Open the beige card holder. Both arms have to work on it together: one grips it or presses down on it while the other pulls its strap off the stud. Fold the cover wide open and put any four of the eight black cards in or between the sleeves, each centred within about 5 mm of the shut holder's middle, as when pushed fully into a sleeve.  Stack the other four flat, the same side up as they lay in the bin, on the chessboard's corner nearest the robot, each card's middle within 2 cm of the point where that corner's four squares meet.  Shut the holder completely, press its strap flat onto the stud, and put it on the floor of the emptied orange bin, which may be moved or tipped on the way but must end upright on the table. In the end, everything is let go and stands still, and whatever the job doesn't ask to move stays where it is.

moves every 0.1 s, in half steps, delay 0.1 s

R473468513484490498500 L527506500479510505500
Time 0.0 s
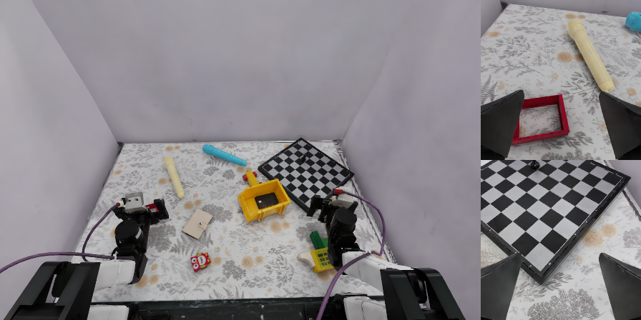C549 R581678353517525595598500482091 L417674349483510598598495517092

R447436525468480496500 L554514500460520508500
R424416539456472495489 L576514501442528512500
R414422539449468495489 L585514503435532514500
R417494518434468491471 L584542490421534516500
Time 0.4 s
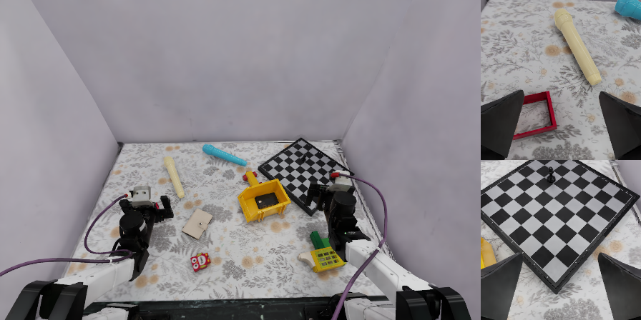C549 R572660362508530595600499492081 L426670352493523597600500508092

R422546505424468489479 L584566477411534519500
R423558500424466489464 L584570470411536519500
R422540505431466489478 L583564469411536519500
R417520511437464491470 L581558465414536519500
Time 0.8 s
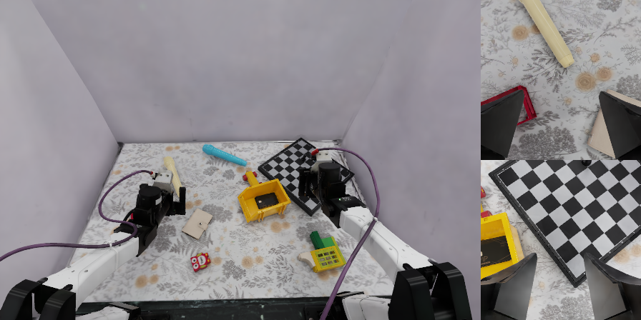C549 R558665367494563578599496511038 L442676353505561579599508487092

R412512515439462492485 L581548465415536517500
R411518514434462491489 L580540462418536517500
R411526509428460489500 L580536459418536517500
R440548493434470489500 L578534455418536517500
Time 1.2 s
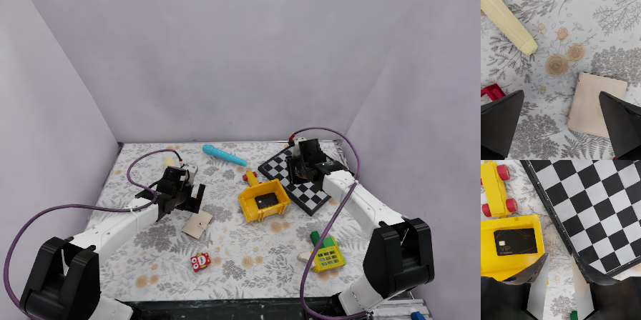C549 R544666375485581556596498528026 L455681354511585552595507469092

R470566473442480487500 L576530451417536515500
R496556455458490489500 L547522450437528511500
R503526462474494491500 L520512450457518508500
R499496482490494497500 L496502448474510505500
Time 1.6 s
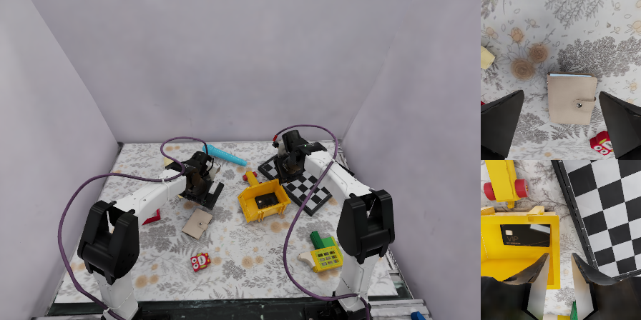C549 R543675371487592537594500533026 L464685352511596527590502456092

R495486496 L497490468486506502500
R494488498 L500486483494504498500
R496490499 L502486491
R494490501 L504486495
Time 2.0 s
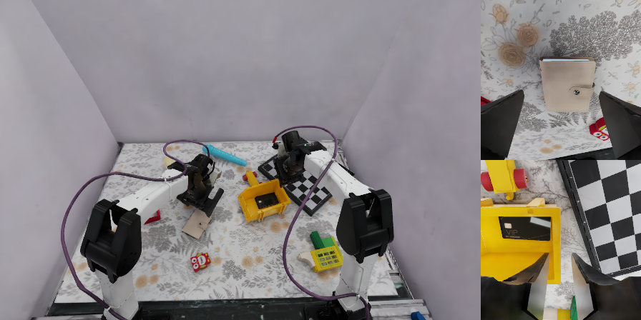C549 R543674371487592536594500534026 L463686348509597521589501455092

R496494499 L504486498
L503486502
R497504498 L502490504
R498504499 L500490503
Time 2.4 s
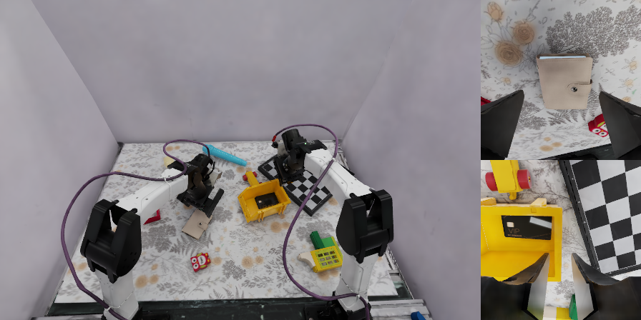C549 R542673371486592536594500535026 L463685347510597520589500454092

R500504500 L500492503
L500494503
hold
hold
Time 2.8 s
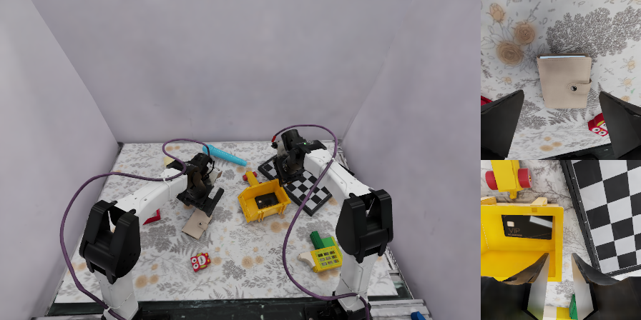C549 R542673371486592536594500535026 L463684347511597521589500454092

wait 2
R502528491497502498500 L503526500
R502548484495504496500 L506544499500496500500
R501560481492504497500 L506554499
R501564486495504496500 L502560497
R498552499 L502558497
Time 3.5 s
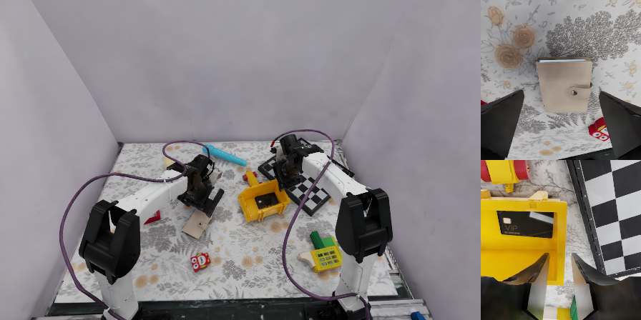C549 R542680368487594532593501536026 L463687348512597523589500454092

R499546504 L502556497
R501540506503506500500 L502556494495496504500
R502530507503506500500 L502550494493496502500
R502520504503506500500 L500552493492496504500
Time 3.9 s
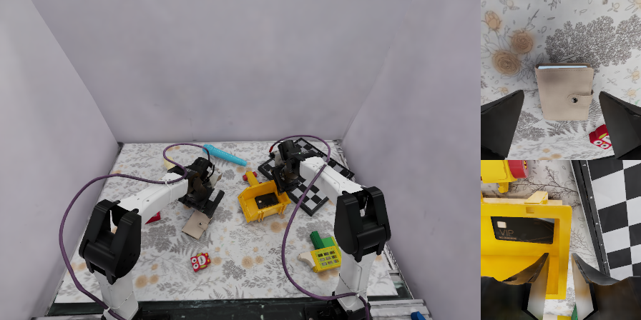C549 R542685368487594532593501536026 L464689349513596525589500454092

R503514502 L497558490492496504500
R504512501 L497562488491496506500
R504510498 L495564486491496506500
R505510496 L497562488492496504500
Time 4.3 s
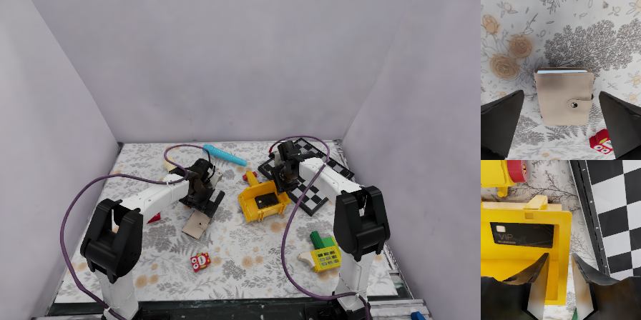C549 R541686368487593533593501536026 L464691349513596525589500454092

R505508496 L497556488492496504500
R504504501 L497550488492496504500
R503498502 L497544490492496504500
R503498502 L497542488492496504500
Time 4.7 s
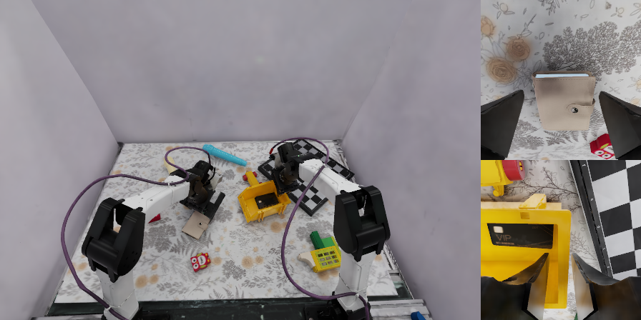C549 R542687368487594533594501534026 L464693349513596525589500454092

L495542486491496506500
L495542486491496506500
L495538486491498506500
L496526489495498504500
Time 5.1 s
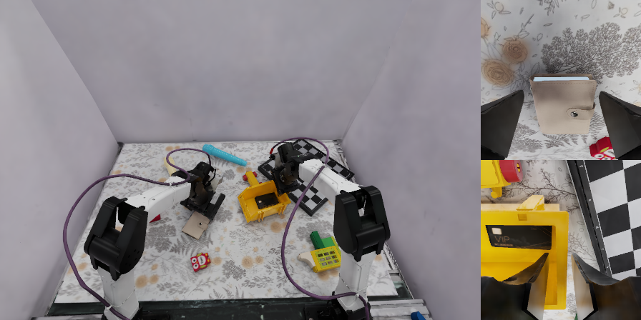C549 R542687368488594533594500534026 L464697348511597522589500455092

L497508498
L499496504
L501492506
L500492503
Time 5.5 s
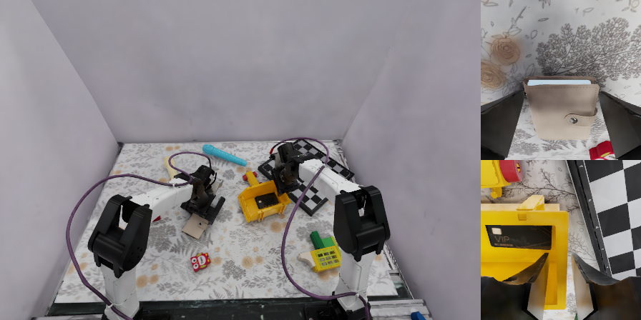C549 R542687368488594533594500534026 L464699347511597521590500456092

L500494503
L500494503
L500494503
L500494503
L500494503
L502494501
L500494503
L500494503
L500494503
L500494503
L500494503
L500494503
L500496503
L500496503
R500498500500500500474 L500496503500500500474
R500498500500500500474 L500496503500500500474
R500498500500500500483 L502496501500500500481
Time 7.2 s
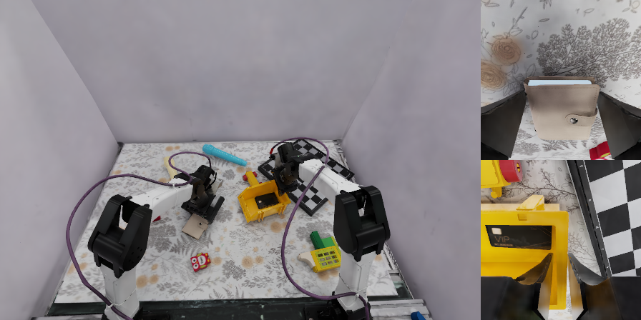C549 R542687368488594533594500534009 L464699347510597521590500456075

R498498499500500500491 L498498499500500500493
R498498499500500500491 L498500496500500500493
R498498499500500500491 L498500496500500500492
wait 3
L498502496
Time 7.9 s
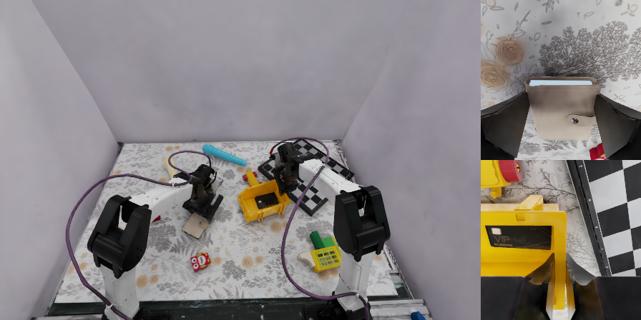C549 R542687368488594533594500534009 L464698348511597522590500456075

L498504496
L498506496
L498506496
L498504496
hold
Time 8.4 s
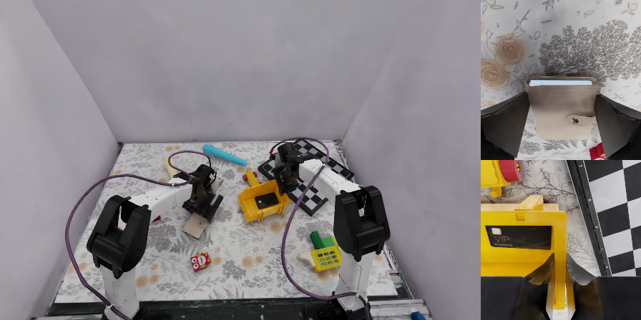C549 R542687368488594533594500534009 L464698347510597522590500456075

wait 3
R501494498502496501491
R501488496502492501491
R502490487502484501491
R503492480500476503491
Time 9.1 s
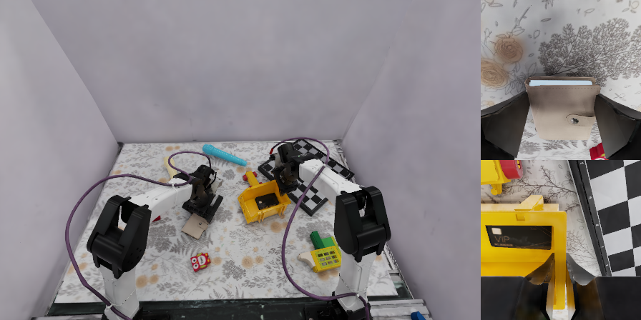C549 R543686366488594533593499537009 L464698347510597522590500456075

R503496475500470503491
R501498476500468503491
R501500476499466504491 L510490497500506500490
R499500477501464506491 L518478496500512500490
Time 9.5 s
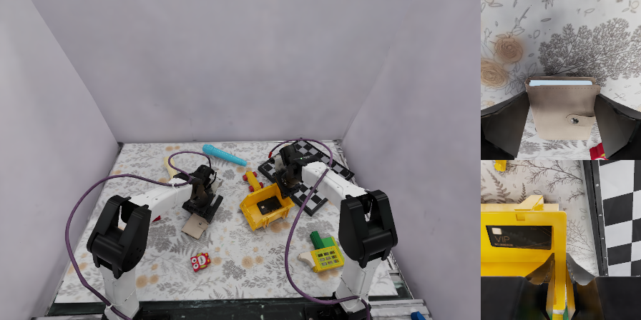C549 R544686362485594530587498549009 L464698347510597521590500456075

R501500476501464506491 L537476490500524500490
R499500474501464506491 L555476486500536500490
R498500476501464508491 L568478485501544498490
R498500479501464508491 L572482486500548497490
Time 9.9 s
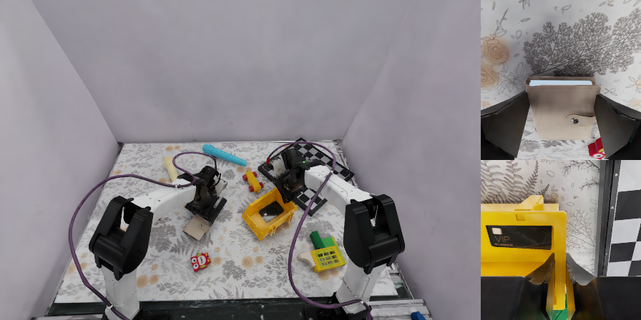C549 R544685357481594528579498561009 L469697345512597520584501445075

R499500477500464507491 L570488482497548498490
R502502477500464507491 L570494482497548498490
R502502477500466507491 L566502481496546499490
R503504475498468506491 L560510480493544500490
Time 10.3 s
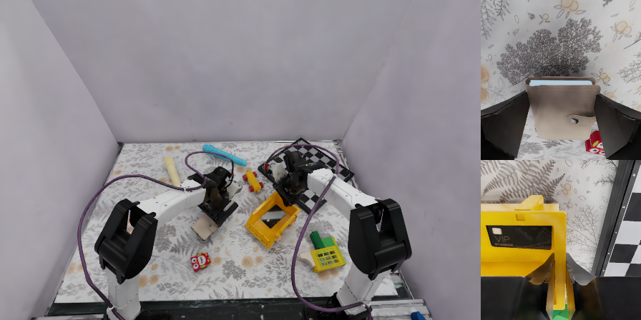C549 R544685354477594525569498573009 L479693343517596520570502428075

R501504478498474506491 L547516483492536501490
R500504480497476508491 L538522486492530501490
R500504483497478508491 L531524488492526501490
R500504483497480508491 L528526489492522501490
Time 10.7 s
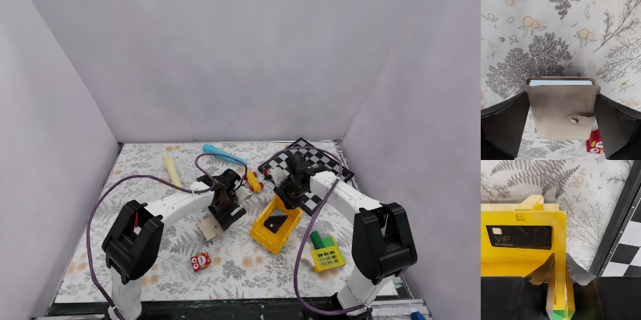C549 R545685351474594522560497580009 L485693340520597516558502419075

R500504483497482508491 L529526491493520500490
R499508484495484506491 L522528494493514500490
R499512484495486506491 L518530496496510499490
R499512487495488506491 L516528499496506499490
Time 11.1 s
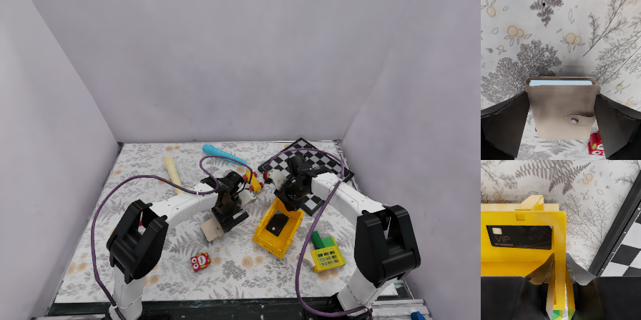C549 R545685349473594521554497584009 L486695339520597514553501415075

R500514490494492508491 L514528501496506499490
R498512496496496509491 L511530498494504501490
R497510498497498508507 L510530497493504500509
R497510498497498508500 L510528497493504500500
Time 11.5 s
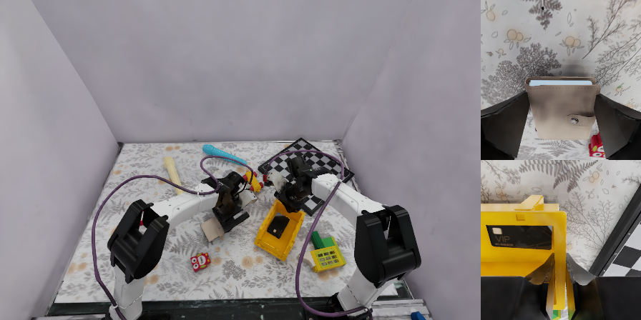C549 R545686348472594519551498586009 L487695340520597514553502415075

R496508499497498508500 L510526497494504501500
R497506500497498508500 L510526497494504501500
R497506500497498508500 L510526497494504501500
R497506500497498508514 L510522497496504499514
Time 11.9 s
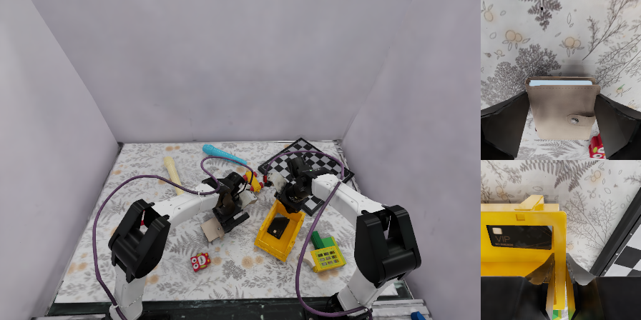C549 R545686348471594518551499586010 L487698339519597512552501415076

R497506500498500506508 L510510500497504498507
R497506500499500504505 L508498503
R497508500 L506496502
R499506502 L505496504
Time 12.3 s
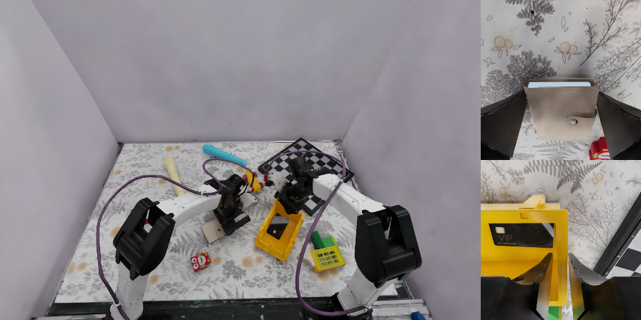C549 R545686347469593517551501586017 L488699339520597511551499414083

R502504504 L503496502
R502504504 L502498504
R503504502500500500510 L500500500500500500509
R502504501498500499510 L500500500500498500509
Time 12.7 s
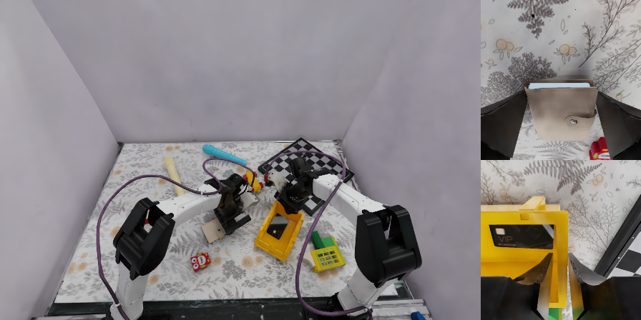C549 R545686348468593518551500586019 L488699339521597511551499414084

R501504498498500499508 L498500499500498500507
R501504498
R501504498
R501504498
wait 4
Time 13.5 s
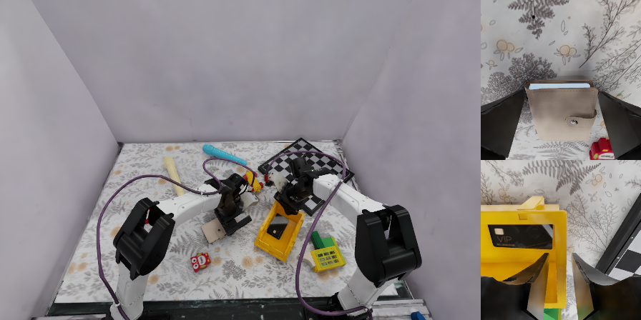C549 R545687348468593518551501586026 L488699339521597512551499414091

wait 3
L498478499
L498454499
L496444495508488499500
L498436493518476496500
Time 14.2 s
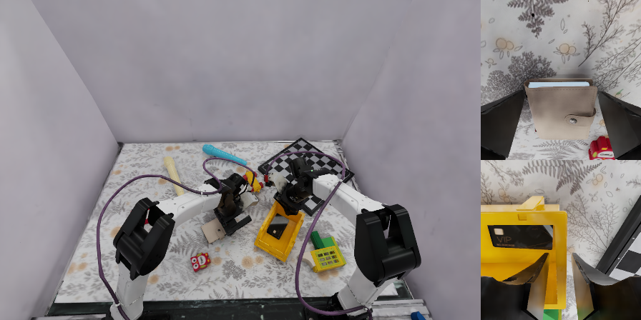C549 R545687348469593518551501586026 L488697339521597511552499414091

L495442486529458494490
L493450485539444491490
L495460494547434490486
L496468502551428488493
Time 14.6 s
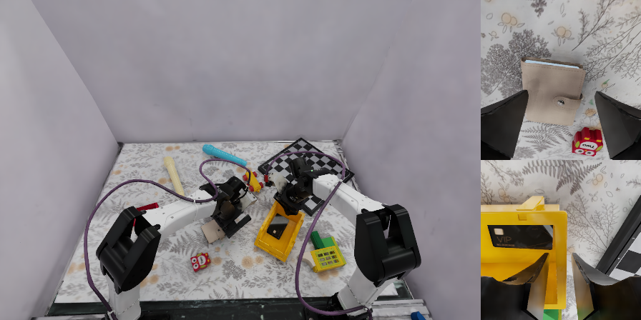C549 R545687348469593518551501586026 L487692333519595526567507426080

L497468510554426488489
L497466515555422486493
L494462515558422486488
L491460513559420484492
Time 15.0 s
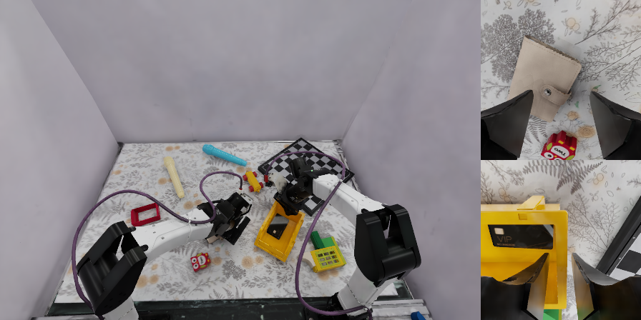C549 R545687348469593517551501586026 L488691330510587549586517452068

L487458511559420484488
L483458510559418484493
L480456510561418485489
L474458505559418487493
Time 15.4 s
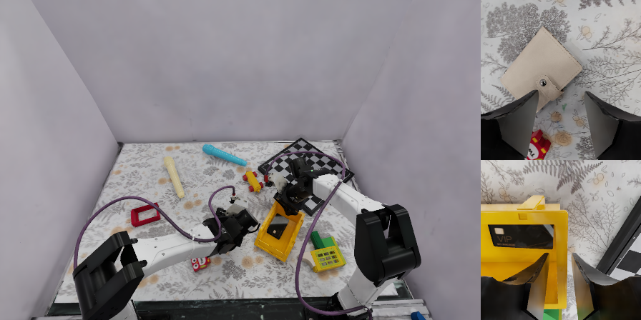C549 R545687348469593517551501586026 L489687328494571570598517491053

L466464499557418490488
L464470498555416493492
L464470498555418496488
L461468496557418497493
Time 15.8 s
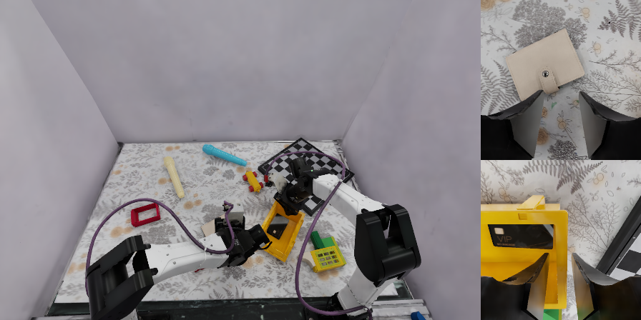C549 R545687348469593517551501586026 L490686327474559577596510525042

L449484505548438503494
L443498517537456507500
R499470502 L444494518527476510500
R499440502 L459486519520486510500
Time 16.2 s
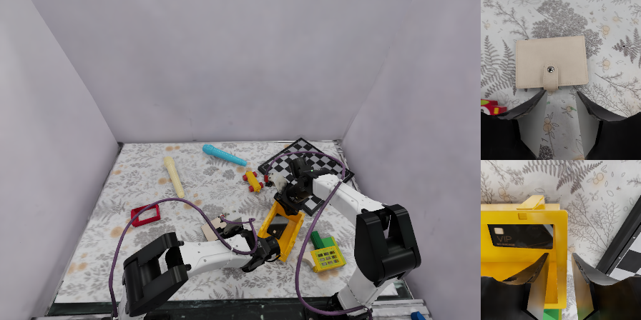C549 R545687348469594517551501586026 L487688326457549576587500550036

R498412503 L468482516515494513500
R499396502 L471484513511498516500
R502404491 L472486511509498519500
R503412485 L472486511509500519500
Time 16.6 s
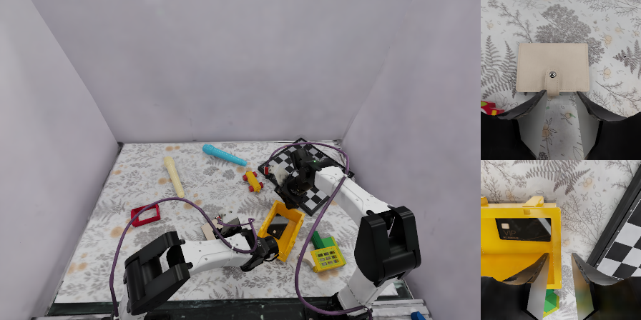C549 R544675350469593518551500586026 L486687327455547576585497552036

R467440478489514502500 L474488508507500518500
R428460477479526505500 L482492507506500512500
R433478480479526505500 L490496503503500510500
R450496480482520504500 L494500501
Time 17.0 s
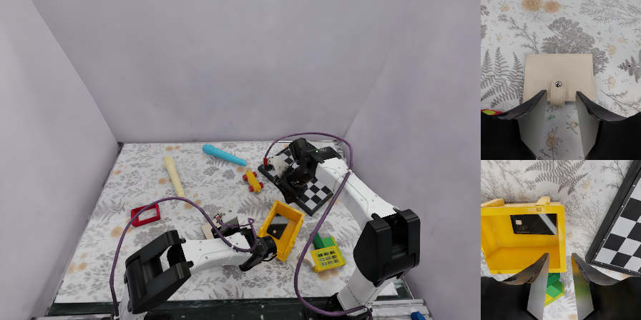C549 R537667349468594516555504584026 L484685328452541577585501552036

R487504483487516501500
R501496488494514501500
R501494496497510500500 L504498501
R501494496499508502500 L504498501
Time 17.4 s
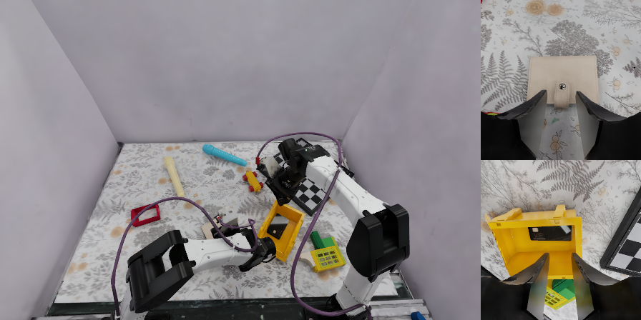C549 R535668347469594512558508581026 L483686328451540577585503552036

R500494497 L504498501
R500494500 L504498501
R500494500 L504498501
R500494500 L504498501
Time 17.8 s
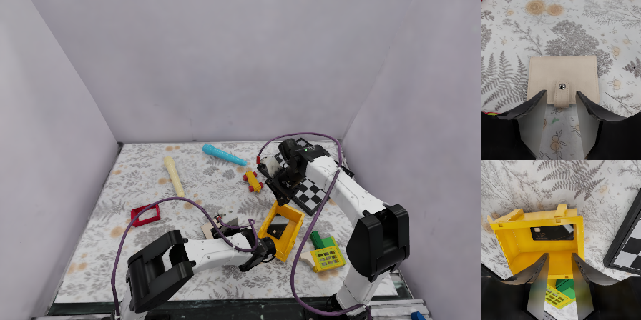C549 R535668347469594512560509579026 L483686328451540577585503552036

R500494500 L504498501
R500494500 L504498501
R500494500 L504498501
R500494500 L504498501
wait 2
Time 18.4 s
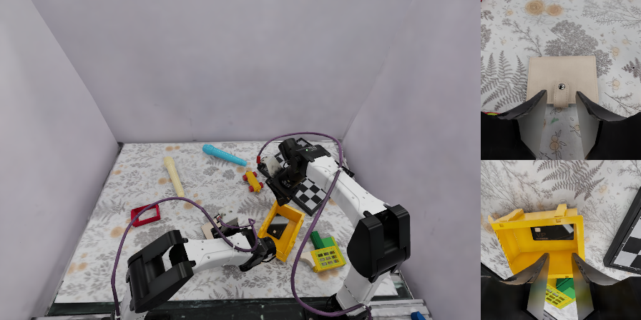C549 R535667347469594513561509579026 L483686328451540577585502552036

hold
hold
R454506496486516502492
R406508490472532504492
R365512488460548508488
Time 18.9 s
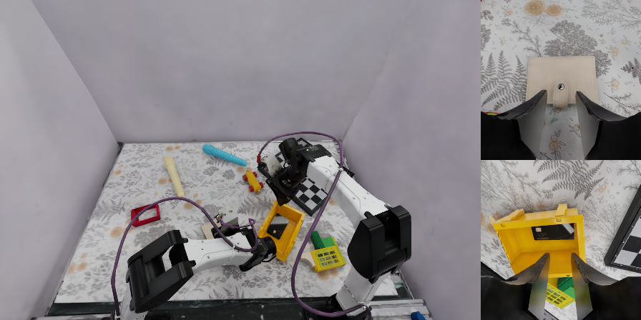C549 R532666347469594513564511576019 L483685328451540577585502552036

R338526480450554508494
R342534468442562507491
R346528466440566508495
R346522466440568508494
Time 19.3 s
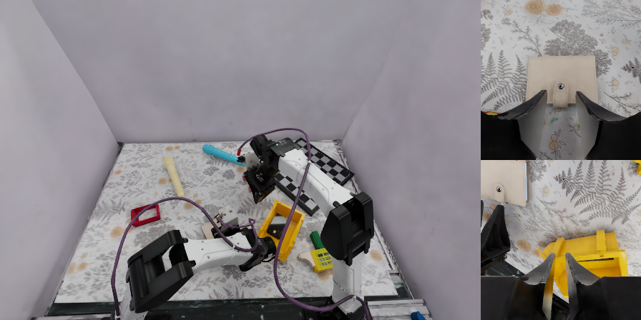C549 R508668347467594502579527555009 L483686328451541577585502553036

R345520465440568508500
R366530463444560506492
R388538463448552504495
R429548465459536502500
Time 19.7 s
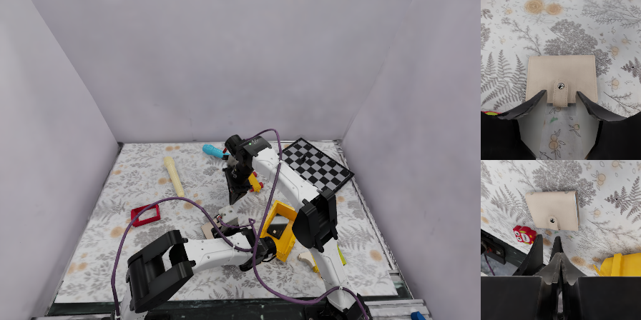C549 R487670345461592493588539525000 L483686328451541577585502553036

R455554477472524501500
R473560483483512500500
R480568490489506502500
R480566493495502504500
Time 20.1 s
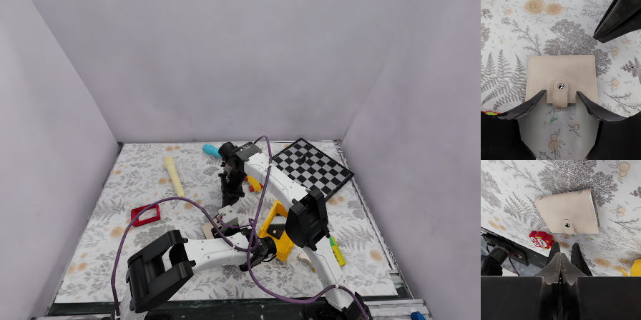C549 R484678342462592486591539511000 L483686328451541577585502553036

R479564495
R478558496501500506500
R476552499502498507500
R477552498502498507500
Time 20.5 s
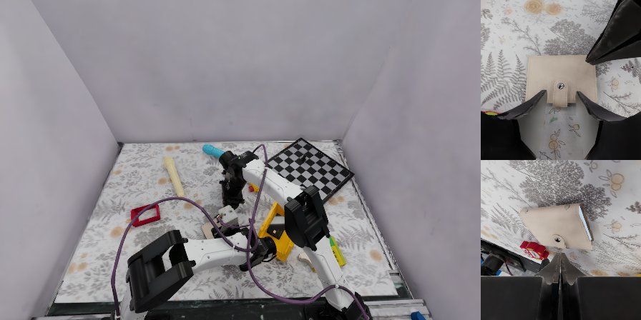C549 R485687342463592485592539510000 L483686328451541577585502553036

R478556496502498507500
R482554494501498506500
R482544494
R484538495500498503500
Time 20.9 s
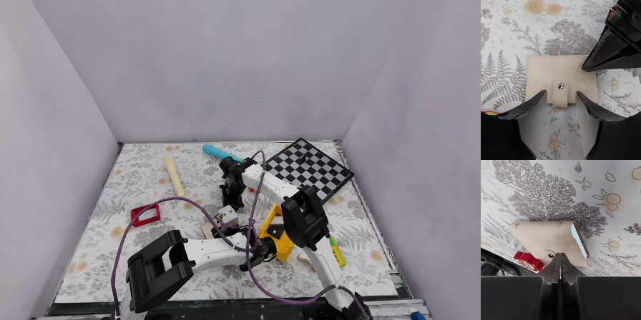C549 R484693342462591487591540510000 L483686328451541577585502553036

R487542491498496499500
R493550485496496495500
R499560482494496491500
R505570479494496488500
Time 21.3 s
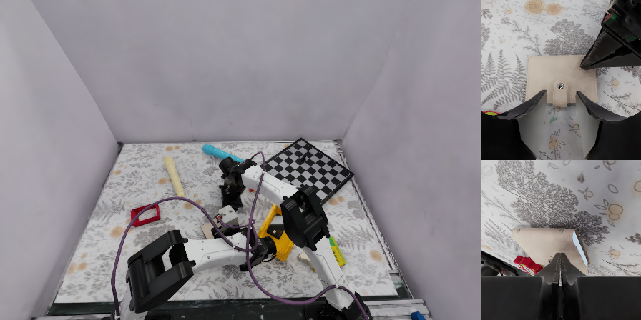C549 R483694343461591488591541511000 L483686328451541577585502553036

R508578479493496485500
R510582480493496482500
R512590477493496480500
R512590477494496481500
R512590477494496481500
R512590477494496481500
R512588477494496481500
R512590477494496481500
R512590477494496481500
R512590477494496481500
R512590477494496481500
R514596478493496480500
R515602476492496477500
R516606475492496477500
R518612476492496474500
R519618474492496474500
R520624473491494471500
R520624473493494472500
R522624474493496472500
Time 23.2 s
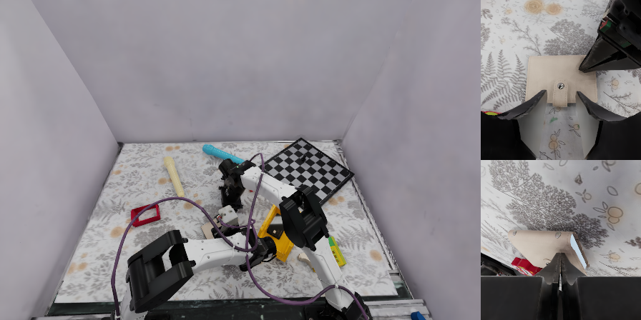C549 R483695343462591487591540511000 L483686328451541577585502553036

R522622474493496472500
R522624474493496472500
R520624473493494472500
R522624474493494472500
R522624474493494472500
R522624474493494472500
R522624474493494472500
R523628472491494471500 L495510506
R523634472493494470500 L492516511
R524638471493494470500 L488522513
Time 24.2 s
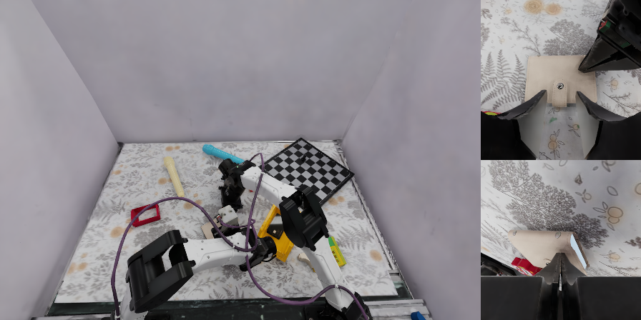C549 R483695343462591487591540511000 L484686329452541577585500553036

R524638471493494470500 L487520508
R526636472493494470500 L487516501
R526636472493494470500 L492512497
R524638471493494470500 L491510496
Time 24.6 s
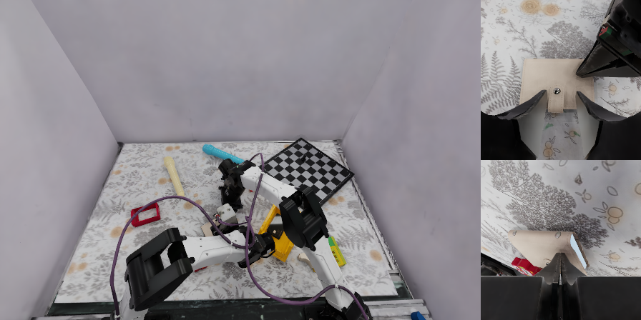C549 R483696343462591487591540511000 L483687331452541577585499553036

R524638471493494470500 L489510494496502505500
R526636472493494470500 L489510494498502506500
R526636472493494470500 L489508494
R524636471493494470500 L494506498
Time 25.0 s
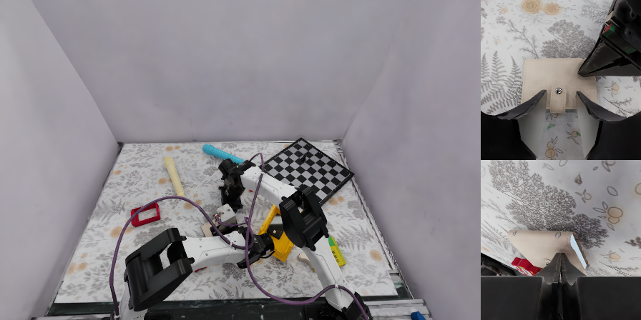C549 R483696343462591487591540511000 L482688330452541577585501553036

R524636471493494470500
R526636472493494470500
R526636472493494470500
R526636472493494470500
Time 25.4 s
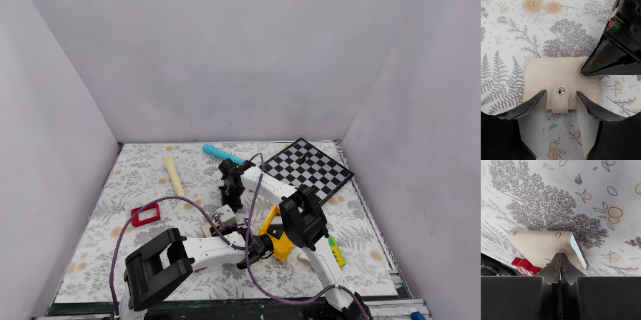C549 R483696343462591487591540511000 L482688330452541577585501553036

R526638472493494470500
R500500500500500500500 L500500500
hold
R500502500
R500506497
R496496495
R495488494
R487490488497498500500
R480490483496498502500
R481494486
R482496484
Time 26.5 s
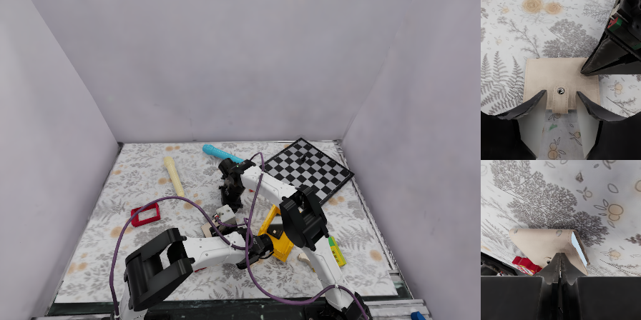C549 R483695342462592487591540511000 L482688330452541577585501553036

R483502485
R485510487
R489518487
R491528486497496500500
R495538484496496495500
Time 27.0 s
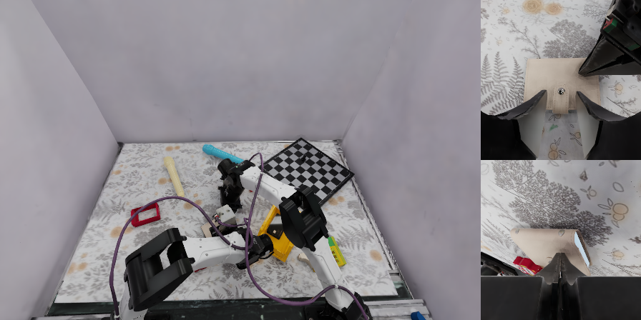C549 R483695342462591487591540511000 L482688330452541577585502553036

R497546483496496492500
R501556481497496490500
R504566481497494488500
R503566480495494486500
R507574478495494486500
R508580476495494484500
R509586474494494481500
R511586476494494481500
R511592476494494481500
R512598474494494478500
R515604473495494476500
R516608472493494475500
R516608472493494475500
R516608472493494475500
R516608472493494475500
R516608472493494475500
R516608472493494475500
R516608472493494475500
R516608472493494475500
R516608472493494475500
R516608472493494475500
R516610472493494475500
R516610472493494475500
R516610472493494475500
R516610472493494475500
R518620469493494475500
R518624469493494475500
R518626469493494475500
R518626469493494475500
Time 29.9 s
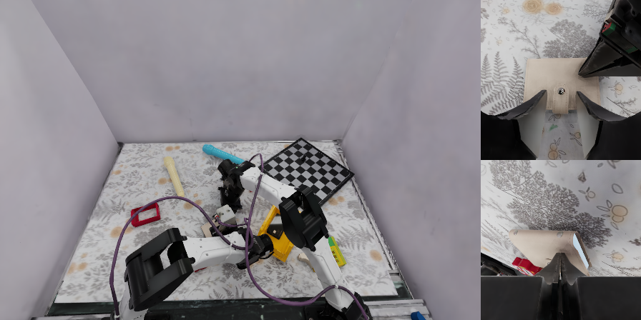C549 R483696342461591488591540511000 L482688330451541577585501553036

R519626467493494475500
R519626467493494475500
R519628467493494475500
R519628467492494474500
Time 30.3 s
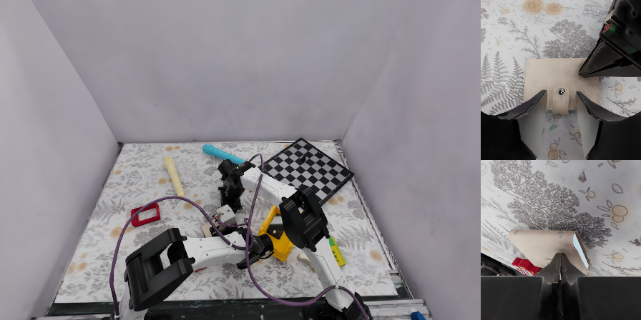C549 R483695342461591488591540511000 L482688330451541577585501553036

R519628467492494474500
R519630467492494474500
R519630467492494474500
R519630467492494474500
R519630467492494474500
R519632467492494474500
R519632467492494474500
R519632467492494474500
R519632467492494474500
R519632467492494474500
R522634467492494474500
R521634465492494474500
R521634465492494474500
R521634465492494474500
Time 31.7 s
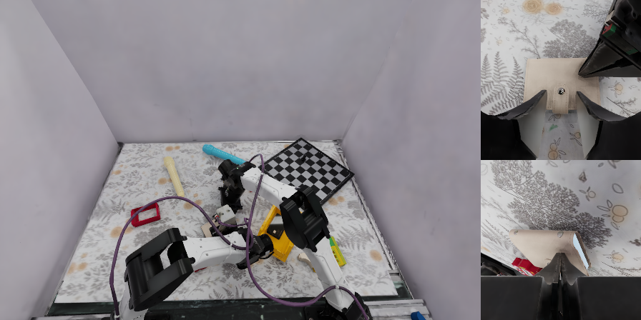C549 R483695342461591488591541512000 L482688330451541577585501553036

R522634467490494473500
R521634465490494473500
R521634465490494473500
R521634465490494473500
R521636465490494473500 L498504503
R522636467490494473500 L495508506
R521636465490494473500 L493512510
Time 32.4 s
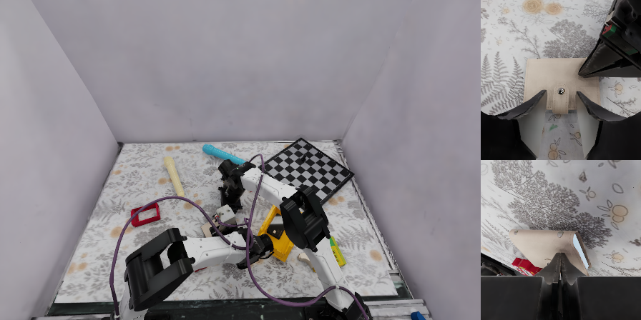C549 R483695342461591489591541512000 L482688330452541577585501553036

R521636465490494473500 L489516512498498499500
R522636467490494473500 L483520513
R521636465490494473500 L482518507
R521636465490494473500 L484518501496500505500
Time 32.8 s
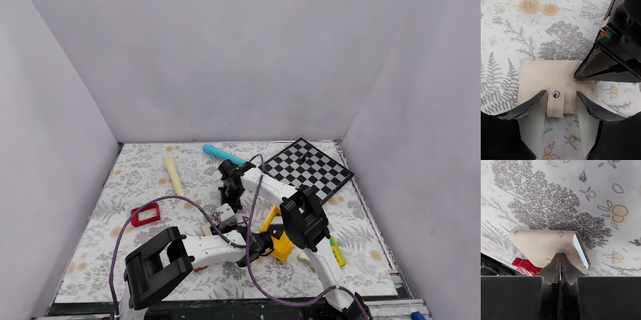C549 R483695342461591489591541512000 L482689332452541577584498553036

R521636465490494473500 L487514498496500505500
R522636467490494473500 L487514498496500505500
R521638465490494473500 L487514498496500505500
R521638465490494473500 L487514498496500505500
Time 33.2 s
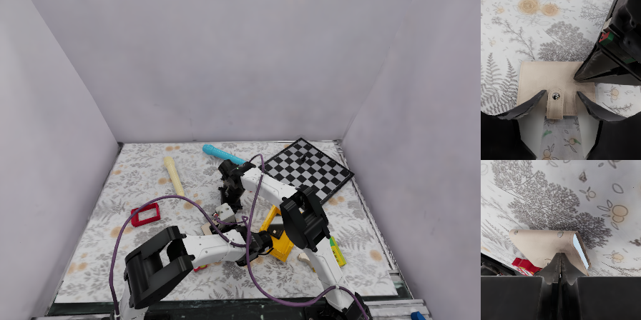C549 R483695342461591489591541512000 L482689332452541577585498553036

R521638465490494473500 L488512496496500505500
R522638467490494473500 L491508498
R522638467490494473500 L496502499
R521638465490494473500
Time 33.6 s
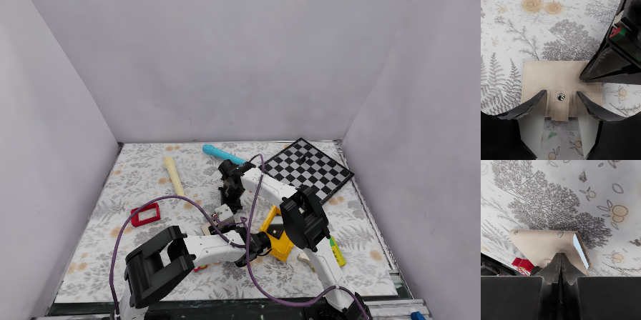C549 R483695342461591489591541512000 L480691332451541577585501553036

R522638464490494473500
R522640464490494473500 L500506500
R522640464490494473500 L500512500
R522640464490494473500 L500514500
R523640465490494473500 L501514498
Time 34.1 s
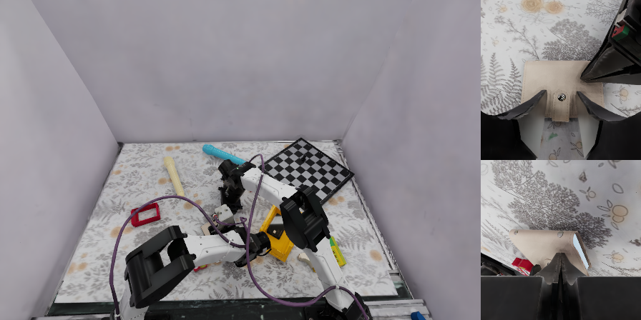C549 R483695342461591489591541512000 L480692332451541577585501553036

R523640465490494473500 L501512498
R522640464490494473500 L501508498
R522640464490494473500 L502508497498500499500
R523640465490494473500 L501508496
R523640465490494473500 L501508496
R521638465490494473500 L500508497
R522640464490494473500 L500508497
R523638465490494473500 L500508497
R522638464490494473500 L500508497
R522638464490494473500 L500508497
R522638467490494473500 L500508497
R521640465490494473500 L500508497497500500490
R522640464490494473500 L500508497497500500490
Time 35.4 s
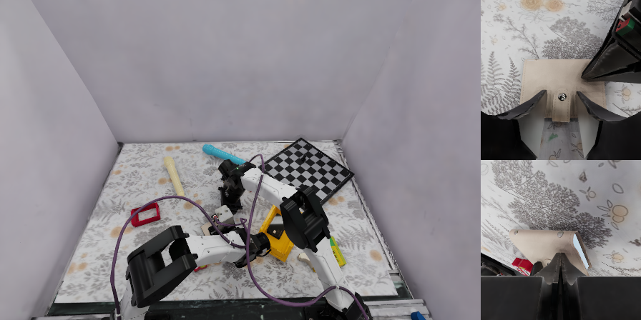C549 R483695342460591489591541512000 L480693332451541577585500553031

R522640464490494473500 L498508496497500500492
R523640465490494473500 L496508495
R523640465490494473500 L496508495
R522640464490494473500 L498508493
R521640465490494473500 L496506495494500501493
R522638467490494473500 L496508495494500501493
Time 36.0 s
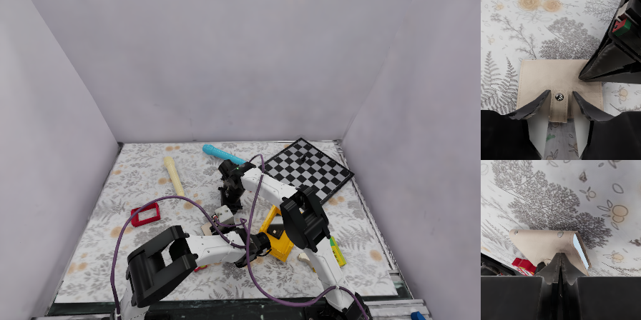C549 R483695342460591489591541512000 L481693333451540578585500553025

R522638464490494473500 L498508493494500501495
R521638465490494473500 L498506493
R522640467490494473500 L499506494
R522640467490494473500 L499506494
R522640464490494473500 L499506494494498501493
R522640464490494473500 L499508494494498501493
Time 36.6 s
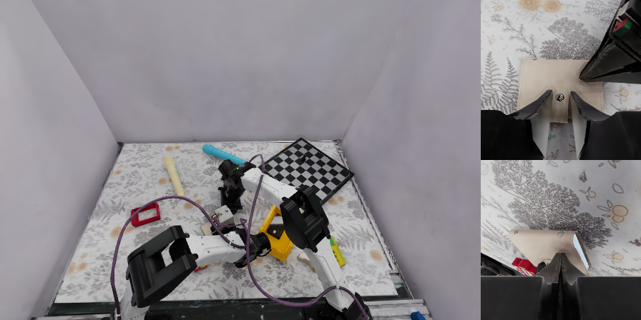C549 R483695342460591489591541512000 L480693332451540578585500553023

R522640464490494473500 L499506494494500501494
R522640464490494473500 L501506496
R523640465490494473500 L501506496
R523640465490494473500 L501506496
R522640464490494473500 L501506496496500499490
R522640464490494473500 L500506497
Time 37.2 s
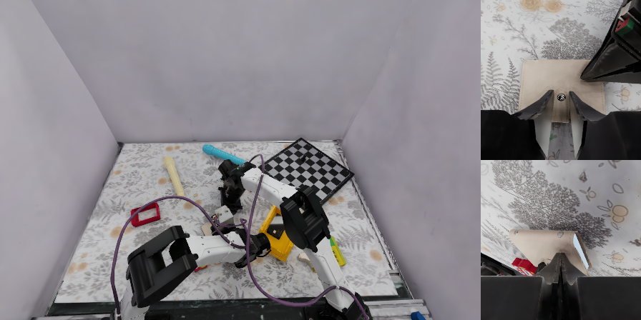C549 R483695342460591489591541512000 L480693332451540577585501553020

R523640465490494473500 L500506497
R523640465490494473500 L501504498497500500504
R522640464490494473500 L501504498
R522640464490494473500 L501504498497500500490
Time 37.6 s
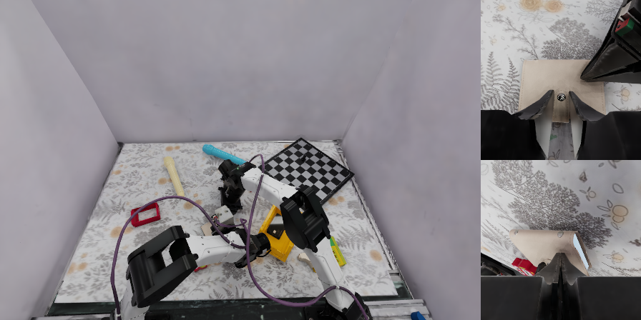C549 R483695342460591489591541512000 L480693332451540577585501553020

R522640464490494473500 L501504498
R523640465490494473500 L501504498
R523640465490494473500 L501504498
R522640464490494473500 L501504498
R521638465490494473500 L501504498
R522638467490494473500 L501504498
R522638467490494473500 L501504498
R523638465490494473500 L501504498
R522638467490494473500 L501504498
R523638465490494473500 L500504497
R522640464490494473500 L501504498
R523640465490494473500 L501504498
R523640465490494473500 L501504498
R522638467490494473500 L501504498
R521638465490494473500 L502496497
R522638464490494473500 L502488497
R522638467490494473500 L504480495
R522638467490494473500 L505474494500500500490
R521638465490494473500 L507466490
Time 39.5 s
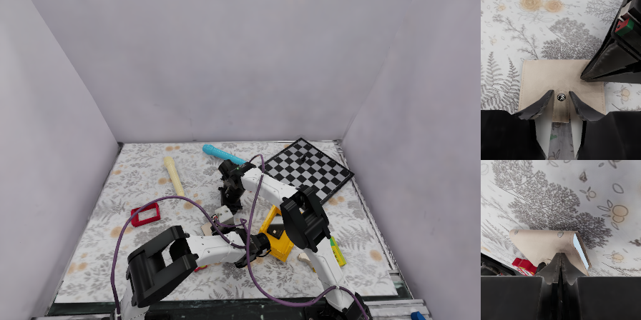C549 R483695342460591489590541512000 L480693332451540577584501553019

R523638465490494473500 L508458489
R522638467490494473500 L509454484
R522638467490494473500 L510448483
R522638467490494473500 L510448483
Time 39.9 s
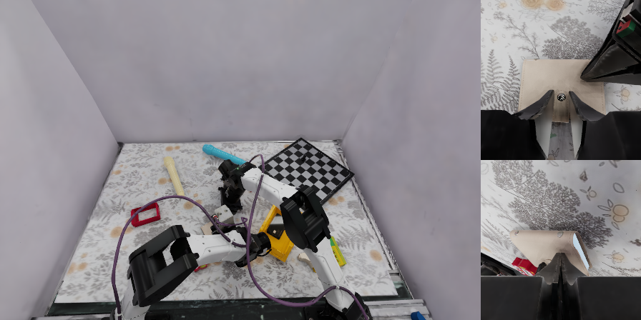C549 R483695342460591488590541512000 L480693332450542575583500555019

R522638467491494471500 L511450486
R523638469491494471500 L509450487502506504490
R524640471493494470500 L511450488504506505490
R524640471493494470500 L510450490504506505490
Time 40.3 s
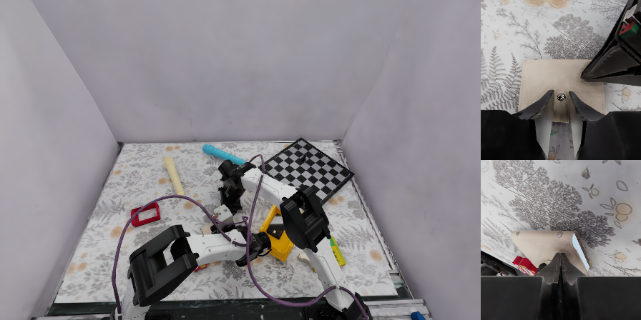C549 R482695341460591488590542511000 L480692331449543574583500556019

R524642471493494470500 L510450490504506505490
R524642471494494471500 L510450490504508505490
R524642471494494471500 L510450490505508504490
R524642471494494471500 L512446487505508504490
R524642471493494470500 L513442485504508505490
R524644471493494470500 L513442485504508505490
R524642471494494471500 L513442485504508505490
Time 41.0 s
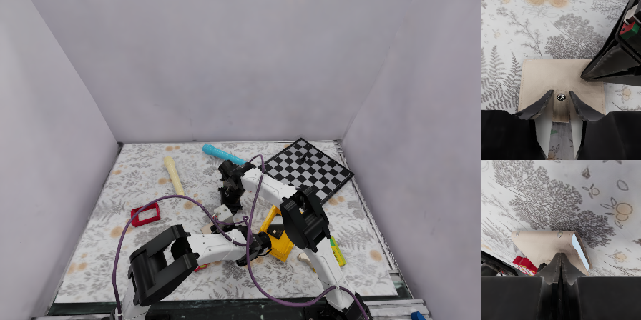C549 R482695341459591487590542511000 L480692331449544574582500557019

R524644471494494471500 L513444485506508505490
R526642472494494471500 L514444488506508505490
R526644472494494471500 L514444488506508505490
R526642472494494471500 L514444488505510506490
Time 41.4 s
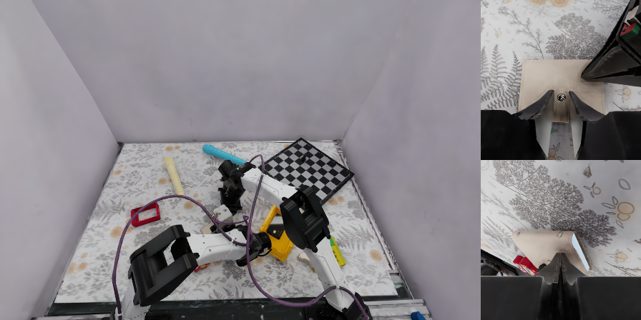C549 R482695341459590487590542511000 L480692331448544573582500557019

R525642473495494469500 L514444488505510506490
R525642473495494469500 L514446488505510506490
R525642473495494469500 L515442486505510506490
R526644472495494469500 L517440483506510505490
R526644472495494469500 L516440485505510506490
R525644473495494469500 L516440485505510506490
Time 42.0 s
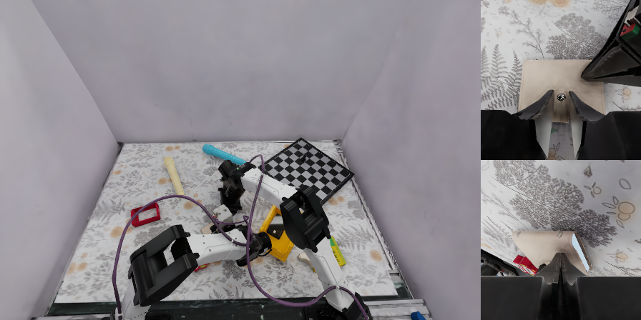C549 R482695341459590487590542511000 L480692331448544573582500558019

R526642475495494469500 L518440486505510506490
R526642475495494469500 L518442486505510506490
R526642475495494469500 L518442486505510506490
R526642475495494469500 L518444486506510505490
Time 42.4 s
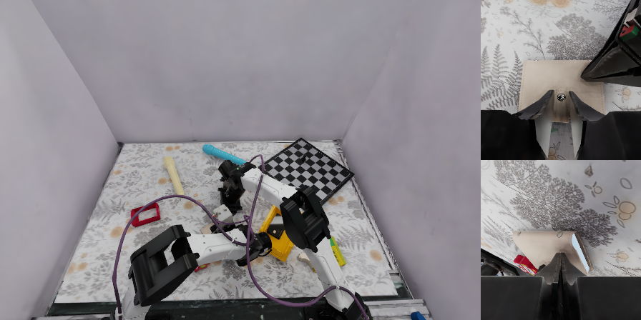C549 R482695341459590487590543511000 L480692331448544573581500558019

R526642475495494469500 L518444486506512505490
R526642475495494469500 L518444486505512506490
R526642475495494469500 L514442495510510507490
R526642475495494469500 L512442501512508507490
R526642475495494469500 L510440507515508506490
R526644475495494469500 L511440506515508506490
R526644475495494469500 L507440510518508506490
R526646475495494469500 L505438516521506505490
R527646473495494469500 L503438522522506507490
R527646473495494469500 L502436524525506506490
R527648473495494469500 L502438524525506506490
R527648473495494469500 L502438524524506505490
R527648473495494469500 L502438524524506505490
R527646473495494469500 L503438522524506505490
R527646473495494469500 L505436524525506506490
R527646473495494469500 L505436524525506506490
R527646473495494469500 L503438522524506505490
R527646473495494469500 L502438524524506505490
R526646475495494469500 L502436524525506506490
R527646473495494469500 L503434527525506506490
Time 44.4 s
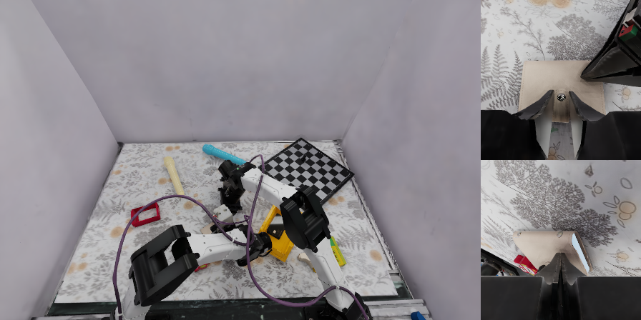C549 R482695341459590487590543511000 L480691331448544573582501558019

R527646473495494469500 L503432527528504506490
R527646473494494468500 L504430528528504506490
R527646473494494468500 L504432528528504506490
R529646471494494468500 L503436527528504503490
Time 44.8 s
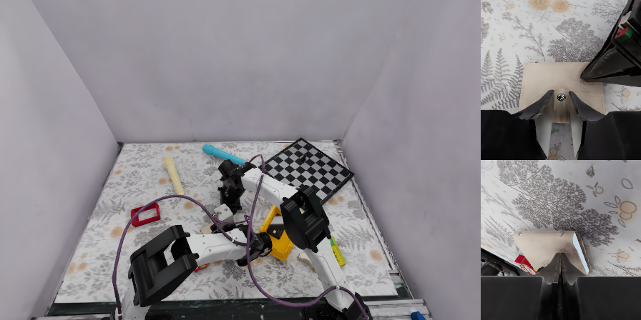C549 R482694341458590487590543511000 L480690331447542574582502557019

R529648471494494468500 L504440525526504502490
R529648471494494468500 L504442525526504502490
R529646471494494468500 L505444526526504502490
R529646471494494468500 L507444525524504501490
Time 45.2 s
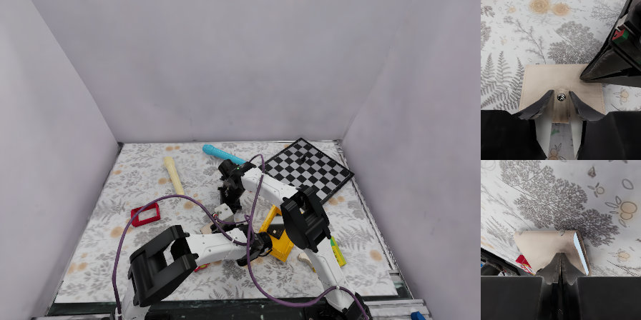C549 R482694341458590488589543511000 L480689331447541574582502557019

R530646470492494467500 L505448524524504501490
R531648468492492467500 L506458522521502498490
R535652466489492464500 L510472517517502497490
R538654461488494462500 L513488512511502496490
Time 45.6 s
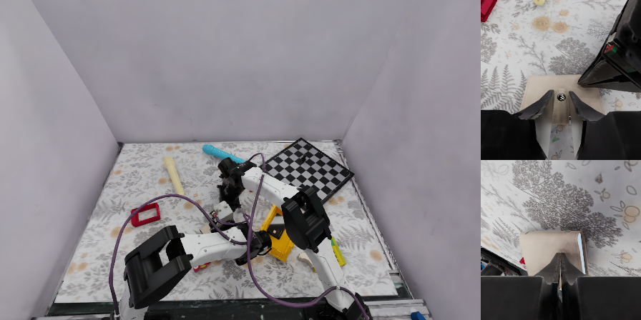C549 R480692343455589491588545512000 L478682333447534578583501556020

R542656456487494461500 L517498507508502493490
R543658455485494459500 L518504503503500492490
R546658452484492458500 L517508500500500490490
R548656448482492457500 L517510500500500490490
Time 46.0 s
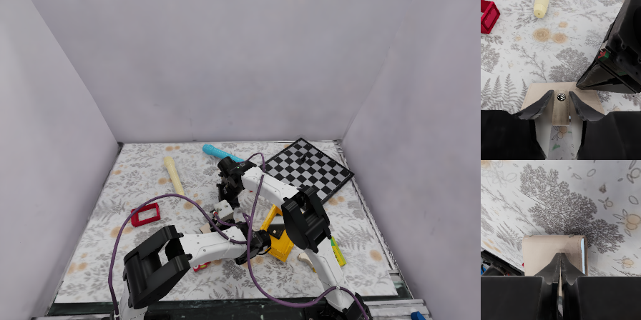C549 R479693345454589493588546513000 L478680334447530579583501555019

R550656445482492457500 L516516499500500490490
R553652442479492457500 L514518498498500489490
R554652440479492457500 L514518498498500489490
R555652439479492457500 L515520496498498489490
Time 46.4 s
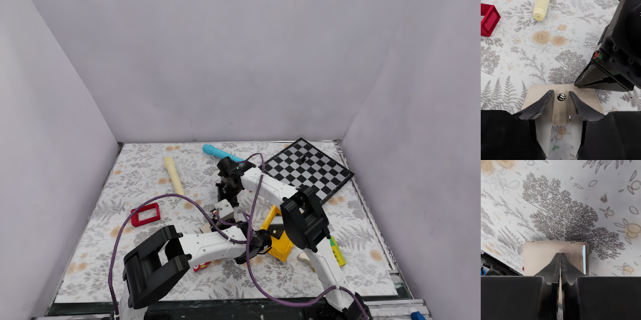C549 R478694346453588494587547513000 L478680335447529580583501555019

R556652437478492456500 L515520496497498488490
R557652436478492456500 L515520496497498488490
R559650434476492455500 L515522496497498488490
R559652434476492455500 L515524496497500488490
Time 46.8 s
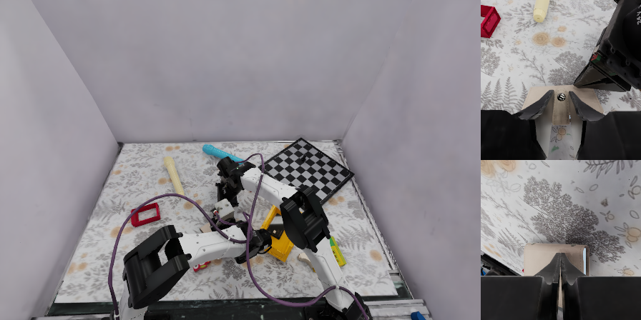C549 R478694346453588495587547514000 L478679335447529580583501555019

R560652432476492455500 L515524496497500488490
R560652432476492455500 L516524495497500488490
R563652432476492455500 L515524493497498488490
R562654429474492454500 L515526493497498488490
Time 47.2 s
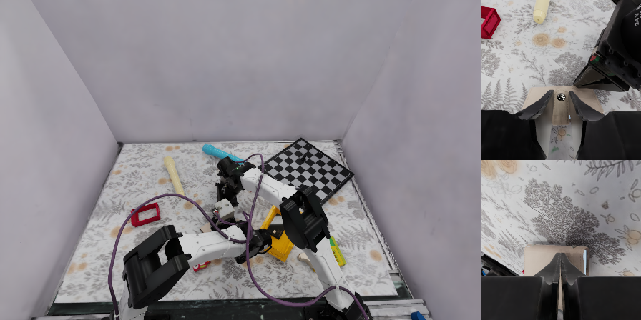C549 R477694347452588496587548514000 L478679335447528580583501555019

R564654430474492454500 L515526493495498486490
R565654429476492452500 L515526493495498486490
R565654429476492452500 L515526493495498486490
R566656427476492452500 L515526493495498486490
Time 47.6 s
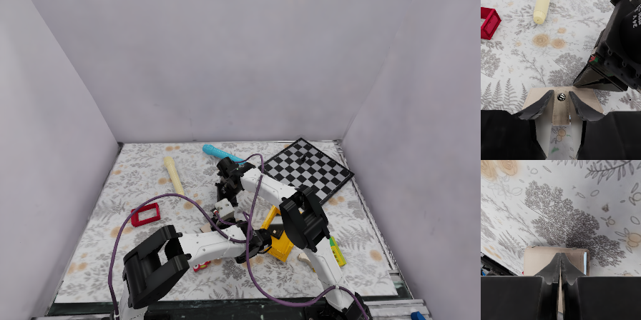C549 R477695347452587496586548514000 L478679335447528580583501555019

R567656425474492451500 L515526493495498486490
R567654425474492451500 L516528492495498486490
R569654424471492451500 L516528492495498486490
R570656422472492450500 L516528492495498486490
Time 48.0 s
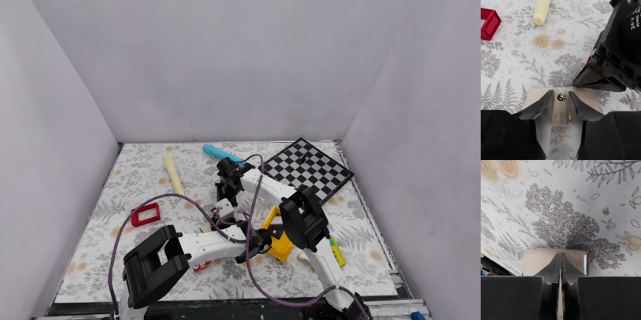C549 R477695347451587497586548515000 L478678335447527580583501555019

R570656422472492450500 L515534483486498485490
R570658422472492450500 L512540477479496485490
R571658421472492450500 L513546469473494485490
R572660419472492450500 L513552462469494485490
R569644417470492453500 L509568454468494489490
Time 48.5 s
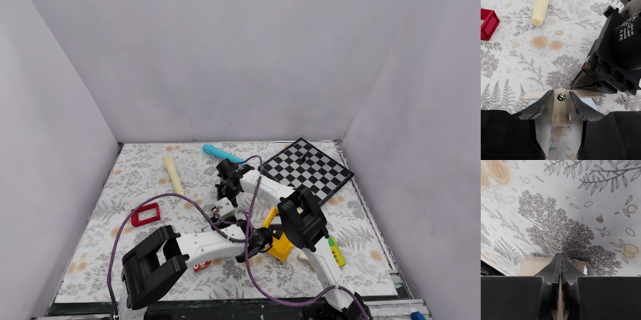C549 R478699347454589497588546514000 L482675336449528581584495554019

R564630420472490457500 L494586448465492497490
R564632420472490457500 L480592453463490503490
R564632420474490458500 L477596453462490504490
R564632420474490458500 L476598452461490509490
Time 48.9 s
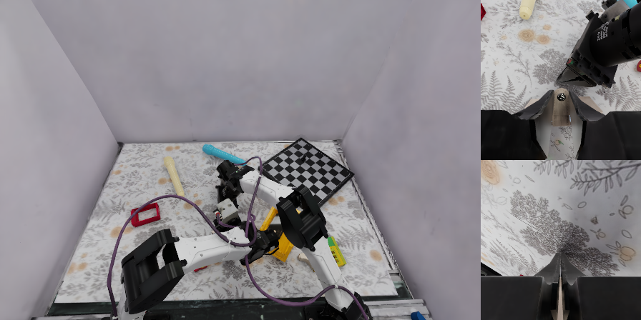C549 R478699347454589497588546514000 L485674334452530582584488553019

R564632420474490458500 L476602452460490510490
R564632420472490457500 L477604451462490512490
R564632420472490457500 L474610451461490513490
R564632420472490457500 L471612451461490516490
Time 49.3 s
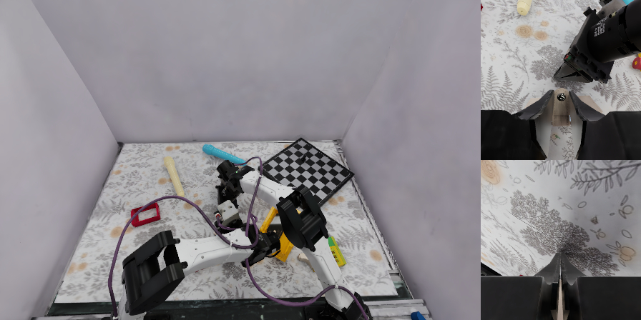C549 R478699347454589497588546514000 L487675332453531583584487552019

R564632420472490457500 L468610456462490514490
R564632420472490457500 L465606459462488514490
R564632420472490457500 L461604462461488513490
R564632420472490457500 L462604464461488513490
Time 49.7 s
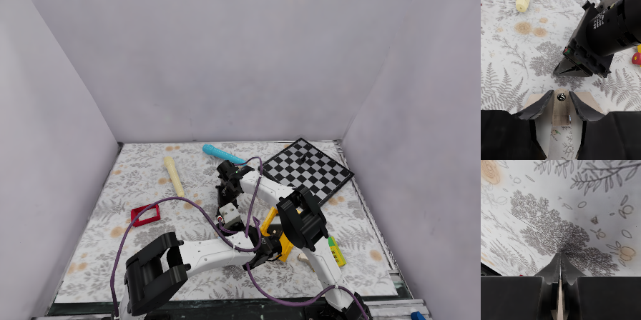C549 R478699347454589497588546514000 L487675331454531583585487552019

R564632420472490457500 L462604464461488513490
R564632420472490457500 L462604464461488513490
R564632420472490457500 L463602463461488513490
R564632420472490457500 L463598463462488514490
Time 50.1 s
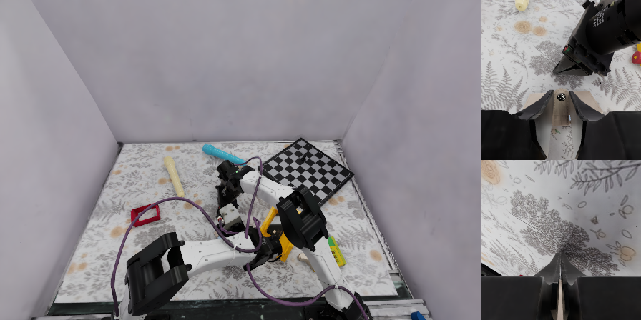C549 R478699347454589497588546514000 L488676331454531583585487551019

R564632420472490457500 L461596466462488514490
R564632420472490457500 L459594465462488514490
R564632420472490457500 L458592466461488513490
R564630420472490457500 L457592468461488513490
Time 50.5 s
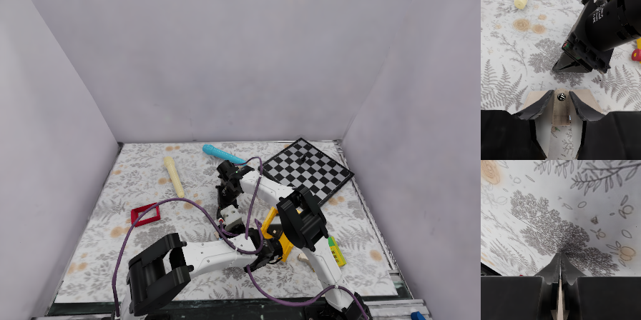C549 R478699347454589497588546514000 L489676330454531584585487551019

R564632420472490457500 L457592468462488514490
R564632420472490457500 L457592468462488514490
R564632420472490457500 L457592468461488513490
R564632420472490457500 L457592468461488513490
R564632420472490457500 L457592468462488514490
R564632420472490457500 L457592468462488514490
R564632420472490457500 L457592468462488514490
R564632420472490457500 L457592468462488514490
R564632420472490457500 L457592468462488514490
R564632420472490457500 L457592468462488514490
R564632420472490457500 L457592468462488514490
R564630420472490457500 L457592468462488514490
R564632420472490457500 L457592468462488514490
R564632420472490457500 L457592468462488514490
R500500500500500500500 L500500500500500500490
hold
R501502498
R502506494 L498512496494498498490
R500506493 L498516493491498498490
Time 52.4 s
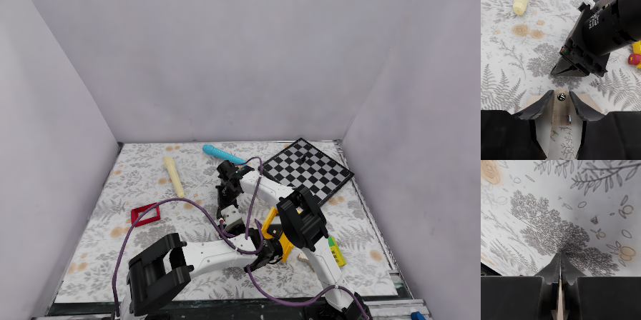C549 R478699347454589497588546514000 L489675331455527585585486550019

R500506493 L498516493491498498490
R500506493 L498516493491498498490
R502492494 L504520488484494505490
R504478495 L509522482478492513490
R502464497 L512526477475490521490
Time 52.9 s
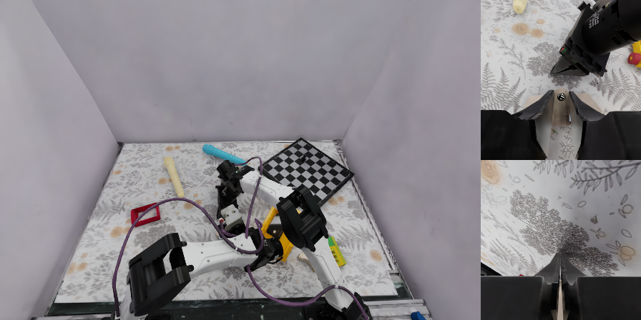C549 R478699347455589496588545513000 L490674331454530584584485552019

R497464500 L498532476478492523490
R494468505 L483530475482494521490
R495478504 L477524478485496517490
R495482504 L477522483485496517490
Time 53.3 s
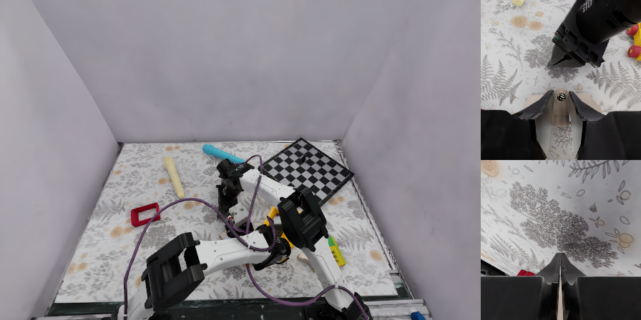C549 R479697346457590495589544512000 L493676330451532581584491554019

R492480507505500504500 L481522486488498516490
R492480507505500504500 L482522487488498516490
R492480507505500504500 L484520488489498514490
R492482507505498504500 L484518491491498513490
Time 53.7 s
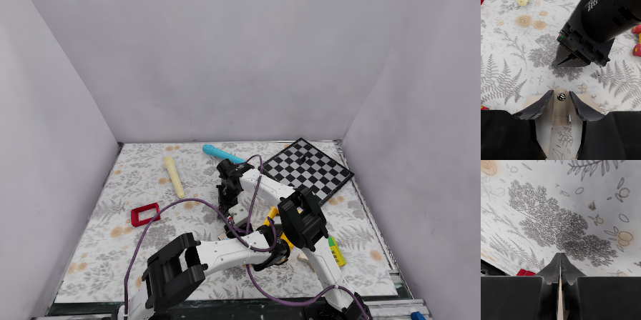C549 R479697346456590495589544513000 L492676329450532581584493554019

R494486505 L485516494491498508490
R496494502 L488514496492498507490
L490512497494498505490
R501504496 L490512497494498505490
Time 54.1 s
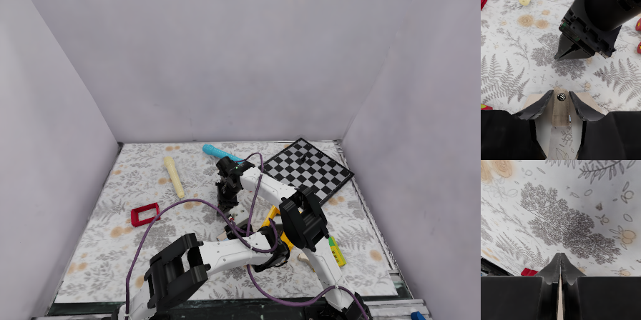C549 R478694347455589497588545513000 L492677329450532580584495555019

R501504496 L490510497494498505490
R501504496 L490510497494498505490
R501504496 L490510497494498505490
R501504496 L490510497494498505490
R501504496 L490510497494498505490
R500504497 L490510497495500504490
R501504498 L490510497496500505490
R501504498 L490510497494500505490
R501504498 L490510497494498505490
R501504498 L490510497494498505490
L490510497495498504490
R501504498 L490510497495498504490
R501504498 L490510497495498504490
R507480518 L490510497495498504490
R513456537 L490510497495498504490
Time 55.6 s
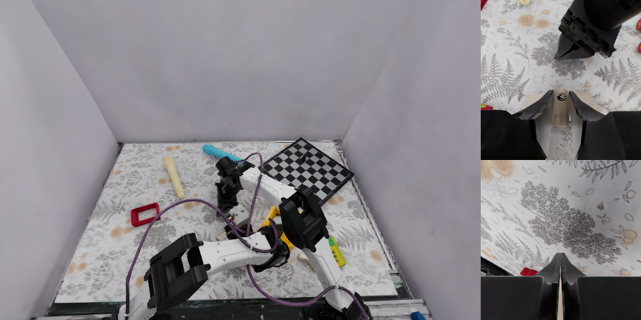C549 R478693347455589496588545515000 L492677329449532580584496555019

R521434555 L490510497495500504490
R530434567502498501500 L491508498496500505490
R576464559503490492500 L491508498496500505490
R610488546505480486500 L491508498496500505490
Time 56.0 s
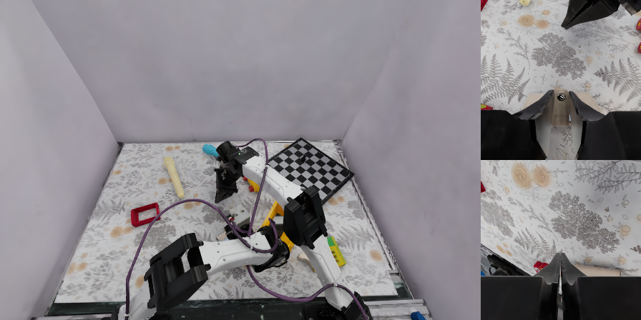C549 R481678358452588504586546520000 L492677329449532580584496554019

R630494539509470484500 L491508498495500504490
R633482546518466486500 L491510498495498504490
R629462551527462490500 L491510498495498504490
R629452551530460493500 L491508498496500505490
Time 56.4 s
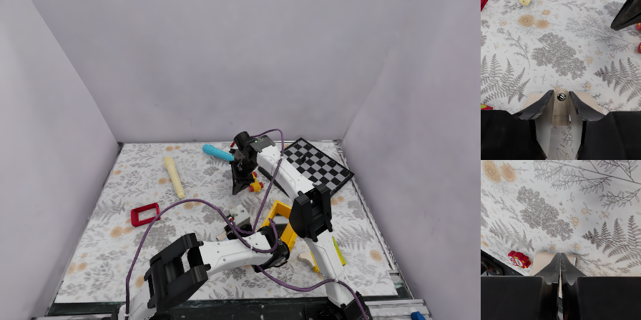C549 R498677364457590502586540532000 L492677329449532580584496554019

R624436524535458493500 L495514494489502504490
R619420501539456494500 L497522490480504503490
R618428468543452492514 L499528487476506502490
R616440457549448494511 L502532484471506499490
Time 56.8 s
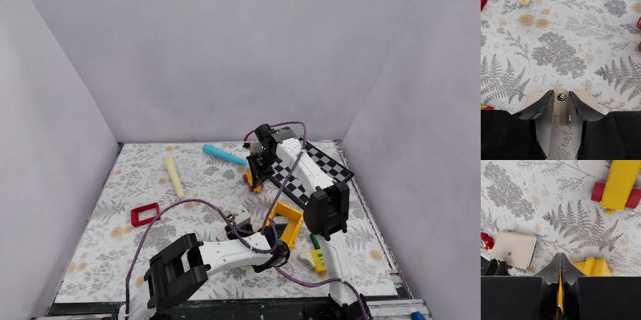C549 R519667361460591507578530555006 L492678328451535580585499553019

R615472458554446495524 L503532482472504497490
R618496468554448495514 L503532482474504495490
R617522477555448493511 L502530484479504495490
R611536480555448493500 L506520492488504493490
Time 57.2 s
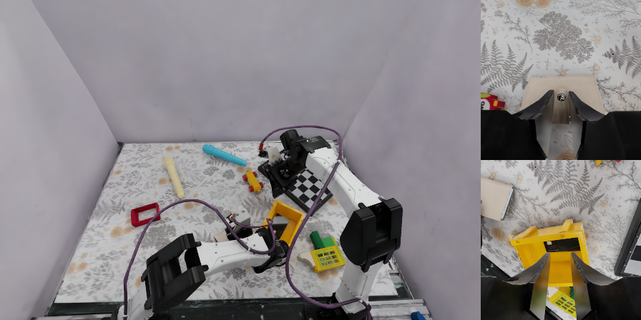C549 R538665348460590515563515576024 L490686323450547573585510552019

R573530499542460496500 L516508502497502488490
R533514519530472500500 L528498509506504482490
R502502538520484503500 L528498513510504483490
R492506531512490504500 L525500516512504484490
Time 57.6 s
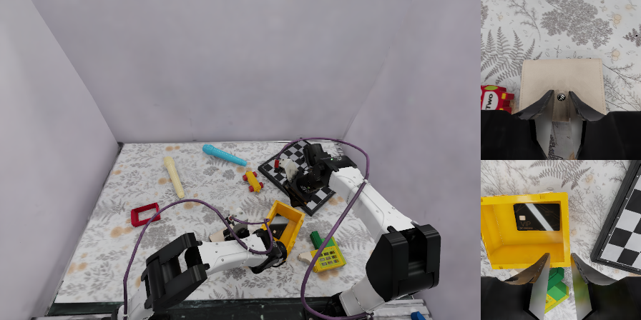C549 R546667347460589523553502585024 L489690322449551569585514552019

R492508521506496505500 L526498519515504483490
R493510517502498504500 L526498522516502485490
R493512512 L526498522516502485490
R495512506 L525498521515502483490
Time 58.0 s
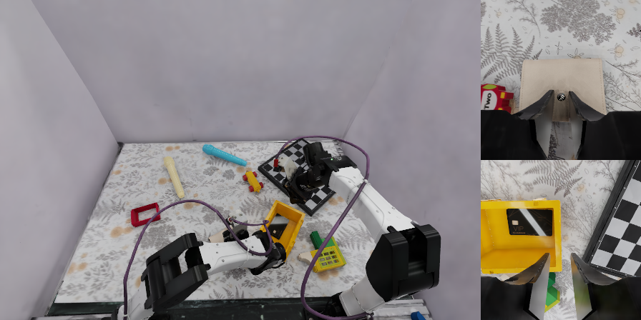C549 R545667350459588525551500586024 L489690321450551570585514551019

R498512503 L526496522515502483490
R498506499 L525496521515502483490
R498500499 L525496521515502483490
L525496521515500483490
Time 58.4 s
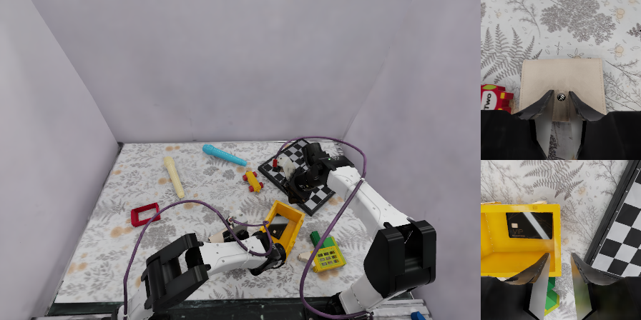C549 R545668350458588524551501586024 L489690321450550571585514551019

L525496521515500483490
L525494521513500482490
L526496522513500482490
L523494519512500484490
L525484521512500484490
L525472521512500484490
L525462521512500484490
L526452522513500482490
L526452522513500482490
L527454520515502483490
L527454517515502483490
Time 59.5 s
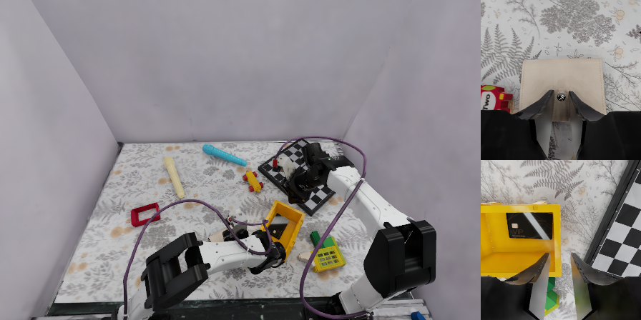C549 R545668350458588524551501586024 L489690322449551570585513552019

L528454516515502483490
L528454516515502483490
L527454517515504483490
L525456516513502485490
L519464511513502489490
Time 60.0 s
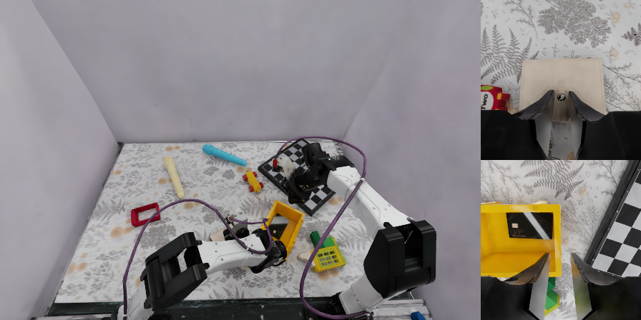C549 R545668350458588524551501586024 L491687323452552571585508552019

L514476511510502493490
L505492506507502500490
hold
hold
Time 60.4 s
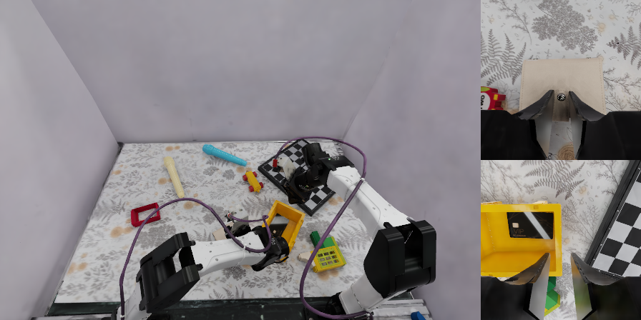C549 R545668350458588524551501586024 L492684324453551573586505552019

L499504502
L500506500
L498506499
L498506499
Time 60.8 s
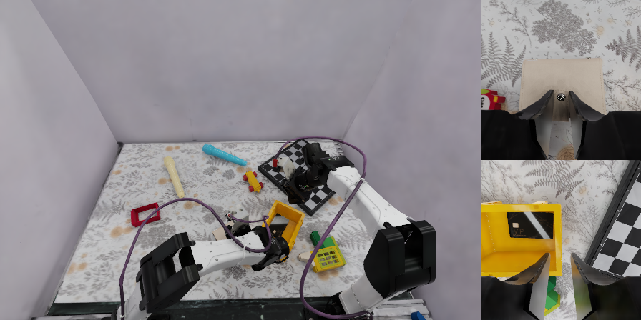C549 R545668350458588524551501586024 L492684325453550573586504552019

L498506499
L498506499
L498506499
L498506499
L498506499
L498506499
L498506499
L498506499
L498506499
R457484508503514512500 L483512510
R412466515505530524500 L466518522
R369462523493544530494 L455520531500500503490
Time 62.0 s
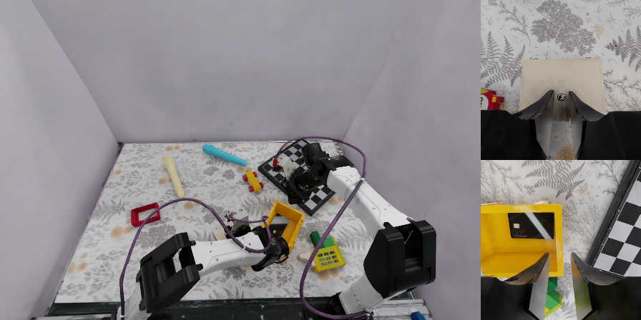C549 R542668350457587524555504583024 L491687324453549573586506551019

R345458528482550531494 L452510544
R344466536464558528485 L462494549508502493490
R348490537447562525489 L470490547509504492490
R358520524433562517483 L482498539508504493490
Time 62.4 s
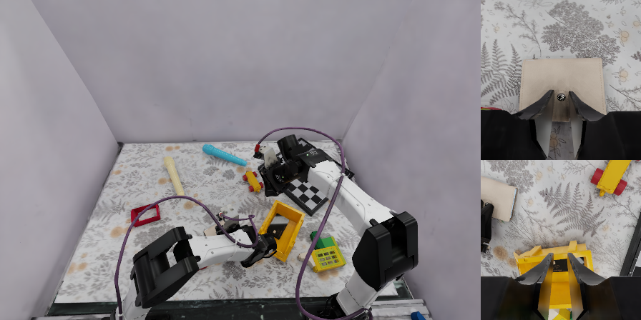C549 R517661355450583525569521569008 L482691329451549572585508552019

R368538507425560514491 L495506531505504494490
R380564494420554501500 L502510521504504495490
R392582485417550491500 L502514514
R405598477417544484500 L502512511498500493490
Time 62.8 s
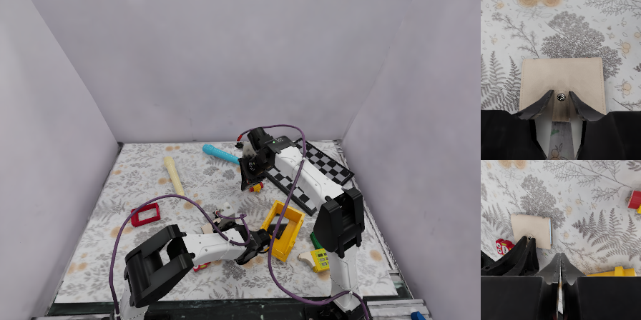C549 R496668361451586511582542540000 L481692332452546575586507551019

R420608461417538478500 L501510508498500493490
R449592428434528481500 L501510508498498493490
R468570402453518486500 L501510506496498492490
R483546381467508488500 L501510506496498492490
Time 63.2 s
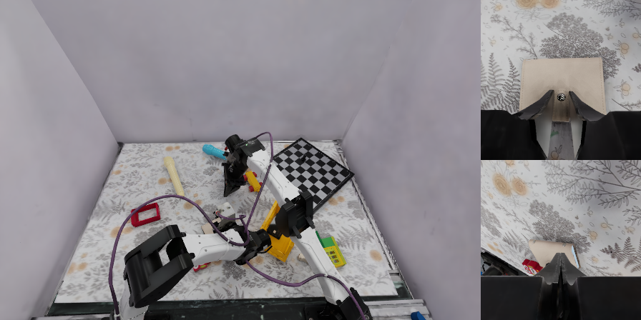C549 R486691352463592483592538510000 L481692332453545576586506550019

R473514398492504501500 L499510504495498494490
R452478460519502519500 L500510503494498495490
R461486486523502519500 L500508503495498496490
R476496499515502513500 L499508502495498496490
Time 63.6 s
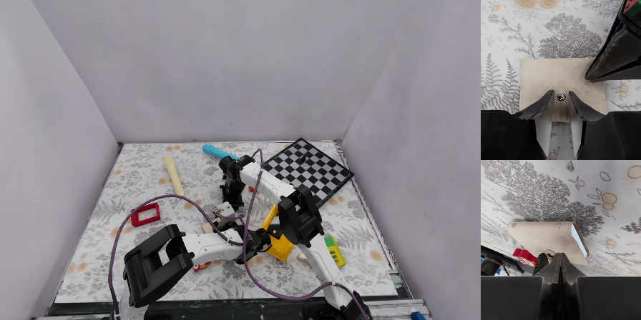C549 R484692341463591482592539509000 L481692333453546576586505550019

R486500502508502509500 L499508502495498496490
R491492506507502508500 L499508502495498496490
R494490501505500506500 L499508502495498496490
R500490497 L500508500495498496490
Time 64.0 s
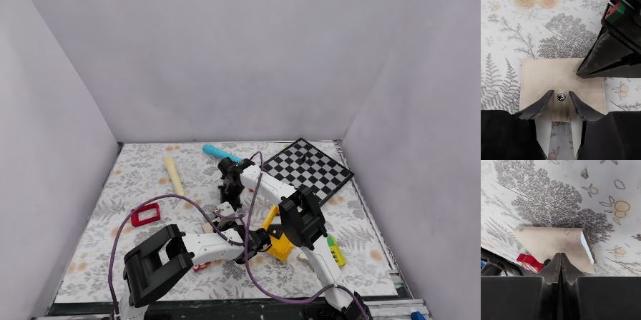C549 R482694342461591485591540509000 L481692333453546576586505550019

R500486497 L500508500495498496490
R500484497 L500508500495498496490
R497482500 L500508500495498496490
R497486500 L500508500495498496490
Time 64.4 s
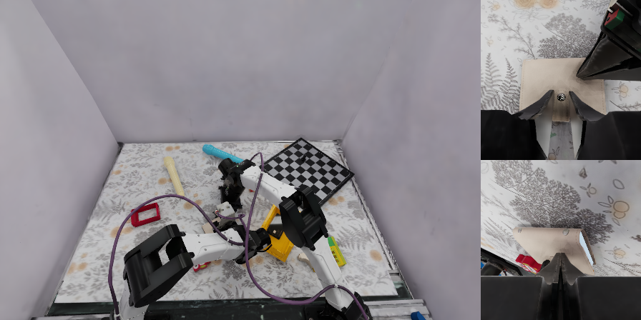C549 R483693342460591486591541509000 L481692333453546576586505550019

R498494499 L500508500495498496490
L500508500495498496490
R500504497 L500508500495498496490
R501506498 L500508500495498496490
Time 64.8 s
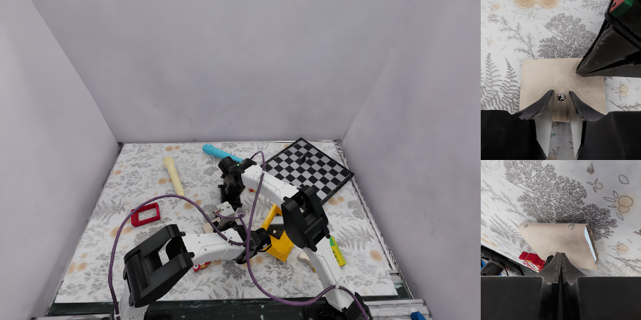C549 R482692342459590486590542509000 L481693333453546575586505550019

R501506498 L500508500495498496490
R501506498 L500508500495498496490
R501506498 L500508500495500496490
R501504498 L500508500495500496490
R501504498 L500508500495498496490
R501504498 L498508499
R501504498 L498508499
R501504498 L498508499
R501504498 L498508499
R501504498 L498508499
R501504498 L498508499
R501504498 L498508499
R501512498 L498508499
R502520497 L498508499
R502526497 L500508500
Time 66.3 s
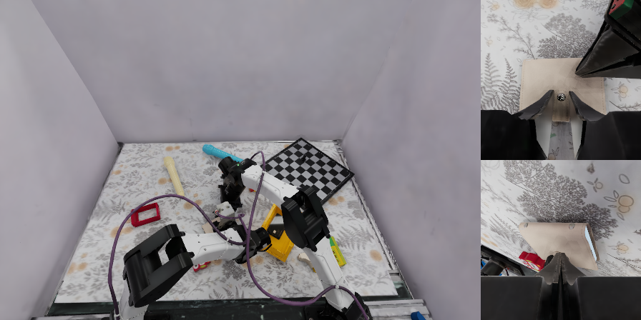C549 R482693341459590486590542509000 L481693333453546576586505550019

R500528500 L498508499
R495518504 L498508499
R494512505 L498508499
R498516503503500500500 L498508499
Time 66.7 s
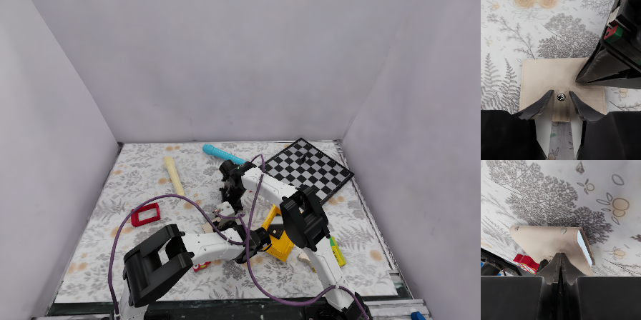C549 R483695341460590485590542509000 L481693333453546575586505550019

R502524501501500496500 L498508499
R504534498500500493500 L498508499
R508546496500498490500 L498508499
R511556496499498487500 L498508499
R515566493499498484500 L498508499
R516572492500498483500 L498508499
R517578490499498482500 L498508499
R518584489500498480500 L498508499
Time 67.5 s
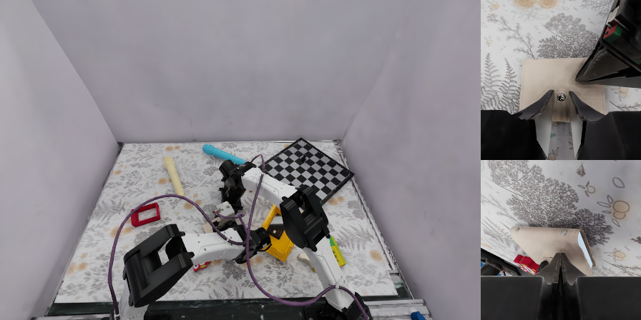C549 R483695341460590486590542509000 L481693333453546575586505550019

R518584489498498479500 L498506499
R521590488499496477500 L498508499
R522594487498496476500 L498508499
R524600488499496474500 L498506499
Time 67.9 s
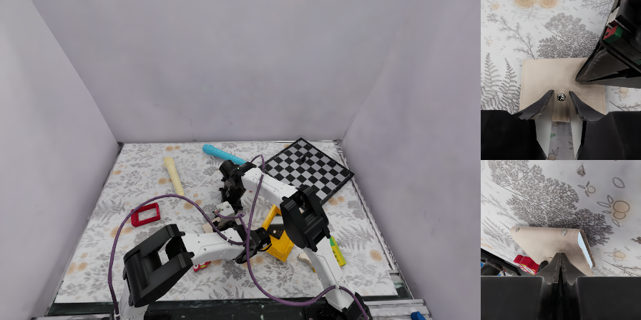C549 R483695341459590486590542509000 L481693333453546575586505551019

R525604486497496473500 L498506499
R525604486497496473500 L498506499
R525604486497496473500 L498506499
R525604486497496473500 L498506499
R525604486497496473500 L498506499
R525604486497496473500 L498506499
R525604486497496473500 L498506499
R525604486497496473500 L498506499
R525604486497496473500 L498506499
R525604486497496473500 L498504496502500501490
R525604486497496473500 L496500495506500505490
R525604486497496473500 L495496494512500507490
R525604486497496473500 L493492492517500510490
R525604486497496473500 L495490494522500514490
R525604486497496473500 L496488495525500516490
R525604486497496473500 L496486495527500517490
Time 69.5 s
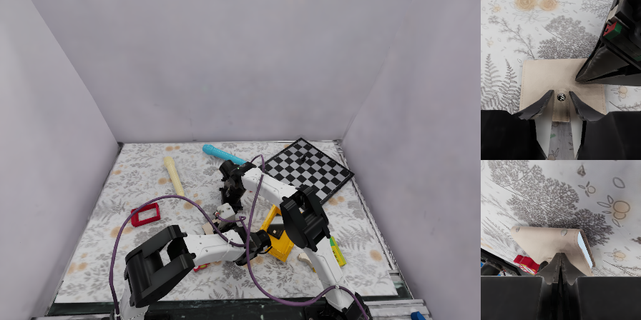C549 R483695341459590486590542509000 L481692333452539579586504551019

R525604486497496473500 L499486494525500516490
R525604486497496473500 L499484494525500516490
R525602486497496473500 L498484496525500516490
R525604486497496473500 L498486496518500513490
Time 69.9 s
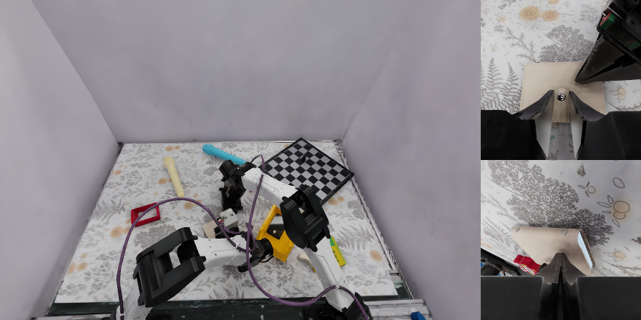C549 R483696341459590486590542509000 L482691332450529582586504551019

R525604486497496473500 L497488498513500509490
R525604486497496473500 L496488499508500506490
R525604486497496473500 L496490499505500506490
R525604486497496473500 L497490500504500505490
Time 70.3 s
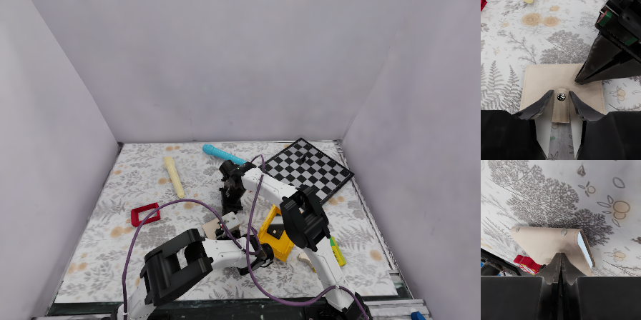C549 R483695341459590486590542509000 L482691332450525583586503551019

R525604486497496473500 L497490500504500505490
R525604486497496473500 L496490499504502505490
R525604486497496473500 L497490500504502505490
R525604486497496473500 L497490500
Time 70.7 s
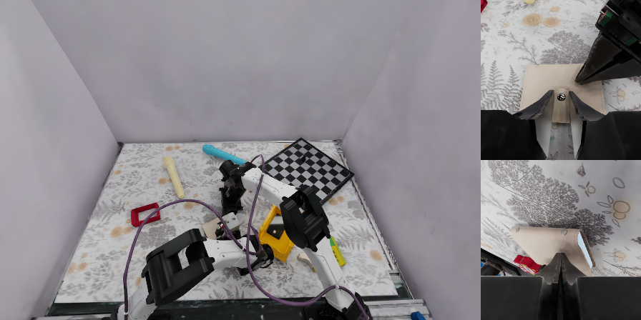C549 R483695341459590486590542509000 L482691332449524583586503552019

R525604486497496473500 L497490500
R525604486497496473500 L497492500
R525604486497496473500 L497492500
R525604486497496473500 L497492500
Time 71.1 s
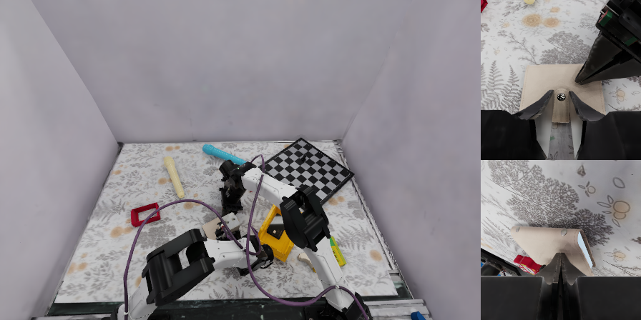C549 R483695341459590486590542509000 L482691332449524583586502552019

R525604486497496473500 L497492498499502504514
R525604486497496473500 L498494496
R525604486497496473500 L498494496498502503506
R525604486497496473500 L504500495495500496500
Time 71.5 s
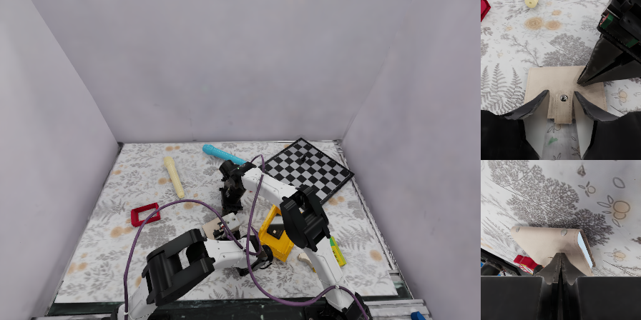C549 R483695341459590486590542509000 L480690332449522583586506551029

R525604486497496473500 L508502493493500492504
R525604486497496473500 L510500493492500491506
R525604486497496473500 L514494488488504493509
R525604486497496473500 L517488483481510496500
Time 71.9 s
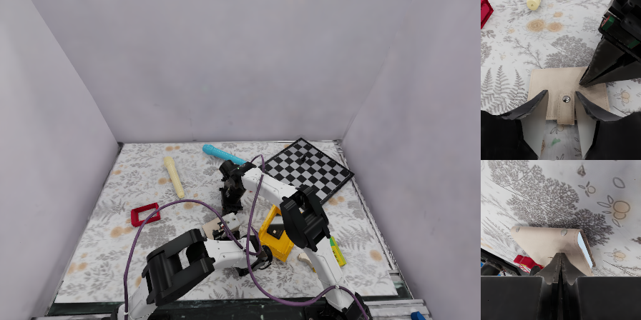C549 R483695341459590486590542509000 L480690331449522583586507551034

R520582490498498479500 L526472472469522502500
R515560493498498486500 L537460463456534505500
R511538496499500492500 L546458462450544510500
R504518498500500497500 L553466462445552514500
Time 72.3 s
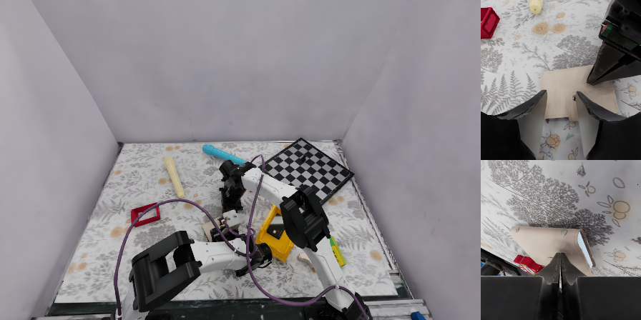C549 R483695341459590486590542509000 L480682328456531584590522539037

R504504498 L547488467449560525500
R501488498498502499500 L541504475452564532500
R503478502 L536514482458568534500
R503464502 L541512488462570532500
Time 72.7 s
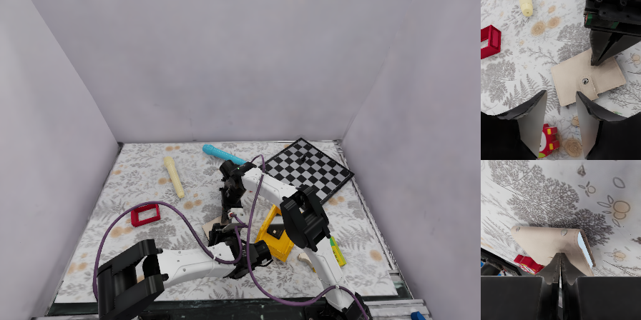C549 R483695341459590486590542509000 L479681324466541585589544514037

R509444542 L544508495464572528506
R515426581503500500500 L546504499468574526506
R526416599510496503500 L547502500469576525506
R555430588510494500500 L543502502469576525500
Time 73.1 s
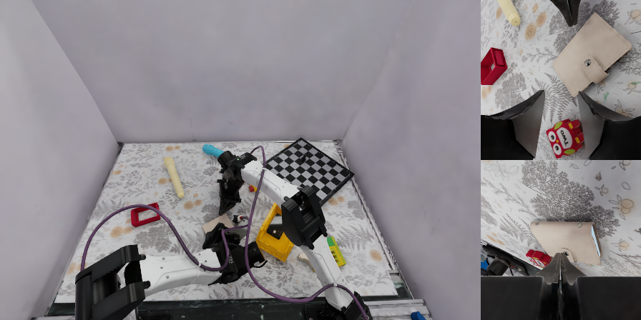C549 R481682354455589493588546512000 L477684322481552583574564477043

R588432535520484500500 L543500502469574525500
R597420500536474502500 L545500503471576523500
R608414475552466506514 L544502500471576523500
R596372504581462522506 L543502499471578523500
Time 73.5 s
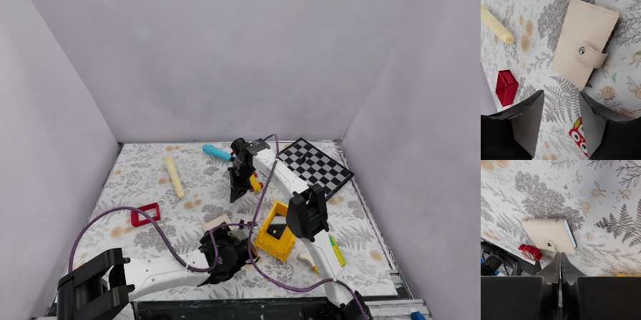C549 R497676349457590492587543522004 L476685322491563577550570449043

R595384533596454521510 L546498502479562512500
R611420542594452507500 L549496501487546498500
R623468539589448491515 L549494501494532488500
R631496527583448482511 L548492503497522483500
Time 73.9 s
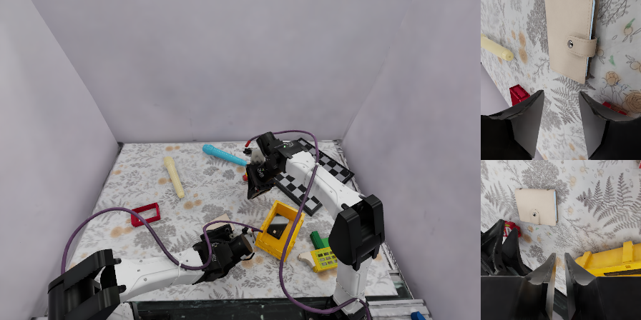C549 R515664348450585516577535554016 L476686321496569572534569436043

R637508524574446477513 L546490504500518480500
R635502525567444477506 L548488506501516478500
R630512529552442474500 L544488505501512478500
R627532519533440469500 L538490506501510481500
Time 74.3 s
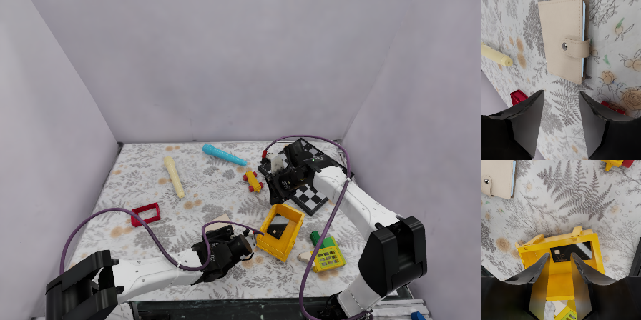C549 R533666348453585525566514574024 L478686321502570572533567434043

R587552514513452465500 L531494505502506487500
R549566504497466463500 L521496505503502490500
R519558501493480470500 L512498504502500494500
R510542500494488478500 L506500502
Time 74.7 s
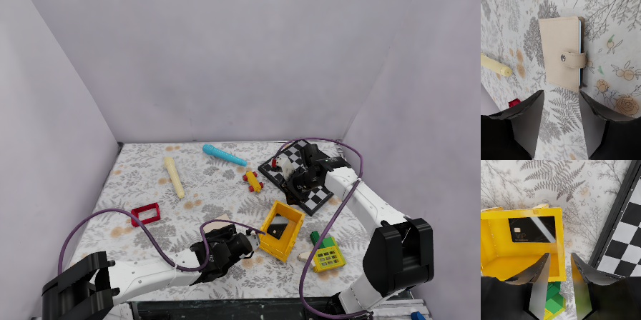C549 R543673349461590520553504585024 L482685322508569572535566433043

R510516503499494487500
R512502507502496491500
R510502507502498494500
R508500506502498494500
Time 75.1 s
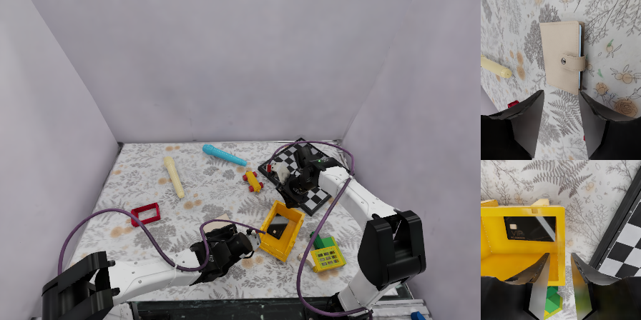C549 R544675349464591518551503586024 L482685322509569572535566433043

R507500508
R505500506
R501500506
R499498504
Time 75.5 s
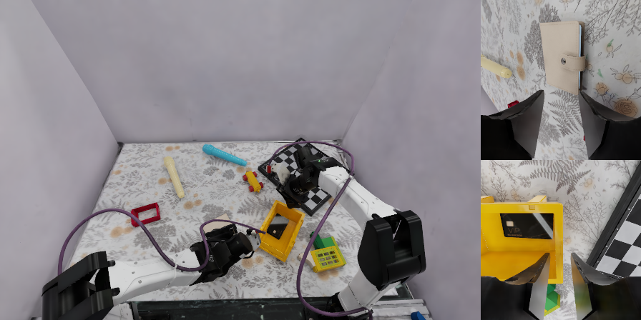C549 R545676349466592519550501586024 L482685322509569572535566433043

R499496504
R498496503
R498496503
hold
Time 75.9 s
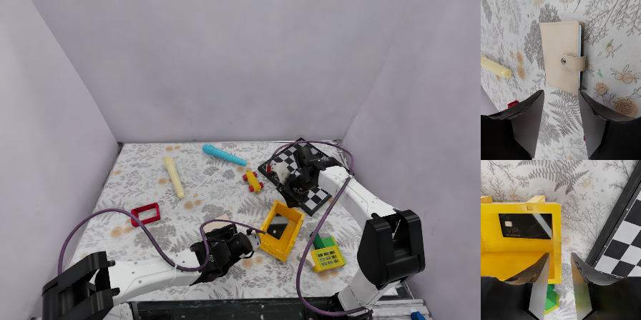C549 R545675350466592519550501586024 L482685322509569572535566433043

hold
hold
hold
hold
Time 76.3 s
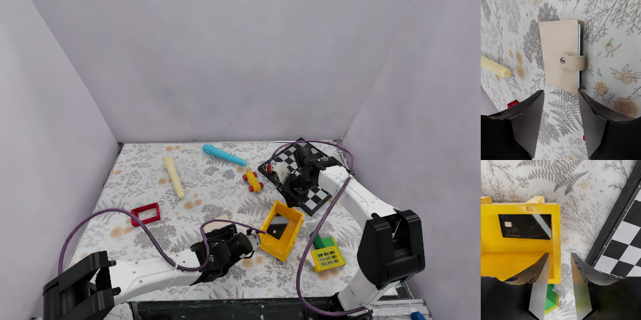C549 R545675350466592519550501586024 L482685322508569572535565433043

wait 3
R497530500497500498500
R493558502495500494500
R492580504495500494500
R495590504496500495500
R499566502
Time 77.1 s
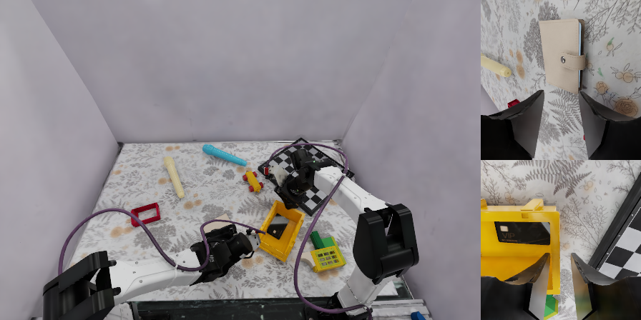C549 R544684350468593515549503587024 L482685322508569572535566433043

R501554508
R500546510507502500500
R502550507506502499500
R503544502
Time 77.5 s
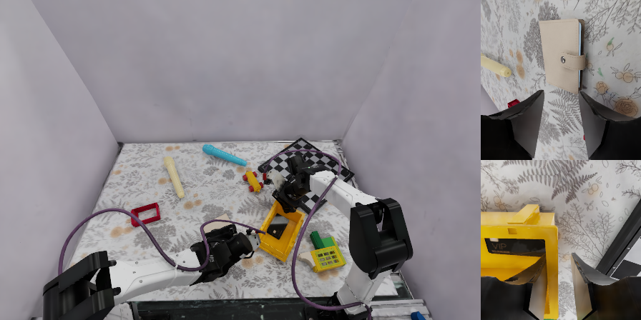C549 R544690351468593516549502587024 L482685322508569572535566433043

R503538502
R503532502
R503530500
R504532498
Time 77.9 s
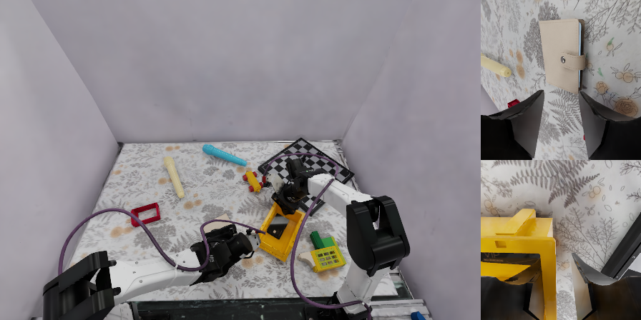C549 R544694351468593517549502587024 L482685322508569572535566433043

R502532497
R504532495
R506530492
R506528489498502496500
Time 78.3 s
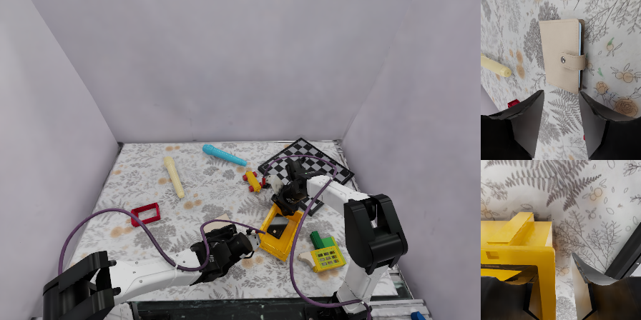C549 R544696352468593517549502587024 L482685322508569572535566433043

R506522489
R505518494
R503516492
R503514492
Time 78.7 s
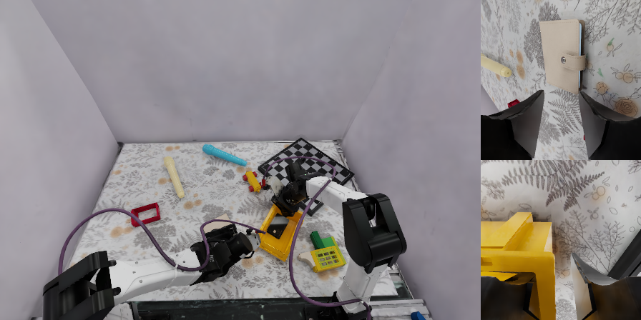C549 R544698351468593516550502587024 L482685322508569572535566433043

R503512492
R503512492
R502510494
R502510494
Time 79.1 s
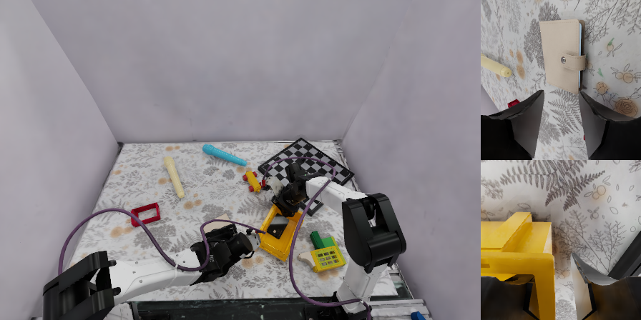C549 R544698351469594516550501587024 L482685322508569572535566433043

R500510493
R495508486500502500519
R490508480500502500519
R490500480500500503522
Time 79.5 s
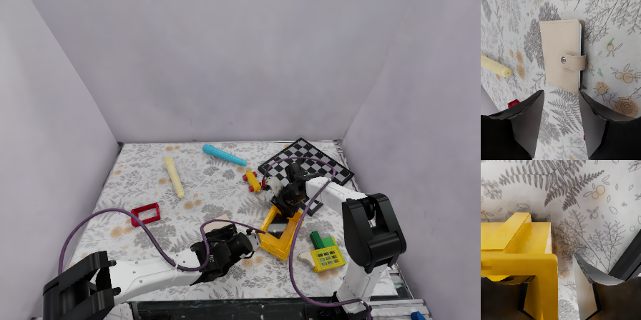C549 R544698351469593518550500586042 L482685322508569572535566433043

R491494478499500502510
R495472486499500504506
R499450494501502506500
R501410496505502514500
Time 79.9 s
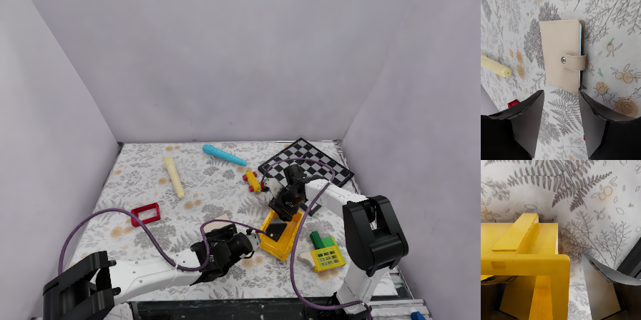C549 R543697349469594517550501587051 L482685322508569572535566433043

R500370497510502520500
R495338504516500529500
R496328505519500531500
R481370481513498529512
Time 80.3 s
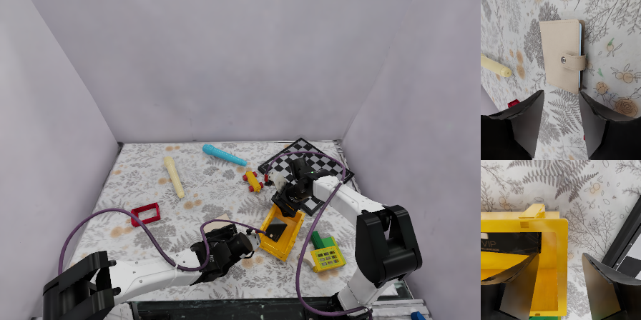C549 R544678351461588526552498585052 L482685322508569572535566433043

R466416455508496523512
R449454435503496520521
R441474424501496518513
R435478427503498520521
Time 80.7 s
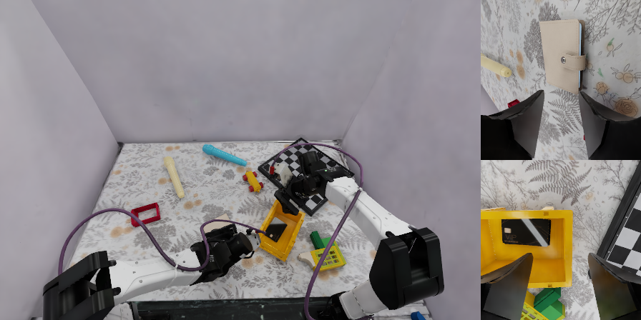C549 R539672343456586526550499586074 L482685322508569572535566433043

R435474440507500520513
R446490458509502519514
R456512472508504516506
R473538490506504512500
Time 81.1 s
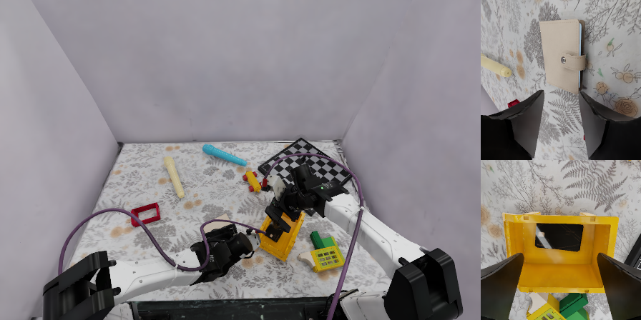C549 R532675333451583526549502587090 L482685322508569572535566433043

R483548503507504510500
R488542513508504509500
R489522519511502508500
R487516521510502507500
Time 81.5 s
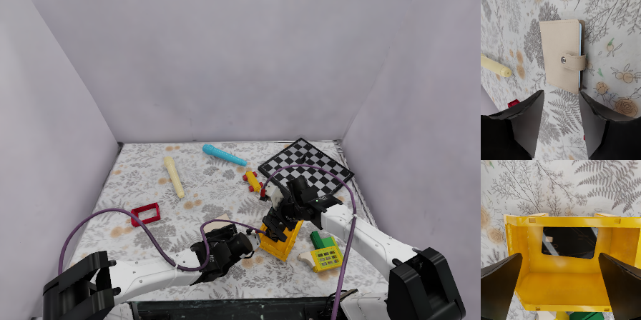C549 R531682332450582527550502586090 L482685322508569572535566433043

R490516517508502506500
R491520513506502505500
R493520510
R493516510505500504500
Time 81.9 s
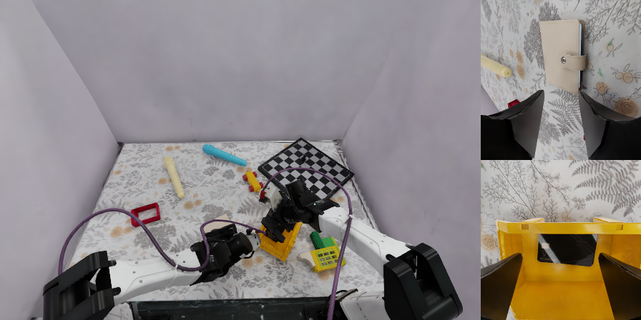C549 R531686332449581528551502586090 L482685322508569572535566433043

R492512511505500504500
R493512510
R494514508
R495510506
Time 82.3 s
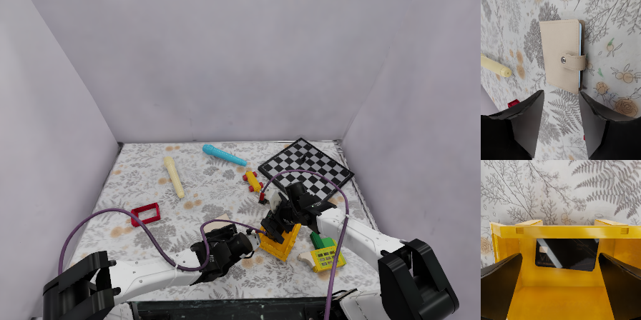C549 R530689333449581528551502586090 L482685322508569572535566433043

R495504506
R494498508
R494496505
R494498505
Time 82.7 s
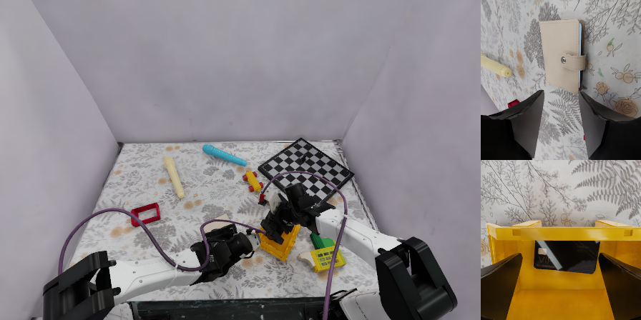C549 R530689333449581529551501586090 L482685322508569572535566433043

R495498504
R496498502
hold
hold
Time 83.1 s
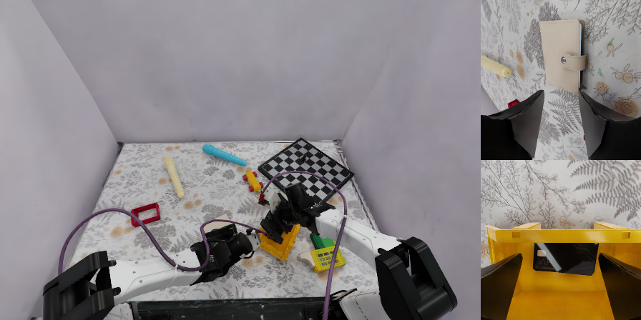C549 R530689334448580530551501586090 L482685322508569572535566433043

hold
R498504503500502500500
R499510504500506500500
R500514507500508500500
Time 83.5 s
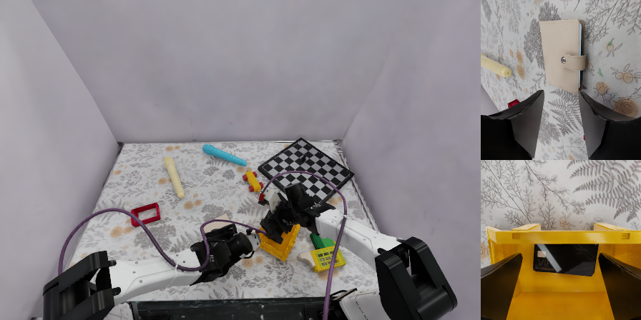C549 R529689334448580530551501586090 L482685322508569572535566433043

R503520510500510500500
R502518514500512500500
R501514513500510500500
R502506511503506500500
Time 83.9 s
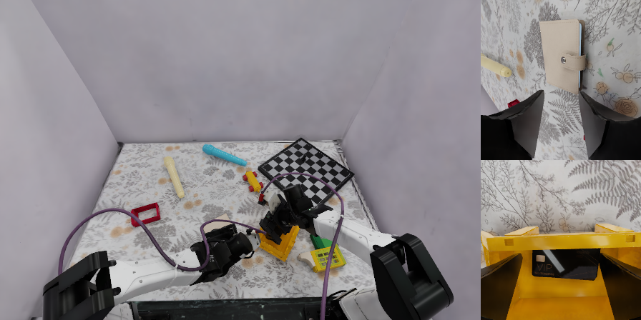C549 R529693335449580532555502583090 L482685322508569572535566433043

R501502508
R504500505
R502500504
R502498504
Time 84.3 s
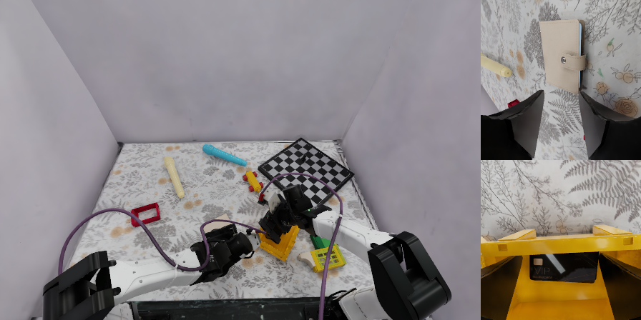C549 R529693335449580533556501583090 L482685322508569572535566433043

hold
hold
hold
hold
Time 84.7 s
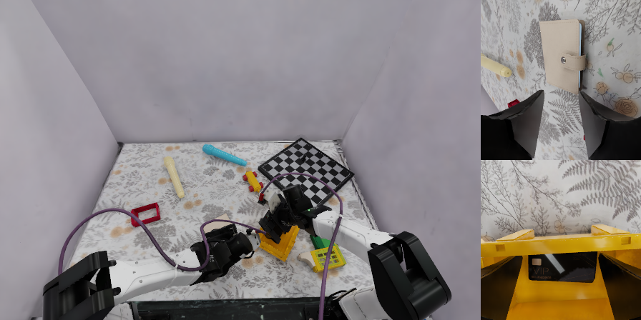C549 R530693335450580533556501583090 L482685322508569572535566433043

R502498501
R503498502
R503498502
R503498502
R503498502
R503498502
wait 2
R500510500
R501522498
R501522498
R501528498
R501526498
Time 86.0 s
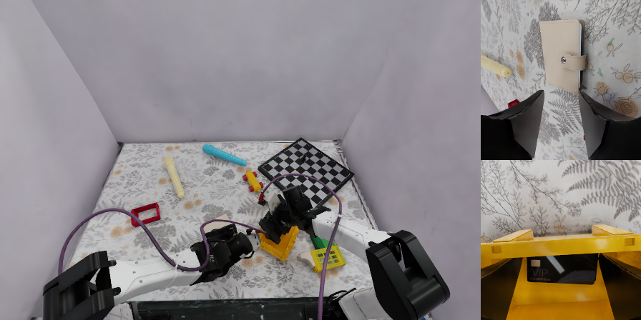C549 R530695336450580533556501583090 L482685322508569572535566433043

R501524498498500499500
R506530489
R508528486492500497500
R510530480491500496500
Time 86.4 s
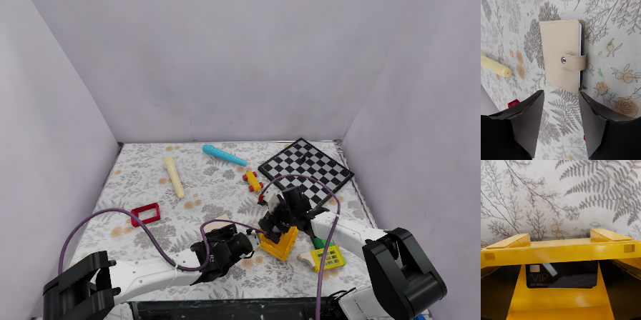C549 R529695337449579535556499583090 L482685322508569572535566433043

R515534473488500493500
R516536472486500492500
R516536472486500492500
R516534472486502492500
R515532473486502492500
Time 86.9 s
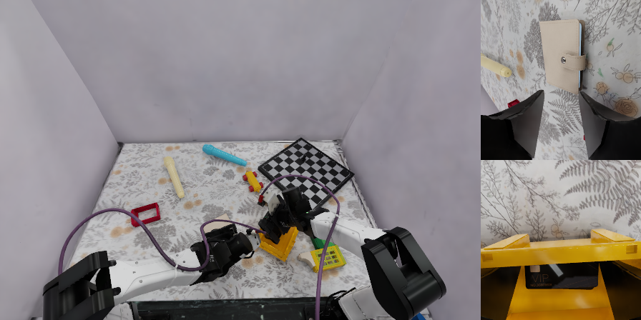C549 R530697336449579534556500583090 L482685322508569572535566433043

R512524477489502494500
R512524477489502494500
R514522478489502494500
R512522477489500494500
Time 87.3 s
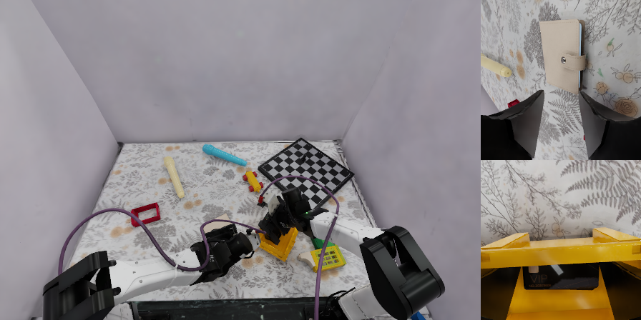C549 R530697336449579534556500583090 L482685322508569572535566433043

R512522477489500494500
R512522477490502493500
R512522477493502492500
R512522477493502492500
R514522478490502493500
R514522478490502493500
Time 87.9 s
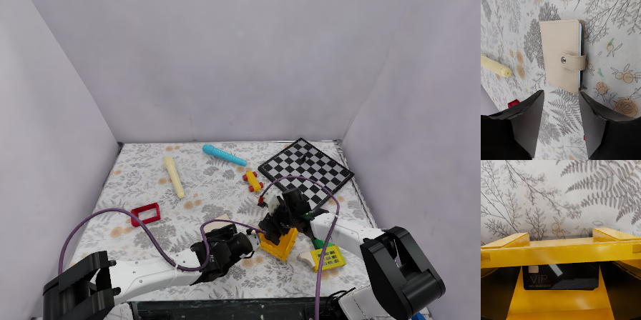C549 R530697336449579535556499583090 L482685322508569572535566433043

R514520478490502493500
R514520478490502493500
R514520478490502493500
R514522478490502493500
R514522478490502493500
R514522478492502491500
R514520478493502490500
R514520478493502490500
R514520478492502491500
R514520478492502491500
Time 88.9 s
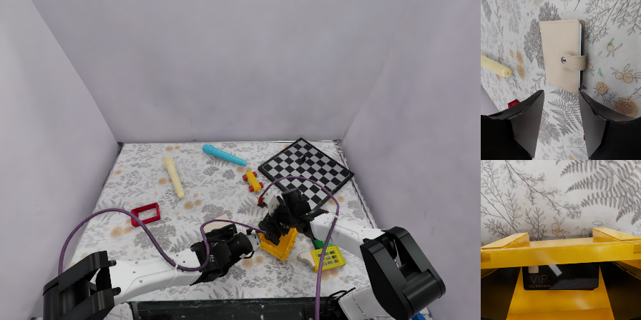C549 R530697336450579535556499583090 L482685322508569572535566433043

R514520478492502491500
R514520478492502491500
R514520478492502491500
R514520478492502491500
R514520478492502491500
R514520478492502491485
R514520478492502491485
R514520478492502491488
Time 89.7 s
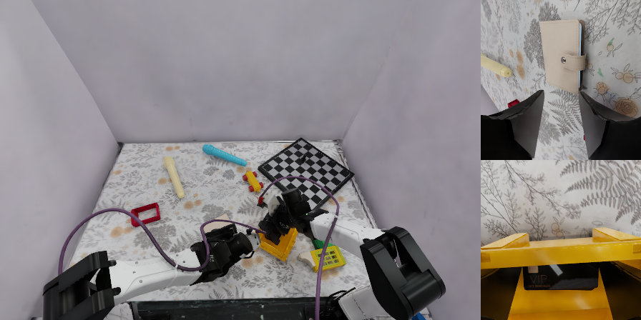C549 R530697336450579535556498583085 L482685322508569572535566433043

R514520478492502491491
R514520478492502491491
R514522478492502491491
R514520478492502491490
R514520478492502491490
R514520478492502491490
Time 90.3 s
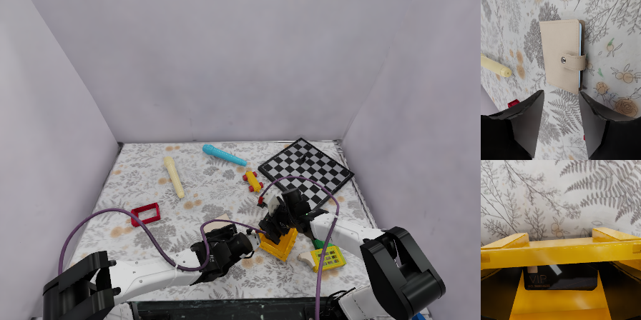C549 R530697336450579535556498583085 L482685322508569572535566433043

R514520478492502491490
R514520478492502491490
R514520478492502491490
R514520478492502491490
R514520478492502491490
R509510484494502495490
R503502492498502499490
R502490494
R504480495499502502490
R504468495
R505456494
R501440498
R497424508
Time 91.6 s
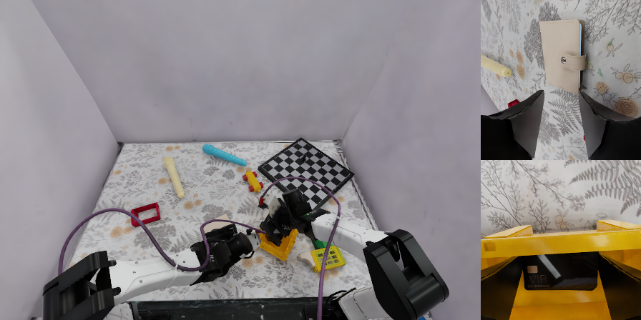C549 R532697332452582531556501583085 L482685322508569572535566433043

R492426521509500504490
R489434529512500507490
R490450527512500507490
R491460523512500507490
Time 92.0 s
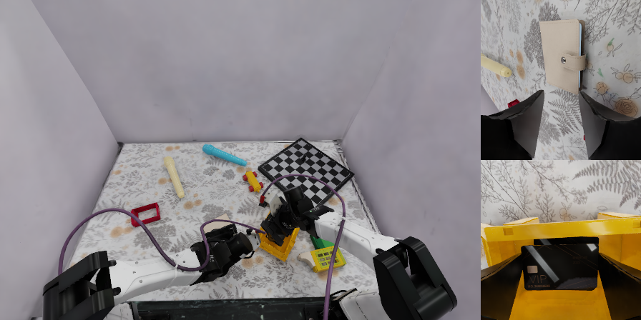C549 R532693331453583530556502583085 L482685322508569572535566433043

R490458527514500508490
R487456531514500508490
R487458528514500508490
R488468523512500507490
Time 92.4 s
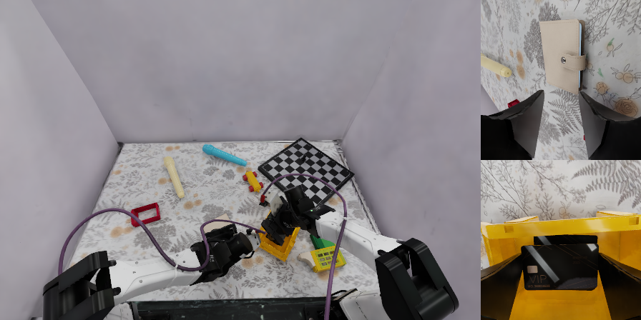C549 R531689334451581533556500583085 L482685322508569572535566433043

R493484510506500505490
R495498504
R495502504
R496502502
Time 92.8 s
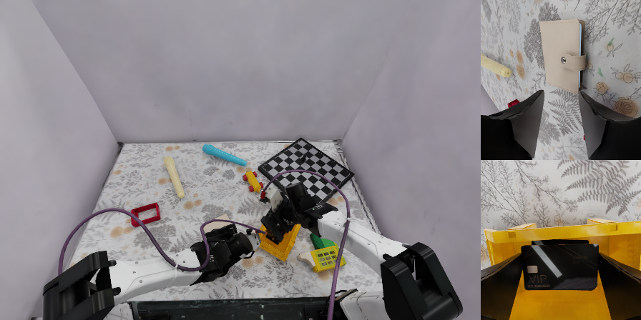C549 R531687335451580535556499583085 L482685322508569572535566433043

R496502502
R497504500
R498504499
R500506497
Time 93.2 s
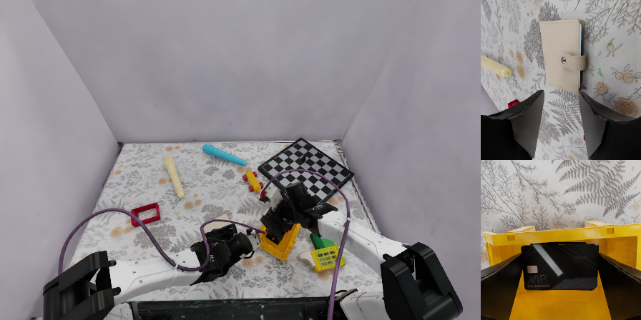C549 R530687336450579536556498583085 L482685322508569572535566433043

R501506496
R501506496
R501506496
R502506497
R502506497
R502506497
R502504497
R502504497
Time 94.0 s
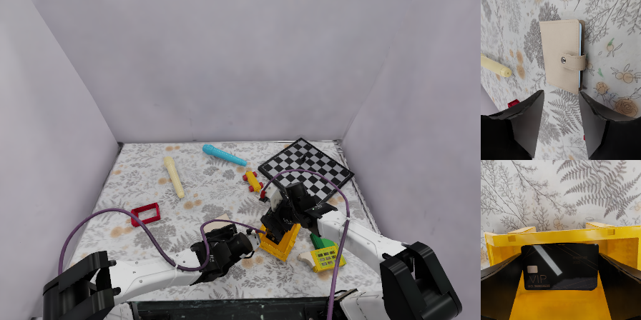C549 R530687335450579535556499583085 L482685322508569572535566433043

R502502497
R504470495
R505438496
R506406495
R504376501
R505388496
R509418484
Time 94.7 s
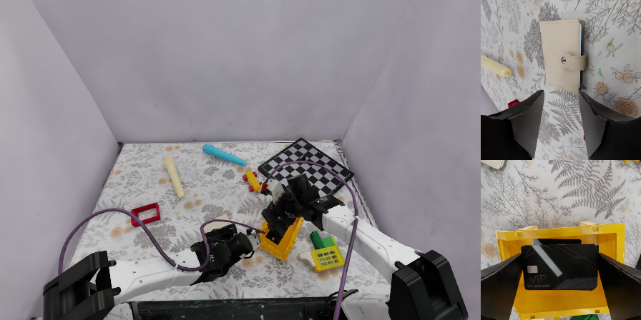C549 R530673337449577538557498582079 L482685322508569572535566433043

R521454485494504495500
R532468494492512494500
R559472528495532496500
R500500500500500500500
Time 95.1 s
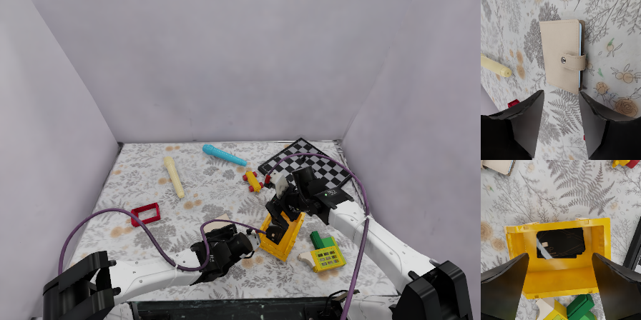C549 R533668337451579537560500580075 L482685322508569572535566433043

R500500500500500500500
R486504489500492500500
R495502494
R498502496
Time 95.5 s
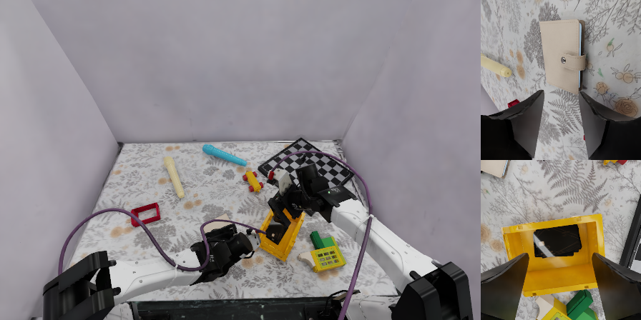C549 R534667338451578538562500579075 L482685322508569572535566433043

R498502496
R498504496492520497500
R498504493485546494500
R501504496479568492506
R502504497474582491506
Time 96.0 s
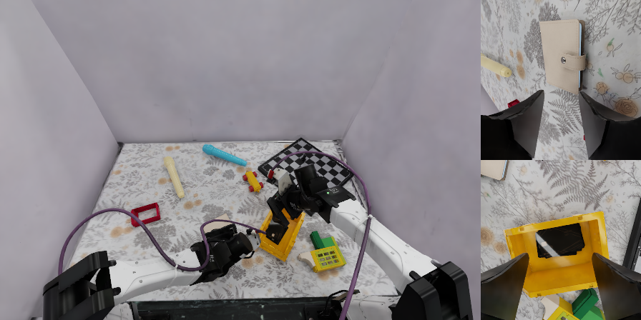C549 R532669336458582539573505568077 L482685322508569572535566433043

R509498502474592491507
R514494505476596489500
R516494502474598488500
R517494497474598488500
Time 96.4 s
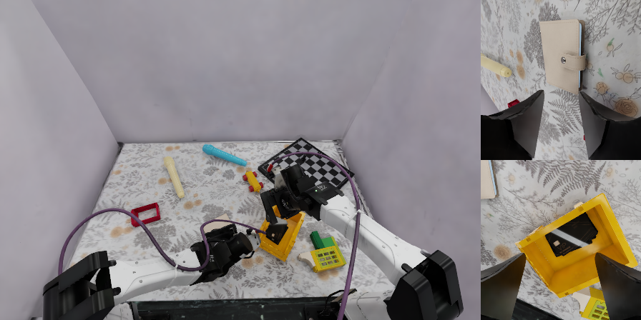C549 R531669337476588541594510533082 L482685322508569572535566433043

R519496494475598487505
R520496490473598485505
R521496488473598485507
R519496487473598483500
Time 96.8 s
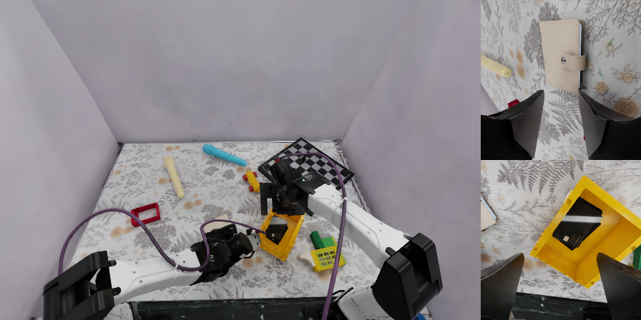C549 R530669337492593535599510496087 L482685322508569572535566433043

R522502484476590482500
R523506482477582483500
R524524481485558484500
R525538483492536484500
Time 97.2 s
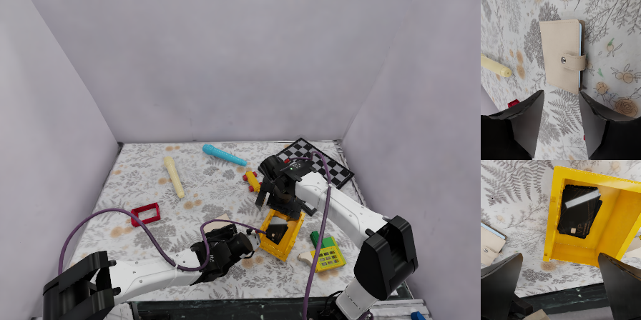C549 R530672336506597522591504458089 L482685322508569572535566433043

R523530489498520486500
R524522491499510487500
R520510497501506488500
R517504500504504488500
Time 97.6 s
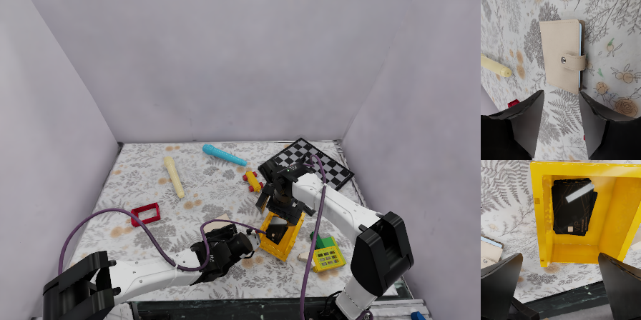C549 R531675335508598520588503452089 L482685322508569572535566433043

R518504499502504487500
R518504499502504487500
R518502496501502488500
R514502495500500490500
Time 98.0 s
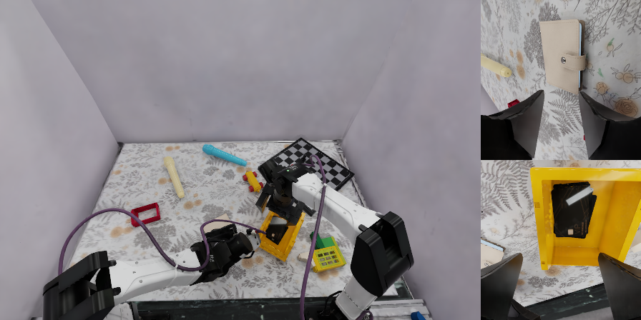C549 R532675336511597522587501451089 L482685322508569572535566433043

R510502493498500493500
R506502492
R502502494
R501502496
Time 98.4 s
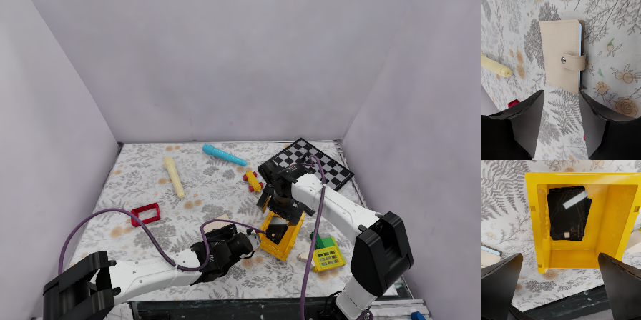C549 R533675336513597522587499451089 L482685322508569572535566433043

hold
hold
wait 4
R500520500
R502542497
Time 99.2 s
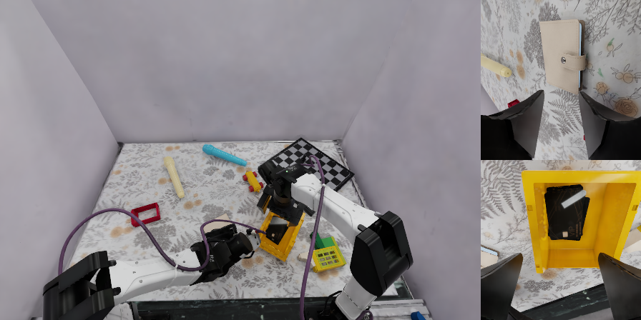C549 R533676335514597521587498451089 L482685322508569572535566433043

R504562495
R498568503
R492566514506498505500
R490560517508498506500
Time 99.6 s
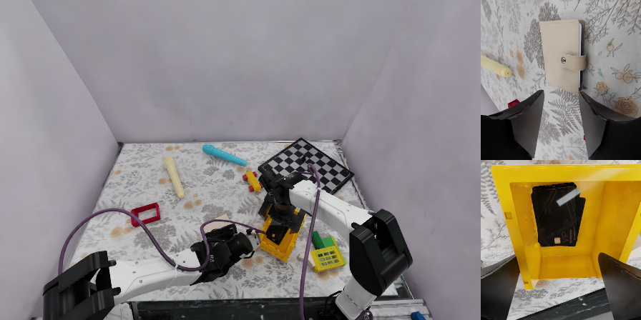C549 R535688332516597517587494451089 L482685322508569572535566433043

R487544521508498506500
R486534522510498507500
R486528522510498507500
R490528517508498506500
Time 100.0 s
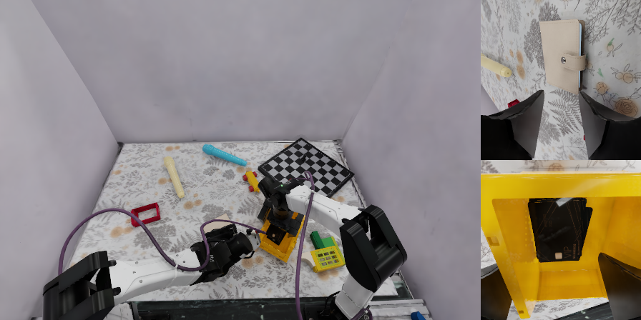C549 R535693332516597518587495451089 L482685322508569572535566433043

R492526514506498505500
R492518514505498504500
R492516514505498504500
R493516512505498504500
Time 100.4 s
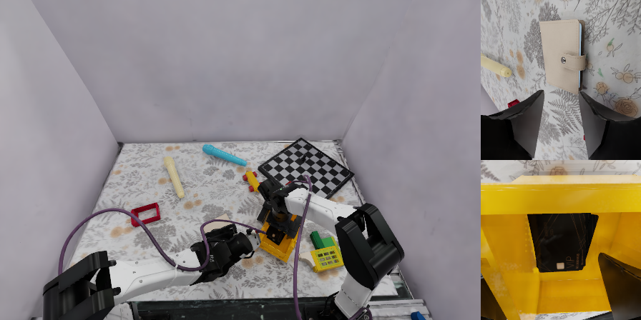C549 R535697333515597519587496451089 L482685322508569572535566433043

R493514510505498504500
R494512508
R493510510
R493508510
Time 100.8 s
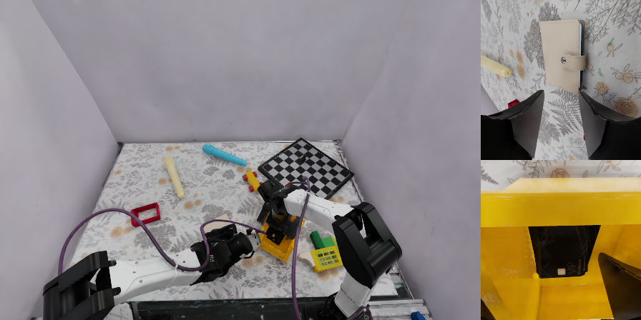C549 R535699333515597519587496451089 L482685322508569572535566433043

R494506508
R494504508
R495504506
R494504508
R494504508
R495504506
R495504506
R495504506
R495504506
R494504508503498502496
R494504508
R493504510502498504491
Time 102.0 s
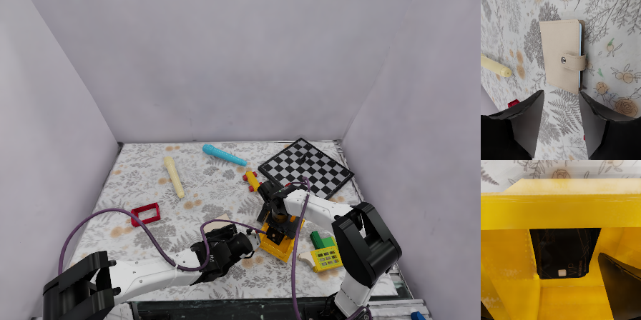C549 R535699333515597520587497451086 L482685322508569572535566433043

R494504508502498504493
R492504507502498504489
R491504508504500505493
R491504508504500505489
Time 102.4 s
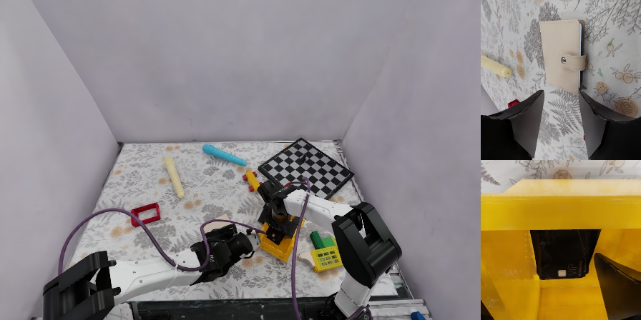C549 R535699333515597520587496451076 L482685322508569572535566433043

R488504509504500505493
R488504509504500508488
R490504507502502507491
R490504507502502507493
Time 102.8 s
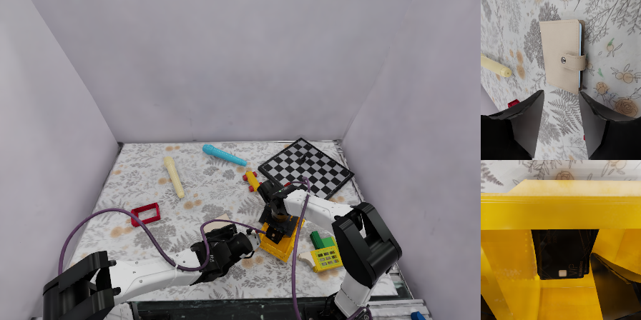C549 R534698334514597521588498452066 L482685322508569572535566433043

R492506504501502506500
R492506504
R492506504
R492506504
R493506502
R492506504
R492506504
R492506504
R492506504
R492506504501502506495
R492506504501502506505
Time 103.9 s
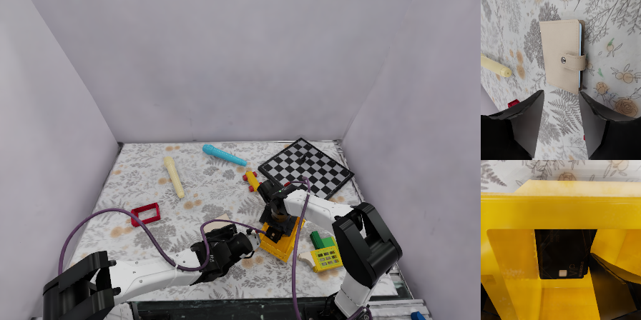C549 R534698334514597521588498452065 L482685322508569572535566433043

R492504504501502506490
R493506502501502506504
R493506502501502506504
R494506501
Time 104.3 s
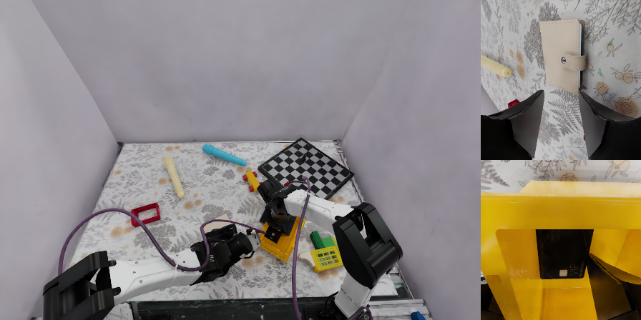C549 R534698334514597522588498452060 L482685322508569572535566433043

R494506501
R494506501
R494506501
R494506501
R494506501
R494506501
R494506501
R494506501
R494506501
R494506501
R494506501499502504514
R494506501
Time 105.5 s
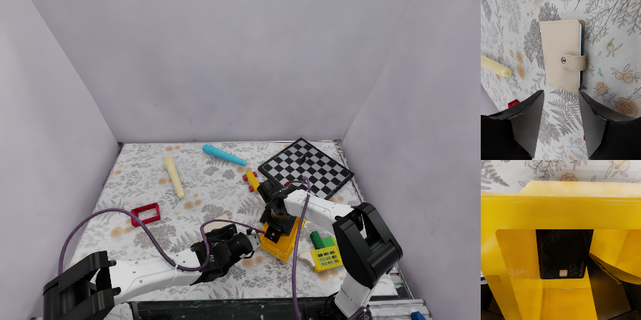C549 R533698335513597522588499452067 L482685322508569572535566433043

R494506501499502504496
R502504497497502500488
R501504498497502500490
R497504500
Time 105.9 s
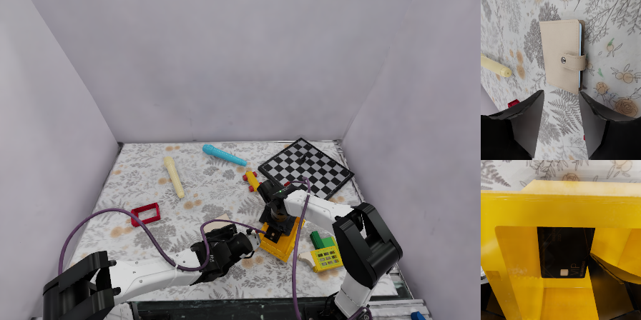C549 R534698334513597522588499452063 L482685322508569572535566433044

R497504500
R497504500
R497504500
R497504500
R497504500
R497504500
R497504500
R497504500498502503504
R497504500
R497504500
R498504499
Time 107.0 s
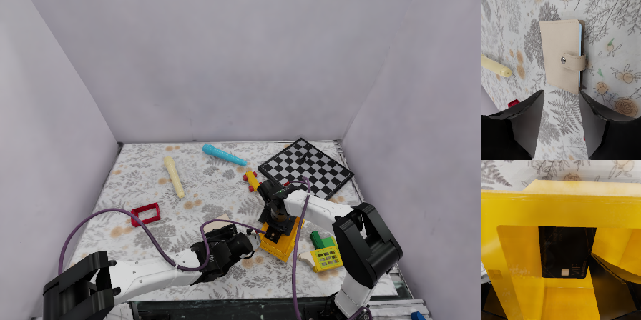C549 R533698335513597522588500452065 L482685322508569572535566433044

R498504499
R498504499
R501498496498500499510
R502494494500498497510
R506482492498496496509
R512472491498496493500
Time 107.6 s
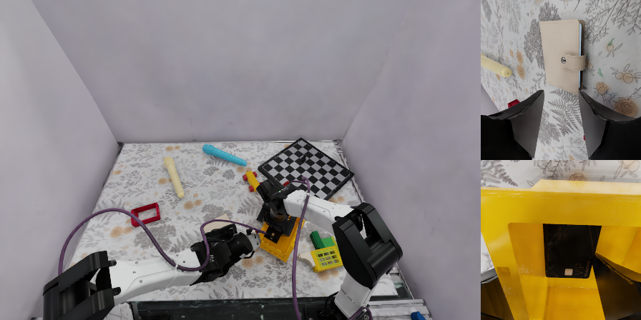C549 R532698335511597523588501452075 L482685322508569572535566433044

R512444491496498495500
R510418493496498495500
R504386501
R501366506
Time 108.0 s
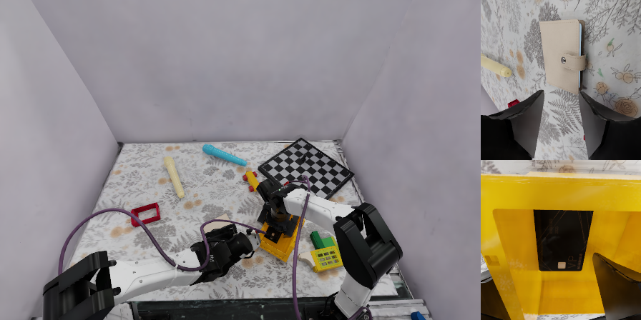C549 R533692334513597521588498452076 L482685322508569572535566433044

R504362501
R510368493
R516394489501494496500
R519414487501490496500
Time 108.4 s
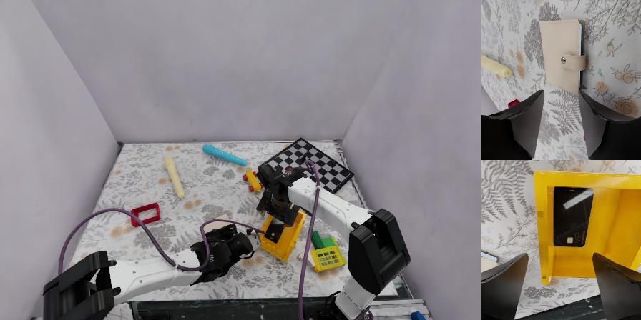C549 R531677336512597523588500453076 L482685322508569572535566433044

R525436496504464498494
R529446511510440500494
R528452523515420503487
R526460532520410507491
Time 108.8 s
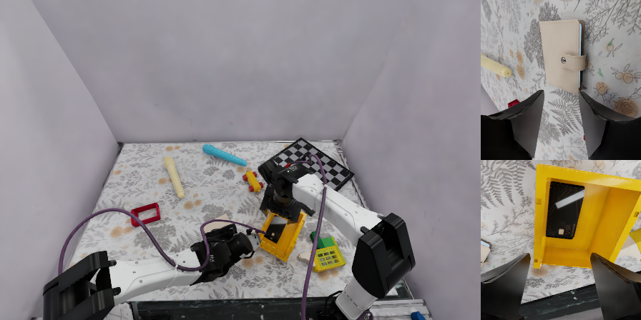C549 R535673336508596526597499475066 L482685322508569572535566433044

R522470534518404509486
R517474537520400510491
R512472544522398511486
R511470543523396512491
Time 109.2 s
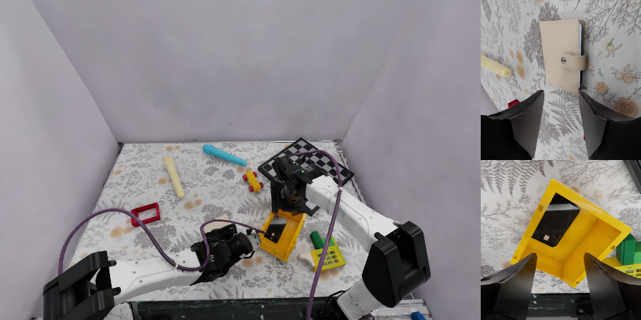C549 R540673340493595530599502516050 L482685322508569572535566433044

R508466543525396513486
R506466542525394513491
R508466540525394513486
R506468539527394515491
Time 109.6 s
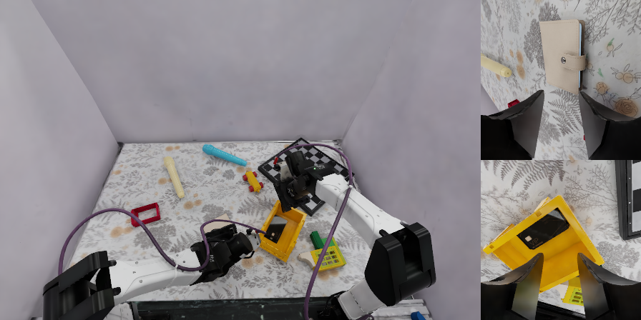C549 R543672344479593529585504552037 L482685322508569572535566433044

R503474540523400512488
R499480539520408510493
R490500530509432502495
R487518518500454493500
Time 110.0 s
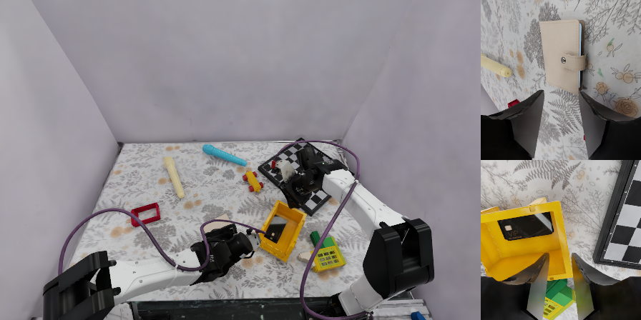C549 R546674349467591523559501581026 L482685322508569572535566433044

R487512508499472494500
R491496506501484498500
R492478507506490502500
R494472508508492503500
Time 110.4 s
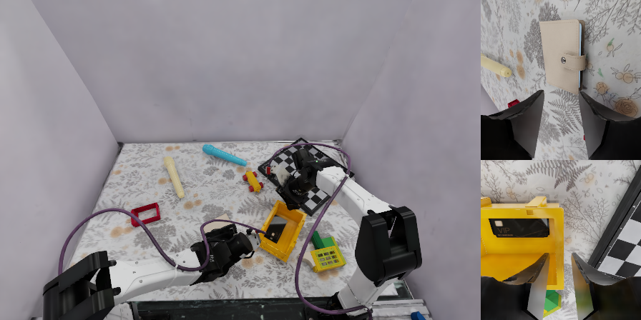C549 R546679349468593517552502586026 L482685322508569572535566433044

R494472508508494503500
R494472508508494503500
R492472507506496502500
R494476505505496504500
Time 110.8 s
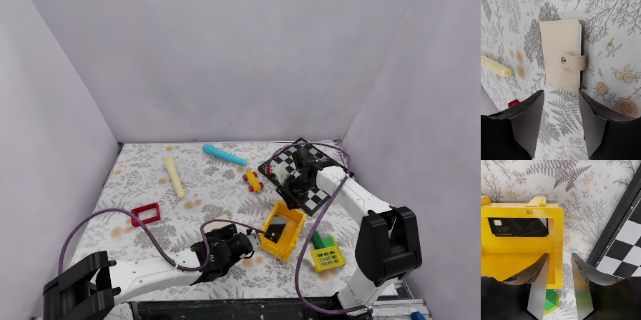C549 R545677350468593518550501587026 L482685322508569572535566433044

R494484501
R497490498
R495494496
R496494499
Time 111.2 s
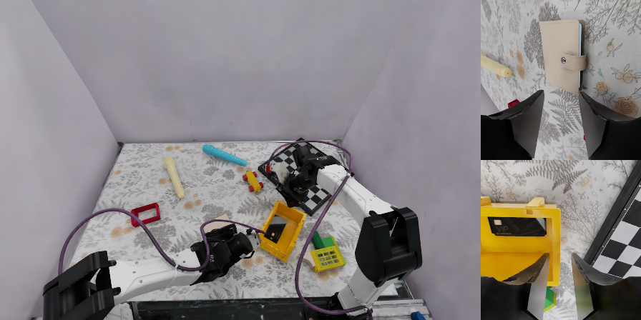C549 R545676350467593518549500587026 L482685322508569572535566433044

R496496499
hold
hold
hold
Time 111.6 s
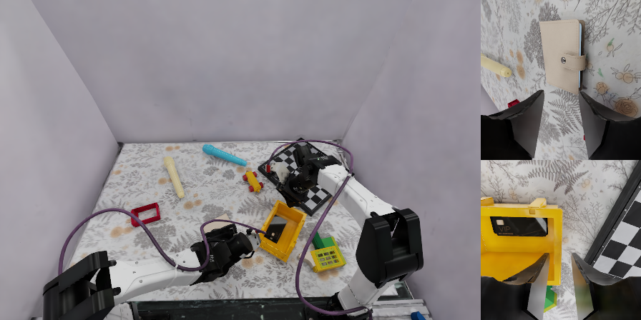C549 R545675350466592518549501587026 L482685322508569572535566433044

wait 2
R499530502498502496500
R496558502498502493500
R496582502498502493500
R500602500496502492500
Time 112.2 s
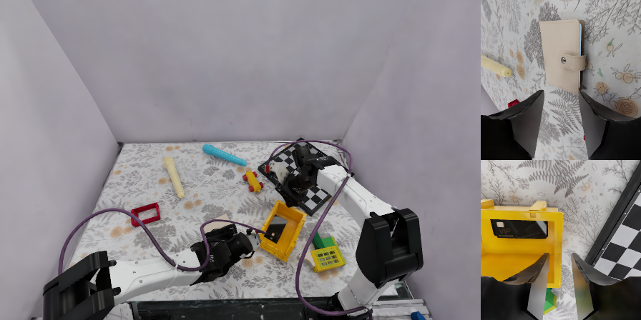C549 R543679350466592518547500588026 L482685322508569572535566433044

R508586503496504492500
R510580510496506492500
R510572510498506493500
R510574507498506493500
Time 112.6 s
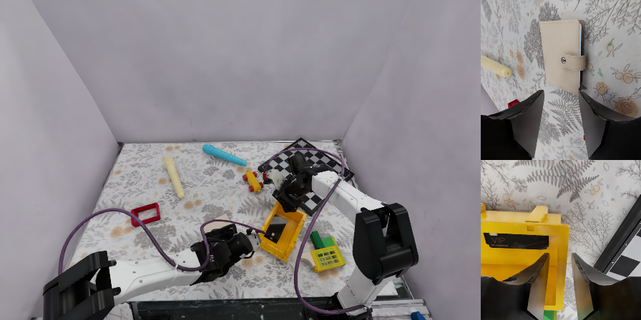C549 R543685351466592518547500588026 L482685322508569572535566433044

R512568501495506494500
R513562499495506494500
R512554501498506493500
R512552497496506495500
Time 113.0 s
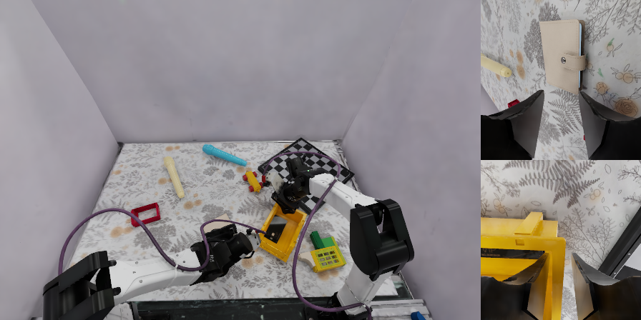C549 R543690351466592518547500588026 L482685322508569572535566433044

R514554495495506494500
R514554495495506494500
R512554494493506492500
R514554491492506491500
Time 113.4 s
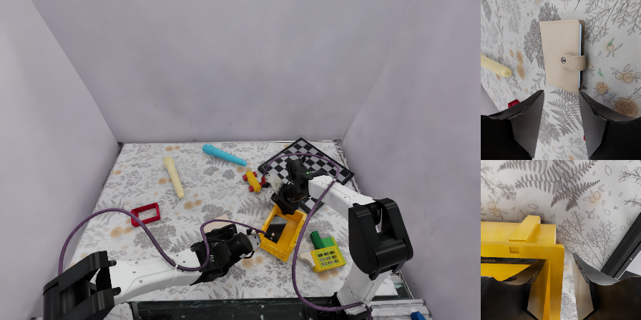C549 R543693351466592519547499588026 L482685322508569572535566433044

R516552489492506491500
R515546486492506491500
R515542486492506491500
R514538488493506492500
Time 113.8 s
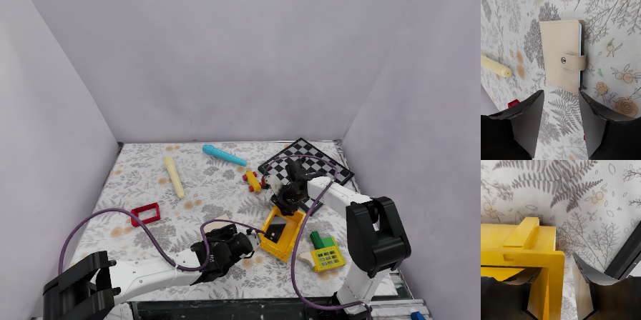C549 R543694351466592518547500588026 L482685322508569572535566433044

R513538489493506492500
R514538488493506492500
R514536488493506492500
R513532489492504494500
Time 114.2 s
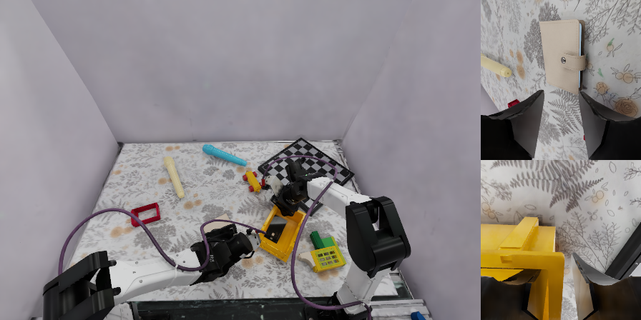C549 R544697351468593518548500588026 L482685322508569572535566433044

R509520494495504496500
R504510498
R504510498
R504510498
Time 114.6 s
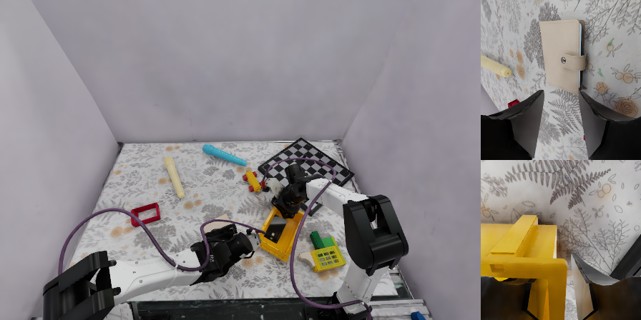C549 R544698350469593517549500587026 L482685322508569572535566433044

R504510498
R502510497
R497508490498498499521 L500498503508482489500
R492506484498498499521 L502498504515464476500
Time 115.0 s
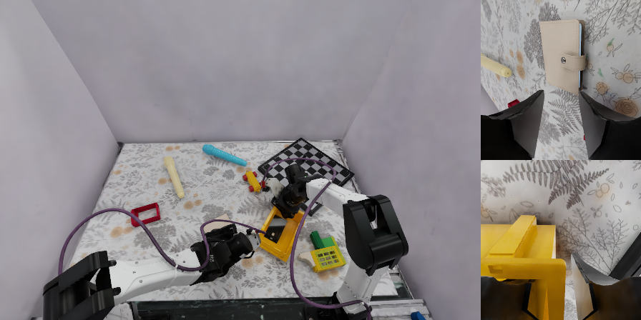C549 R544698350469594518550500587037 L482685322507568573538566435044

R490500480500498500529 L503496510522448464500
R488494479499498502515 L506496512526440457500
R491476486499498502510 L507492515530434453500
R496458495499498504500 L510486517532432449500
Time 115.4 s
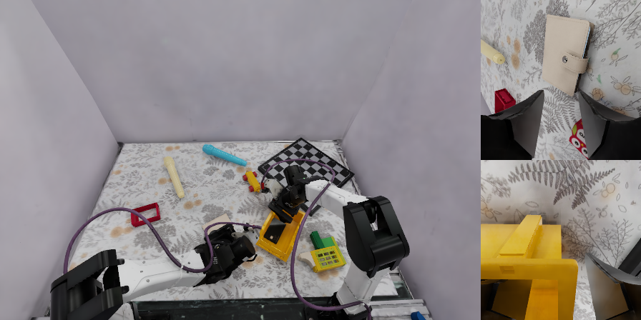C549 R544698349470594518549499587058 L481686322499562578559564450044

R496418495504498511500 L510482517534432448500
R496376495509498519500 L507484515534430451500
R493338500515498526500 L499486512532430454500
R491314506521498533500 L496488509530430455500
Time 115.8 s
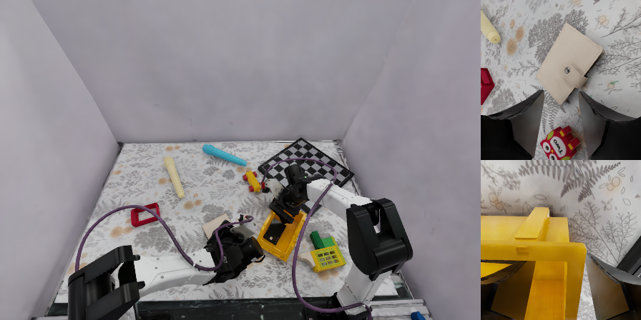C549 R544690348467593518550500587058 L485685325487553584584551481044

R479348487517498530509 L490490507532430457495
R466392462511496526509 L486490505531430458495
R449436438506494522516 L485492504531430461494
R440458426505494521511 L482492501531432461500
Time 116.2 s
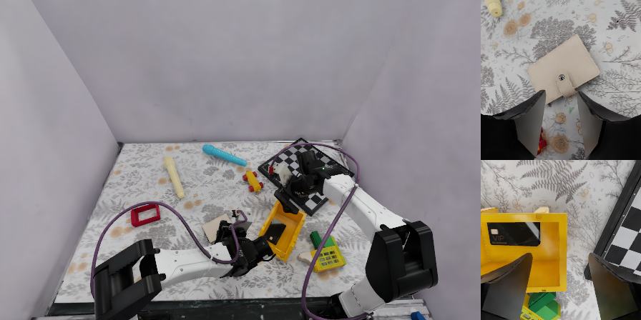C549 R541673345458587527550498586072 L487685327470547583594527519038

R434468421505496521518 L477490501532432464500
R433466433509498522511 L474488498531432465500
R443480456510500520512 L472486497524450478500
R454500468511502518505 L466486495516468492500
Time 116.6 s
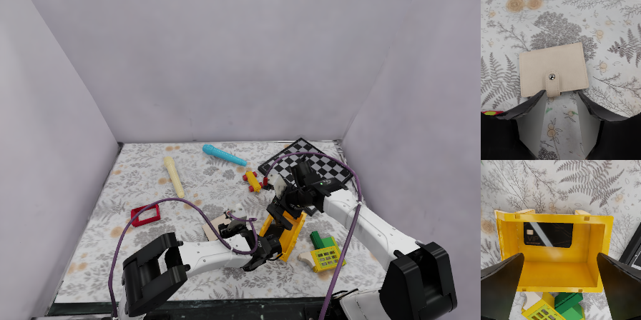C549 R533673335453585525548501588087 L489685328457546578588505546038

R471534489509502514500 L466488492509484504500
R480556500509502512500 L474486495505492506500
R485564514512500511500 L480488497504498508500
R483568520513500509500 L483490500503500510500
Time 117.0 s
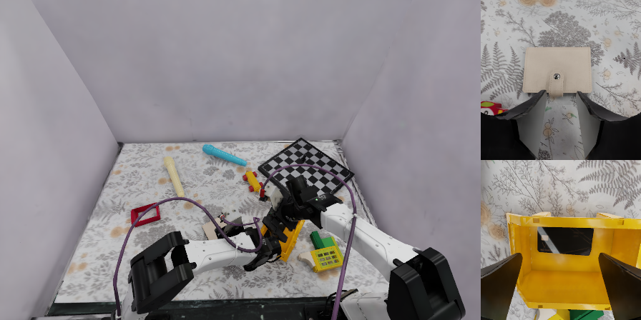C549 R532686330452584525550503587090 L487685327453545576585501552038

R483542523513498509500 L486490499503500510500
R482508524513498509500 L488492499501500508500
R480478527514498511500 L493494500500500507500
R482472524514498511500
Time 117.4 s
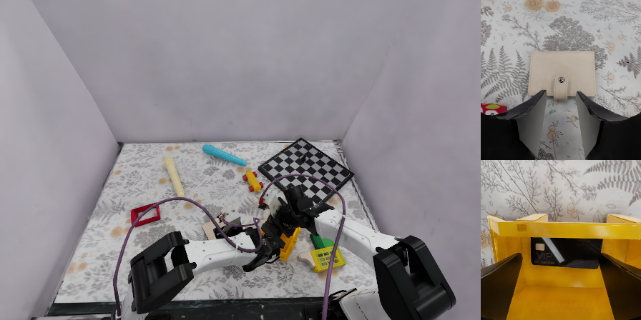C549 R532692331451583526550502587090 L485683326451542576585504553038

R485476517511498508500
R486478512510498507500 L503502502
R490480507505498506500 L503504502
R492482504504498505500 L502504501
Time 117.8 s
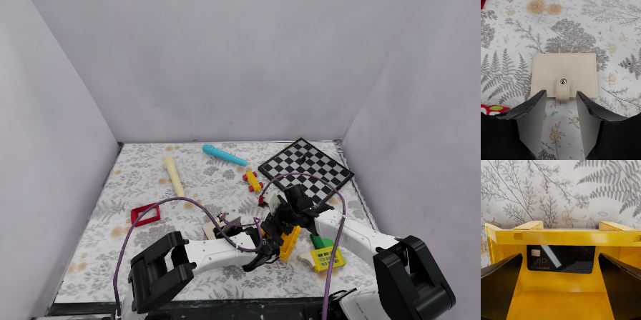C549 R531691333450582528550500587090 L485683327450542576585505553038

R493484502
R493486502
R496490502
R496494502
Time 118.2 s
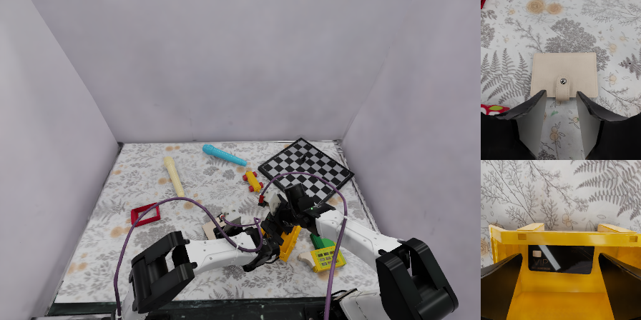C549 R530690333448581529549500587090 L485683327450542576585505553038

R498496503
R498496503
hold
hold
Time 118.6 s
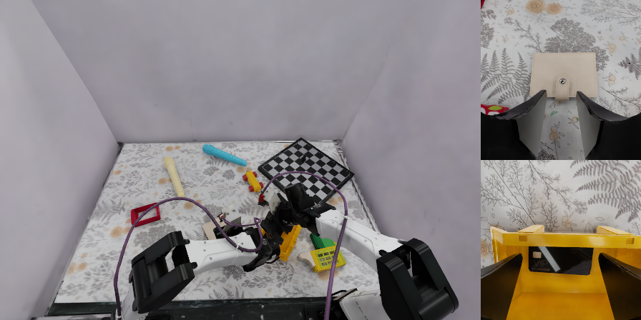C549 R530689333448580530549500587090 L485683327451542576585505553038

R502504497
R502504497
R502504497
R502504497
R501504498
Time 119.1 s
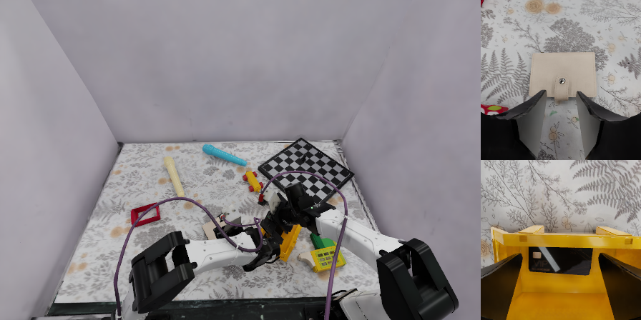C549 R530689333448580529549500587090 L485683327451542576585505552038

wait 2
R501508498500504500500
R501514498
R501520498500508500500
R501526498501510498500
R504532498501512498500
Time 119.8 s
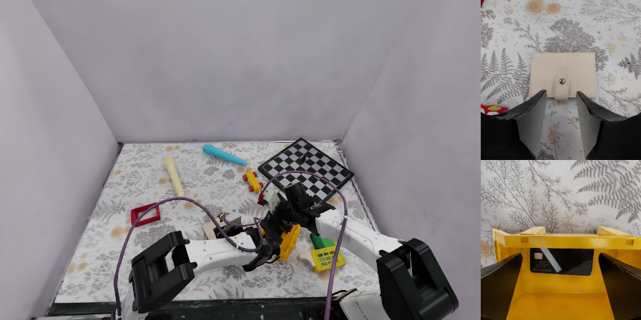C549 R529689333447580530551501586090 L485683327451542576585505553038

R506530499501510496500
R509526502502508497500
R509520504502506497500
R509520502501504496500
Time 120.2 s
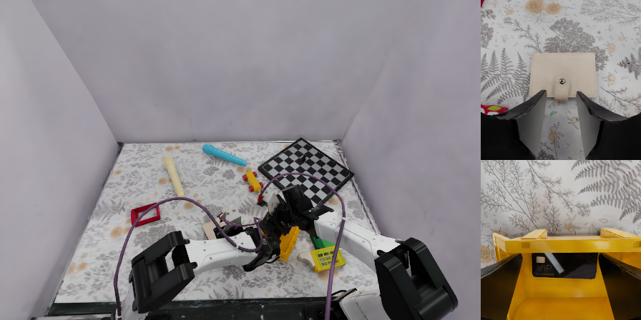C549 R528690333448579531553501585090 L485683327451542576585505553038

R510520500501504496500
R510520500501504496500
R511518498
R507512500
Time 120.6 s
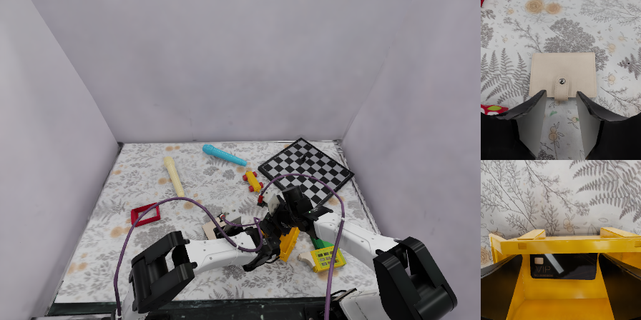C549 R529692333449580532554501584090 L485683327451542576585505553038

R503504502
hold
hold
hold
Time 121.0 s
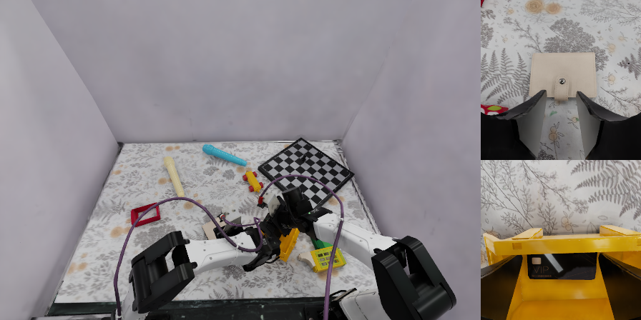C549 R529693333450580533554500584090 L485683327451542576585505553038

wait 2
R503504500
R503506502
R503506502
R502504501
hold
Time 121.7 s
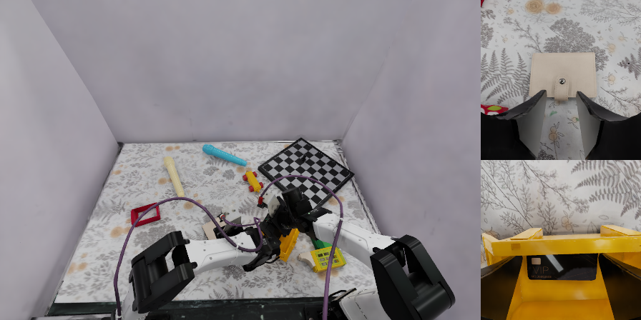C549 R530693333450580532554500584090 L485683327451542576585505553038

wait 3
R502498504
R506496505
R505496504
R500498503
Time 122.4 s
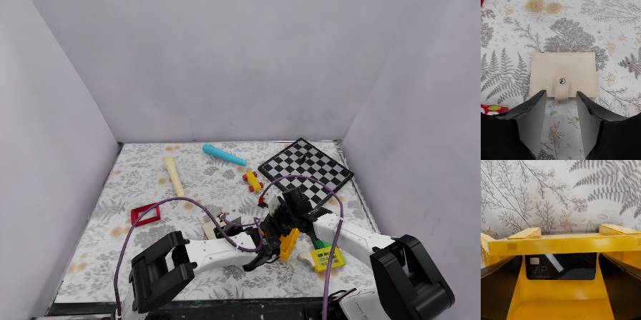C549 R530693333450580533555500583090 L485683327451542576585505553038

R497496500
R497496500
R497496500
hold
hold
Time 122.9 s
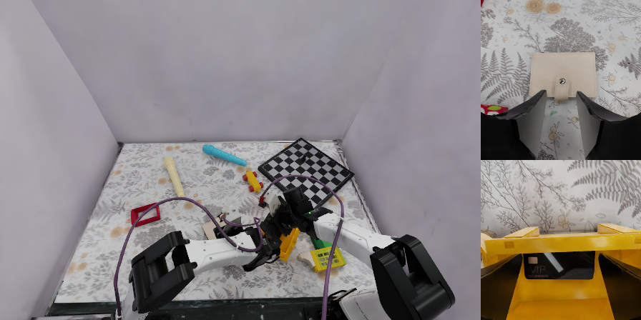C549 R530693333450580533554500584090 L485683327451542576585505553038

hold
hold
hold
hold
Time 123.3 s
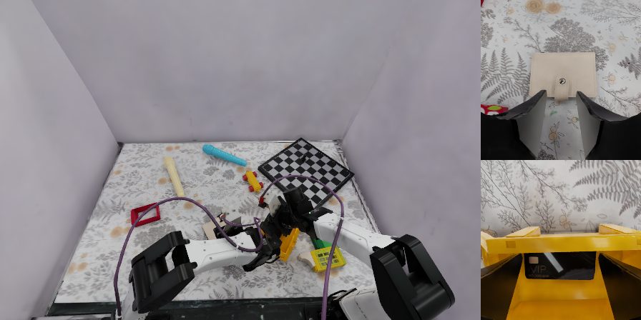C549 R530694333450580532554500584090 L485683327451542576585505553038

R498496503
R499498502
hold
hold
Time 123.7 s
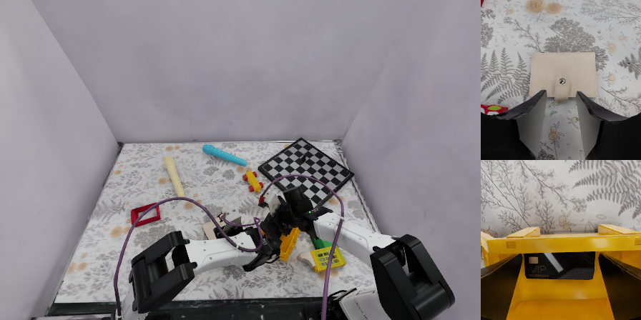C549 R530693333450580532554500584090 L485683327451542576585505553038

hold
R498504499
R497508498
R497514498
R497518498
R497522498
R497526498
R500528493498502499500
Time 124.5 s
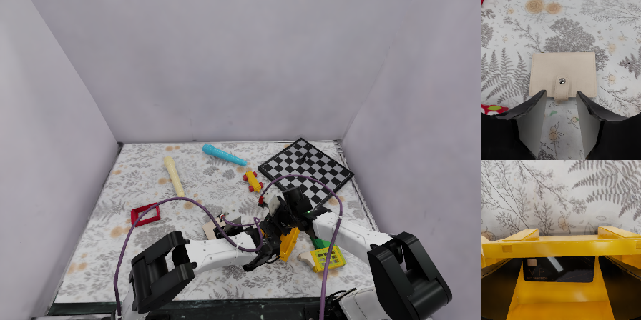C549 R530695334449580532554500584090 L485683327451542576585505553038

R505530486
R508530486495502496500
R513532479494502495500
R516536475492504491500
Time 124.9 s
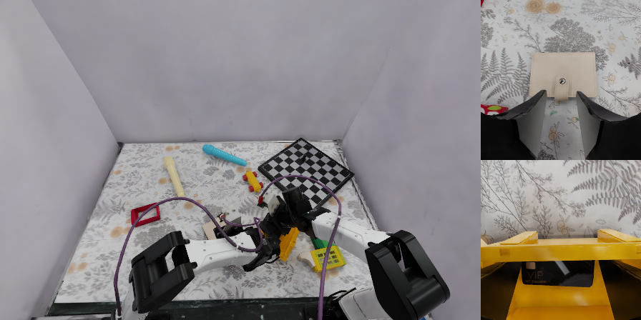C549 R529695335448579532553500585090 L485683327451542576585505553038

R516538472490504490500
R516538472490504490500
R517538473490504490500
R517536473490504490500
R517536473490504490500
R517536473490504490500
R517536473490504490500
R517536473490502493500
R517534473492502491500
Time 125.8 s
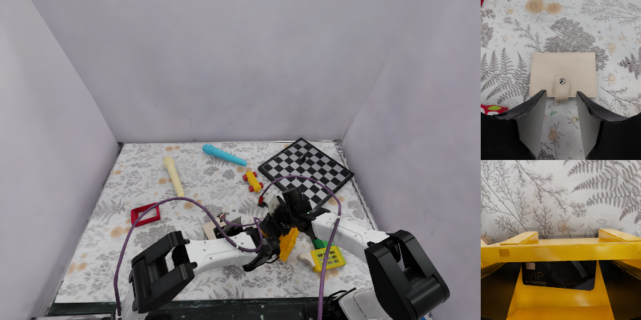C549 R529695334448579532554501584091 L485683327451542576585505553038

R516534475490502490500
R518532476490502490500
R518532476490502490500
R518532476490502490500
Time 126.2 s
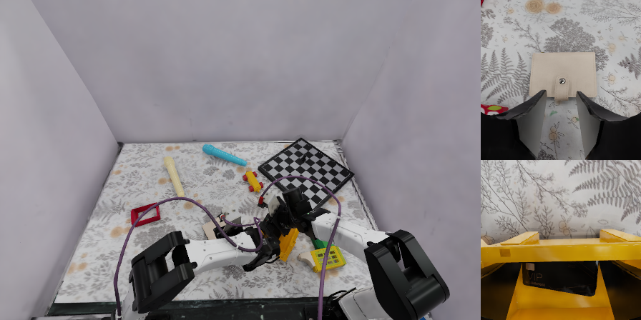C549 R529695334448579532554501584091 L485683327451542576585505553038

R514520481490502493500
R509508487491500496500
R507502490490500500500
R506494495489500502500
R505494494488500503500
R504494495488500503500
R501494496489500504500
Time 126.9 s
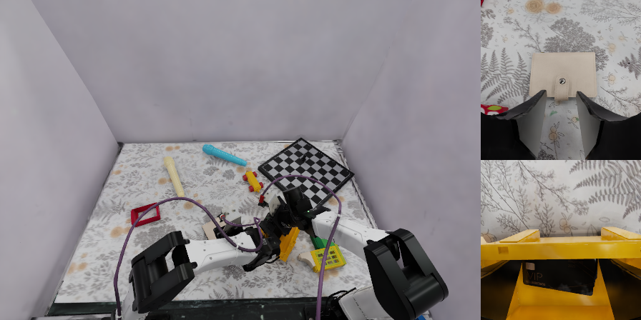C549 R530696333448580528554506584091 L485683327451542576585505553038

R500492497491498506500
R498490499494498505500
R497490500
R497492498
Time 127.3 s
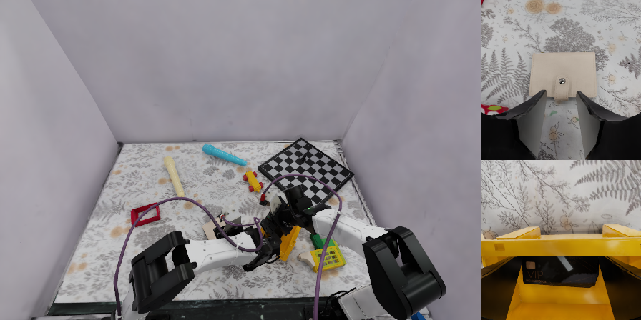C549 R530696333447581526555509583091 L485683327451542576585505553038

R495492496
R495492496
R495492496
R497492498
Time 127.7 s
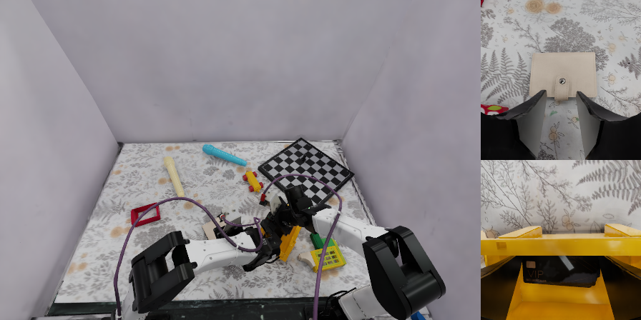C549 R530696333446581525554510583091 L485683327451542576585505553038

R497492498
R497492498
R497492498
R497492498
R497492498
R497494500
R499494502
R499494504
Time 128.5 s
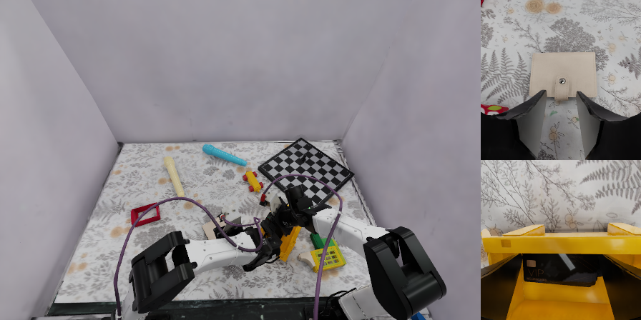C549 R530695332446581524554511584091 L485683327451542576585505553038

R498494506
R498496506
R498498506
R499498504
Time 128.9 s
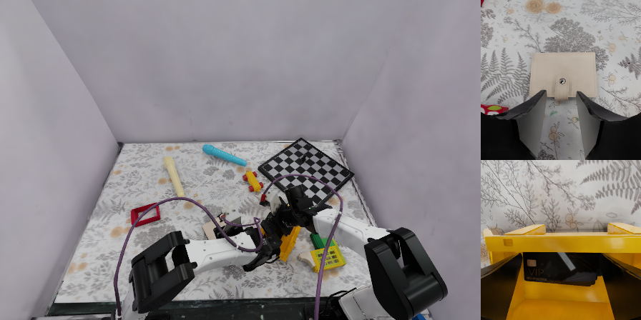C549 R530695332446580524554511584091 L485683327451542576585505553038

R499498504
R499498504
R499498504
R499498504
R499498504
R499498504
R499498504
R499498504
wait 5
R500498500505500496500
R500496497510500493500
R501494498514502491500
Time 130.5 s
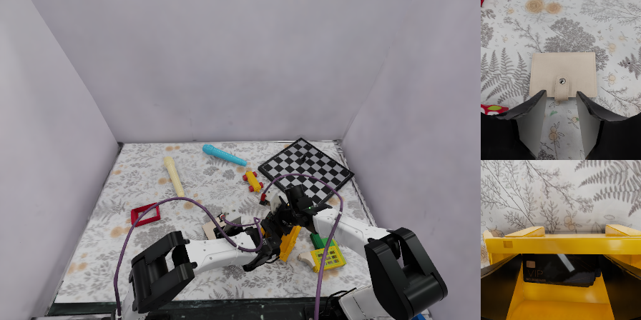C549 R529694333446580526554509584091 L485683327451542576585505553038

R504496495517502487500
R506506489513502485500
R510518483509504484500
R511524481509504484500
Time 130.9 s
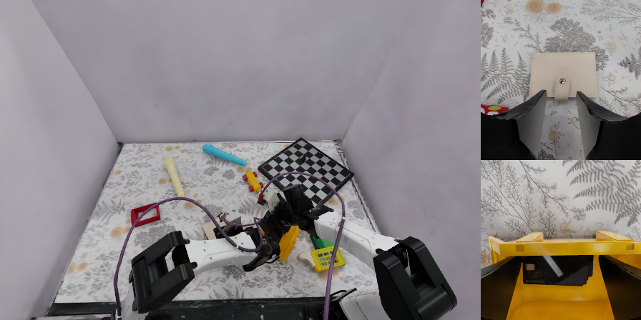C549 R528690334448578534553498585091 L485683327451542576585505553038

R513524482509506484500
R513522485507506488500
R514518488503506490500
R514520491499506492500
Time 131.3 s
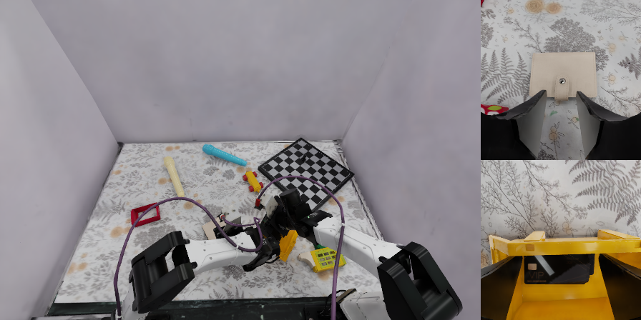C549 R528690333451578539553491585091 L485683327451542576585505553038

R514522488496504495500
R511522486496504495500
R511522486496504495500
R509520487495504496500
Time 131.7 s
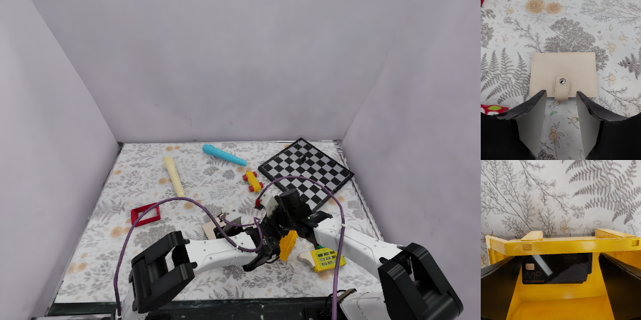C549 R529692332452579538553491584091 L485683327451542576585505553038

R506512492
R502504497
hold
hold
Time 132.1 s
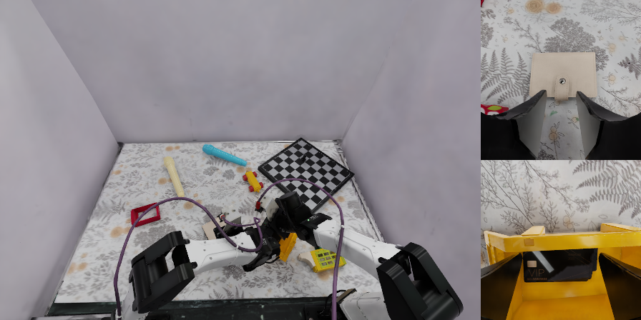C549 R529693332453580538554492584091 L485683327451542576585505553038

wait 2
R498500499
R498500496
R496500495
R496500495
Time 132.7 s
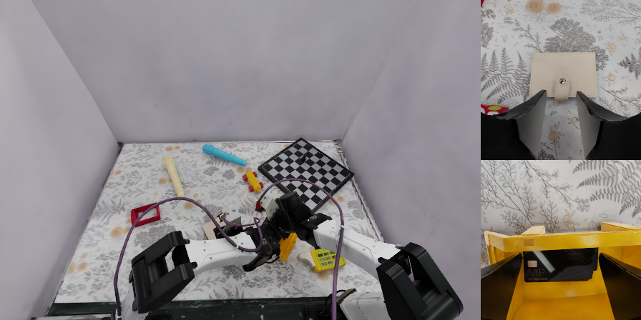C549 R529693331453580538554492584091 L485683327451542576585505553038

R495500496
R497498498
R497500498
R498502499
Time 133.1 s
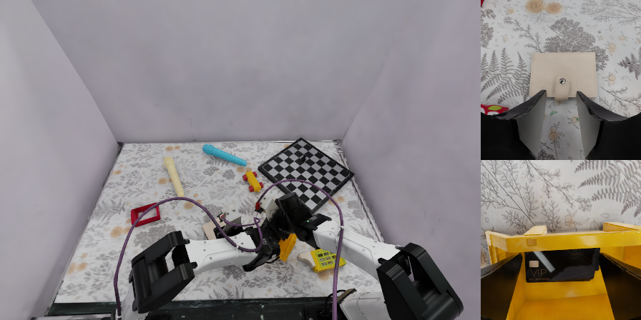C549 R529693331454580538554492583091 L485683327451542576585505553038

R498506499501498498500
R498510499
R500514497
R500516497
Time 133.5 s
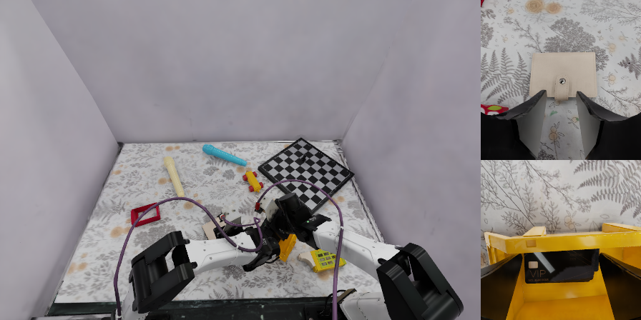C549 R529693331453579540555490583091 L485683327451542576585505553038

R500516497
R500514497
R501514496
R501514496
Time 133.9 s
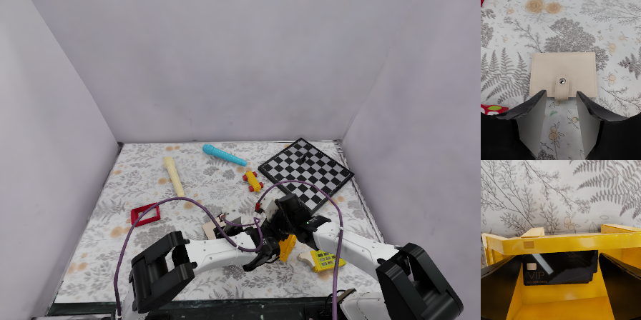C549 R529693332453579540555490583091 L485683327451542576585505553038

R501514496
R501512496
R502510494
R503508492
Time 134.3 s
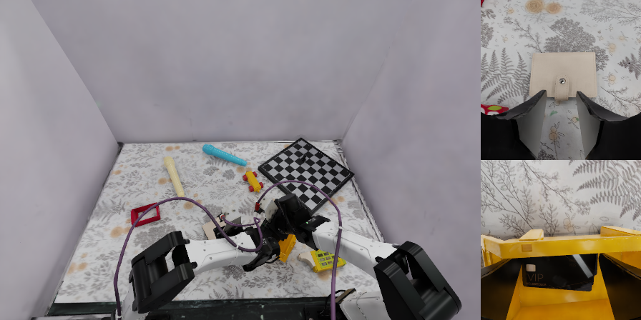C549 R528694332453579540555490583091 L485683327451542576585505553038

R503508492
R503508492
R503508492
R503506492
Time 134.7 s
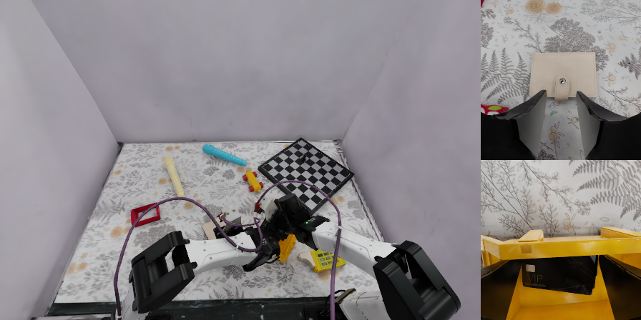C549 R528694332453579540555490583091 L485683327451542576585505553038

R503506492
R503506492
R503506492
R503502492
R504500495
R504498495
R504496498
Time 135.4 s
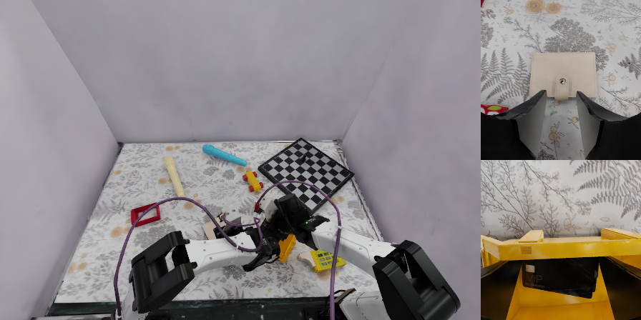C549 R528694332453579540554490583091 L485683327451542576585505553038

R504494501
R506492502
R505490506
R506488509
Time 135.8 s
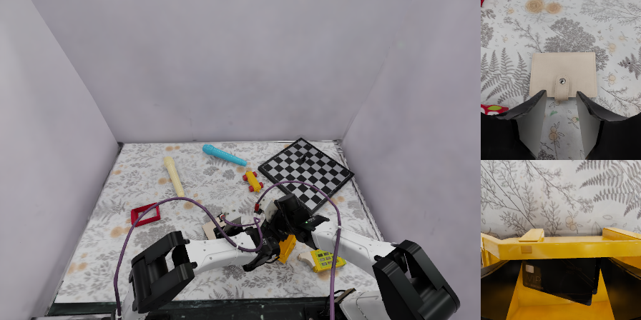C549 R529695331454580538554491584091 L485683327451542576585505553038

R503484512
R504482515
R503480517
R503478520
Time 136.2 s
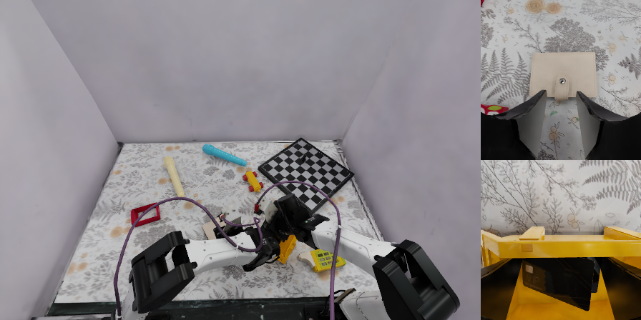C549 R529695330455581536553491585091 L485683327451542576585505553038

R502478521
R501478523504504505500
R499478524506504505500
R499478524506504505500
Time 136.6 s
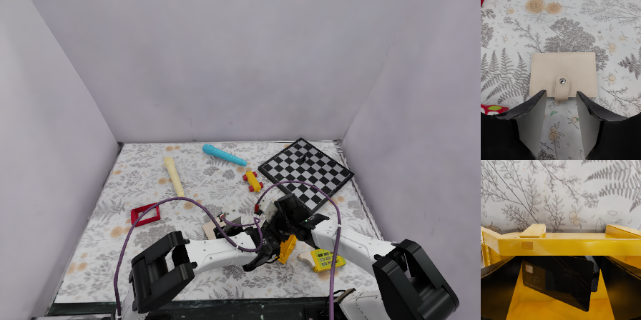C549 R530695330455582535552493585091 L485683327451542576585505553038

R499476524506504505500
R498478523506504505500
R495478521508502506500
R491484516506500505500
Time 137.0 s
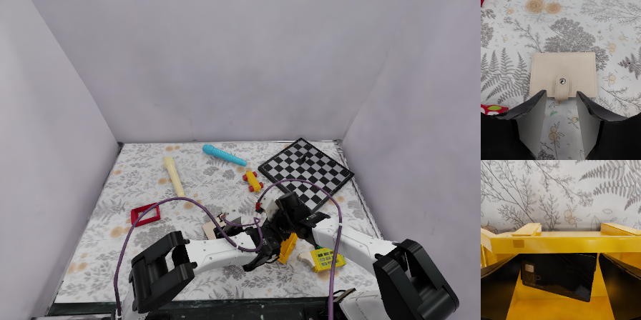C549 R530694332455582536554493584091 L485683327451542576585505553038

R492488511506500505500
R493488510506500505500
R493490510505500504500
R494492508
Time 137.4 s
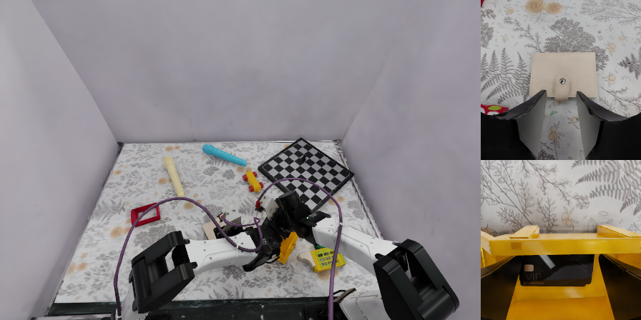C549 R530694332455581537554492584091 L485683327451542576585505553038

R495492506
R496494505
R498494503
R497496500
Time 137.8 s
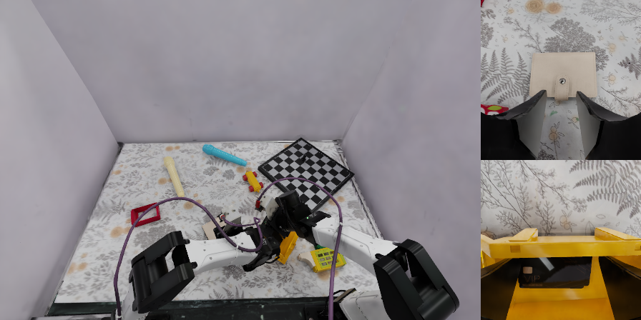C549 R529693333454580538554491584091 L485683327451542576585505553038

hold
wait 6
R502502494496500502500
R503502490492500504500
R505504486490500507500
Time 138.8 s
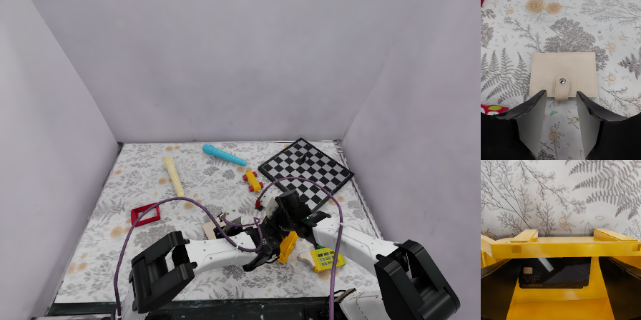C549 R529692333453580537553492584091 L485683327451542576585505553038

R509506482488500506500
R507508478486500505500
R506512472488500503500
R507516470487500501500
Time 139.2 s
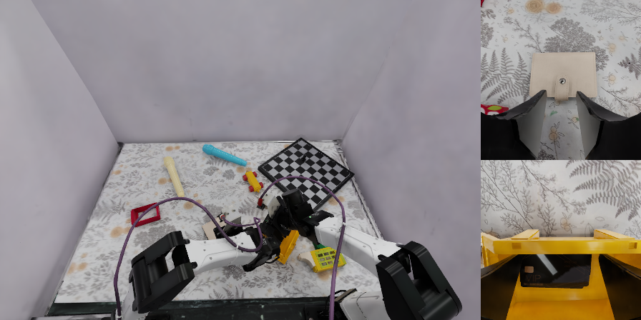C549 R529691333450578536553496584091 L485683327451542576585505553038

R508518469487502501500
R511522468487502498500
R513524469487502498500
R514526471488502496500
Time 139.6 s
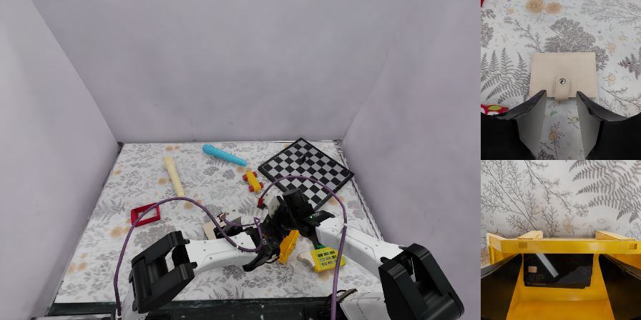C549 R528690332448577536553496585091 L485683327451542576585505553038

R514528471486502495500
R514528471486502495500
R514528471486502495500
R513526472488502496500
R510518480491502496500
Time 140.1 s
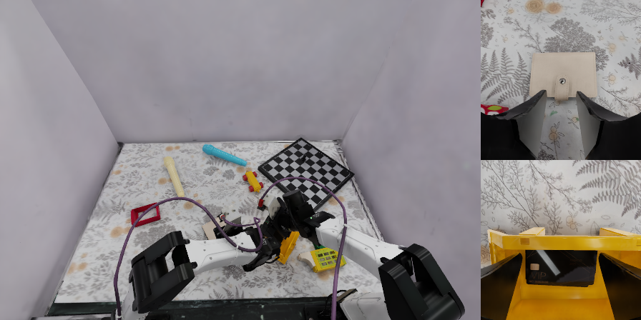C549 R530693329450580533554499584091 L485683327451542576585505553038

R504508491
hold
hold
R499498504
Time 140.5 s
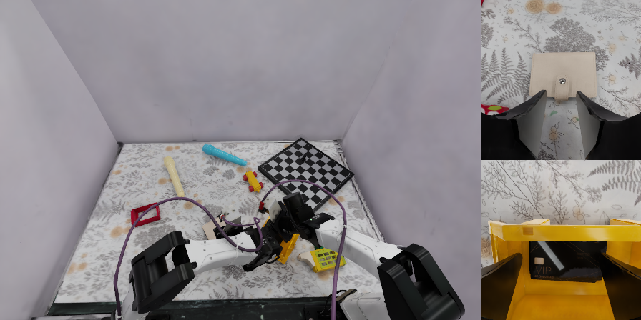C549 R530694328450581532554500584091 L485683327451542576585505553038

R499498504
R499498504
R499498504
R499498504
R499498504
R499498504
R499498504
R499498504
R499498504
R499498504
R499498504
R499498504
R499498504
R498502506506500499500
R497504508507500498500
R496508509512500494500
R497512508516498492500
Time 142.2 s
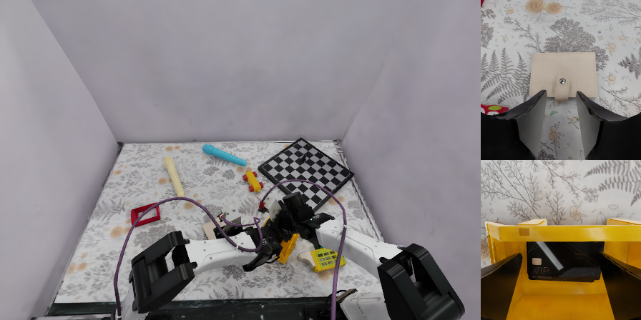C549 R531693330452581534555498584091 L485683327451542576585505553038

R498512503513498492500
R502514497508500496500
R505514494
R504514491
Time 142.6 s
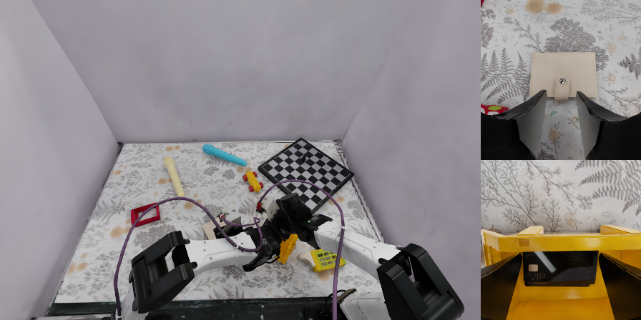C549 R530693331453580538555492583091 L485683327451542576585505553038

R503514490
R503514490
R503510490
R501504496
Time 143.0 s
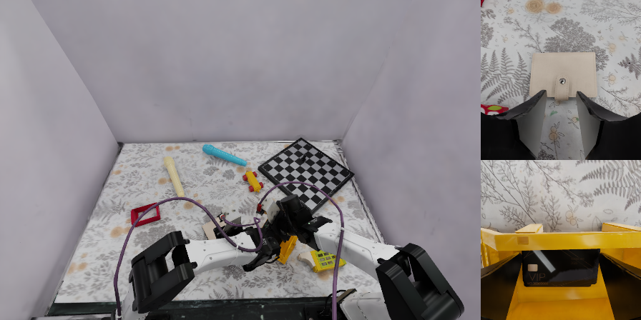C549 R530695330453580538555492583091 L485683327451542576585505553038

hold
hold
hold
R501500496
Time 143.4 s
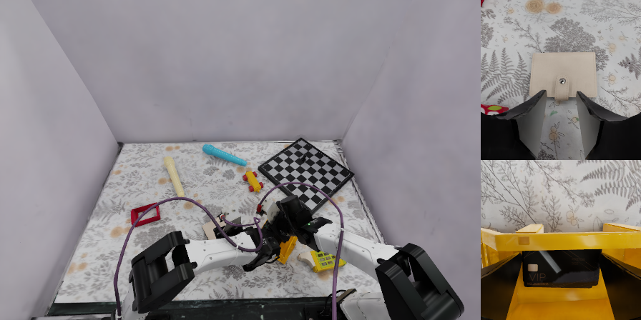C549 R530695330453579539555492583091 L485683327451542576585505553038

R501500496
hold
R502502497
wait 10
R502502497500500497500
R504504495501500496500
R505504496
R504506498
R504506501
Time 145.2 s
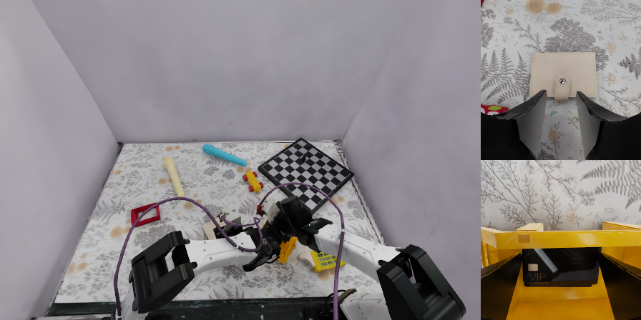C549 R530695330454579539555491583091 L485683327451542576585505553038

R506506505
R508506506
R508506509
R508506509
R509506512
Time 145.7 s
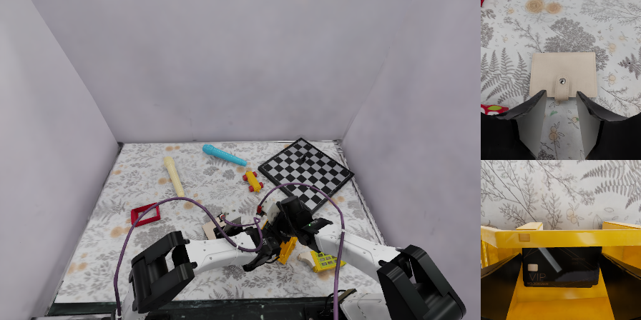C549 R531695330454580539554490584091 L485683327451542576585505553038

R507506510
R506506509
R504506508
R504506508
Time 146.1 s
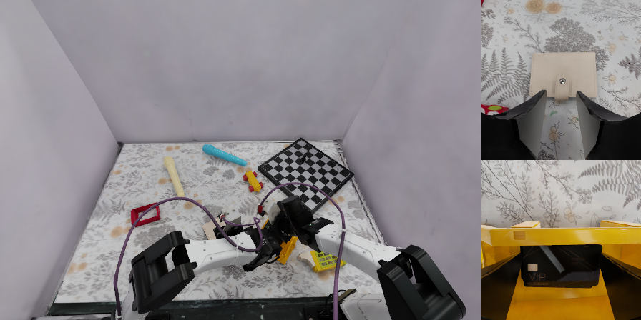C549 R531695330454580539554491584091 L485683327451542576585505553038

R502506507
R501502506
R501502506
R501502506
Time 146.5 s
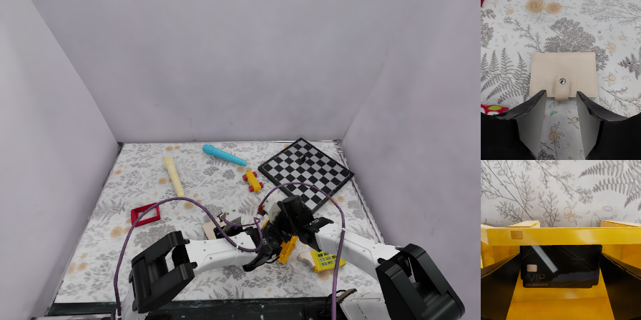C549 R531695330453580538554491584091 L485683327451542576585505553038

R503502510
R504502511
R505502514
R507502515
R508502516
R508502516
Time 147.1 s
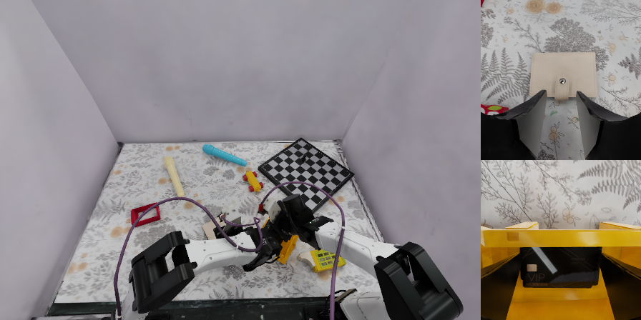C549 R531695331452579538553492584091 L485683327451542576585505553038

R511502516
R511502516
R509502514
R509502512504500495500
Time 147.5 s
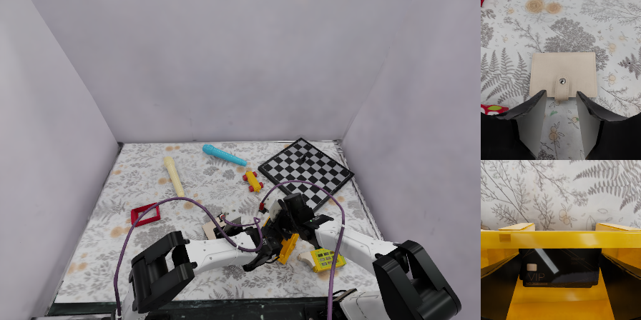C549 R532695332452579537553493584091 L485683327451542576585505553038

R507502510504500495500
R508502509504500495500
R508502509504502495500
R508502509504502495500
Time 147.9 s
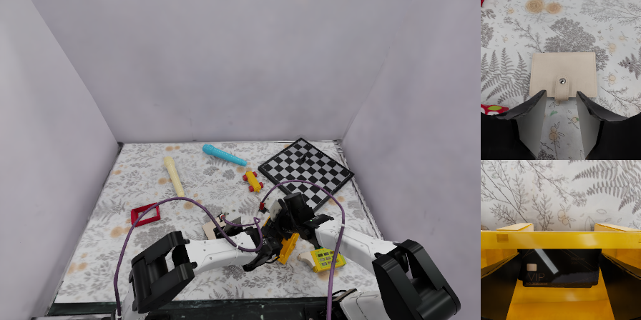C549 R532695333452579537553492585091 L485683327451542576585505553038

R508502509
R508502509
R504496501
R502488494
R498476489496502499500
R495462486490502503500
R493426490489502504500
R485388497493502510500
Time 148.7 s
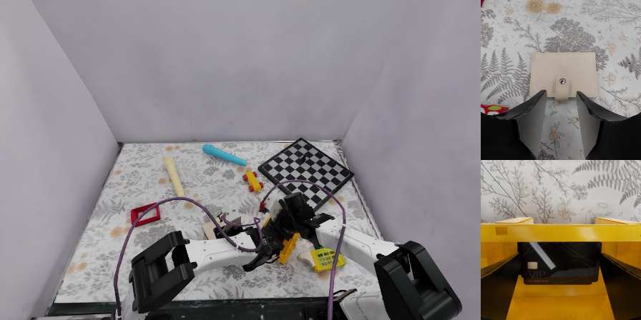C549 R533693331455583534553494584091 L485683327451542576585505553038

R479356505495502514500
R482346501497500515500
R499382502490500510486
R513420502485500507486
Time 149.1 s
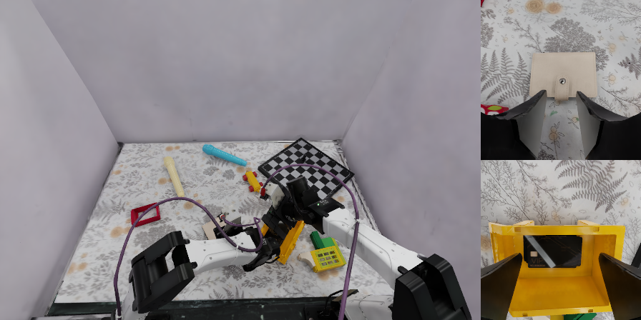C549 R533673336454581536555494583083 L485683327451542576585505553038

R532456511485500504471
R536476522486498502481
R536482529487494501468
R531478535492492501481
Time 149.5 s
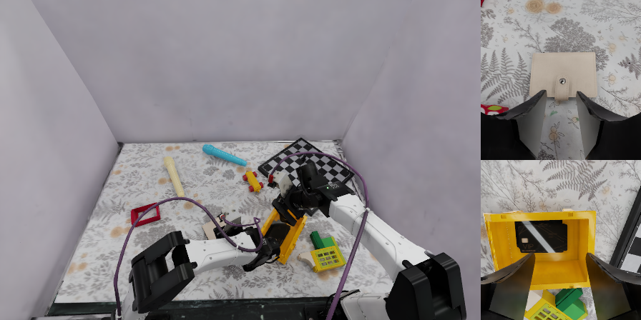C549 R542672340459586531557498582048 L485683327451542576585505553038

R511474526496492505486
R507478520498492503483
R504482518498494503484
R503480522498494503488
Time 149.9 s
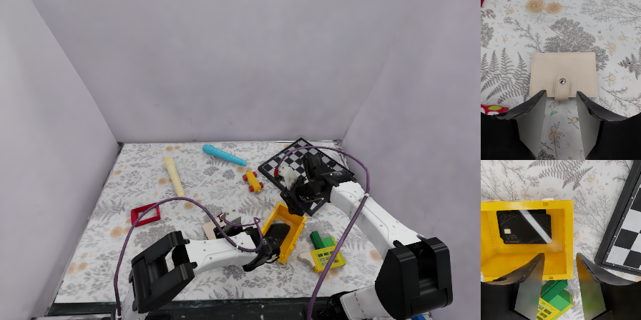C549 R547672344461588527556499583026 L485683327451542576585505553038

R499490519497496500500
R491494508496496499500
R485498504495498496500
R486498505495500496500
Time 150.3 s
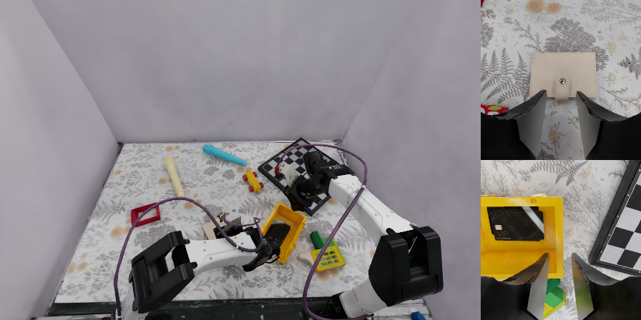C549 R548674346464590524555501583026 L485683327451542576585505553038

R485498507498500496500
R482498504498500496500
R482496504498500496500
R481490506
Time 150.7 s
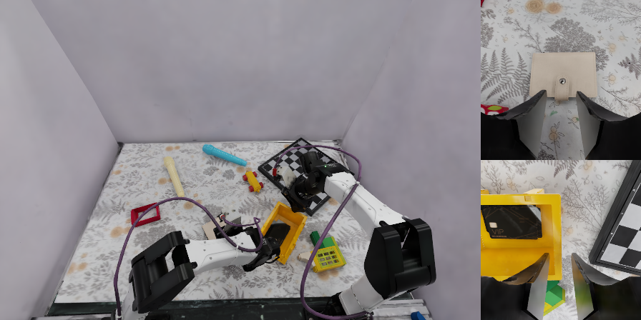C549 R549677346469593520555501583026 L485683327451542576585505553038

R481484506
R482480504
R479478505504500505500
R479478505505500506500
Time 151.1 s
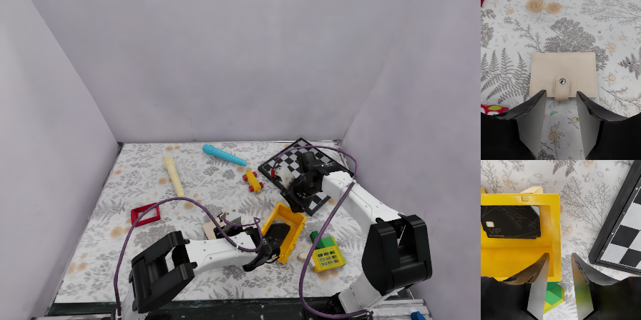C549 R549678346470593519555500583026 L485683327451542576585505553038

R479478505505500506500
R480480503504500505500
R486482502504502505500
R492486501502502504500
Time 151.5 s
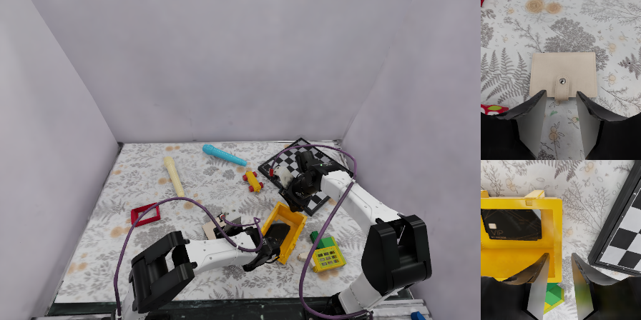C549 R547676347469593520554499584026 L485683327451542576585505553038

R496492499
R497494498
R497494498
R497494498
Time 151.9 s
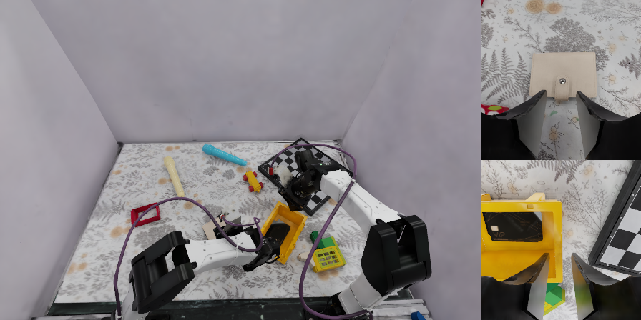C549 R547676347469593520555500583026 L485683327451542576585505553038

R498494499
hold
hold
hold
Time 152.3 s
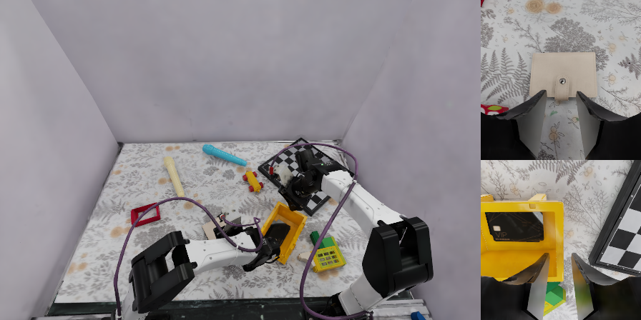C549 R547675346468592521555500583026 L485683327451542576585505553038

hold
R495528504498498499500
R490552507496496495500
R488574509496496495504
R491596506495498494500
R502606501495500494505
R505596504496502495500
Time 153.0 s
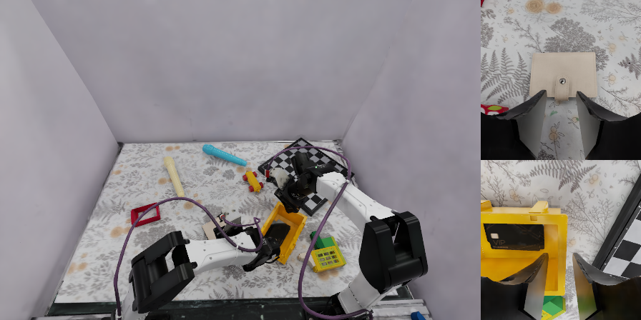C549 R544684346468593518553502585030 L485683327451542576585505553038

R506574509
R506564509
R506560505
R507556500
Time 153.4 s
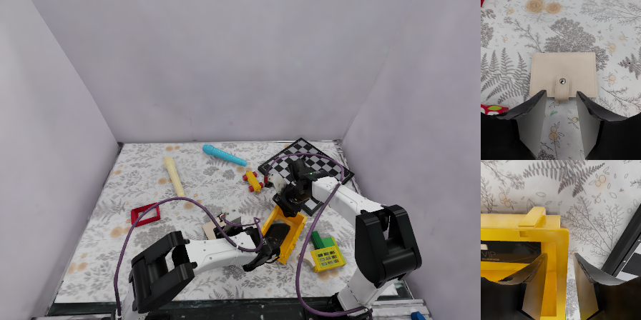C549 R544690348468593520553500585030 L485683327451542576585505553038

R508554499498502493505
R510552497496502495505
R510550497496502495500
R507546490496502495511
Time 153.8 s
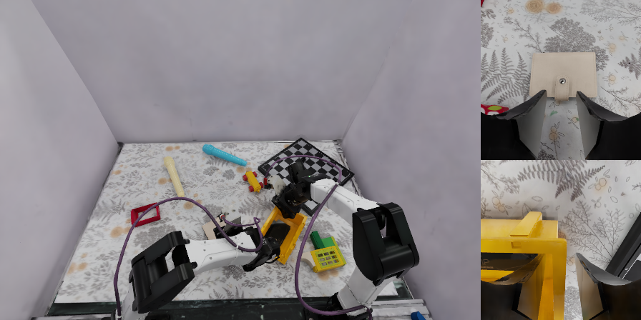C549 R544692348468592520553500585035 L485683327451542576585505553038

R505540486496502495511
R504536481495502494519
R501532481496502495512
R503528485498502493508
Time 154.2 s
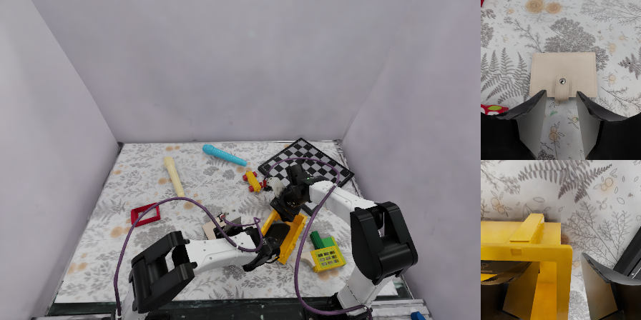C549 R543694347467593519553501585055 L485683327451542576585505553038

R508526489498502493500
R510522493499502494500
R512520494499504494500
R512520494499504494500
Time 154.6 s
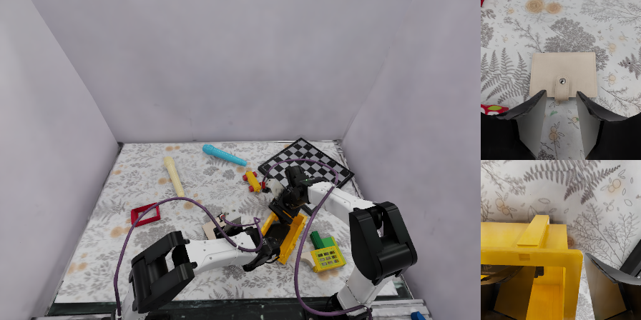C549 R542695346467593519552501585056 L485683327451542576585505553038

R512520494499502494500
R512518494499502494500
R509516494
R510514493
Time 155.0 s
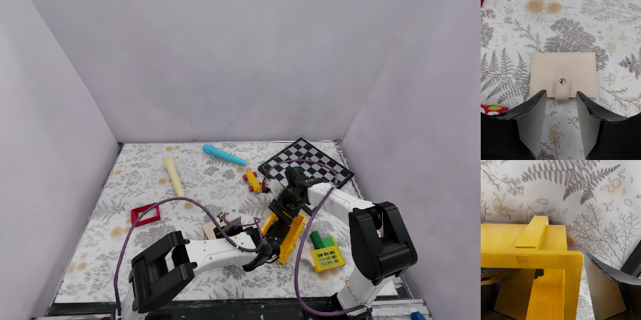C549 R543696347468593521553499585056 L485683327451542576585505553038

R509512492496500495500
R506510489494500498500
R503508490494500498500
R503508490494500498500
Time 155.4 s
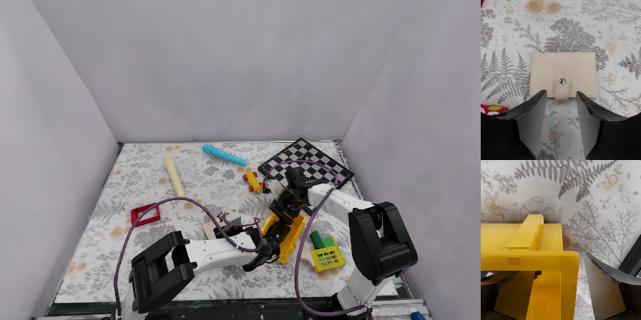C549 R544697347470593521554498584056 L485683327451542576585505553038

R503508490494500498500
R503506490493500500500
R502506491493500500500
R502506491
R500506493
R501494496
R502484497
R503462500498500503500
R502436507
R498396516512498514500
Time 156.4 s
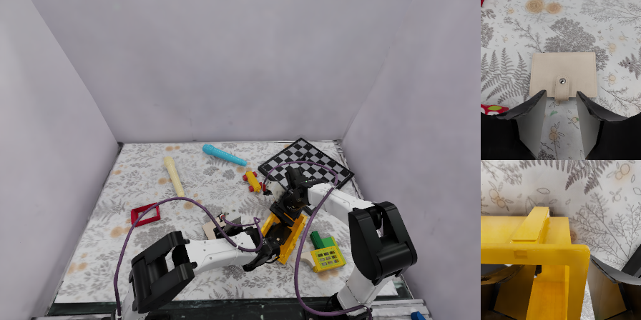C549 R545697343472595515554503584056 L485683327451542576585505553038

R494358528522498524500
R491334528529500531500
R487360528529498529500
R483368520527496527500
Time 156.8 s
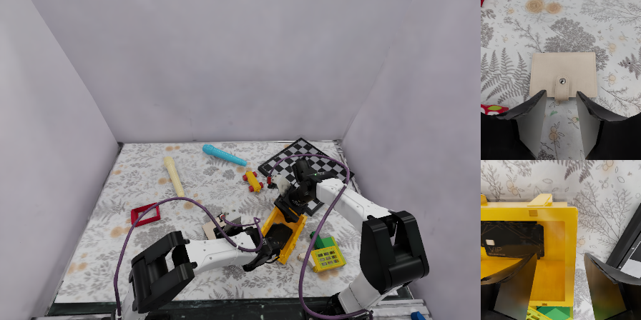C549 R546681345465591521556502583056 L485683327451542576585505553038

R465410494522494524512
R451426476521496523512
R435436464523498522520
R424448454522500524512
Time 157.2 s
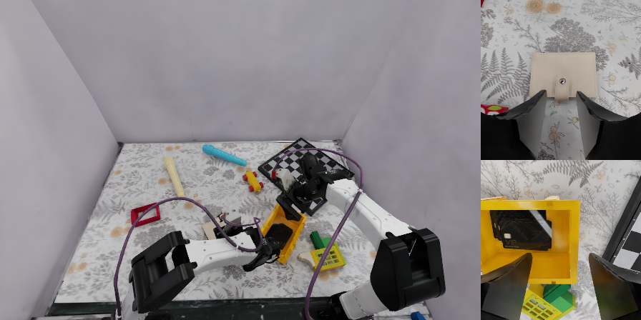C549 R542674337459588523554503584074 L485683327451542576585505553038

R422456457522502524520
R426458465522506524512
R442484487523506519510
R458512506523508517500
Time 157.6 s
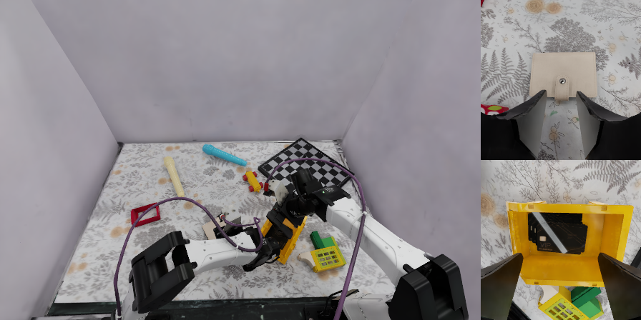C549 R533675327454586524553505585090 L485683327451542576585505553038

R475536524522508514500
R479538535521506513500
R478524543525504513500
R473500550527502515500
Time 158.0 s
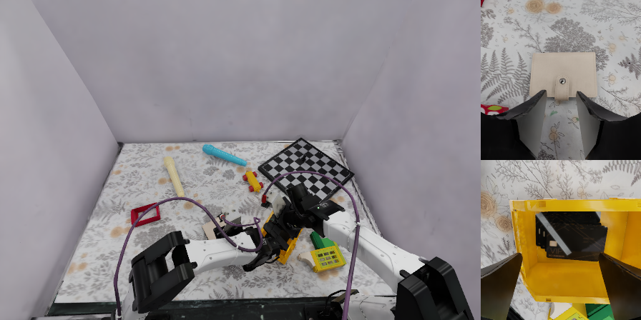C549 R534686325455586524556506583090 L485683327451542576585505553037

R476498547525502513500
R475494544523500512500
R478498541522500511500
R480498537518500509500
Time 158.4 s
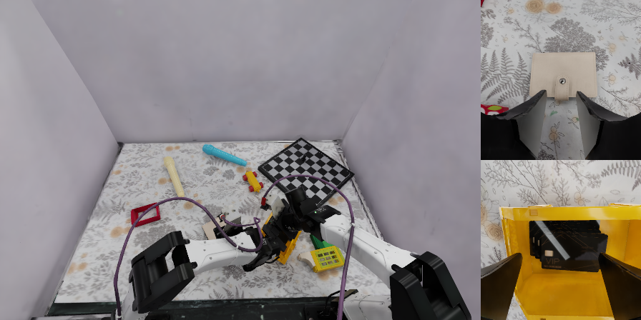C549 R533689326454585526556504583090 L485683327451542576585505553037

R481494536520500510500
R478490536520500510500
R479490535519500511500
R479490535517500510500
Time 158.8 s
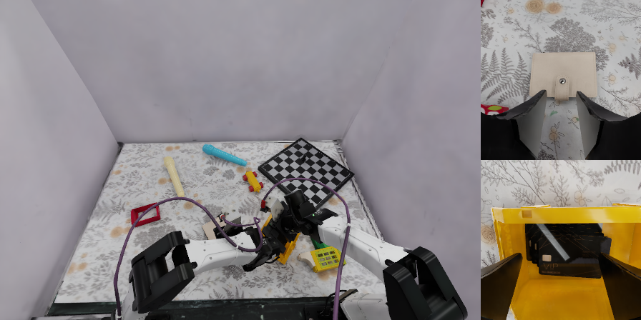C549 R533693326454585527556504583090 L485683327451542576585505553037

R479486535517500510500
R479480535517500510500
R479476535517500510500
R481474533517500510500
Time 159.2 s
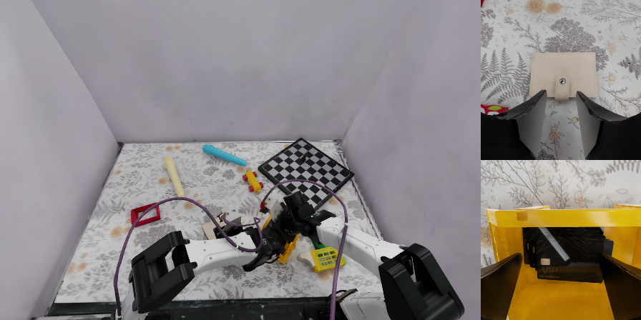C549 R533694326454584527556504583090 L485683327451542576585505553037

R482474531516500509500
R482474531516500509500
R484476528516500509500
R485478524512500507500
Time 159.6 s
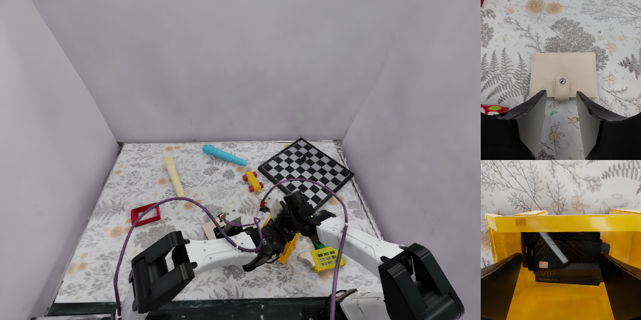C549 R532693328453583530556502583090 L485683327451542576585505553037

R490482517509500504500
R493486510505500504500
R495488506
R496488505
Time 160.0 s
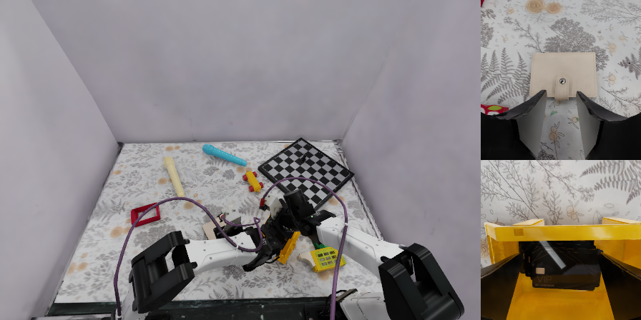C549 R531692330451581532556501583090 L485683327451542576585505553037

R498490503
R498492503
R498494503
R499496502
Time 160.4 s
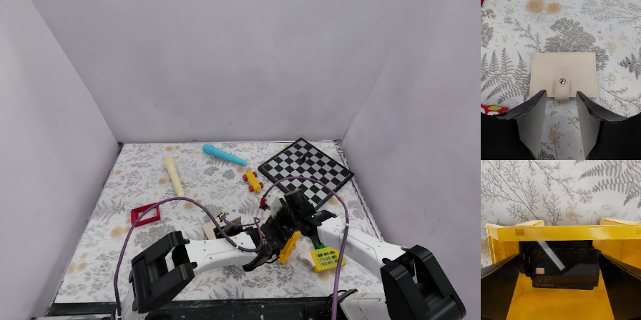C549 R531691330451580533556500583090 L485683327451542576585505553037

hold
R501502496
R501504496
R501504496
R501504496
R501504496
R501504496
R501504496
R500502497
hold
R501464498
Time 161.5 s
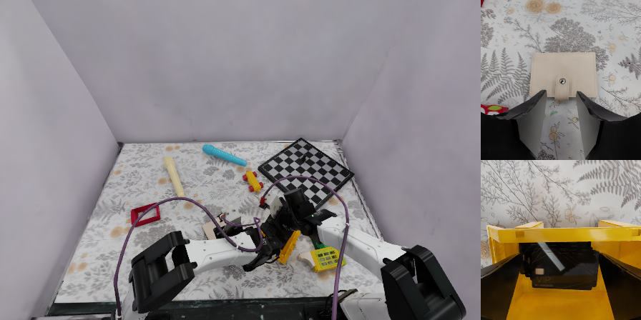C549 R531691330451580533556500583090 L485683327451542576585505553037

R500424500
R499388502
R500370503
R518408506495498496487
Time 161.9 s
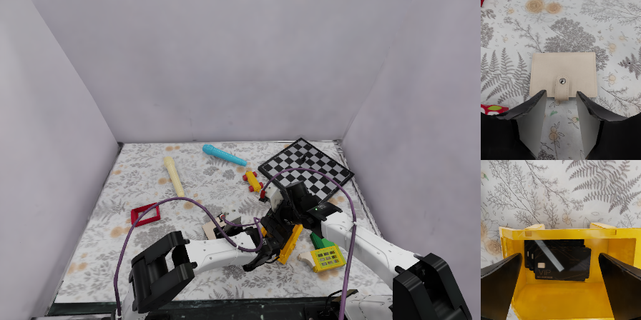C549 R529675333449578536556498583090 L485683327451542576585505553037

R536450509489498492487
R553490522485498487471
R561512535485496484480
R560516544486494485468
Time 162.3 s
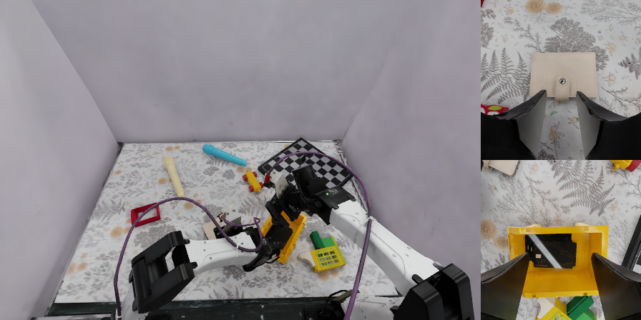C549 R534667337451580534557500582060 L485683327451542576585505553037

R554512548488490486481
R541508532493490490486
R534510528493490490483
R532514521493490490484
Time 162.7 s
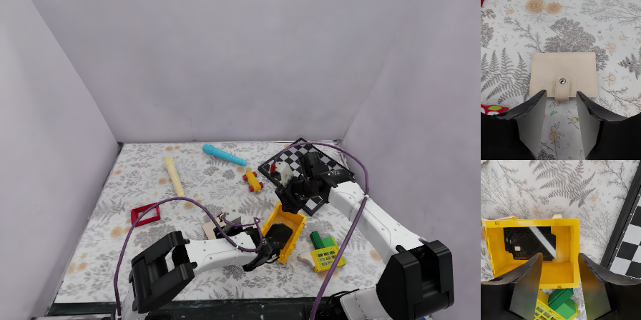C549 R540668344455584530556500583037 L485683327451542576585505553037

R531514525493492490488
R526524519491494488500
R518530509491496486500
R514532501491496486500
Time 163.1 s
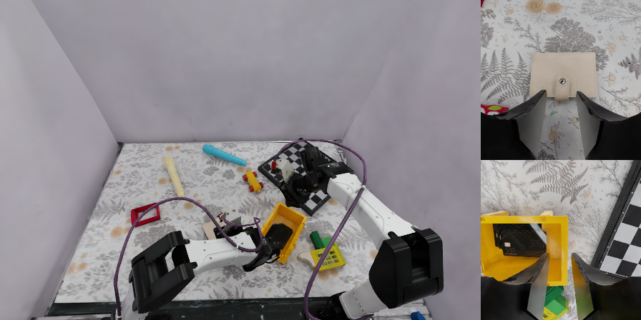C549 R542669347457587526554501584026 L485683327451542576585505553037

R515530503492498484500
R515528503493498485500
R514528505495498484500
R512528504495496484500
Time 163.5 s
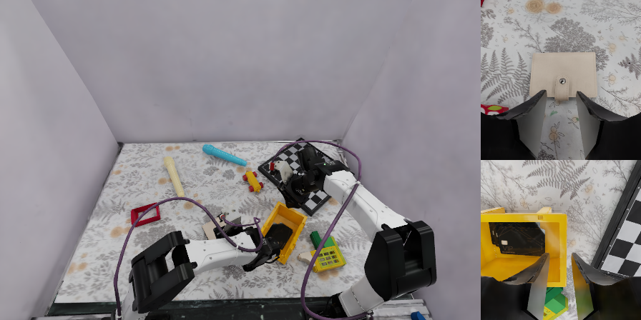C549 R543672348461589523555502584026 L485683327451542576585505553037

R512522504495496486500
R512516504498498489500
R512512501499498492500
R512510501499498492500
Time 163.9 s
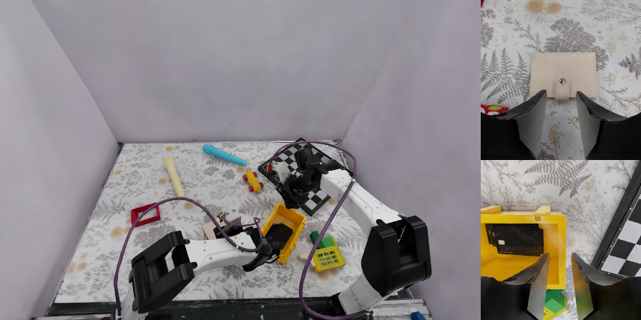C549 R543674348463590522555502584026 L485683327451542576585505553037

R510510500499498492500
R510510500499498492500
R507510500499498494500
R506508499
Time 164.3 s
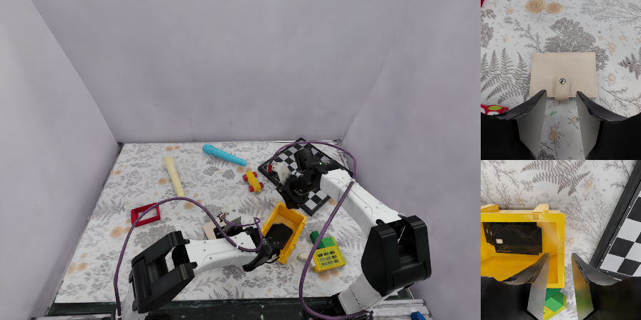C549 R544675348465591522554501584026 L485683327451542576585505553037

R504504501
hold
hold
hold
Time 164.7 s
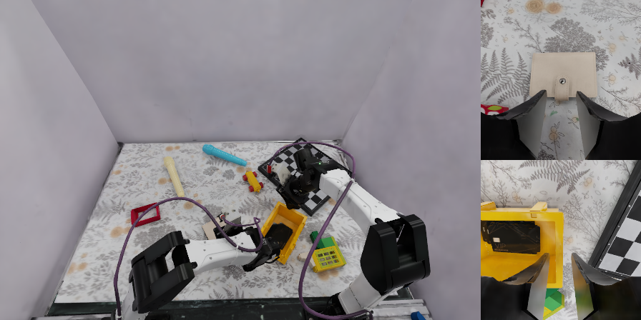C549 R544675348466592521554500584026 L485683327451542576585505553037

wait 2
R502526501
R502552501500498500500
R502574501
R500586500
R498578506
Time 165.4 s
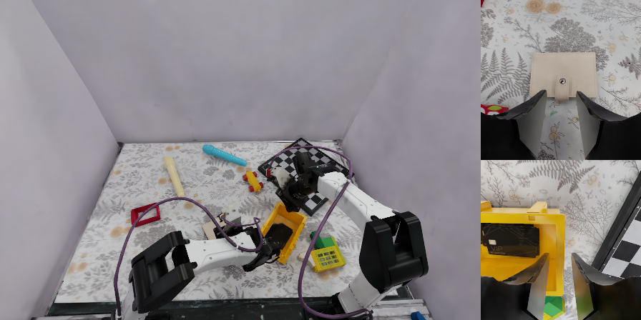C549 R545685347467593518553502585026 L485683327451542576585505553037

R497564510506500502500
R498550513508500503500
R497542510506500502500
R498536509
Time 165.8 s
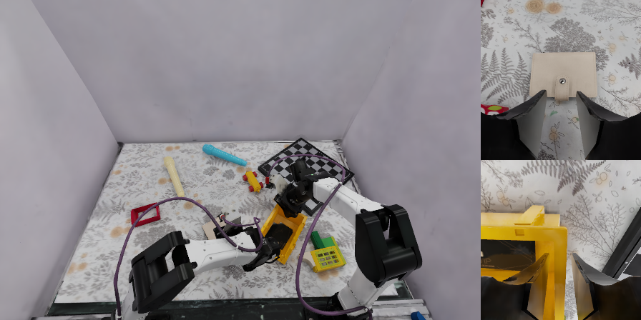C549 R545691348466592519553502585026 L485683327451542576585505553037

R498532506
R500530503
R501530498
R501528498
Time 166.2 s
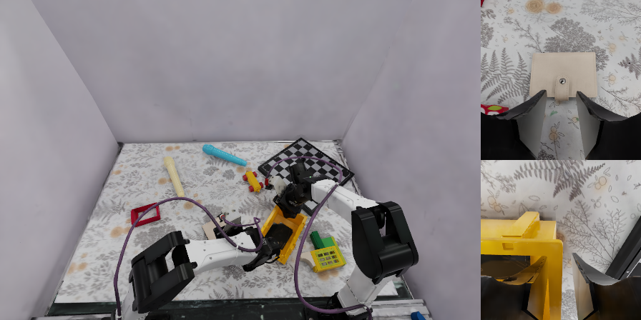C549 R545694349466592520553501585026 L485683327451542576585505553037

R502528497
R501528498
R501522496
R501518496
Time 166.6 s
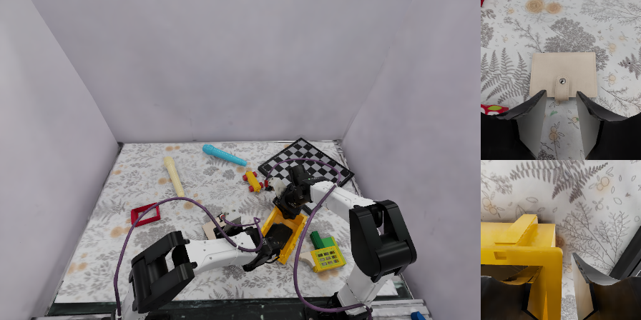C549 R545697349466592520553501585026 L485683327451542576585505553037

R501514496
R502512497
R501512496
R502512494
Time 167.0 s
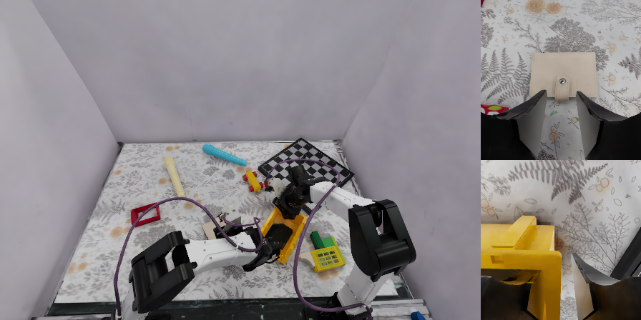C549 R544697349466592521553500585026 L485683327451542576585505553037

R502510494
R501506498
R500506497
R500506497
R499504494500500500491
R499504494500500500491
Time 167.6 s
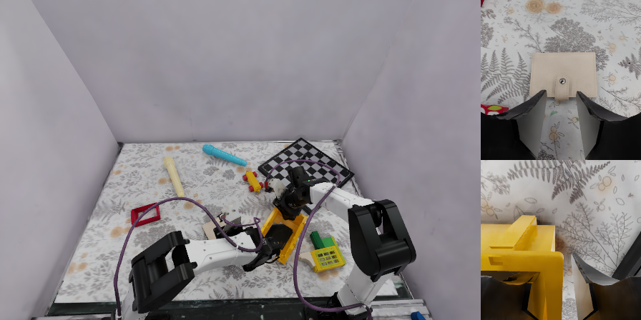C549 R545697349466592521553500585022 L485683327451542576585505553037

R499502492499500502485
R497502488499500502489
R497502488499500502489
R497500488
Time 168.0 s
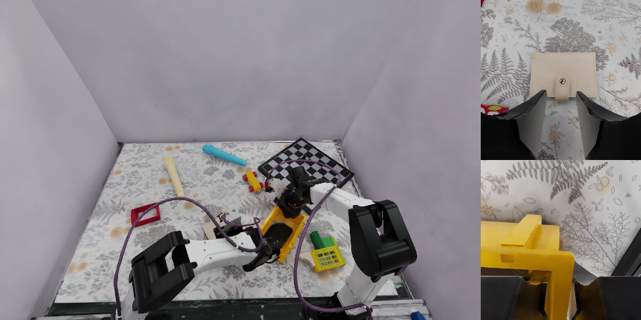C549 R545697349466591522553500585009 L485683327451542576585505553037

R497502488
R497502490
R499502492
R499502492
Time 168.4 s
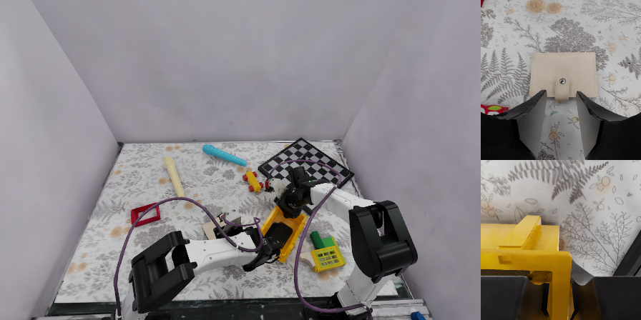C549 R544697349465591522554500584008 L485683327451542576585505553037

R499502492
R499502492498498499492
R500502493498498499492
R500502493500496497493
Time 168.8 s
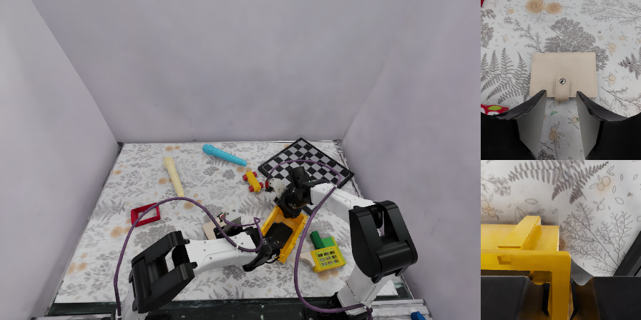C549 R544697348465591522555501584007 L485683327451542576585505553037

R500502493
R500502493
R500502493
R500502493
R500502493
R500502493
R500502493
R500502493
R500502493
R500502493
R500500493496496495493
R499498494493496490493
R498494496491496486493
R498492496486496482493
R498488496486498482493
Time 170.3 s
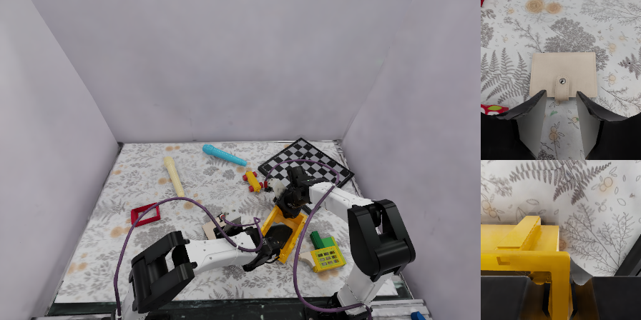C549 R544697349468593519553501585007 L485683327451542576585505553037

R501488496484498481493
R502486494484500481493
R502486494484500481493
R502484494484502481493
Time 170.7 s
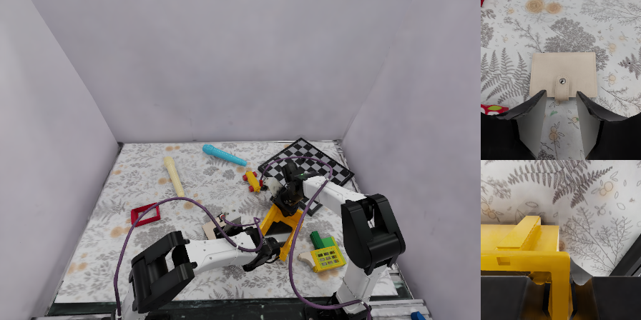C549 R543697349475596514552501585007 L485683327451542576585505553037

R502484491484502481493
R502482491484502481493
R502480491484504481493
R502480491486504485493
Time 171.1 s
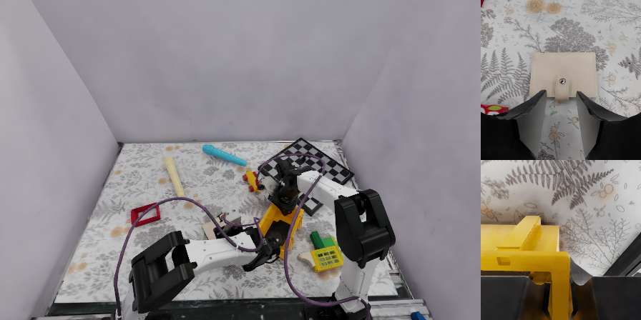C549 R543696350483598508551502586007 L485683327451542576585505553037

R503480490487504488493
R502482487490504490493
R501482488492504494493
R498482489494504495493
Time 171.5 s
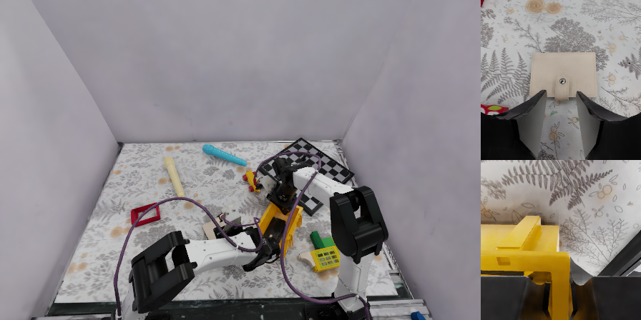C549 R543696350487599506551502586007 L485683327451542576585505553037

R500484490495504496493
R498486493497504498493
R498490496
R500492497
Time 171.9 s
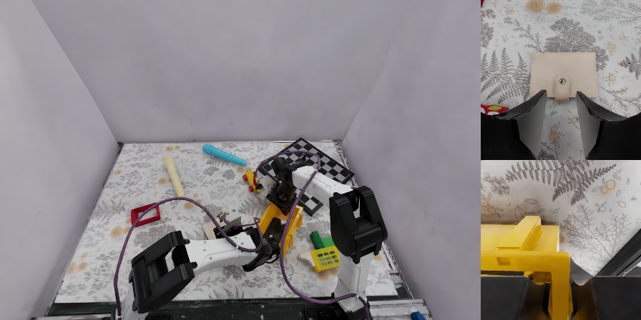C549 R543694349489599504552503585007 L485683327451542576585505553037

R499494502
hold
R498498503
R498498503
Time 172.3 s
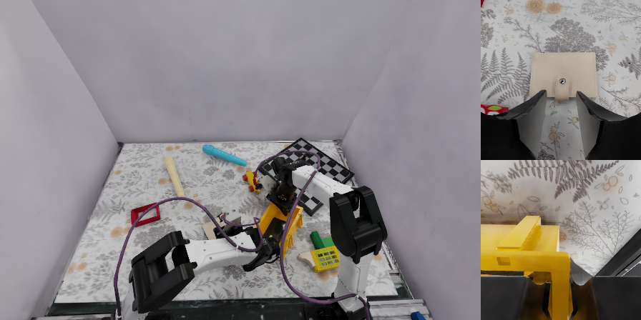C549 R543694349489599503553503585007 L485683327451542576585505553037

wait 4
R500500503496500505493
R500500503490500510493
R502500504485500514493
R500504500480500517493
R506512492475498517493
R507514488473498517493
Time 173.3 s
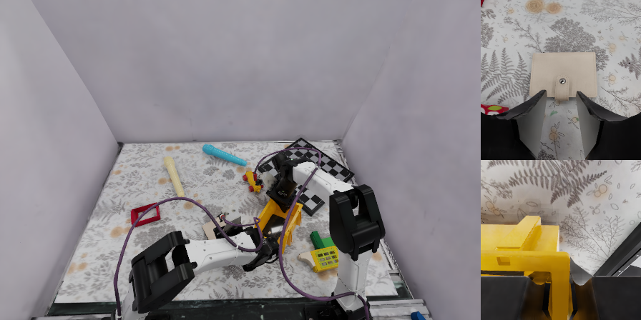C549 R543693351484599500554509584007 L485683327451542576585505553037

R503512485474498518493
R501510486477498521493
R502510484481498523493
R502510484482500524493
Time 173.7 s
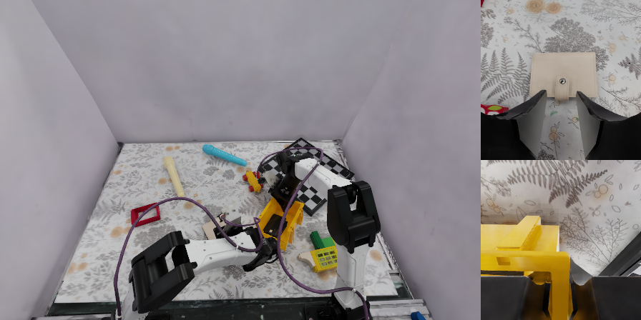C549 R544694351478597493553518583007 L485683327451542576585505553037

R501510486482500524493
R499510487484500525493
R497510488484500525493
R497508488484500525493
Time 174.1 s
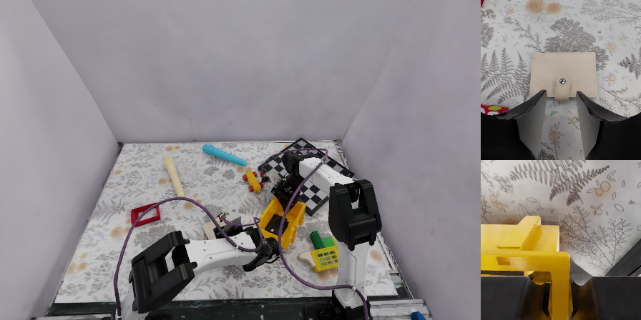C549 R544694351470595489552526581007 L485683327451542576585505553037

R497508488485500524493
R495506486485500521493
R495506486488500516493
R495504486489498514493
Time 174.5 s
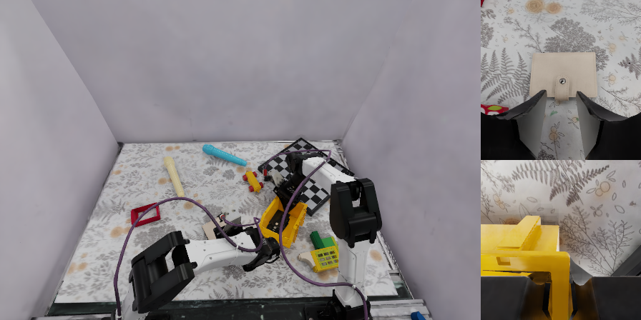C549 R544695351464592487551532580007 L485683327451542576585505553037

R495504486492498511493
R497504488490500510493
R498504489491500508493
R499504492494500505493
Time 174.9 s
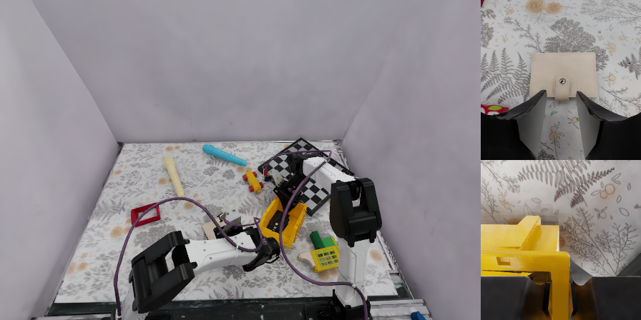C549 R544696350460590484550536579007 L485683327451542576585505553037

R499500494
hold
hold
hold
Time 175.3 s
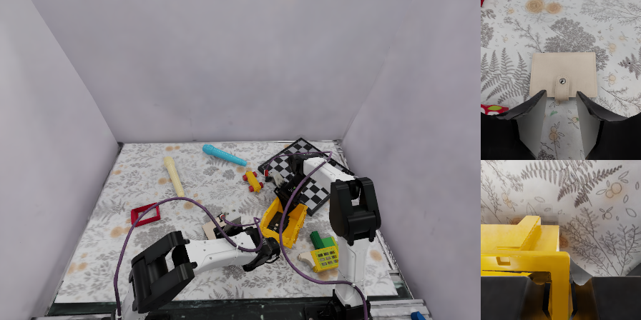C549 R544696349459590483549538579007 L485683327451542576585505553037

hold
R502498501496500502493
R502500501491500506493
R500500503487500508493
R502506501483500510493
R502506494480500510493
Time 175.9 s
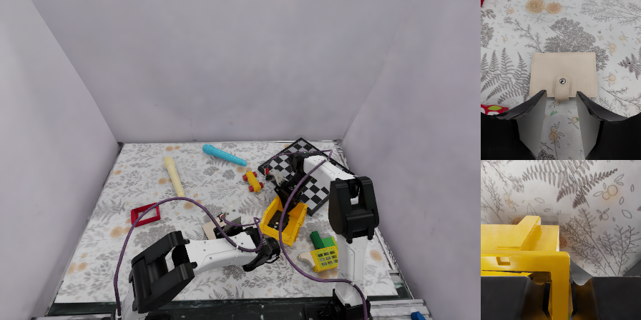C549 R544696351456587479548543577007 L485683327451542576585505553037

R502504491480500510493
R500500490484500508493
R499498492488500506493
R497498490490500503493
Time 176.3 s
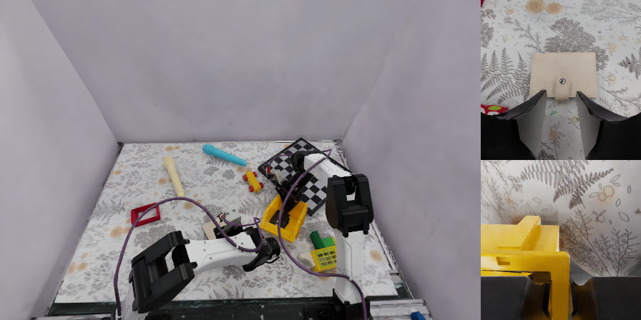C549 R544696351453584474546549574007 L485683327451542576585505553037

R499498492493500502493
R499502492
R500502493
R499504494
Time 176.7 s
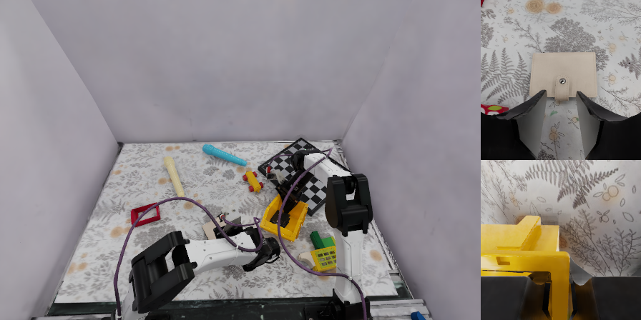C549 R544695350452584472546550573007 L485683327451542576585505553037

R501504496
hold
hold
hold
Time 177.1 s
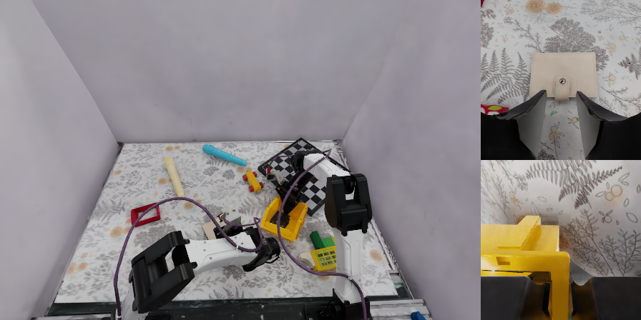C549 R544696350452583471546551573007 L485683327451542576585505553037

hold
R500500500494498501493
R500500503489498504493
R500500503484498505493
R503500500482498507493
R502498494480498507493
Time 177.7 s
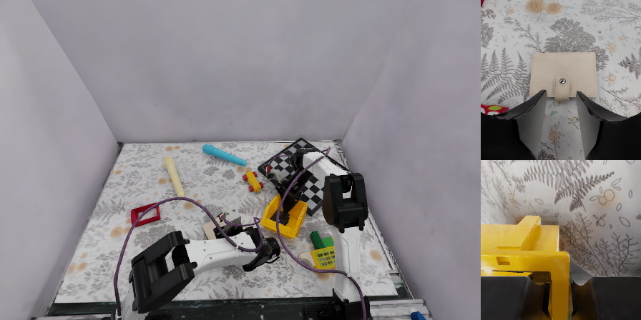C549 R544697351451580467544556570007 L485683327451542576585505553037

R500494490480496507493
R500494490484496505493
R499494487488498503493
R499494487492498501493
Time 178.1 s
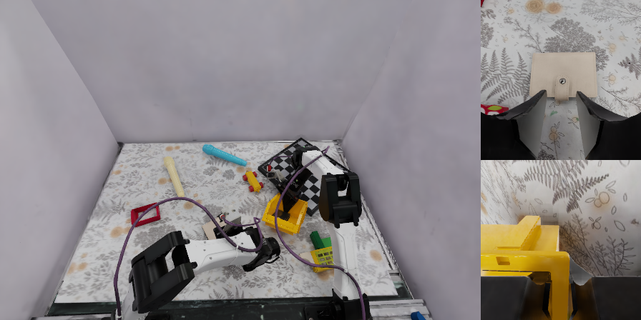C549 R544697352449576461542562566007 L485683327451542576585505553037

R500494490494498501493
R499496494
R501496496
R501498496
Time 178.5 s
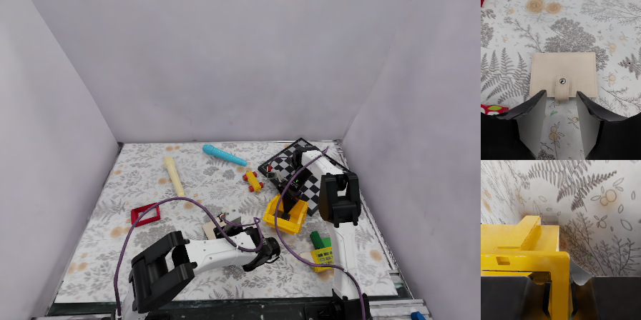C549 R544696351448575459541563566007 L485683327451542576585505553037

hold
hold
hold
hold
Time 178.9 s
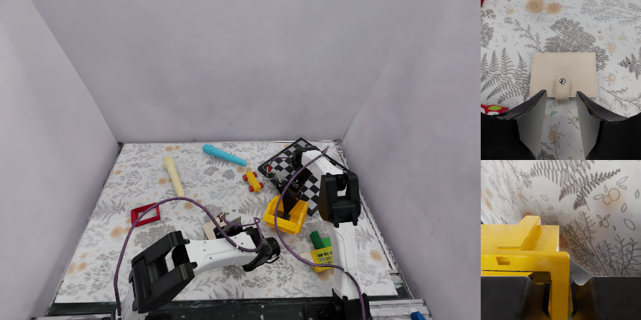C549 R544696350449575459541564565007 L485683327451542576585505553037

R498500499509502494493
R498498499520502490493
R500498497529502484493
R500490510541500481493
R499490519548500476493
R497492525551500475493
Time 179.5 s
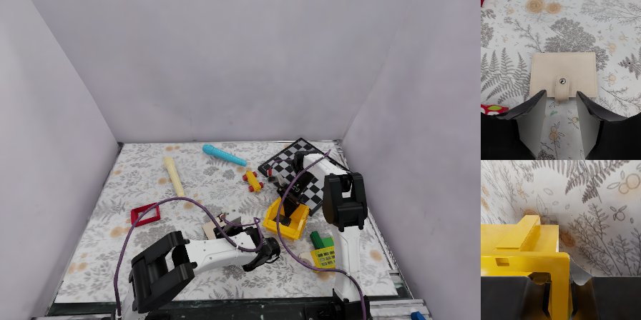C549 R545696347451580465544557569007 L485683327451542576585505553037

R499494524549502474493
R501496526551504475493
R503496530551504475493
R503494530551504478493
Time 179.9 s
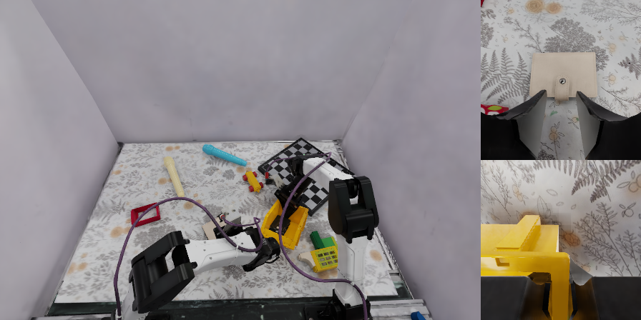C549 R544696345460589479548539578007 L485683327451542576585505553037

R502494534552506484493
R501494536551506488493
R501494536550508490493
R499492539552506491493
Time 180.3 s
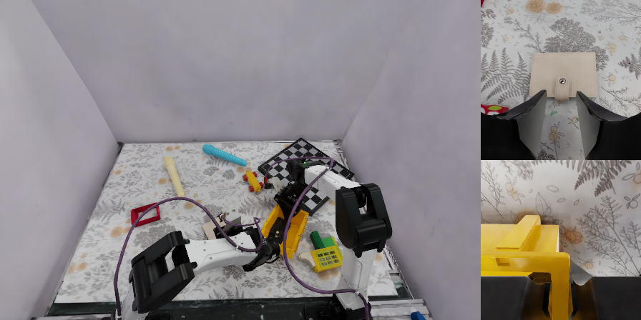C549 R545697344464593493550525583007 L485683327451542576585505553037

R497494538550506492493
R496492539549506494493
R496494539545506496493
R498494540541506498493
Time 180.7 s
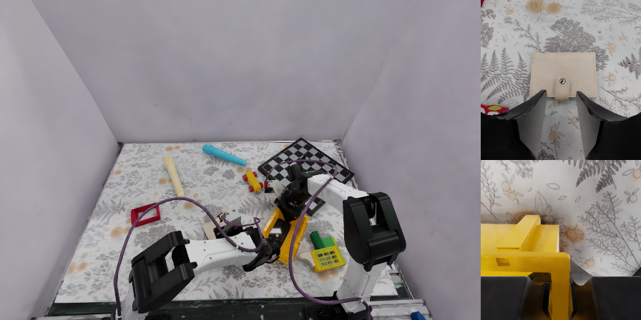C549 R545697343465593505550515585007 L485683327451542576585505553037

R498496540537506497493
R498498540534506498493
R498500540530506497493
R499502539527506497493
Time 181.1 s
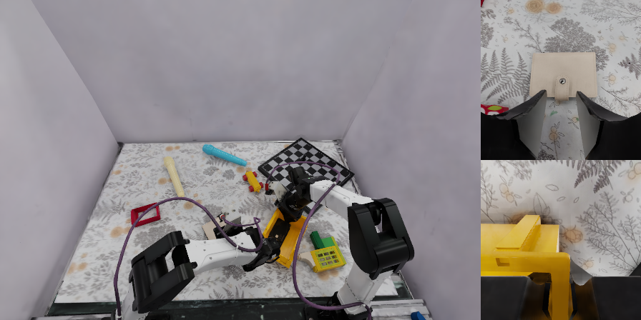C549 R544697343464593510551510586007 L485683327451542576585505553037

R497500538524506495493
R499500534521506495493
R499500532519506494493
R500500530519506494493
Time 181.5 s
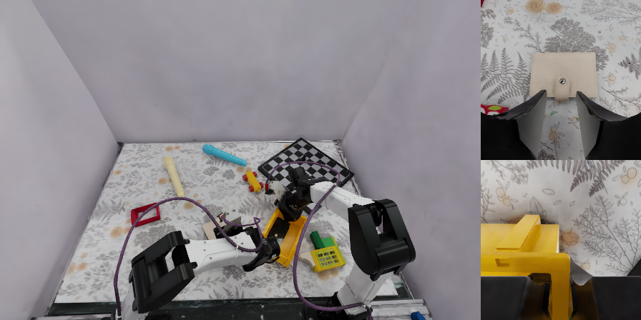C549 R544697344464592512551508586007 L485683327451542576585505553037

R500500530519506494493
R501500528518504496493
R500500527517504497493
R501500526513502499493
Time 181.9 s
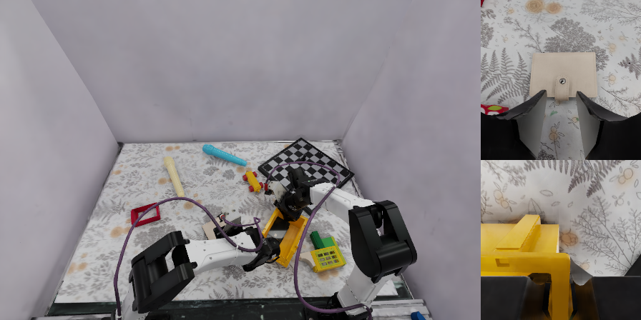C549 R544697345465592516552505585007 L485683327451542576585505553037

R499500524510502500493
R499500522509500502493
R498500513
R497500508
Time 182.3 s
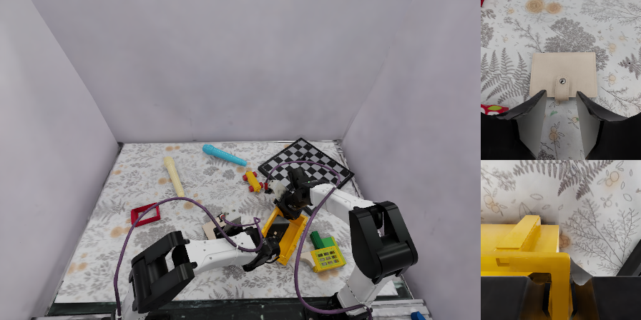C549 R545697347467592520553501585007 L485683327451542576585505553037

R497500508
R497500508
R497500508
R495500506
R495500506
R496500505502498501514
R498500503
R499500502502498501510
R505502484
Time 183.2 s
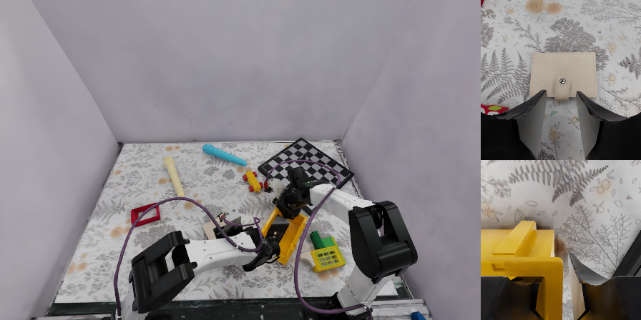C549 R544697350465591524553498585019 L485683327451542576585505553037

R508504476491496498508
R509504474491496498508
R507504470491496498525
R505504464490498497520
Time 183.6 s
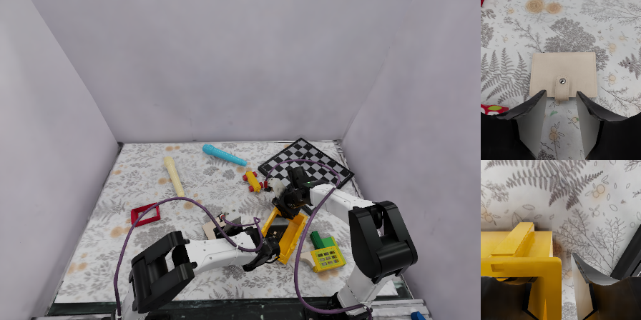C549 R543697350465590525553497585037 L485683327451542576585505553037

R506506462490498497524
R506506462490498497511
R508506462488500496507
R510506463486500495500
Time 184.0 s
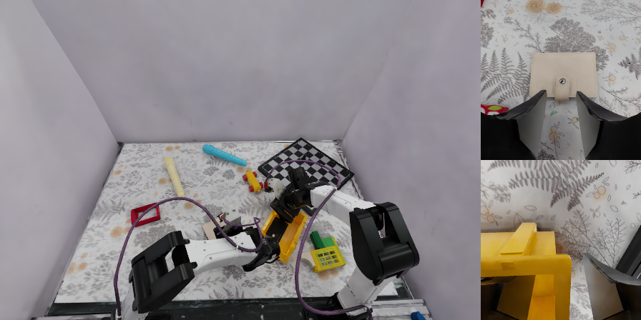C549 R543697350464589526553496585053 L485683327451542576585505553037

R510506463486500495500
R510506463486500495500
R510506463486500495500
R510506463486500495500
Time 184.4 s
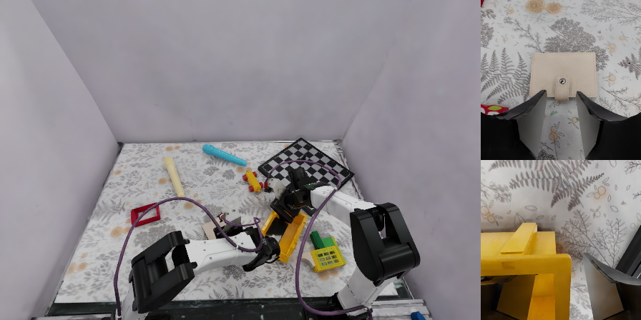C549 R543697350464589526552496585053 L485683327451542576585505553037

R511506466486500495500
R509506467486500495500
R509506467486500495500
R509506472486500495500
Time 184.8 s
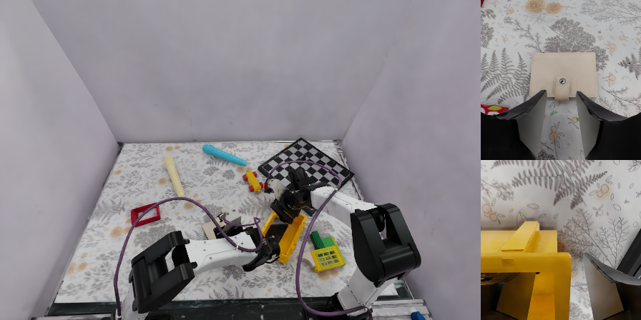C549 R543697348464590525552497585054 L485683327451542576585505553037

R507504478491500496500
R505504484492500497500
R505504486494500498500
R503504492
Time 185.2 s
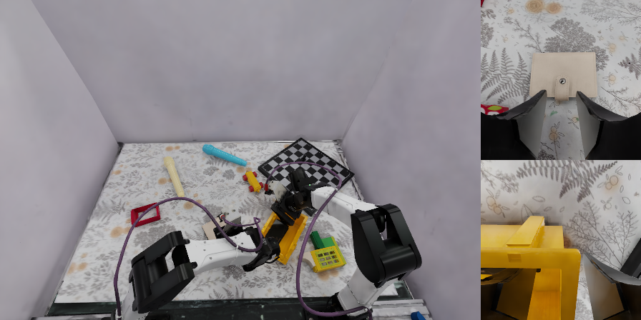C549 R544697346465591522552499585054 L485683327451542576585505553037

R501502496
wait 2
R502494501
R503484502
R502470504
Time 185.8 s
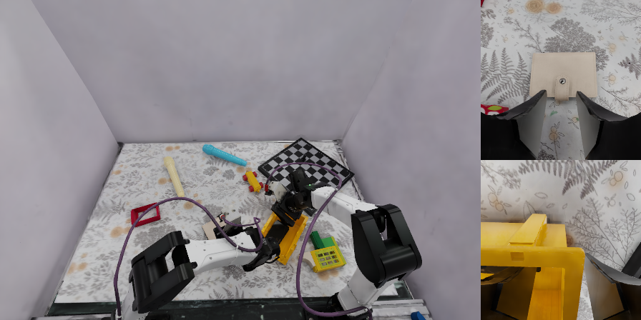C549 R544697345466592521552500585054 L485683327451542576585505553037

R502454511
R499420522506500505500
R495388536516500509500
R492360544522500514500
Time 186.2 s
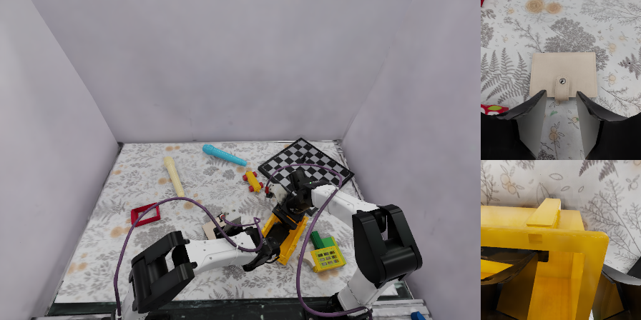C549 R546694341468594513552506585054 L485683327451542576585505553037

R491350543524500515500
R494388535519500514500
R491428528514498511500
R492462521510498510500
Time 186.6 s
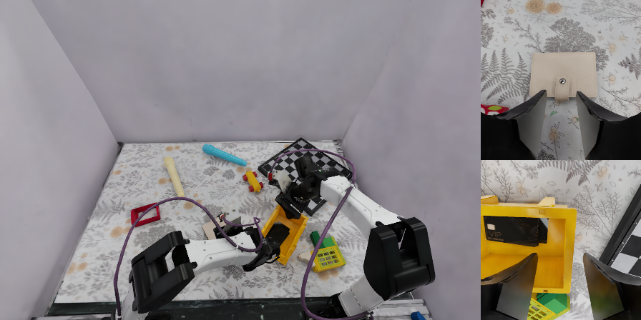C549 R546679343466592518553503585054 L485683327451542576585505553037

R491470526511498508500
R489468534516498509500
R489468539517498510500
R489470539517498510500
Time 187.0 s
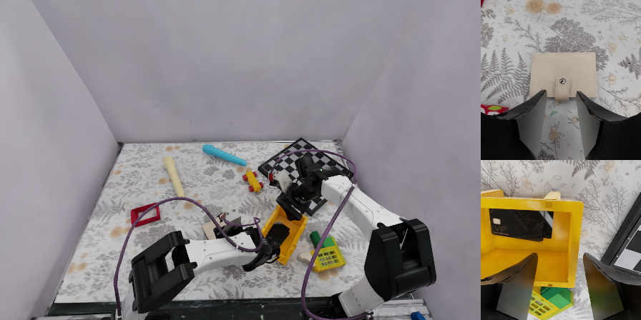C549 R546678342465592517552504585054 L485683327451542576585505553037

R491476533514498508500
R492484524511500506500
R495492514508500503500
R498496506
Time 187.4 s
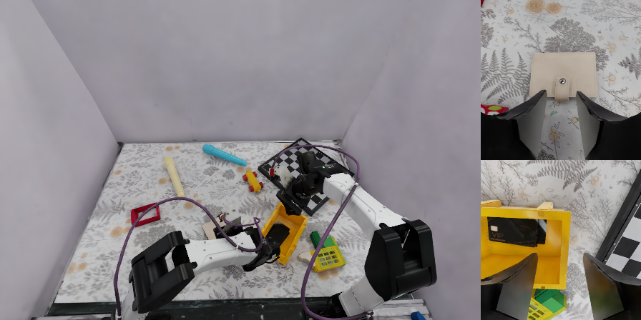C549 R545675346462590522552501586054 L485683327451542576585505553037

hold
hold
R501502496
R501504496
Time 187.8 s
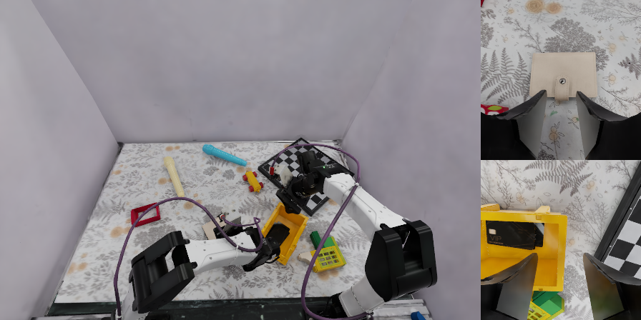C549 R544674347461589523552500586054 L485683327451542576585505553037

R501504496
R502506494
R502506494
R502506494
R502506494
R502506494
R502504497
R501504498
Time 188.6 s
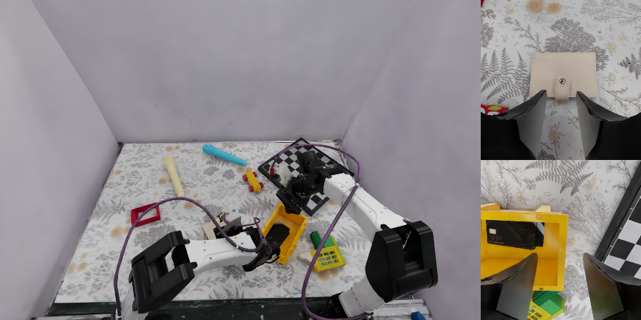C549 R544675347461589523552500586054 L485683327451542576585505553037

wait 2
R496478492504504508510
R489456484509508514510
R472456464511508518517
R454462454511508518510
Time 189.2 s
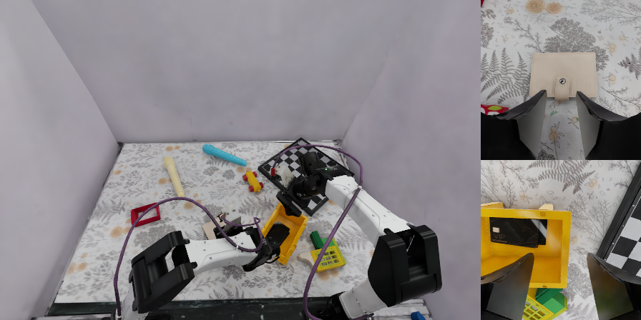C549 R544670343459586528554498584069 L485683327451542576585505553037

R439482445507506518517
R430494443505504516511
R434502449505506514517
R440502456508508513510
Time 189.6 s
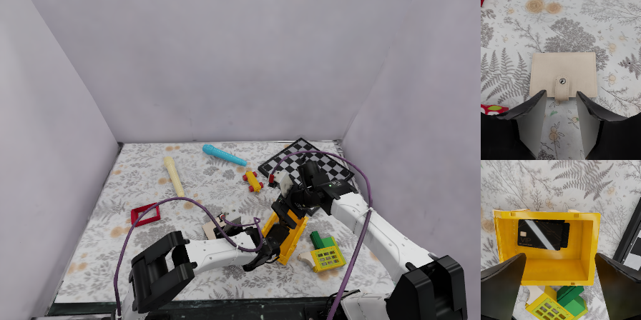C549 R535669332452583530554500584087 L485683327451542576585505553037

R459528478506508509507
R475558497505508506500
R491554513503508502500
R493558517504508501500
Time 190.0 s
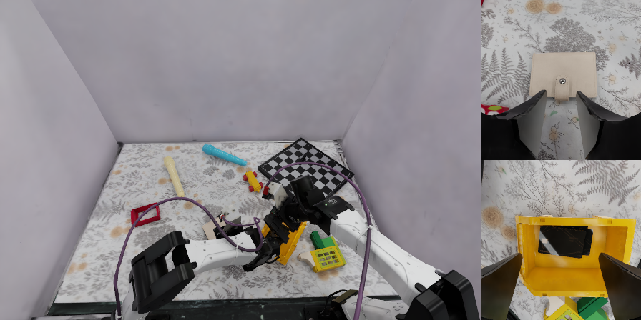C549 R532676327451582530555502583091 L485683327451542576585505553037

R489550522506504502500
R490558520506504502500
R491546516
R490536517
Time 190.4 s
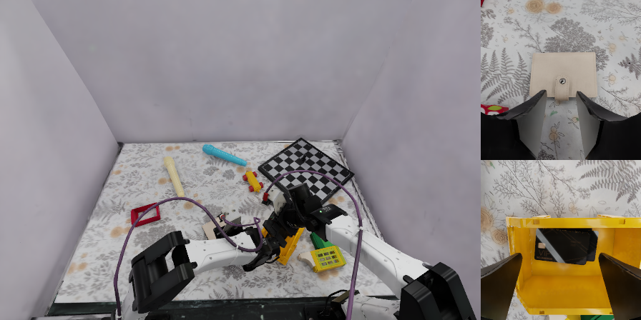C549 R532684328451581531556502583091 L485683327451542576585505553037

R489528519506502499500
R491532516
R493534510
R496526509
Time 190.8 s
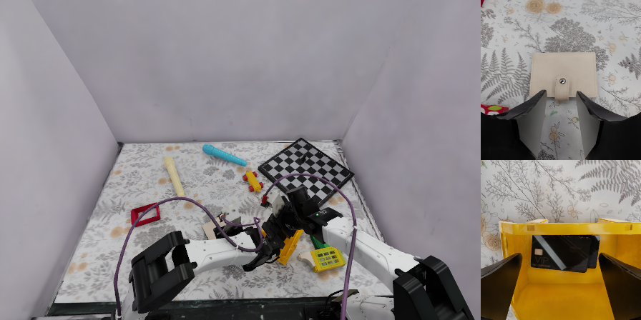C549 R531687329451581533556501583091 L485683327451542576585505553037

R494522511
R493522510
R494528508
R496530505
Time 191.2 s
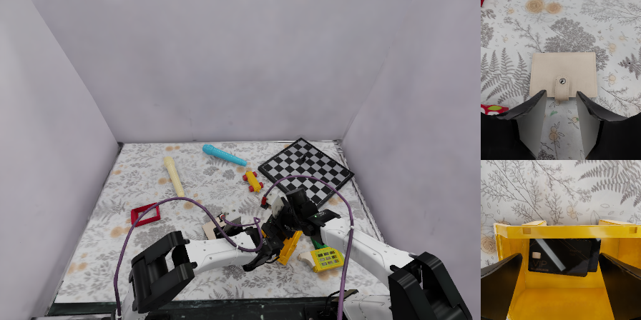C549 R531689329450580533556501583091 L485683327451542576585505553037

R495524506
R494518508
R494512508
R495510506
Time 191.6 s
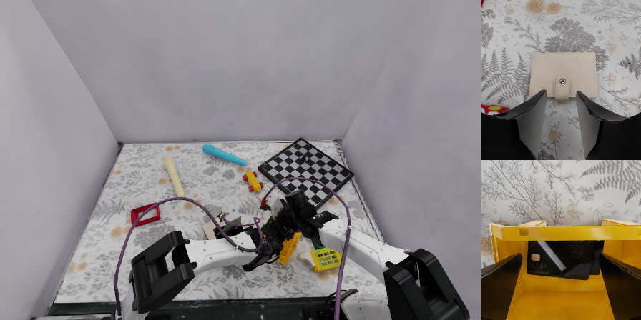C549 R531691329450580534556500583091 L485683327451542576585505553037

R496512505
R496512505
R498510503
R499506502
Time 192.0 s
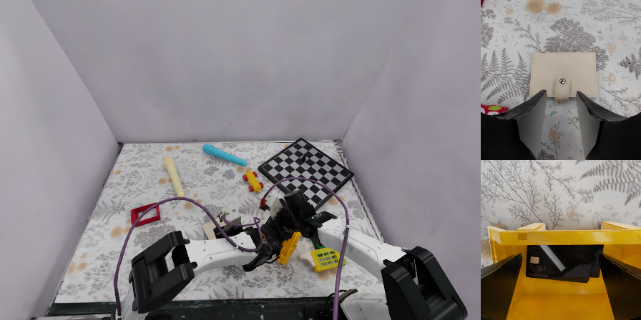C549 R531692330451581533557500582091 L485683327451542576585505553037

hold
hold
hold
hold
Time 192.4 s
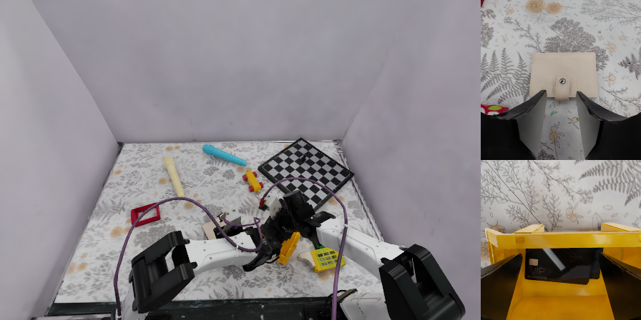C549 R530692330451581534557500582091 L485683327451542576585505553037

hold
R498502499
R496504499
R494506498503500500500
R494508498
R496506499
R498500503
R498498506
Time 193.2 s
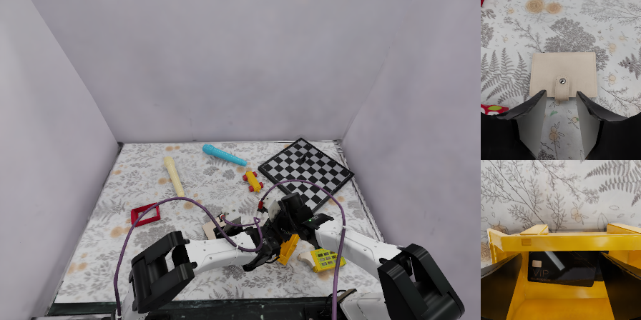C549 R530693329452581534557499582091 L485683327451542576585505553037

R499498504
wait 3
R502502501501500498500
R502506501504500498500
R503508500505500496500
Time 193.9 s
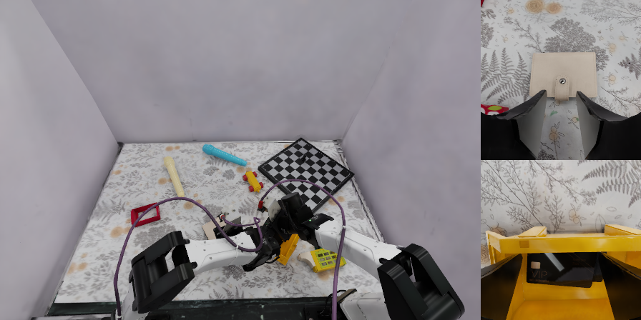C549 R530694330452580536557498582091 L485683327451542576585505553037

R504510498506498495500
R504508501506498495500
R505506504509500494500
R504502505508500496500
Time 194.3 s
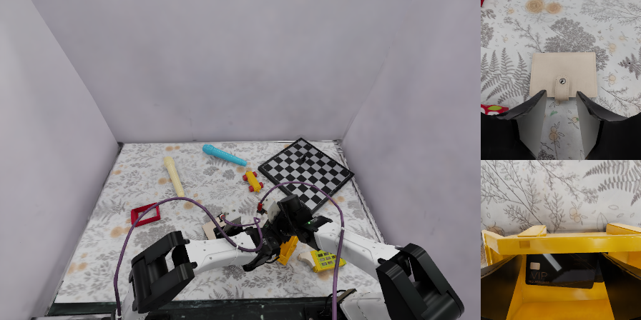C549 R530695329454580537557495582091 L485683327451542576585505553037

R503502502505498496500
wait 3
R503500500
R504502498
R507504498
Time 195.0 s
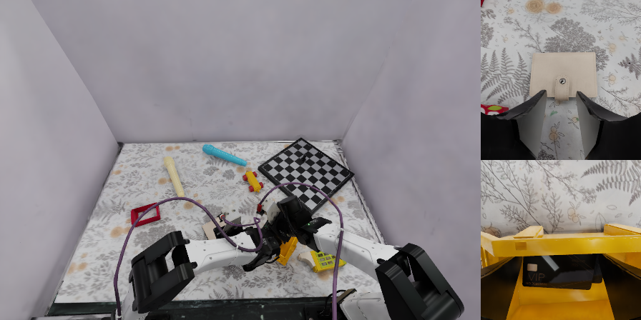C549 R530696329454580538557493582091 L485683327451542576585505553037

R508506496
R507504498
R507502498
R506500499
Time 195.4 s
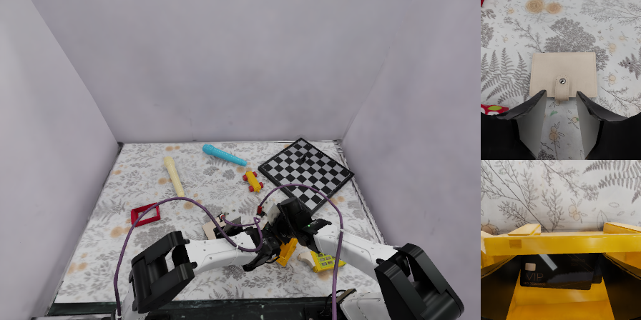C549 R531697329455581538556493582091 L485683327451542576585505553037

R506500499
R506500499
R507500500
R508500503499500502500
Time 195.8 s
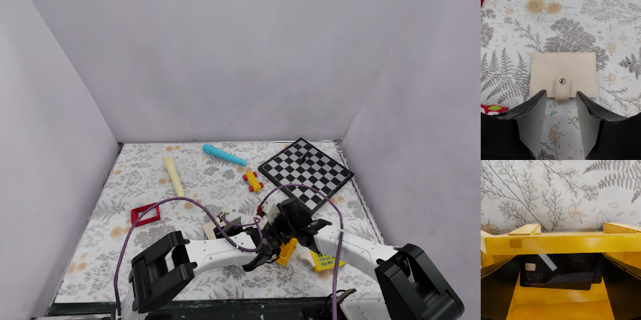C549 R531697329454580538556492582091 L485683327451542576585505553037

R509500504
R511500506
R508500506
R505500504
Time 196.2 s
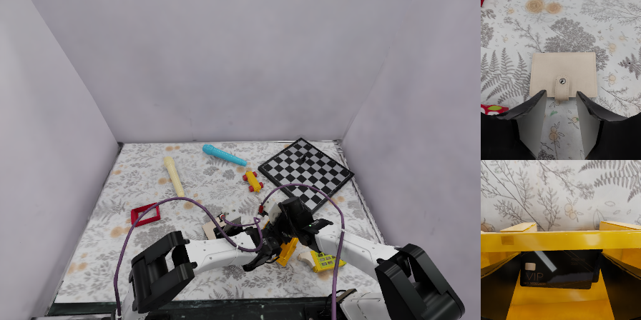C549 R532696330455580539557492582091 L485683327451542576585505553037

hold
hold
hold
R502502501
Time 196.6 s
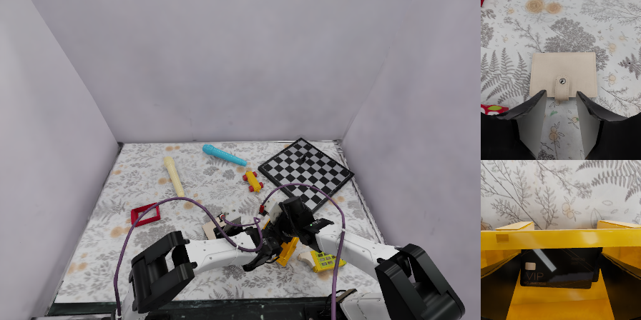C549 R532696330454580539556492582091 L485683327451542576585505553037

R503502502496500502500
R504502505
R504500505
R504500508497500500500
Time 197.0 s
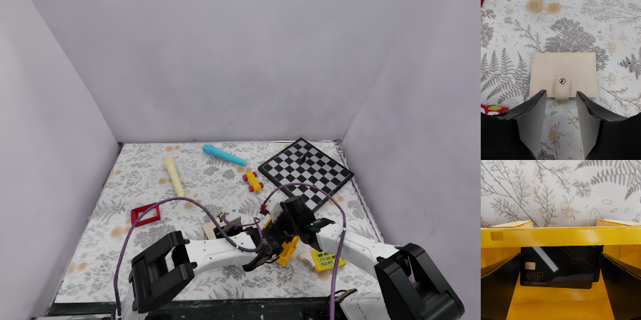C549 R533697330453580538557494582091 L485683327451542576585505553037

R506500509
R506500509
R504498508
R504498508
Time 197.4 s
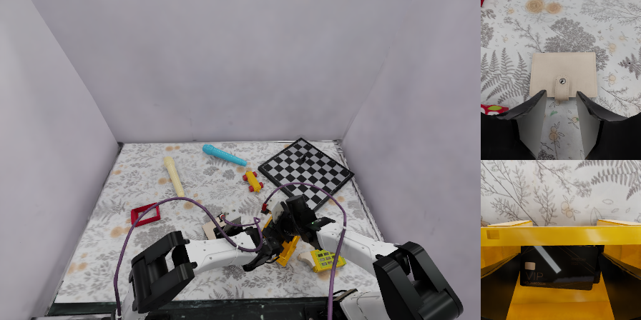C549 R533697330451579537556496583091 L485683327451542576585505553037

R504498508
R504498508
R504498505
R504498505
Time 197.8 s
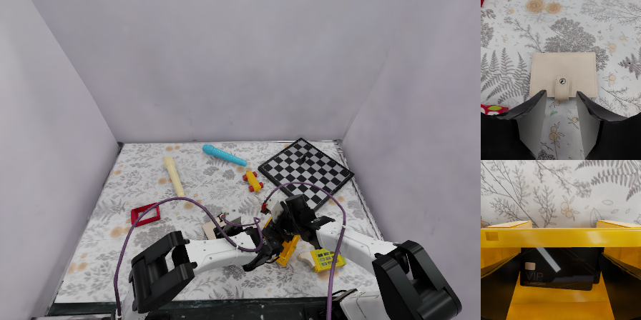C549 R533697331452580536556496583091 L485683327451542576585505553037

R504498505
R502498504
hold
hold
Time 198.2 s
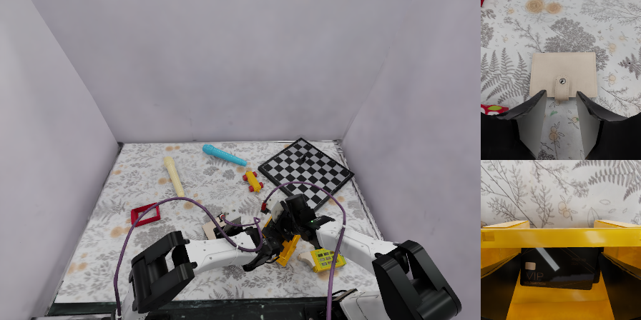C549 R533697331453580537556495583091 L485683327451542576585505553037

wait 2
R500500500498500503500
R498502499
R498502499495500504500
R495504496494498505500
R498508493492500504500
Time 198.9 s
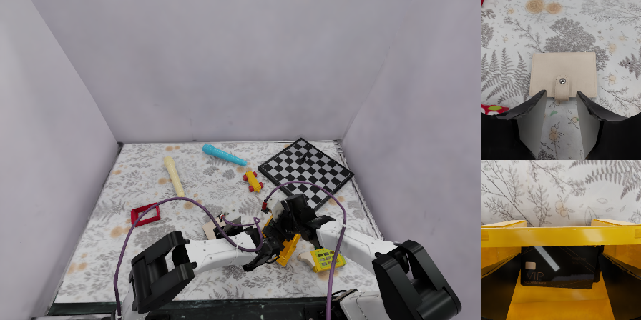C549 R534697332453580537557496582091 L485683327451542576585505553037

R499510487490500503500
R501514481489498502500
R504518478487498501500
R504518478487500501500
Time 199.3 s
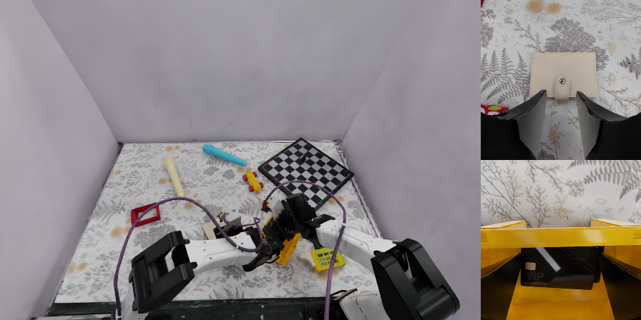C549 R534697332453580536557497582091 L485683327451542576585505553037

R504516478488500499500
R504516478488500499500
R504516478488498499500
R504516478488498499500
R504516478488500499500
R505516479490500500500
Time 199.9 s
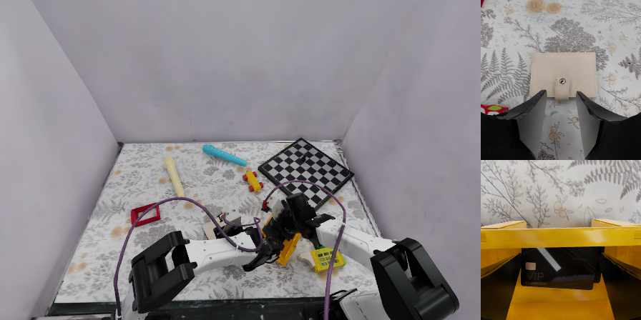C549 R534697332453581536557497582091 L485683327451542576585505553037

R505516479490500500500
R504516481490498500500
R504516481491498498500
R504516481491498498500
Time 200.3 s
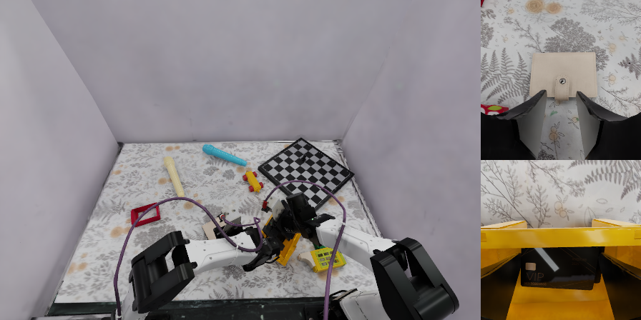C549 R534697332452581535557497582091 L485683327451542576585505553037

R504516481491500498500
R504516481492500497500
R504516481495500496500
R504514481495500496500
R504516481495500496500
R506516482495500496500
R507516483495500496500
R507516483495500496500
R506516482495500496500
R506516482495500496500
R506516482495500496500
R506516482496500495500
R506516482498500493500
R507516480498500493500
R506514482496500495500
R506514482
R506514482
R506514482
R506514482
R506516482
R506514482
R506514482496500495485
R507514480496500495485
R507516480496500495488
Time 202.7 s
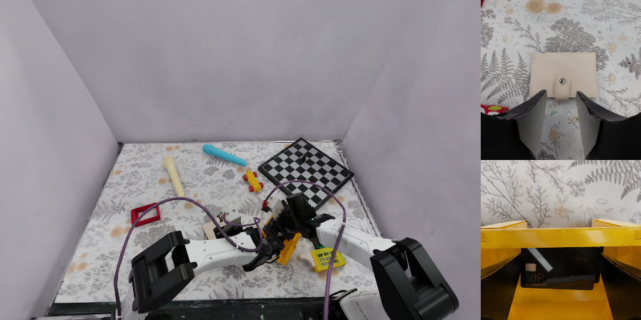C549 R534697332452580535557497582086 L485683327451542576585505553037

R507516480496500495490
R507516480496500495490
R507514480496500495490
R507514480
R506514482
R507516480
R507516480
R506514482
R506514482
R507514480
R507514480
R504516478
R502514474
R500514470
R498516466
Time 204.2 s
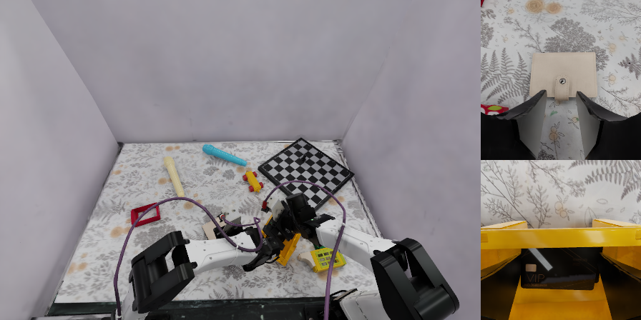C549 R534697332453581536557496582086 L485683327451542576585505553037

R495516464495500496490
R496516462495500496490
R498516466495500496490
R501516471494500495490
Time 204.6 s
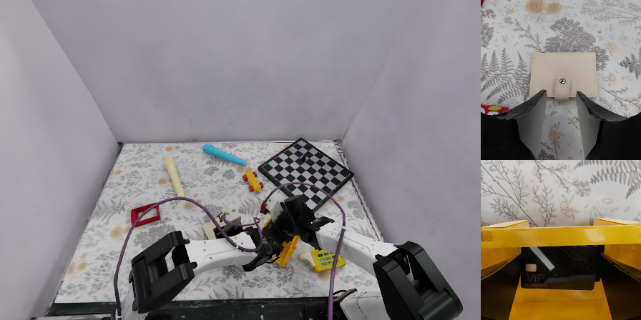C549 R533697330453580537557495582086 L485683327451542576585505553037

R503516475492500497490
R503516475492498497490
R503516475492498497490
R502516477494498495490
R502516477494498495490
R504516478494498495490
R504516478492498497490
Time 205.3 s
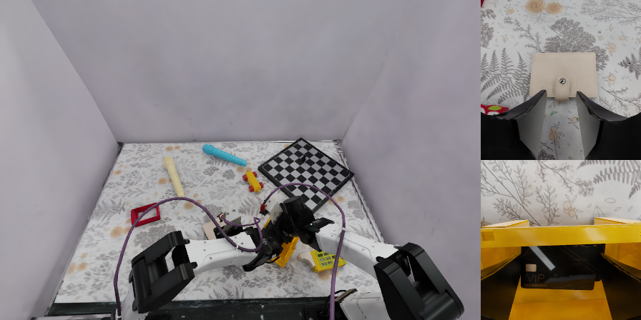C549 R532697330454580537558495582086 L485683327451542576585505553037

R504516478492498497490
R504516478492498497490
R503512482495498496505
R504506488497498498500
R503502490498496499509
R502498494
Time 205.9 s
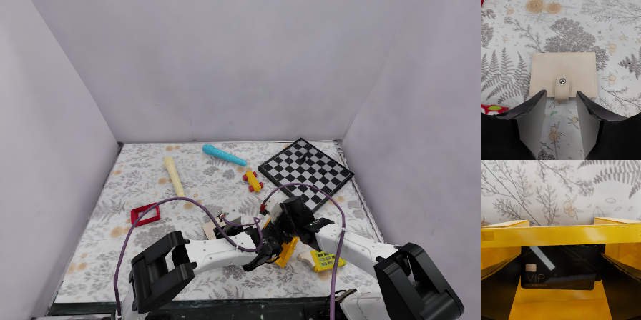C549 R532697330454580537558495582086 L485683327451542576585505553037

R502494494500496497514
R502492494
R501490496500498500500
R500490497500502500500
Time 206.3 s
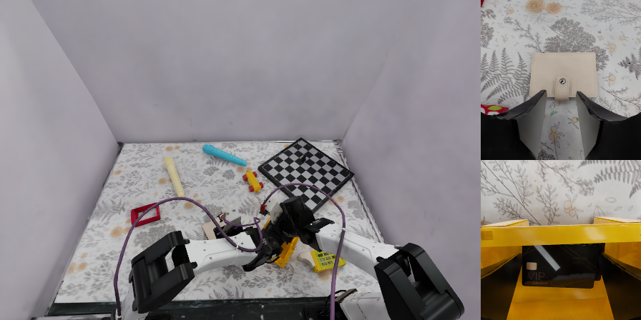C549 R533697329454581537558496582090 L485683327451542576585505553037

R500490500499504502500
R499490502500506503500
R499490504499508504500
R499492504499510504500
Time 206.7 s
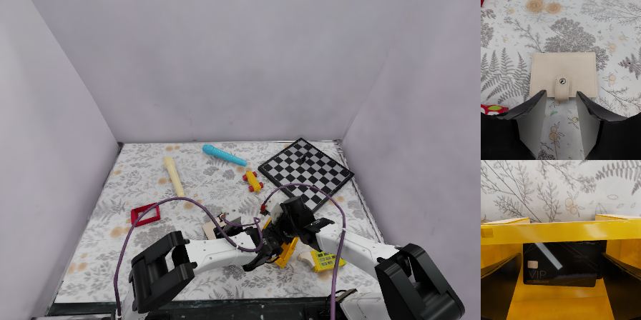C549 R533697329454581536559497581090 L485683327451542576585505553037

R499494504499510504500
R500498507502508504500
R500502503500508503500
R502506501499506502500
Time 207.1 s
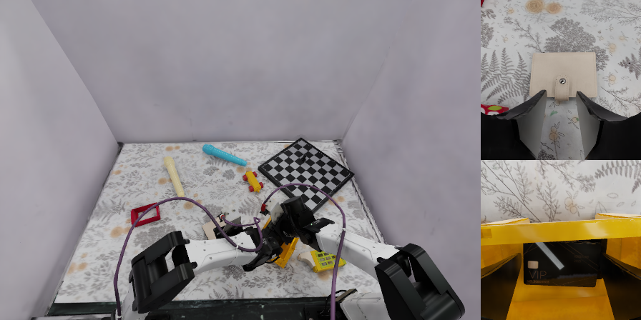C549 R533697329454581537560498580091 L485683327451542576585505553037

R505508496497506500500
R506512492496506499500
R506512492496506499500
R508512493496506499500
R506512492496506499500
R506512492496506499500
R506512492496506499500
R506512492496506499500
R508512493496506499500
R506512492496504499500
R506512492497504498500
R506512492500504497500
R506512492498506496500
R506512492498506496500
R506512492498504496500
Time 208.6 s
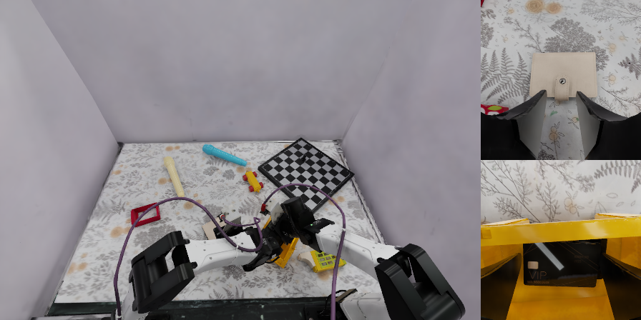C549 R533697329455581537561497579091 L485683327451542576585505553037

R506512492
R506512492
R506512492
R508512493
R506512492
R505506494498500499500
R502500494500496497500
R502494494
R502490494
R501488496500500500500
R500486500502504501500
R496486505503508502500
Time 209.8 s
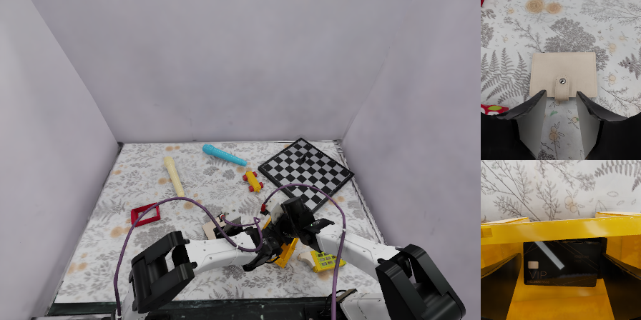C549 R533697328455582537561497580091 L485683327451542576585505553037

R496488509503510502500
R494488511505512504500
R493488512504512505500
R493488512505512504500
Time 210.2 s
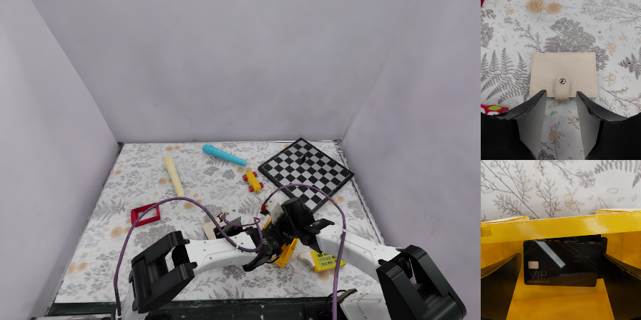C549 R533697328457582538563497578091 L485683327451542576585505553037

R493488512505510504500
R494492511506508505500
R494496511506506505500
R496500509505504504500
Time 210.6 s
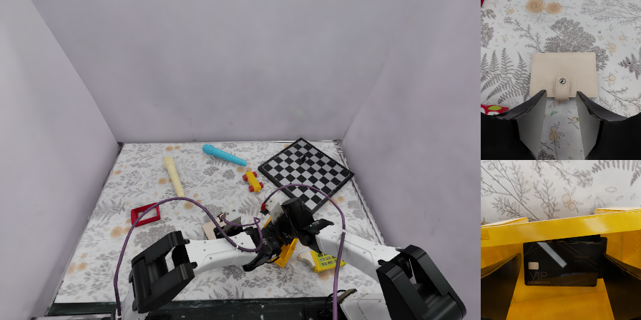C549 R533697328458582539565497576091 L485683327451542576585505553037

R498504506
R499508502502504501500
R502512497500504500500
R502512497
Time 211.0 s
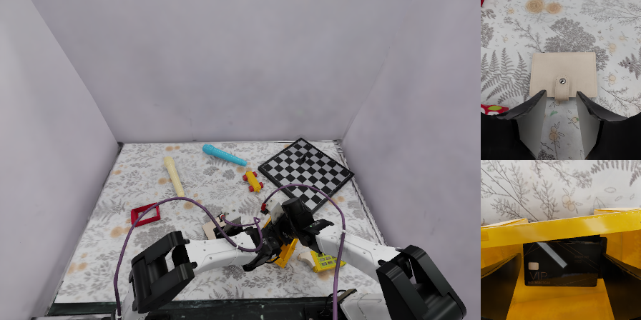C549 R533697328457582539565497576091 L485683327451542576585505553037

R502512497
R502512497
R502512497
R502512497
R502512497
R502512497
R502512497
R502512497
R502512497498502499485
R502512497498502499485
R504512495498502499488
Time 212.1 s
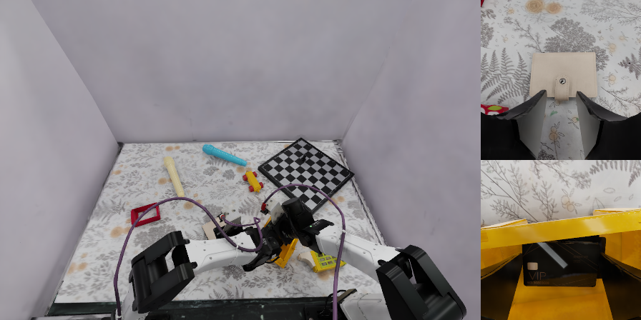C549 R533697329458581540565497576085 L485683327451542576585505553037

R504512495497502500491
R504512495497502500491
R502512494497502500491
R504512495
R504512495
R504512495
R504512495
R504512495
R504512495
R504512495
R504512495
R504508495498500499490
R502504494
R502498494500498497490
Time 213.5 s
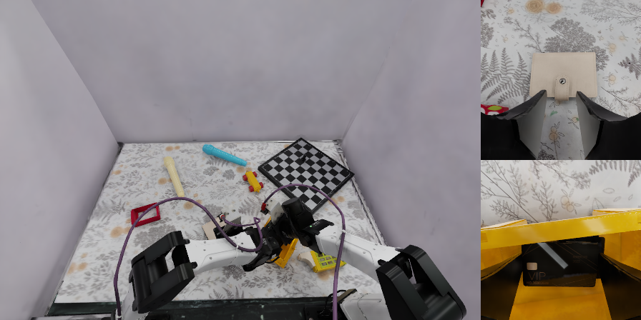C549 R533697328458582539565497576085 L485683327451542576585505553037

R502494494
R503486492
R503480492
R502472494
R500466497
R496468505
R492468511506498505490
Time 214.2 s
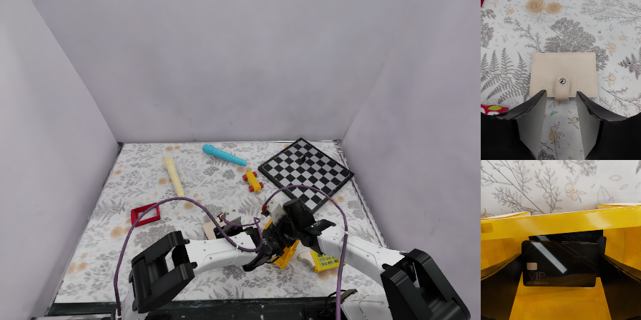C549 R535697325460584536565499576085 L485683327451542576585505553037

R489468519511498506490
R487468521511498506490
R488468523511498506490
R488468523511498506490
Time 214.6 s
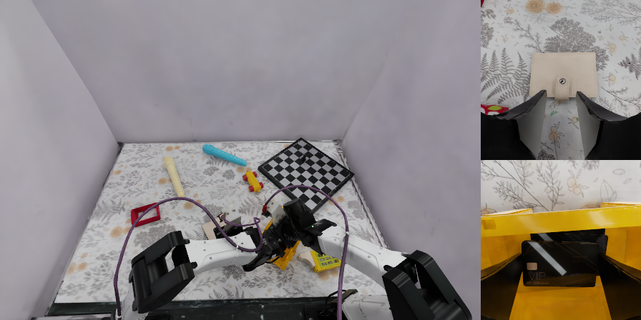C549 R535697324461585534565499576085 L485683327451542576585505553037

R487470525512498507490
R487472525512498507490
R488476523512498507490
R489482519511498506490
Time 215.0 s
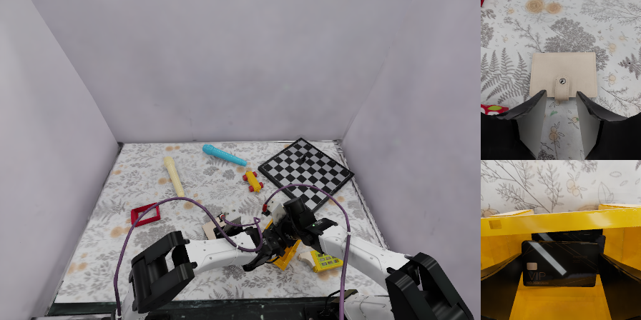C549 R535694326459584537564498576085 L485683327451542576585505553037

R492490514506498505490
R492494511505500504490
R494496508
R495498504
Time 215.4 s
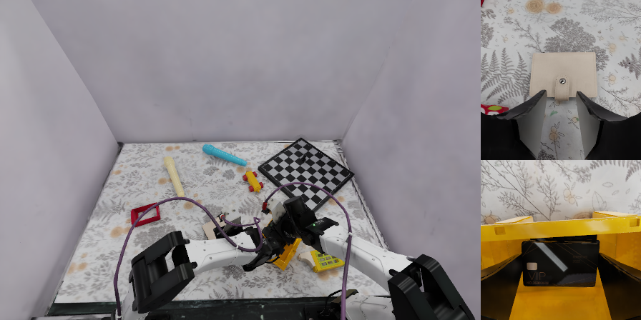C549 R534693327458582539564496577085 L485683327451542576585505553037

hold
hold
hold
R500504497
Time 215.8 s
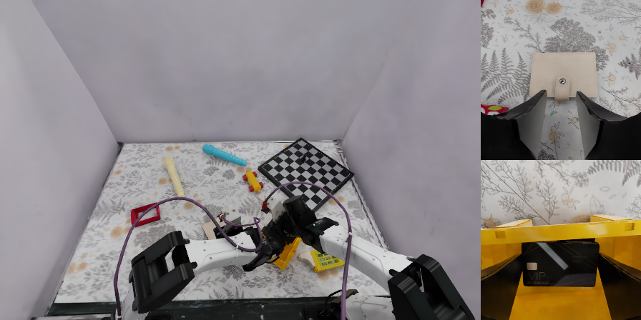C549 R534693327458582539564496577085 L485683327451542576585505553037

R500504497
R500504497
R500504497
R501504498
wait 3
R501482496
R502462494
R505434494
R506412492
R508402486
R511404478495500496490
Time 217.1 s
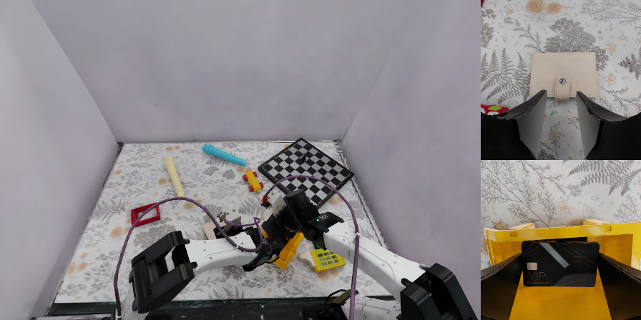C549 R532678330456579542564495577085 L485683327451542576585505553037

R516420472491500496490
R517434470488500493490
R519454471488500493490
R517468473489500494490
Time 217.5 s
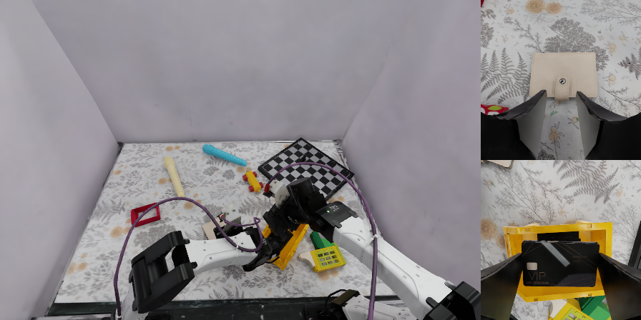C549 R532667329456579542564495577085 L485683327451542576585505553037

R544486505491518496490
R570494539492536497490
R593494576496554499490
R599500595496564499490
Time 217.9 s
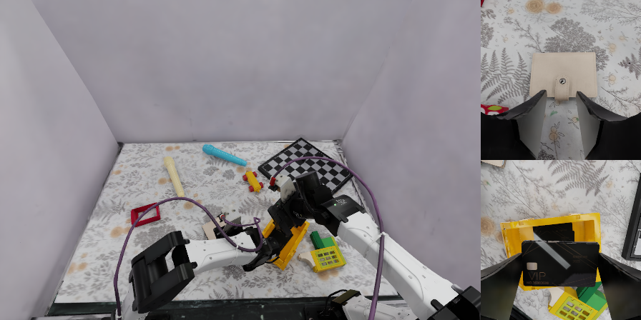C549 R539665334461580545573497568085 L485683327451542576585505553037

R598502602497568500490
R599498608503570500490
R600498614506570499490
R600500614506572499490
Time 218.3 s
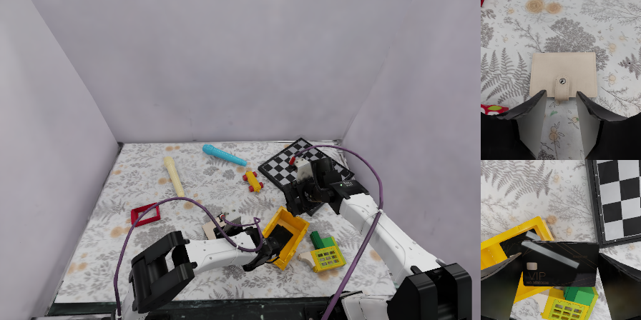C549 R555667352479582554593500537085 L485683327451542576585505553037

R596522608506568499490
R594542602506566499490
R586562586506560499490
R578570580507556498490
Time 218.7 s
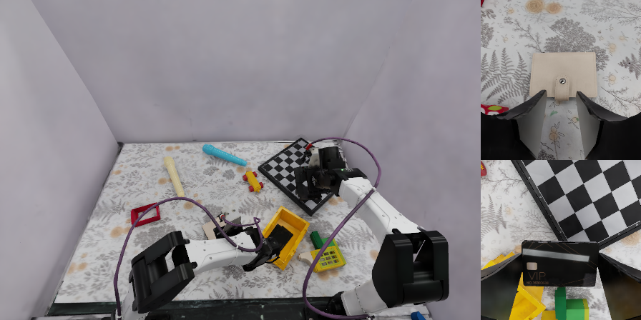C549 R566674364492582556599501512085 L485683327451542576585505553037

R556570559510540497490
R539572541511526496490
R525548523509516494490
R520530507506510495490
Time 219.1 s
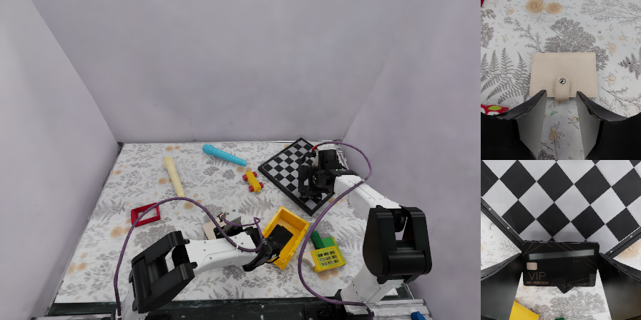C549 R571685372500581558600502498085 L485683327451542576585505553037

R518514503504510495490
R517506497502508494490
R518508493499508494490
R518510489498508493490
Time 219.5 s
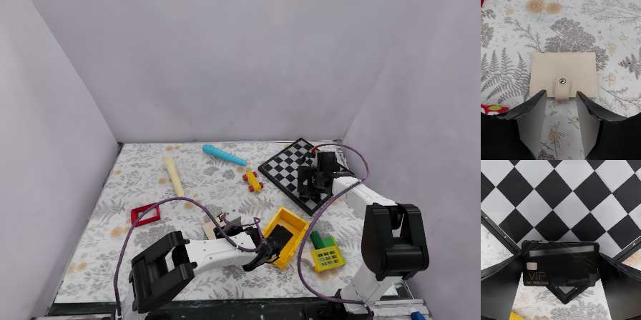C549 R571685373501580560600501497085 L485683327451542576585505553037

R516510489498506496490
R512508491498504496490
R508500496
R504496501
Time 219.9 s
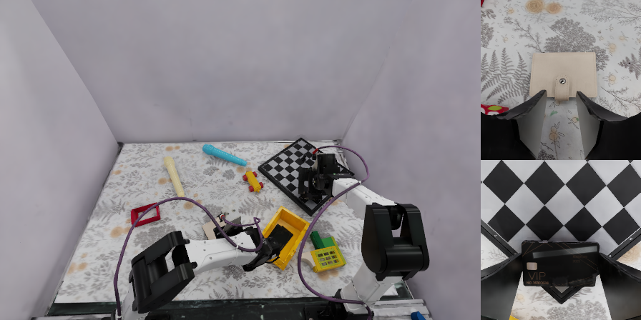C549 R573687372504581559600499494085 L485683327451542576585505553037

R499494502
R499494502
R499496502
R497496500
R499496502
R499496502
R499496502
R499496502
R499496502
R499496502
R499496502
R499496502
R499496502
R499496502
R497496500
R500508497
R501520496
R501530496500500503490
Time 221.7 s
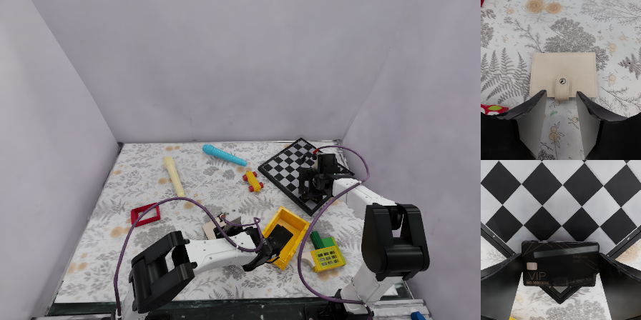C549 R574687372504580560600499494085 L485683327451542576585505553037

R503536492
R502536494
R500536497
R497538490494500501490
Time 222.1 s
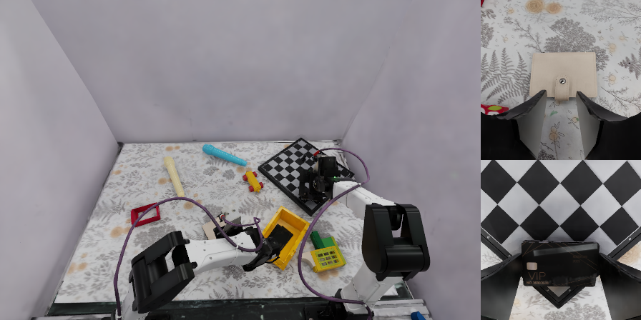C549 R574689372504579561600499494085 L485683327451542576585505553037

R497540488492500501490
R496544482489500502490
R497546478487500501490
R498548476484500501490
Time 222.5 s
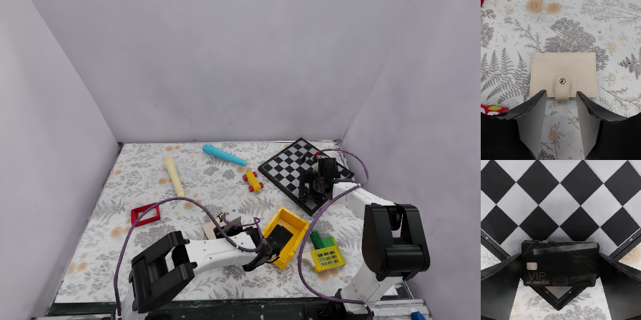C549 R574690371504579561600499494085 L485683327451542576585505553037

R497550473483500500490
R496548475483500500490
R496546475484500501490
R498544476484500501490
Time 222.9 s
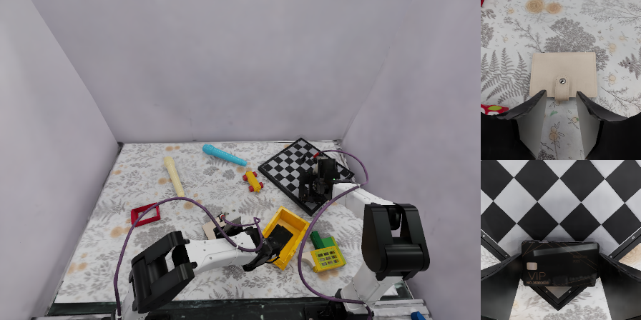C549 R574691371504580560600499494085 L485683327451542576585505553037

R498544476484500501490
R497542478484500501490
R497542478484500501490
R497538478487500501490
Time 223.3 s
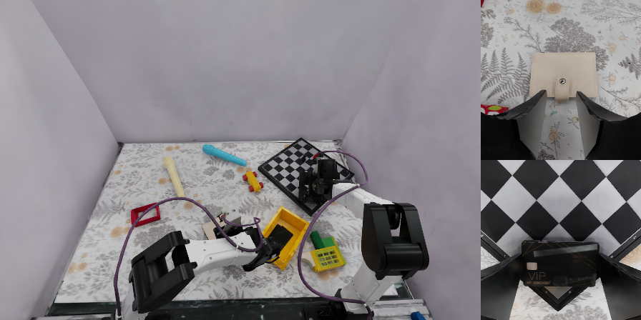C549 R574693370504581559600499494085 L485683327451542576585505553037

R497530480487500501490
R497530480487500501490
R500530480487500501490
R500530480489500502490
R500530480489500504490
R500530480489500504490
R497530480489498504490
R500530480488500503490
R500530480488500503490
R499530482489500502490
R499530482489500502490
R500530480488500503490
R500530480488500503490
R499530482488500503514
R499530482489500502507
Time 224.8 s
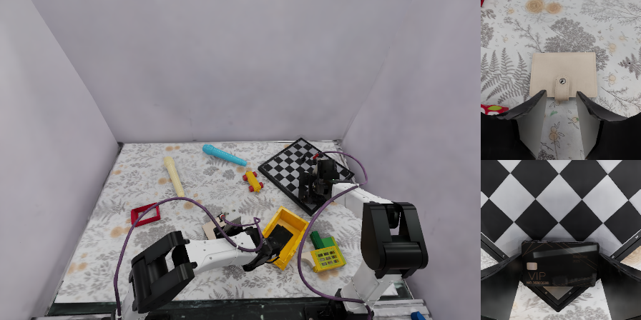C549 R574693370504581559600500494087 L485683327451542576585505553037

R500530480489500502506
R501530478489500502500
R501530478489500502500
R501530478489500502500
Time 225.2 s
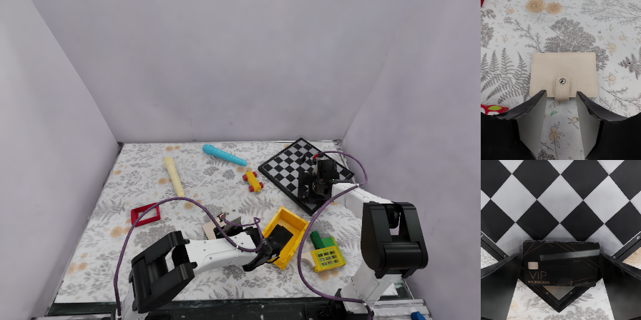C549 R574693370504581559600500494090 L485683327451542576585505553037

R501530478489500502500
R501530478489500502500
R501530478489500502500
R501530478489500502500
R501530478489500502500
R501530478489500502500
R501530478489500502500
R501530478489500502500
R499520484492498501500
R497510490496498499500
R496498495498498499500
R497488498
R497478498
R498466499
R497448500
R498428503
R486400512510496503500
R476374519519494504500
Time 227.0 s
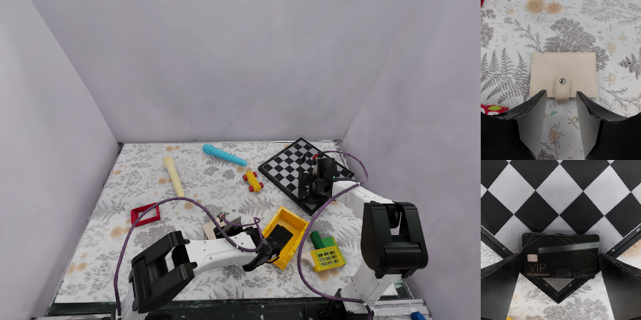C549 R574689368504584554600500494090 L485683327451542576585505553037

R435368514537488515500
R394370509552484524500
R361390500558478533500
R351408497557478537500
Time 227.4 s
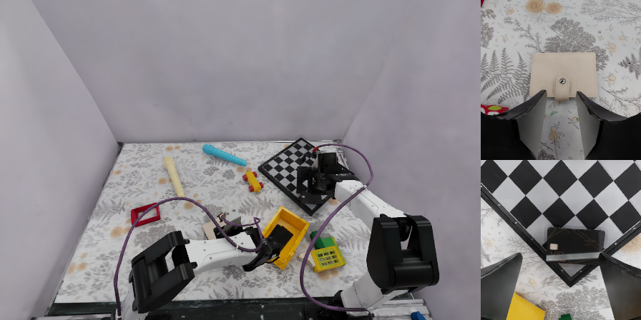C549 R563678366495576565600506501090 L485683327451542576585505553037

R354422506534478538477
R354430512514478538477
R356436510497476535461
R355444505485474534477
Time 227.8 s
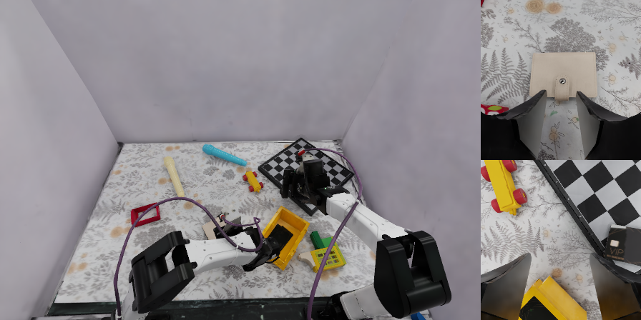C549 R543673365476569568597521513062 L485683327451542576585505553037

R356460493476472532463
R357474479470472530477
R357480474467470531466
R359480473466470529480
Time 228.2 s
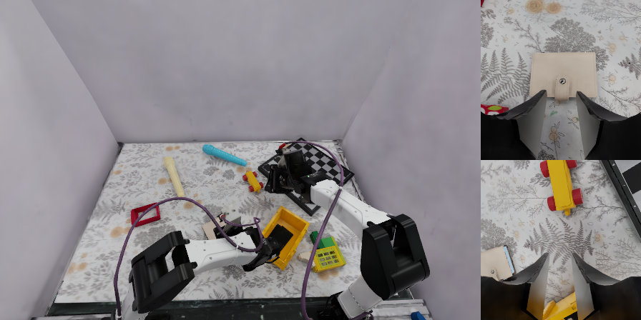C549 R522672363458574554591535522020 L485683327451542576585505553037

R363488474454474518480
R370498471444478506494
R375512467430480493500
R387530454420482483500
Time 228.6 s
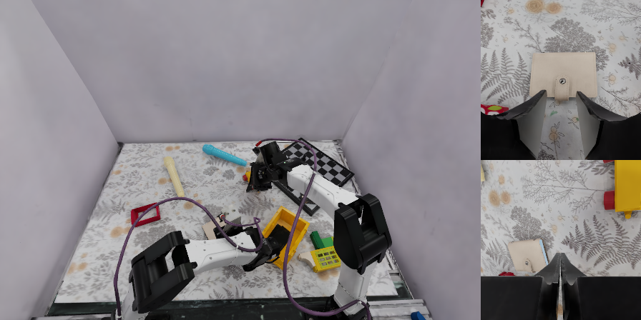C549 R498675364450583526586545523000 L485683327451542576585505553037

R406542438415484477500
R426540428419486475500
R461524419434490479500
R484512397452494484500 L496504502
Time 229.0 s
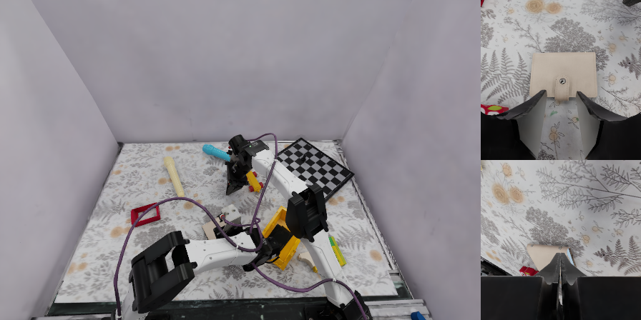C549 R483685364455589501588544517000 L485683327451542576585505553037

R502508372462498487500 L494510505500502500500
R493494378479498495500 L490514507
R461464412506500512500 L486518509
R444458461522500524500 L492508511
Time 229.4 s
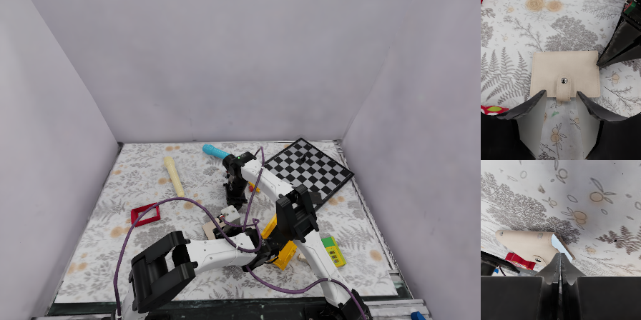C549 R487695341469592478594534509000 L483686327450542576585507552037

R452474484521500523500 L497498510
R461480506517502517500 L501492508504502495500
R473478513512502514500 L499492504
R478472513511502513500 L498490503
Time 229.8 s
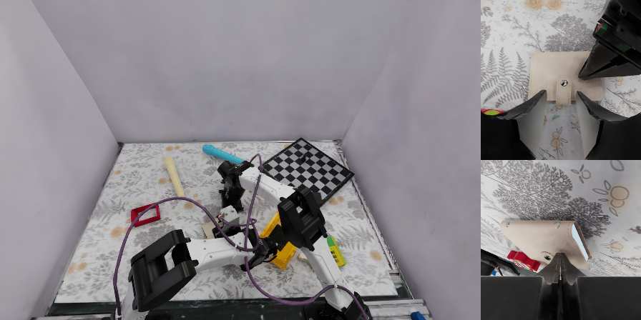C549 R485696338466592481592537510000 L483687328451543576585506552037

R479472515511500513500 L499488504
R479472515511500513500 L499488504
R479472515511500513500 L499492504
R481472513510500510500
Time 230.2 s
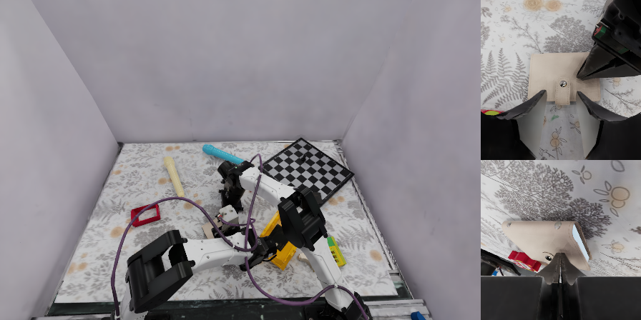C549 R483695340463591483592539510000 L483686328452543576586504552037

R486474509507500508500
R493474500
R498478493
R500482493
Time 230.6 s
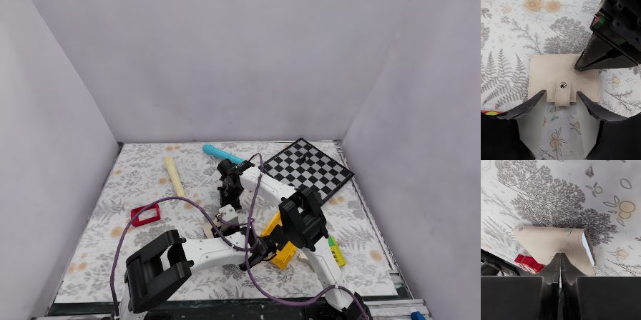C549 R482693341460591487590541511000 L483686328452543577586504552037

R502488491
R503494492
R502498494
hold
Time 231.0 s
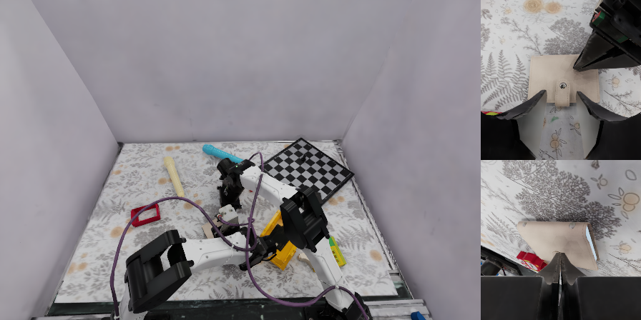C549 R482692340461591486590541511000 L483686328452542577586504552037

hold
hold
hold
hold
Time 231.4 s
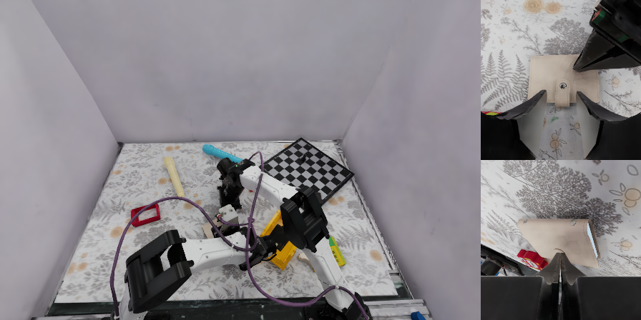C549 R482691340460591486590541511000 L483686328452542577586504551037

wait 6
R502510504500498500500
R502518507500496500500
R501524508
R502532507
R506542505500496497500
R509552502499496494500
R513560499499496492500
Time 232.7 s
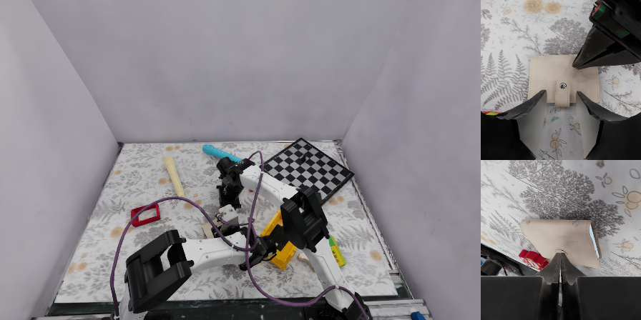C549 R481692341459590486590542512000 L483686328452542577586504551037

R518570496497496488500
R519566494497496488500
R522568494496496485500
R522566494498496486500
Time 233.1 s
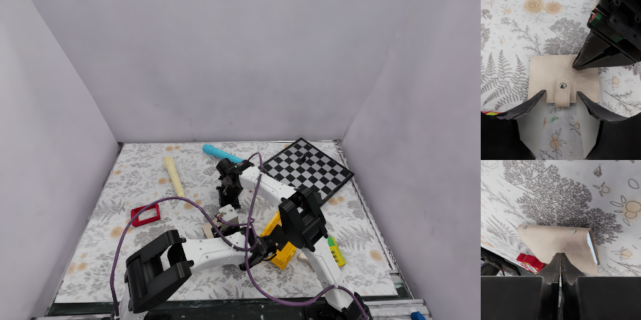C549 R481694341460591486590541512000 L483686328452542577586504551037

R522566494499496484500
R523566492499496484500
R523568492497496483500
R524572491497494483500
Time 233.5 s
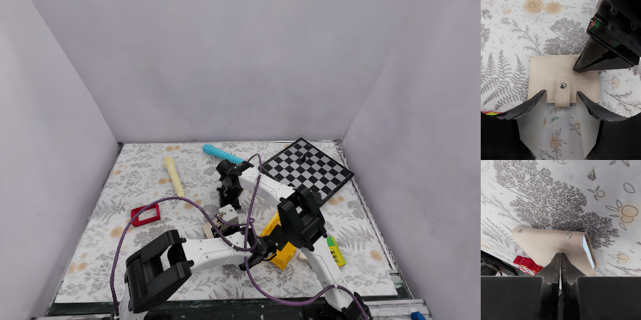C549 R482695341461591486591541512000 L483686328452542577586504551037

R524574491497494483500
R524574491497494483500
R524574491497496483500
R524574491496496482500
R524574491496496482500
R524572491497496483500
R524572491497496483500
R524572491497496483500
R524572491497496483500
R524572491497496483500
R526578489497496483500
R527578490497496483500
R526578489497496483500
R526578489496496482500
R534598488496496482500
R534602488496496482500
R535606486496496482500
R537608487497496480500
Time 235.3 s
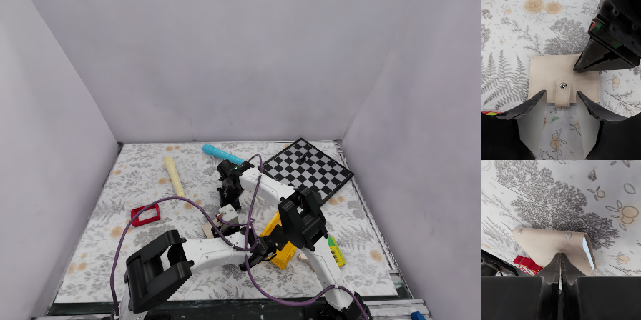C549 R482695341459590486590543512000 L483686328452542577586504551037

R538612486497496478500
R538614486497496478500
R539618487496494475500
R541620485496496475500
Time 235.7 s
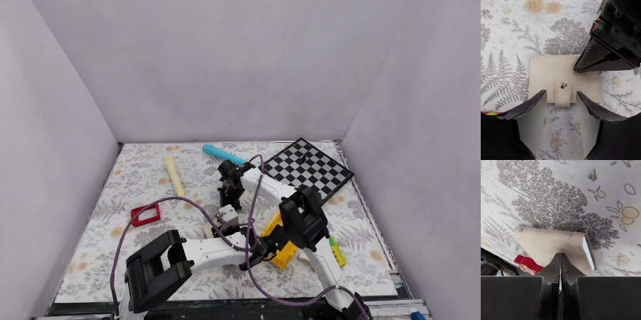C549 R482695341458590486589544512000 L483686328452542577586504551037

R541624485496494475500
R542626484496496475500
R543628485496496472500
R543630485496496472500
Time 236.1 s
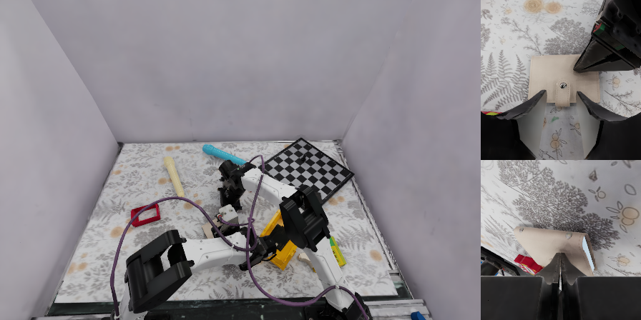C549 R482695341456589486588545512000 L483686328452542577586504551037

R543632485497494470500
R545636483497494470500
R546636484497496470500
R546636484497496470500
R546638484497496470500
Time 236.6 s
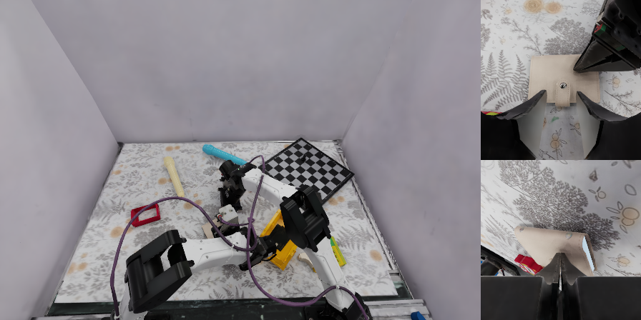C549 R482695341456589486588546512000 L483686328452542577586504551037

R547640483495496469500
R547642483495494469500
R547644483497494468500
R549646484497494468500
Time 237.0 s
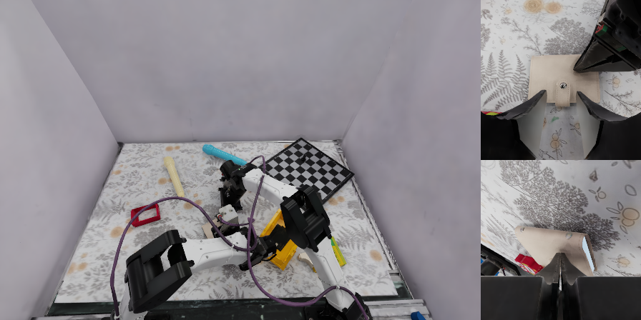C549 R482695341455588486587547512000 L483686328452542577586504551037

R550648482497496468500
R550650482497496468500
R550652482497496468500
R549652484498494466500
R551652485498494466500
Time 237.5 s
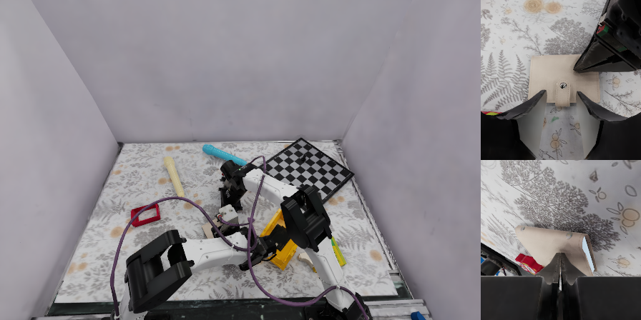C549 R482695341454588486587548512000 L483686328452542577586504551037

R551654485498494466500
R553656482498494466500
R552656484499494464500
R551656485499494464500
R552658484499496464500
R552658484499494464500
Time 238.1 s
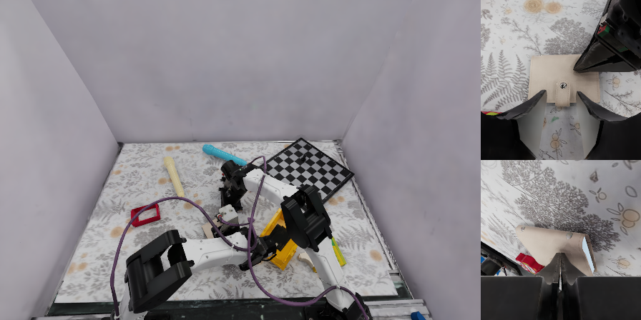C549 R482695341453587485587548512000 L483686328452542577586504551037

R552656484499494464500
R553660485499494464500
R553656485499496464500
R553656485499496464500
R553658485500494463500
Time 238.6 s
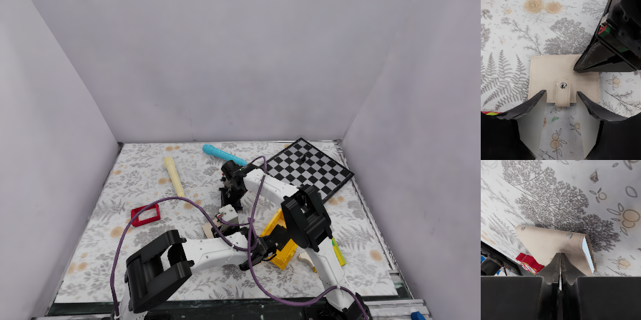C549 R482695341453587485586549512000 L483686328452542577586504551037

R553658485500494463500
R553658485500494463500
R553658485500496463500
R553658485500496463500
R500500500500500500500
hold
R505516496
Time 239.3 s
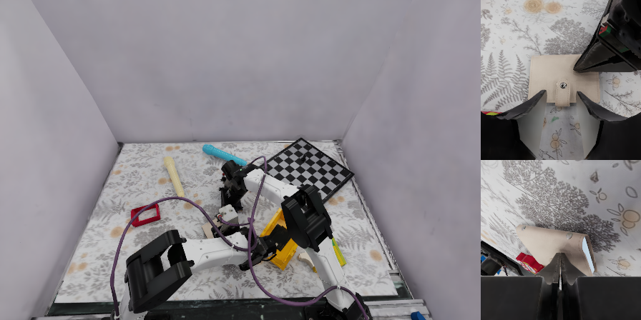C549 R482695341452587485586550512000 L483686328452542577586504551037

R505518496
R505518496 L495508506
R505518496 L493516510
R505520496 L491520513
R505518496 L492518514
R505518496 L495516514
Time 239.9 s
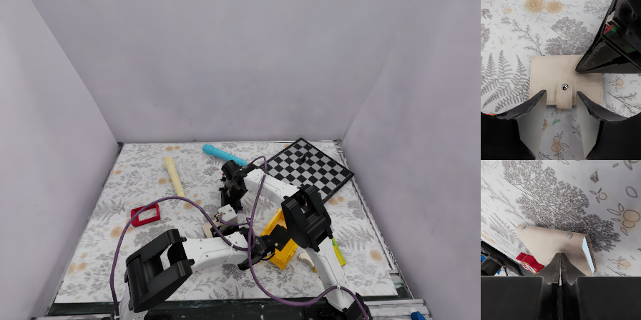C549 R482695341452587485586550512000 L482688329451542576585505552037

R505518496 L497514515
R505518496 L497518515
R505518496 L495518516503498500500
R505518496 L497516515
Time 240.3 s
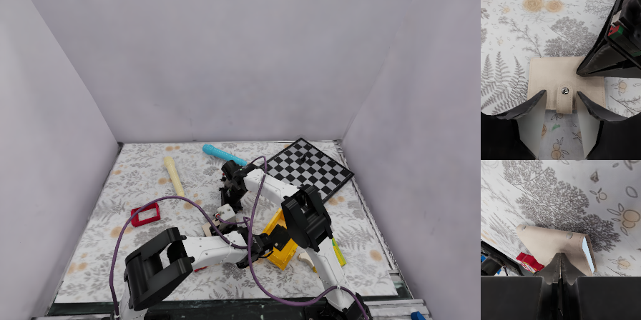C549 R482695341452587485586550512000 L481690331451543576585505552037

R505518496 L496512512
R505520496 L498506509
R505518496 L500500507
R505518496 L498500506
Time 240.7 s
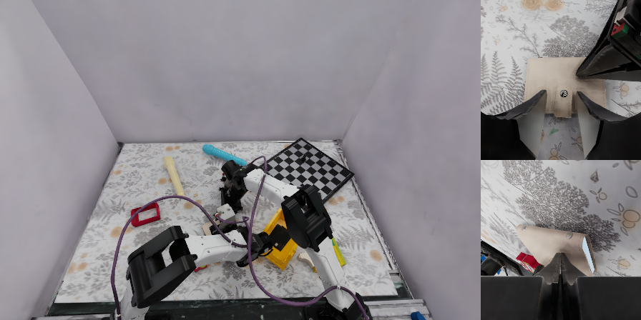C549 R482695341452587485586550512000 L481691331451543576585505552037

R505518496 L498500506
R505520496 L498500506
R505518496 L496500505
R505518496 L498498503
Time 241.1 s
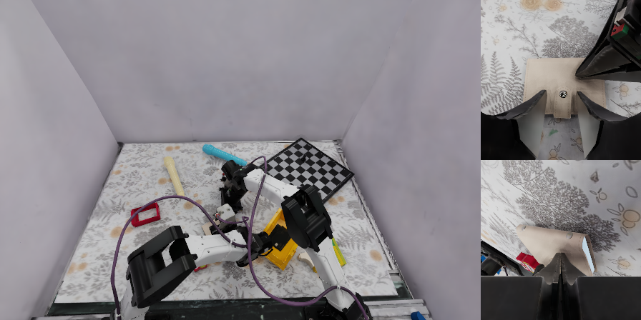C549 R482695341452587485586550512000 L481691332451542576585504552037

R505518496
R505520496
R505518496
R505520496
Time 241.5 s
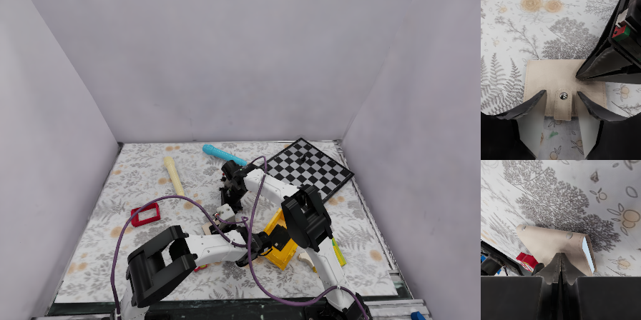C549 R482695341451586485585551512000 L481691332451542576585504552037

R508524496
R508524496
R508524496
R508524496
R521546495
R524550495
R526554495
R528558493499500492500
R530562493498500489500
R532568494499500487500
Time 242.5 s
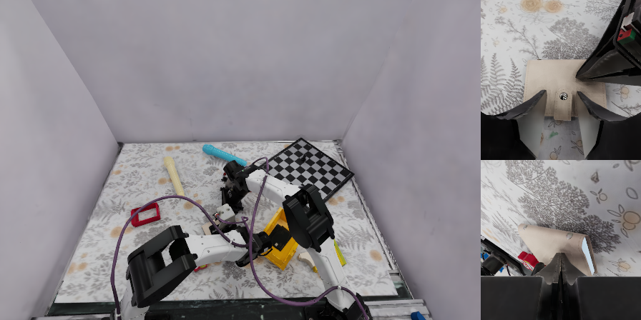C549 R482695341448584485583554512000 L481691332451542576585504552037

R535570493498500486500
R538576493497500483500
R540580492499498482500
R540582492499498482500
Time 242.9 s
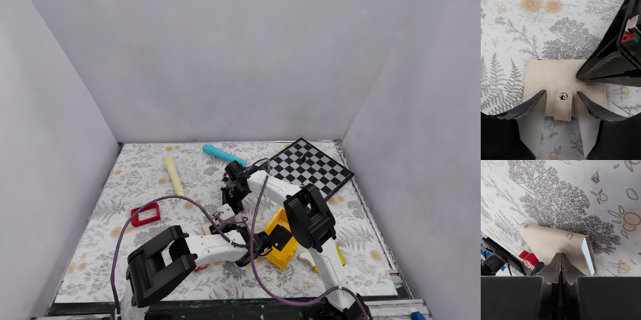C549 R482695341446582485582556511000 L481691332451542576585504552037

R543586492500498480500
R546590492499498477500
R548594493499498477500
R550598492499498474500
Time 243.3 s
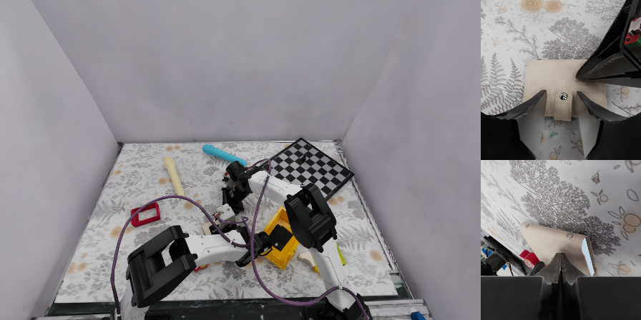C549 R482695341444581485581558511000 L481691332451542576585504552037

R552600491499500474500
R553604492500500473500
R553604492500500473500
R556606492500500470500
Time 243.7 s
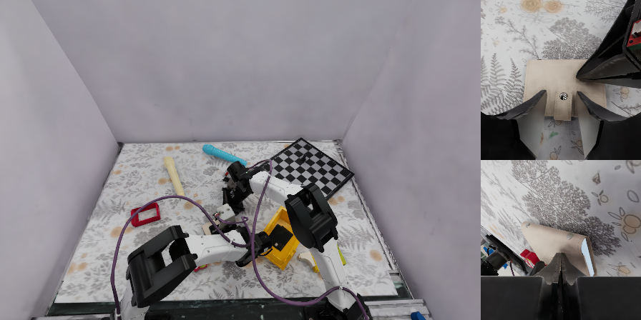C549 R482695341442580485579560511000 L481691332451542576585504552037

R556610492500500470500
R559612491499500467500
R559616491499500467500
R562618491499500467500
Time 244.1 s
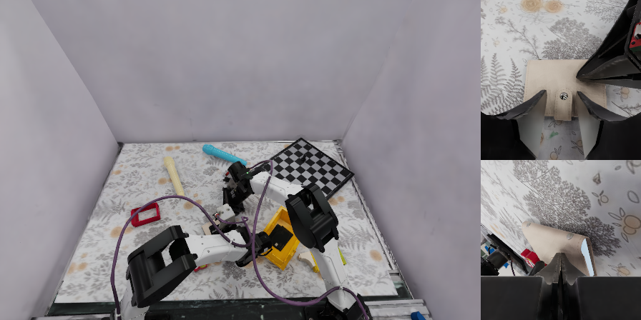C549 R482695341441579485579561511000 L480691332451542576585504552037

R563622492499500467500
R564624490501500466500
R566626491500500463500
R567628490500500463500
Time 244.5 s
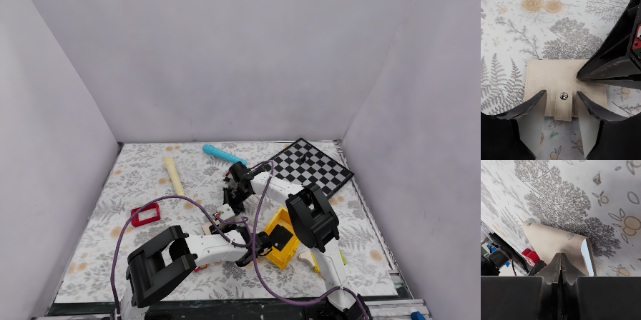C549 R482695341439578484577563511000 L480691332451542576585505552037

R569630491501500461500
R570634489501500461500
R572636491500500460500
R572638491500500460500
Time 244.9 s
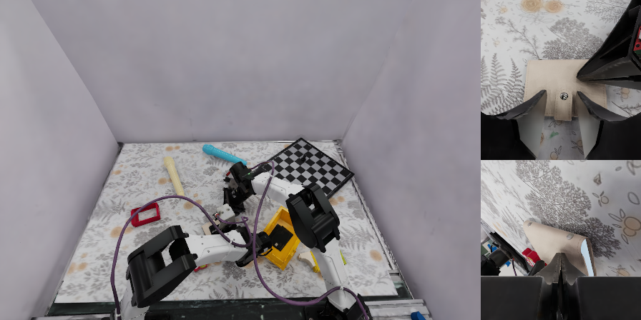C549 R482695341438577484576564511000 L480691332451542576585505552037

R572638491501500458500
R572638491501500458500
R572638491499500457500
R572638491499500457500
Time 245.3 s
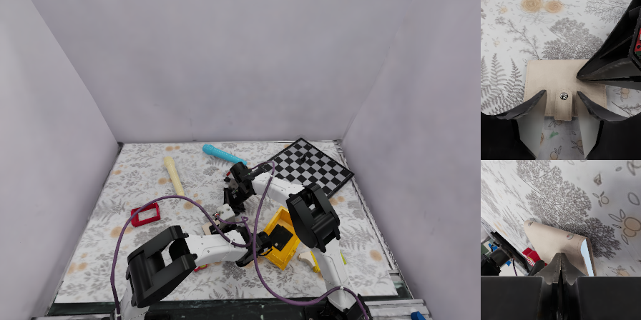C549 R482695341438577484576564511000 L480691332451542576585504552037

R572638491500500456500
R572638491500500456500 L503506502
R572638491499500457500 L505512504
R572638491499500457500 L505516504
R573638489500500456500 L506518502
R572638491500500456500 L506522502
R572638491500500456500 L504522501497500500500
R572638491500500456500 L504522501
R572638491500500456500 L503522500
R572638491500500456500 L503522500
R572638491500500456500 L503522500
R573638489500500456500 L503522500
R573638489500500456500 L503522500
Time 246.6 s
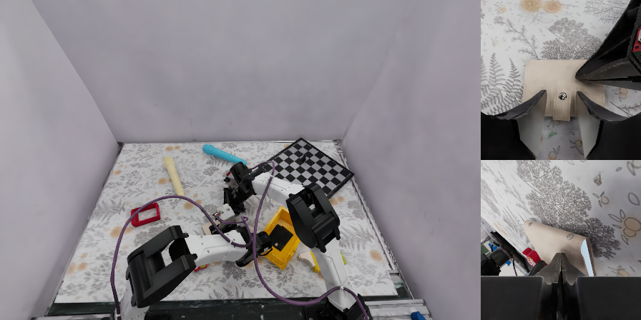C549 R482695341438577484576564511000 L481691332451542577585503552037

R572638491500500456500 L501520498
R572638491500500456500 L501514498
R572638491500500456500 L501512498
R572638491500500456500 L500510497
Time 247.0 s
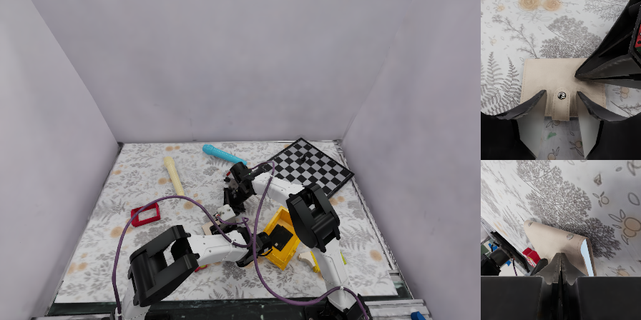C549 R482695341438577484576564511000 L481692332451541577585504552037

R572638491500500456500 L500510497496500499488
R572638491500500456500 L500510497496500499488
R572638491500500456500 L498510496494500501491
R572638491500500456500 L495510494493500502500
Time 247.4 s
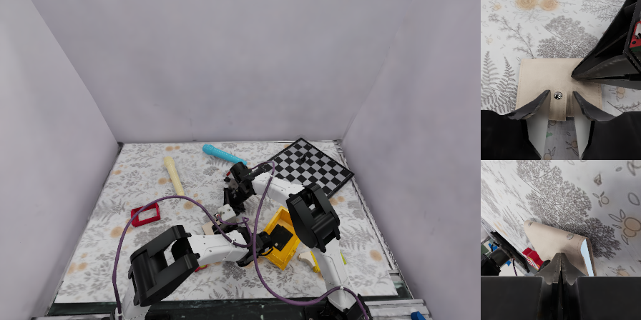C549 R482695341438577484576564511000 L482693333452541577585502552028

R572638491500500456500 L495510494495500504500
R573638489500500456500 L495510494
R572638491500500456500 L495510494494500501493
R572638491500500456500 L495510494494500501493
R572638491500500456500 L495510494496500502493
R572638491500500456500 L495510494496500502504
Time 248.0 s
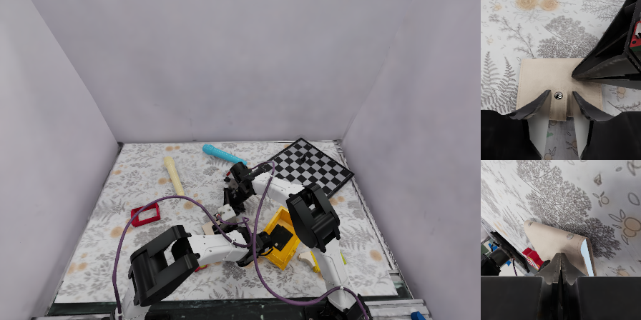C549 R482695341438577484576564511000 L482693333451541577585503552026

R573638489500500456500 L495510494
R572638491500500456500 L496510495
R572638491500500456500 L496510495494500501490
R572638491500500456500 L496510495
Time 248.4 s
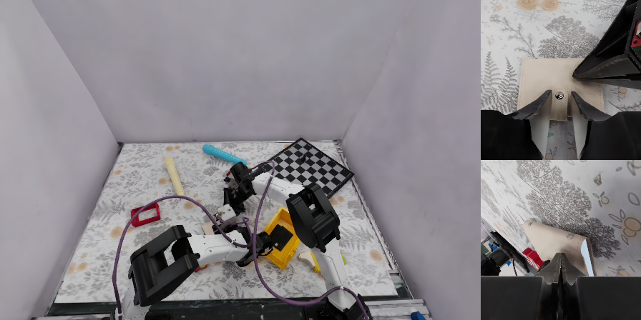C549 R482695341438577484576564511000 L481693332451541577585504552022

R572638491500500456500 L496510495494500501504
R572638491500500456500 L498510496
R573638489500500456500 L498510496
R572638491500500456500 L498510496
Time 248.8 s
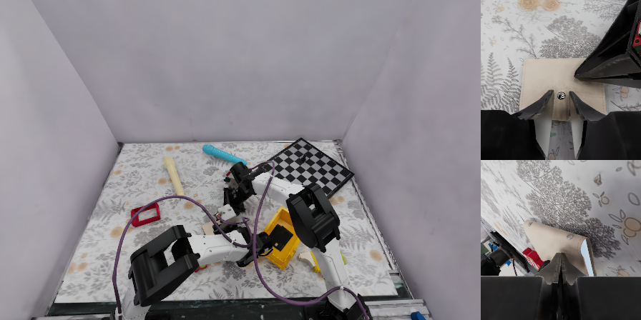C549 R482695341438577484576564511000 L481693332451541577585505552020

R572638491500500456500 L498510496497498498504
R572638491500500456500 L498508496
R573638489500500456500 L497508498
R572638491500500456500 L497508498
R572638491500500456500 L497508498
R572638491500500456500 L497508498498498499490
R572638491500500456500 L497508498
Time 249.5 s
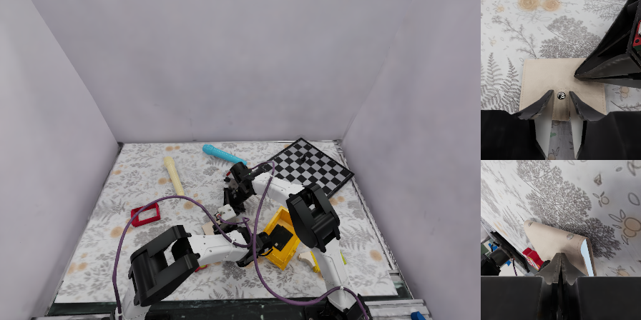C549 R482695341438577484576564511000 L481693332451541577585505552020

R572638491500500456500 L497508498
R572638491500500456500 L497508498
R572638491500500456500 L497508498
R572638491500500456500 L497508498
R572638491500500456500 L498508496
R573638489500500456500 L498508496
R573638489500500456500 L497508498
R572638491500500456500 L497508498
R572638491500500456500 L497508498
R573638489500500456500 L498508496
R573638489500500456500 L498508496
R572638491500500456500 L497508498
R572638491500500456500 L497508498
R572638491500500456500 L497508498
R574640490500500456500 L498508496
R577644490500500456500 L498508496
R577646490500500456500 L498508496
R580650489500500456500 L497508498
R582652491500500456500 L497508498
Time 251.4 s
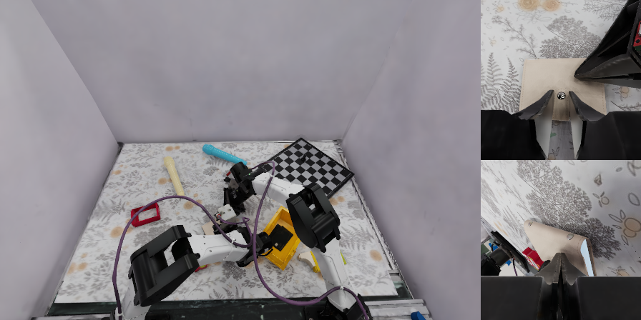C549 R482695341437576484575565511000 L481693332451541577585505552019

R583654489500500456500 L497508498
R583658489502500454500 L498508496
R586660488501500451500 L497508498
R586660488502500450500 L497508498
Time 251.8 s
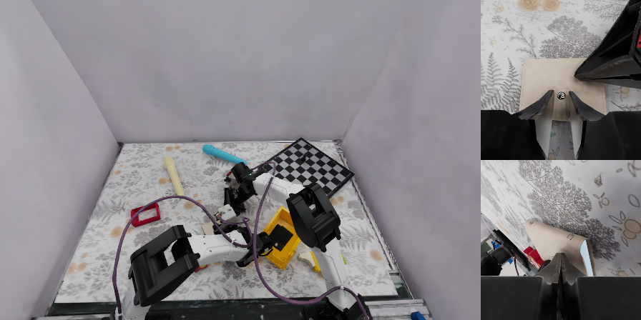C549 R482695341435574483574567511000 L481693332451541577585505552019

R587664490502500450500 L497508498
R588666488502500450500 L498508496
R590666489502500450500 L497508498
R500500500500500500500 L497508498
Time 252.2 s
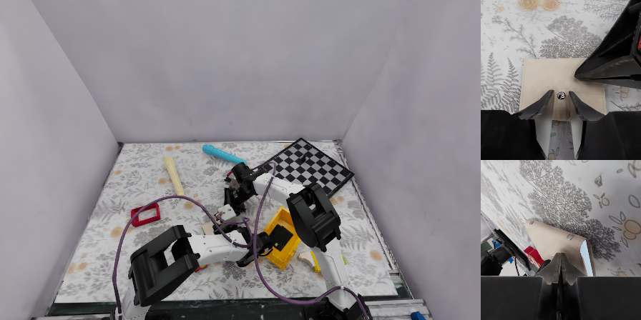C549 R482695341434574483573567511000 L481693332451541577585505552019

L497508498
R504506498 L498508496
R506510499 L498508496
R506510499 L497508498
R508516499 L497508498
R508516499 L497508498
R508516499 L497508498
R508516499 L498508496
R520536497 L498508496
R522542497 L497508498
R524546498 L497508498
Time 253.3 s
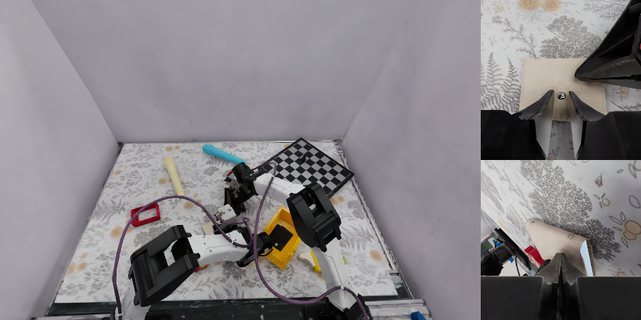C549 R482695341433572483571569511000 L481693332451541577585505552019

R525550496500500493500 L498508496
R528556496500500490500 L498508496
R531560495501502488500 L497508498
R534566495502502487500 L497508498
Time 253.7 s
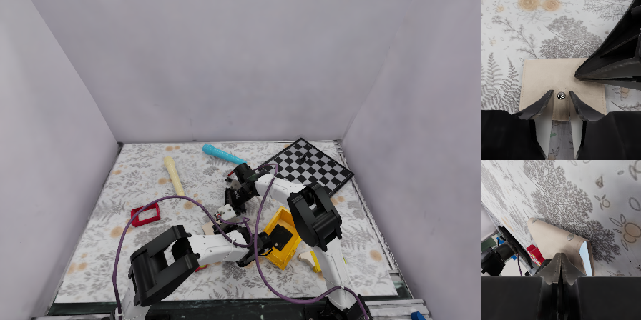C549 R482695341431570482569572511000 L481693332451541577585505552019

R536572495501502486500 L498508496
R539576494500502483500 L498508496
R542582494500502480500 L497508498
R545586493501502478500 L497508498
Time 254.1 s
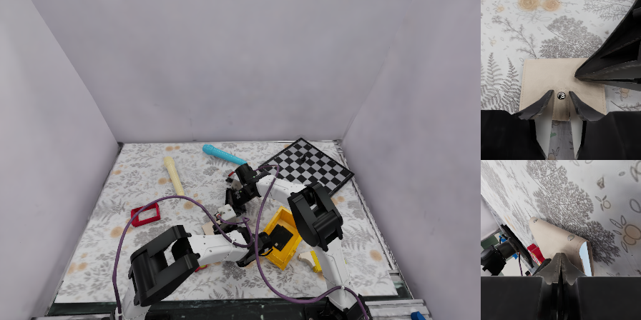C549 R482695341428567482566574511000 L481693332451541577585505552019

R548592493501502476500 L498508496
R549596494501502476500 L498508496
R552602494502502474500 L497508498
R555608493500502473500 L497508498
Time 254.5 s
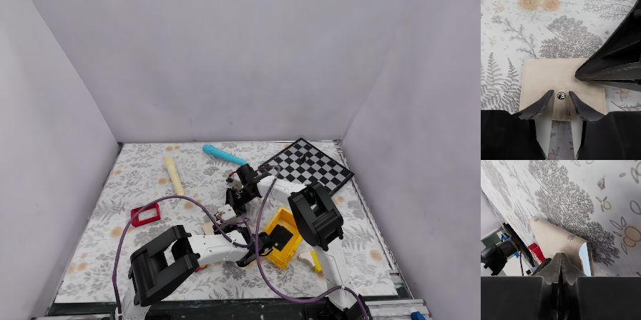C549 R482695341426565482564576511000 L481693332451541577585505552019

R556612492501502471500 L497508498
R559618491501504468500 L498508496
R560622490502502467500 L498508496
R563626489501504466500 L497508498
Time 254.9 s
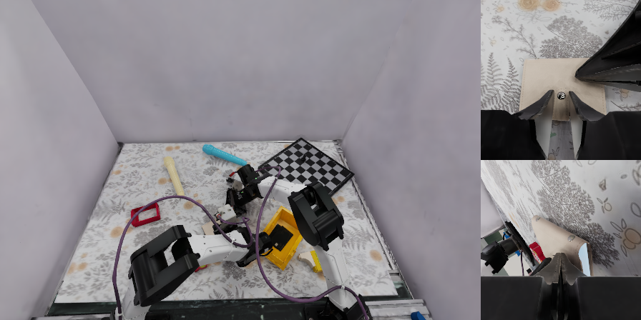C549 R482695341424562481561578512000 L481693332451541577585505552019

R566632489500504463500 L497508498
R568636488501504461500 L497508498
R569640487501504458500 L498508496
R571646488501504458500 L498508496
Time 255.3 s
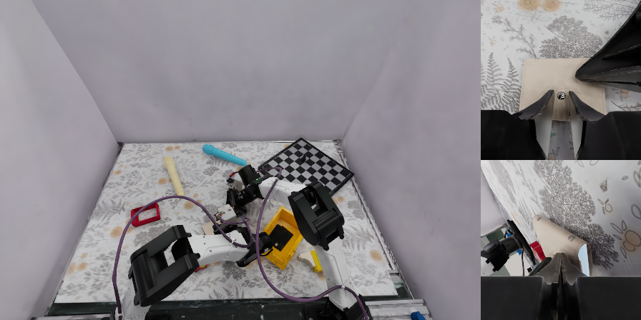C549 R482695341422560481559580512000 L481693332451541577585505552019

R572646486500504456500 L497508498
R572646486500506456500 L497508498
R572646486500506456500 L497508498
R572646486500506453500 L498508496
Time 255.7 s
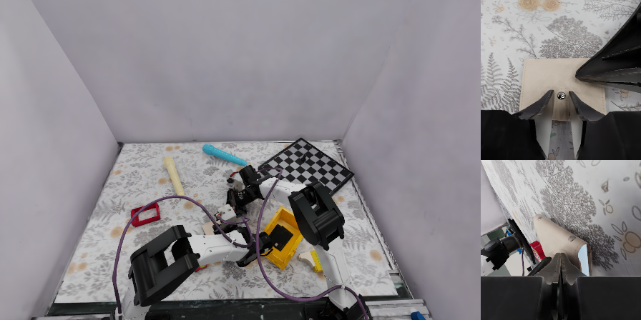C549 R482695341421559481557581513000 L481693332451541577585505552019

R572646486500506453500 L498508496
R572646486500506450500 L497508498
R572646486500506450500 L497508498
R572646486500506450500 L498508496
R571646488500506450500 L497508498
R572646486500506450500 L497508498
R500500500500500500500 L497508498
L498508496
R503502502 L497508498
R506506505 L497508498
R506506505502504484500 L497508498
R506504505503504470500 L498508496
R506504505504506458500 L498508496
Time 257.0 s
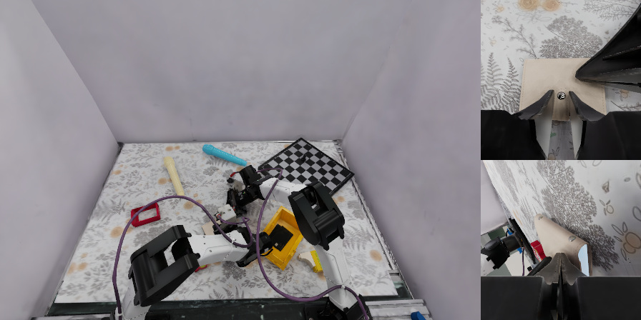C549 R481695341424563482561578513000 L481693332451541577585505552019

R506504505506506452500 L497508498
R512510501502506450500 L497508498
R518516499502506447500 L498508496
R521520498500506446500 L497508498
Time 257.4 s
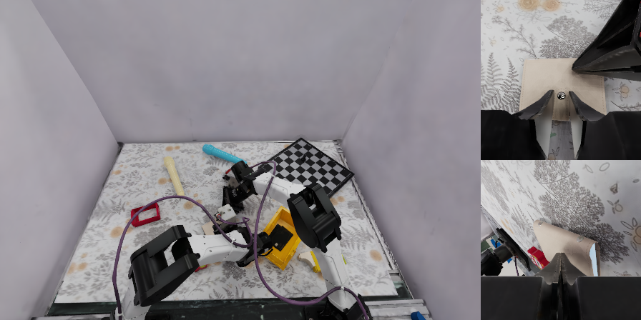C549 R480693343438577486576563515000 L481693332451541577585505552019

R525524493499508444500 L497508498
R526522495499508444500 L497508498
R528520493497510443500 L498508496
R526516495496510458500 L498508496
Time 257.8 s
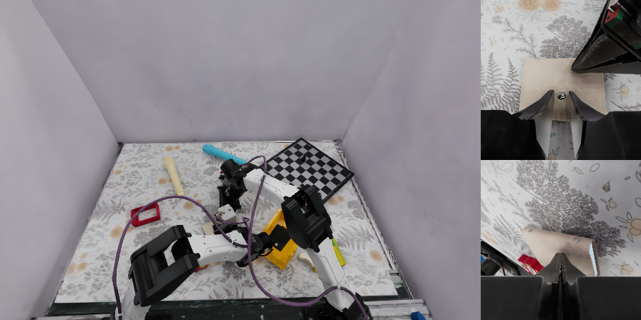C549 R480695343457589489588545516000 L481693332451541577585505552019

R528514493495508469500 L497508498
R528512493494508481500 L497508498
R522508497495506486500 L497508498
R520508497496506489500 L498508496
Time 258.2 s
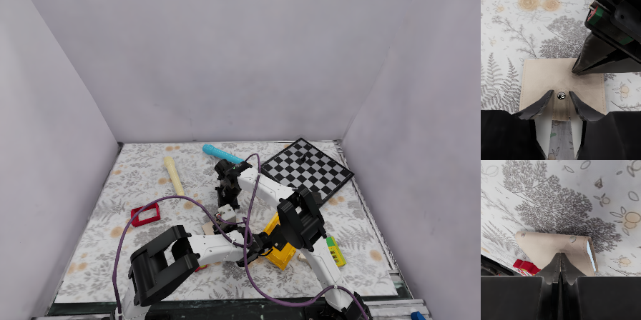C549 R481695342462592489591539515000 L481693332451541577585505552019

R518508499496504489500 L498508496
R516508499496504492500 L497508498
R513506499498504493500 L497508498
R508506499 L498508496
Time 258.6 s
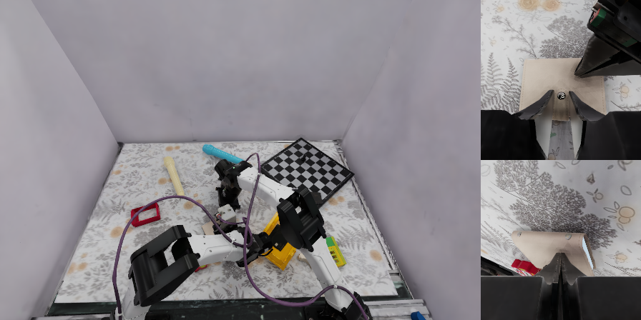C549 R482695342464593489592537513000 L481693332451541577585505552019

R507506498 L498508496
R507506498 L498508496
R507506498 L497508498
R505506496 L497508498
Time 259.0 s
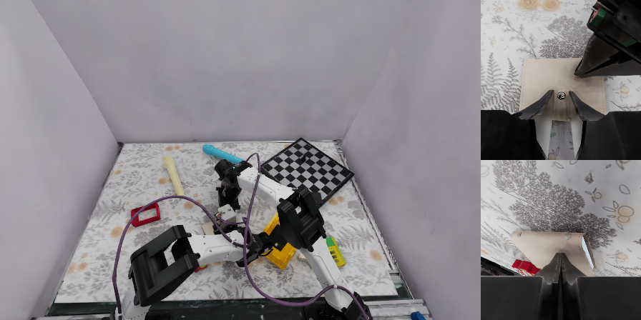C549 R482695342464593489592537512000 L481693332451541577585505552019

R505506496 L497508498
R505506496 L498508496
R506506499 L498508496
R504506498 L497508498
R505506496 L497508498
R505506496 L498508496
R506506499 L497508498
R508512499 L497508498
R507512498 L497508498
R507512498 L498508496
R505510496 L498508496
R516532495 L498508496
R518538493 L497508498
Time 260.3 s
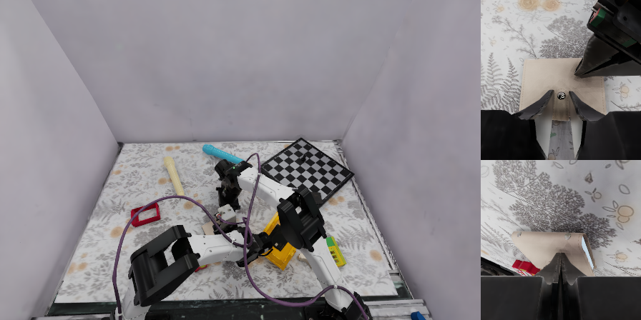C549 R482695342464593489592537512000 L481693332451541577585505552019

R519544494 L497508498
R522548494495498494500 L497508498
R523554492493498492500 L497508498
R526560492493498492500 L497508498
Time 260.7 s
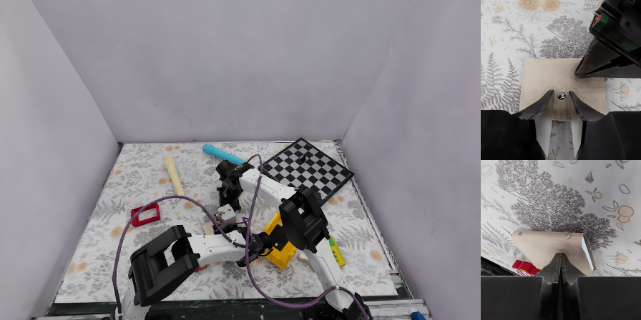C549 R482695342461592491591540513000 L481693332451541577585505552019

R528564493494498491500 L498508496
R529570491494498488500 L497508498
R532574491495498486500 L497508498
R534578491493498485500 L497508498
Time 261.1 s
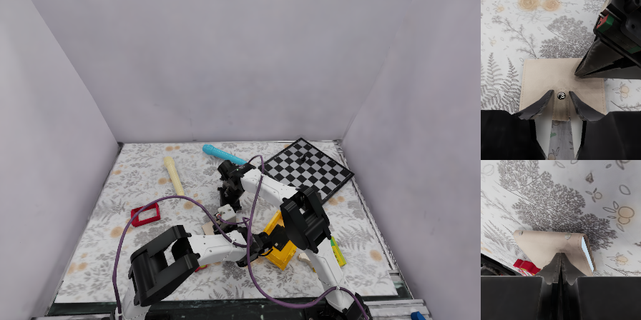C549 R482695342459591490590542512000 L481693332451541577585505552019

R534582491495498484500 L498508496
R537586490493498482500 L498508496
R537586490494496481500 L498508496
R537590490494496481500 L497508498
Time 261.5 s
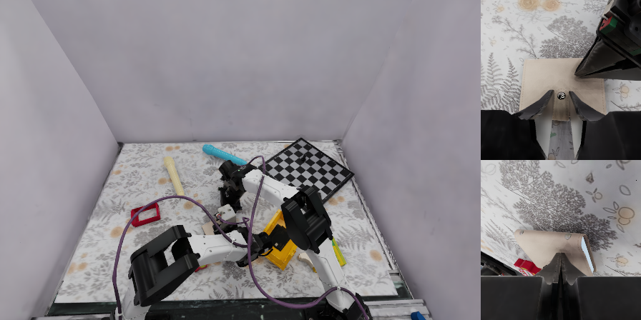C549 R482695342457590491589544512000 L481693332451541577585505552019

R540594490495496479500 L497508498
R541598488495496479500 L498508496
R542600491495496479500 L498508496
R542602491497496478500 L497508498
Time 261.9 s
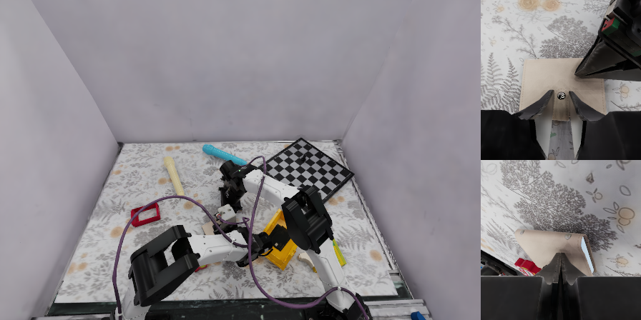C549 R482695342455589491588546512000 L481693332451541577585505552019

R544606490495496476500 L497508498
R546610489495496476500 L498508496
R547612490495496474500 L498508496
R548616488495496474500 L497508498
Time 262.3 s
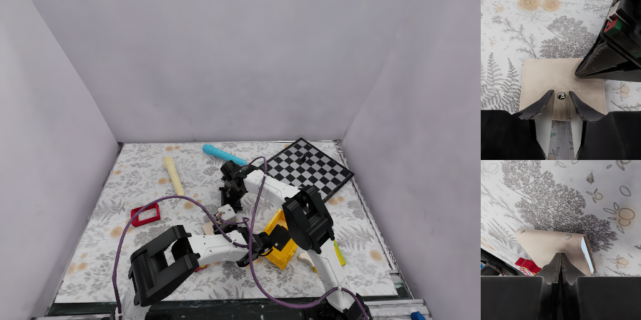C549 R482695342454588491587547512000 L481693332451541577585505552019

R550620490496496472500 L497508498
R551622488496496472500 L497508498
R551622488496496472500 L498508496
R551622488495496469500 L498508496
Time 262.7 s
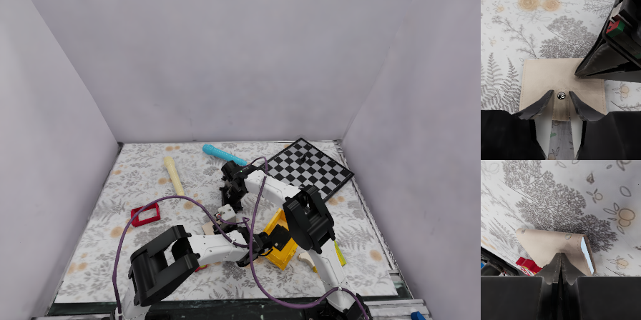C549 R482695342453588490587548512000 L481693332451541577585505552019

R551622488495496469500 L497508498
R551622488495496469500 L497508498
R551622488495496469500 L497508498
R551622488495496469500 L498494499502498501490
R551622488495496469500 L499480502505498504490
R551622488495496469500 L500472503506498505490
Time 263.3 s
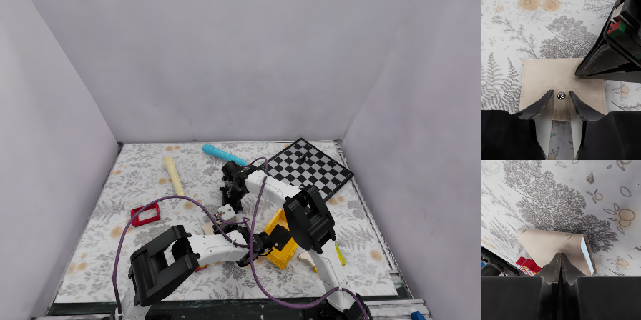C549 R482695342452587490587549512000 L481693332451541577585505552019

R551622488495496469500 L502464504509500504490
R551622488495496469500 L504456505511500506490
R551622488497496468500 L504448508515500506490
R551622488497496468500 L504440508517500507490
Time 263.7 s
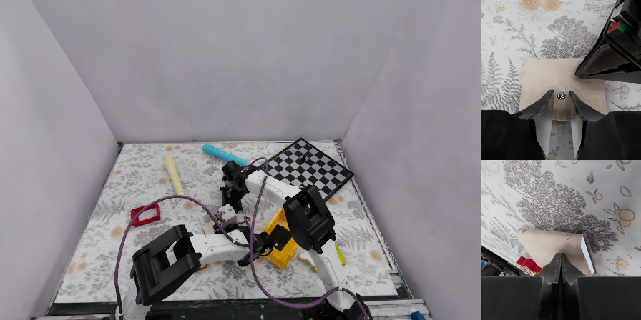C549 R482695342452587490586549511000 L481692332449541576584506553019

R551622488497496468500 L503430510520502510490
R553622489497496468500 L502428511520504510490
R552622491497496468500 L501424513520504510490
R552622491497496468500 L501426513520504510490
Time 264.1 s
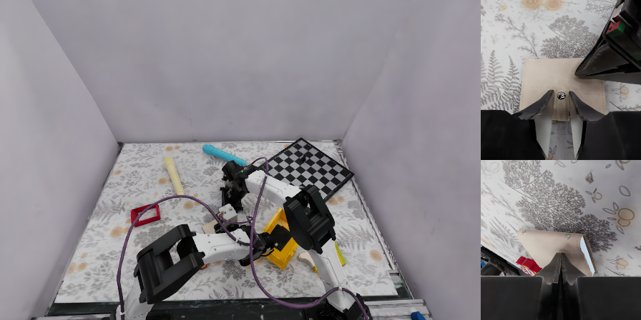C549 R482695342452587490587549511000 L482692332448541575584506555019

R552622491497496468500 L501426513520504510490
R552622491497496468500 L501426513520506510490
R552622491497496468500 L501426513520506510490
R552622491497496468500 L501426513520506510490
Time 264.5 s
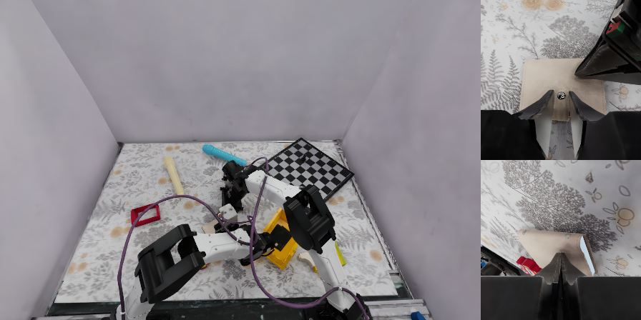C549 R482695342452587490586549511000 L482692332448541575583506555019

R552622491497496468500 L501426513520506510490
R552622491497496468500 L499428512520506510490
R553624492498496466500 L499434512520508510490
R554624490498496466500 L499436512520508510490
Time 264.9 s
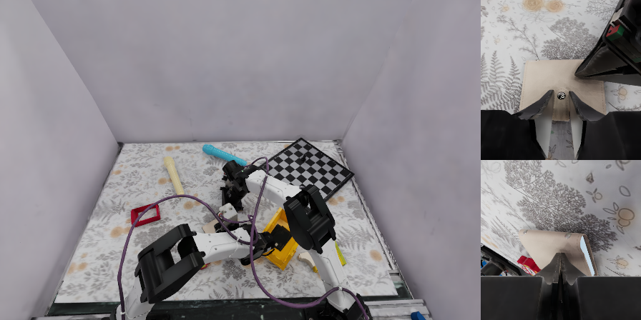C549 R482695342451587490586550511000 L482691332447541574583506556019

R554624490498496466500 L499438512520508510490
R554624490498496466500 L499440512518506509490
R554626490498496466500 L499444512517506507490
R556628489497496463500 L500456510514506508490
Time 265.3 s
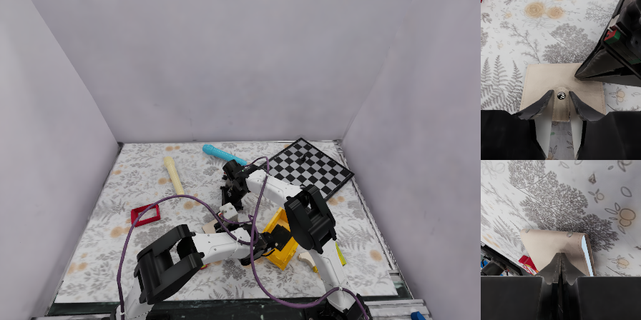C549 R481694343450586491585551511000 L481687333447537576583506555019

R557632487496496462500 L501472508511504506490
R558632486496496462500 L504490505505504504490
R559630484494496461500 L505502504
R560630482494496461500 L504508505
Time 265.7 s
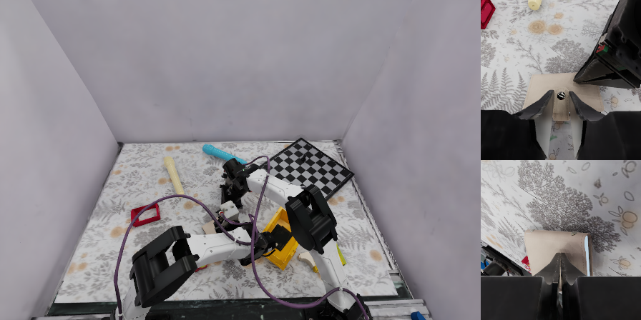C549 R481693343449585492585552512000 L481682333448532579585507553020

R560630482494496461500 L502510507
R560630482494496461500 L501510508
R557630483496496462500 L501510508
R559630481494496461500 L502520501
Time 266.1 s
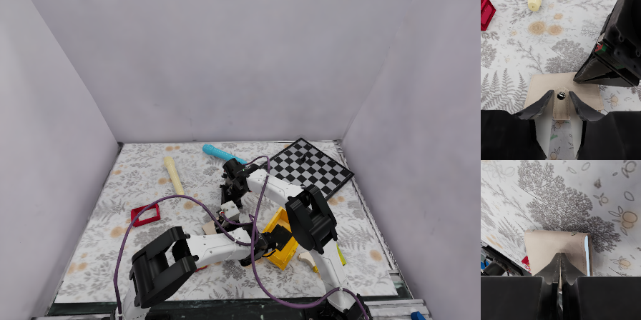C549 R481693343449585492585552512000 L481682333448532579585507553019

R560630482494496461500 L504528495504498498490
R560632482494496461500 L503538490506498499490
R560630482494496461500 L505546486506498499490
R560630482494496461500 L506552482507498500490
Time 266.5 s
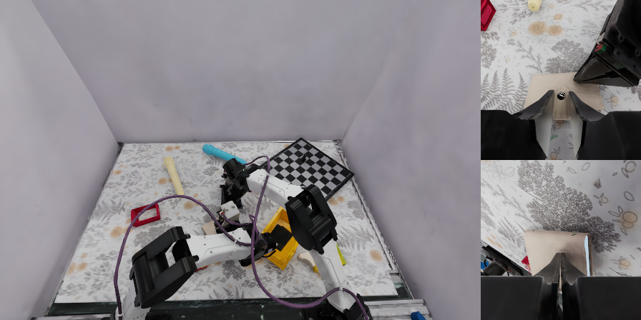C549 R481693343449585492585552512000 L482682333448531580585507553019

R560630482494496461500 L507560480506498499490
R559628484496496462500 L506556482504498498505
R558628486496496462500 L502554484
R557630487496496462500 L501548486500496497514
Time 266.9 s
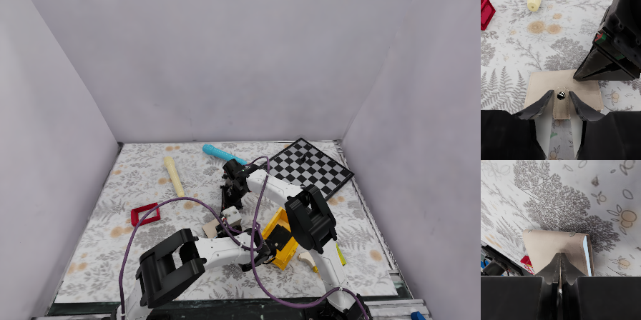C549 R481694343449586491585551511000 L482684331448527581585506552020

R558632486496496462500 L501546486
R557628487497496463500 L499546487498496496500
R553622485497494463500 L489558484488490496494
R551620485499494464500 L484564481485488497500
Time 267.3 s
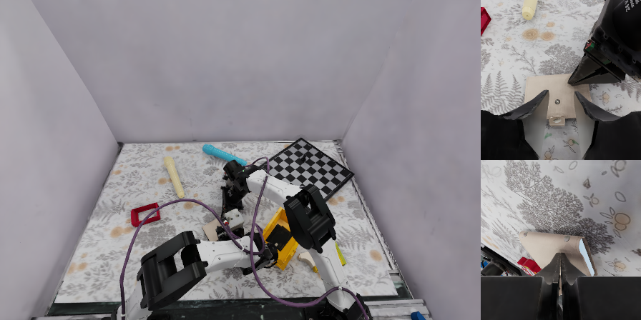C549 R482695343450586490586551510000 L485681332452521585587502549031

R552622486499494464500 L484566478482488497504
R553624485497494463500 L489560472476488492510
R552622486499494464500 L491554466470488490509
R552622486499494464500 L498538456461488482500
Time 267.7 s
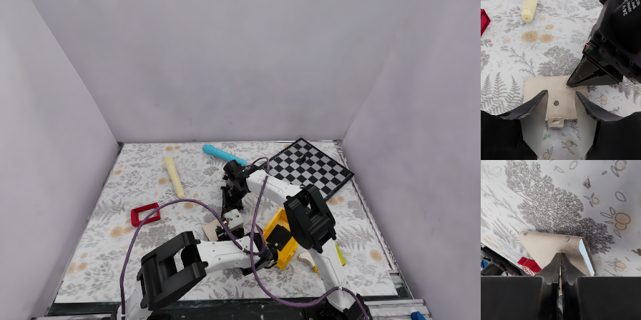C549 R482695343450586490586551510000 L485681331452520585587501549035

R553622485497494463500 L502524447453488476500
R551622485499494464500 L501528448455488477500
R552622486499494464500 L498542456460490483500
R553622485497494463500 L491566461463490493500
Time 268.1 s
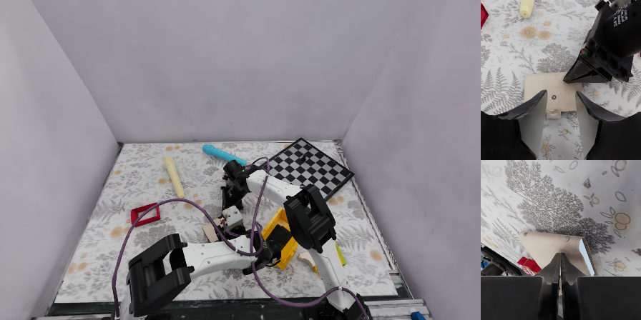C549 R482695343450586490586551510000 L487674329455529584587494549036

R552622486499494464500 L488580466464490498500
R551622485499494464500 L489580467465488497500
R552622484497494463500 L488578469468488496500
R552622486499494464500 L490574470470490497500
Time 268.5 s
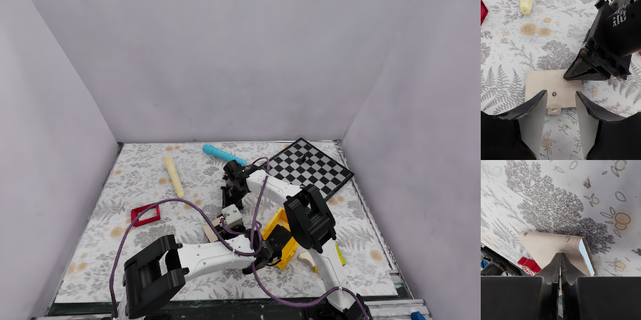C549 R482695343450586490586551510000 L487676328454533583587497549036

R552622486499494464500 L490566473472490497500
R552622486497494463500 L491552476478492496500
R552622486499494464500 L493536480484492495500
R551622485497494463500 L496522485488494496500
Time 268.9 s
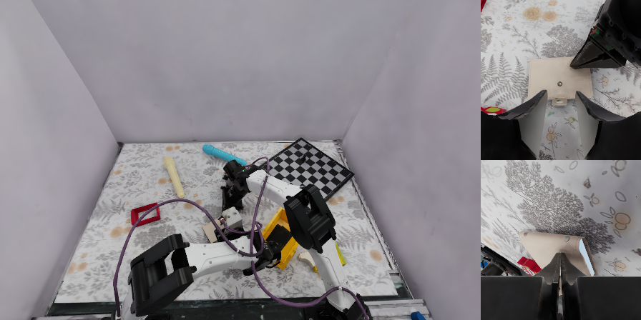C549 R482695343450586490586551510000 L486682326452538579586501551036

R555624483497494463500 L498514489491496496500
R552622486499494464500 L499506494
R555624483497494463500
R552622486499494464500
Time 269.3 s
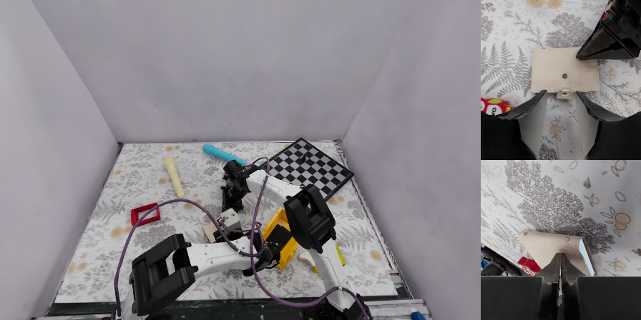C549 R482695343450586490586551510000 L485684324451543576585502553036

R552622486499494464500 L500494503
R552622486499494464500 L500494503
R551622485499494464500 L500494503
R551622485499494464500 L500494503
R552622486499494464500 L500494503
R551622485499494464500 L500494503
R552622486499494464500 L500494503
R552622486499494464500 L500494503
R552622486499494464500 L500494503
R552622486499494464500 L500496503
R527556490497494463500 L500496503
R501492496499494464500 L500496503
R503490492497496463500 L500496503
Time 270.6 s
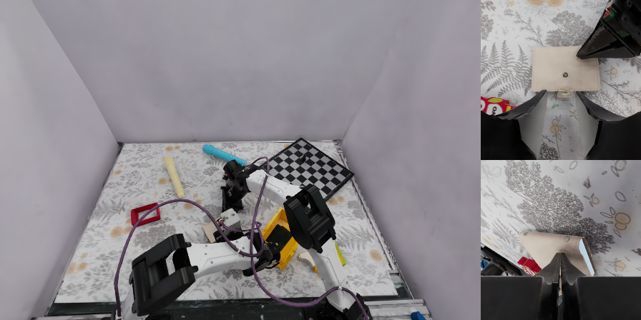C549 R482695343455588489588546510000 L485685324451543576585502553036

R507488490499496474500 L500496503
R510472493498496493500 L500496503
R510454500495498506500 L500496503
R526418502502490511500
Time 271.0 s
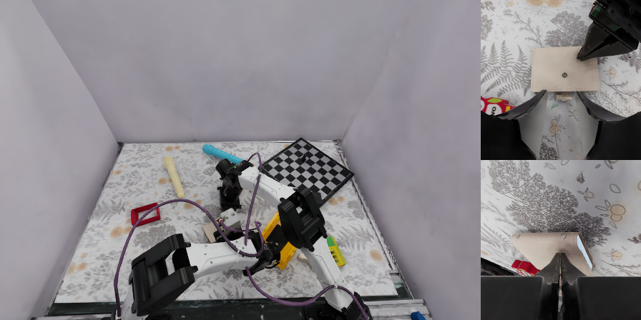C549 R485695341468594486594534510000 L486684324452543576585502553036

R534382508511484516500
R547344517524478518500 L504486498493518512500
R553312522535472521500 L508474493487536525500
R565310520543466522514 L510470490481550536500
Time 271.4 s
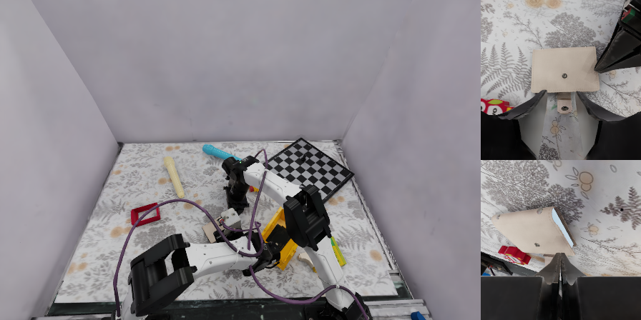C549 R495683341471595487593531518000 L484682324455543578588509546036

R576328519547460520506 L518470493479558539500
R599372514551454515511 L518486496478562543500
R619414511554448510500 L517502497476566547500
R632446513558442508516 L517512500474568548505
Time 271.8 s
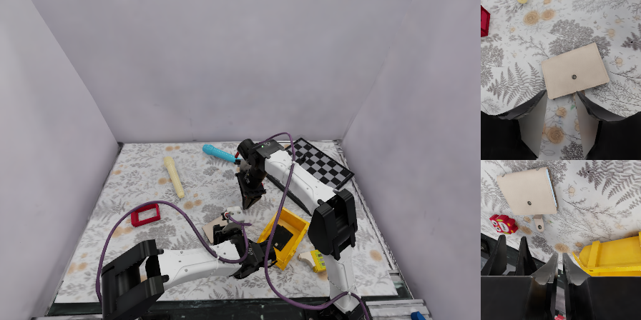C549 R510669340471596496589529536010 L482679323466543584593529523036

R630456526566438511511 L523514499474568545505
R621464542573436516512 L529516501472570541506
R616472548575436516505 L529518501470570540500
R602486553574436515500 L529518501469570539500
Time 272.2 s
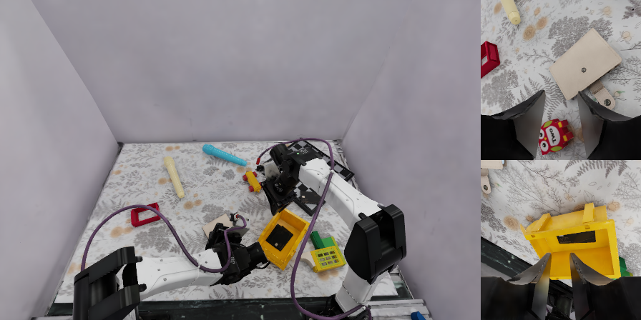C549 R536669337472596507578518560025 L481680322480547586585552491042

R593498556572438511500 L528518503470570537500
R544514558552450506500 L526520502470570537500
R504524558536462502500 L526522499467572538500
R474506558528474506500 L526520499467572538505
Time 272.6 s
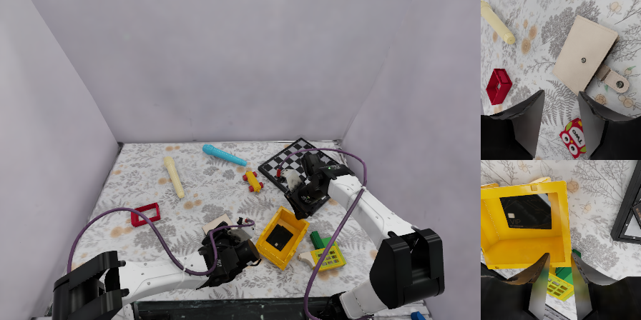C549 R551676339473595517564505577025 L479682322495557582562566458043

R468496551524482508500 L527520497467572538505
R472486541520488510500 L528518496475556524500
R472478539521490513500 L529516494483538513500
R471478536518490513500 L529516494489524502500
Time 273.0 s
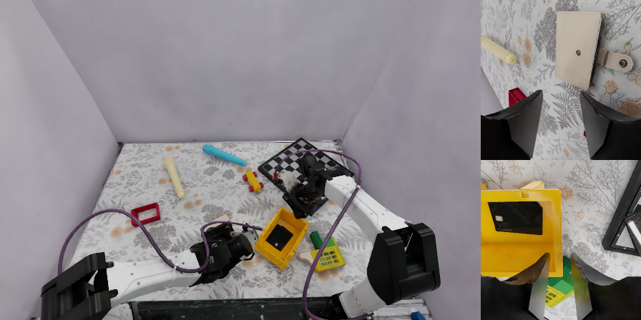C549 R551677340474595518561502579025 L479683322502565576540569440047

R471478536518492513500 L528514496491514496500
R472478531516492512500 L525512496493510492500
R475480527513494512500 L527510497494508491500
R480480520510496510500 L523510499494506491500
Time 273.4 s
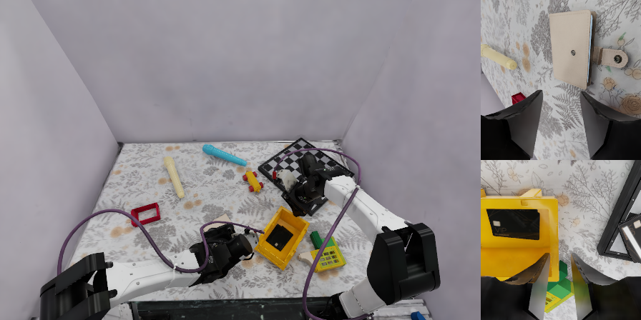C549 R549677343471593521559500581025 L480683322505567574537568437047

R488482513507498508500 L518508499498504493500
R494486508505500504500 L510506500
R498492503 L504506501
R501496498 L500506500
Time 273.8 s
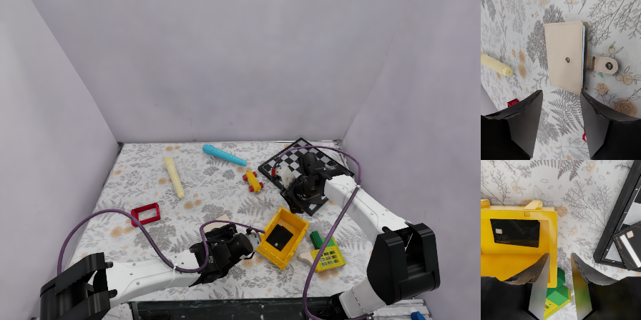C549 R547675344468592523558500582025 L483683322509567574539566435047

R503496500 L497506498
R503496500 L497506498
R501496498 L497506498
R502496497 L496504499
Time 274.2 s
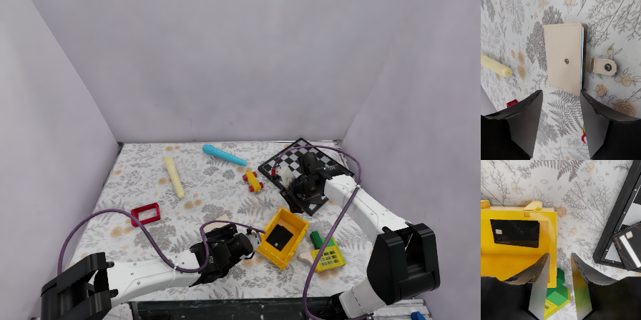C549 R547675345468592523558500582025 L483684322509567573538566435047

R502498497 L496500499
R502498497 L497498500
R502500497
R502500497
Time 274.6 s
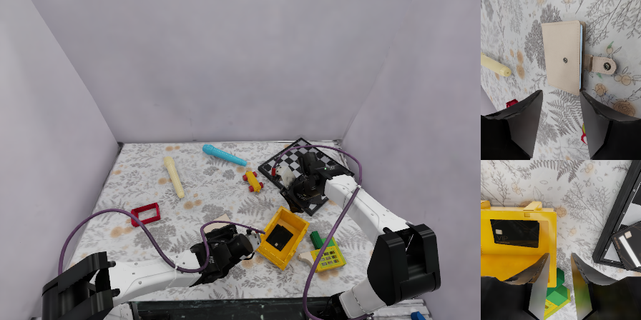C549 R547675345467591524558499582025 L482685322508568573538566435047

R502502497
R502502497
R502502497
R502502497
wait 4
L500514507500498500500
L501532513500494500500
L500546517500494500500
L496554522500492500500
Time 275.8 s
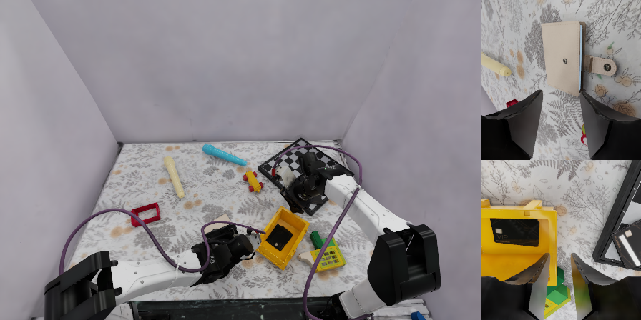C549 R548675344468592524558499581025 L482688323506568573537566435047

L496540519500494497500
L498526516502496494500
L501512513502498494500
L499510512
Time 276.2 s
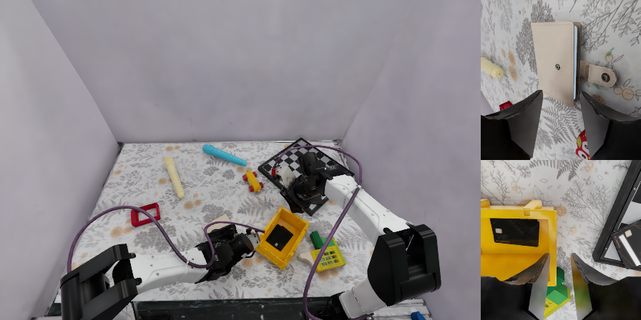C549 R548675344468592524558499581025 L482692324505568574539566436047

L494508515
L489510519
L487510521
L489510519
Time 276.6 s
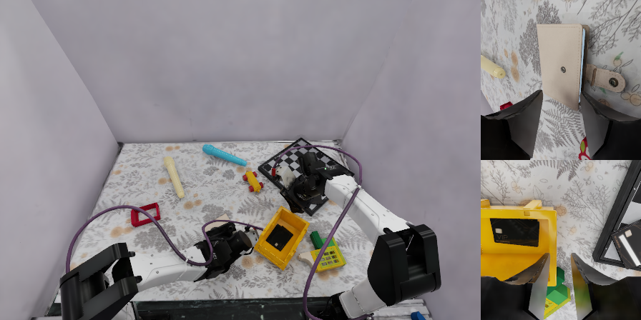C549 R548675344468592524558499581025 L480691327504567574540567438047

L496510512
L501512506
L499508504
L499504504
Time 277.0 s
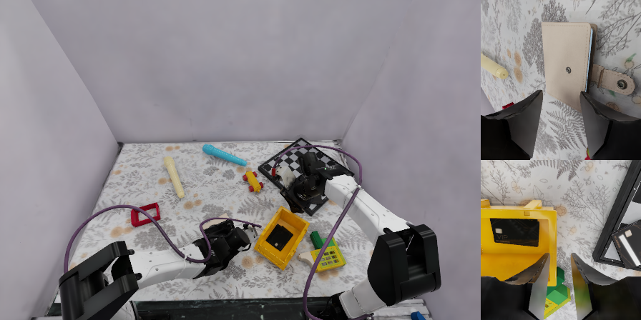C549 R548675344468592524558499581025 L479691328504567575539568438047

L498494506
L496486509
L491474516
L487462521
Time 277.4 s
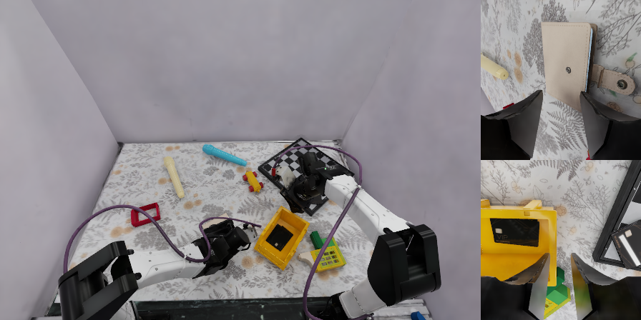C549 R548675344468592524558499581025 L478691329503567574539567437047

L495464516
L506468512500502493500
L512480507500504493500
L512486504498504493500
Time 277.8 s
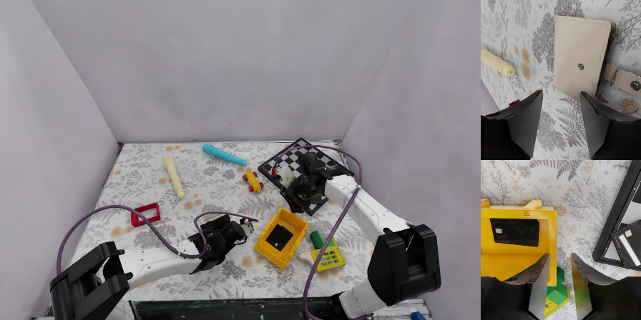C549 R548675344468592524558499581025 L476688331502567574539567437047

L512486504498504493500
L512486504499504492500
L512486504500502493500
L509488504502502494500
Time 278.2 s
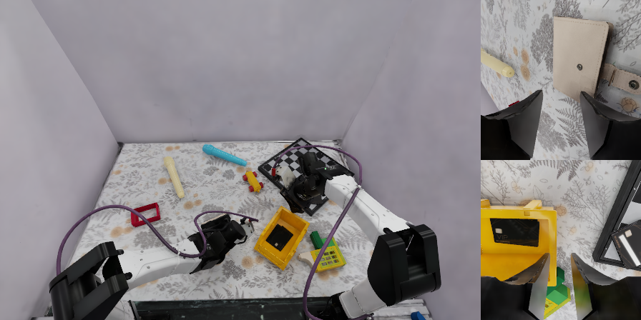C549 R548675344468592524558499581025 L477687331504568573539566436047

L506492502
L502498501
hold
hold
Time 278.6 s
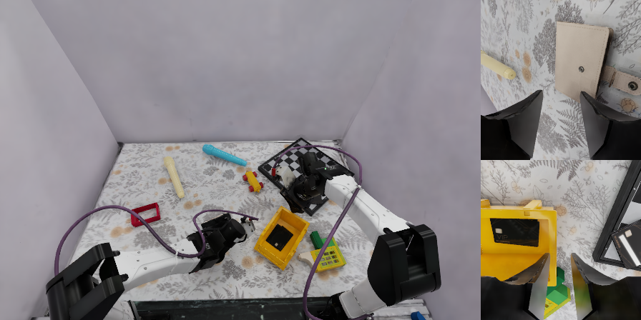C549 R548675344468592524558499581025 L478686331506568573540566436047

hold
L508500493510508503505
L515498483521518508505
L519500477531524513508
L519502471537526517505
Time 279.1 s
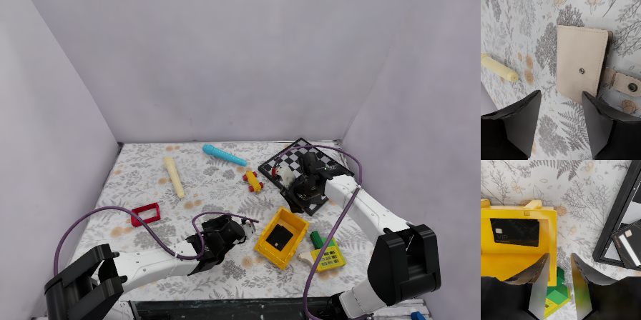C549 R548675344468592524558499581025 L480687328510563577532571438053

L513498485531518513500
L506498495529508511500
L503502500527500510500
L500512497528498513500
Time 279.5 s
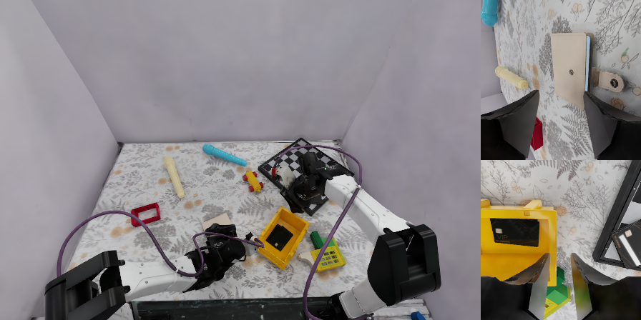C549 R548675344468592524558499581025 L482686327514552584526580446055

L494524491524498515500
L489530494516496512500
L487524501511496508500
L488520503508496506500
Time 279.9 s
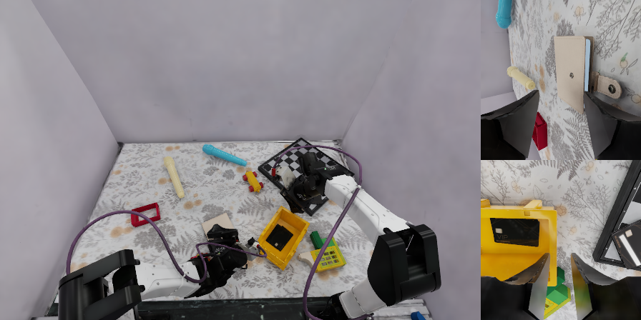C549 R548675344468592524558499581025 L483688327513547587523584451055

L487520501505496506500
L485522497502496507500
L485520494501496508500
L483522493501498508500
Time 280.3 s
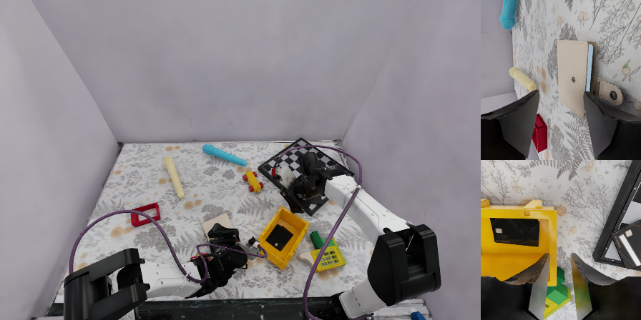C549 R548675344468592524558499581025 L483688328513545588524585453055

L483522493501498508500
L483522493498498509500
L488520493498498509500
L492510497
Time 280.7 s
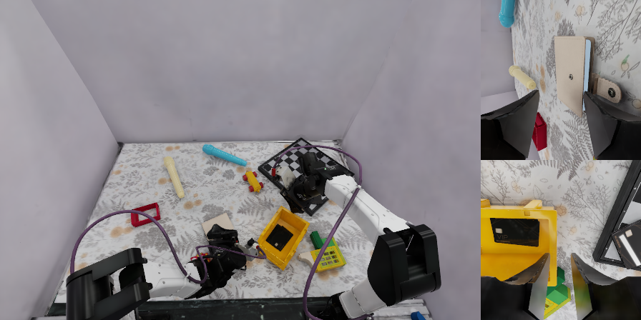C549 R548675344468592524558499581025 L482690327512545588522586453055

L495506496
L497502498
hold
hold
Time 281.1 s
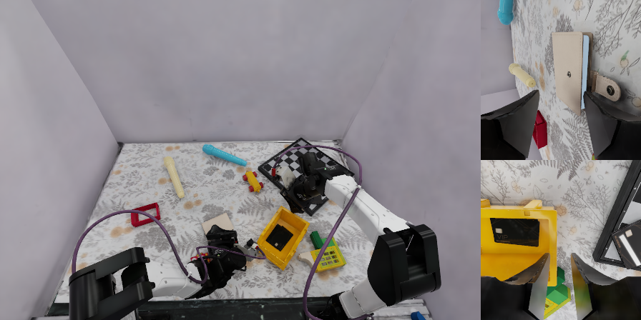C549 R548675344468592524558499581025 L481690327510545589521586453055

hold
L501508498
L501514496
L501514496
L501508498
L501500506
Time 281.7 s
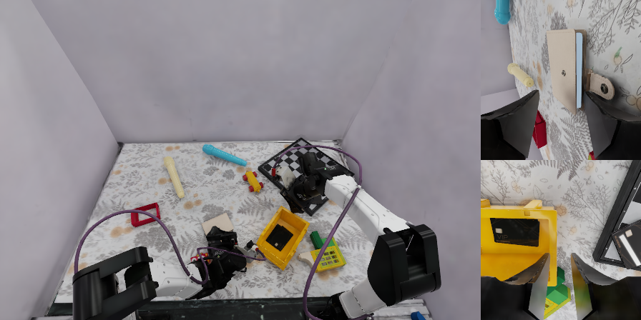C549 R548675344468592524558499581025 L481692326510547588519586452055

L500496510502498494500
L497496518
L496496522
L492498524
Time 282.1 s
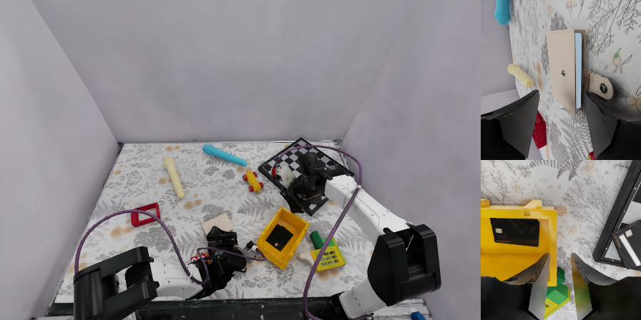C549 R548675344468592524558499581025 L480692327510546588520586453055

L493500522
L501498516
L503496512
L503486512
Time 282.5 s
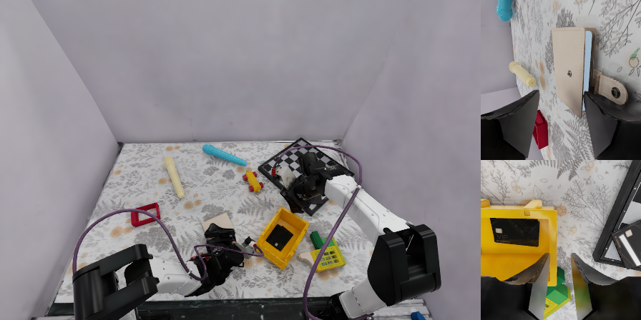C549 R548675344468592524558499581025 L479691329509545589520586454055

L502476514496502495500
L499466522488502489500
L497454528479502485500
L504456525482502484500
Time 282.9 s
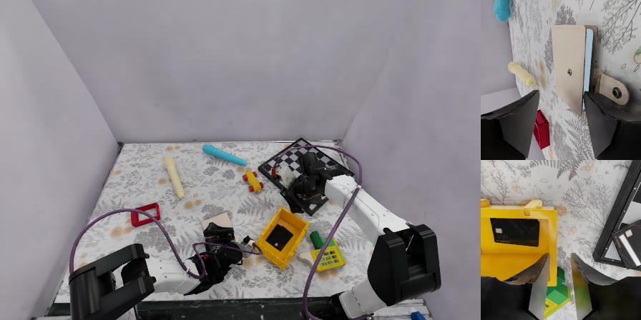C549 R548675344468592524558499581025 L477690331508549587520585450055

L511466516486504485500
L515486503491504488500
L510496500492504491500
L512490504496502489500
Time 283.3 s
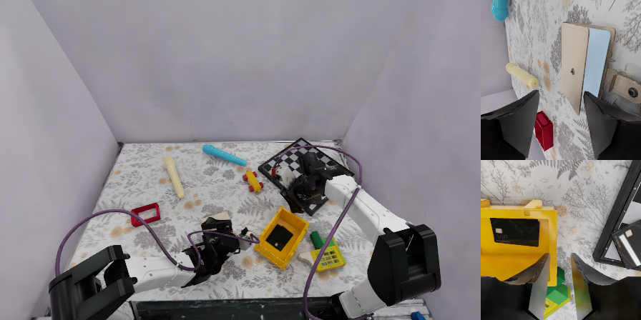C549 R548675344468592524558499581025 L477687332510553584521582446055

L512488507498502489500
L512484507500500490500
L511482508502500491500
L508484506503500492500
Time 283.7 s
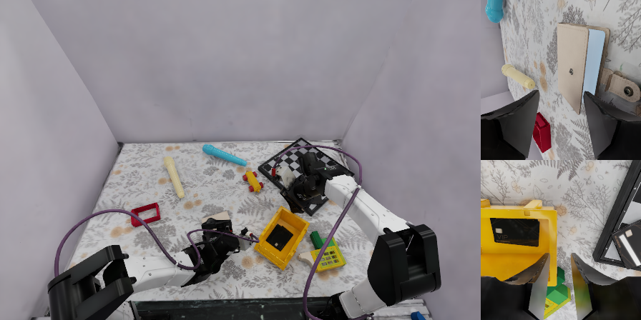C549 R548675344468592524558499581025 L478687333512554583523580445055

L503492502
hold
hold
hold
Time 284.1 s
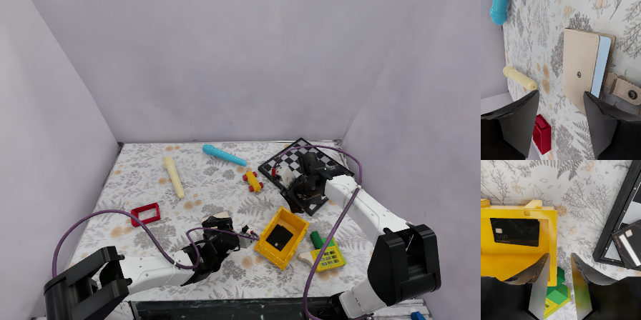C549 R548675344468592524558499581025 L478685333513553584525580445055

hold
hold
L498504499
L497506498
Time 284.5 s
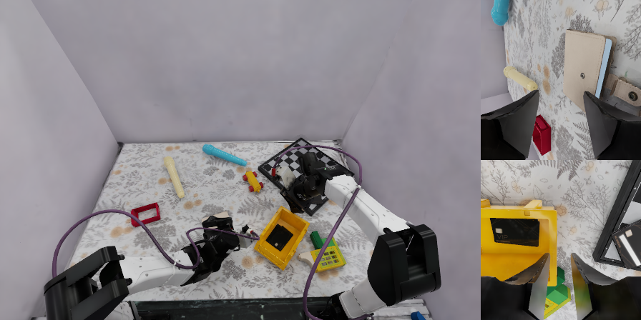C549 R548675344468592524558499581025 L479685333514553584526580446055

L497506498
L496506499
L494506498
L497506498
L497506498
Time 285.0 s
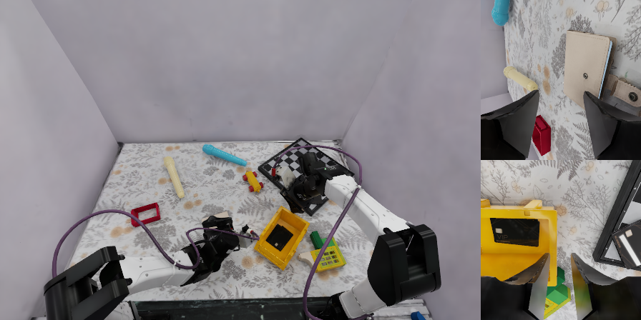C549 R548675344468592524558499581025 L478685333513553584525580446055

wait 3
L519504501497504500500
L539504501494510498500
L558504503492514497500
L572496506490518493500
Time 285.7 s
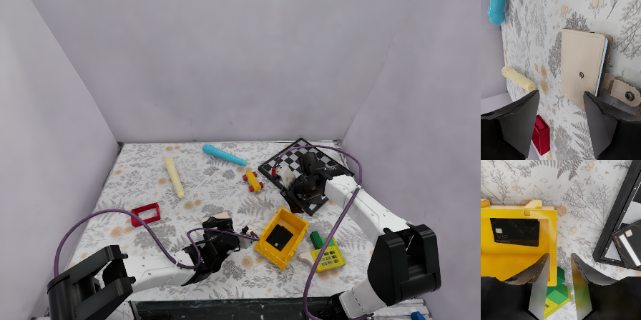C549 R548675344468592524558499581025 L481687334515555582524579443055

L564492505493516492500
L555502503493514492500
L546510499494512495500
L540510500494512495500
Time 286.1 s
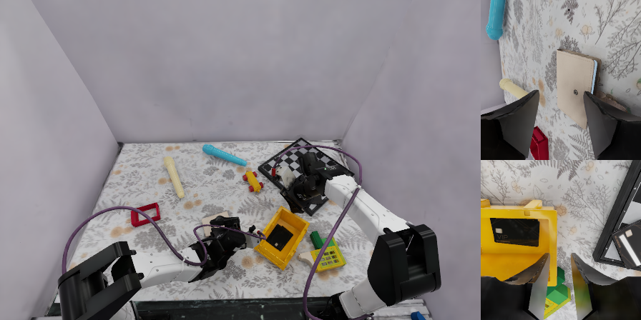C549 R548675344468592524558499581025 L486688334519557580522577440055

L536506502496510495500
L532502504499508492500
L528502506500506493500
L525504506500504493500
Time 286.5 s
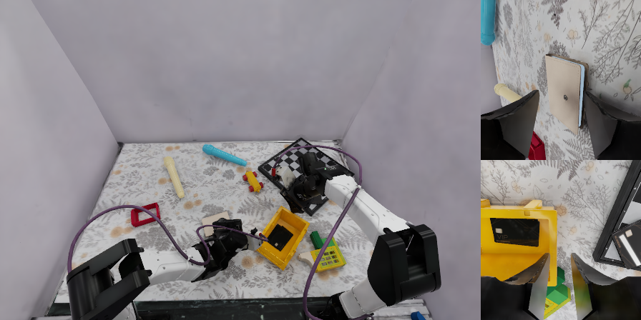C549 R548675344468592524558499581025 L487691334520558579521576438055

L522504507502504494500
L520506510502504494500
L518504509501504496500
L515502506501504496500
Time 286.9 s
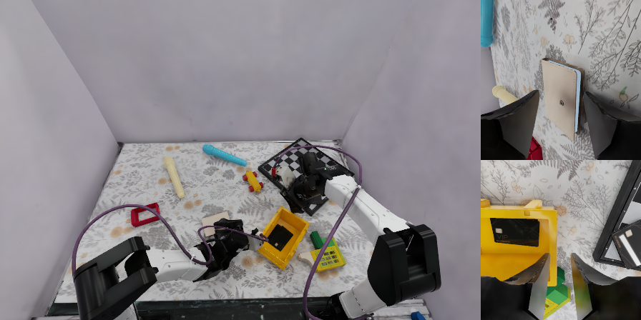C549 R548675344468592524558499581025 L489693334521557579522576439055

L515498503500506497500
L513498502500506497500
L513498502
L512498501
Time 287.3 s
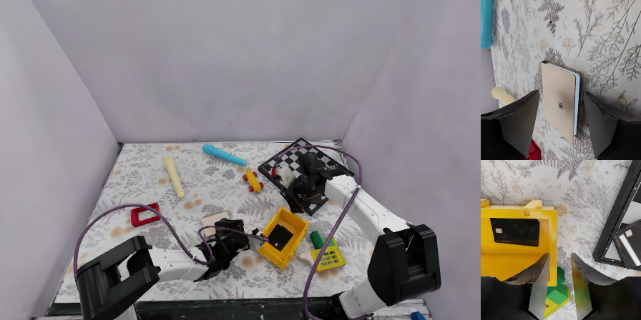C549 R548675344468592524558499581025 L489693334522557579522576439055

L509498502
L507498500
L506498502
L503498502
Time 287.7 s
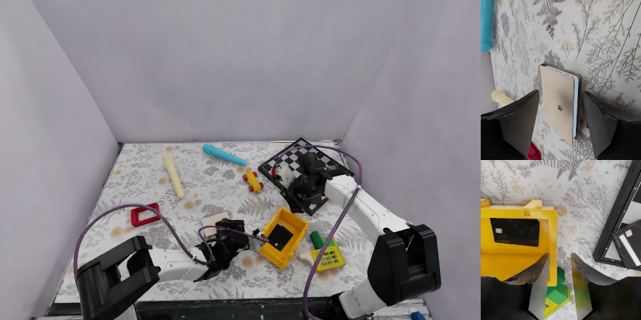C549 R548675344468592524558499581025 L490693334524558578521576438055

L503498502
L503496502
L503496502
L502496501
L502498501
L502498501
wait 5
L498496503
L498492506
L496492509
L493494512
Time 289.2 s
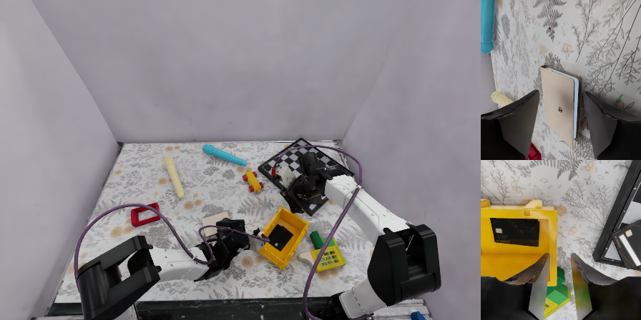C549 R548675344468592524558499581025 L491692335524557579521576438055

L491496513
L492498514
L496498509
L498498506
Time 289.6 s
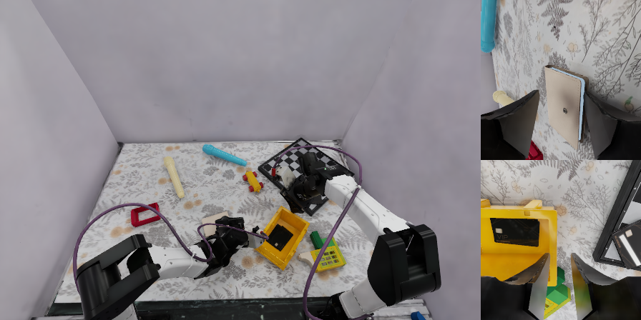C549 R548675344468592524558499581025 L490692337524557579522576439055

hold
hold
hold
L497498508
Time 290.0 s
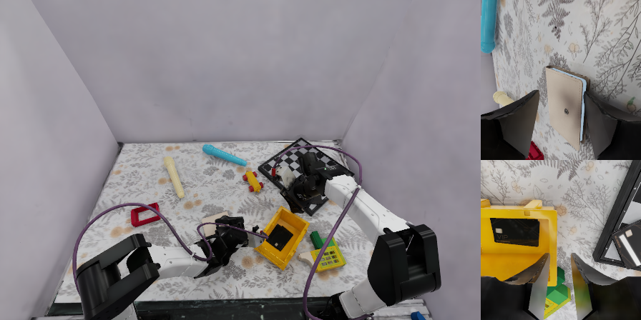C549 R548675344468592524558499581025 L490692337524557578521576438055

L497498510
L497498508
L498500506
hold
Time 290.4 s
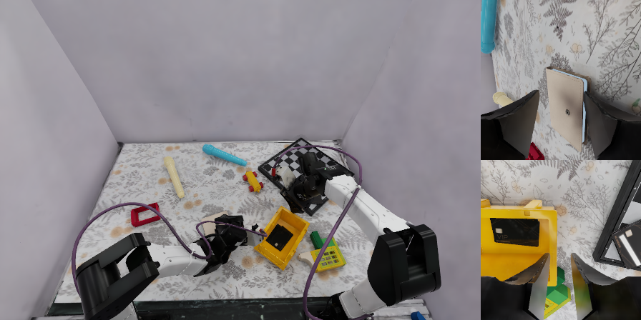C549 R548675344468592524558499581025 L489692338524558578521575438055

hold
L499494502
L499488502
L498482503
L498476503
L497480500
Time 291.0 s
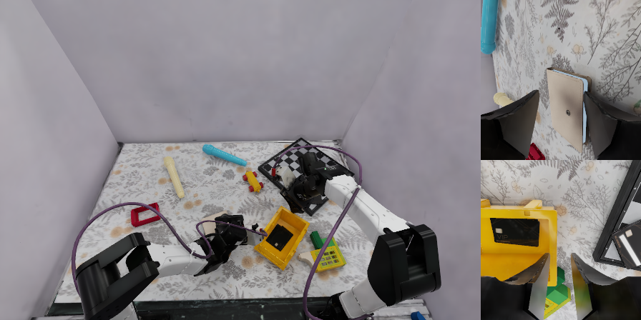C549 R548675344468592524558499581025 L489692338524558578521575438055

L496482499
L496482499
L496482499
L497482498
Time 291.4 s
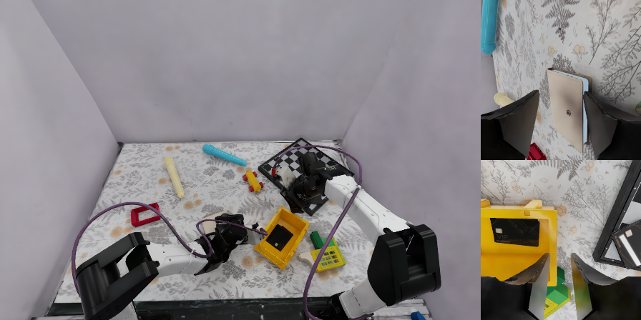C549 R548675344468592524558499581025 L489692338524558578521575438055

L497482498
L497484498
L497490500
hold
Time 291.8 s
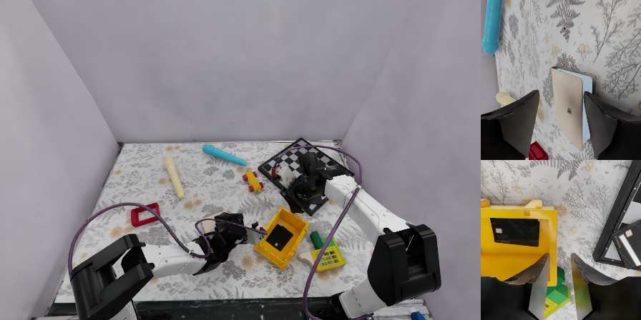C549 R548675344468592524558499581025 L489689338525557578522576438055

hold
hold
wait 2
L496492505500494500495
L496480509500490500495
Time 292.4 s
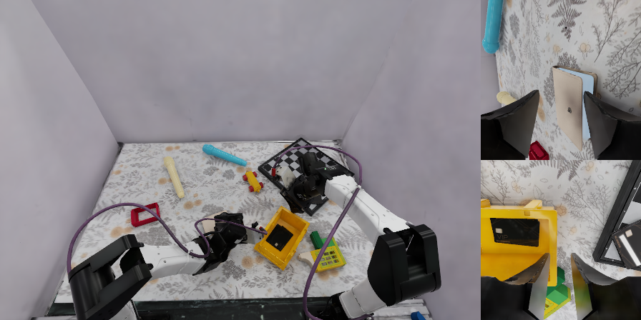C549 R548675344468592524558499581025 L489689338524557578521575438055

L491470518496488499495
L485466524491488496500
L476466532485490494500
L473470537482494491500
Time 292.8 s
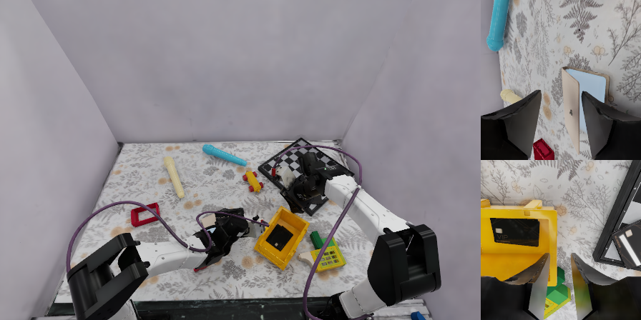C549 R548675344468592524558499581025 L488684343521559578525574438050

L472480544479498492500
L473490547478500493500
L473500550481502496500
L475506554486504499500
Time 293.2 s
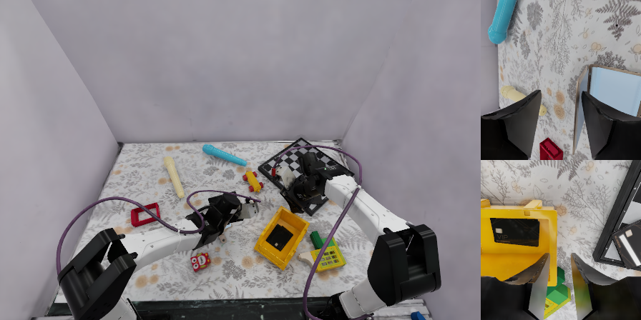C549 R548675344468592524558499581025 L482677353520562576532569435050

R513504485489502487500 L478528553488508503500
R530508470482506474500 L480546555489508504500
R536522462477506468500 L483566550489510504500
R538532466477508468500 L487572548492508501500
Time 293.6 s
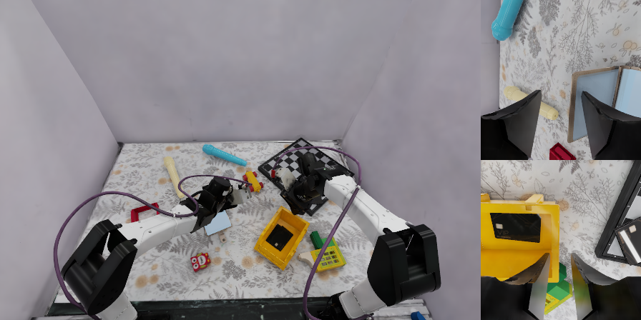C549 R549675341474595520558499581025 L476680362518566573532567432050

R530552480482506477500 L498570540496508499500
R523566489487506483500 L505564536500508497500
R516576492491504488500 L511554528504508495500
R511582498496504492500 L512546524504508495500
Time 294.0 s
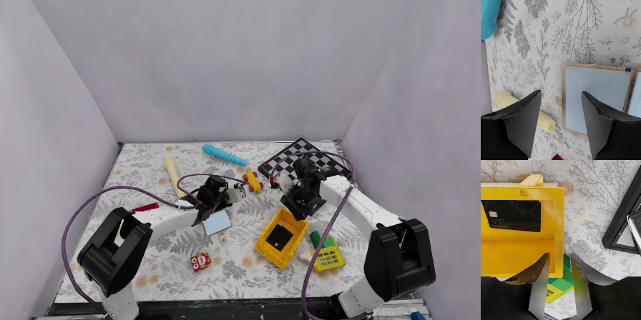C549 R552684337482598512560501580025 L473690368518568571530565430050

R507576508499502494500 L513532517504506495500
R504574511 L510524510501506496500
R502560511 L511504498
R501548508 L514486491
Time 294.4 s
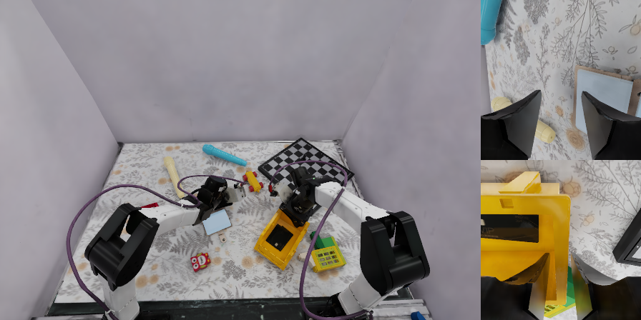C549 R553692337483598512560501580025 L474691370519567572530566431050

R501536508 L517470467500506497490
R501530508 L520452443502508494490
R503530502 L521440434505508494493
R506526499 L516462410506510492480
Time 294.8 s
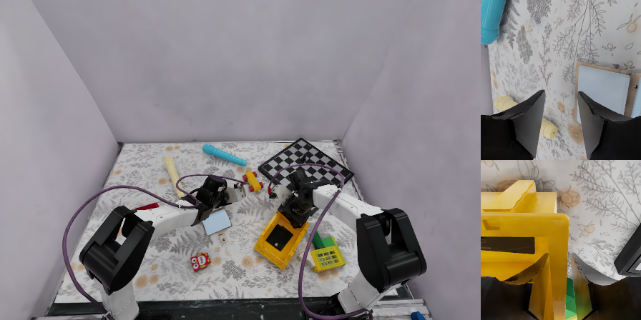C549 R552695338482597514560500580025 L475684366522565573529567432041

R504522498496502495500 L508496402504512491480
R506518499496502495500 L496526390504512491486
R507516498496502495500 L499524420504508491500
R507516498496502495500 L509508430511510486484
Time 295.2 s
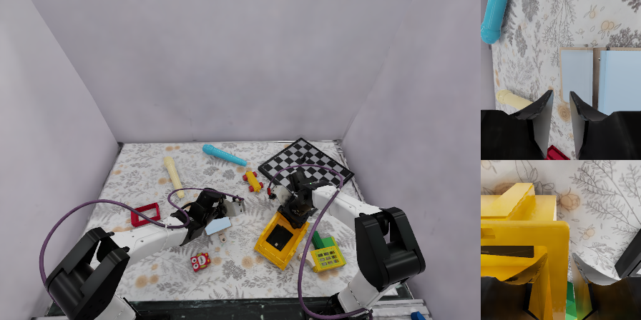C549 R552696338482597514559499580025 L474684350528564572525567430022

R505516496495502496500 L515496432516510482484
R505514496495502496500 L512504417515512483489
R505510496 L511502428512510484500
R504502498 L518502446509504487496
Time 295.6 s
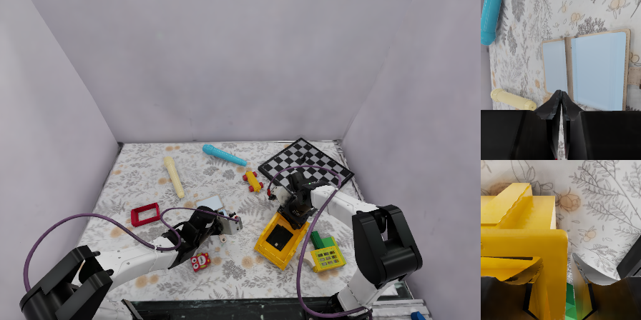C549 R553698338484598512560500580025 L475685339536559573524570432002

R501500498 L519506457507500488500
L519514457503498492500
L515518456502498494500
L506514465502496494500
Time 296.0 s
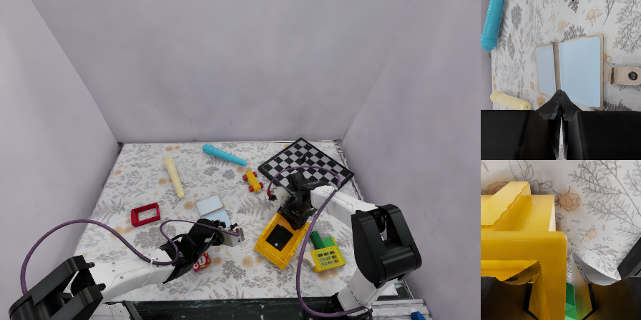C549 R553698338484598512560500580025 L478685333538556574524571434000

L504512471502496494500
L502512474502496494500
L503512475502496494500
L505514474499498494500
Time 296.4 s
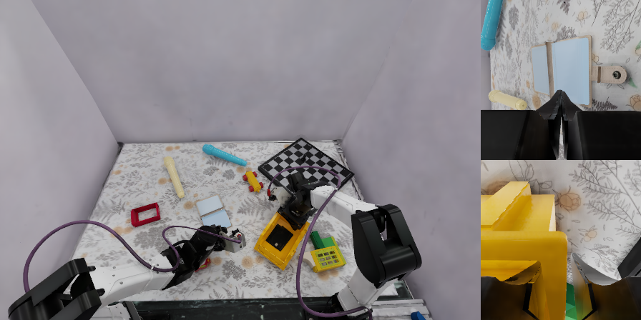C549 R553698338484598512560500580025 L479686330538555574525571435000

L505514474
L503512480
L499512482
L498512486
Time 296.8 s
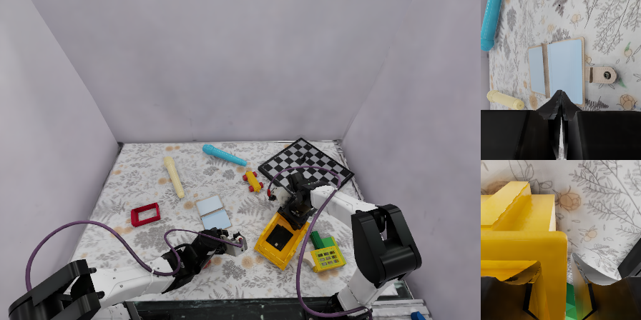C549 R553698338484598512560500580025 L480686329539555574525571434000

L497510488
L498510489
L498510489
L498510489
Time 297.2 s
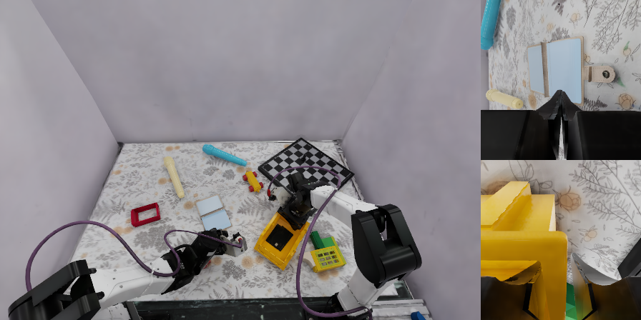C549 R553698338484598512560500580025 L479687328538555574526571434000

L499504494
hold
hold
hold
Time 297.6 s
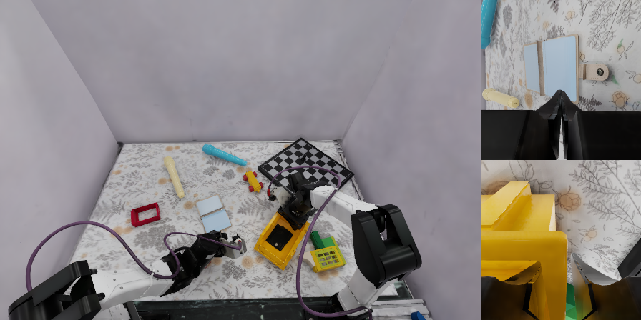C549 R553698338484598512560500580025 L479687327539554574527570434000

hold
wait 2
R494500501500500500510
R489502502500500500510
R488502503500500500507
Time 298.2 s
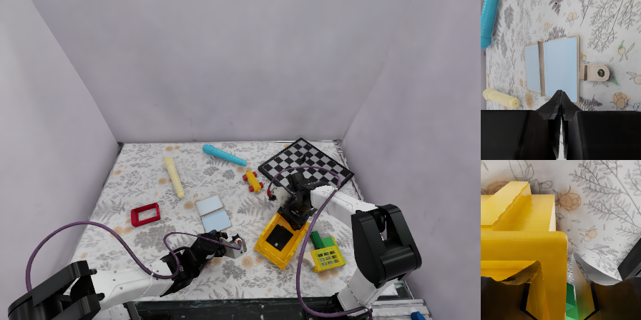C549 R552698338484598512560500580034 L479687327539554575527570435000

R489502502
R494502505
R496502505
R496502505
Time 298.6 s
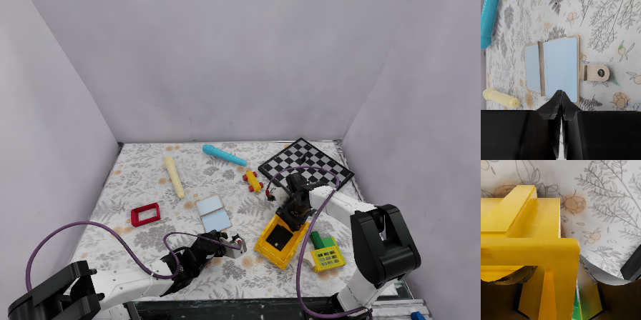C549 R551698337484598512560500580034 L479687327539554575527570435000

R496502505
R498502506
R498502506
R498500506
R498498506
R498498506
R494498501503500500513
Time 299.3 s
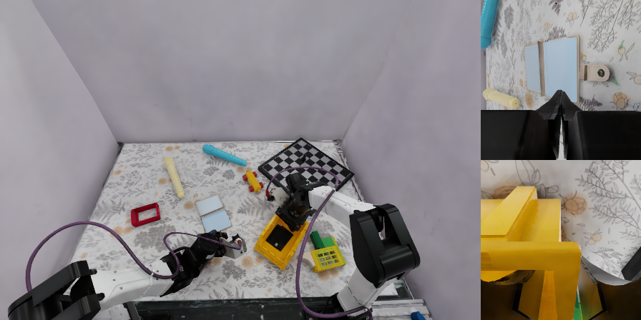C549 R551699338484598512560500580035 L479687327539554575527570435000

R491498496503500500513
R492498494502500501509
R489498487499500502510
R487498483499500504509
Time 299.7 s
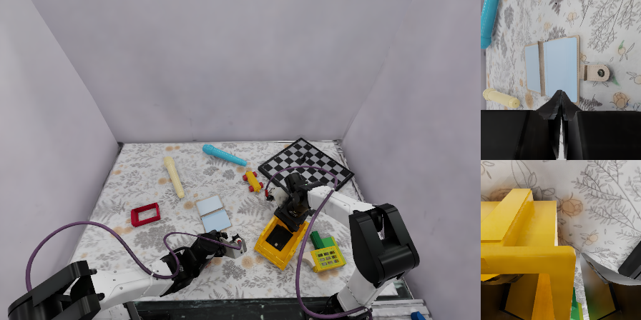C549 R551699338486598513560498580048 L479687327539554575527570435000

R486498482498500503507
R490498480
R495498484
R499498484
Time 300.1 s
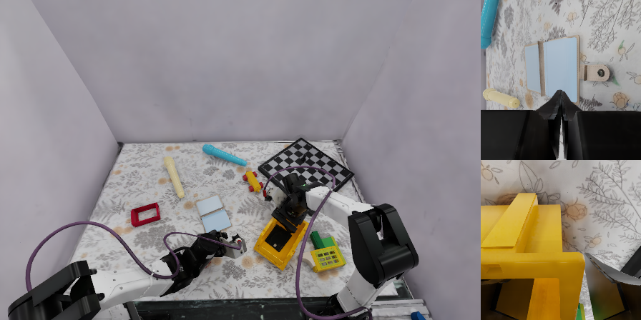C549 R550698338486598514560497580054 L479687327539554574527570434000

R501498486
R501498486
R501498486
R499498487
R500498490
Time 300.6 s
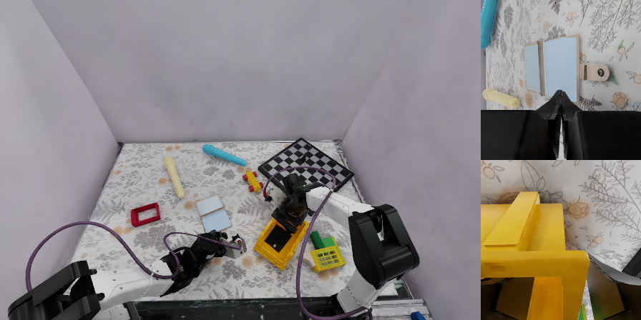C549 R550699337486598513560498580054 L479687327539554574527570434000

R499498494
hold
hold
hold
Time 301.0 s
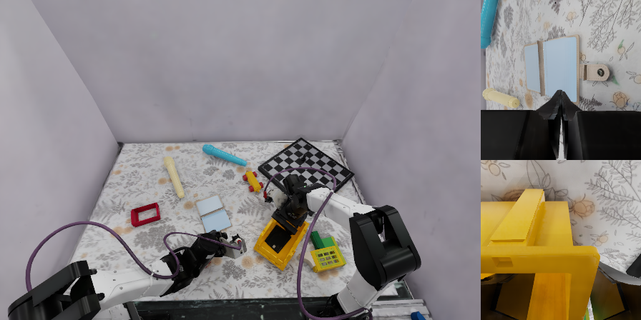C549 R550698336485598512560499580054 L479687327539554574527570434000

hold
R505484504
R507470508
R503436512505500506500
R495404521512500511500
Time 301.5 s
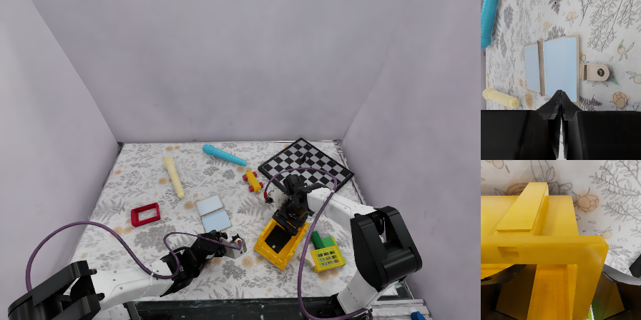C549 R550695335484598511561501580054 L479687327539554574527570434000

R489382524520500520500
R488378523523498527500
R487390515523498532500
R483400513525496536500
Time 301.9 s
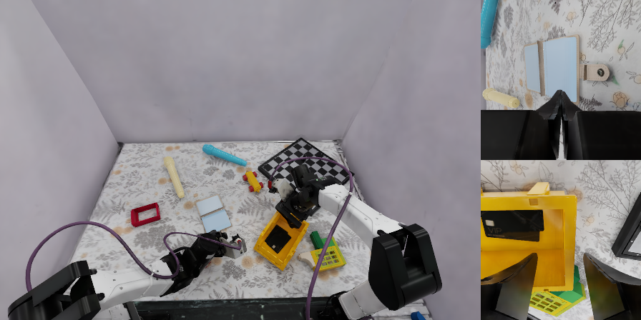C549 R549679337474594522562499578054 L479687327539554574527570434000

R464430498523502529513
R446452482521508523513
R431480466514514515523
R424496459508520513515
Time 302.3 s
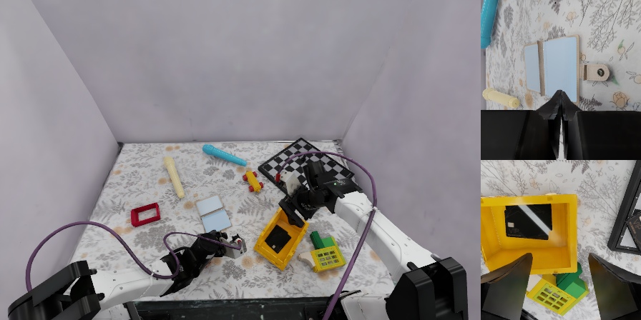C549 R541670331463588530563500577075 L479687327539554574527570434000

R433506470510526510521
R444510481511532508512
R466534502514528505508
R482546521512522504500
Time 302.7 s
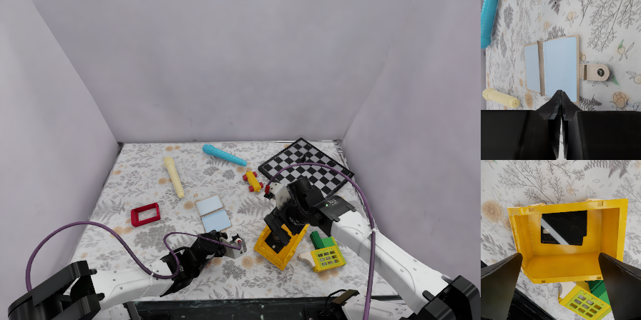C549 R533674322462586533569503572091 L479687327539554574527570434000

R495554534512516501500
R494534538513512502500
R492528538513508502500
R493526537512506501500
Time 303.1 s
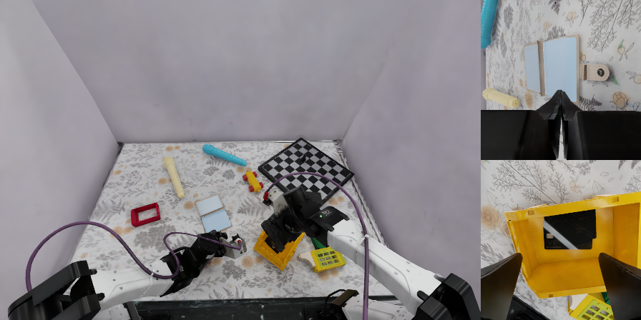C549 R533679323463586535572503569091 L479687327539554574527570434000

R495530534510504500500
R495530531508504499500
R496526529510504500500
R496522529510504500500
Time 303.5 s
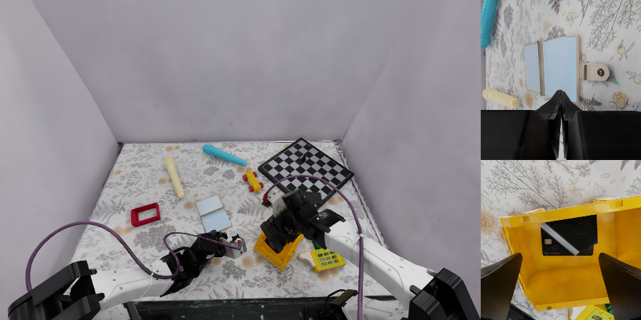C549 R533684323463586536572503569091 L479687327539554574527570434000

R497522530510504500500
R496522529508504499500
R497518528508504499500
R498512526508504499500
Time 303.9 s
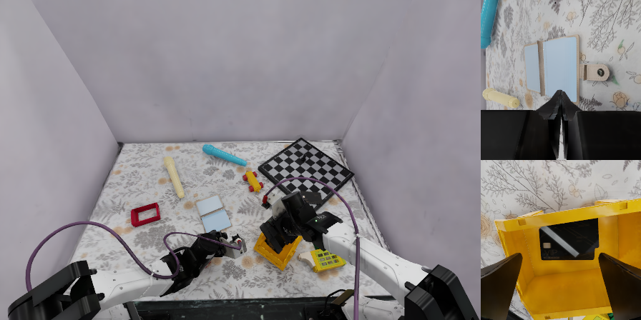C549 R533686324462585536572503569091 L479687327539554574527570434000

R498508526508504499500
R498504526508504499500
R499504524508504499500
R499506524507504498500
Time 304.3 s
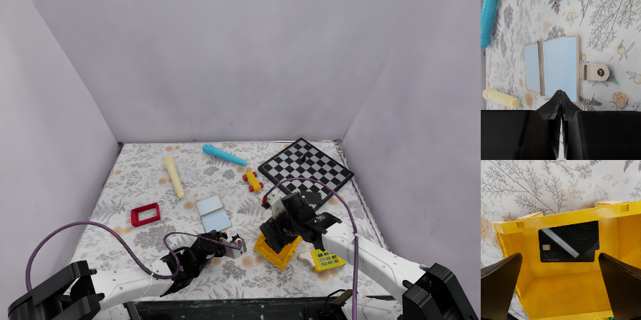C549 R533687325462585537572502569091 L479687327539554574527570434000

R500506520507504498500
R499504514
R501500508
R501498506
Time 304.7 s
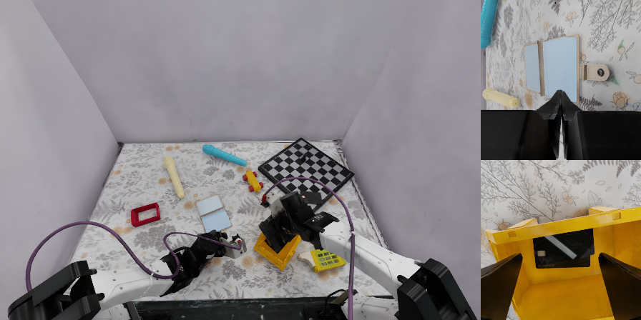C549 R533687327464584540573499568091 L479687327539554574527570434000

hold
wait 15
R498512499502498501500
R497522500503496502500
R496528502506496505500
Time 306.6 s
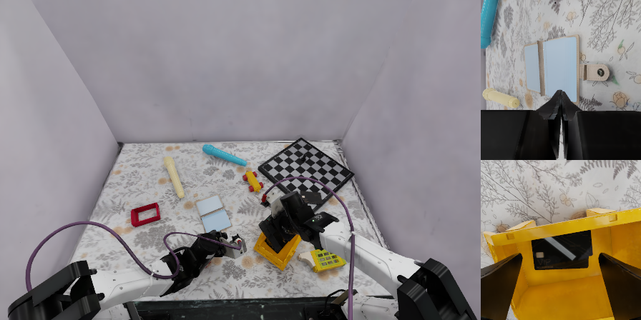C549 R533690326464585539574499568091 L479687327539554574527570434000

R494518508506496505500
R487508515510496507500
R484502518513496509500
R485508517513494509500
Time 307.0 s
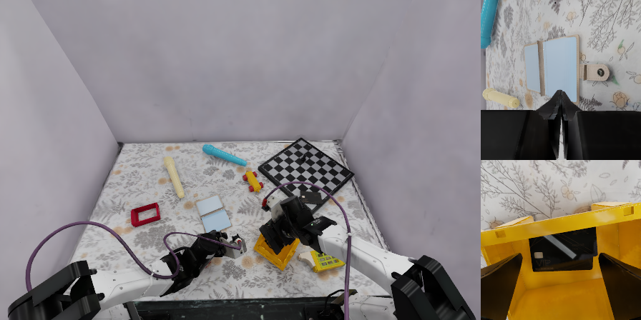C549 R533692326464584540573499568091 L479687327539554574527570434000

R488512513511494508500
R484508515511494508500
R485502517512494507500
R487496515511494506500
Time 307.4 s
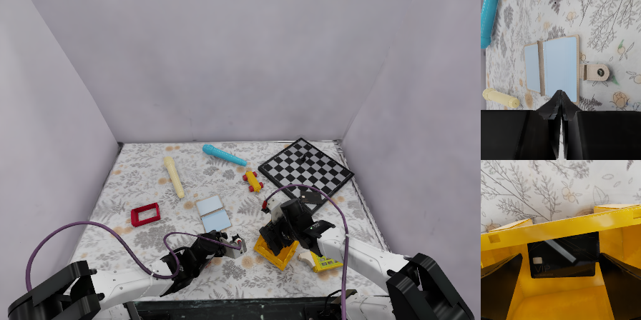C549 R533695326462583542573499568091 L479687327539554574527570434000

R488494513509494504500
R491492513506496505500
R492494511506496505500
R490494510506496505500
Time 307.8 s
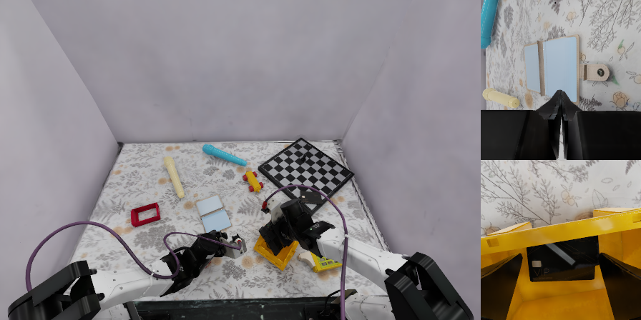C549 R533695326462582542573499569091 L479687327539554574527570434000

R491494508505496504500
R494496505
hold
hold
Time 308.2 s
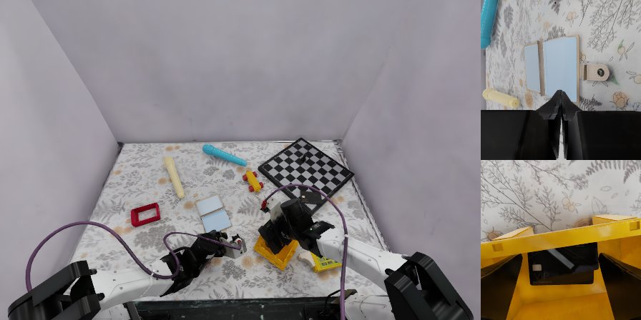C549 R532694328460580544572498570091 L479687327539554574527570434000

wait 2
R500506500
R499514502
R499514502
R500516500
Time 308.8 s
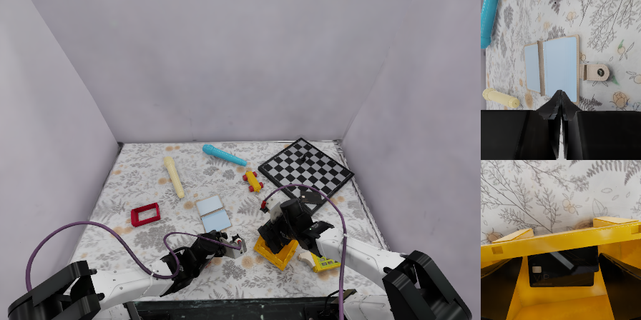C549 R531696328460581543572498570091 L479687327539554574527570434000

R500514500
R501512498
R504514495498500499500
R506510492
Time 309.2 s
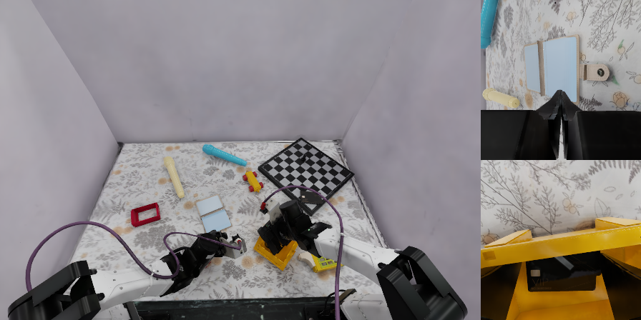C549 R531697328459580544571498570091 L479687327539554574527570434000

R509514487494500495500
R509512487494502495500
R509514487494502495500
R509514487494502495500
R509512487494502495500
R509512487494502495500
R511512488494502495500
R511512488494502495500
R511512488494502495500
R509512487494500495500
R509512487494502495500
R509512487494500495500
R508512486494500495500
R509512487495500496500
R507510488495500496500
R508512489494500498500
R508512489491500498500
R508510489493500500500
R508510489493500500500
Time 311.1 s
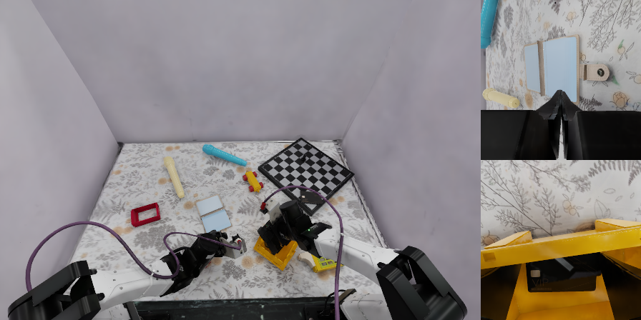C549 R531697328459580544571499570091 L479687327539554574527570434000

R507510490494500498500
R507510490494500498500
R507510490494500498500
R507510490494500498500
R507510490494500498500
R507510490494500498500
R507510490494500498496
R507510490494500498500
R507510490494500498500
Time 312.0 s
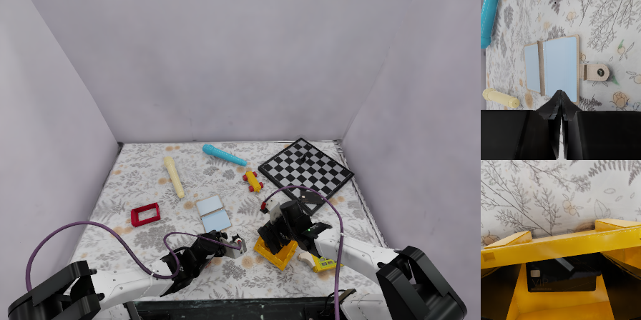C549 R531697328459580544571499570088 L479687327539554574527570434000

R507510490494500498500
R507510490494500498500
R507510490494502498500
R506510489494500498494
R507510490494500498494
R507510490494500498495
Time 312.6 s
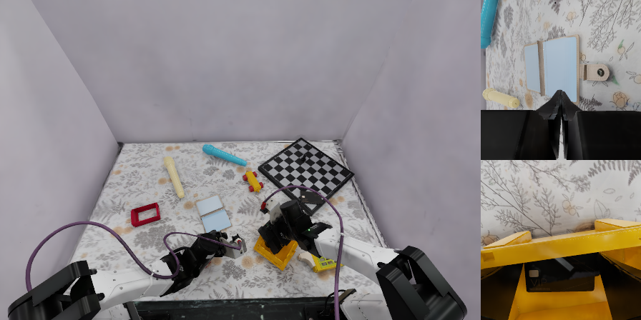C549 R531697328459580544571499570085 L479687327539554574527570434000

R507510490494500498500
R507510490494502498500
R507510490494502498500
R507510490494502498493
R507510490494500498493
R507510490494500498494
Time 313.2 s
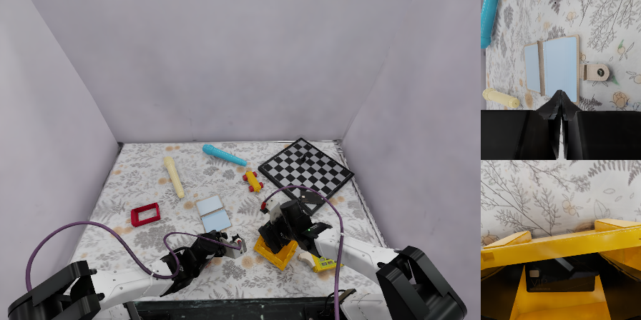C549 R531697328459580544571499570084 L479687327539554574527570434000

R507510490494500498504
R506510489494500498500
R506510489494502498500
R506510489494502498500
R507510490494500498500
R506510489494500498500
R506510489494500498500
R507510490494500498500
R507510490494500498500
R507510490494500498500
R506510489494500498500
R506510489494502498500
R506498495497502498500 L498518513488496499500
R506486502501502496500 L494534525477492498500
R506472499 L493550537466488499500
R507460498 L492558541458486496500
R506430499 L497552525465490497500
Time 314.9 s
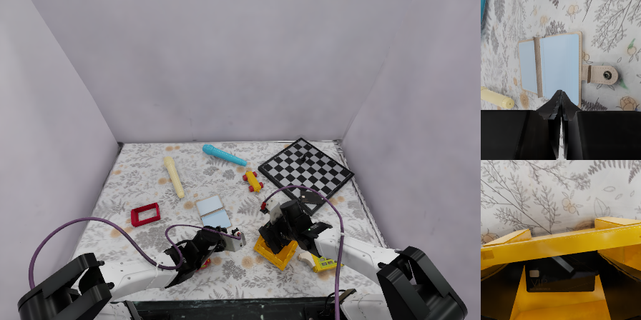C549 R533697326462583540571499570084 L478693333534563569531562428000

R501402508 L500546507474494495500
R492398521511500506500 L502534494482498497500
R485380531517500510500 L502528491487500498500
R486376529517500510500 L501532488487500498500
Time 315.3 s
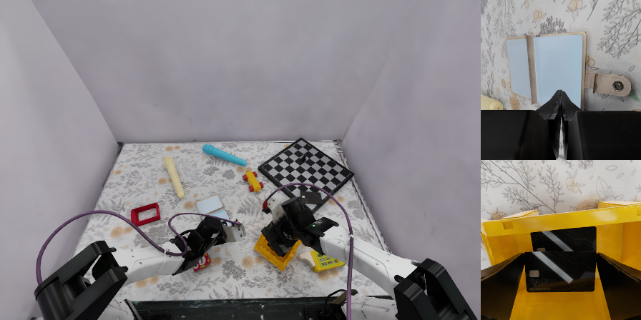C549 R535690323464586537571500570084 L477694335533566567533559426000

R487388528517500510500 L499534487486500499500
R485378531519500511500 L498536486486500499500
R487376528517500510500 L496538482484500501500
R485382531517500510500 L505538486484500501500
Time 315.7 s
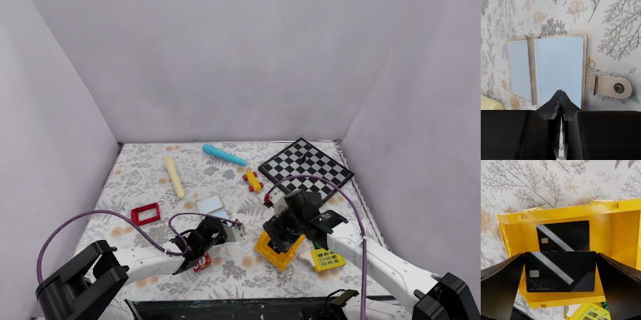C549 R535678323464586536572500570084 L478694335534565568533559427000

R481388536519500511500 L513538489483500503500
R467414558519502511500 L518538493483500503500
R453430580519504511500 L517538490483500503500
R441440603521506513500 L514538488483500503500
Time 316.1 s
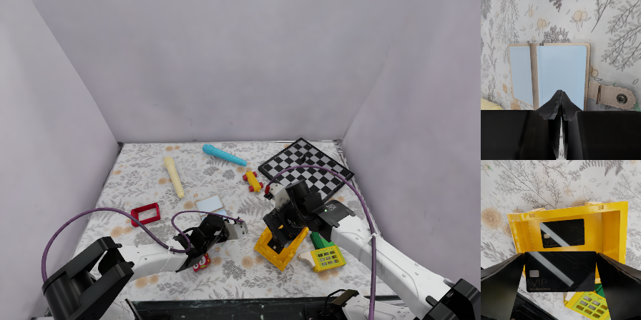C549 R532671327465586536572500570084 L480694338534565568535559427000

R433448612521506513500 L512538484484500505500
R429442619527508515500 L511538481484502505500
R425434626530508517500 L510538480484502505500
R435432609531508518500 L505538479484502505500
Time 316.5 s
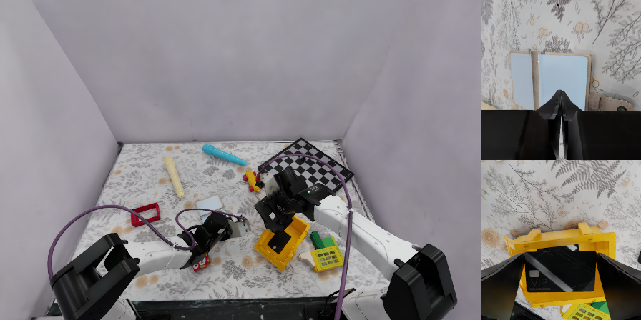C549 R527673337467588535574501568084 L482694338534565568535559427000

R432434606530508517500 L501538478484502505500
R426436607530508517500 L499538477484502505500
R416436617530508517500 L498538476484500505500
R429440597527506517500 L498538476484500505500
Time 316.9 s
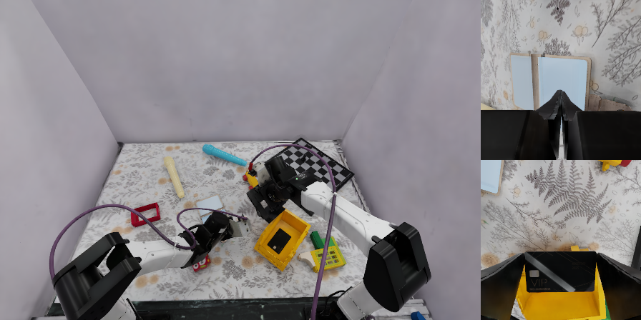C549 R520672349468587537576500566084 L483694339534565568535559427000

R423446587529510519500 L499530477485500504500
R412446582529512519500 L498522479485502504500
R398448588531514518500 L498516479488502503500
R384456586532516521500 L501508471493502502500
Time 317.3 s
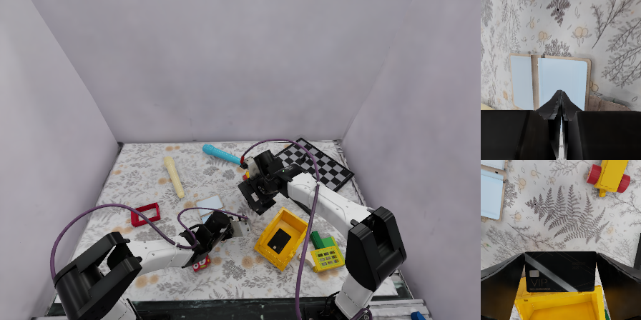C549 R513674354469587539577499563084 L483694339533565568535558427000

R386460577532520521500 L503500465500504503500
R385460572533522522500 L506492462508504503500
R403448568533520522500 L498492469508502503500
R401448566532520524500 L497482473518500503500
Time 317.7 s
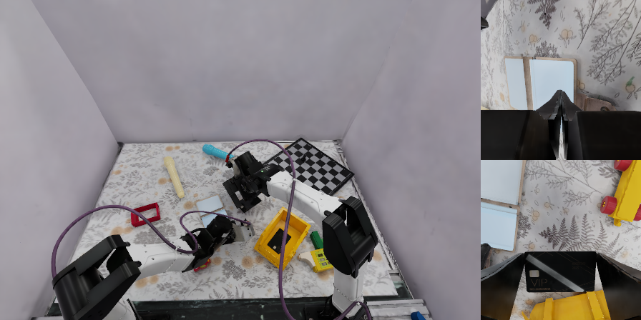C549 R500680358472586543581497559084 L485696333535567566530558425000

R397448568532522524500 L501466481528498499500
R383452571532524524500 L504456478538498498500
R398452561531520523500 L508452489535498496500
R404456553529520524500 L504456505529496494500
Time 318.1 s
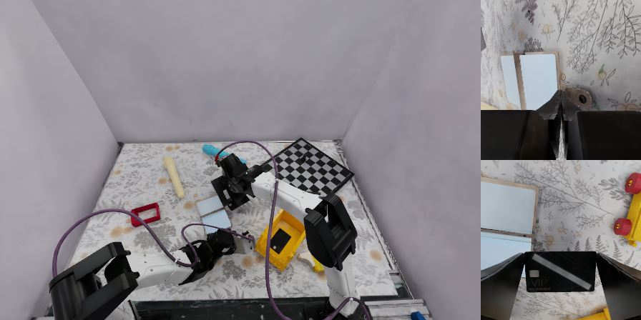C549 R489684361475584548585495553084 L487695327536561571526566430000

R412454552531520525500 L498460516520494493500
R408450557533520527500 L494466518515494493500
R409448552533516527500 L492472514512494494500
R424450543533512527500 L493474512511494496500
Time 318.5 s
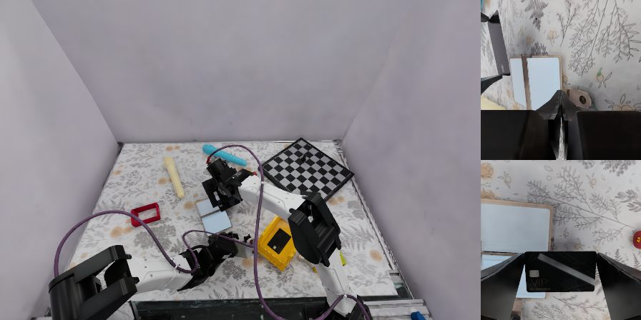C549 R482688363477582552588494547084 L487693328536558573527568432000

R437448538534510528500 L493474512511494496500
R448446536536508529500 L494478511510496497500
R455452531533506527500 L494486508507496498500
R456444530533506527500 L495494504
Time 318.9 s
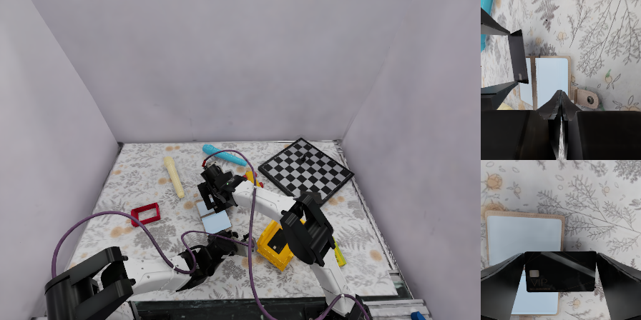C549 R480693362477580556589493546084 L487690329536554576529571436000

R451430533535504531500 L496502502
R449426532535504531500
R451426529533504529500
R453424530530504527500
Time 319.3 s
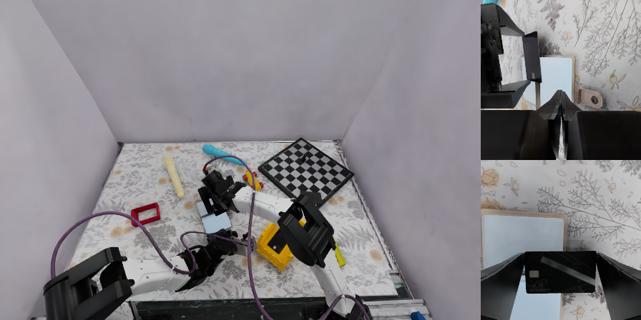C549 R479694362475577559589494545084 L486690329535554577530571436000

R456424530527504525500
R460424528524504525500
R463424527522504524500
R463424527522504524500
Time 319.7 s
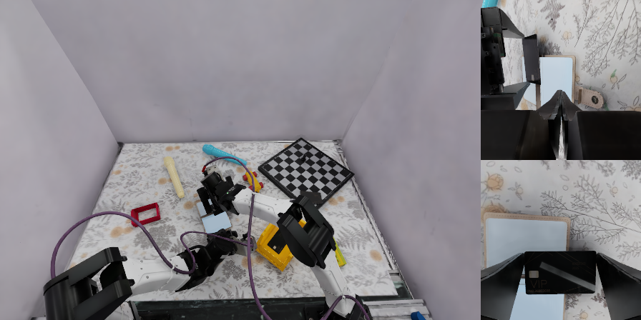C549 R478694363474575561589494545084 L486690329535554577530571436000

R464426525522504521500
R469430525519502519500
R477442521514502515500
R485462517509500512500
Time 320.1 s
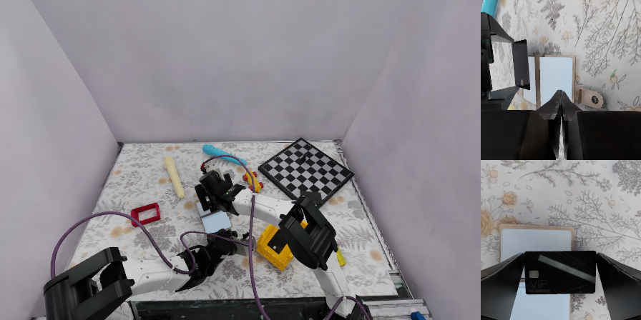C549 R475687365470568567590497544084 L486690329535554577530571436000

R492482511504500505500
R495496506
R499500504
R500504503
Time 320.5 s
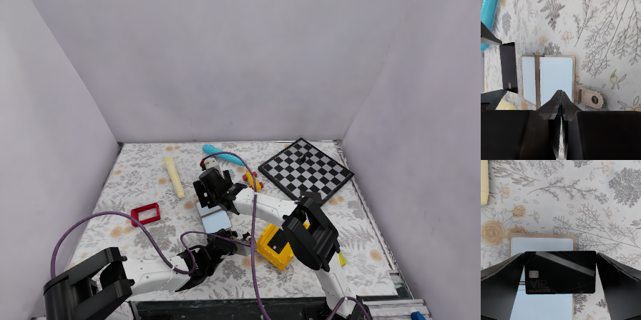C549 R473684366468566568590499543084 L486690329535554577530571436000

R503508500
R504512498
R502512497
R502512497
R502512497
R502512497
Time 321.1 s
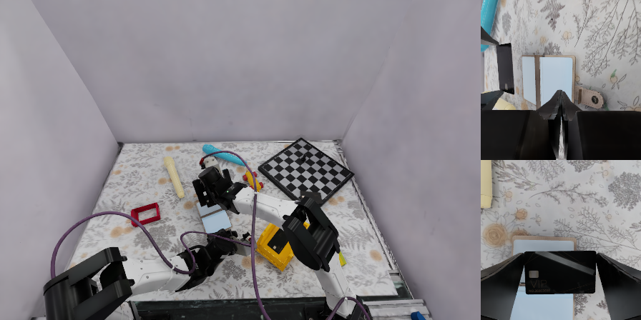C549 R473683366468565569590499543084 L486690329535554577530571436000

R502514497
R501512496
R500512497
R500510497
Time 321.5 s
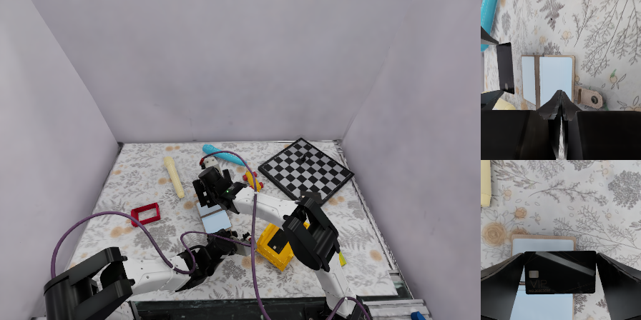C549 R473684366468566568590498543084 L486690329535554577530571436000

R500510500
R500508500
R498506499
hold
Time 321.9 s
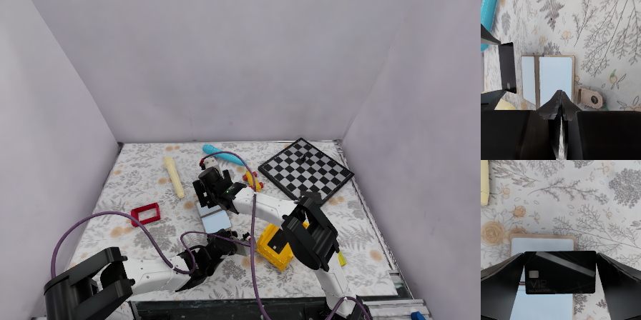C549 R473685366469567568590498543084 L486690329535554577530571436000

hold
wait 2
L473504490497502498500
L446508482492504497500
L424510479489504494500
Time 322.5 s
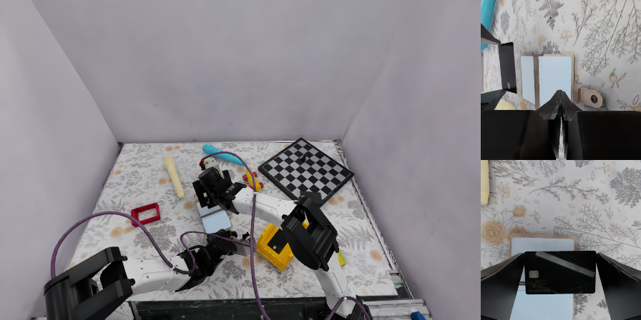C549 R473685366468567568590498544084 L481693328534557575529569434000

L426498483488506489500
L443496500485508484500
L453508513477508483500
L463518520472510484500
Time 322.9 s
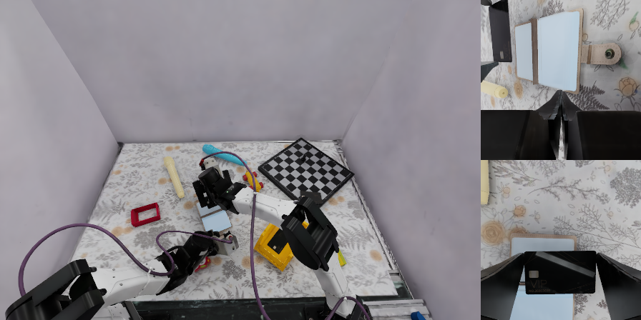C549 R473685366468567568590498544084 L468693330536560571536562430000

L473524520471512486500
L496520509479514487500
L516516505490514490500
L526510499496514492500
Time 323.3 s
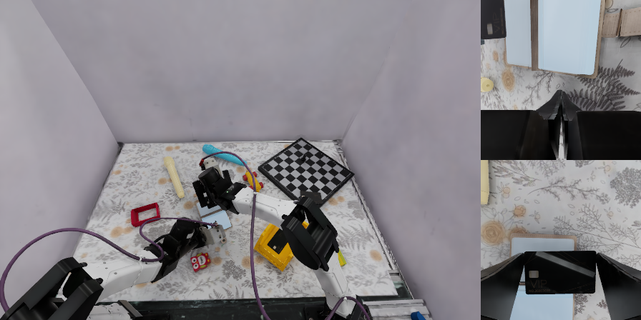C549 R473685366468567568590498544084 L463698332539566564537552423000

L524502501500510493500
L523500502499508494500
L524500501499506494500
L529500504498506496500
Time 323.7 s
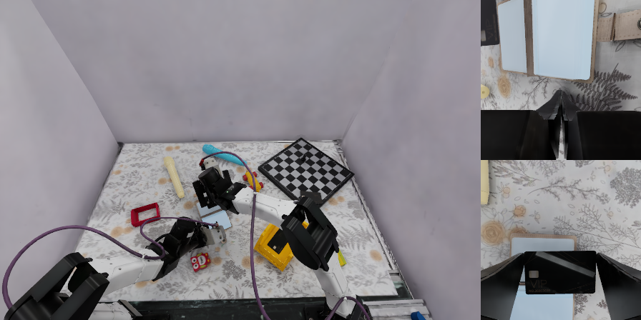C549 R473685366468567568590498544084 L465698333541565564536553423000

L534500505
L537500507
L535500503
L530500503
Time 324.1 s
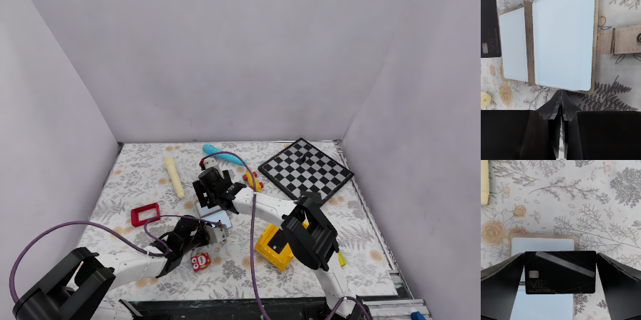C549 R473685366468567568590498544084 L468698334542565563535553423000

L528500503
L528500503
L528500503
L522500501
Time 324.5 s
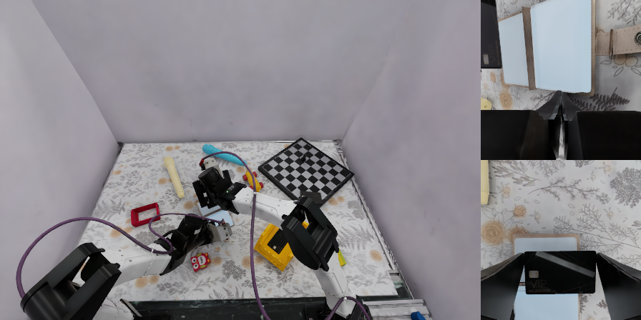C549 R473685366468567568590498544084 L471698335542565563535553422000

L516500499
L512500497
L512500497
L512500497
L512500497
L511500496
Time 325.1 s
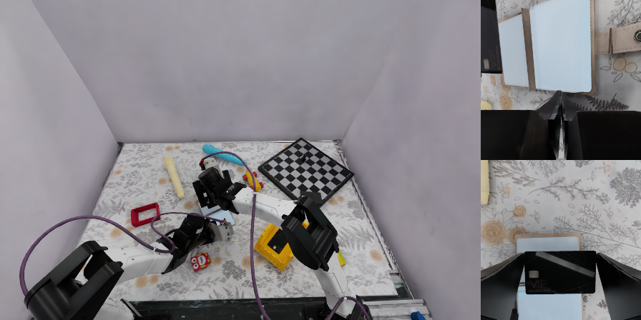C549 R473685366468567568590498544084 L471698335542565563535552422000

L508500496
L505500496
L504500498
hold
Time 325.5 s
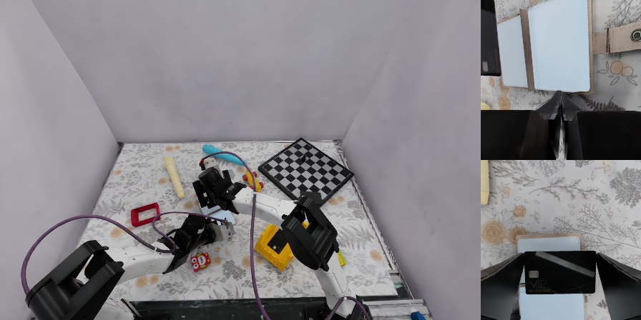C549 R473685366468567568590498544084 L472698335542565563536552422000

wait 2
L498488499
L495474496
L516474485512498507500
L537474473524494511500
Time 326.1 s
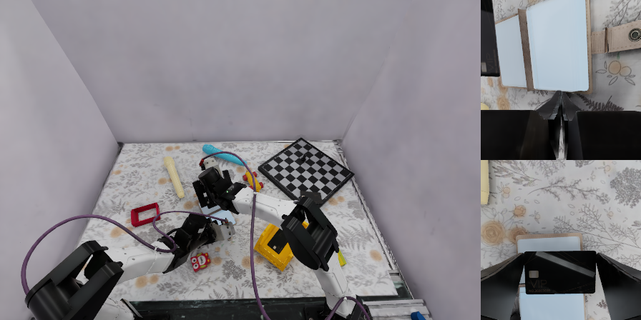C549 R473685366468567568590498544084 L474697333542567561533552421000

L557474470538490516500
L548478478542484514500
L522484497539478511500
R494508491508498503500 L505492514540476510500
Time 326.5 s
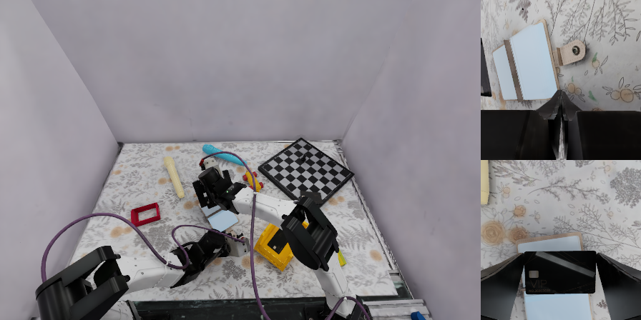C549 R473685366468567568590498544084 L486697325541563566525562426000

R489514482511496506500 L497492525541476508500
R489518477512494507500 L499494524538480506500
R492518477512496504500 L495496521529486504500
R491502486512496507500 L488498516518490503500
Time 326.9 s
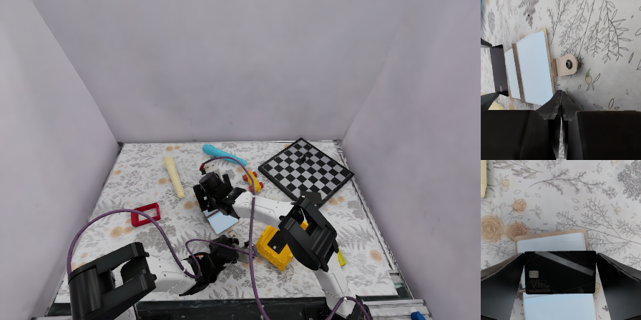C549 R472691363466565568589499546084 L488698327533552579528575439000

R492492494512498507500 L483502513510492503500
R498494496511500506500 L482504507508494503500
R501490496510500503500 L480506507505494504500
R502490497509500502500 L476508509504496505500
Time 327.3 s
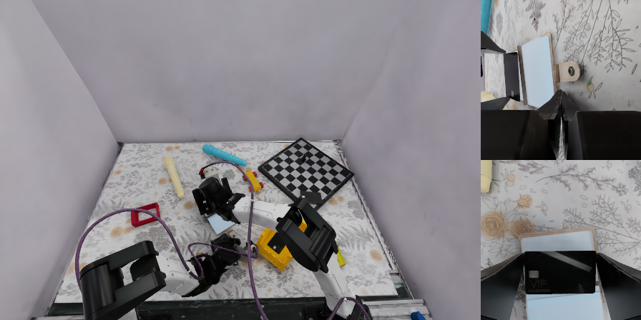C549 R471692362464563569589500546084 L488698328533549580529576441000

R504488495507500500500 L473508510501496506500
R505486496507502500500 L473510510500496507500
R506488495506502499500 L470508510501496506500
R508488496506502499500 L471510509500496507500
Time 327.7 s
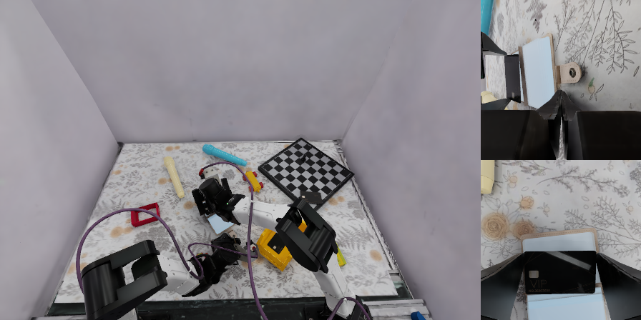C549 R471692362464562569589500546084 L488698329533549580529576441000

R505488496 L472508507500496507500
R503484500 L472508504501496508500
R499486502 L472508504501496508500
R499492502 L472510504501496508500
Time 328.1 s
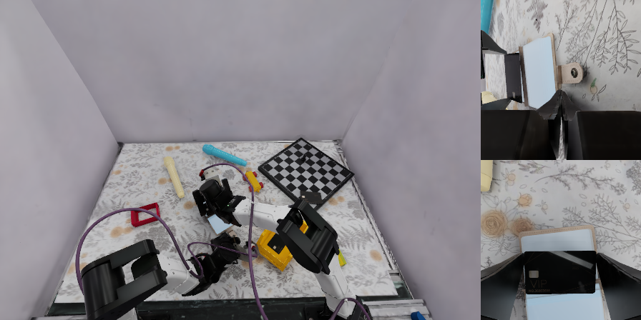C549 R471690362464560571589499546084 L488698329533549580529576442000

L475508504501496506500
R501506498 L480508500501496506500
R501508498 L484508498
R501508498 L488508496
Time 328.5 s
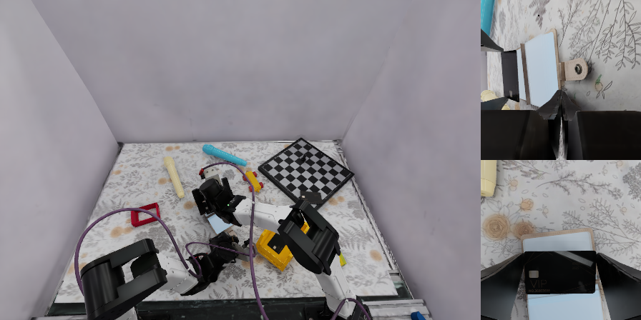C549 R471689362464560571589499546084 L487698330533549581528577442000

R501508498 L490508497
R501508498 L490508497
R501508498 L492508497
R501506498 L492508497
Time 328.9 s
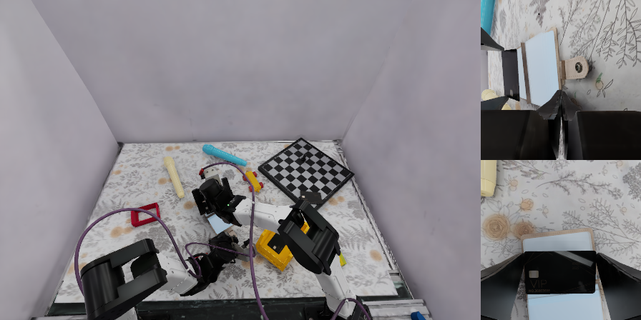C549 R471689362464560571589499546084 L486698330532549581528577443000

R501506498 L492508497
R501506498 L492508497
R501506498 L494508498
R501506498 L495508496
R501506498 L495508496
R501506498 L495508496
R501506498 L497508498
R501506498 L497508498
R501506498 L497508498
R501506498 L497506498
R501506498 L497508498
R504510495498494499500 L497508498
R506514492498488499500 L497508498
R508516489500484500500 L497506498
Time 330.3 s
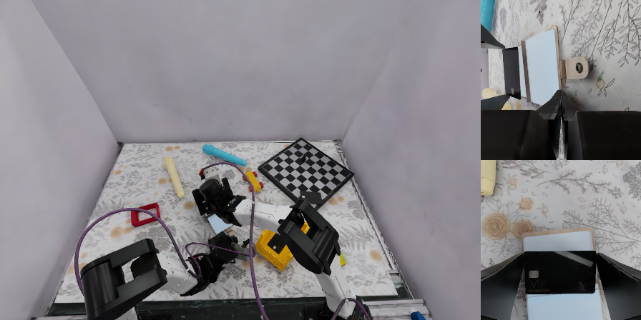C549 R472692361464562570588498547084 L486698330532548582528577443000

R502504494502484504500 L497508498
R494490498504486505500 L497508498
R497490500502490504500 L497508498
R499490502499494504500 L497508498
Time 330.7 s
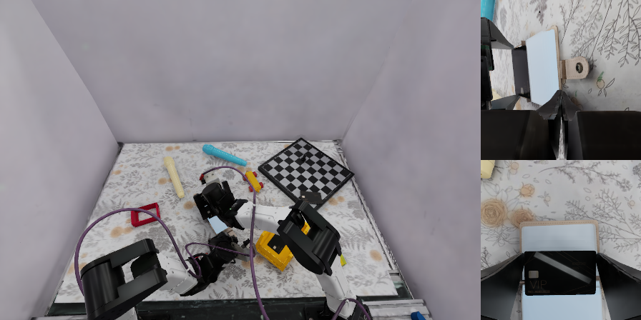C549 R472693360460561569585497552084 L486698330531548582528577443000

R500490503 L497506498
R500490503 L497506498
R500490503 L497508498
R500490503 L497508498
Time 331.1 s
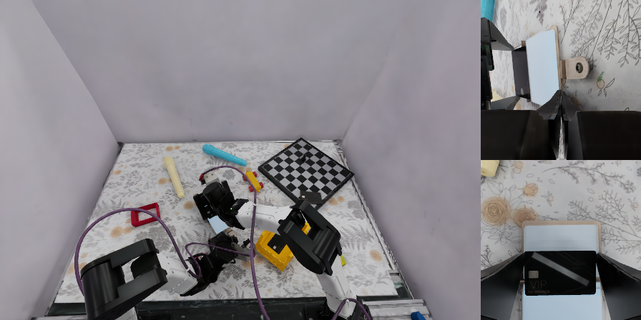C549 R472693359458561567584498554084 L486698330531548582528577443000

R500490503 L497508498
R500492503 L497508498
R500492503 L497506498
R500492503 L497508498
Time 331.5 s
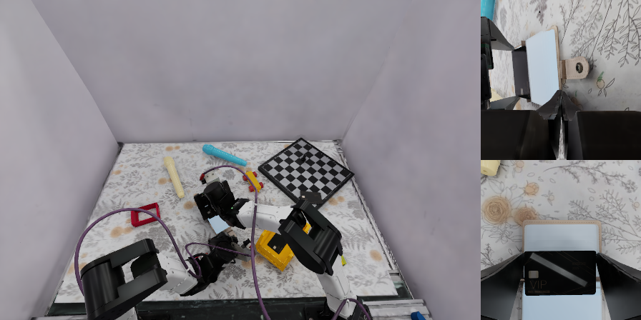C549 R472693359458562567584499554084 L486698330531548582528577443000

R499492504 L497508498
R499492504 L497508498
R499492504 L497508498
R499492504 L497508498
R498492503 L497508498
R498494503 L497506498
R498496503 L497506498
R499496502 L497508498
R499496502 L497508498
R499496502 L497506498
R500496503 L497508498
R499496502 L497508498
R499496502 L497508498
L497508498
R499496504511500506500 L497508498
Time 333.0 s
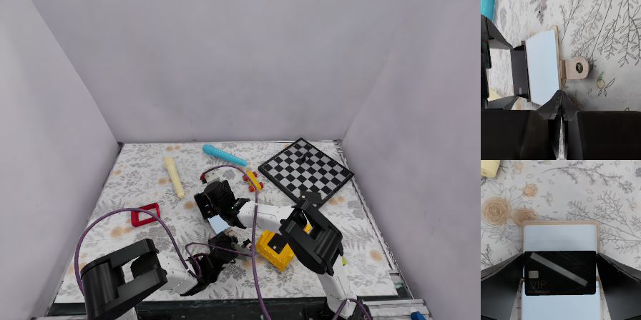C549 R472692360458561567584499554084 L486698330531548582528577443000

R501496506521502513500 L497508498
R503502502519500511500 L497508498
R502506501514500508500 L497508498
R496506502509498504500 L497508498
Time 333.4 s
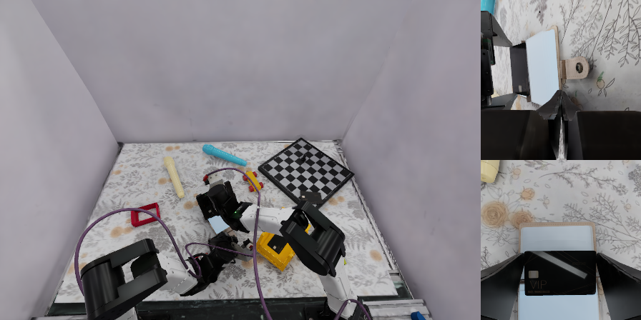C549 R473692360456554572585500552084 L486698330531548582528577443000

R497510500 L497508498
R500514497 L497508498
R501516496 L497508498
R502520494 L497508498
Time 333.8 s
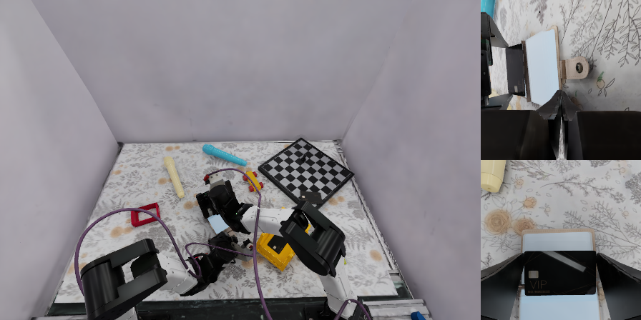C549 R472690361455551573585501552084 L486698330531548582528577443000

R503522492499498494500 L497508498
R505520494499498494500 L497508498
R504518495 L497508498
R502516497 L497508498
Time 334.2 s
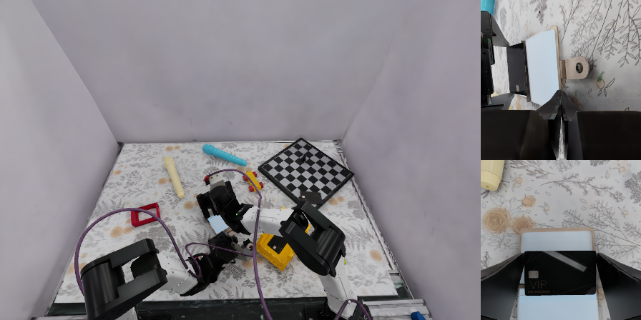C549 R473691361455551573585499553084 L486698330531548582528577443000

R500512497 L497506498
R500512497 L497506498
R500512497 L497508498
R500512497 L497508498
R500512497 L497508498
R500510497 L497506498
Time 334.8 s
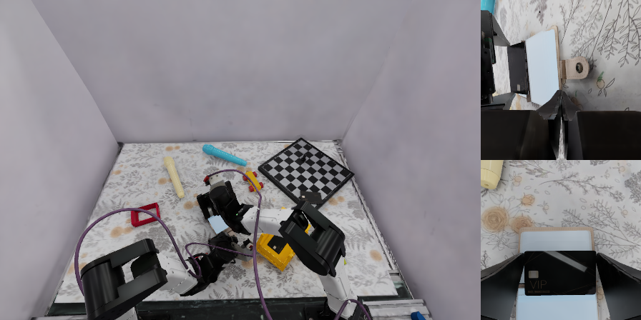C549 R473692361455551573585499553084 L486698330531548582528577443000

R500508497 L497508498
R502508497 L497508498
R502506497 L497508498
R502506497 L497506498
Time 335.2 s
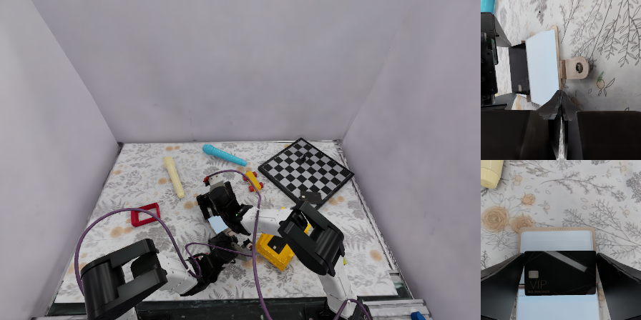C549 R473692361455551573585499553084 L486698330531548582529577443000

R501502498 L497508498
R501502498 L498508496
L498508496
R499500502 L497506498
R495498506 L497508498
R494498508 L498508496
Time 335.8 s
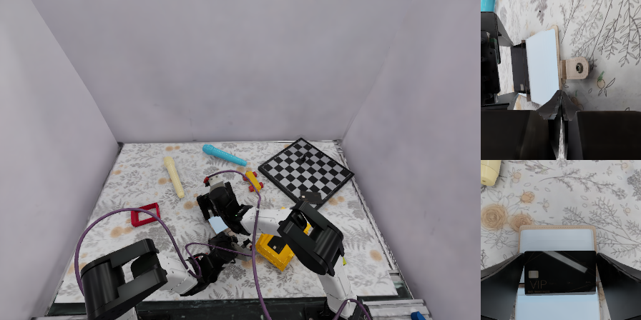C549 R473694361456552573585498553084 L485698330531548582529577443000

R491494508 L498508496
R488484509 L500508497
R488478509 L500506497
R489476504 L500506497
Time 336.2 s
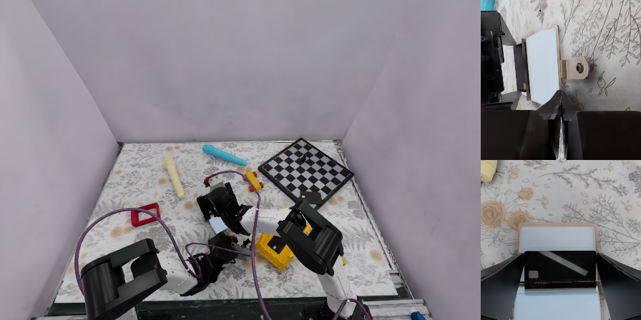C549 R473694361456553573585498553084 L485698330531548582529577443000

R490474500 L500508497
R494476495 L500508497
R496476492 L500506497
R499478492 L500506497
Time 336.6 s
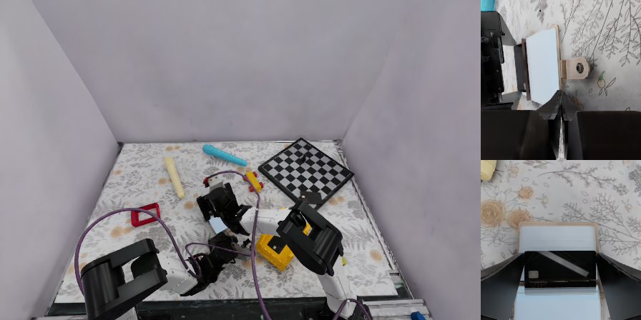C549 R473694360457553573585497553084 L485698330531548582529577443000

R499478494 L500508497
R499478494 L500508497
R499478494 L498508496
R499478494 L500506497
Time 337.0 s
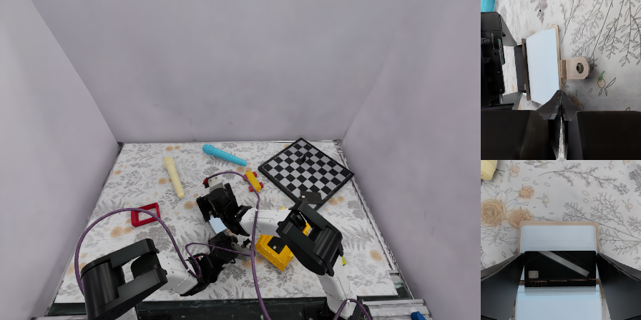C549 R473694360457553573585497553084 L485698330531548582529577443000

R499478494 L500506497
R498478496 L500508497
R497480498 L500508497
R494480501 L500508497
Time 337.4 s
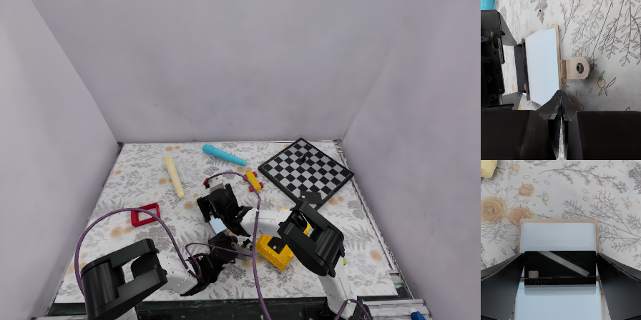C549 R474694359457554573585497553084 L485698330531548582529577443000

R493482502 L500508497
R492484504 L500506497
R492488504 L500508497
R493490502 L500508497
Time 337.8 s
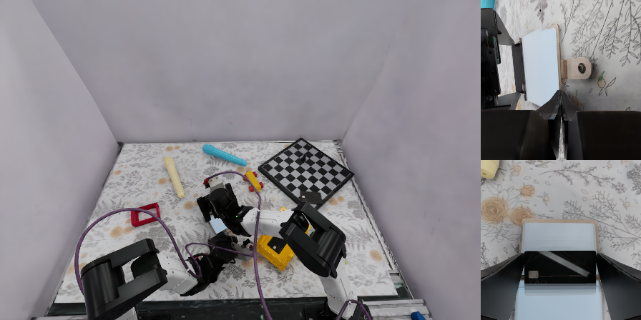C549 R474693359457553573585497553084 L485698330531548582529577444000

R493492502 L500508497
R493492502 L500508497
R493492502 L500508497
R493492502 L500506497
R495492504 L500506497
R495492504 L500508497
R493492502 L500508497
R495492504 L500506497
R495492504 L500508497
R495492504 L500508497
R495492504 L500506497
R496494502 L500508497
R498496503 L500508497
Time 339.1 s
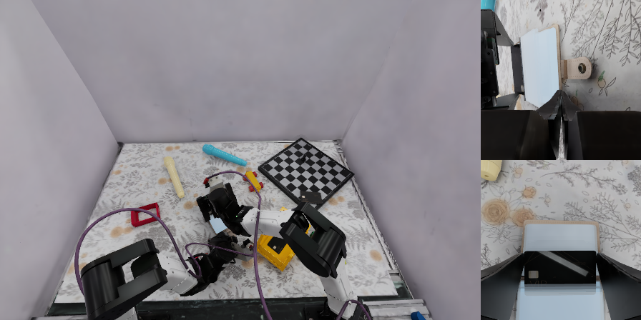C549 R473692359456552573585498553084 L485698330531548582529577444000

L500508497
L500506497
L500508497
L500506497
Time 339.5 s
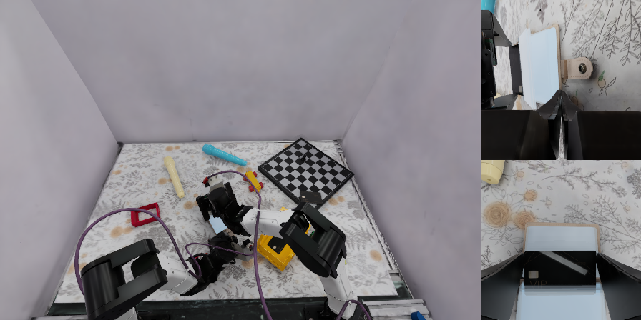C549 R473691359455552573585498553084 L485698330531548582529577444000

L500508497
L501508496
R498500506 L501506496
R494500511 L500508497
R492500514 L500508497
R495508516 L501506496
R500522517495500494500 L501506496
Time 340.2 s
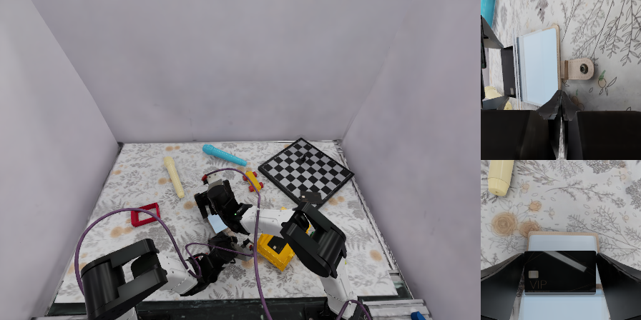C549 R470686362453548574585500553084 L485698330530548582529578444000

R503530517493500492500 L501506496
R504542515491500488500 L502506497
R511558513489502484500 L502506497
R516570512487502481500 L502506497
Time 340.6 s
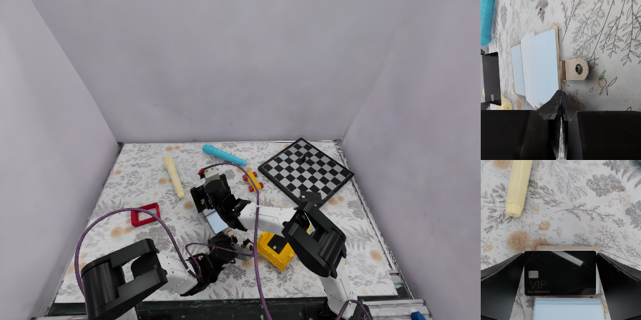C549 R466681364450544575584502554084 L485698330530548582529578444000

R523576509485502479500 L502506497
R526574505487502481500 L502506497
R528572503486502482500 L502506497
R527564500487502483500 L502506497
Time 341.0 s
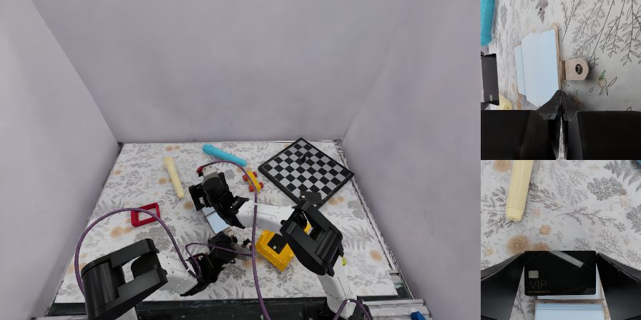C549 R465681365451545575584502554084 L485698330530548582529578444000

R527554500487502483500 L502506497
R530554493489502484500 L502506497
R535554486489502484500 L502506497
R536552485491502486500 L502506497
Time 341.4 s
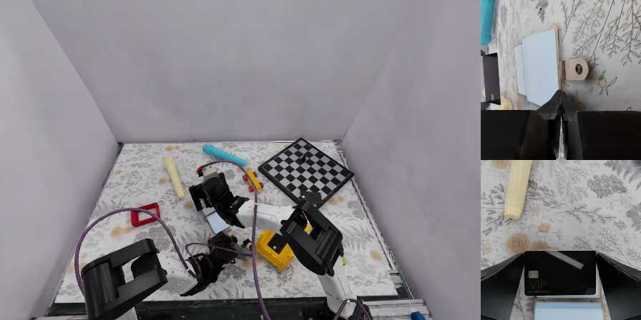C549 R466682364451546574584502554084 L485698330530548582529578444000

R537554480491502486500 L502506497
R539550477491502486500 L502506497
R537542477494502488500 L502506497
R537534477496504489500 L502506497
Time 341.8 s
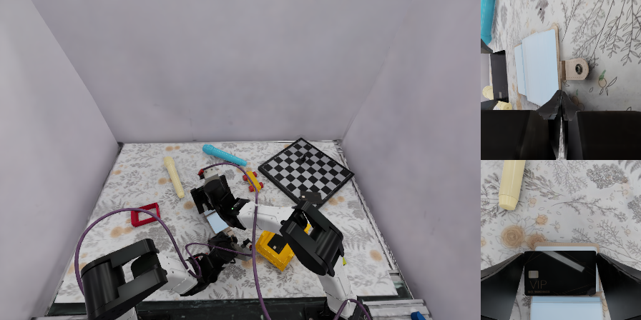C549 R468685363452549573584501554084 L485698330530548582529578444000

R533532482494504491500 L502506497
R527532487494504491500 L502506497
R524532491496504492500 L501506496
R524534491494504491500 L502506497
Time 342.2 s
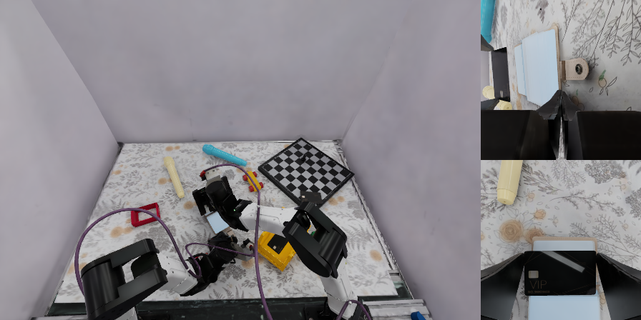C549 R469685362453549573584501554084 L485698330530548582529578444000

R524534491494504491500 L501506496
R524534491494504491500 L502506497
R523530492496504492500 L502506497
R518522496498504493500 L502506497
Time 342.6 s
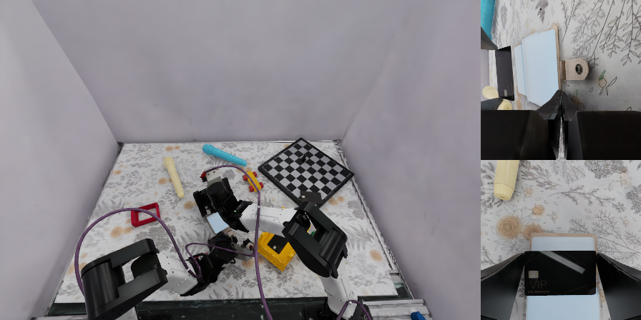C549 R471688360454552572584500554084 L485698330530548582529578444000

R510510500 L502506497
R505502504 L501506496
R502502501 L502506497
L502506497
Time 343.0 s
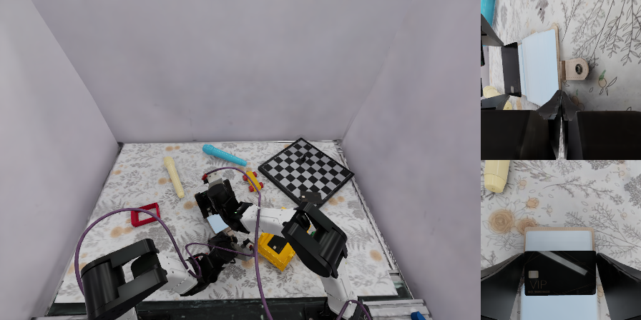C549 R472689361456552573585499553084 L485698330530548582529578444000

L502506497
L502506497
R497506500 L502506497
R496510502 L502506497
R495512504 L502506497
R492516504 L501506496
R491516506 L501506496
R492516504 L501506496
R491516506 L502506497
R494516505 L502506497
R492516504 L502506497
R492516507 L502506497
R492514507 L502506497
R494510505 L501506496
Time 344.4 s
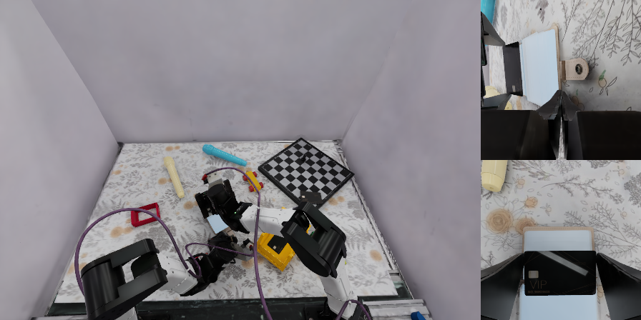C549 R472690361456553573585498552084 L485698330530548582529578444000

R495502504 L502506497
L502506497
L502506497
L502506497
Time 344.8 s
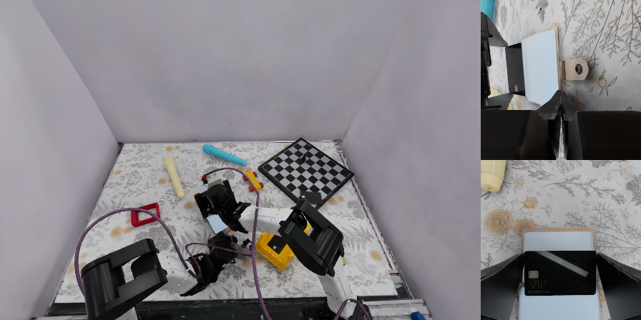C549 R472691361456552573585498552084 L485698330530548582529578444000

L501506496
L502506497
L502506497
L501506496
R497502498500498500500 L501506496
R497504498501496498500 L502506497
R494506498 L502506497
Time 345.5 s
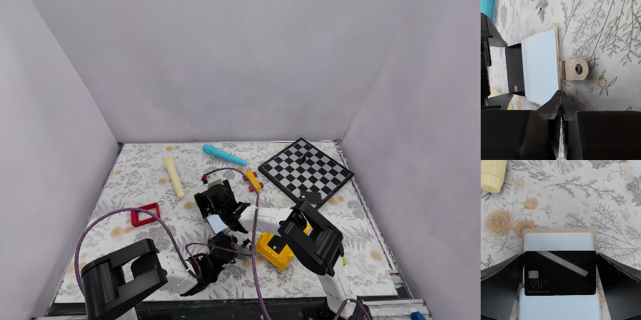C549 R471690362456552573585499552084 L485698330530548582529578444000

R495506496 L502506497
R495508496 L502506497
R496504495 L502506497
R498502496 L502506497
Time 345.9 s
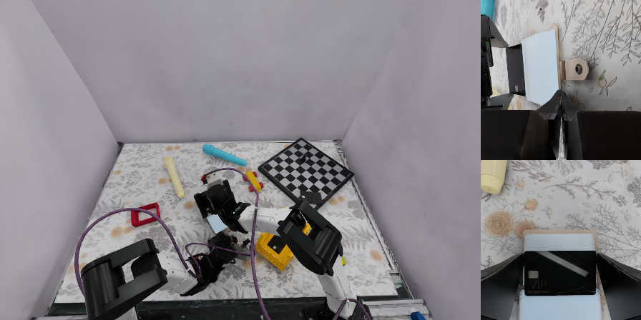C549 R471691362456551573585499552084 L485698330530548582529578444000

R496502495 L501506496
R498504493 L502506497
R498504493 L502506497
R498504496 L502506497
R498502496 L502506497
R498502496 L502506497
R500502497 L502506497
L501506496
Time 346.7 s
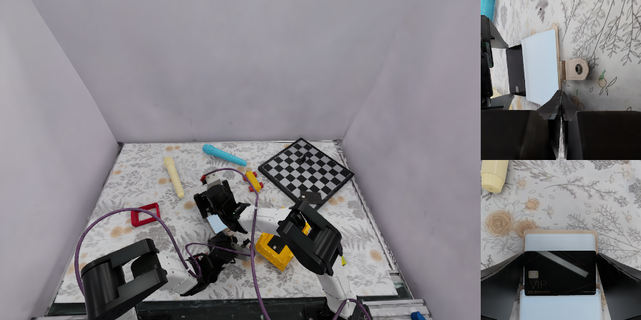C549 R471691361455552573585498553084 L485698330530548582529578444000

L502506497
L502506497
R504502495 L502506497
R506504492 L502506497
R508504489 L502506497
R509506487 L502506497
R513506485 L502506497
R516508482 L502506497
R518508479 L502506497
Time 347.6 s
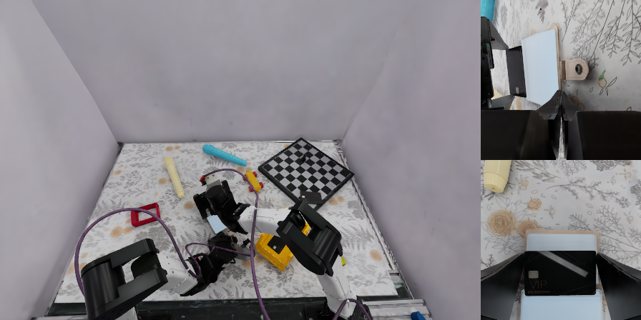C549 R470691361454550573584498554084 L485698330530548582529578444000

R521510475 L501506496
R521512475495502496500 L501506496
R519512477494502495500 L502506497
R517512480494502495500 L502506497
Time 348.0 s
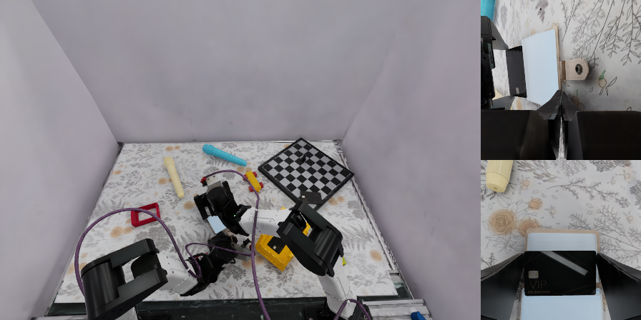C549 R471691361454549574584498554084 L485698330530548582529578444000

R519512481494502495500 L502506497
R519512481494502495500 L502506497
R519512481494502495500 L502506497
R516510485494502495500 L502506497
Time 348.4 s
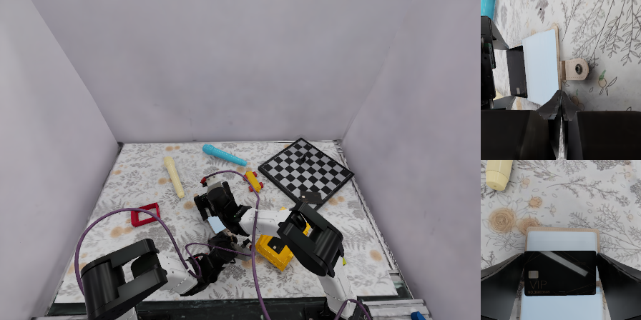C549 R471691359454550573584497555084 L485698330530548582529578444000

R513506489495502496500 L502506497
R510502497 L502506497
R507502498 L502506497
R504500501 L501506496
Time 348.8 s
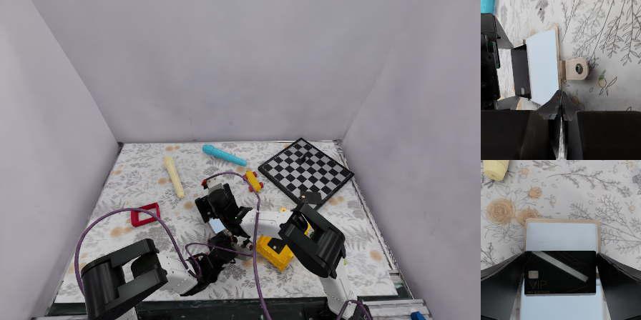C549 R472692358455552572584497555084 L485698330530548582529578444000

L502506497
L502506497
L502506497
L502506497
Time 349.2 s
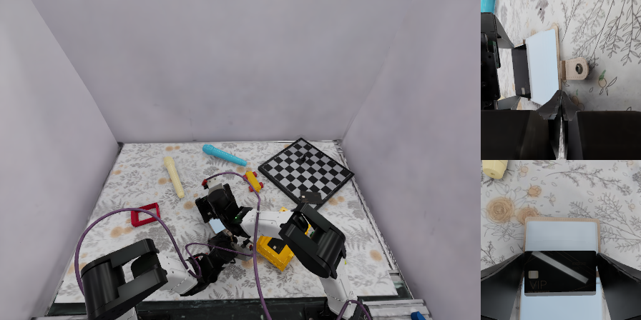C549 R473692358455553572584497554084 L485698330530548582529578444000

L501506496
L502506497
L502506497
R507500498498502499500 L501506496
R510502493497502498500 L502506497
R514504488496502495500 L501506496
R516506485495502494500 L502506497
R516508482493502492500 L502506497
R515508479490502493500 L502506497
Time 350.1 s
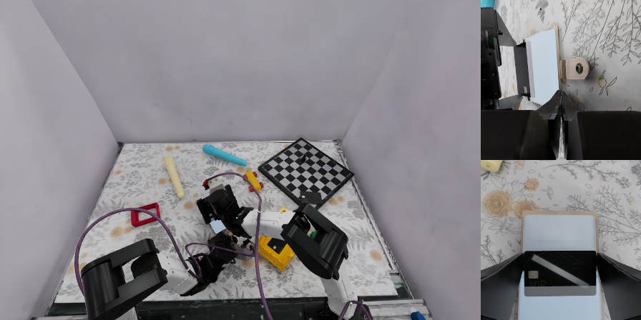C549 R475693356457555571584497554084 L485698330530548582529578444000

R510506483492502494500 L501506496
R509506484492500494500 L502506497
R507504483492500494500 L502506497
R506504485492500494500 L501506496
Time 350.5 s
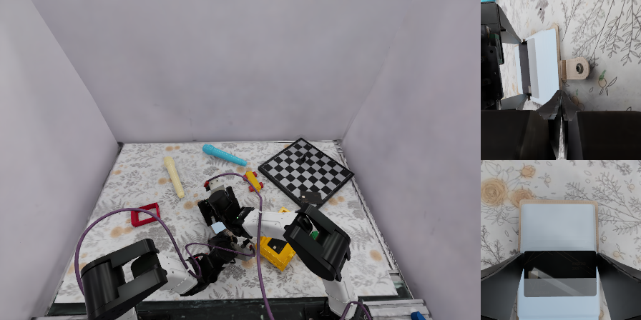C549 R477694354459560569585497553084 L485698330530548582529578444000

R507504483490500493500 L501506496
R506504485489500492500 L502506497
R505502486489498492500 L502506497
R502502487490498493500 L501506496
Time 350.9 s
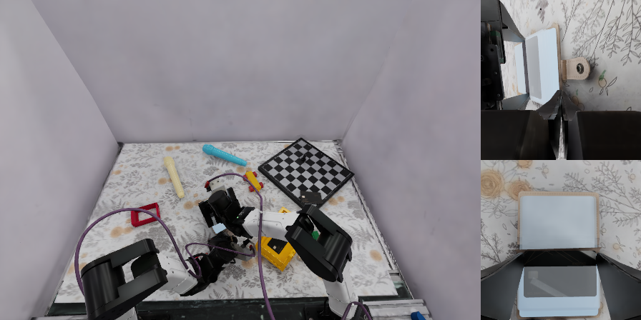C549 R478694353461563567585497552084 L485698330530548582529578444000

R501502488494496495500 L502506497
R500502490494496495500 L502506497
R499504492496496495500 L502506497
R499502492496496495500 L501506496
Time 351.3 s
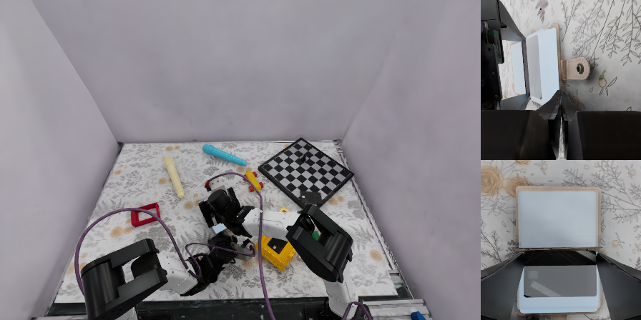C549 R478694352462564567586497552084 L485698330530548582529578444000

R498502493498496496500 L502506497
R498502493 L502506497
R496502495 L502506497
R498502496 L501506496
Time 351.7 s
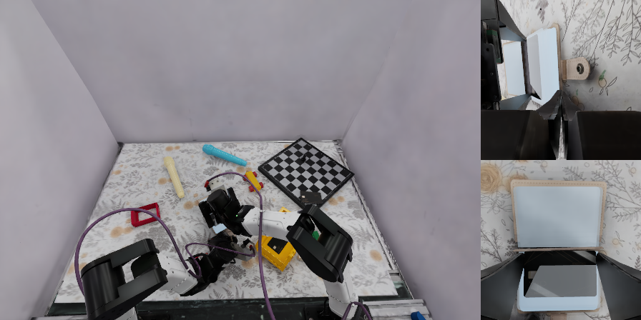C549 R478694352463565566585497552084 L485698330530548582529578444000

R498502496 L502506497
R497502498 L502506497
R497502498 L502506497
L501506496
L502506497
R498502499492500494500 L501494498
R498504499484500491500 L500482500497500500500
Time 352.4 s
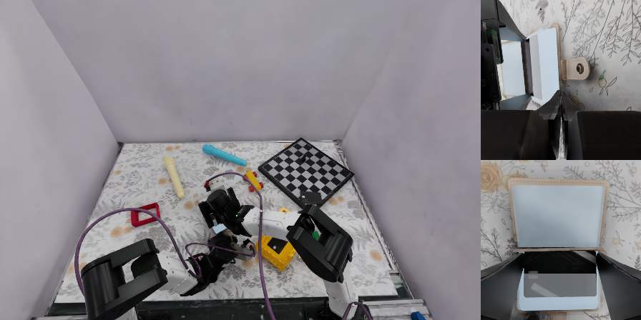C549 R478694351463567565585496552084 L485698330530549582529578444000

R497504500483500490500 L502480501
R499510504480502490500 L507472500500498497500
R500514510478506489500 L512468501
R502514511482508491500 L514468505502496494500
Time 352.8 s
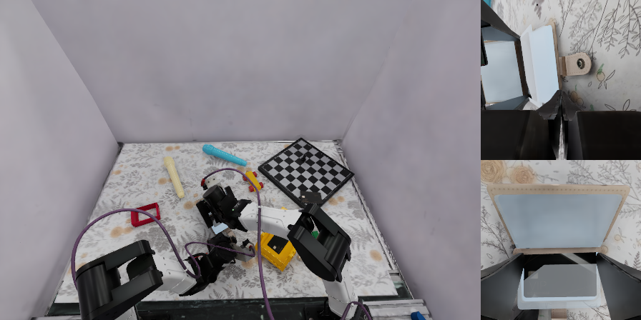C549 R478694350467574558583495555084 L484698329529552581527577442000

R504512515483510493500 L520468510503492492500
R504510515485510497500 L527468515504490491500
R501510518485512497500 L531468518506486489500
R501510518487512498500 L533468519507488488500
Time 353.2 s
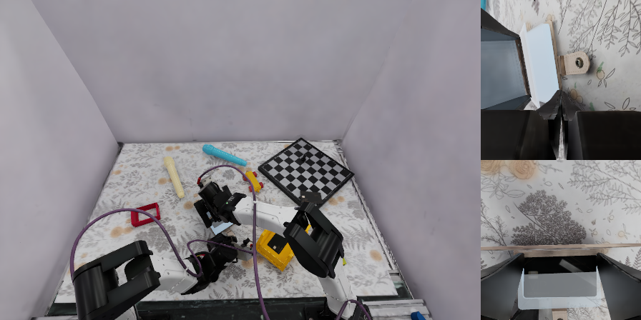C549 R477694349472581551583493556084 L484698329523554581527576441000

R502510521481512496500 L533468519508490486500
R502510521478514493500 L534468518509496484500
R502510521473514490500 L534468518507498483500
R506512519473516490500 L533468517509500484500
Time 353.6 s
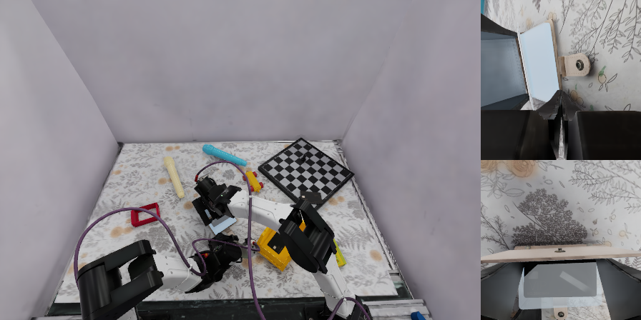C549 R477694349477587544583493556084 L484698329521554581529576442000

R507510518479514495500 L534468515507500483500
R508508516488514499500 L534468515509500484500
R507508515493514502500 L534468515509502484500
R504508515498512503500 L532470514508502486500
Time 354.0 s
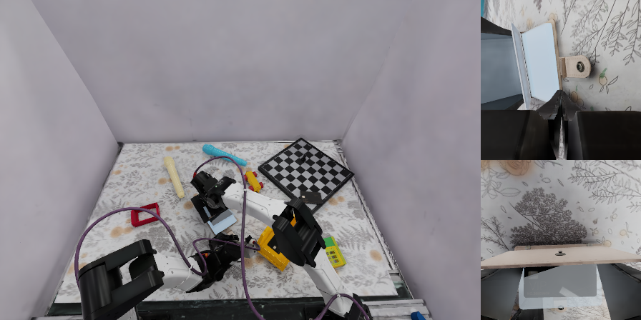C549 R478694349482591537583493556084 L484698329520554582530576442000

R501508518499512504500 L526470512507502488500
R500510520501512506500 L522474511507502488500
R499508522501512506500 L514480508506502492500
R497502520502508507500 L508484503505502494500
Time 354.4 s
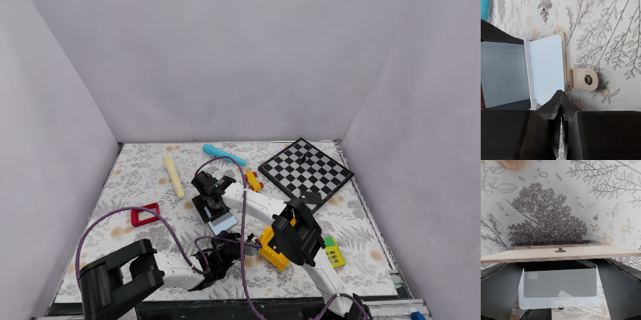C549 R478696349484592535584495553084 L487696331523552582533575443000

R494498518504506505500 L503490502
R494496515505502504500 L500492500
R494496515505502504500 L498496499
R493496512506500502500 L497498498
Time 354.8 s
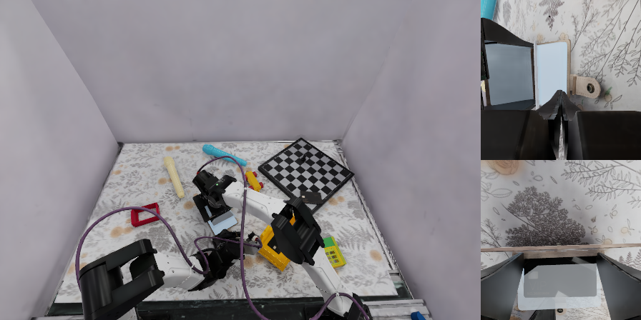C549 R478696350483592535586496551084 L488695331524550583535575444000

R494496511 L497498498
R496496509 L497498498
R497496508 L497502498
R499496504 L495504496
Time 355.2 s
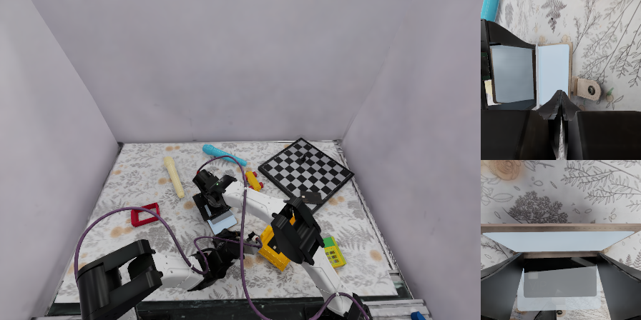C549 R478696351482592536586497551084 L489694331525549583535576445000

L495508496
L495508496
L494508498
L495506496
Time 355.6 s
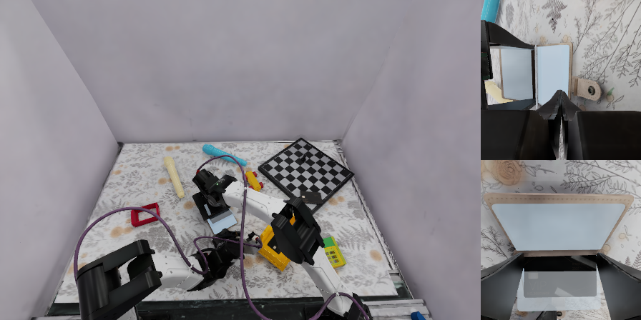C549 R477695352482591537586496551084 L488694331525550583535576444000

R502500497 L497506498
R502500497 L498504499
R502500497
R502500497
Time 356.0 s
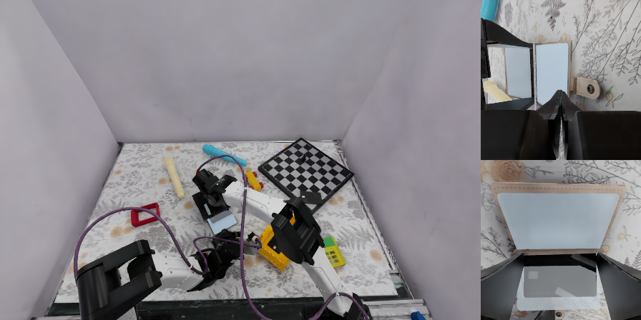C549 R477695352482591537586496551084 L488694331525550583534576444000

R502500497
R502502497
R502500497
R505500494 L488504506500504503500
R506498492 L479504512500508503500
R506500492 L481502513499508502500
R507498490 L487492521502506497500
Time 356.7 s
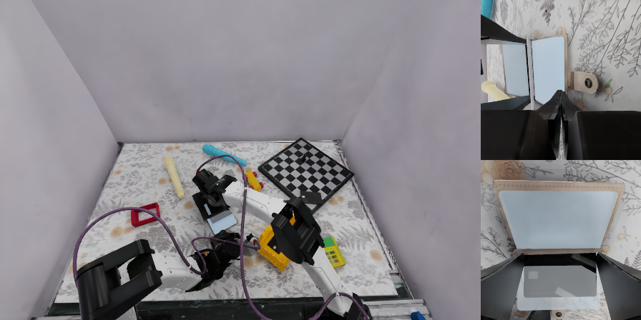C549 R477695352482591537586496551084 L484697331524553581530576442000

R508498489 L502480524506504492500
R509498487 L499482524506502492500
R509498487 L499482522505500494500
R509498487 L496484522505500494500
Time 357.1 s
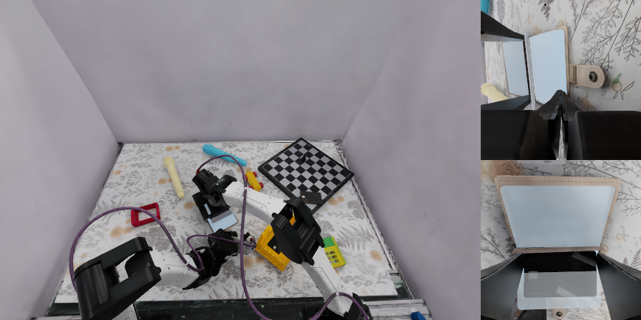C549 R478695352483591539586495550084 L484697333527553580529575441000

R511498486 L493484527505498494500
R509498484 L490484530505498494500
R510496483 L487484531506496495500
R510496483493500500500 L487484528506494495500
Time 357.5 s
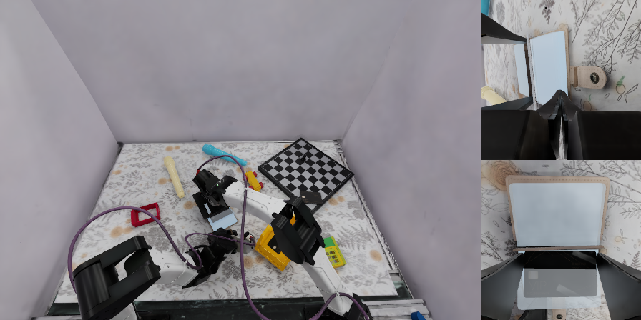C549 R478696353482590540587495550084 L484697334529553579529574440000

R509496482493498500500 L487484525507494498500
R507496480491498498500 L486484522507492498500
R506500482492498497500 L483486523507492498500
R506502482492498497500 L482486521507490498500
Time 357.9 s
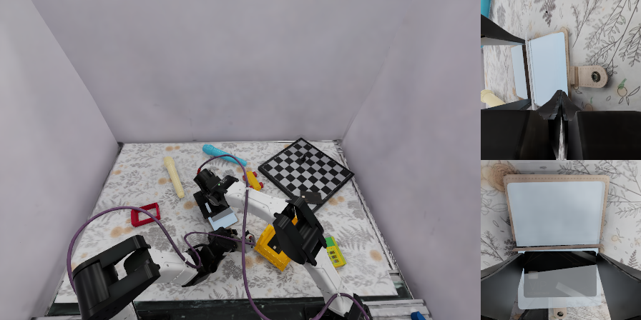C549 R478694353481589541587495550084 L485697334531553579529574439000

R505504484492498497500 L482486521507490498500
R505504484492498497500 L482486521507490498500
R505504484492498497500 L482486521506490499500
R505504484492498497500 L482486521506490499500
R505506484489498494500 L485486517508490499500
R503506485484498491500 L487488511510490500500
R503506485483498490500 L488488509512490501500
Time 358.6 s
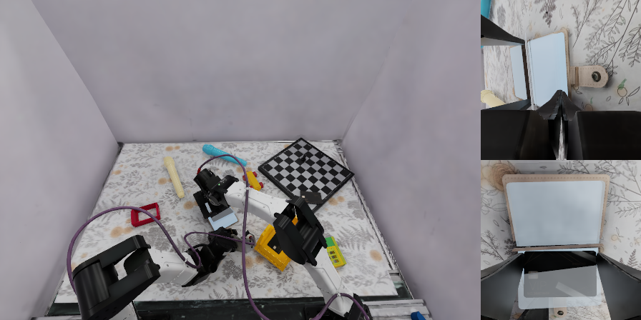C549 R478692353482590540587495550084 L486696334531552579529574440000

R502516487478498489500 L487488508510490503500
R499534492477500488500 L486492509510490503500
R497546498475500487500 L483492513509490504500
R496548499475500487500 L481492516509490504500
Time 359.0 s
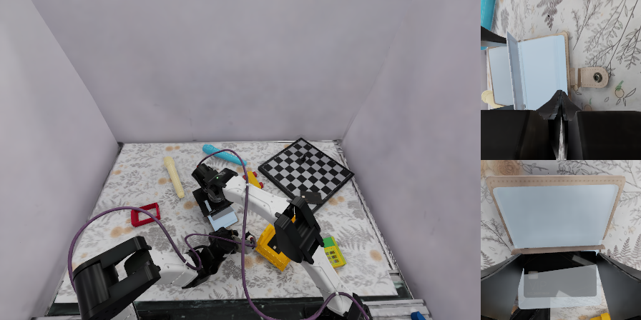C549 R479690352486593533586495551084 L486696333531551580529575441000

R498544499483500490500 L480492520508490503500
R501540498488500493500 L479492522508490503500
R502536497492500494500 L482492521509490502500
R502534497494500495500 L482490521509490502500
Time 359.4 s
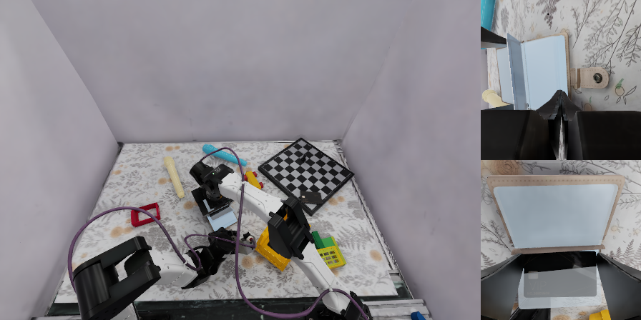C549 R478691352488595528586496551084 L485696333531551580528576441000

R501534498494500495500 L482492521509490502500
R501534498494500495500 L482492521509490502500
R502530497494500495500 L482490521509490502500
R504520495495500496500 L483488520507490500500
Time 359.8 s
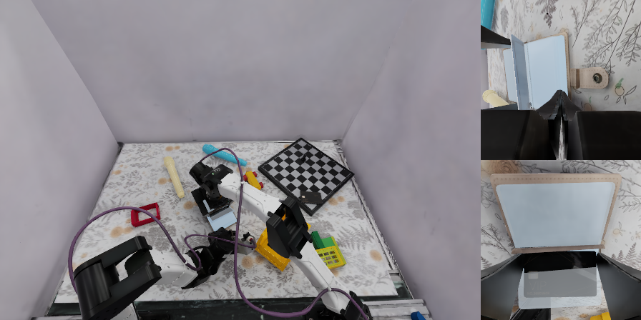C549 R478695353489596527586496551084 L485697333531551580528576441000

R506508492 L484486518507490500500
R506498492 L484488518507490500500
R506498492 L483488517507490500500
R504498491 L483488517507490500500
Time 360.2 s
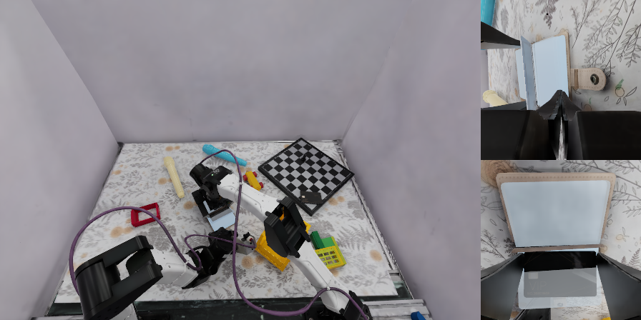C549 R478696353489596527586496550084 L485697334531551580528576441000

R503498492 L487488511506490499500
R502496494 L492488501503490500500
R502498494 L492488501503490500500
R502496494 L495488496501490498500
R502496497 L498486493501490498500
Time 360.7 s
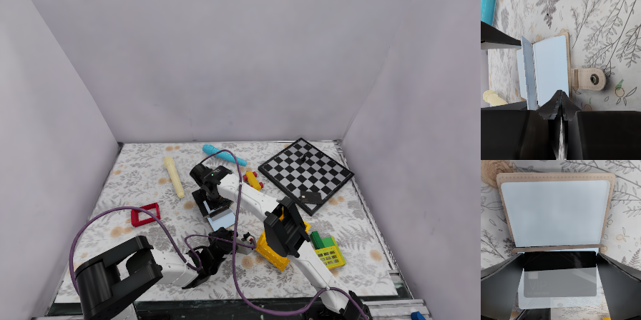C549 R478696353489596526586496551084 L486696333531551580528576441000

R501496498 L501486488500490497500
R500496500 L499482492498490496500
R499496504 L498478496496490495500
R498496506 L497472500498492493500
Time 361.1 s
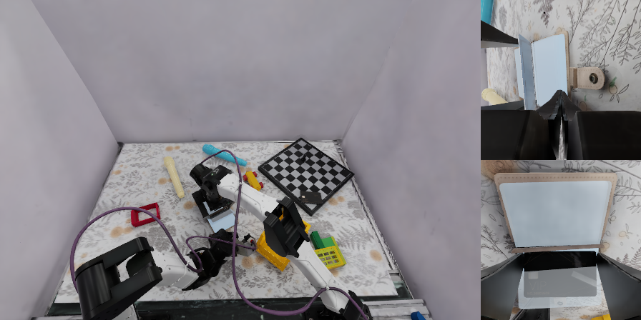C549 R478696351490597523586497551084 L485697332530552580529575441000

R498496509 L499472504496492492500
R498496509 L499476504496494495500
R497496508 L502480504496494495500
R497496508 L502484504498496496500
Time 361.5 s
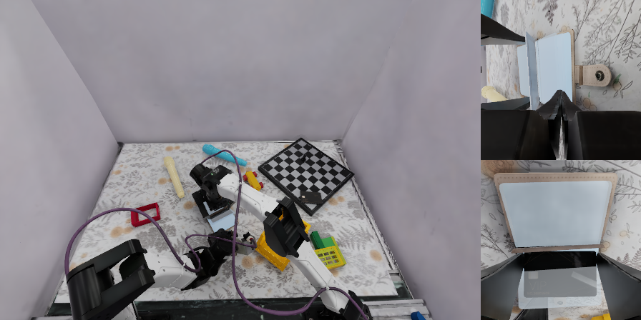C549 R478696351490597523586497551084 L485695332529552580530574440000

R497496508 L502486504498496496500
R497496508 L502486504498496496500
R497496508 L502486504498496496500
R497496508 L502488504499496494500
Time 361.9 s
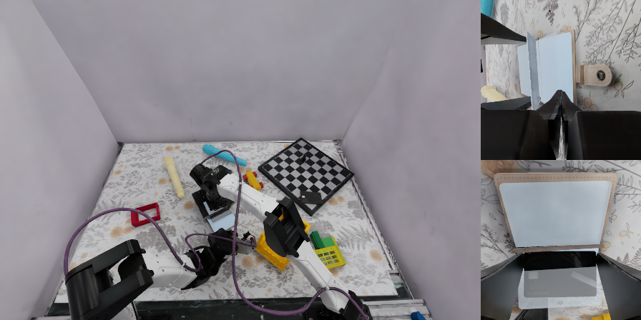C549 R478696351490597523586497551084 L485694332529553580531574440000

R497496508 L503490502
R496496505 L502496501
R496496505
R495496504
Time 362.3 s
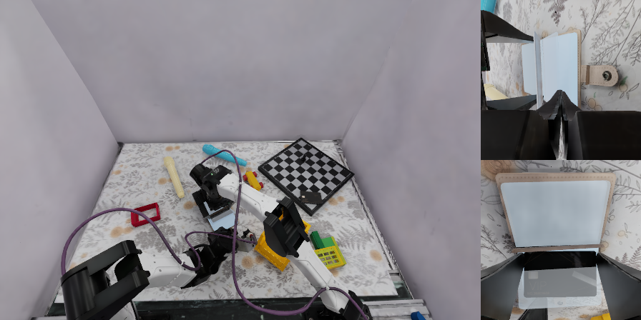C549 R478696351491597524586496551084 L485693332529552580533573440000

R495496504
R496496505
R495496504
R496496505
R498498503
R498498503
R498498503
R498498503
R498498503
R498498503
R498498503
R498498503
R498498503
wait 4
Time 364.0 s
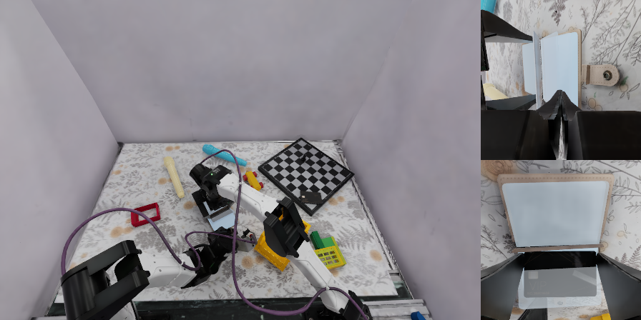C549 R478696352490597524586496551084 L485693332528552580533573441000

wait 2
L505500494
L509500487
L512500484
L510500483
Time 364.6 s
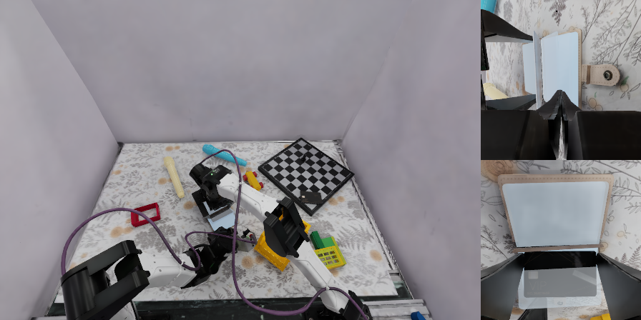C549 R478696352490596524586496551084 L485693332527552581533574442000

L511502486
L508504489
L506504492
L506504492
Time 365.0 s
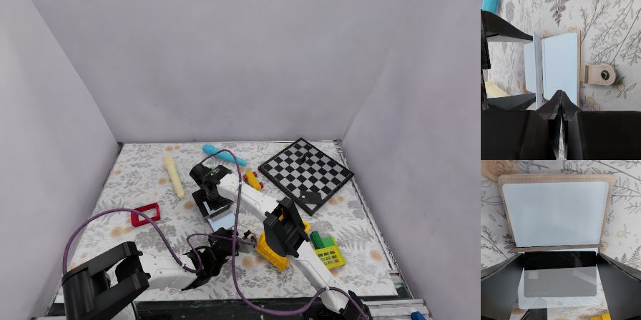C549 R478696352490596524586496551084 L485692332527551582534574442000

L502504501
L496506509
L493506517
L491506518
L494506518497506500500
L501506516497508500500
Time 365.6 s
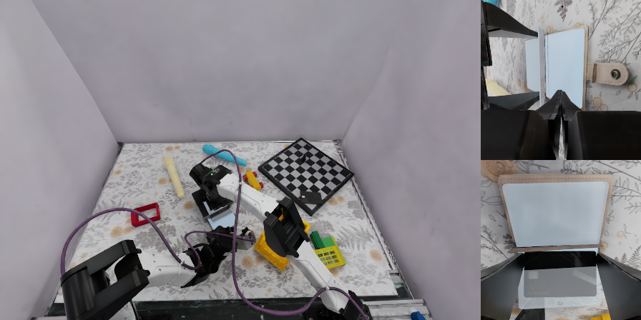C549 R478696352490596524586496551084 L483692334525552582535574443000

L502506514497508500500
L502506514498508499500
L503506512498508499500
L506506509498508499500
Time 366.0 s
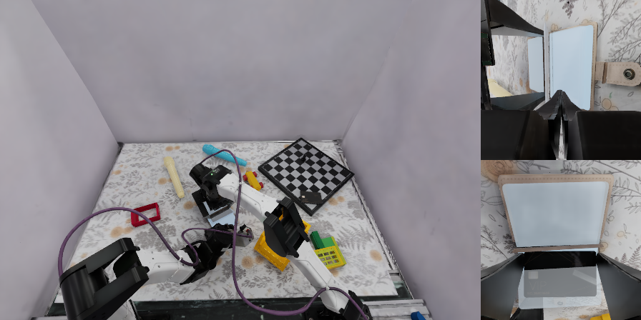C549 R478696352490596524586496551084 L481692336526552582535574442000

L509508504497508500500
L510508500497508500500
L510508500497508500500
L510508500497508500500
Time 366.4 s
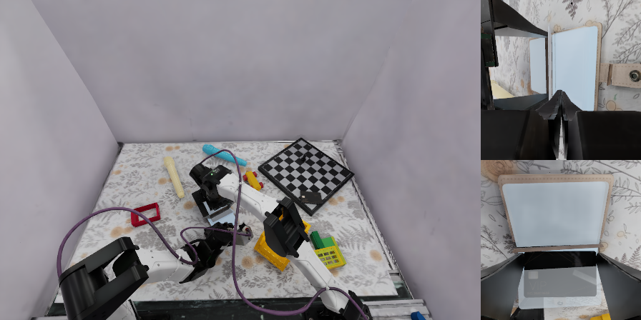C549 R478696352490596524586496551084 L481692337526551582535574442000

L510508500497506500500
L507508500
L504508501
L503506502
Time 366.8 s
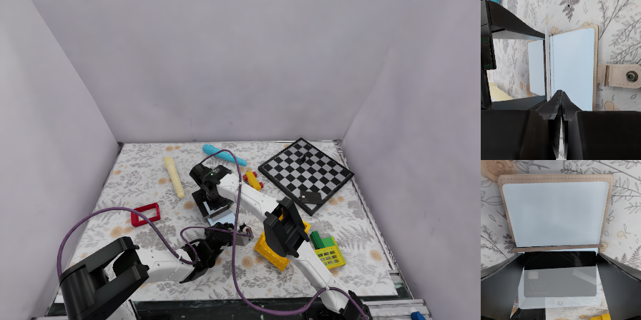C549 R478696352490596524586496551084 L482693337528552581534573441000

hold
hold
hold
hold
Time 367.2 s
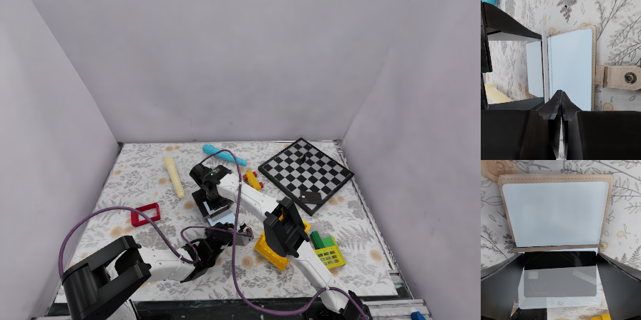C549 R478696352490596524586496551084 L482693337528552580533573441000

hold
hold
R500500500500500500509
hold
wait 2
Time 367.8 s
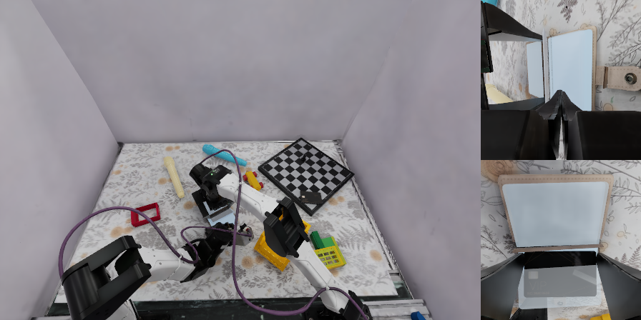C549 R478696352490596524586496551085 L483693337528552580534573441000

hold
R500500500500500500514
hold
hold
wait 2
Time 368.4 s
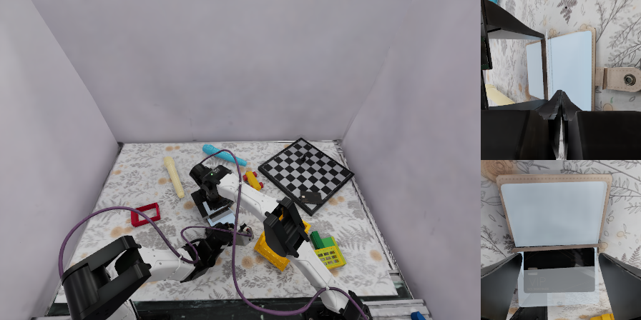C549 R478696352490596525586496551090 L483693337528552580533573440000

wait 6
R502502501501502498500
R503504502
R502490504
R501476506
R500452507514500508500
R506436502525498516500
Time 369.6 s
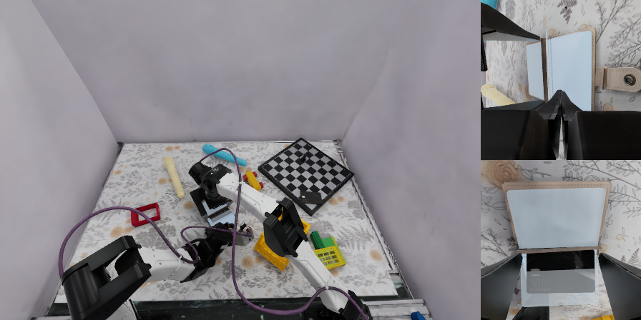C549 R477695353489596526586496551090 L483693337528552580533573440000

R508424499536498522500
R491382516550496537500
R475370527553494539500
R471382529550494537500
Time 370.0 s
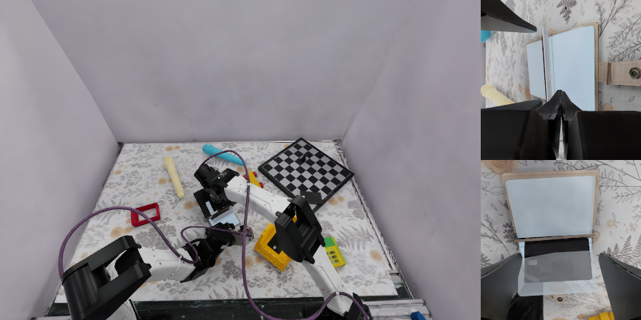C549 R480686351480590538586498551091 L483693337529553580533573440000

R491412533537494525500
R517438530523494512500
R549452534515492506500
R574456537510490503500
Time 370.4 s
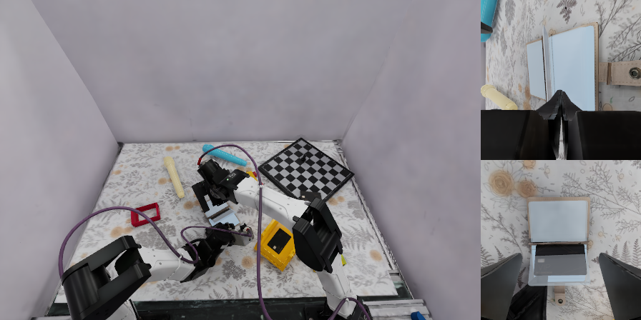C549 R479678355471583548584499554091 L483693337529553580533573440000

R592452543506488505500
R567450534508488506500
R561452522507486508500
R562458511505482506500
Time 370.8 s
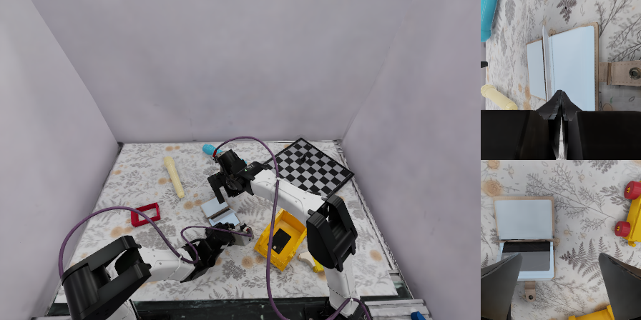C549 R493675363470582548584498555091 L483693337529553580533573440000

R572462506504480505500
R585458496505480506500
R589456484506478505500
R582458466505476506500
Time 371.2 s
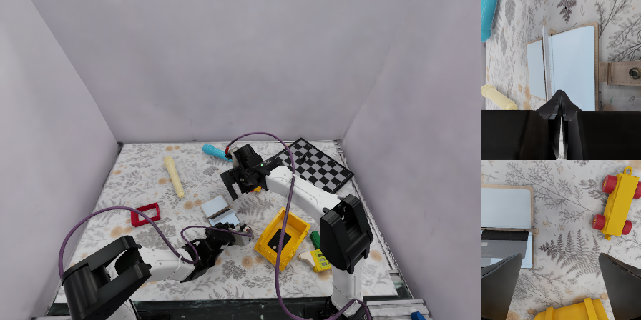C549 R506673363469583546581498558091 L483693337529553580533573440000

R572458453507472508500 L498488506497500498500
R569464447505472506500 L498478516494498495500
R571470441505474506500 L498468523489498494500
R549474454505478506500 L501468516490500493500
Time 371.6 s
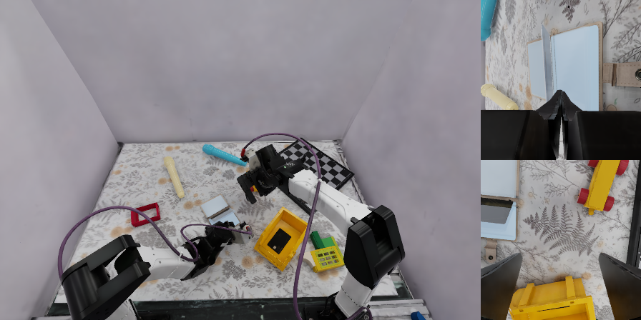C549 R518669357463582544576499565091 L482692340527554580534572440000

R543480442504478505500 L495468514489502492500
R538486431502478504500 L489472514489504492500
R546492414500478503500 L483474520487502491500
R540490405500480503500 L484474525488504489500
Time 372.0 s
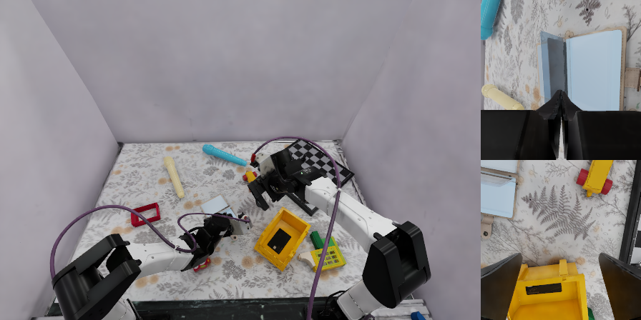C549 R524667349460581542571499571091 L480688344526556578537569438000

R532490399500482503500 L485478527490506490500
R524498393499484502500 L488482526490506490500
R517506413496486502500 L495486516490508493500
R510518426496488502500 L493498522490508493500
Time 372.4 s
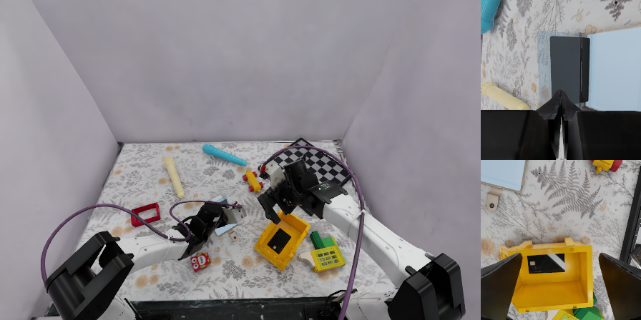C549 R530664337457580542567497574091 L476686350527558576541565436000

R503528438494488501500 L489512529489508492500
R502552450494490501500 L481530536492508494500
R498562466498492503500 L481546536492508497500
R496576482500494503500 L494526511498510499500
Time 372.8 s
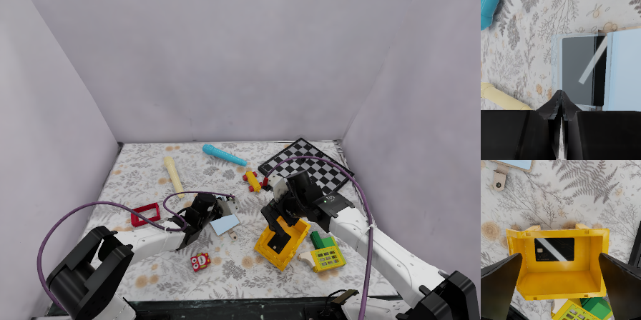C549 R532670330458582538566499575091 L471690355527561574543561433000

R492576491504494505500 L509496494504510498500
R488564499505494506500 L515470486508510496500
R486554502505494506500 L511466471508508496500
R488544503505494506500 L508466459505506496500
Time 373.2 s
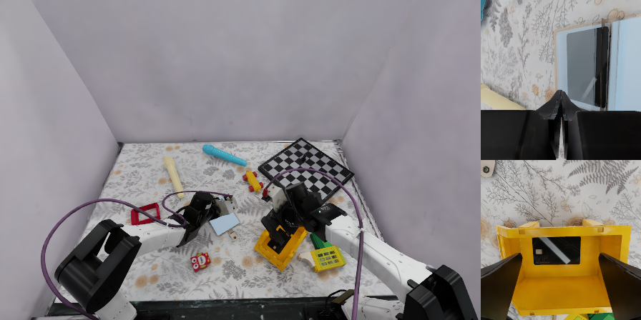C549 R532682329458582538566499575091 L470690355529561574541562433000

R487536501505494506500 L507472450504506498500
R490532497504494505500 L504480454
R491528496504494505500 L498492456
R492526494502494504500 L495498459
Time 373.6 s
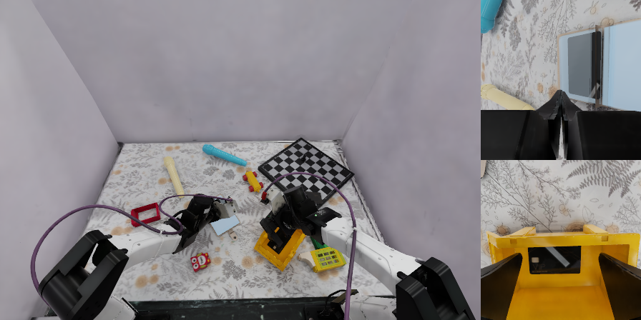C549 R532686330457581539566498575091 L471686351531558575540564434000

R492526491502494504500 L494500461
R494526491500494503500 L496498462
R494526488500494503500 L496498462
R494524488500494503500 L496500465
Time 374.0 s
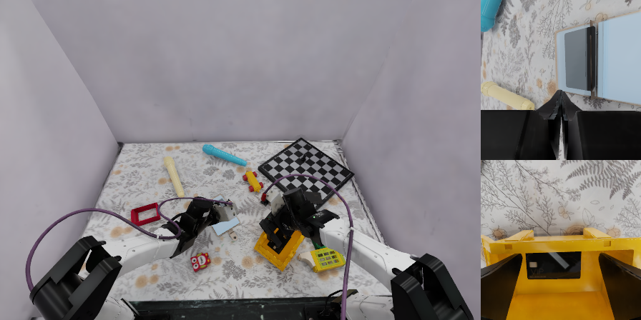C549 R532688331457581540566498575091 L471685348531559575539564434000

R494518488500494503500 L495502469
R494514488499494504500 L496506475
R494512488498494503500 L497506478
R495512486498494503500 L497506478
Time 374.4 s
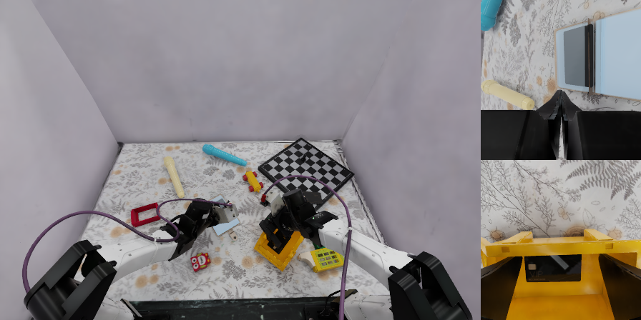C549 R531689331456580540566498575091 L471684347531559575539564434000

R496514485498494503500 L498506479
R497510488 L499504482
R497506490 L500502490
R496498499 L499502494
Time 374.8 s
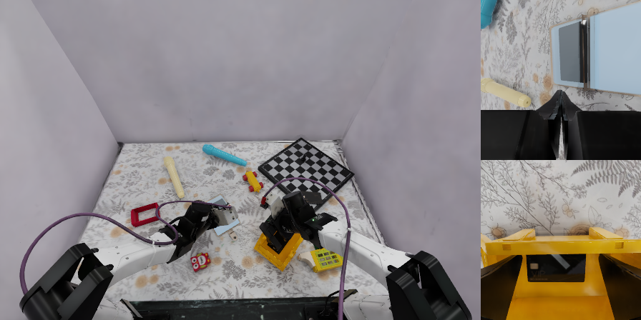C549 R531691329455581538564500577091 L471685345531559574539563433000

R497496500
hold
hold
hold
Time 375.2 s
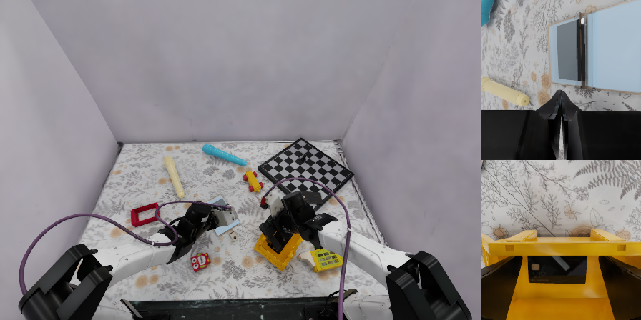C549 R531690329454580538564500577091 L471685345531560574540562433000

hold
R500506497501502498500 L512500514488502486518
R499516494501504498500 L521502528475502474518
R499524492501506498500 L532502541463504463534
R501526496501510498500 L539502551458504456520
R502516504503510500500 L542520538455506457528
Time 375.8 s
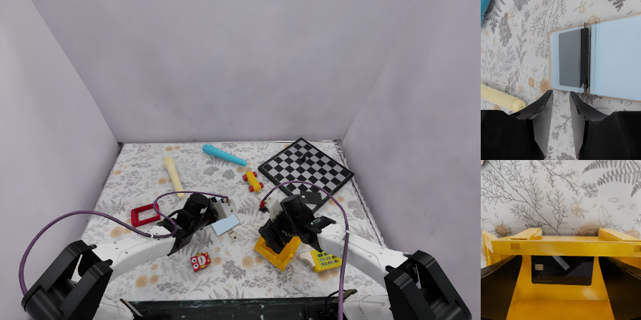C549 R530694326453581537562500578091 L473683351539563567549547427037

R501508508503510500500 L542532524454510458515
R502504511501510498500 L533544509464510468511
R503504510501510498500 L526548505477508478500
R505504506498508499500 L520536500487506488500
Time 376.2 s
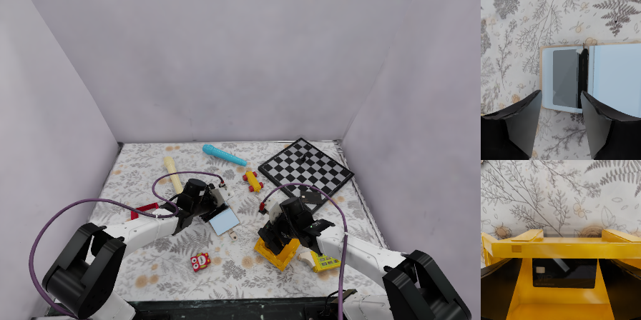C549 R530694327453580538563500578091 L476689353548567556553529420049

R505506506498508499500 L518520503494506491500
R506506505498508499500 L512510507498504493500
R505506504498506499500 L511506508499504494500
R505504504 L510508507499504494500
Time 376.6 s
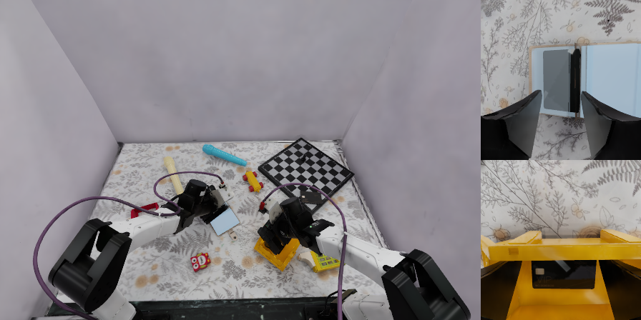C549 R530694328455580539565500576091 L477690353550568554553526419049

R504502501 L510508507499504494500
L507506508
L502502507
L500496507
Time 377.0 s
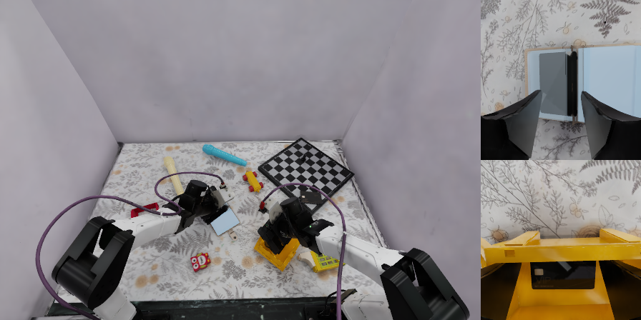C549 R530695328455580539566500576091 L478692353552568553552524418049

L500494507
L501494506
L502494504
L500496503
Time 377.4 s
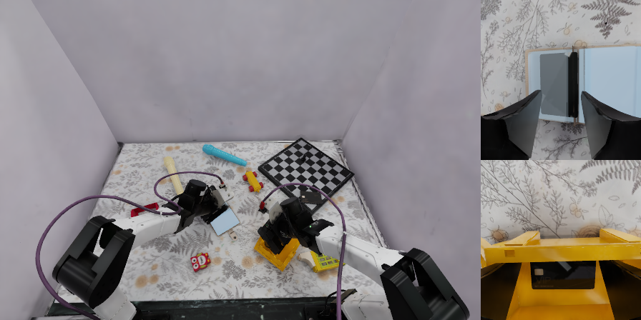C549 R530695328455580539566500576091 L478691353552567553552524418049

L500496503
L500496503
hold
hold
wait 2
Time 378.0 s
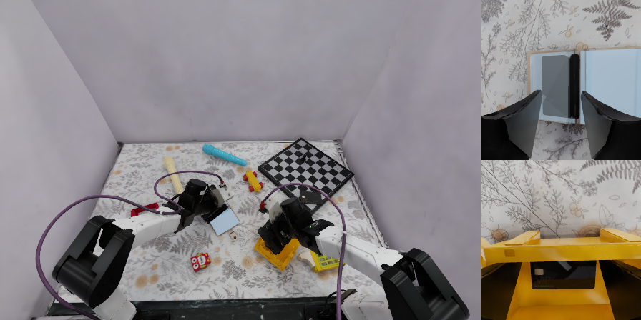C549 R530695327455580539566500576091 L478691354552566553552524418049

hold
R502500504 L502504494489500494488
R504502505 L504508488479500487488
R505506506500502500500 L509510482469500482478
R504508508 L510518473461502479486
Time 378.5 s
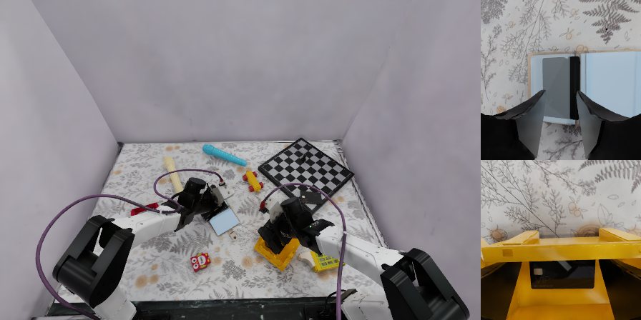C549 R531695328455580540566500575091 L478690354556566550554517418030

R501514506 L513522465455502477478
R499520504 L514522461453504476486
R502524501498500499500 L515520459455504474478
R502522497497500498500 L515518459456504475486
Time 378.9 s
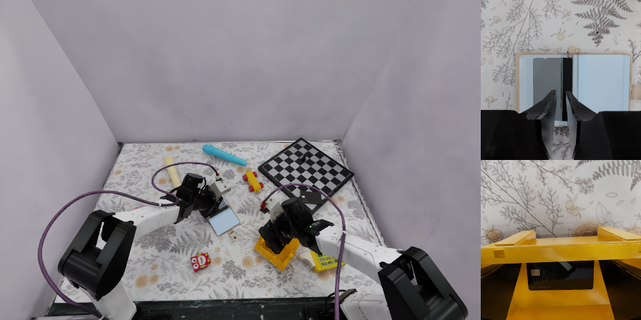C549 R531697328456581539567500575091 L480692353562568540555499417007

R503514500 L513516462463504480493
R504514495495500496500 L511512468473504485500
R507518490494500495500 L507508473482504491500
R509520487492500494500 L505504479488504496500
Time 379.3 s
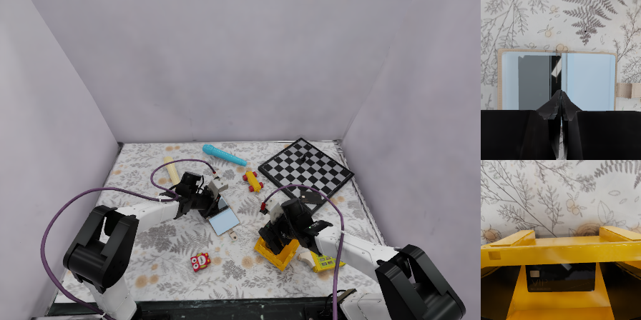C549 R531697328456581540567500575091 L481693350567567532555485418000

R509520487492500494500 L503506482490502497500
R509520487492500494500 L502506484491502498500
R508520486492500494500 L502506487494502498500
R508520486492500494500 L500506490
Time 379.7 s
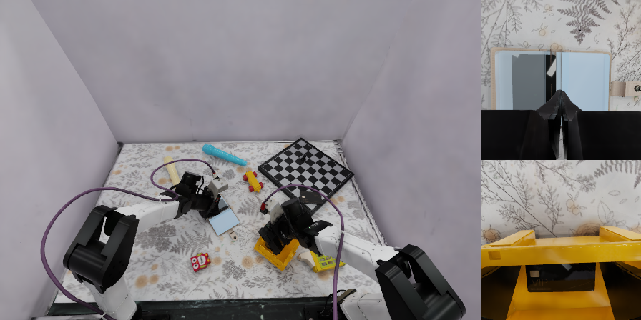C549 R531697328456581540567500575091 L481693349568567530554482418000

R508520486492500494500 L500504493
R508520486492500494500 L499506494
R507520488492500494500 L498506496
R508518489492500494500 L498504496
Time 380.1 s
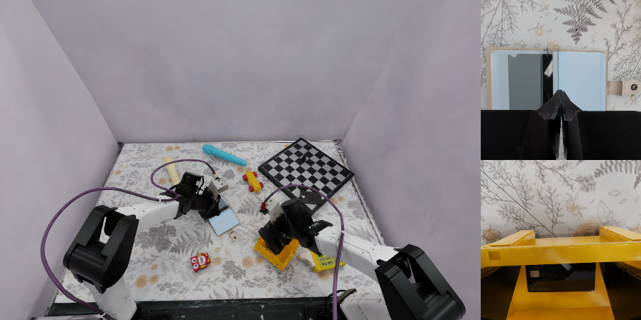C549 R531697328456581540567500575091 L481693348569567529553481418000

R509518487492500494500 L498504496
R508518486491500496500 L498504496
R508518486491500496500 L498504496
R508518486492500494500 L498504496
R508518486492500494500 L497504498
R508518486492500494500
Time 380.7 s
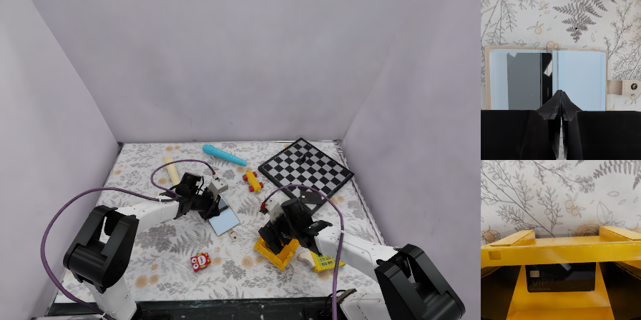C549 R531697328456580540567500575091 L481694348568567528553481418000

R508518486492500494500
R508518486491500496500
R509518487491500496500
R506502492495502496500 L498500503
R501486496500502497500 L498502506
R501486496 L498502506
R500482500 L498504506
R499478504 L499506504
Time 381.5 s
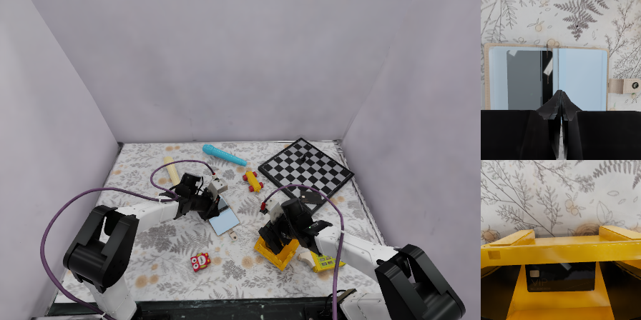C549 R532697328457581540567499574091 L481694348568567529554480418000

R494482508500500500500 L499508504
R491488513 L501510506
R487494515505498504500 L501512506
R485498517504498505500 L501512506
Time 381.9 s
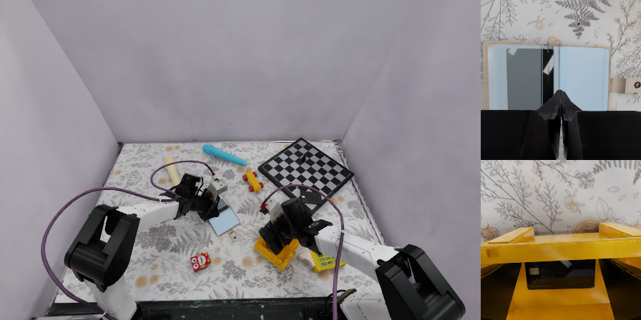C549 R532697328458582539567499574091 L481695348568568528554480418000

R487498515504498505500 L501508506
R491504508500498503500 L500508503
R496508502 L502508501
R499512494497498498500 L502508501
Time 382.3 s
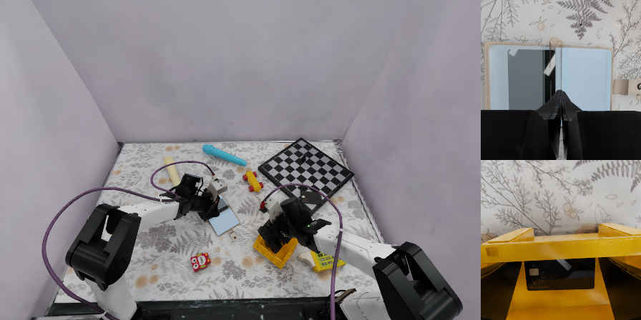C549 R531697329456580540567499574091 L481695349568567529554481418000

R504514488494498495500 L500508500
R505516486494498495500 L500508500
R507514488494500495500 L501508498
R507514488494500495500 L500508497
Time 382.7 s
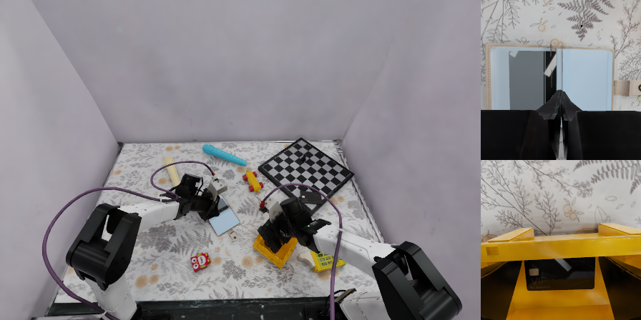C549 R531697329456580540567499574091 L481696349569566530554481418000

R507516488494500495500 L500506497
R507516488494500495500 L498506496
R506514489494500495500 L500502497
R507514488494500495500
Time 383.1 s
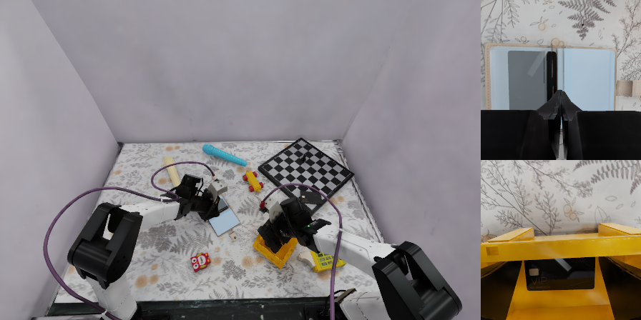C549 R531697329456580540567499574091 L481697349569567529554481418000

R506514489494500495500
R507514488494500495500
R507516488494500495495 L498500499
R507516488494500495495 L496500502
R507516488494500495491 L496498505
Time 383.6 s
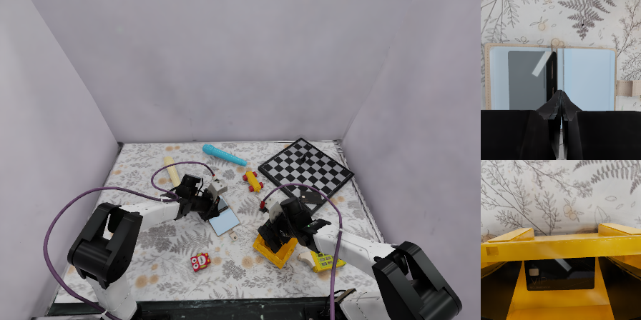C549 R531697329456580540567499574087 L481697349569567529553481418000

R507514488494500495493 L495498506
R507516488494500495490 L494498508
R507516488494500495491 L492498511
R508516486494500495492 L493498510
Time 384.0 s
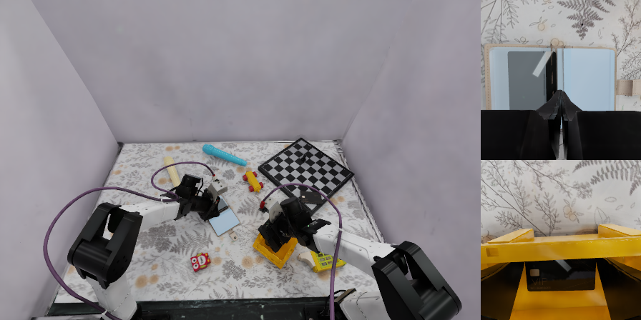C549 R530697330456580540567499574084 L481697349569566529553481417000

R508514486494500495492 L493498510
R508516486494500495490 L493498510
R508514486494500495490 L493498510
R508514486494500495490 L493498510
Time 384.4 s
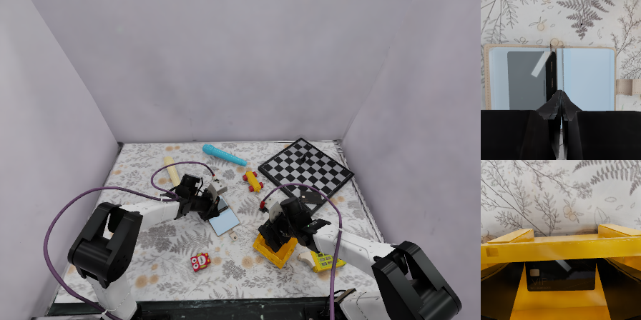C549 R530697330456580540567499574084 L481697349569566528552480417000

R508516486494500495490 L493498510
R508516486494500495490 L493498510
R508514486494500495490 L496498509
R508516486494500495490 L498496509
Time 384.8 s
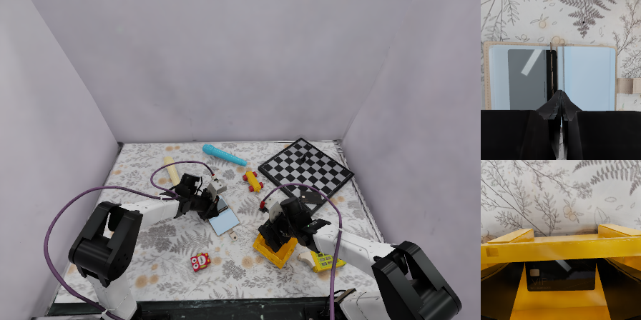C549 R530697330456580540567499574084 L480697349569567527553479418000

R508516486492500494490 L498496509
R508516486492500494490 L498496509
R508514486494500495490 L500496507
R508516486494500495490 L500496507
R508516486494500495490 L500496507
R508516486494500495490 L500496507
R508514486494500495490 L500496507
R508516486494500495490 L501496506
R508516486492500494490 L501496506
R508516486494500495490 L501496506
R508516486494500495490 L501496506
R508516486494500495490 L501496506
R508516486492500494490 L501496506
R508514486494500495490 L502496504
R508514486494500495490 L502496504
R508516486494500495490 L503498502
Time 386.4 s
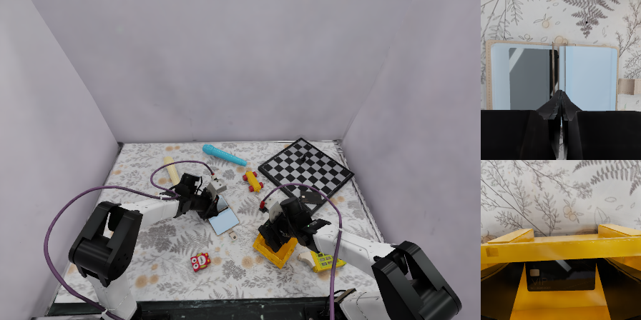C549 R530697330456580540567499574084 L479697350568568528554480418000

R508516486494500495490
R508514486494500495490 L504498498
R508514486494500495490 L504498495
R508514486494500495490 L504498495
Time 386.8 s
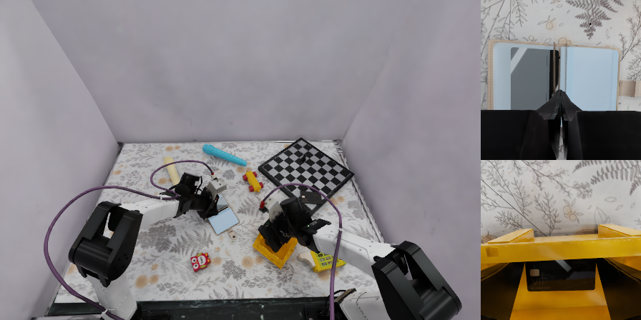C549 R530697330456580540567499574084 L479697351568567530554482418000

R508516486494500495490 L504498495
R506500492495502496490 L506496492498504499500
R501486498500502497490 L508492489498506499500
R501478498 L508474489498506499500
R502472497 L508456489497506498500
R501472498 L506448482502506504500
R497472500 L503444475508506509500
R495476504 L500454460523504519500
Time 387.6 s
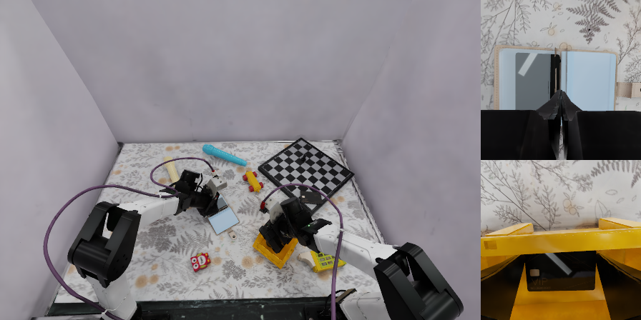C549 R532697328458582539567499574084 L479691352567567532554486417000

R496478502505498504490 L497466453535502531500
R499482502505498506490 L493486442539502538500
R501484498505496506490 L489496447544500542500
R500488500505496506490 L481496461548496543500
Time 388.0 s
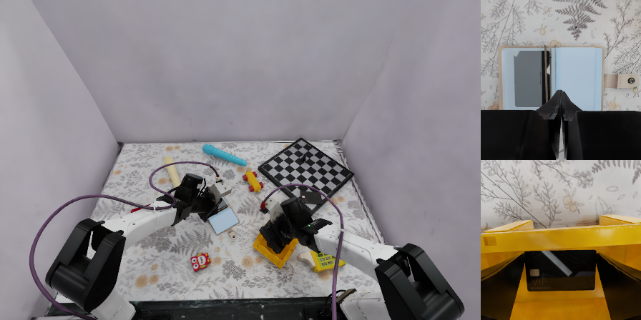C549 R533697327458582539567499574084 L480687344557570543552510415000

R496490502505496506490 L478496466552494544500
R495492504505496506506 L478490469555494543500
R495492504505496504500 L477486473556494542500
R493492502505496504514 L476482475556492542500
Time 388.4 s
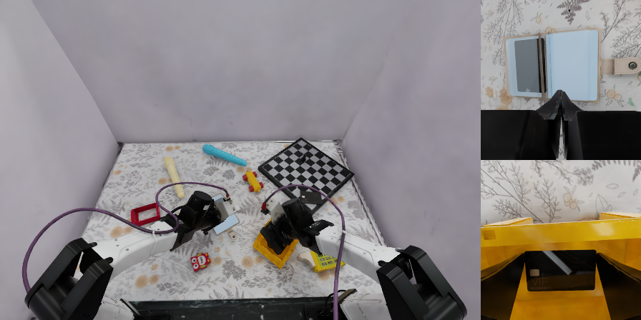C549 R533697327458582539567499574084 L479687337543568559545540420000

R493492502505496504500 L475480477556492542500
R495492504504498505507 L477482488543490529500
R495492504504498505500 L478484496529490519500
R494492501 L479486505518490509500
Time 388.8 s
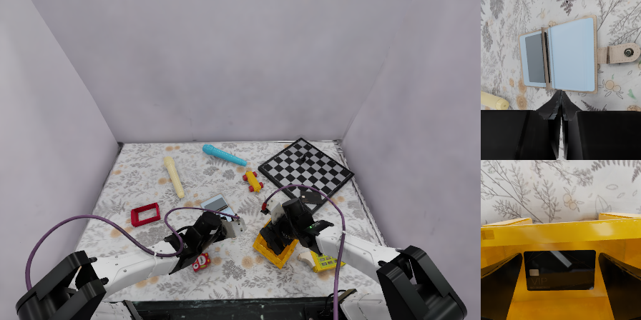C549 R533697327457581539567499574090 L479686335535562570538559429000

R494492501 L483490503512494504500
R494492501 L488498496506496502500
R495488504 L489502492
R495484504 L492502491
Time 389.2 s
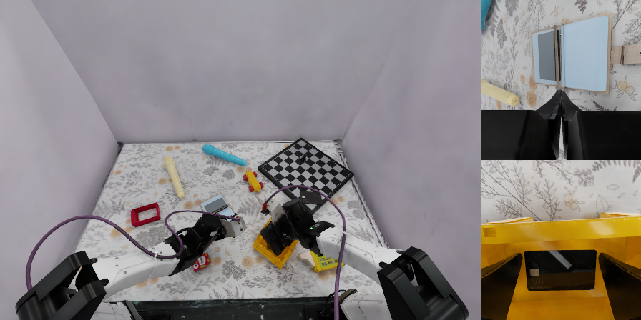C549 R533697327457581539567499574090 L477685336532560574539562433000

R494486505 L496500495
R491486508
R489488512
R487488515 L502502497
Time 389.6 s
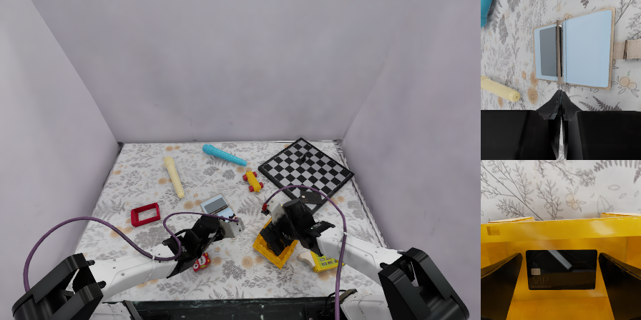C549 R532697327456581539566500575090 L476684335531559574540563433000

R488486516
R488486516
R490486517
R488486516
R490486517
R488486516
R491488516
R494492508
hold
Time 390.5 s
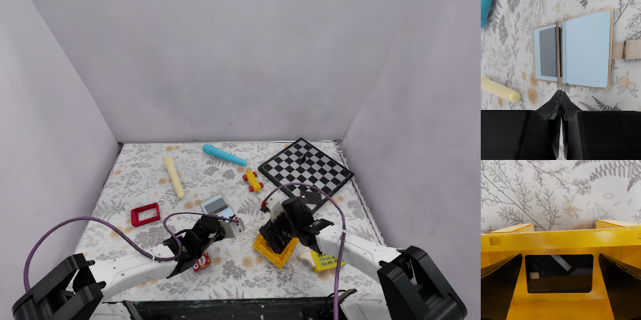C549 R531696329456580540566499575091 L476684335531559574540563433000

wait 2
R500502497
R499502494
R498508496
R499514494
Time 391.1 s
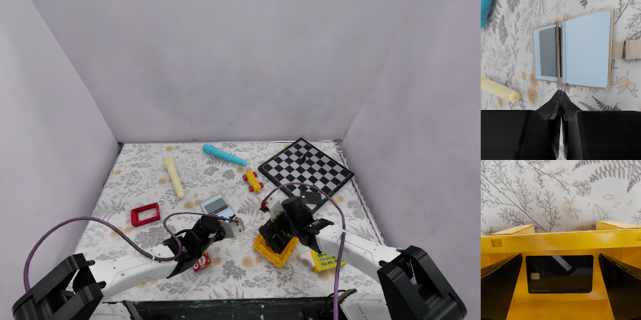C549 R531696329455580540567500575091 L476685335531559574540563433000

R502514497
R504516495500500497500
R508520493
R510522490496500495500
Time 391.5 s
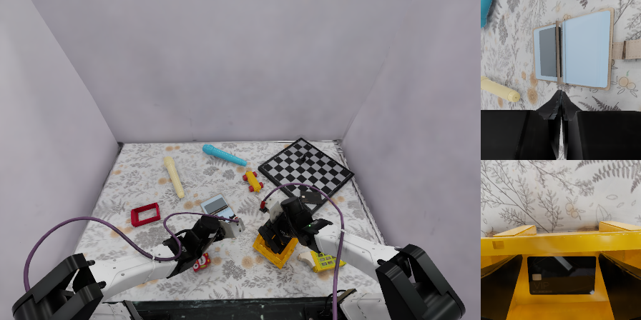C549 R531697328456581539566500575091 L476685335531559574540563433000

R512522487496500495500
R513522485496500495500
R512518487
R512516487
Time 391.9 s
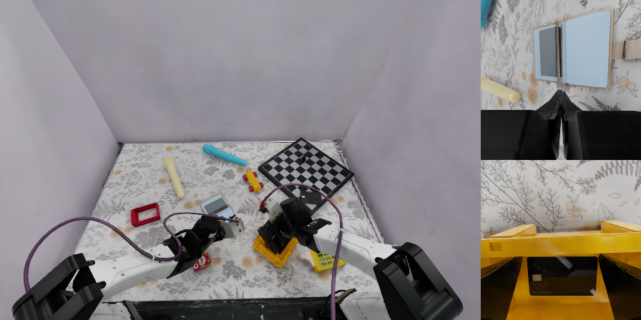C549 R531697328456581538566501575091 L476685335531559574540563433000

R512518487
R512516487
R512516487
R512516487
R511516486
R509516487495500496500
R509516487494500495500
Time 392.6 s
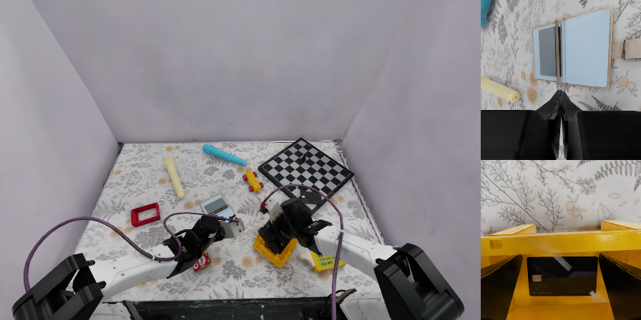C549 R531697328455580539566500575091 L476685335531559574540563433000

R511516486494500495500
R506506492498502496500
R501494498500502497500
R501490498
R501484498
R504486498
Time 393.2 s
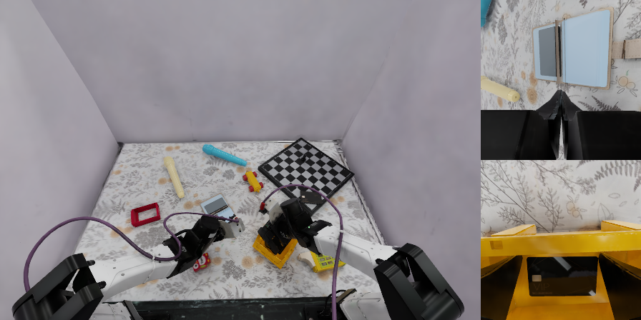C549 R531697328456581540566499575091 L476685335531559574540563433000

R503488500501500498500
R503492502
R502498504
R504502501
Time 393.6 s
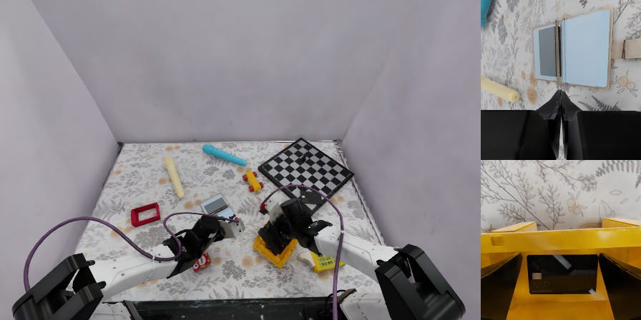C549 R531697328456581539566500575091 L476685335531559574540563433000

R506508499
R506508499
R509510494498500496500
R513514489494500495500
R514516488494500495500
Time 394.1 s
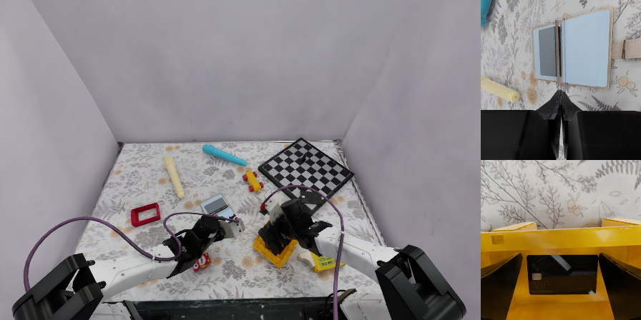C549 R531697328456580540566499575090 L476685335531559574540563433000

R514514488494500495500
R512516487495500494500
R512516487495500494500
R512514487494500495500
R514514488494500495500
R514514488494500495500
R512514487495500494500
R509514487495500494500
R509514487494500495500
R513514489494500495500
R513514489494500495495
R511514488494500495495
R509514487494500495500
R511514488494500495500
R511514488494500495500
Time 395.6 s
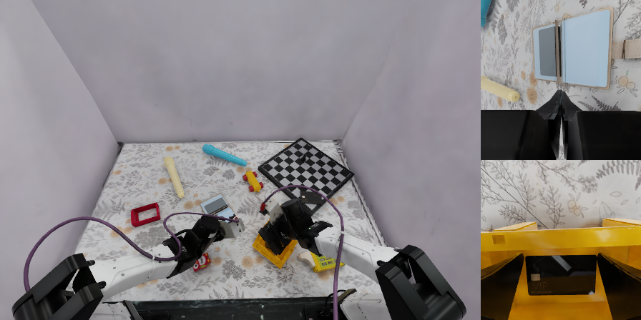C549 R531697328455580540566499575086 L476685335531559574540563433000

R511514488494500495500
R511514488494500495494
R511514488494500495494
R511514488494500495495
R511514488494500495500
R511514488494500495500
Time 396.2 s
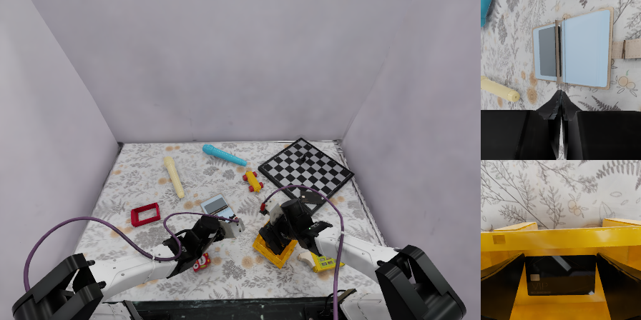C549 R531697328455580540566499575084 L476685335531559574540563433000

R511514488494500495500
R511514488494500495490
R511514488494500495490
R511514488494500495490
R511514488494500495490
R511514488494500495490
R511514488494500495490
R511514488494500495490
R511514488494500495490
R511514488494500495490
R511514488494500495490
R511514488494500495490
R511514488494500495490
R511514488494500495490
R511514488494500495490
R511514488494500495490
R506504492496502495490
R502494497500502497490
R502482497
R503468500
R504438498
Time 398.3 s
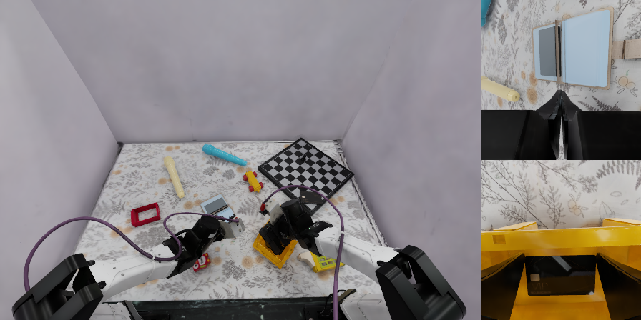C549 R532697326457582538566500575084 L476685335531559574540563433000

R499410504
R491410513508502503490
R483392523512502507490
R486388519511502506490
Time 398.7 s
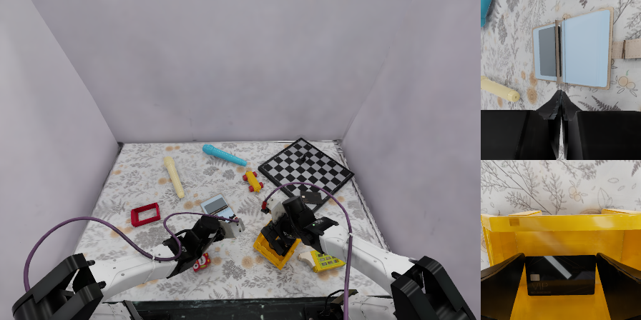C549 R533691325460584537567500574084 L476685335531559574540563433000

R486400519510500507490
R485386521511500508490
R487384515511500508490
R487396515510500507490
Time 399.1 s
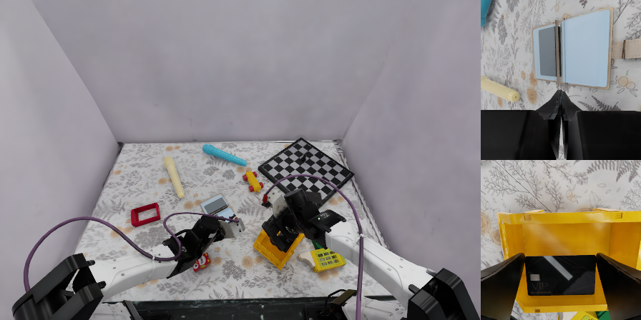C549 R534680325461585536567500574084 L476685335531559574540563433000

R485402517513500509490
R488414513511500508490
R473422540513504509490
R458422571518506513490
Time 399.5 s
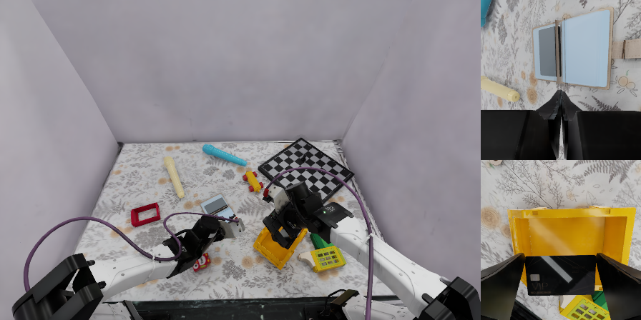C549 R533673325461585536567500574084 L476685335531559574540563433000

R458434571518506513490
R452450579517508515490
R446450590518510516490
R435442611523512519490
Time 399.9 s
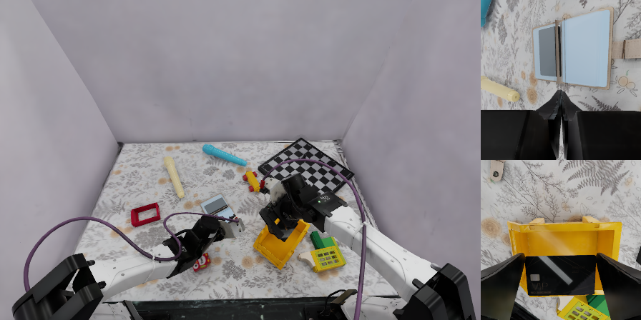C549 R530671331462585536568500573084 L476685335531559574540563433000

R442440599526510519490
R442438599527510520490 L523512489508500506500
R440436602527510520490 L544524480517500510500
R429432619528512523490 L565536473525498516500
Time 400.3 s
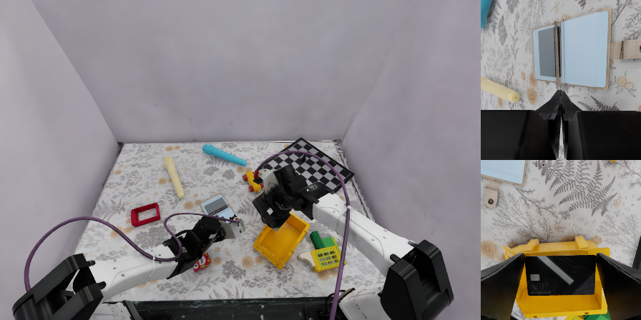C549 R525671341461584539571500571084 L480685333532558575537565434000

R440438602526510519490 L541536485521494513500
R436442594525512521490 L527530497522488511500
R430444592527512520490 L521520505525486506500
R420442598528512523490 L525524503526488505500
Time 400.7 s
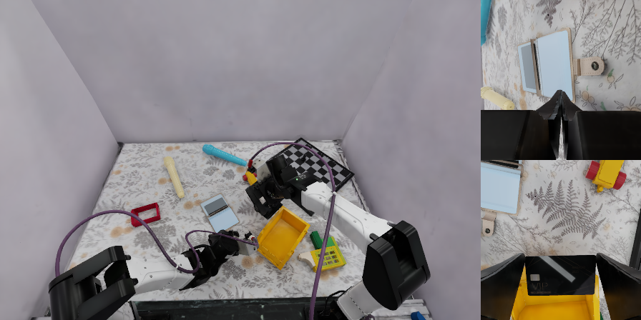C549 R518671353461581543574499567084 L488693329528554579530574439000

R406454590529512521490 L522530501521492505500
R399458577529514524490 L507522510516490502500
R397458568531514523490 L498514516514490498500
R392460559531514525490 L494512515510492500500
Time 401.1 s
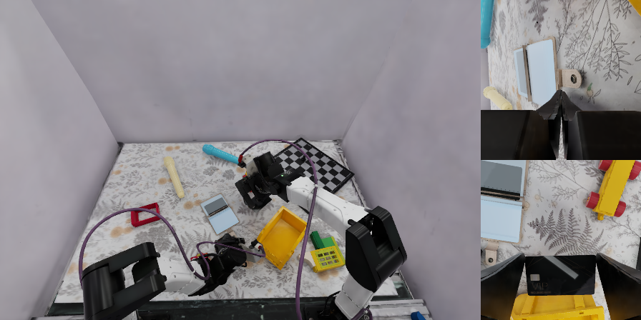C549 R509676357461580547576498566084 L491697328527550582529577444000

R390460558531516525490 L492514511507494500500
R385462555533518527490 L490516510506496502500
R406452553529516524490 L490512507505496504500
R405452552528516526504 L488512509504496505500
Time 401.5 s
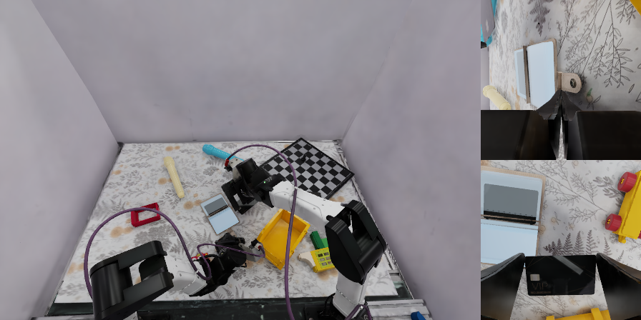C549 R497681358462577551578497563084 L491698328527548583531578445000

R404452553530516527500 L487510511504496505500
R388456554531518528500 L485510514502496507500
R402454545528514526500 L483510513502496507500
R408456541525514526500 L483510513501496506500
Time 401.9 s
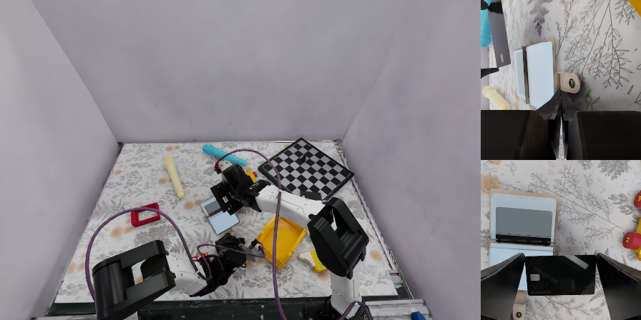C549 R487686360463574556580495560084 L491698329527548584531578446000

R416450543527514527500 L483512513501496506500
R416448547527514527500 L483512513501498506500
R418452544525514526500 L484512511501498506500
R427446538523510527500 L486512509501498506500
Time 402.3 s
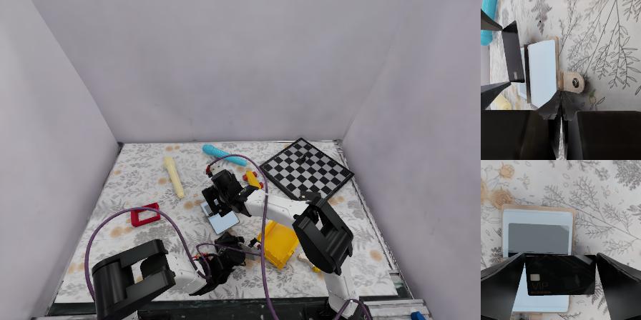C549 R479690360464571560582494557084 L489698330526548584531578446000

R444446536521510525500 L490512507
R454444536521508525500 L490512507
R459448535519508524500 L490512507
R461456529518506523500 L490512507
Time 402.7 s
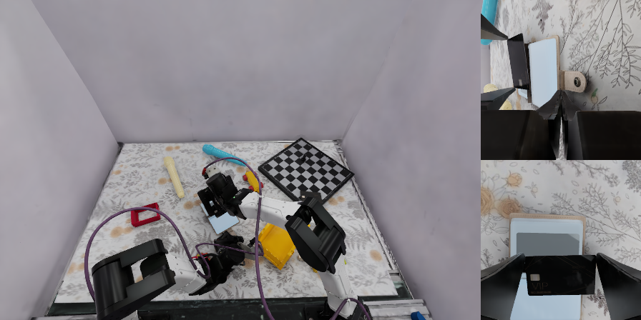C549 R477690361463569562583495555084 L489698330526547584531578446000

R466466522516506519500 L491512506
R469472519514504518500 L493508502
R470476517514504518500 L494508501
R470470520514504518500 L494508498
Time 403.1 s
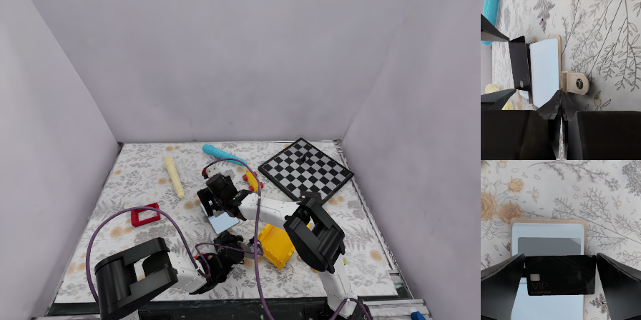C549 R476692362462567563584495555084 L489698331526546585531579447000

R470464520514504518500 L494508498
R471464519513504517500 L495508496
R473464517511504516500 L495508496
R474464518511504516500 L495508496
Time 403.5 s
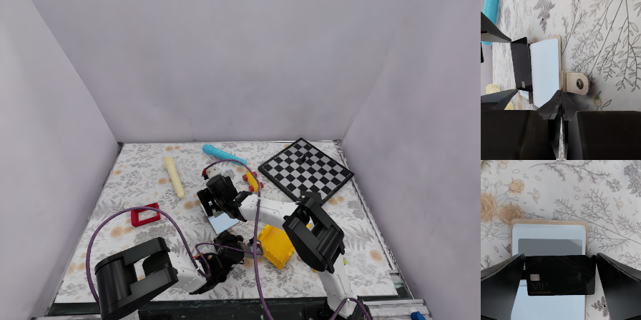C549 R476692362461567564584496555084 L489698331526546585531579447000

R474466518511504516500 L495508496
R475466517511504513500 L495508496
R479470515509504512500 L495508496
R486476512507502508500 L495508496
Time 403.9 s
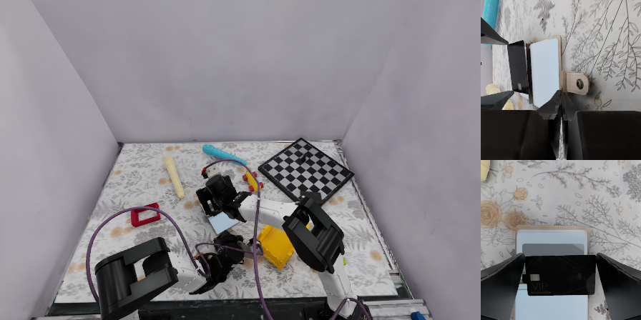C549 R474690363460563566584497553084 L489698331526546585531579447000

R489480512505502506500 L497508498
R493484510 L497508498
R495488506 L497506498
R496490505 L497508498
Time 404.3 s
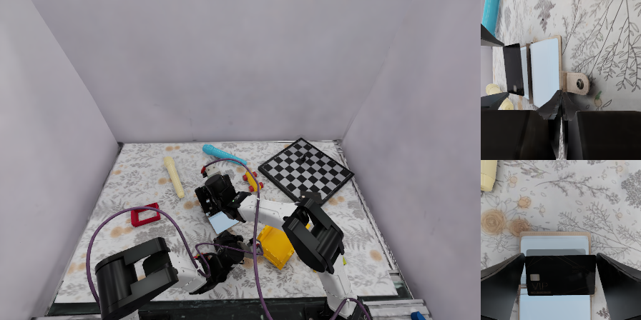C549 R473688364459561568585499553084 L489698331525546585531579448000

L497508498
L497506498
L497508498
R504504498 L497506498
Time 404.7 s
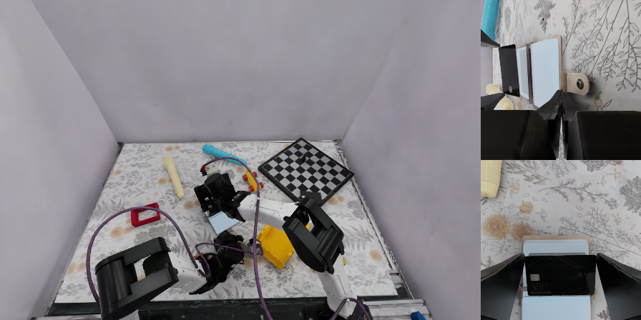C549 R472687364459560568585499553084 L489698331525546585531579448000

R504504498 L497506498
R504504498 L497508498
R504504498 L497508498
R504504498 L497506498
R504504498 L497506498
R504504498 L497506498
R504504498 L497506498
R504504498 L497506498
R503510492 L497508498
R503516490497500498500 L497508498
R502520487 L497506498
R503524482494502498500 L497506498
R503530480494502498500 L497508498
R503534475494502498500 L497506498
R503534475494502498500 L497508498
R503528482 L497506498
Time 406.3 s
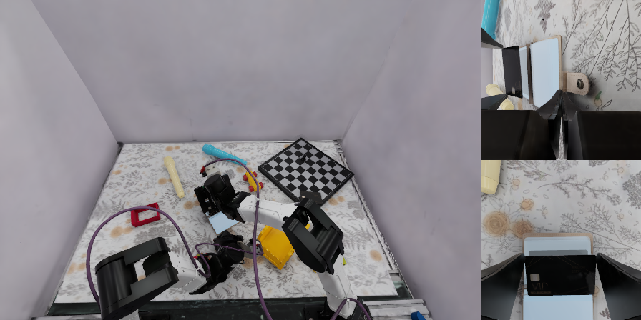C549 R473689362459562567585499552084 L489698331525546585531579448000

R501518488 L497506498
R500516493 L497506498
R500516493 L497506498
R500514493 L497508498
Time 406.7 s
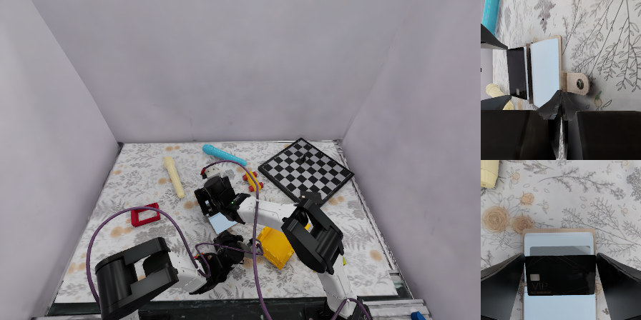C549 R473690362459562567586500552084 L489698331525546585531579448000

R500514493 L497508498
R499508494 L497506498
L497506498
R496496502 L497506498
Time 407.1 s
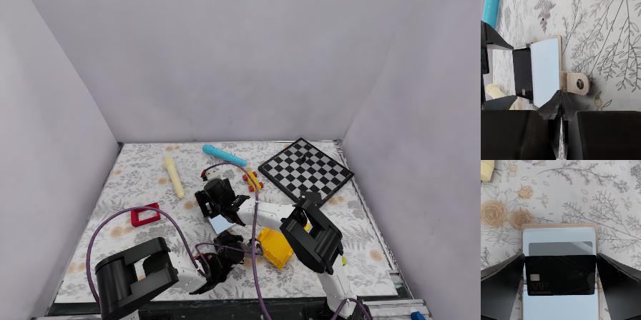C549 R473692361460563567586500552084 L489698331525546585531579448000

L497508498
L497508498
L497508498
R499502502 L497506498
R499504502502500501500 L497506498
R499506502 L497506498
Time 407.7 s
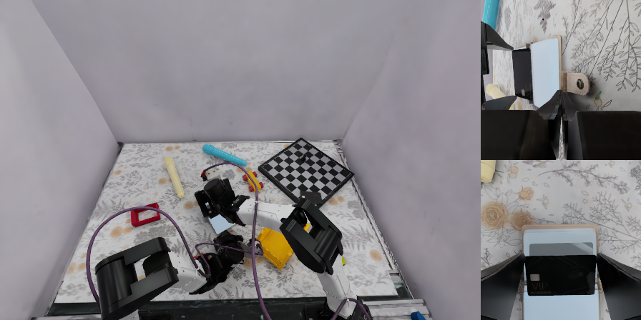C549 R473692361460562567586500551084 L489698331525546585531579448000

R499506502 L497508498
R500506500 L497508498
R501506498 L495506496
R501504498 L497506498
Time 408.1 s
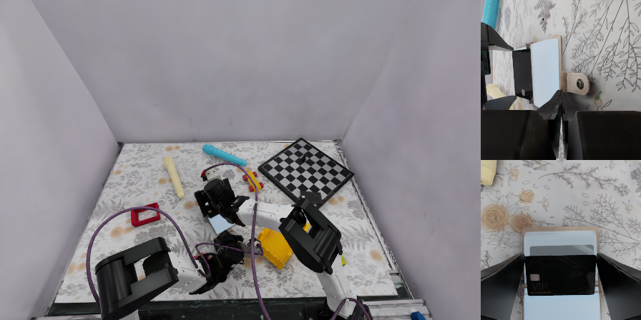C549 R472692361459561568586500551084 L489698331525546585531579448000

R501504498 L497508498
R501504498 L497508498
R501504498 L497506498
R501504498 L497506498
L497506498
L497508498
L497506498
L497506498
L497508498
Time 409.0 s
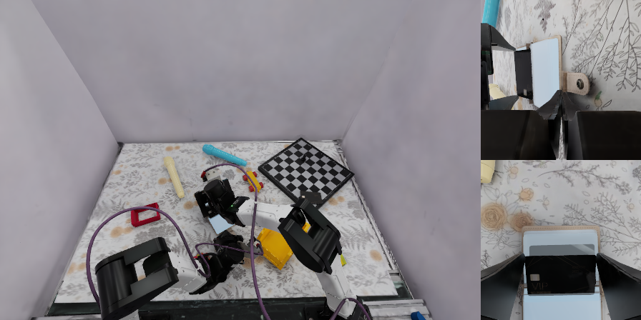C549 R472693361460562568586500551084 L489698331525546585531579448000

L497506498
R499496504502502501500 L497508498
R496496509 L497506498
R496494512 L497506498
R492494514 L497508498
R492488514 L497508498
R492488514 L497506498
R493480512 L497508498
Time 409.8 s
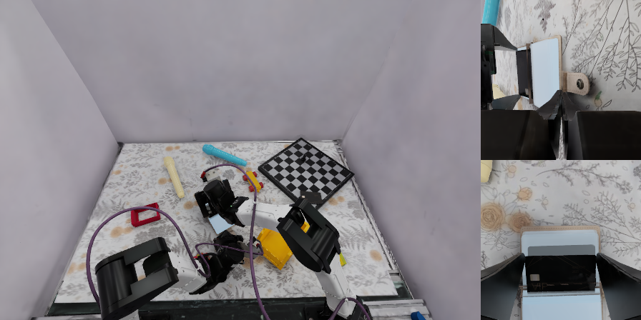C549 R472694361460562568586500551084 L489698331525546585531579448000

R494472511 L497508498
R499474504 L497508498
R500474500 L497506498
R501474498 L497506498
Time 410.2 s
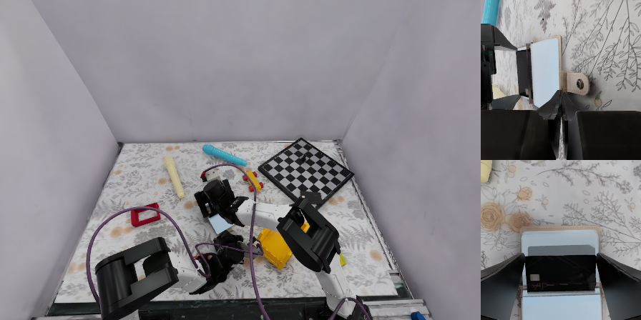C549 R472694361460562567586500551084 L489698331525546585531579448000

R504474495 L497506498
R505476494 L497508498
R505476494 L497506498
R505476494 L497506498
R505476494 L497506498
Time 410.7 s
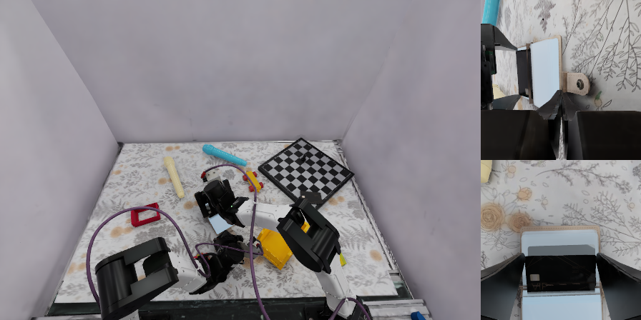C549 R473694361460562568586500551084 L489698331525546585531579448000

R505476494 L497508498
R504476495 L497508498
R501480496 L497506498
R497482500 L497506498
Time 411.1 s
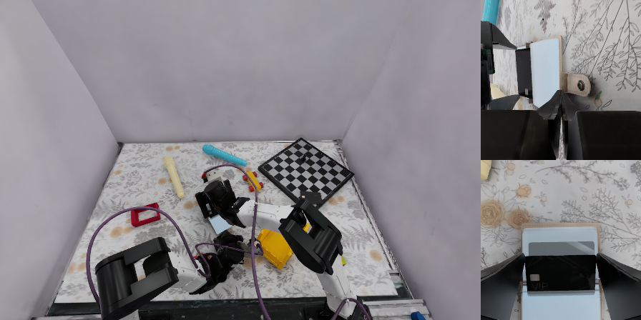C549 R474692360461562568586499551084 L489698331525546585531579448000

R496484502 L497508498
R495488504 L497508498
R495492504 L497506498
R495494504 L497508498
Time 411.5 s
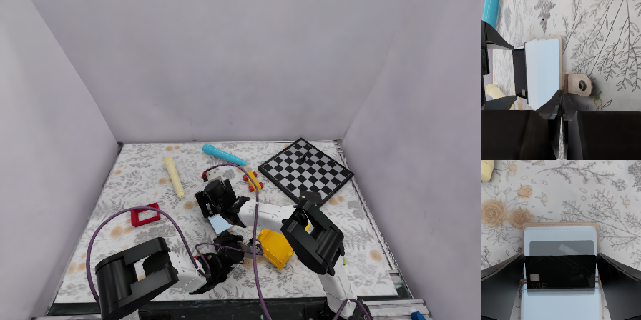C549 R474691360461562568586500551084 L489698331525546585531579448000

R495494504 L497506498
R495494504 L497506498
R495494504 L495508496
R495494504 L497506498
R495496504 L497508498
R496494505 L497508498
R496496505 L497506498
R496496502 L497506498
R498496503 L497506498
R498496503 L497508498
R496496502 L497506498
R498496503 L497506498
R498496503 L497508498
R498496503 L497508498
R498496503 L497506498
R498496503 L497506498
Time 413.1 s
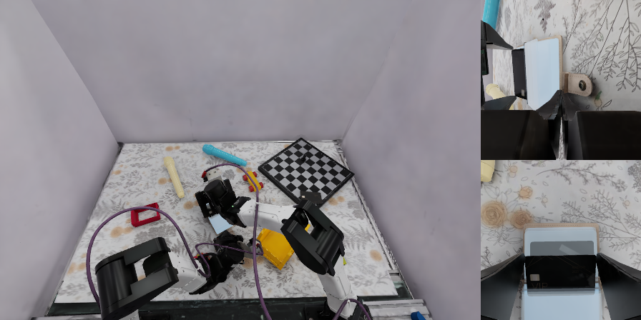C549 R473691360460562568586500550084 L489698331525546585531579448000

L497508498
L497508498
L497508498
L497506498
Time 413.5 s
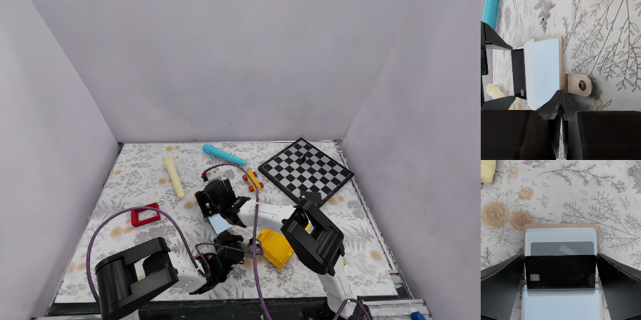C549 R473691360460561568586500550084 L489698331525546585531579448000

L497506498
L497508498
L497508498
L495508496
L497506498
R498504503 L497506498
R495506506502498501500 L497506498
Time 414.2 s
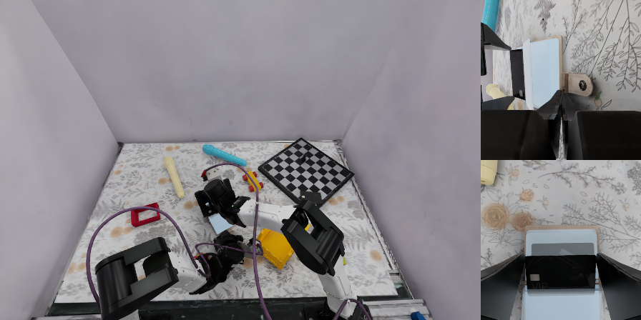C549 R473690361460561568586500550084 L489698331525546585531579448000

R494508508 L497508498
R493514510 L497508498
R490516510 L497506498
R489518514500498500500 L497506498
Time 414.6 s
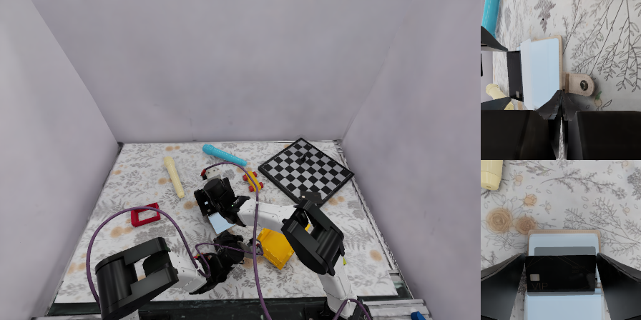C549 R471688362458559569586501551084 L489698331525546585531579448000

R490526517 L497508498
R494538518 L497508498
R499546519496500492500 L497506498
R503552517494500491500 L497506498
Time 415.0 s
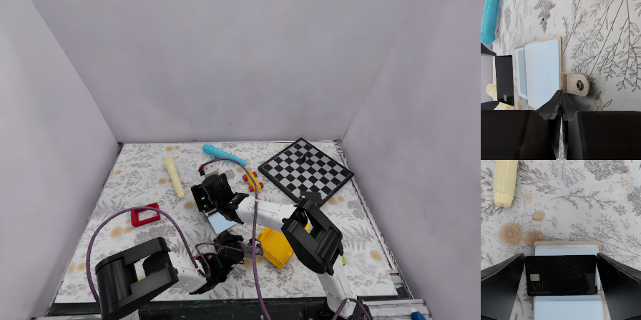C549 R468685365455555570586504551084 L489698331525546585531579448000

R505552514494500488500 L497506498
R507552510494500488500 L497506498
R511554506492500487500 L497506498
R517558500491500486500 L497506498
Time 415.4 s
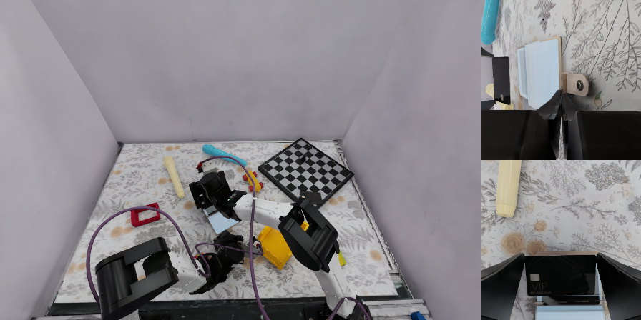C549 R466684367455554571586504551084 L489698331525546585531579448000

R520556497491500486500 L497506498
R521554495491500486500 L497506498
R521546495491500486500 L497506498
R522536494491500486500 L497506498
R524532488491500486500 L497506498
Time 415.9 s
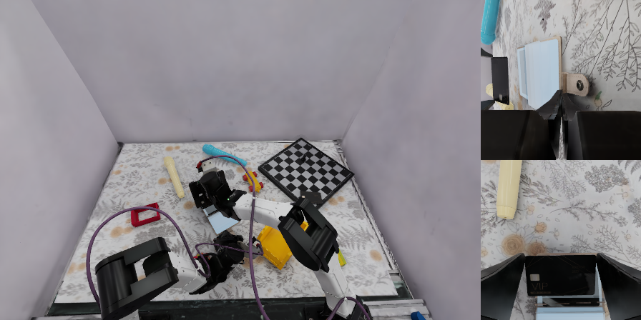C549 R466684367455555571586504551084 L489698331525546585531579448000

R526528485491500486500 L497506498
R527528480492500487500 L497506498
R529526477494500488500 L497506498
R530524473496500489500 L497506498
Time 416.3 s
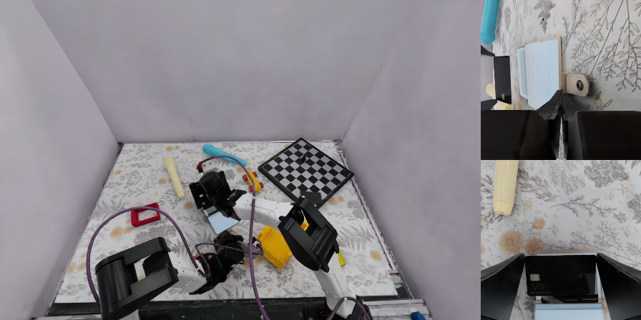C549 R467684366456556570586503551084 L489698331525546585531579448000

R531528471496500489500 L497506498
R529528477496500489500 L497506498
R523528485496500492500 L497506498
R519526487496500492500 L497506498
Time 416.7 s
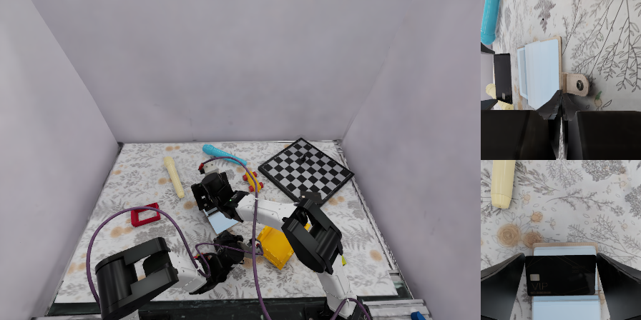C549 R469684364457557570586503551084 L489698331525546585531579448000

R518526489496500492500 L497506498
R518524489496500492500 L497506498
R518524489496500492500 L497506498
R516522489498500493500 L497506498
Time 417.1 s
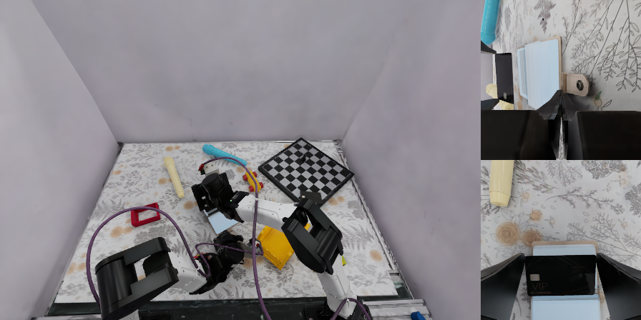C549 R470686364457558569586503551084 L489698331525546585531579448000

R512514494499500494500 L497506498
R507506498 L497506498
L497506498
R500496503 L497506498
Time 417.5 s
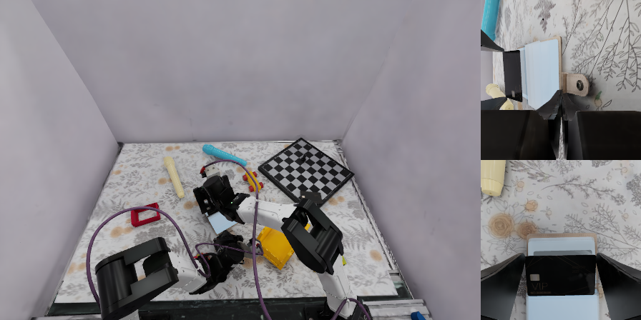C549 R471688363458560568586501551084 L489698331525546585531579448000

L497506498
L497506498
L497506498
R503504500497502498500 L497506498
R504508498495502496500 L497506498
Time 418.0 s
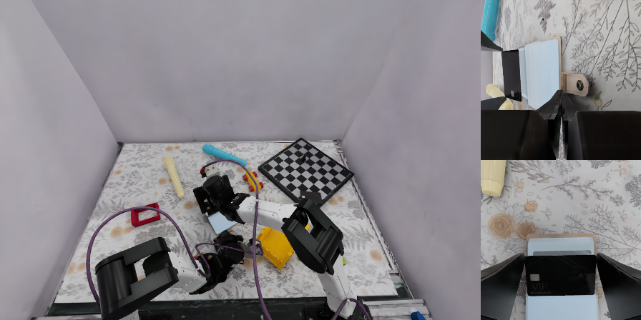C549 R471688363458559569586501551084 L489698331525546585531579448000

R504510498494502495500 L497506498
R505514496492502494500 L497506498
R504512498492502494500 L497506498
R501510498494502495500 L497506498
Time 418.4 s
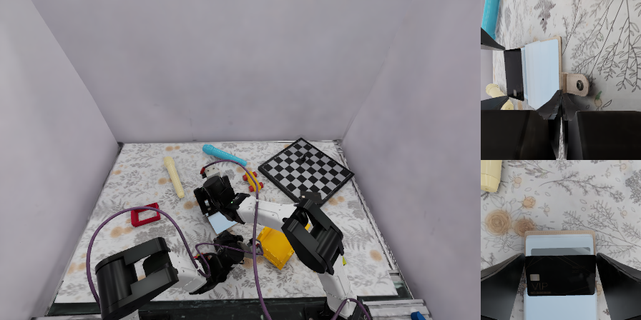C549 R472689362460562568586500551084 L489698331525546585531579448000

R499506502 L497506498
R496506502 L497506498
R498506503 L497506498
R495504504 L497506498
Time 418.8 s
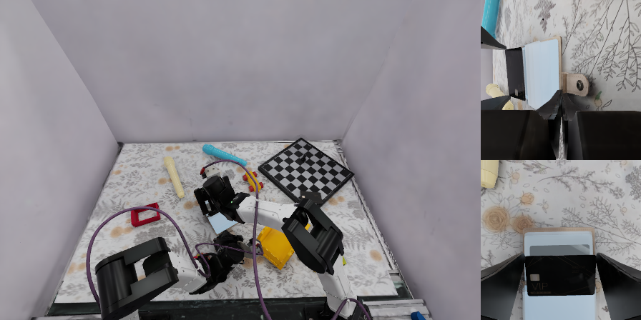C549 R472688362460563567586499551084 L489698331525546585531579448000

R498506503 L497506498
R500514500 L497506498
R503520500 L497506498
R502520497 L497506498
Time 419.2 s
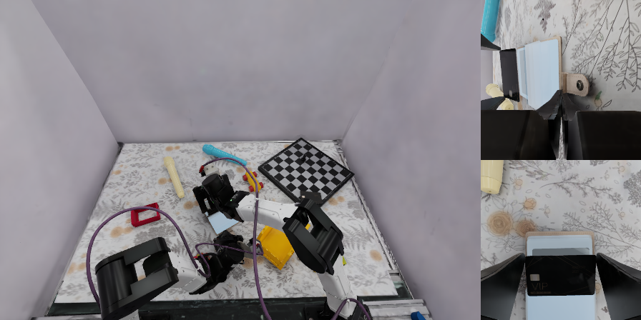C549 R472687362460562567586500551084 L489698331525546585531579448000

R501518498 L497506498
R501510498 L497506498
L497506498
L497506498
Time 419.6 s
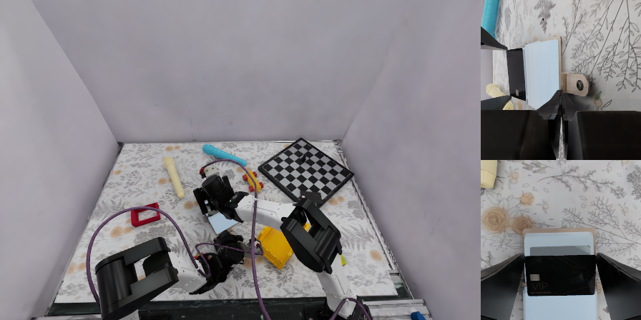C549 R472690362461564566586499551084 L489698331525546585531579448000

L497506498
R499500502 L497506498
R497502500 L497506498
R497504500 L497506498
R497506500500498503500 L497506498
R497508500 L497506498
R497508500 L497506498
R496508499 L497506498
R497508498 L497506498
R497508498 L497506498
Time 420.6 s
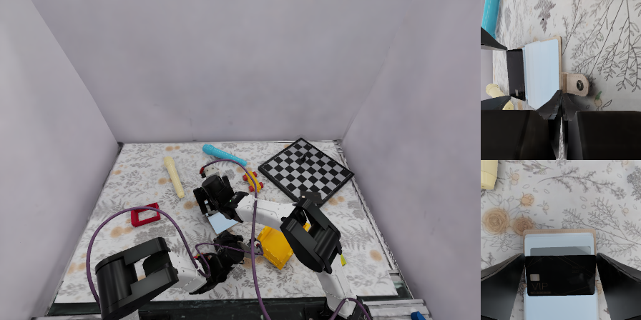C549 R472689362461563567586500551084 L489698331525546585531579448000

R497508498 L497506498
R497508498 L497506498
R498510496 L497506498
R501510496 L497506498
R502508494 L497506498
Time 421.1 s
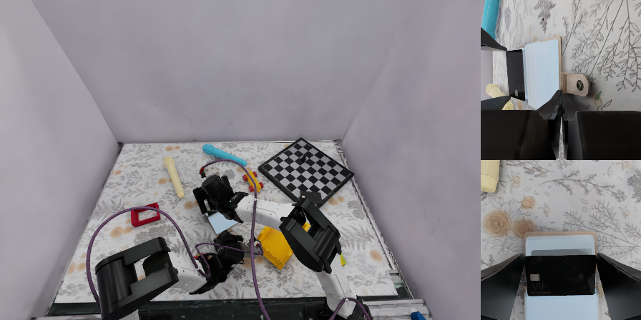C549 R471690363460563567586500551084 L489698331525546585531579448000

R501506496 L497506498
R500502497 L497506498
L497506498
L497506498
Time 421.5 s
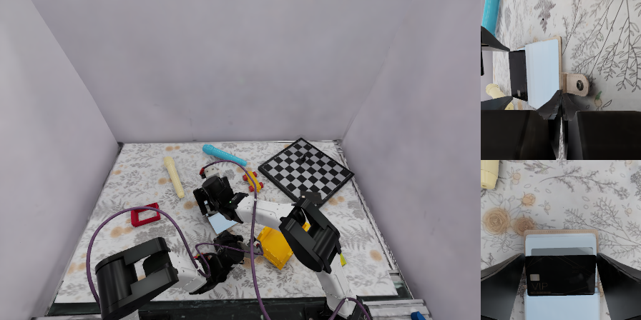C549 R471690362460563566586501551084 L489698331525546585531579448000

L497506498
L497506498
L497506498
L497506498
R504502495 L497506498
R506502495 L497506498
R510504490 L497506498
R514504488 L497506498
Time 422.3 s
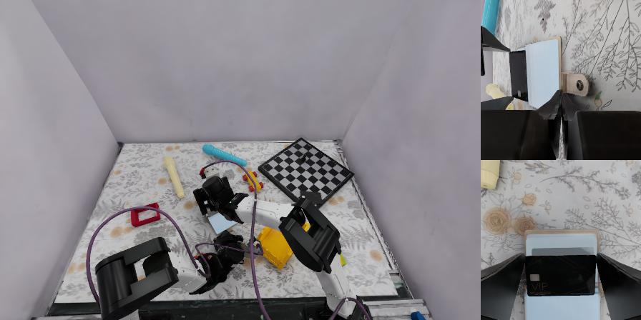C549 R471691362459563567586501552084 L489698331525546585531579448000

R515504483 L497506498
R517500483 L497506498
R515496483 L497506498
R509488487 L497506498
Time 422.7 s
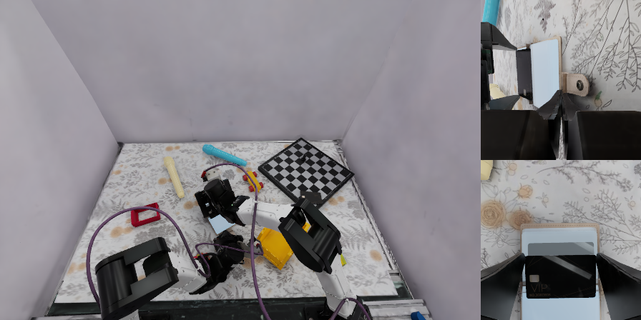C549 R473693361460563566586501552084 L489698331525546585531579448000

R509486487 L497506498
R508488489 L497506498
R508488489 L497506498
R507488490 L497506498
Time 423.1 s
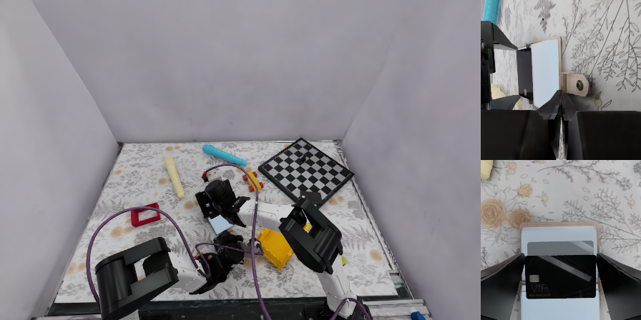C549 R473693361459563567586501552084 L489698331525546585531579448000

R507486490 L497506498
R507488490 L497506498
R505488494 L497506498
R501486496 L497506498
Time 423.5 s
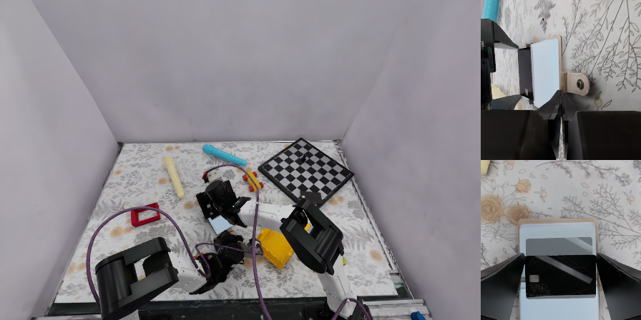C549 R475694359461565565586500552084 L489698331525546585531579448000

R498484503 L497506498
R495484506505502504500 L497508498
R494484508505502504500 L497506498
R494488508505502504500 L497506498
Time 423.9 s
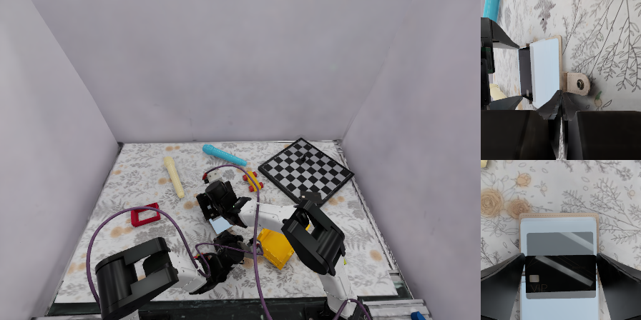C549 R475693358461565565586500552084 L489698331525546585531579448000

R494490508 L497506498
R494490508 L497506498
R494490508 L497506498
R495490506 L497506498
R495492506 L497506498
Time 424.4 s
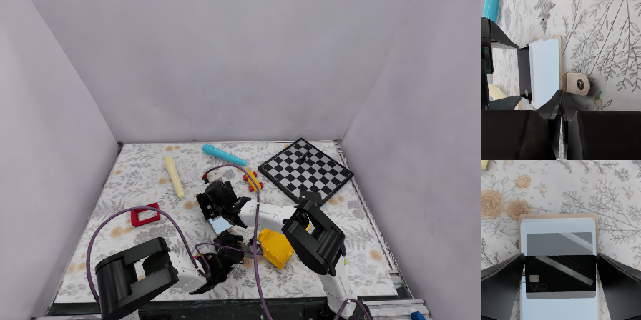C549 R475693358461565566586500551084 L489698331525546585531579448000

R494492505 L497506498
R495494504 L497506498
R496496502 L497506498
R497496500 L497506498
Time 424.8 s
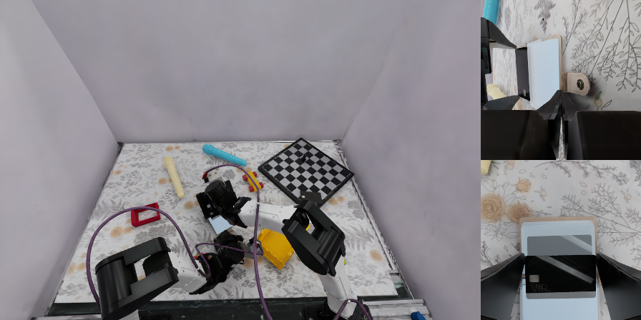C549 R475692359461563567586500551084 L489698331525546585531579448000

L497506498
L497506498
L497506498
L497506498
R501500496 L497506498
R503502490496500499500 L497506498
R506504485 L497506498
R509508477492498497500 L497506498
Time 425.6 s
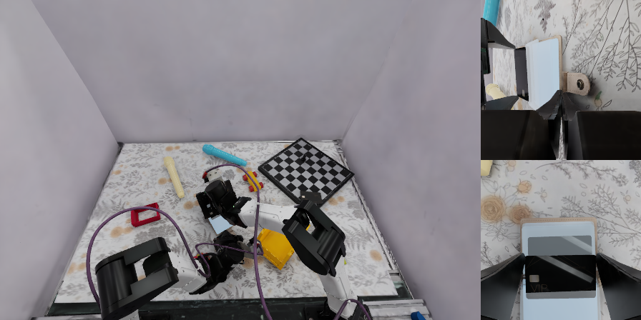C549 R474691359460563567586500551084 L489698331525546585531579448000

R515514473489498494500 L497506498
R519522467487498491500 L497506498
R525530463486500489500 L497506498
R527536460484500488500 L497506498
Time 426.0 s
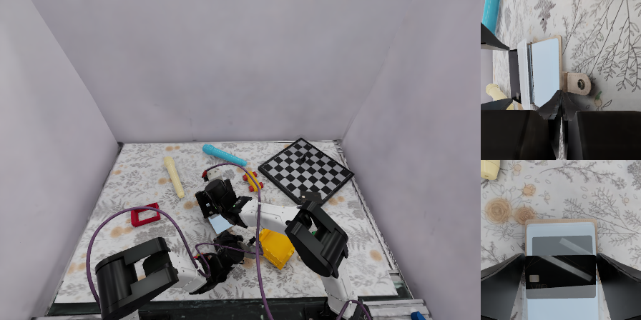C549 R474689358460563567586501551084 L489698331525546585531579448000

R526536465486500489500 L497506498
R528538466484500488500 L497506498
R529538467484500488500 L497506498
R531538465484498488500 L497506498
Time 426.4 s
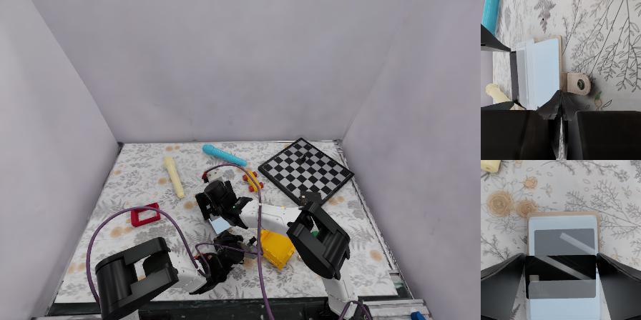C549 R475689356461565565586501551084 L489698331525546585531579448000

R530538463484498488500 L497506498
R528538466486498489500 L497506498
R523538469486498489500 L497506498
R520538473487498491500 L497506498
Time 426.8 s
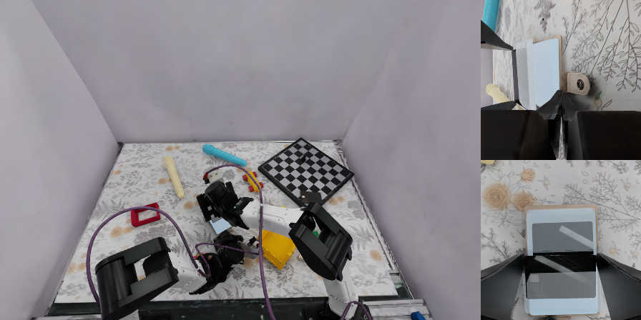C549 R476689354462566564586501551084 L489698331525546585531579448000

R519536474487498491500 L497506498
R518536476487498491500 L497506498
R518534476489498492500 L497506498
R517532477489498492500 L497506498
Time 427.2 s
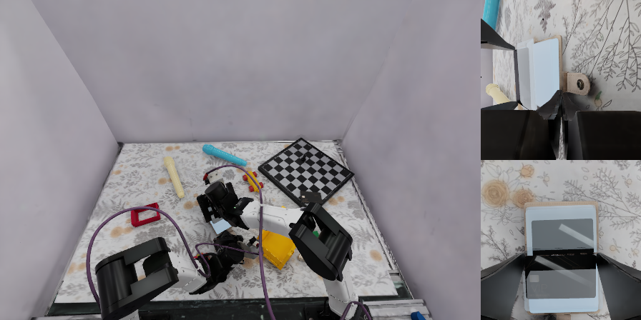C549 R477691353463568563586500551084 L489698331525546585531579448000

R513526482492498494500 L497508498
R507514490495498496500 L497506498
R502506497 L497506498
L497506498
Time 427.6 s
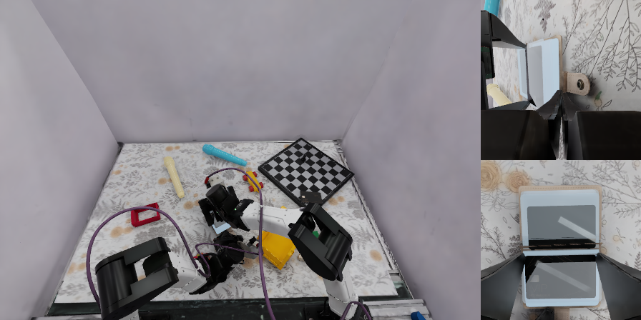C549 R479694351464571560586500551084 L489698331525546585531579448000

L497506498
L497506498
L497506498
R499502502494500495500 L498494499
R498502503488500493500 L499484502497500500500
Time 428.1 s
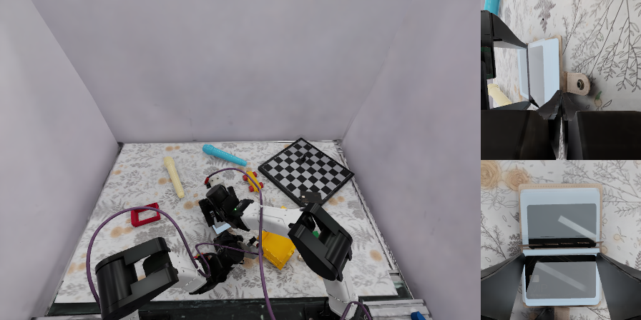C549 R479694351464572560586500551084 L489698331525546585531579448000

R498502503484500491500 L499478502
R495504506488502493500 L499476502
R499518504484502491500 L503472500496500495500
R503528502481502489500 L508466499496500492500
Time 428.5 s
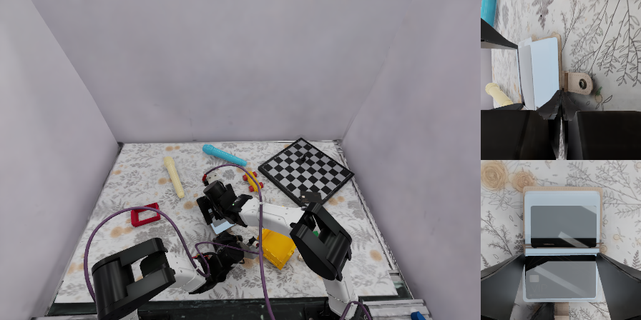C549 R478691350465575556585500552084 L488698331524549584529579446000

R502528504479502487500 L512462497494500491500
R504524505481502489500 L516460499496500489500
R507522508478504486500 L520460503499500487500
R507522508473504483500 L524460505503500485500
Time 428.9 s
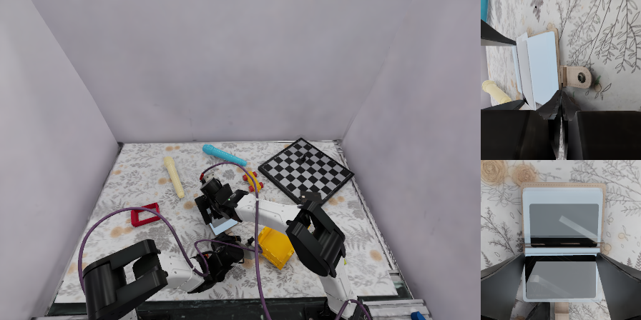C549 R477692350469581549585501553084 L486698329522554581528576442000

R508524509468504479500 L526458509506500485500
R511528506467504478500 L526458509506502485500
R517532500463504475500 L526458509506502485500
R521532495462504474500 L526460509506502485500
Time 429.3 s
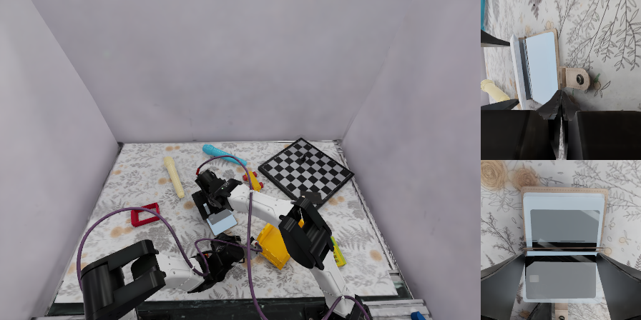C549 R475692352475589539585501553084 L486698329523555581528575441000

R523530492470504480500 L526462512508500486500
R526528489477504483500 L522470511508500489500
R527526487484504488500 L512482507506500492500
R519522494490504490500 L506492502505500496500
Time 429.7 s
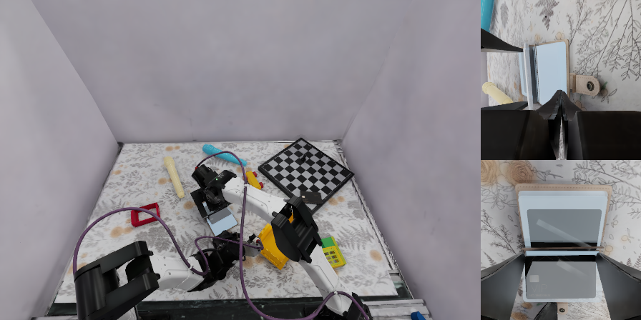C549 R476693351480593531585501553084 L489694330525552582532575442000

R512520504495504494500 L503494502
R510520507496504495500 L502496501
R508518509
R507512508 L496500499
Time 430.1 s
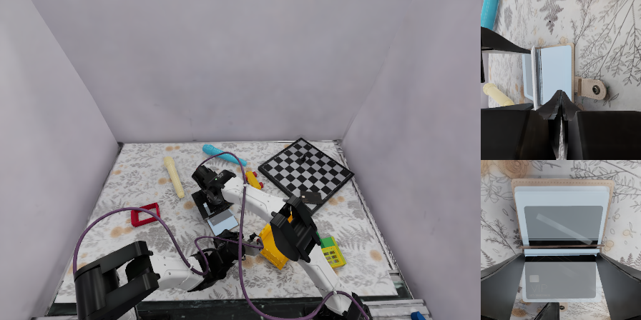C549 R477695350482594529585500552084 L490693330527550582534575443000

R505506506 L494502498
R504502505 L494504498
R502500504 L494504498
L494504498
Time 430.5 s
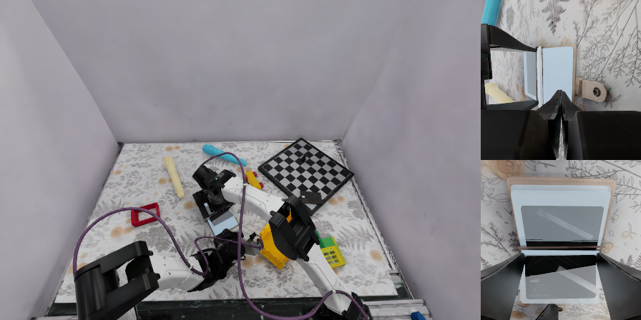C549 R478696351483594528586500551084 L489693331526550583534576444000

L497504498
L497504498
L497504498
L497504498
L497504498
hold
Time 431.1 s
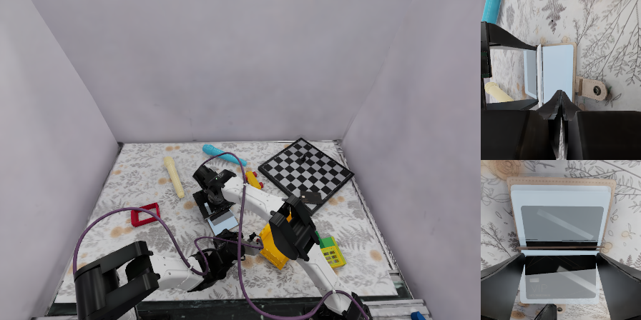C549 R478696351483594528586500551084 L489693330525550583533576444000

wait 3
L494504511
L489508519
L489508519
L488508523497502498500
L491510523
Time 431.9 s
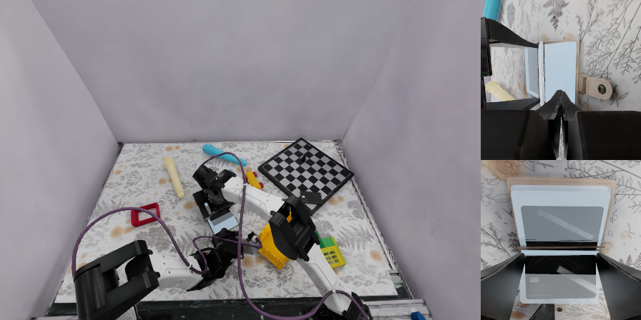C549 R478696351483594529586500551084 L487693332525550583533576444000

L492510524495504496500
L495508516495504496500
L499508514495504496500
L499508514495504496500
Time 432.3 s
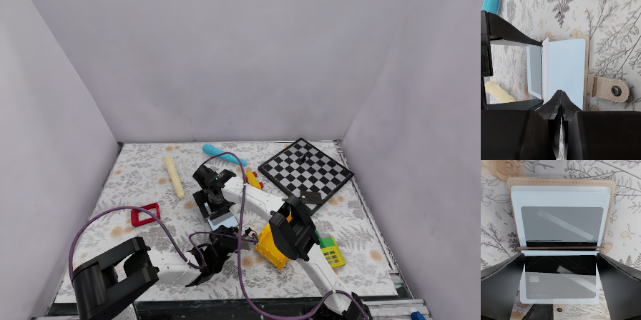C549 R478696351483594529586500551084 L485694335525551582533575443000

L497506518495502496500
L496506519496502495500
L499506514496502495500
L504504511496504495500
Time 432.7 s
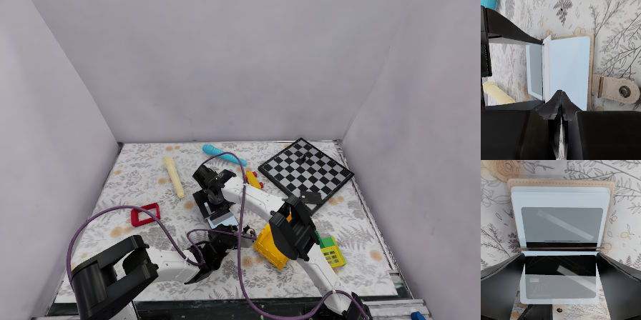C549 R478696351483594529586500551084 L484694336525552582534574442000

L505504506
L505502506
L504502508
L504502508
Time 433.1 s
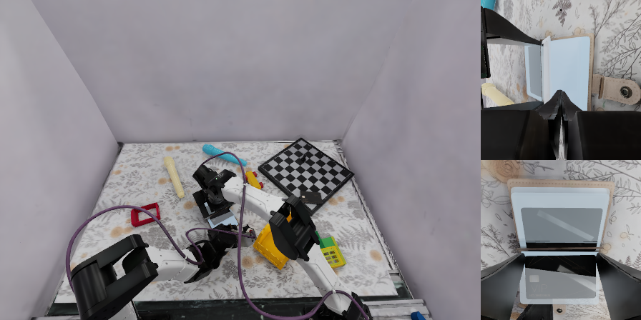C549 R478695351483594529586500551084 L484695336526552581534574441000

L502500507
L504500505
L505500504
L503500502
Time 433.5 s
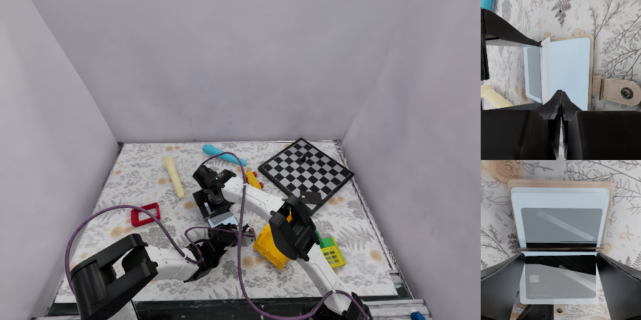C549 R478695351483594530586500551084 L484695337528553580534573440000

hold
hold
hold
hold
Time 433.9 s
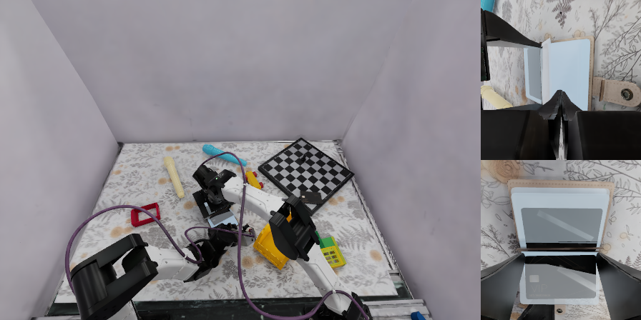C549 R478695351483594530586500551084 L485695337528552580534573441000

hold
hold
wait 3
R500502497498500499509
R501502498
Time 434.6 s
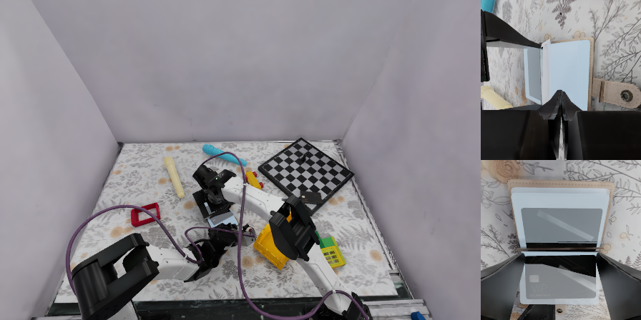C549 R478695351483594530586500551084 L485695337528552581534573441000

R500502497
R500500497
hold
R500500497500500500514
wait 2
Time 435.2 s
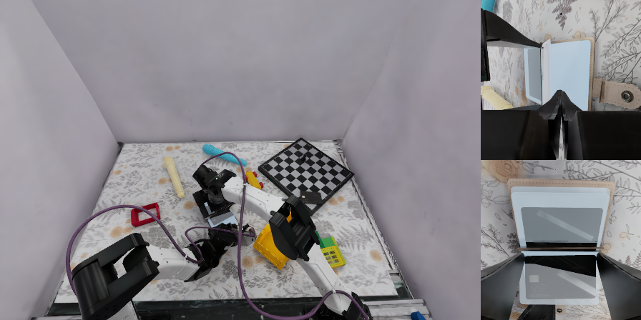C549 R478696351484594529586499551090 L485695337528552581535573441000

hold
R494500501
R494500501
R496500502
R496500502
R496500502
R496500502
R496498502
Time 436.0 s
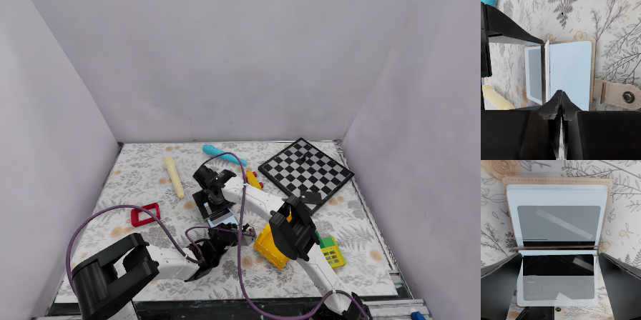C549 R478696351484594529586499551091 L485695337527552581534573441000

R498498503
R498500506503502500500
R498488509
R497478508
R495448514515502506500
R492422514527500515500
R494398515539500521500
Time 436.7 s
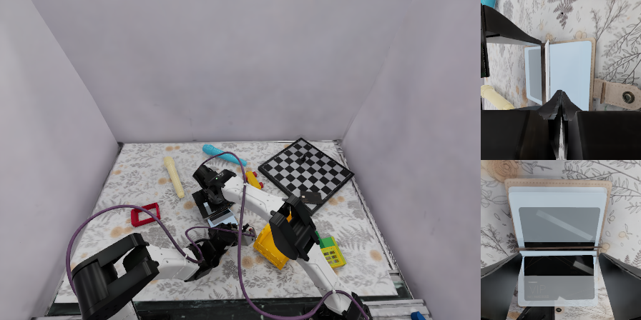C549 R478696352483594530586499550091 L485695337527552581534573441000

R489364522549500528500
R477370528547500527500
R471386529539498524500
R478418523528500516500
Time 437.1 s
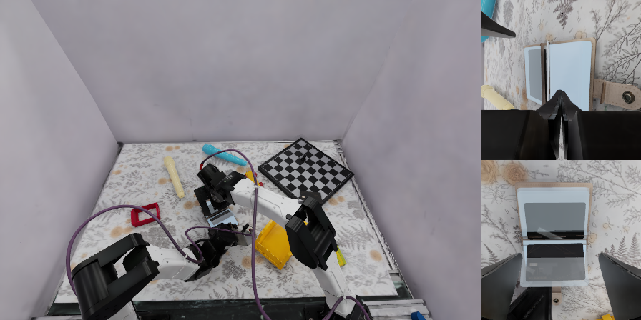C549 R478681353473585546587500550091 L485695337527552581534573441000

R521452518516504505500
R556460519512510501500
R563458519510512500500
R573450529510516503500
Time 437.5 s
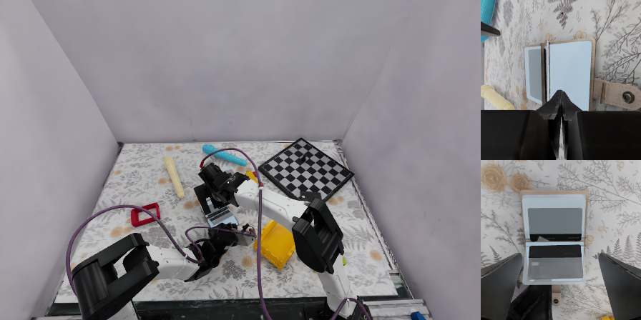C549 R482681352475585547588499548091 L485695337527552581534573441000

R580448537512518504500
R593460532510520503500
R571462525510514503500
R567462527510514503500
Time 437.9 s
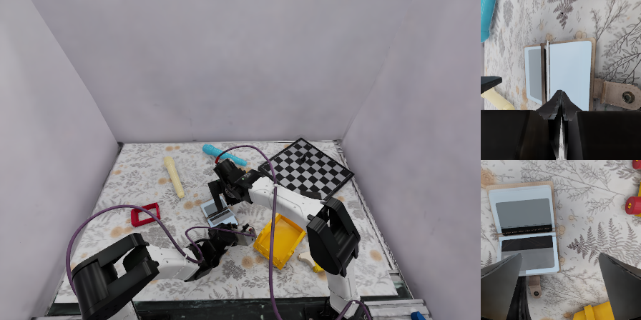C549 R495680356480584550592498540091 L485695337527552581534573441000

R567462527510514503500
R584466527510516500500
R571466525510514500500
R573464526510514500500 L494488508497500498500
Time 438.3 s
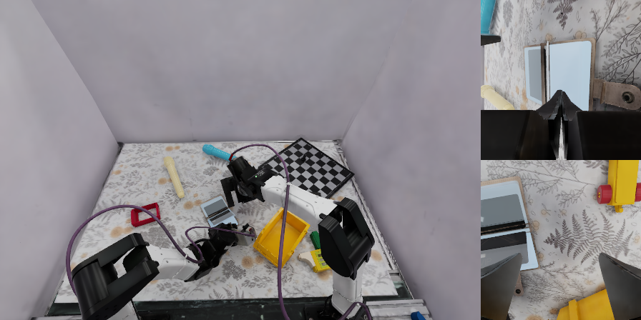C549 R506679358484585551594498533091 L485695337527552581534573441000

R571464525510514500500 L489476514492500497500
R588470525508516499500 L486462522489500494500
R571468522508512499500 L491456523493498492500
R572468523510514500500 L496452529496500489500
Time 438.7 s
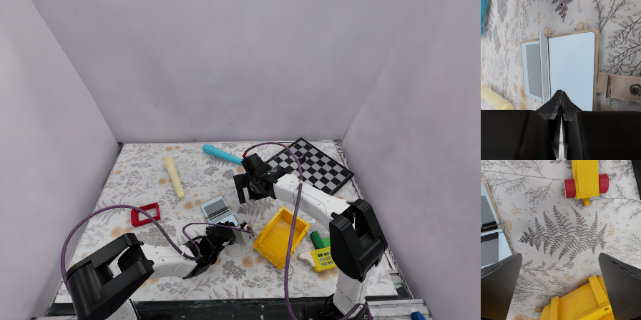C549 R517679361489585552597497525091 L482693339527556578535570438000

R571468522510512500500 L493460530494500491500
R586472521507514500500 L487462535492500491500
R569470521507512500500 L492462531496500492500
R572470523507512500500 L493462532497502490500
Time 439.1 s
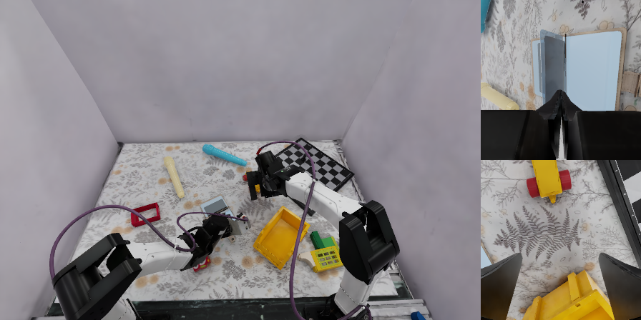C549 R531678364495584553599496516091 L479690343527559576538566435000

R569472518507510500500 L492470534496504492500
R580476517506512499500 L486472542494502491500
R564474515506510499500 L492470538499502492500
R567472517507510500500 L494480535499502492500
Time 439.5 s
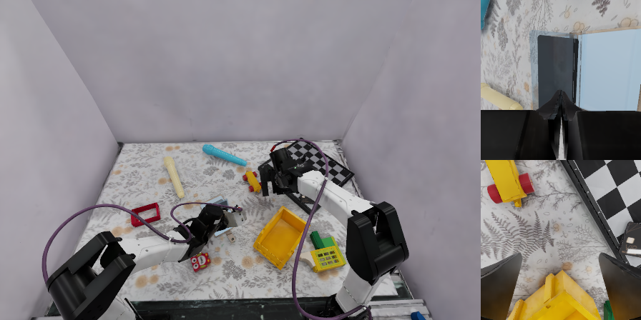C549 R541678366499584554599495509091 L476689348528561575540563434000

R568474515504510501500 L495492534498504493500
R583476516504512501500 L489500542496504492500
R568474515504510501500 L494500538498502493500
R568476513506508499500 L495510534498504496500
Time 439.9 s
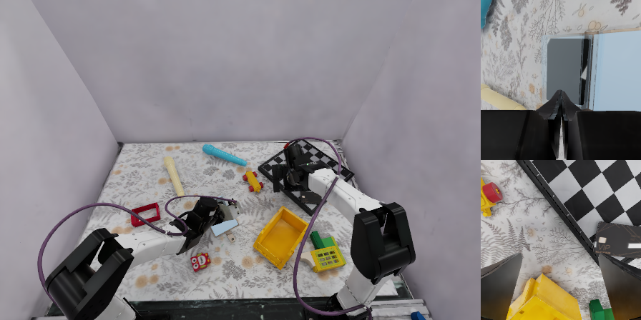C549 R552677369504585553600494501091 L473689352529562573542561432000

R566478511504508501500 L500514530501504496500
R579478514504510501500 L498516536504504495500
R565476513504508501500 L500504537506502495500
R568480515506510499500 L509478524509502494500
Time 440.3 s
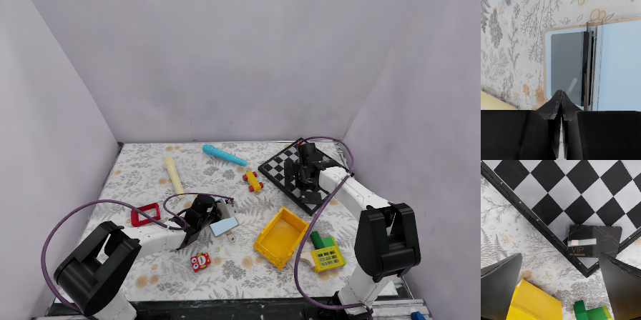C549 R564677370509585552600494494091 L471695354529565571541559430000

R565484516504510498500 L519452514512504497500
R561486518506508499500 L522442511512502497500
R550506517506506499500 L534434488518502499500
R530526517 L546432464522500501500
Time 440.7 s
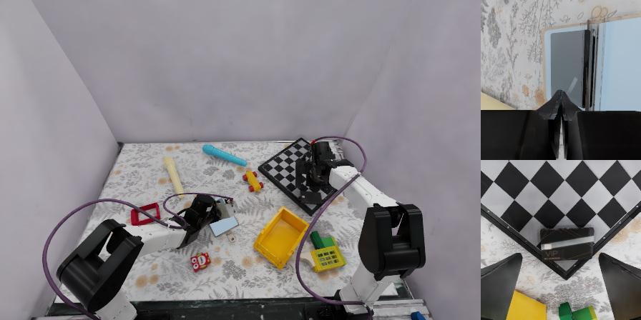C549 R573677371513585552599493487091 L472693353530564571539560430000

R509540514 L548440451520500503500
R503534510 L541464438516496505500
R499518512 L529484437515490506500
R498500513 L525494436514488505500
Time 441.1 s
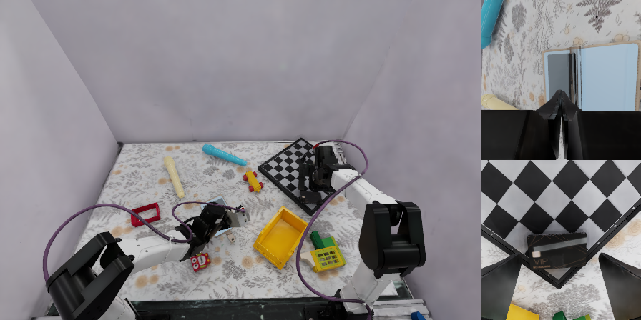C549 R575683371513585552599493488091 L482687344532558575533567433000

R499496512 L516492455513488502500
R498498509 L511488468512488497500
R498498506 L508486479510486493500
R499500504 L510490480509488492500
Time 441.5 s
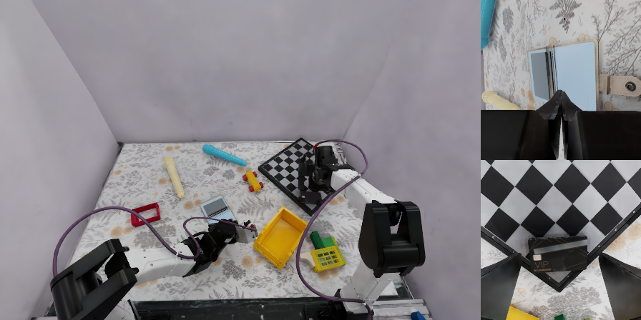C549 R575682372512584553599493488091 L485689336529558576530570435000

L514494478509490492500
L511496481506490492500
L505498486505490494500
L506500489505490494500
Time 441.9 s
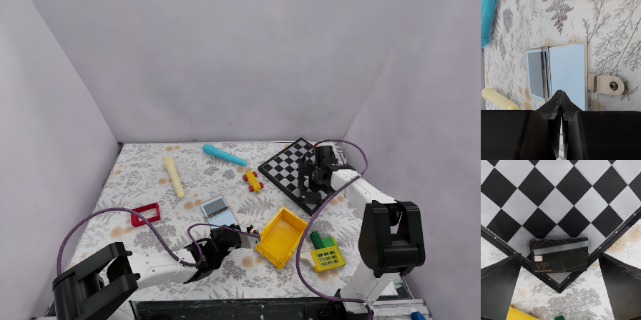C549 R574682373512583554599493489091 L488689332529556578532571437000

L503502490504492495500
L504504488504492495500
L504508488502492497500
L500506493502492497500
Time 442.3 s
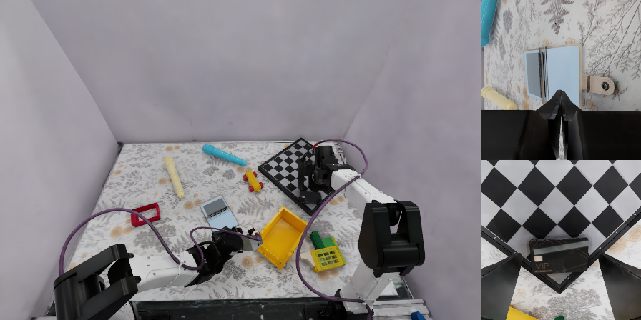C549 R574682373512583554599493489091 L490689330529555578533571437000

L500504497502492497500
L496502502502494497500
L496500502502494497500
L496502502502494497500
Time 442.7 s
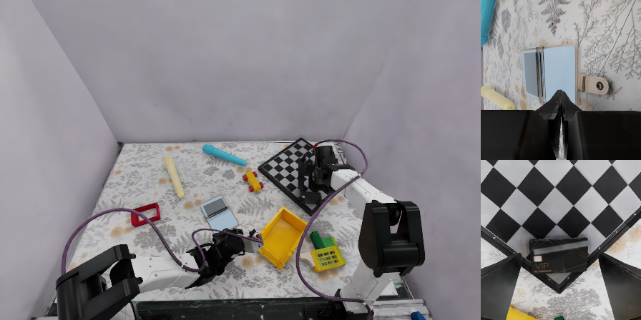C549 R574682373512583554599493489091 L490689330529555578534571438000

L496502502502494497500
L496502502502494497500
hold
hold
hold
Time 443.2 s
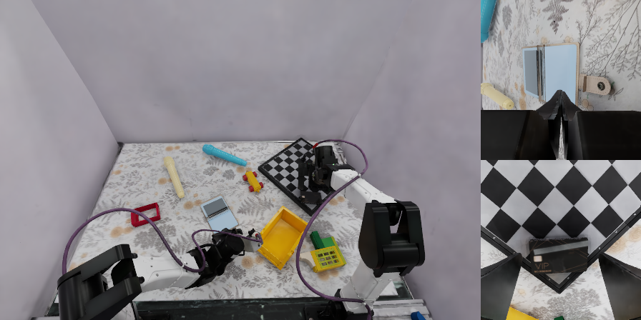C549 R574682373512583554599493489091 L489690330527554580536571440000

hold
hold
hold
L490492517486500499521
L480484537472498497521
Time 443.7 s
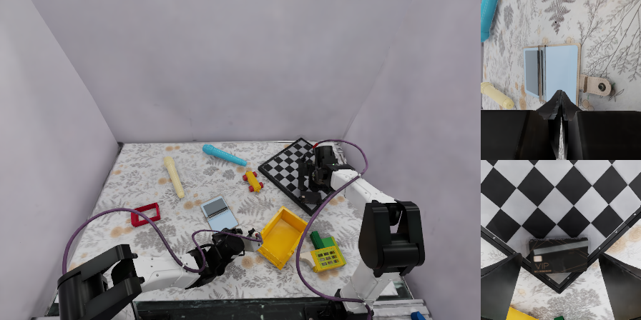C549 R574682373512583554599493489091 L489690330527554580536571439002

L474474553459496495540
L475460564454494488524
L480458555449498488538
L476464542444502488523
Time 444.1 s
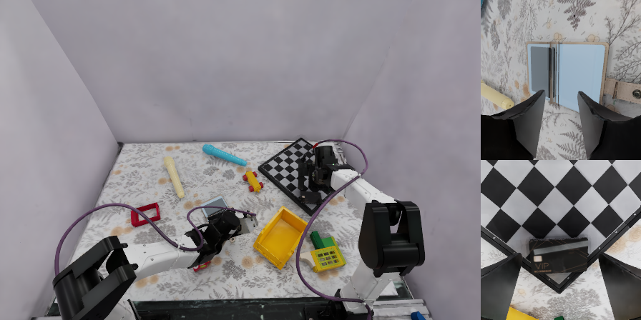C549 R574682373512583554599493489091 L484684343524567570545557431055

L474480535441502489536
L470500530437504491521
L468536523429506485515
L469554519422510475500
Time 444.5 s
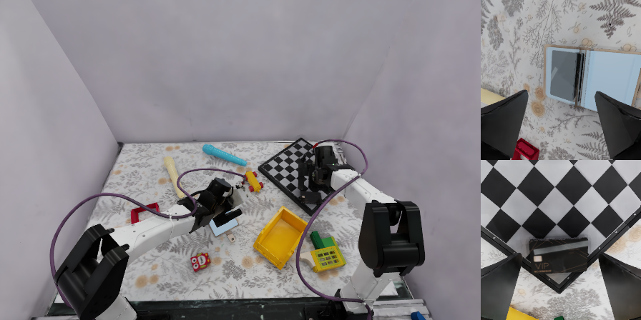C549 R574682373512583554599493489091 L479683354527580553551535421083

L470564520422512465500
L476566519422512457500
L496540499442514464500
L511514481462516474500
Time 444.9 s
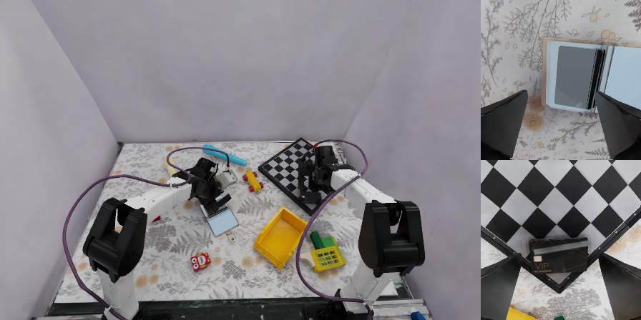C549 R574682373512583554599493489091 L472694362536588530557504418083

L521488465479516482500
L527472473491516486500
L522472484494512488500
L517472490497512490500
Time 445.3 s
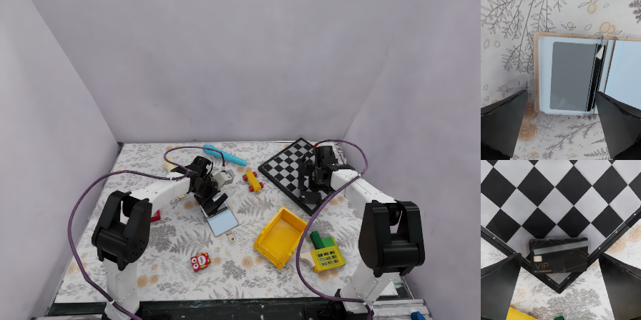C549 R574682373512583554599493489091 L473695358541589520554495416083

L515474493499510492500
L509482494499506494500
L504488495
L501490498
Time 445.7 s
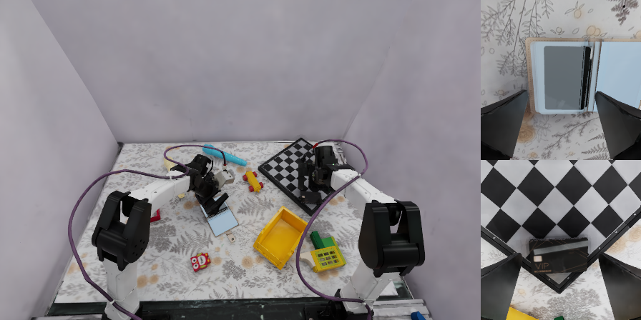C549 R574682373512583554599493489091 L474694357544588517550491414083

L500490503
L499490504
L501490506
L501492506
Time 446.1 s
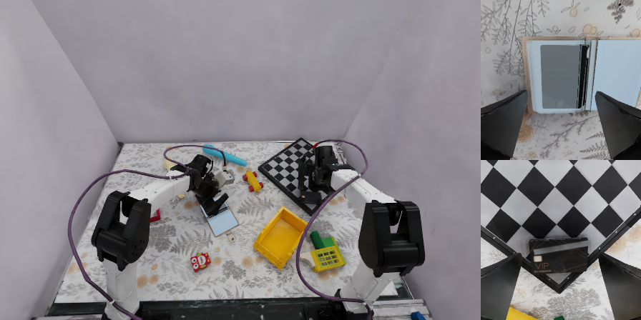C549 R574682373512583554599493489091 L474693357545588517550491414083

L499496504
hold
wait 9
L497514508502500501500
L496524512503502502500
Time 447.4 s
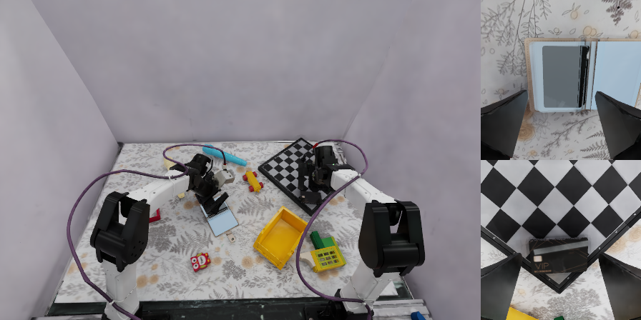C549 R574682373512583554599493489091 L474692357545587518550492414083

L495532514
L494534508
L493540502
L494548495495502504500
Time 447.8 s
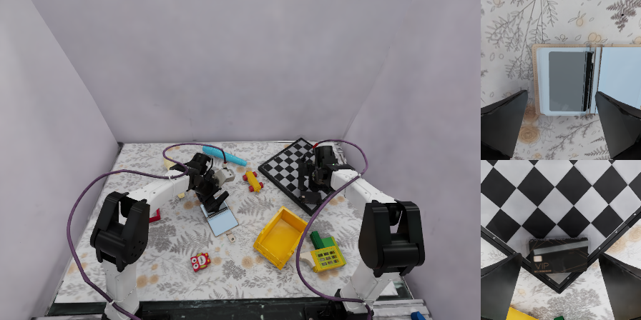C549 R574682373512583554599493489091 L475691360546586522550496414083

L492548494495502504500
L490556490492502504500
L488562486491502506500
L489560484489502504500
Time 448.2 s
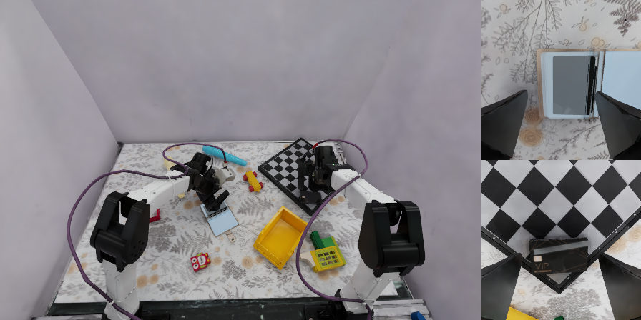C549 R574682373512583554599493489091 L475692361546585524550497413083

L489560482488502506500
L489558482488502506500
L488556479487502508500
L487556478487500508500
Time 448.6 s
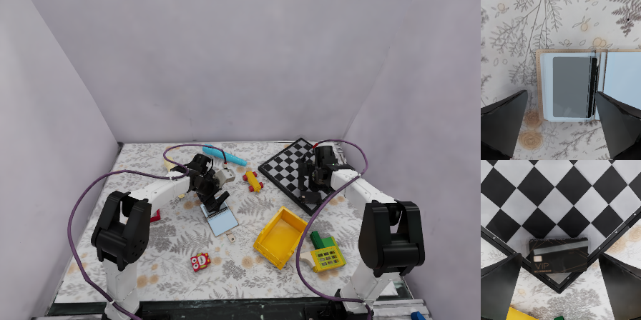C549 R574682373512583554599493489091 L475693361546585524550497413083

L485554477487500508500
L485554477487500508500
L485550479488500506500
L489548482488500506500
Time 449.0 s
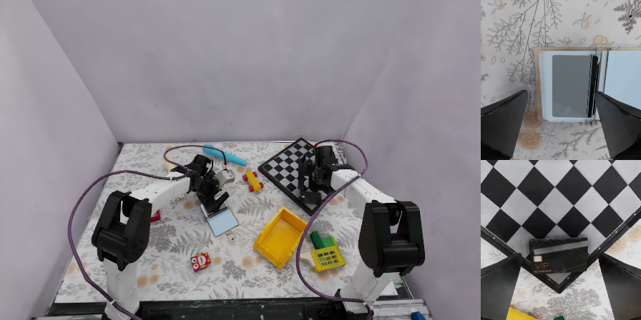C549 R574682373512583554599493489091 L475694361545586523550497413083

L489548482488500506500
L489548482486500505500
L489544482489500504500
L492530487492502504500
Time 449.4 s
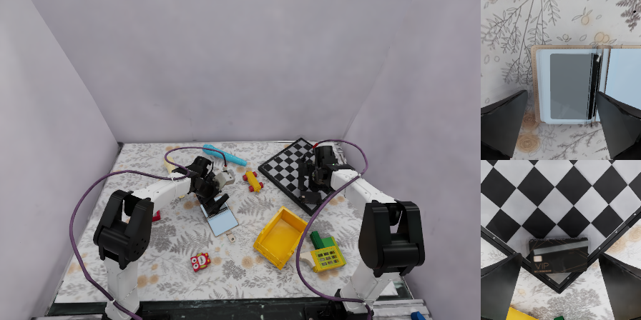C549 R574682373512583554599493489091 L474698359544587521550495414083

L496516489
L496516489
L494516491
L498502496497500500500
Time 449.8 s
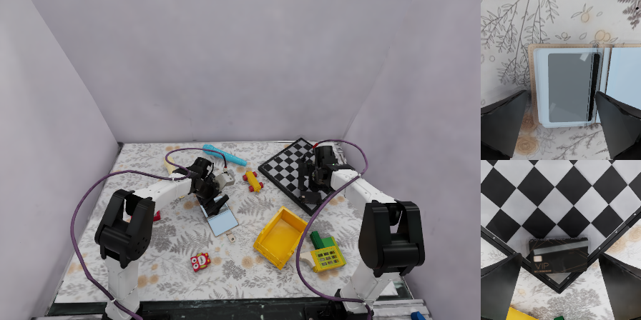C549 R574682373512583554599493489091 L474698359544587521550495414083

L499486502
L499478502
L500468503498498499500
L500470503
L502472507
L504478505
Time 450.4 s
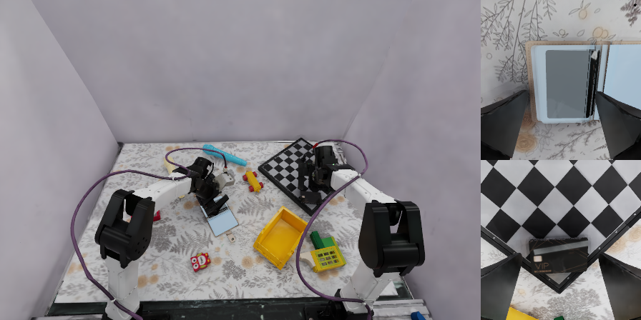C549 R574682373512583554599493489091 L474698358544588519550494414083

L505482504504500498500
L505484504
L506490502
L504494501504502498500
L504494501
L503492500
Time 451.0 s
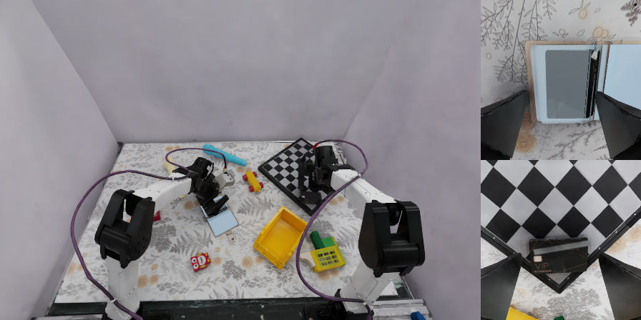C549 R574682373512583554599493489091 L474698359544588519550494414083

L503492500
L503492500
L503494500
L503492500
L503492500
L503492500
L503492500
L503492500
L503498500504500501500
L504504498
L504508498
L504510498504500501500
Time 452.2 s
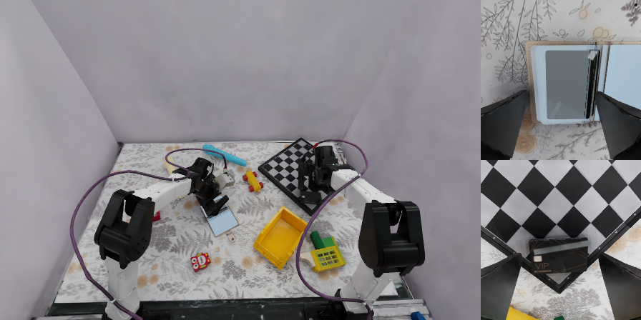C549 R574682373512584554599493489091 L474698359543588521550496413083

L504510498
L504510498
L504510498
L504510498
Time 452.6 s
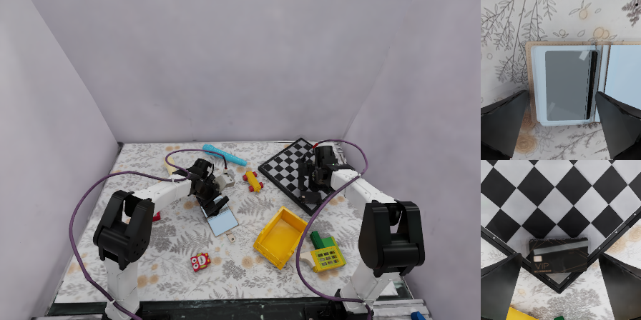C549 R574682373512584554599493489091 L474698359543587521550496413083

L504510498
L504510498
L504510498
L504510498
L504510498
L504510498
L502492501
L500474503498500499500
L500464503
L500456503
L504460505
L505468504
L506480502502500497506
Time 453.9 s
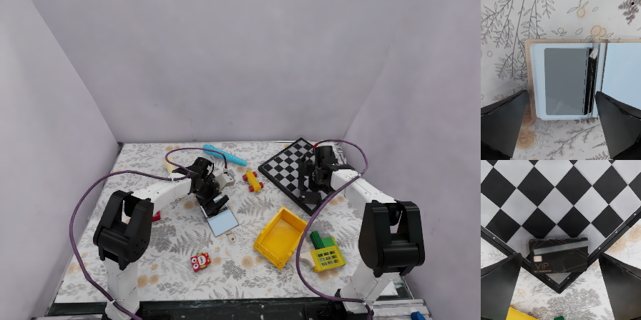C549 R574682373512584554599493489091 L474697358543588520550495414083

L508486503504500498506
L508486503504500498505
L506488502
L506492502
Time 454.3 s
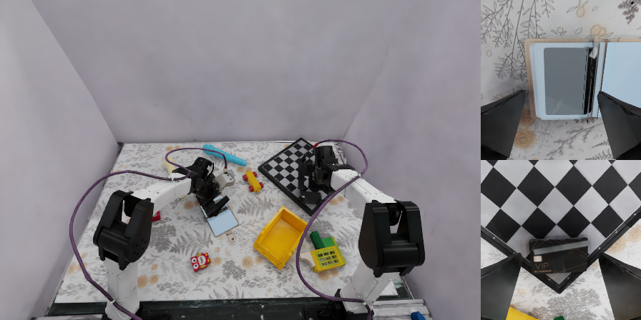C549 R574682373512584554599493489091 L474697358543588520550495414089

L506496502
L508496503
L506500505
L506504505
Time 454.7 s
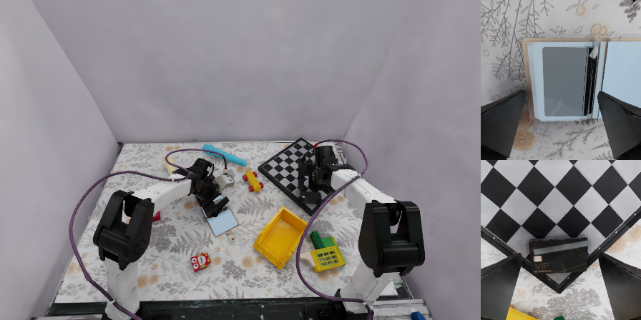C549 R574682373512584554599493489091 L474698358543588520550496413089

L506504505
L506502502
L506502499
L504502498
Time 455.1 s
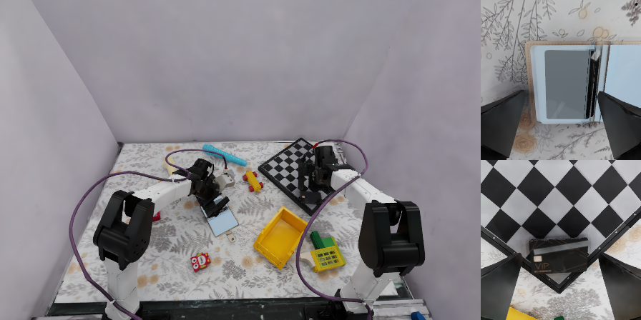C549 R574682373512584554599493489091 L474698359543588521550497413089

L504502498
L504502498
L504502498
L502502497
L502502497
L502502497
L502502497
L502502497
L502502497
hold
L501502498498502499495
L501502498498502499495
L501502498498500499492
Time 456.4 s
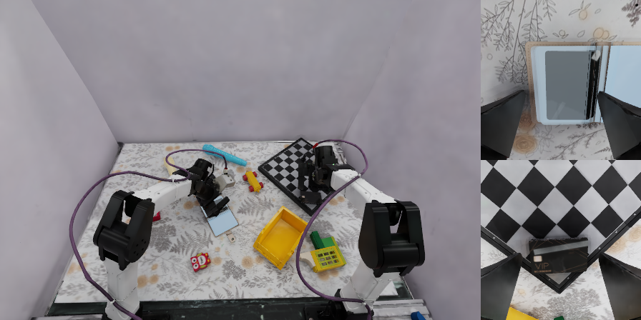C549 R574682373512584554599493489091 L474698359543587522550497413086

L500502500498500499495
L499502502500500500493
hold
L499502502500500500493
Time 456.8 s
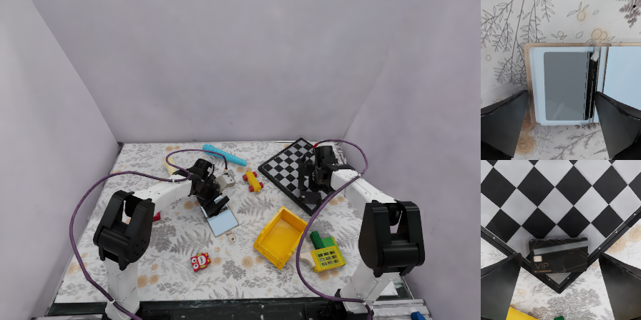C549 R574682373512584554599493489091 L475698358544587521550496413079

L498502503
L496502502
L495502504
L496502502
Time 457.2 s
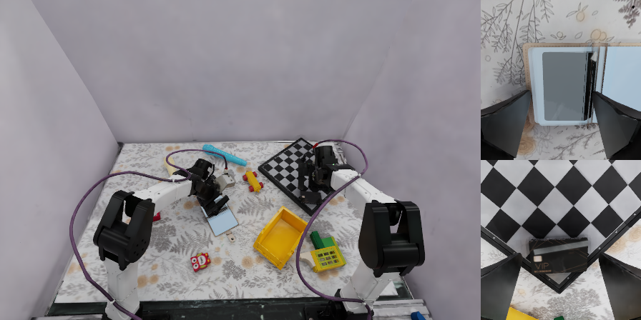C549 R574682373512584554599493489091 L475698358544587521550496413076

L498502503
hold
hold
L499502502499500502505
L499502502499500502505
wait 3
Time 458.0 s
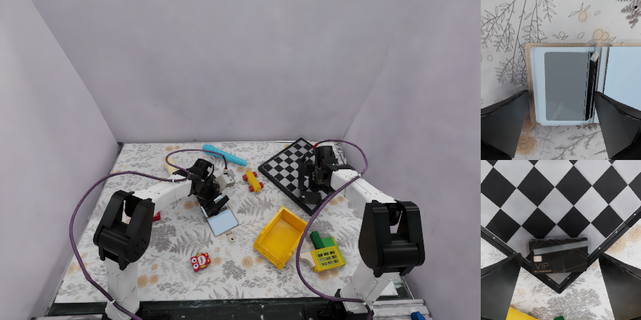C549 R574682373512584554599493489091 L474698359544587522550497413080

hold
L498502499497500500507
L498502499497500500507
L500502497497502500505
L502502494
L502502494
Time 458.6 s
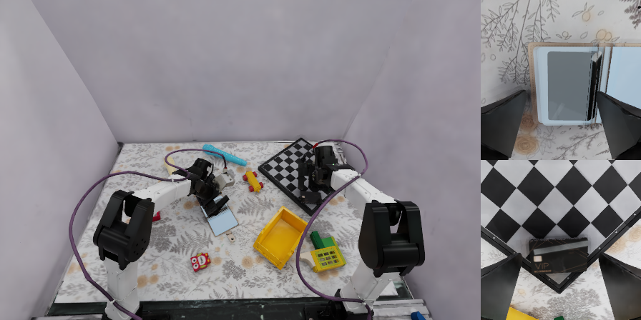C549 R574682373512584554599493489091 L474698359544587522550497414086

L502502494
L501502496
L501502496496502499500
L501502496491502498500
L501502496488502496500
L501502496486502495500
L500502493486504492500
L499502492488504493500
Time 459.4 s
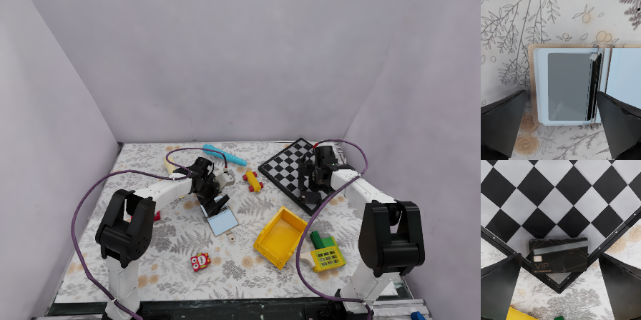C549 R574682373512584554599493489091 L474698360544587520550494414086

L499504492489502494500
L500504490492502497500
L499506492492502497500
L499506492492502497500
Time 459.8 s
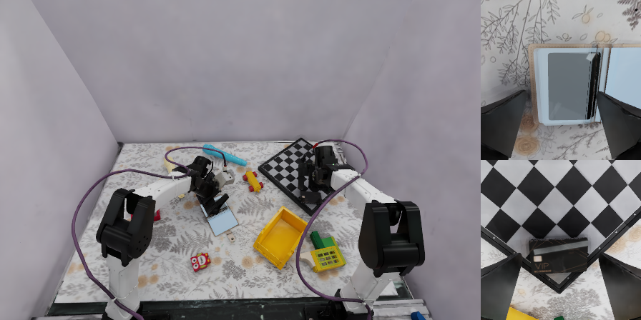C549 R574682373512584554599493489091 L474698360546587519550492414086

L499506492492502497500
L500506490492502497500
L499506492492502497500
L499506492492502497500
L500506490492502497500
L500506490496502499500
L500506490
L500508490
L500506490
L499508492
L500508490
L500508490
L499508492496502499496
L499506492
L500508490
L501506488
L501506488
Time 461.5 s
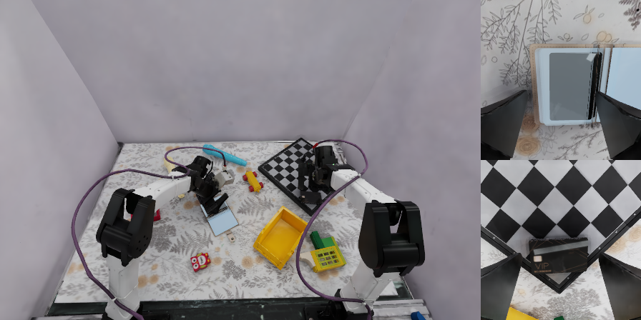C549 R574682373512584554599493489091 L474698360546587519550493414082

L501506488
L501506488496502499495
L501506488496502499495
L501506488
L499506487
L499506487
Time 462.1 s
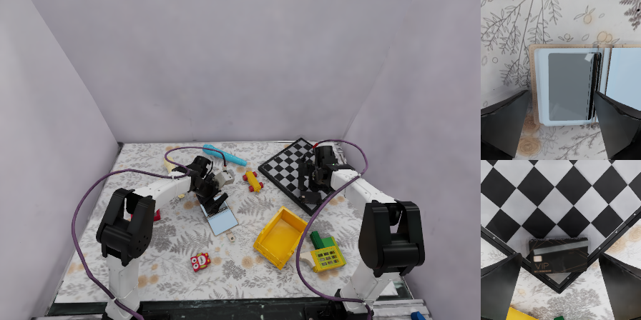C549 R574682373512584554599493489091 L474698360546587519550493413079

L499506487
L501506488496502499495
L501506488496502499495
L499506487
L499506487
L499506487
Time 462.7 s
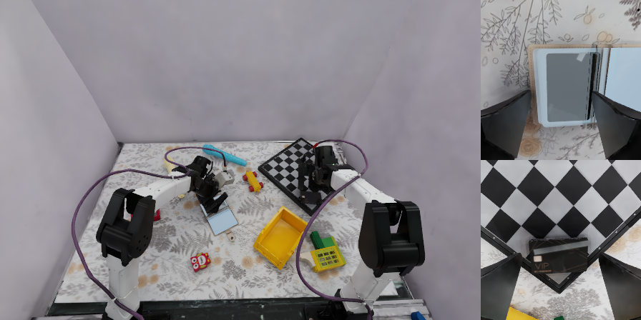C549 R574682373512584554599493489091 L474698361546587519549493413074

L499506487
L499506487494500501495
L499506487494500501495
L499506487493500500500
L497506488494498501500
L497504488
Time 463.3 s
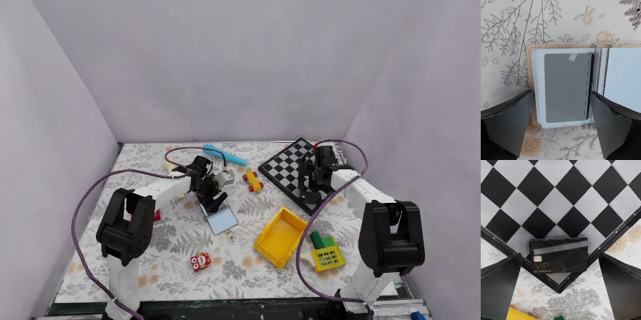C549 R574682373512584554599493489091 L474698361546587519549493413070

L498506489494500501500
L497506488493500500500
L497506488494498501500
L498504489494500501500
L499506487493500500500
L498506489493500500500
L498504489494500501500
L499506487494500501500
L499504487493500500500
L499506487493498500500
L499504487494500501500
L499506487494500501504
L499506487494500501500
L497504488494498501500
L497506490
L497506490
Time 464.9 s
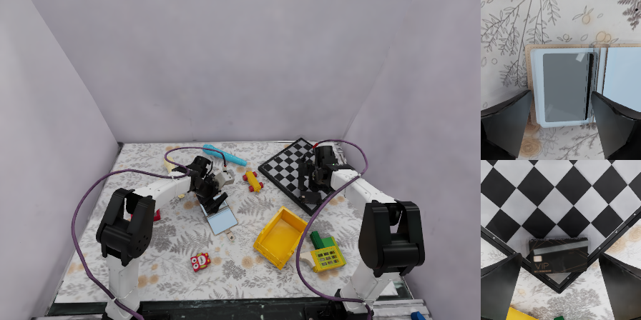C549 R574682373512584554599493489091 L474698360546587519549493413073

L497506490
L496506489494498501506
L496506489494498501506
L496506492494498501505
L495506494
L495506494
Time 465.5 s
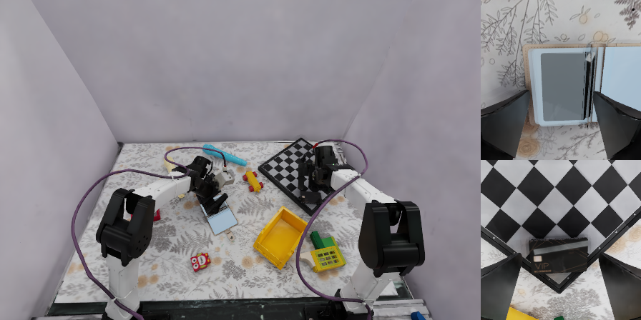C549 R574682373512584554599493489091 L474698360547586518548492413078

L498506493
L498506493496498502506
L498506493496498502506
L496506495
L494508498
L494508498
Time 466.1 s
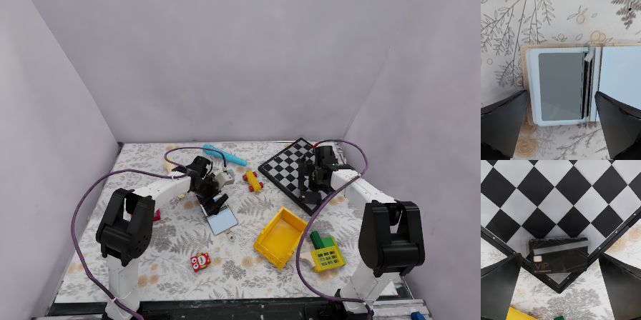C549 R574682373512584554599493489091 L475697359548586517548491413083

L494508498
L494508498499498504500
L494508498
L494510498502498507500
L493510500505498506500
L493512500507498508500
L492512501506496509500
L492512501504496508500
L492510501501496508500
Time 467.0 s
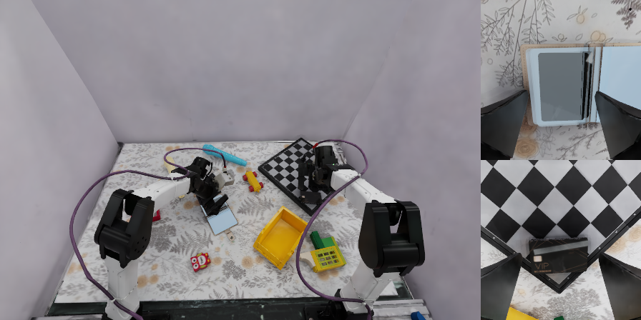C549 R574682373512584554599493489091 L475698359547586519548493413083

L492510501502496507500
L492510501501496508500
L492510501501496508500
L492510501501496508500
L492510501501496508500
L492510501502496507500
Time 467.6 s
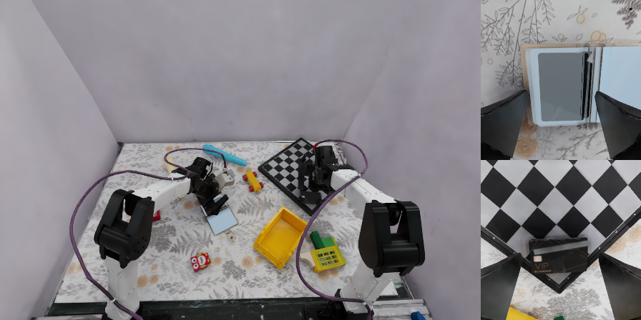C549 R574682373512584554599493489091 L475698359547586519548493412083

L490510503502496507500
L490510503502496507500
L490510503502496507500
L489510504502496507500
L489510504504496508495
L489508504504496508495
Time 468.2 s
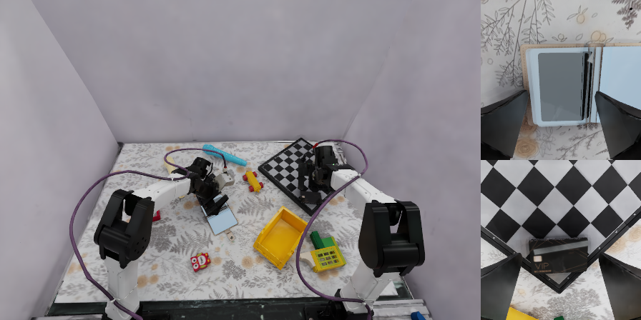C549 R574682373512584554599493489091 L475698359547586520548494413080

L489510504504496508495
L490508503501498508500
L490508503501498508500
L492508501501498508500
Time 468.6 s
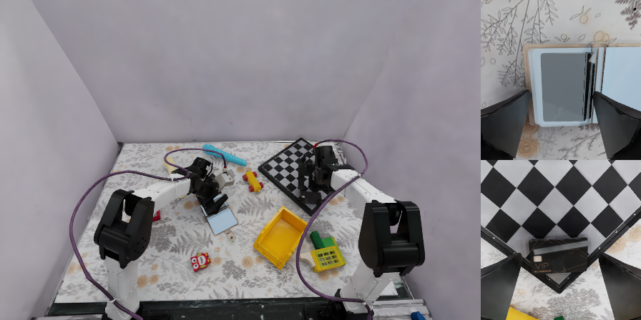C549 R574682373512584554599493489091 L474698360546586521548495413077

L492508501501498508500
L492508501501496508500
L492508501501496508500
L492508501501498508500
L490508500501498506500
L492508501501498506500
L490508503502498507500
L490508503504496508500
L490508503506496509500
L489508504506496509500
L489508504506498509500
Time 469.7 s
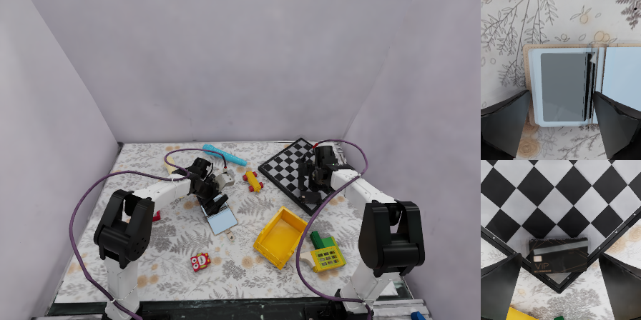C549 R574682373512584554599493489091 L474698360546586522548496413077

L488508506506498509500
L487508508506496509495
L487506508506496509495
L486506509504496508493
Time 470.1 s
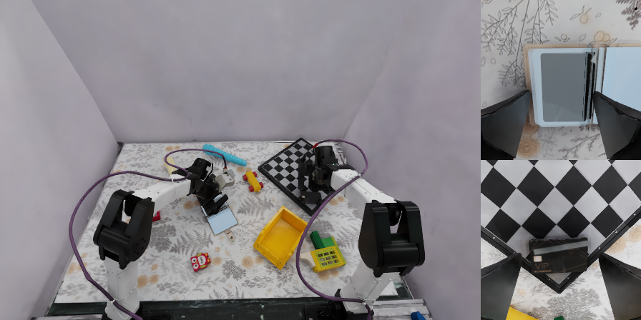C549 R574682373512584554599493489091 L474698360546586522548496413076

L486508509504498508494
L484506511504498508493
L486506512504498508493
L487508511503498510490
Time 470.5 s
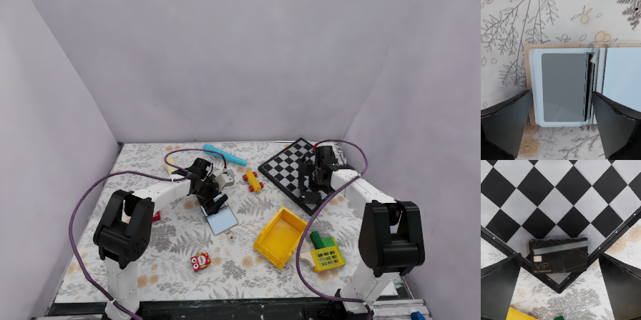C549 R574682373512584554599493489091 L474698360546586522549497413073

L488508509503498510490
L488508509503498510495
L486508509503498510500
L486508509503498510500
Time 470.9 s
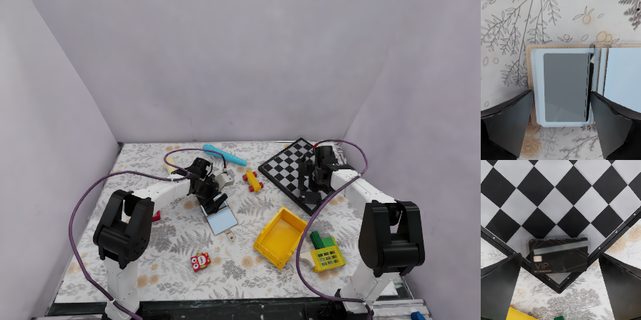C549 R574682373512584554599493489091 L474698360546586522549497413071

L487508508503498510500
L487508508503498510506
L487508508503498510500
L487508508503498510500
L487508508503498510500
L487508508503498510514
L487508508503498510500
L487508508503498510496
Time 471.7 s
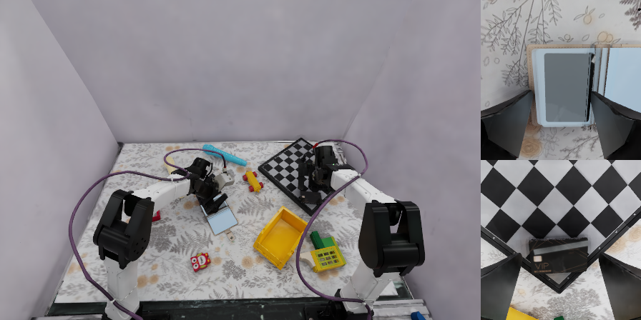C549 R574682373512584554599493489091 L474698361546586524549498413081

L493508500498500509488
L493508500500500510491
L488508506503498510500
L487508508504498511500
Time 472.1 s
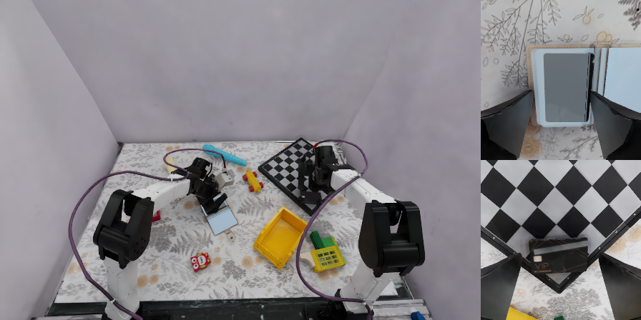C549 R574682373512584554599493489091 L474698360547586522548496413071

L487508508504498511500
L487508508504498511500
L487508508504498511500
L487508508503498512500
L487508508504498511500
L487508508504498511500
L487508508502498511500
L487506508500498510500
L487506508497498508500
L487506508495498506500
L488504506495498506500
L491504506496498505500
L491504506
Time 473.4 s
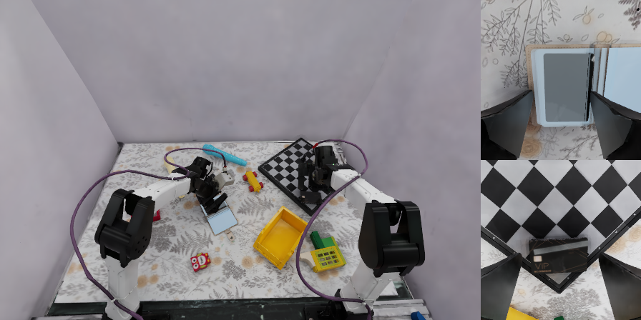C549 R574682373512584554599493489091 L474698360546586520548495413071

L491504506
L491504506
L491504506
L491504506
L491504506
L491504506
L491504506
L491504506498498503505
L491504506496498502505
L491504506496498502505
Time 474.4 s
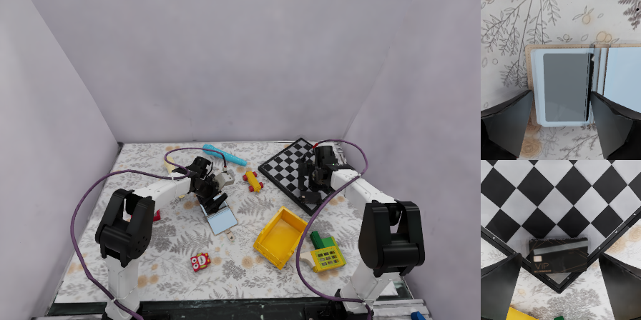C549 R574682373512584554599493489091 L474698360546586519548494413074

L490504507496498502500
L490504507
L488504509
L488504509
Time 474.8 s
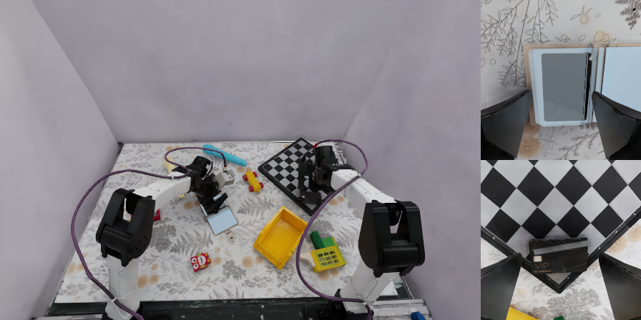C549 R574682373512584554599493489091 L474698360547586518548493413075

L488504509
L488504509
L488504509
L488504509
L488504509
L488504509
L488506509
L488504509
L488504509
L488504509498498503496
L488504509
L488504509498498503494
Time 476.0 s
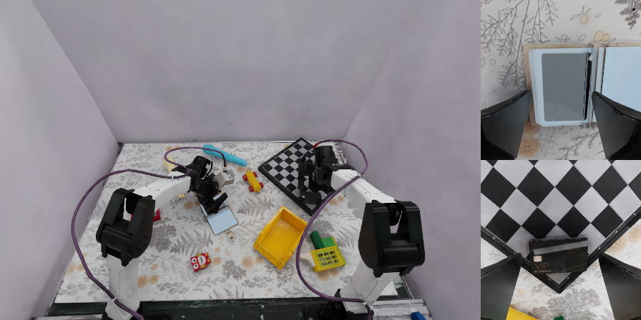C549 R574682373512584554599493489091 L474698360547586518548492413072

L490504507
L490504507498498503495
L491504506
L491504506498498503495
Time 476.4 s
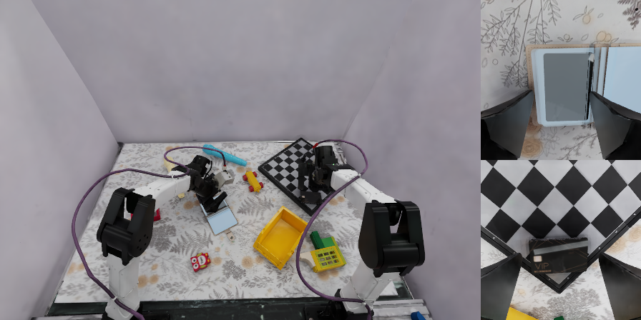C549 R574682373512584554599493489091 L474698361547586518548492413068

L491504506
L491504506
L491504506
L491504506498498503507
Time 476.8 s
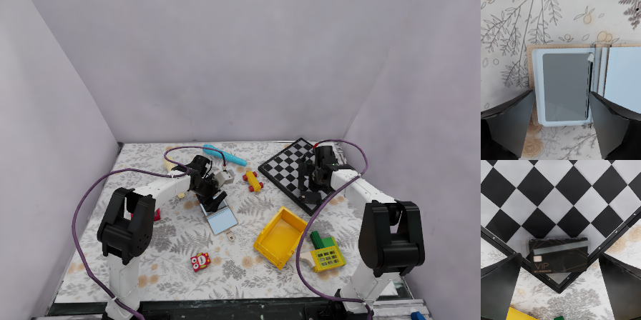C549 R574682373512584554599493489091 L474698361547587518548492413068

L491504506
L492504504
L492504504
L491504506
L492504504
L492504504
L492504504
L491504506
L492504504500498503514
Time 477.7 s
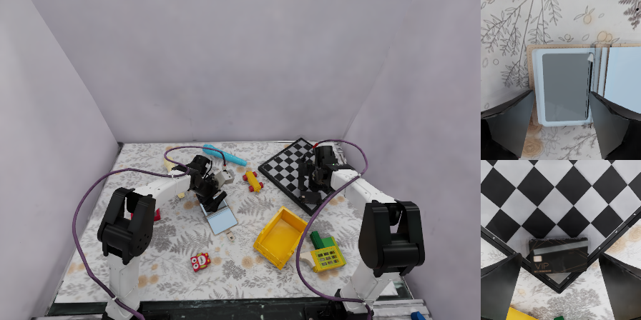C549 R574682373512584554599493489091 L474698361547587517548492413068

L491504506
L491506506
L488508509501496506492
L488506509501496506491
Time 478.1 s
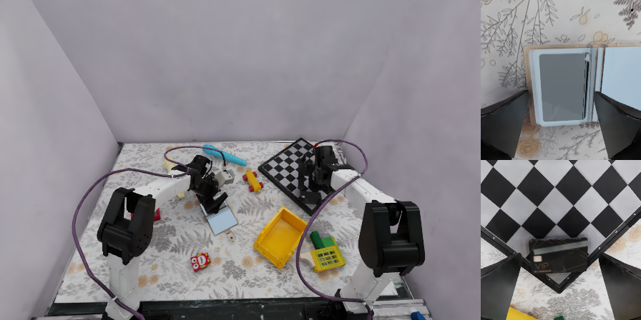C549 R574682373512584554599493489091 L474697360548586516547490413079

L488506509501496506492
L490506503
L490506503
L490506503
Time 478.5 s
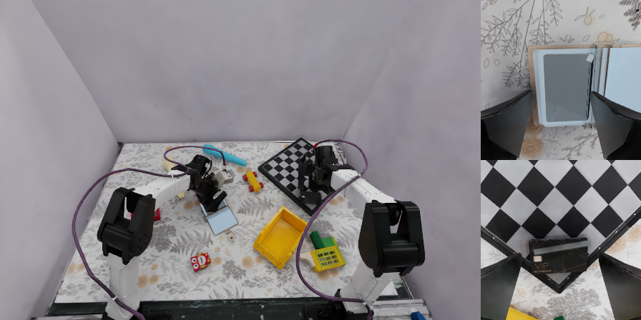C549 R574682373512584554599493489091 L474698361547586518548491413071

L490506503499498504506
L492506501499498504506
L492506501499498504505
L489506504501496506500
L491506506501496506500
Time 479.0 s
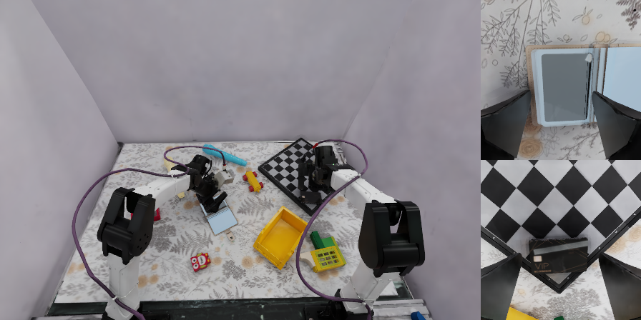C549 R574682373512584554599493489091 L474698361548586517548491413075

L489506504501496506500
L489506504502496507500
L490506503502496507500
L490508503502496507500
L490508503504496508500
L490508503504498508500
L490508503504498508500
L489508504504496508500
L489508504504496508500
L489508504504496508500
L489508504504496508500
L489508504504496508500
L488508503504496508500
L486508505504496508500
L485508507504496508500
L487506508506496509500
L488506506506496509500
L488506506506496509496
L487506508506496509500
L487506508506496509500
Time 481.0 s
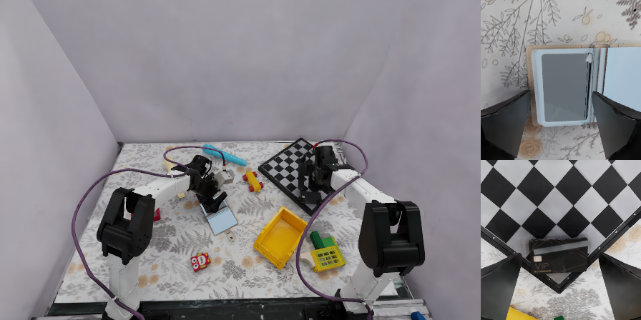C549 R574682373512584554599493489091 L474698361548586518548492413072

L486506505504496508500
L486506505504496508500
L488506506504496508500
L489506504504498508500
L489506504504498508500
L489506504504498508500
L489506504504498508500
L489506504506498509500
L489506504506496509500
L489506504507496510500
L486506505507496510500
L486506505506496509500
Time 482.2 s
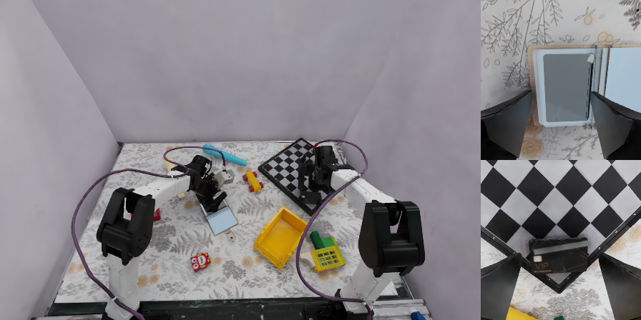C549 R574682373512584554599493489091 L474698361547586519548493413071

L486504505506496509500
L486504505506496509500
L488504506506496509500
L486504505504496508500
L488504506504496508500
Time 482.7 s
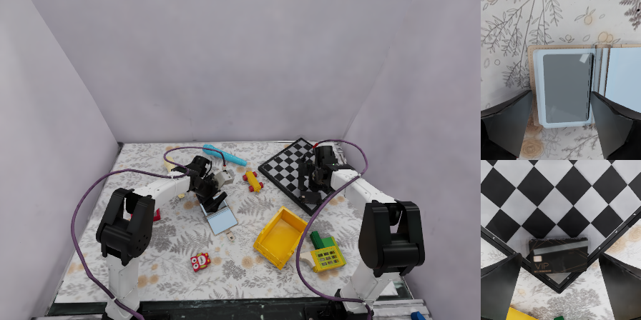C549 R574682373512584554599493489091 L474698361547586519548493412071

L488504506504496508500
L489504504504496508500
L488504506504496508500
L488504506504496508500
L486504505504496508500
L489504504504496508500
L489504504504496508500
L489504504504496508500
L486504505504496508500
L486504505504496508500
L489504504504496508500
L489504504504496508500
L489504504504496508494
L488504506504496508494
L488504503504496508495
L488504503504498508500
L489504502504498508500
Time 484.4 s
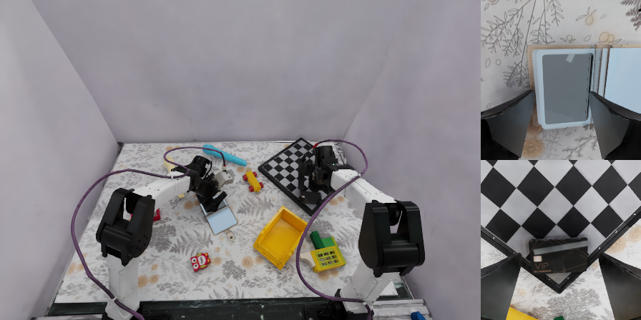C549 R574682373512584554599493489091 L474698361547586520548494413068

L490504503502498507500
L490504503502498507500
L490504503502498507500
L490504503502498507500
L490504503502498507500
L490504503502498507500
L490504503502498507500
L490504503502498507500
L490504503502498507500
L490504503502498507500
L490504503502498507500
L490504503502498507500
L490504503502498507500
L490504503502498507500
L490502503501498506500
L490502503499498504500
L490502503498498503505
L490500503495498504505
L493492502494498501508
L496484502493498500505
L498474503494498498507
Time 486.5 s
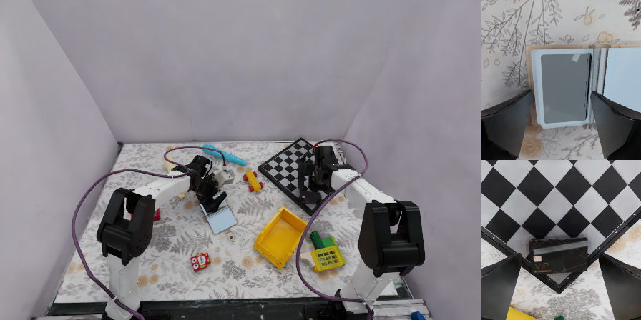C549 R574682373512584554599493489091 L474698361547586517548491413075

L501464506495498496500
L499452504
L499440504502498497500
L508430486521498508488
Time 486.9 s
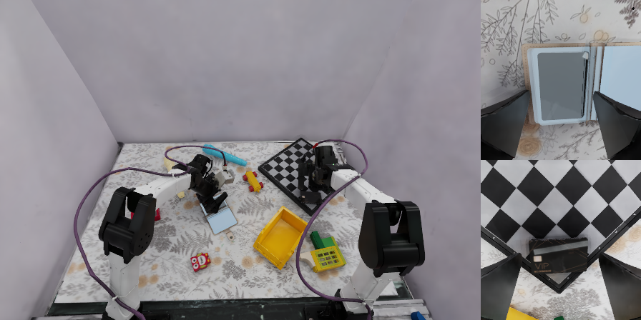C549 R574682373512584554599493489091 L474697359546588514548488413078

L519418471543500519488
L527414450561500525476
L543406445574502525484
R500510503 L548414461587502514468
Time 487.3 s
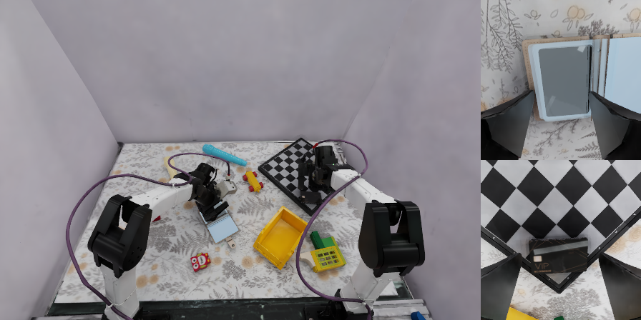C549 R574682373512584554599493489091 L476696344533591525542510410064

R500522503 L545424479595500506470
R501532506 L547436480597500500460
R501542506 L551450465592502500460
R500540503 L558466448584504497460
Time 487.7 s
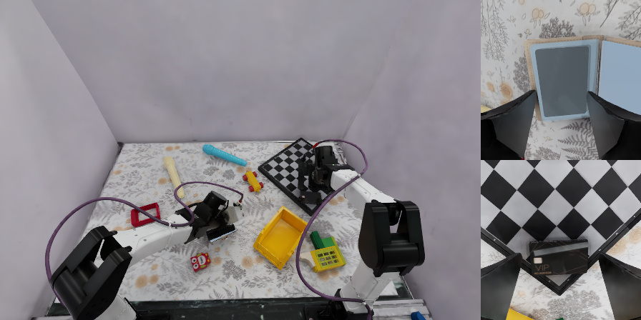C549 R574684373512583554599493489091 L479692338528577557535548419062

R500532500 L563478432577506497490
R500518503 L556486444548506488490
R500514503 L548492458521506481490
R500514500 L534498481502502477490
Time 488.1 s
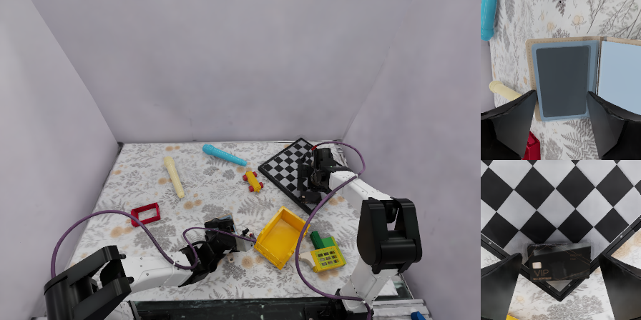C549 R574686374512583554599493489091 L483689331525554580526576440062

R501514498 L529500487494502478490
R500514497 L531500485493502480490
R500512497 L531500485491504478490
R501506498 L531500485491504478490
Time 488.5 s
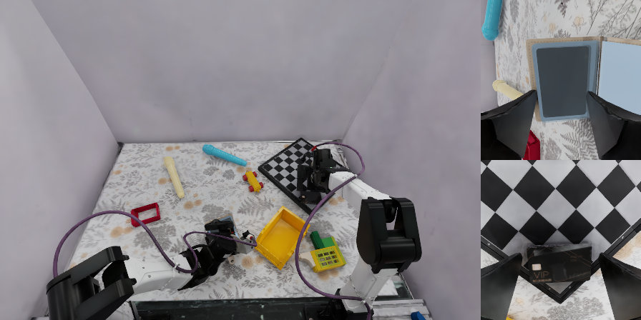C549 R574688373512584554599493489091 L483689331525553581527576441062

L531500485491504478490
L531500485491504478490
L531500485491504478490
L525496496483504475490
L520494507473502473490
L514496518461502469490
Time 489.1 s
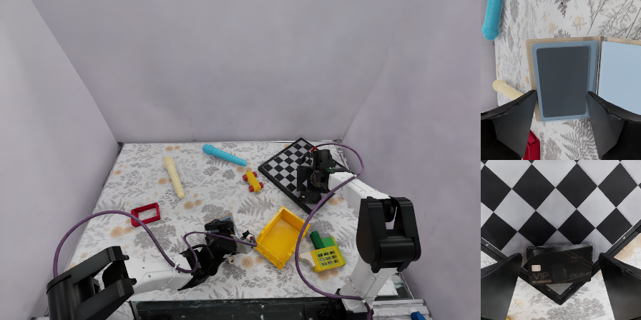C549 R574688373512583554599493489091 L482689332526556579528574438062

L513500527453502466490
L509500532451502466490
L505500536452500467490
L503498540454500471490
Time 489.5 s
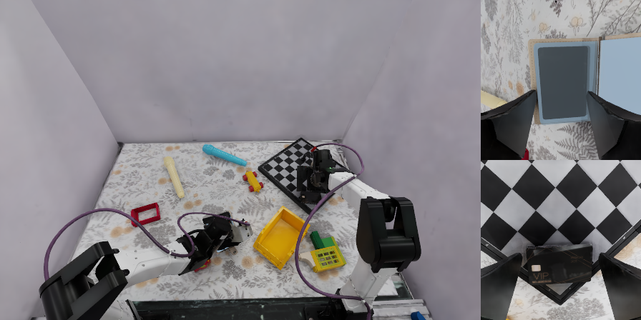C549 R575688373512583554599493489091 L481692336533570563536553423062

L502498544457500474490
L500498544458500476490
L497498548459498478490
L494500552461498479490
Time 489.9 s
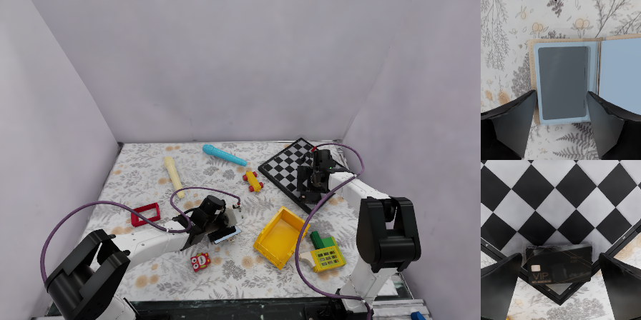C549 R575688373512583554599493489091 L480694340541580544541527413062

L488500556464496481490
L487502562466496482490
L482500569471496486490
L484494563486496492490
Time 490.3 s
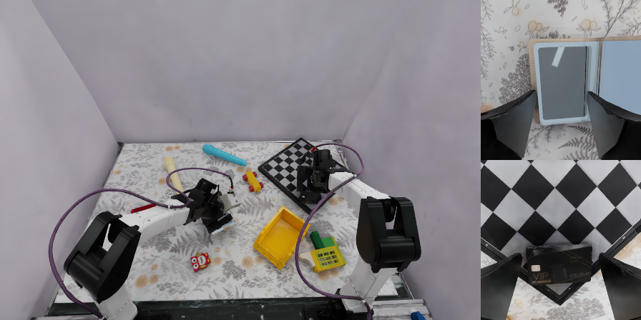C549 R575688373512583554599493489091 L480697343550584521542498409062

L481492566495496494490
L479490572500494497490
L477492575501494498490
L478494563500496497490
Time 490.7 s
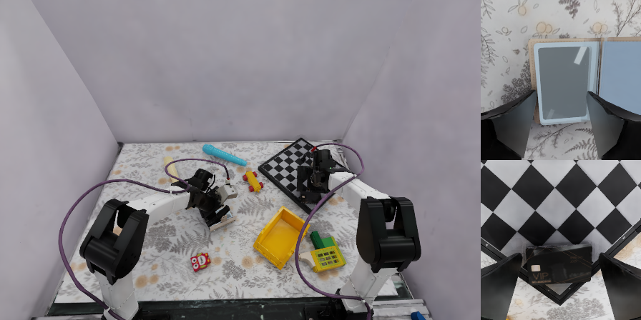C549 R575688373512583554599493489091 L478697349552584517544490411062

L500500500
L500500500500500500490
L502500497
hold
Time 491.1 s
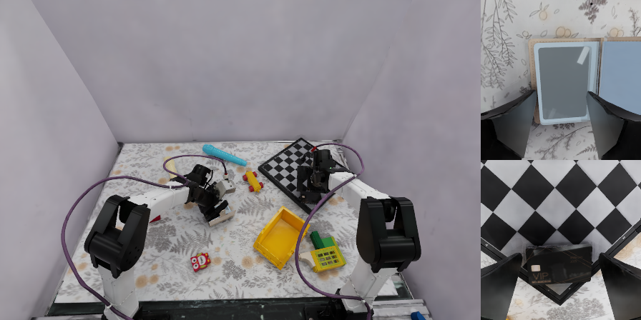C549 R575688373512583554599493489091 L478697351553583517544490411062

hold
L500486497
L500472497
L497464500
L496454502
L485458514
L478464526503496500490
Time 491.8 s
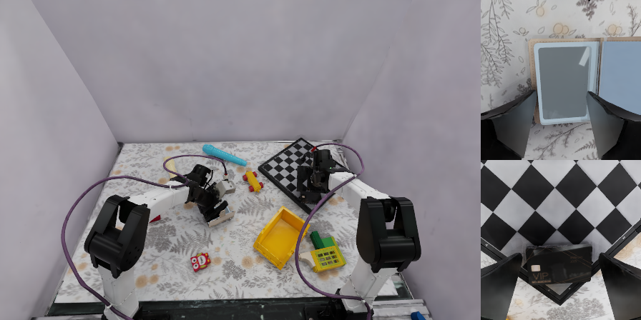C549 R575688373512583554599493489091 L477697349551585514544488411062

L475468541507496498490
L472470549508494496490
L472472549510494497490
L477476545511496498490
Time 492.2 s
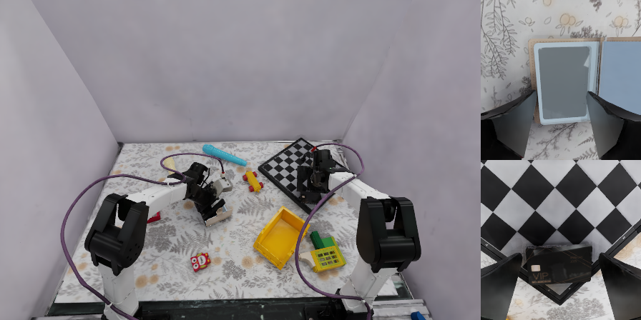C549 R575688373512583554599493489091 L473697352552584514546486412062

L482478539511498498490
L485482537510498500490
L485482537510498500490
L487488535510498500490
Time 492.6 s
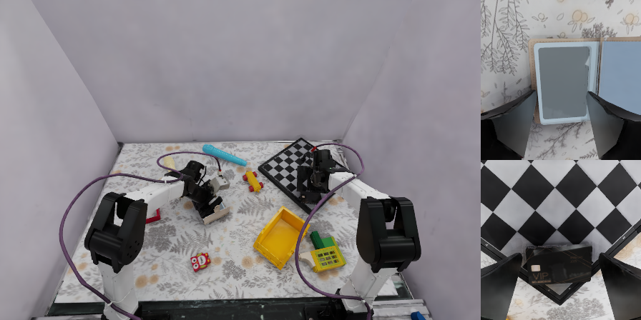C549 R575688373512583554599493489091 L472697353553584514546486412062

L487494531512498501490
L489496529510498503490
L489496529510498503490
L489496529510498503490
L490496527510498503508
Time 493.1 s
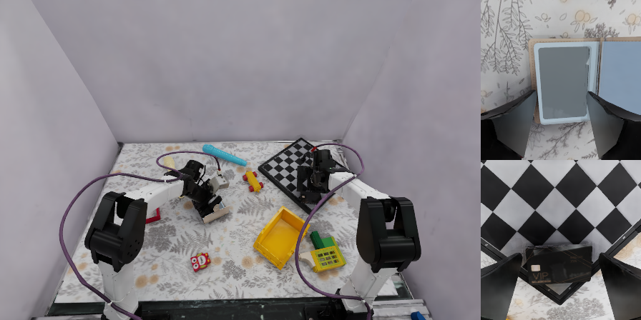C549 R575688373512584554599493489091 L472697354553584514546486412062

L490496527510498503500
L489496529510498503500
L489496529510498503500
L489496529510498503500
L489496529510498503500
L490496527510498503514
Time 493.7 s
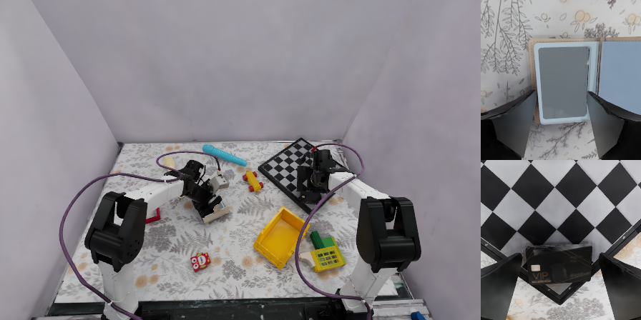C549 R575688373512584554599493489091 L472697354553584514546486412063

L490496527510498503505
L490496527510498503500
L489498529510498503500
L489498524509498502500
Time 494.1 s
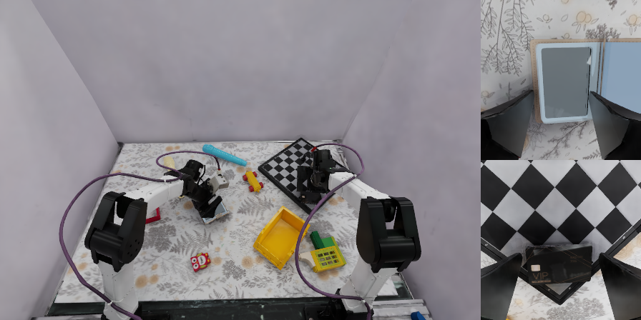C549 R575688373512584554599493489091 L472697354553583514546486412067

L489498524509498502500
L489498524509498502500
L489498524509498502509
L489496524509498502509
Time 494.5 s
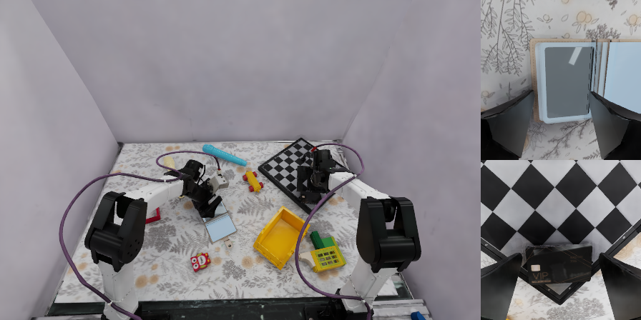C549 R575688373512584554599493489091 L472697354553583514545486412071

L489498524508498503507
L489498524508498503500
L489498524509498504500
L489498524509498504500
L489498524509498504509
L489498524509498504509
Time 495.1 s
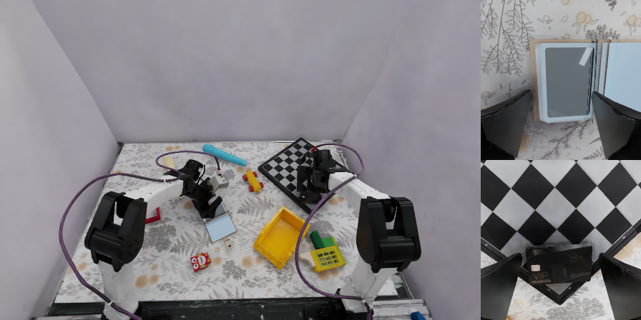C549 R575688373512584554599493489091 L472697354554583514545486412076

L489498524509498504508
L489500522508496503500
L489500522508496503500
L489500522508496503500
L489500522508496503500
L489500522508496503500
L489500522508496503500
L489500522508496503500
L489500522508496503500
L489500522508496503500
L489500522508496503500
L489500522508496503500
L489500522508496503500
L489500522508496503500
L493500512505498504500
L497498500500498503500
L497494500
L498488499499500502500
L498482499
L498474499
L498460499
L497446500
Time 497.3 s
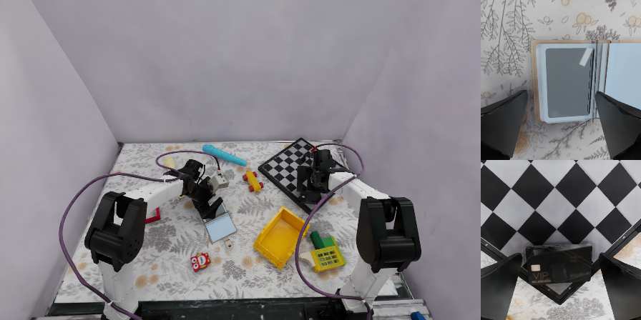C549 R575688373512584554599493489091 L472697353553584513545485412083

L500432503
L502418511506498499500
L504422518510498497500
L506430519512498497500
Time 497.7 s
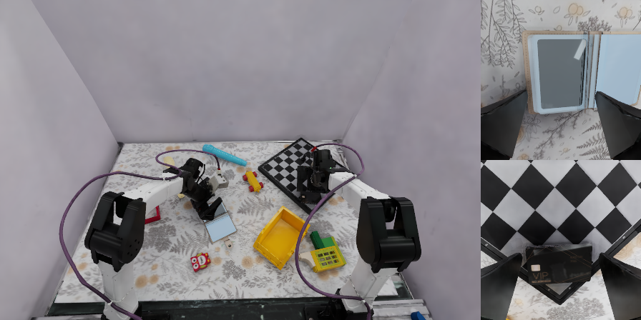C549 R575688373512584554599493489091 L471694352552585509545482413083

L507438520514500495500
L508438523516500495500
L508438526516500495500
L510436527516498495500
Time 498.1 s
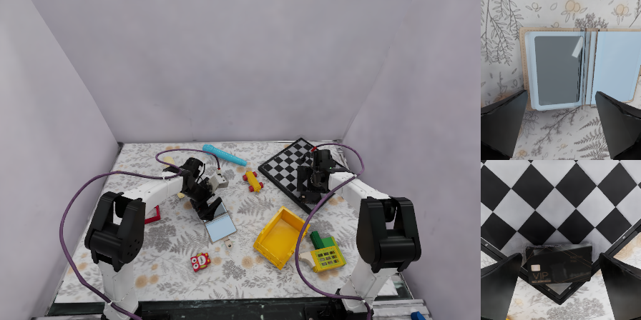C549 R575688373512584554599493489091 L471693351551585508545481413083

L508440526516498495500
L506452519514500495500
L503470510510500497500
L502492501
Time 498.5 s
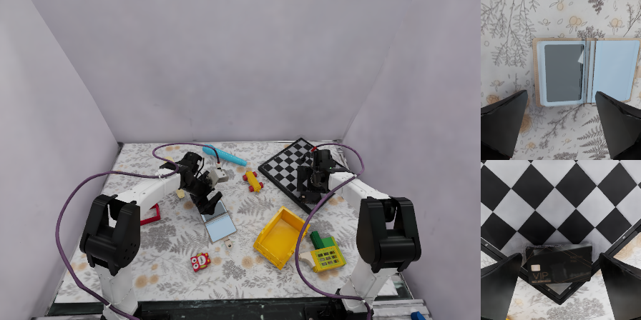C549 R575688373512584554599493489091 L472685355553583515545487412083

L500508497
L500512497
L500512497
L500510497
L500510497
L500510497
L500510497
L498510499
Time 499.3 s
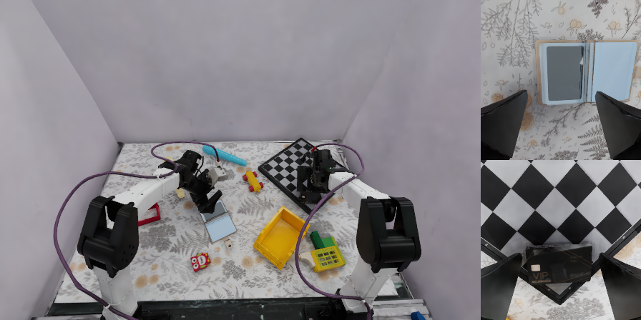C549 R575688373512584554599493489091 L472686354553583515545487412083

L498508499
L500506500
L500506500
hold
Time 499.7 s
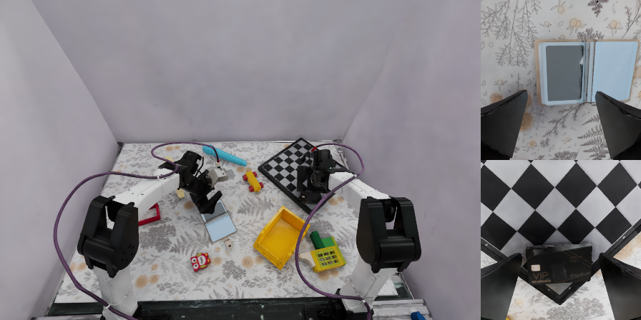C549 R575688373512584554599493489091 L472686354553583515545487412083

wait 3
R500512500
R500522500
R501528498
R502524504
R501522508
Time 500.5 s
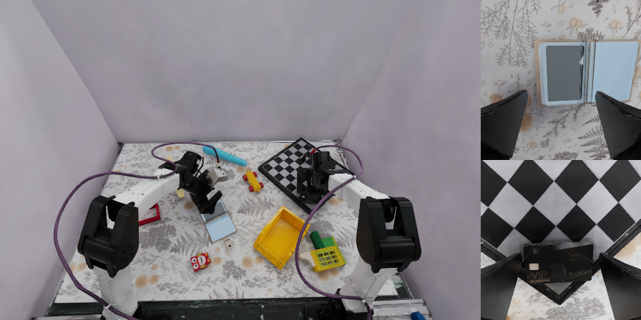C549 R575690372512584552599493489091 L472686354553583515545487412083

R500522510501500498500
R502524504498500499500
R503526500496500499500
R502526497494498495500
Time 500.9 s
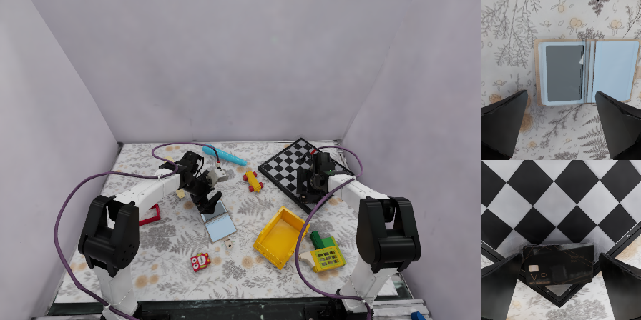C549 R575690372512584553599492489091 L472687354553583515545487412083

R502526497494498495500
R502524497493498492500
R502522497493500490500
R502522497493500490500
R505522496493500490500
R502522497493500490500
R501522498493500492500
R501520498493500492500
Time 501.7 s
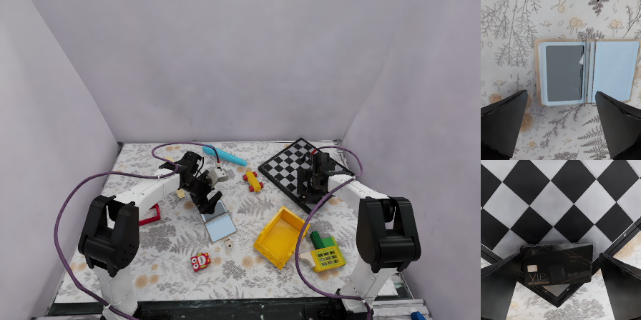C549 R575690372514584553599490488091 L472687354553583515545487412083

R501520498494498495500
R502520494494498495500
R503522490492500497500
R503520490492500497500
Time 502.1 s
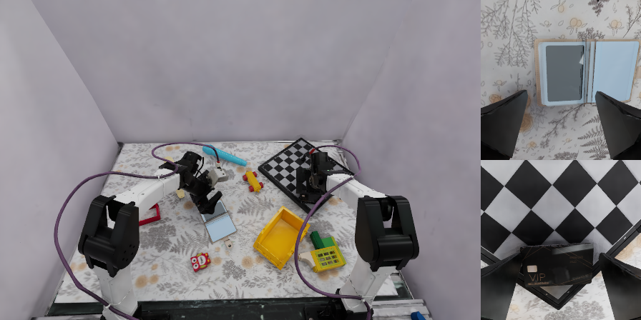C549 R575690373515583554599489489091 L472687354553583515545487412083

R503520490492500497500
R504520488492500497500
R504520488492500497500
R504508491496502499500
R504496495498502499500
R504490495
R501484496500502500500
R500484497499502504500
R497484500500500507500
R497484500500500507500
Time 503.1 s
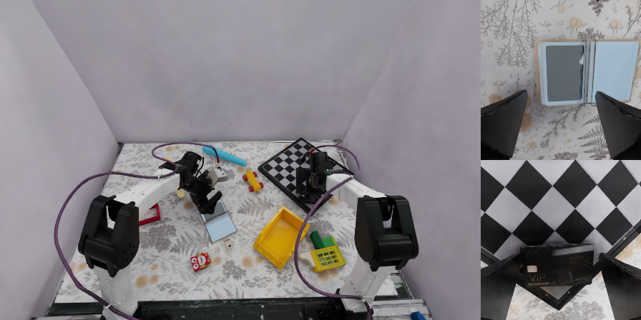C549 R575690373515583553599489489091 L472687354553583515545487412083

R496484502501500508500
R495484504503500510500
R494484505503500510500
R492484504503498510500
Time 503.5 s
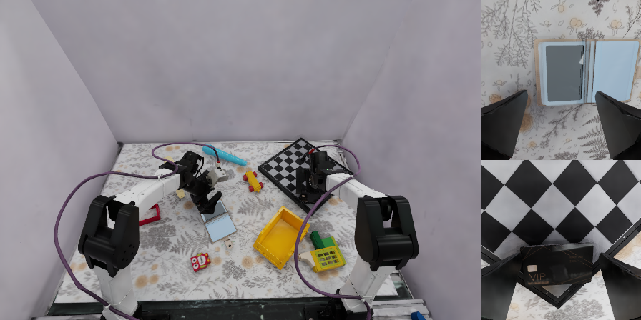C549 R575690373515584553599489489091 L472687354553583515545487412083

R494484505503500510500
R495484506504500508500
R498484506504500505500
R498484509505502504500
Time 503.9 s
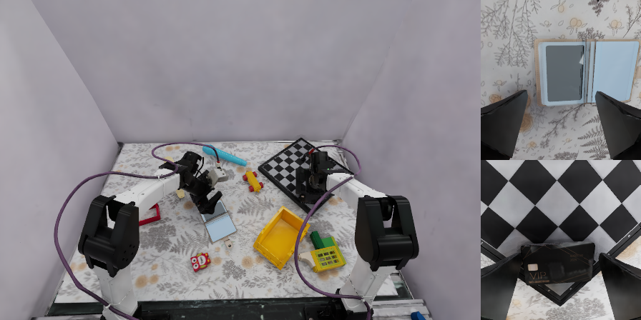C549 R574690372512585551599492491091 L472687354553583515545487412083

R500484510506502502500
R500486510507502500500
R501490506
R501490506
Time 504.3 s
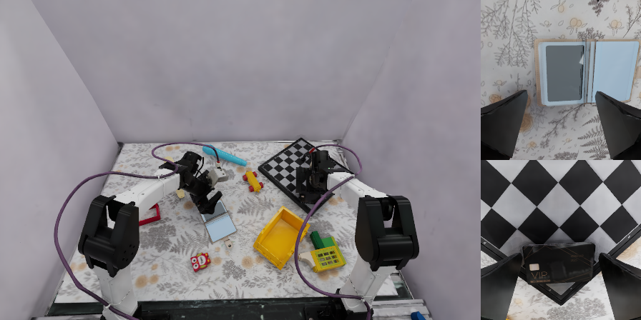C549 R574690372511585552599493490091 L472687354553583515545487412083

R501490506
R502492504
R502496504
hold
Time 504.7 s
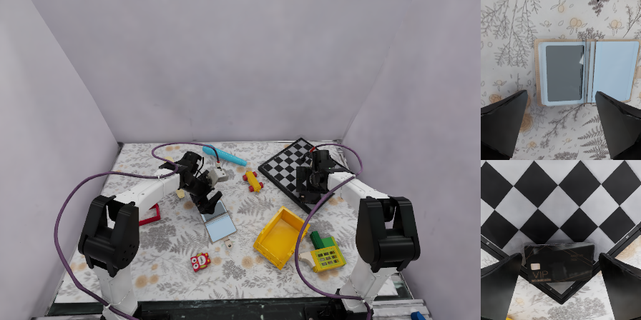C549 R574688373511583554599493490091 L472687354553583515545487412083

R503504500
R502506497
R502506497
R502508494
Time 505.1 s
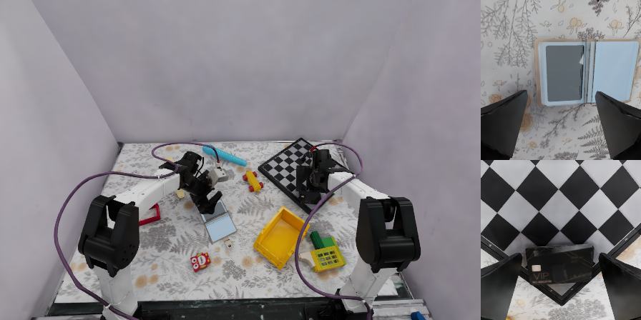C549 R574687374511583555599493490091 L472687354553583515545487412083

R502506494
R502506494
R502506494
R501506496
R501504496
hold
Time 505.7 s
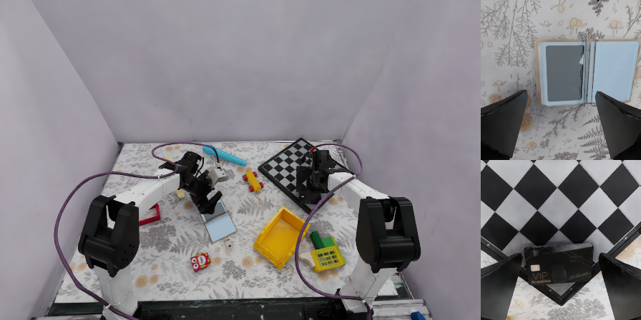C549 R574688373512583554599493489091 L472687354553583515545487412083

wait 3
R498512499
R497520500
R497526500
R498520503
R499522504
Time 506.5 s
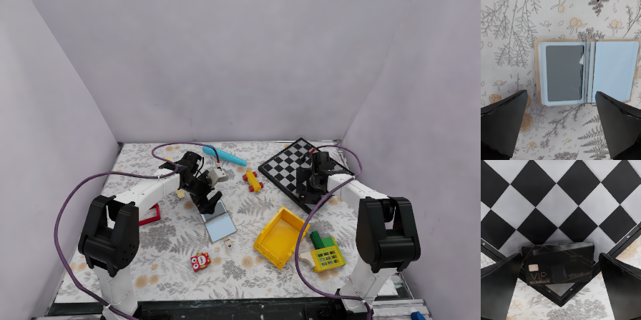C549 R574690372512583554599493489091 L472687354553583515545487412083

R500524503497500500500
R500526497494500501500
R499526494493500500500
R500526493490500497500
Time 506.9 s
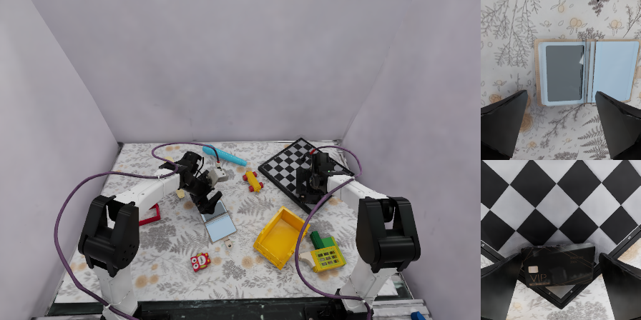C549 R574690373512583554599493489091 L472687354553583515545487412083

R499526492491500496500
R499524492490500493500
R500520493490500490500
R500520493490500490500
R498522493490498493500
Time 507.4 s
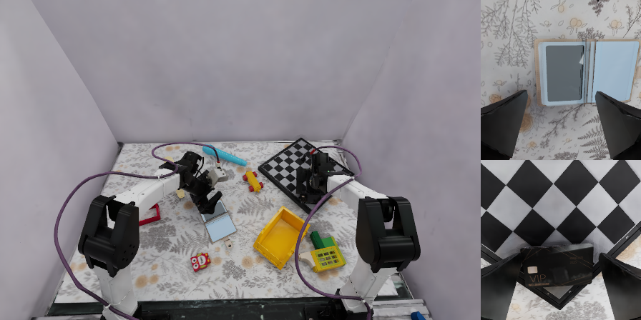C549 R575690373514583554599491488091 L472687354553583515545487412083

R498522493489498494500
R498522493491498496500
R498522493491498496500
R499522492490498497500
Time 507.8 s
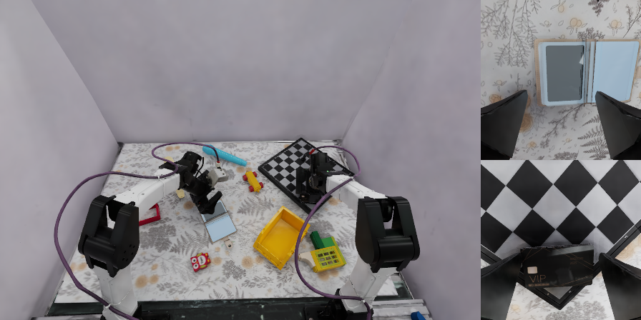C549 R575690373515582554599489488091 L472687354553583515545487412083

R499522492490498497500
R502520487490498497500
R502520484490500497500
R503518482490500497500
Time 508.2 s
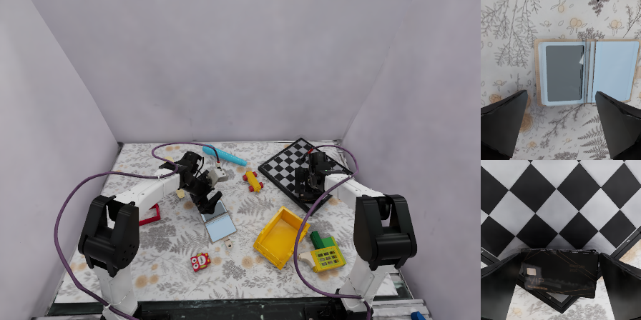C549 R574691374515583554599489489091 L472687354553583515545487412083

R505516484491500498500
R505514484491500498500
R503514482491500498500
R503510485494500498500
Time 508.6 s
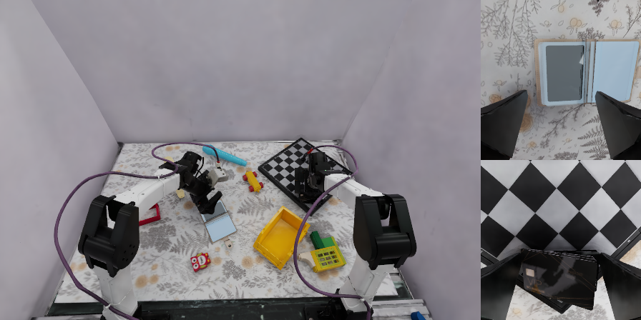C549 R574691374516583554599488488091 L472687354553583515545487412083

R503506492
R504502495498502499500
R502500497
R503496500501502498500
R503494500
R503494500
R502492497
R502492497
R501490498
R501490498
R501488498
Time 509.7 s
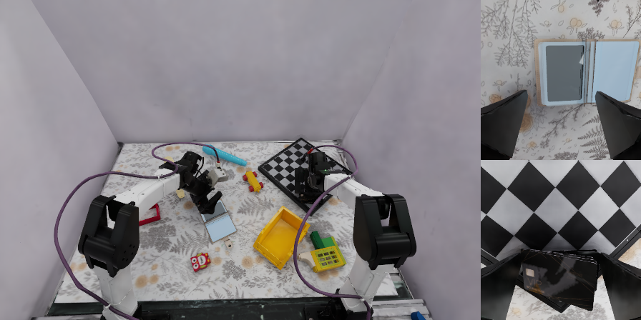C549 R574691374517583553599488488091 L472687354553583515545487412083

R500486500
R500486500
R499484502
R498482503
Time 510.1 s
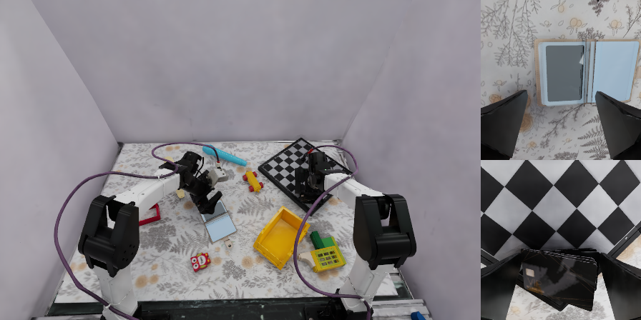C549 R575691373517584552598487488091 L472687354553583515545487412083

R498482503
R498480506
R498480506
R497480508506500502500
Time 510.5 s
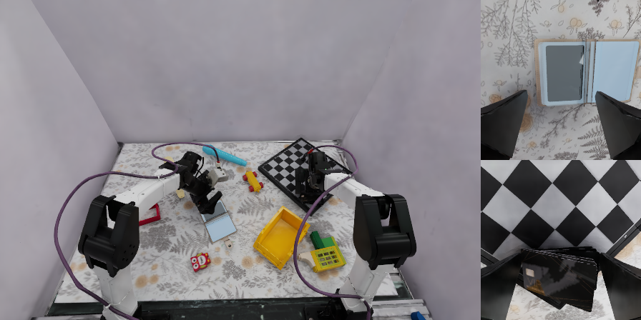C549 R575691372518584551598487488091 L472687354553583515545487412083

R497480508507500500500
R497480508507500500500
R497480508507500500500
R497480508507500500500
R497482508506500502500
R497482508506500502500
R497482510506500502500
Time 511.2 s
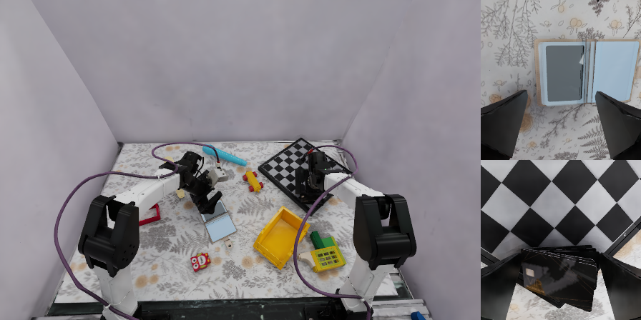C549 R575691372518584551598486488091 L472687354553583515545487412083

R496484512509500502500
R498484513509500502500
R498486513509500502500
R497492510506500502500
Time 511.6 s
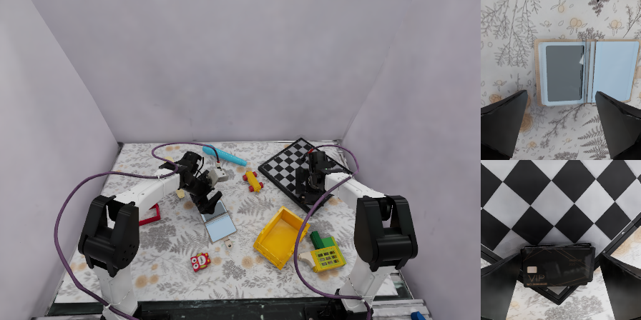C549 R575689372518584552598486488091 L472687354553583515545487412083

R497496510
R497498510
R498498509
R498500506
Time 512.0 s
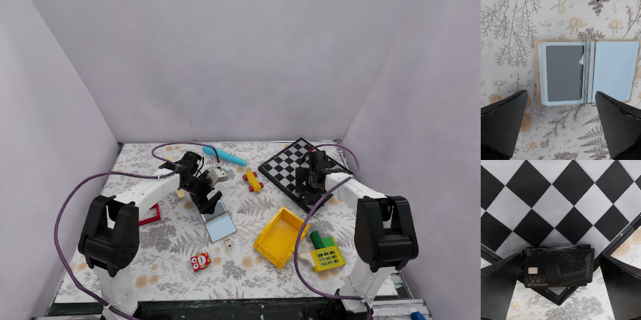C549 R575689373518583553598487488091 L472687354553583515545487412083

hold
hold
hold
hold
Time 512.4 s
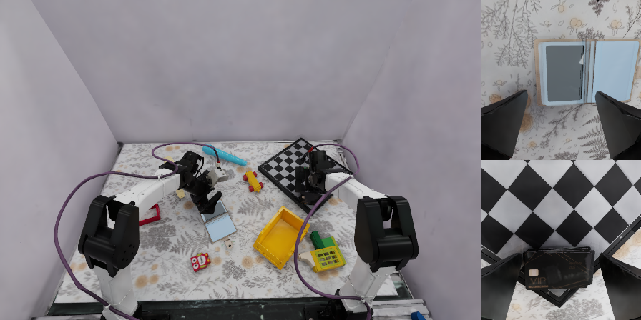C549 R575688373518582554598487487091 L472687354553583515545487412083

hold
R495502496499502502500
R492502494499504502500
R490502493496506502500
R489502492496506502500
R494506491496506499500
R499510492496504499500
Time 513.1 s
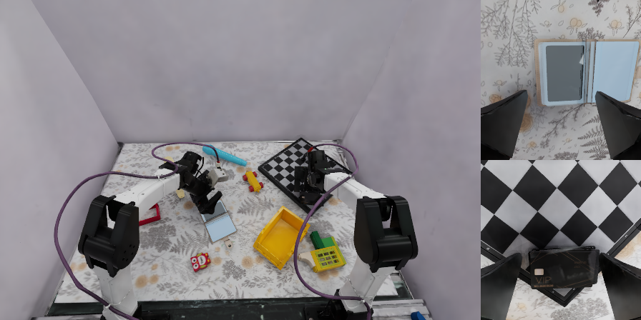C549 R573688374517582554598489486091 L472687354553583515545487412083

R503516490495504496500
R504520491495504496500
R504524491495502496500
R504526491495502496500
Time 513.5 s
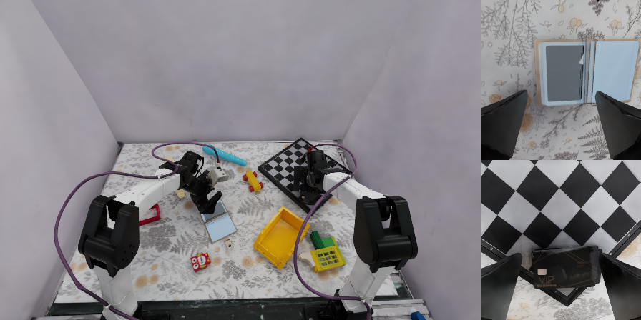C549 R572688374517582554598490485091 L472687354553583515545487412083

R506526489495502496500
R507526488494502495500
R506528485492502497500
R507528483491502496500
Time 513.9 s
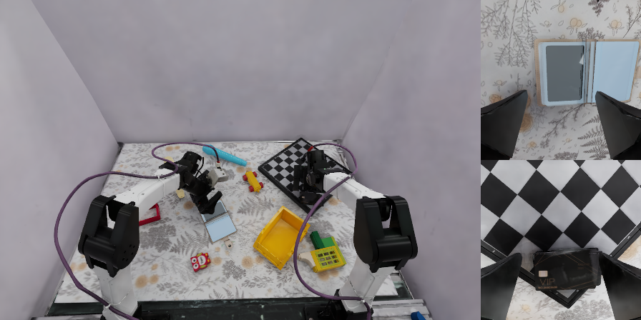C549 R572688374517582555598490485091 L472687354553583515545487412083

R507528483491502496500
R506526485491502496500
R505524486492502497500
R503516492
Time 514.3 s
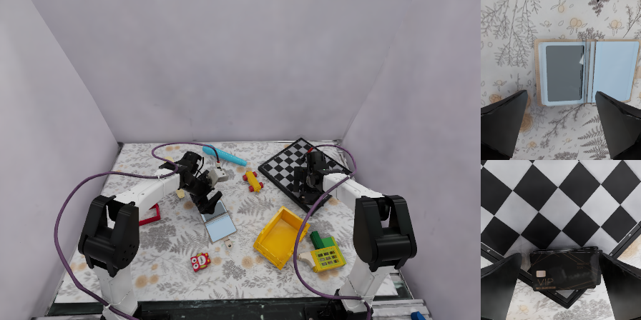C549 R573691373518583553598488484091 L472687354553583515545487412083

R501506496
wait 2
R504498498
R510496497
R512496497
R515496496
R518496496
R518496496
R519496494
R521496495
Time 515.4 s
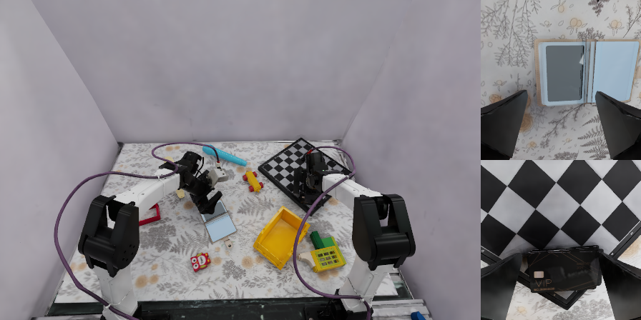C549 R574691373519583552598488484091 L472687354553583515545487412083

R518496496
R516496495
R515496493
R515496493
R514496495
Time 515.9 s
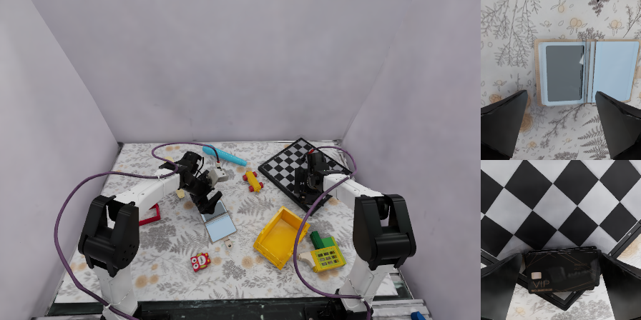C549 R575691373518583553598489484091 L472687354553583515545487412083

R509496494
R504496495
R501496496
R498496496
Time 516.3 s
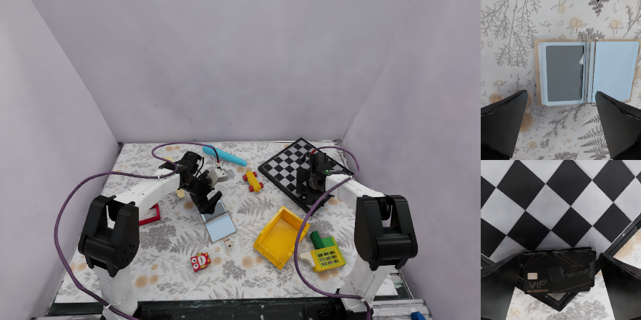C549 R576691372519583552598488484091 L472687354553583515545487412083

R497496498
R497498498
hold
hold
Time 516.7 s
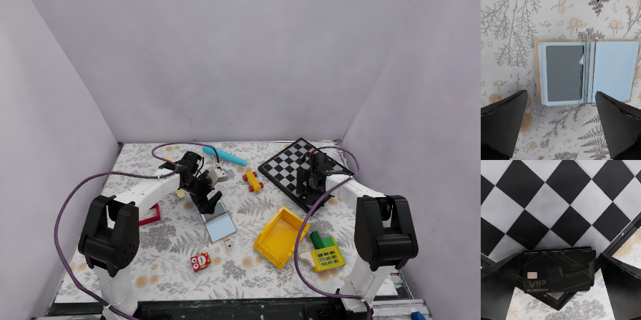C549 R576691372519583552598488485091 L472687354553583515545487412083

hold
hold
R498498503
R498498503
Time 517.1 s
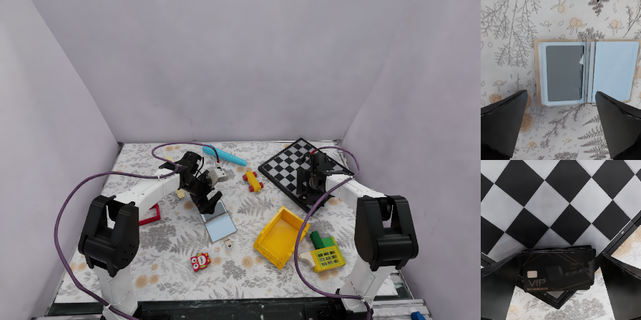C549 R576691372519584552598488485091 L472687354553583515545487412083

R498498503
R498498503
R498498503
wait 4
R500498503
R502502501502502507500
R502506501503504512500
R500510497502504511500
R501514496501502508500
R500514493498502506500
R500516490496500505500
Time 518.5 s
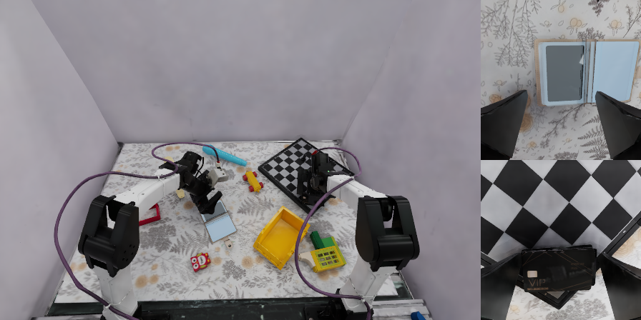C549 R576692371517584552598491483091 L472687354553583515545487412083

R500516490494500501500
R500514490494500498500
R500512490494500495500
R500510490493500492500
R503510490493500492500
R504510491493500492500
R504512491493500492500
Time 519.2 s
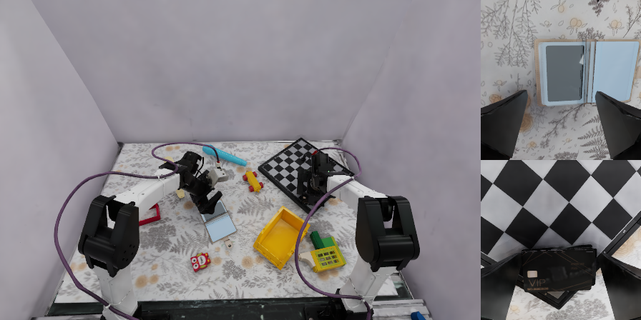C549 R576692371517584552598490483091 L472687354553583515545487412083

R504512491494500495500
R504512491494500495500
R504512491494500495500
R504512491494502495500
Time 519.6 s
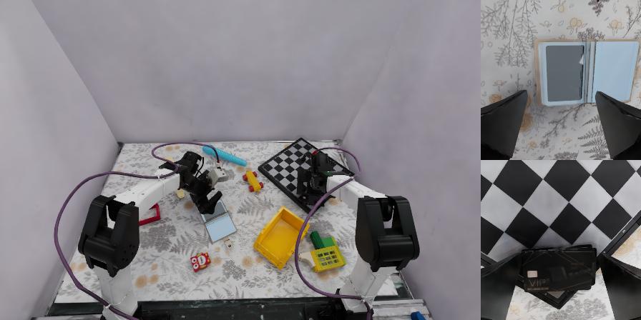C549 R576691371518584552598490483091 L472687354553583515545487412083

R504512491494502495500
R504512491494500498500
R504512491
R503512492
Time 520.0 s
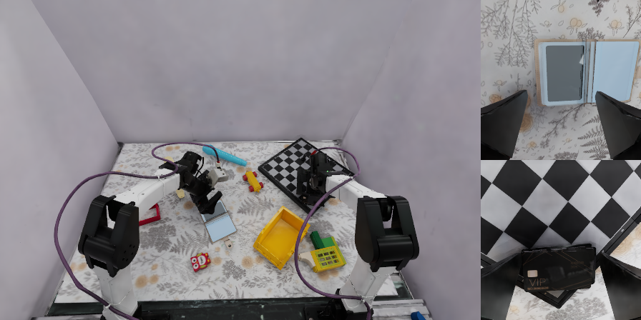C549 R576691371519583552598488483091 L472687354553583515545487412083

R503512492
R502512494
R501510496
R499510494
R499512494
R499512494498500503500
R499514494
R499514494498500506500
R500516493497500508500
R499518492497500510500
R499518492497500510500
R499518492496500509500
R499516492497500508500
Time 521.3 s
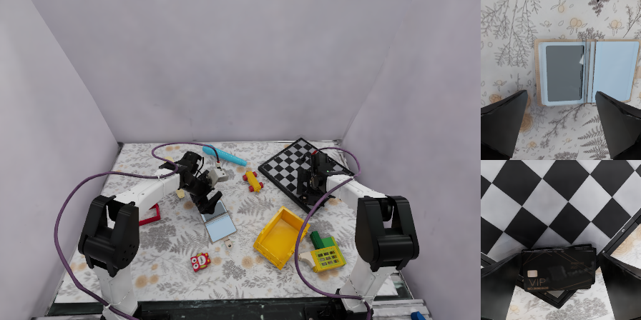C549 R576692371518584551598490483091 L472687354553583515545487412083

R499516492496500505500
R499516492
R499514492
R499514492
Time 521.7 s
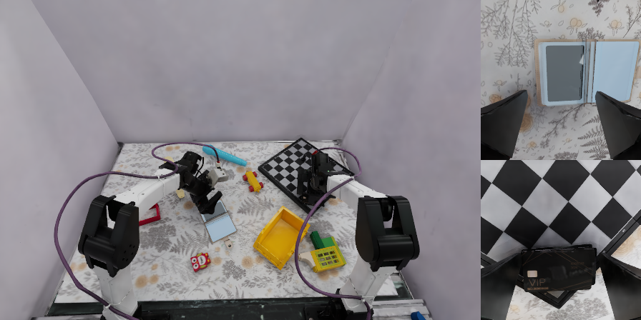C549 R576692371517584551598491483091 L472687354553583515545487412083

R499514492
R499514492
R499514492
R499514492
R499514492
R499514492
R499516492
R499516492
R499516492496500505500
R499516492
R499516492
R499516492
R499516492
R499516492
R499516492498500506500
R499516492498500506500
R499516492
R499516492
R499516492
R499516492
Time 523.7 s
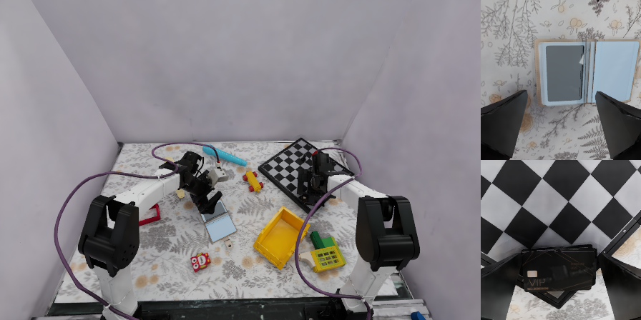C549 R576692371516584551598492483091 L472686354553583515545487412083

R499516492
R499516492
R499516492
R496516492498500503495
R496516492498500503495
R496516492498500503492
R496514492498500503495
R496514492497500500491
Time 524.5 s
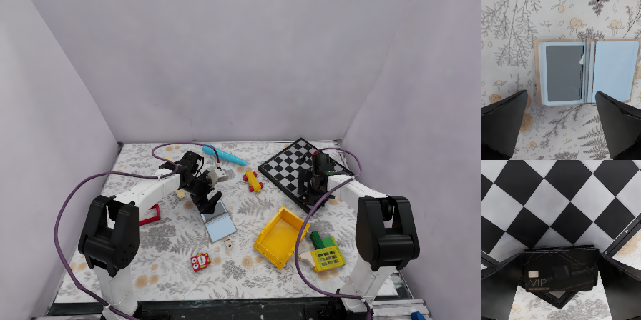C549 R576692371515584551598493483085 L472686354553583515545487412083

R496514492497500500493
R496514492497500500493
R496514492497500500494
R496514492497500500504
R496514492
R498514493
R499514492
R498514493
R498514493
R498514493
R498514493
R499502494498502499500
R504492495500502497500
R501480498
R503468502
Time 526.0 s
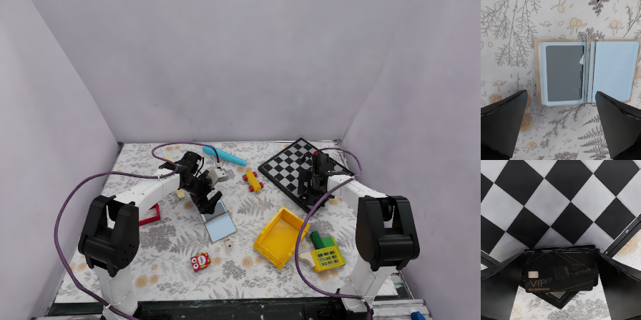C549 R576692371515584551598493483084 L472686354553583515545487412083

R500458507
R498452513
R498454543510500503500
R500456574518500506500
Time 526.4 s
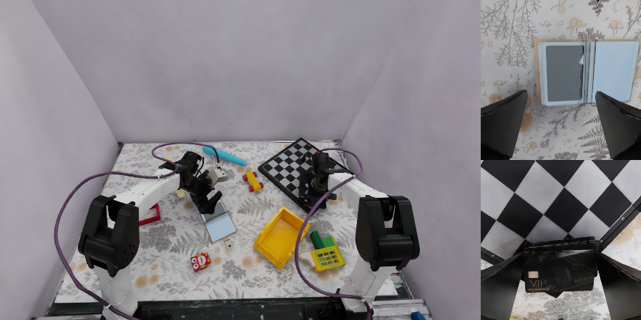C549 R577691368518588544598489482084 L472686354553583515545487412083

R499460599521500508500
R500464602523498509500
R500460594523498512500
R496458576523496512500
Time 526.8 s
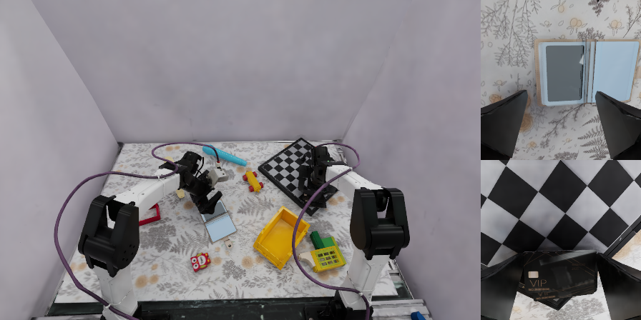C549 R578692377517588544598490481084 L472686354553583515545487412083

R492458568522496511500
R489458566522494511500
R489458569523494509500
R491458566523494509500
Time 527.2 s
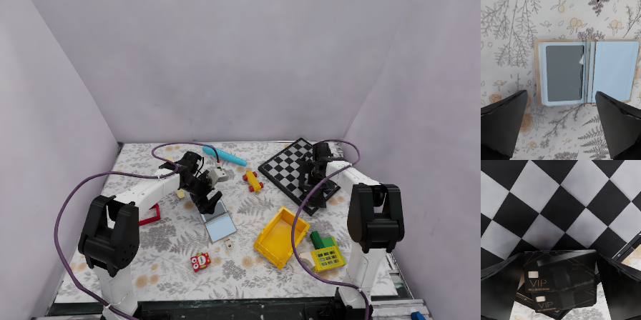C549 R579692381515588545598492481084 L472686354553583515545487412083

R492458561523496509500
R492458561521496508500
R492458561521496508500
R492458561521496508500
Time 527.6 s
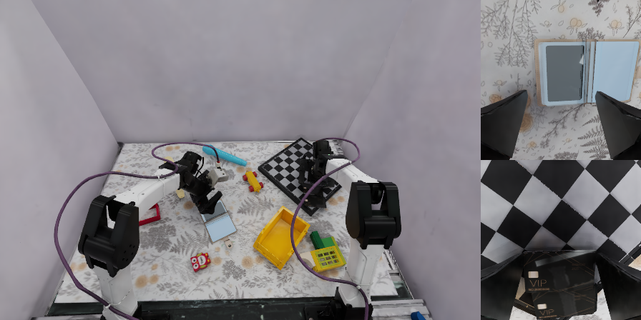C549 R579692384514588545598494481084 L472686354553583515545487412083

R491458553521496508500
R490458547521496508500
R491458543521496508500
R491458543522496507500
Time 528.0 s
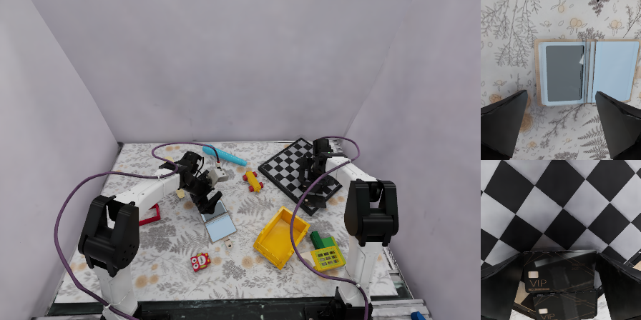C549 R579692385514588545598494481084 L472686354553583515545487412083

R491458543522496507500
R491458543522496507500
R491458543521496505500
R493460540519496504500
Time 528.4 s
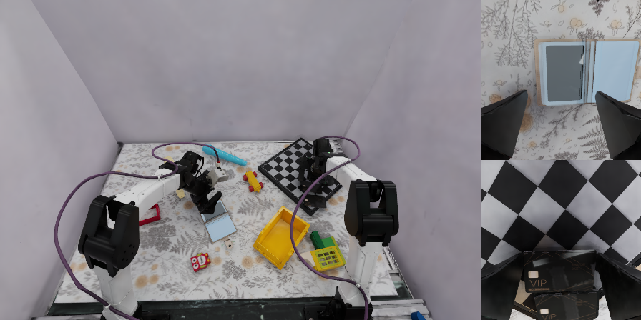C549 R578691387512587547598497482084 L472686354553583515545487412083

R497466530516498502500
R498478516510498500500
R499488504
R500490500
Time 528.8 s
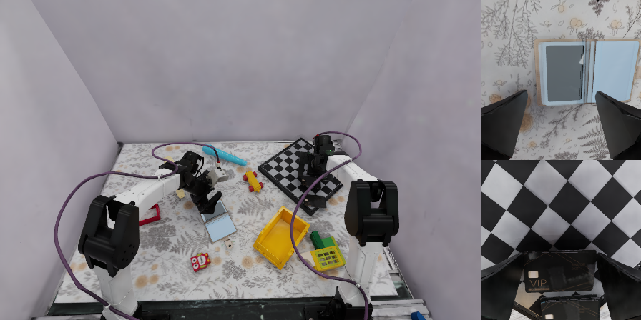C549 R578688391510584553599499483084 L472686354553583515545487412083

R501490498
R501492496
R501492496
R501492496
R501498496
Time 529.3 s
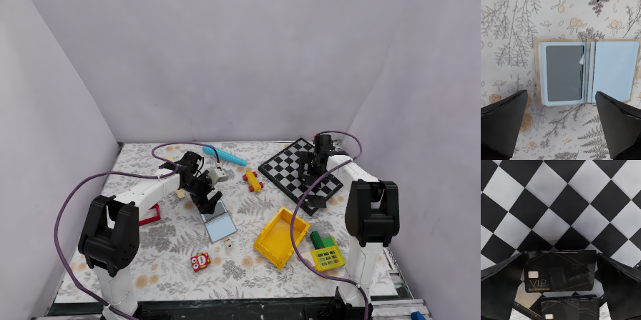C549 R578687391510584554599499483084 L472686354553583515545487412083

R501504496
R501508496
R501508496
R501508496
R501508496
R501508496
R501508496
R501508496
R501518496
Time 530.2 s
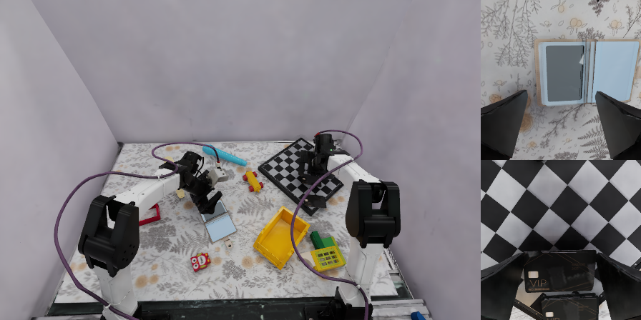C549 R578686391510583554599499483084 L472686354553583515545487412083

R502526497
R501534498
R501532498
R502532501
R502534504
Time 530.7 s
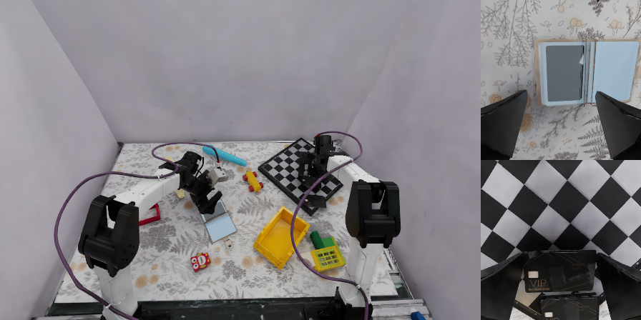C549 R578688390510584553599499483084 L472686354553583515545487412083

R502536504
R500536503
R502538501
R501538498497502500500
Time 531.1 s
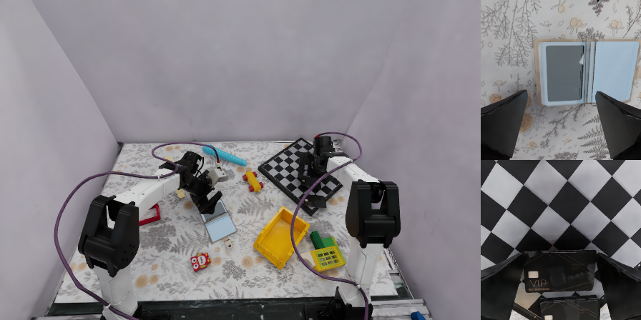C549 R578689391510584554599499483084 L472686354553583515545487412083

R501538496494502501500
R501534498
R501532498
R500530500
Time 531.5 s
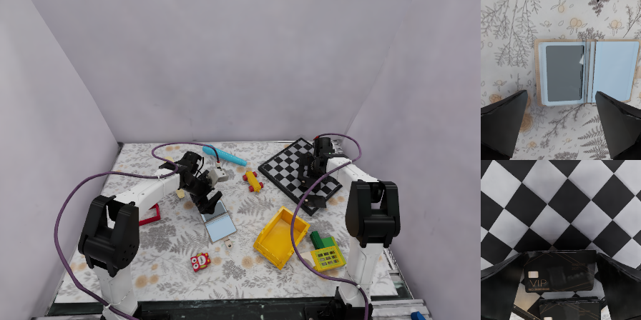C549 R578690390510584553599499483084 L472686354553583515545487412083

R500528500
R500528500
R500528500
R502524501
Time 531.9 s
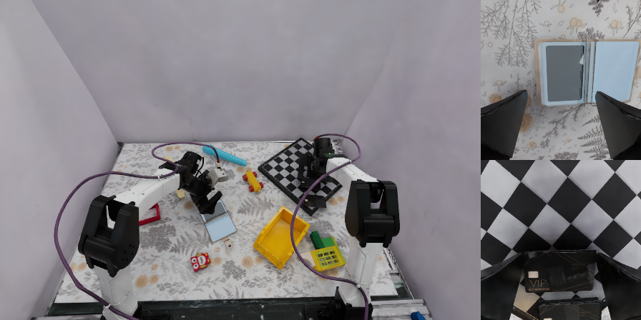C549 R578692390510585552599499483084 L472686354553583515545487412083

R502514501
R502508501
R501508498
R501508498
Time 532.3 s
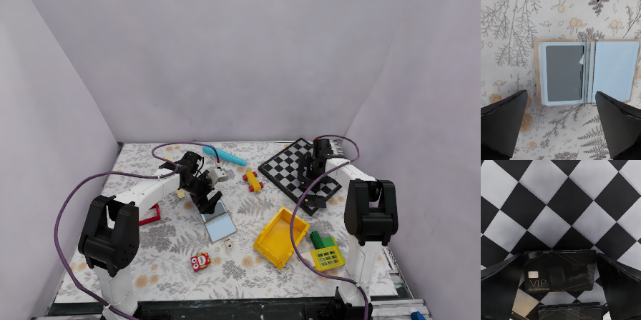C549 R578693391510584553599499483084 L472686354553583515545487412083

R501508496
R501508496
R501508496
R501508496
R501508496
R501508496
R501508496
R501506496
R501508496498500499508
R501508496
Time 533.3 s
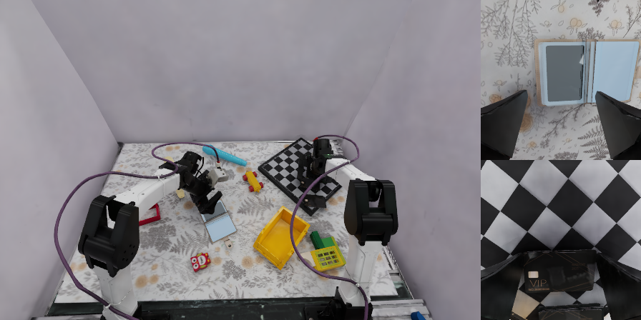C549 R578693391510584553599499483084 L472686354553583515545487412083

R501506496
R500508493
R500508493
R500508493497500500514
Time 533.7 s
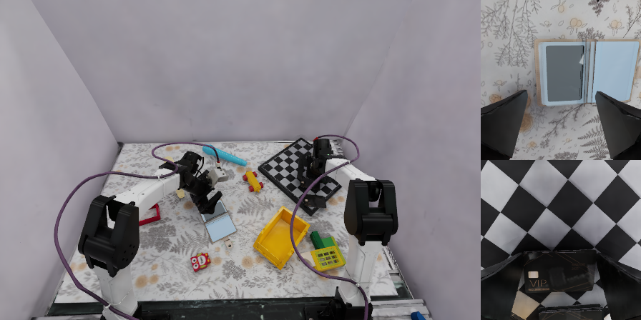C549 R578693391510584554598499483085 L472686354553583515545487412083

R500508493
R500508493
R497508490496498499496
R497506490
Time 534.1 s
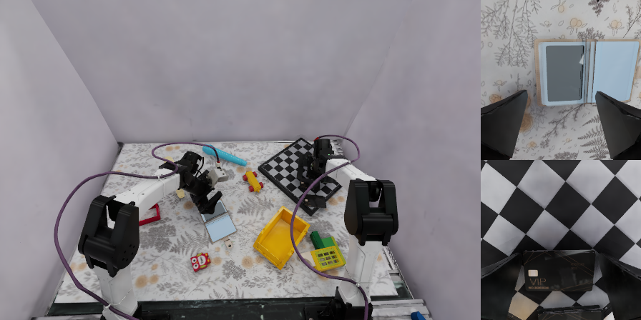C549 R578693391510584554598500482089 L472686354553583515545487412083

R496506492
R497506490494496498504
R497506490494498498500
R500506490
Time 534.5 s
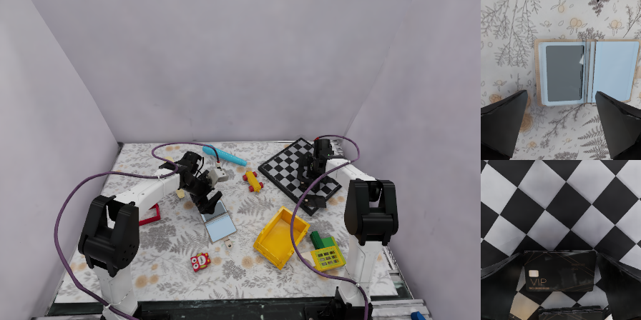C549 R579693391511583554598500481090 L472686354553583515545487412083

R500506490
R500506490494498498500
R500506490494498498500
R500506490
R500506490
R500506490
R500506490
R500506490
R500506490
R500506490
R500506490
R500506490
R500506490
R502502491497500498500
R503498492
R504496495500502497500
R504494498
R503494500
R503494502
R502494504498502496500
R501492506496504495500
R501494506498504496500
R501498506499502494500
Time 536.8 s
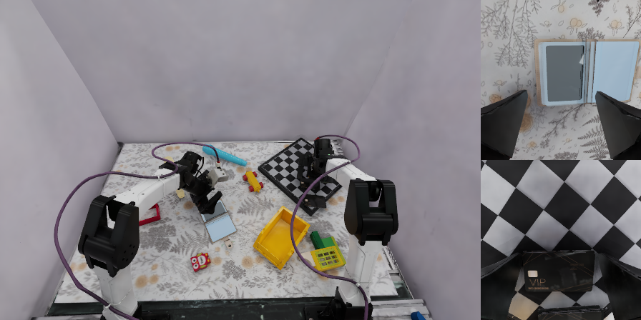C549 R579693392511584553598499481090 L472686354553583515545487412083

R500500503
R500504500498502493500
R502506497496502495500
R502508494495502494500
R502508494495500494500
R502508494495500494500
R502508494495500494500
R502508494495500494500
R502508494495500494500
R502508494495502494500
R501508496495502494500
R502508494495502494500
R502506494496500492500
R500504493494500491500
R500504493494500491500
R502504494494502491500
R502504494496502492500
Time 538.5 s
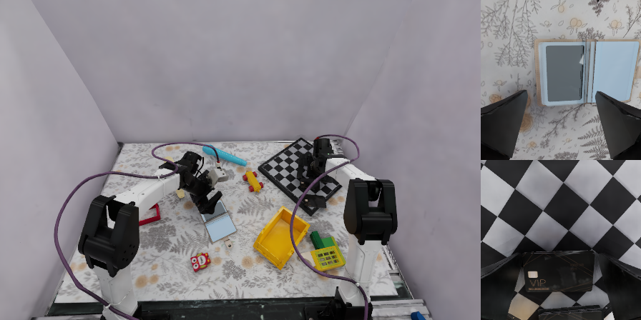C549 R579692392512584553598499480090 L472686354553583515545487412083

R502504494496500492500
R502504494495500494500
R500504493495500494500
R502504494495500494500
R502504494495500494500
R500504493496500492500
R500504493494500491500
R500504493494500491500
R500504493496500492500
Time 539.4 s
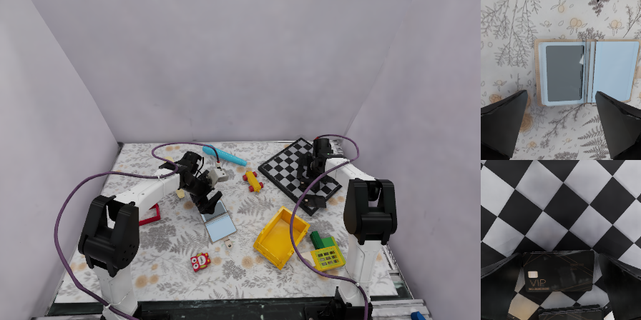C549 R579692392513584553598498480090 L472686354553583515545487412083

R502504494496500492500
R502504494495500494500
R500504493495500494500
R502504494495500494500
R502504494495500494500
R502504494495500494500
R500504493495500494496
R499504494496500492500
R498504493496500492492
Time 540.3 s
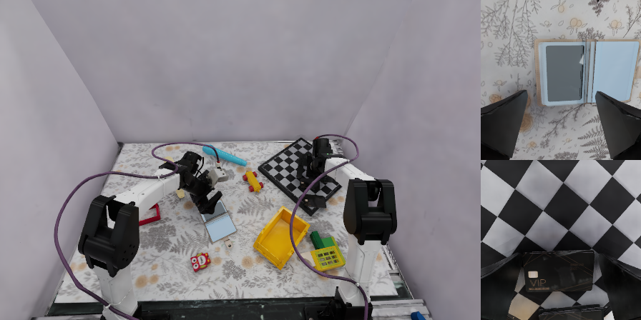C549 R578692392513584553598497480087 L472686354553583515545487412083

R499504494495500494495
R499504494495500494492
R500504493495502494493
R500504493495502494494
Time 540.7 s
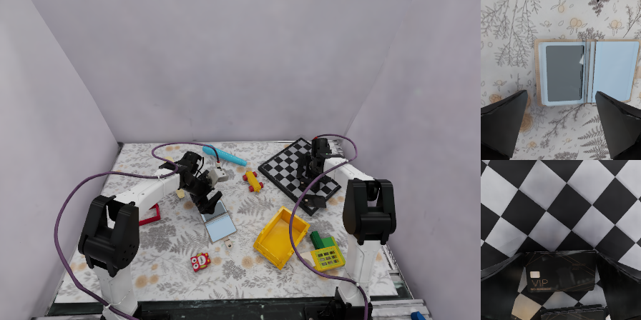C549 R577692392514583554598496481079 L472686354553583515545487412083

R503504492494502495500
R506506492494502495500
R506506492494502495500
R506506492494500495500
R506506492494500495500
R506506492494500495500
R506506492494502495500
R506506492494502495500
R506504492494502495500
R506504492494500495504
R507506490494500495500
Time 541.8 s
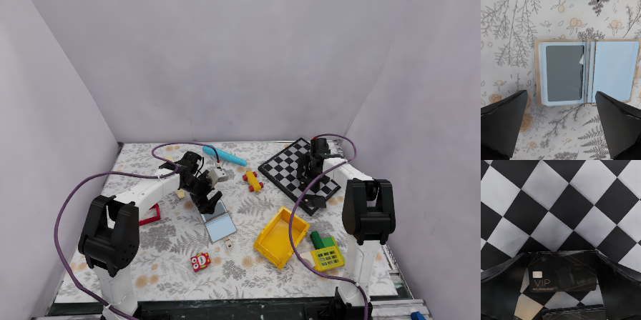C549 R577692392514583553598496480079 L472686354553583515545487412083

R509504492494500495509
R506506492494500495506
R506506492494500498509
R503506492494500498505
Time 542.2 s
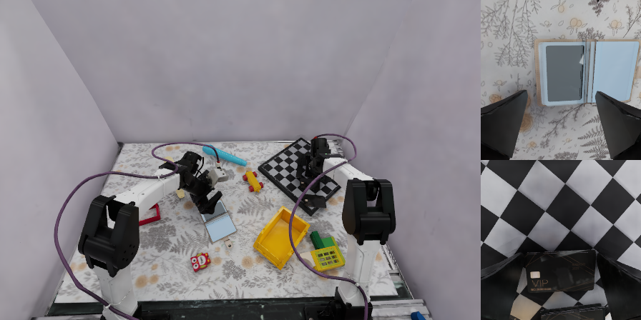C549 R578692392515583553598495480087 L472686354553583515545487412083

R504508491
R499508492494498501500
R502508491
R499508492
R497508490494498501500
R496508492494498501500
R496508492494498501500
R496508492494498501500
R497508490494498501500
R497508490494498501500
R497508490495498504500
R496510492495498504500
R496510492496498505496
R496510492495498506500
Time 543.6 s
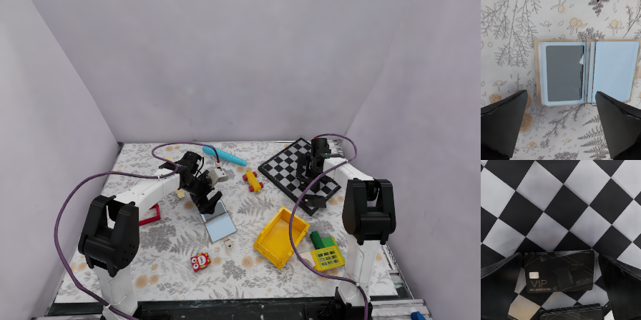C549 R578692392516583553598495479090 L472686354553583515545487412083

R496510492495498506500
R499510492495498504500
R499510492495498504500
R499510492495498504500
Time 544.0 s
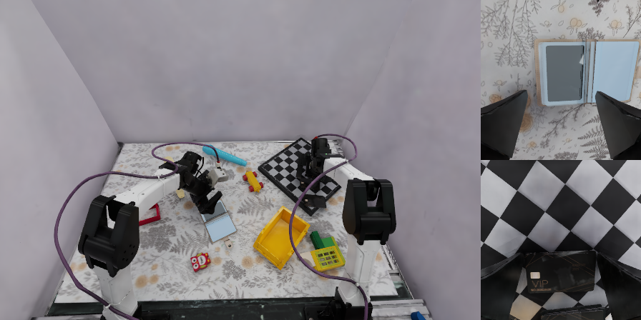C549 R578692392514583554598496480087 L472686354553583515545487412083

R499508492495498504500
R499508492
R499508492
R499508492
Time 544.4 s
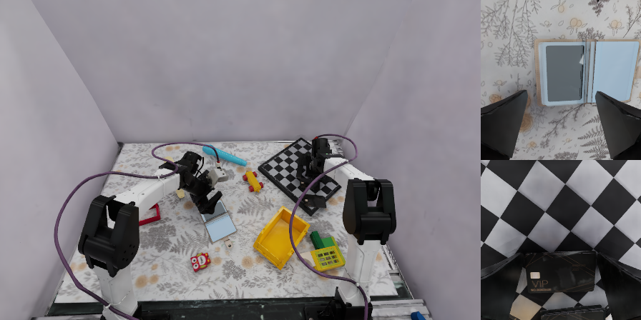C549 R578692392514583554598497480087 L472686354553583515545487412083

R499508492
R499508492
R499508492
R499508492
R499508492
R499508492
R499508492
R499508492
R499508492
R499508492
R499508492
R499508492
R499510492495498504500
R499510492
R499510492
R499508492496498502494
R499508492496498502494
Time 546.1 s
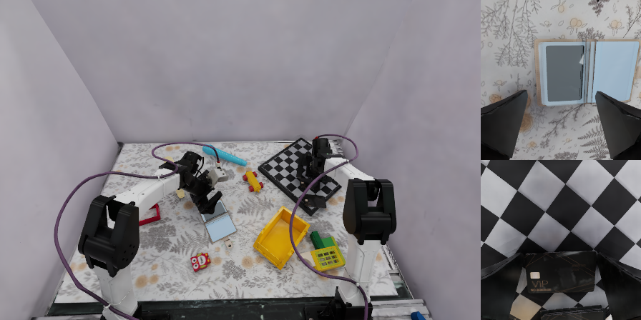C549 R578692392513584554598498480085 L472686354553583515545487412083

R500508490496498502495
R500508490
R500508490
R500508490
R500508490496498502504
R500508490
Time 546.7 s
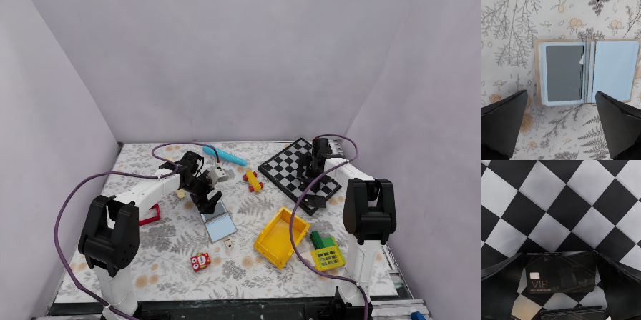C549 R578692392512583554598498480084 L472686354553583515545487412083

R500508490
R500508490
R500508490
R500508490
R500508490
R500508490
R500508490
R500508490
R500508490
R500508490
R500508490
R500508490
R500508490
R502488494497500500500
R504468495500502497500
R504456495
R505442496
R503424492
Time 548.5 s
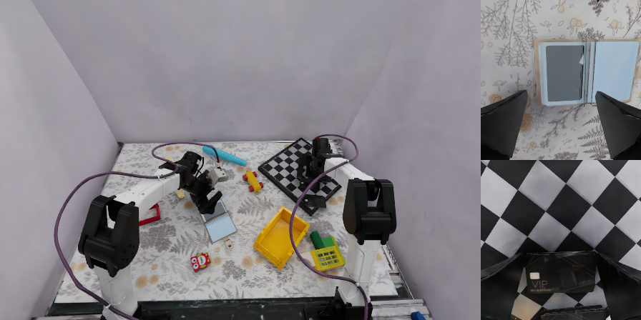C549 R578692391513585552598498480084 L472686354553583515545487412084

R502408497
R502408507510500497500
R501408518517500497500
R501412523520500497500
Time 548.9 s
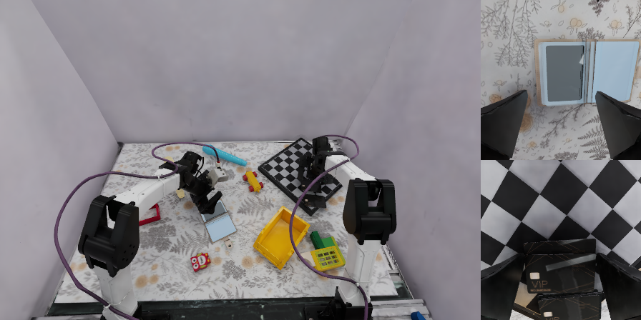C549 R578692387513588545598496480084 L472686354553583515545487412084

R500414527521500498500
R500412530523500499500
R499412532524500498500
R499416529523500499500
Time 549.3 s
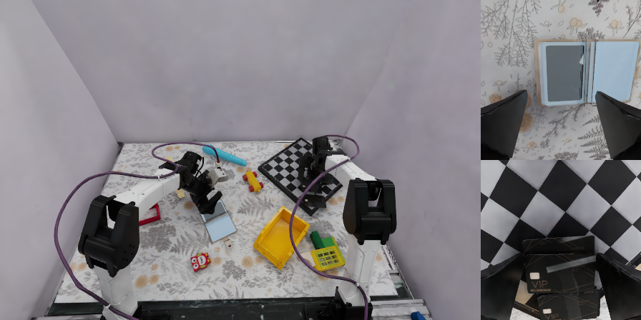C549 R579688388514587547598496479084 L472686354553583515545487412084

R499430524518500499500
R501460513511500498500
R499494504
R499520494
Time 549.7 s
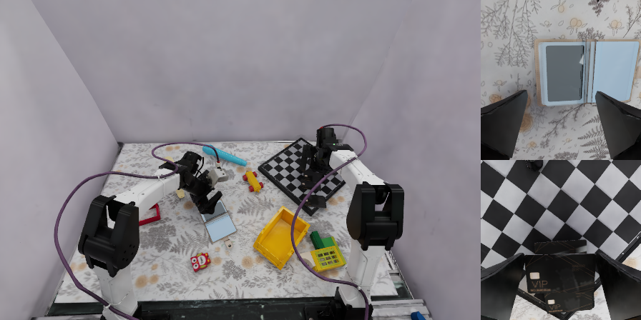C549 R579678391515582555598497478084 L472686354553583515545487412084

R501524496
R501522496
R499522494
R499522494
R499522494
R501522496
R500518497
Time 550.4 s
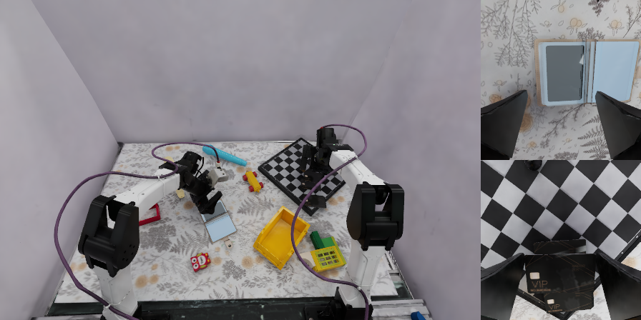C549 R579680391515583553598497478084 L472686354553583515545487412084

R500510500
hold
R500496503
R500496503
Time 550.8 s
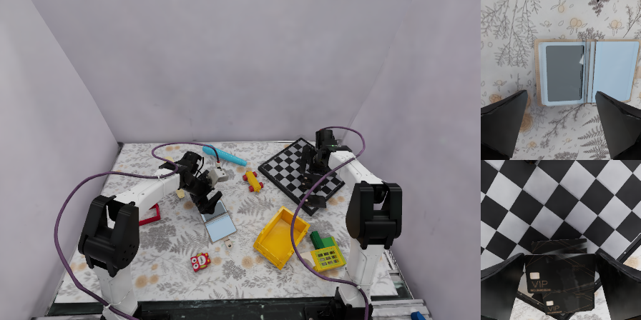C549 R579681390515584553598496478084 L472686354553583515545487412084

R500496503
R500496503
R500496503
R482476497503496502500 L507498480518500509483
R464458491503494502500 L517498460540500517483
R422456477508486503500 L520494445558500526470
R382454465510478503500 L530472455575502526482
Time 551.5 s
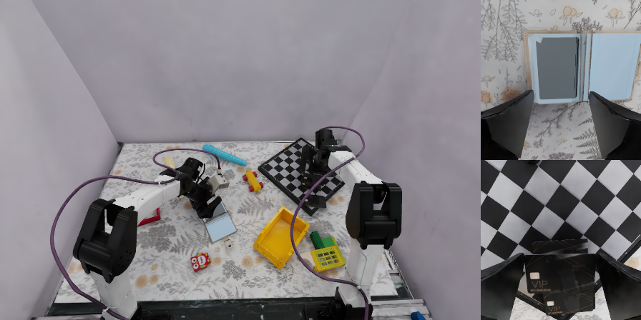C549 R577681390514584553598496480084 L472691344547586518543495410063

R353452454515474503500 L530458483587498524471
R346450459521474505500 L522464491588494522482
R355454468524476508500 L517472490587490524470
R363462471524480508500 L517470487587490524481
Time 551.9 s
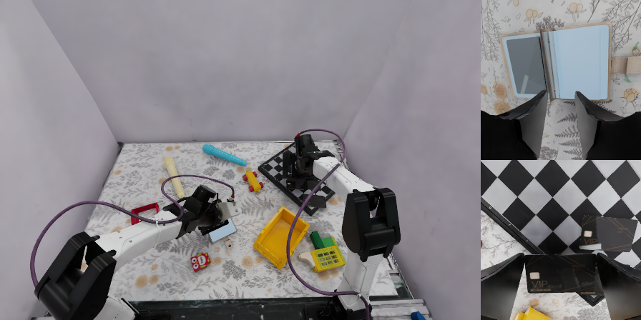C549 R553679381504582557600497497084 L478689334539581544534533412029

R364466472522480507500 L518466486588488522471
R361466470522480507500 L517460483589488521482
R359464468524480508500 L525476469569486511490
R359464468523480509500 L533492452550484502500
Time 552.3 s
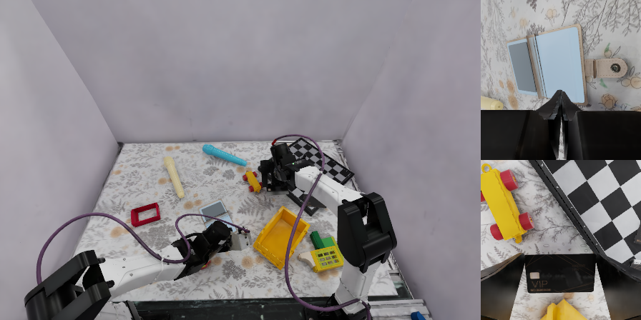C549 R528680374493578562599498513084 L484691323532565569522566428000

R361462470523480509500 L522510474532482494500
R360462471522480511500 L505536494520480493500
R361470470522480511500 L485538514513480492500
R358478470520480510500 L485526521512482491500
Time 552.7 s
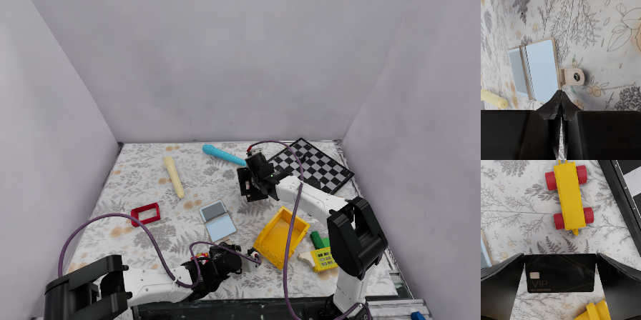C549 R509678368483573566597499526084 L487697319530561574521571433000

R359492473518480509500 L492510521512486491500
R357506474517480507500 L495504521510488490500
R353508476518480509500 L489504519508488493500
R352502478519480511500 L483504517506490495500
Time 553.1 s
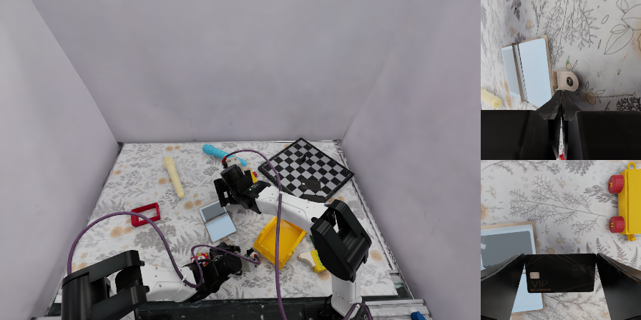C549 R486683360473570566592497540084 L487698320530558576525572435000

R376502486519484511500 L480504517504490498500
R405504494516490512500 L479504515503492500500
R446512502513496509500 L482506511503494500500
R471518509510500510500 L486506509
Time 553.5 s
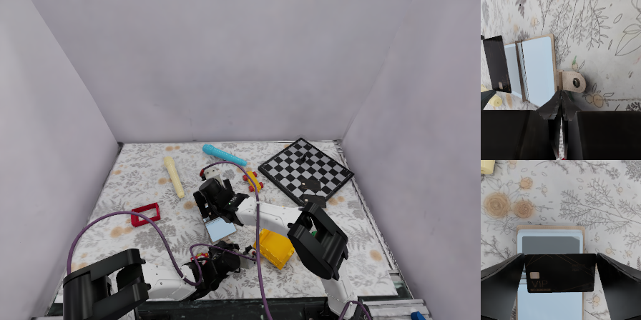C549 R473688356467567567588497547084 L486698322529558576527572436000

R484506511508502509500 L488506506
R491502508507502508500 L488506506
R494500505505502504500 L489506504
R494498505 L489506504
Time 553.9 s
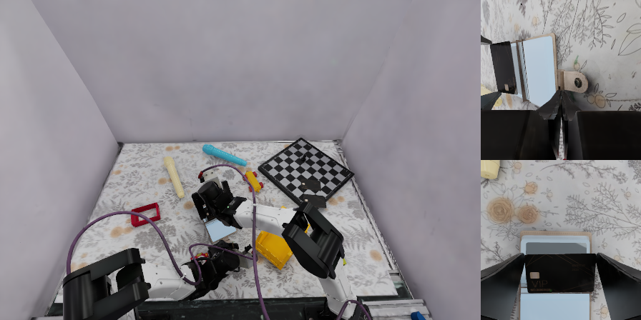C549 R472689357465563569589499546084 L486698322530557577528572436000

R496500502 L489506504
R496502502 L490506503
R497502500 L492504501
L491506498
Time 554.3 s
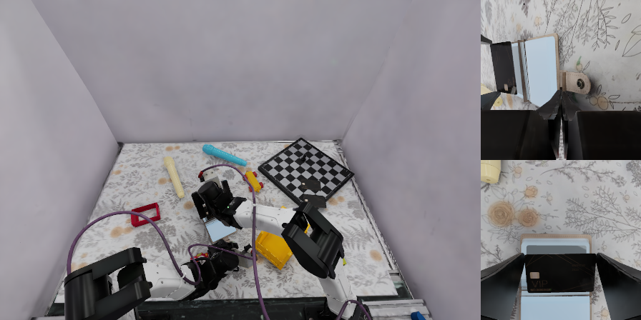C549 R472689358465563570589498546084 L486698323530556578529572437000

L491506498
L491506498
R497500498 L491506498
L494504498
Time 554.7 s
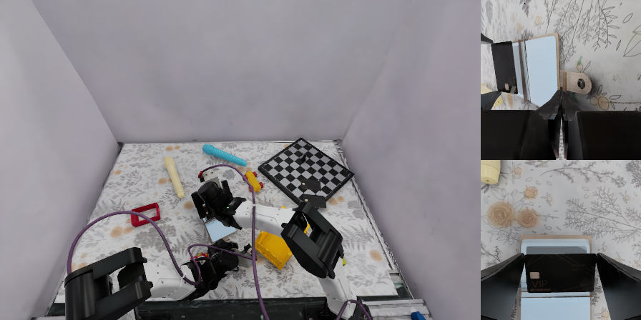C549 R472689358465562570589498546084 L485698323529555578529573438000

L494504498
L494504498
L495504496
L497504498
L497504498
L497504498
L497504498
L497504498
L497504498
R500500493 L497504498
R501502486500500503500 L497504498
R502502484 L497504498
R504504481 L497504498
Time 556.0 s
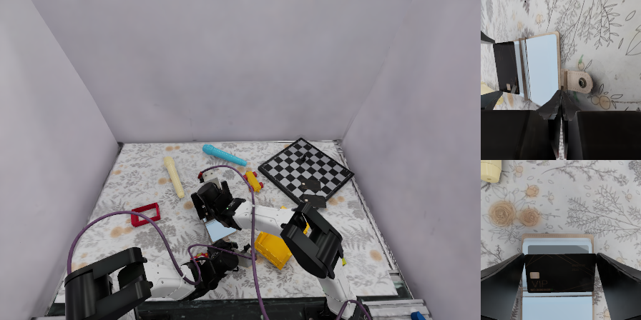C549 R472691356465563569589498546084 L485698323529555578529573438000

R502494484 L497504498
R498486489504502505500 L497504498
R498484493505502506500 L497504498
R498484496505502506500 L497504498
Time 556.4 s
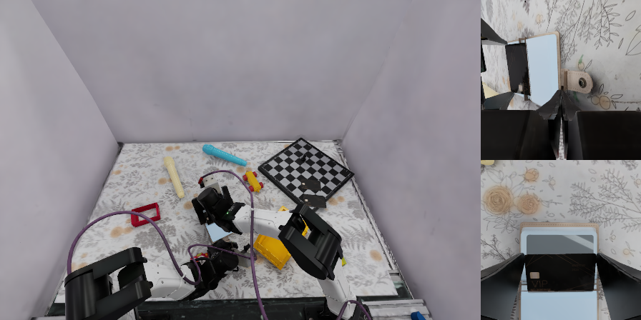C549 R472693354466564569589498546084 L485698323529555578529573438000

R501484498504502505500 L497504498
R502484497 L497504498
R502484497 L497504498
R502484497 L497504498
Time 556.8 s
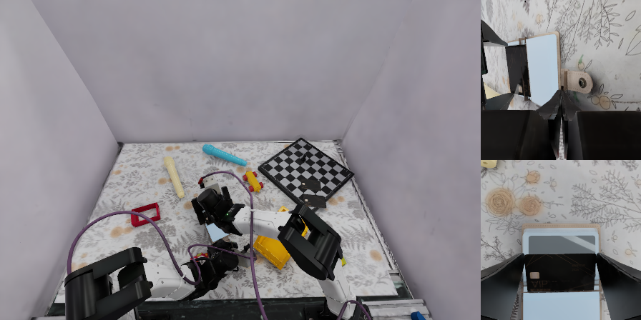C549 R472693354466563570589499545084 L485698323529555578529573438000

R502484497 L497504498
R502484497 L497504498
R502484497 L497504498
R502484497 L497504498
R501486498 L497504498
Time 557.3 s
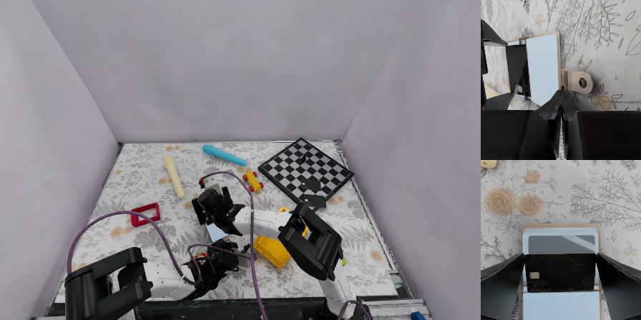C549 R472693353466563570589499545084 L485698323529555578529573438000

R500486500 L497504498
R500490500 L497504498
R500494500 L497504498
L497504498
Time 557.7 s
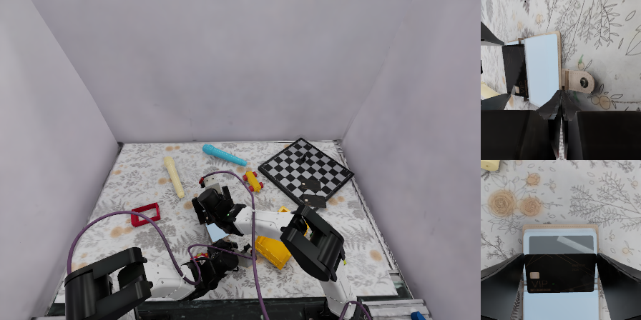C549 R472691354465562570590500545084 L485698323529555578529573438000

L497504498
L497504498
L497504498
L497504498
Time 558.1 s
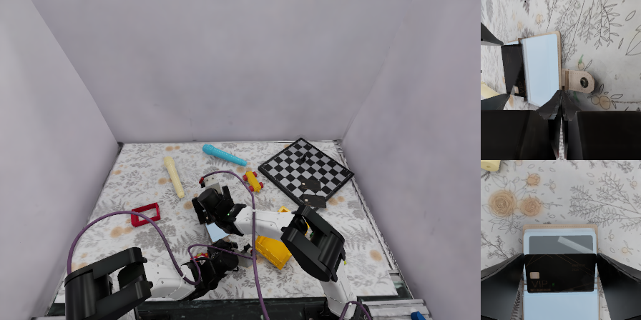C549 R472691353466562570590499545084 L485698323529555578529573438000

L497504498
L497504498
R496498505 L497504498
R494498508 L497504498
R492496511 L497504498
R490496517 L497504498
R487494518 L497504498
R488496516 L497504498
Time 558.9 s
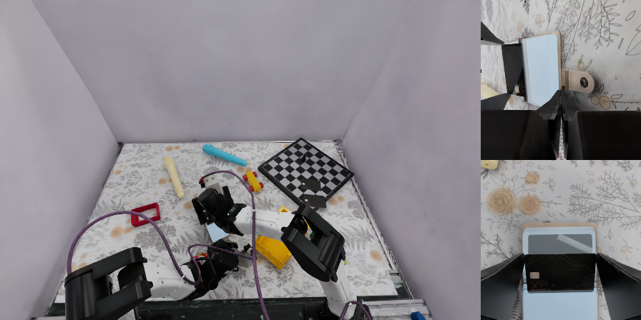C549 R472690354466562570590499545084 L485698323529555578529573438000

R491500513 L497504498
R492504511 L497504498
R492504511 L497504498
R492504511 L497504498
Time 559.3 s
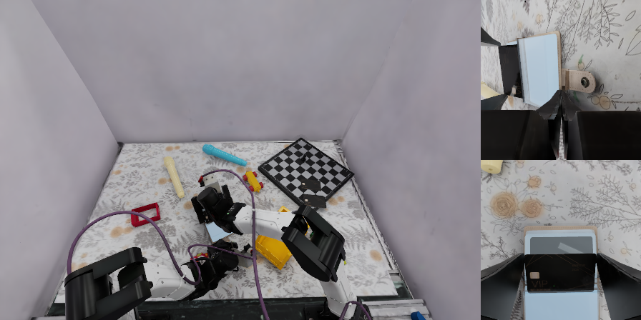C549 R472690354466562570590499545084 L485698323529555578529573438000

R492506511 L497504498
R492510507 L497504498
R498514503 L497504498
R502514501 L497504498
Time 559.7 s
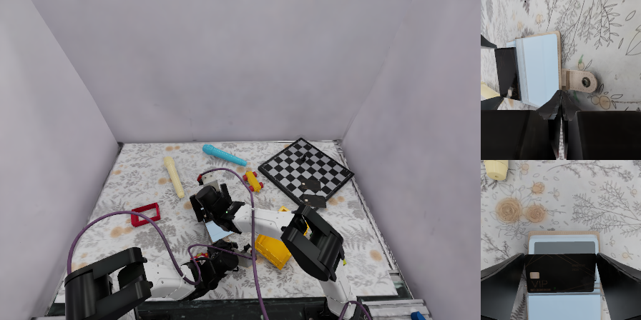C549 R470690354465562570589500545084 L485698323529555578529573438000

R502506501 L497504498
R502502504 L497504498
L497504498
L497504498
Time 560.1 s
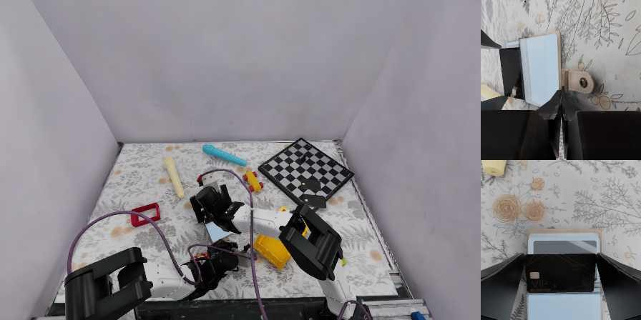C549 R471691355465562570589500545084 L485698323529555578529573438000

L497504498
L497504498
L497504498
L497504498
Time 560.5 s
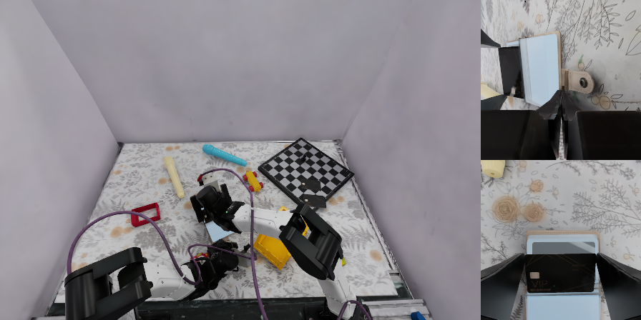C549 R471690355465562570589500545084 L485698323529555578529573438000

L497504498
L497504498
R499502504 L497504498
R497502508 L497504498
R496502512 L497504498
R494498515 L497504498
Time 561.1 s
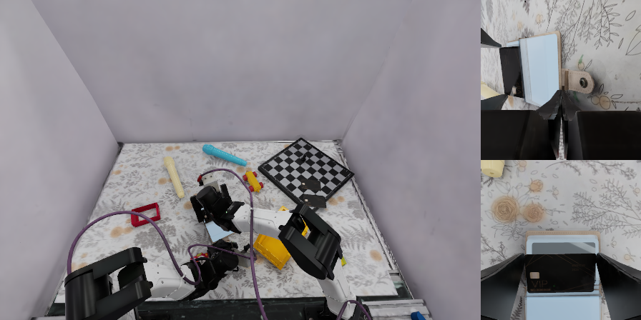C549 R470692356465562570589499545084 L485698323529555578529573438000

R493494520 L497504498
R493492517 L497504498
R494494511 L497504498
R496498505 L497504498
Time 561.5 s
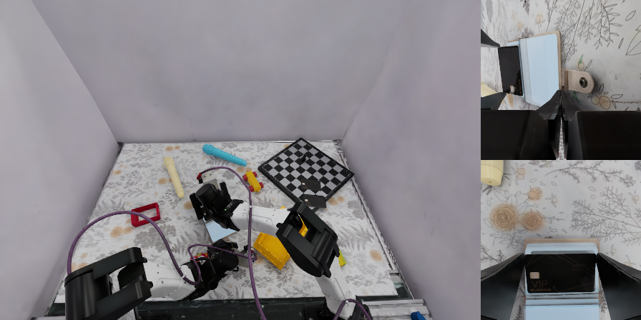C549 R469691358465561571589500545084 L485698323529555578529573438000

R500498500 L497504498
L497504498
L497504498
L497504498
L497504498
L497504498
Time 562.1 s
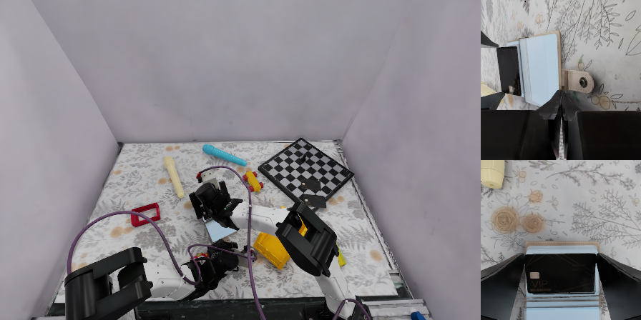C549 R469691358464562570589500545084 L485698323529555578529573438000

L497504498
L497504498
L497504498
L497504498
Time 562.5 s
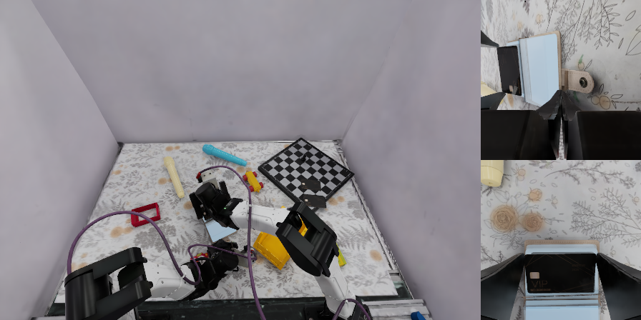C549 R469691358465562570589500545084 L485698323529555578529573438000

L497504498
L497504498
R499484502503500502500 L497504498
R498472503 L497504498
R499458504505502504500 L497504498
R499446504505502506500 L497504498
R503456500505502506500 L497504498
R508464493504502505500 L497504498
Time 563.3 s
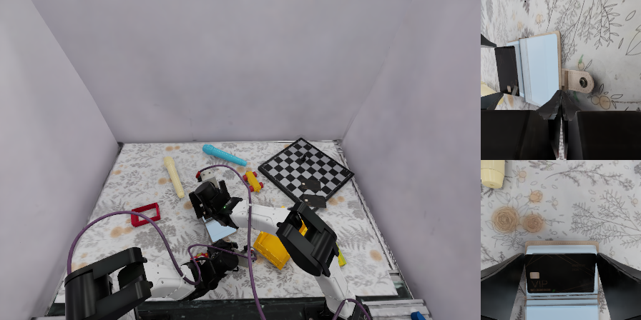C549 R469690358465562570589499545084 L485698323529555578529573438000

R508470489505502506500 L497504498
R511478486505502504500 L497504498
R512486484 L497504498
R509488484505502504500 L497504498
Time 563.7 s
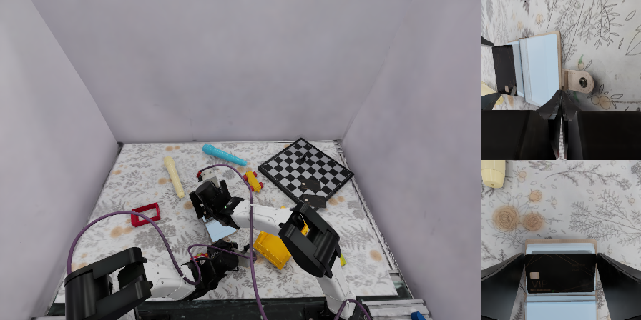C549 R470689358465563570589499545084 L485698323529555578529573438000

R509488484505502506500 L497504498
R508484486505502506500 L497504498
R504478491507502508500 L497504498
R499470494508502509500 L497504498
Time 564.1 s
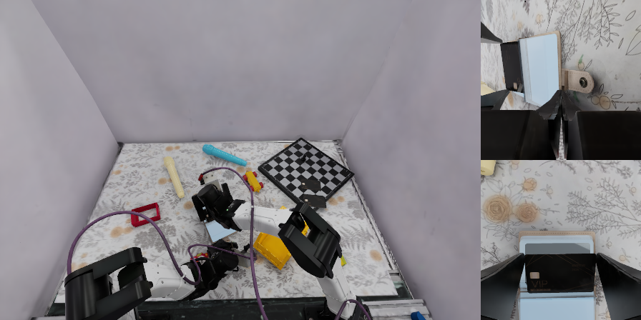C549 R472692356466564569589498545084 L485698323529555578529573438000

R498470496508502509500 L497504498
R498470496507504508500 L497504498
R498472496507504508500 L497504498
R498474496505502506500 L497504498
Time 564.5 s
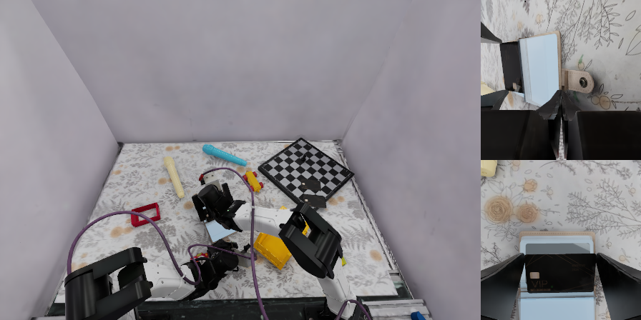C549 R472690356465562570589499545084 L485698323529555578529573438000

R498482496505502504500 L497504498
R498494496 L497504498
R500504497 L497504498
R502510497 L497504498
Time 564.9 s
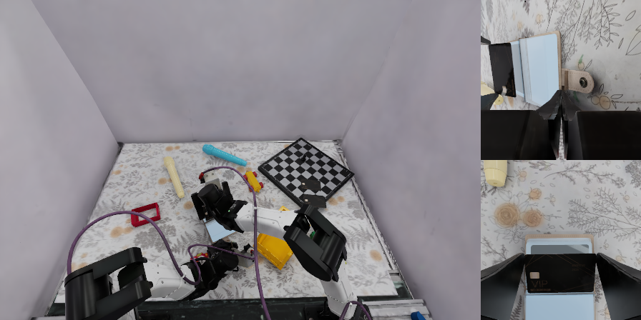C549 R471687356464559572589500545084 L485698323529555578529573438000

R503508500 L497504498
R503508500 L497504498
R503508500 L497504498
R503508500 L497504498
R503508500 L497504498
R503508500 L497504498
R503508500 L497504498
R503508500 L497504498
R503508500 L497504498
R503508500 L497504498
R503506500 L497504498
R503506500 L497504498
R503506500 L497504498
R501506498 L497504498
R501506498 L497504498
R502508497 L497504498
R504512495 L497504498
R503514492 L497504498
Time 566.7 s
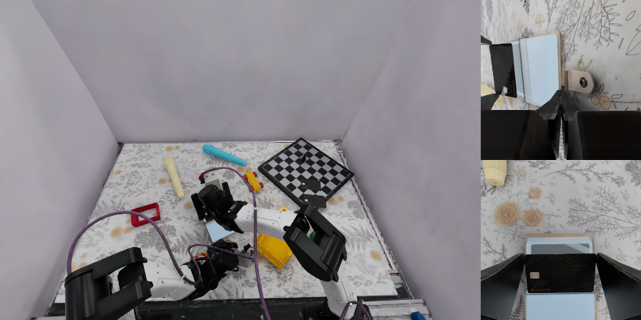C549 R472688356465560572590500544084 L485698323529555578529573438000

R500512493 L497504498
R498508493 L497504498
R495506494 L497504498
R495504494 L497504498
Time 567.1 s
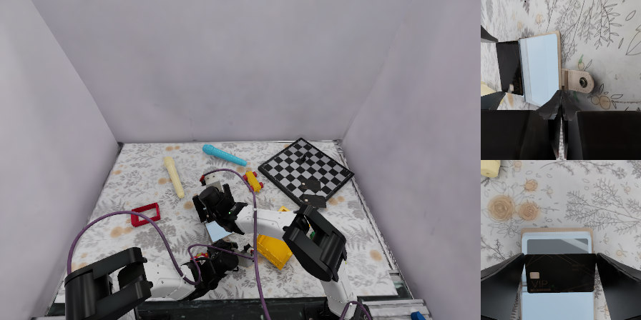C549 R473690355465561572590499544084 L485698323529555578529573438000

R495504494 L497504498
R495504494 L497504498
R494502495 L497504498
R494502495 L497504498
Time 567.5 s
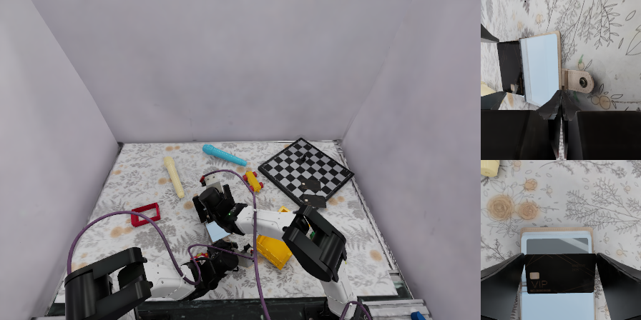C549 R473690355466561572590499544084 L485698323529555578529573438000

R494500498 L497504498
R493498500 L497504498
R493494502 L497504498
R493494502 L497504498
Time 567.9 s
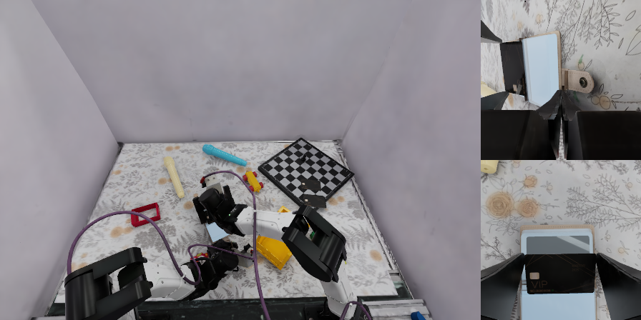C549 R473691354466561572590499544084 L485698323529555578529573438000

R494496501 L497504498
R494496501 L497504498
R497498500 L497504498
L497504498
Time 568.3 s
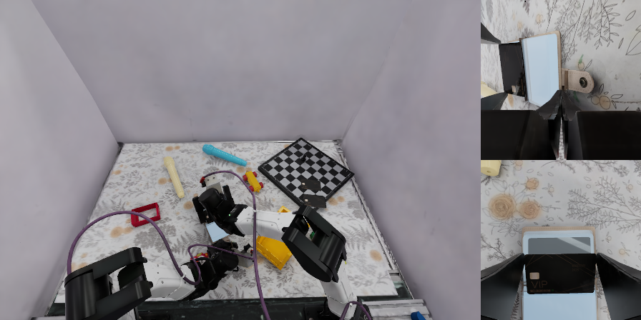C549 R472690354465560572590500544084 L485698323529555578529573438000

L497504498
L497504498
R500500497 L497504498
R502502494 L497504498
R503502490 L497504498
R505504486 L497504498
R507506483 L497504498
R509502484 L497504498
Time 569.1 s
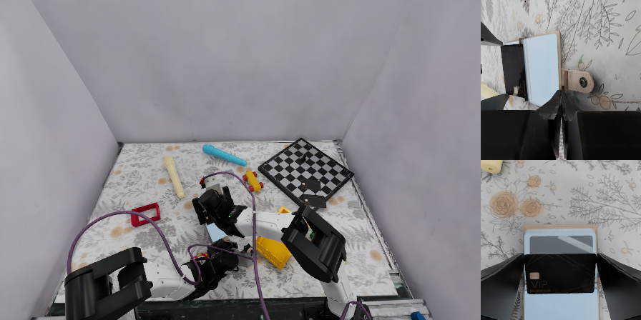C549 R472692353465560571589499545084 L485698323529555578529573438000

R508496489 L497504498
R506492492 L497504498
R506492492 L497504498
R506492492 L497504498
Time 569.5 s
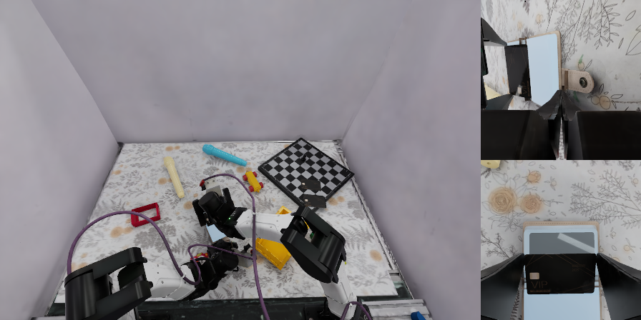C549 R473692352465560572589499545084 L485698323529555578529573438000

R506492492 L497504498
R506492492 L497504498
R506492492 L497504498
R506494495 L497504498
R506492499 L497504498
R506494499 L497504498
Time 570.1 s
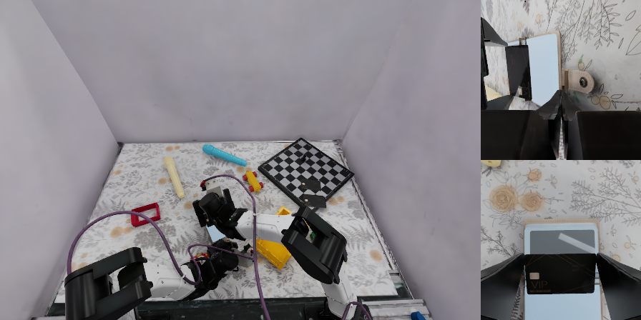C549 R473692351465560572590500544084 L485698323529555578529573438000

R503494500 L497504498
R502494501 L497504498
R500494503 L497504498
R499494502 L497504498
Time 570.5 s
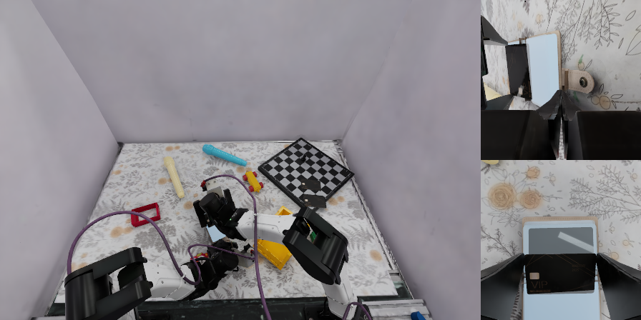C549 R474692351465561571590500544084 L485698323529555578529573438000

R498494503 L497504498
R498496503 L497504498
R498496503 L497504498
R498496503 L497504498
R498496503 L497504498
R498496503 L497504498
R498496503 L497504498
R498496503 L497504498
R498496503 L497504498
R498496503 L497504498
R498496503 L497504498
R501500496496500499500 L497504498
R503506490490500497500 L497504498
R506510485485500494500 L497504498
R508512479480498493500 L497504498
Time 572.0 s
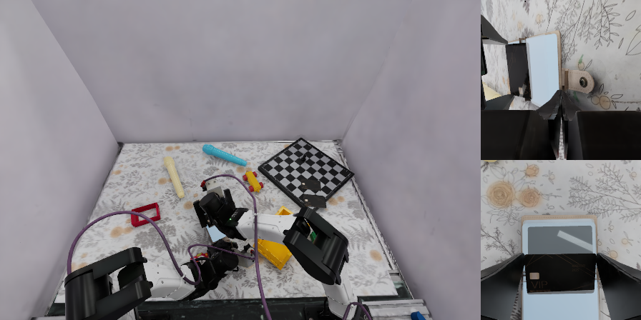C549 R474692350466562570590499544084 L485698323529555578529573438000

R509516474478498493500 L497504498
R511520471474498491500 L497504498
R509518474479500495500 L497504498
R509516477479500495500 L497504498
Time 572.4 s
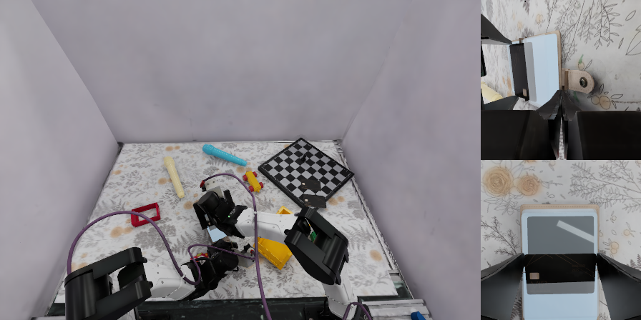C549 R475693348468569565589499545084 L485698323529555578529573438000

R509520477480500493500 L497504498
R510518480480500493500 L497504498
R508518479480500493500 L497504498
R509524477478502493500 L497504498
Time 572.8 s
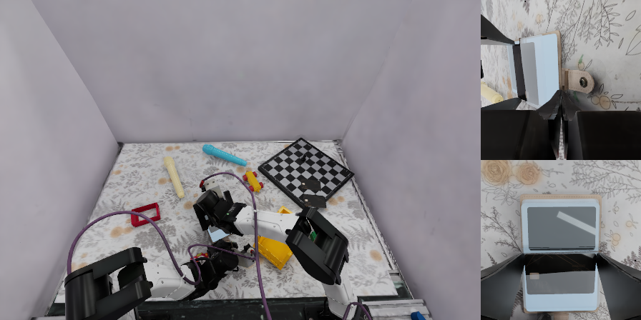C549 R476693346470573561589499546084 L485698323529555578529573438000

R509526477479502492500 L497504498
R509526482482502494500 L497504498
R506528485485500497500 L497504498
R505532486487500498500 L497504498
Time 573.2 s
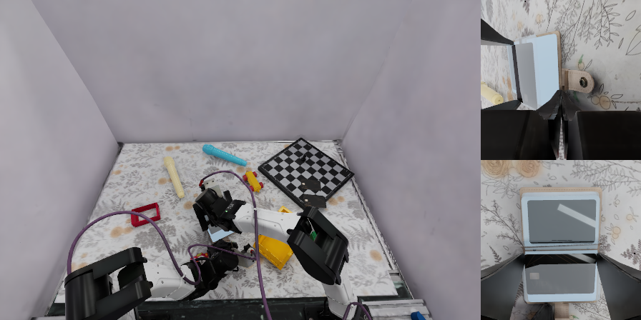C549 R476692344472577558589499545084 L485698323529555578529573438000

R503530490490500497500 L497504498
R504528491491502498500 L497504498
R503528492492502497500 L497504498
R504524495492502497500 L497504498
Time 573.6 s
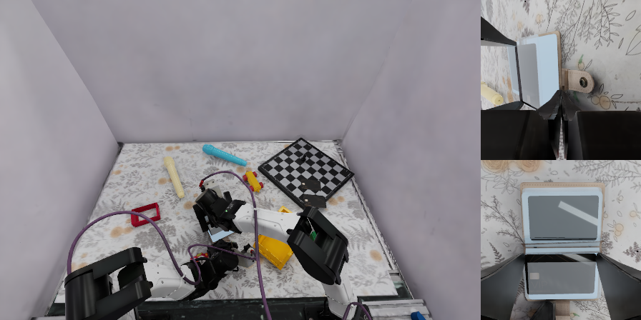C549 R477693343472578556589499546084 L485698323529555578529573438000

R502520497494502498500 L497504498
R500512500 L497504498
R501510498 L497504498
R500508500 L497504498
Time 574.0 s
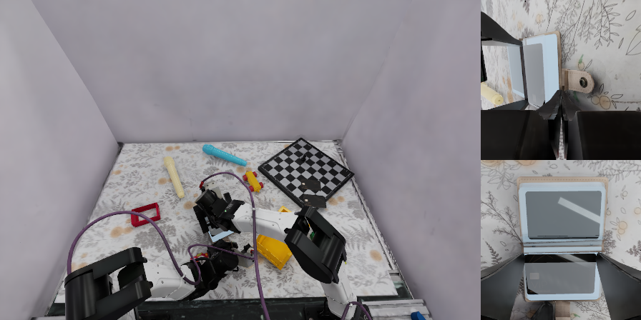C549 R477695343473579554589499546084 L485698323529555578529573438000

R500506500 L498504496
R500504500 L497504498
L498504499
L500504497
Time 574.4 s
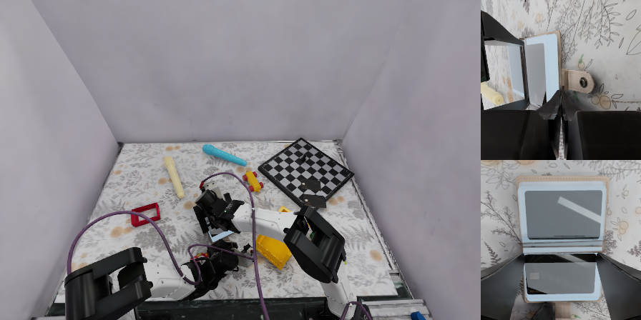C549 R477695343473580554589500545084 L485698323528555578529573438000

L500504497
R500502500492500497500 L500492497
R500504500488498493500 L500484497
R503504500484498491500 L501478498
R504504498488496493500 L506478499
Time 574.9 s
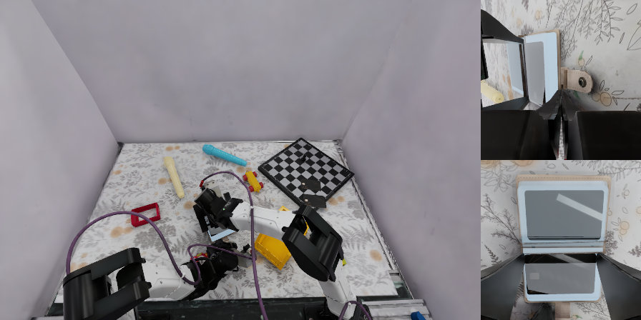C549 R476696343475582551590500543084 L483698322526557578527573437000

R504502498486496492500 L514472501505500496500
R504504498484496491500 L524466501510500493500
R505504496481496489500 L528464499513502492500
R505506496478494486500 L530462500512502491500
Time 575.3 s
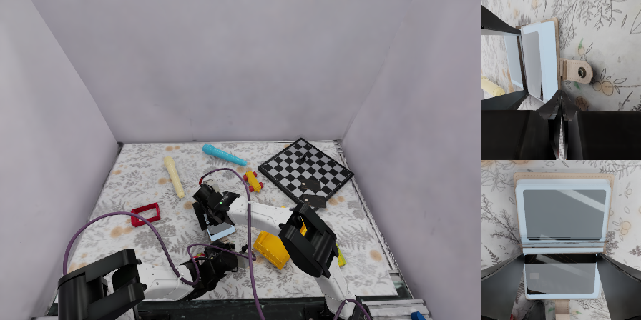C549 R476696344479587544591501543084 L481698321523559578524574437000

R507506498473494485500 L532462504511502488500
R507506498470494483500 L534462508511502486500
R508506496467494483500 L536462509510502483500
R509508494467494483500 L536462509510502483500
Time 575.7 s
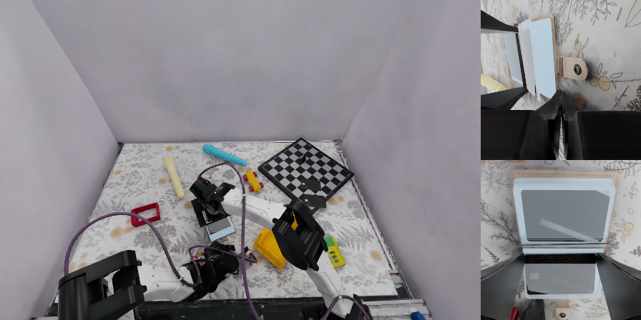C549 R476697344484593533591501542084 L481698321522559578523575437000

R512506494467494483500 L536462509510502483500
R514504491476494485500 L536462509510502483500
R516504489486494489500 L532464511509502484500
R517502487493492492500 L528466513509500484500
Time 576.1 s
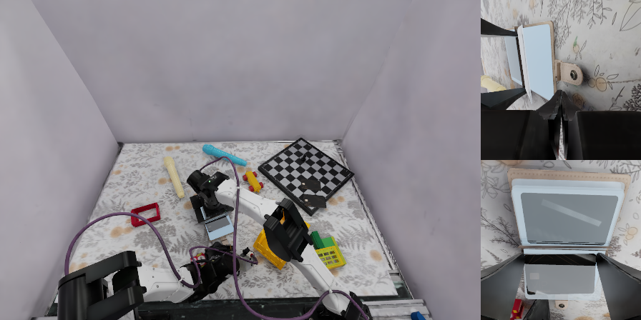C549 R475697345489597522591501541084 L483696321525557579524575438000

R516502489495492494500 L517476510507500488500
R516502489495492494500 L508490506504500495500
R516502489495492494500
R516502489495492494500
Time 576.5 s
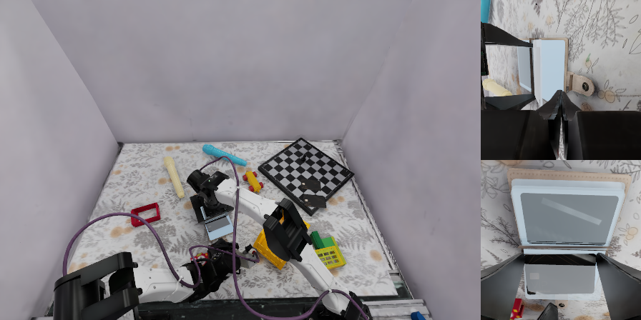C549 R475697345488597522591502542084 L485694322527553580528575440000

R514502491496494495500
R512502491496494495500 L498504499
R512502494496496495500
R512502494
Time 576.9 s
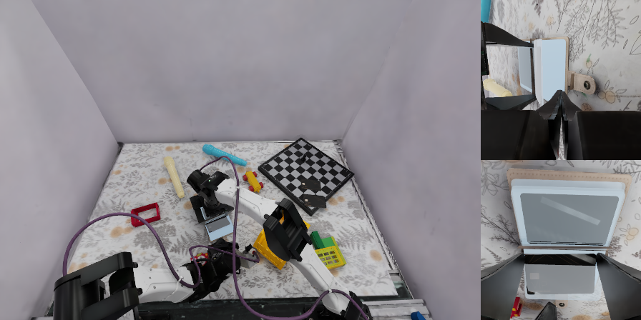C549 R475697344488597520590502544084 L485694322527553580528575440000

R512500494
R511502496
R511502496
R511500496
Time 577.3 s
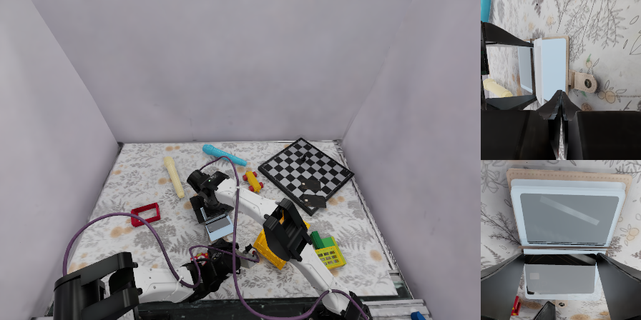C549 R476697344488597520589502545084 L486693322527553580528575440000

R511500496
R510500497
R508500496 L498504499
R508500496 L498504499
R508500496 L498504499
L498504499
R492498507 L498504499
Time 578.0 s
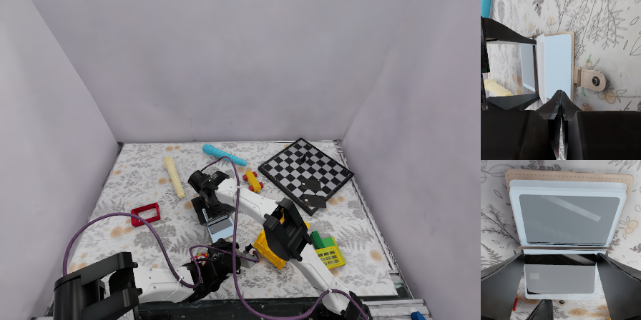C549 R478698343491598517589501545084 L485694322527553580528575440000

R491500508505502504500 L498502499
R491498508506502502500
R491500508506500502500
R491500508506500502500
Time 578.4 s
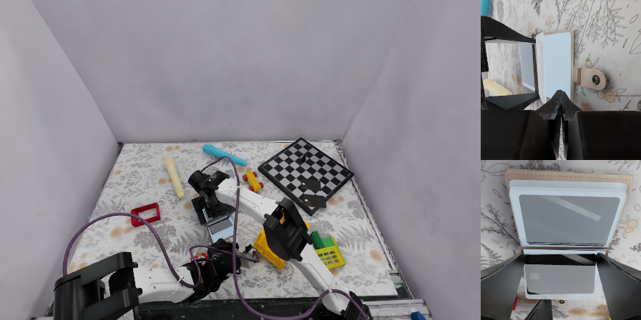C549 R478698343491598517589501545084 L485694322527554580527575440000

R491500508505500504500
R494500505 L497504510497504498500
R494500505 L496508519494506495500
R494500505 L497508518494508495500
R494500505 L496506519495506494500
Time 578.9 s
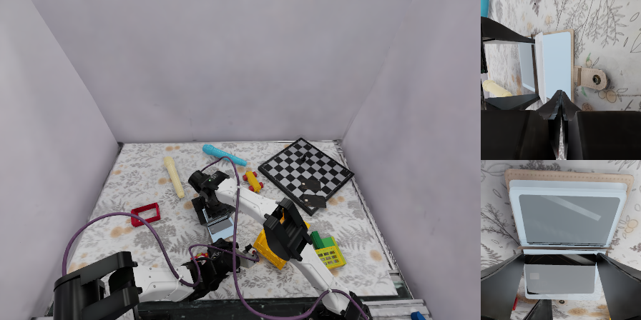C549 R478698343491598517589501545084 L484694324527555579526574439000

R495500506 L501504516496506495500
R495498506 L498504516496506495500
R495500506 L497504518498504496500
R495498506 L496502519499504494500
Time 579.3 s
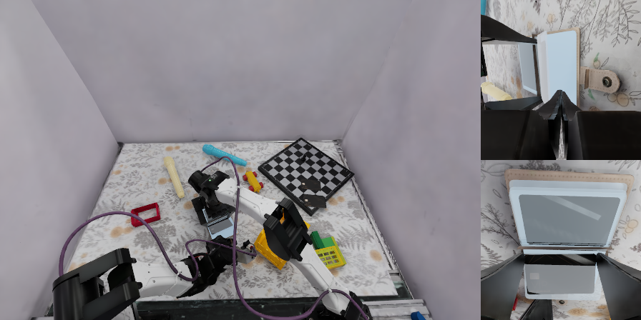C549 R478698343491598517589501545084 L483695326528556578526574438000

R495498506 L499502519499504494500
R495500506 L499502514499504494500
R494498505 L502500511500502493500
R495498506 L500496510502502494500
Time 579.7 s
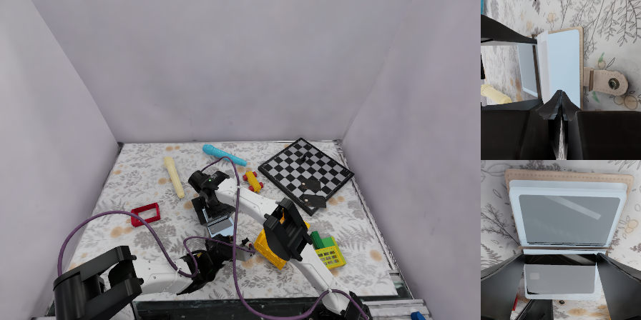C549 R478698343491598517589501545084 L483696327529557577525573436000

R495498506 L501496508502500494500
R495498506 L500496507502500494500
R494498505 L498496509502500494500
R495498506 L500496507502500494500
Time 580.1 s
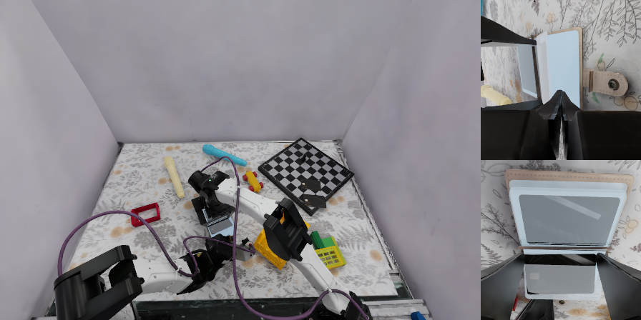C549 R478698343491598517589501545084 L483696327530557576525572436000

R495498506 L498496506
R495498506 L496494505
R494498505 L496494505
R495498506 L496496505
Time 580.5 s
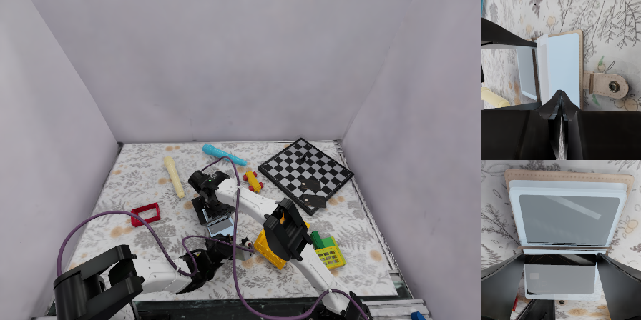C549 R478698343491598517589501545084 L484696327531557576526572436000

R495498506 L496496505
R495498506 L496496505
R494500505 L496496505
R495500506 L496496502
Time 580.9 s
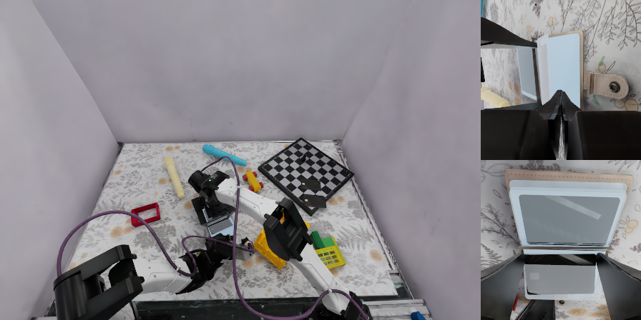C549 R478698343491598517590501545084 L484695328531556576526572436000

R495500506 L496496502
R495500506 L496496502
R495498504 L496496502
R495500504 L496498502
R496500505 L496498502
R496500505
R496500505
R496500505
R498500503503500500509
R498500503
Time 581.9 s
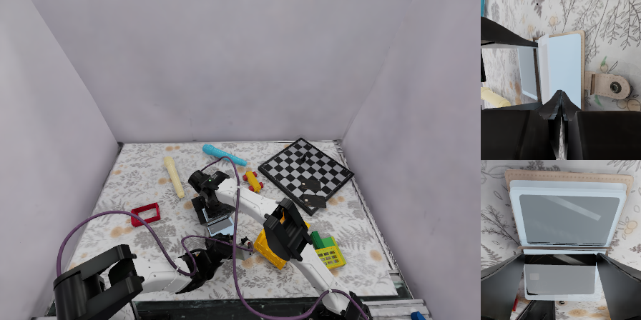C549 R478698343490598518590501544084 L483695328531556576526572436000

R498500503
R499500504
L503504492
R499500502502500501514 L506506492
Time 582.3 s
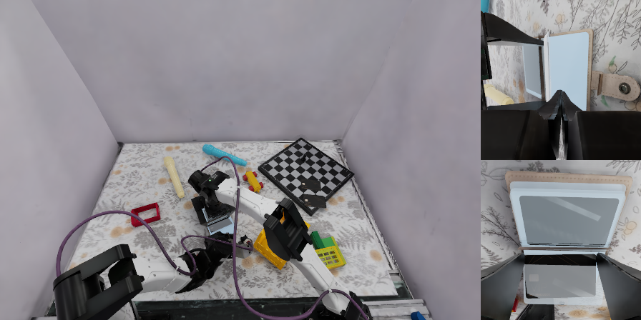C549 R477698343490598518590501544085 L482694329529555578527574438000

L506506492
L506506492
R497494500 L507506490496504499500
R494492501 L507506490496504499500
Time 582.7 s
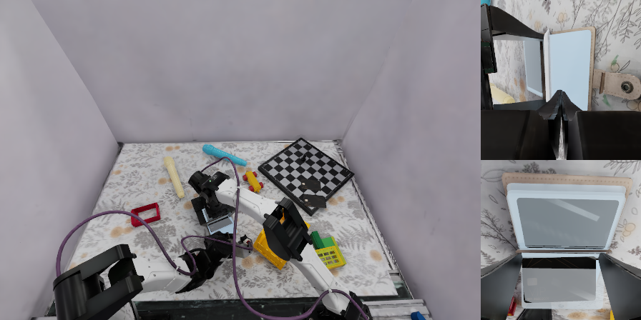C549 R478699344491598519590499544090 L482694329529554579528574439000

R496492499 L507508490496504499500
R496492499 L506508492496504499500
R496492499 L505506494
R496492499 L504506495
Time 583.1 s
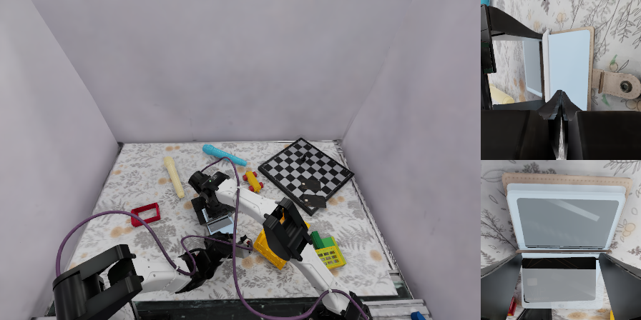C549 R478699344491598519590499544090 L482695329529555578527574438000

R496492499 L502504497
R496492499
R496484499499500502500
R497476498498500499500
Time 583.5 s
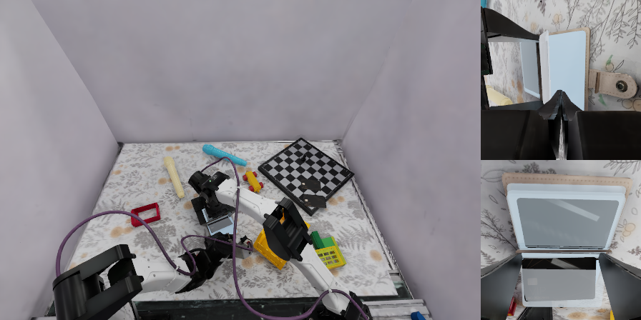C549 R478699344491598519590499544090 L483695328530556577527573437000

R497464498
R498460499497502498500
R505464496507502500500
R508468496519504504500
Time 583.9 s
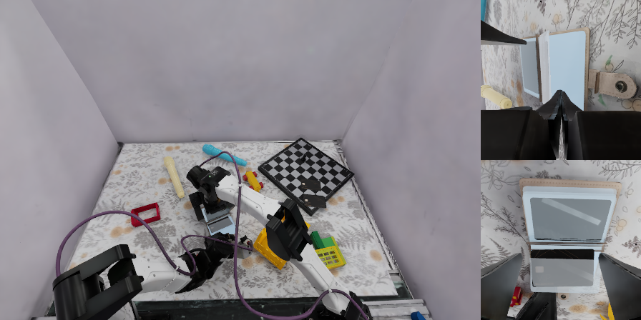C549 R476690345488597522590501544090 L483695328530556577527573437000

R510466497531506508500
R493434510547506520500
R473406527559506531500
R468404533564506535500
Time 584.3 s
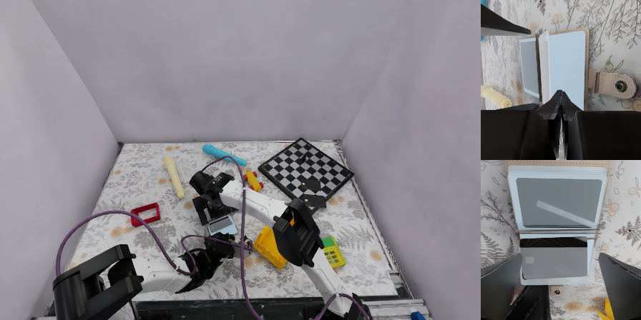C549 R480688342487594532590497544090 L483695328530556577527573437000

R471420536554506528500
R475438534542508521500
R504442535528510513500
R539444531517514507500
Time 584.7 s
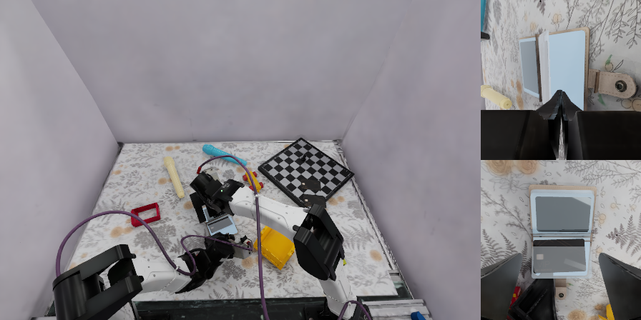C549 R478679345479584550591498542090 L483695328530556577527573437000

R545450523511514506500
R560442527509516504500
R573446529508518503500
R589454524503518500500
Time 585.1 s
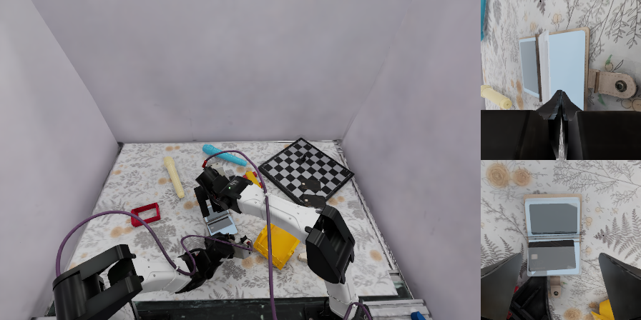C549 R483672347478581554593500538091 L483695328530556577527573437000

R575466516501514498500
R575468516501514498500
R578472513500514497500
R592474513498516496500
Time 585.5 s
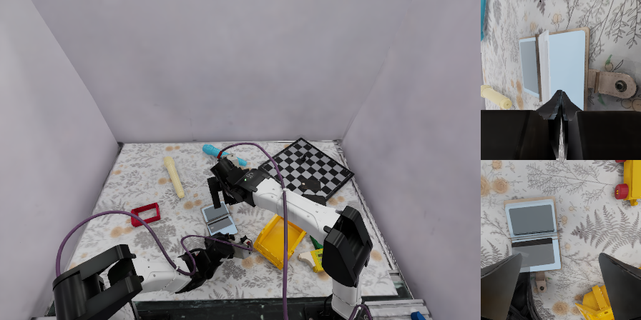C549 R494667350482581556595500531091 L483695328530556577527573437000

R574478510500512497500
R576482511500512497500
R577488507500510497500
R592494510497512498500
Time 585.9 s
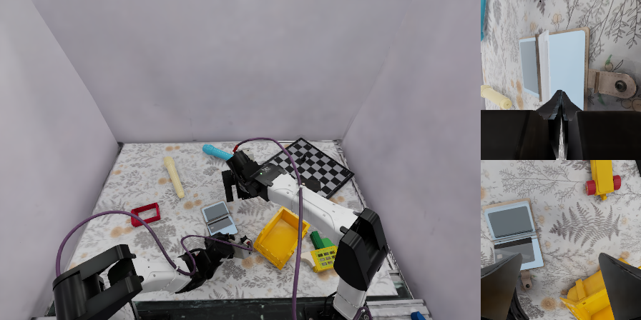C549 R505664353487581557597500523091 L483695328530556577527573437000

R573494509497508498500
R573492512498508499500 L497486508497500500500
R570496509498506499500 L494474515494500498500
R583502509497508498500 L491462523492500497500
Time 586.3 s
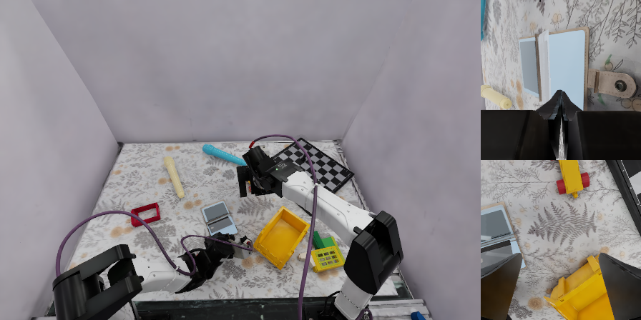C549 R519664356492582557599499515091 L482695328530557576526572436000

R567498510498508499500 L497462525494500495500
R569494514500508500500 L499462532494502495500
R569496511499506502500 L496470532491504496500
R582500511499508502500 L492470538488504496500
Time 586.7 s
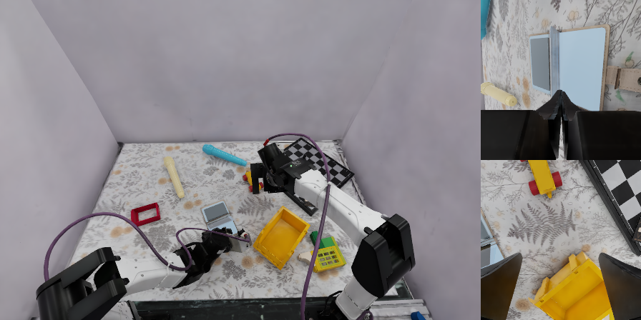C549 R528663358496582556600498509091 L480691331530559575529569434000

R566498511499508502500 L496470532492504497500
R565496513502508501500 L498472533494506495500
R564498515502506501500 L497480535492508497500
R578500515500508500500 L490482544491506496500
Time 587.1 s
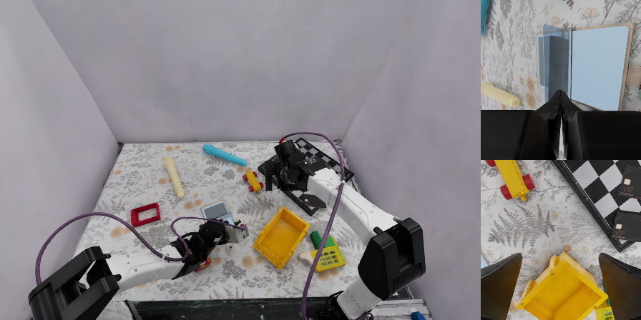C549 R540664360500583555600498503091 L478689336530561573531566432000

R564498515502506501500 L496480539494506495500
R563502516502506501500 L500490537494506495500
R562510513502504501500 L499506534492508497500
R576516519502508501500 L495514541491508498500
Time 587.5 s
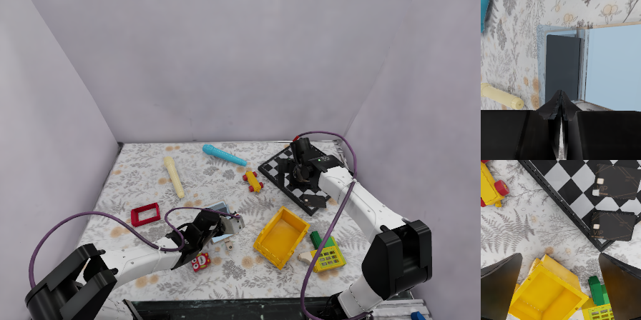C549 R551664362504584554600498496091 L475687341532562572533563430000

R561510518503506502500 L497514535493506500500
R559512521505506504500 L501514533496508499500
R556518522505504504500 L505514534500508497500
R568528523503506502500 L502518541501506496500
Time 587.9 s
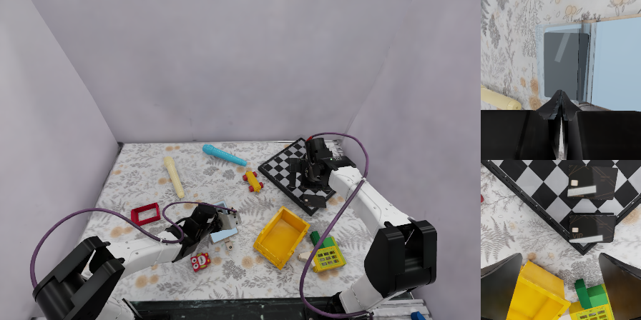C549 R562667364507584553599498490091 L473691344531566569532561427000

R557524520504506501500 L504510538502506497500
R556532522503506500500 L514484525505506496500
R553546522502504501500 L516466509508506499500
R552548524500504500500 L516458505507504500500
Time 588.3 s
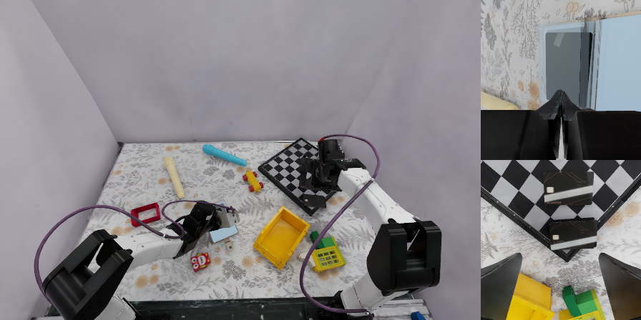C549 R572669366510584554599499484091 L472693346532565569533561427000

R543564519 L527450480512504501500
R521572515 L538448456516504505500
R503572512 L538452446518502506500
R501552513 L530476433517498507500
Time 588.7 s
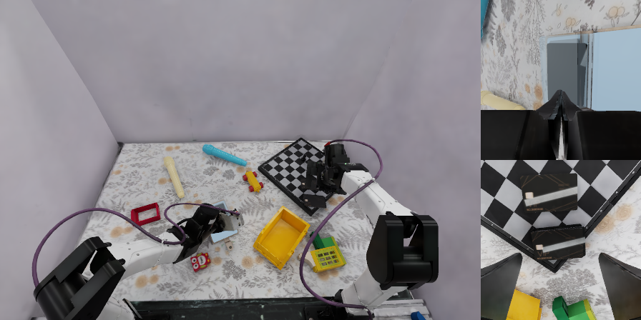C549 R578678366512585551598498481091 L479686341535561571528566430000

R497530518504496501500 L518494431514492508500
R497512518506496502500 L515504432514490508500
R496510512 L512496454512490504500
R497514508 L507492470511490498500
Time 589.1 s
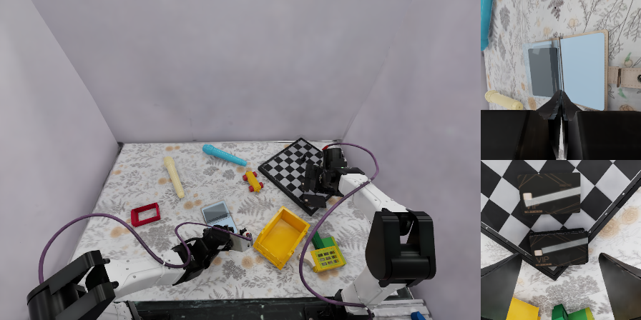C549 R578680367512584553598498481091 L484688327533559574522571433000

R498514506 L505492479509488494500
R498514503 L505498479506490495500
R500512503 L511500476504492495500
R500508500 L509502482504494495500
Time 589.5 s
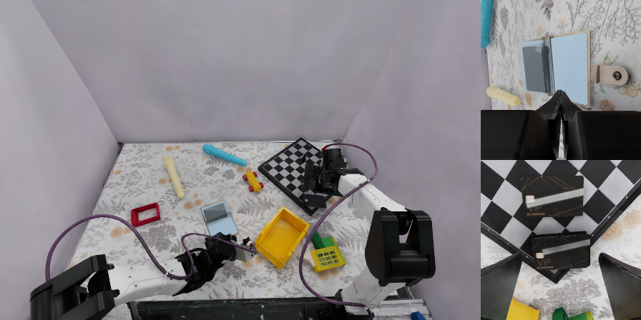C549 R577681368510584554598499482091 L485688324532557576524572435000

L504504488502492497500
L501506488501494498500
L503508490501494498500
L504510488
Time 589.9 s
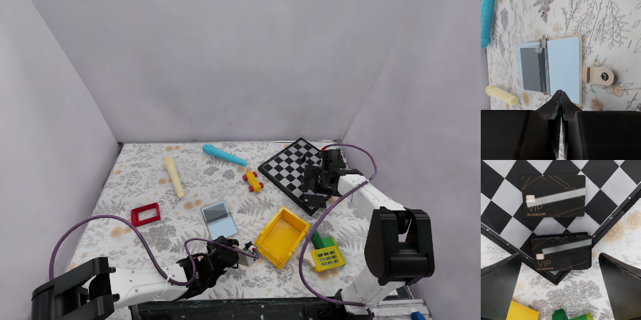C549 R577682368510584554599499483091 L487688321532556577526573436000

L501512488
L499512494
L496512499
L494510501
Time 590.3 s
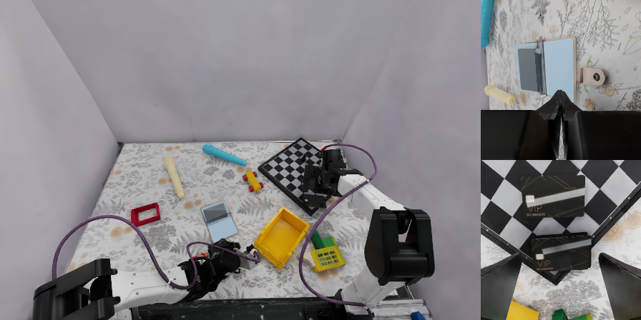C549 R577682368510584554598499483091 L487688320532556577526573436000

L496508502
L496508502
L496508502
L499506502
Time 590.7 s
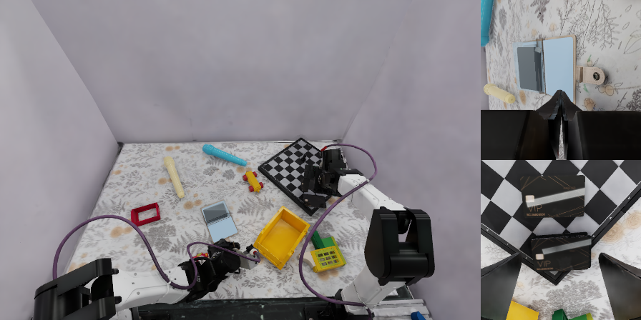C549 R577682368510584554598499483091 L487689320531556577526573437000

hold
hold
hold
hold
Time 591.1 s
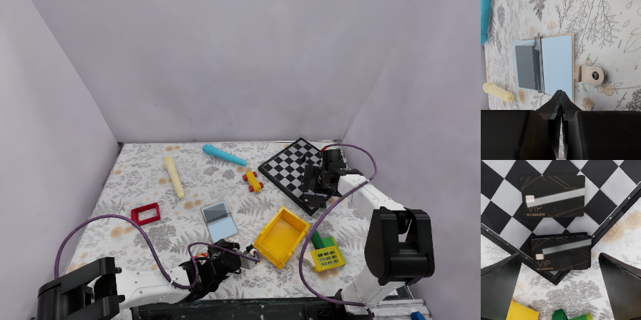C549 R577682368510584554598499483091 L487690320530556577527573437000

R502500497498522503500 L497486520484498495520
R502502494495544506500 L492476541468494493520
R503502492493566510500 L490462557452492492537
R505500494493578510500 L491452563444492488522
R501494496494582508495 L490460547437498488535
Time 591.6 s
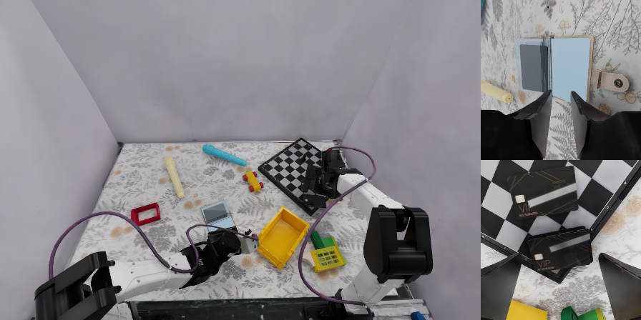C549 R579684367518586547592502462091 L485684330527565571535562430038

R500490493494584508495 L485476534430502491521
R503492490494586508494 L475504527428506489524
R505494486492588507500 L472526521429510488511
R503496482492588507500 L470536517432512485517
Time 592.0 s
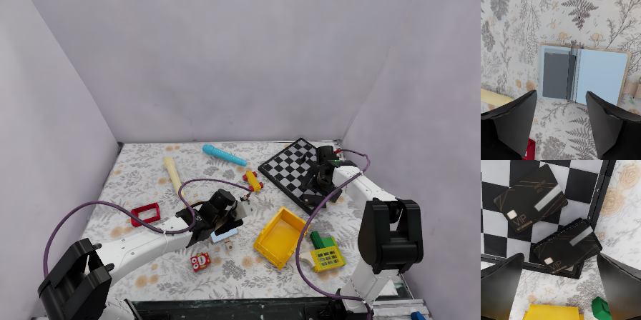C549 R579683367528589536572505431085 L482679342529579555543540419067

R503496480491588506500 L475530521435514480510
R502496477491588506500 L483520527441516476517
R503496475489588504500 L484514528443516473511
R502496474489588504494 L491520513453516476510
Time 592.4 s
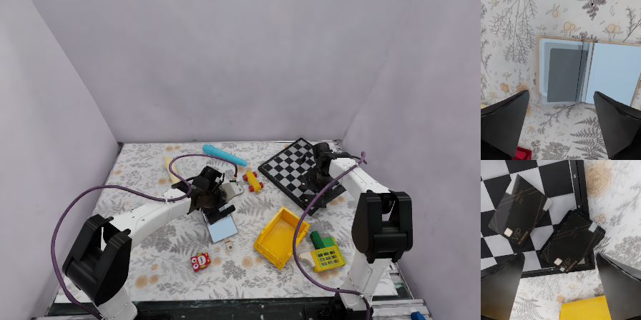C549 R578684366534592518535506406084 L476685352536588531547511413087

R503496472488586503494 L498526496463516480500
R504498471488584503494 L505518476473516485500
R505500469485582504500 L511502476482514487500
R504514468487560501500 L513488482491512488500
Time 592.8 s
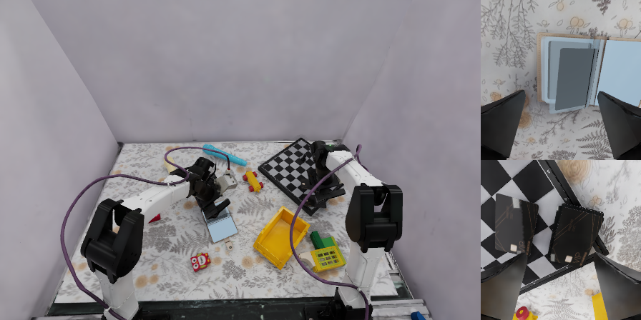C549 R578685366534594503499504400078 L475690352540589520546499411089

R503528472490538500500 L514482488494510491500
R502524474491522498500 L510484490494510491500
R502516477493512500500 L510484490494508491500
R500508483493508500500 L509486492496508492500
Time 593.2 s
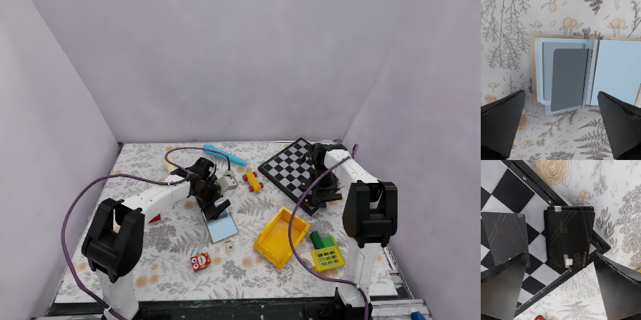C549 R578687365534594498489502401078 L476689351543589518544498410089

R502506484493506500500 L505490494496504495500
R502506484493506500500 L500494497
R502506484493504500500 L497496500
R502506484493504500500 L498498503
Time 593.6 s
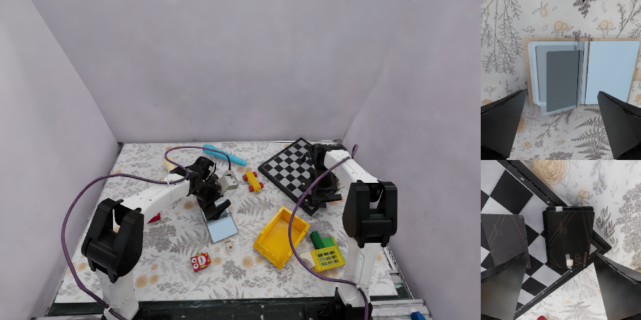C549 R578687365534594498487503401078 L476688350545588516542495409089

R502504484493502500500 L499498502
R501504486493502500500
R501502488
R500502493
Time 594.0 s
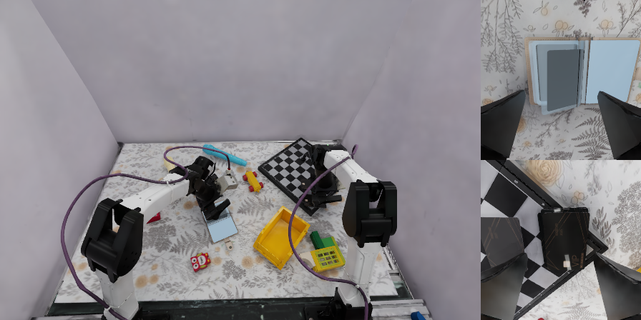C549 R578688363534594495486500401078 L476688350545588516542495409089

hold
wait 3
R500508500
R501516498
R501520498
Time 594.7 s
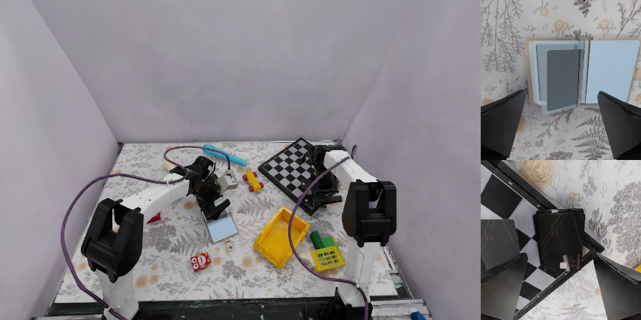C549 R579690361534594492485497401078 L476688350545588516542495409089

R502518507
R501516513507502500500
R501516516507502500500
R499514514507500500500
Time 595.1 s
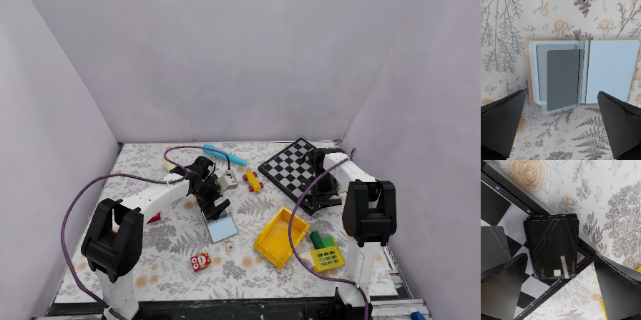C549 R579692360534594491485496401078 L476688350545588516542495409089

R499512514507500500500
R499510514507500500500
R499508512
R499506512
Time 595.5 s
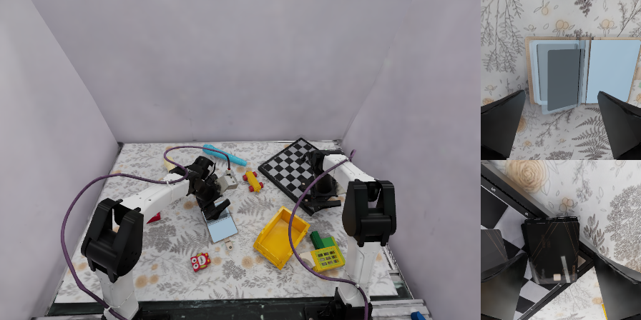C549 R579693360534594492485497401078 L476688350545588516542495409089

R499504512
R499504512
R499504512
R499504512
R499504512
R499504512
R499504512
R499504512
R499506514507500500500
R499506514508500499500
R499506514510500500500
R500506517513500499500
R500506517513500499495
R500506517513500499495
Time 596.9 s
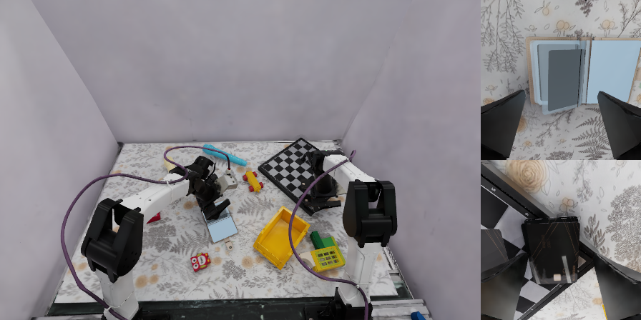C549 R579693360534594494484499401075 L476688351545588516542495409089

R500506517511500498489
R499504514508498499493
R499504514507498498487
R499504512506498499491
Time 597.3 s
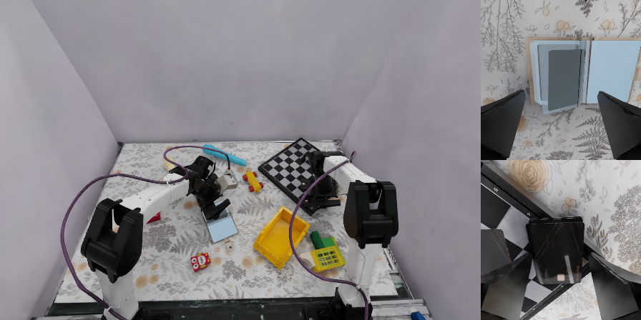C549 R579693361534594495484500401063 L476688351545588516542495409089

R499504512506498499486
R501504513506498499491
R501504513506498499487
R501504513506500499491
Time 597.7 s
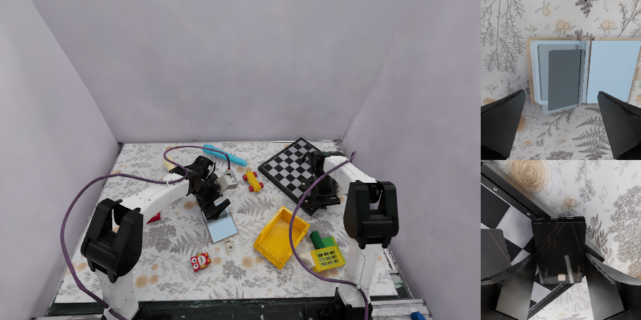C549 R579693361534594495484500401054 L476688351545588516542495409089

R501504513506500499491
R501504513506500499492
R501504513506500499490
R501504513506500499490
R501504513
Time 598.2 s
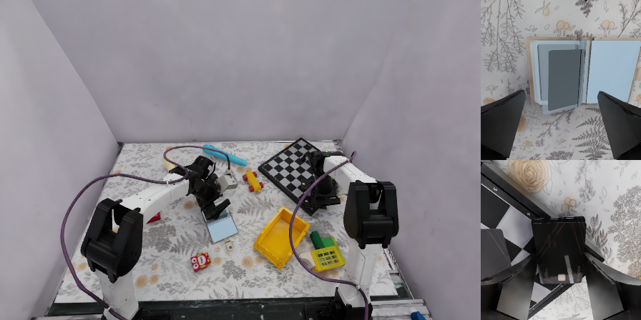C549 R579693361534594495484500401053 L476688351545588516542495409089

R501504513506500499490
R501504513506500499490
R501504513506500499490
R501504513506500499490
R501504513506500499490
R501496506504500498490
R501490498500502497490
R500480500
R496470505
R490470517
R485470527
R487476528
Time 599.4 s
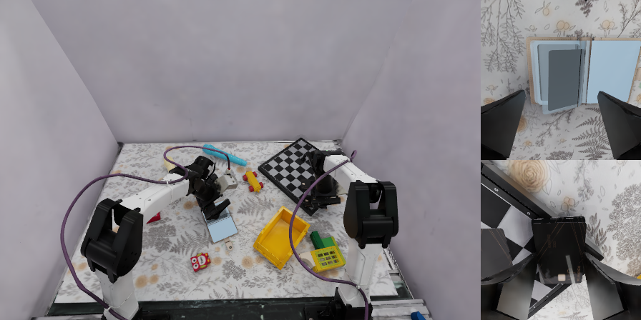C549 R579691363534594495483501402053 L476688351545588516542495409089

R486488519
R485494514
R485494517
R487496515
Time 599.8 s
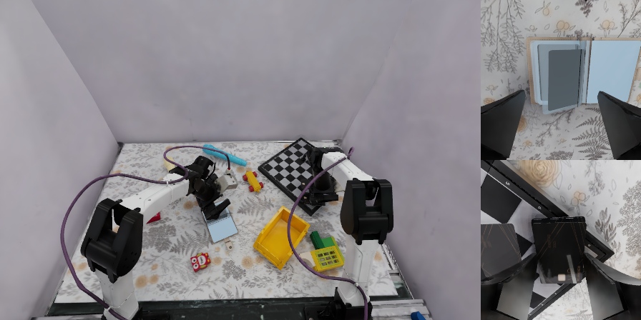C549 R578693364534594493482500402053 L476688351545588516542495409089

R489498512
R491494508
R491498508
R491500508
R491502508
R492502507
R492502507
R492500507
R492500507
R494502505
R494502505
R494500505
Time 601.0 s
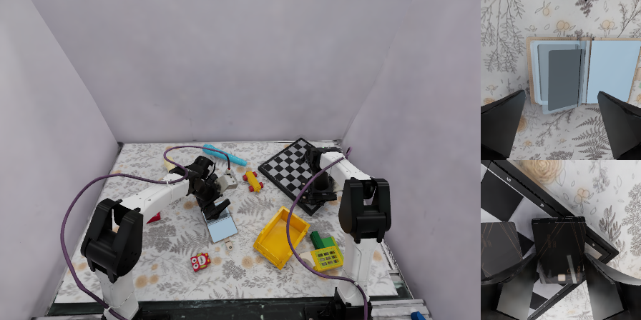C549 R577693365534594494482500402053 L476688351545588516542495409089

R495500504
R496502505
R499500504
R499502504
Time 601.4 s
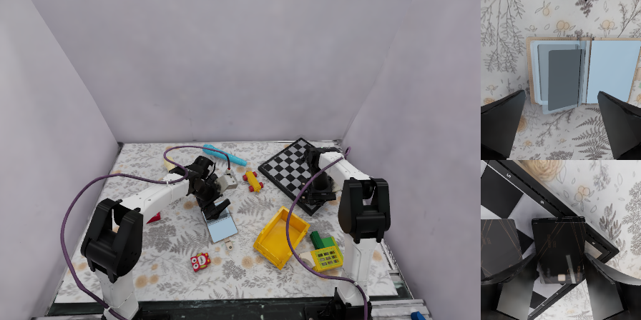C549 R576693365535594494483500401053 L476688351545588516542495409089

R499500504
R499500504
R499500504500502500514 L507518508
L512534514498502499500
R502498501500502500508 L517548520
R502496491 L521564523
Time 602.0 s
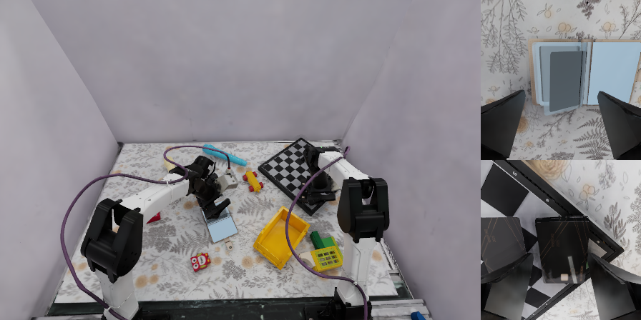C549 R576693366535593495483501401065 L477688352545587518542496409089

R501486488 L517564517
R502478487498502499500 L516552512
R502462487 L511538508
R501446488 L511536506
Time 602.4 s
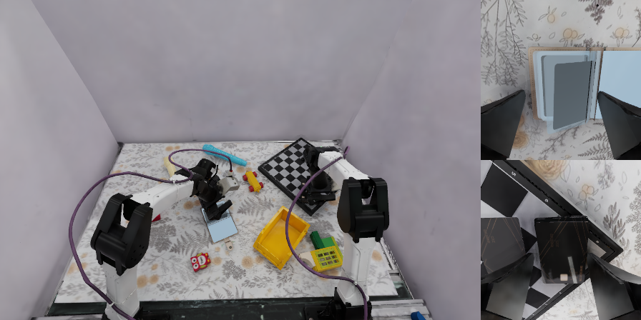C549 R576693366535593494482501402063 L478694354545588517542496409089

R503440500500484497500 L506540499
R507440515504466495500 L503544492493502502500
R509452524504442491506 L501542488490502503500
R515458533506426489506 L501540488489502504500
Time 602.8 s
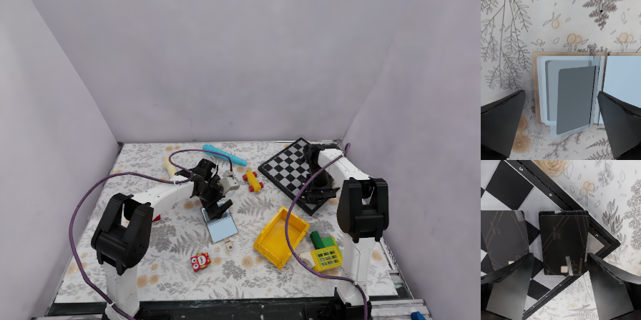C549 R576690367536593497495499400066 L478695355546587518542497409089

R517458547512414487509 L501536488490502503500
R518460553513408485505 L500534490490502503500
R519458551515406483507 L502532491493502502500
R519452559516406485505 L502530491493502502500
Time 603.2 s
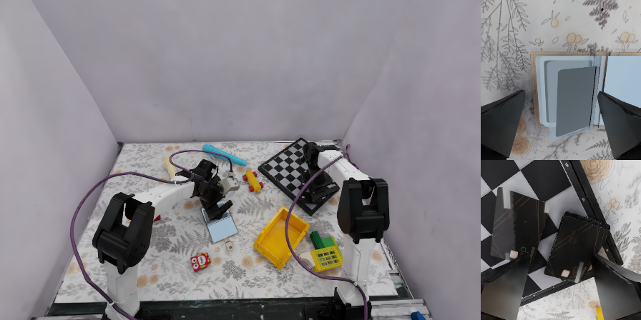C549 R576691371537592510529499404073 L478696355546587518542496409089

R521450563519406484507 L502530491493502502500
R520450564521406485505 L502528491493502502500
R515450563519404487507 L500520493
R516448566520404490505 L502514494
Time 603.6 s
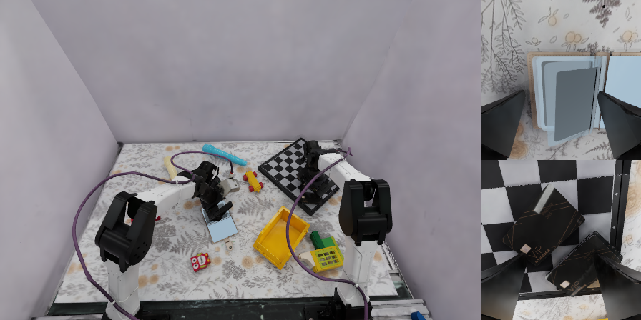C549 R577692378532590529570498428082 L478698354545588516542495409089

R515446571522404491507 L502512494
R515448571523404492505 L502512494
R511450566523408492507 L502512494
R509456562523410492500 L502512494
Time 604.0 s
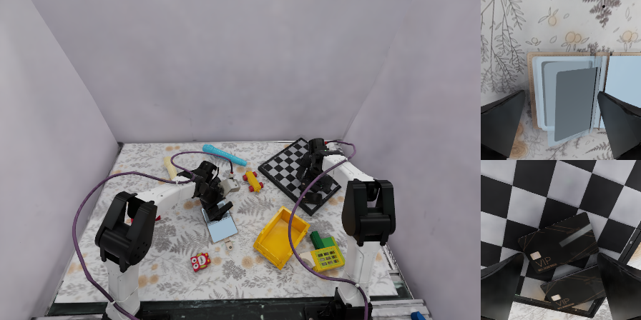C549 R578691384521589541590499457088 L478698354545588516542495409089

R508472550520434493500 L502512494
R506490539518456496500 L502512494
R505494526515474496500 L502512494
R506492522513484499500 L502512494
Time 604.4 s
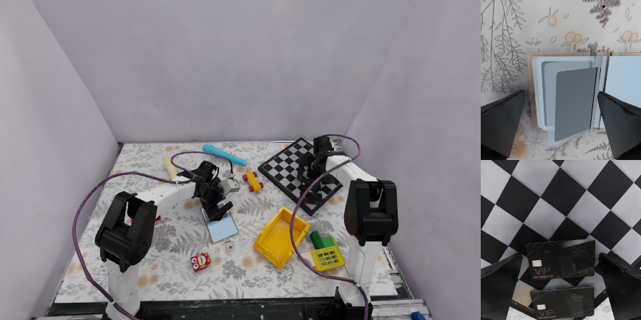C549 R578691388512587549598498480091 L478698354545588516542495409089

R509486519512488501500 L502512494
R509480519512492501500 L502512494
R509478519512494501500 L502512494
R510478517512494501500 L502512494
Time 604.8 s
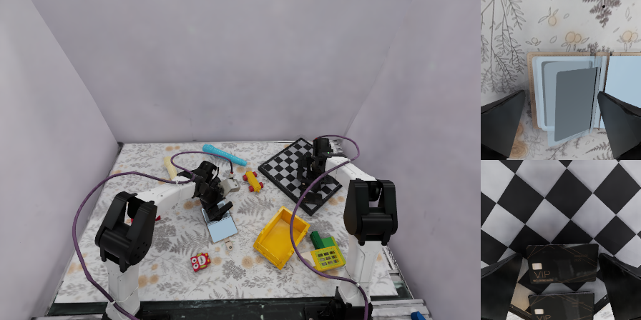C549 R578692389510586549599498483091 L478698354545588516542495409089

R509480514510496500500 L502512494
R506482509507496500500 L502512494
R501482506506498499500 L502512494
R498484503 L502512494
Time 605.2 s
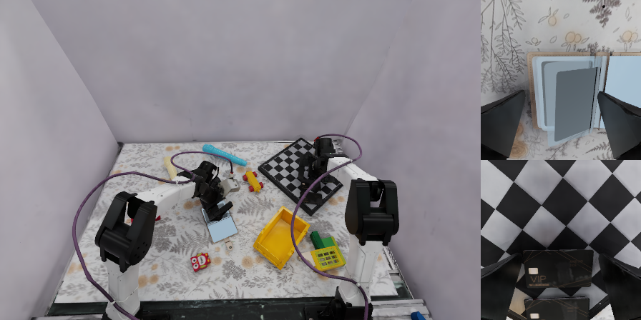C549 R579692390509585552599498485091 L478698354545588516542495409089

R499484502 L502512494
R497486500 L502512494
R497484500 L502512494
R497488500 L502512494
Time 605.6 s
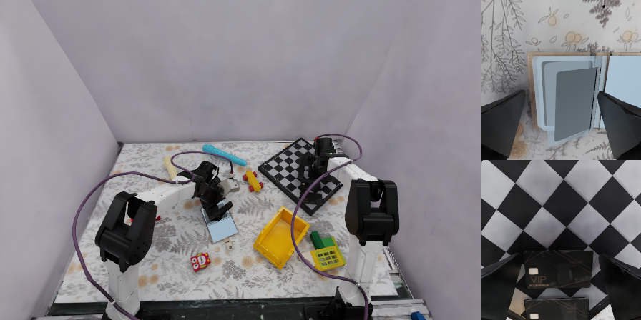C549 R579691391509584553599498485091 L478698354545588516542495409089

R498492499 L502512494
L502512494
R501504498 L502512494
R501506498 L502512494
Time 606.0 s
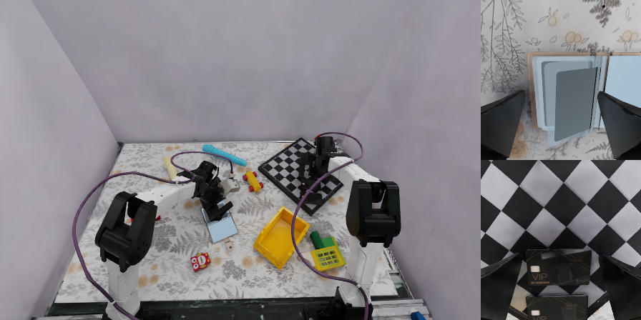C549 R579689391509584554599499485091 L478698354545588516542495409089

R501506498 L502512494
R501504498 L502512494
R501504498 L502512494
R501504498 L502512494
R501504498 L502512494
R501504498 L502512494
R501504498 L502512494
R501504498 L502512494497500500496
R501504498 L502512494
R501504498 L502512494
R501504498 L500512493
R501504498 L500512493
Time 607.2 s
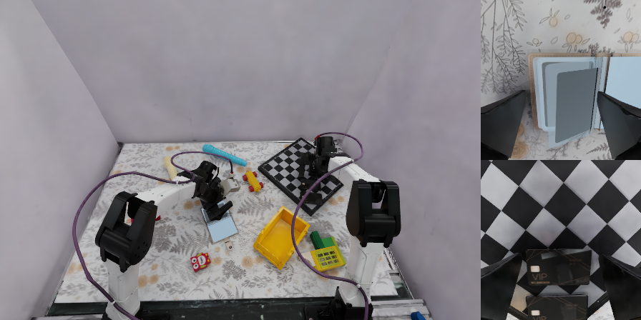C549 R579689391509584554599499485091 L478698354545588517542496409085

R501504498 L500512493
R501504498 L500512493496502502494
R500504497 L500512493494502501494
L500512493494502501495
L500512490
L500512490
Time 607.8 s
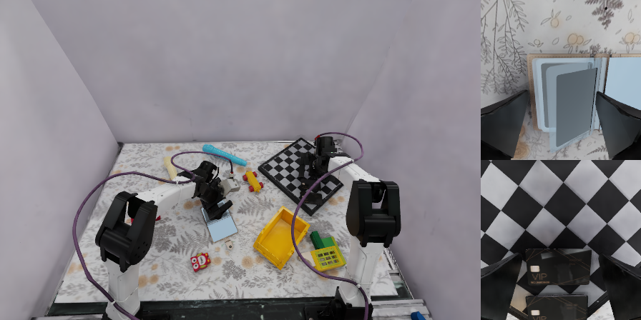C549 R579689391510584554599498485091 L478698355545588517542496409081

L500512490
L500512490494502501494
L500510490494500501494
L500512490494500501500
L498512489
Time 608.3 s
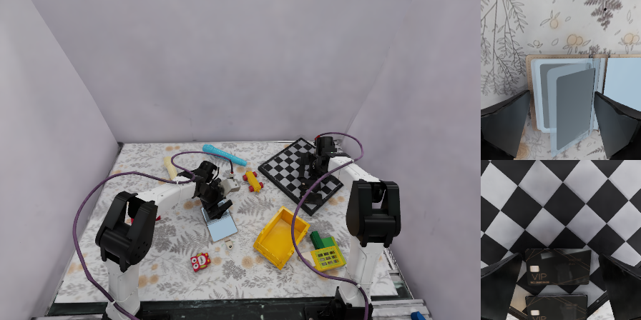C549 R579689391510584554599498485091 L479698355545588517542496409076

L498512489494500501500
L497512490
L497512490494500501494
L498512489494500501494
L497512490494500501495
L497512490493500502500
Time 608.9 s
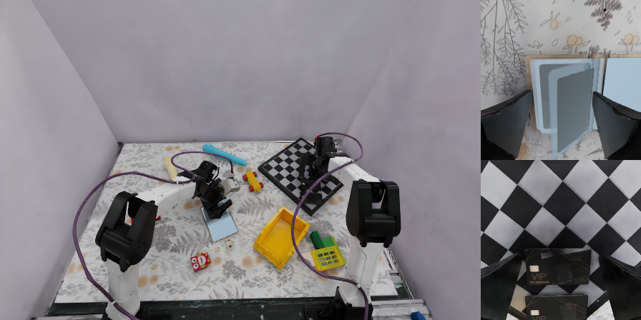C549 R579690391510584553599498485091 L479698355545587517542496409073

L498512489493500502500
L498510489493500502500
L498510489494500501490
L497512490493500502490
L498512489493500502504
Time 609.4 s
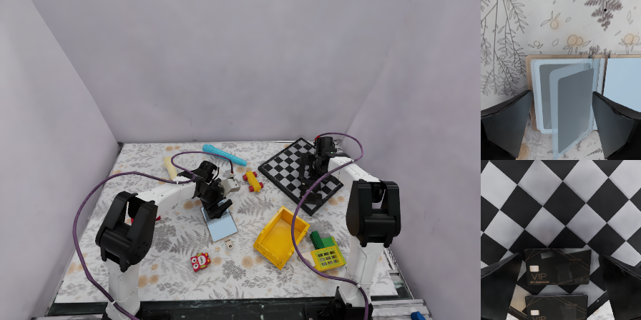C549 R579690391510584553599498485091 L479698355545587517542496409072

L498512489493500502500
L498510489493500502500
L498510489493500502500
L498510489493500502500
L498510489493500502500
L498512489493500502500
L498510489493500502500
L498510489493500502500
L498510489493500502500
L498510489493500502500
L498512489493500502500
L498512489493500502500
R498510503500502503500 L498510489493500502514
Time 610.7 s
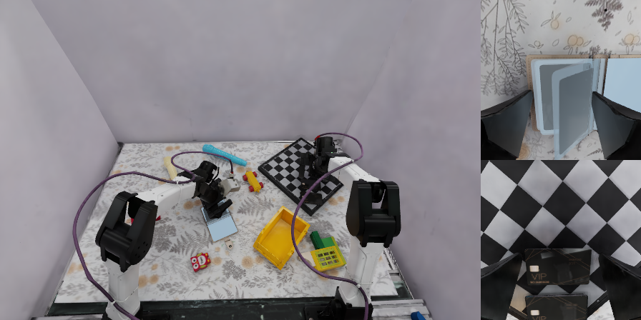C549 R579690391510584553599498485091 L479698355545587517542496409072

R495520504501504506500 L498510489493500502500
R495526504501502506500 L498512489493500502509
R495526506 L501512481492502501500
R496516509 L501508481492502501504
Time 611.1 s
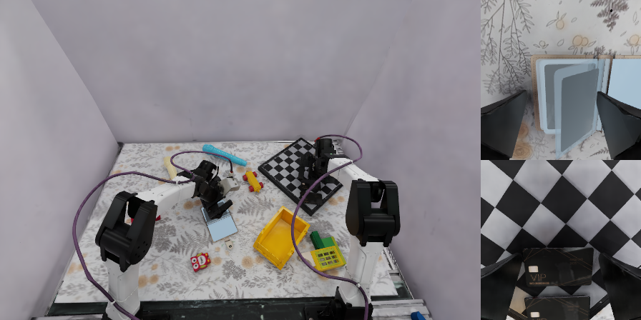C549 R579693389510585552599499483091 L478698356545587518542497409083

R493512510 L500504483492502501505
R494514505500500503500 L502492487494502501500
R494514501 L504480488497502500500
R496514499 L504466488
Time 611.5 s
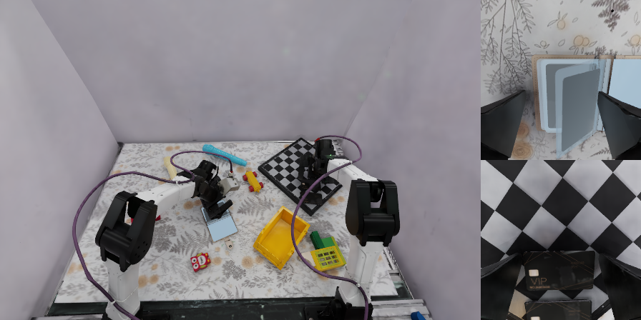C549 R579693390509584553599500483091 L478698356545587519543498410086

R496514499 L504454488
R497514500 L502454487
R497514500 L502444497
R497514500 L501436506
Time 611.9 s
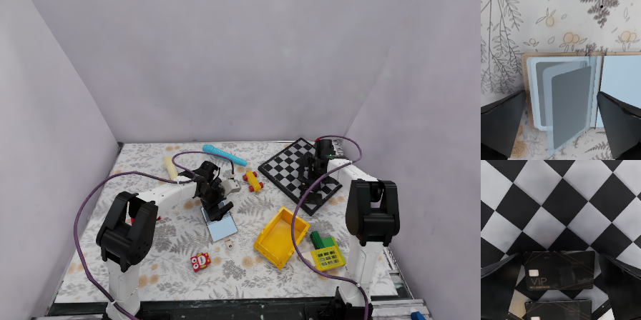C549 R579693390509584553598500483091 L478698353543589514541494409087

R497514500 L502432511505498496500
R497514500 L502428514506498495500
R497514500 L502428514508498496500
R496514499 L502428514508498496500
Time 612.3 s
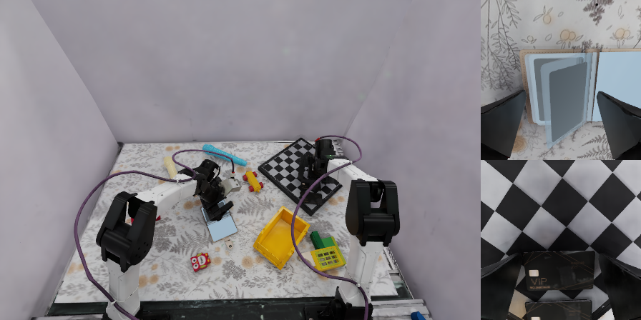C549 R579693390510584553598500482091 L478695353543590513541493409087

R496514499 L502426514509498494500
R497514500 L502430514509498494500
R498514499 L502434514509498494500
R498514499 L502438514509498494500
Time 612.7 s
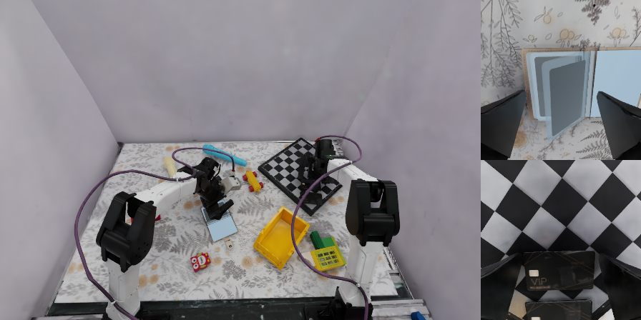C549 R579693390510584553598500482091 L478694353542590512541493409087

R496514499 L504438515512498494500
R496514499 L504440515512498494500
R496514499 L504440515512498494500
R498514499 L504444515512498494500
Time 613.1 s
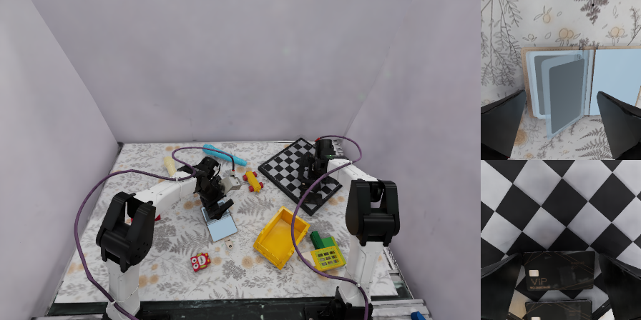C549 R579693390510584553598500482091 L478692353543590513541493409087

R498514499 L503456512509498494500
R498514499 L498478506
R496514499
R496514499 L498512496
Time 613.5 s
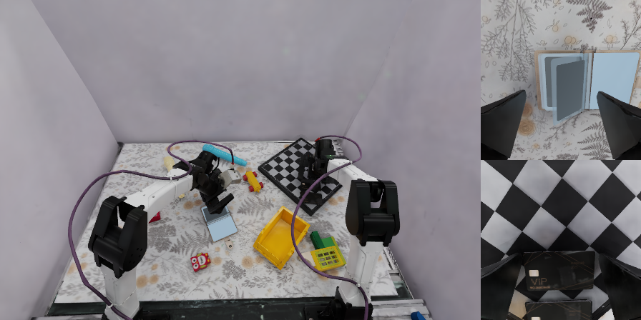C549 R579693390510584553598500482091 L479685355545587518542497409087

R496514499 L500512497
R498514499 L500512497
R498514499 L498512499
R498514499 L498512499
R496514499 L498512499
R496514499 L498512499
R496514499 L498510499
R498514499 L498512499
R498514499 L498510499
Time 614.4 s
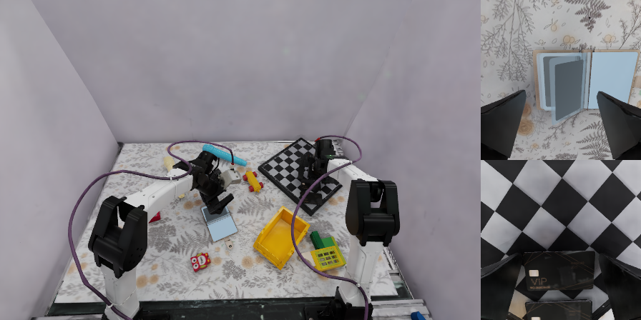C549 R579693390510584553598500482091 L479685355545588517542496409087

R497514500 L498508499
R496514499 L498504499
R496514499 L500502500
R496514499
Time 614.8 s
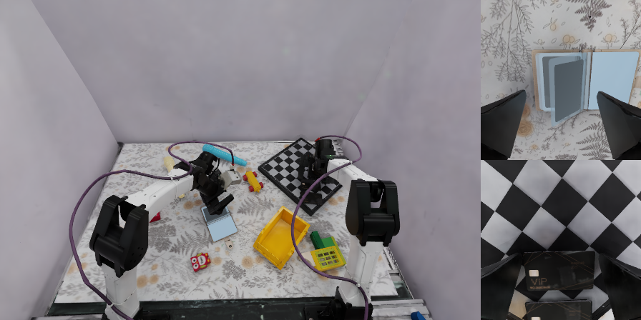C549 R579693390510584553598500482091 L479686354545588517542496409087

R498514499499498502496 L497500500503500502480
R498514499 L497498500508500503480
R498514499498498503492 L494496501509502504464
R494514498498498503494 L495490504514502505478
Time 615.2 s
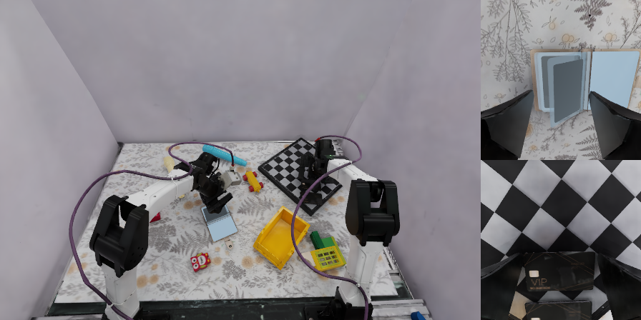C549 R579693391510584554598500482086 L479688353544588515542495409055

R494514498496496502491 L496478509518502506464
R494514495496496502493 L496472509522502507478
R494514495496496502494 L494464511524502508466
R495514496496498502494 L498458509525502506480
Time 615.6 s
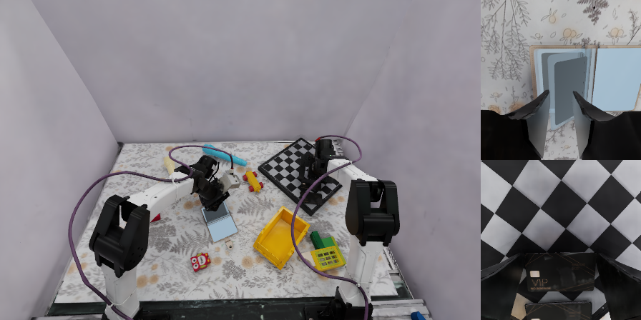C549 R579693391510584554598500482084 L477689354542589519542500409017

R495514496496498502504 L500470507524504508479
R496514495 L498492509522502507487
R496514495 L497510515521502508489
R496514495 L495520516520502507490
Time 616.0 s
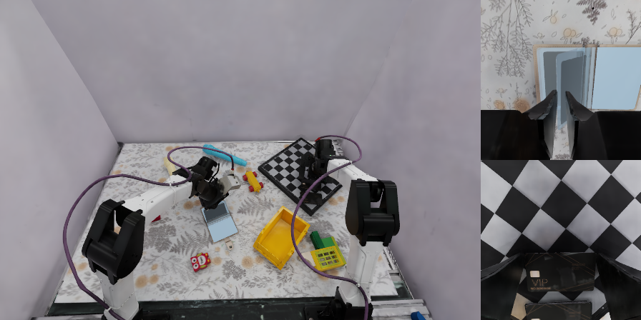C549 R579693391510584554598500482084 L478687353542588524542504409011

R495514496 L495528516516502509490
R495514496 L494534518516502509490
R496514495 L496540519513502509490
R496514495 L496544519510502510490
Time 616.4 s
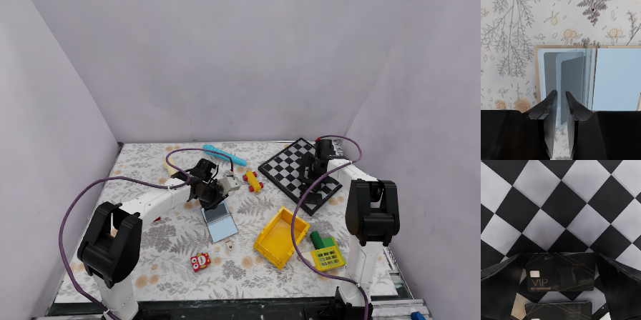C549 R579693391510584554598500482084 L478687353543586526542507409011

R496514495 L496548519510502510490
R495514496 L495554521509502512490
R495514496 L495558521509502512490
R495514496 L495558521509502512490
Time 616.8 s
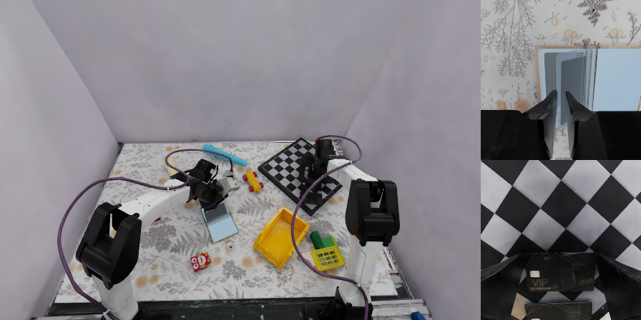C549 R579693391510584554598500482084 L478688353543586527542507409011

R496514495 L495558521509502512490
R496514495 L495558521509502512490
R496514495 L495558521507502510490
R495514496 L495558521507502510490
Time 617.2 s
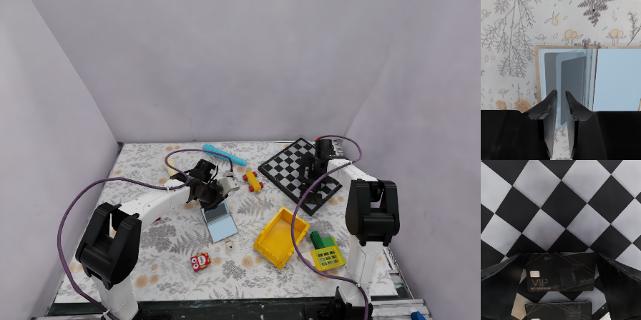C549 R579693391510584554598500482084 L478688353544586527542507410011

R495514496 L495558521507502510490
R495514496 L495558521507502510490
R496514495 L495558521507502510490
R496514495 L497538515506502509508
R496514495 L498520506504500505500
R495514496 L498508506502500504514
R495514496 L498496503500500503506
R495514496 L494496508499500504513
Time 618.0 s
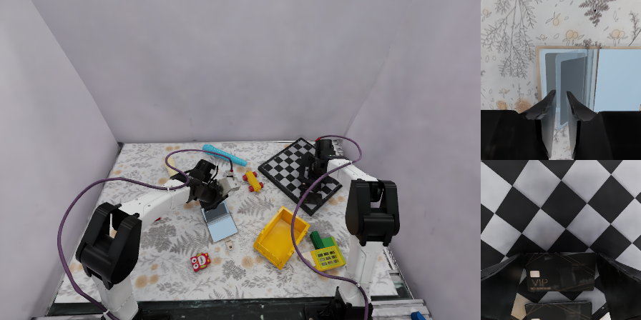C549 R579693391510584554598500482084 L478689353543586527542507410021

R496514495 L495488514501502506506
R496514495 L496486519502502507513
R496514495 L495484524505504506508
R495514496 L495484521505502506506
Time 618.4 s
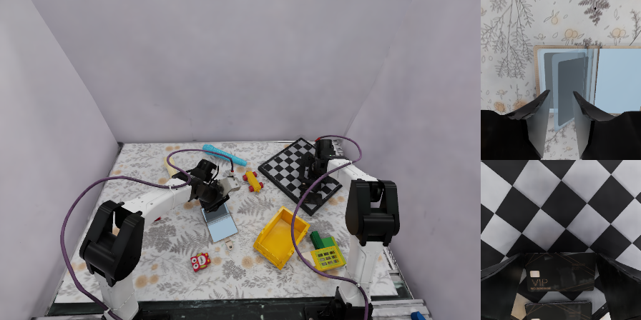C549 R579693391510584554598500482084 L478689353542587525542506409032

R495514496 L493486517505502506500
R495514496 L491494523508502506500
R496514495 L488500526510502507500
R496514495 L486508532512500507500
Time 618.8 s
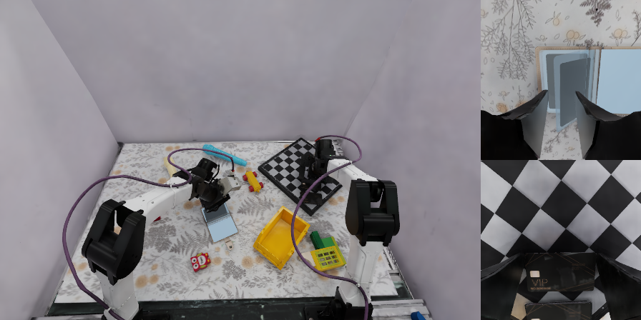C549 R579693391510584554598500482084 L477690354542588524541506409033

R496514495 L487510535512500507500
R495514496 L491504533514500505500
R495514496 L489508532512500507500
R496514495 L487510531511500506500
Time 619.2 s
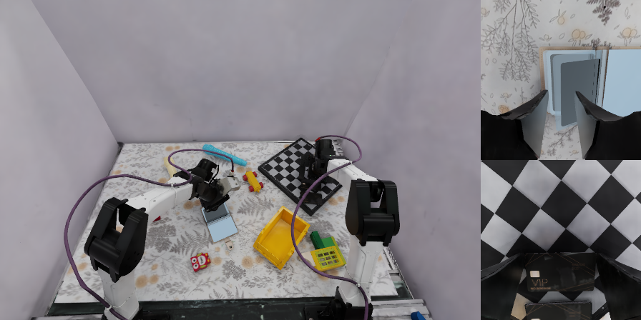C549 R579693391510584554598500482084 L477691356541587526541508409033

R496514495 L486512529511500506500
R496514495 L487514528508500506500
R495514496 L487516525508500506500
R495514496 L489516522508500506500
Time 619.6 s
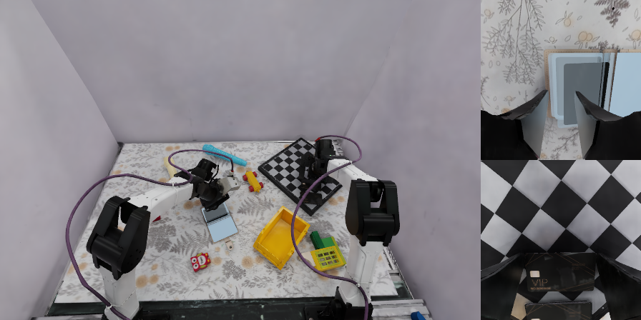C549 R579693391510584554598500482084 L477693357541587527541509409033

R496514495 L489510519508500506500
R496514495 L490506517508500506500
R496514495 L489504514506500505500
R495514496 L488506513505500506500
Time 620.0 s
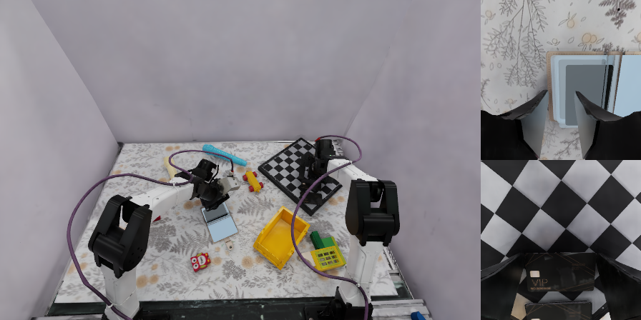C549 R579693391510584554598500482084 L477694358541587527541509409033

R495514496 L488506513505500506500
R495514496 L487506511505500506500
R496514495 L490504507504500505500
R496514495 L492502504
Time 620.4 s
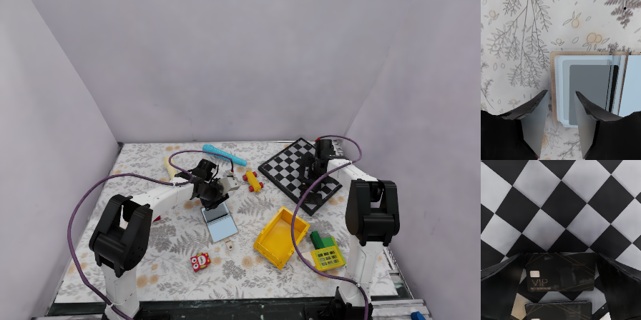C549 R579693391510584554598500482084 L476694360540587529540512409033

R496514495 L496500499
R496514495 L500500497
R496514495
R496514495
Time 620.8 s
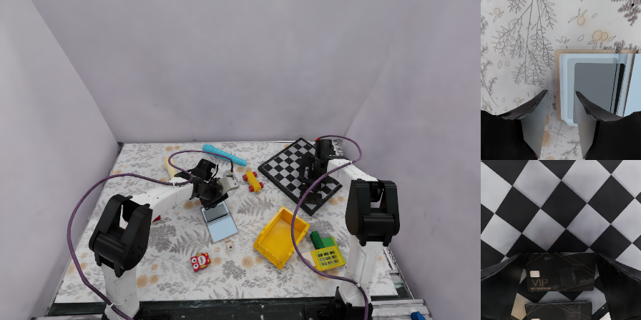C549 R579693391510584554598500482084 L475694360539587530540513409035

R495514496 L501500496
R495514496 L501500496
R495514496
R495514496
R496514495
R496514495
R496514495
R495514496
R495514496
R495514496
R496514495
R495514496
R496514495 L501488498500500500510
R496514495 L501478498499500502510
R496514495 L505476494496500499519
R495514496 L510476490491500496513
R495514496 L517478487489500492521
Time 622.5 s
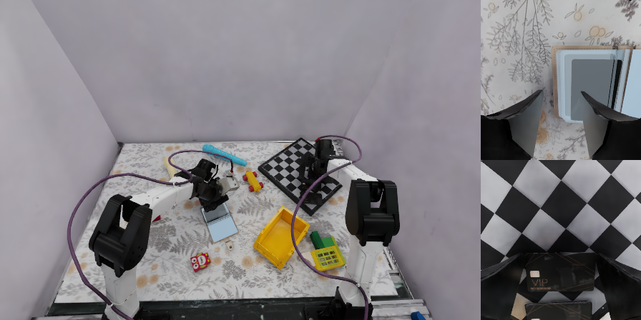C549 R579693391510584554598500482084 L474694359538589527540511409054

R496514495 L522480487487500488514
R496514495 L527482487485498487521
R496514495 L530486490485498484513
R495514496 L532488491485498484520
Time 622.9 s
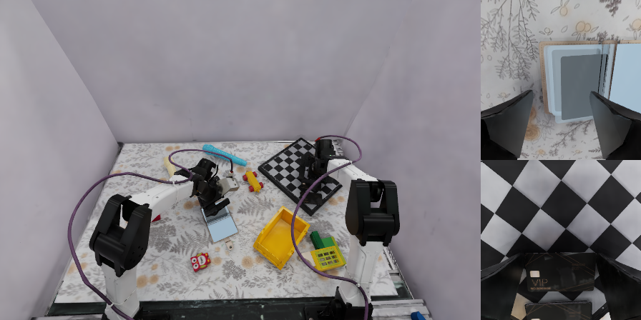C549 R579693391510584554598500482084 L475694355540590519540502409078

R495514496 L532488491487500483512
R495514496 L526492499492500487508
R496514495 L522498507498500489500
R496514495 L521502513503500490500
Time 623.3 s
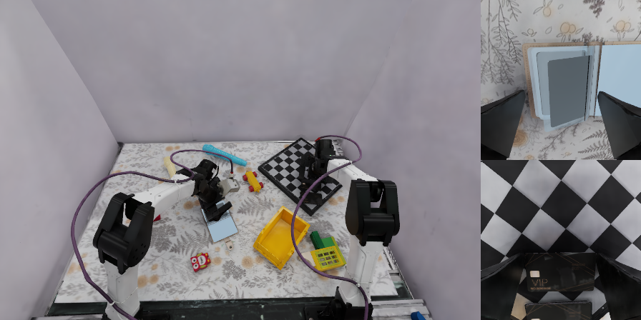C549 R579693391510584554598500482084 L477696352542590513541494409089

R495514496 L519504514504498491500
R495514496 L518500516504498491500
R495514496 L517504515506500492500
R496514495 L517508515506500492500
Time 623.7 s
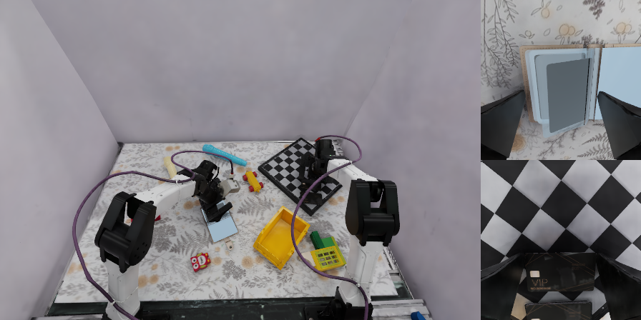C549 R579693391510584554598500482084 L477697352543590513541493409089

R496514495 L515506513506500492500
R495514496 L515504513505500494500
R495514496 L513506509502500494500
R495514496 L512508507
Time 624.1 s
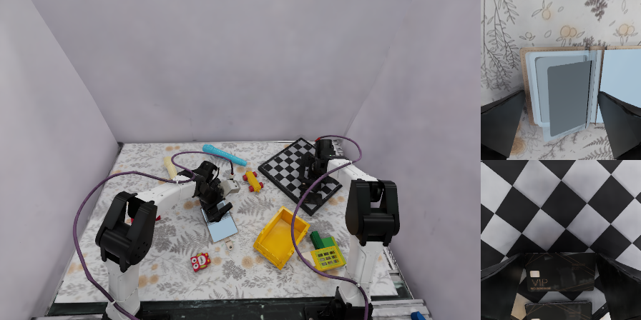C549 R579693391510584554598500482084 L477698353543589513541494409089

R496514495 L511508506
R496514495 L511508506
R496514495 L511510506
R495514496 L511510506
R495514496 L511508506
R496514495 L511508506
R496514495 L511510506
R496514495 L511508506
R495514496 L511508506
R498492496498500499500 L506498502500500497500
R501472498500502497500 L498488499500500500500
R501458498 L498474499
R501446498 L498462499
R497422500 L501436498
R492400504507500498500 L502410501
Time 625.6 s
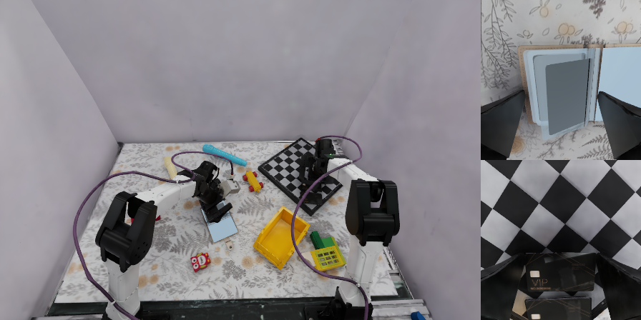C549 R579691389510586550598499481084 L477697351542590510541491409089

R448404496516492499500 L509408494523500502484
R405416484521486498500 L515414479545502506484
R367424471528478499500 L518430461564504510469
R352424475534476501500 L528440461579506511480
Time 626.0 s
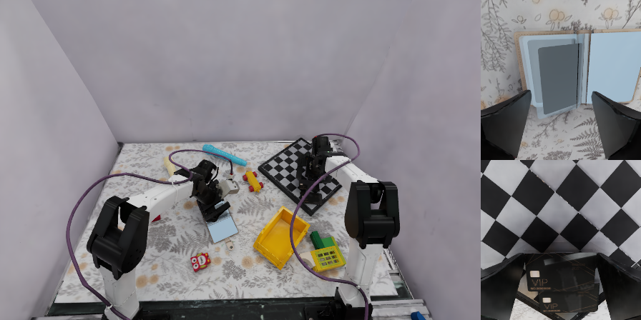C549 R569689385507586550599500487084 L475691344537591517539501408069

R357424484539478501500 L535448476588504508467
R368424494542482504500 L533454485590502506479
R369428495542484504500 L534454488590500506466
R366428493541484505500 L535450486591500505479
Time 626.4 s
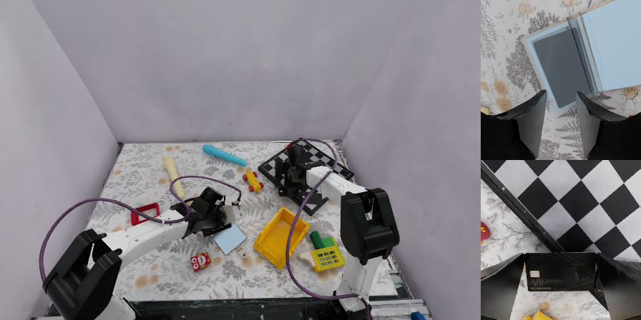C549 R543688377497581558600501504084 L478691331531583547528539412024

R363426494542484506500 L537448483589500501469
R363424494542484506500 L537444483590498499482
R364424492541486508500 L548456476573494492490
R364422492543486509500 L557472463555490486500
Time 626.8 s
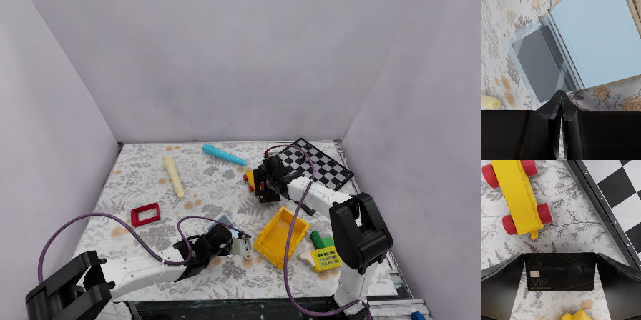C549 R524687372490576564599500515084 L481694322529570565517563424000

R363424491542486511500 L549490481537486480500
R364430489539484511500 L529512501524484481500
R362434488537484510500 L510512520519484481500
R361442490536486509500 L510500527517486480500
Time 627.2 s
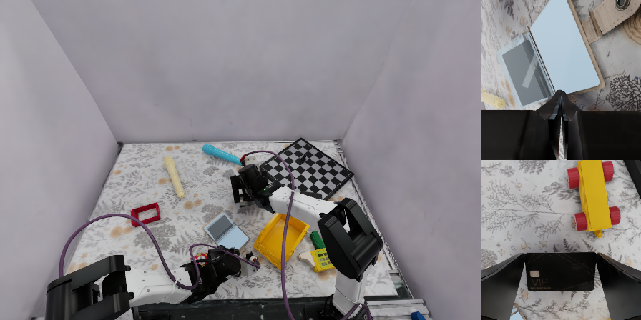C549 R502684366480568571596500527084 L485697318529561574518572433000

R357446492534486511500 L511502523510490483500
R349436496536484512500 L508508516505494486500
R364432496535486516500 L503508512503496490500
R379436495534488515500 L502506507499500492500
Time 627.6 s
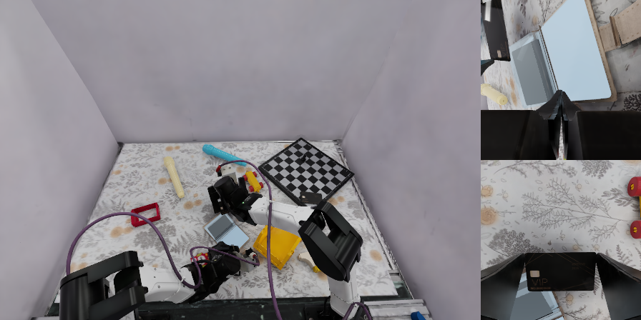C549 R482685360471561573592498538084 L486697321529556578524574438000

R428456494528494513500 L501506506498500493500
R464472495523500509500 L501508506
R490484493518502509500 L500508503
R507500488515504506500 L500506503
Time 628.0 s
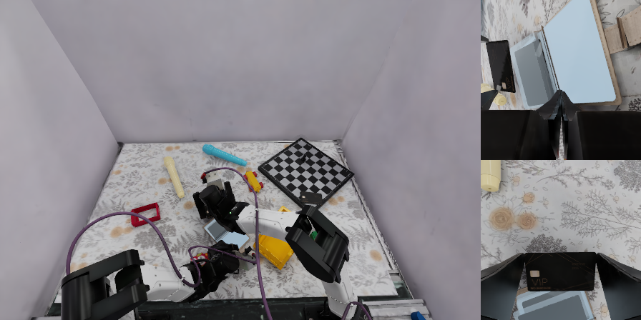C549 R473686357466555576591499541084 L485697321529556578525574437000

R506496489512502504500 L502506501
R502482494510502503500 L502508501
R498472499508500503500 L500508500
R497472498506500502500 L500508500
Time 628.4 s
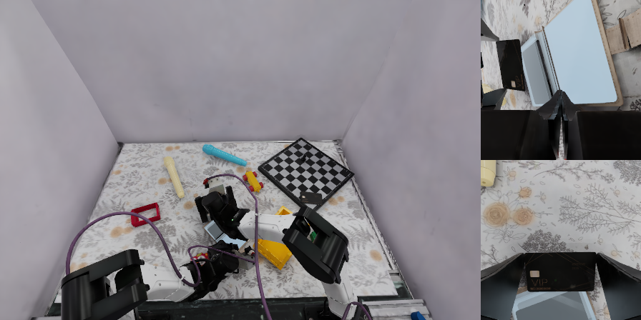C549 R475689356466553578592499540084 L485697322530555578526574438000

R497472498506500502500 L500506500
R497472498506500502500 L501508498
R497472498506500502500 L501508498
R498474499 L500506497
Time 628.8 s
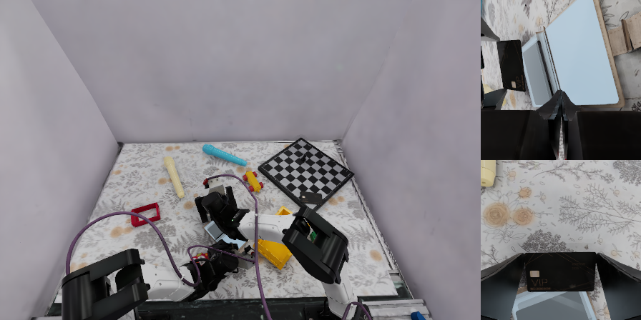C549 R474689355467553578592498540084 L486697322530555578527574438000

R497474500 L500506497
R498476503 L500506497
R498480506 L500506497
R498486506 L500506497
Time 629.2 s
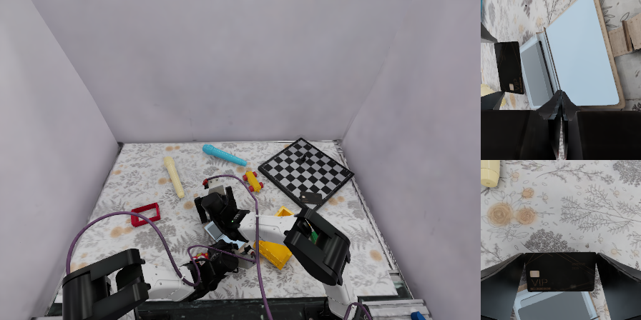C549 R474687355466551579592499540084 L486697322530555578527574438000

R499490504 L500506497
R499494504 L500506497
R499494504 L501506496
R498496503 L500506497
R498496503 L500506497
R498496503 L500506497
R498496503 L501506496
R498496503 L501506496
R498496503 L500506497
R498496503 L500506497
R498496503 L501506496
R498496503 L501506496
R498496503 L501506496
R498480503 L500494497
R498466503 L500480497499500502500
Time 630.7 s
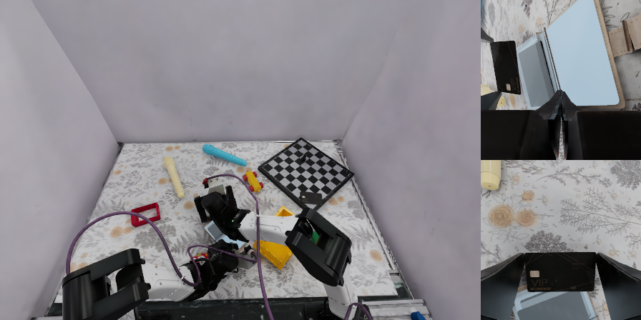C549 R474686355466551579592498540084 L486697322530555578527574438000

R494460505500498500500 L504470495
R494460505497496498500 L506462495
R486476509494494495500 L530466483501492498500
R480496510490490493500 L554470470504486495500
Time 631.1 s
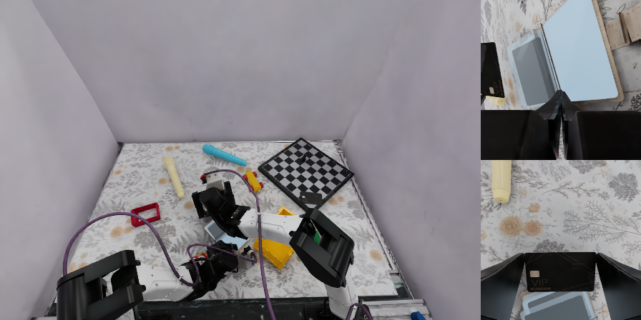C549 R471677357464548580591500541084 L486697320528559576524572435000

R477512511486486492500 L570474462506482492500
R480532510483484490500 L569478464509482492500
R488554506481486486500 L549480474509482492500
R497566498482488484500 L535480479506484492500
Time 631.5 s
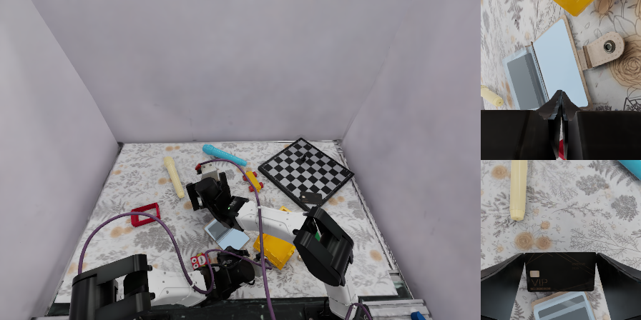C549 R467672360461548579590501544084 L494697315526558577526573437000

R502566491483490485500 L534482481506488492500
R503558490486492489500 L534482481504492491500
R502550491489494492500 L536482482504494491500
R502548494489496492500 L532482484504494491500
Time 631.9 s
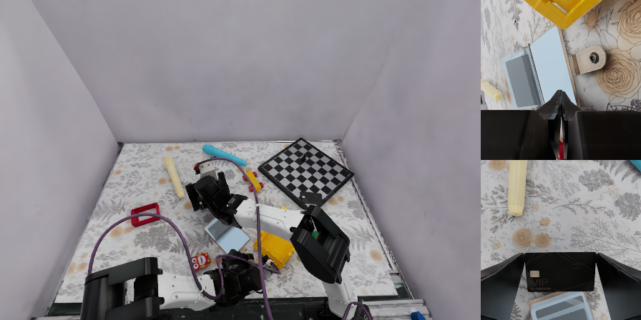C549 R467674360460551576589500546084 L497697312522557579528574439000

R502548494489496492500 L533484485503496490500
R502544494490496493500 L533486485503498490500
R502530497494498495500 L534484488504498491500
R501512498 L534484488504498491500
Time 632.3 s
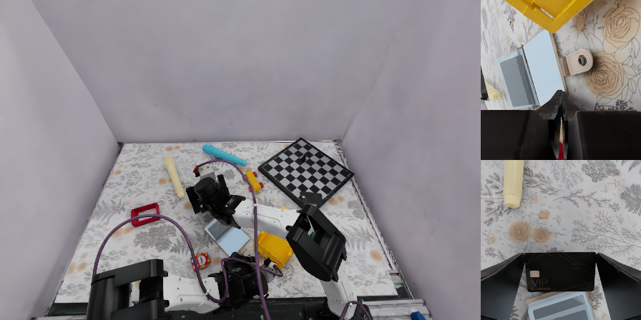C549 R468680359461556574588499547084 L498698311521557579528574439000

L533484489503498490500
L530484493504498488500
L528482493504500488500
L528480493504500488500
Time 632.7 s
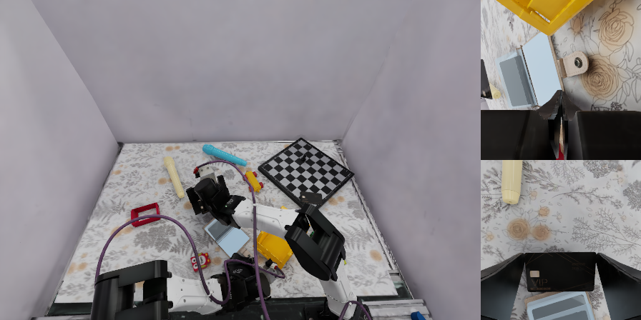C549 R468680359461556573588499548084 L499698311520557580528575440000

L528482493504500488500
L528482493501500488500
L526482495501500488500
L521482498502500491500
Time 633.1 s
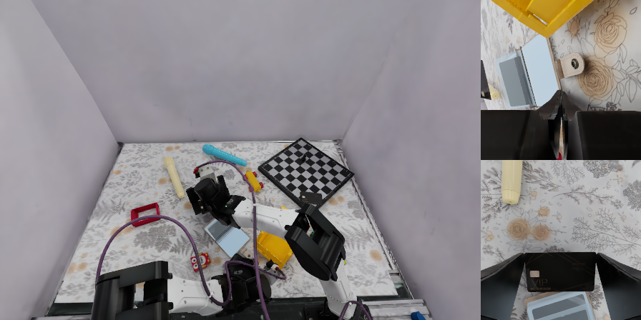C549 R468680359461556573588499548084 L502698309523557579530573438000

L508484506504498495500
L500486507
L497490508
L497490508
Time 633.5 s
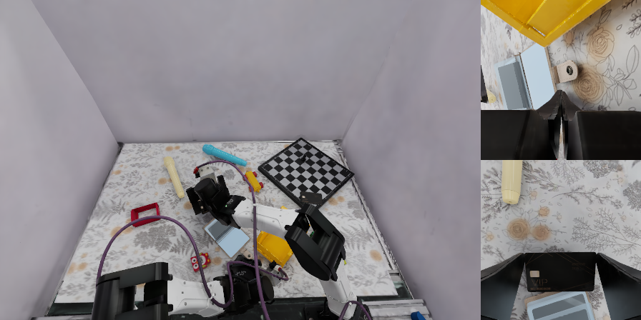C549 R467680359461556573588499548084 L503697309524557579531572438000

L498490506
L499490504
L499490504
L499492504
L500492503
L500494503
L502494501
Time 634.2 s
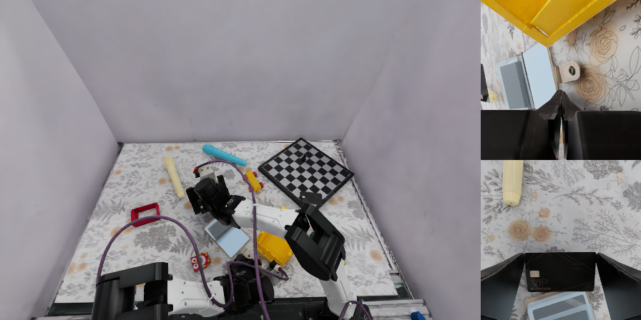C549 R467680359461555573588499548084 L502697309524556579531573439000

L500496500
hold
hold
hold
hold
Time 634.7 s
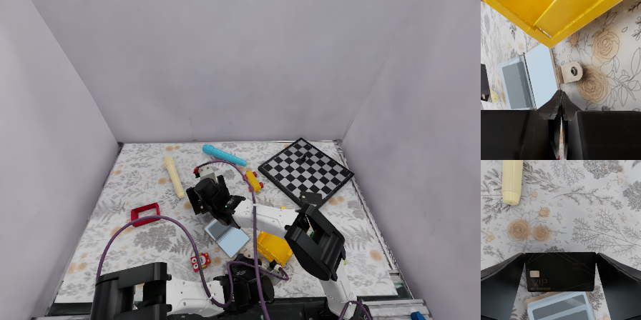C549 R468680359461556573588499548084 L503696309524556580531573439000

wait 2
L498508503
L500512507
L497516510
L494520511
L490524510
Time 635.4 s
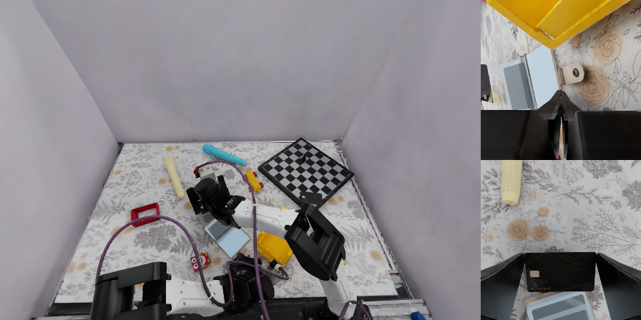C549 R468680359461556574588499547084 L503695310524555580532573440000

L484528508496500505500
L477532508495502506500
L471532509494502508500
L463532513492502507500
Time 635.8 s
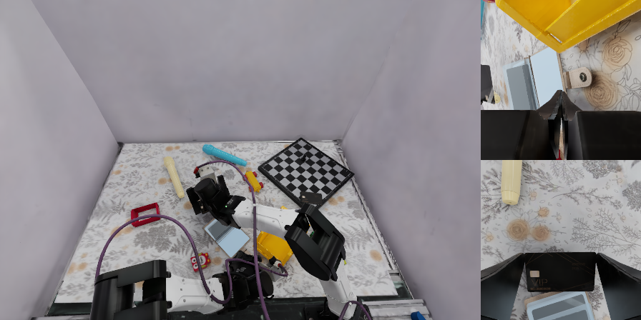C549 R468680359461556574588499547084 L502696312523554581533574441000

L463528517494504505500
L463522520494504501500
L465516521496504499500
L462516522494504501500
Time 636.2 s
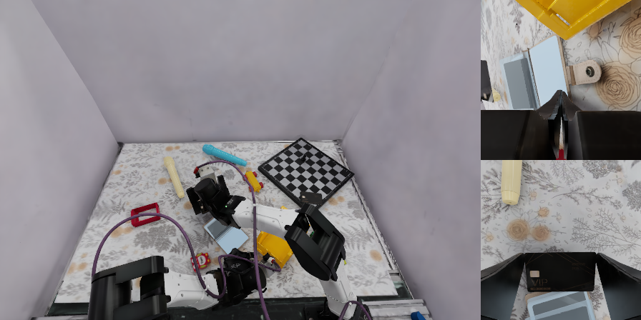C549 R468680359461556574588499547084 L496697315522555580532574440000

L463516523496504502500
L466516519496506502500
L467516518496506502500
L477516511494506501500
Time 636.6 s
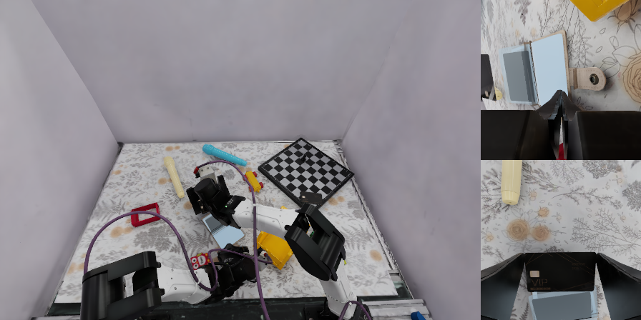C549 R468680359461556574588499547084 L492697319522555580532574441000

L478516509494506501500
L480516507494506501500
L480516507496504499500
L482516504
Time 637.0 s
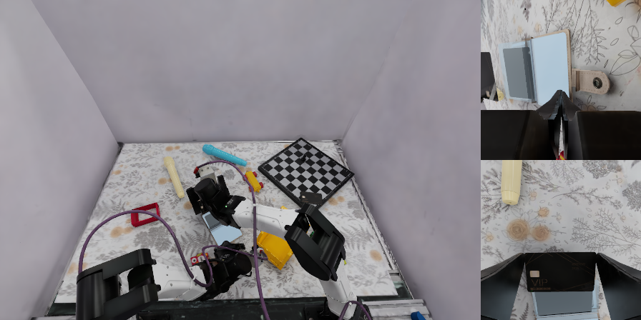C549 R468680359461556574588499547084 L489697322522556580531574440000

L485516504
L485516504496504499500
L482516504496504499500
L481516506494504501500
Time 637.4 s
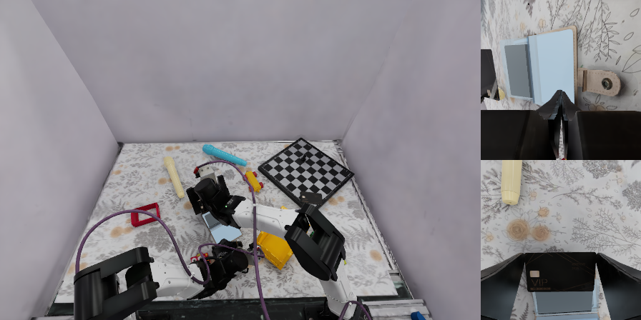C549 R468680359461556574588499547084 L487697324522555580532574440000

L484516501494506501500
L490516497494506501500
L494516495496506499500
L495516494496504499500
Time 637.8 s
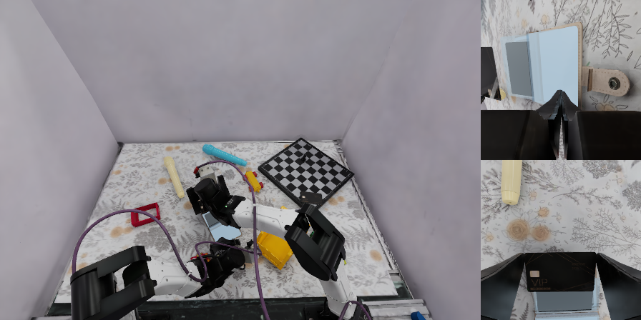C549 R468680359461556574588499547084 L486697324522556580531574440000

L495516494
L495516494
L495516494
L496516495
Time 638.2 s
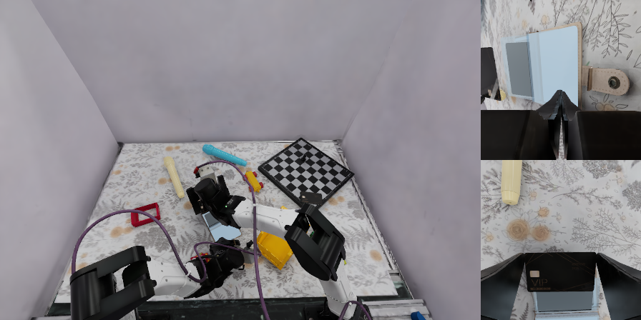C549 R468680359461556574588499547084 L486697324523555580531574440000

L496516495
L494514495495500504500
L494514495495500504500
L497506498498500503500
L500498497
L503492492499500502500
L507486488
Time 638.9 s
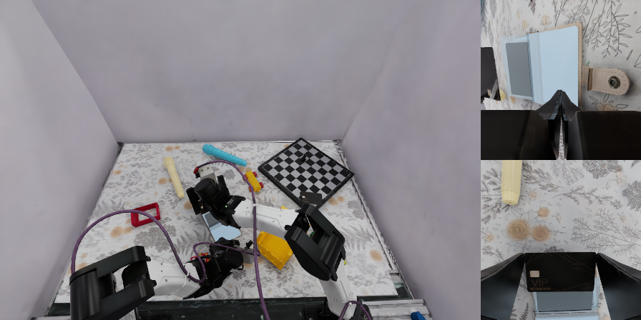C549 R468680359461556574588499547084 L486697324524555580531573440000

L509486484
L516486482
L520484483
L521482485
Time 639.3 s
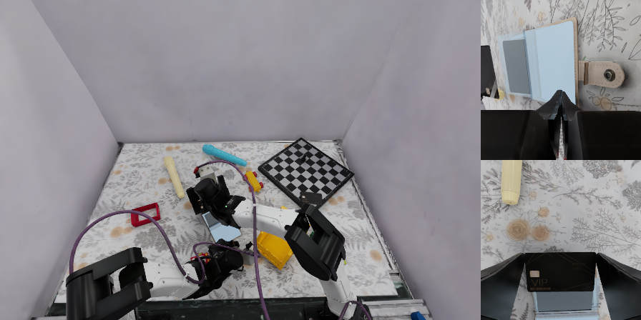C549 R468680359461556574588499547084 L485697322523557579530573438000

L520482490504498495500
L516482495504496495500
L517482497504496495500
L516482499504496495500
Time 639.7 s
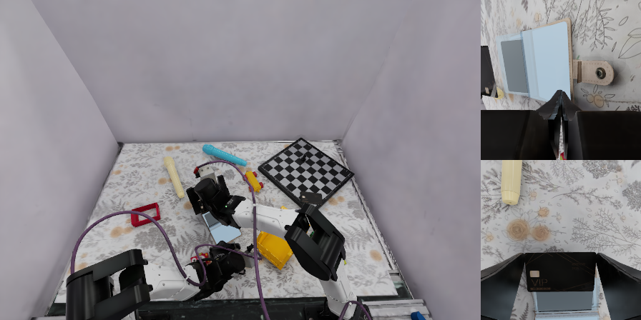C549 R468680359461556574588499547084 L486697321523557579530573438000

L516482499504498495500
L514482501504498495500
L509484504505498496500
L505486506505496496500
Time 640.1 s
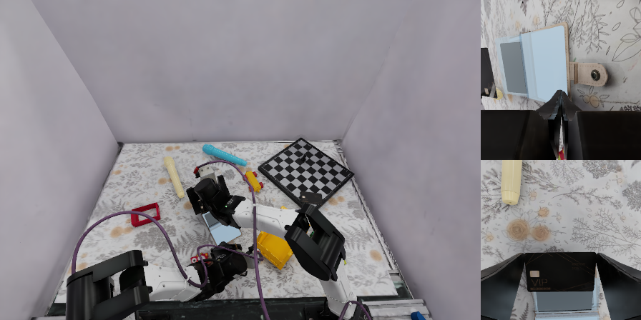C549 R468680359461556574588499547084 L488697320524557579530572438000

L502490504
L500494503
L502496501
hold
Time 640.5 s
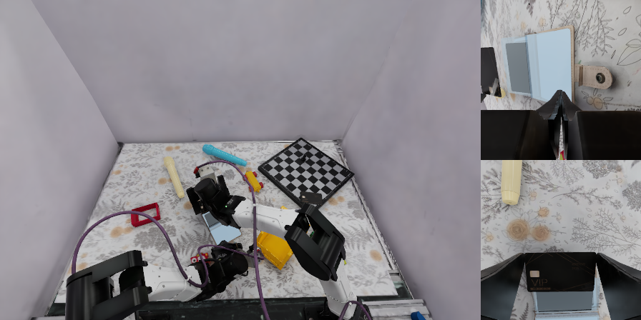C549 R468680359461556574588499547084 L488695321523556580532573440000

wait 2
L495500516
L490498527
L490498530
L489502532
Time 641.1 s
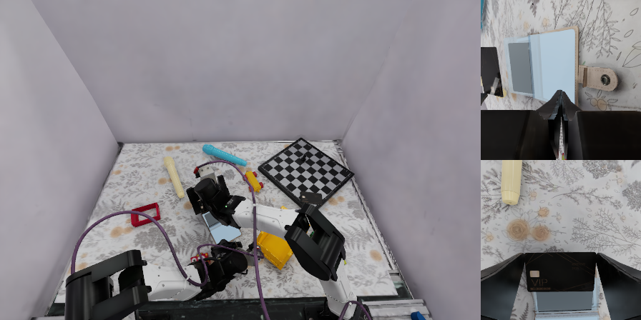C549 R468680359461556574588499547084 L486695324522555581534574441000

L493506527497506500500
L495508524497508500500
L497508515497508500500
L498516509498508503500
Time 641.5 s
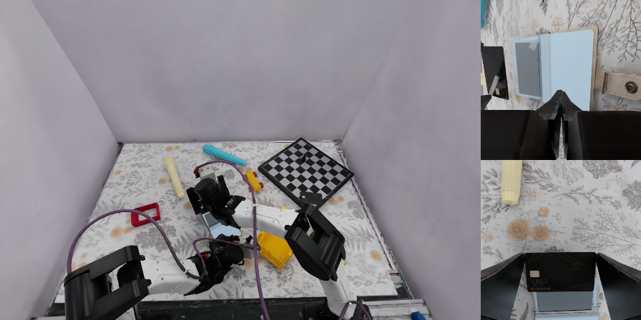C549 R468680359461556574588499547084 L485694327522554581534573441000

L499524502498508503500
L497524500498506503500
L492530497494504505500
L488536493491504508500
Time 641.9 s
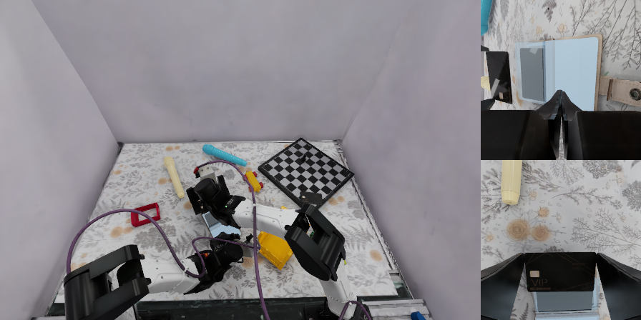C549 R468680359461556574588499547084 L487693328524552582535573442000

L484540491490504510500
L484542491489506512500
L484542491489506512500
L483540493490504510500
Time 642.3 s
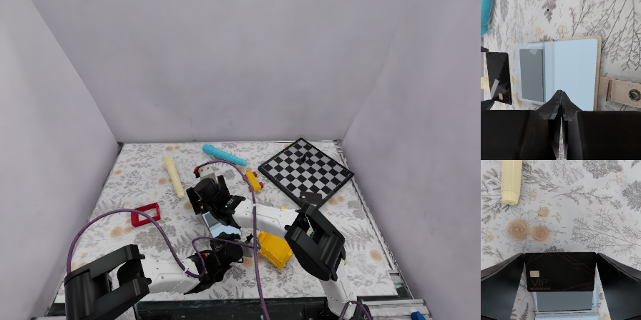C549 R468680359461556574588499547084 L487693328525553581535573441000

L482538491492504511500
L482538491492504511500
L483534493492504511500
L489522494495502506500
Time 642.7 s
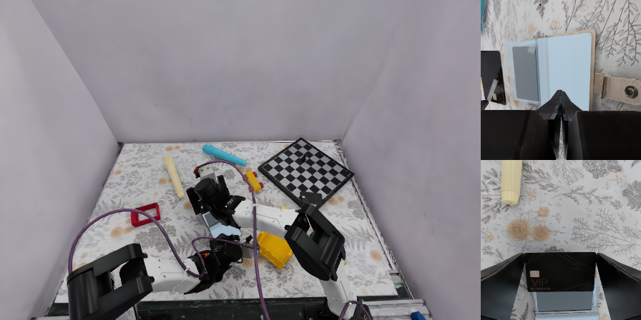C549 R468680359461556574588499547084 L486696327524555580532573440000

L491516496496502505500
L491516496496500505500
L491516496495500504500
L489516494494500505500
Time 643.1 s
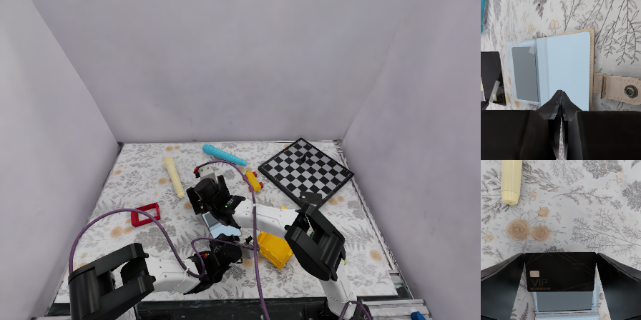C549 R468680359461556574588499547084 L486696327525555580532574440000

L489516494494500505500
L493514490494500505500
L496514485494500505500
L500514480494500505500
L502512474494500505500
L501514476494498505500
L503514472494498505500
L506512472495498504500
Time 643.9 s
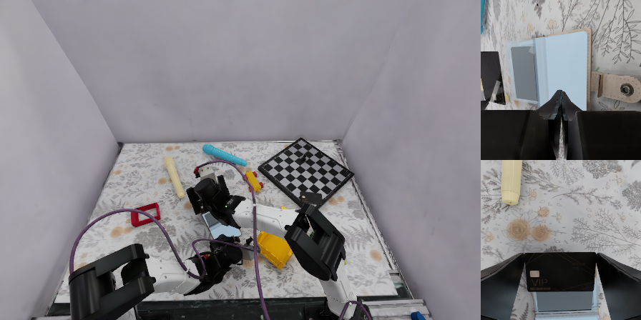C549 R468680359461555574588499547084 L486696326524555580531574440000

L503512475493498502500
L506512475493498502500
L508510476
L508506479
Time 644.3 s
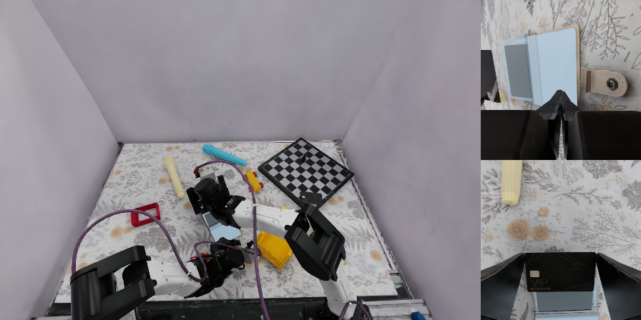C549 R468680359461555574588499547084 L486697324523556580531573439000

L509504482
L508504486
L507504488
L508504489
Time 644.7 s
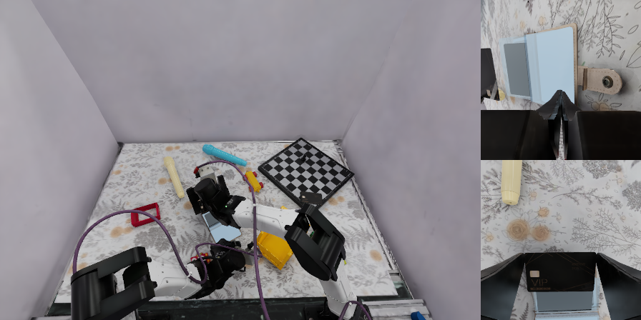C549 R468680359461555574588499547084 L486697323523556580531574440000

L508504489
L507504490
L505504494
L504504495
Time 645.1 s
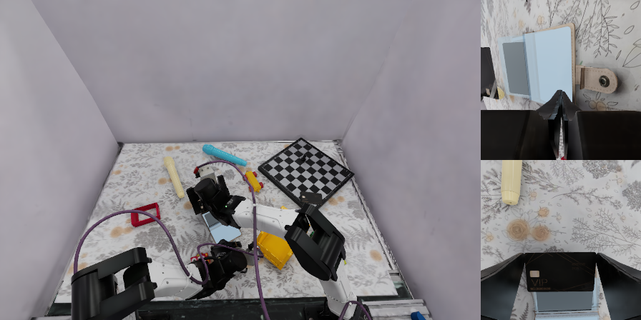C549 R468680359461555574588499547084 L487697322522557580531573439000

L502504497
L502502497
L502502497
hold
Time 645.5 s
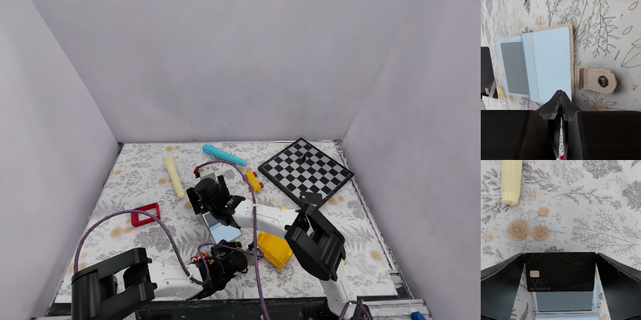C549 R468680359461555574588499547084 L487698322522557579531573439000

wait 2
L501492498
L501482498499500502500
L507478490
L513474482
L518478476504500495500
L521480478508498493500
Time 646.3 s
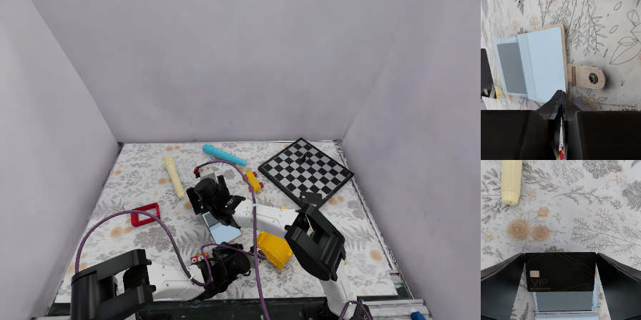C549 R468680359461555574588499547084 L489698317522560577527572436000

L517478490510496490500
L514480498512494491500
L509484504512492491500
L508486506510492493500
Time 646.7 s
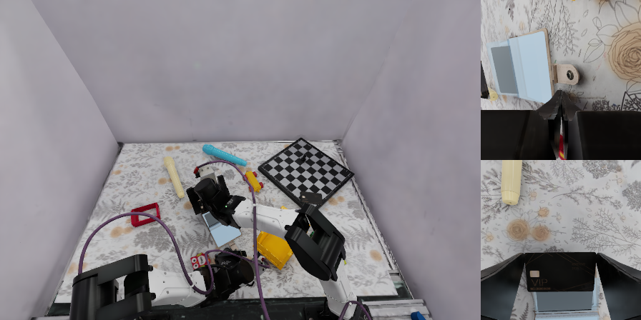C549 R468680359461555574588499547084 L491698315523559577528572436000

L508492509510494493500
L507496510508494493500
L506498512508496493500
L506498509505496494500
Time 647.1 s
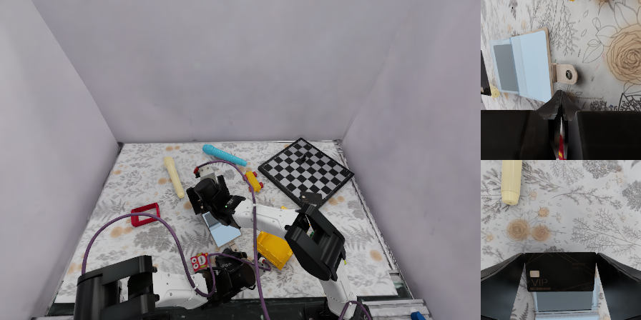C549 R468680359461555574588499547084 L491698315522557579529574439000

L504500508502498494500
L501502506
L499504504500500497500
L499504504
L499504504
L499504504
L499504504
L499504504
L499504504
L499504504
L499504504
L497506510
L494506518
L489506524
L489508529
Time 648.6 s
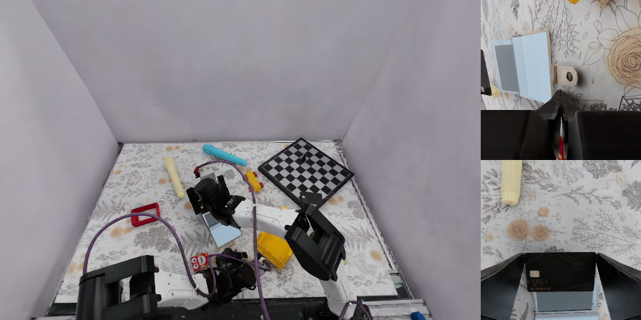C549 R468680359461555574588499547084 L492698315523556579530574439000

L482508534
L475510537
L474510528
L473510527
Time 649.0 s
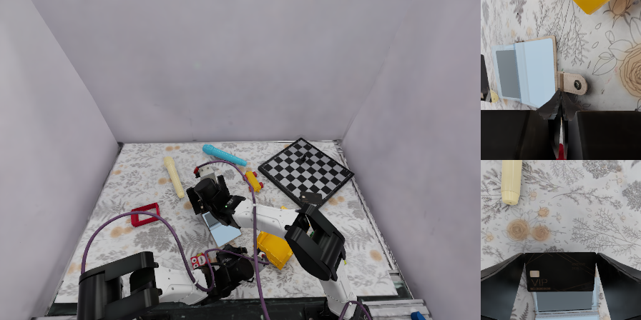C549 R468680359461555574588499547084 L492698319525556579532572438000

L469510525500500507500
L468512526500498507500
L467512528501498508500
L464512528501498508500
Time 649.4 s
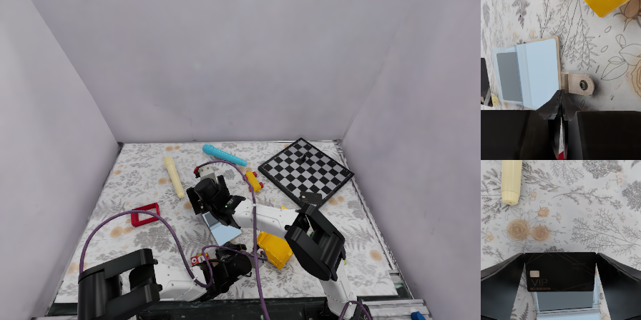C549 R468680359461555574588499547084 L492698321527556578532571438000

L460512530501496508500
L460512528501496508500
L462512522502496511500
L463514517502496511500
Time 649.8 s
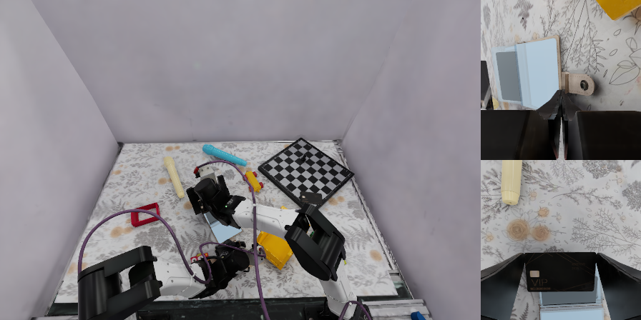C549 R468680359461555574588499547084 L492698323528556578533571437000

L464514515502494511500
L462512514502494511500
L462512514502494511500
L462512514502494511500
L462514514502494511500
L462512514502494511500
L462512514502494511500
L462510514502494511500
L462510514502494511500
L462510514502494511500
L462508514502494511500
L462508514502494511500
L462506514502494511500
L462506514502494511500
L462506514502494511500
L462506514502494511500
L462506514502494511500
L462506514502494511500
L462506514502494511500
L462506514502494511500
L462506514502494511500
L462506514502494511500
R510510507503498502500 L466506512502494511500
R519518514506496505500 L469506512502494511500
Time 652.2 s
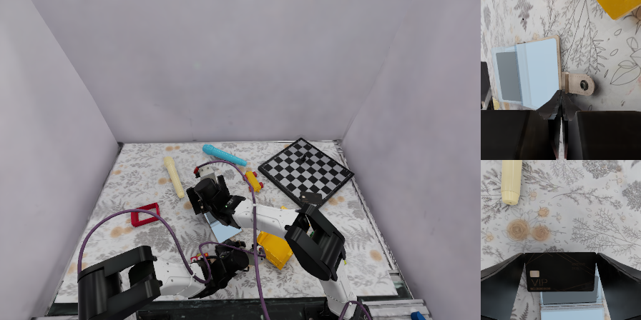C549 R468681359461556574588499547084 L492698323528556578532571437000

R518518516508496506500 L469506512502494511500
R514510515510494507500 L473506510502494511500
R503498510511494508500 L476506509502494511500
R498496499508494509500 L477506508502494511500
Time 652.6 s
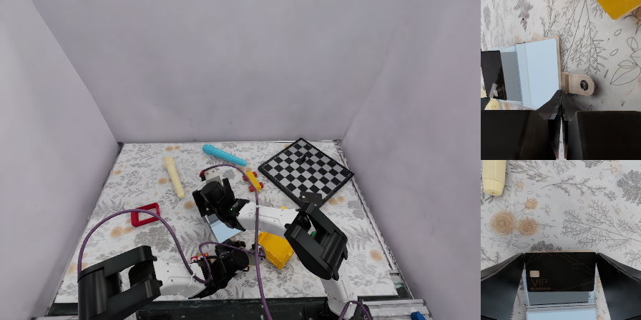C549 R473686359461555574588497548084 L492698323528556578532571437000

R496494495507494508500 L480506507502494511500
R495494494507496508500 L480506507503492510500
R495494494505496506500 L481506506503494510500
R497498490505496506500 L484506505501494508500
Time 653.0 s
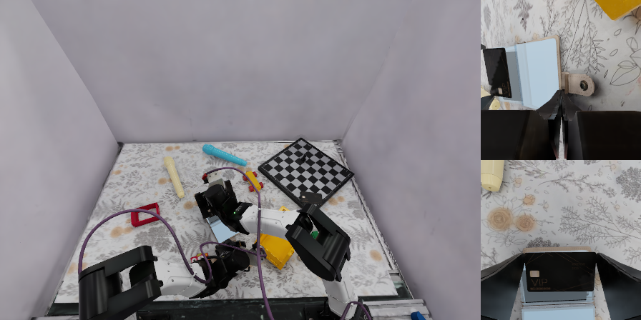C549 R474687358461553575588498548084 L492698323527556578531572438000

R499500492504496505500 L485506504501494508500
R498498493504496505500 L484506505501494508500
R492494497505496504500 L484506505501494508500
R488494499505496504500 L482506507501494506500
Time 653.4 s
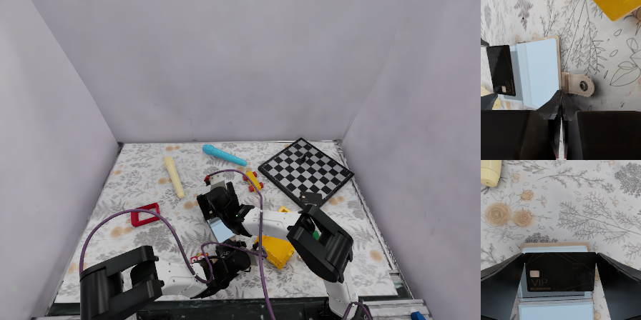C549 R475687357460553575588498548084 L492698323526556578531572438000

R488494499505496504500 L484506505501494506500
R488494499 L484506505501494506500
R491496498 L482506507501496506500
R491496498 L482506507501496506500
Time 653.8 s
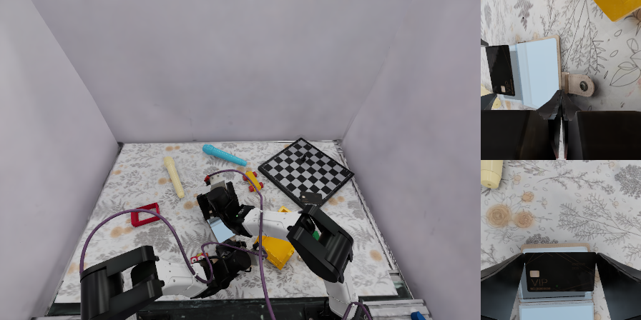C549 R475687358460552575588498548084 L492698323526556579531572438000

R492498497 L482506507501496506500
R494498498 L484506505501496506500
R497500498 L484506505501496506500
L484506505501496506500
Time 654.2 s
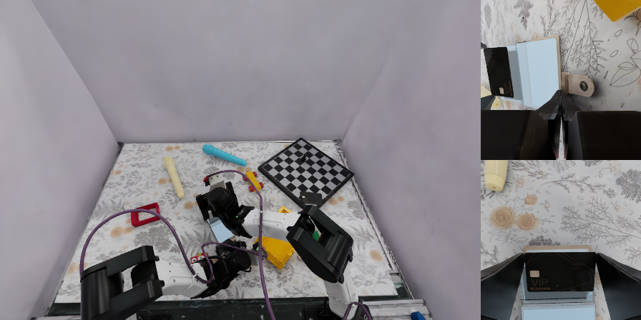C549 R474686357458550576587498549084 L492698323526556579531572438000

L484506505501496506500
L484506505501496506500
R501506496 L484506505501496506500
R503510492 L484506505501496506500
R504512488497500500500 L484506505501496506500
R502512487 L484506505501496506500
R503514485497498500500 L482506507501496506500
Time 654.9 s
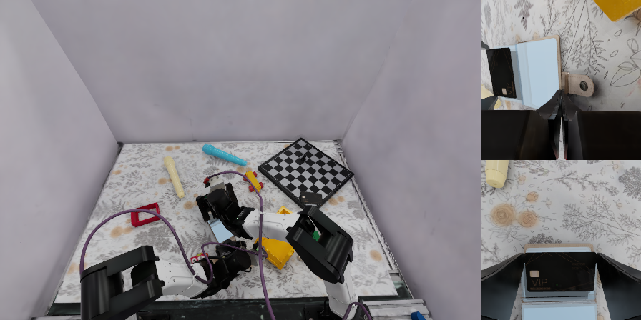C549 R474687356458550575587499550084 L492698323526556579532572438000

R505516484 L484506505501496506500
R504514488 L485506504501496506500
R504514491 L485506504501496506500
R502512494 L486506505501496506500
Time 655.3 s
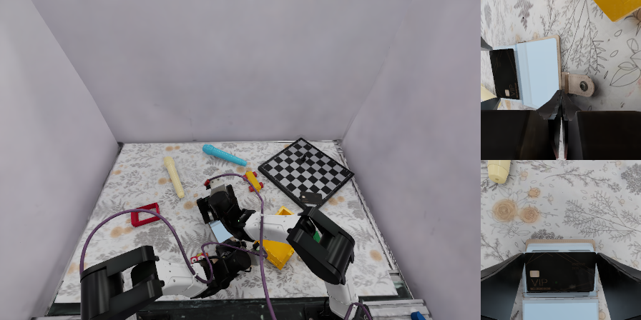C549 R474688355457550575586499550084 L492698323526556579532572438000

R504512495 L486506505501496506500
R504512495 L486506505501496506500
R504512495 L485506504501496506500
R504512495 L486506505501496506500
R504512495 L486506505501496506500
R504510495 L486506505501496506500
R504510495 L485506504501496506500
R502510497 L486506505501498506500
R502510497 L486506505501498506500
R502508497 L486506505501496506500
R502508497 L486506505501496506500
R504508498 L485506504501498506500
R504508498 L485506504501498506500
R503508500 L485506504501498506500
R503508500 L486506505501498506500
R503506500 L486506505501498506500
R501506498 L486506505501496506500
R503506500 L485506504501498506500
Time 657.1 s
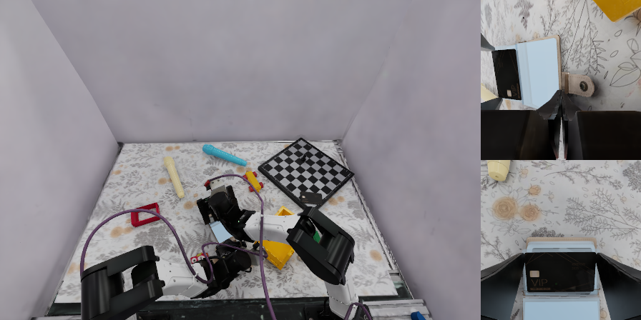C549 R475689354457551574586499550084 L492698323526556579532572438000

L486506505501498506500
L485506504501498506500
L485506504501498506500
L485506504502498507500
L486506505507500508500
L485506504510502507500
L485506504512504507500
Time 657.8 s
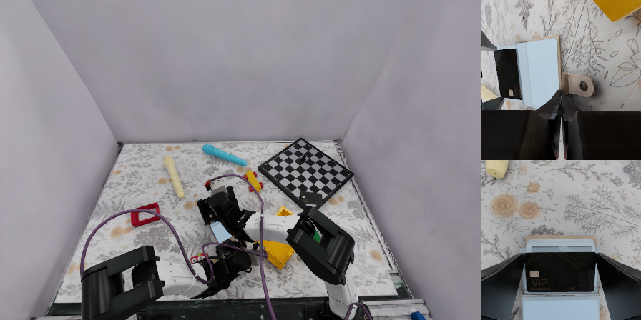C549 R475689354457551574586499550084 L492698323525555579531573439000

R501500498 L485506504512504507500
R503500492 L486506505514506508500
R506502489 L486506505514504508500
R507502488 L486506505514504508500
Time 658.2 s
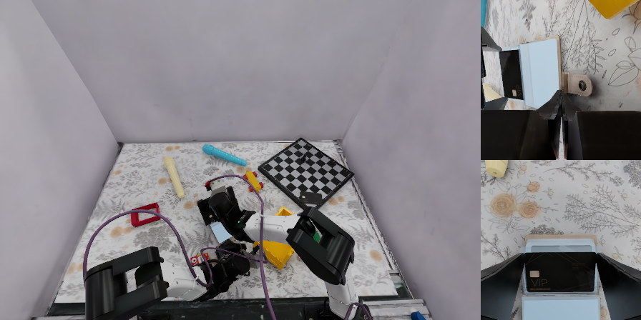C549 R475690354457551574586499550084 L492698323527551582529577443000

R508500486 L486506505510502507500
R509498484 L485506507506502505500
R508496489 L485506507
R506492492 L485506504
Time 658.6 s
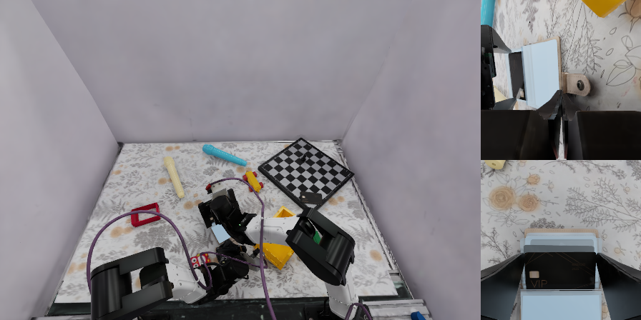C549 R476691352457552574586499551084 L492698323528548583528579445000

R504488498 L485506504
R504488498 L484508505
R504488498 L484508505
R502488497 L484508505
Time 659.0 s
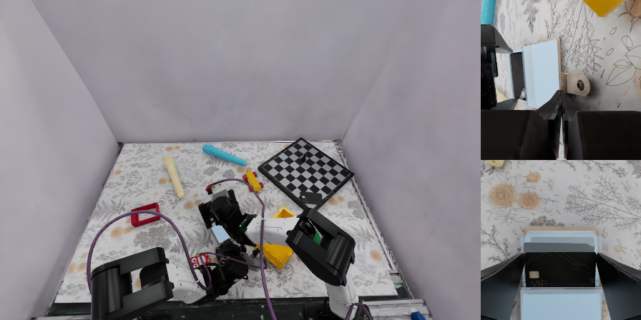C549 R476692352457552574586499551084 L492698323528547583528579445000

R502488497 L484506505
R501488498 L485506504
R502488501 L485508504
R499488504 L484508505
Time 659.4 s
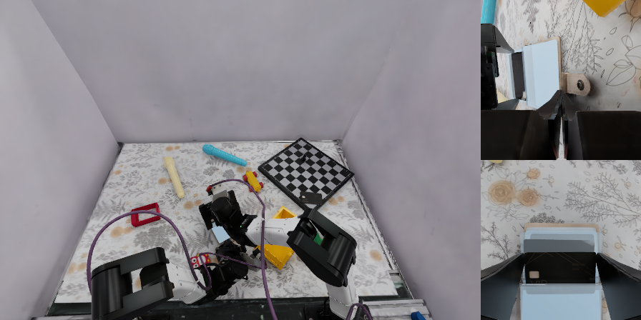C549 R477692351457553573586499551084 L492698323528547583528579446000

R498488506 L484506505
R498488506 L485508504
R498488506 L485508504
R498490506 L484508505
R496490505 L484508505
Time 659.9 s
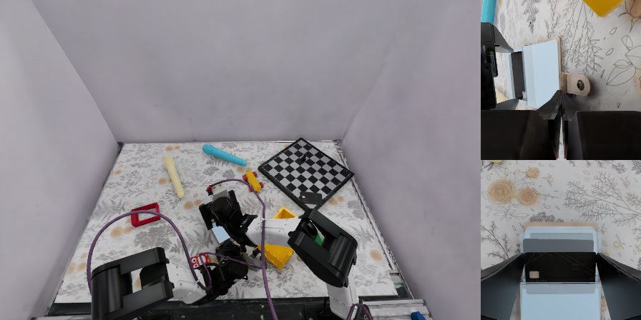C549 R477691351457553574586499551084 L492698323528547583528579446000

R496492505 L484508505
R496492505 L484508505
R495492504 L485506504
R495492504 L485508504
R495492504 L484508505
R495492504 L484508505
R495492504 L485508504
R495492504 L485508504
R495492504 L485506504
R496494502 L485508504
R496494502 L484508505
R496494502 L484508505
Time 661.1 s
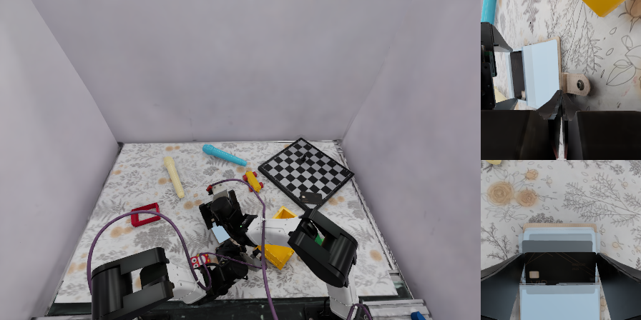C549 R477691351458552574586499550084 L492698323528547583528579446000

R496496502 L484508505
R497496500 L485506504
R497494500502500504500 L485506504
R497490500506500505500 L485506504
R497488500510500507500 L485508504
R501490498511500508500 L485508504
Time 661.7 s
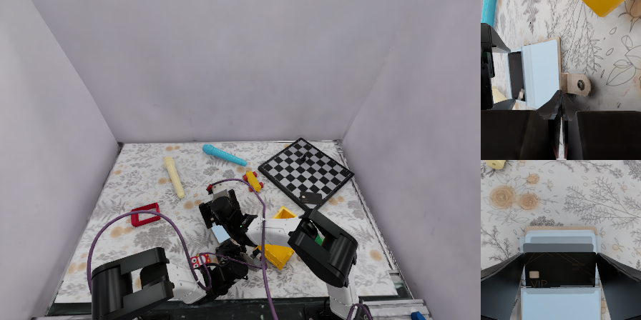C549 R476689352457549576587500550084 L492698323529547583528579446000

R504496495511498506500 L484508505
R506500495512498504500 L484508505
R506504495509498502500 L484506505
R506506495506498499500 L484506505
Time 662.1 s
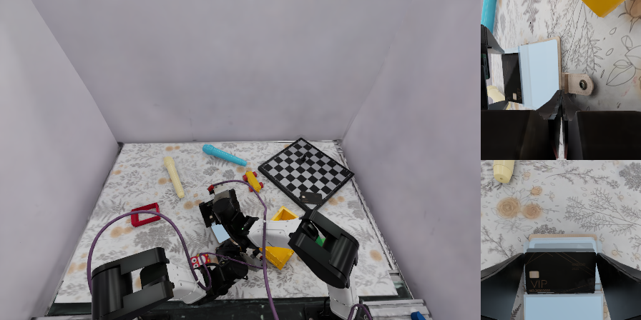C549 R476687352455542578587502550084 L492698323529547583528579446000

R508508493 L485506504
R506510492 L485508504
R509514492499498494500 L484508505
R509514492499498494500 L485506504
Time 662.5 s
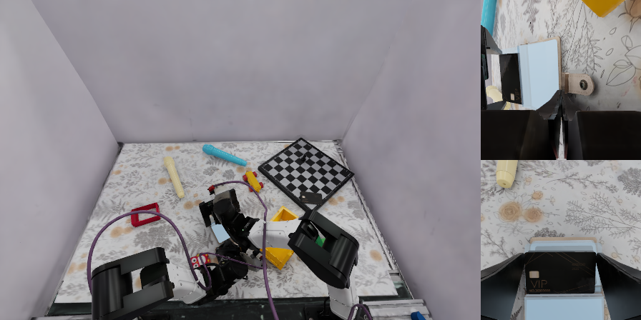C549 R476686352454541579587502550084 L492698323529547583528579446000

R509516492499498494500 L485506504
R508514493499498494500 L485508504
R505512496 L485508504
R502508497 L485508504
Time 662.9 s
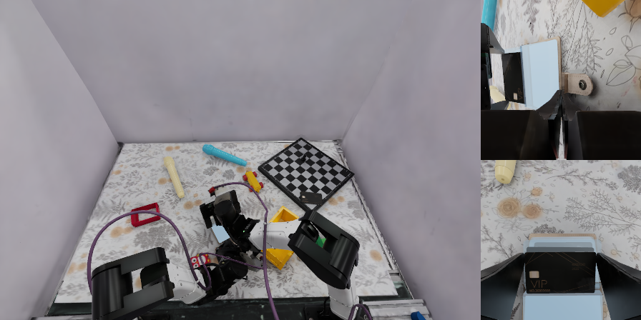C549 R476688352454542579586500550084 L492698323529547583528579446000

R501504498 L485506504
R501504498 L485508504
R501504498 L485508504
R501504498 L485506504
R501504498 L485508504
R501504498 L485508504
R501504498 L485508504
R500504500 L485508504
R501504498 L485506504
R501504498 L485506504
R501504498 L485506504
R501504498 L485508504
R500504500 L485506504
R500504500 L485508504
L485506504
L485506504
L485508504
L485506504
L485506504
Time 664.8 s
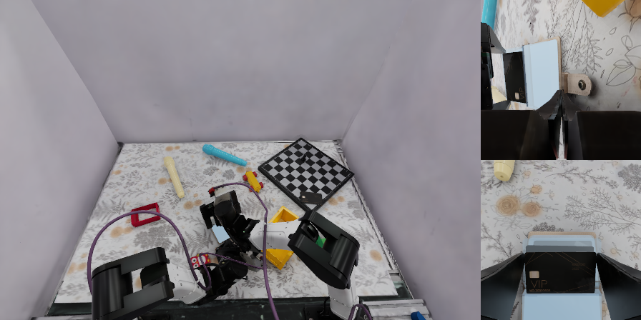C549 R477688351455542578586500550084 L492698323529547583528579446000

L485506504
L485506504
R498500503 L485506504
R497500508 L485508504
R493496510 L485508504
R492492514 L485508504
R490486517 L485506504
R486480522 L485506504
R486482519 L485508504
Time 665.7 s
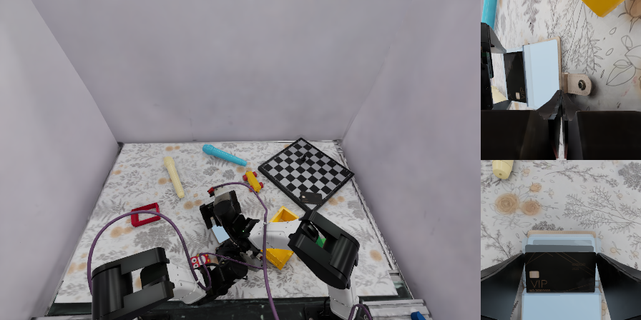C549 R476688351455544578586499550084 L492698323529547583528579446000

R488484516 L485506504
R489490514 L485506504
R491492513 L485506504
R491492513 L485506504
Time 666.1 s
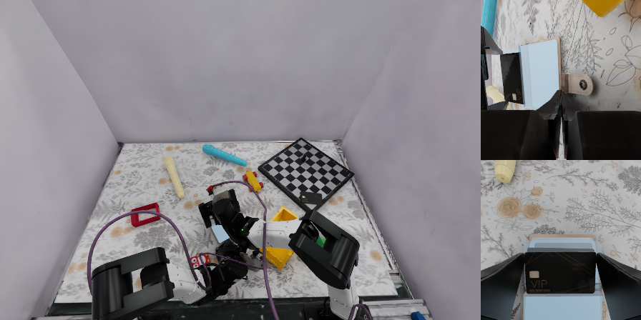C549 R476687352455543578586499550084 L492698323529547583528579446000

R491492513 L485506504
R492492511 L485508504
R494496508 L485506504
R499502504 L485506504
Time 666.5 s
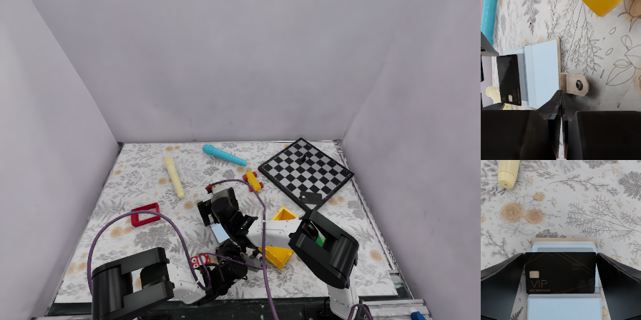C549 R474685353454542578586500551084 L492698323529547583528579446000

R500506503 L485508504498498506500
R500504500 L485506504498498506500
L485506504499498504500
L485508504
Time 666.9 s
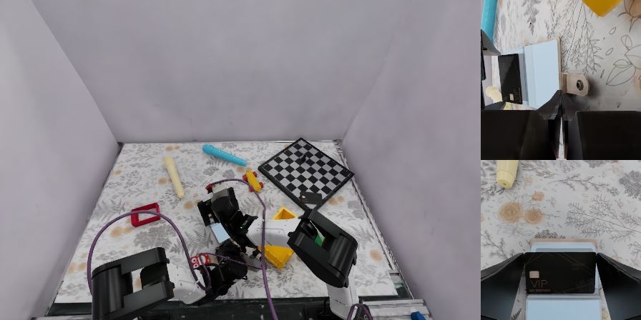C549 R475686353454543578586500551084 L492698323529547583528579446000

L485508504498498506500
L485506504498498506500
L485506504498498506500
L485508504498498506500
L485508504498498506500
R498498509497500498500 L485506504498498506500
R497498515495502496500 L485506504498498506500
R495498516494502495500 L485506504498498506500
R501510513490502493500 L485508504498498506500
R508524506487502491500 L485508504498498506500
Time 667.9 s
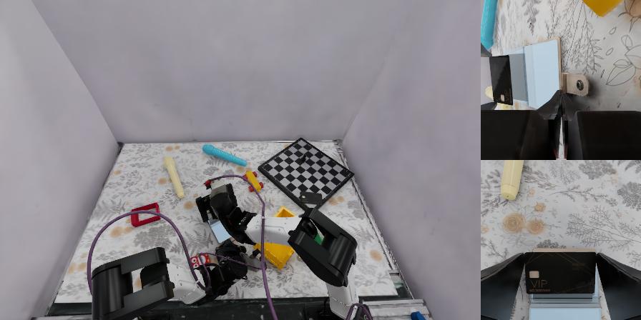C549 R472682356454541579586501550084 L492698323529547583528579446000

R514532495487502491500 L485506504498498506500
R516530489490502493500 L485506504498498506500
R516528485492500494500 L485508504498498506500
R516528482492500494500 L485508504498498506500
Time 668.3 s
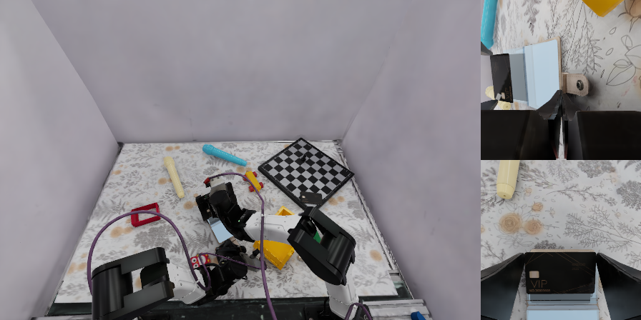C549 R473684357455544578586500550084 L492698323529547583528579446000

R516528482492500494500 L485508504498498506500
R516526482494502495500 L485506504498498506500
R515524483494502495500 L485506504498498506500
R513522485494502495500 L485506504498498506500
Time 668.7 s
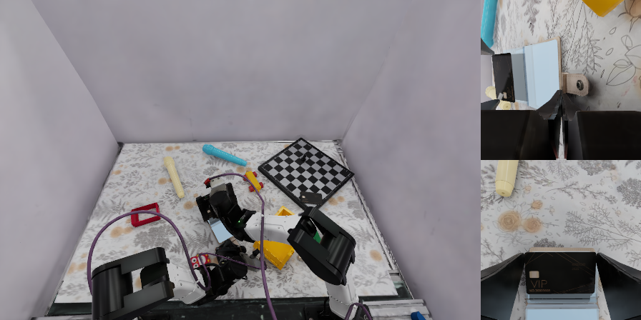C549 R474685356455544578586500550084 L492698323529547583528579446000

R512520487495502496500 L485506504498498506500
R512518487495502496500 L485506504498498506500
R512516487495502496500 L485508504498498506500
R509508494 L485508504498498506500
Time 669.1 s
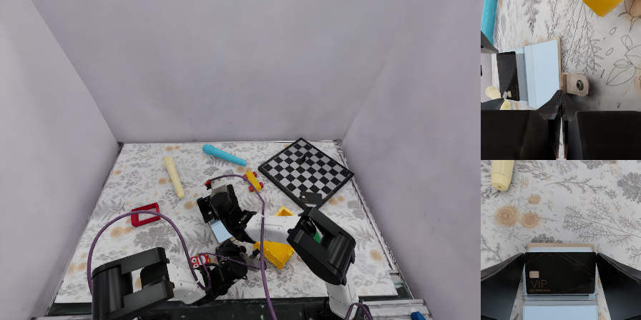C549 R475687355456546577586499550084 L492698323529547583528579446000

R505500496 L485506504498498506500
R504498498 L485506504498498506500
R503498500 L485506504498498506500
R503496500 L485508504498498506500
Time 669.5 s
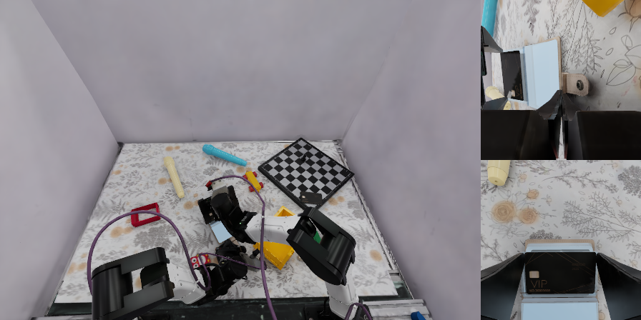C549 R475688355456547577587499550084 L492698323529547583528579446000

R502494501 L485508504498498506500
R502494501 L485508504498498506500
R500494500 L485506504498498506500
R499492502 L485506504498498506500
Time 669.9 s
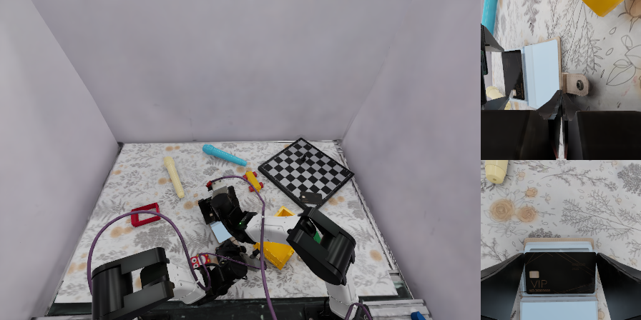C549 R476688355457548577587499549084 L492698323529547583528579446000

R500494500 L485508504498498506500
R499492502 L485506504498498506500
R499494502 L485508504498498506500
R498496499 L485508504498498506500
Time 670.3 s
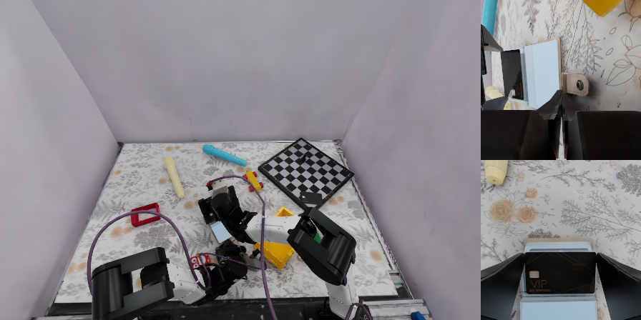C549 R476687355457547577587499549084 L492698323529547583528579446000

L485508504498498506500
L485506504498498506500
L485506504498498506500
R498502499 L485506504498498506500
R498502496 L485506504498498506500
R499504494500498500500 L485508504498498506500
R498506493 L485508504498498506500
R496504492 L485506504498498506500
R493502492 L485508504498498506500
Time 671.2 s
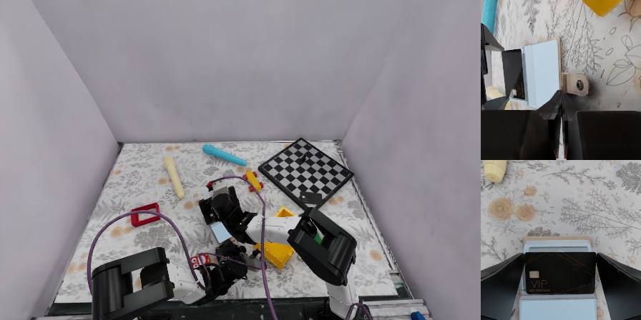C549 R476688354457548577587499549084 L492698323529547583528579446000

R494500495 L485508504498498506500
R495498496 L485506504498498506500
R494496501 L485508504498498506500
R494496501 L485506504498498506500
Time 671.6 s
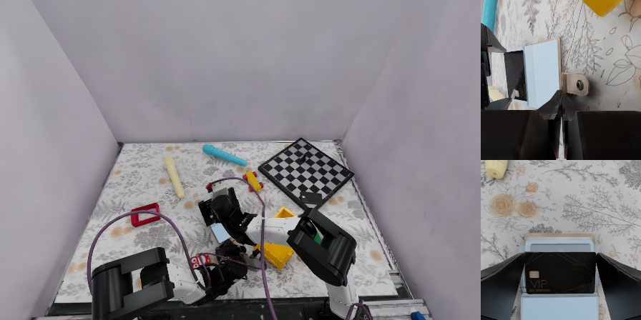C549 R476689354457548576587498550084 L492698323529547583528579446000

R494496501 L485506504498498506500
R494496501 L485506504498498506500
R496496502 L485508504498498506500
L485508504498498506500
L485508504498498506500
L485506504498498506500
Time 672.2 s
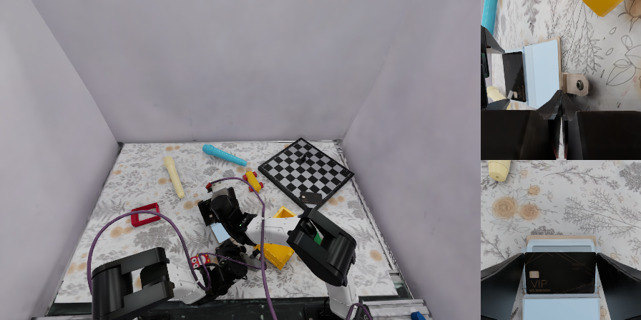C549 R475688354456547577587499550084 L492698323529547583528579446000

L485508504498498506500
L485506504498498506500
R501504498 L485506504498498506500
R502506497 L485506504498498506500
R502506497 L485506504498498506500
R502506497 L485508504498498506500
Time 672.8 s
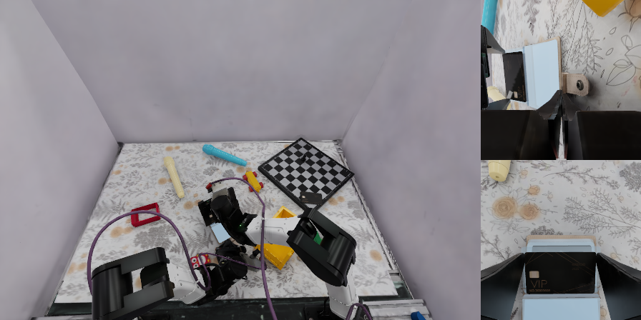C549 R476689353456547577587499550084 L492698323529547583528579446000

L485506504498498506500
L485508504498498506500
L485506504498498506500
L485506504498498506500
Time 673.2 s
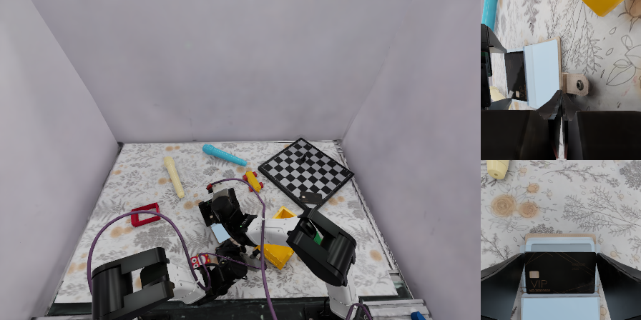C549 R476689353456547577587499550084 L492698323529547583528579446000

L485508504498498506500
L485508504498498506500
L485508504498498506500
L485506504498498506500
R500500500 L485506504498498506500
R500498500 L485506504498498506500
L485508504498498506500
L485508504498498506500
L485508504498498506500
L485506504498498506500
L485506504498498506500
L485508504498498506500
L485506504498498506500
L485506504498498506500
L485508504498498506500
L485506504498498506500
R501496498 L485508504498498506500
R500496500 L485508504498498506500
R500494500 L485506504498498506500
R501494498 L485506504498498506500
R501496498 L485508504498498506500
R500496500 L485508504498498506500
L485506504498498506500
L485506504498498506500
L485506504498498506500
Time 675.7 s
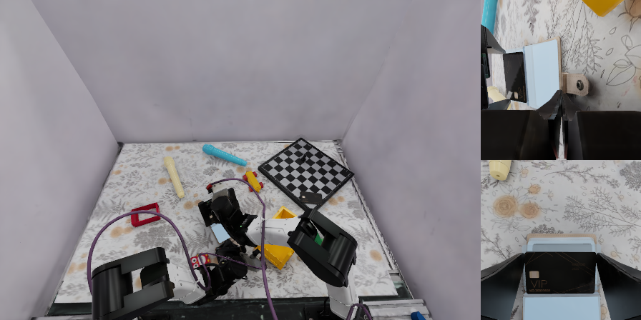C549 R476688353456547577587499550084 L492698323529547583528579446000

L485506504498498506500
R499496502 L485508504498498506500
R499496502 L485508504498498506500
R499494502 L485506504498498506500
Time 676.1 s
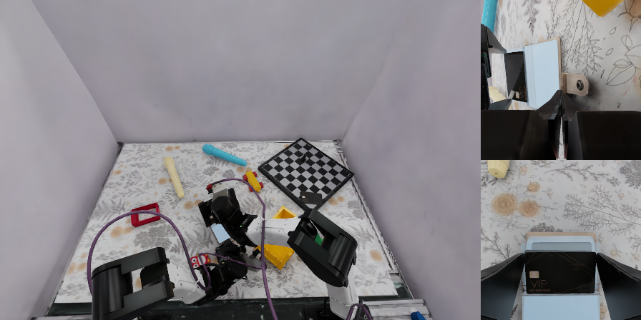C549 R476689353457548576587499550084 L492698323529547583528579446000

R499494502 L485506504498498506500
R499496502 L485508504498498506500
L485508504498498506500
L485508504498498506500
L485508504498498506500
R498498503 L485508504498498506500
R496498505 L485506504498498506500
R495498506 L485506504498498506500
R494498508 L485508504498498506500
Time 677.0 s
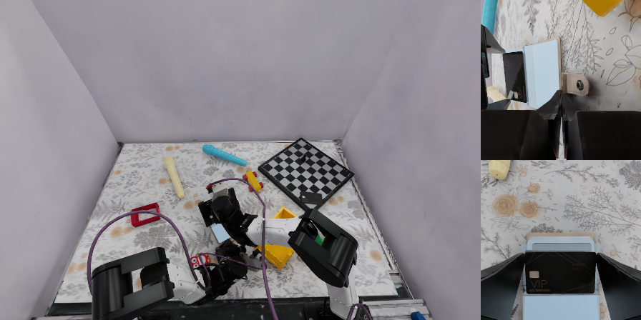C549 R476688353456547577587499550084 L492698323529547583528579446000

R496500509 L485506504498498506500
R497502508 L485508504498498506500
R501508506 L485508504498498506500
R502512504 L485506504498498506500
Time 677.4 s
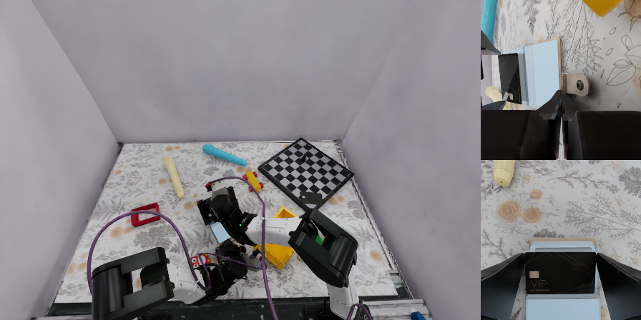C549 R475686354456546577587500550084 L492698323529547583528579446000

R503516502 L485506504498498506500
R504518501 L485508504498498506500
R504518501 L485508504498498506500
R504518501 L485506504498498506500
R504518501 L485506504498498506500
R503518500 L485506504498498506500
R503518500 L485508504498498506500
R503518500 L485508504498498506500
R503516500 L485508504498498506500
R501516498 L485506504498498506500
R501514498 L485508504498498506500
R501510498 L485506504498498506500
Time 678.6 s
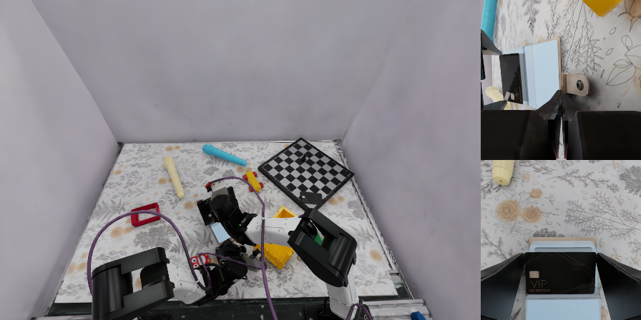C549 R475688354456547577587499550084 L492698323529547583528579446000

R501504498 L485506504498498506500
L485508504498498506500
L485506504498498506500
L485508504498498506500
R501502498 L485508504498498506500
R502502497 L485508504498498506500
R504504495 L485506504498498506500
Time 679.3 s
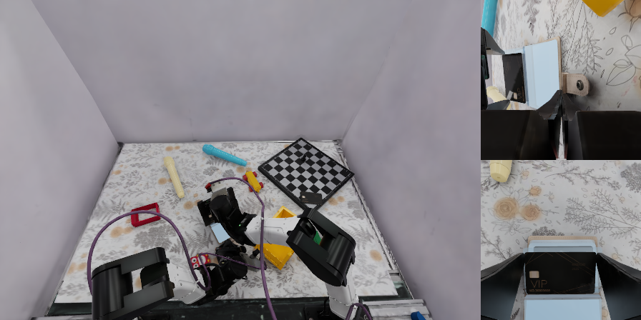C549 R475688354456547577587499550084 L492698323529547583528579446000

R504504495 L485506504498498506500
R504502495 L485506504498498506500
L485508504498498506500
L485506504498498506500
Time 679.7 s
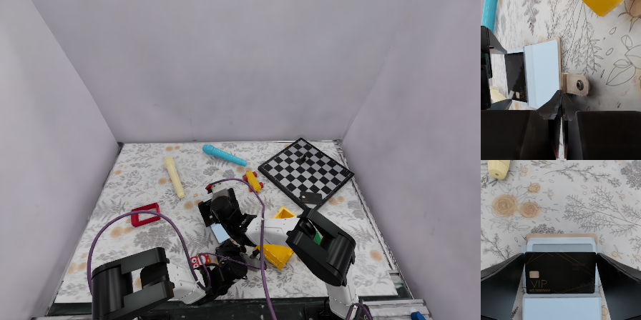C549 R476689353456547577587499550084 L492698323529547583528579446000

L485506504498498506500
L485506504498498506500
L485508504498498506500
R500496500 L485508504498498506500
R500494500 L485508504498498506500
R500496500 L485506504498498506500
R500494500 L485508504498498506500
R500496500 L485508504498498506500
R498496499 L485508504498498506500
R498496499 L485506504498498506500
R498496499 L485506504498498506500
R500496500 L485506504498498506500
R500496500 L485508504498498506500
R500496500 L485506504498498506500
R500496500 L485506504498498506500
R500496500 L485508504498498506500
R500496500 L485508504498498506500
L485508504498498506500
L485506504498498506500
L485506504498498506500
L485506504498498506500
L485508504498498506500
R499498502 L485508504498498506500
R499498502 L485506504498498506500
R499498502 L485508504498498506500
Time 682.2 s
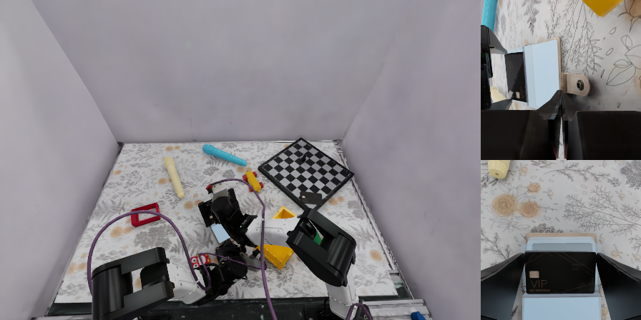C549 R476689353456547576587499550084 L492698323529547583528579446000

R497496500 L485508504498498506500
R499496502 L485506504498498506500
R499496502 L485508504498498506500
R499496502 L485508504498498506500
R497496500 L485506504498498506500
R497496500 L485506504498498506500
R498496503 L485508504498498506500
R498496503 L485508504498498506500
R498496503 L485506504498498506500
R498496503 L485506504498498506500
R498496503 L485506504498498506500
R498496503 L485506504498498506500
R496496502 L485506504498498506500
R496496502 L485506504498498506500
R496496502 L485508504498498506500
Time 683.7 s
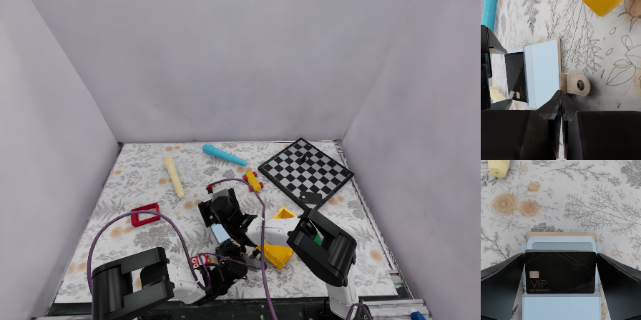C549 R475688353456547576586499550084 L492698323529547583528579446000

L485508504498498506500
L485506504498498506500
R503504500 L485506504498498506500
R503504500 L485506504498498506500
R503504500 L485506504498498506500
R501504498 L485508504498498506500
R501504498 L485508504498498506500
L485506504498498506500
R503504500 L485508504498498506500
R503504500 L485506504498498506500
R503504500 L485506504498498506500
R503502500 L485508504498498506500
R503500500 L485508504498498506500
R502498501500498500500 L485506504498498506500
L485508504498498506500
L485508504498498506500
L485506504498498506500
L485506504498498506500
L485506504498498506500
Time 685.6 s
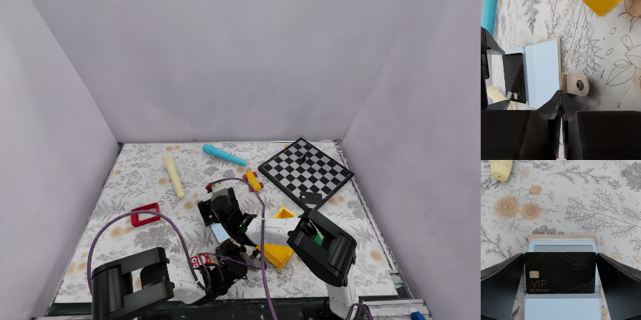C549 R475688353456547576586500550084 L492698323529547583528579446000

L485506504498498506500
L485508504498498506500
R503498500 L485506504498498506500
R503498500 L485506504498498506500
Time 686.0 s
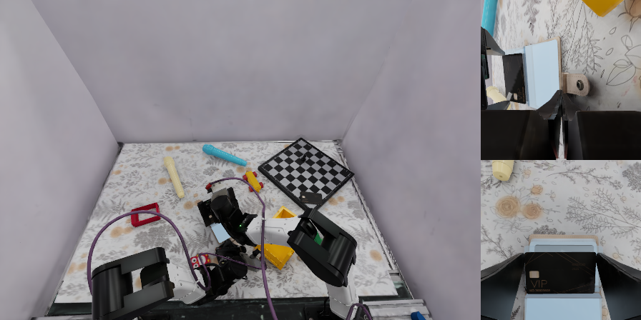C549 R475688353455547576586500551084 L492698323529547583528579446000

L485508504498498506500
L485508504498498506500
R503504500 L485508504498498506500
R503504500 L485506504498498506500
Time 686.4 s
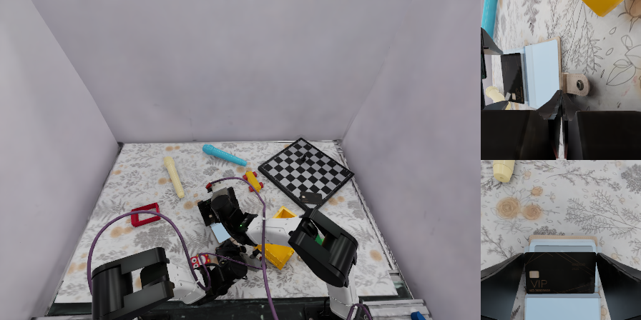C549 R475688353455547576586500551084 L492698323529547583528579446000

L485506504498498506500
L485508504498498506500
L485508504498498506500
L485506504498498506500
R500502500 L485506504498498506500
R501504498 L485508504498498506500
R501506498 L485508504498498506500
R502506497 L485508504498498506500
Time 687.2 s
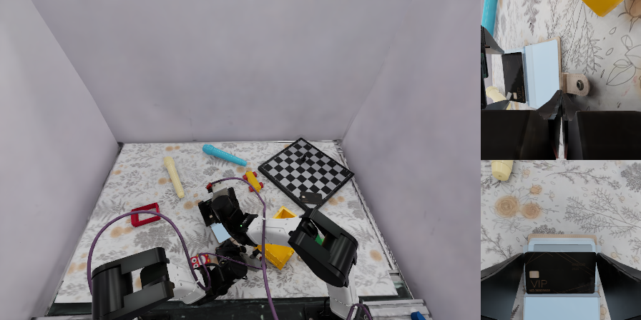C549 R476688353455547576586499551084 L492698323529547583528579446000

R502506497 L485506504498498506500
R504506498498500499500 L485508504498498506500
R501504498 L485508504498498506500
L485508504498498506500
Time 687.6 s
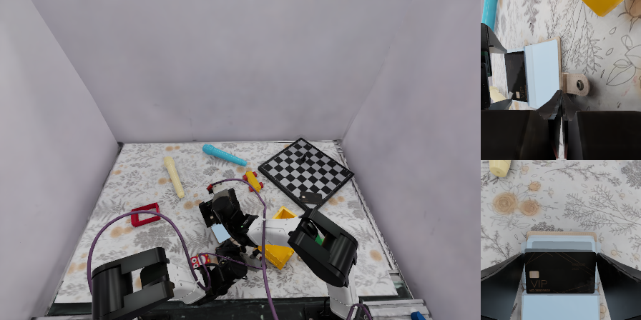C549 R476689353455547576586499551084 L492698323529547583528579446000

L485508504498498506500
L485506504498498506500
L485506504498498506500
L485506504498498506500
L485508504498498506500
L485506504498498506500
R501500498 L485506504498498506500
R502500497 L485506504498498506500
R504500495 L485508504498498506500
R503500492 L485508504498498506500
R504502491497502498500 L485506504499498504500
R506502489 L485508504498498506500
R507504488 L485506504498498506500
R508504489 L485506504498498506500
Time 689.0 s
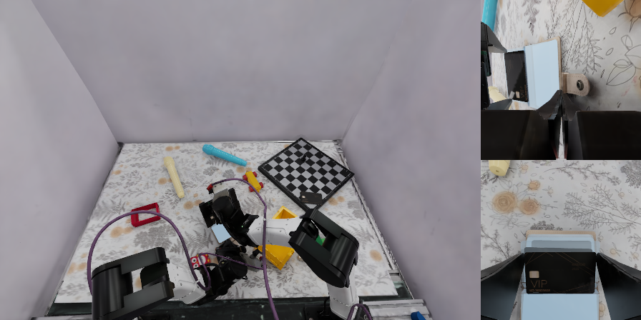C549 R477689352456548576586499551084 L492698323529547583528579446000

R507504490 L485506504498498506500
R509506492 L485508504498498506500
R506506492 L485506504498498506500
R505506494 L485506504498498506500
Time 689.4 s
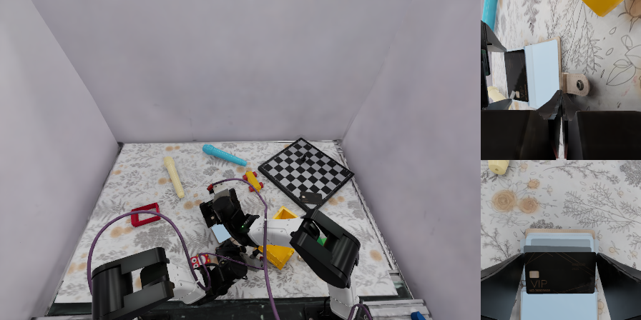C549 R477689352456549575586499551084 L492698323529547583528579446000

R505504494 L485508504498498506500
R505504494 L485508504498498506500
R504504495 L485506504498498506500
R502502497 L485506504498498506500
L485506504498498506500
L485506504498498506500
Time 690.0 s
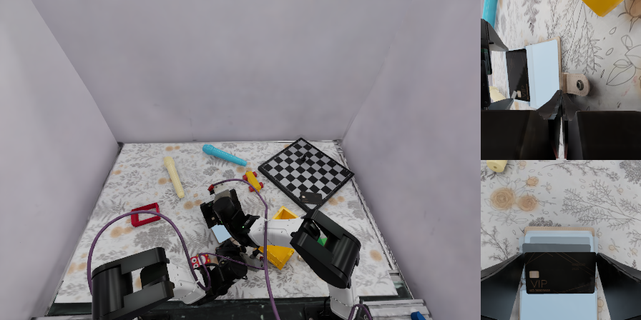C549 R478689352456549576586499550084 L492698323529547583528579446000

L485506504499498504500
L485508504498498506500
L485508504498498506500
L485508504498498506500
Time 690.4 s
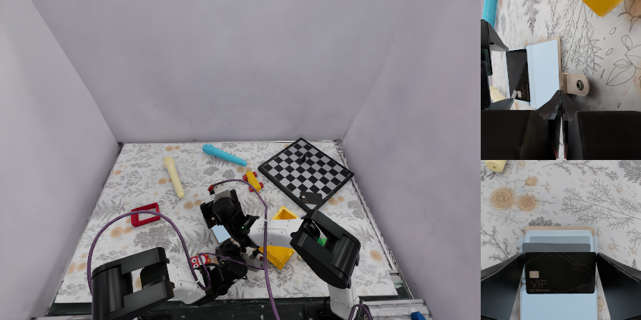C549 R478689351457549576587499550084 L492698323529547583528579446000

L485506504498498506500
L485506504498498506500
L485506504498498506500
R501502498 L485506504498498506500
R501504496 L485508504498498506500
R502506494502498501500 L485508504498498506500
R500506493 L485508504498498506500
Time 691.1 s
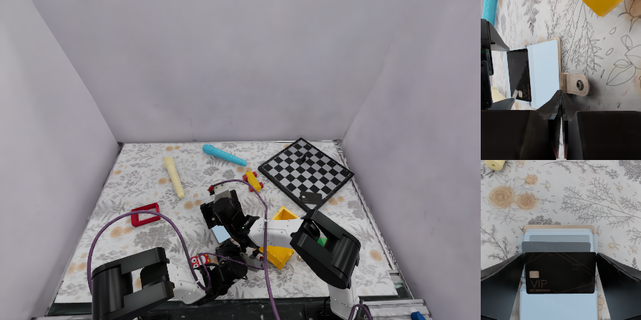C549 R478690351457550576587499550084 L492698323529547583528579446000

R498504493505500504500 L485506504498498506500
R495502496506500505500 L485506504498498506500
R493498500505500506500 L485508504498498506500
R493496502504500505500 L485508504498498506500
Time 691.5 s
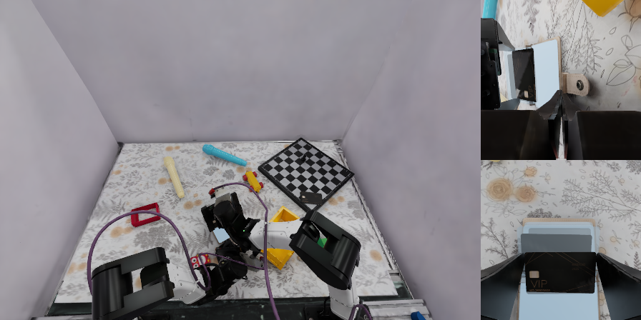C549 R479691349457549576587498550084 L492698323529547583528579446000

R495496504 L485506504498498506500
R495496504 L485506504498498506500
R495496504 L485506504498498506500
R495496504 L485508504498498506500
R495496504 L485506504498498506500
R495496504 L485508504498498506500
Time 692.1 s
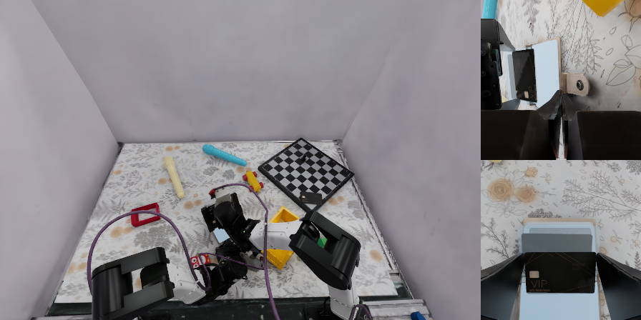C549 R478691349456548576587499550084 L492698323529547583528579446000

R496498502 L485508504498498506500
L485506504498498506500
L485506504498498506500
L485506504498498506500
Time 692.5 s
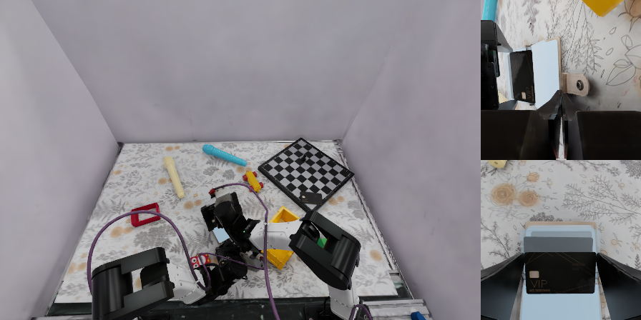C549 R478690350456547577587500550084 L492698323529547583528579446000

R500504500 L485506504498498506500
R500504500 L485506504498498506500
R500504500 L485506504498498506500
R500504500 L485506504499498504500
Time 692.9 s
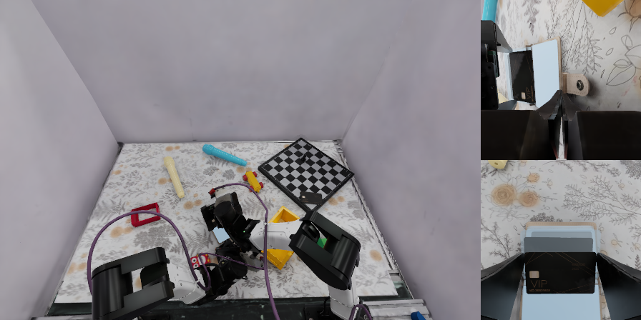C549 R478690350456547577587500550084 L492698323529547583528579446000

R500504500 L485508504498498506500
R500504500 L485508504498498506500
R500504500 L485508504498498506500
R500504500 L485506504498498506500
R500504500 L485506504498498506500
R500504500 L485506504499498504500
L485506504499498504500
L485508504498498506500
L485508504498498506500
R498502503 L485506504498498506500
R496502505 L485508504498498506500
R494500508 L485506504498498506500
R493494512 L485508504498498506500
R492492514 L485508504498498506500
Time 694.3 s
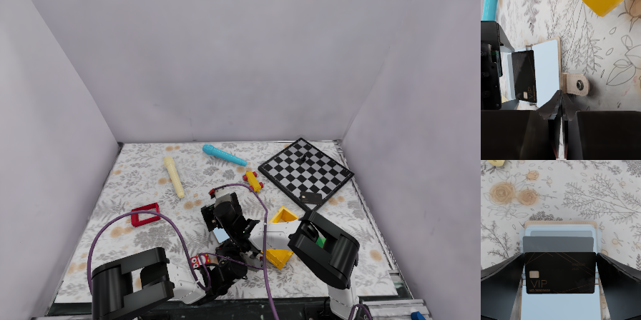C549 R477691350456547577587499550084 L492698323529547583528579446000

R492492514 L485508504498498506500
R494496511 L485506504498498506500
R497498508 L485506504498498506500
R500502503 L485508504498498506500
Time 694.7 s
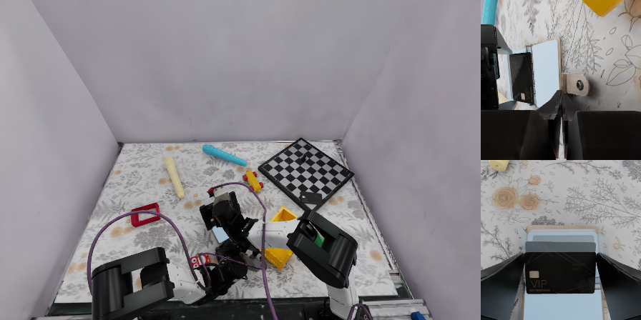C549 R477691351456547577587500550084 L492698323529547583528579446000

R503504502 L485508504498498506500
R503504502 L485506504498498506500
R503504502 L485506504498498506500
R503504502 L485508504498498506500
R503504502 L485506504499498504500
R505504504 L485506504498498506500
R505504504 L485508504498498506500
R503504502 L485508504498498506500
R500504500 L485508504498498506500
L485506504499498504500
L485506504498498506500
L485506504498498506500
L485508504498498506500
L485508504498498506500
L485506504498498506500
L485506504498498506500
L485508504498498506500
L485508504498498506500
L485508504498498506500
L485508504498498506500
R502502501 L485506504498498506500
R503502500 L485508504498498506500
R504504501 L485508504498498506500
R504504501 L485506504498498506500
R504506501 L485506504498498506500
R506506499 L485508504498498506500
R506506499 L485506504498498506500
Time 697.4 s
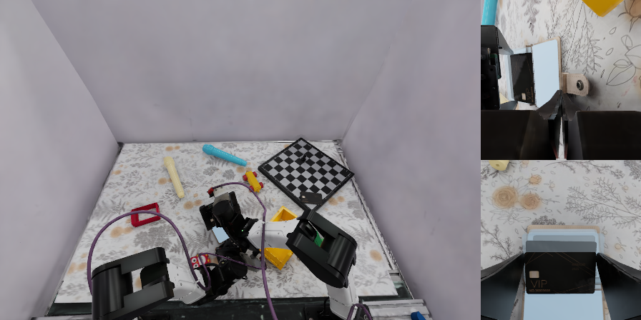C549 R476691351455547576586500551084 L492698323529547583528579446000

R506506499 L485506504498498506500
R506506499 L485508504498498506500
R506506499 L485508504498498506500
R506506499 L485508504498498506500
R506506499 L485506504498498506500
R506504499 L485506504498498506500
R506506499 L485508504498498506500
R506504499 L485506504498498506500
R506504499 L485506504499498504500
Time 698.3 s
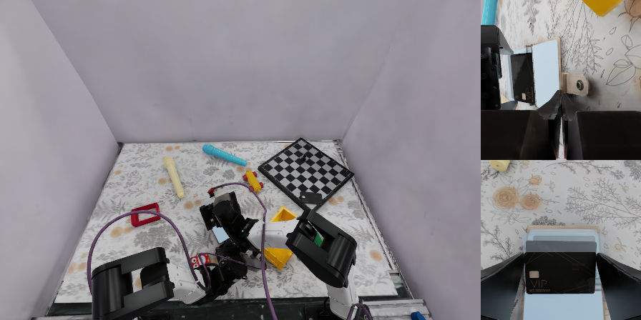C549 R476691351455546576586500551084 L492698323529547583528579446000

R506504499 L485506504498498506500
R506506499 L485508504498498506500
R506504499 L485506504498498506500
R506504499 L485506504498498506500
R503504500 L485506504498498506500
R503504500 L485506504498498506500
R503502500 L485508504498498506500
L485508504498498506500
R503504500 L485508504498498506500
L485506504499498504500
L485506504498498506500
R504500498 L485508504498498506500
R505500496 L485508504498498506500
R504500495 L485508504498498506500
R505500494 L485506504498498506500
R506500492 L485506504498498506500
R507500490498500499500 L485508504498498506500
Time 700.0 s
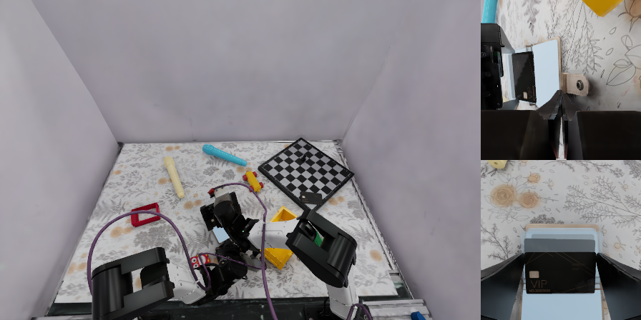C549 R477692351455547576586500551084 L492698323529547583528579446000

R506498489 L485508504498498506500
R507498488497500498500 L485506504498498506500
R507500488 L485506504499498504500
R507498488 L485508504499498504500
R507498488 L485508504498498506500
R506498489 L485508504498498506500
R506498489 L485508504498498506500
R506500489 L485506504498498506500
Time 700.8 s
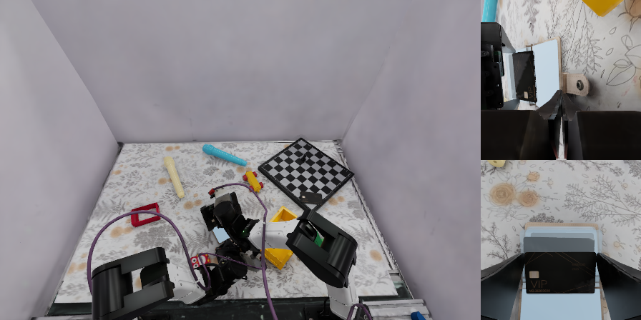C549 R478692350456548576586499551084 L492698323529547583528579446000

R503498492 L485506504498498506500
R498496496 L485508504498498506500
R496494499 L485508504498498506500
R496494502 L485508504498498506500
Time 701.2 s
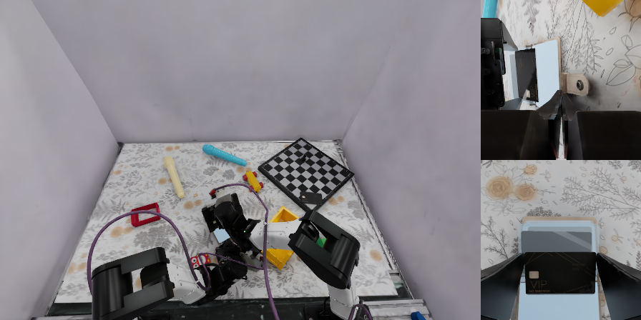C549 R479692349457549575586499550084 L492698323529547583528579446000

R498494503 L485506504498498506500
R496494502 L485506504498498506500
R496494502 L485506504498498506500
R496494502 L485508504498498506500
R496494502 L485508504498498506500
R498494503 L485506504498498506500
R498494503 L485506504498498506500
R496494502 L485506504498498506500
R498494503 L485508504498498506500
R498496503 L485508504498498506500
R496494502 L485508504498498506500
R496494502 L485508504498498506500
R496494502 L485506504498498506500
R498496503 L485506504498498506500
R498496503 L485508504498498506500
R497496500500500500500 L485508504498498506500
R498498499496500499500 L485506504498498506500
R497498498 L485508504498498506500
R498500496492500497500 L485508504498498506500
R498502493491500496500 L485506504498498506500
R498502493489500494500 L485506504498498506500
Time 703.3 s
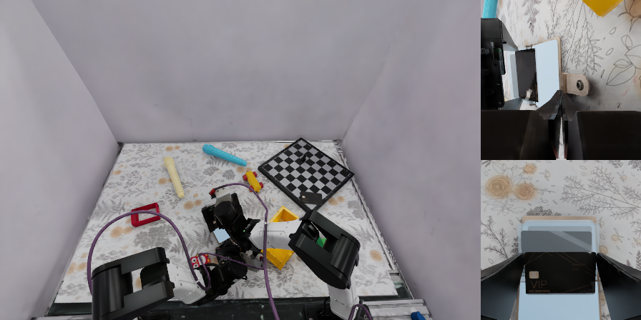C549 R479692349458551575587499550084 L492698323529547583528579446000

R498502493491500496500 L485506504498498506500
R498502493494498498500 L485508504498498506500
R498500493 L485508504498498506500
R496500495 L485508504498498506500
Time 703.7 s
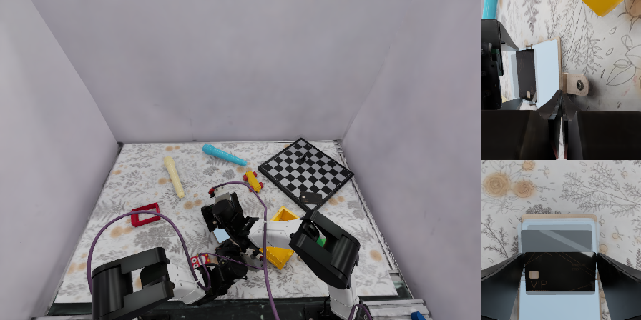C549 R479693349459553574587499549084 L492698323529547583528579446000

R496500495 L485506504498498506500
R496500495 L485508504498498506500
R496500495 L485508504498498506500
R495500496 L485506504498498506500
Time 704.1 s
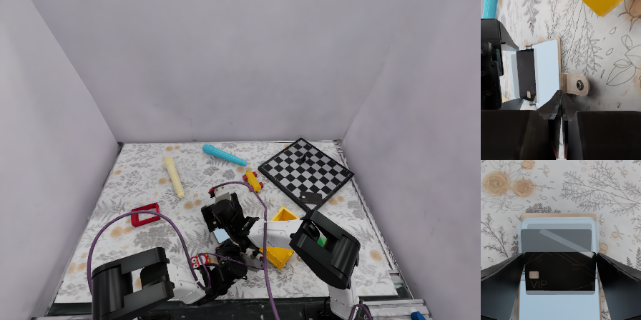C549 R479693349459554573587499549084 L492698323529547583528579446000

R497500498 L485508504498498506500
R496498499 L485506504498498506500
L485506504498498506500
L485508504498498506500
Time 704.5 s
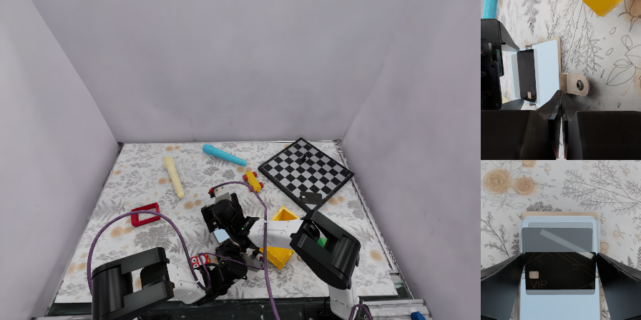C549 R479693348458555573587499550084 L492698323529547583528579446000

L485506504498498506500
L485506504498498506500
R501500496494500498500 L485508504498498506500
R506504489489500494500 L485508504498498506500
R507506483484500491500 L485508504498498506500
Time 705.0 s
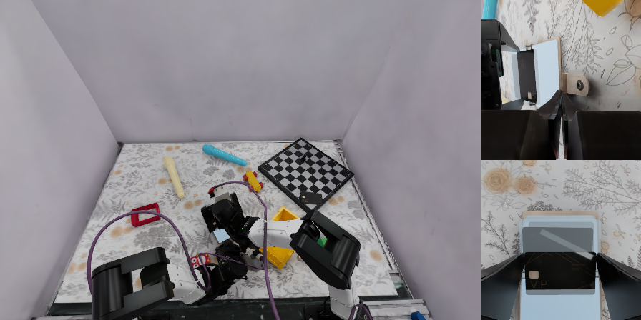C549 R479693348459557571586499551084 L492698323529547583528579446000

R513508479483502490500 L485508504498498506500
R515510476481502489500 L485506504498498506500
R516512475482504491500 L485506504498498506500
R514510481485504494500 L485506504498498506500
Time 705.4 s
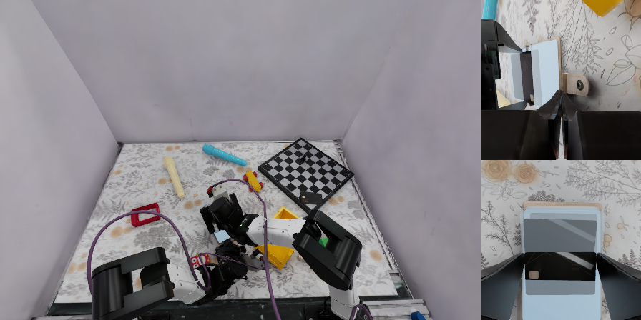C549 R480694345461564566586499551084 L492698323529547583527579446000

R513510479486504495500 L485508504498498506500
R511510481489502494500 L485508504498498506500
R509506484491502496500 L485508504498498506500
R507500488494502498500 L485506504498498506500
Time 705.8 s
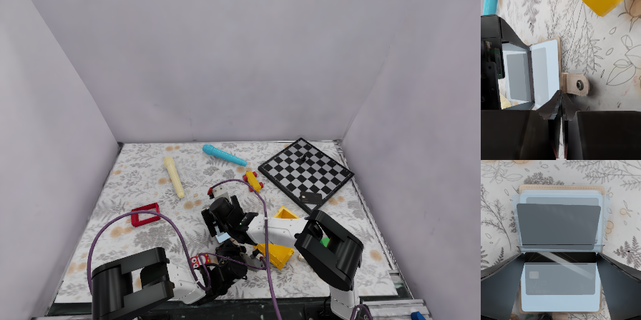C549 R482696343464569562586499551084 L492698323529547583527579446000

R506498485494502498500 L485508504498498506500
R505498486494502498500 L485506504498498506500
R503498490 L485508504498498506500
R503498492 L485508504498498506500
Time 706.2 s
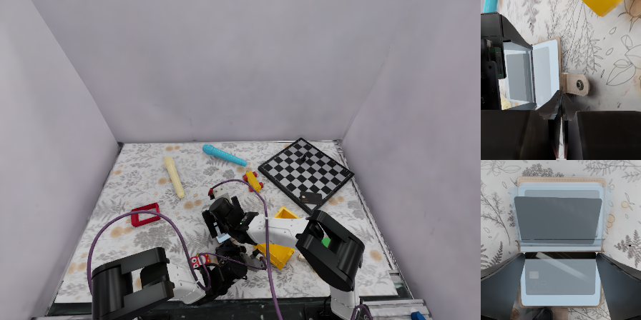C549 R483696342465571561586499551084 L492698323529547583527579446000

R503498492 L485508504498498506500
R502498494 L485508504498498506500
R502498494 L485508504498498506500
R502498494 L485508504498498506500
R502500494 L485508504498498506500
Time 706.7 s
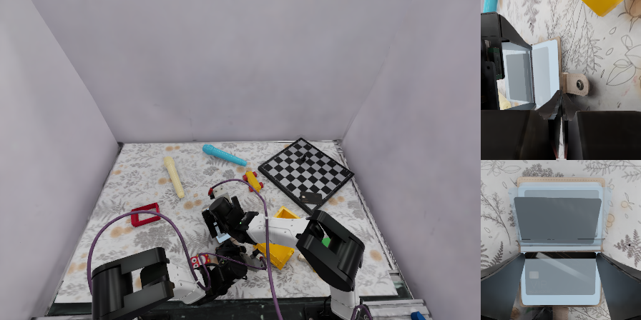C549 R483695342465571561586499551084 L492698323529547583527579446000

R502502494 L485508504498498506500
R502504494 L485506504499498504500
R502504494 L485506504498498506500
R502504494 L485508504498498506500
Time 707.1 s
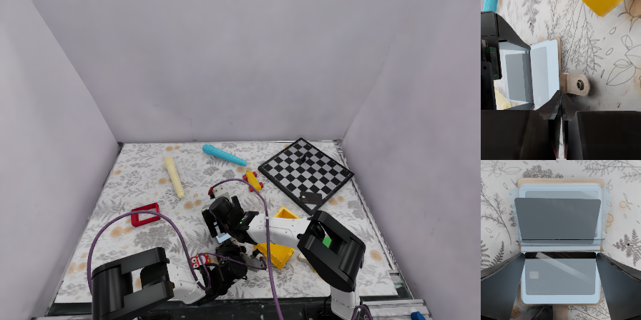C549 R483695342465571561586500550084 L492698323529547583527579446000

R502504494 L485508504498498506500
R501504496 L485506504499498504500
R501504496 L485508504498498506500
R501504496 L485506504498498506500
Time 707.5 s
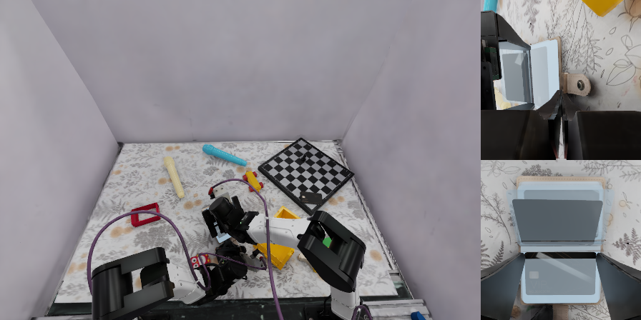C549 R483695341465571561587499550084 L492698323529547583527579446000

R500504497 L485506504499498504500
R500504497 L485506504499498504500
R500504497500500500509 L485508504498498506500
R500504497 L485506504498498506500
R500504497 L485506504498498506500
R502504497 L485506504498498506500
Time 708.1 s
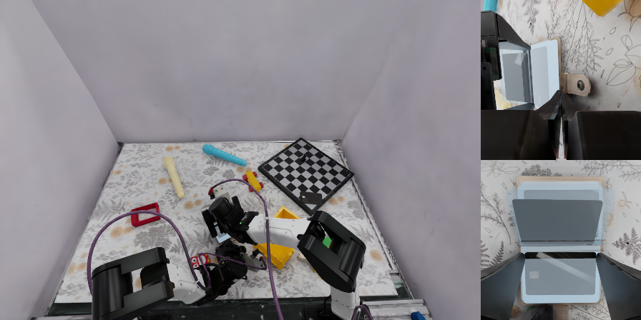C549 R483695341466571562587499549084 L492698323529547583527579446000

R502504497 L485508504498498506500
R501504496498500499514 L485508504498498506500
R501504496 L485506504498498506500
L485506504499498504500
R502496514 L485508504498498506500
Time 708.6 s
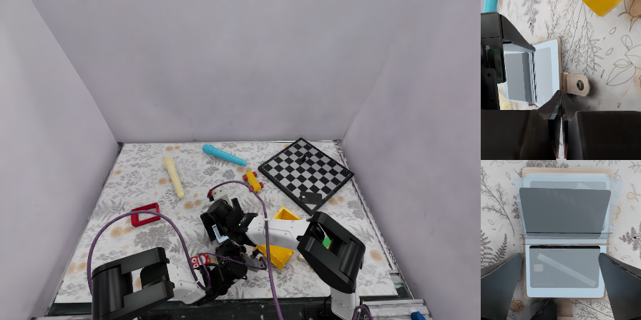C549 R482696338465573559586500551091 L492698323529547583527579446000

R503496522505504504500 L485508504498498506500
R505496521505504504500 L485508504498498506500
R500496520 L485506504498498506500
R497496520 L485508504498498506500
R496494522 L485508504498498506500
R493494522 L485506504499498504500
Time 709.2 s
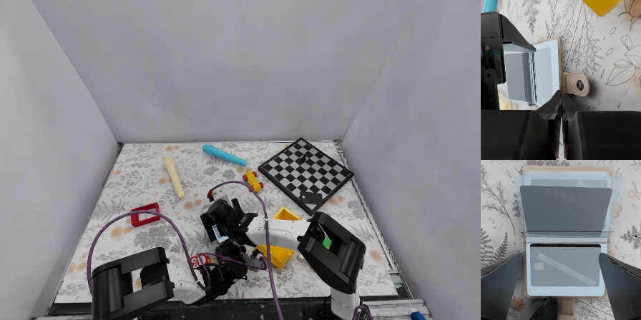C549 R483696339466573559586500551091 L492698323529547583527579446000

R489494522 L485506504498498506500
R488494523 L485508504498498506500
R488494523 L485508504498498506500
R488494523 L485506504499498504500
R488494523 L485508504498498506500
R488494523 L485508504498498506500
R487494521 L485506504499498504500
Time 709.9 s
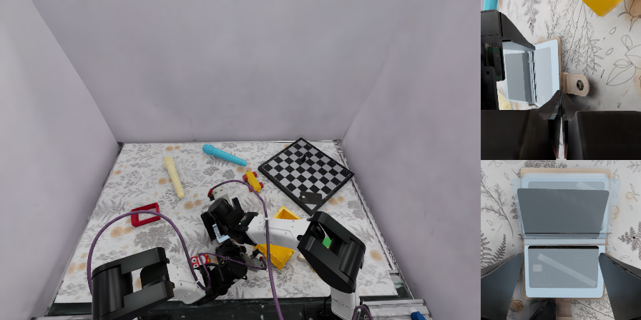C549 R483696340466573559587500550091 L492698323529547583527579446000

R489494514 L485506504498498506500
R491494508 L485506504498498506500
R494492505 L485506504499498504500
R494492505 L485508504498498506500
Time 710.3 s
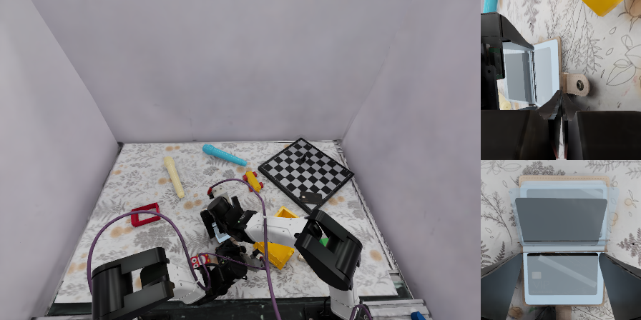C549 R482696341466573560587500550091 L492698323529547583527579446000

R495492504 L485508504498498506500
R498494503 L485506504498498506500
L485506504498498506500
L485508504499498504500
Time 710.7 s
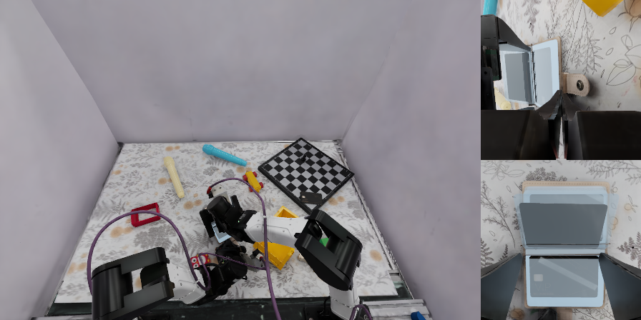C549 R481695342465572560587500550091 L492698323529547583527579446000

L485506504498498506500
R502490497 L485506504498498506500
R502480497 L485508504498498506500
R502458497 L485506504498498506500
R502436497 L485506504498498506500
R504410498 L485506504498498506500
R506390499 L485508504498498506500
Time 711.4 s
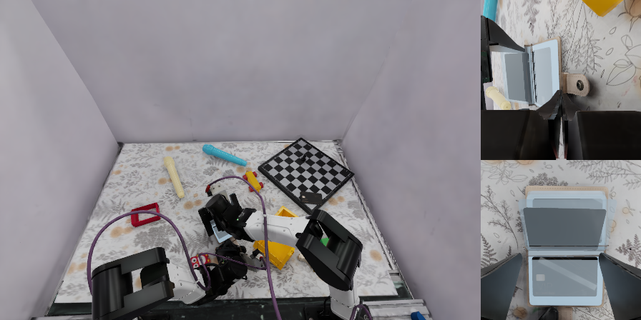C549 R480691343465571560586500550091 L492698323529547583527579446000

R526404509482500507486 L492490501499498504500
R549432518463500513486 L498474499499500502500
R579472528440500518470 L500462497
R590498526423498523479 L502448494
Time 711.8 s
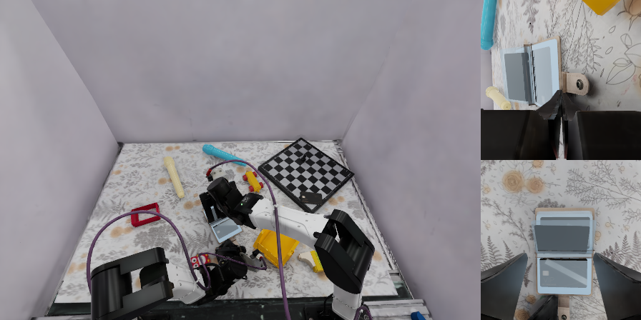C549 R484677350461573556587510548073 L491698322529549582525579444000

R583508516413494530466 L505436504497494498514
R569520504407492536479 L511424513493490492510
R565530493403488538466 L512414531485482487530
R562530483399488540479 L505410541476476485520
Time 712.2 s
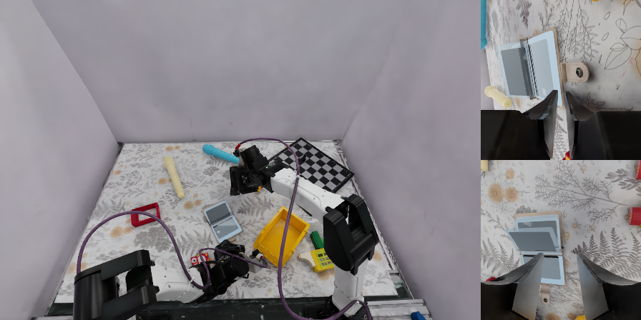C549 R498676363450580533585538536034 L491695321527557578523575438015

R562516483399488542466 L496416546467472488537
R561504485400488545480 L489424542463472490523
R537498463421488533488 L479436542455480487533
R514494441441488523500 L470446545450484480519
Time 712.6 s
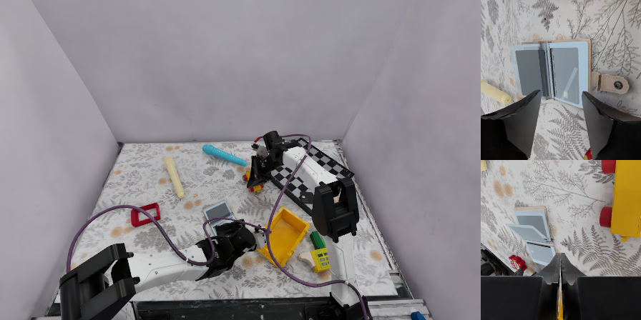C549 R510680374436577505576562518000 L491686329519570569535561429056

R494486421458488514500 L464456553443492473528
R477472433473488513500 L467458558442496464516
R478476452482492511500 L479472559444502461514
R484480461484494511500 L487488558446506462500
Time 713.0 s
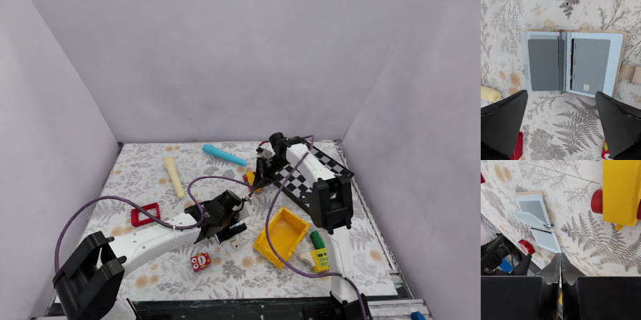C549 R511680368434575493574566512000 L482682340524584548550532419084

R488484469487496508500 L496502556452510464500
R493488475491496506500 L500504557456512465500
R496492485493498502500 L509508552470514470500
R500494493 L515512543482514474500
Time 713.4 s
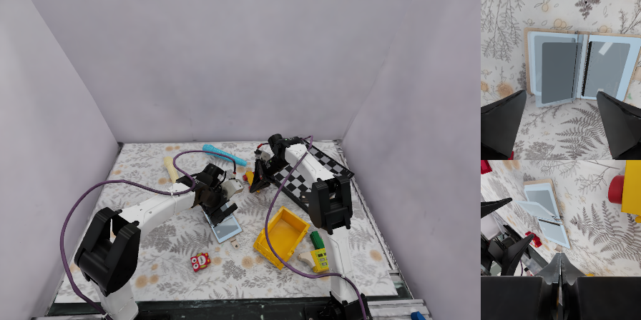C549 R509678364431572487571570509000 L478689349537590521555497417087

R501496498 L520500527496514482500
L520482520504512488500
R502498504 L521464523513510489500
R502498504 L517458530516508492500
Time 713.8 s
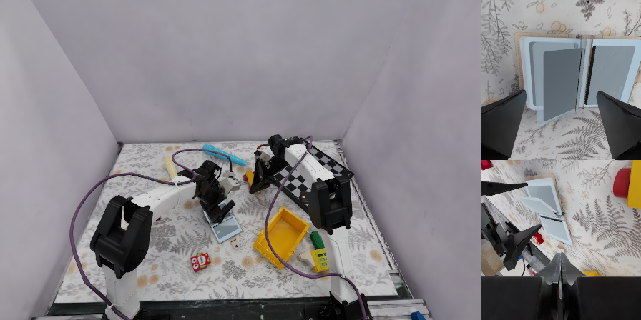C549 R509678363431572486571570508000 L479693348541590514553489416087

R502498504 L513462529518506493500
R502498504 L512462531518506496500
R502498504 L510466527516506495500
R502498504 L508472523514504495500
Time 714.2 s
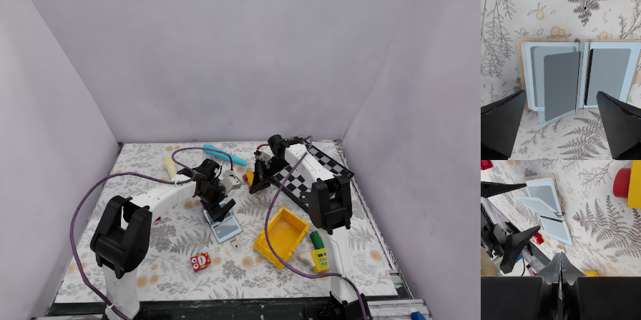C549 R509678363431572486571570508000 L480691351543589516550491414087

R502498504 L507478515510502497500
R502498504 L503484510507500498500
R502498504 L502484507507500498500
R502498504 L502486504
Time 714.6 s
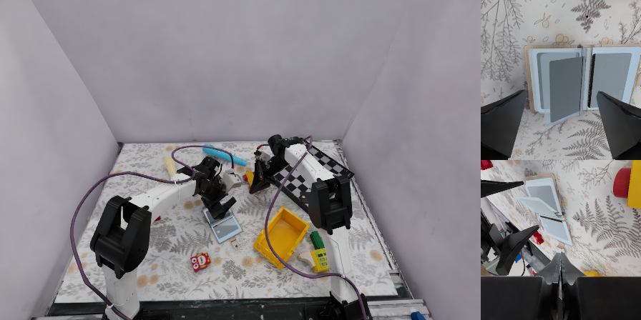C549 R509678363431572486571570508000 L481690352543588517550493413087

R502498504 L500490503
R500498503
R500498503 L498506496
L496510495
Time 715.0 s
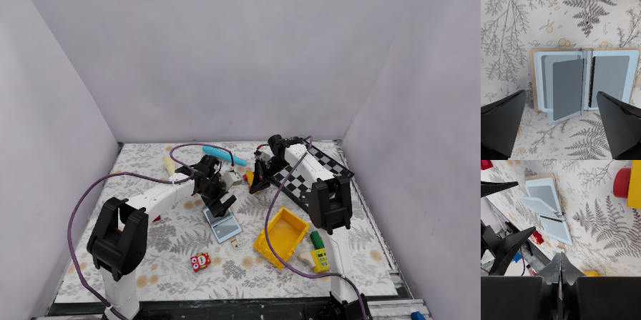C549 R509678363431572486571570509000 L481687353545587520549494413087

L496508495
L496510495
L496508495
L496508495
L496508495
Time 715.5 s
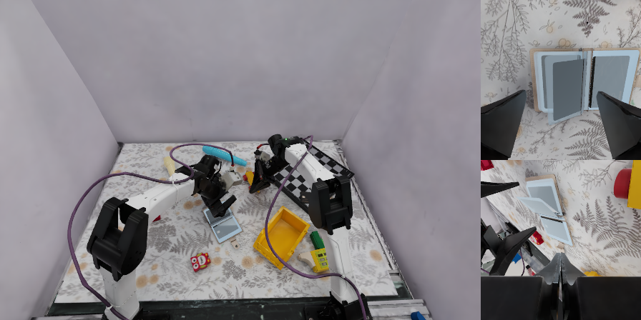C549 R509678364432572487571570509000 L481687353545587520549494413087

L498508496
L498506496
L498504499
L498504499
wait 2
L496516505
L496524509
L494528511
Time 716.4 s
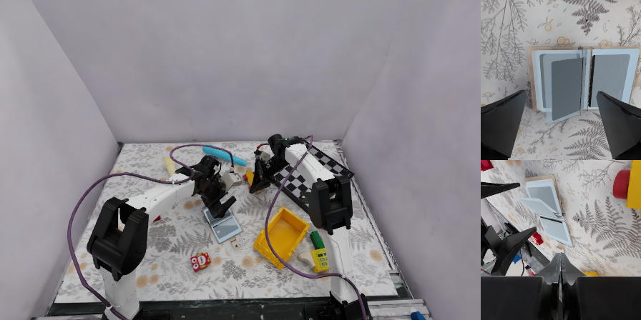C549 R509678364432572487571570509000 L481688352544587519549494413087

L496534509
L497538508
L498542503
L499540504
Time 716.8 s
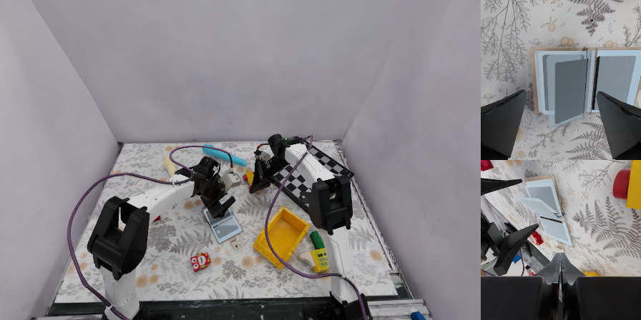C549 R509678364432572487571570509000 L480691353544587520550494414087

L499538504
L499536504
L499532504
L498526503
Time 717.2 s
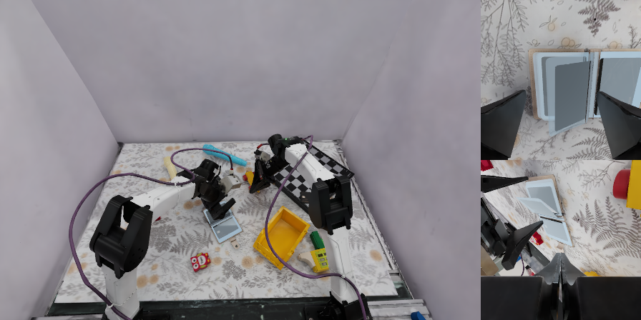C549 R509678364432572487571570509000 L480694353545587520550494414087

L499520504
L498520503
L499520502
L497520500
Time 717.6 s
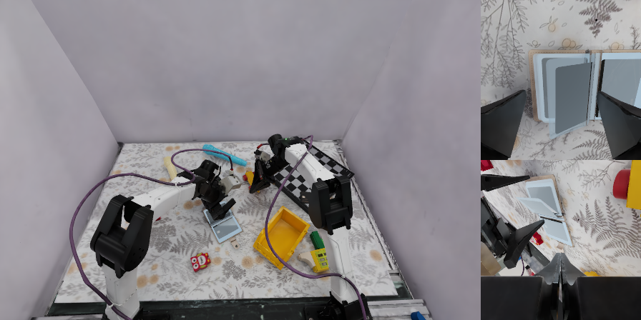C549 R509678364432572487571570509000 L480694353545587520550495413087

L497518500
L498510499
hold
hold
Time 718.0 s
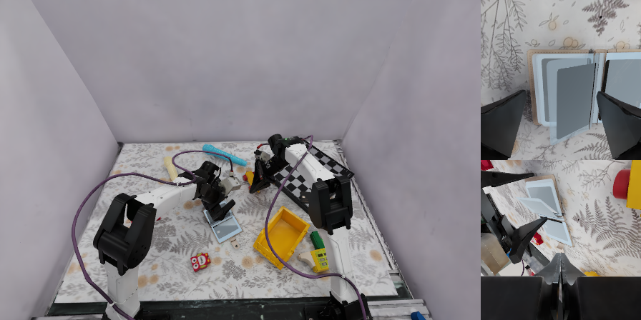C549 R509678364432572487571570509000 L480696353544588519550494413087

hold
L503502500502500501500
L501506498
L501510498
L503512500
L501512498
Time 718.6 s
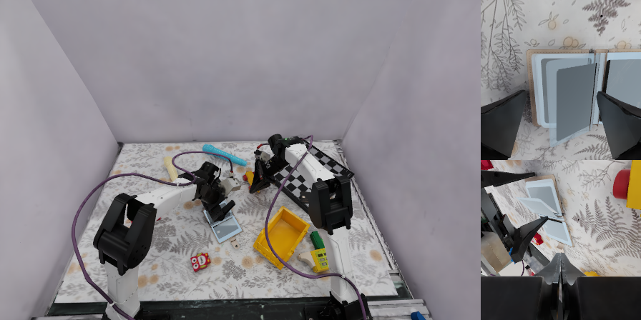C549 R509678364432572487571570509000 L480697353544588519550494413087

L501512498500502503500
L499512494
L499512492496500505500
L499512492
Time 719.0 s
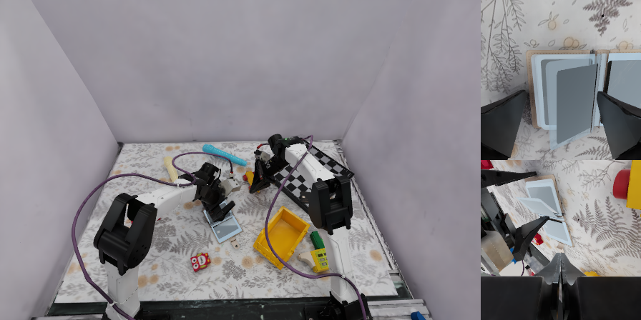C549 R509678364432572487571570509000 L480698353544588520549495413087

L499512492
L498512493
L498512493
L498512493
L496512495
L495510494
L495510494
L495510494
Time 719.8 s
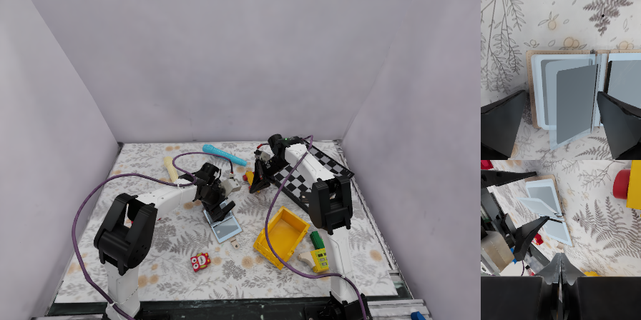C549 R509678364432572487571570509000 L480698353544588520549495413087

L495510494
L496510495496500502495
L495510494496500502495
L495510494496500502495
L498510493
L499510492
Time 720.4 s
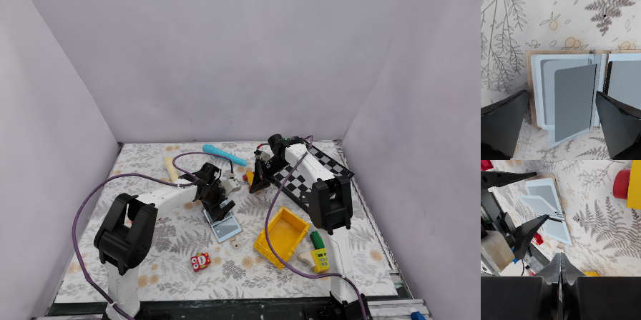C549 R509678364432572487571570509000 L480698354543588520549496413082

L497510490
L497510490
L496510492
L497510490
L499510492
L499510492
L499510492
L497508490494500501492
L499508492494500501492
L497510490494500501493
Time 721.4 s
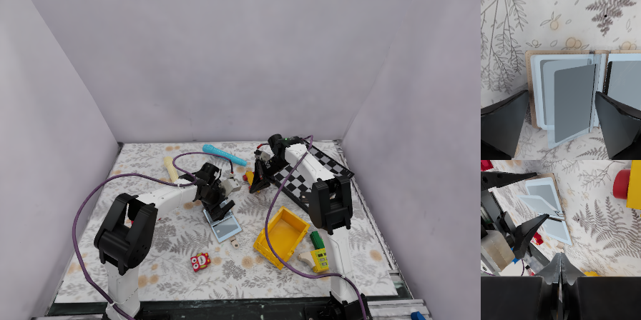C549 R509678364432572487571570509000 L480698354543588521549496413076

L497508490
L497508490
L500508490
L498508489494500501494
L498508489494500501494
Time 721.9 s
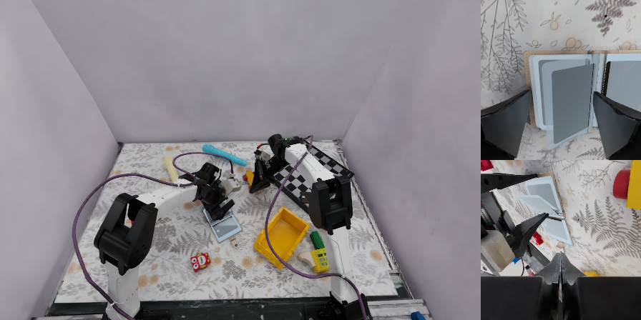C549 R509678364432572487571570509000 L480698354543588521550496413074

L497508490494500501495
L497508490494500501506
L497510490
L498508489
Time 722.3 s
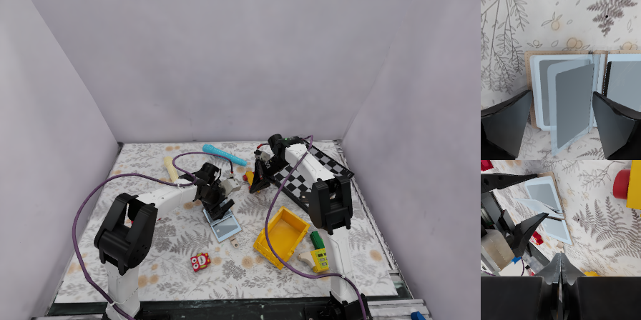C549 R509678364432572487571570509000 L480698354543588521550496413073

L498508489494500501490
L498508489
L497508490
L497510488494502501494
L497510488494502501495
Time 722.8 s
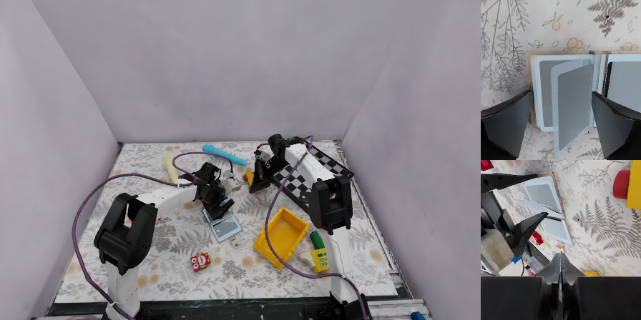C549 R509678364432572487571570509000 L479698354543588521550496413072

L498510489494502501494
L498510489494500501504
L498510489494500501500
L497510488494500501500
L498510489
L498510489
L498510489
L497510488
L497510488
L498510489
L498510489
L498504489504502505500
L499498492513502509500
L498494493522502514500
L499488494528502516500
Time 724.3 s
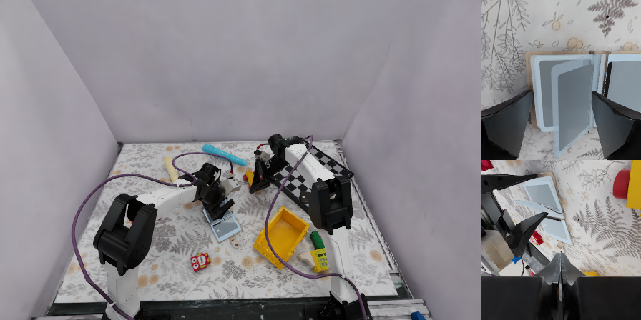C549 R509678364432572487571570509000 L480698354541588526550502413072

L499488494533502519500
L499486494536500522500
L499486494539502524490
L499486494539502524490
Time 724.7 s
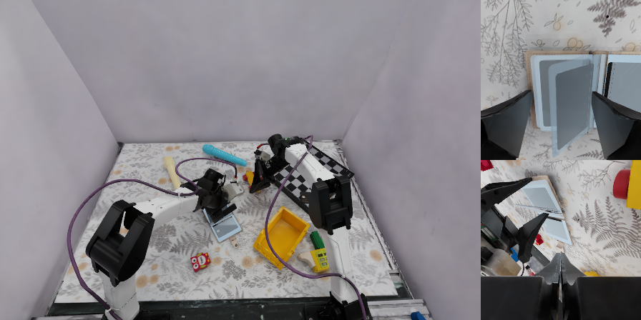C549 R509678364432572487571570509000 L480696353534586539549519415072

L500486493541502525490
L502486491541502525494
L500486490543502526494
L500486490541502525494
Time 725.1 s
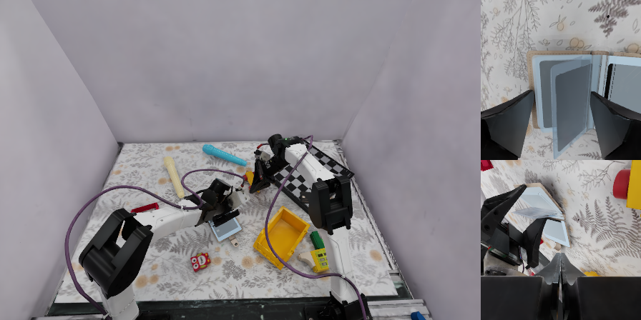C549 R509678364432572487571570509000 L481694352522578558544545422069

L500486490541502525494
L500486490541500525504
R474512508 L500486490538500523500
R447524518 L500488490535502521500
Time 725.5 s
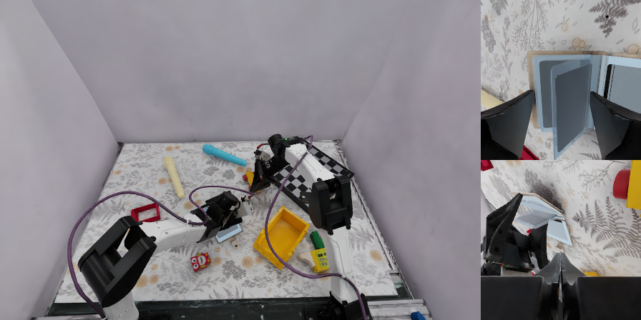C549 R509677364432572487571570509000 L481692351514567573537565434067

R427534525 L499488492530502520500
R407550528500500503500 L500488490530502520500
R411560524 L500488490530500520500
R423556523 L500488493527502517500
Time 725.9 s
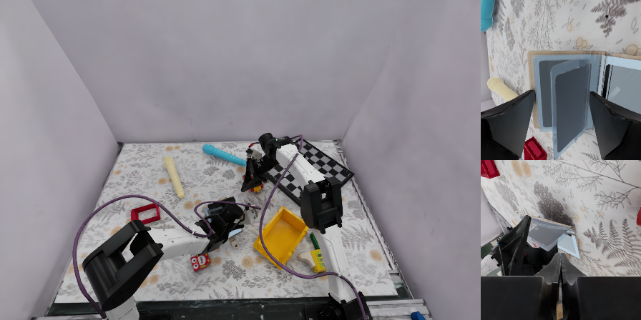C549 R498681366431571487570570511000 L482691350510557581532576443067

R434544516 L500488493529502519500
R446534505 L500488493529502519500
R456530495 L502488491527502517500
R468528496 L499488494519500514500
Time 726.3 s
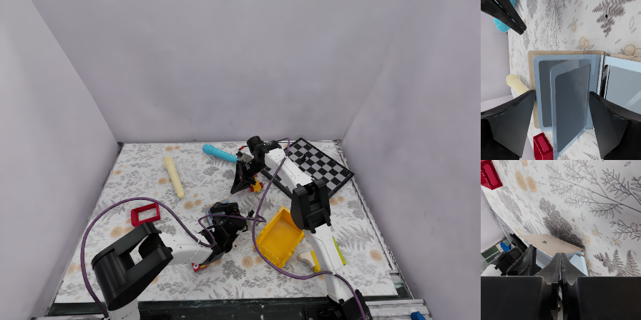C549 R489685366430570487570571510000 L483690349506546588525585454066

R474524495 L497490498511500508500
R477516501 L498492499505502504500
R478516499 L498492499
R477512498 L498492499
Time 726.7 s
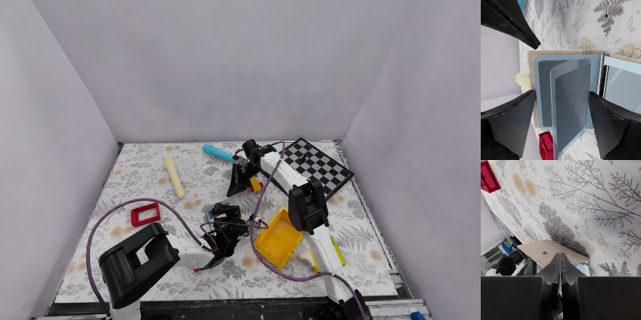C549 R486688365431571486570571508000 L483690349505543590522588457065

R475508497 L498492499
R475506497 L498494499
R478504496 L498494499
R484500501 L498494499
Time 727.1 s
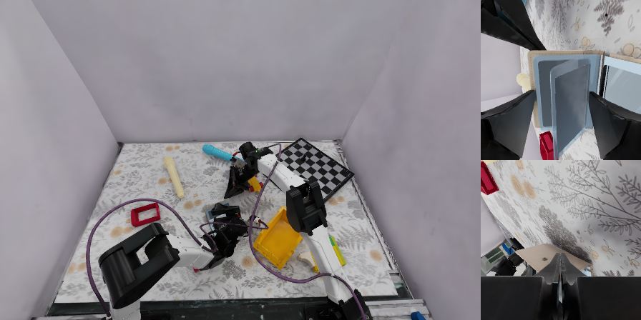C549 R484690363431571485571570508000 L483690348505543590522588457065

R489496504507500500500 L498494499
R492492507507500500500 L498494499
R492492507507500500500 L500494500
R492492507507500500500 L500494500
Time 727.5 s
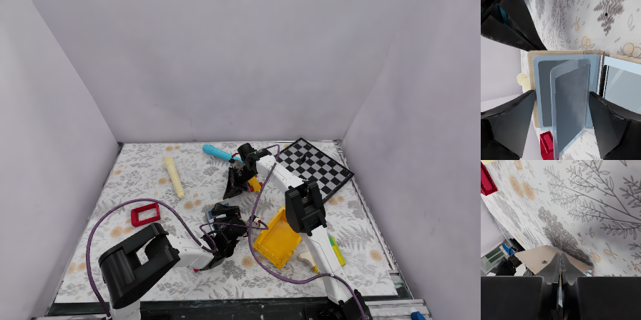C549 R483691363431571486571570508000 L483690348505543590521588457065

R494490505507500500500 L500494500
R495490504 L500494500
R496490502 L500494500
R499492502 L502496501
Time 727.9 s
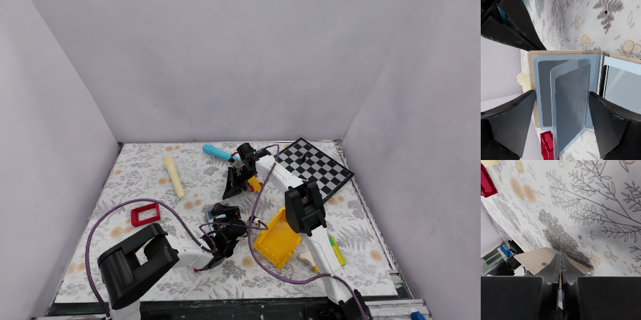C549 R482690364431571488571570510000 L482690348505543590521588457065

L503496502
R501504498 L503496502
R501506498 L503496502
R501506498 L503496502
R501506498 L503496502
R501506498 L503496502
R501504498 L503496502
R501506498 L504496501
R501506498 L503496502
R501504498 L503496502
R501504498 L503496502
R501504498 L503496502
R501504498 L503496502
R501504498 L503496502
R501504498 L503496502
R501504498 L503496502
R502504497 L503494502503500500514
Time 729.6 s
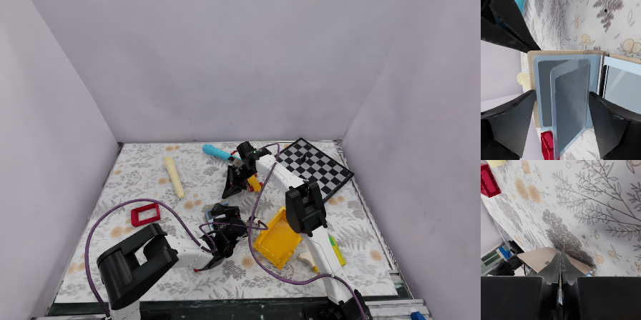C549 R482689364431571488570570510000 L482690348505543590520588457065

R504504495 L503494502
R505504494 L502492501501498498505
R504500495 L502492501501498498495
R500492500 L500492500
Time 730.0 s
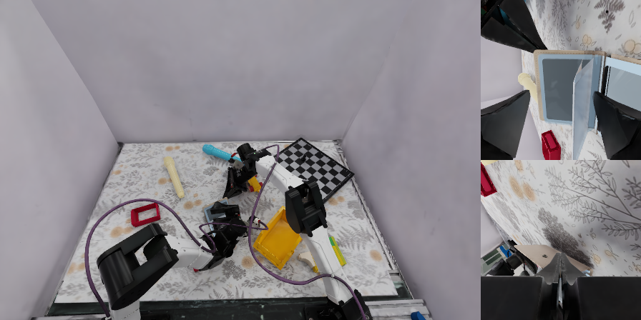C549 R483691363432572486571569508000 L482690348505543590520588457073

R499486502 L500490500500498500505
R498480503505500504500 L503480490494498495507
R496478505506500505500 L506468482484498491506
R497474508506500505500 L512458467473498485500
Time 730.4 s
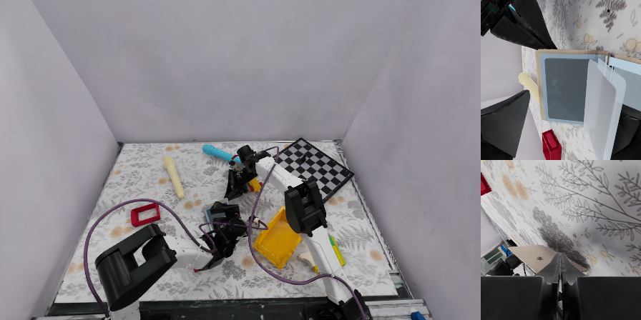C549 R483693362432572485572569507000 L482687347506545589522586455079

R497474508506500505500 L520456455465498479500
R496472509508500506500 L523468445461498479494
R494472508508500506500 L520490440457498484494
R497476508506500505500 L513506442458498489495
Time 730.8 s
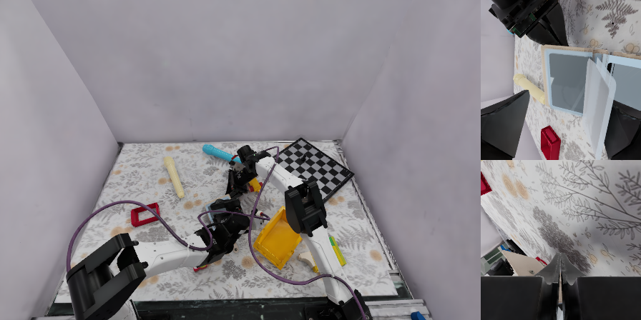C549 R483691362432572486571569508000 L487678343512553584531578446075

R496486505 L503516455466498495500
L500516460471498496495
R500506500 L500512463475498497495
R500506500 L505504466478498493500
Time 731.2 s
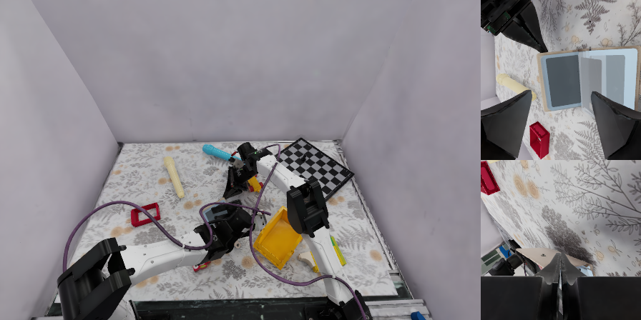C549 R483689363431571488571570510000 L488679338514564576534569436070

R500506500 L509496472480498493500
R500506500 L507496473483498493500
R500506500 L507496473482498494500
R500506497 L506498472482498494500
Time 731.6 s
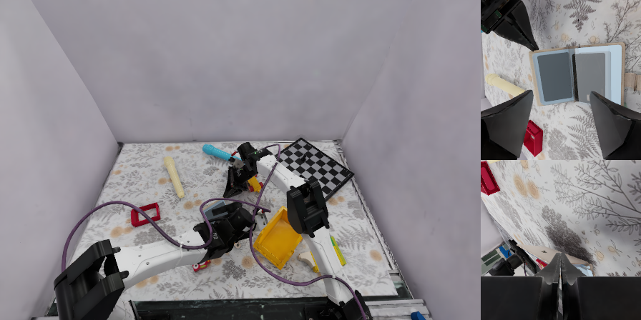C549 R483689363431571488571570510000 L489678335516568572536563432070

R500506497 L504498478485498497500
R498506499 L502500484490498497500
R500506500 L499502487493498500500
R500506500 L500502490
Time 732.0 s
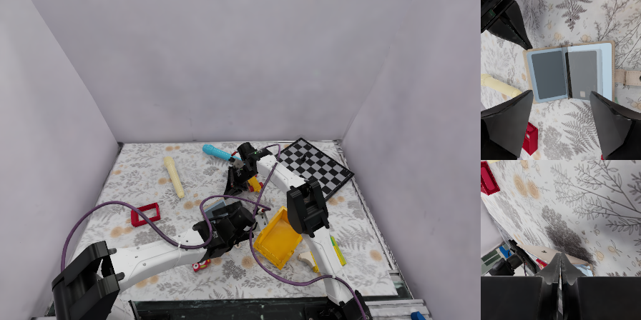C549 R483689363431571488571570510000 L490677333517571569537560429070

R500506500 L500500493
R498506499 L500500493
R498506499 L501498496
R500506500
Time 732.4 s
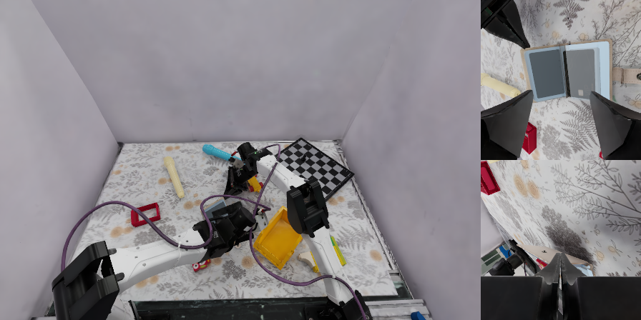C549 R483689363431571488570570510000 L490677332517572568538559428070

R500506500
R500504500
hold
hold
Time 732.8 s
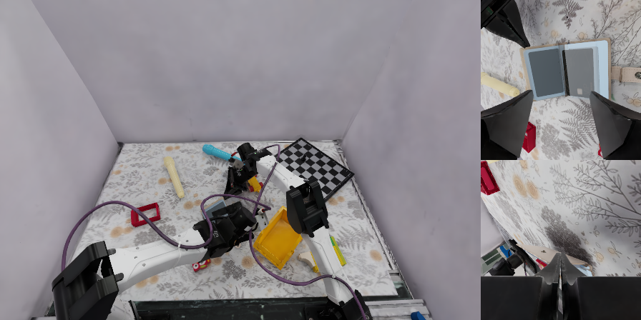C549 R483689363431571488570570510000 L490677332517572567538558428070

hold
hold
R500496490500494500500 L519516481498492503487
R499492482500488500500 L536530462497484508487
R499490472500482500500 L549544447494476511490
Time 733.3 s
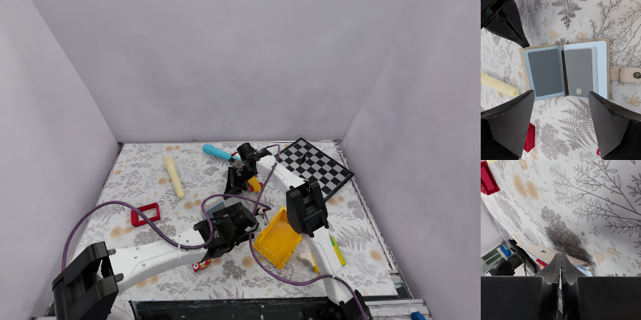C549 R483689363431571487570570510000 L493676330517572567540558428058

R502490464501480498500 L544564440491470518486
R505492456500480497500 L527570443492464521486
R506492452500482497500 L520564445493462522490
R513490445500486497500 L500546463497468518500
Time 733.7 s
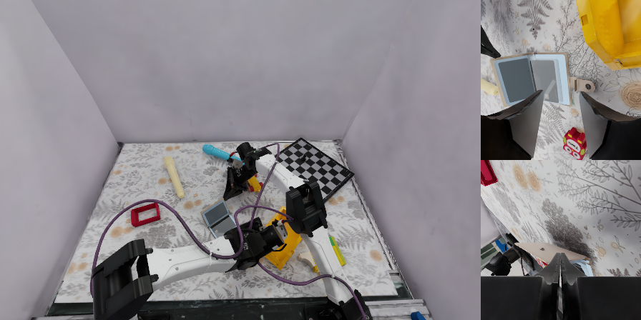C549 R483688360432571483570570514000 L505684320508576565543556429044

R522488439500488497500 L483530480499476514500
R526482437502492497500 L465518497502484514500
R522468449510492503500 L467510508503488512500
R519470457515494503500 L473508510504492511500
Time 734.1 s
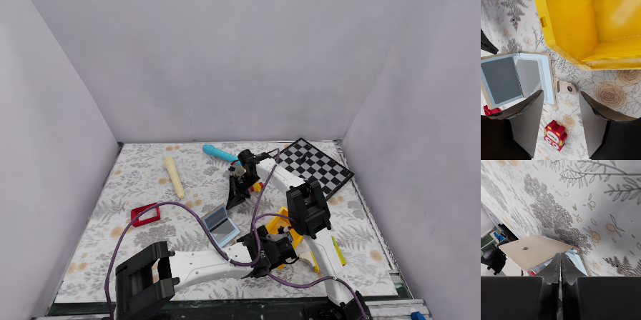C549 R488691351435573477572568511000 L506687316501577563547556431044

R517480463515494503500 L477508511504494511500
R512486474515494503500 L480508510503496510500
R508490479513494502500 L484510508501496508500
R509490482513494502500 L489508504
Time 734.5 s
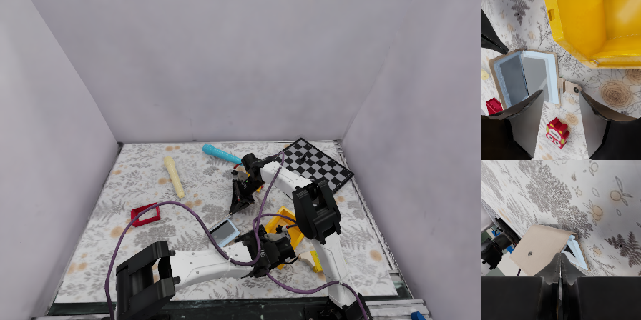C549 R490691346435572477572568513000 L503687317497576565547559434044

R510490480513494502500 L496506502
R510488480512496501500
R507488483513496502500 L504498498
R506490485512496501500 L504498498
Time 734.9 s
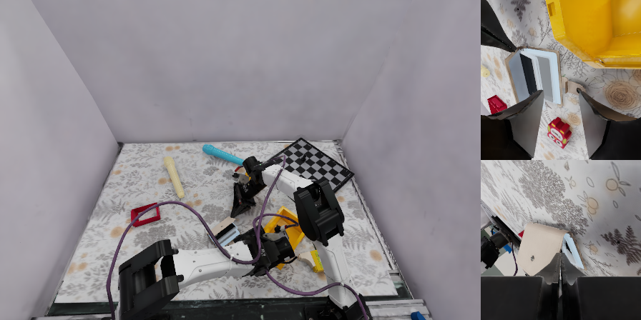C549 R492692344435572477572568513000 L503688318495576565546559434044

R506492485512496501500 L504498498
R505492486512496501500 L504498498
R504490488512496501500
R503486492512496501500
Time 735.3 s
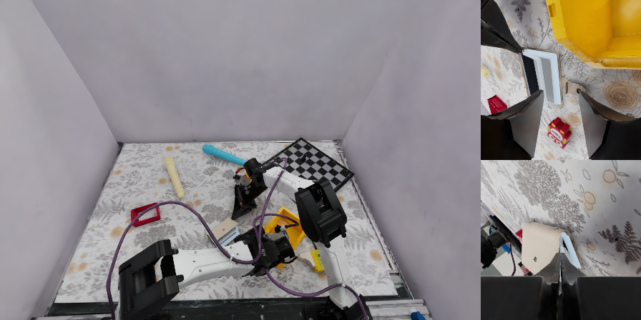C549 R492693343435572478571569513000 L503688318495576565546559434044

R502484494510496500500
R502484494510496500500
R502484494510496500500
R501484496510496500500
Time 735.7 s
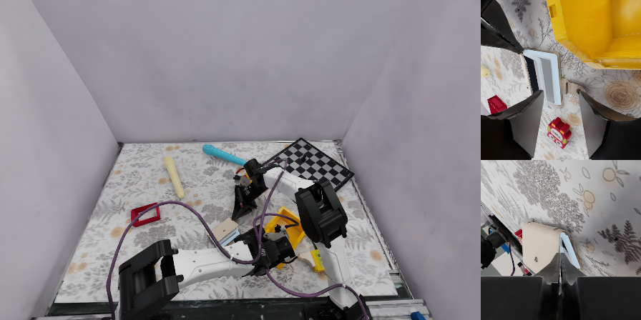C549 R492693342434572478571569515000 L503688318495576565546559434044

R501488498508496499500
R502498501506498499500
R503508502
R504510501
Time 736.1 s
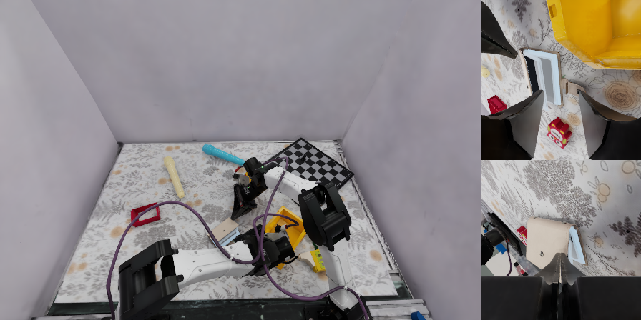C549 R492690342435573480570568519000 L503688318495576565546559434044

R503508502
R502506501
R502504501
R502504501
R502504501
R502504501
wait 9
R494492498498494499500 L499502492500498500500
R491482498498488499500 L496504482500494500500
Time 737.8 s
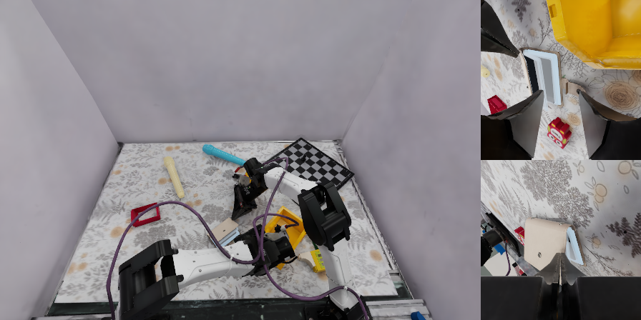C549 R492691342435573480571568519000 L503688318495576565546559434044

R482480491498488499500 L493506475500492500500
R475480479500492500500 L493506470500490500500
R481494469497494500500 L492506477502492501500
R487504468 L491504488502494501500
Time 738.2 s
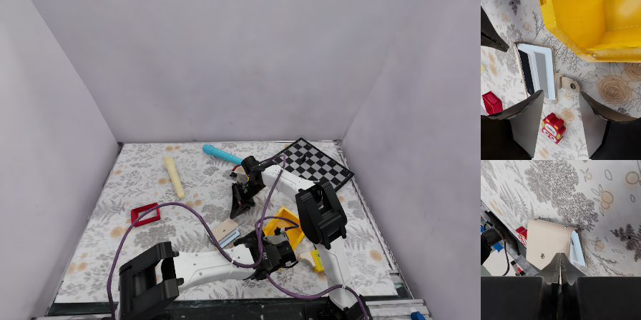C549 R490691340436574477570568522000 L503688313494577564549558435044

R496508475 L492502497
R502506484 L492502501
R498498489 L492502501
R500498490 L493502502
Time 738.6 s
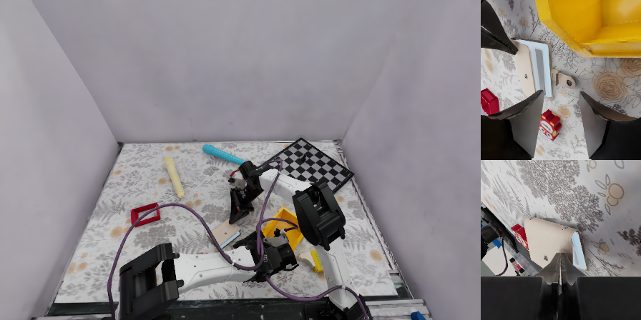C549 R490693338437573475570568521000 L503689313494577564550557435044

R501498488 L493502502
R502498487 L493502502
R502498487 L494502501
R505500486 L494502501
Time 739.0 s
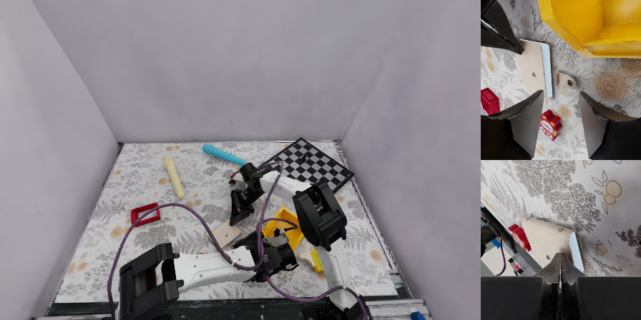C549 R490695337436573476570568522000 L503688313493576564550558436044

R504498488 L496504499
R504498488 L496504499
R504496488 L497504498
R504496488 L497504498
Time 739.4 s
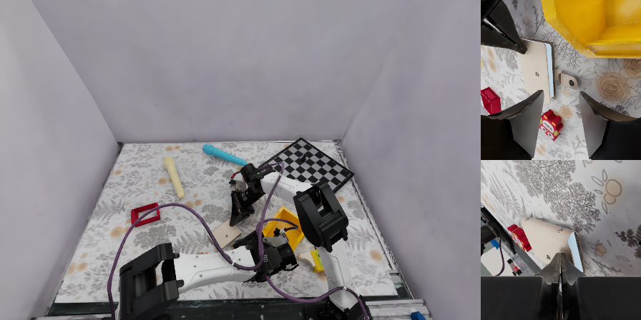C549 R491695337435572477569569523000 L502688314493576565550559437044

R504496488 L497504498
R504496488 L497504498
R504498488
R503498490
R503498490
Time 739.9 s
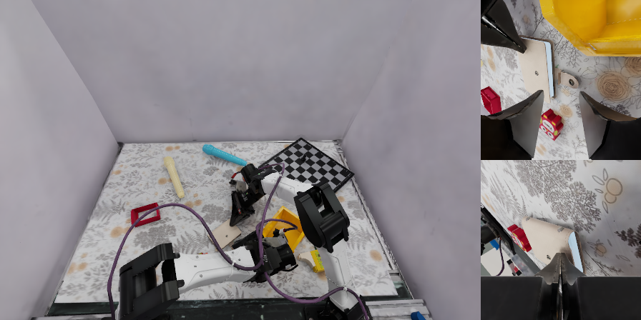C549 R491695337435572477569569523000 L502689313492576565550559437044

R502498491
R500498493
R502498494
R500498497
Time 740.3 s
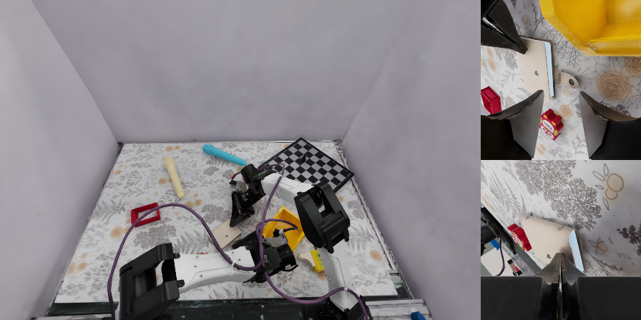C549 R491695336435573477569569522000 L502689313492576565550559436044

hold
hold
hold
hold
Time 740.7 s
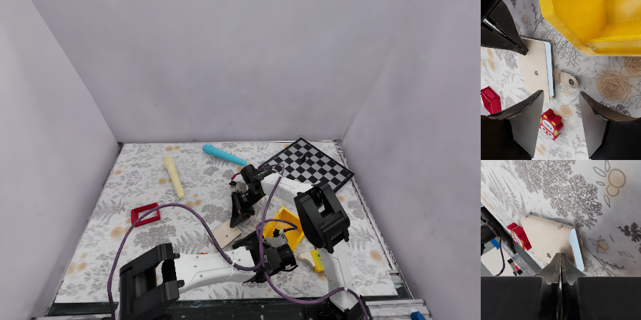C549 R491695336436573476570568522000 L501689313492576564550559436044

hold
R500502503 L500516503
R500504503501500498500 L498534503
R502508501 L496542509
R502510501502500497500 L498542513
R502510501 L495524526
R502510501 L491510536502500494500
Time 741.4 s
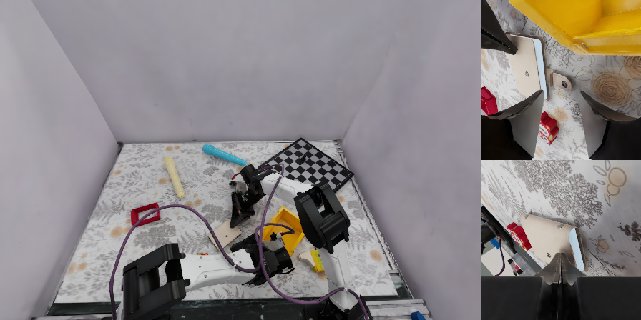C549 R491695336436573476570568522000 L499695313491576564548560436044

R502510501 L484492543
R502510501 L482480544
R502510501 L483468537
R502508501 L480454537
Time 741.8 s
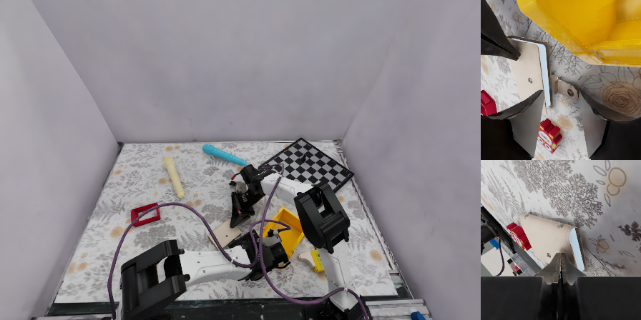C549 R491695336436573476570568522000 L498696316492577563549558435044

R502508501 L474444545
R502508501 L468434551507500500500
R503508500 L462438559509498502500
R503508500 L464448553507500500500
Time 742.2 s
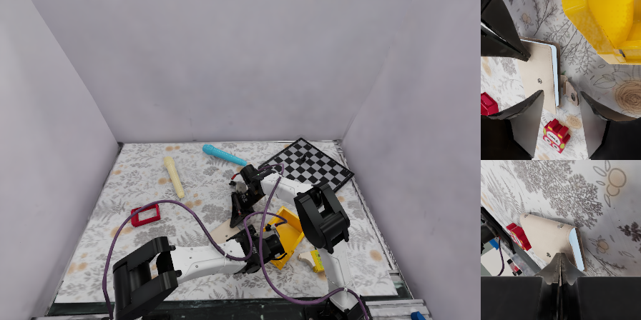C549 R491695336436573477570568522000 L495691321492578562550557435044

R503508500 L471464543506502499500
R503506500 L475476537506504499500
R503506500 L481484536504502498500
R503506500 L484490535505502496500
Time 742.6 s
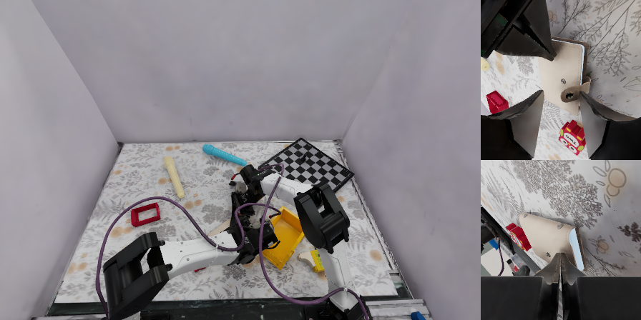C549 R491695336436574477570568522000 L492690324492577563549558435044

R503506500 L481494536
R503506500 L480498537
R503506500 L479506532501498498500
R501506498 L479510525498498499500
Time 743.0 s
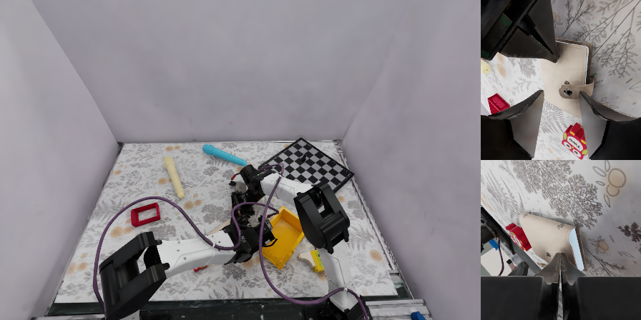C549 R491695336437574477570568522000 L490690326492577563549558435044

R501506498 L486508519
R501504498 L490512510496502499500
R501504498 L490516507494502501500
L488518506493500500500
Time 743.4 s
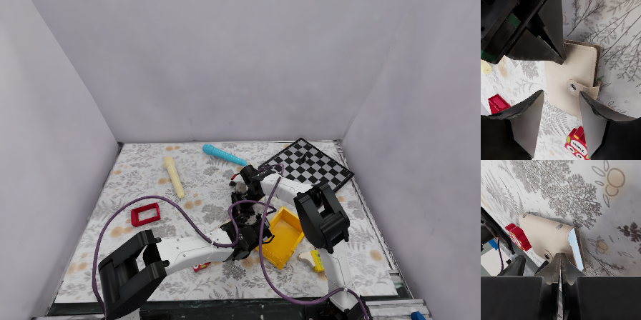C549 R491695336437574477570567522000 L489691327492577563549558435044

L488524503490500500500
L484528501490500500500
L486530499487500501500
L486530499487500501500
L486530499489500502500
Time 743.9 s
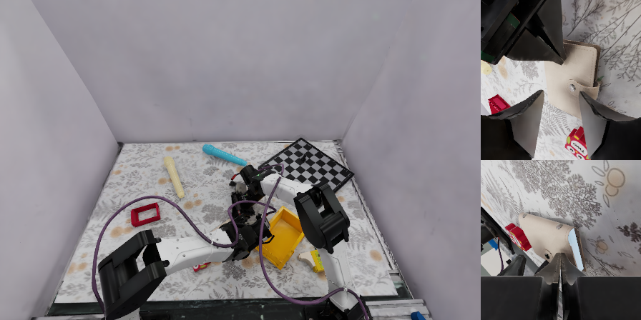C549 R491695336437574477570567522000 L489691327493577563549558435044

L484530501489500502500
L484530501489500502500
L486530499489500502500
L486530499489500502500
L486530499489500502500
L486530499489500502500
L491516498494500501500
L498500499499500502500
L502490494
L506480489
L509470484
L515460483
L519462491
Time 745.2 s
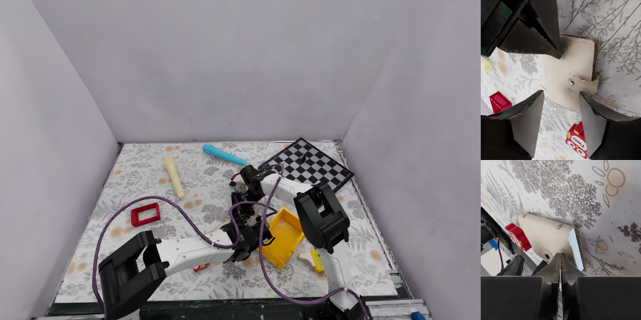C549 R491695336437574477570567522000 L489689324490578562547558433044

L514468501504498495500
L509476504504496495500
L508478509505498494500
L511478508505498494500
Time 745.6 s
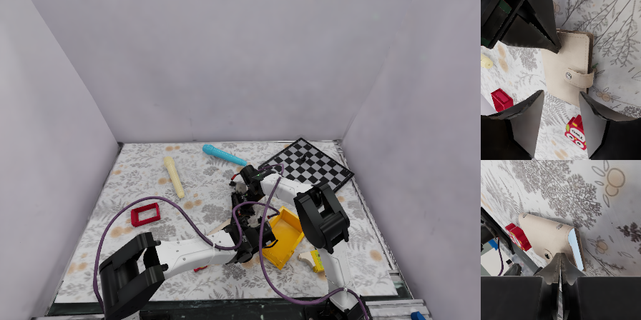C549 R491695336437574477570567522000 L489688323489578561547558433044

L513478509505498494500
L513478509505498494500
L510482507505500494500
L503490502
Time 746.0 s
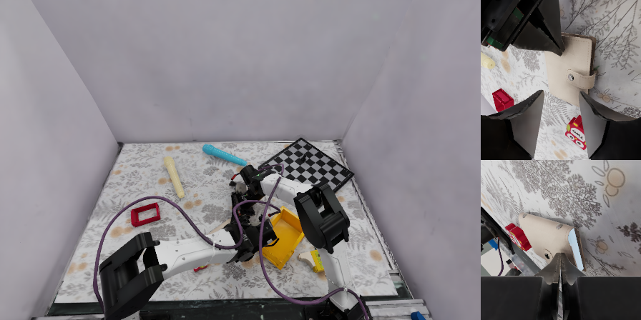C549 R491695336437574477570567522000 L491686324491577563548558435044

L500496500
L500496500
hold
hold
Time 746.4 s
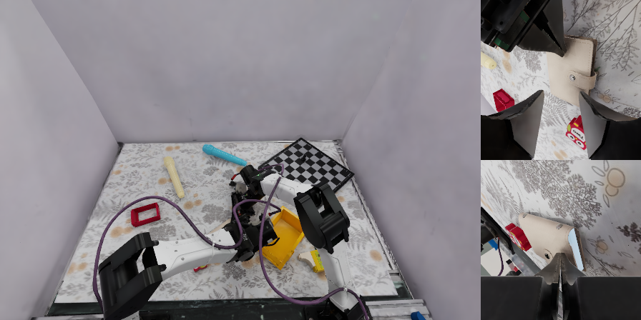C549 R491695336437574477570567522000 L491686325491577563549558435044

hold
L498504499
L498506499
R501504498 L496506499
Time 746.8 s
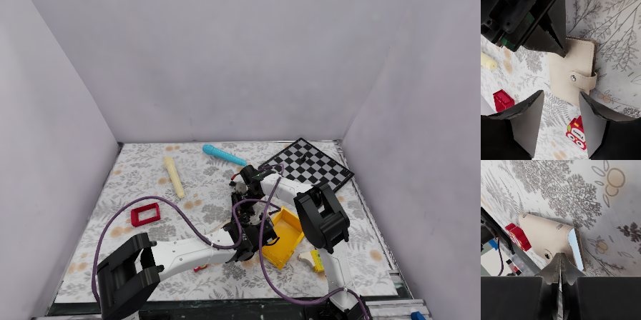C549 R491695336437574477570567522000 L491685325492577563549558435044

L498504499
hold
hold
hold
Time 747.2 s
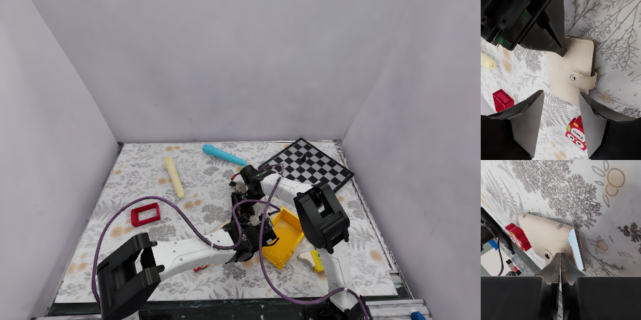C549 R491695336437574477570567522000 L491686325492577563549558435044

R499494502 L458486499492492494500
R498486503500502497500 L416472495485484487500
R498474503 L380464491478476479500
R496462505 L364458492473472475500
R495450504503500500514 L366472486469474475500
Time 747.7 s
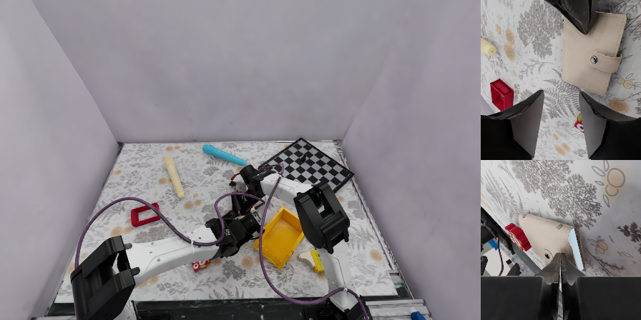C549 R491695336437574477571567522000 L476679326492580560561551440044

R495440504504498501506 L368492477463478475500
R492440507516478509510 L368506470459480478500
R494444505528460513500 L369508468459482475500
R486444512539442524516 L375506467460484473500
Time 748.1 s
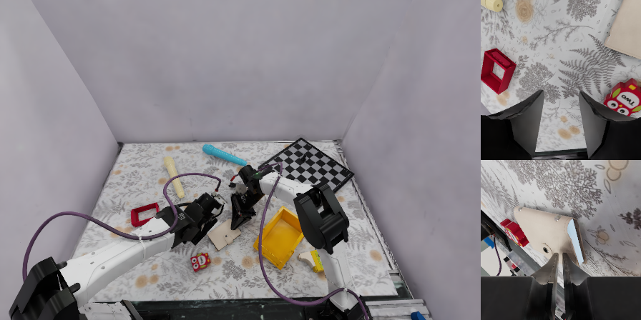C549 R493693334443577473571563532011 L450675325493588547579534448044

R481452513546432529511 L378504467461486472500
R484462508546428529518 L382502468461486472500
R485470507544426528511 L388500467461488469500
R487470508544426528518 L391494469462490467500
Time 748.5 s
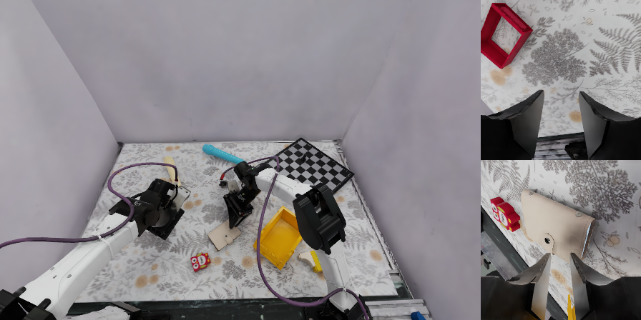C549 R492691333446578469549559564031 L427674322496594534590518459044

R484468511546426529511 L395482477467490463500
R486468509545426530518 L441484486475500469500
R486468509545426530512 L484496488481508476500
R484468511545424530518 L521504488487516481500
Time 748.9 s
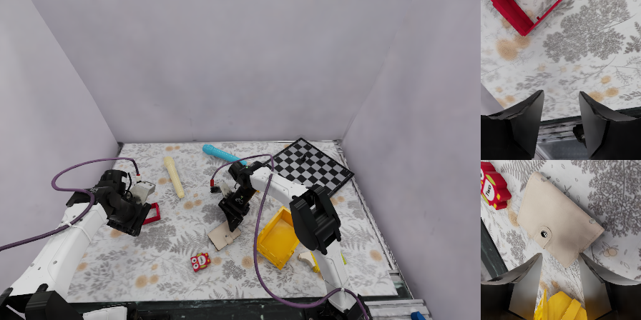C549 R492691332451580466521550584050 L413671321501597526594508466044

R483470513546424529511 L528502493490514483500
R482470511546424529518 L523500499493508485500
R482470511543426529512 L520500503495506486500
R482468511543426529518 L518500503496504489500
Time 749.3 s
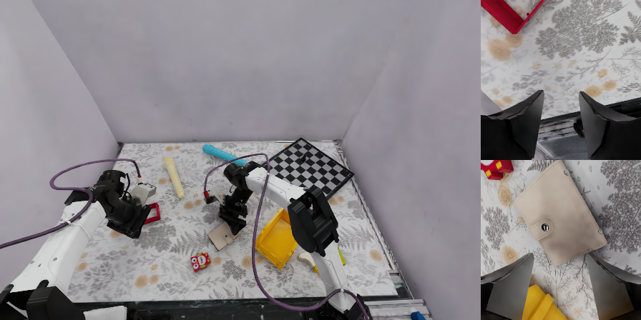C549 R493692331458583463485534593070 L415672320506597523592503462044

R481464513545426530511 L512502501498502493500
R479460515546426532518 L507502500
R474458515549424534512
R469458515538444533508
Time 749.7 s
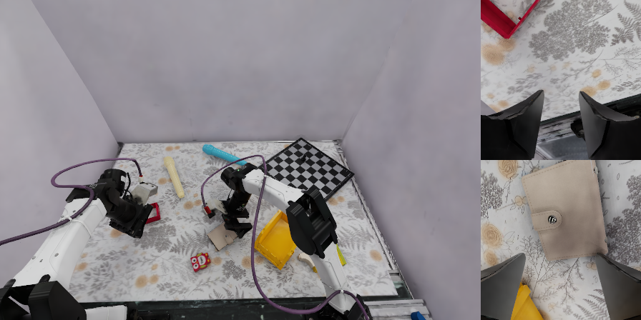C549 R495692331466586462452518586090 L416672320510597522592500461044

R468456516527464527500
R468456516517484525500
R474454515512494521500
R475454517509498519500
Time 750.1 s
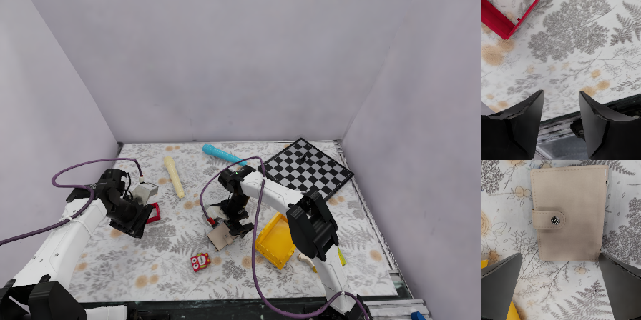C549 R493693331467587464438509578090 L416672320510597522592499461044

R477454515509500519500
R478454513507502518500
R479458512505502516500
R482470507502502511500
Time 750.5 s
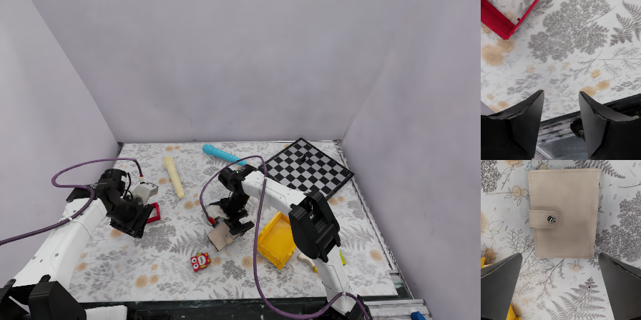C549 R492689332464587467437503578090 L416672320510597522592499460044

R488488503500502507500
R493500500
R500508497
R502508497
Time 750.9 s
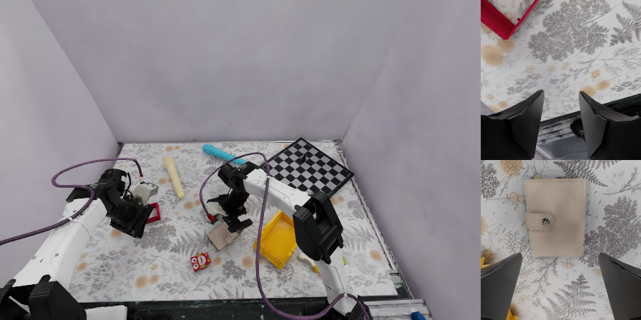C549 R490686333460586468437500577090 L416672320510597522592499460044

R504508498
R504508498
R504508498
R502508497
R504508498
R504508498
R504508498
R504508498
R504508498
R504506498
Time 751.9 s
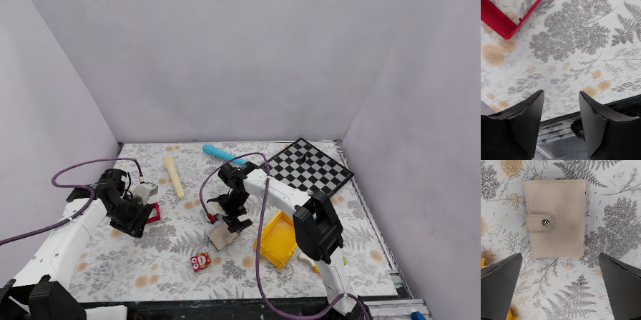C549 R490686332460586467437501578090 L416672320509597522592500461044

R501506498
R501504498
R500504500
R502504501
R501520498
R501534496
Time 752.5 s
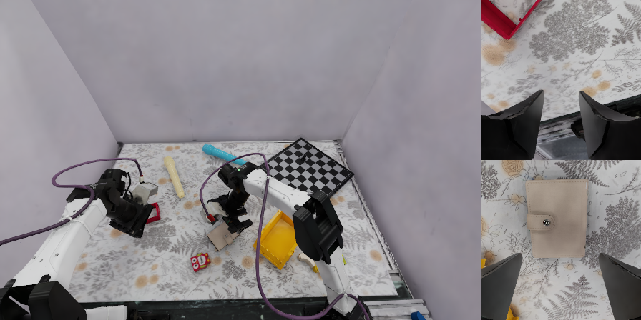C549 R490688332461586467437501578090 L416672320509597522592500461044

R499542494
R497538500
R494530505
R494526505
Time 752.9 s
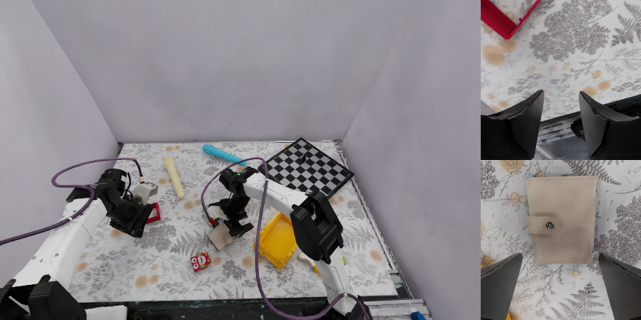C549 R491692331461586467438502578090 L416672320509597522592500461044

R495520504
R495518504
R496520502
R499524502
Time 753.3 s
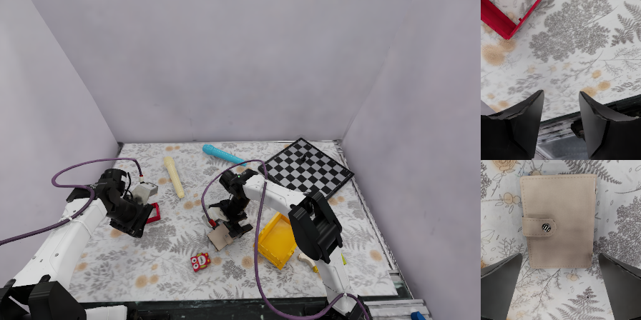C549 R490694332460586467438501578090 L416672320509597522592500461044

R500524500
R500518500
R499512502
R497506500
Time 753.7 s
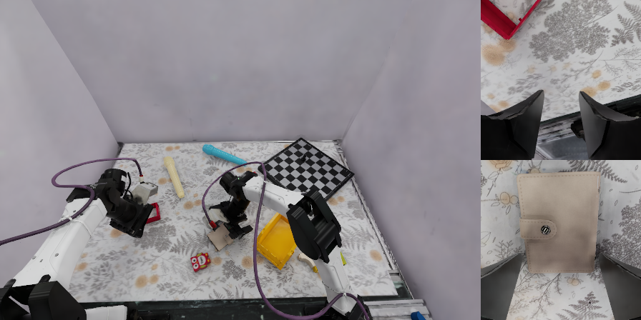C549 R491697332460586467438501578090 L416672320509597522592500461044

R497506500
R500506500
R500506500
R500506500
R500504500
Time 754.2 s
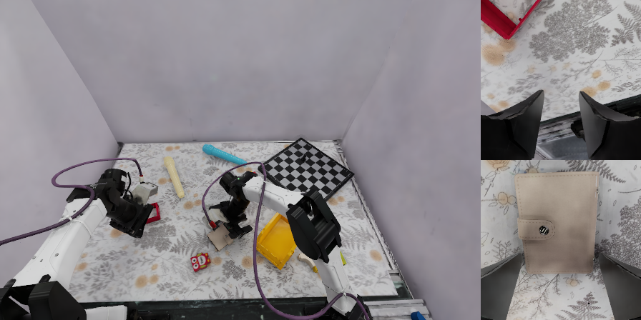C549 R490697332460586467438501578090 L416672320509597522592500461044

hold
hold
hold
R500498500500498500476
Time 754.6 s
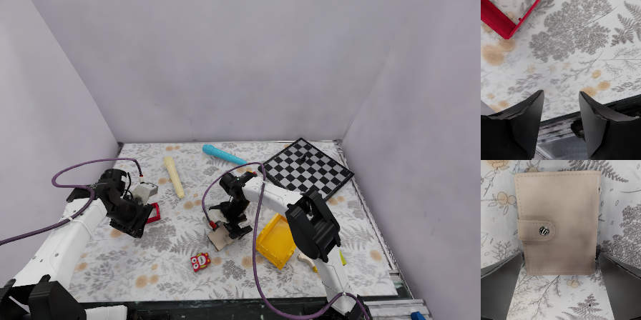C549 R491698332461586467438502578090 L416672320509597522592500461044

R500498500500498500476
R499498502500498500482
R497498500500498500493
R497498500500498500492
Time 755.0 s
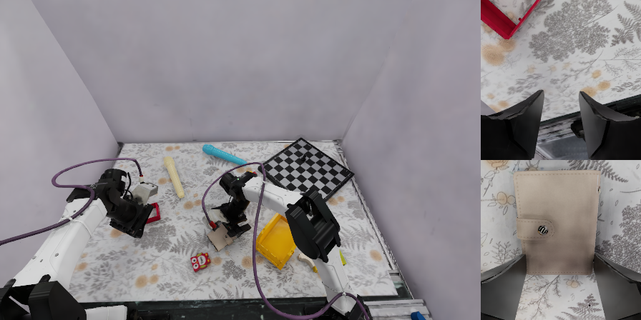C549 R490698332461586467438502578075 L416672320509597522592500461044

R499498502500498500492
hold
hold
hold
hold
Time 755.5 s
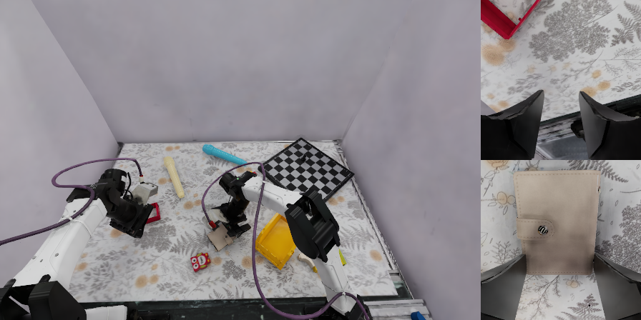C549 R490698332461586467437502578075 L416672320509597522592500461044

R497478500
R497460500
R513420499504500498490
R530390497505498496490
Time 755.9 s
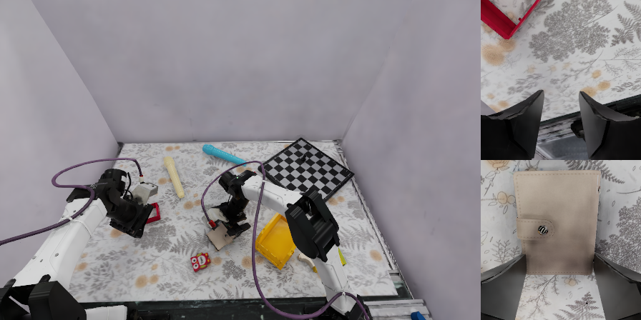C549 R490694333462586466437502577075 L416672320509597522592500461044

R550362492508496493490
R564334495510496493490
R551360495511498496490
R568370495510500493490
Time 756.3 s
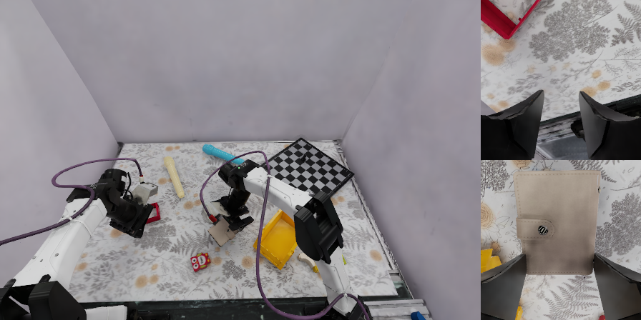C549 R493678333464588469434500575075 L416672320509597522592500461044

R583386489508498489490
R600404489510496483490
R610412492516494482490
R609428491517494483490
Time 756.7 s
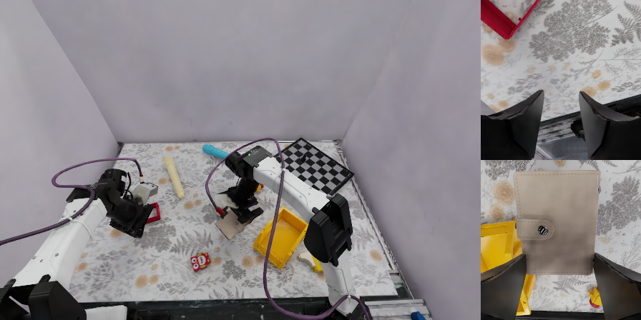C549 R503667333470591471433502574075 L416672320509597522592500461044

R613448489519492484490
R617472487517492480490
R623486489517492480490
R592486496515494483490
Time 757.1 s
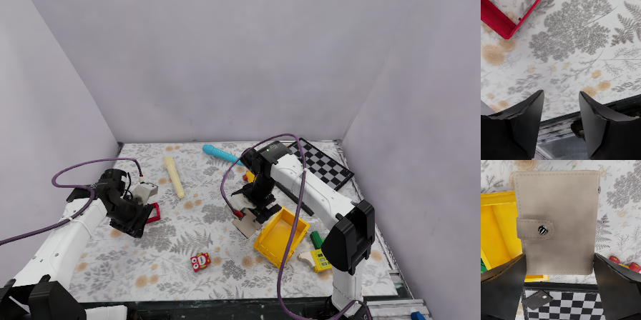C549 R519663331479595477430502571075 L416672320509597522592500461044

R588492498516494485490
R582496501518492486490
R587504497515494486490
R579498504518494489490
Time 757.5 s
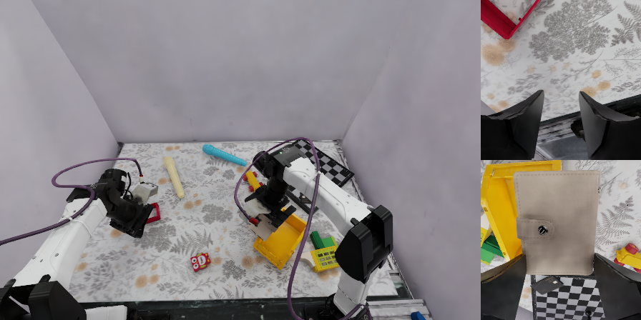C549 R530664331487597480427504569075 L416672320509597522592500461044

R560494507518496493490
R548500506519496491490
R539504504517498490490
R538506503517498490490
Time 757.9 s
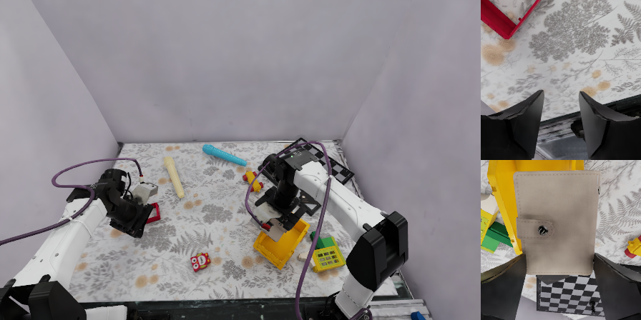C549 R536665331491598485426503567075 L416672320509597522592500461044

R536504505517500490490
R534502505518500493490
R532500504516500492490
R531500505516502492490
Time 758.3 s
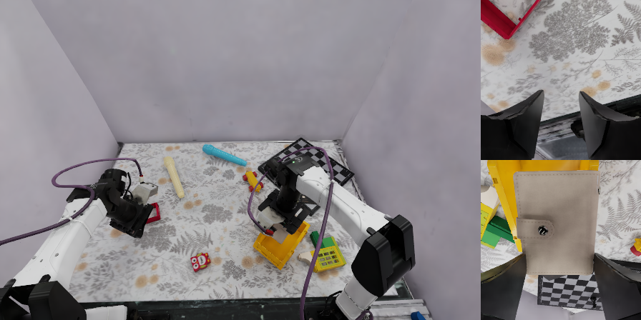C549 R539667331495599489425503566075 L416672320509597522592500461044

R529500504515502493490
R525498503514502495490
R520494503510502497490
R518490503510502497490
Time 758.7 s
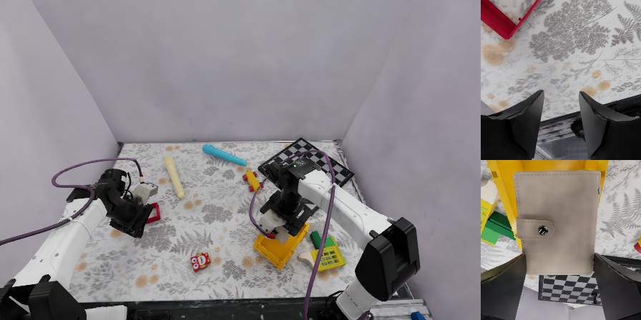C549 R540668331496600492424503566075 L416672320509597522592500461044

R516490502508502499490
R516490502508504499490
R514490501507504498490
R514492501506504499490
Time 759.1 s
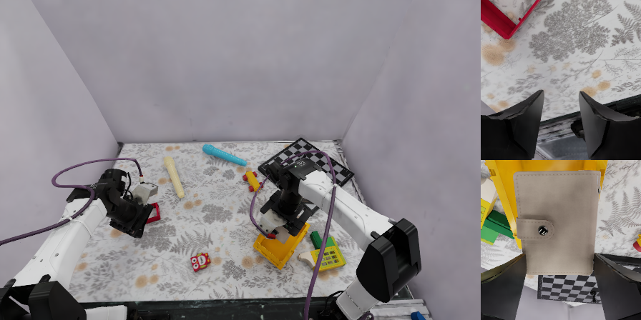C549 R540668331496600493424501565075 L416672320509597522592500461044

R510494500
R508500499
hold
hold
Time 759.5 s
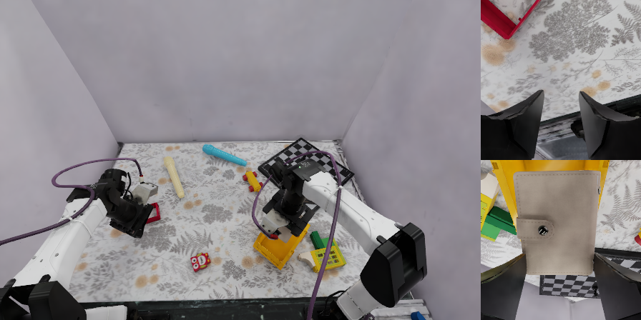C549 R542667331497600495425501566075 L416672320509597522592500461044

hold
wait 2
R503510492501500498490
R508518486502498497490
R508540486
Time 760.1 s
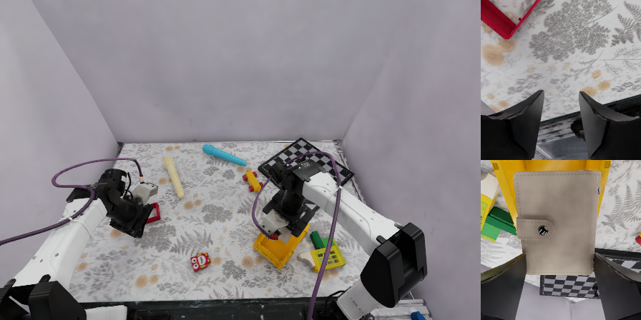C549 R543669330498600495425502566075 L416672320509597522592500461044

R502552491
R496562502
R491562508
R487548511506500502490
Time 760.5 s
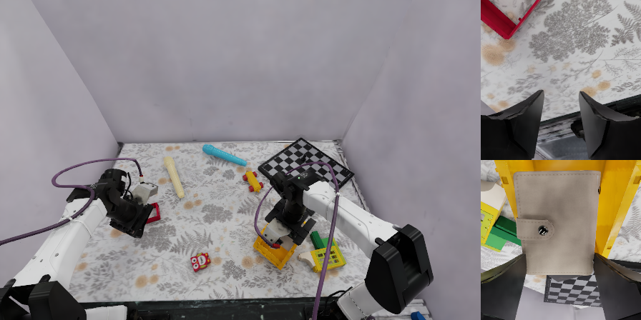C549 R545678328499600494425503566075 L416672320509597522592500461044

R486540512506500502490
R487536511
R490534507
R489532504
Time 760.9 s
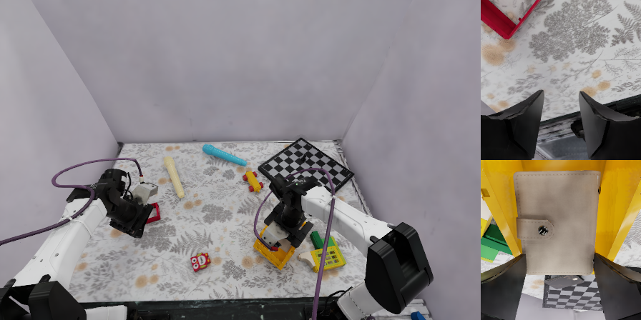C549 R544682329498600497426500567075 L416672320509597522592500461044

R490530503
R492528501
R493530500
R493530500
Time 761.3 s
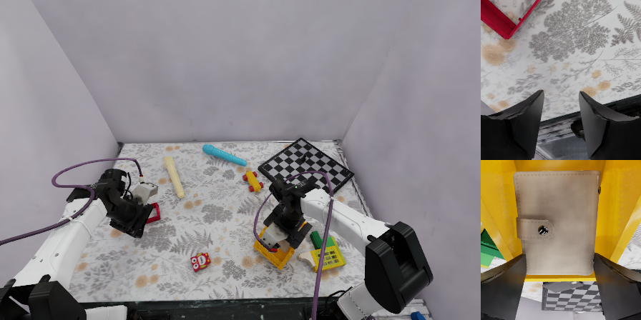C549 R544684329497600498426499567075 L416672320509597522592500461044

R493530500
R494524498
R494518498
R494514498
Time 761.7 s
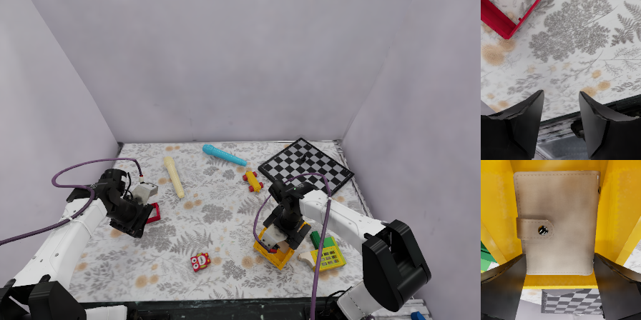C549 R544686329497600498426499567075 L416672320509597522592500461044

R492514497
R494514495
R494514495
R495512496
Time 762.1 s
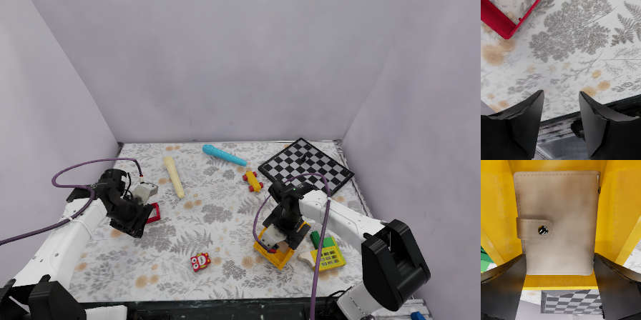C549 R543687329498600497425500566075 L416672320509597522592500461044

R498508496
R501502498
hold
R500502500497500500490
R500504500496500502490
R502504501495500504504
R502506501495500504500
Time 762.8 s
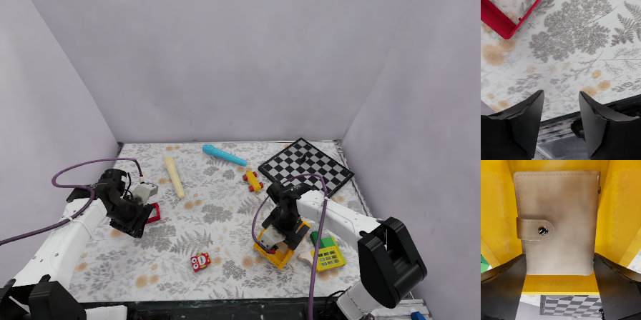C549 R543688329498600497425501566075 L416672320509597522592500461044

R502504501495498504507
R500504500495498504500
hold
hold
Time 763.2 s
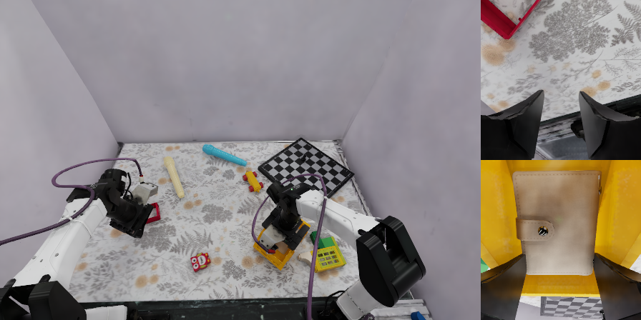C549 R544689329498600496425501567075 L416672320509597522592500461044

hold
R497498498498498503514
R497496498
R497496498499498502496
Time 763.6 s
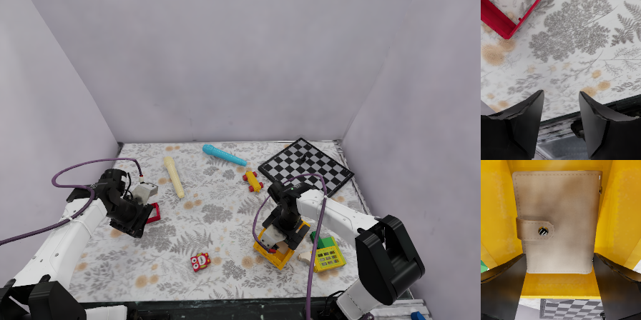C549 R544689329497600495425501566076 L416672320509597522592500461044

R497496498
R497496498
R499496502502500501504
R499496504503502500505
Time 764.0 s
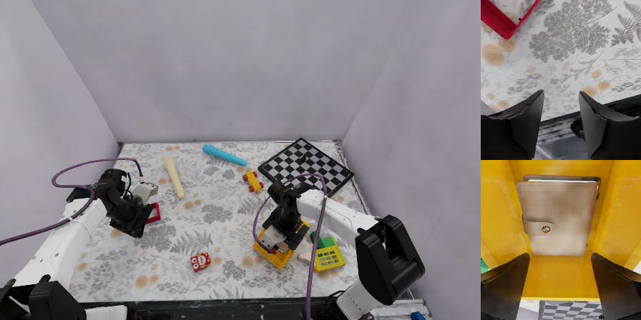C549 R543689329496600493424502565073 L416672320509597522592500461044

R501496506
R501496506
R501496506
R501496506
R501496506
R501496506
R501488506
R500480503
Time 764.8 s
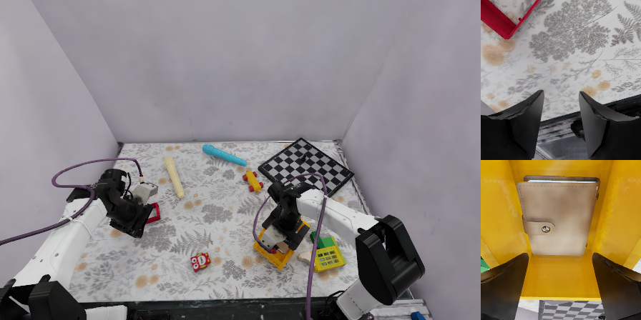C549 R543689329496600494424501565076 L416672320509597522592500461044

R500468503
R501458498
R502442494
R503432490
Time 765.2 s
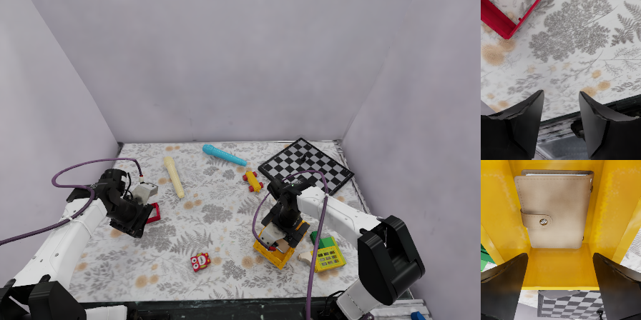C549 R542684330496600495424500565077 L416672320509597522592500461044

R503414485496502502500
R504406478492500501500
R503398475488500503500
R502400467484500505500
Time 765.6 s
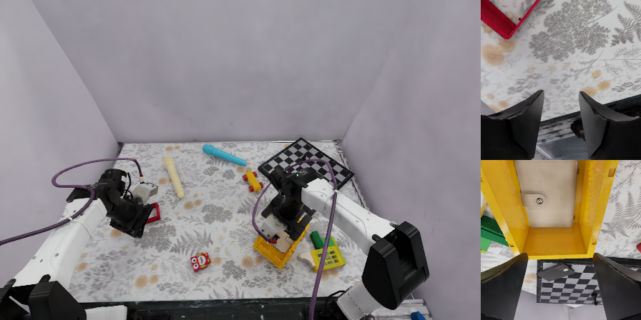C549 R541668332493600498425497566077 L416672320509597522592500461044

R505434464483500503500
R507470463483500500500
R511500466484500498500
R507506473486500499500
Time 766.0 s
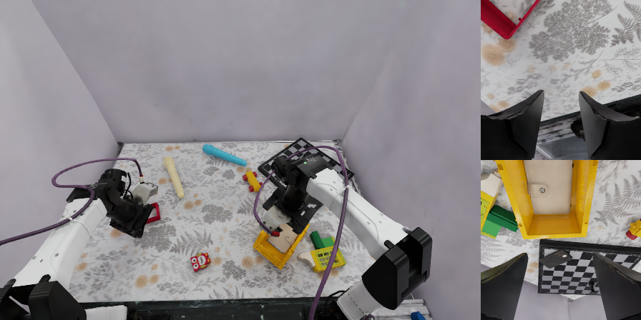C549 R541661330493600494425499566077 L416672320509597522592500461044

R503506482490500500500
R501506486492500501500
R500504490493500502500
R500504493
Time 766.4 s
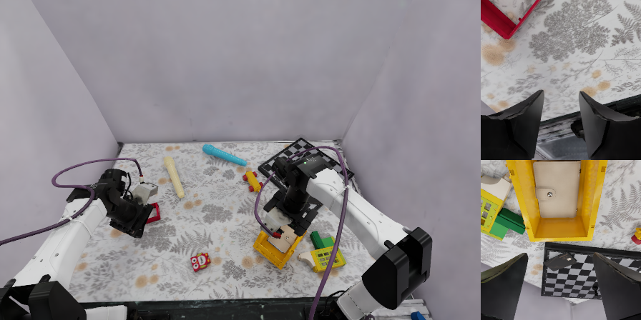C549 R541661328493599491425500566077 L416672320509597522592500461044

R501504496
R501504498
R500504500
R500504500
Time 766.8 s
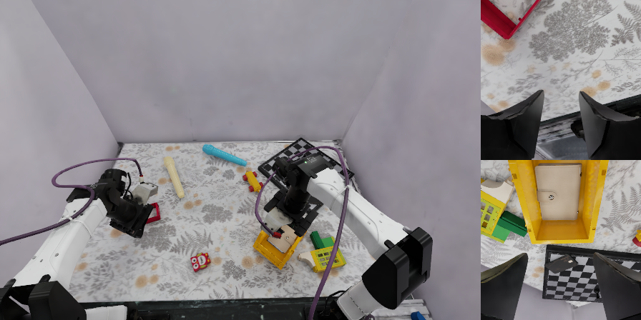C549 R541661328492599490425500566077 L416672320509597522592500461044

R502504501
R502504501
R502504501
R501504498
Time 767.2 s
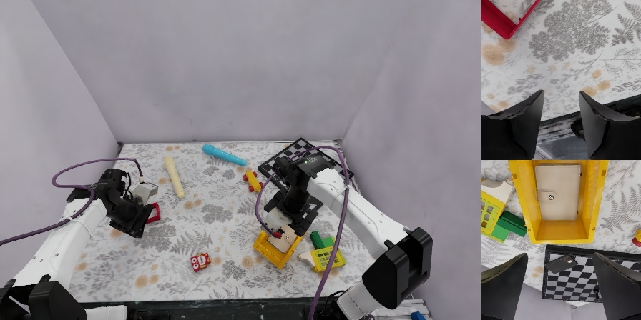C549 R541661328492599490425500566077 L416672320509597522592500461044

hold
hold
hold
hold
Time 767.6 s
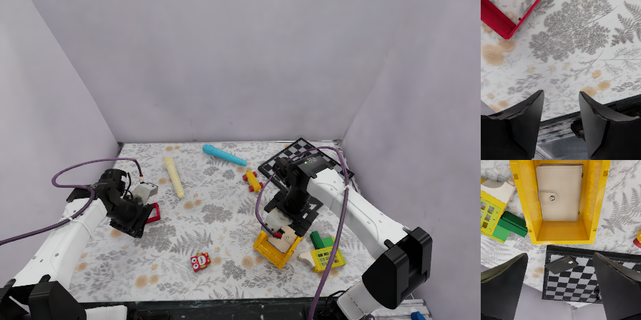C549 R541662327492599490425501566077 L416672320509597522592500461044

hold
hold
hold
hold
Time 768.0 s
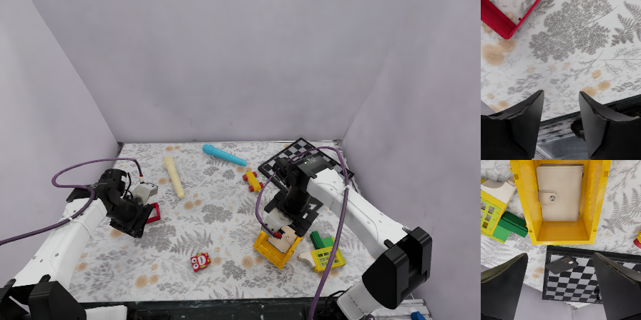C549 R542662327492599490425501566077 L416672320509597522592500461044

hold
hold
hold
hold
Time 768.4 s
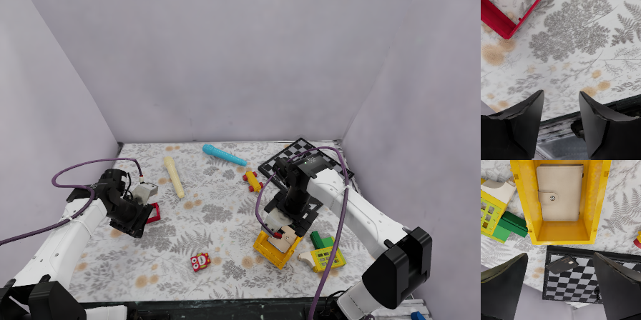C549 R542662327492599490425501566077 L416672320509597522592500461044

hold
hold
hold
hold
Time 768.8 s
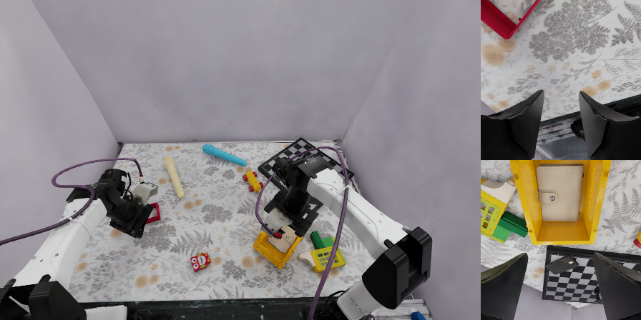C549 R542662327492599490425501566077 L416672320509597522592500461044

done
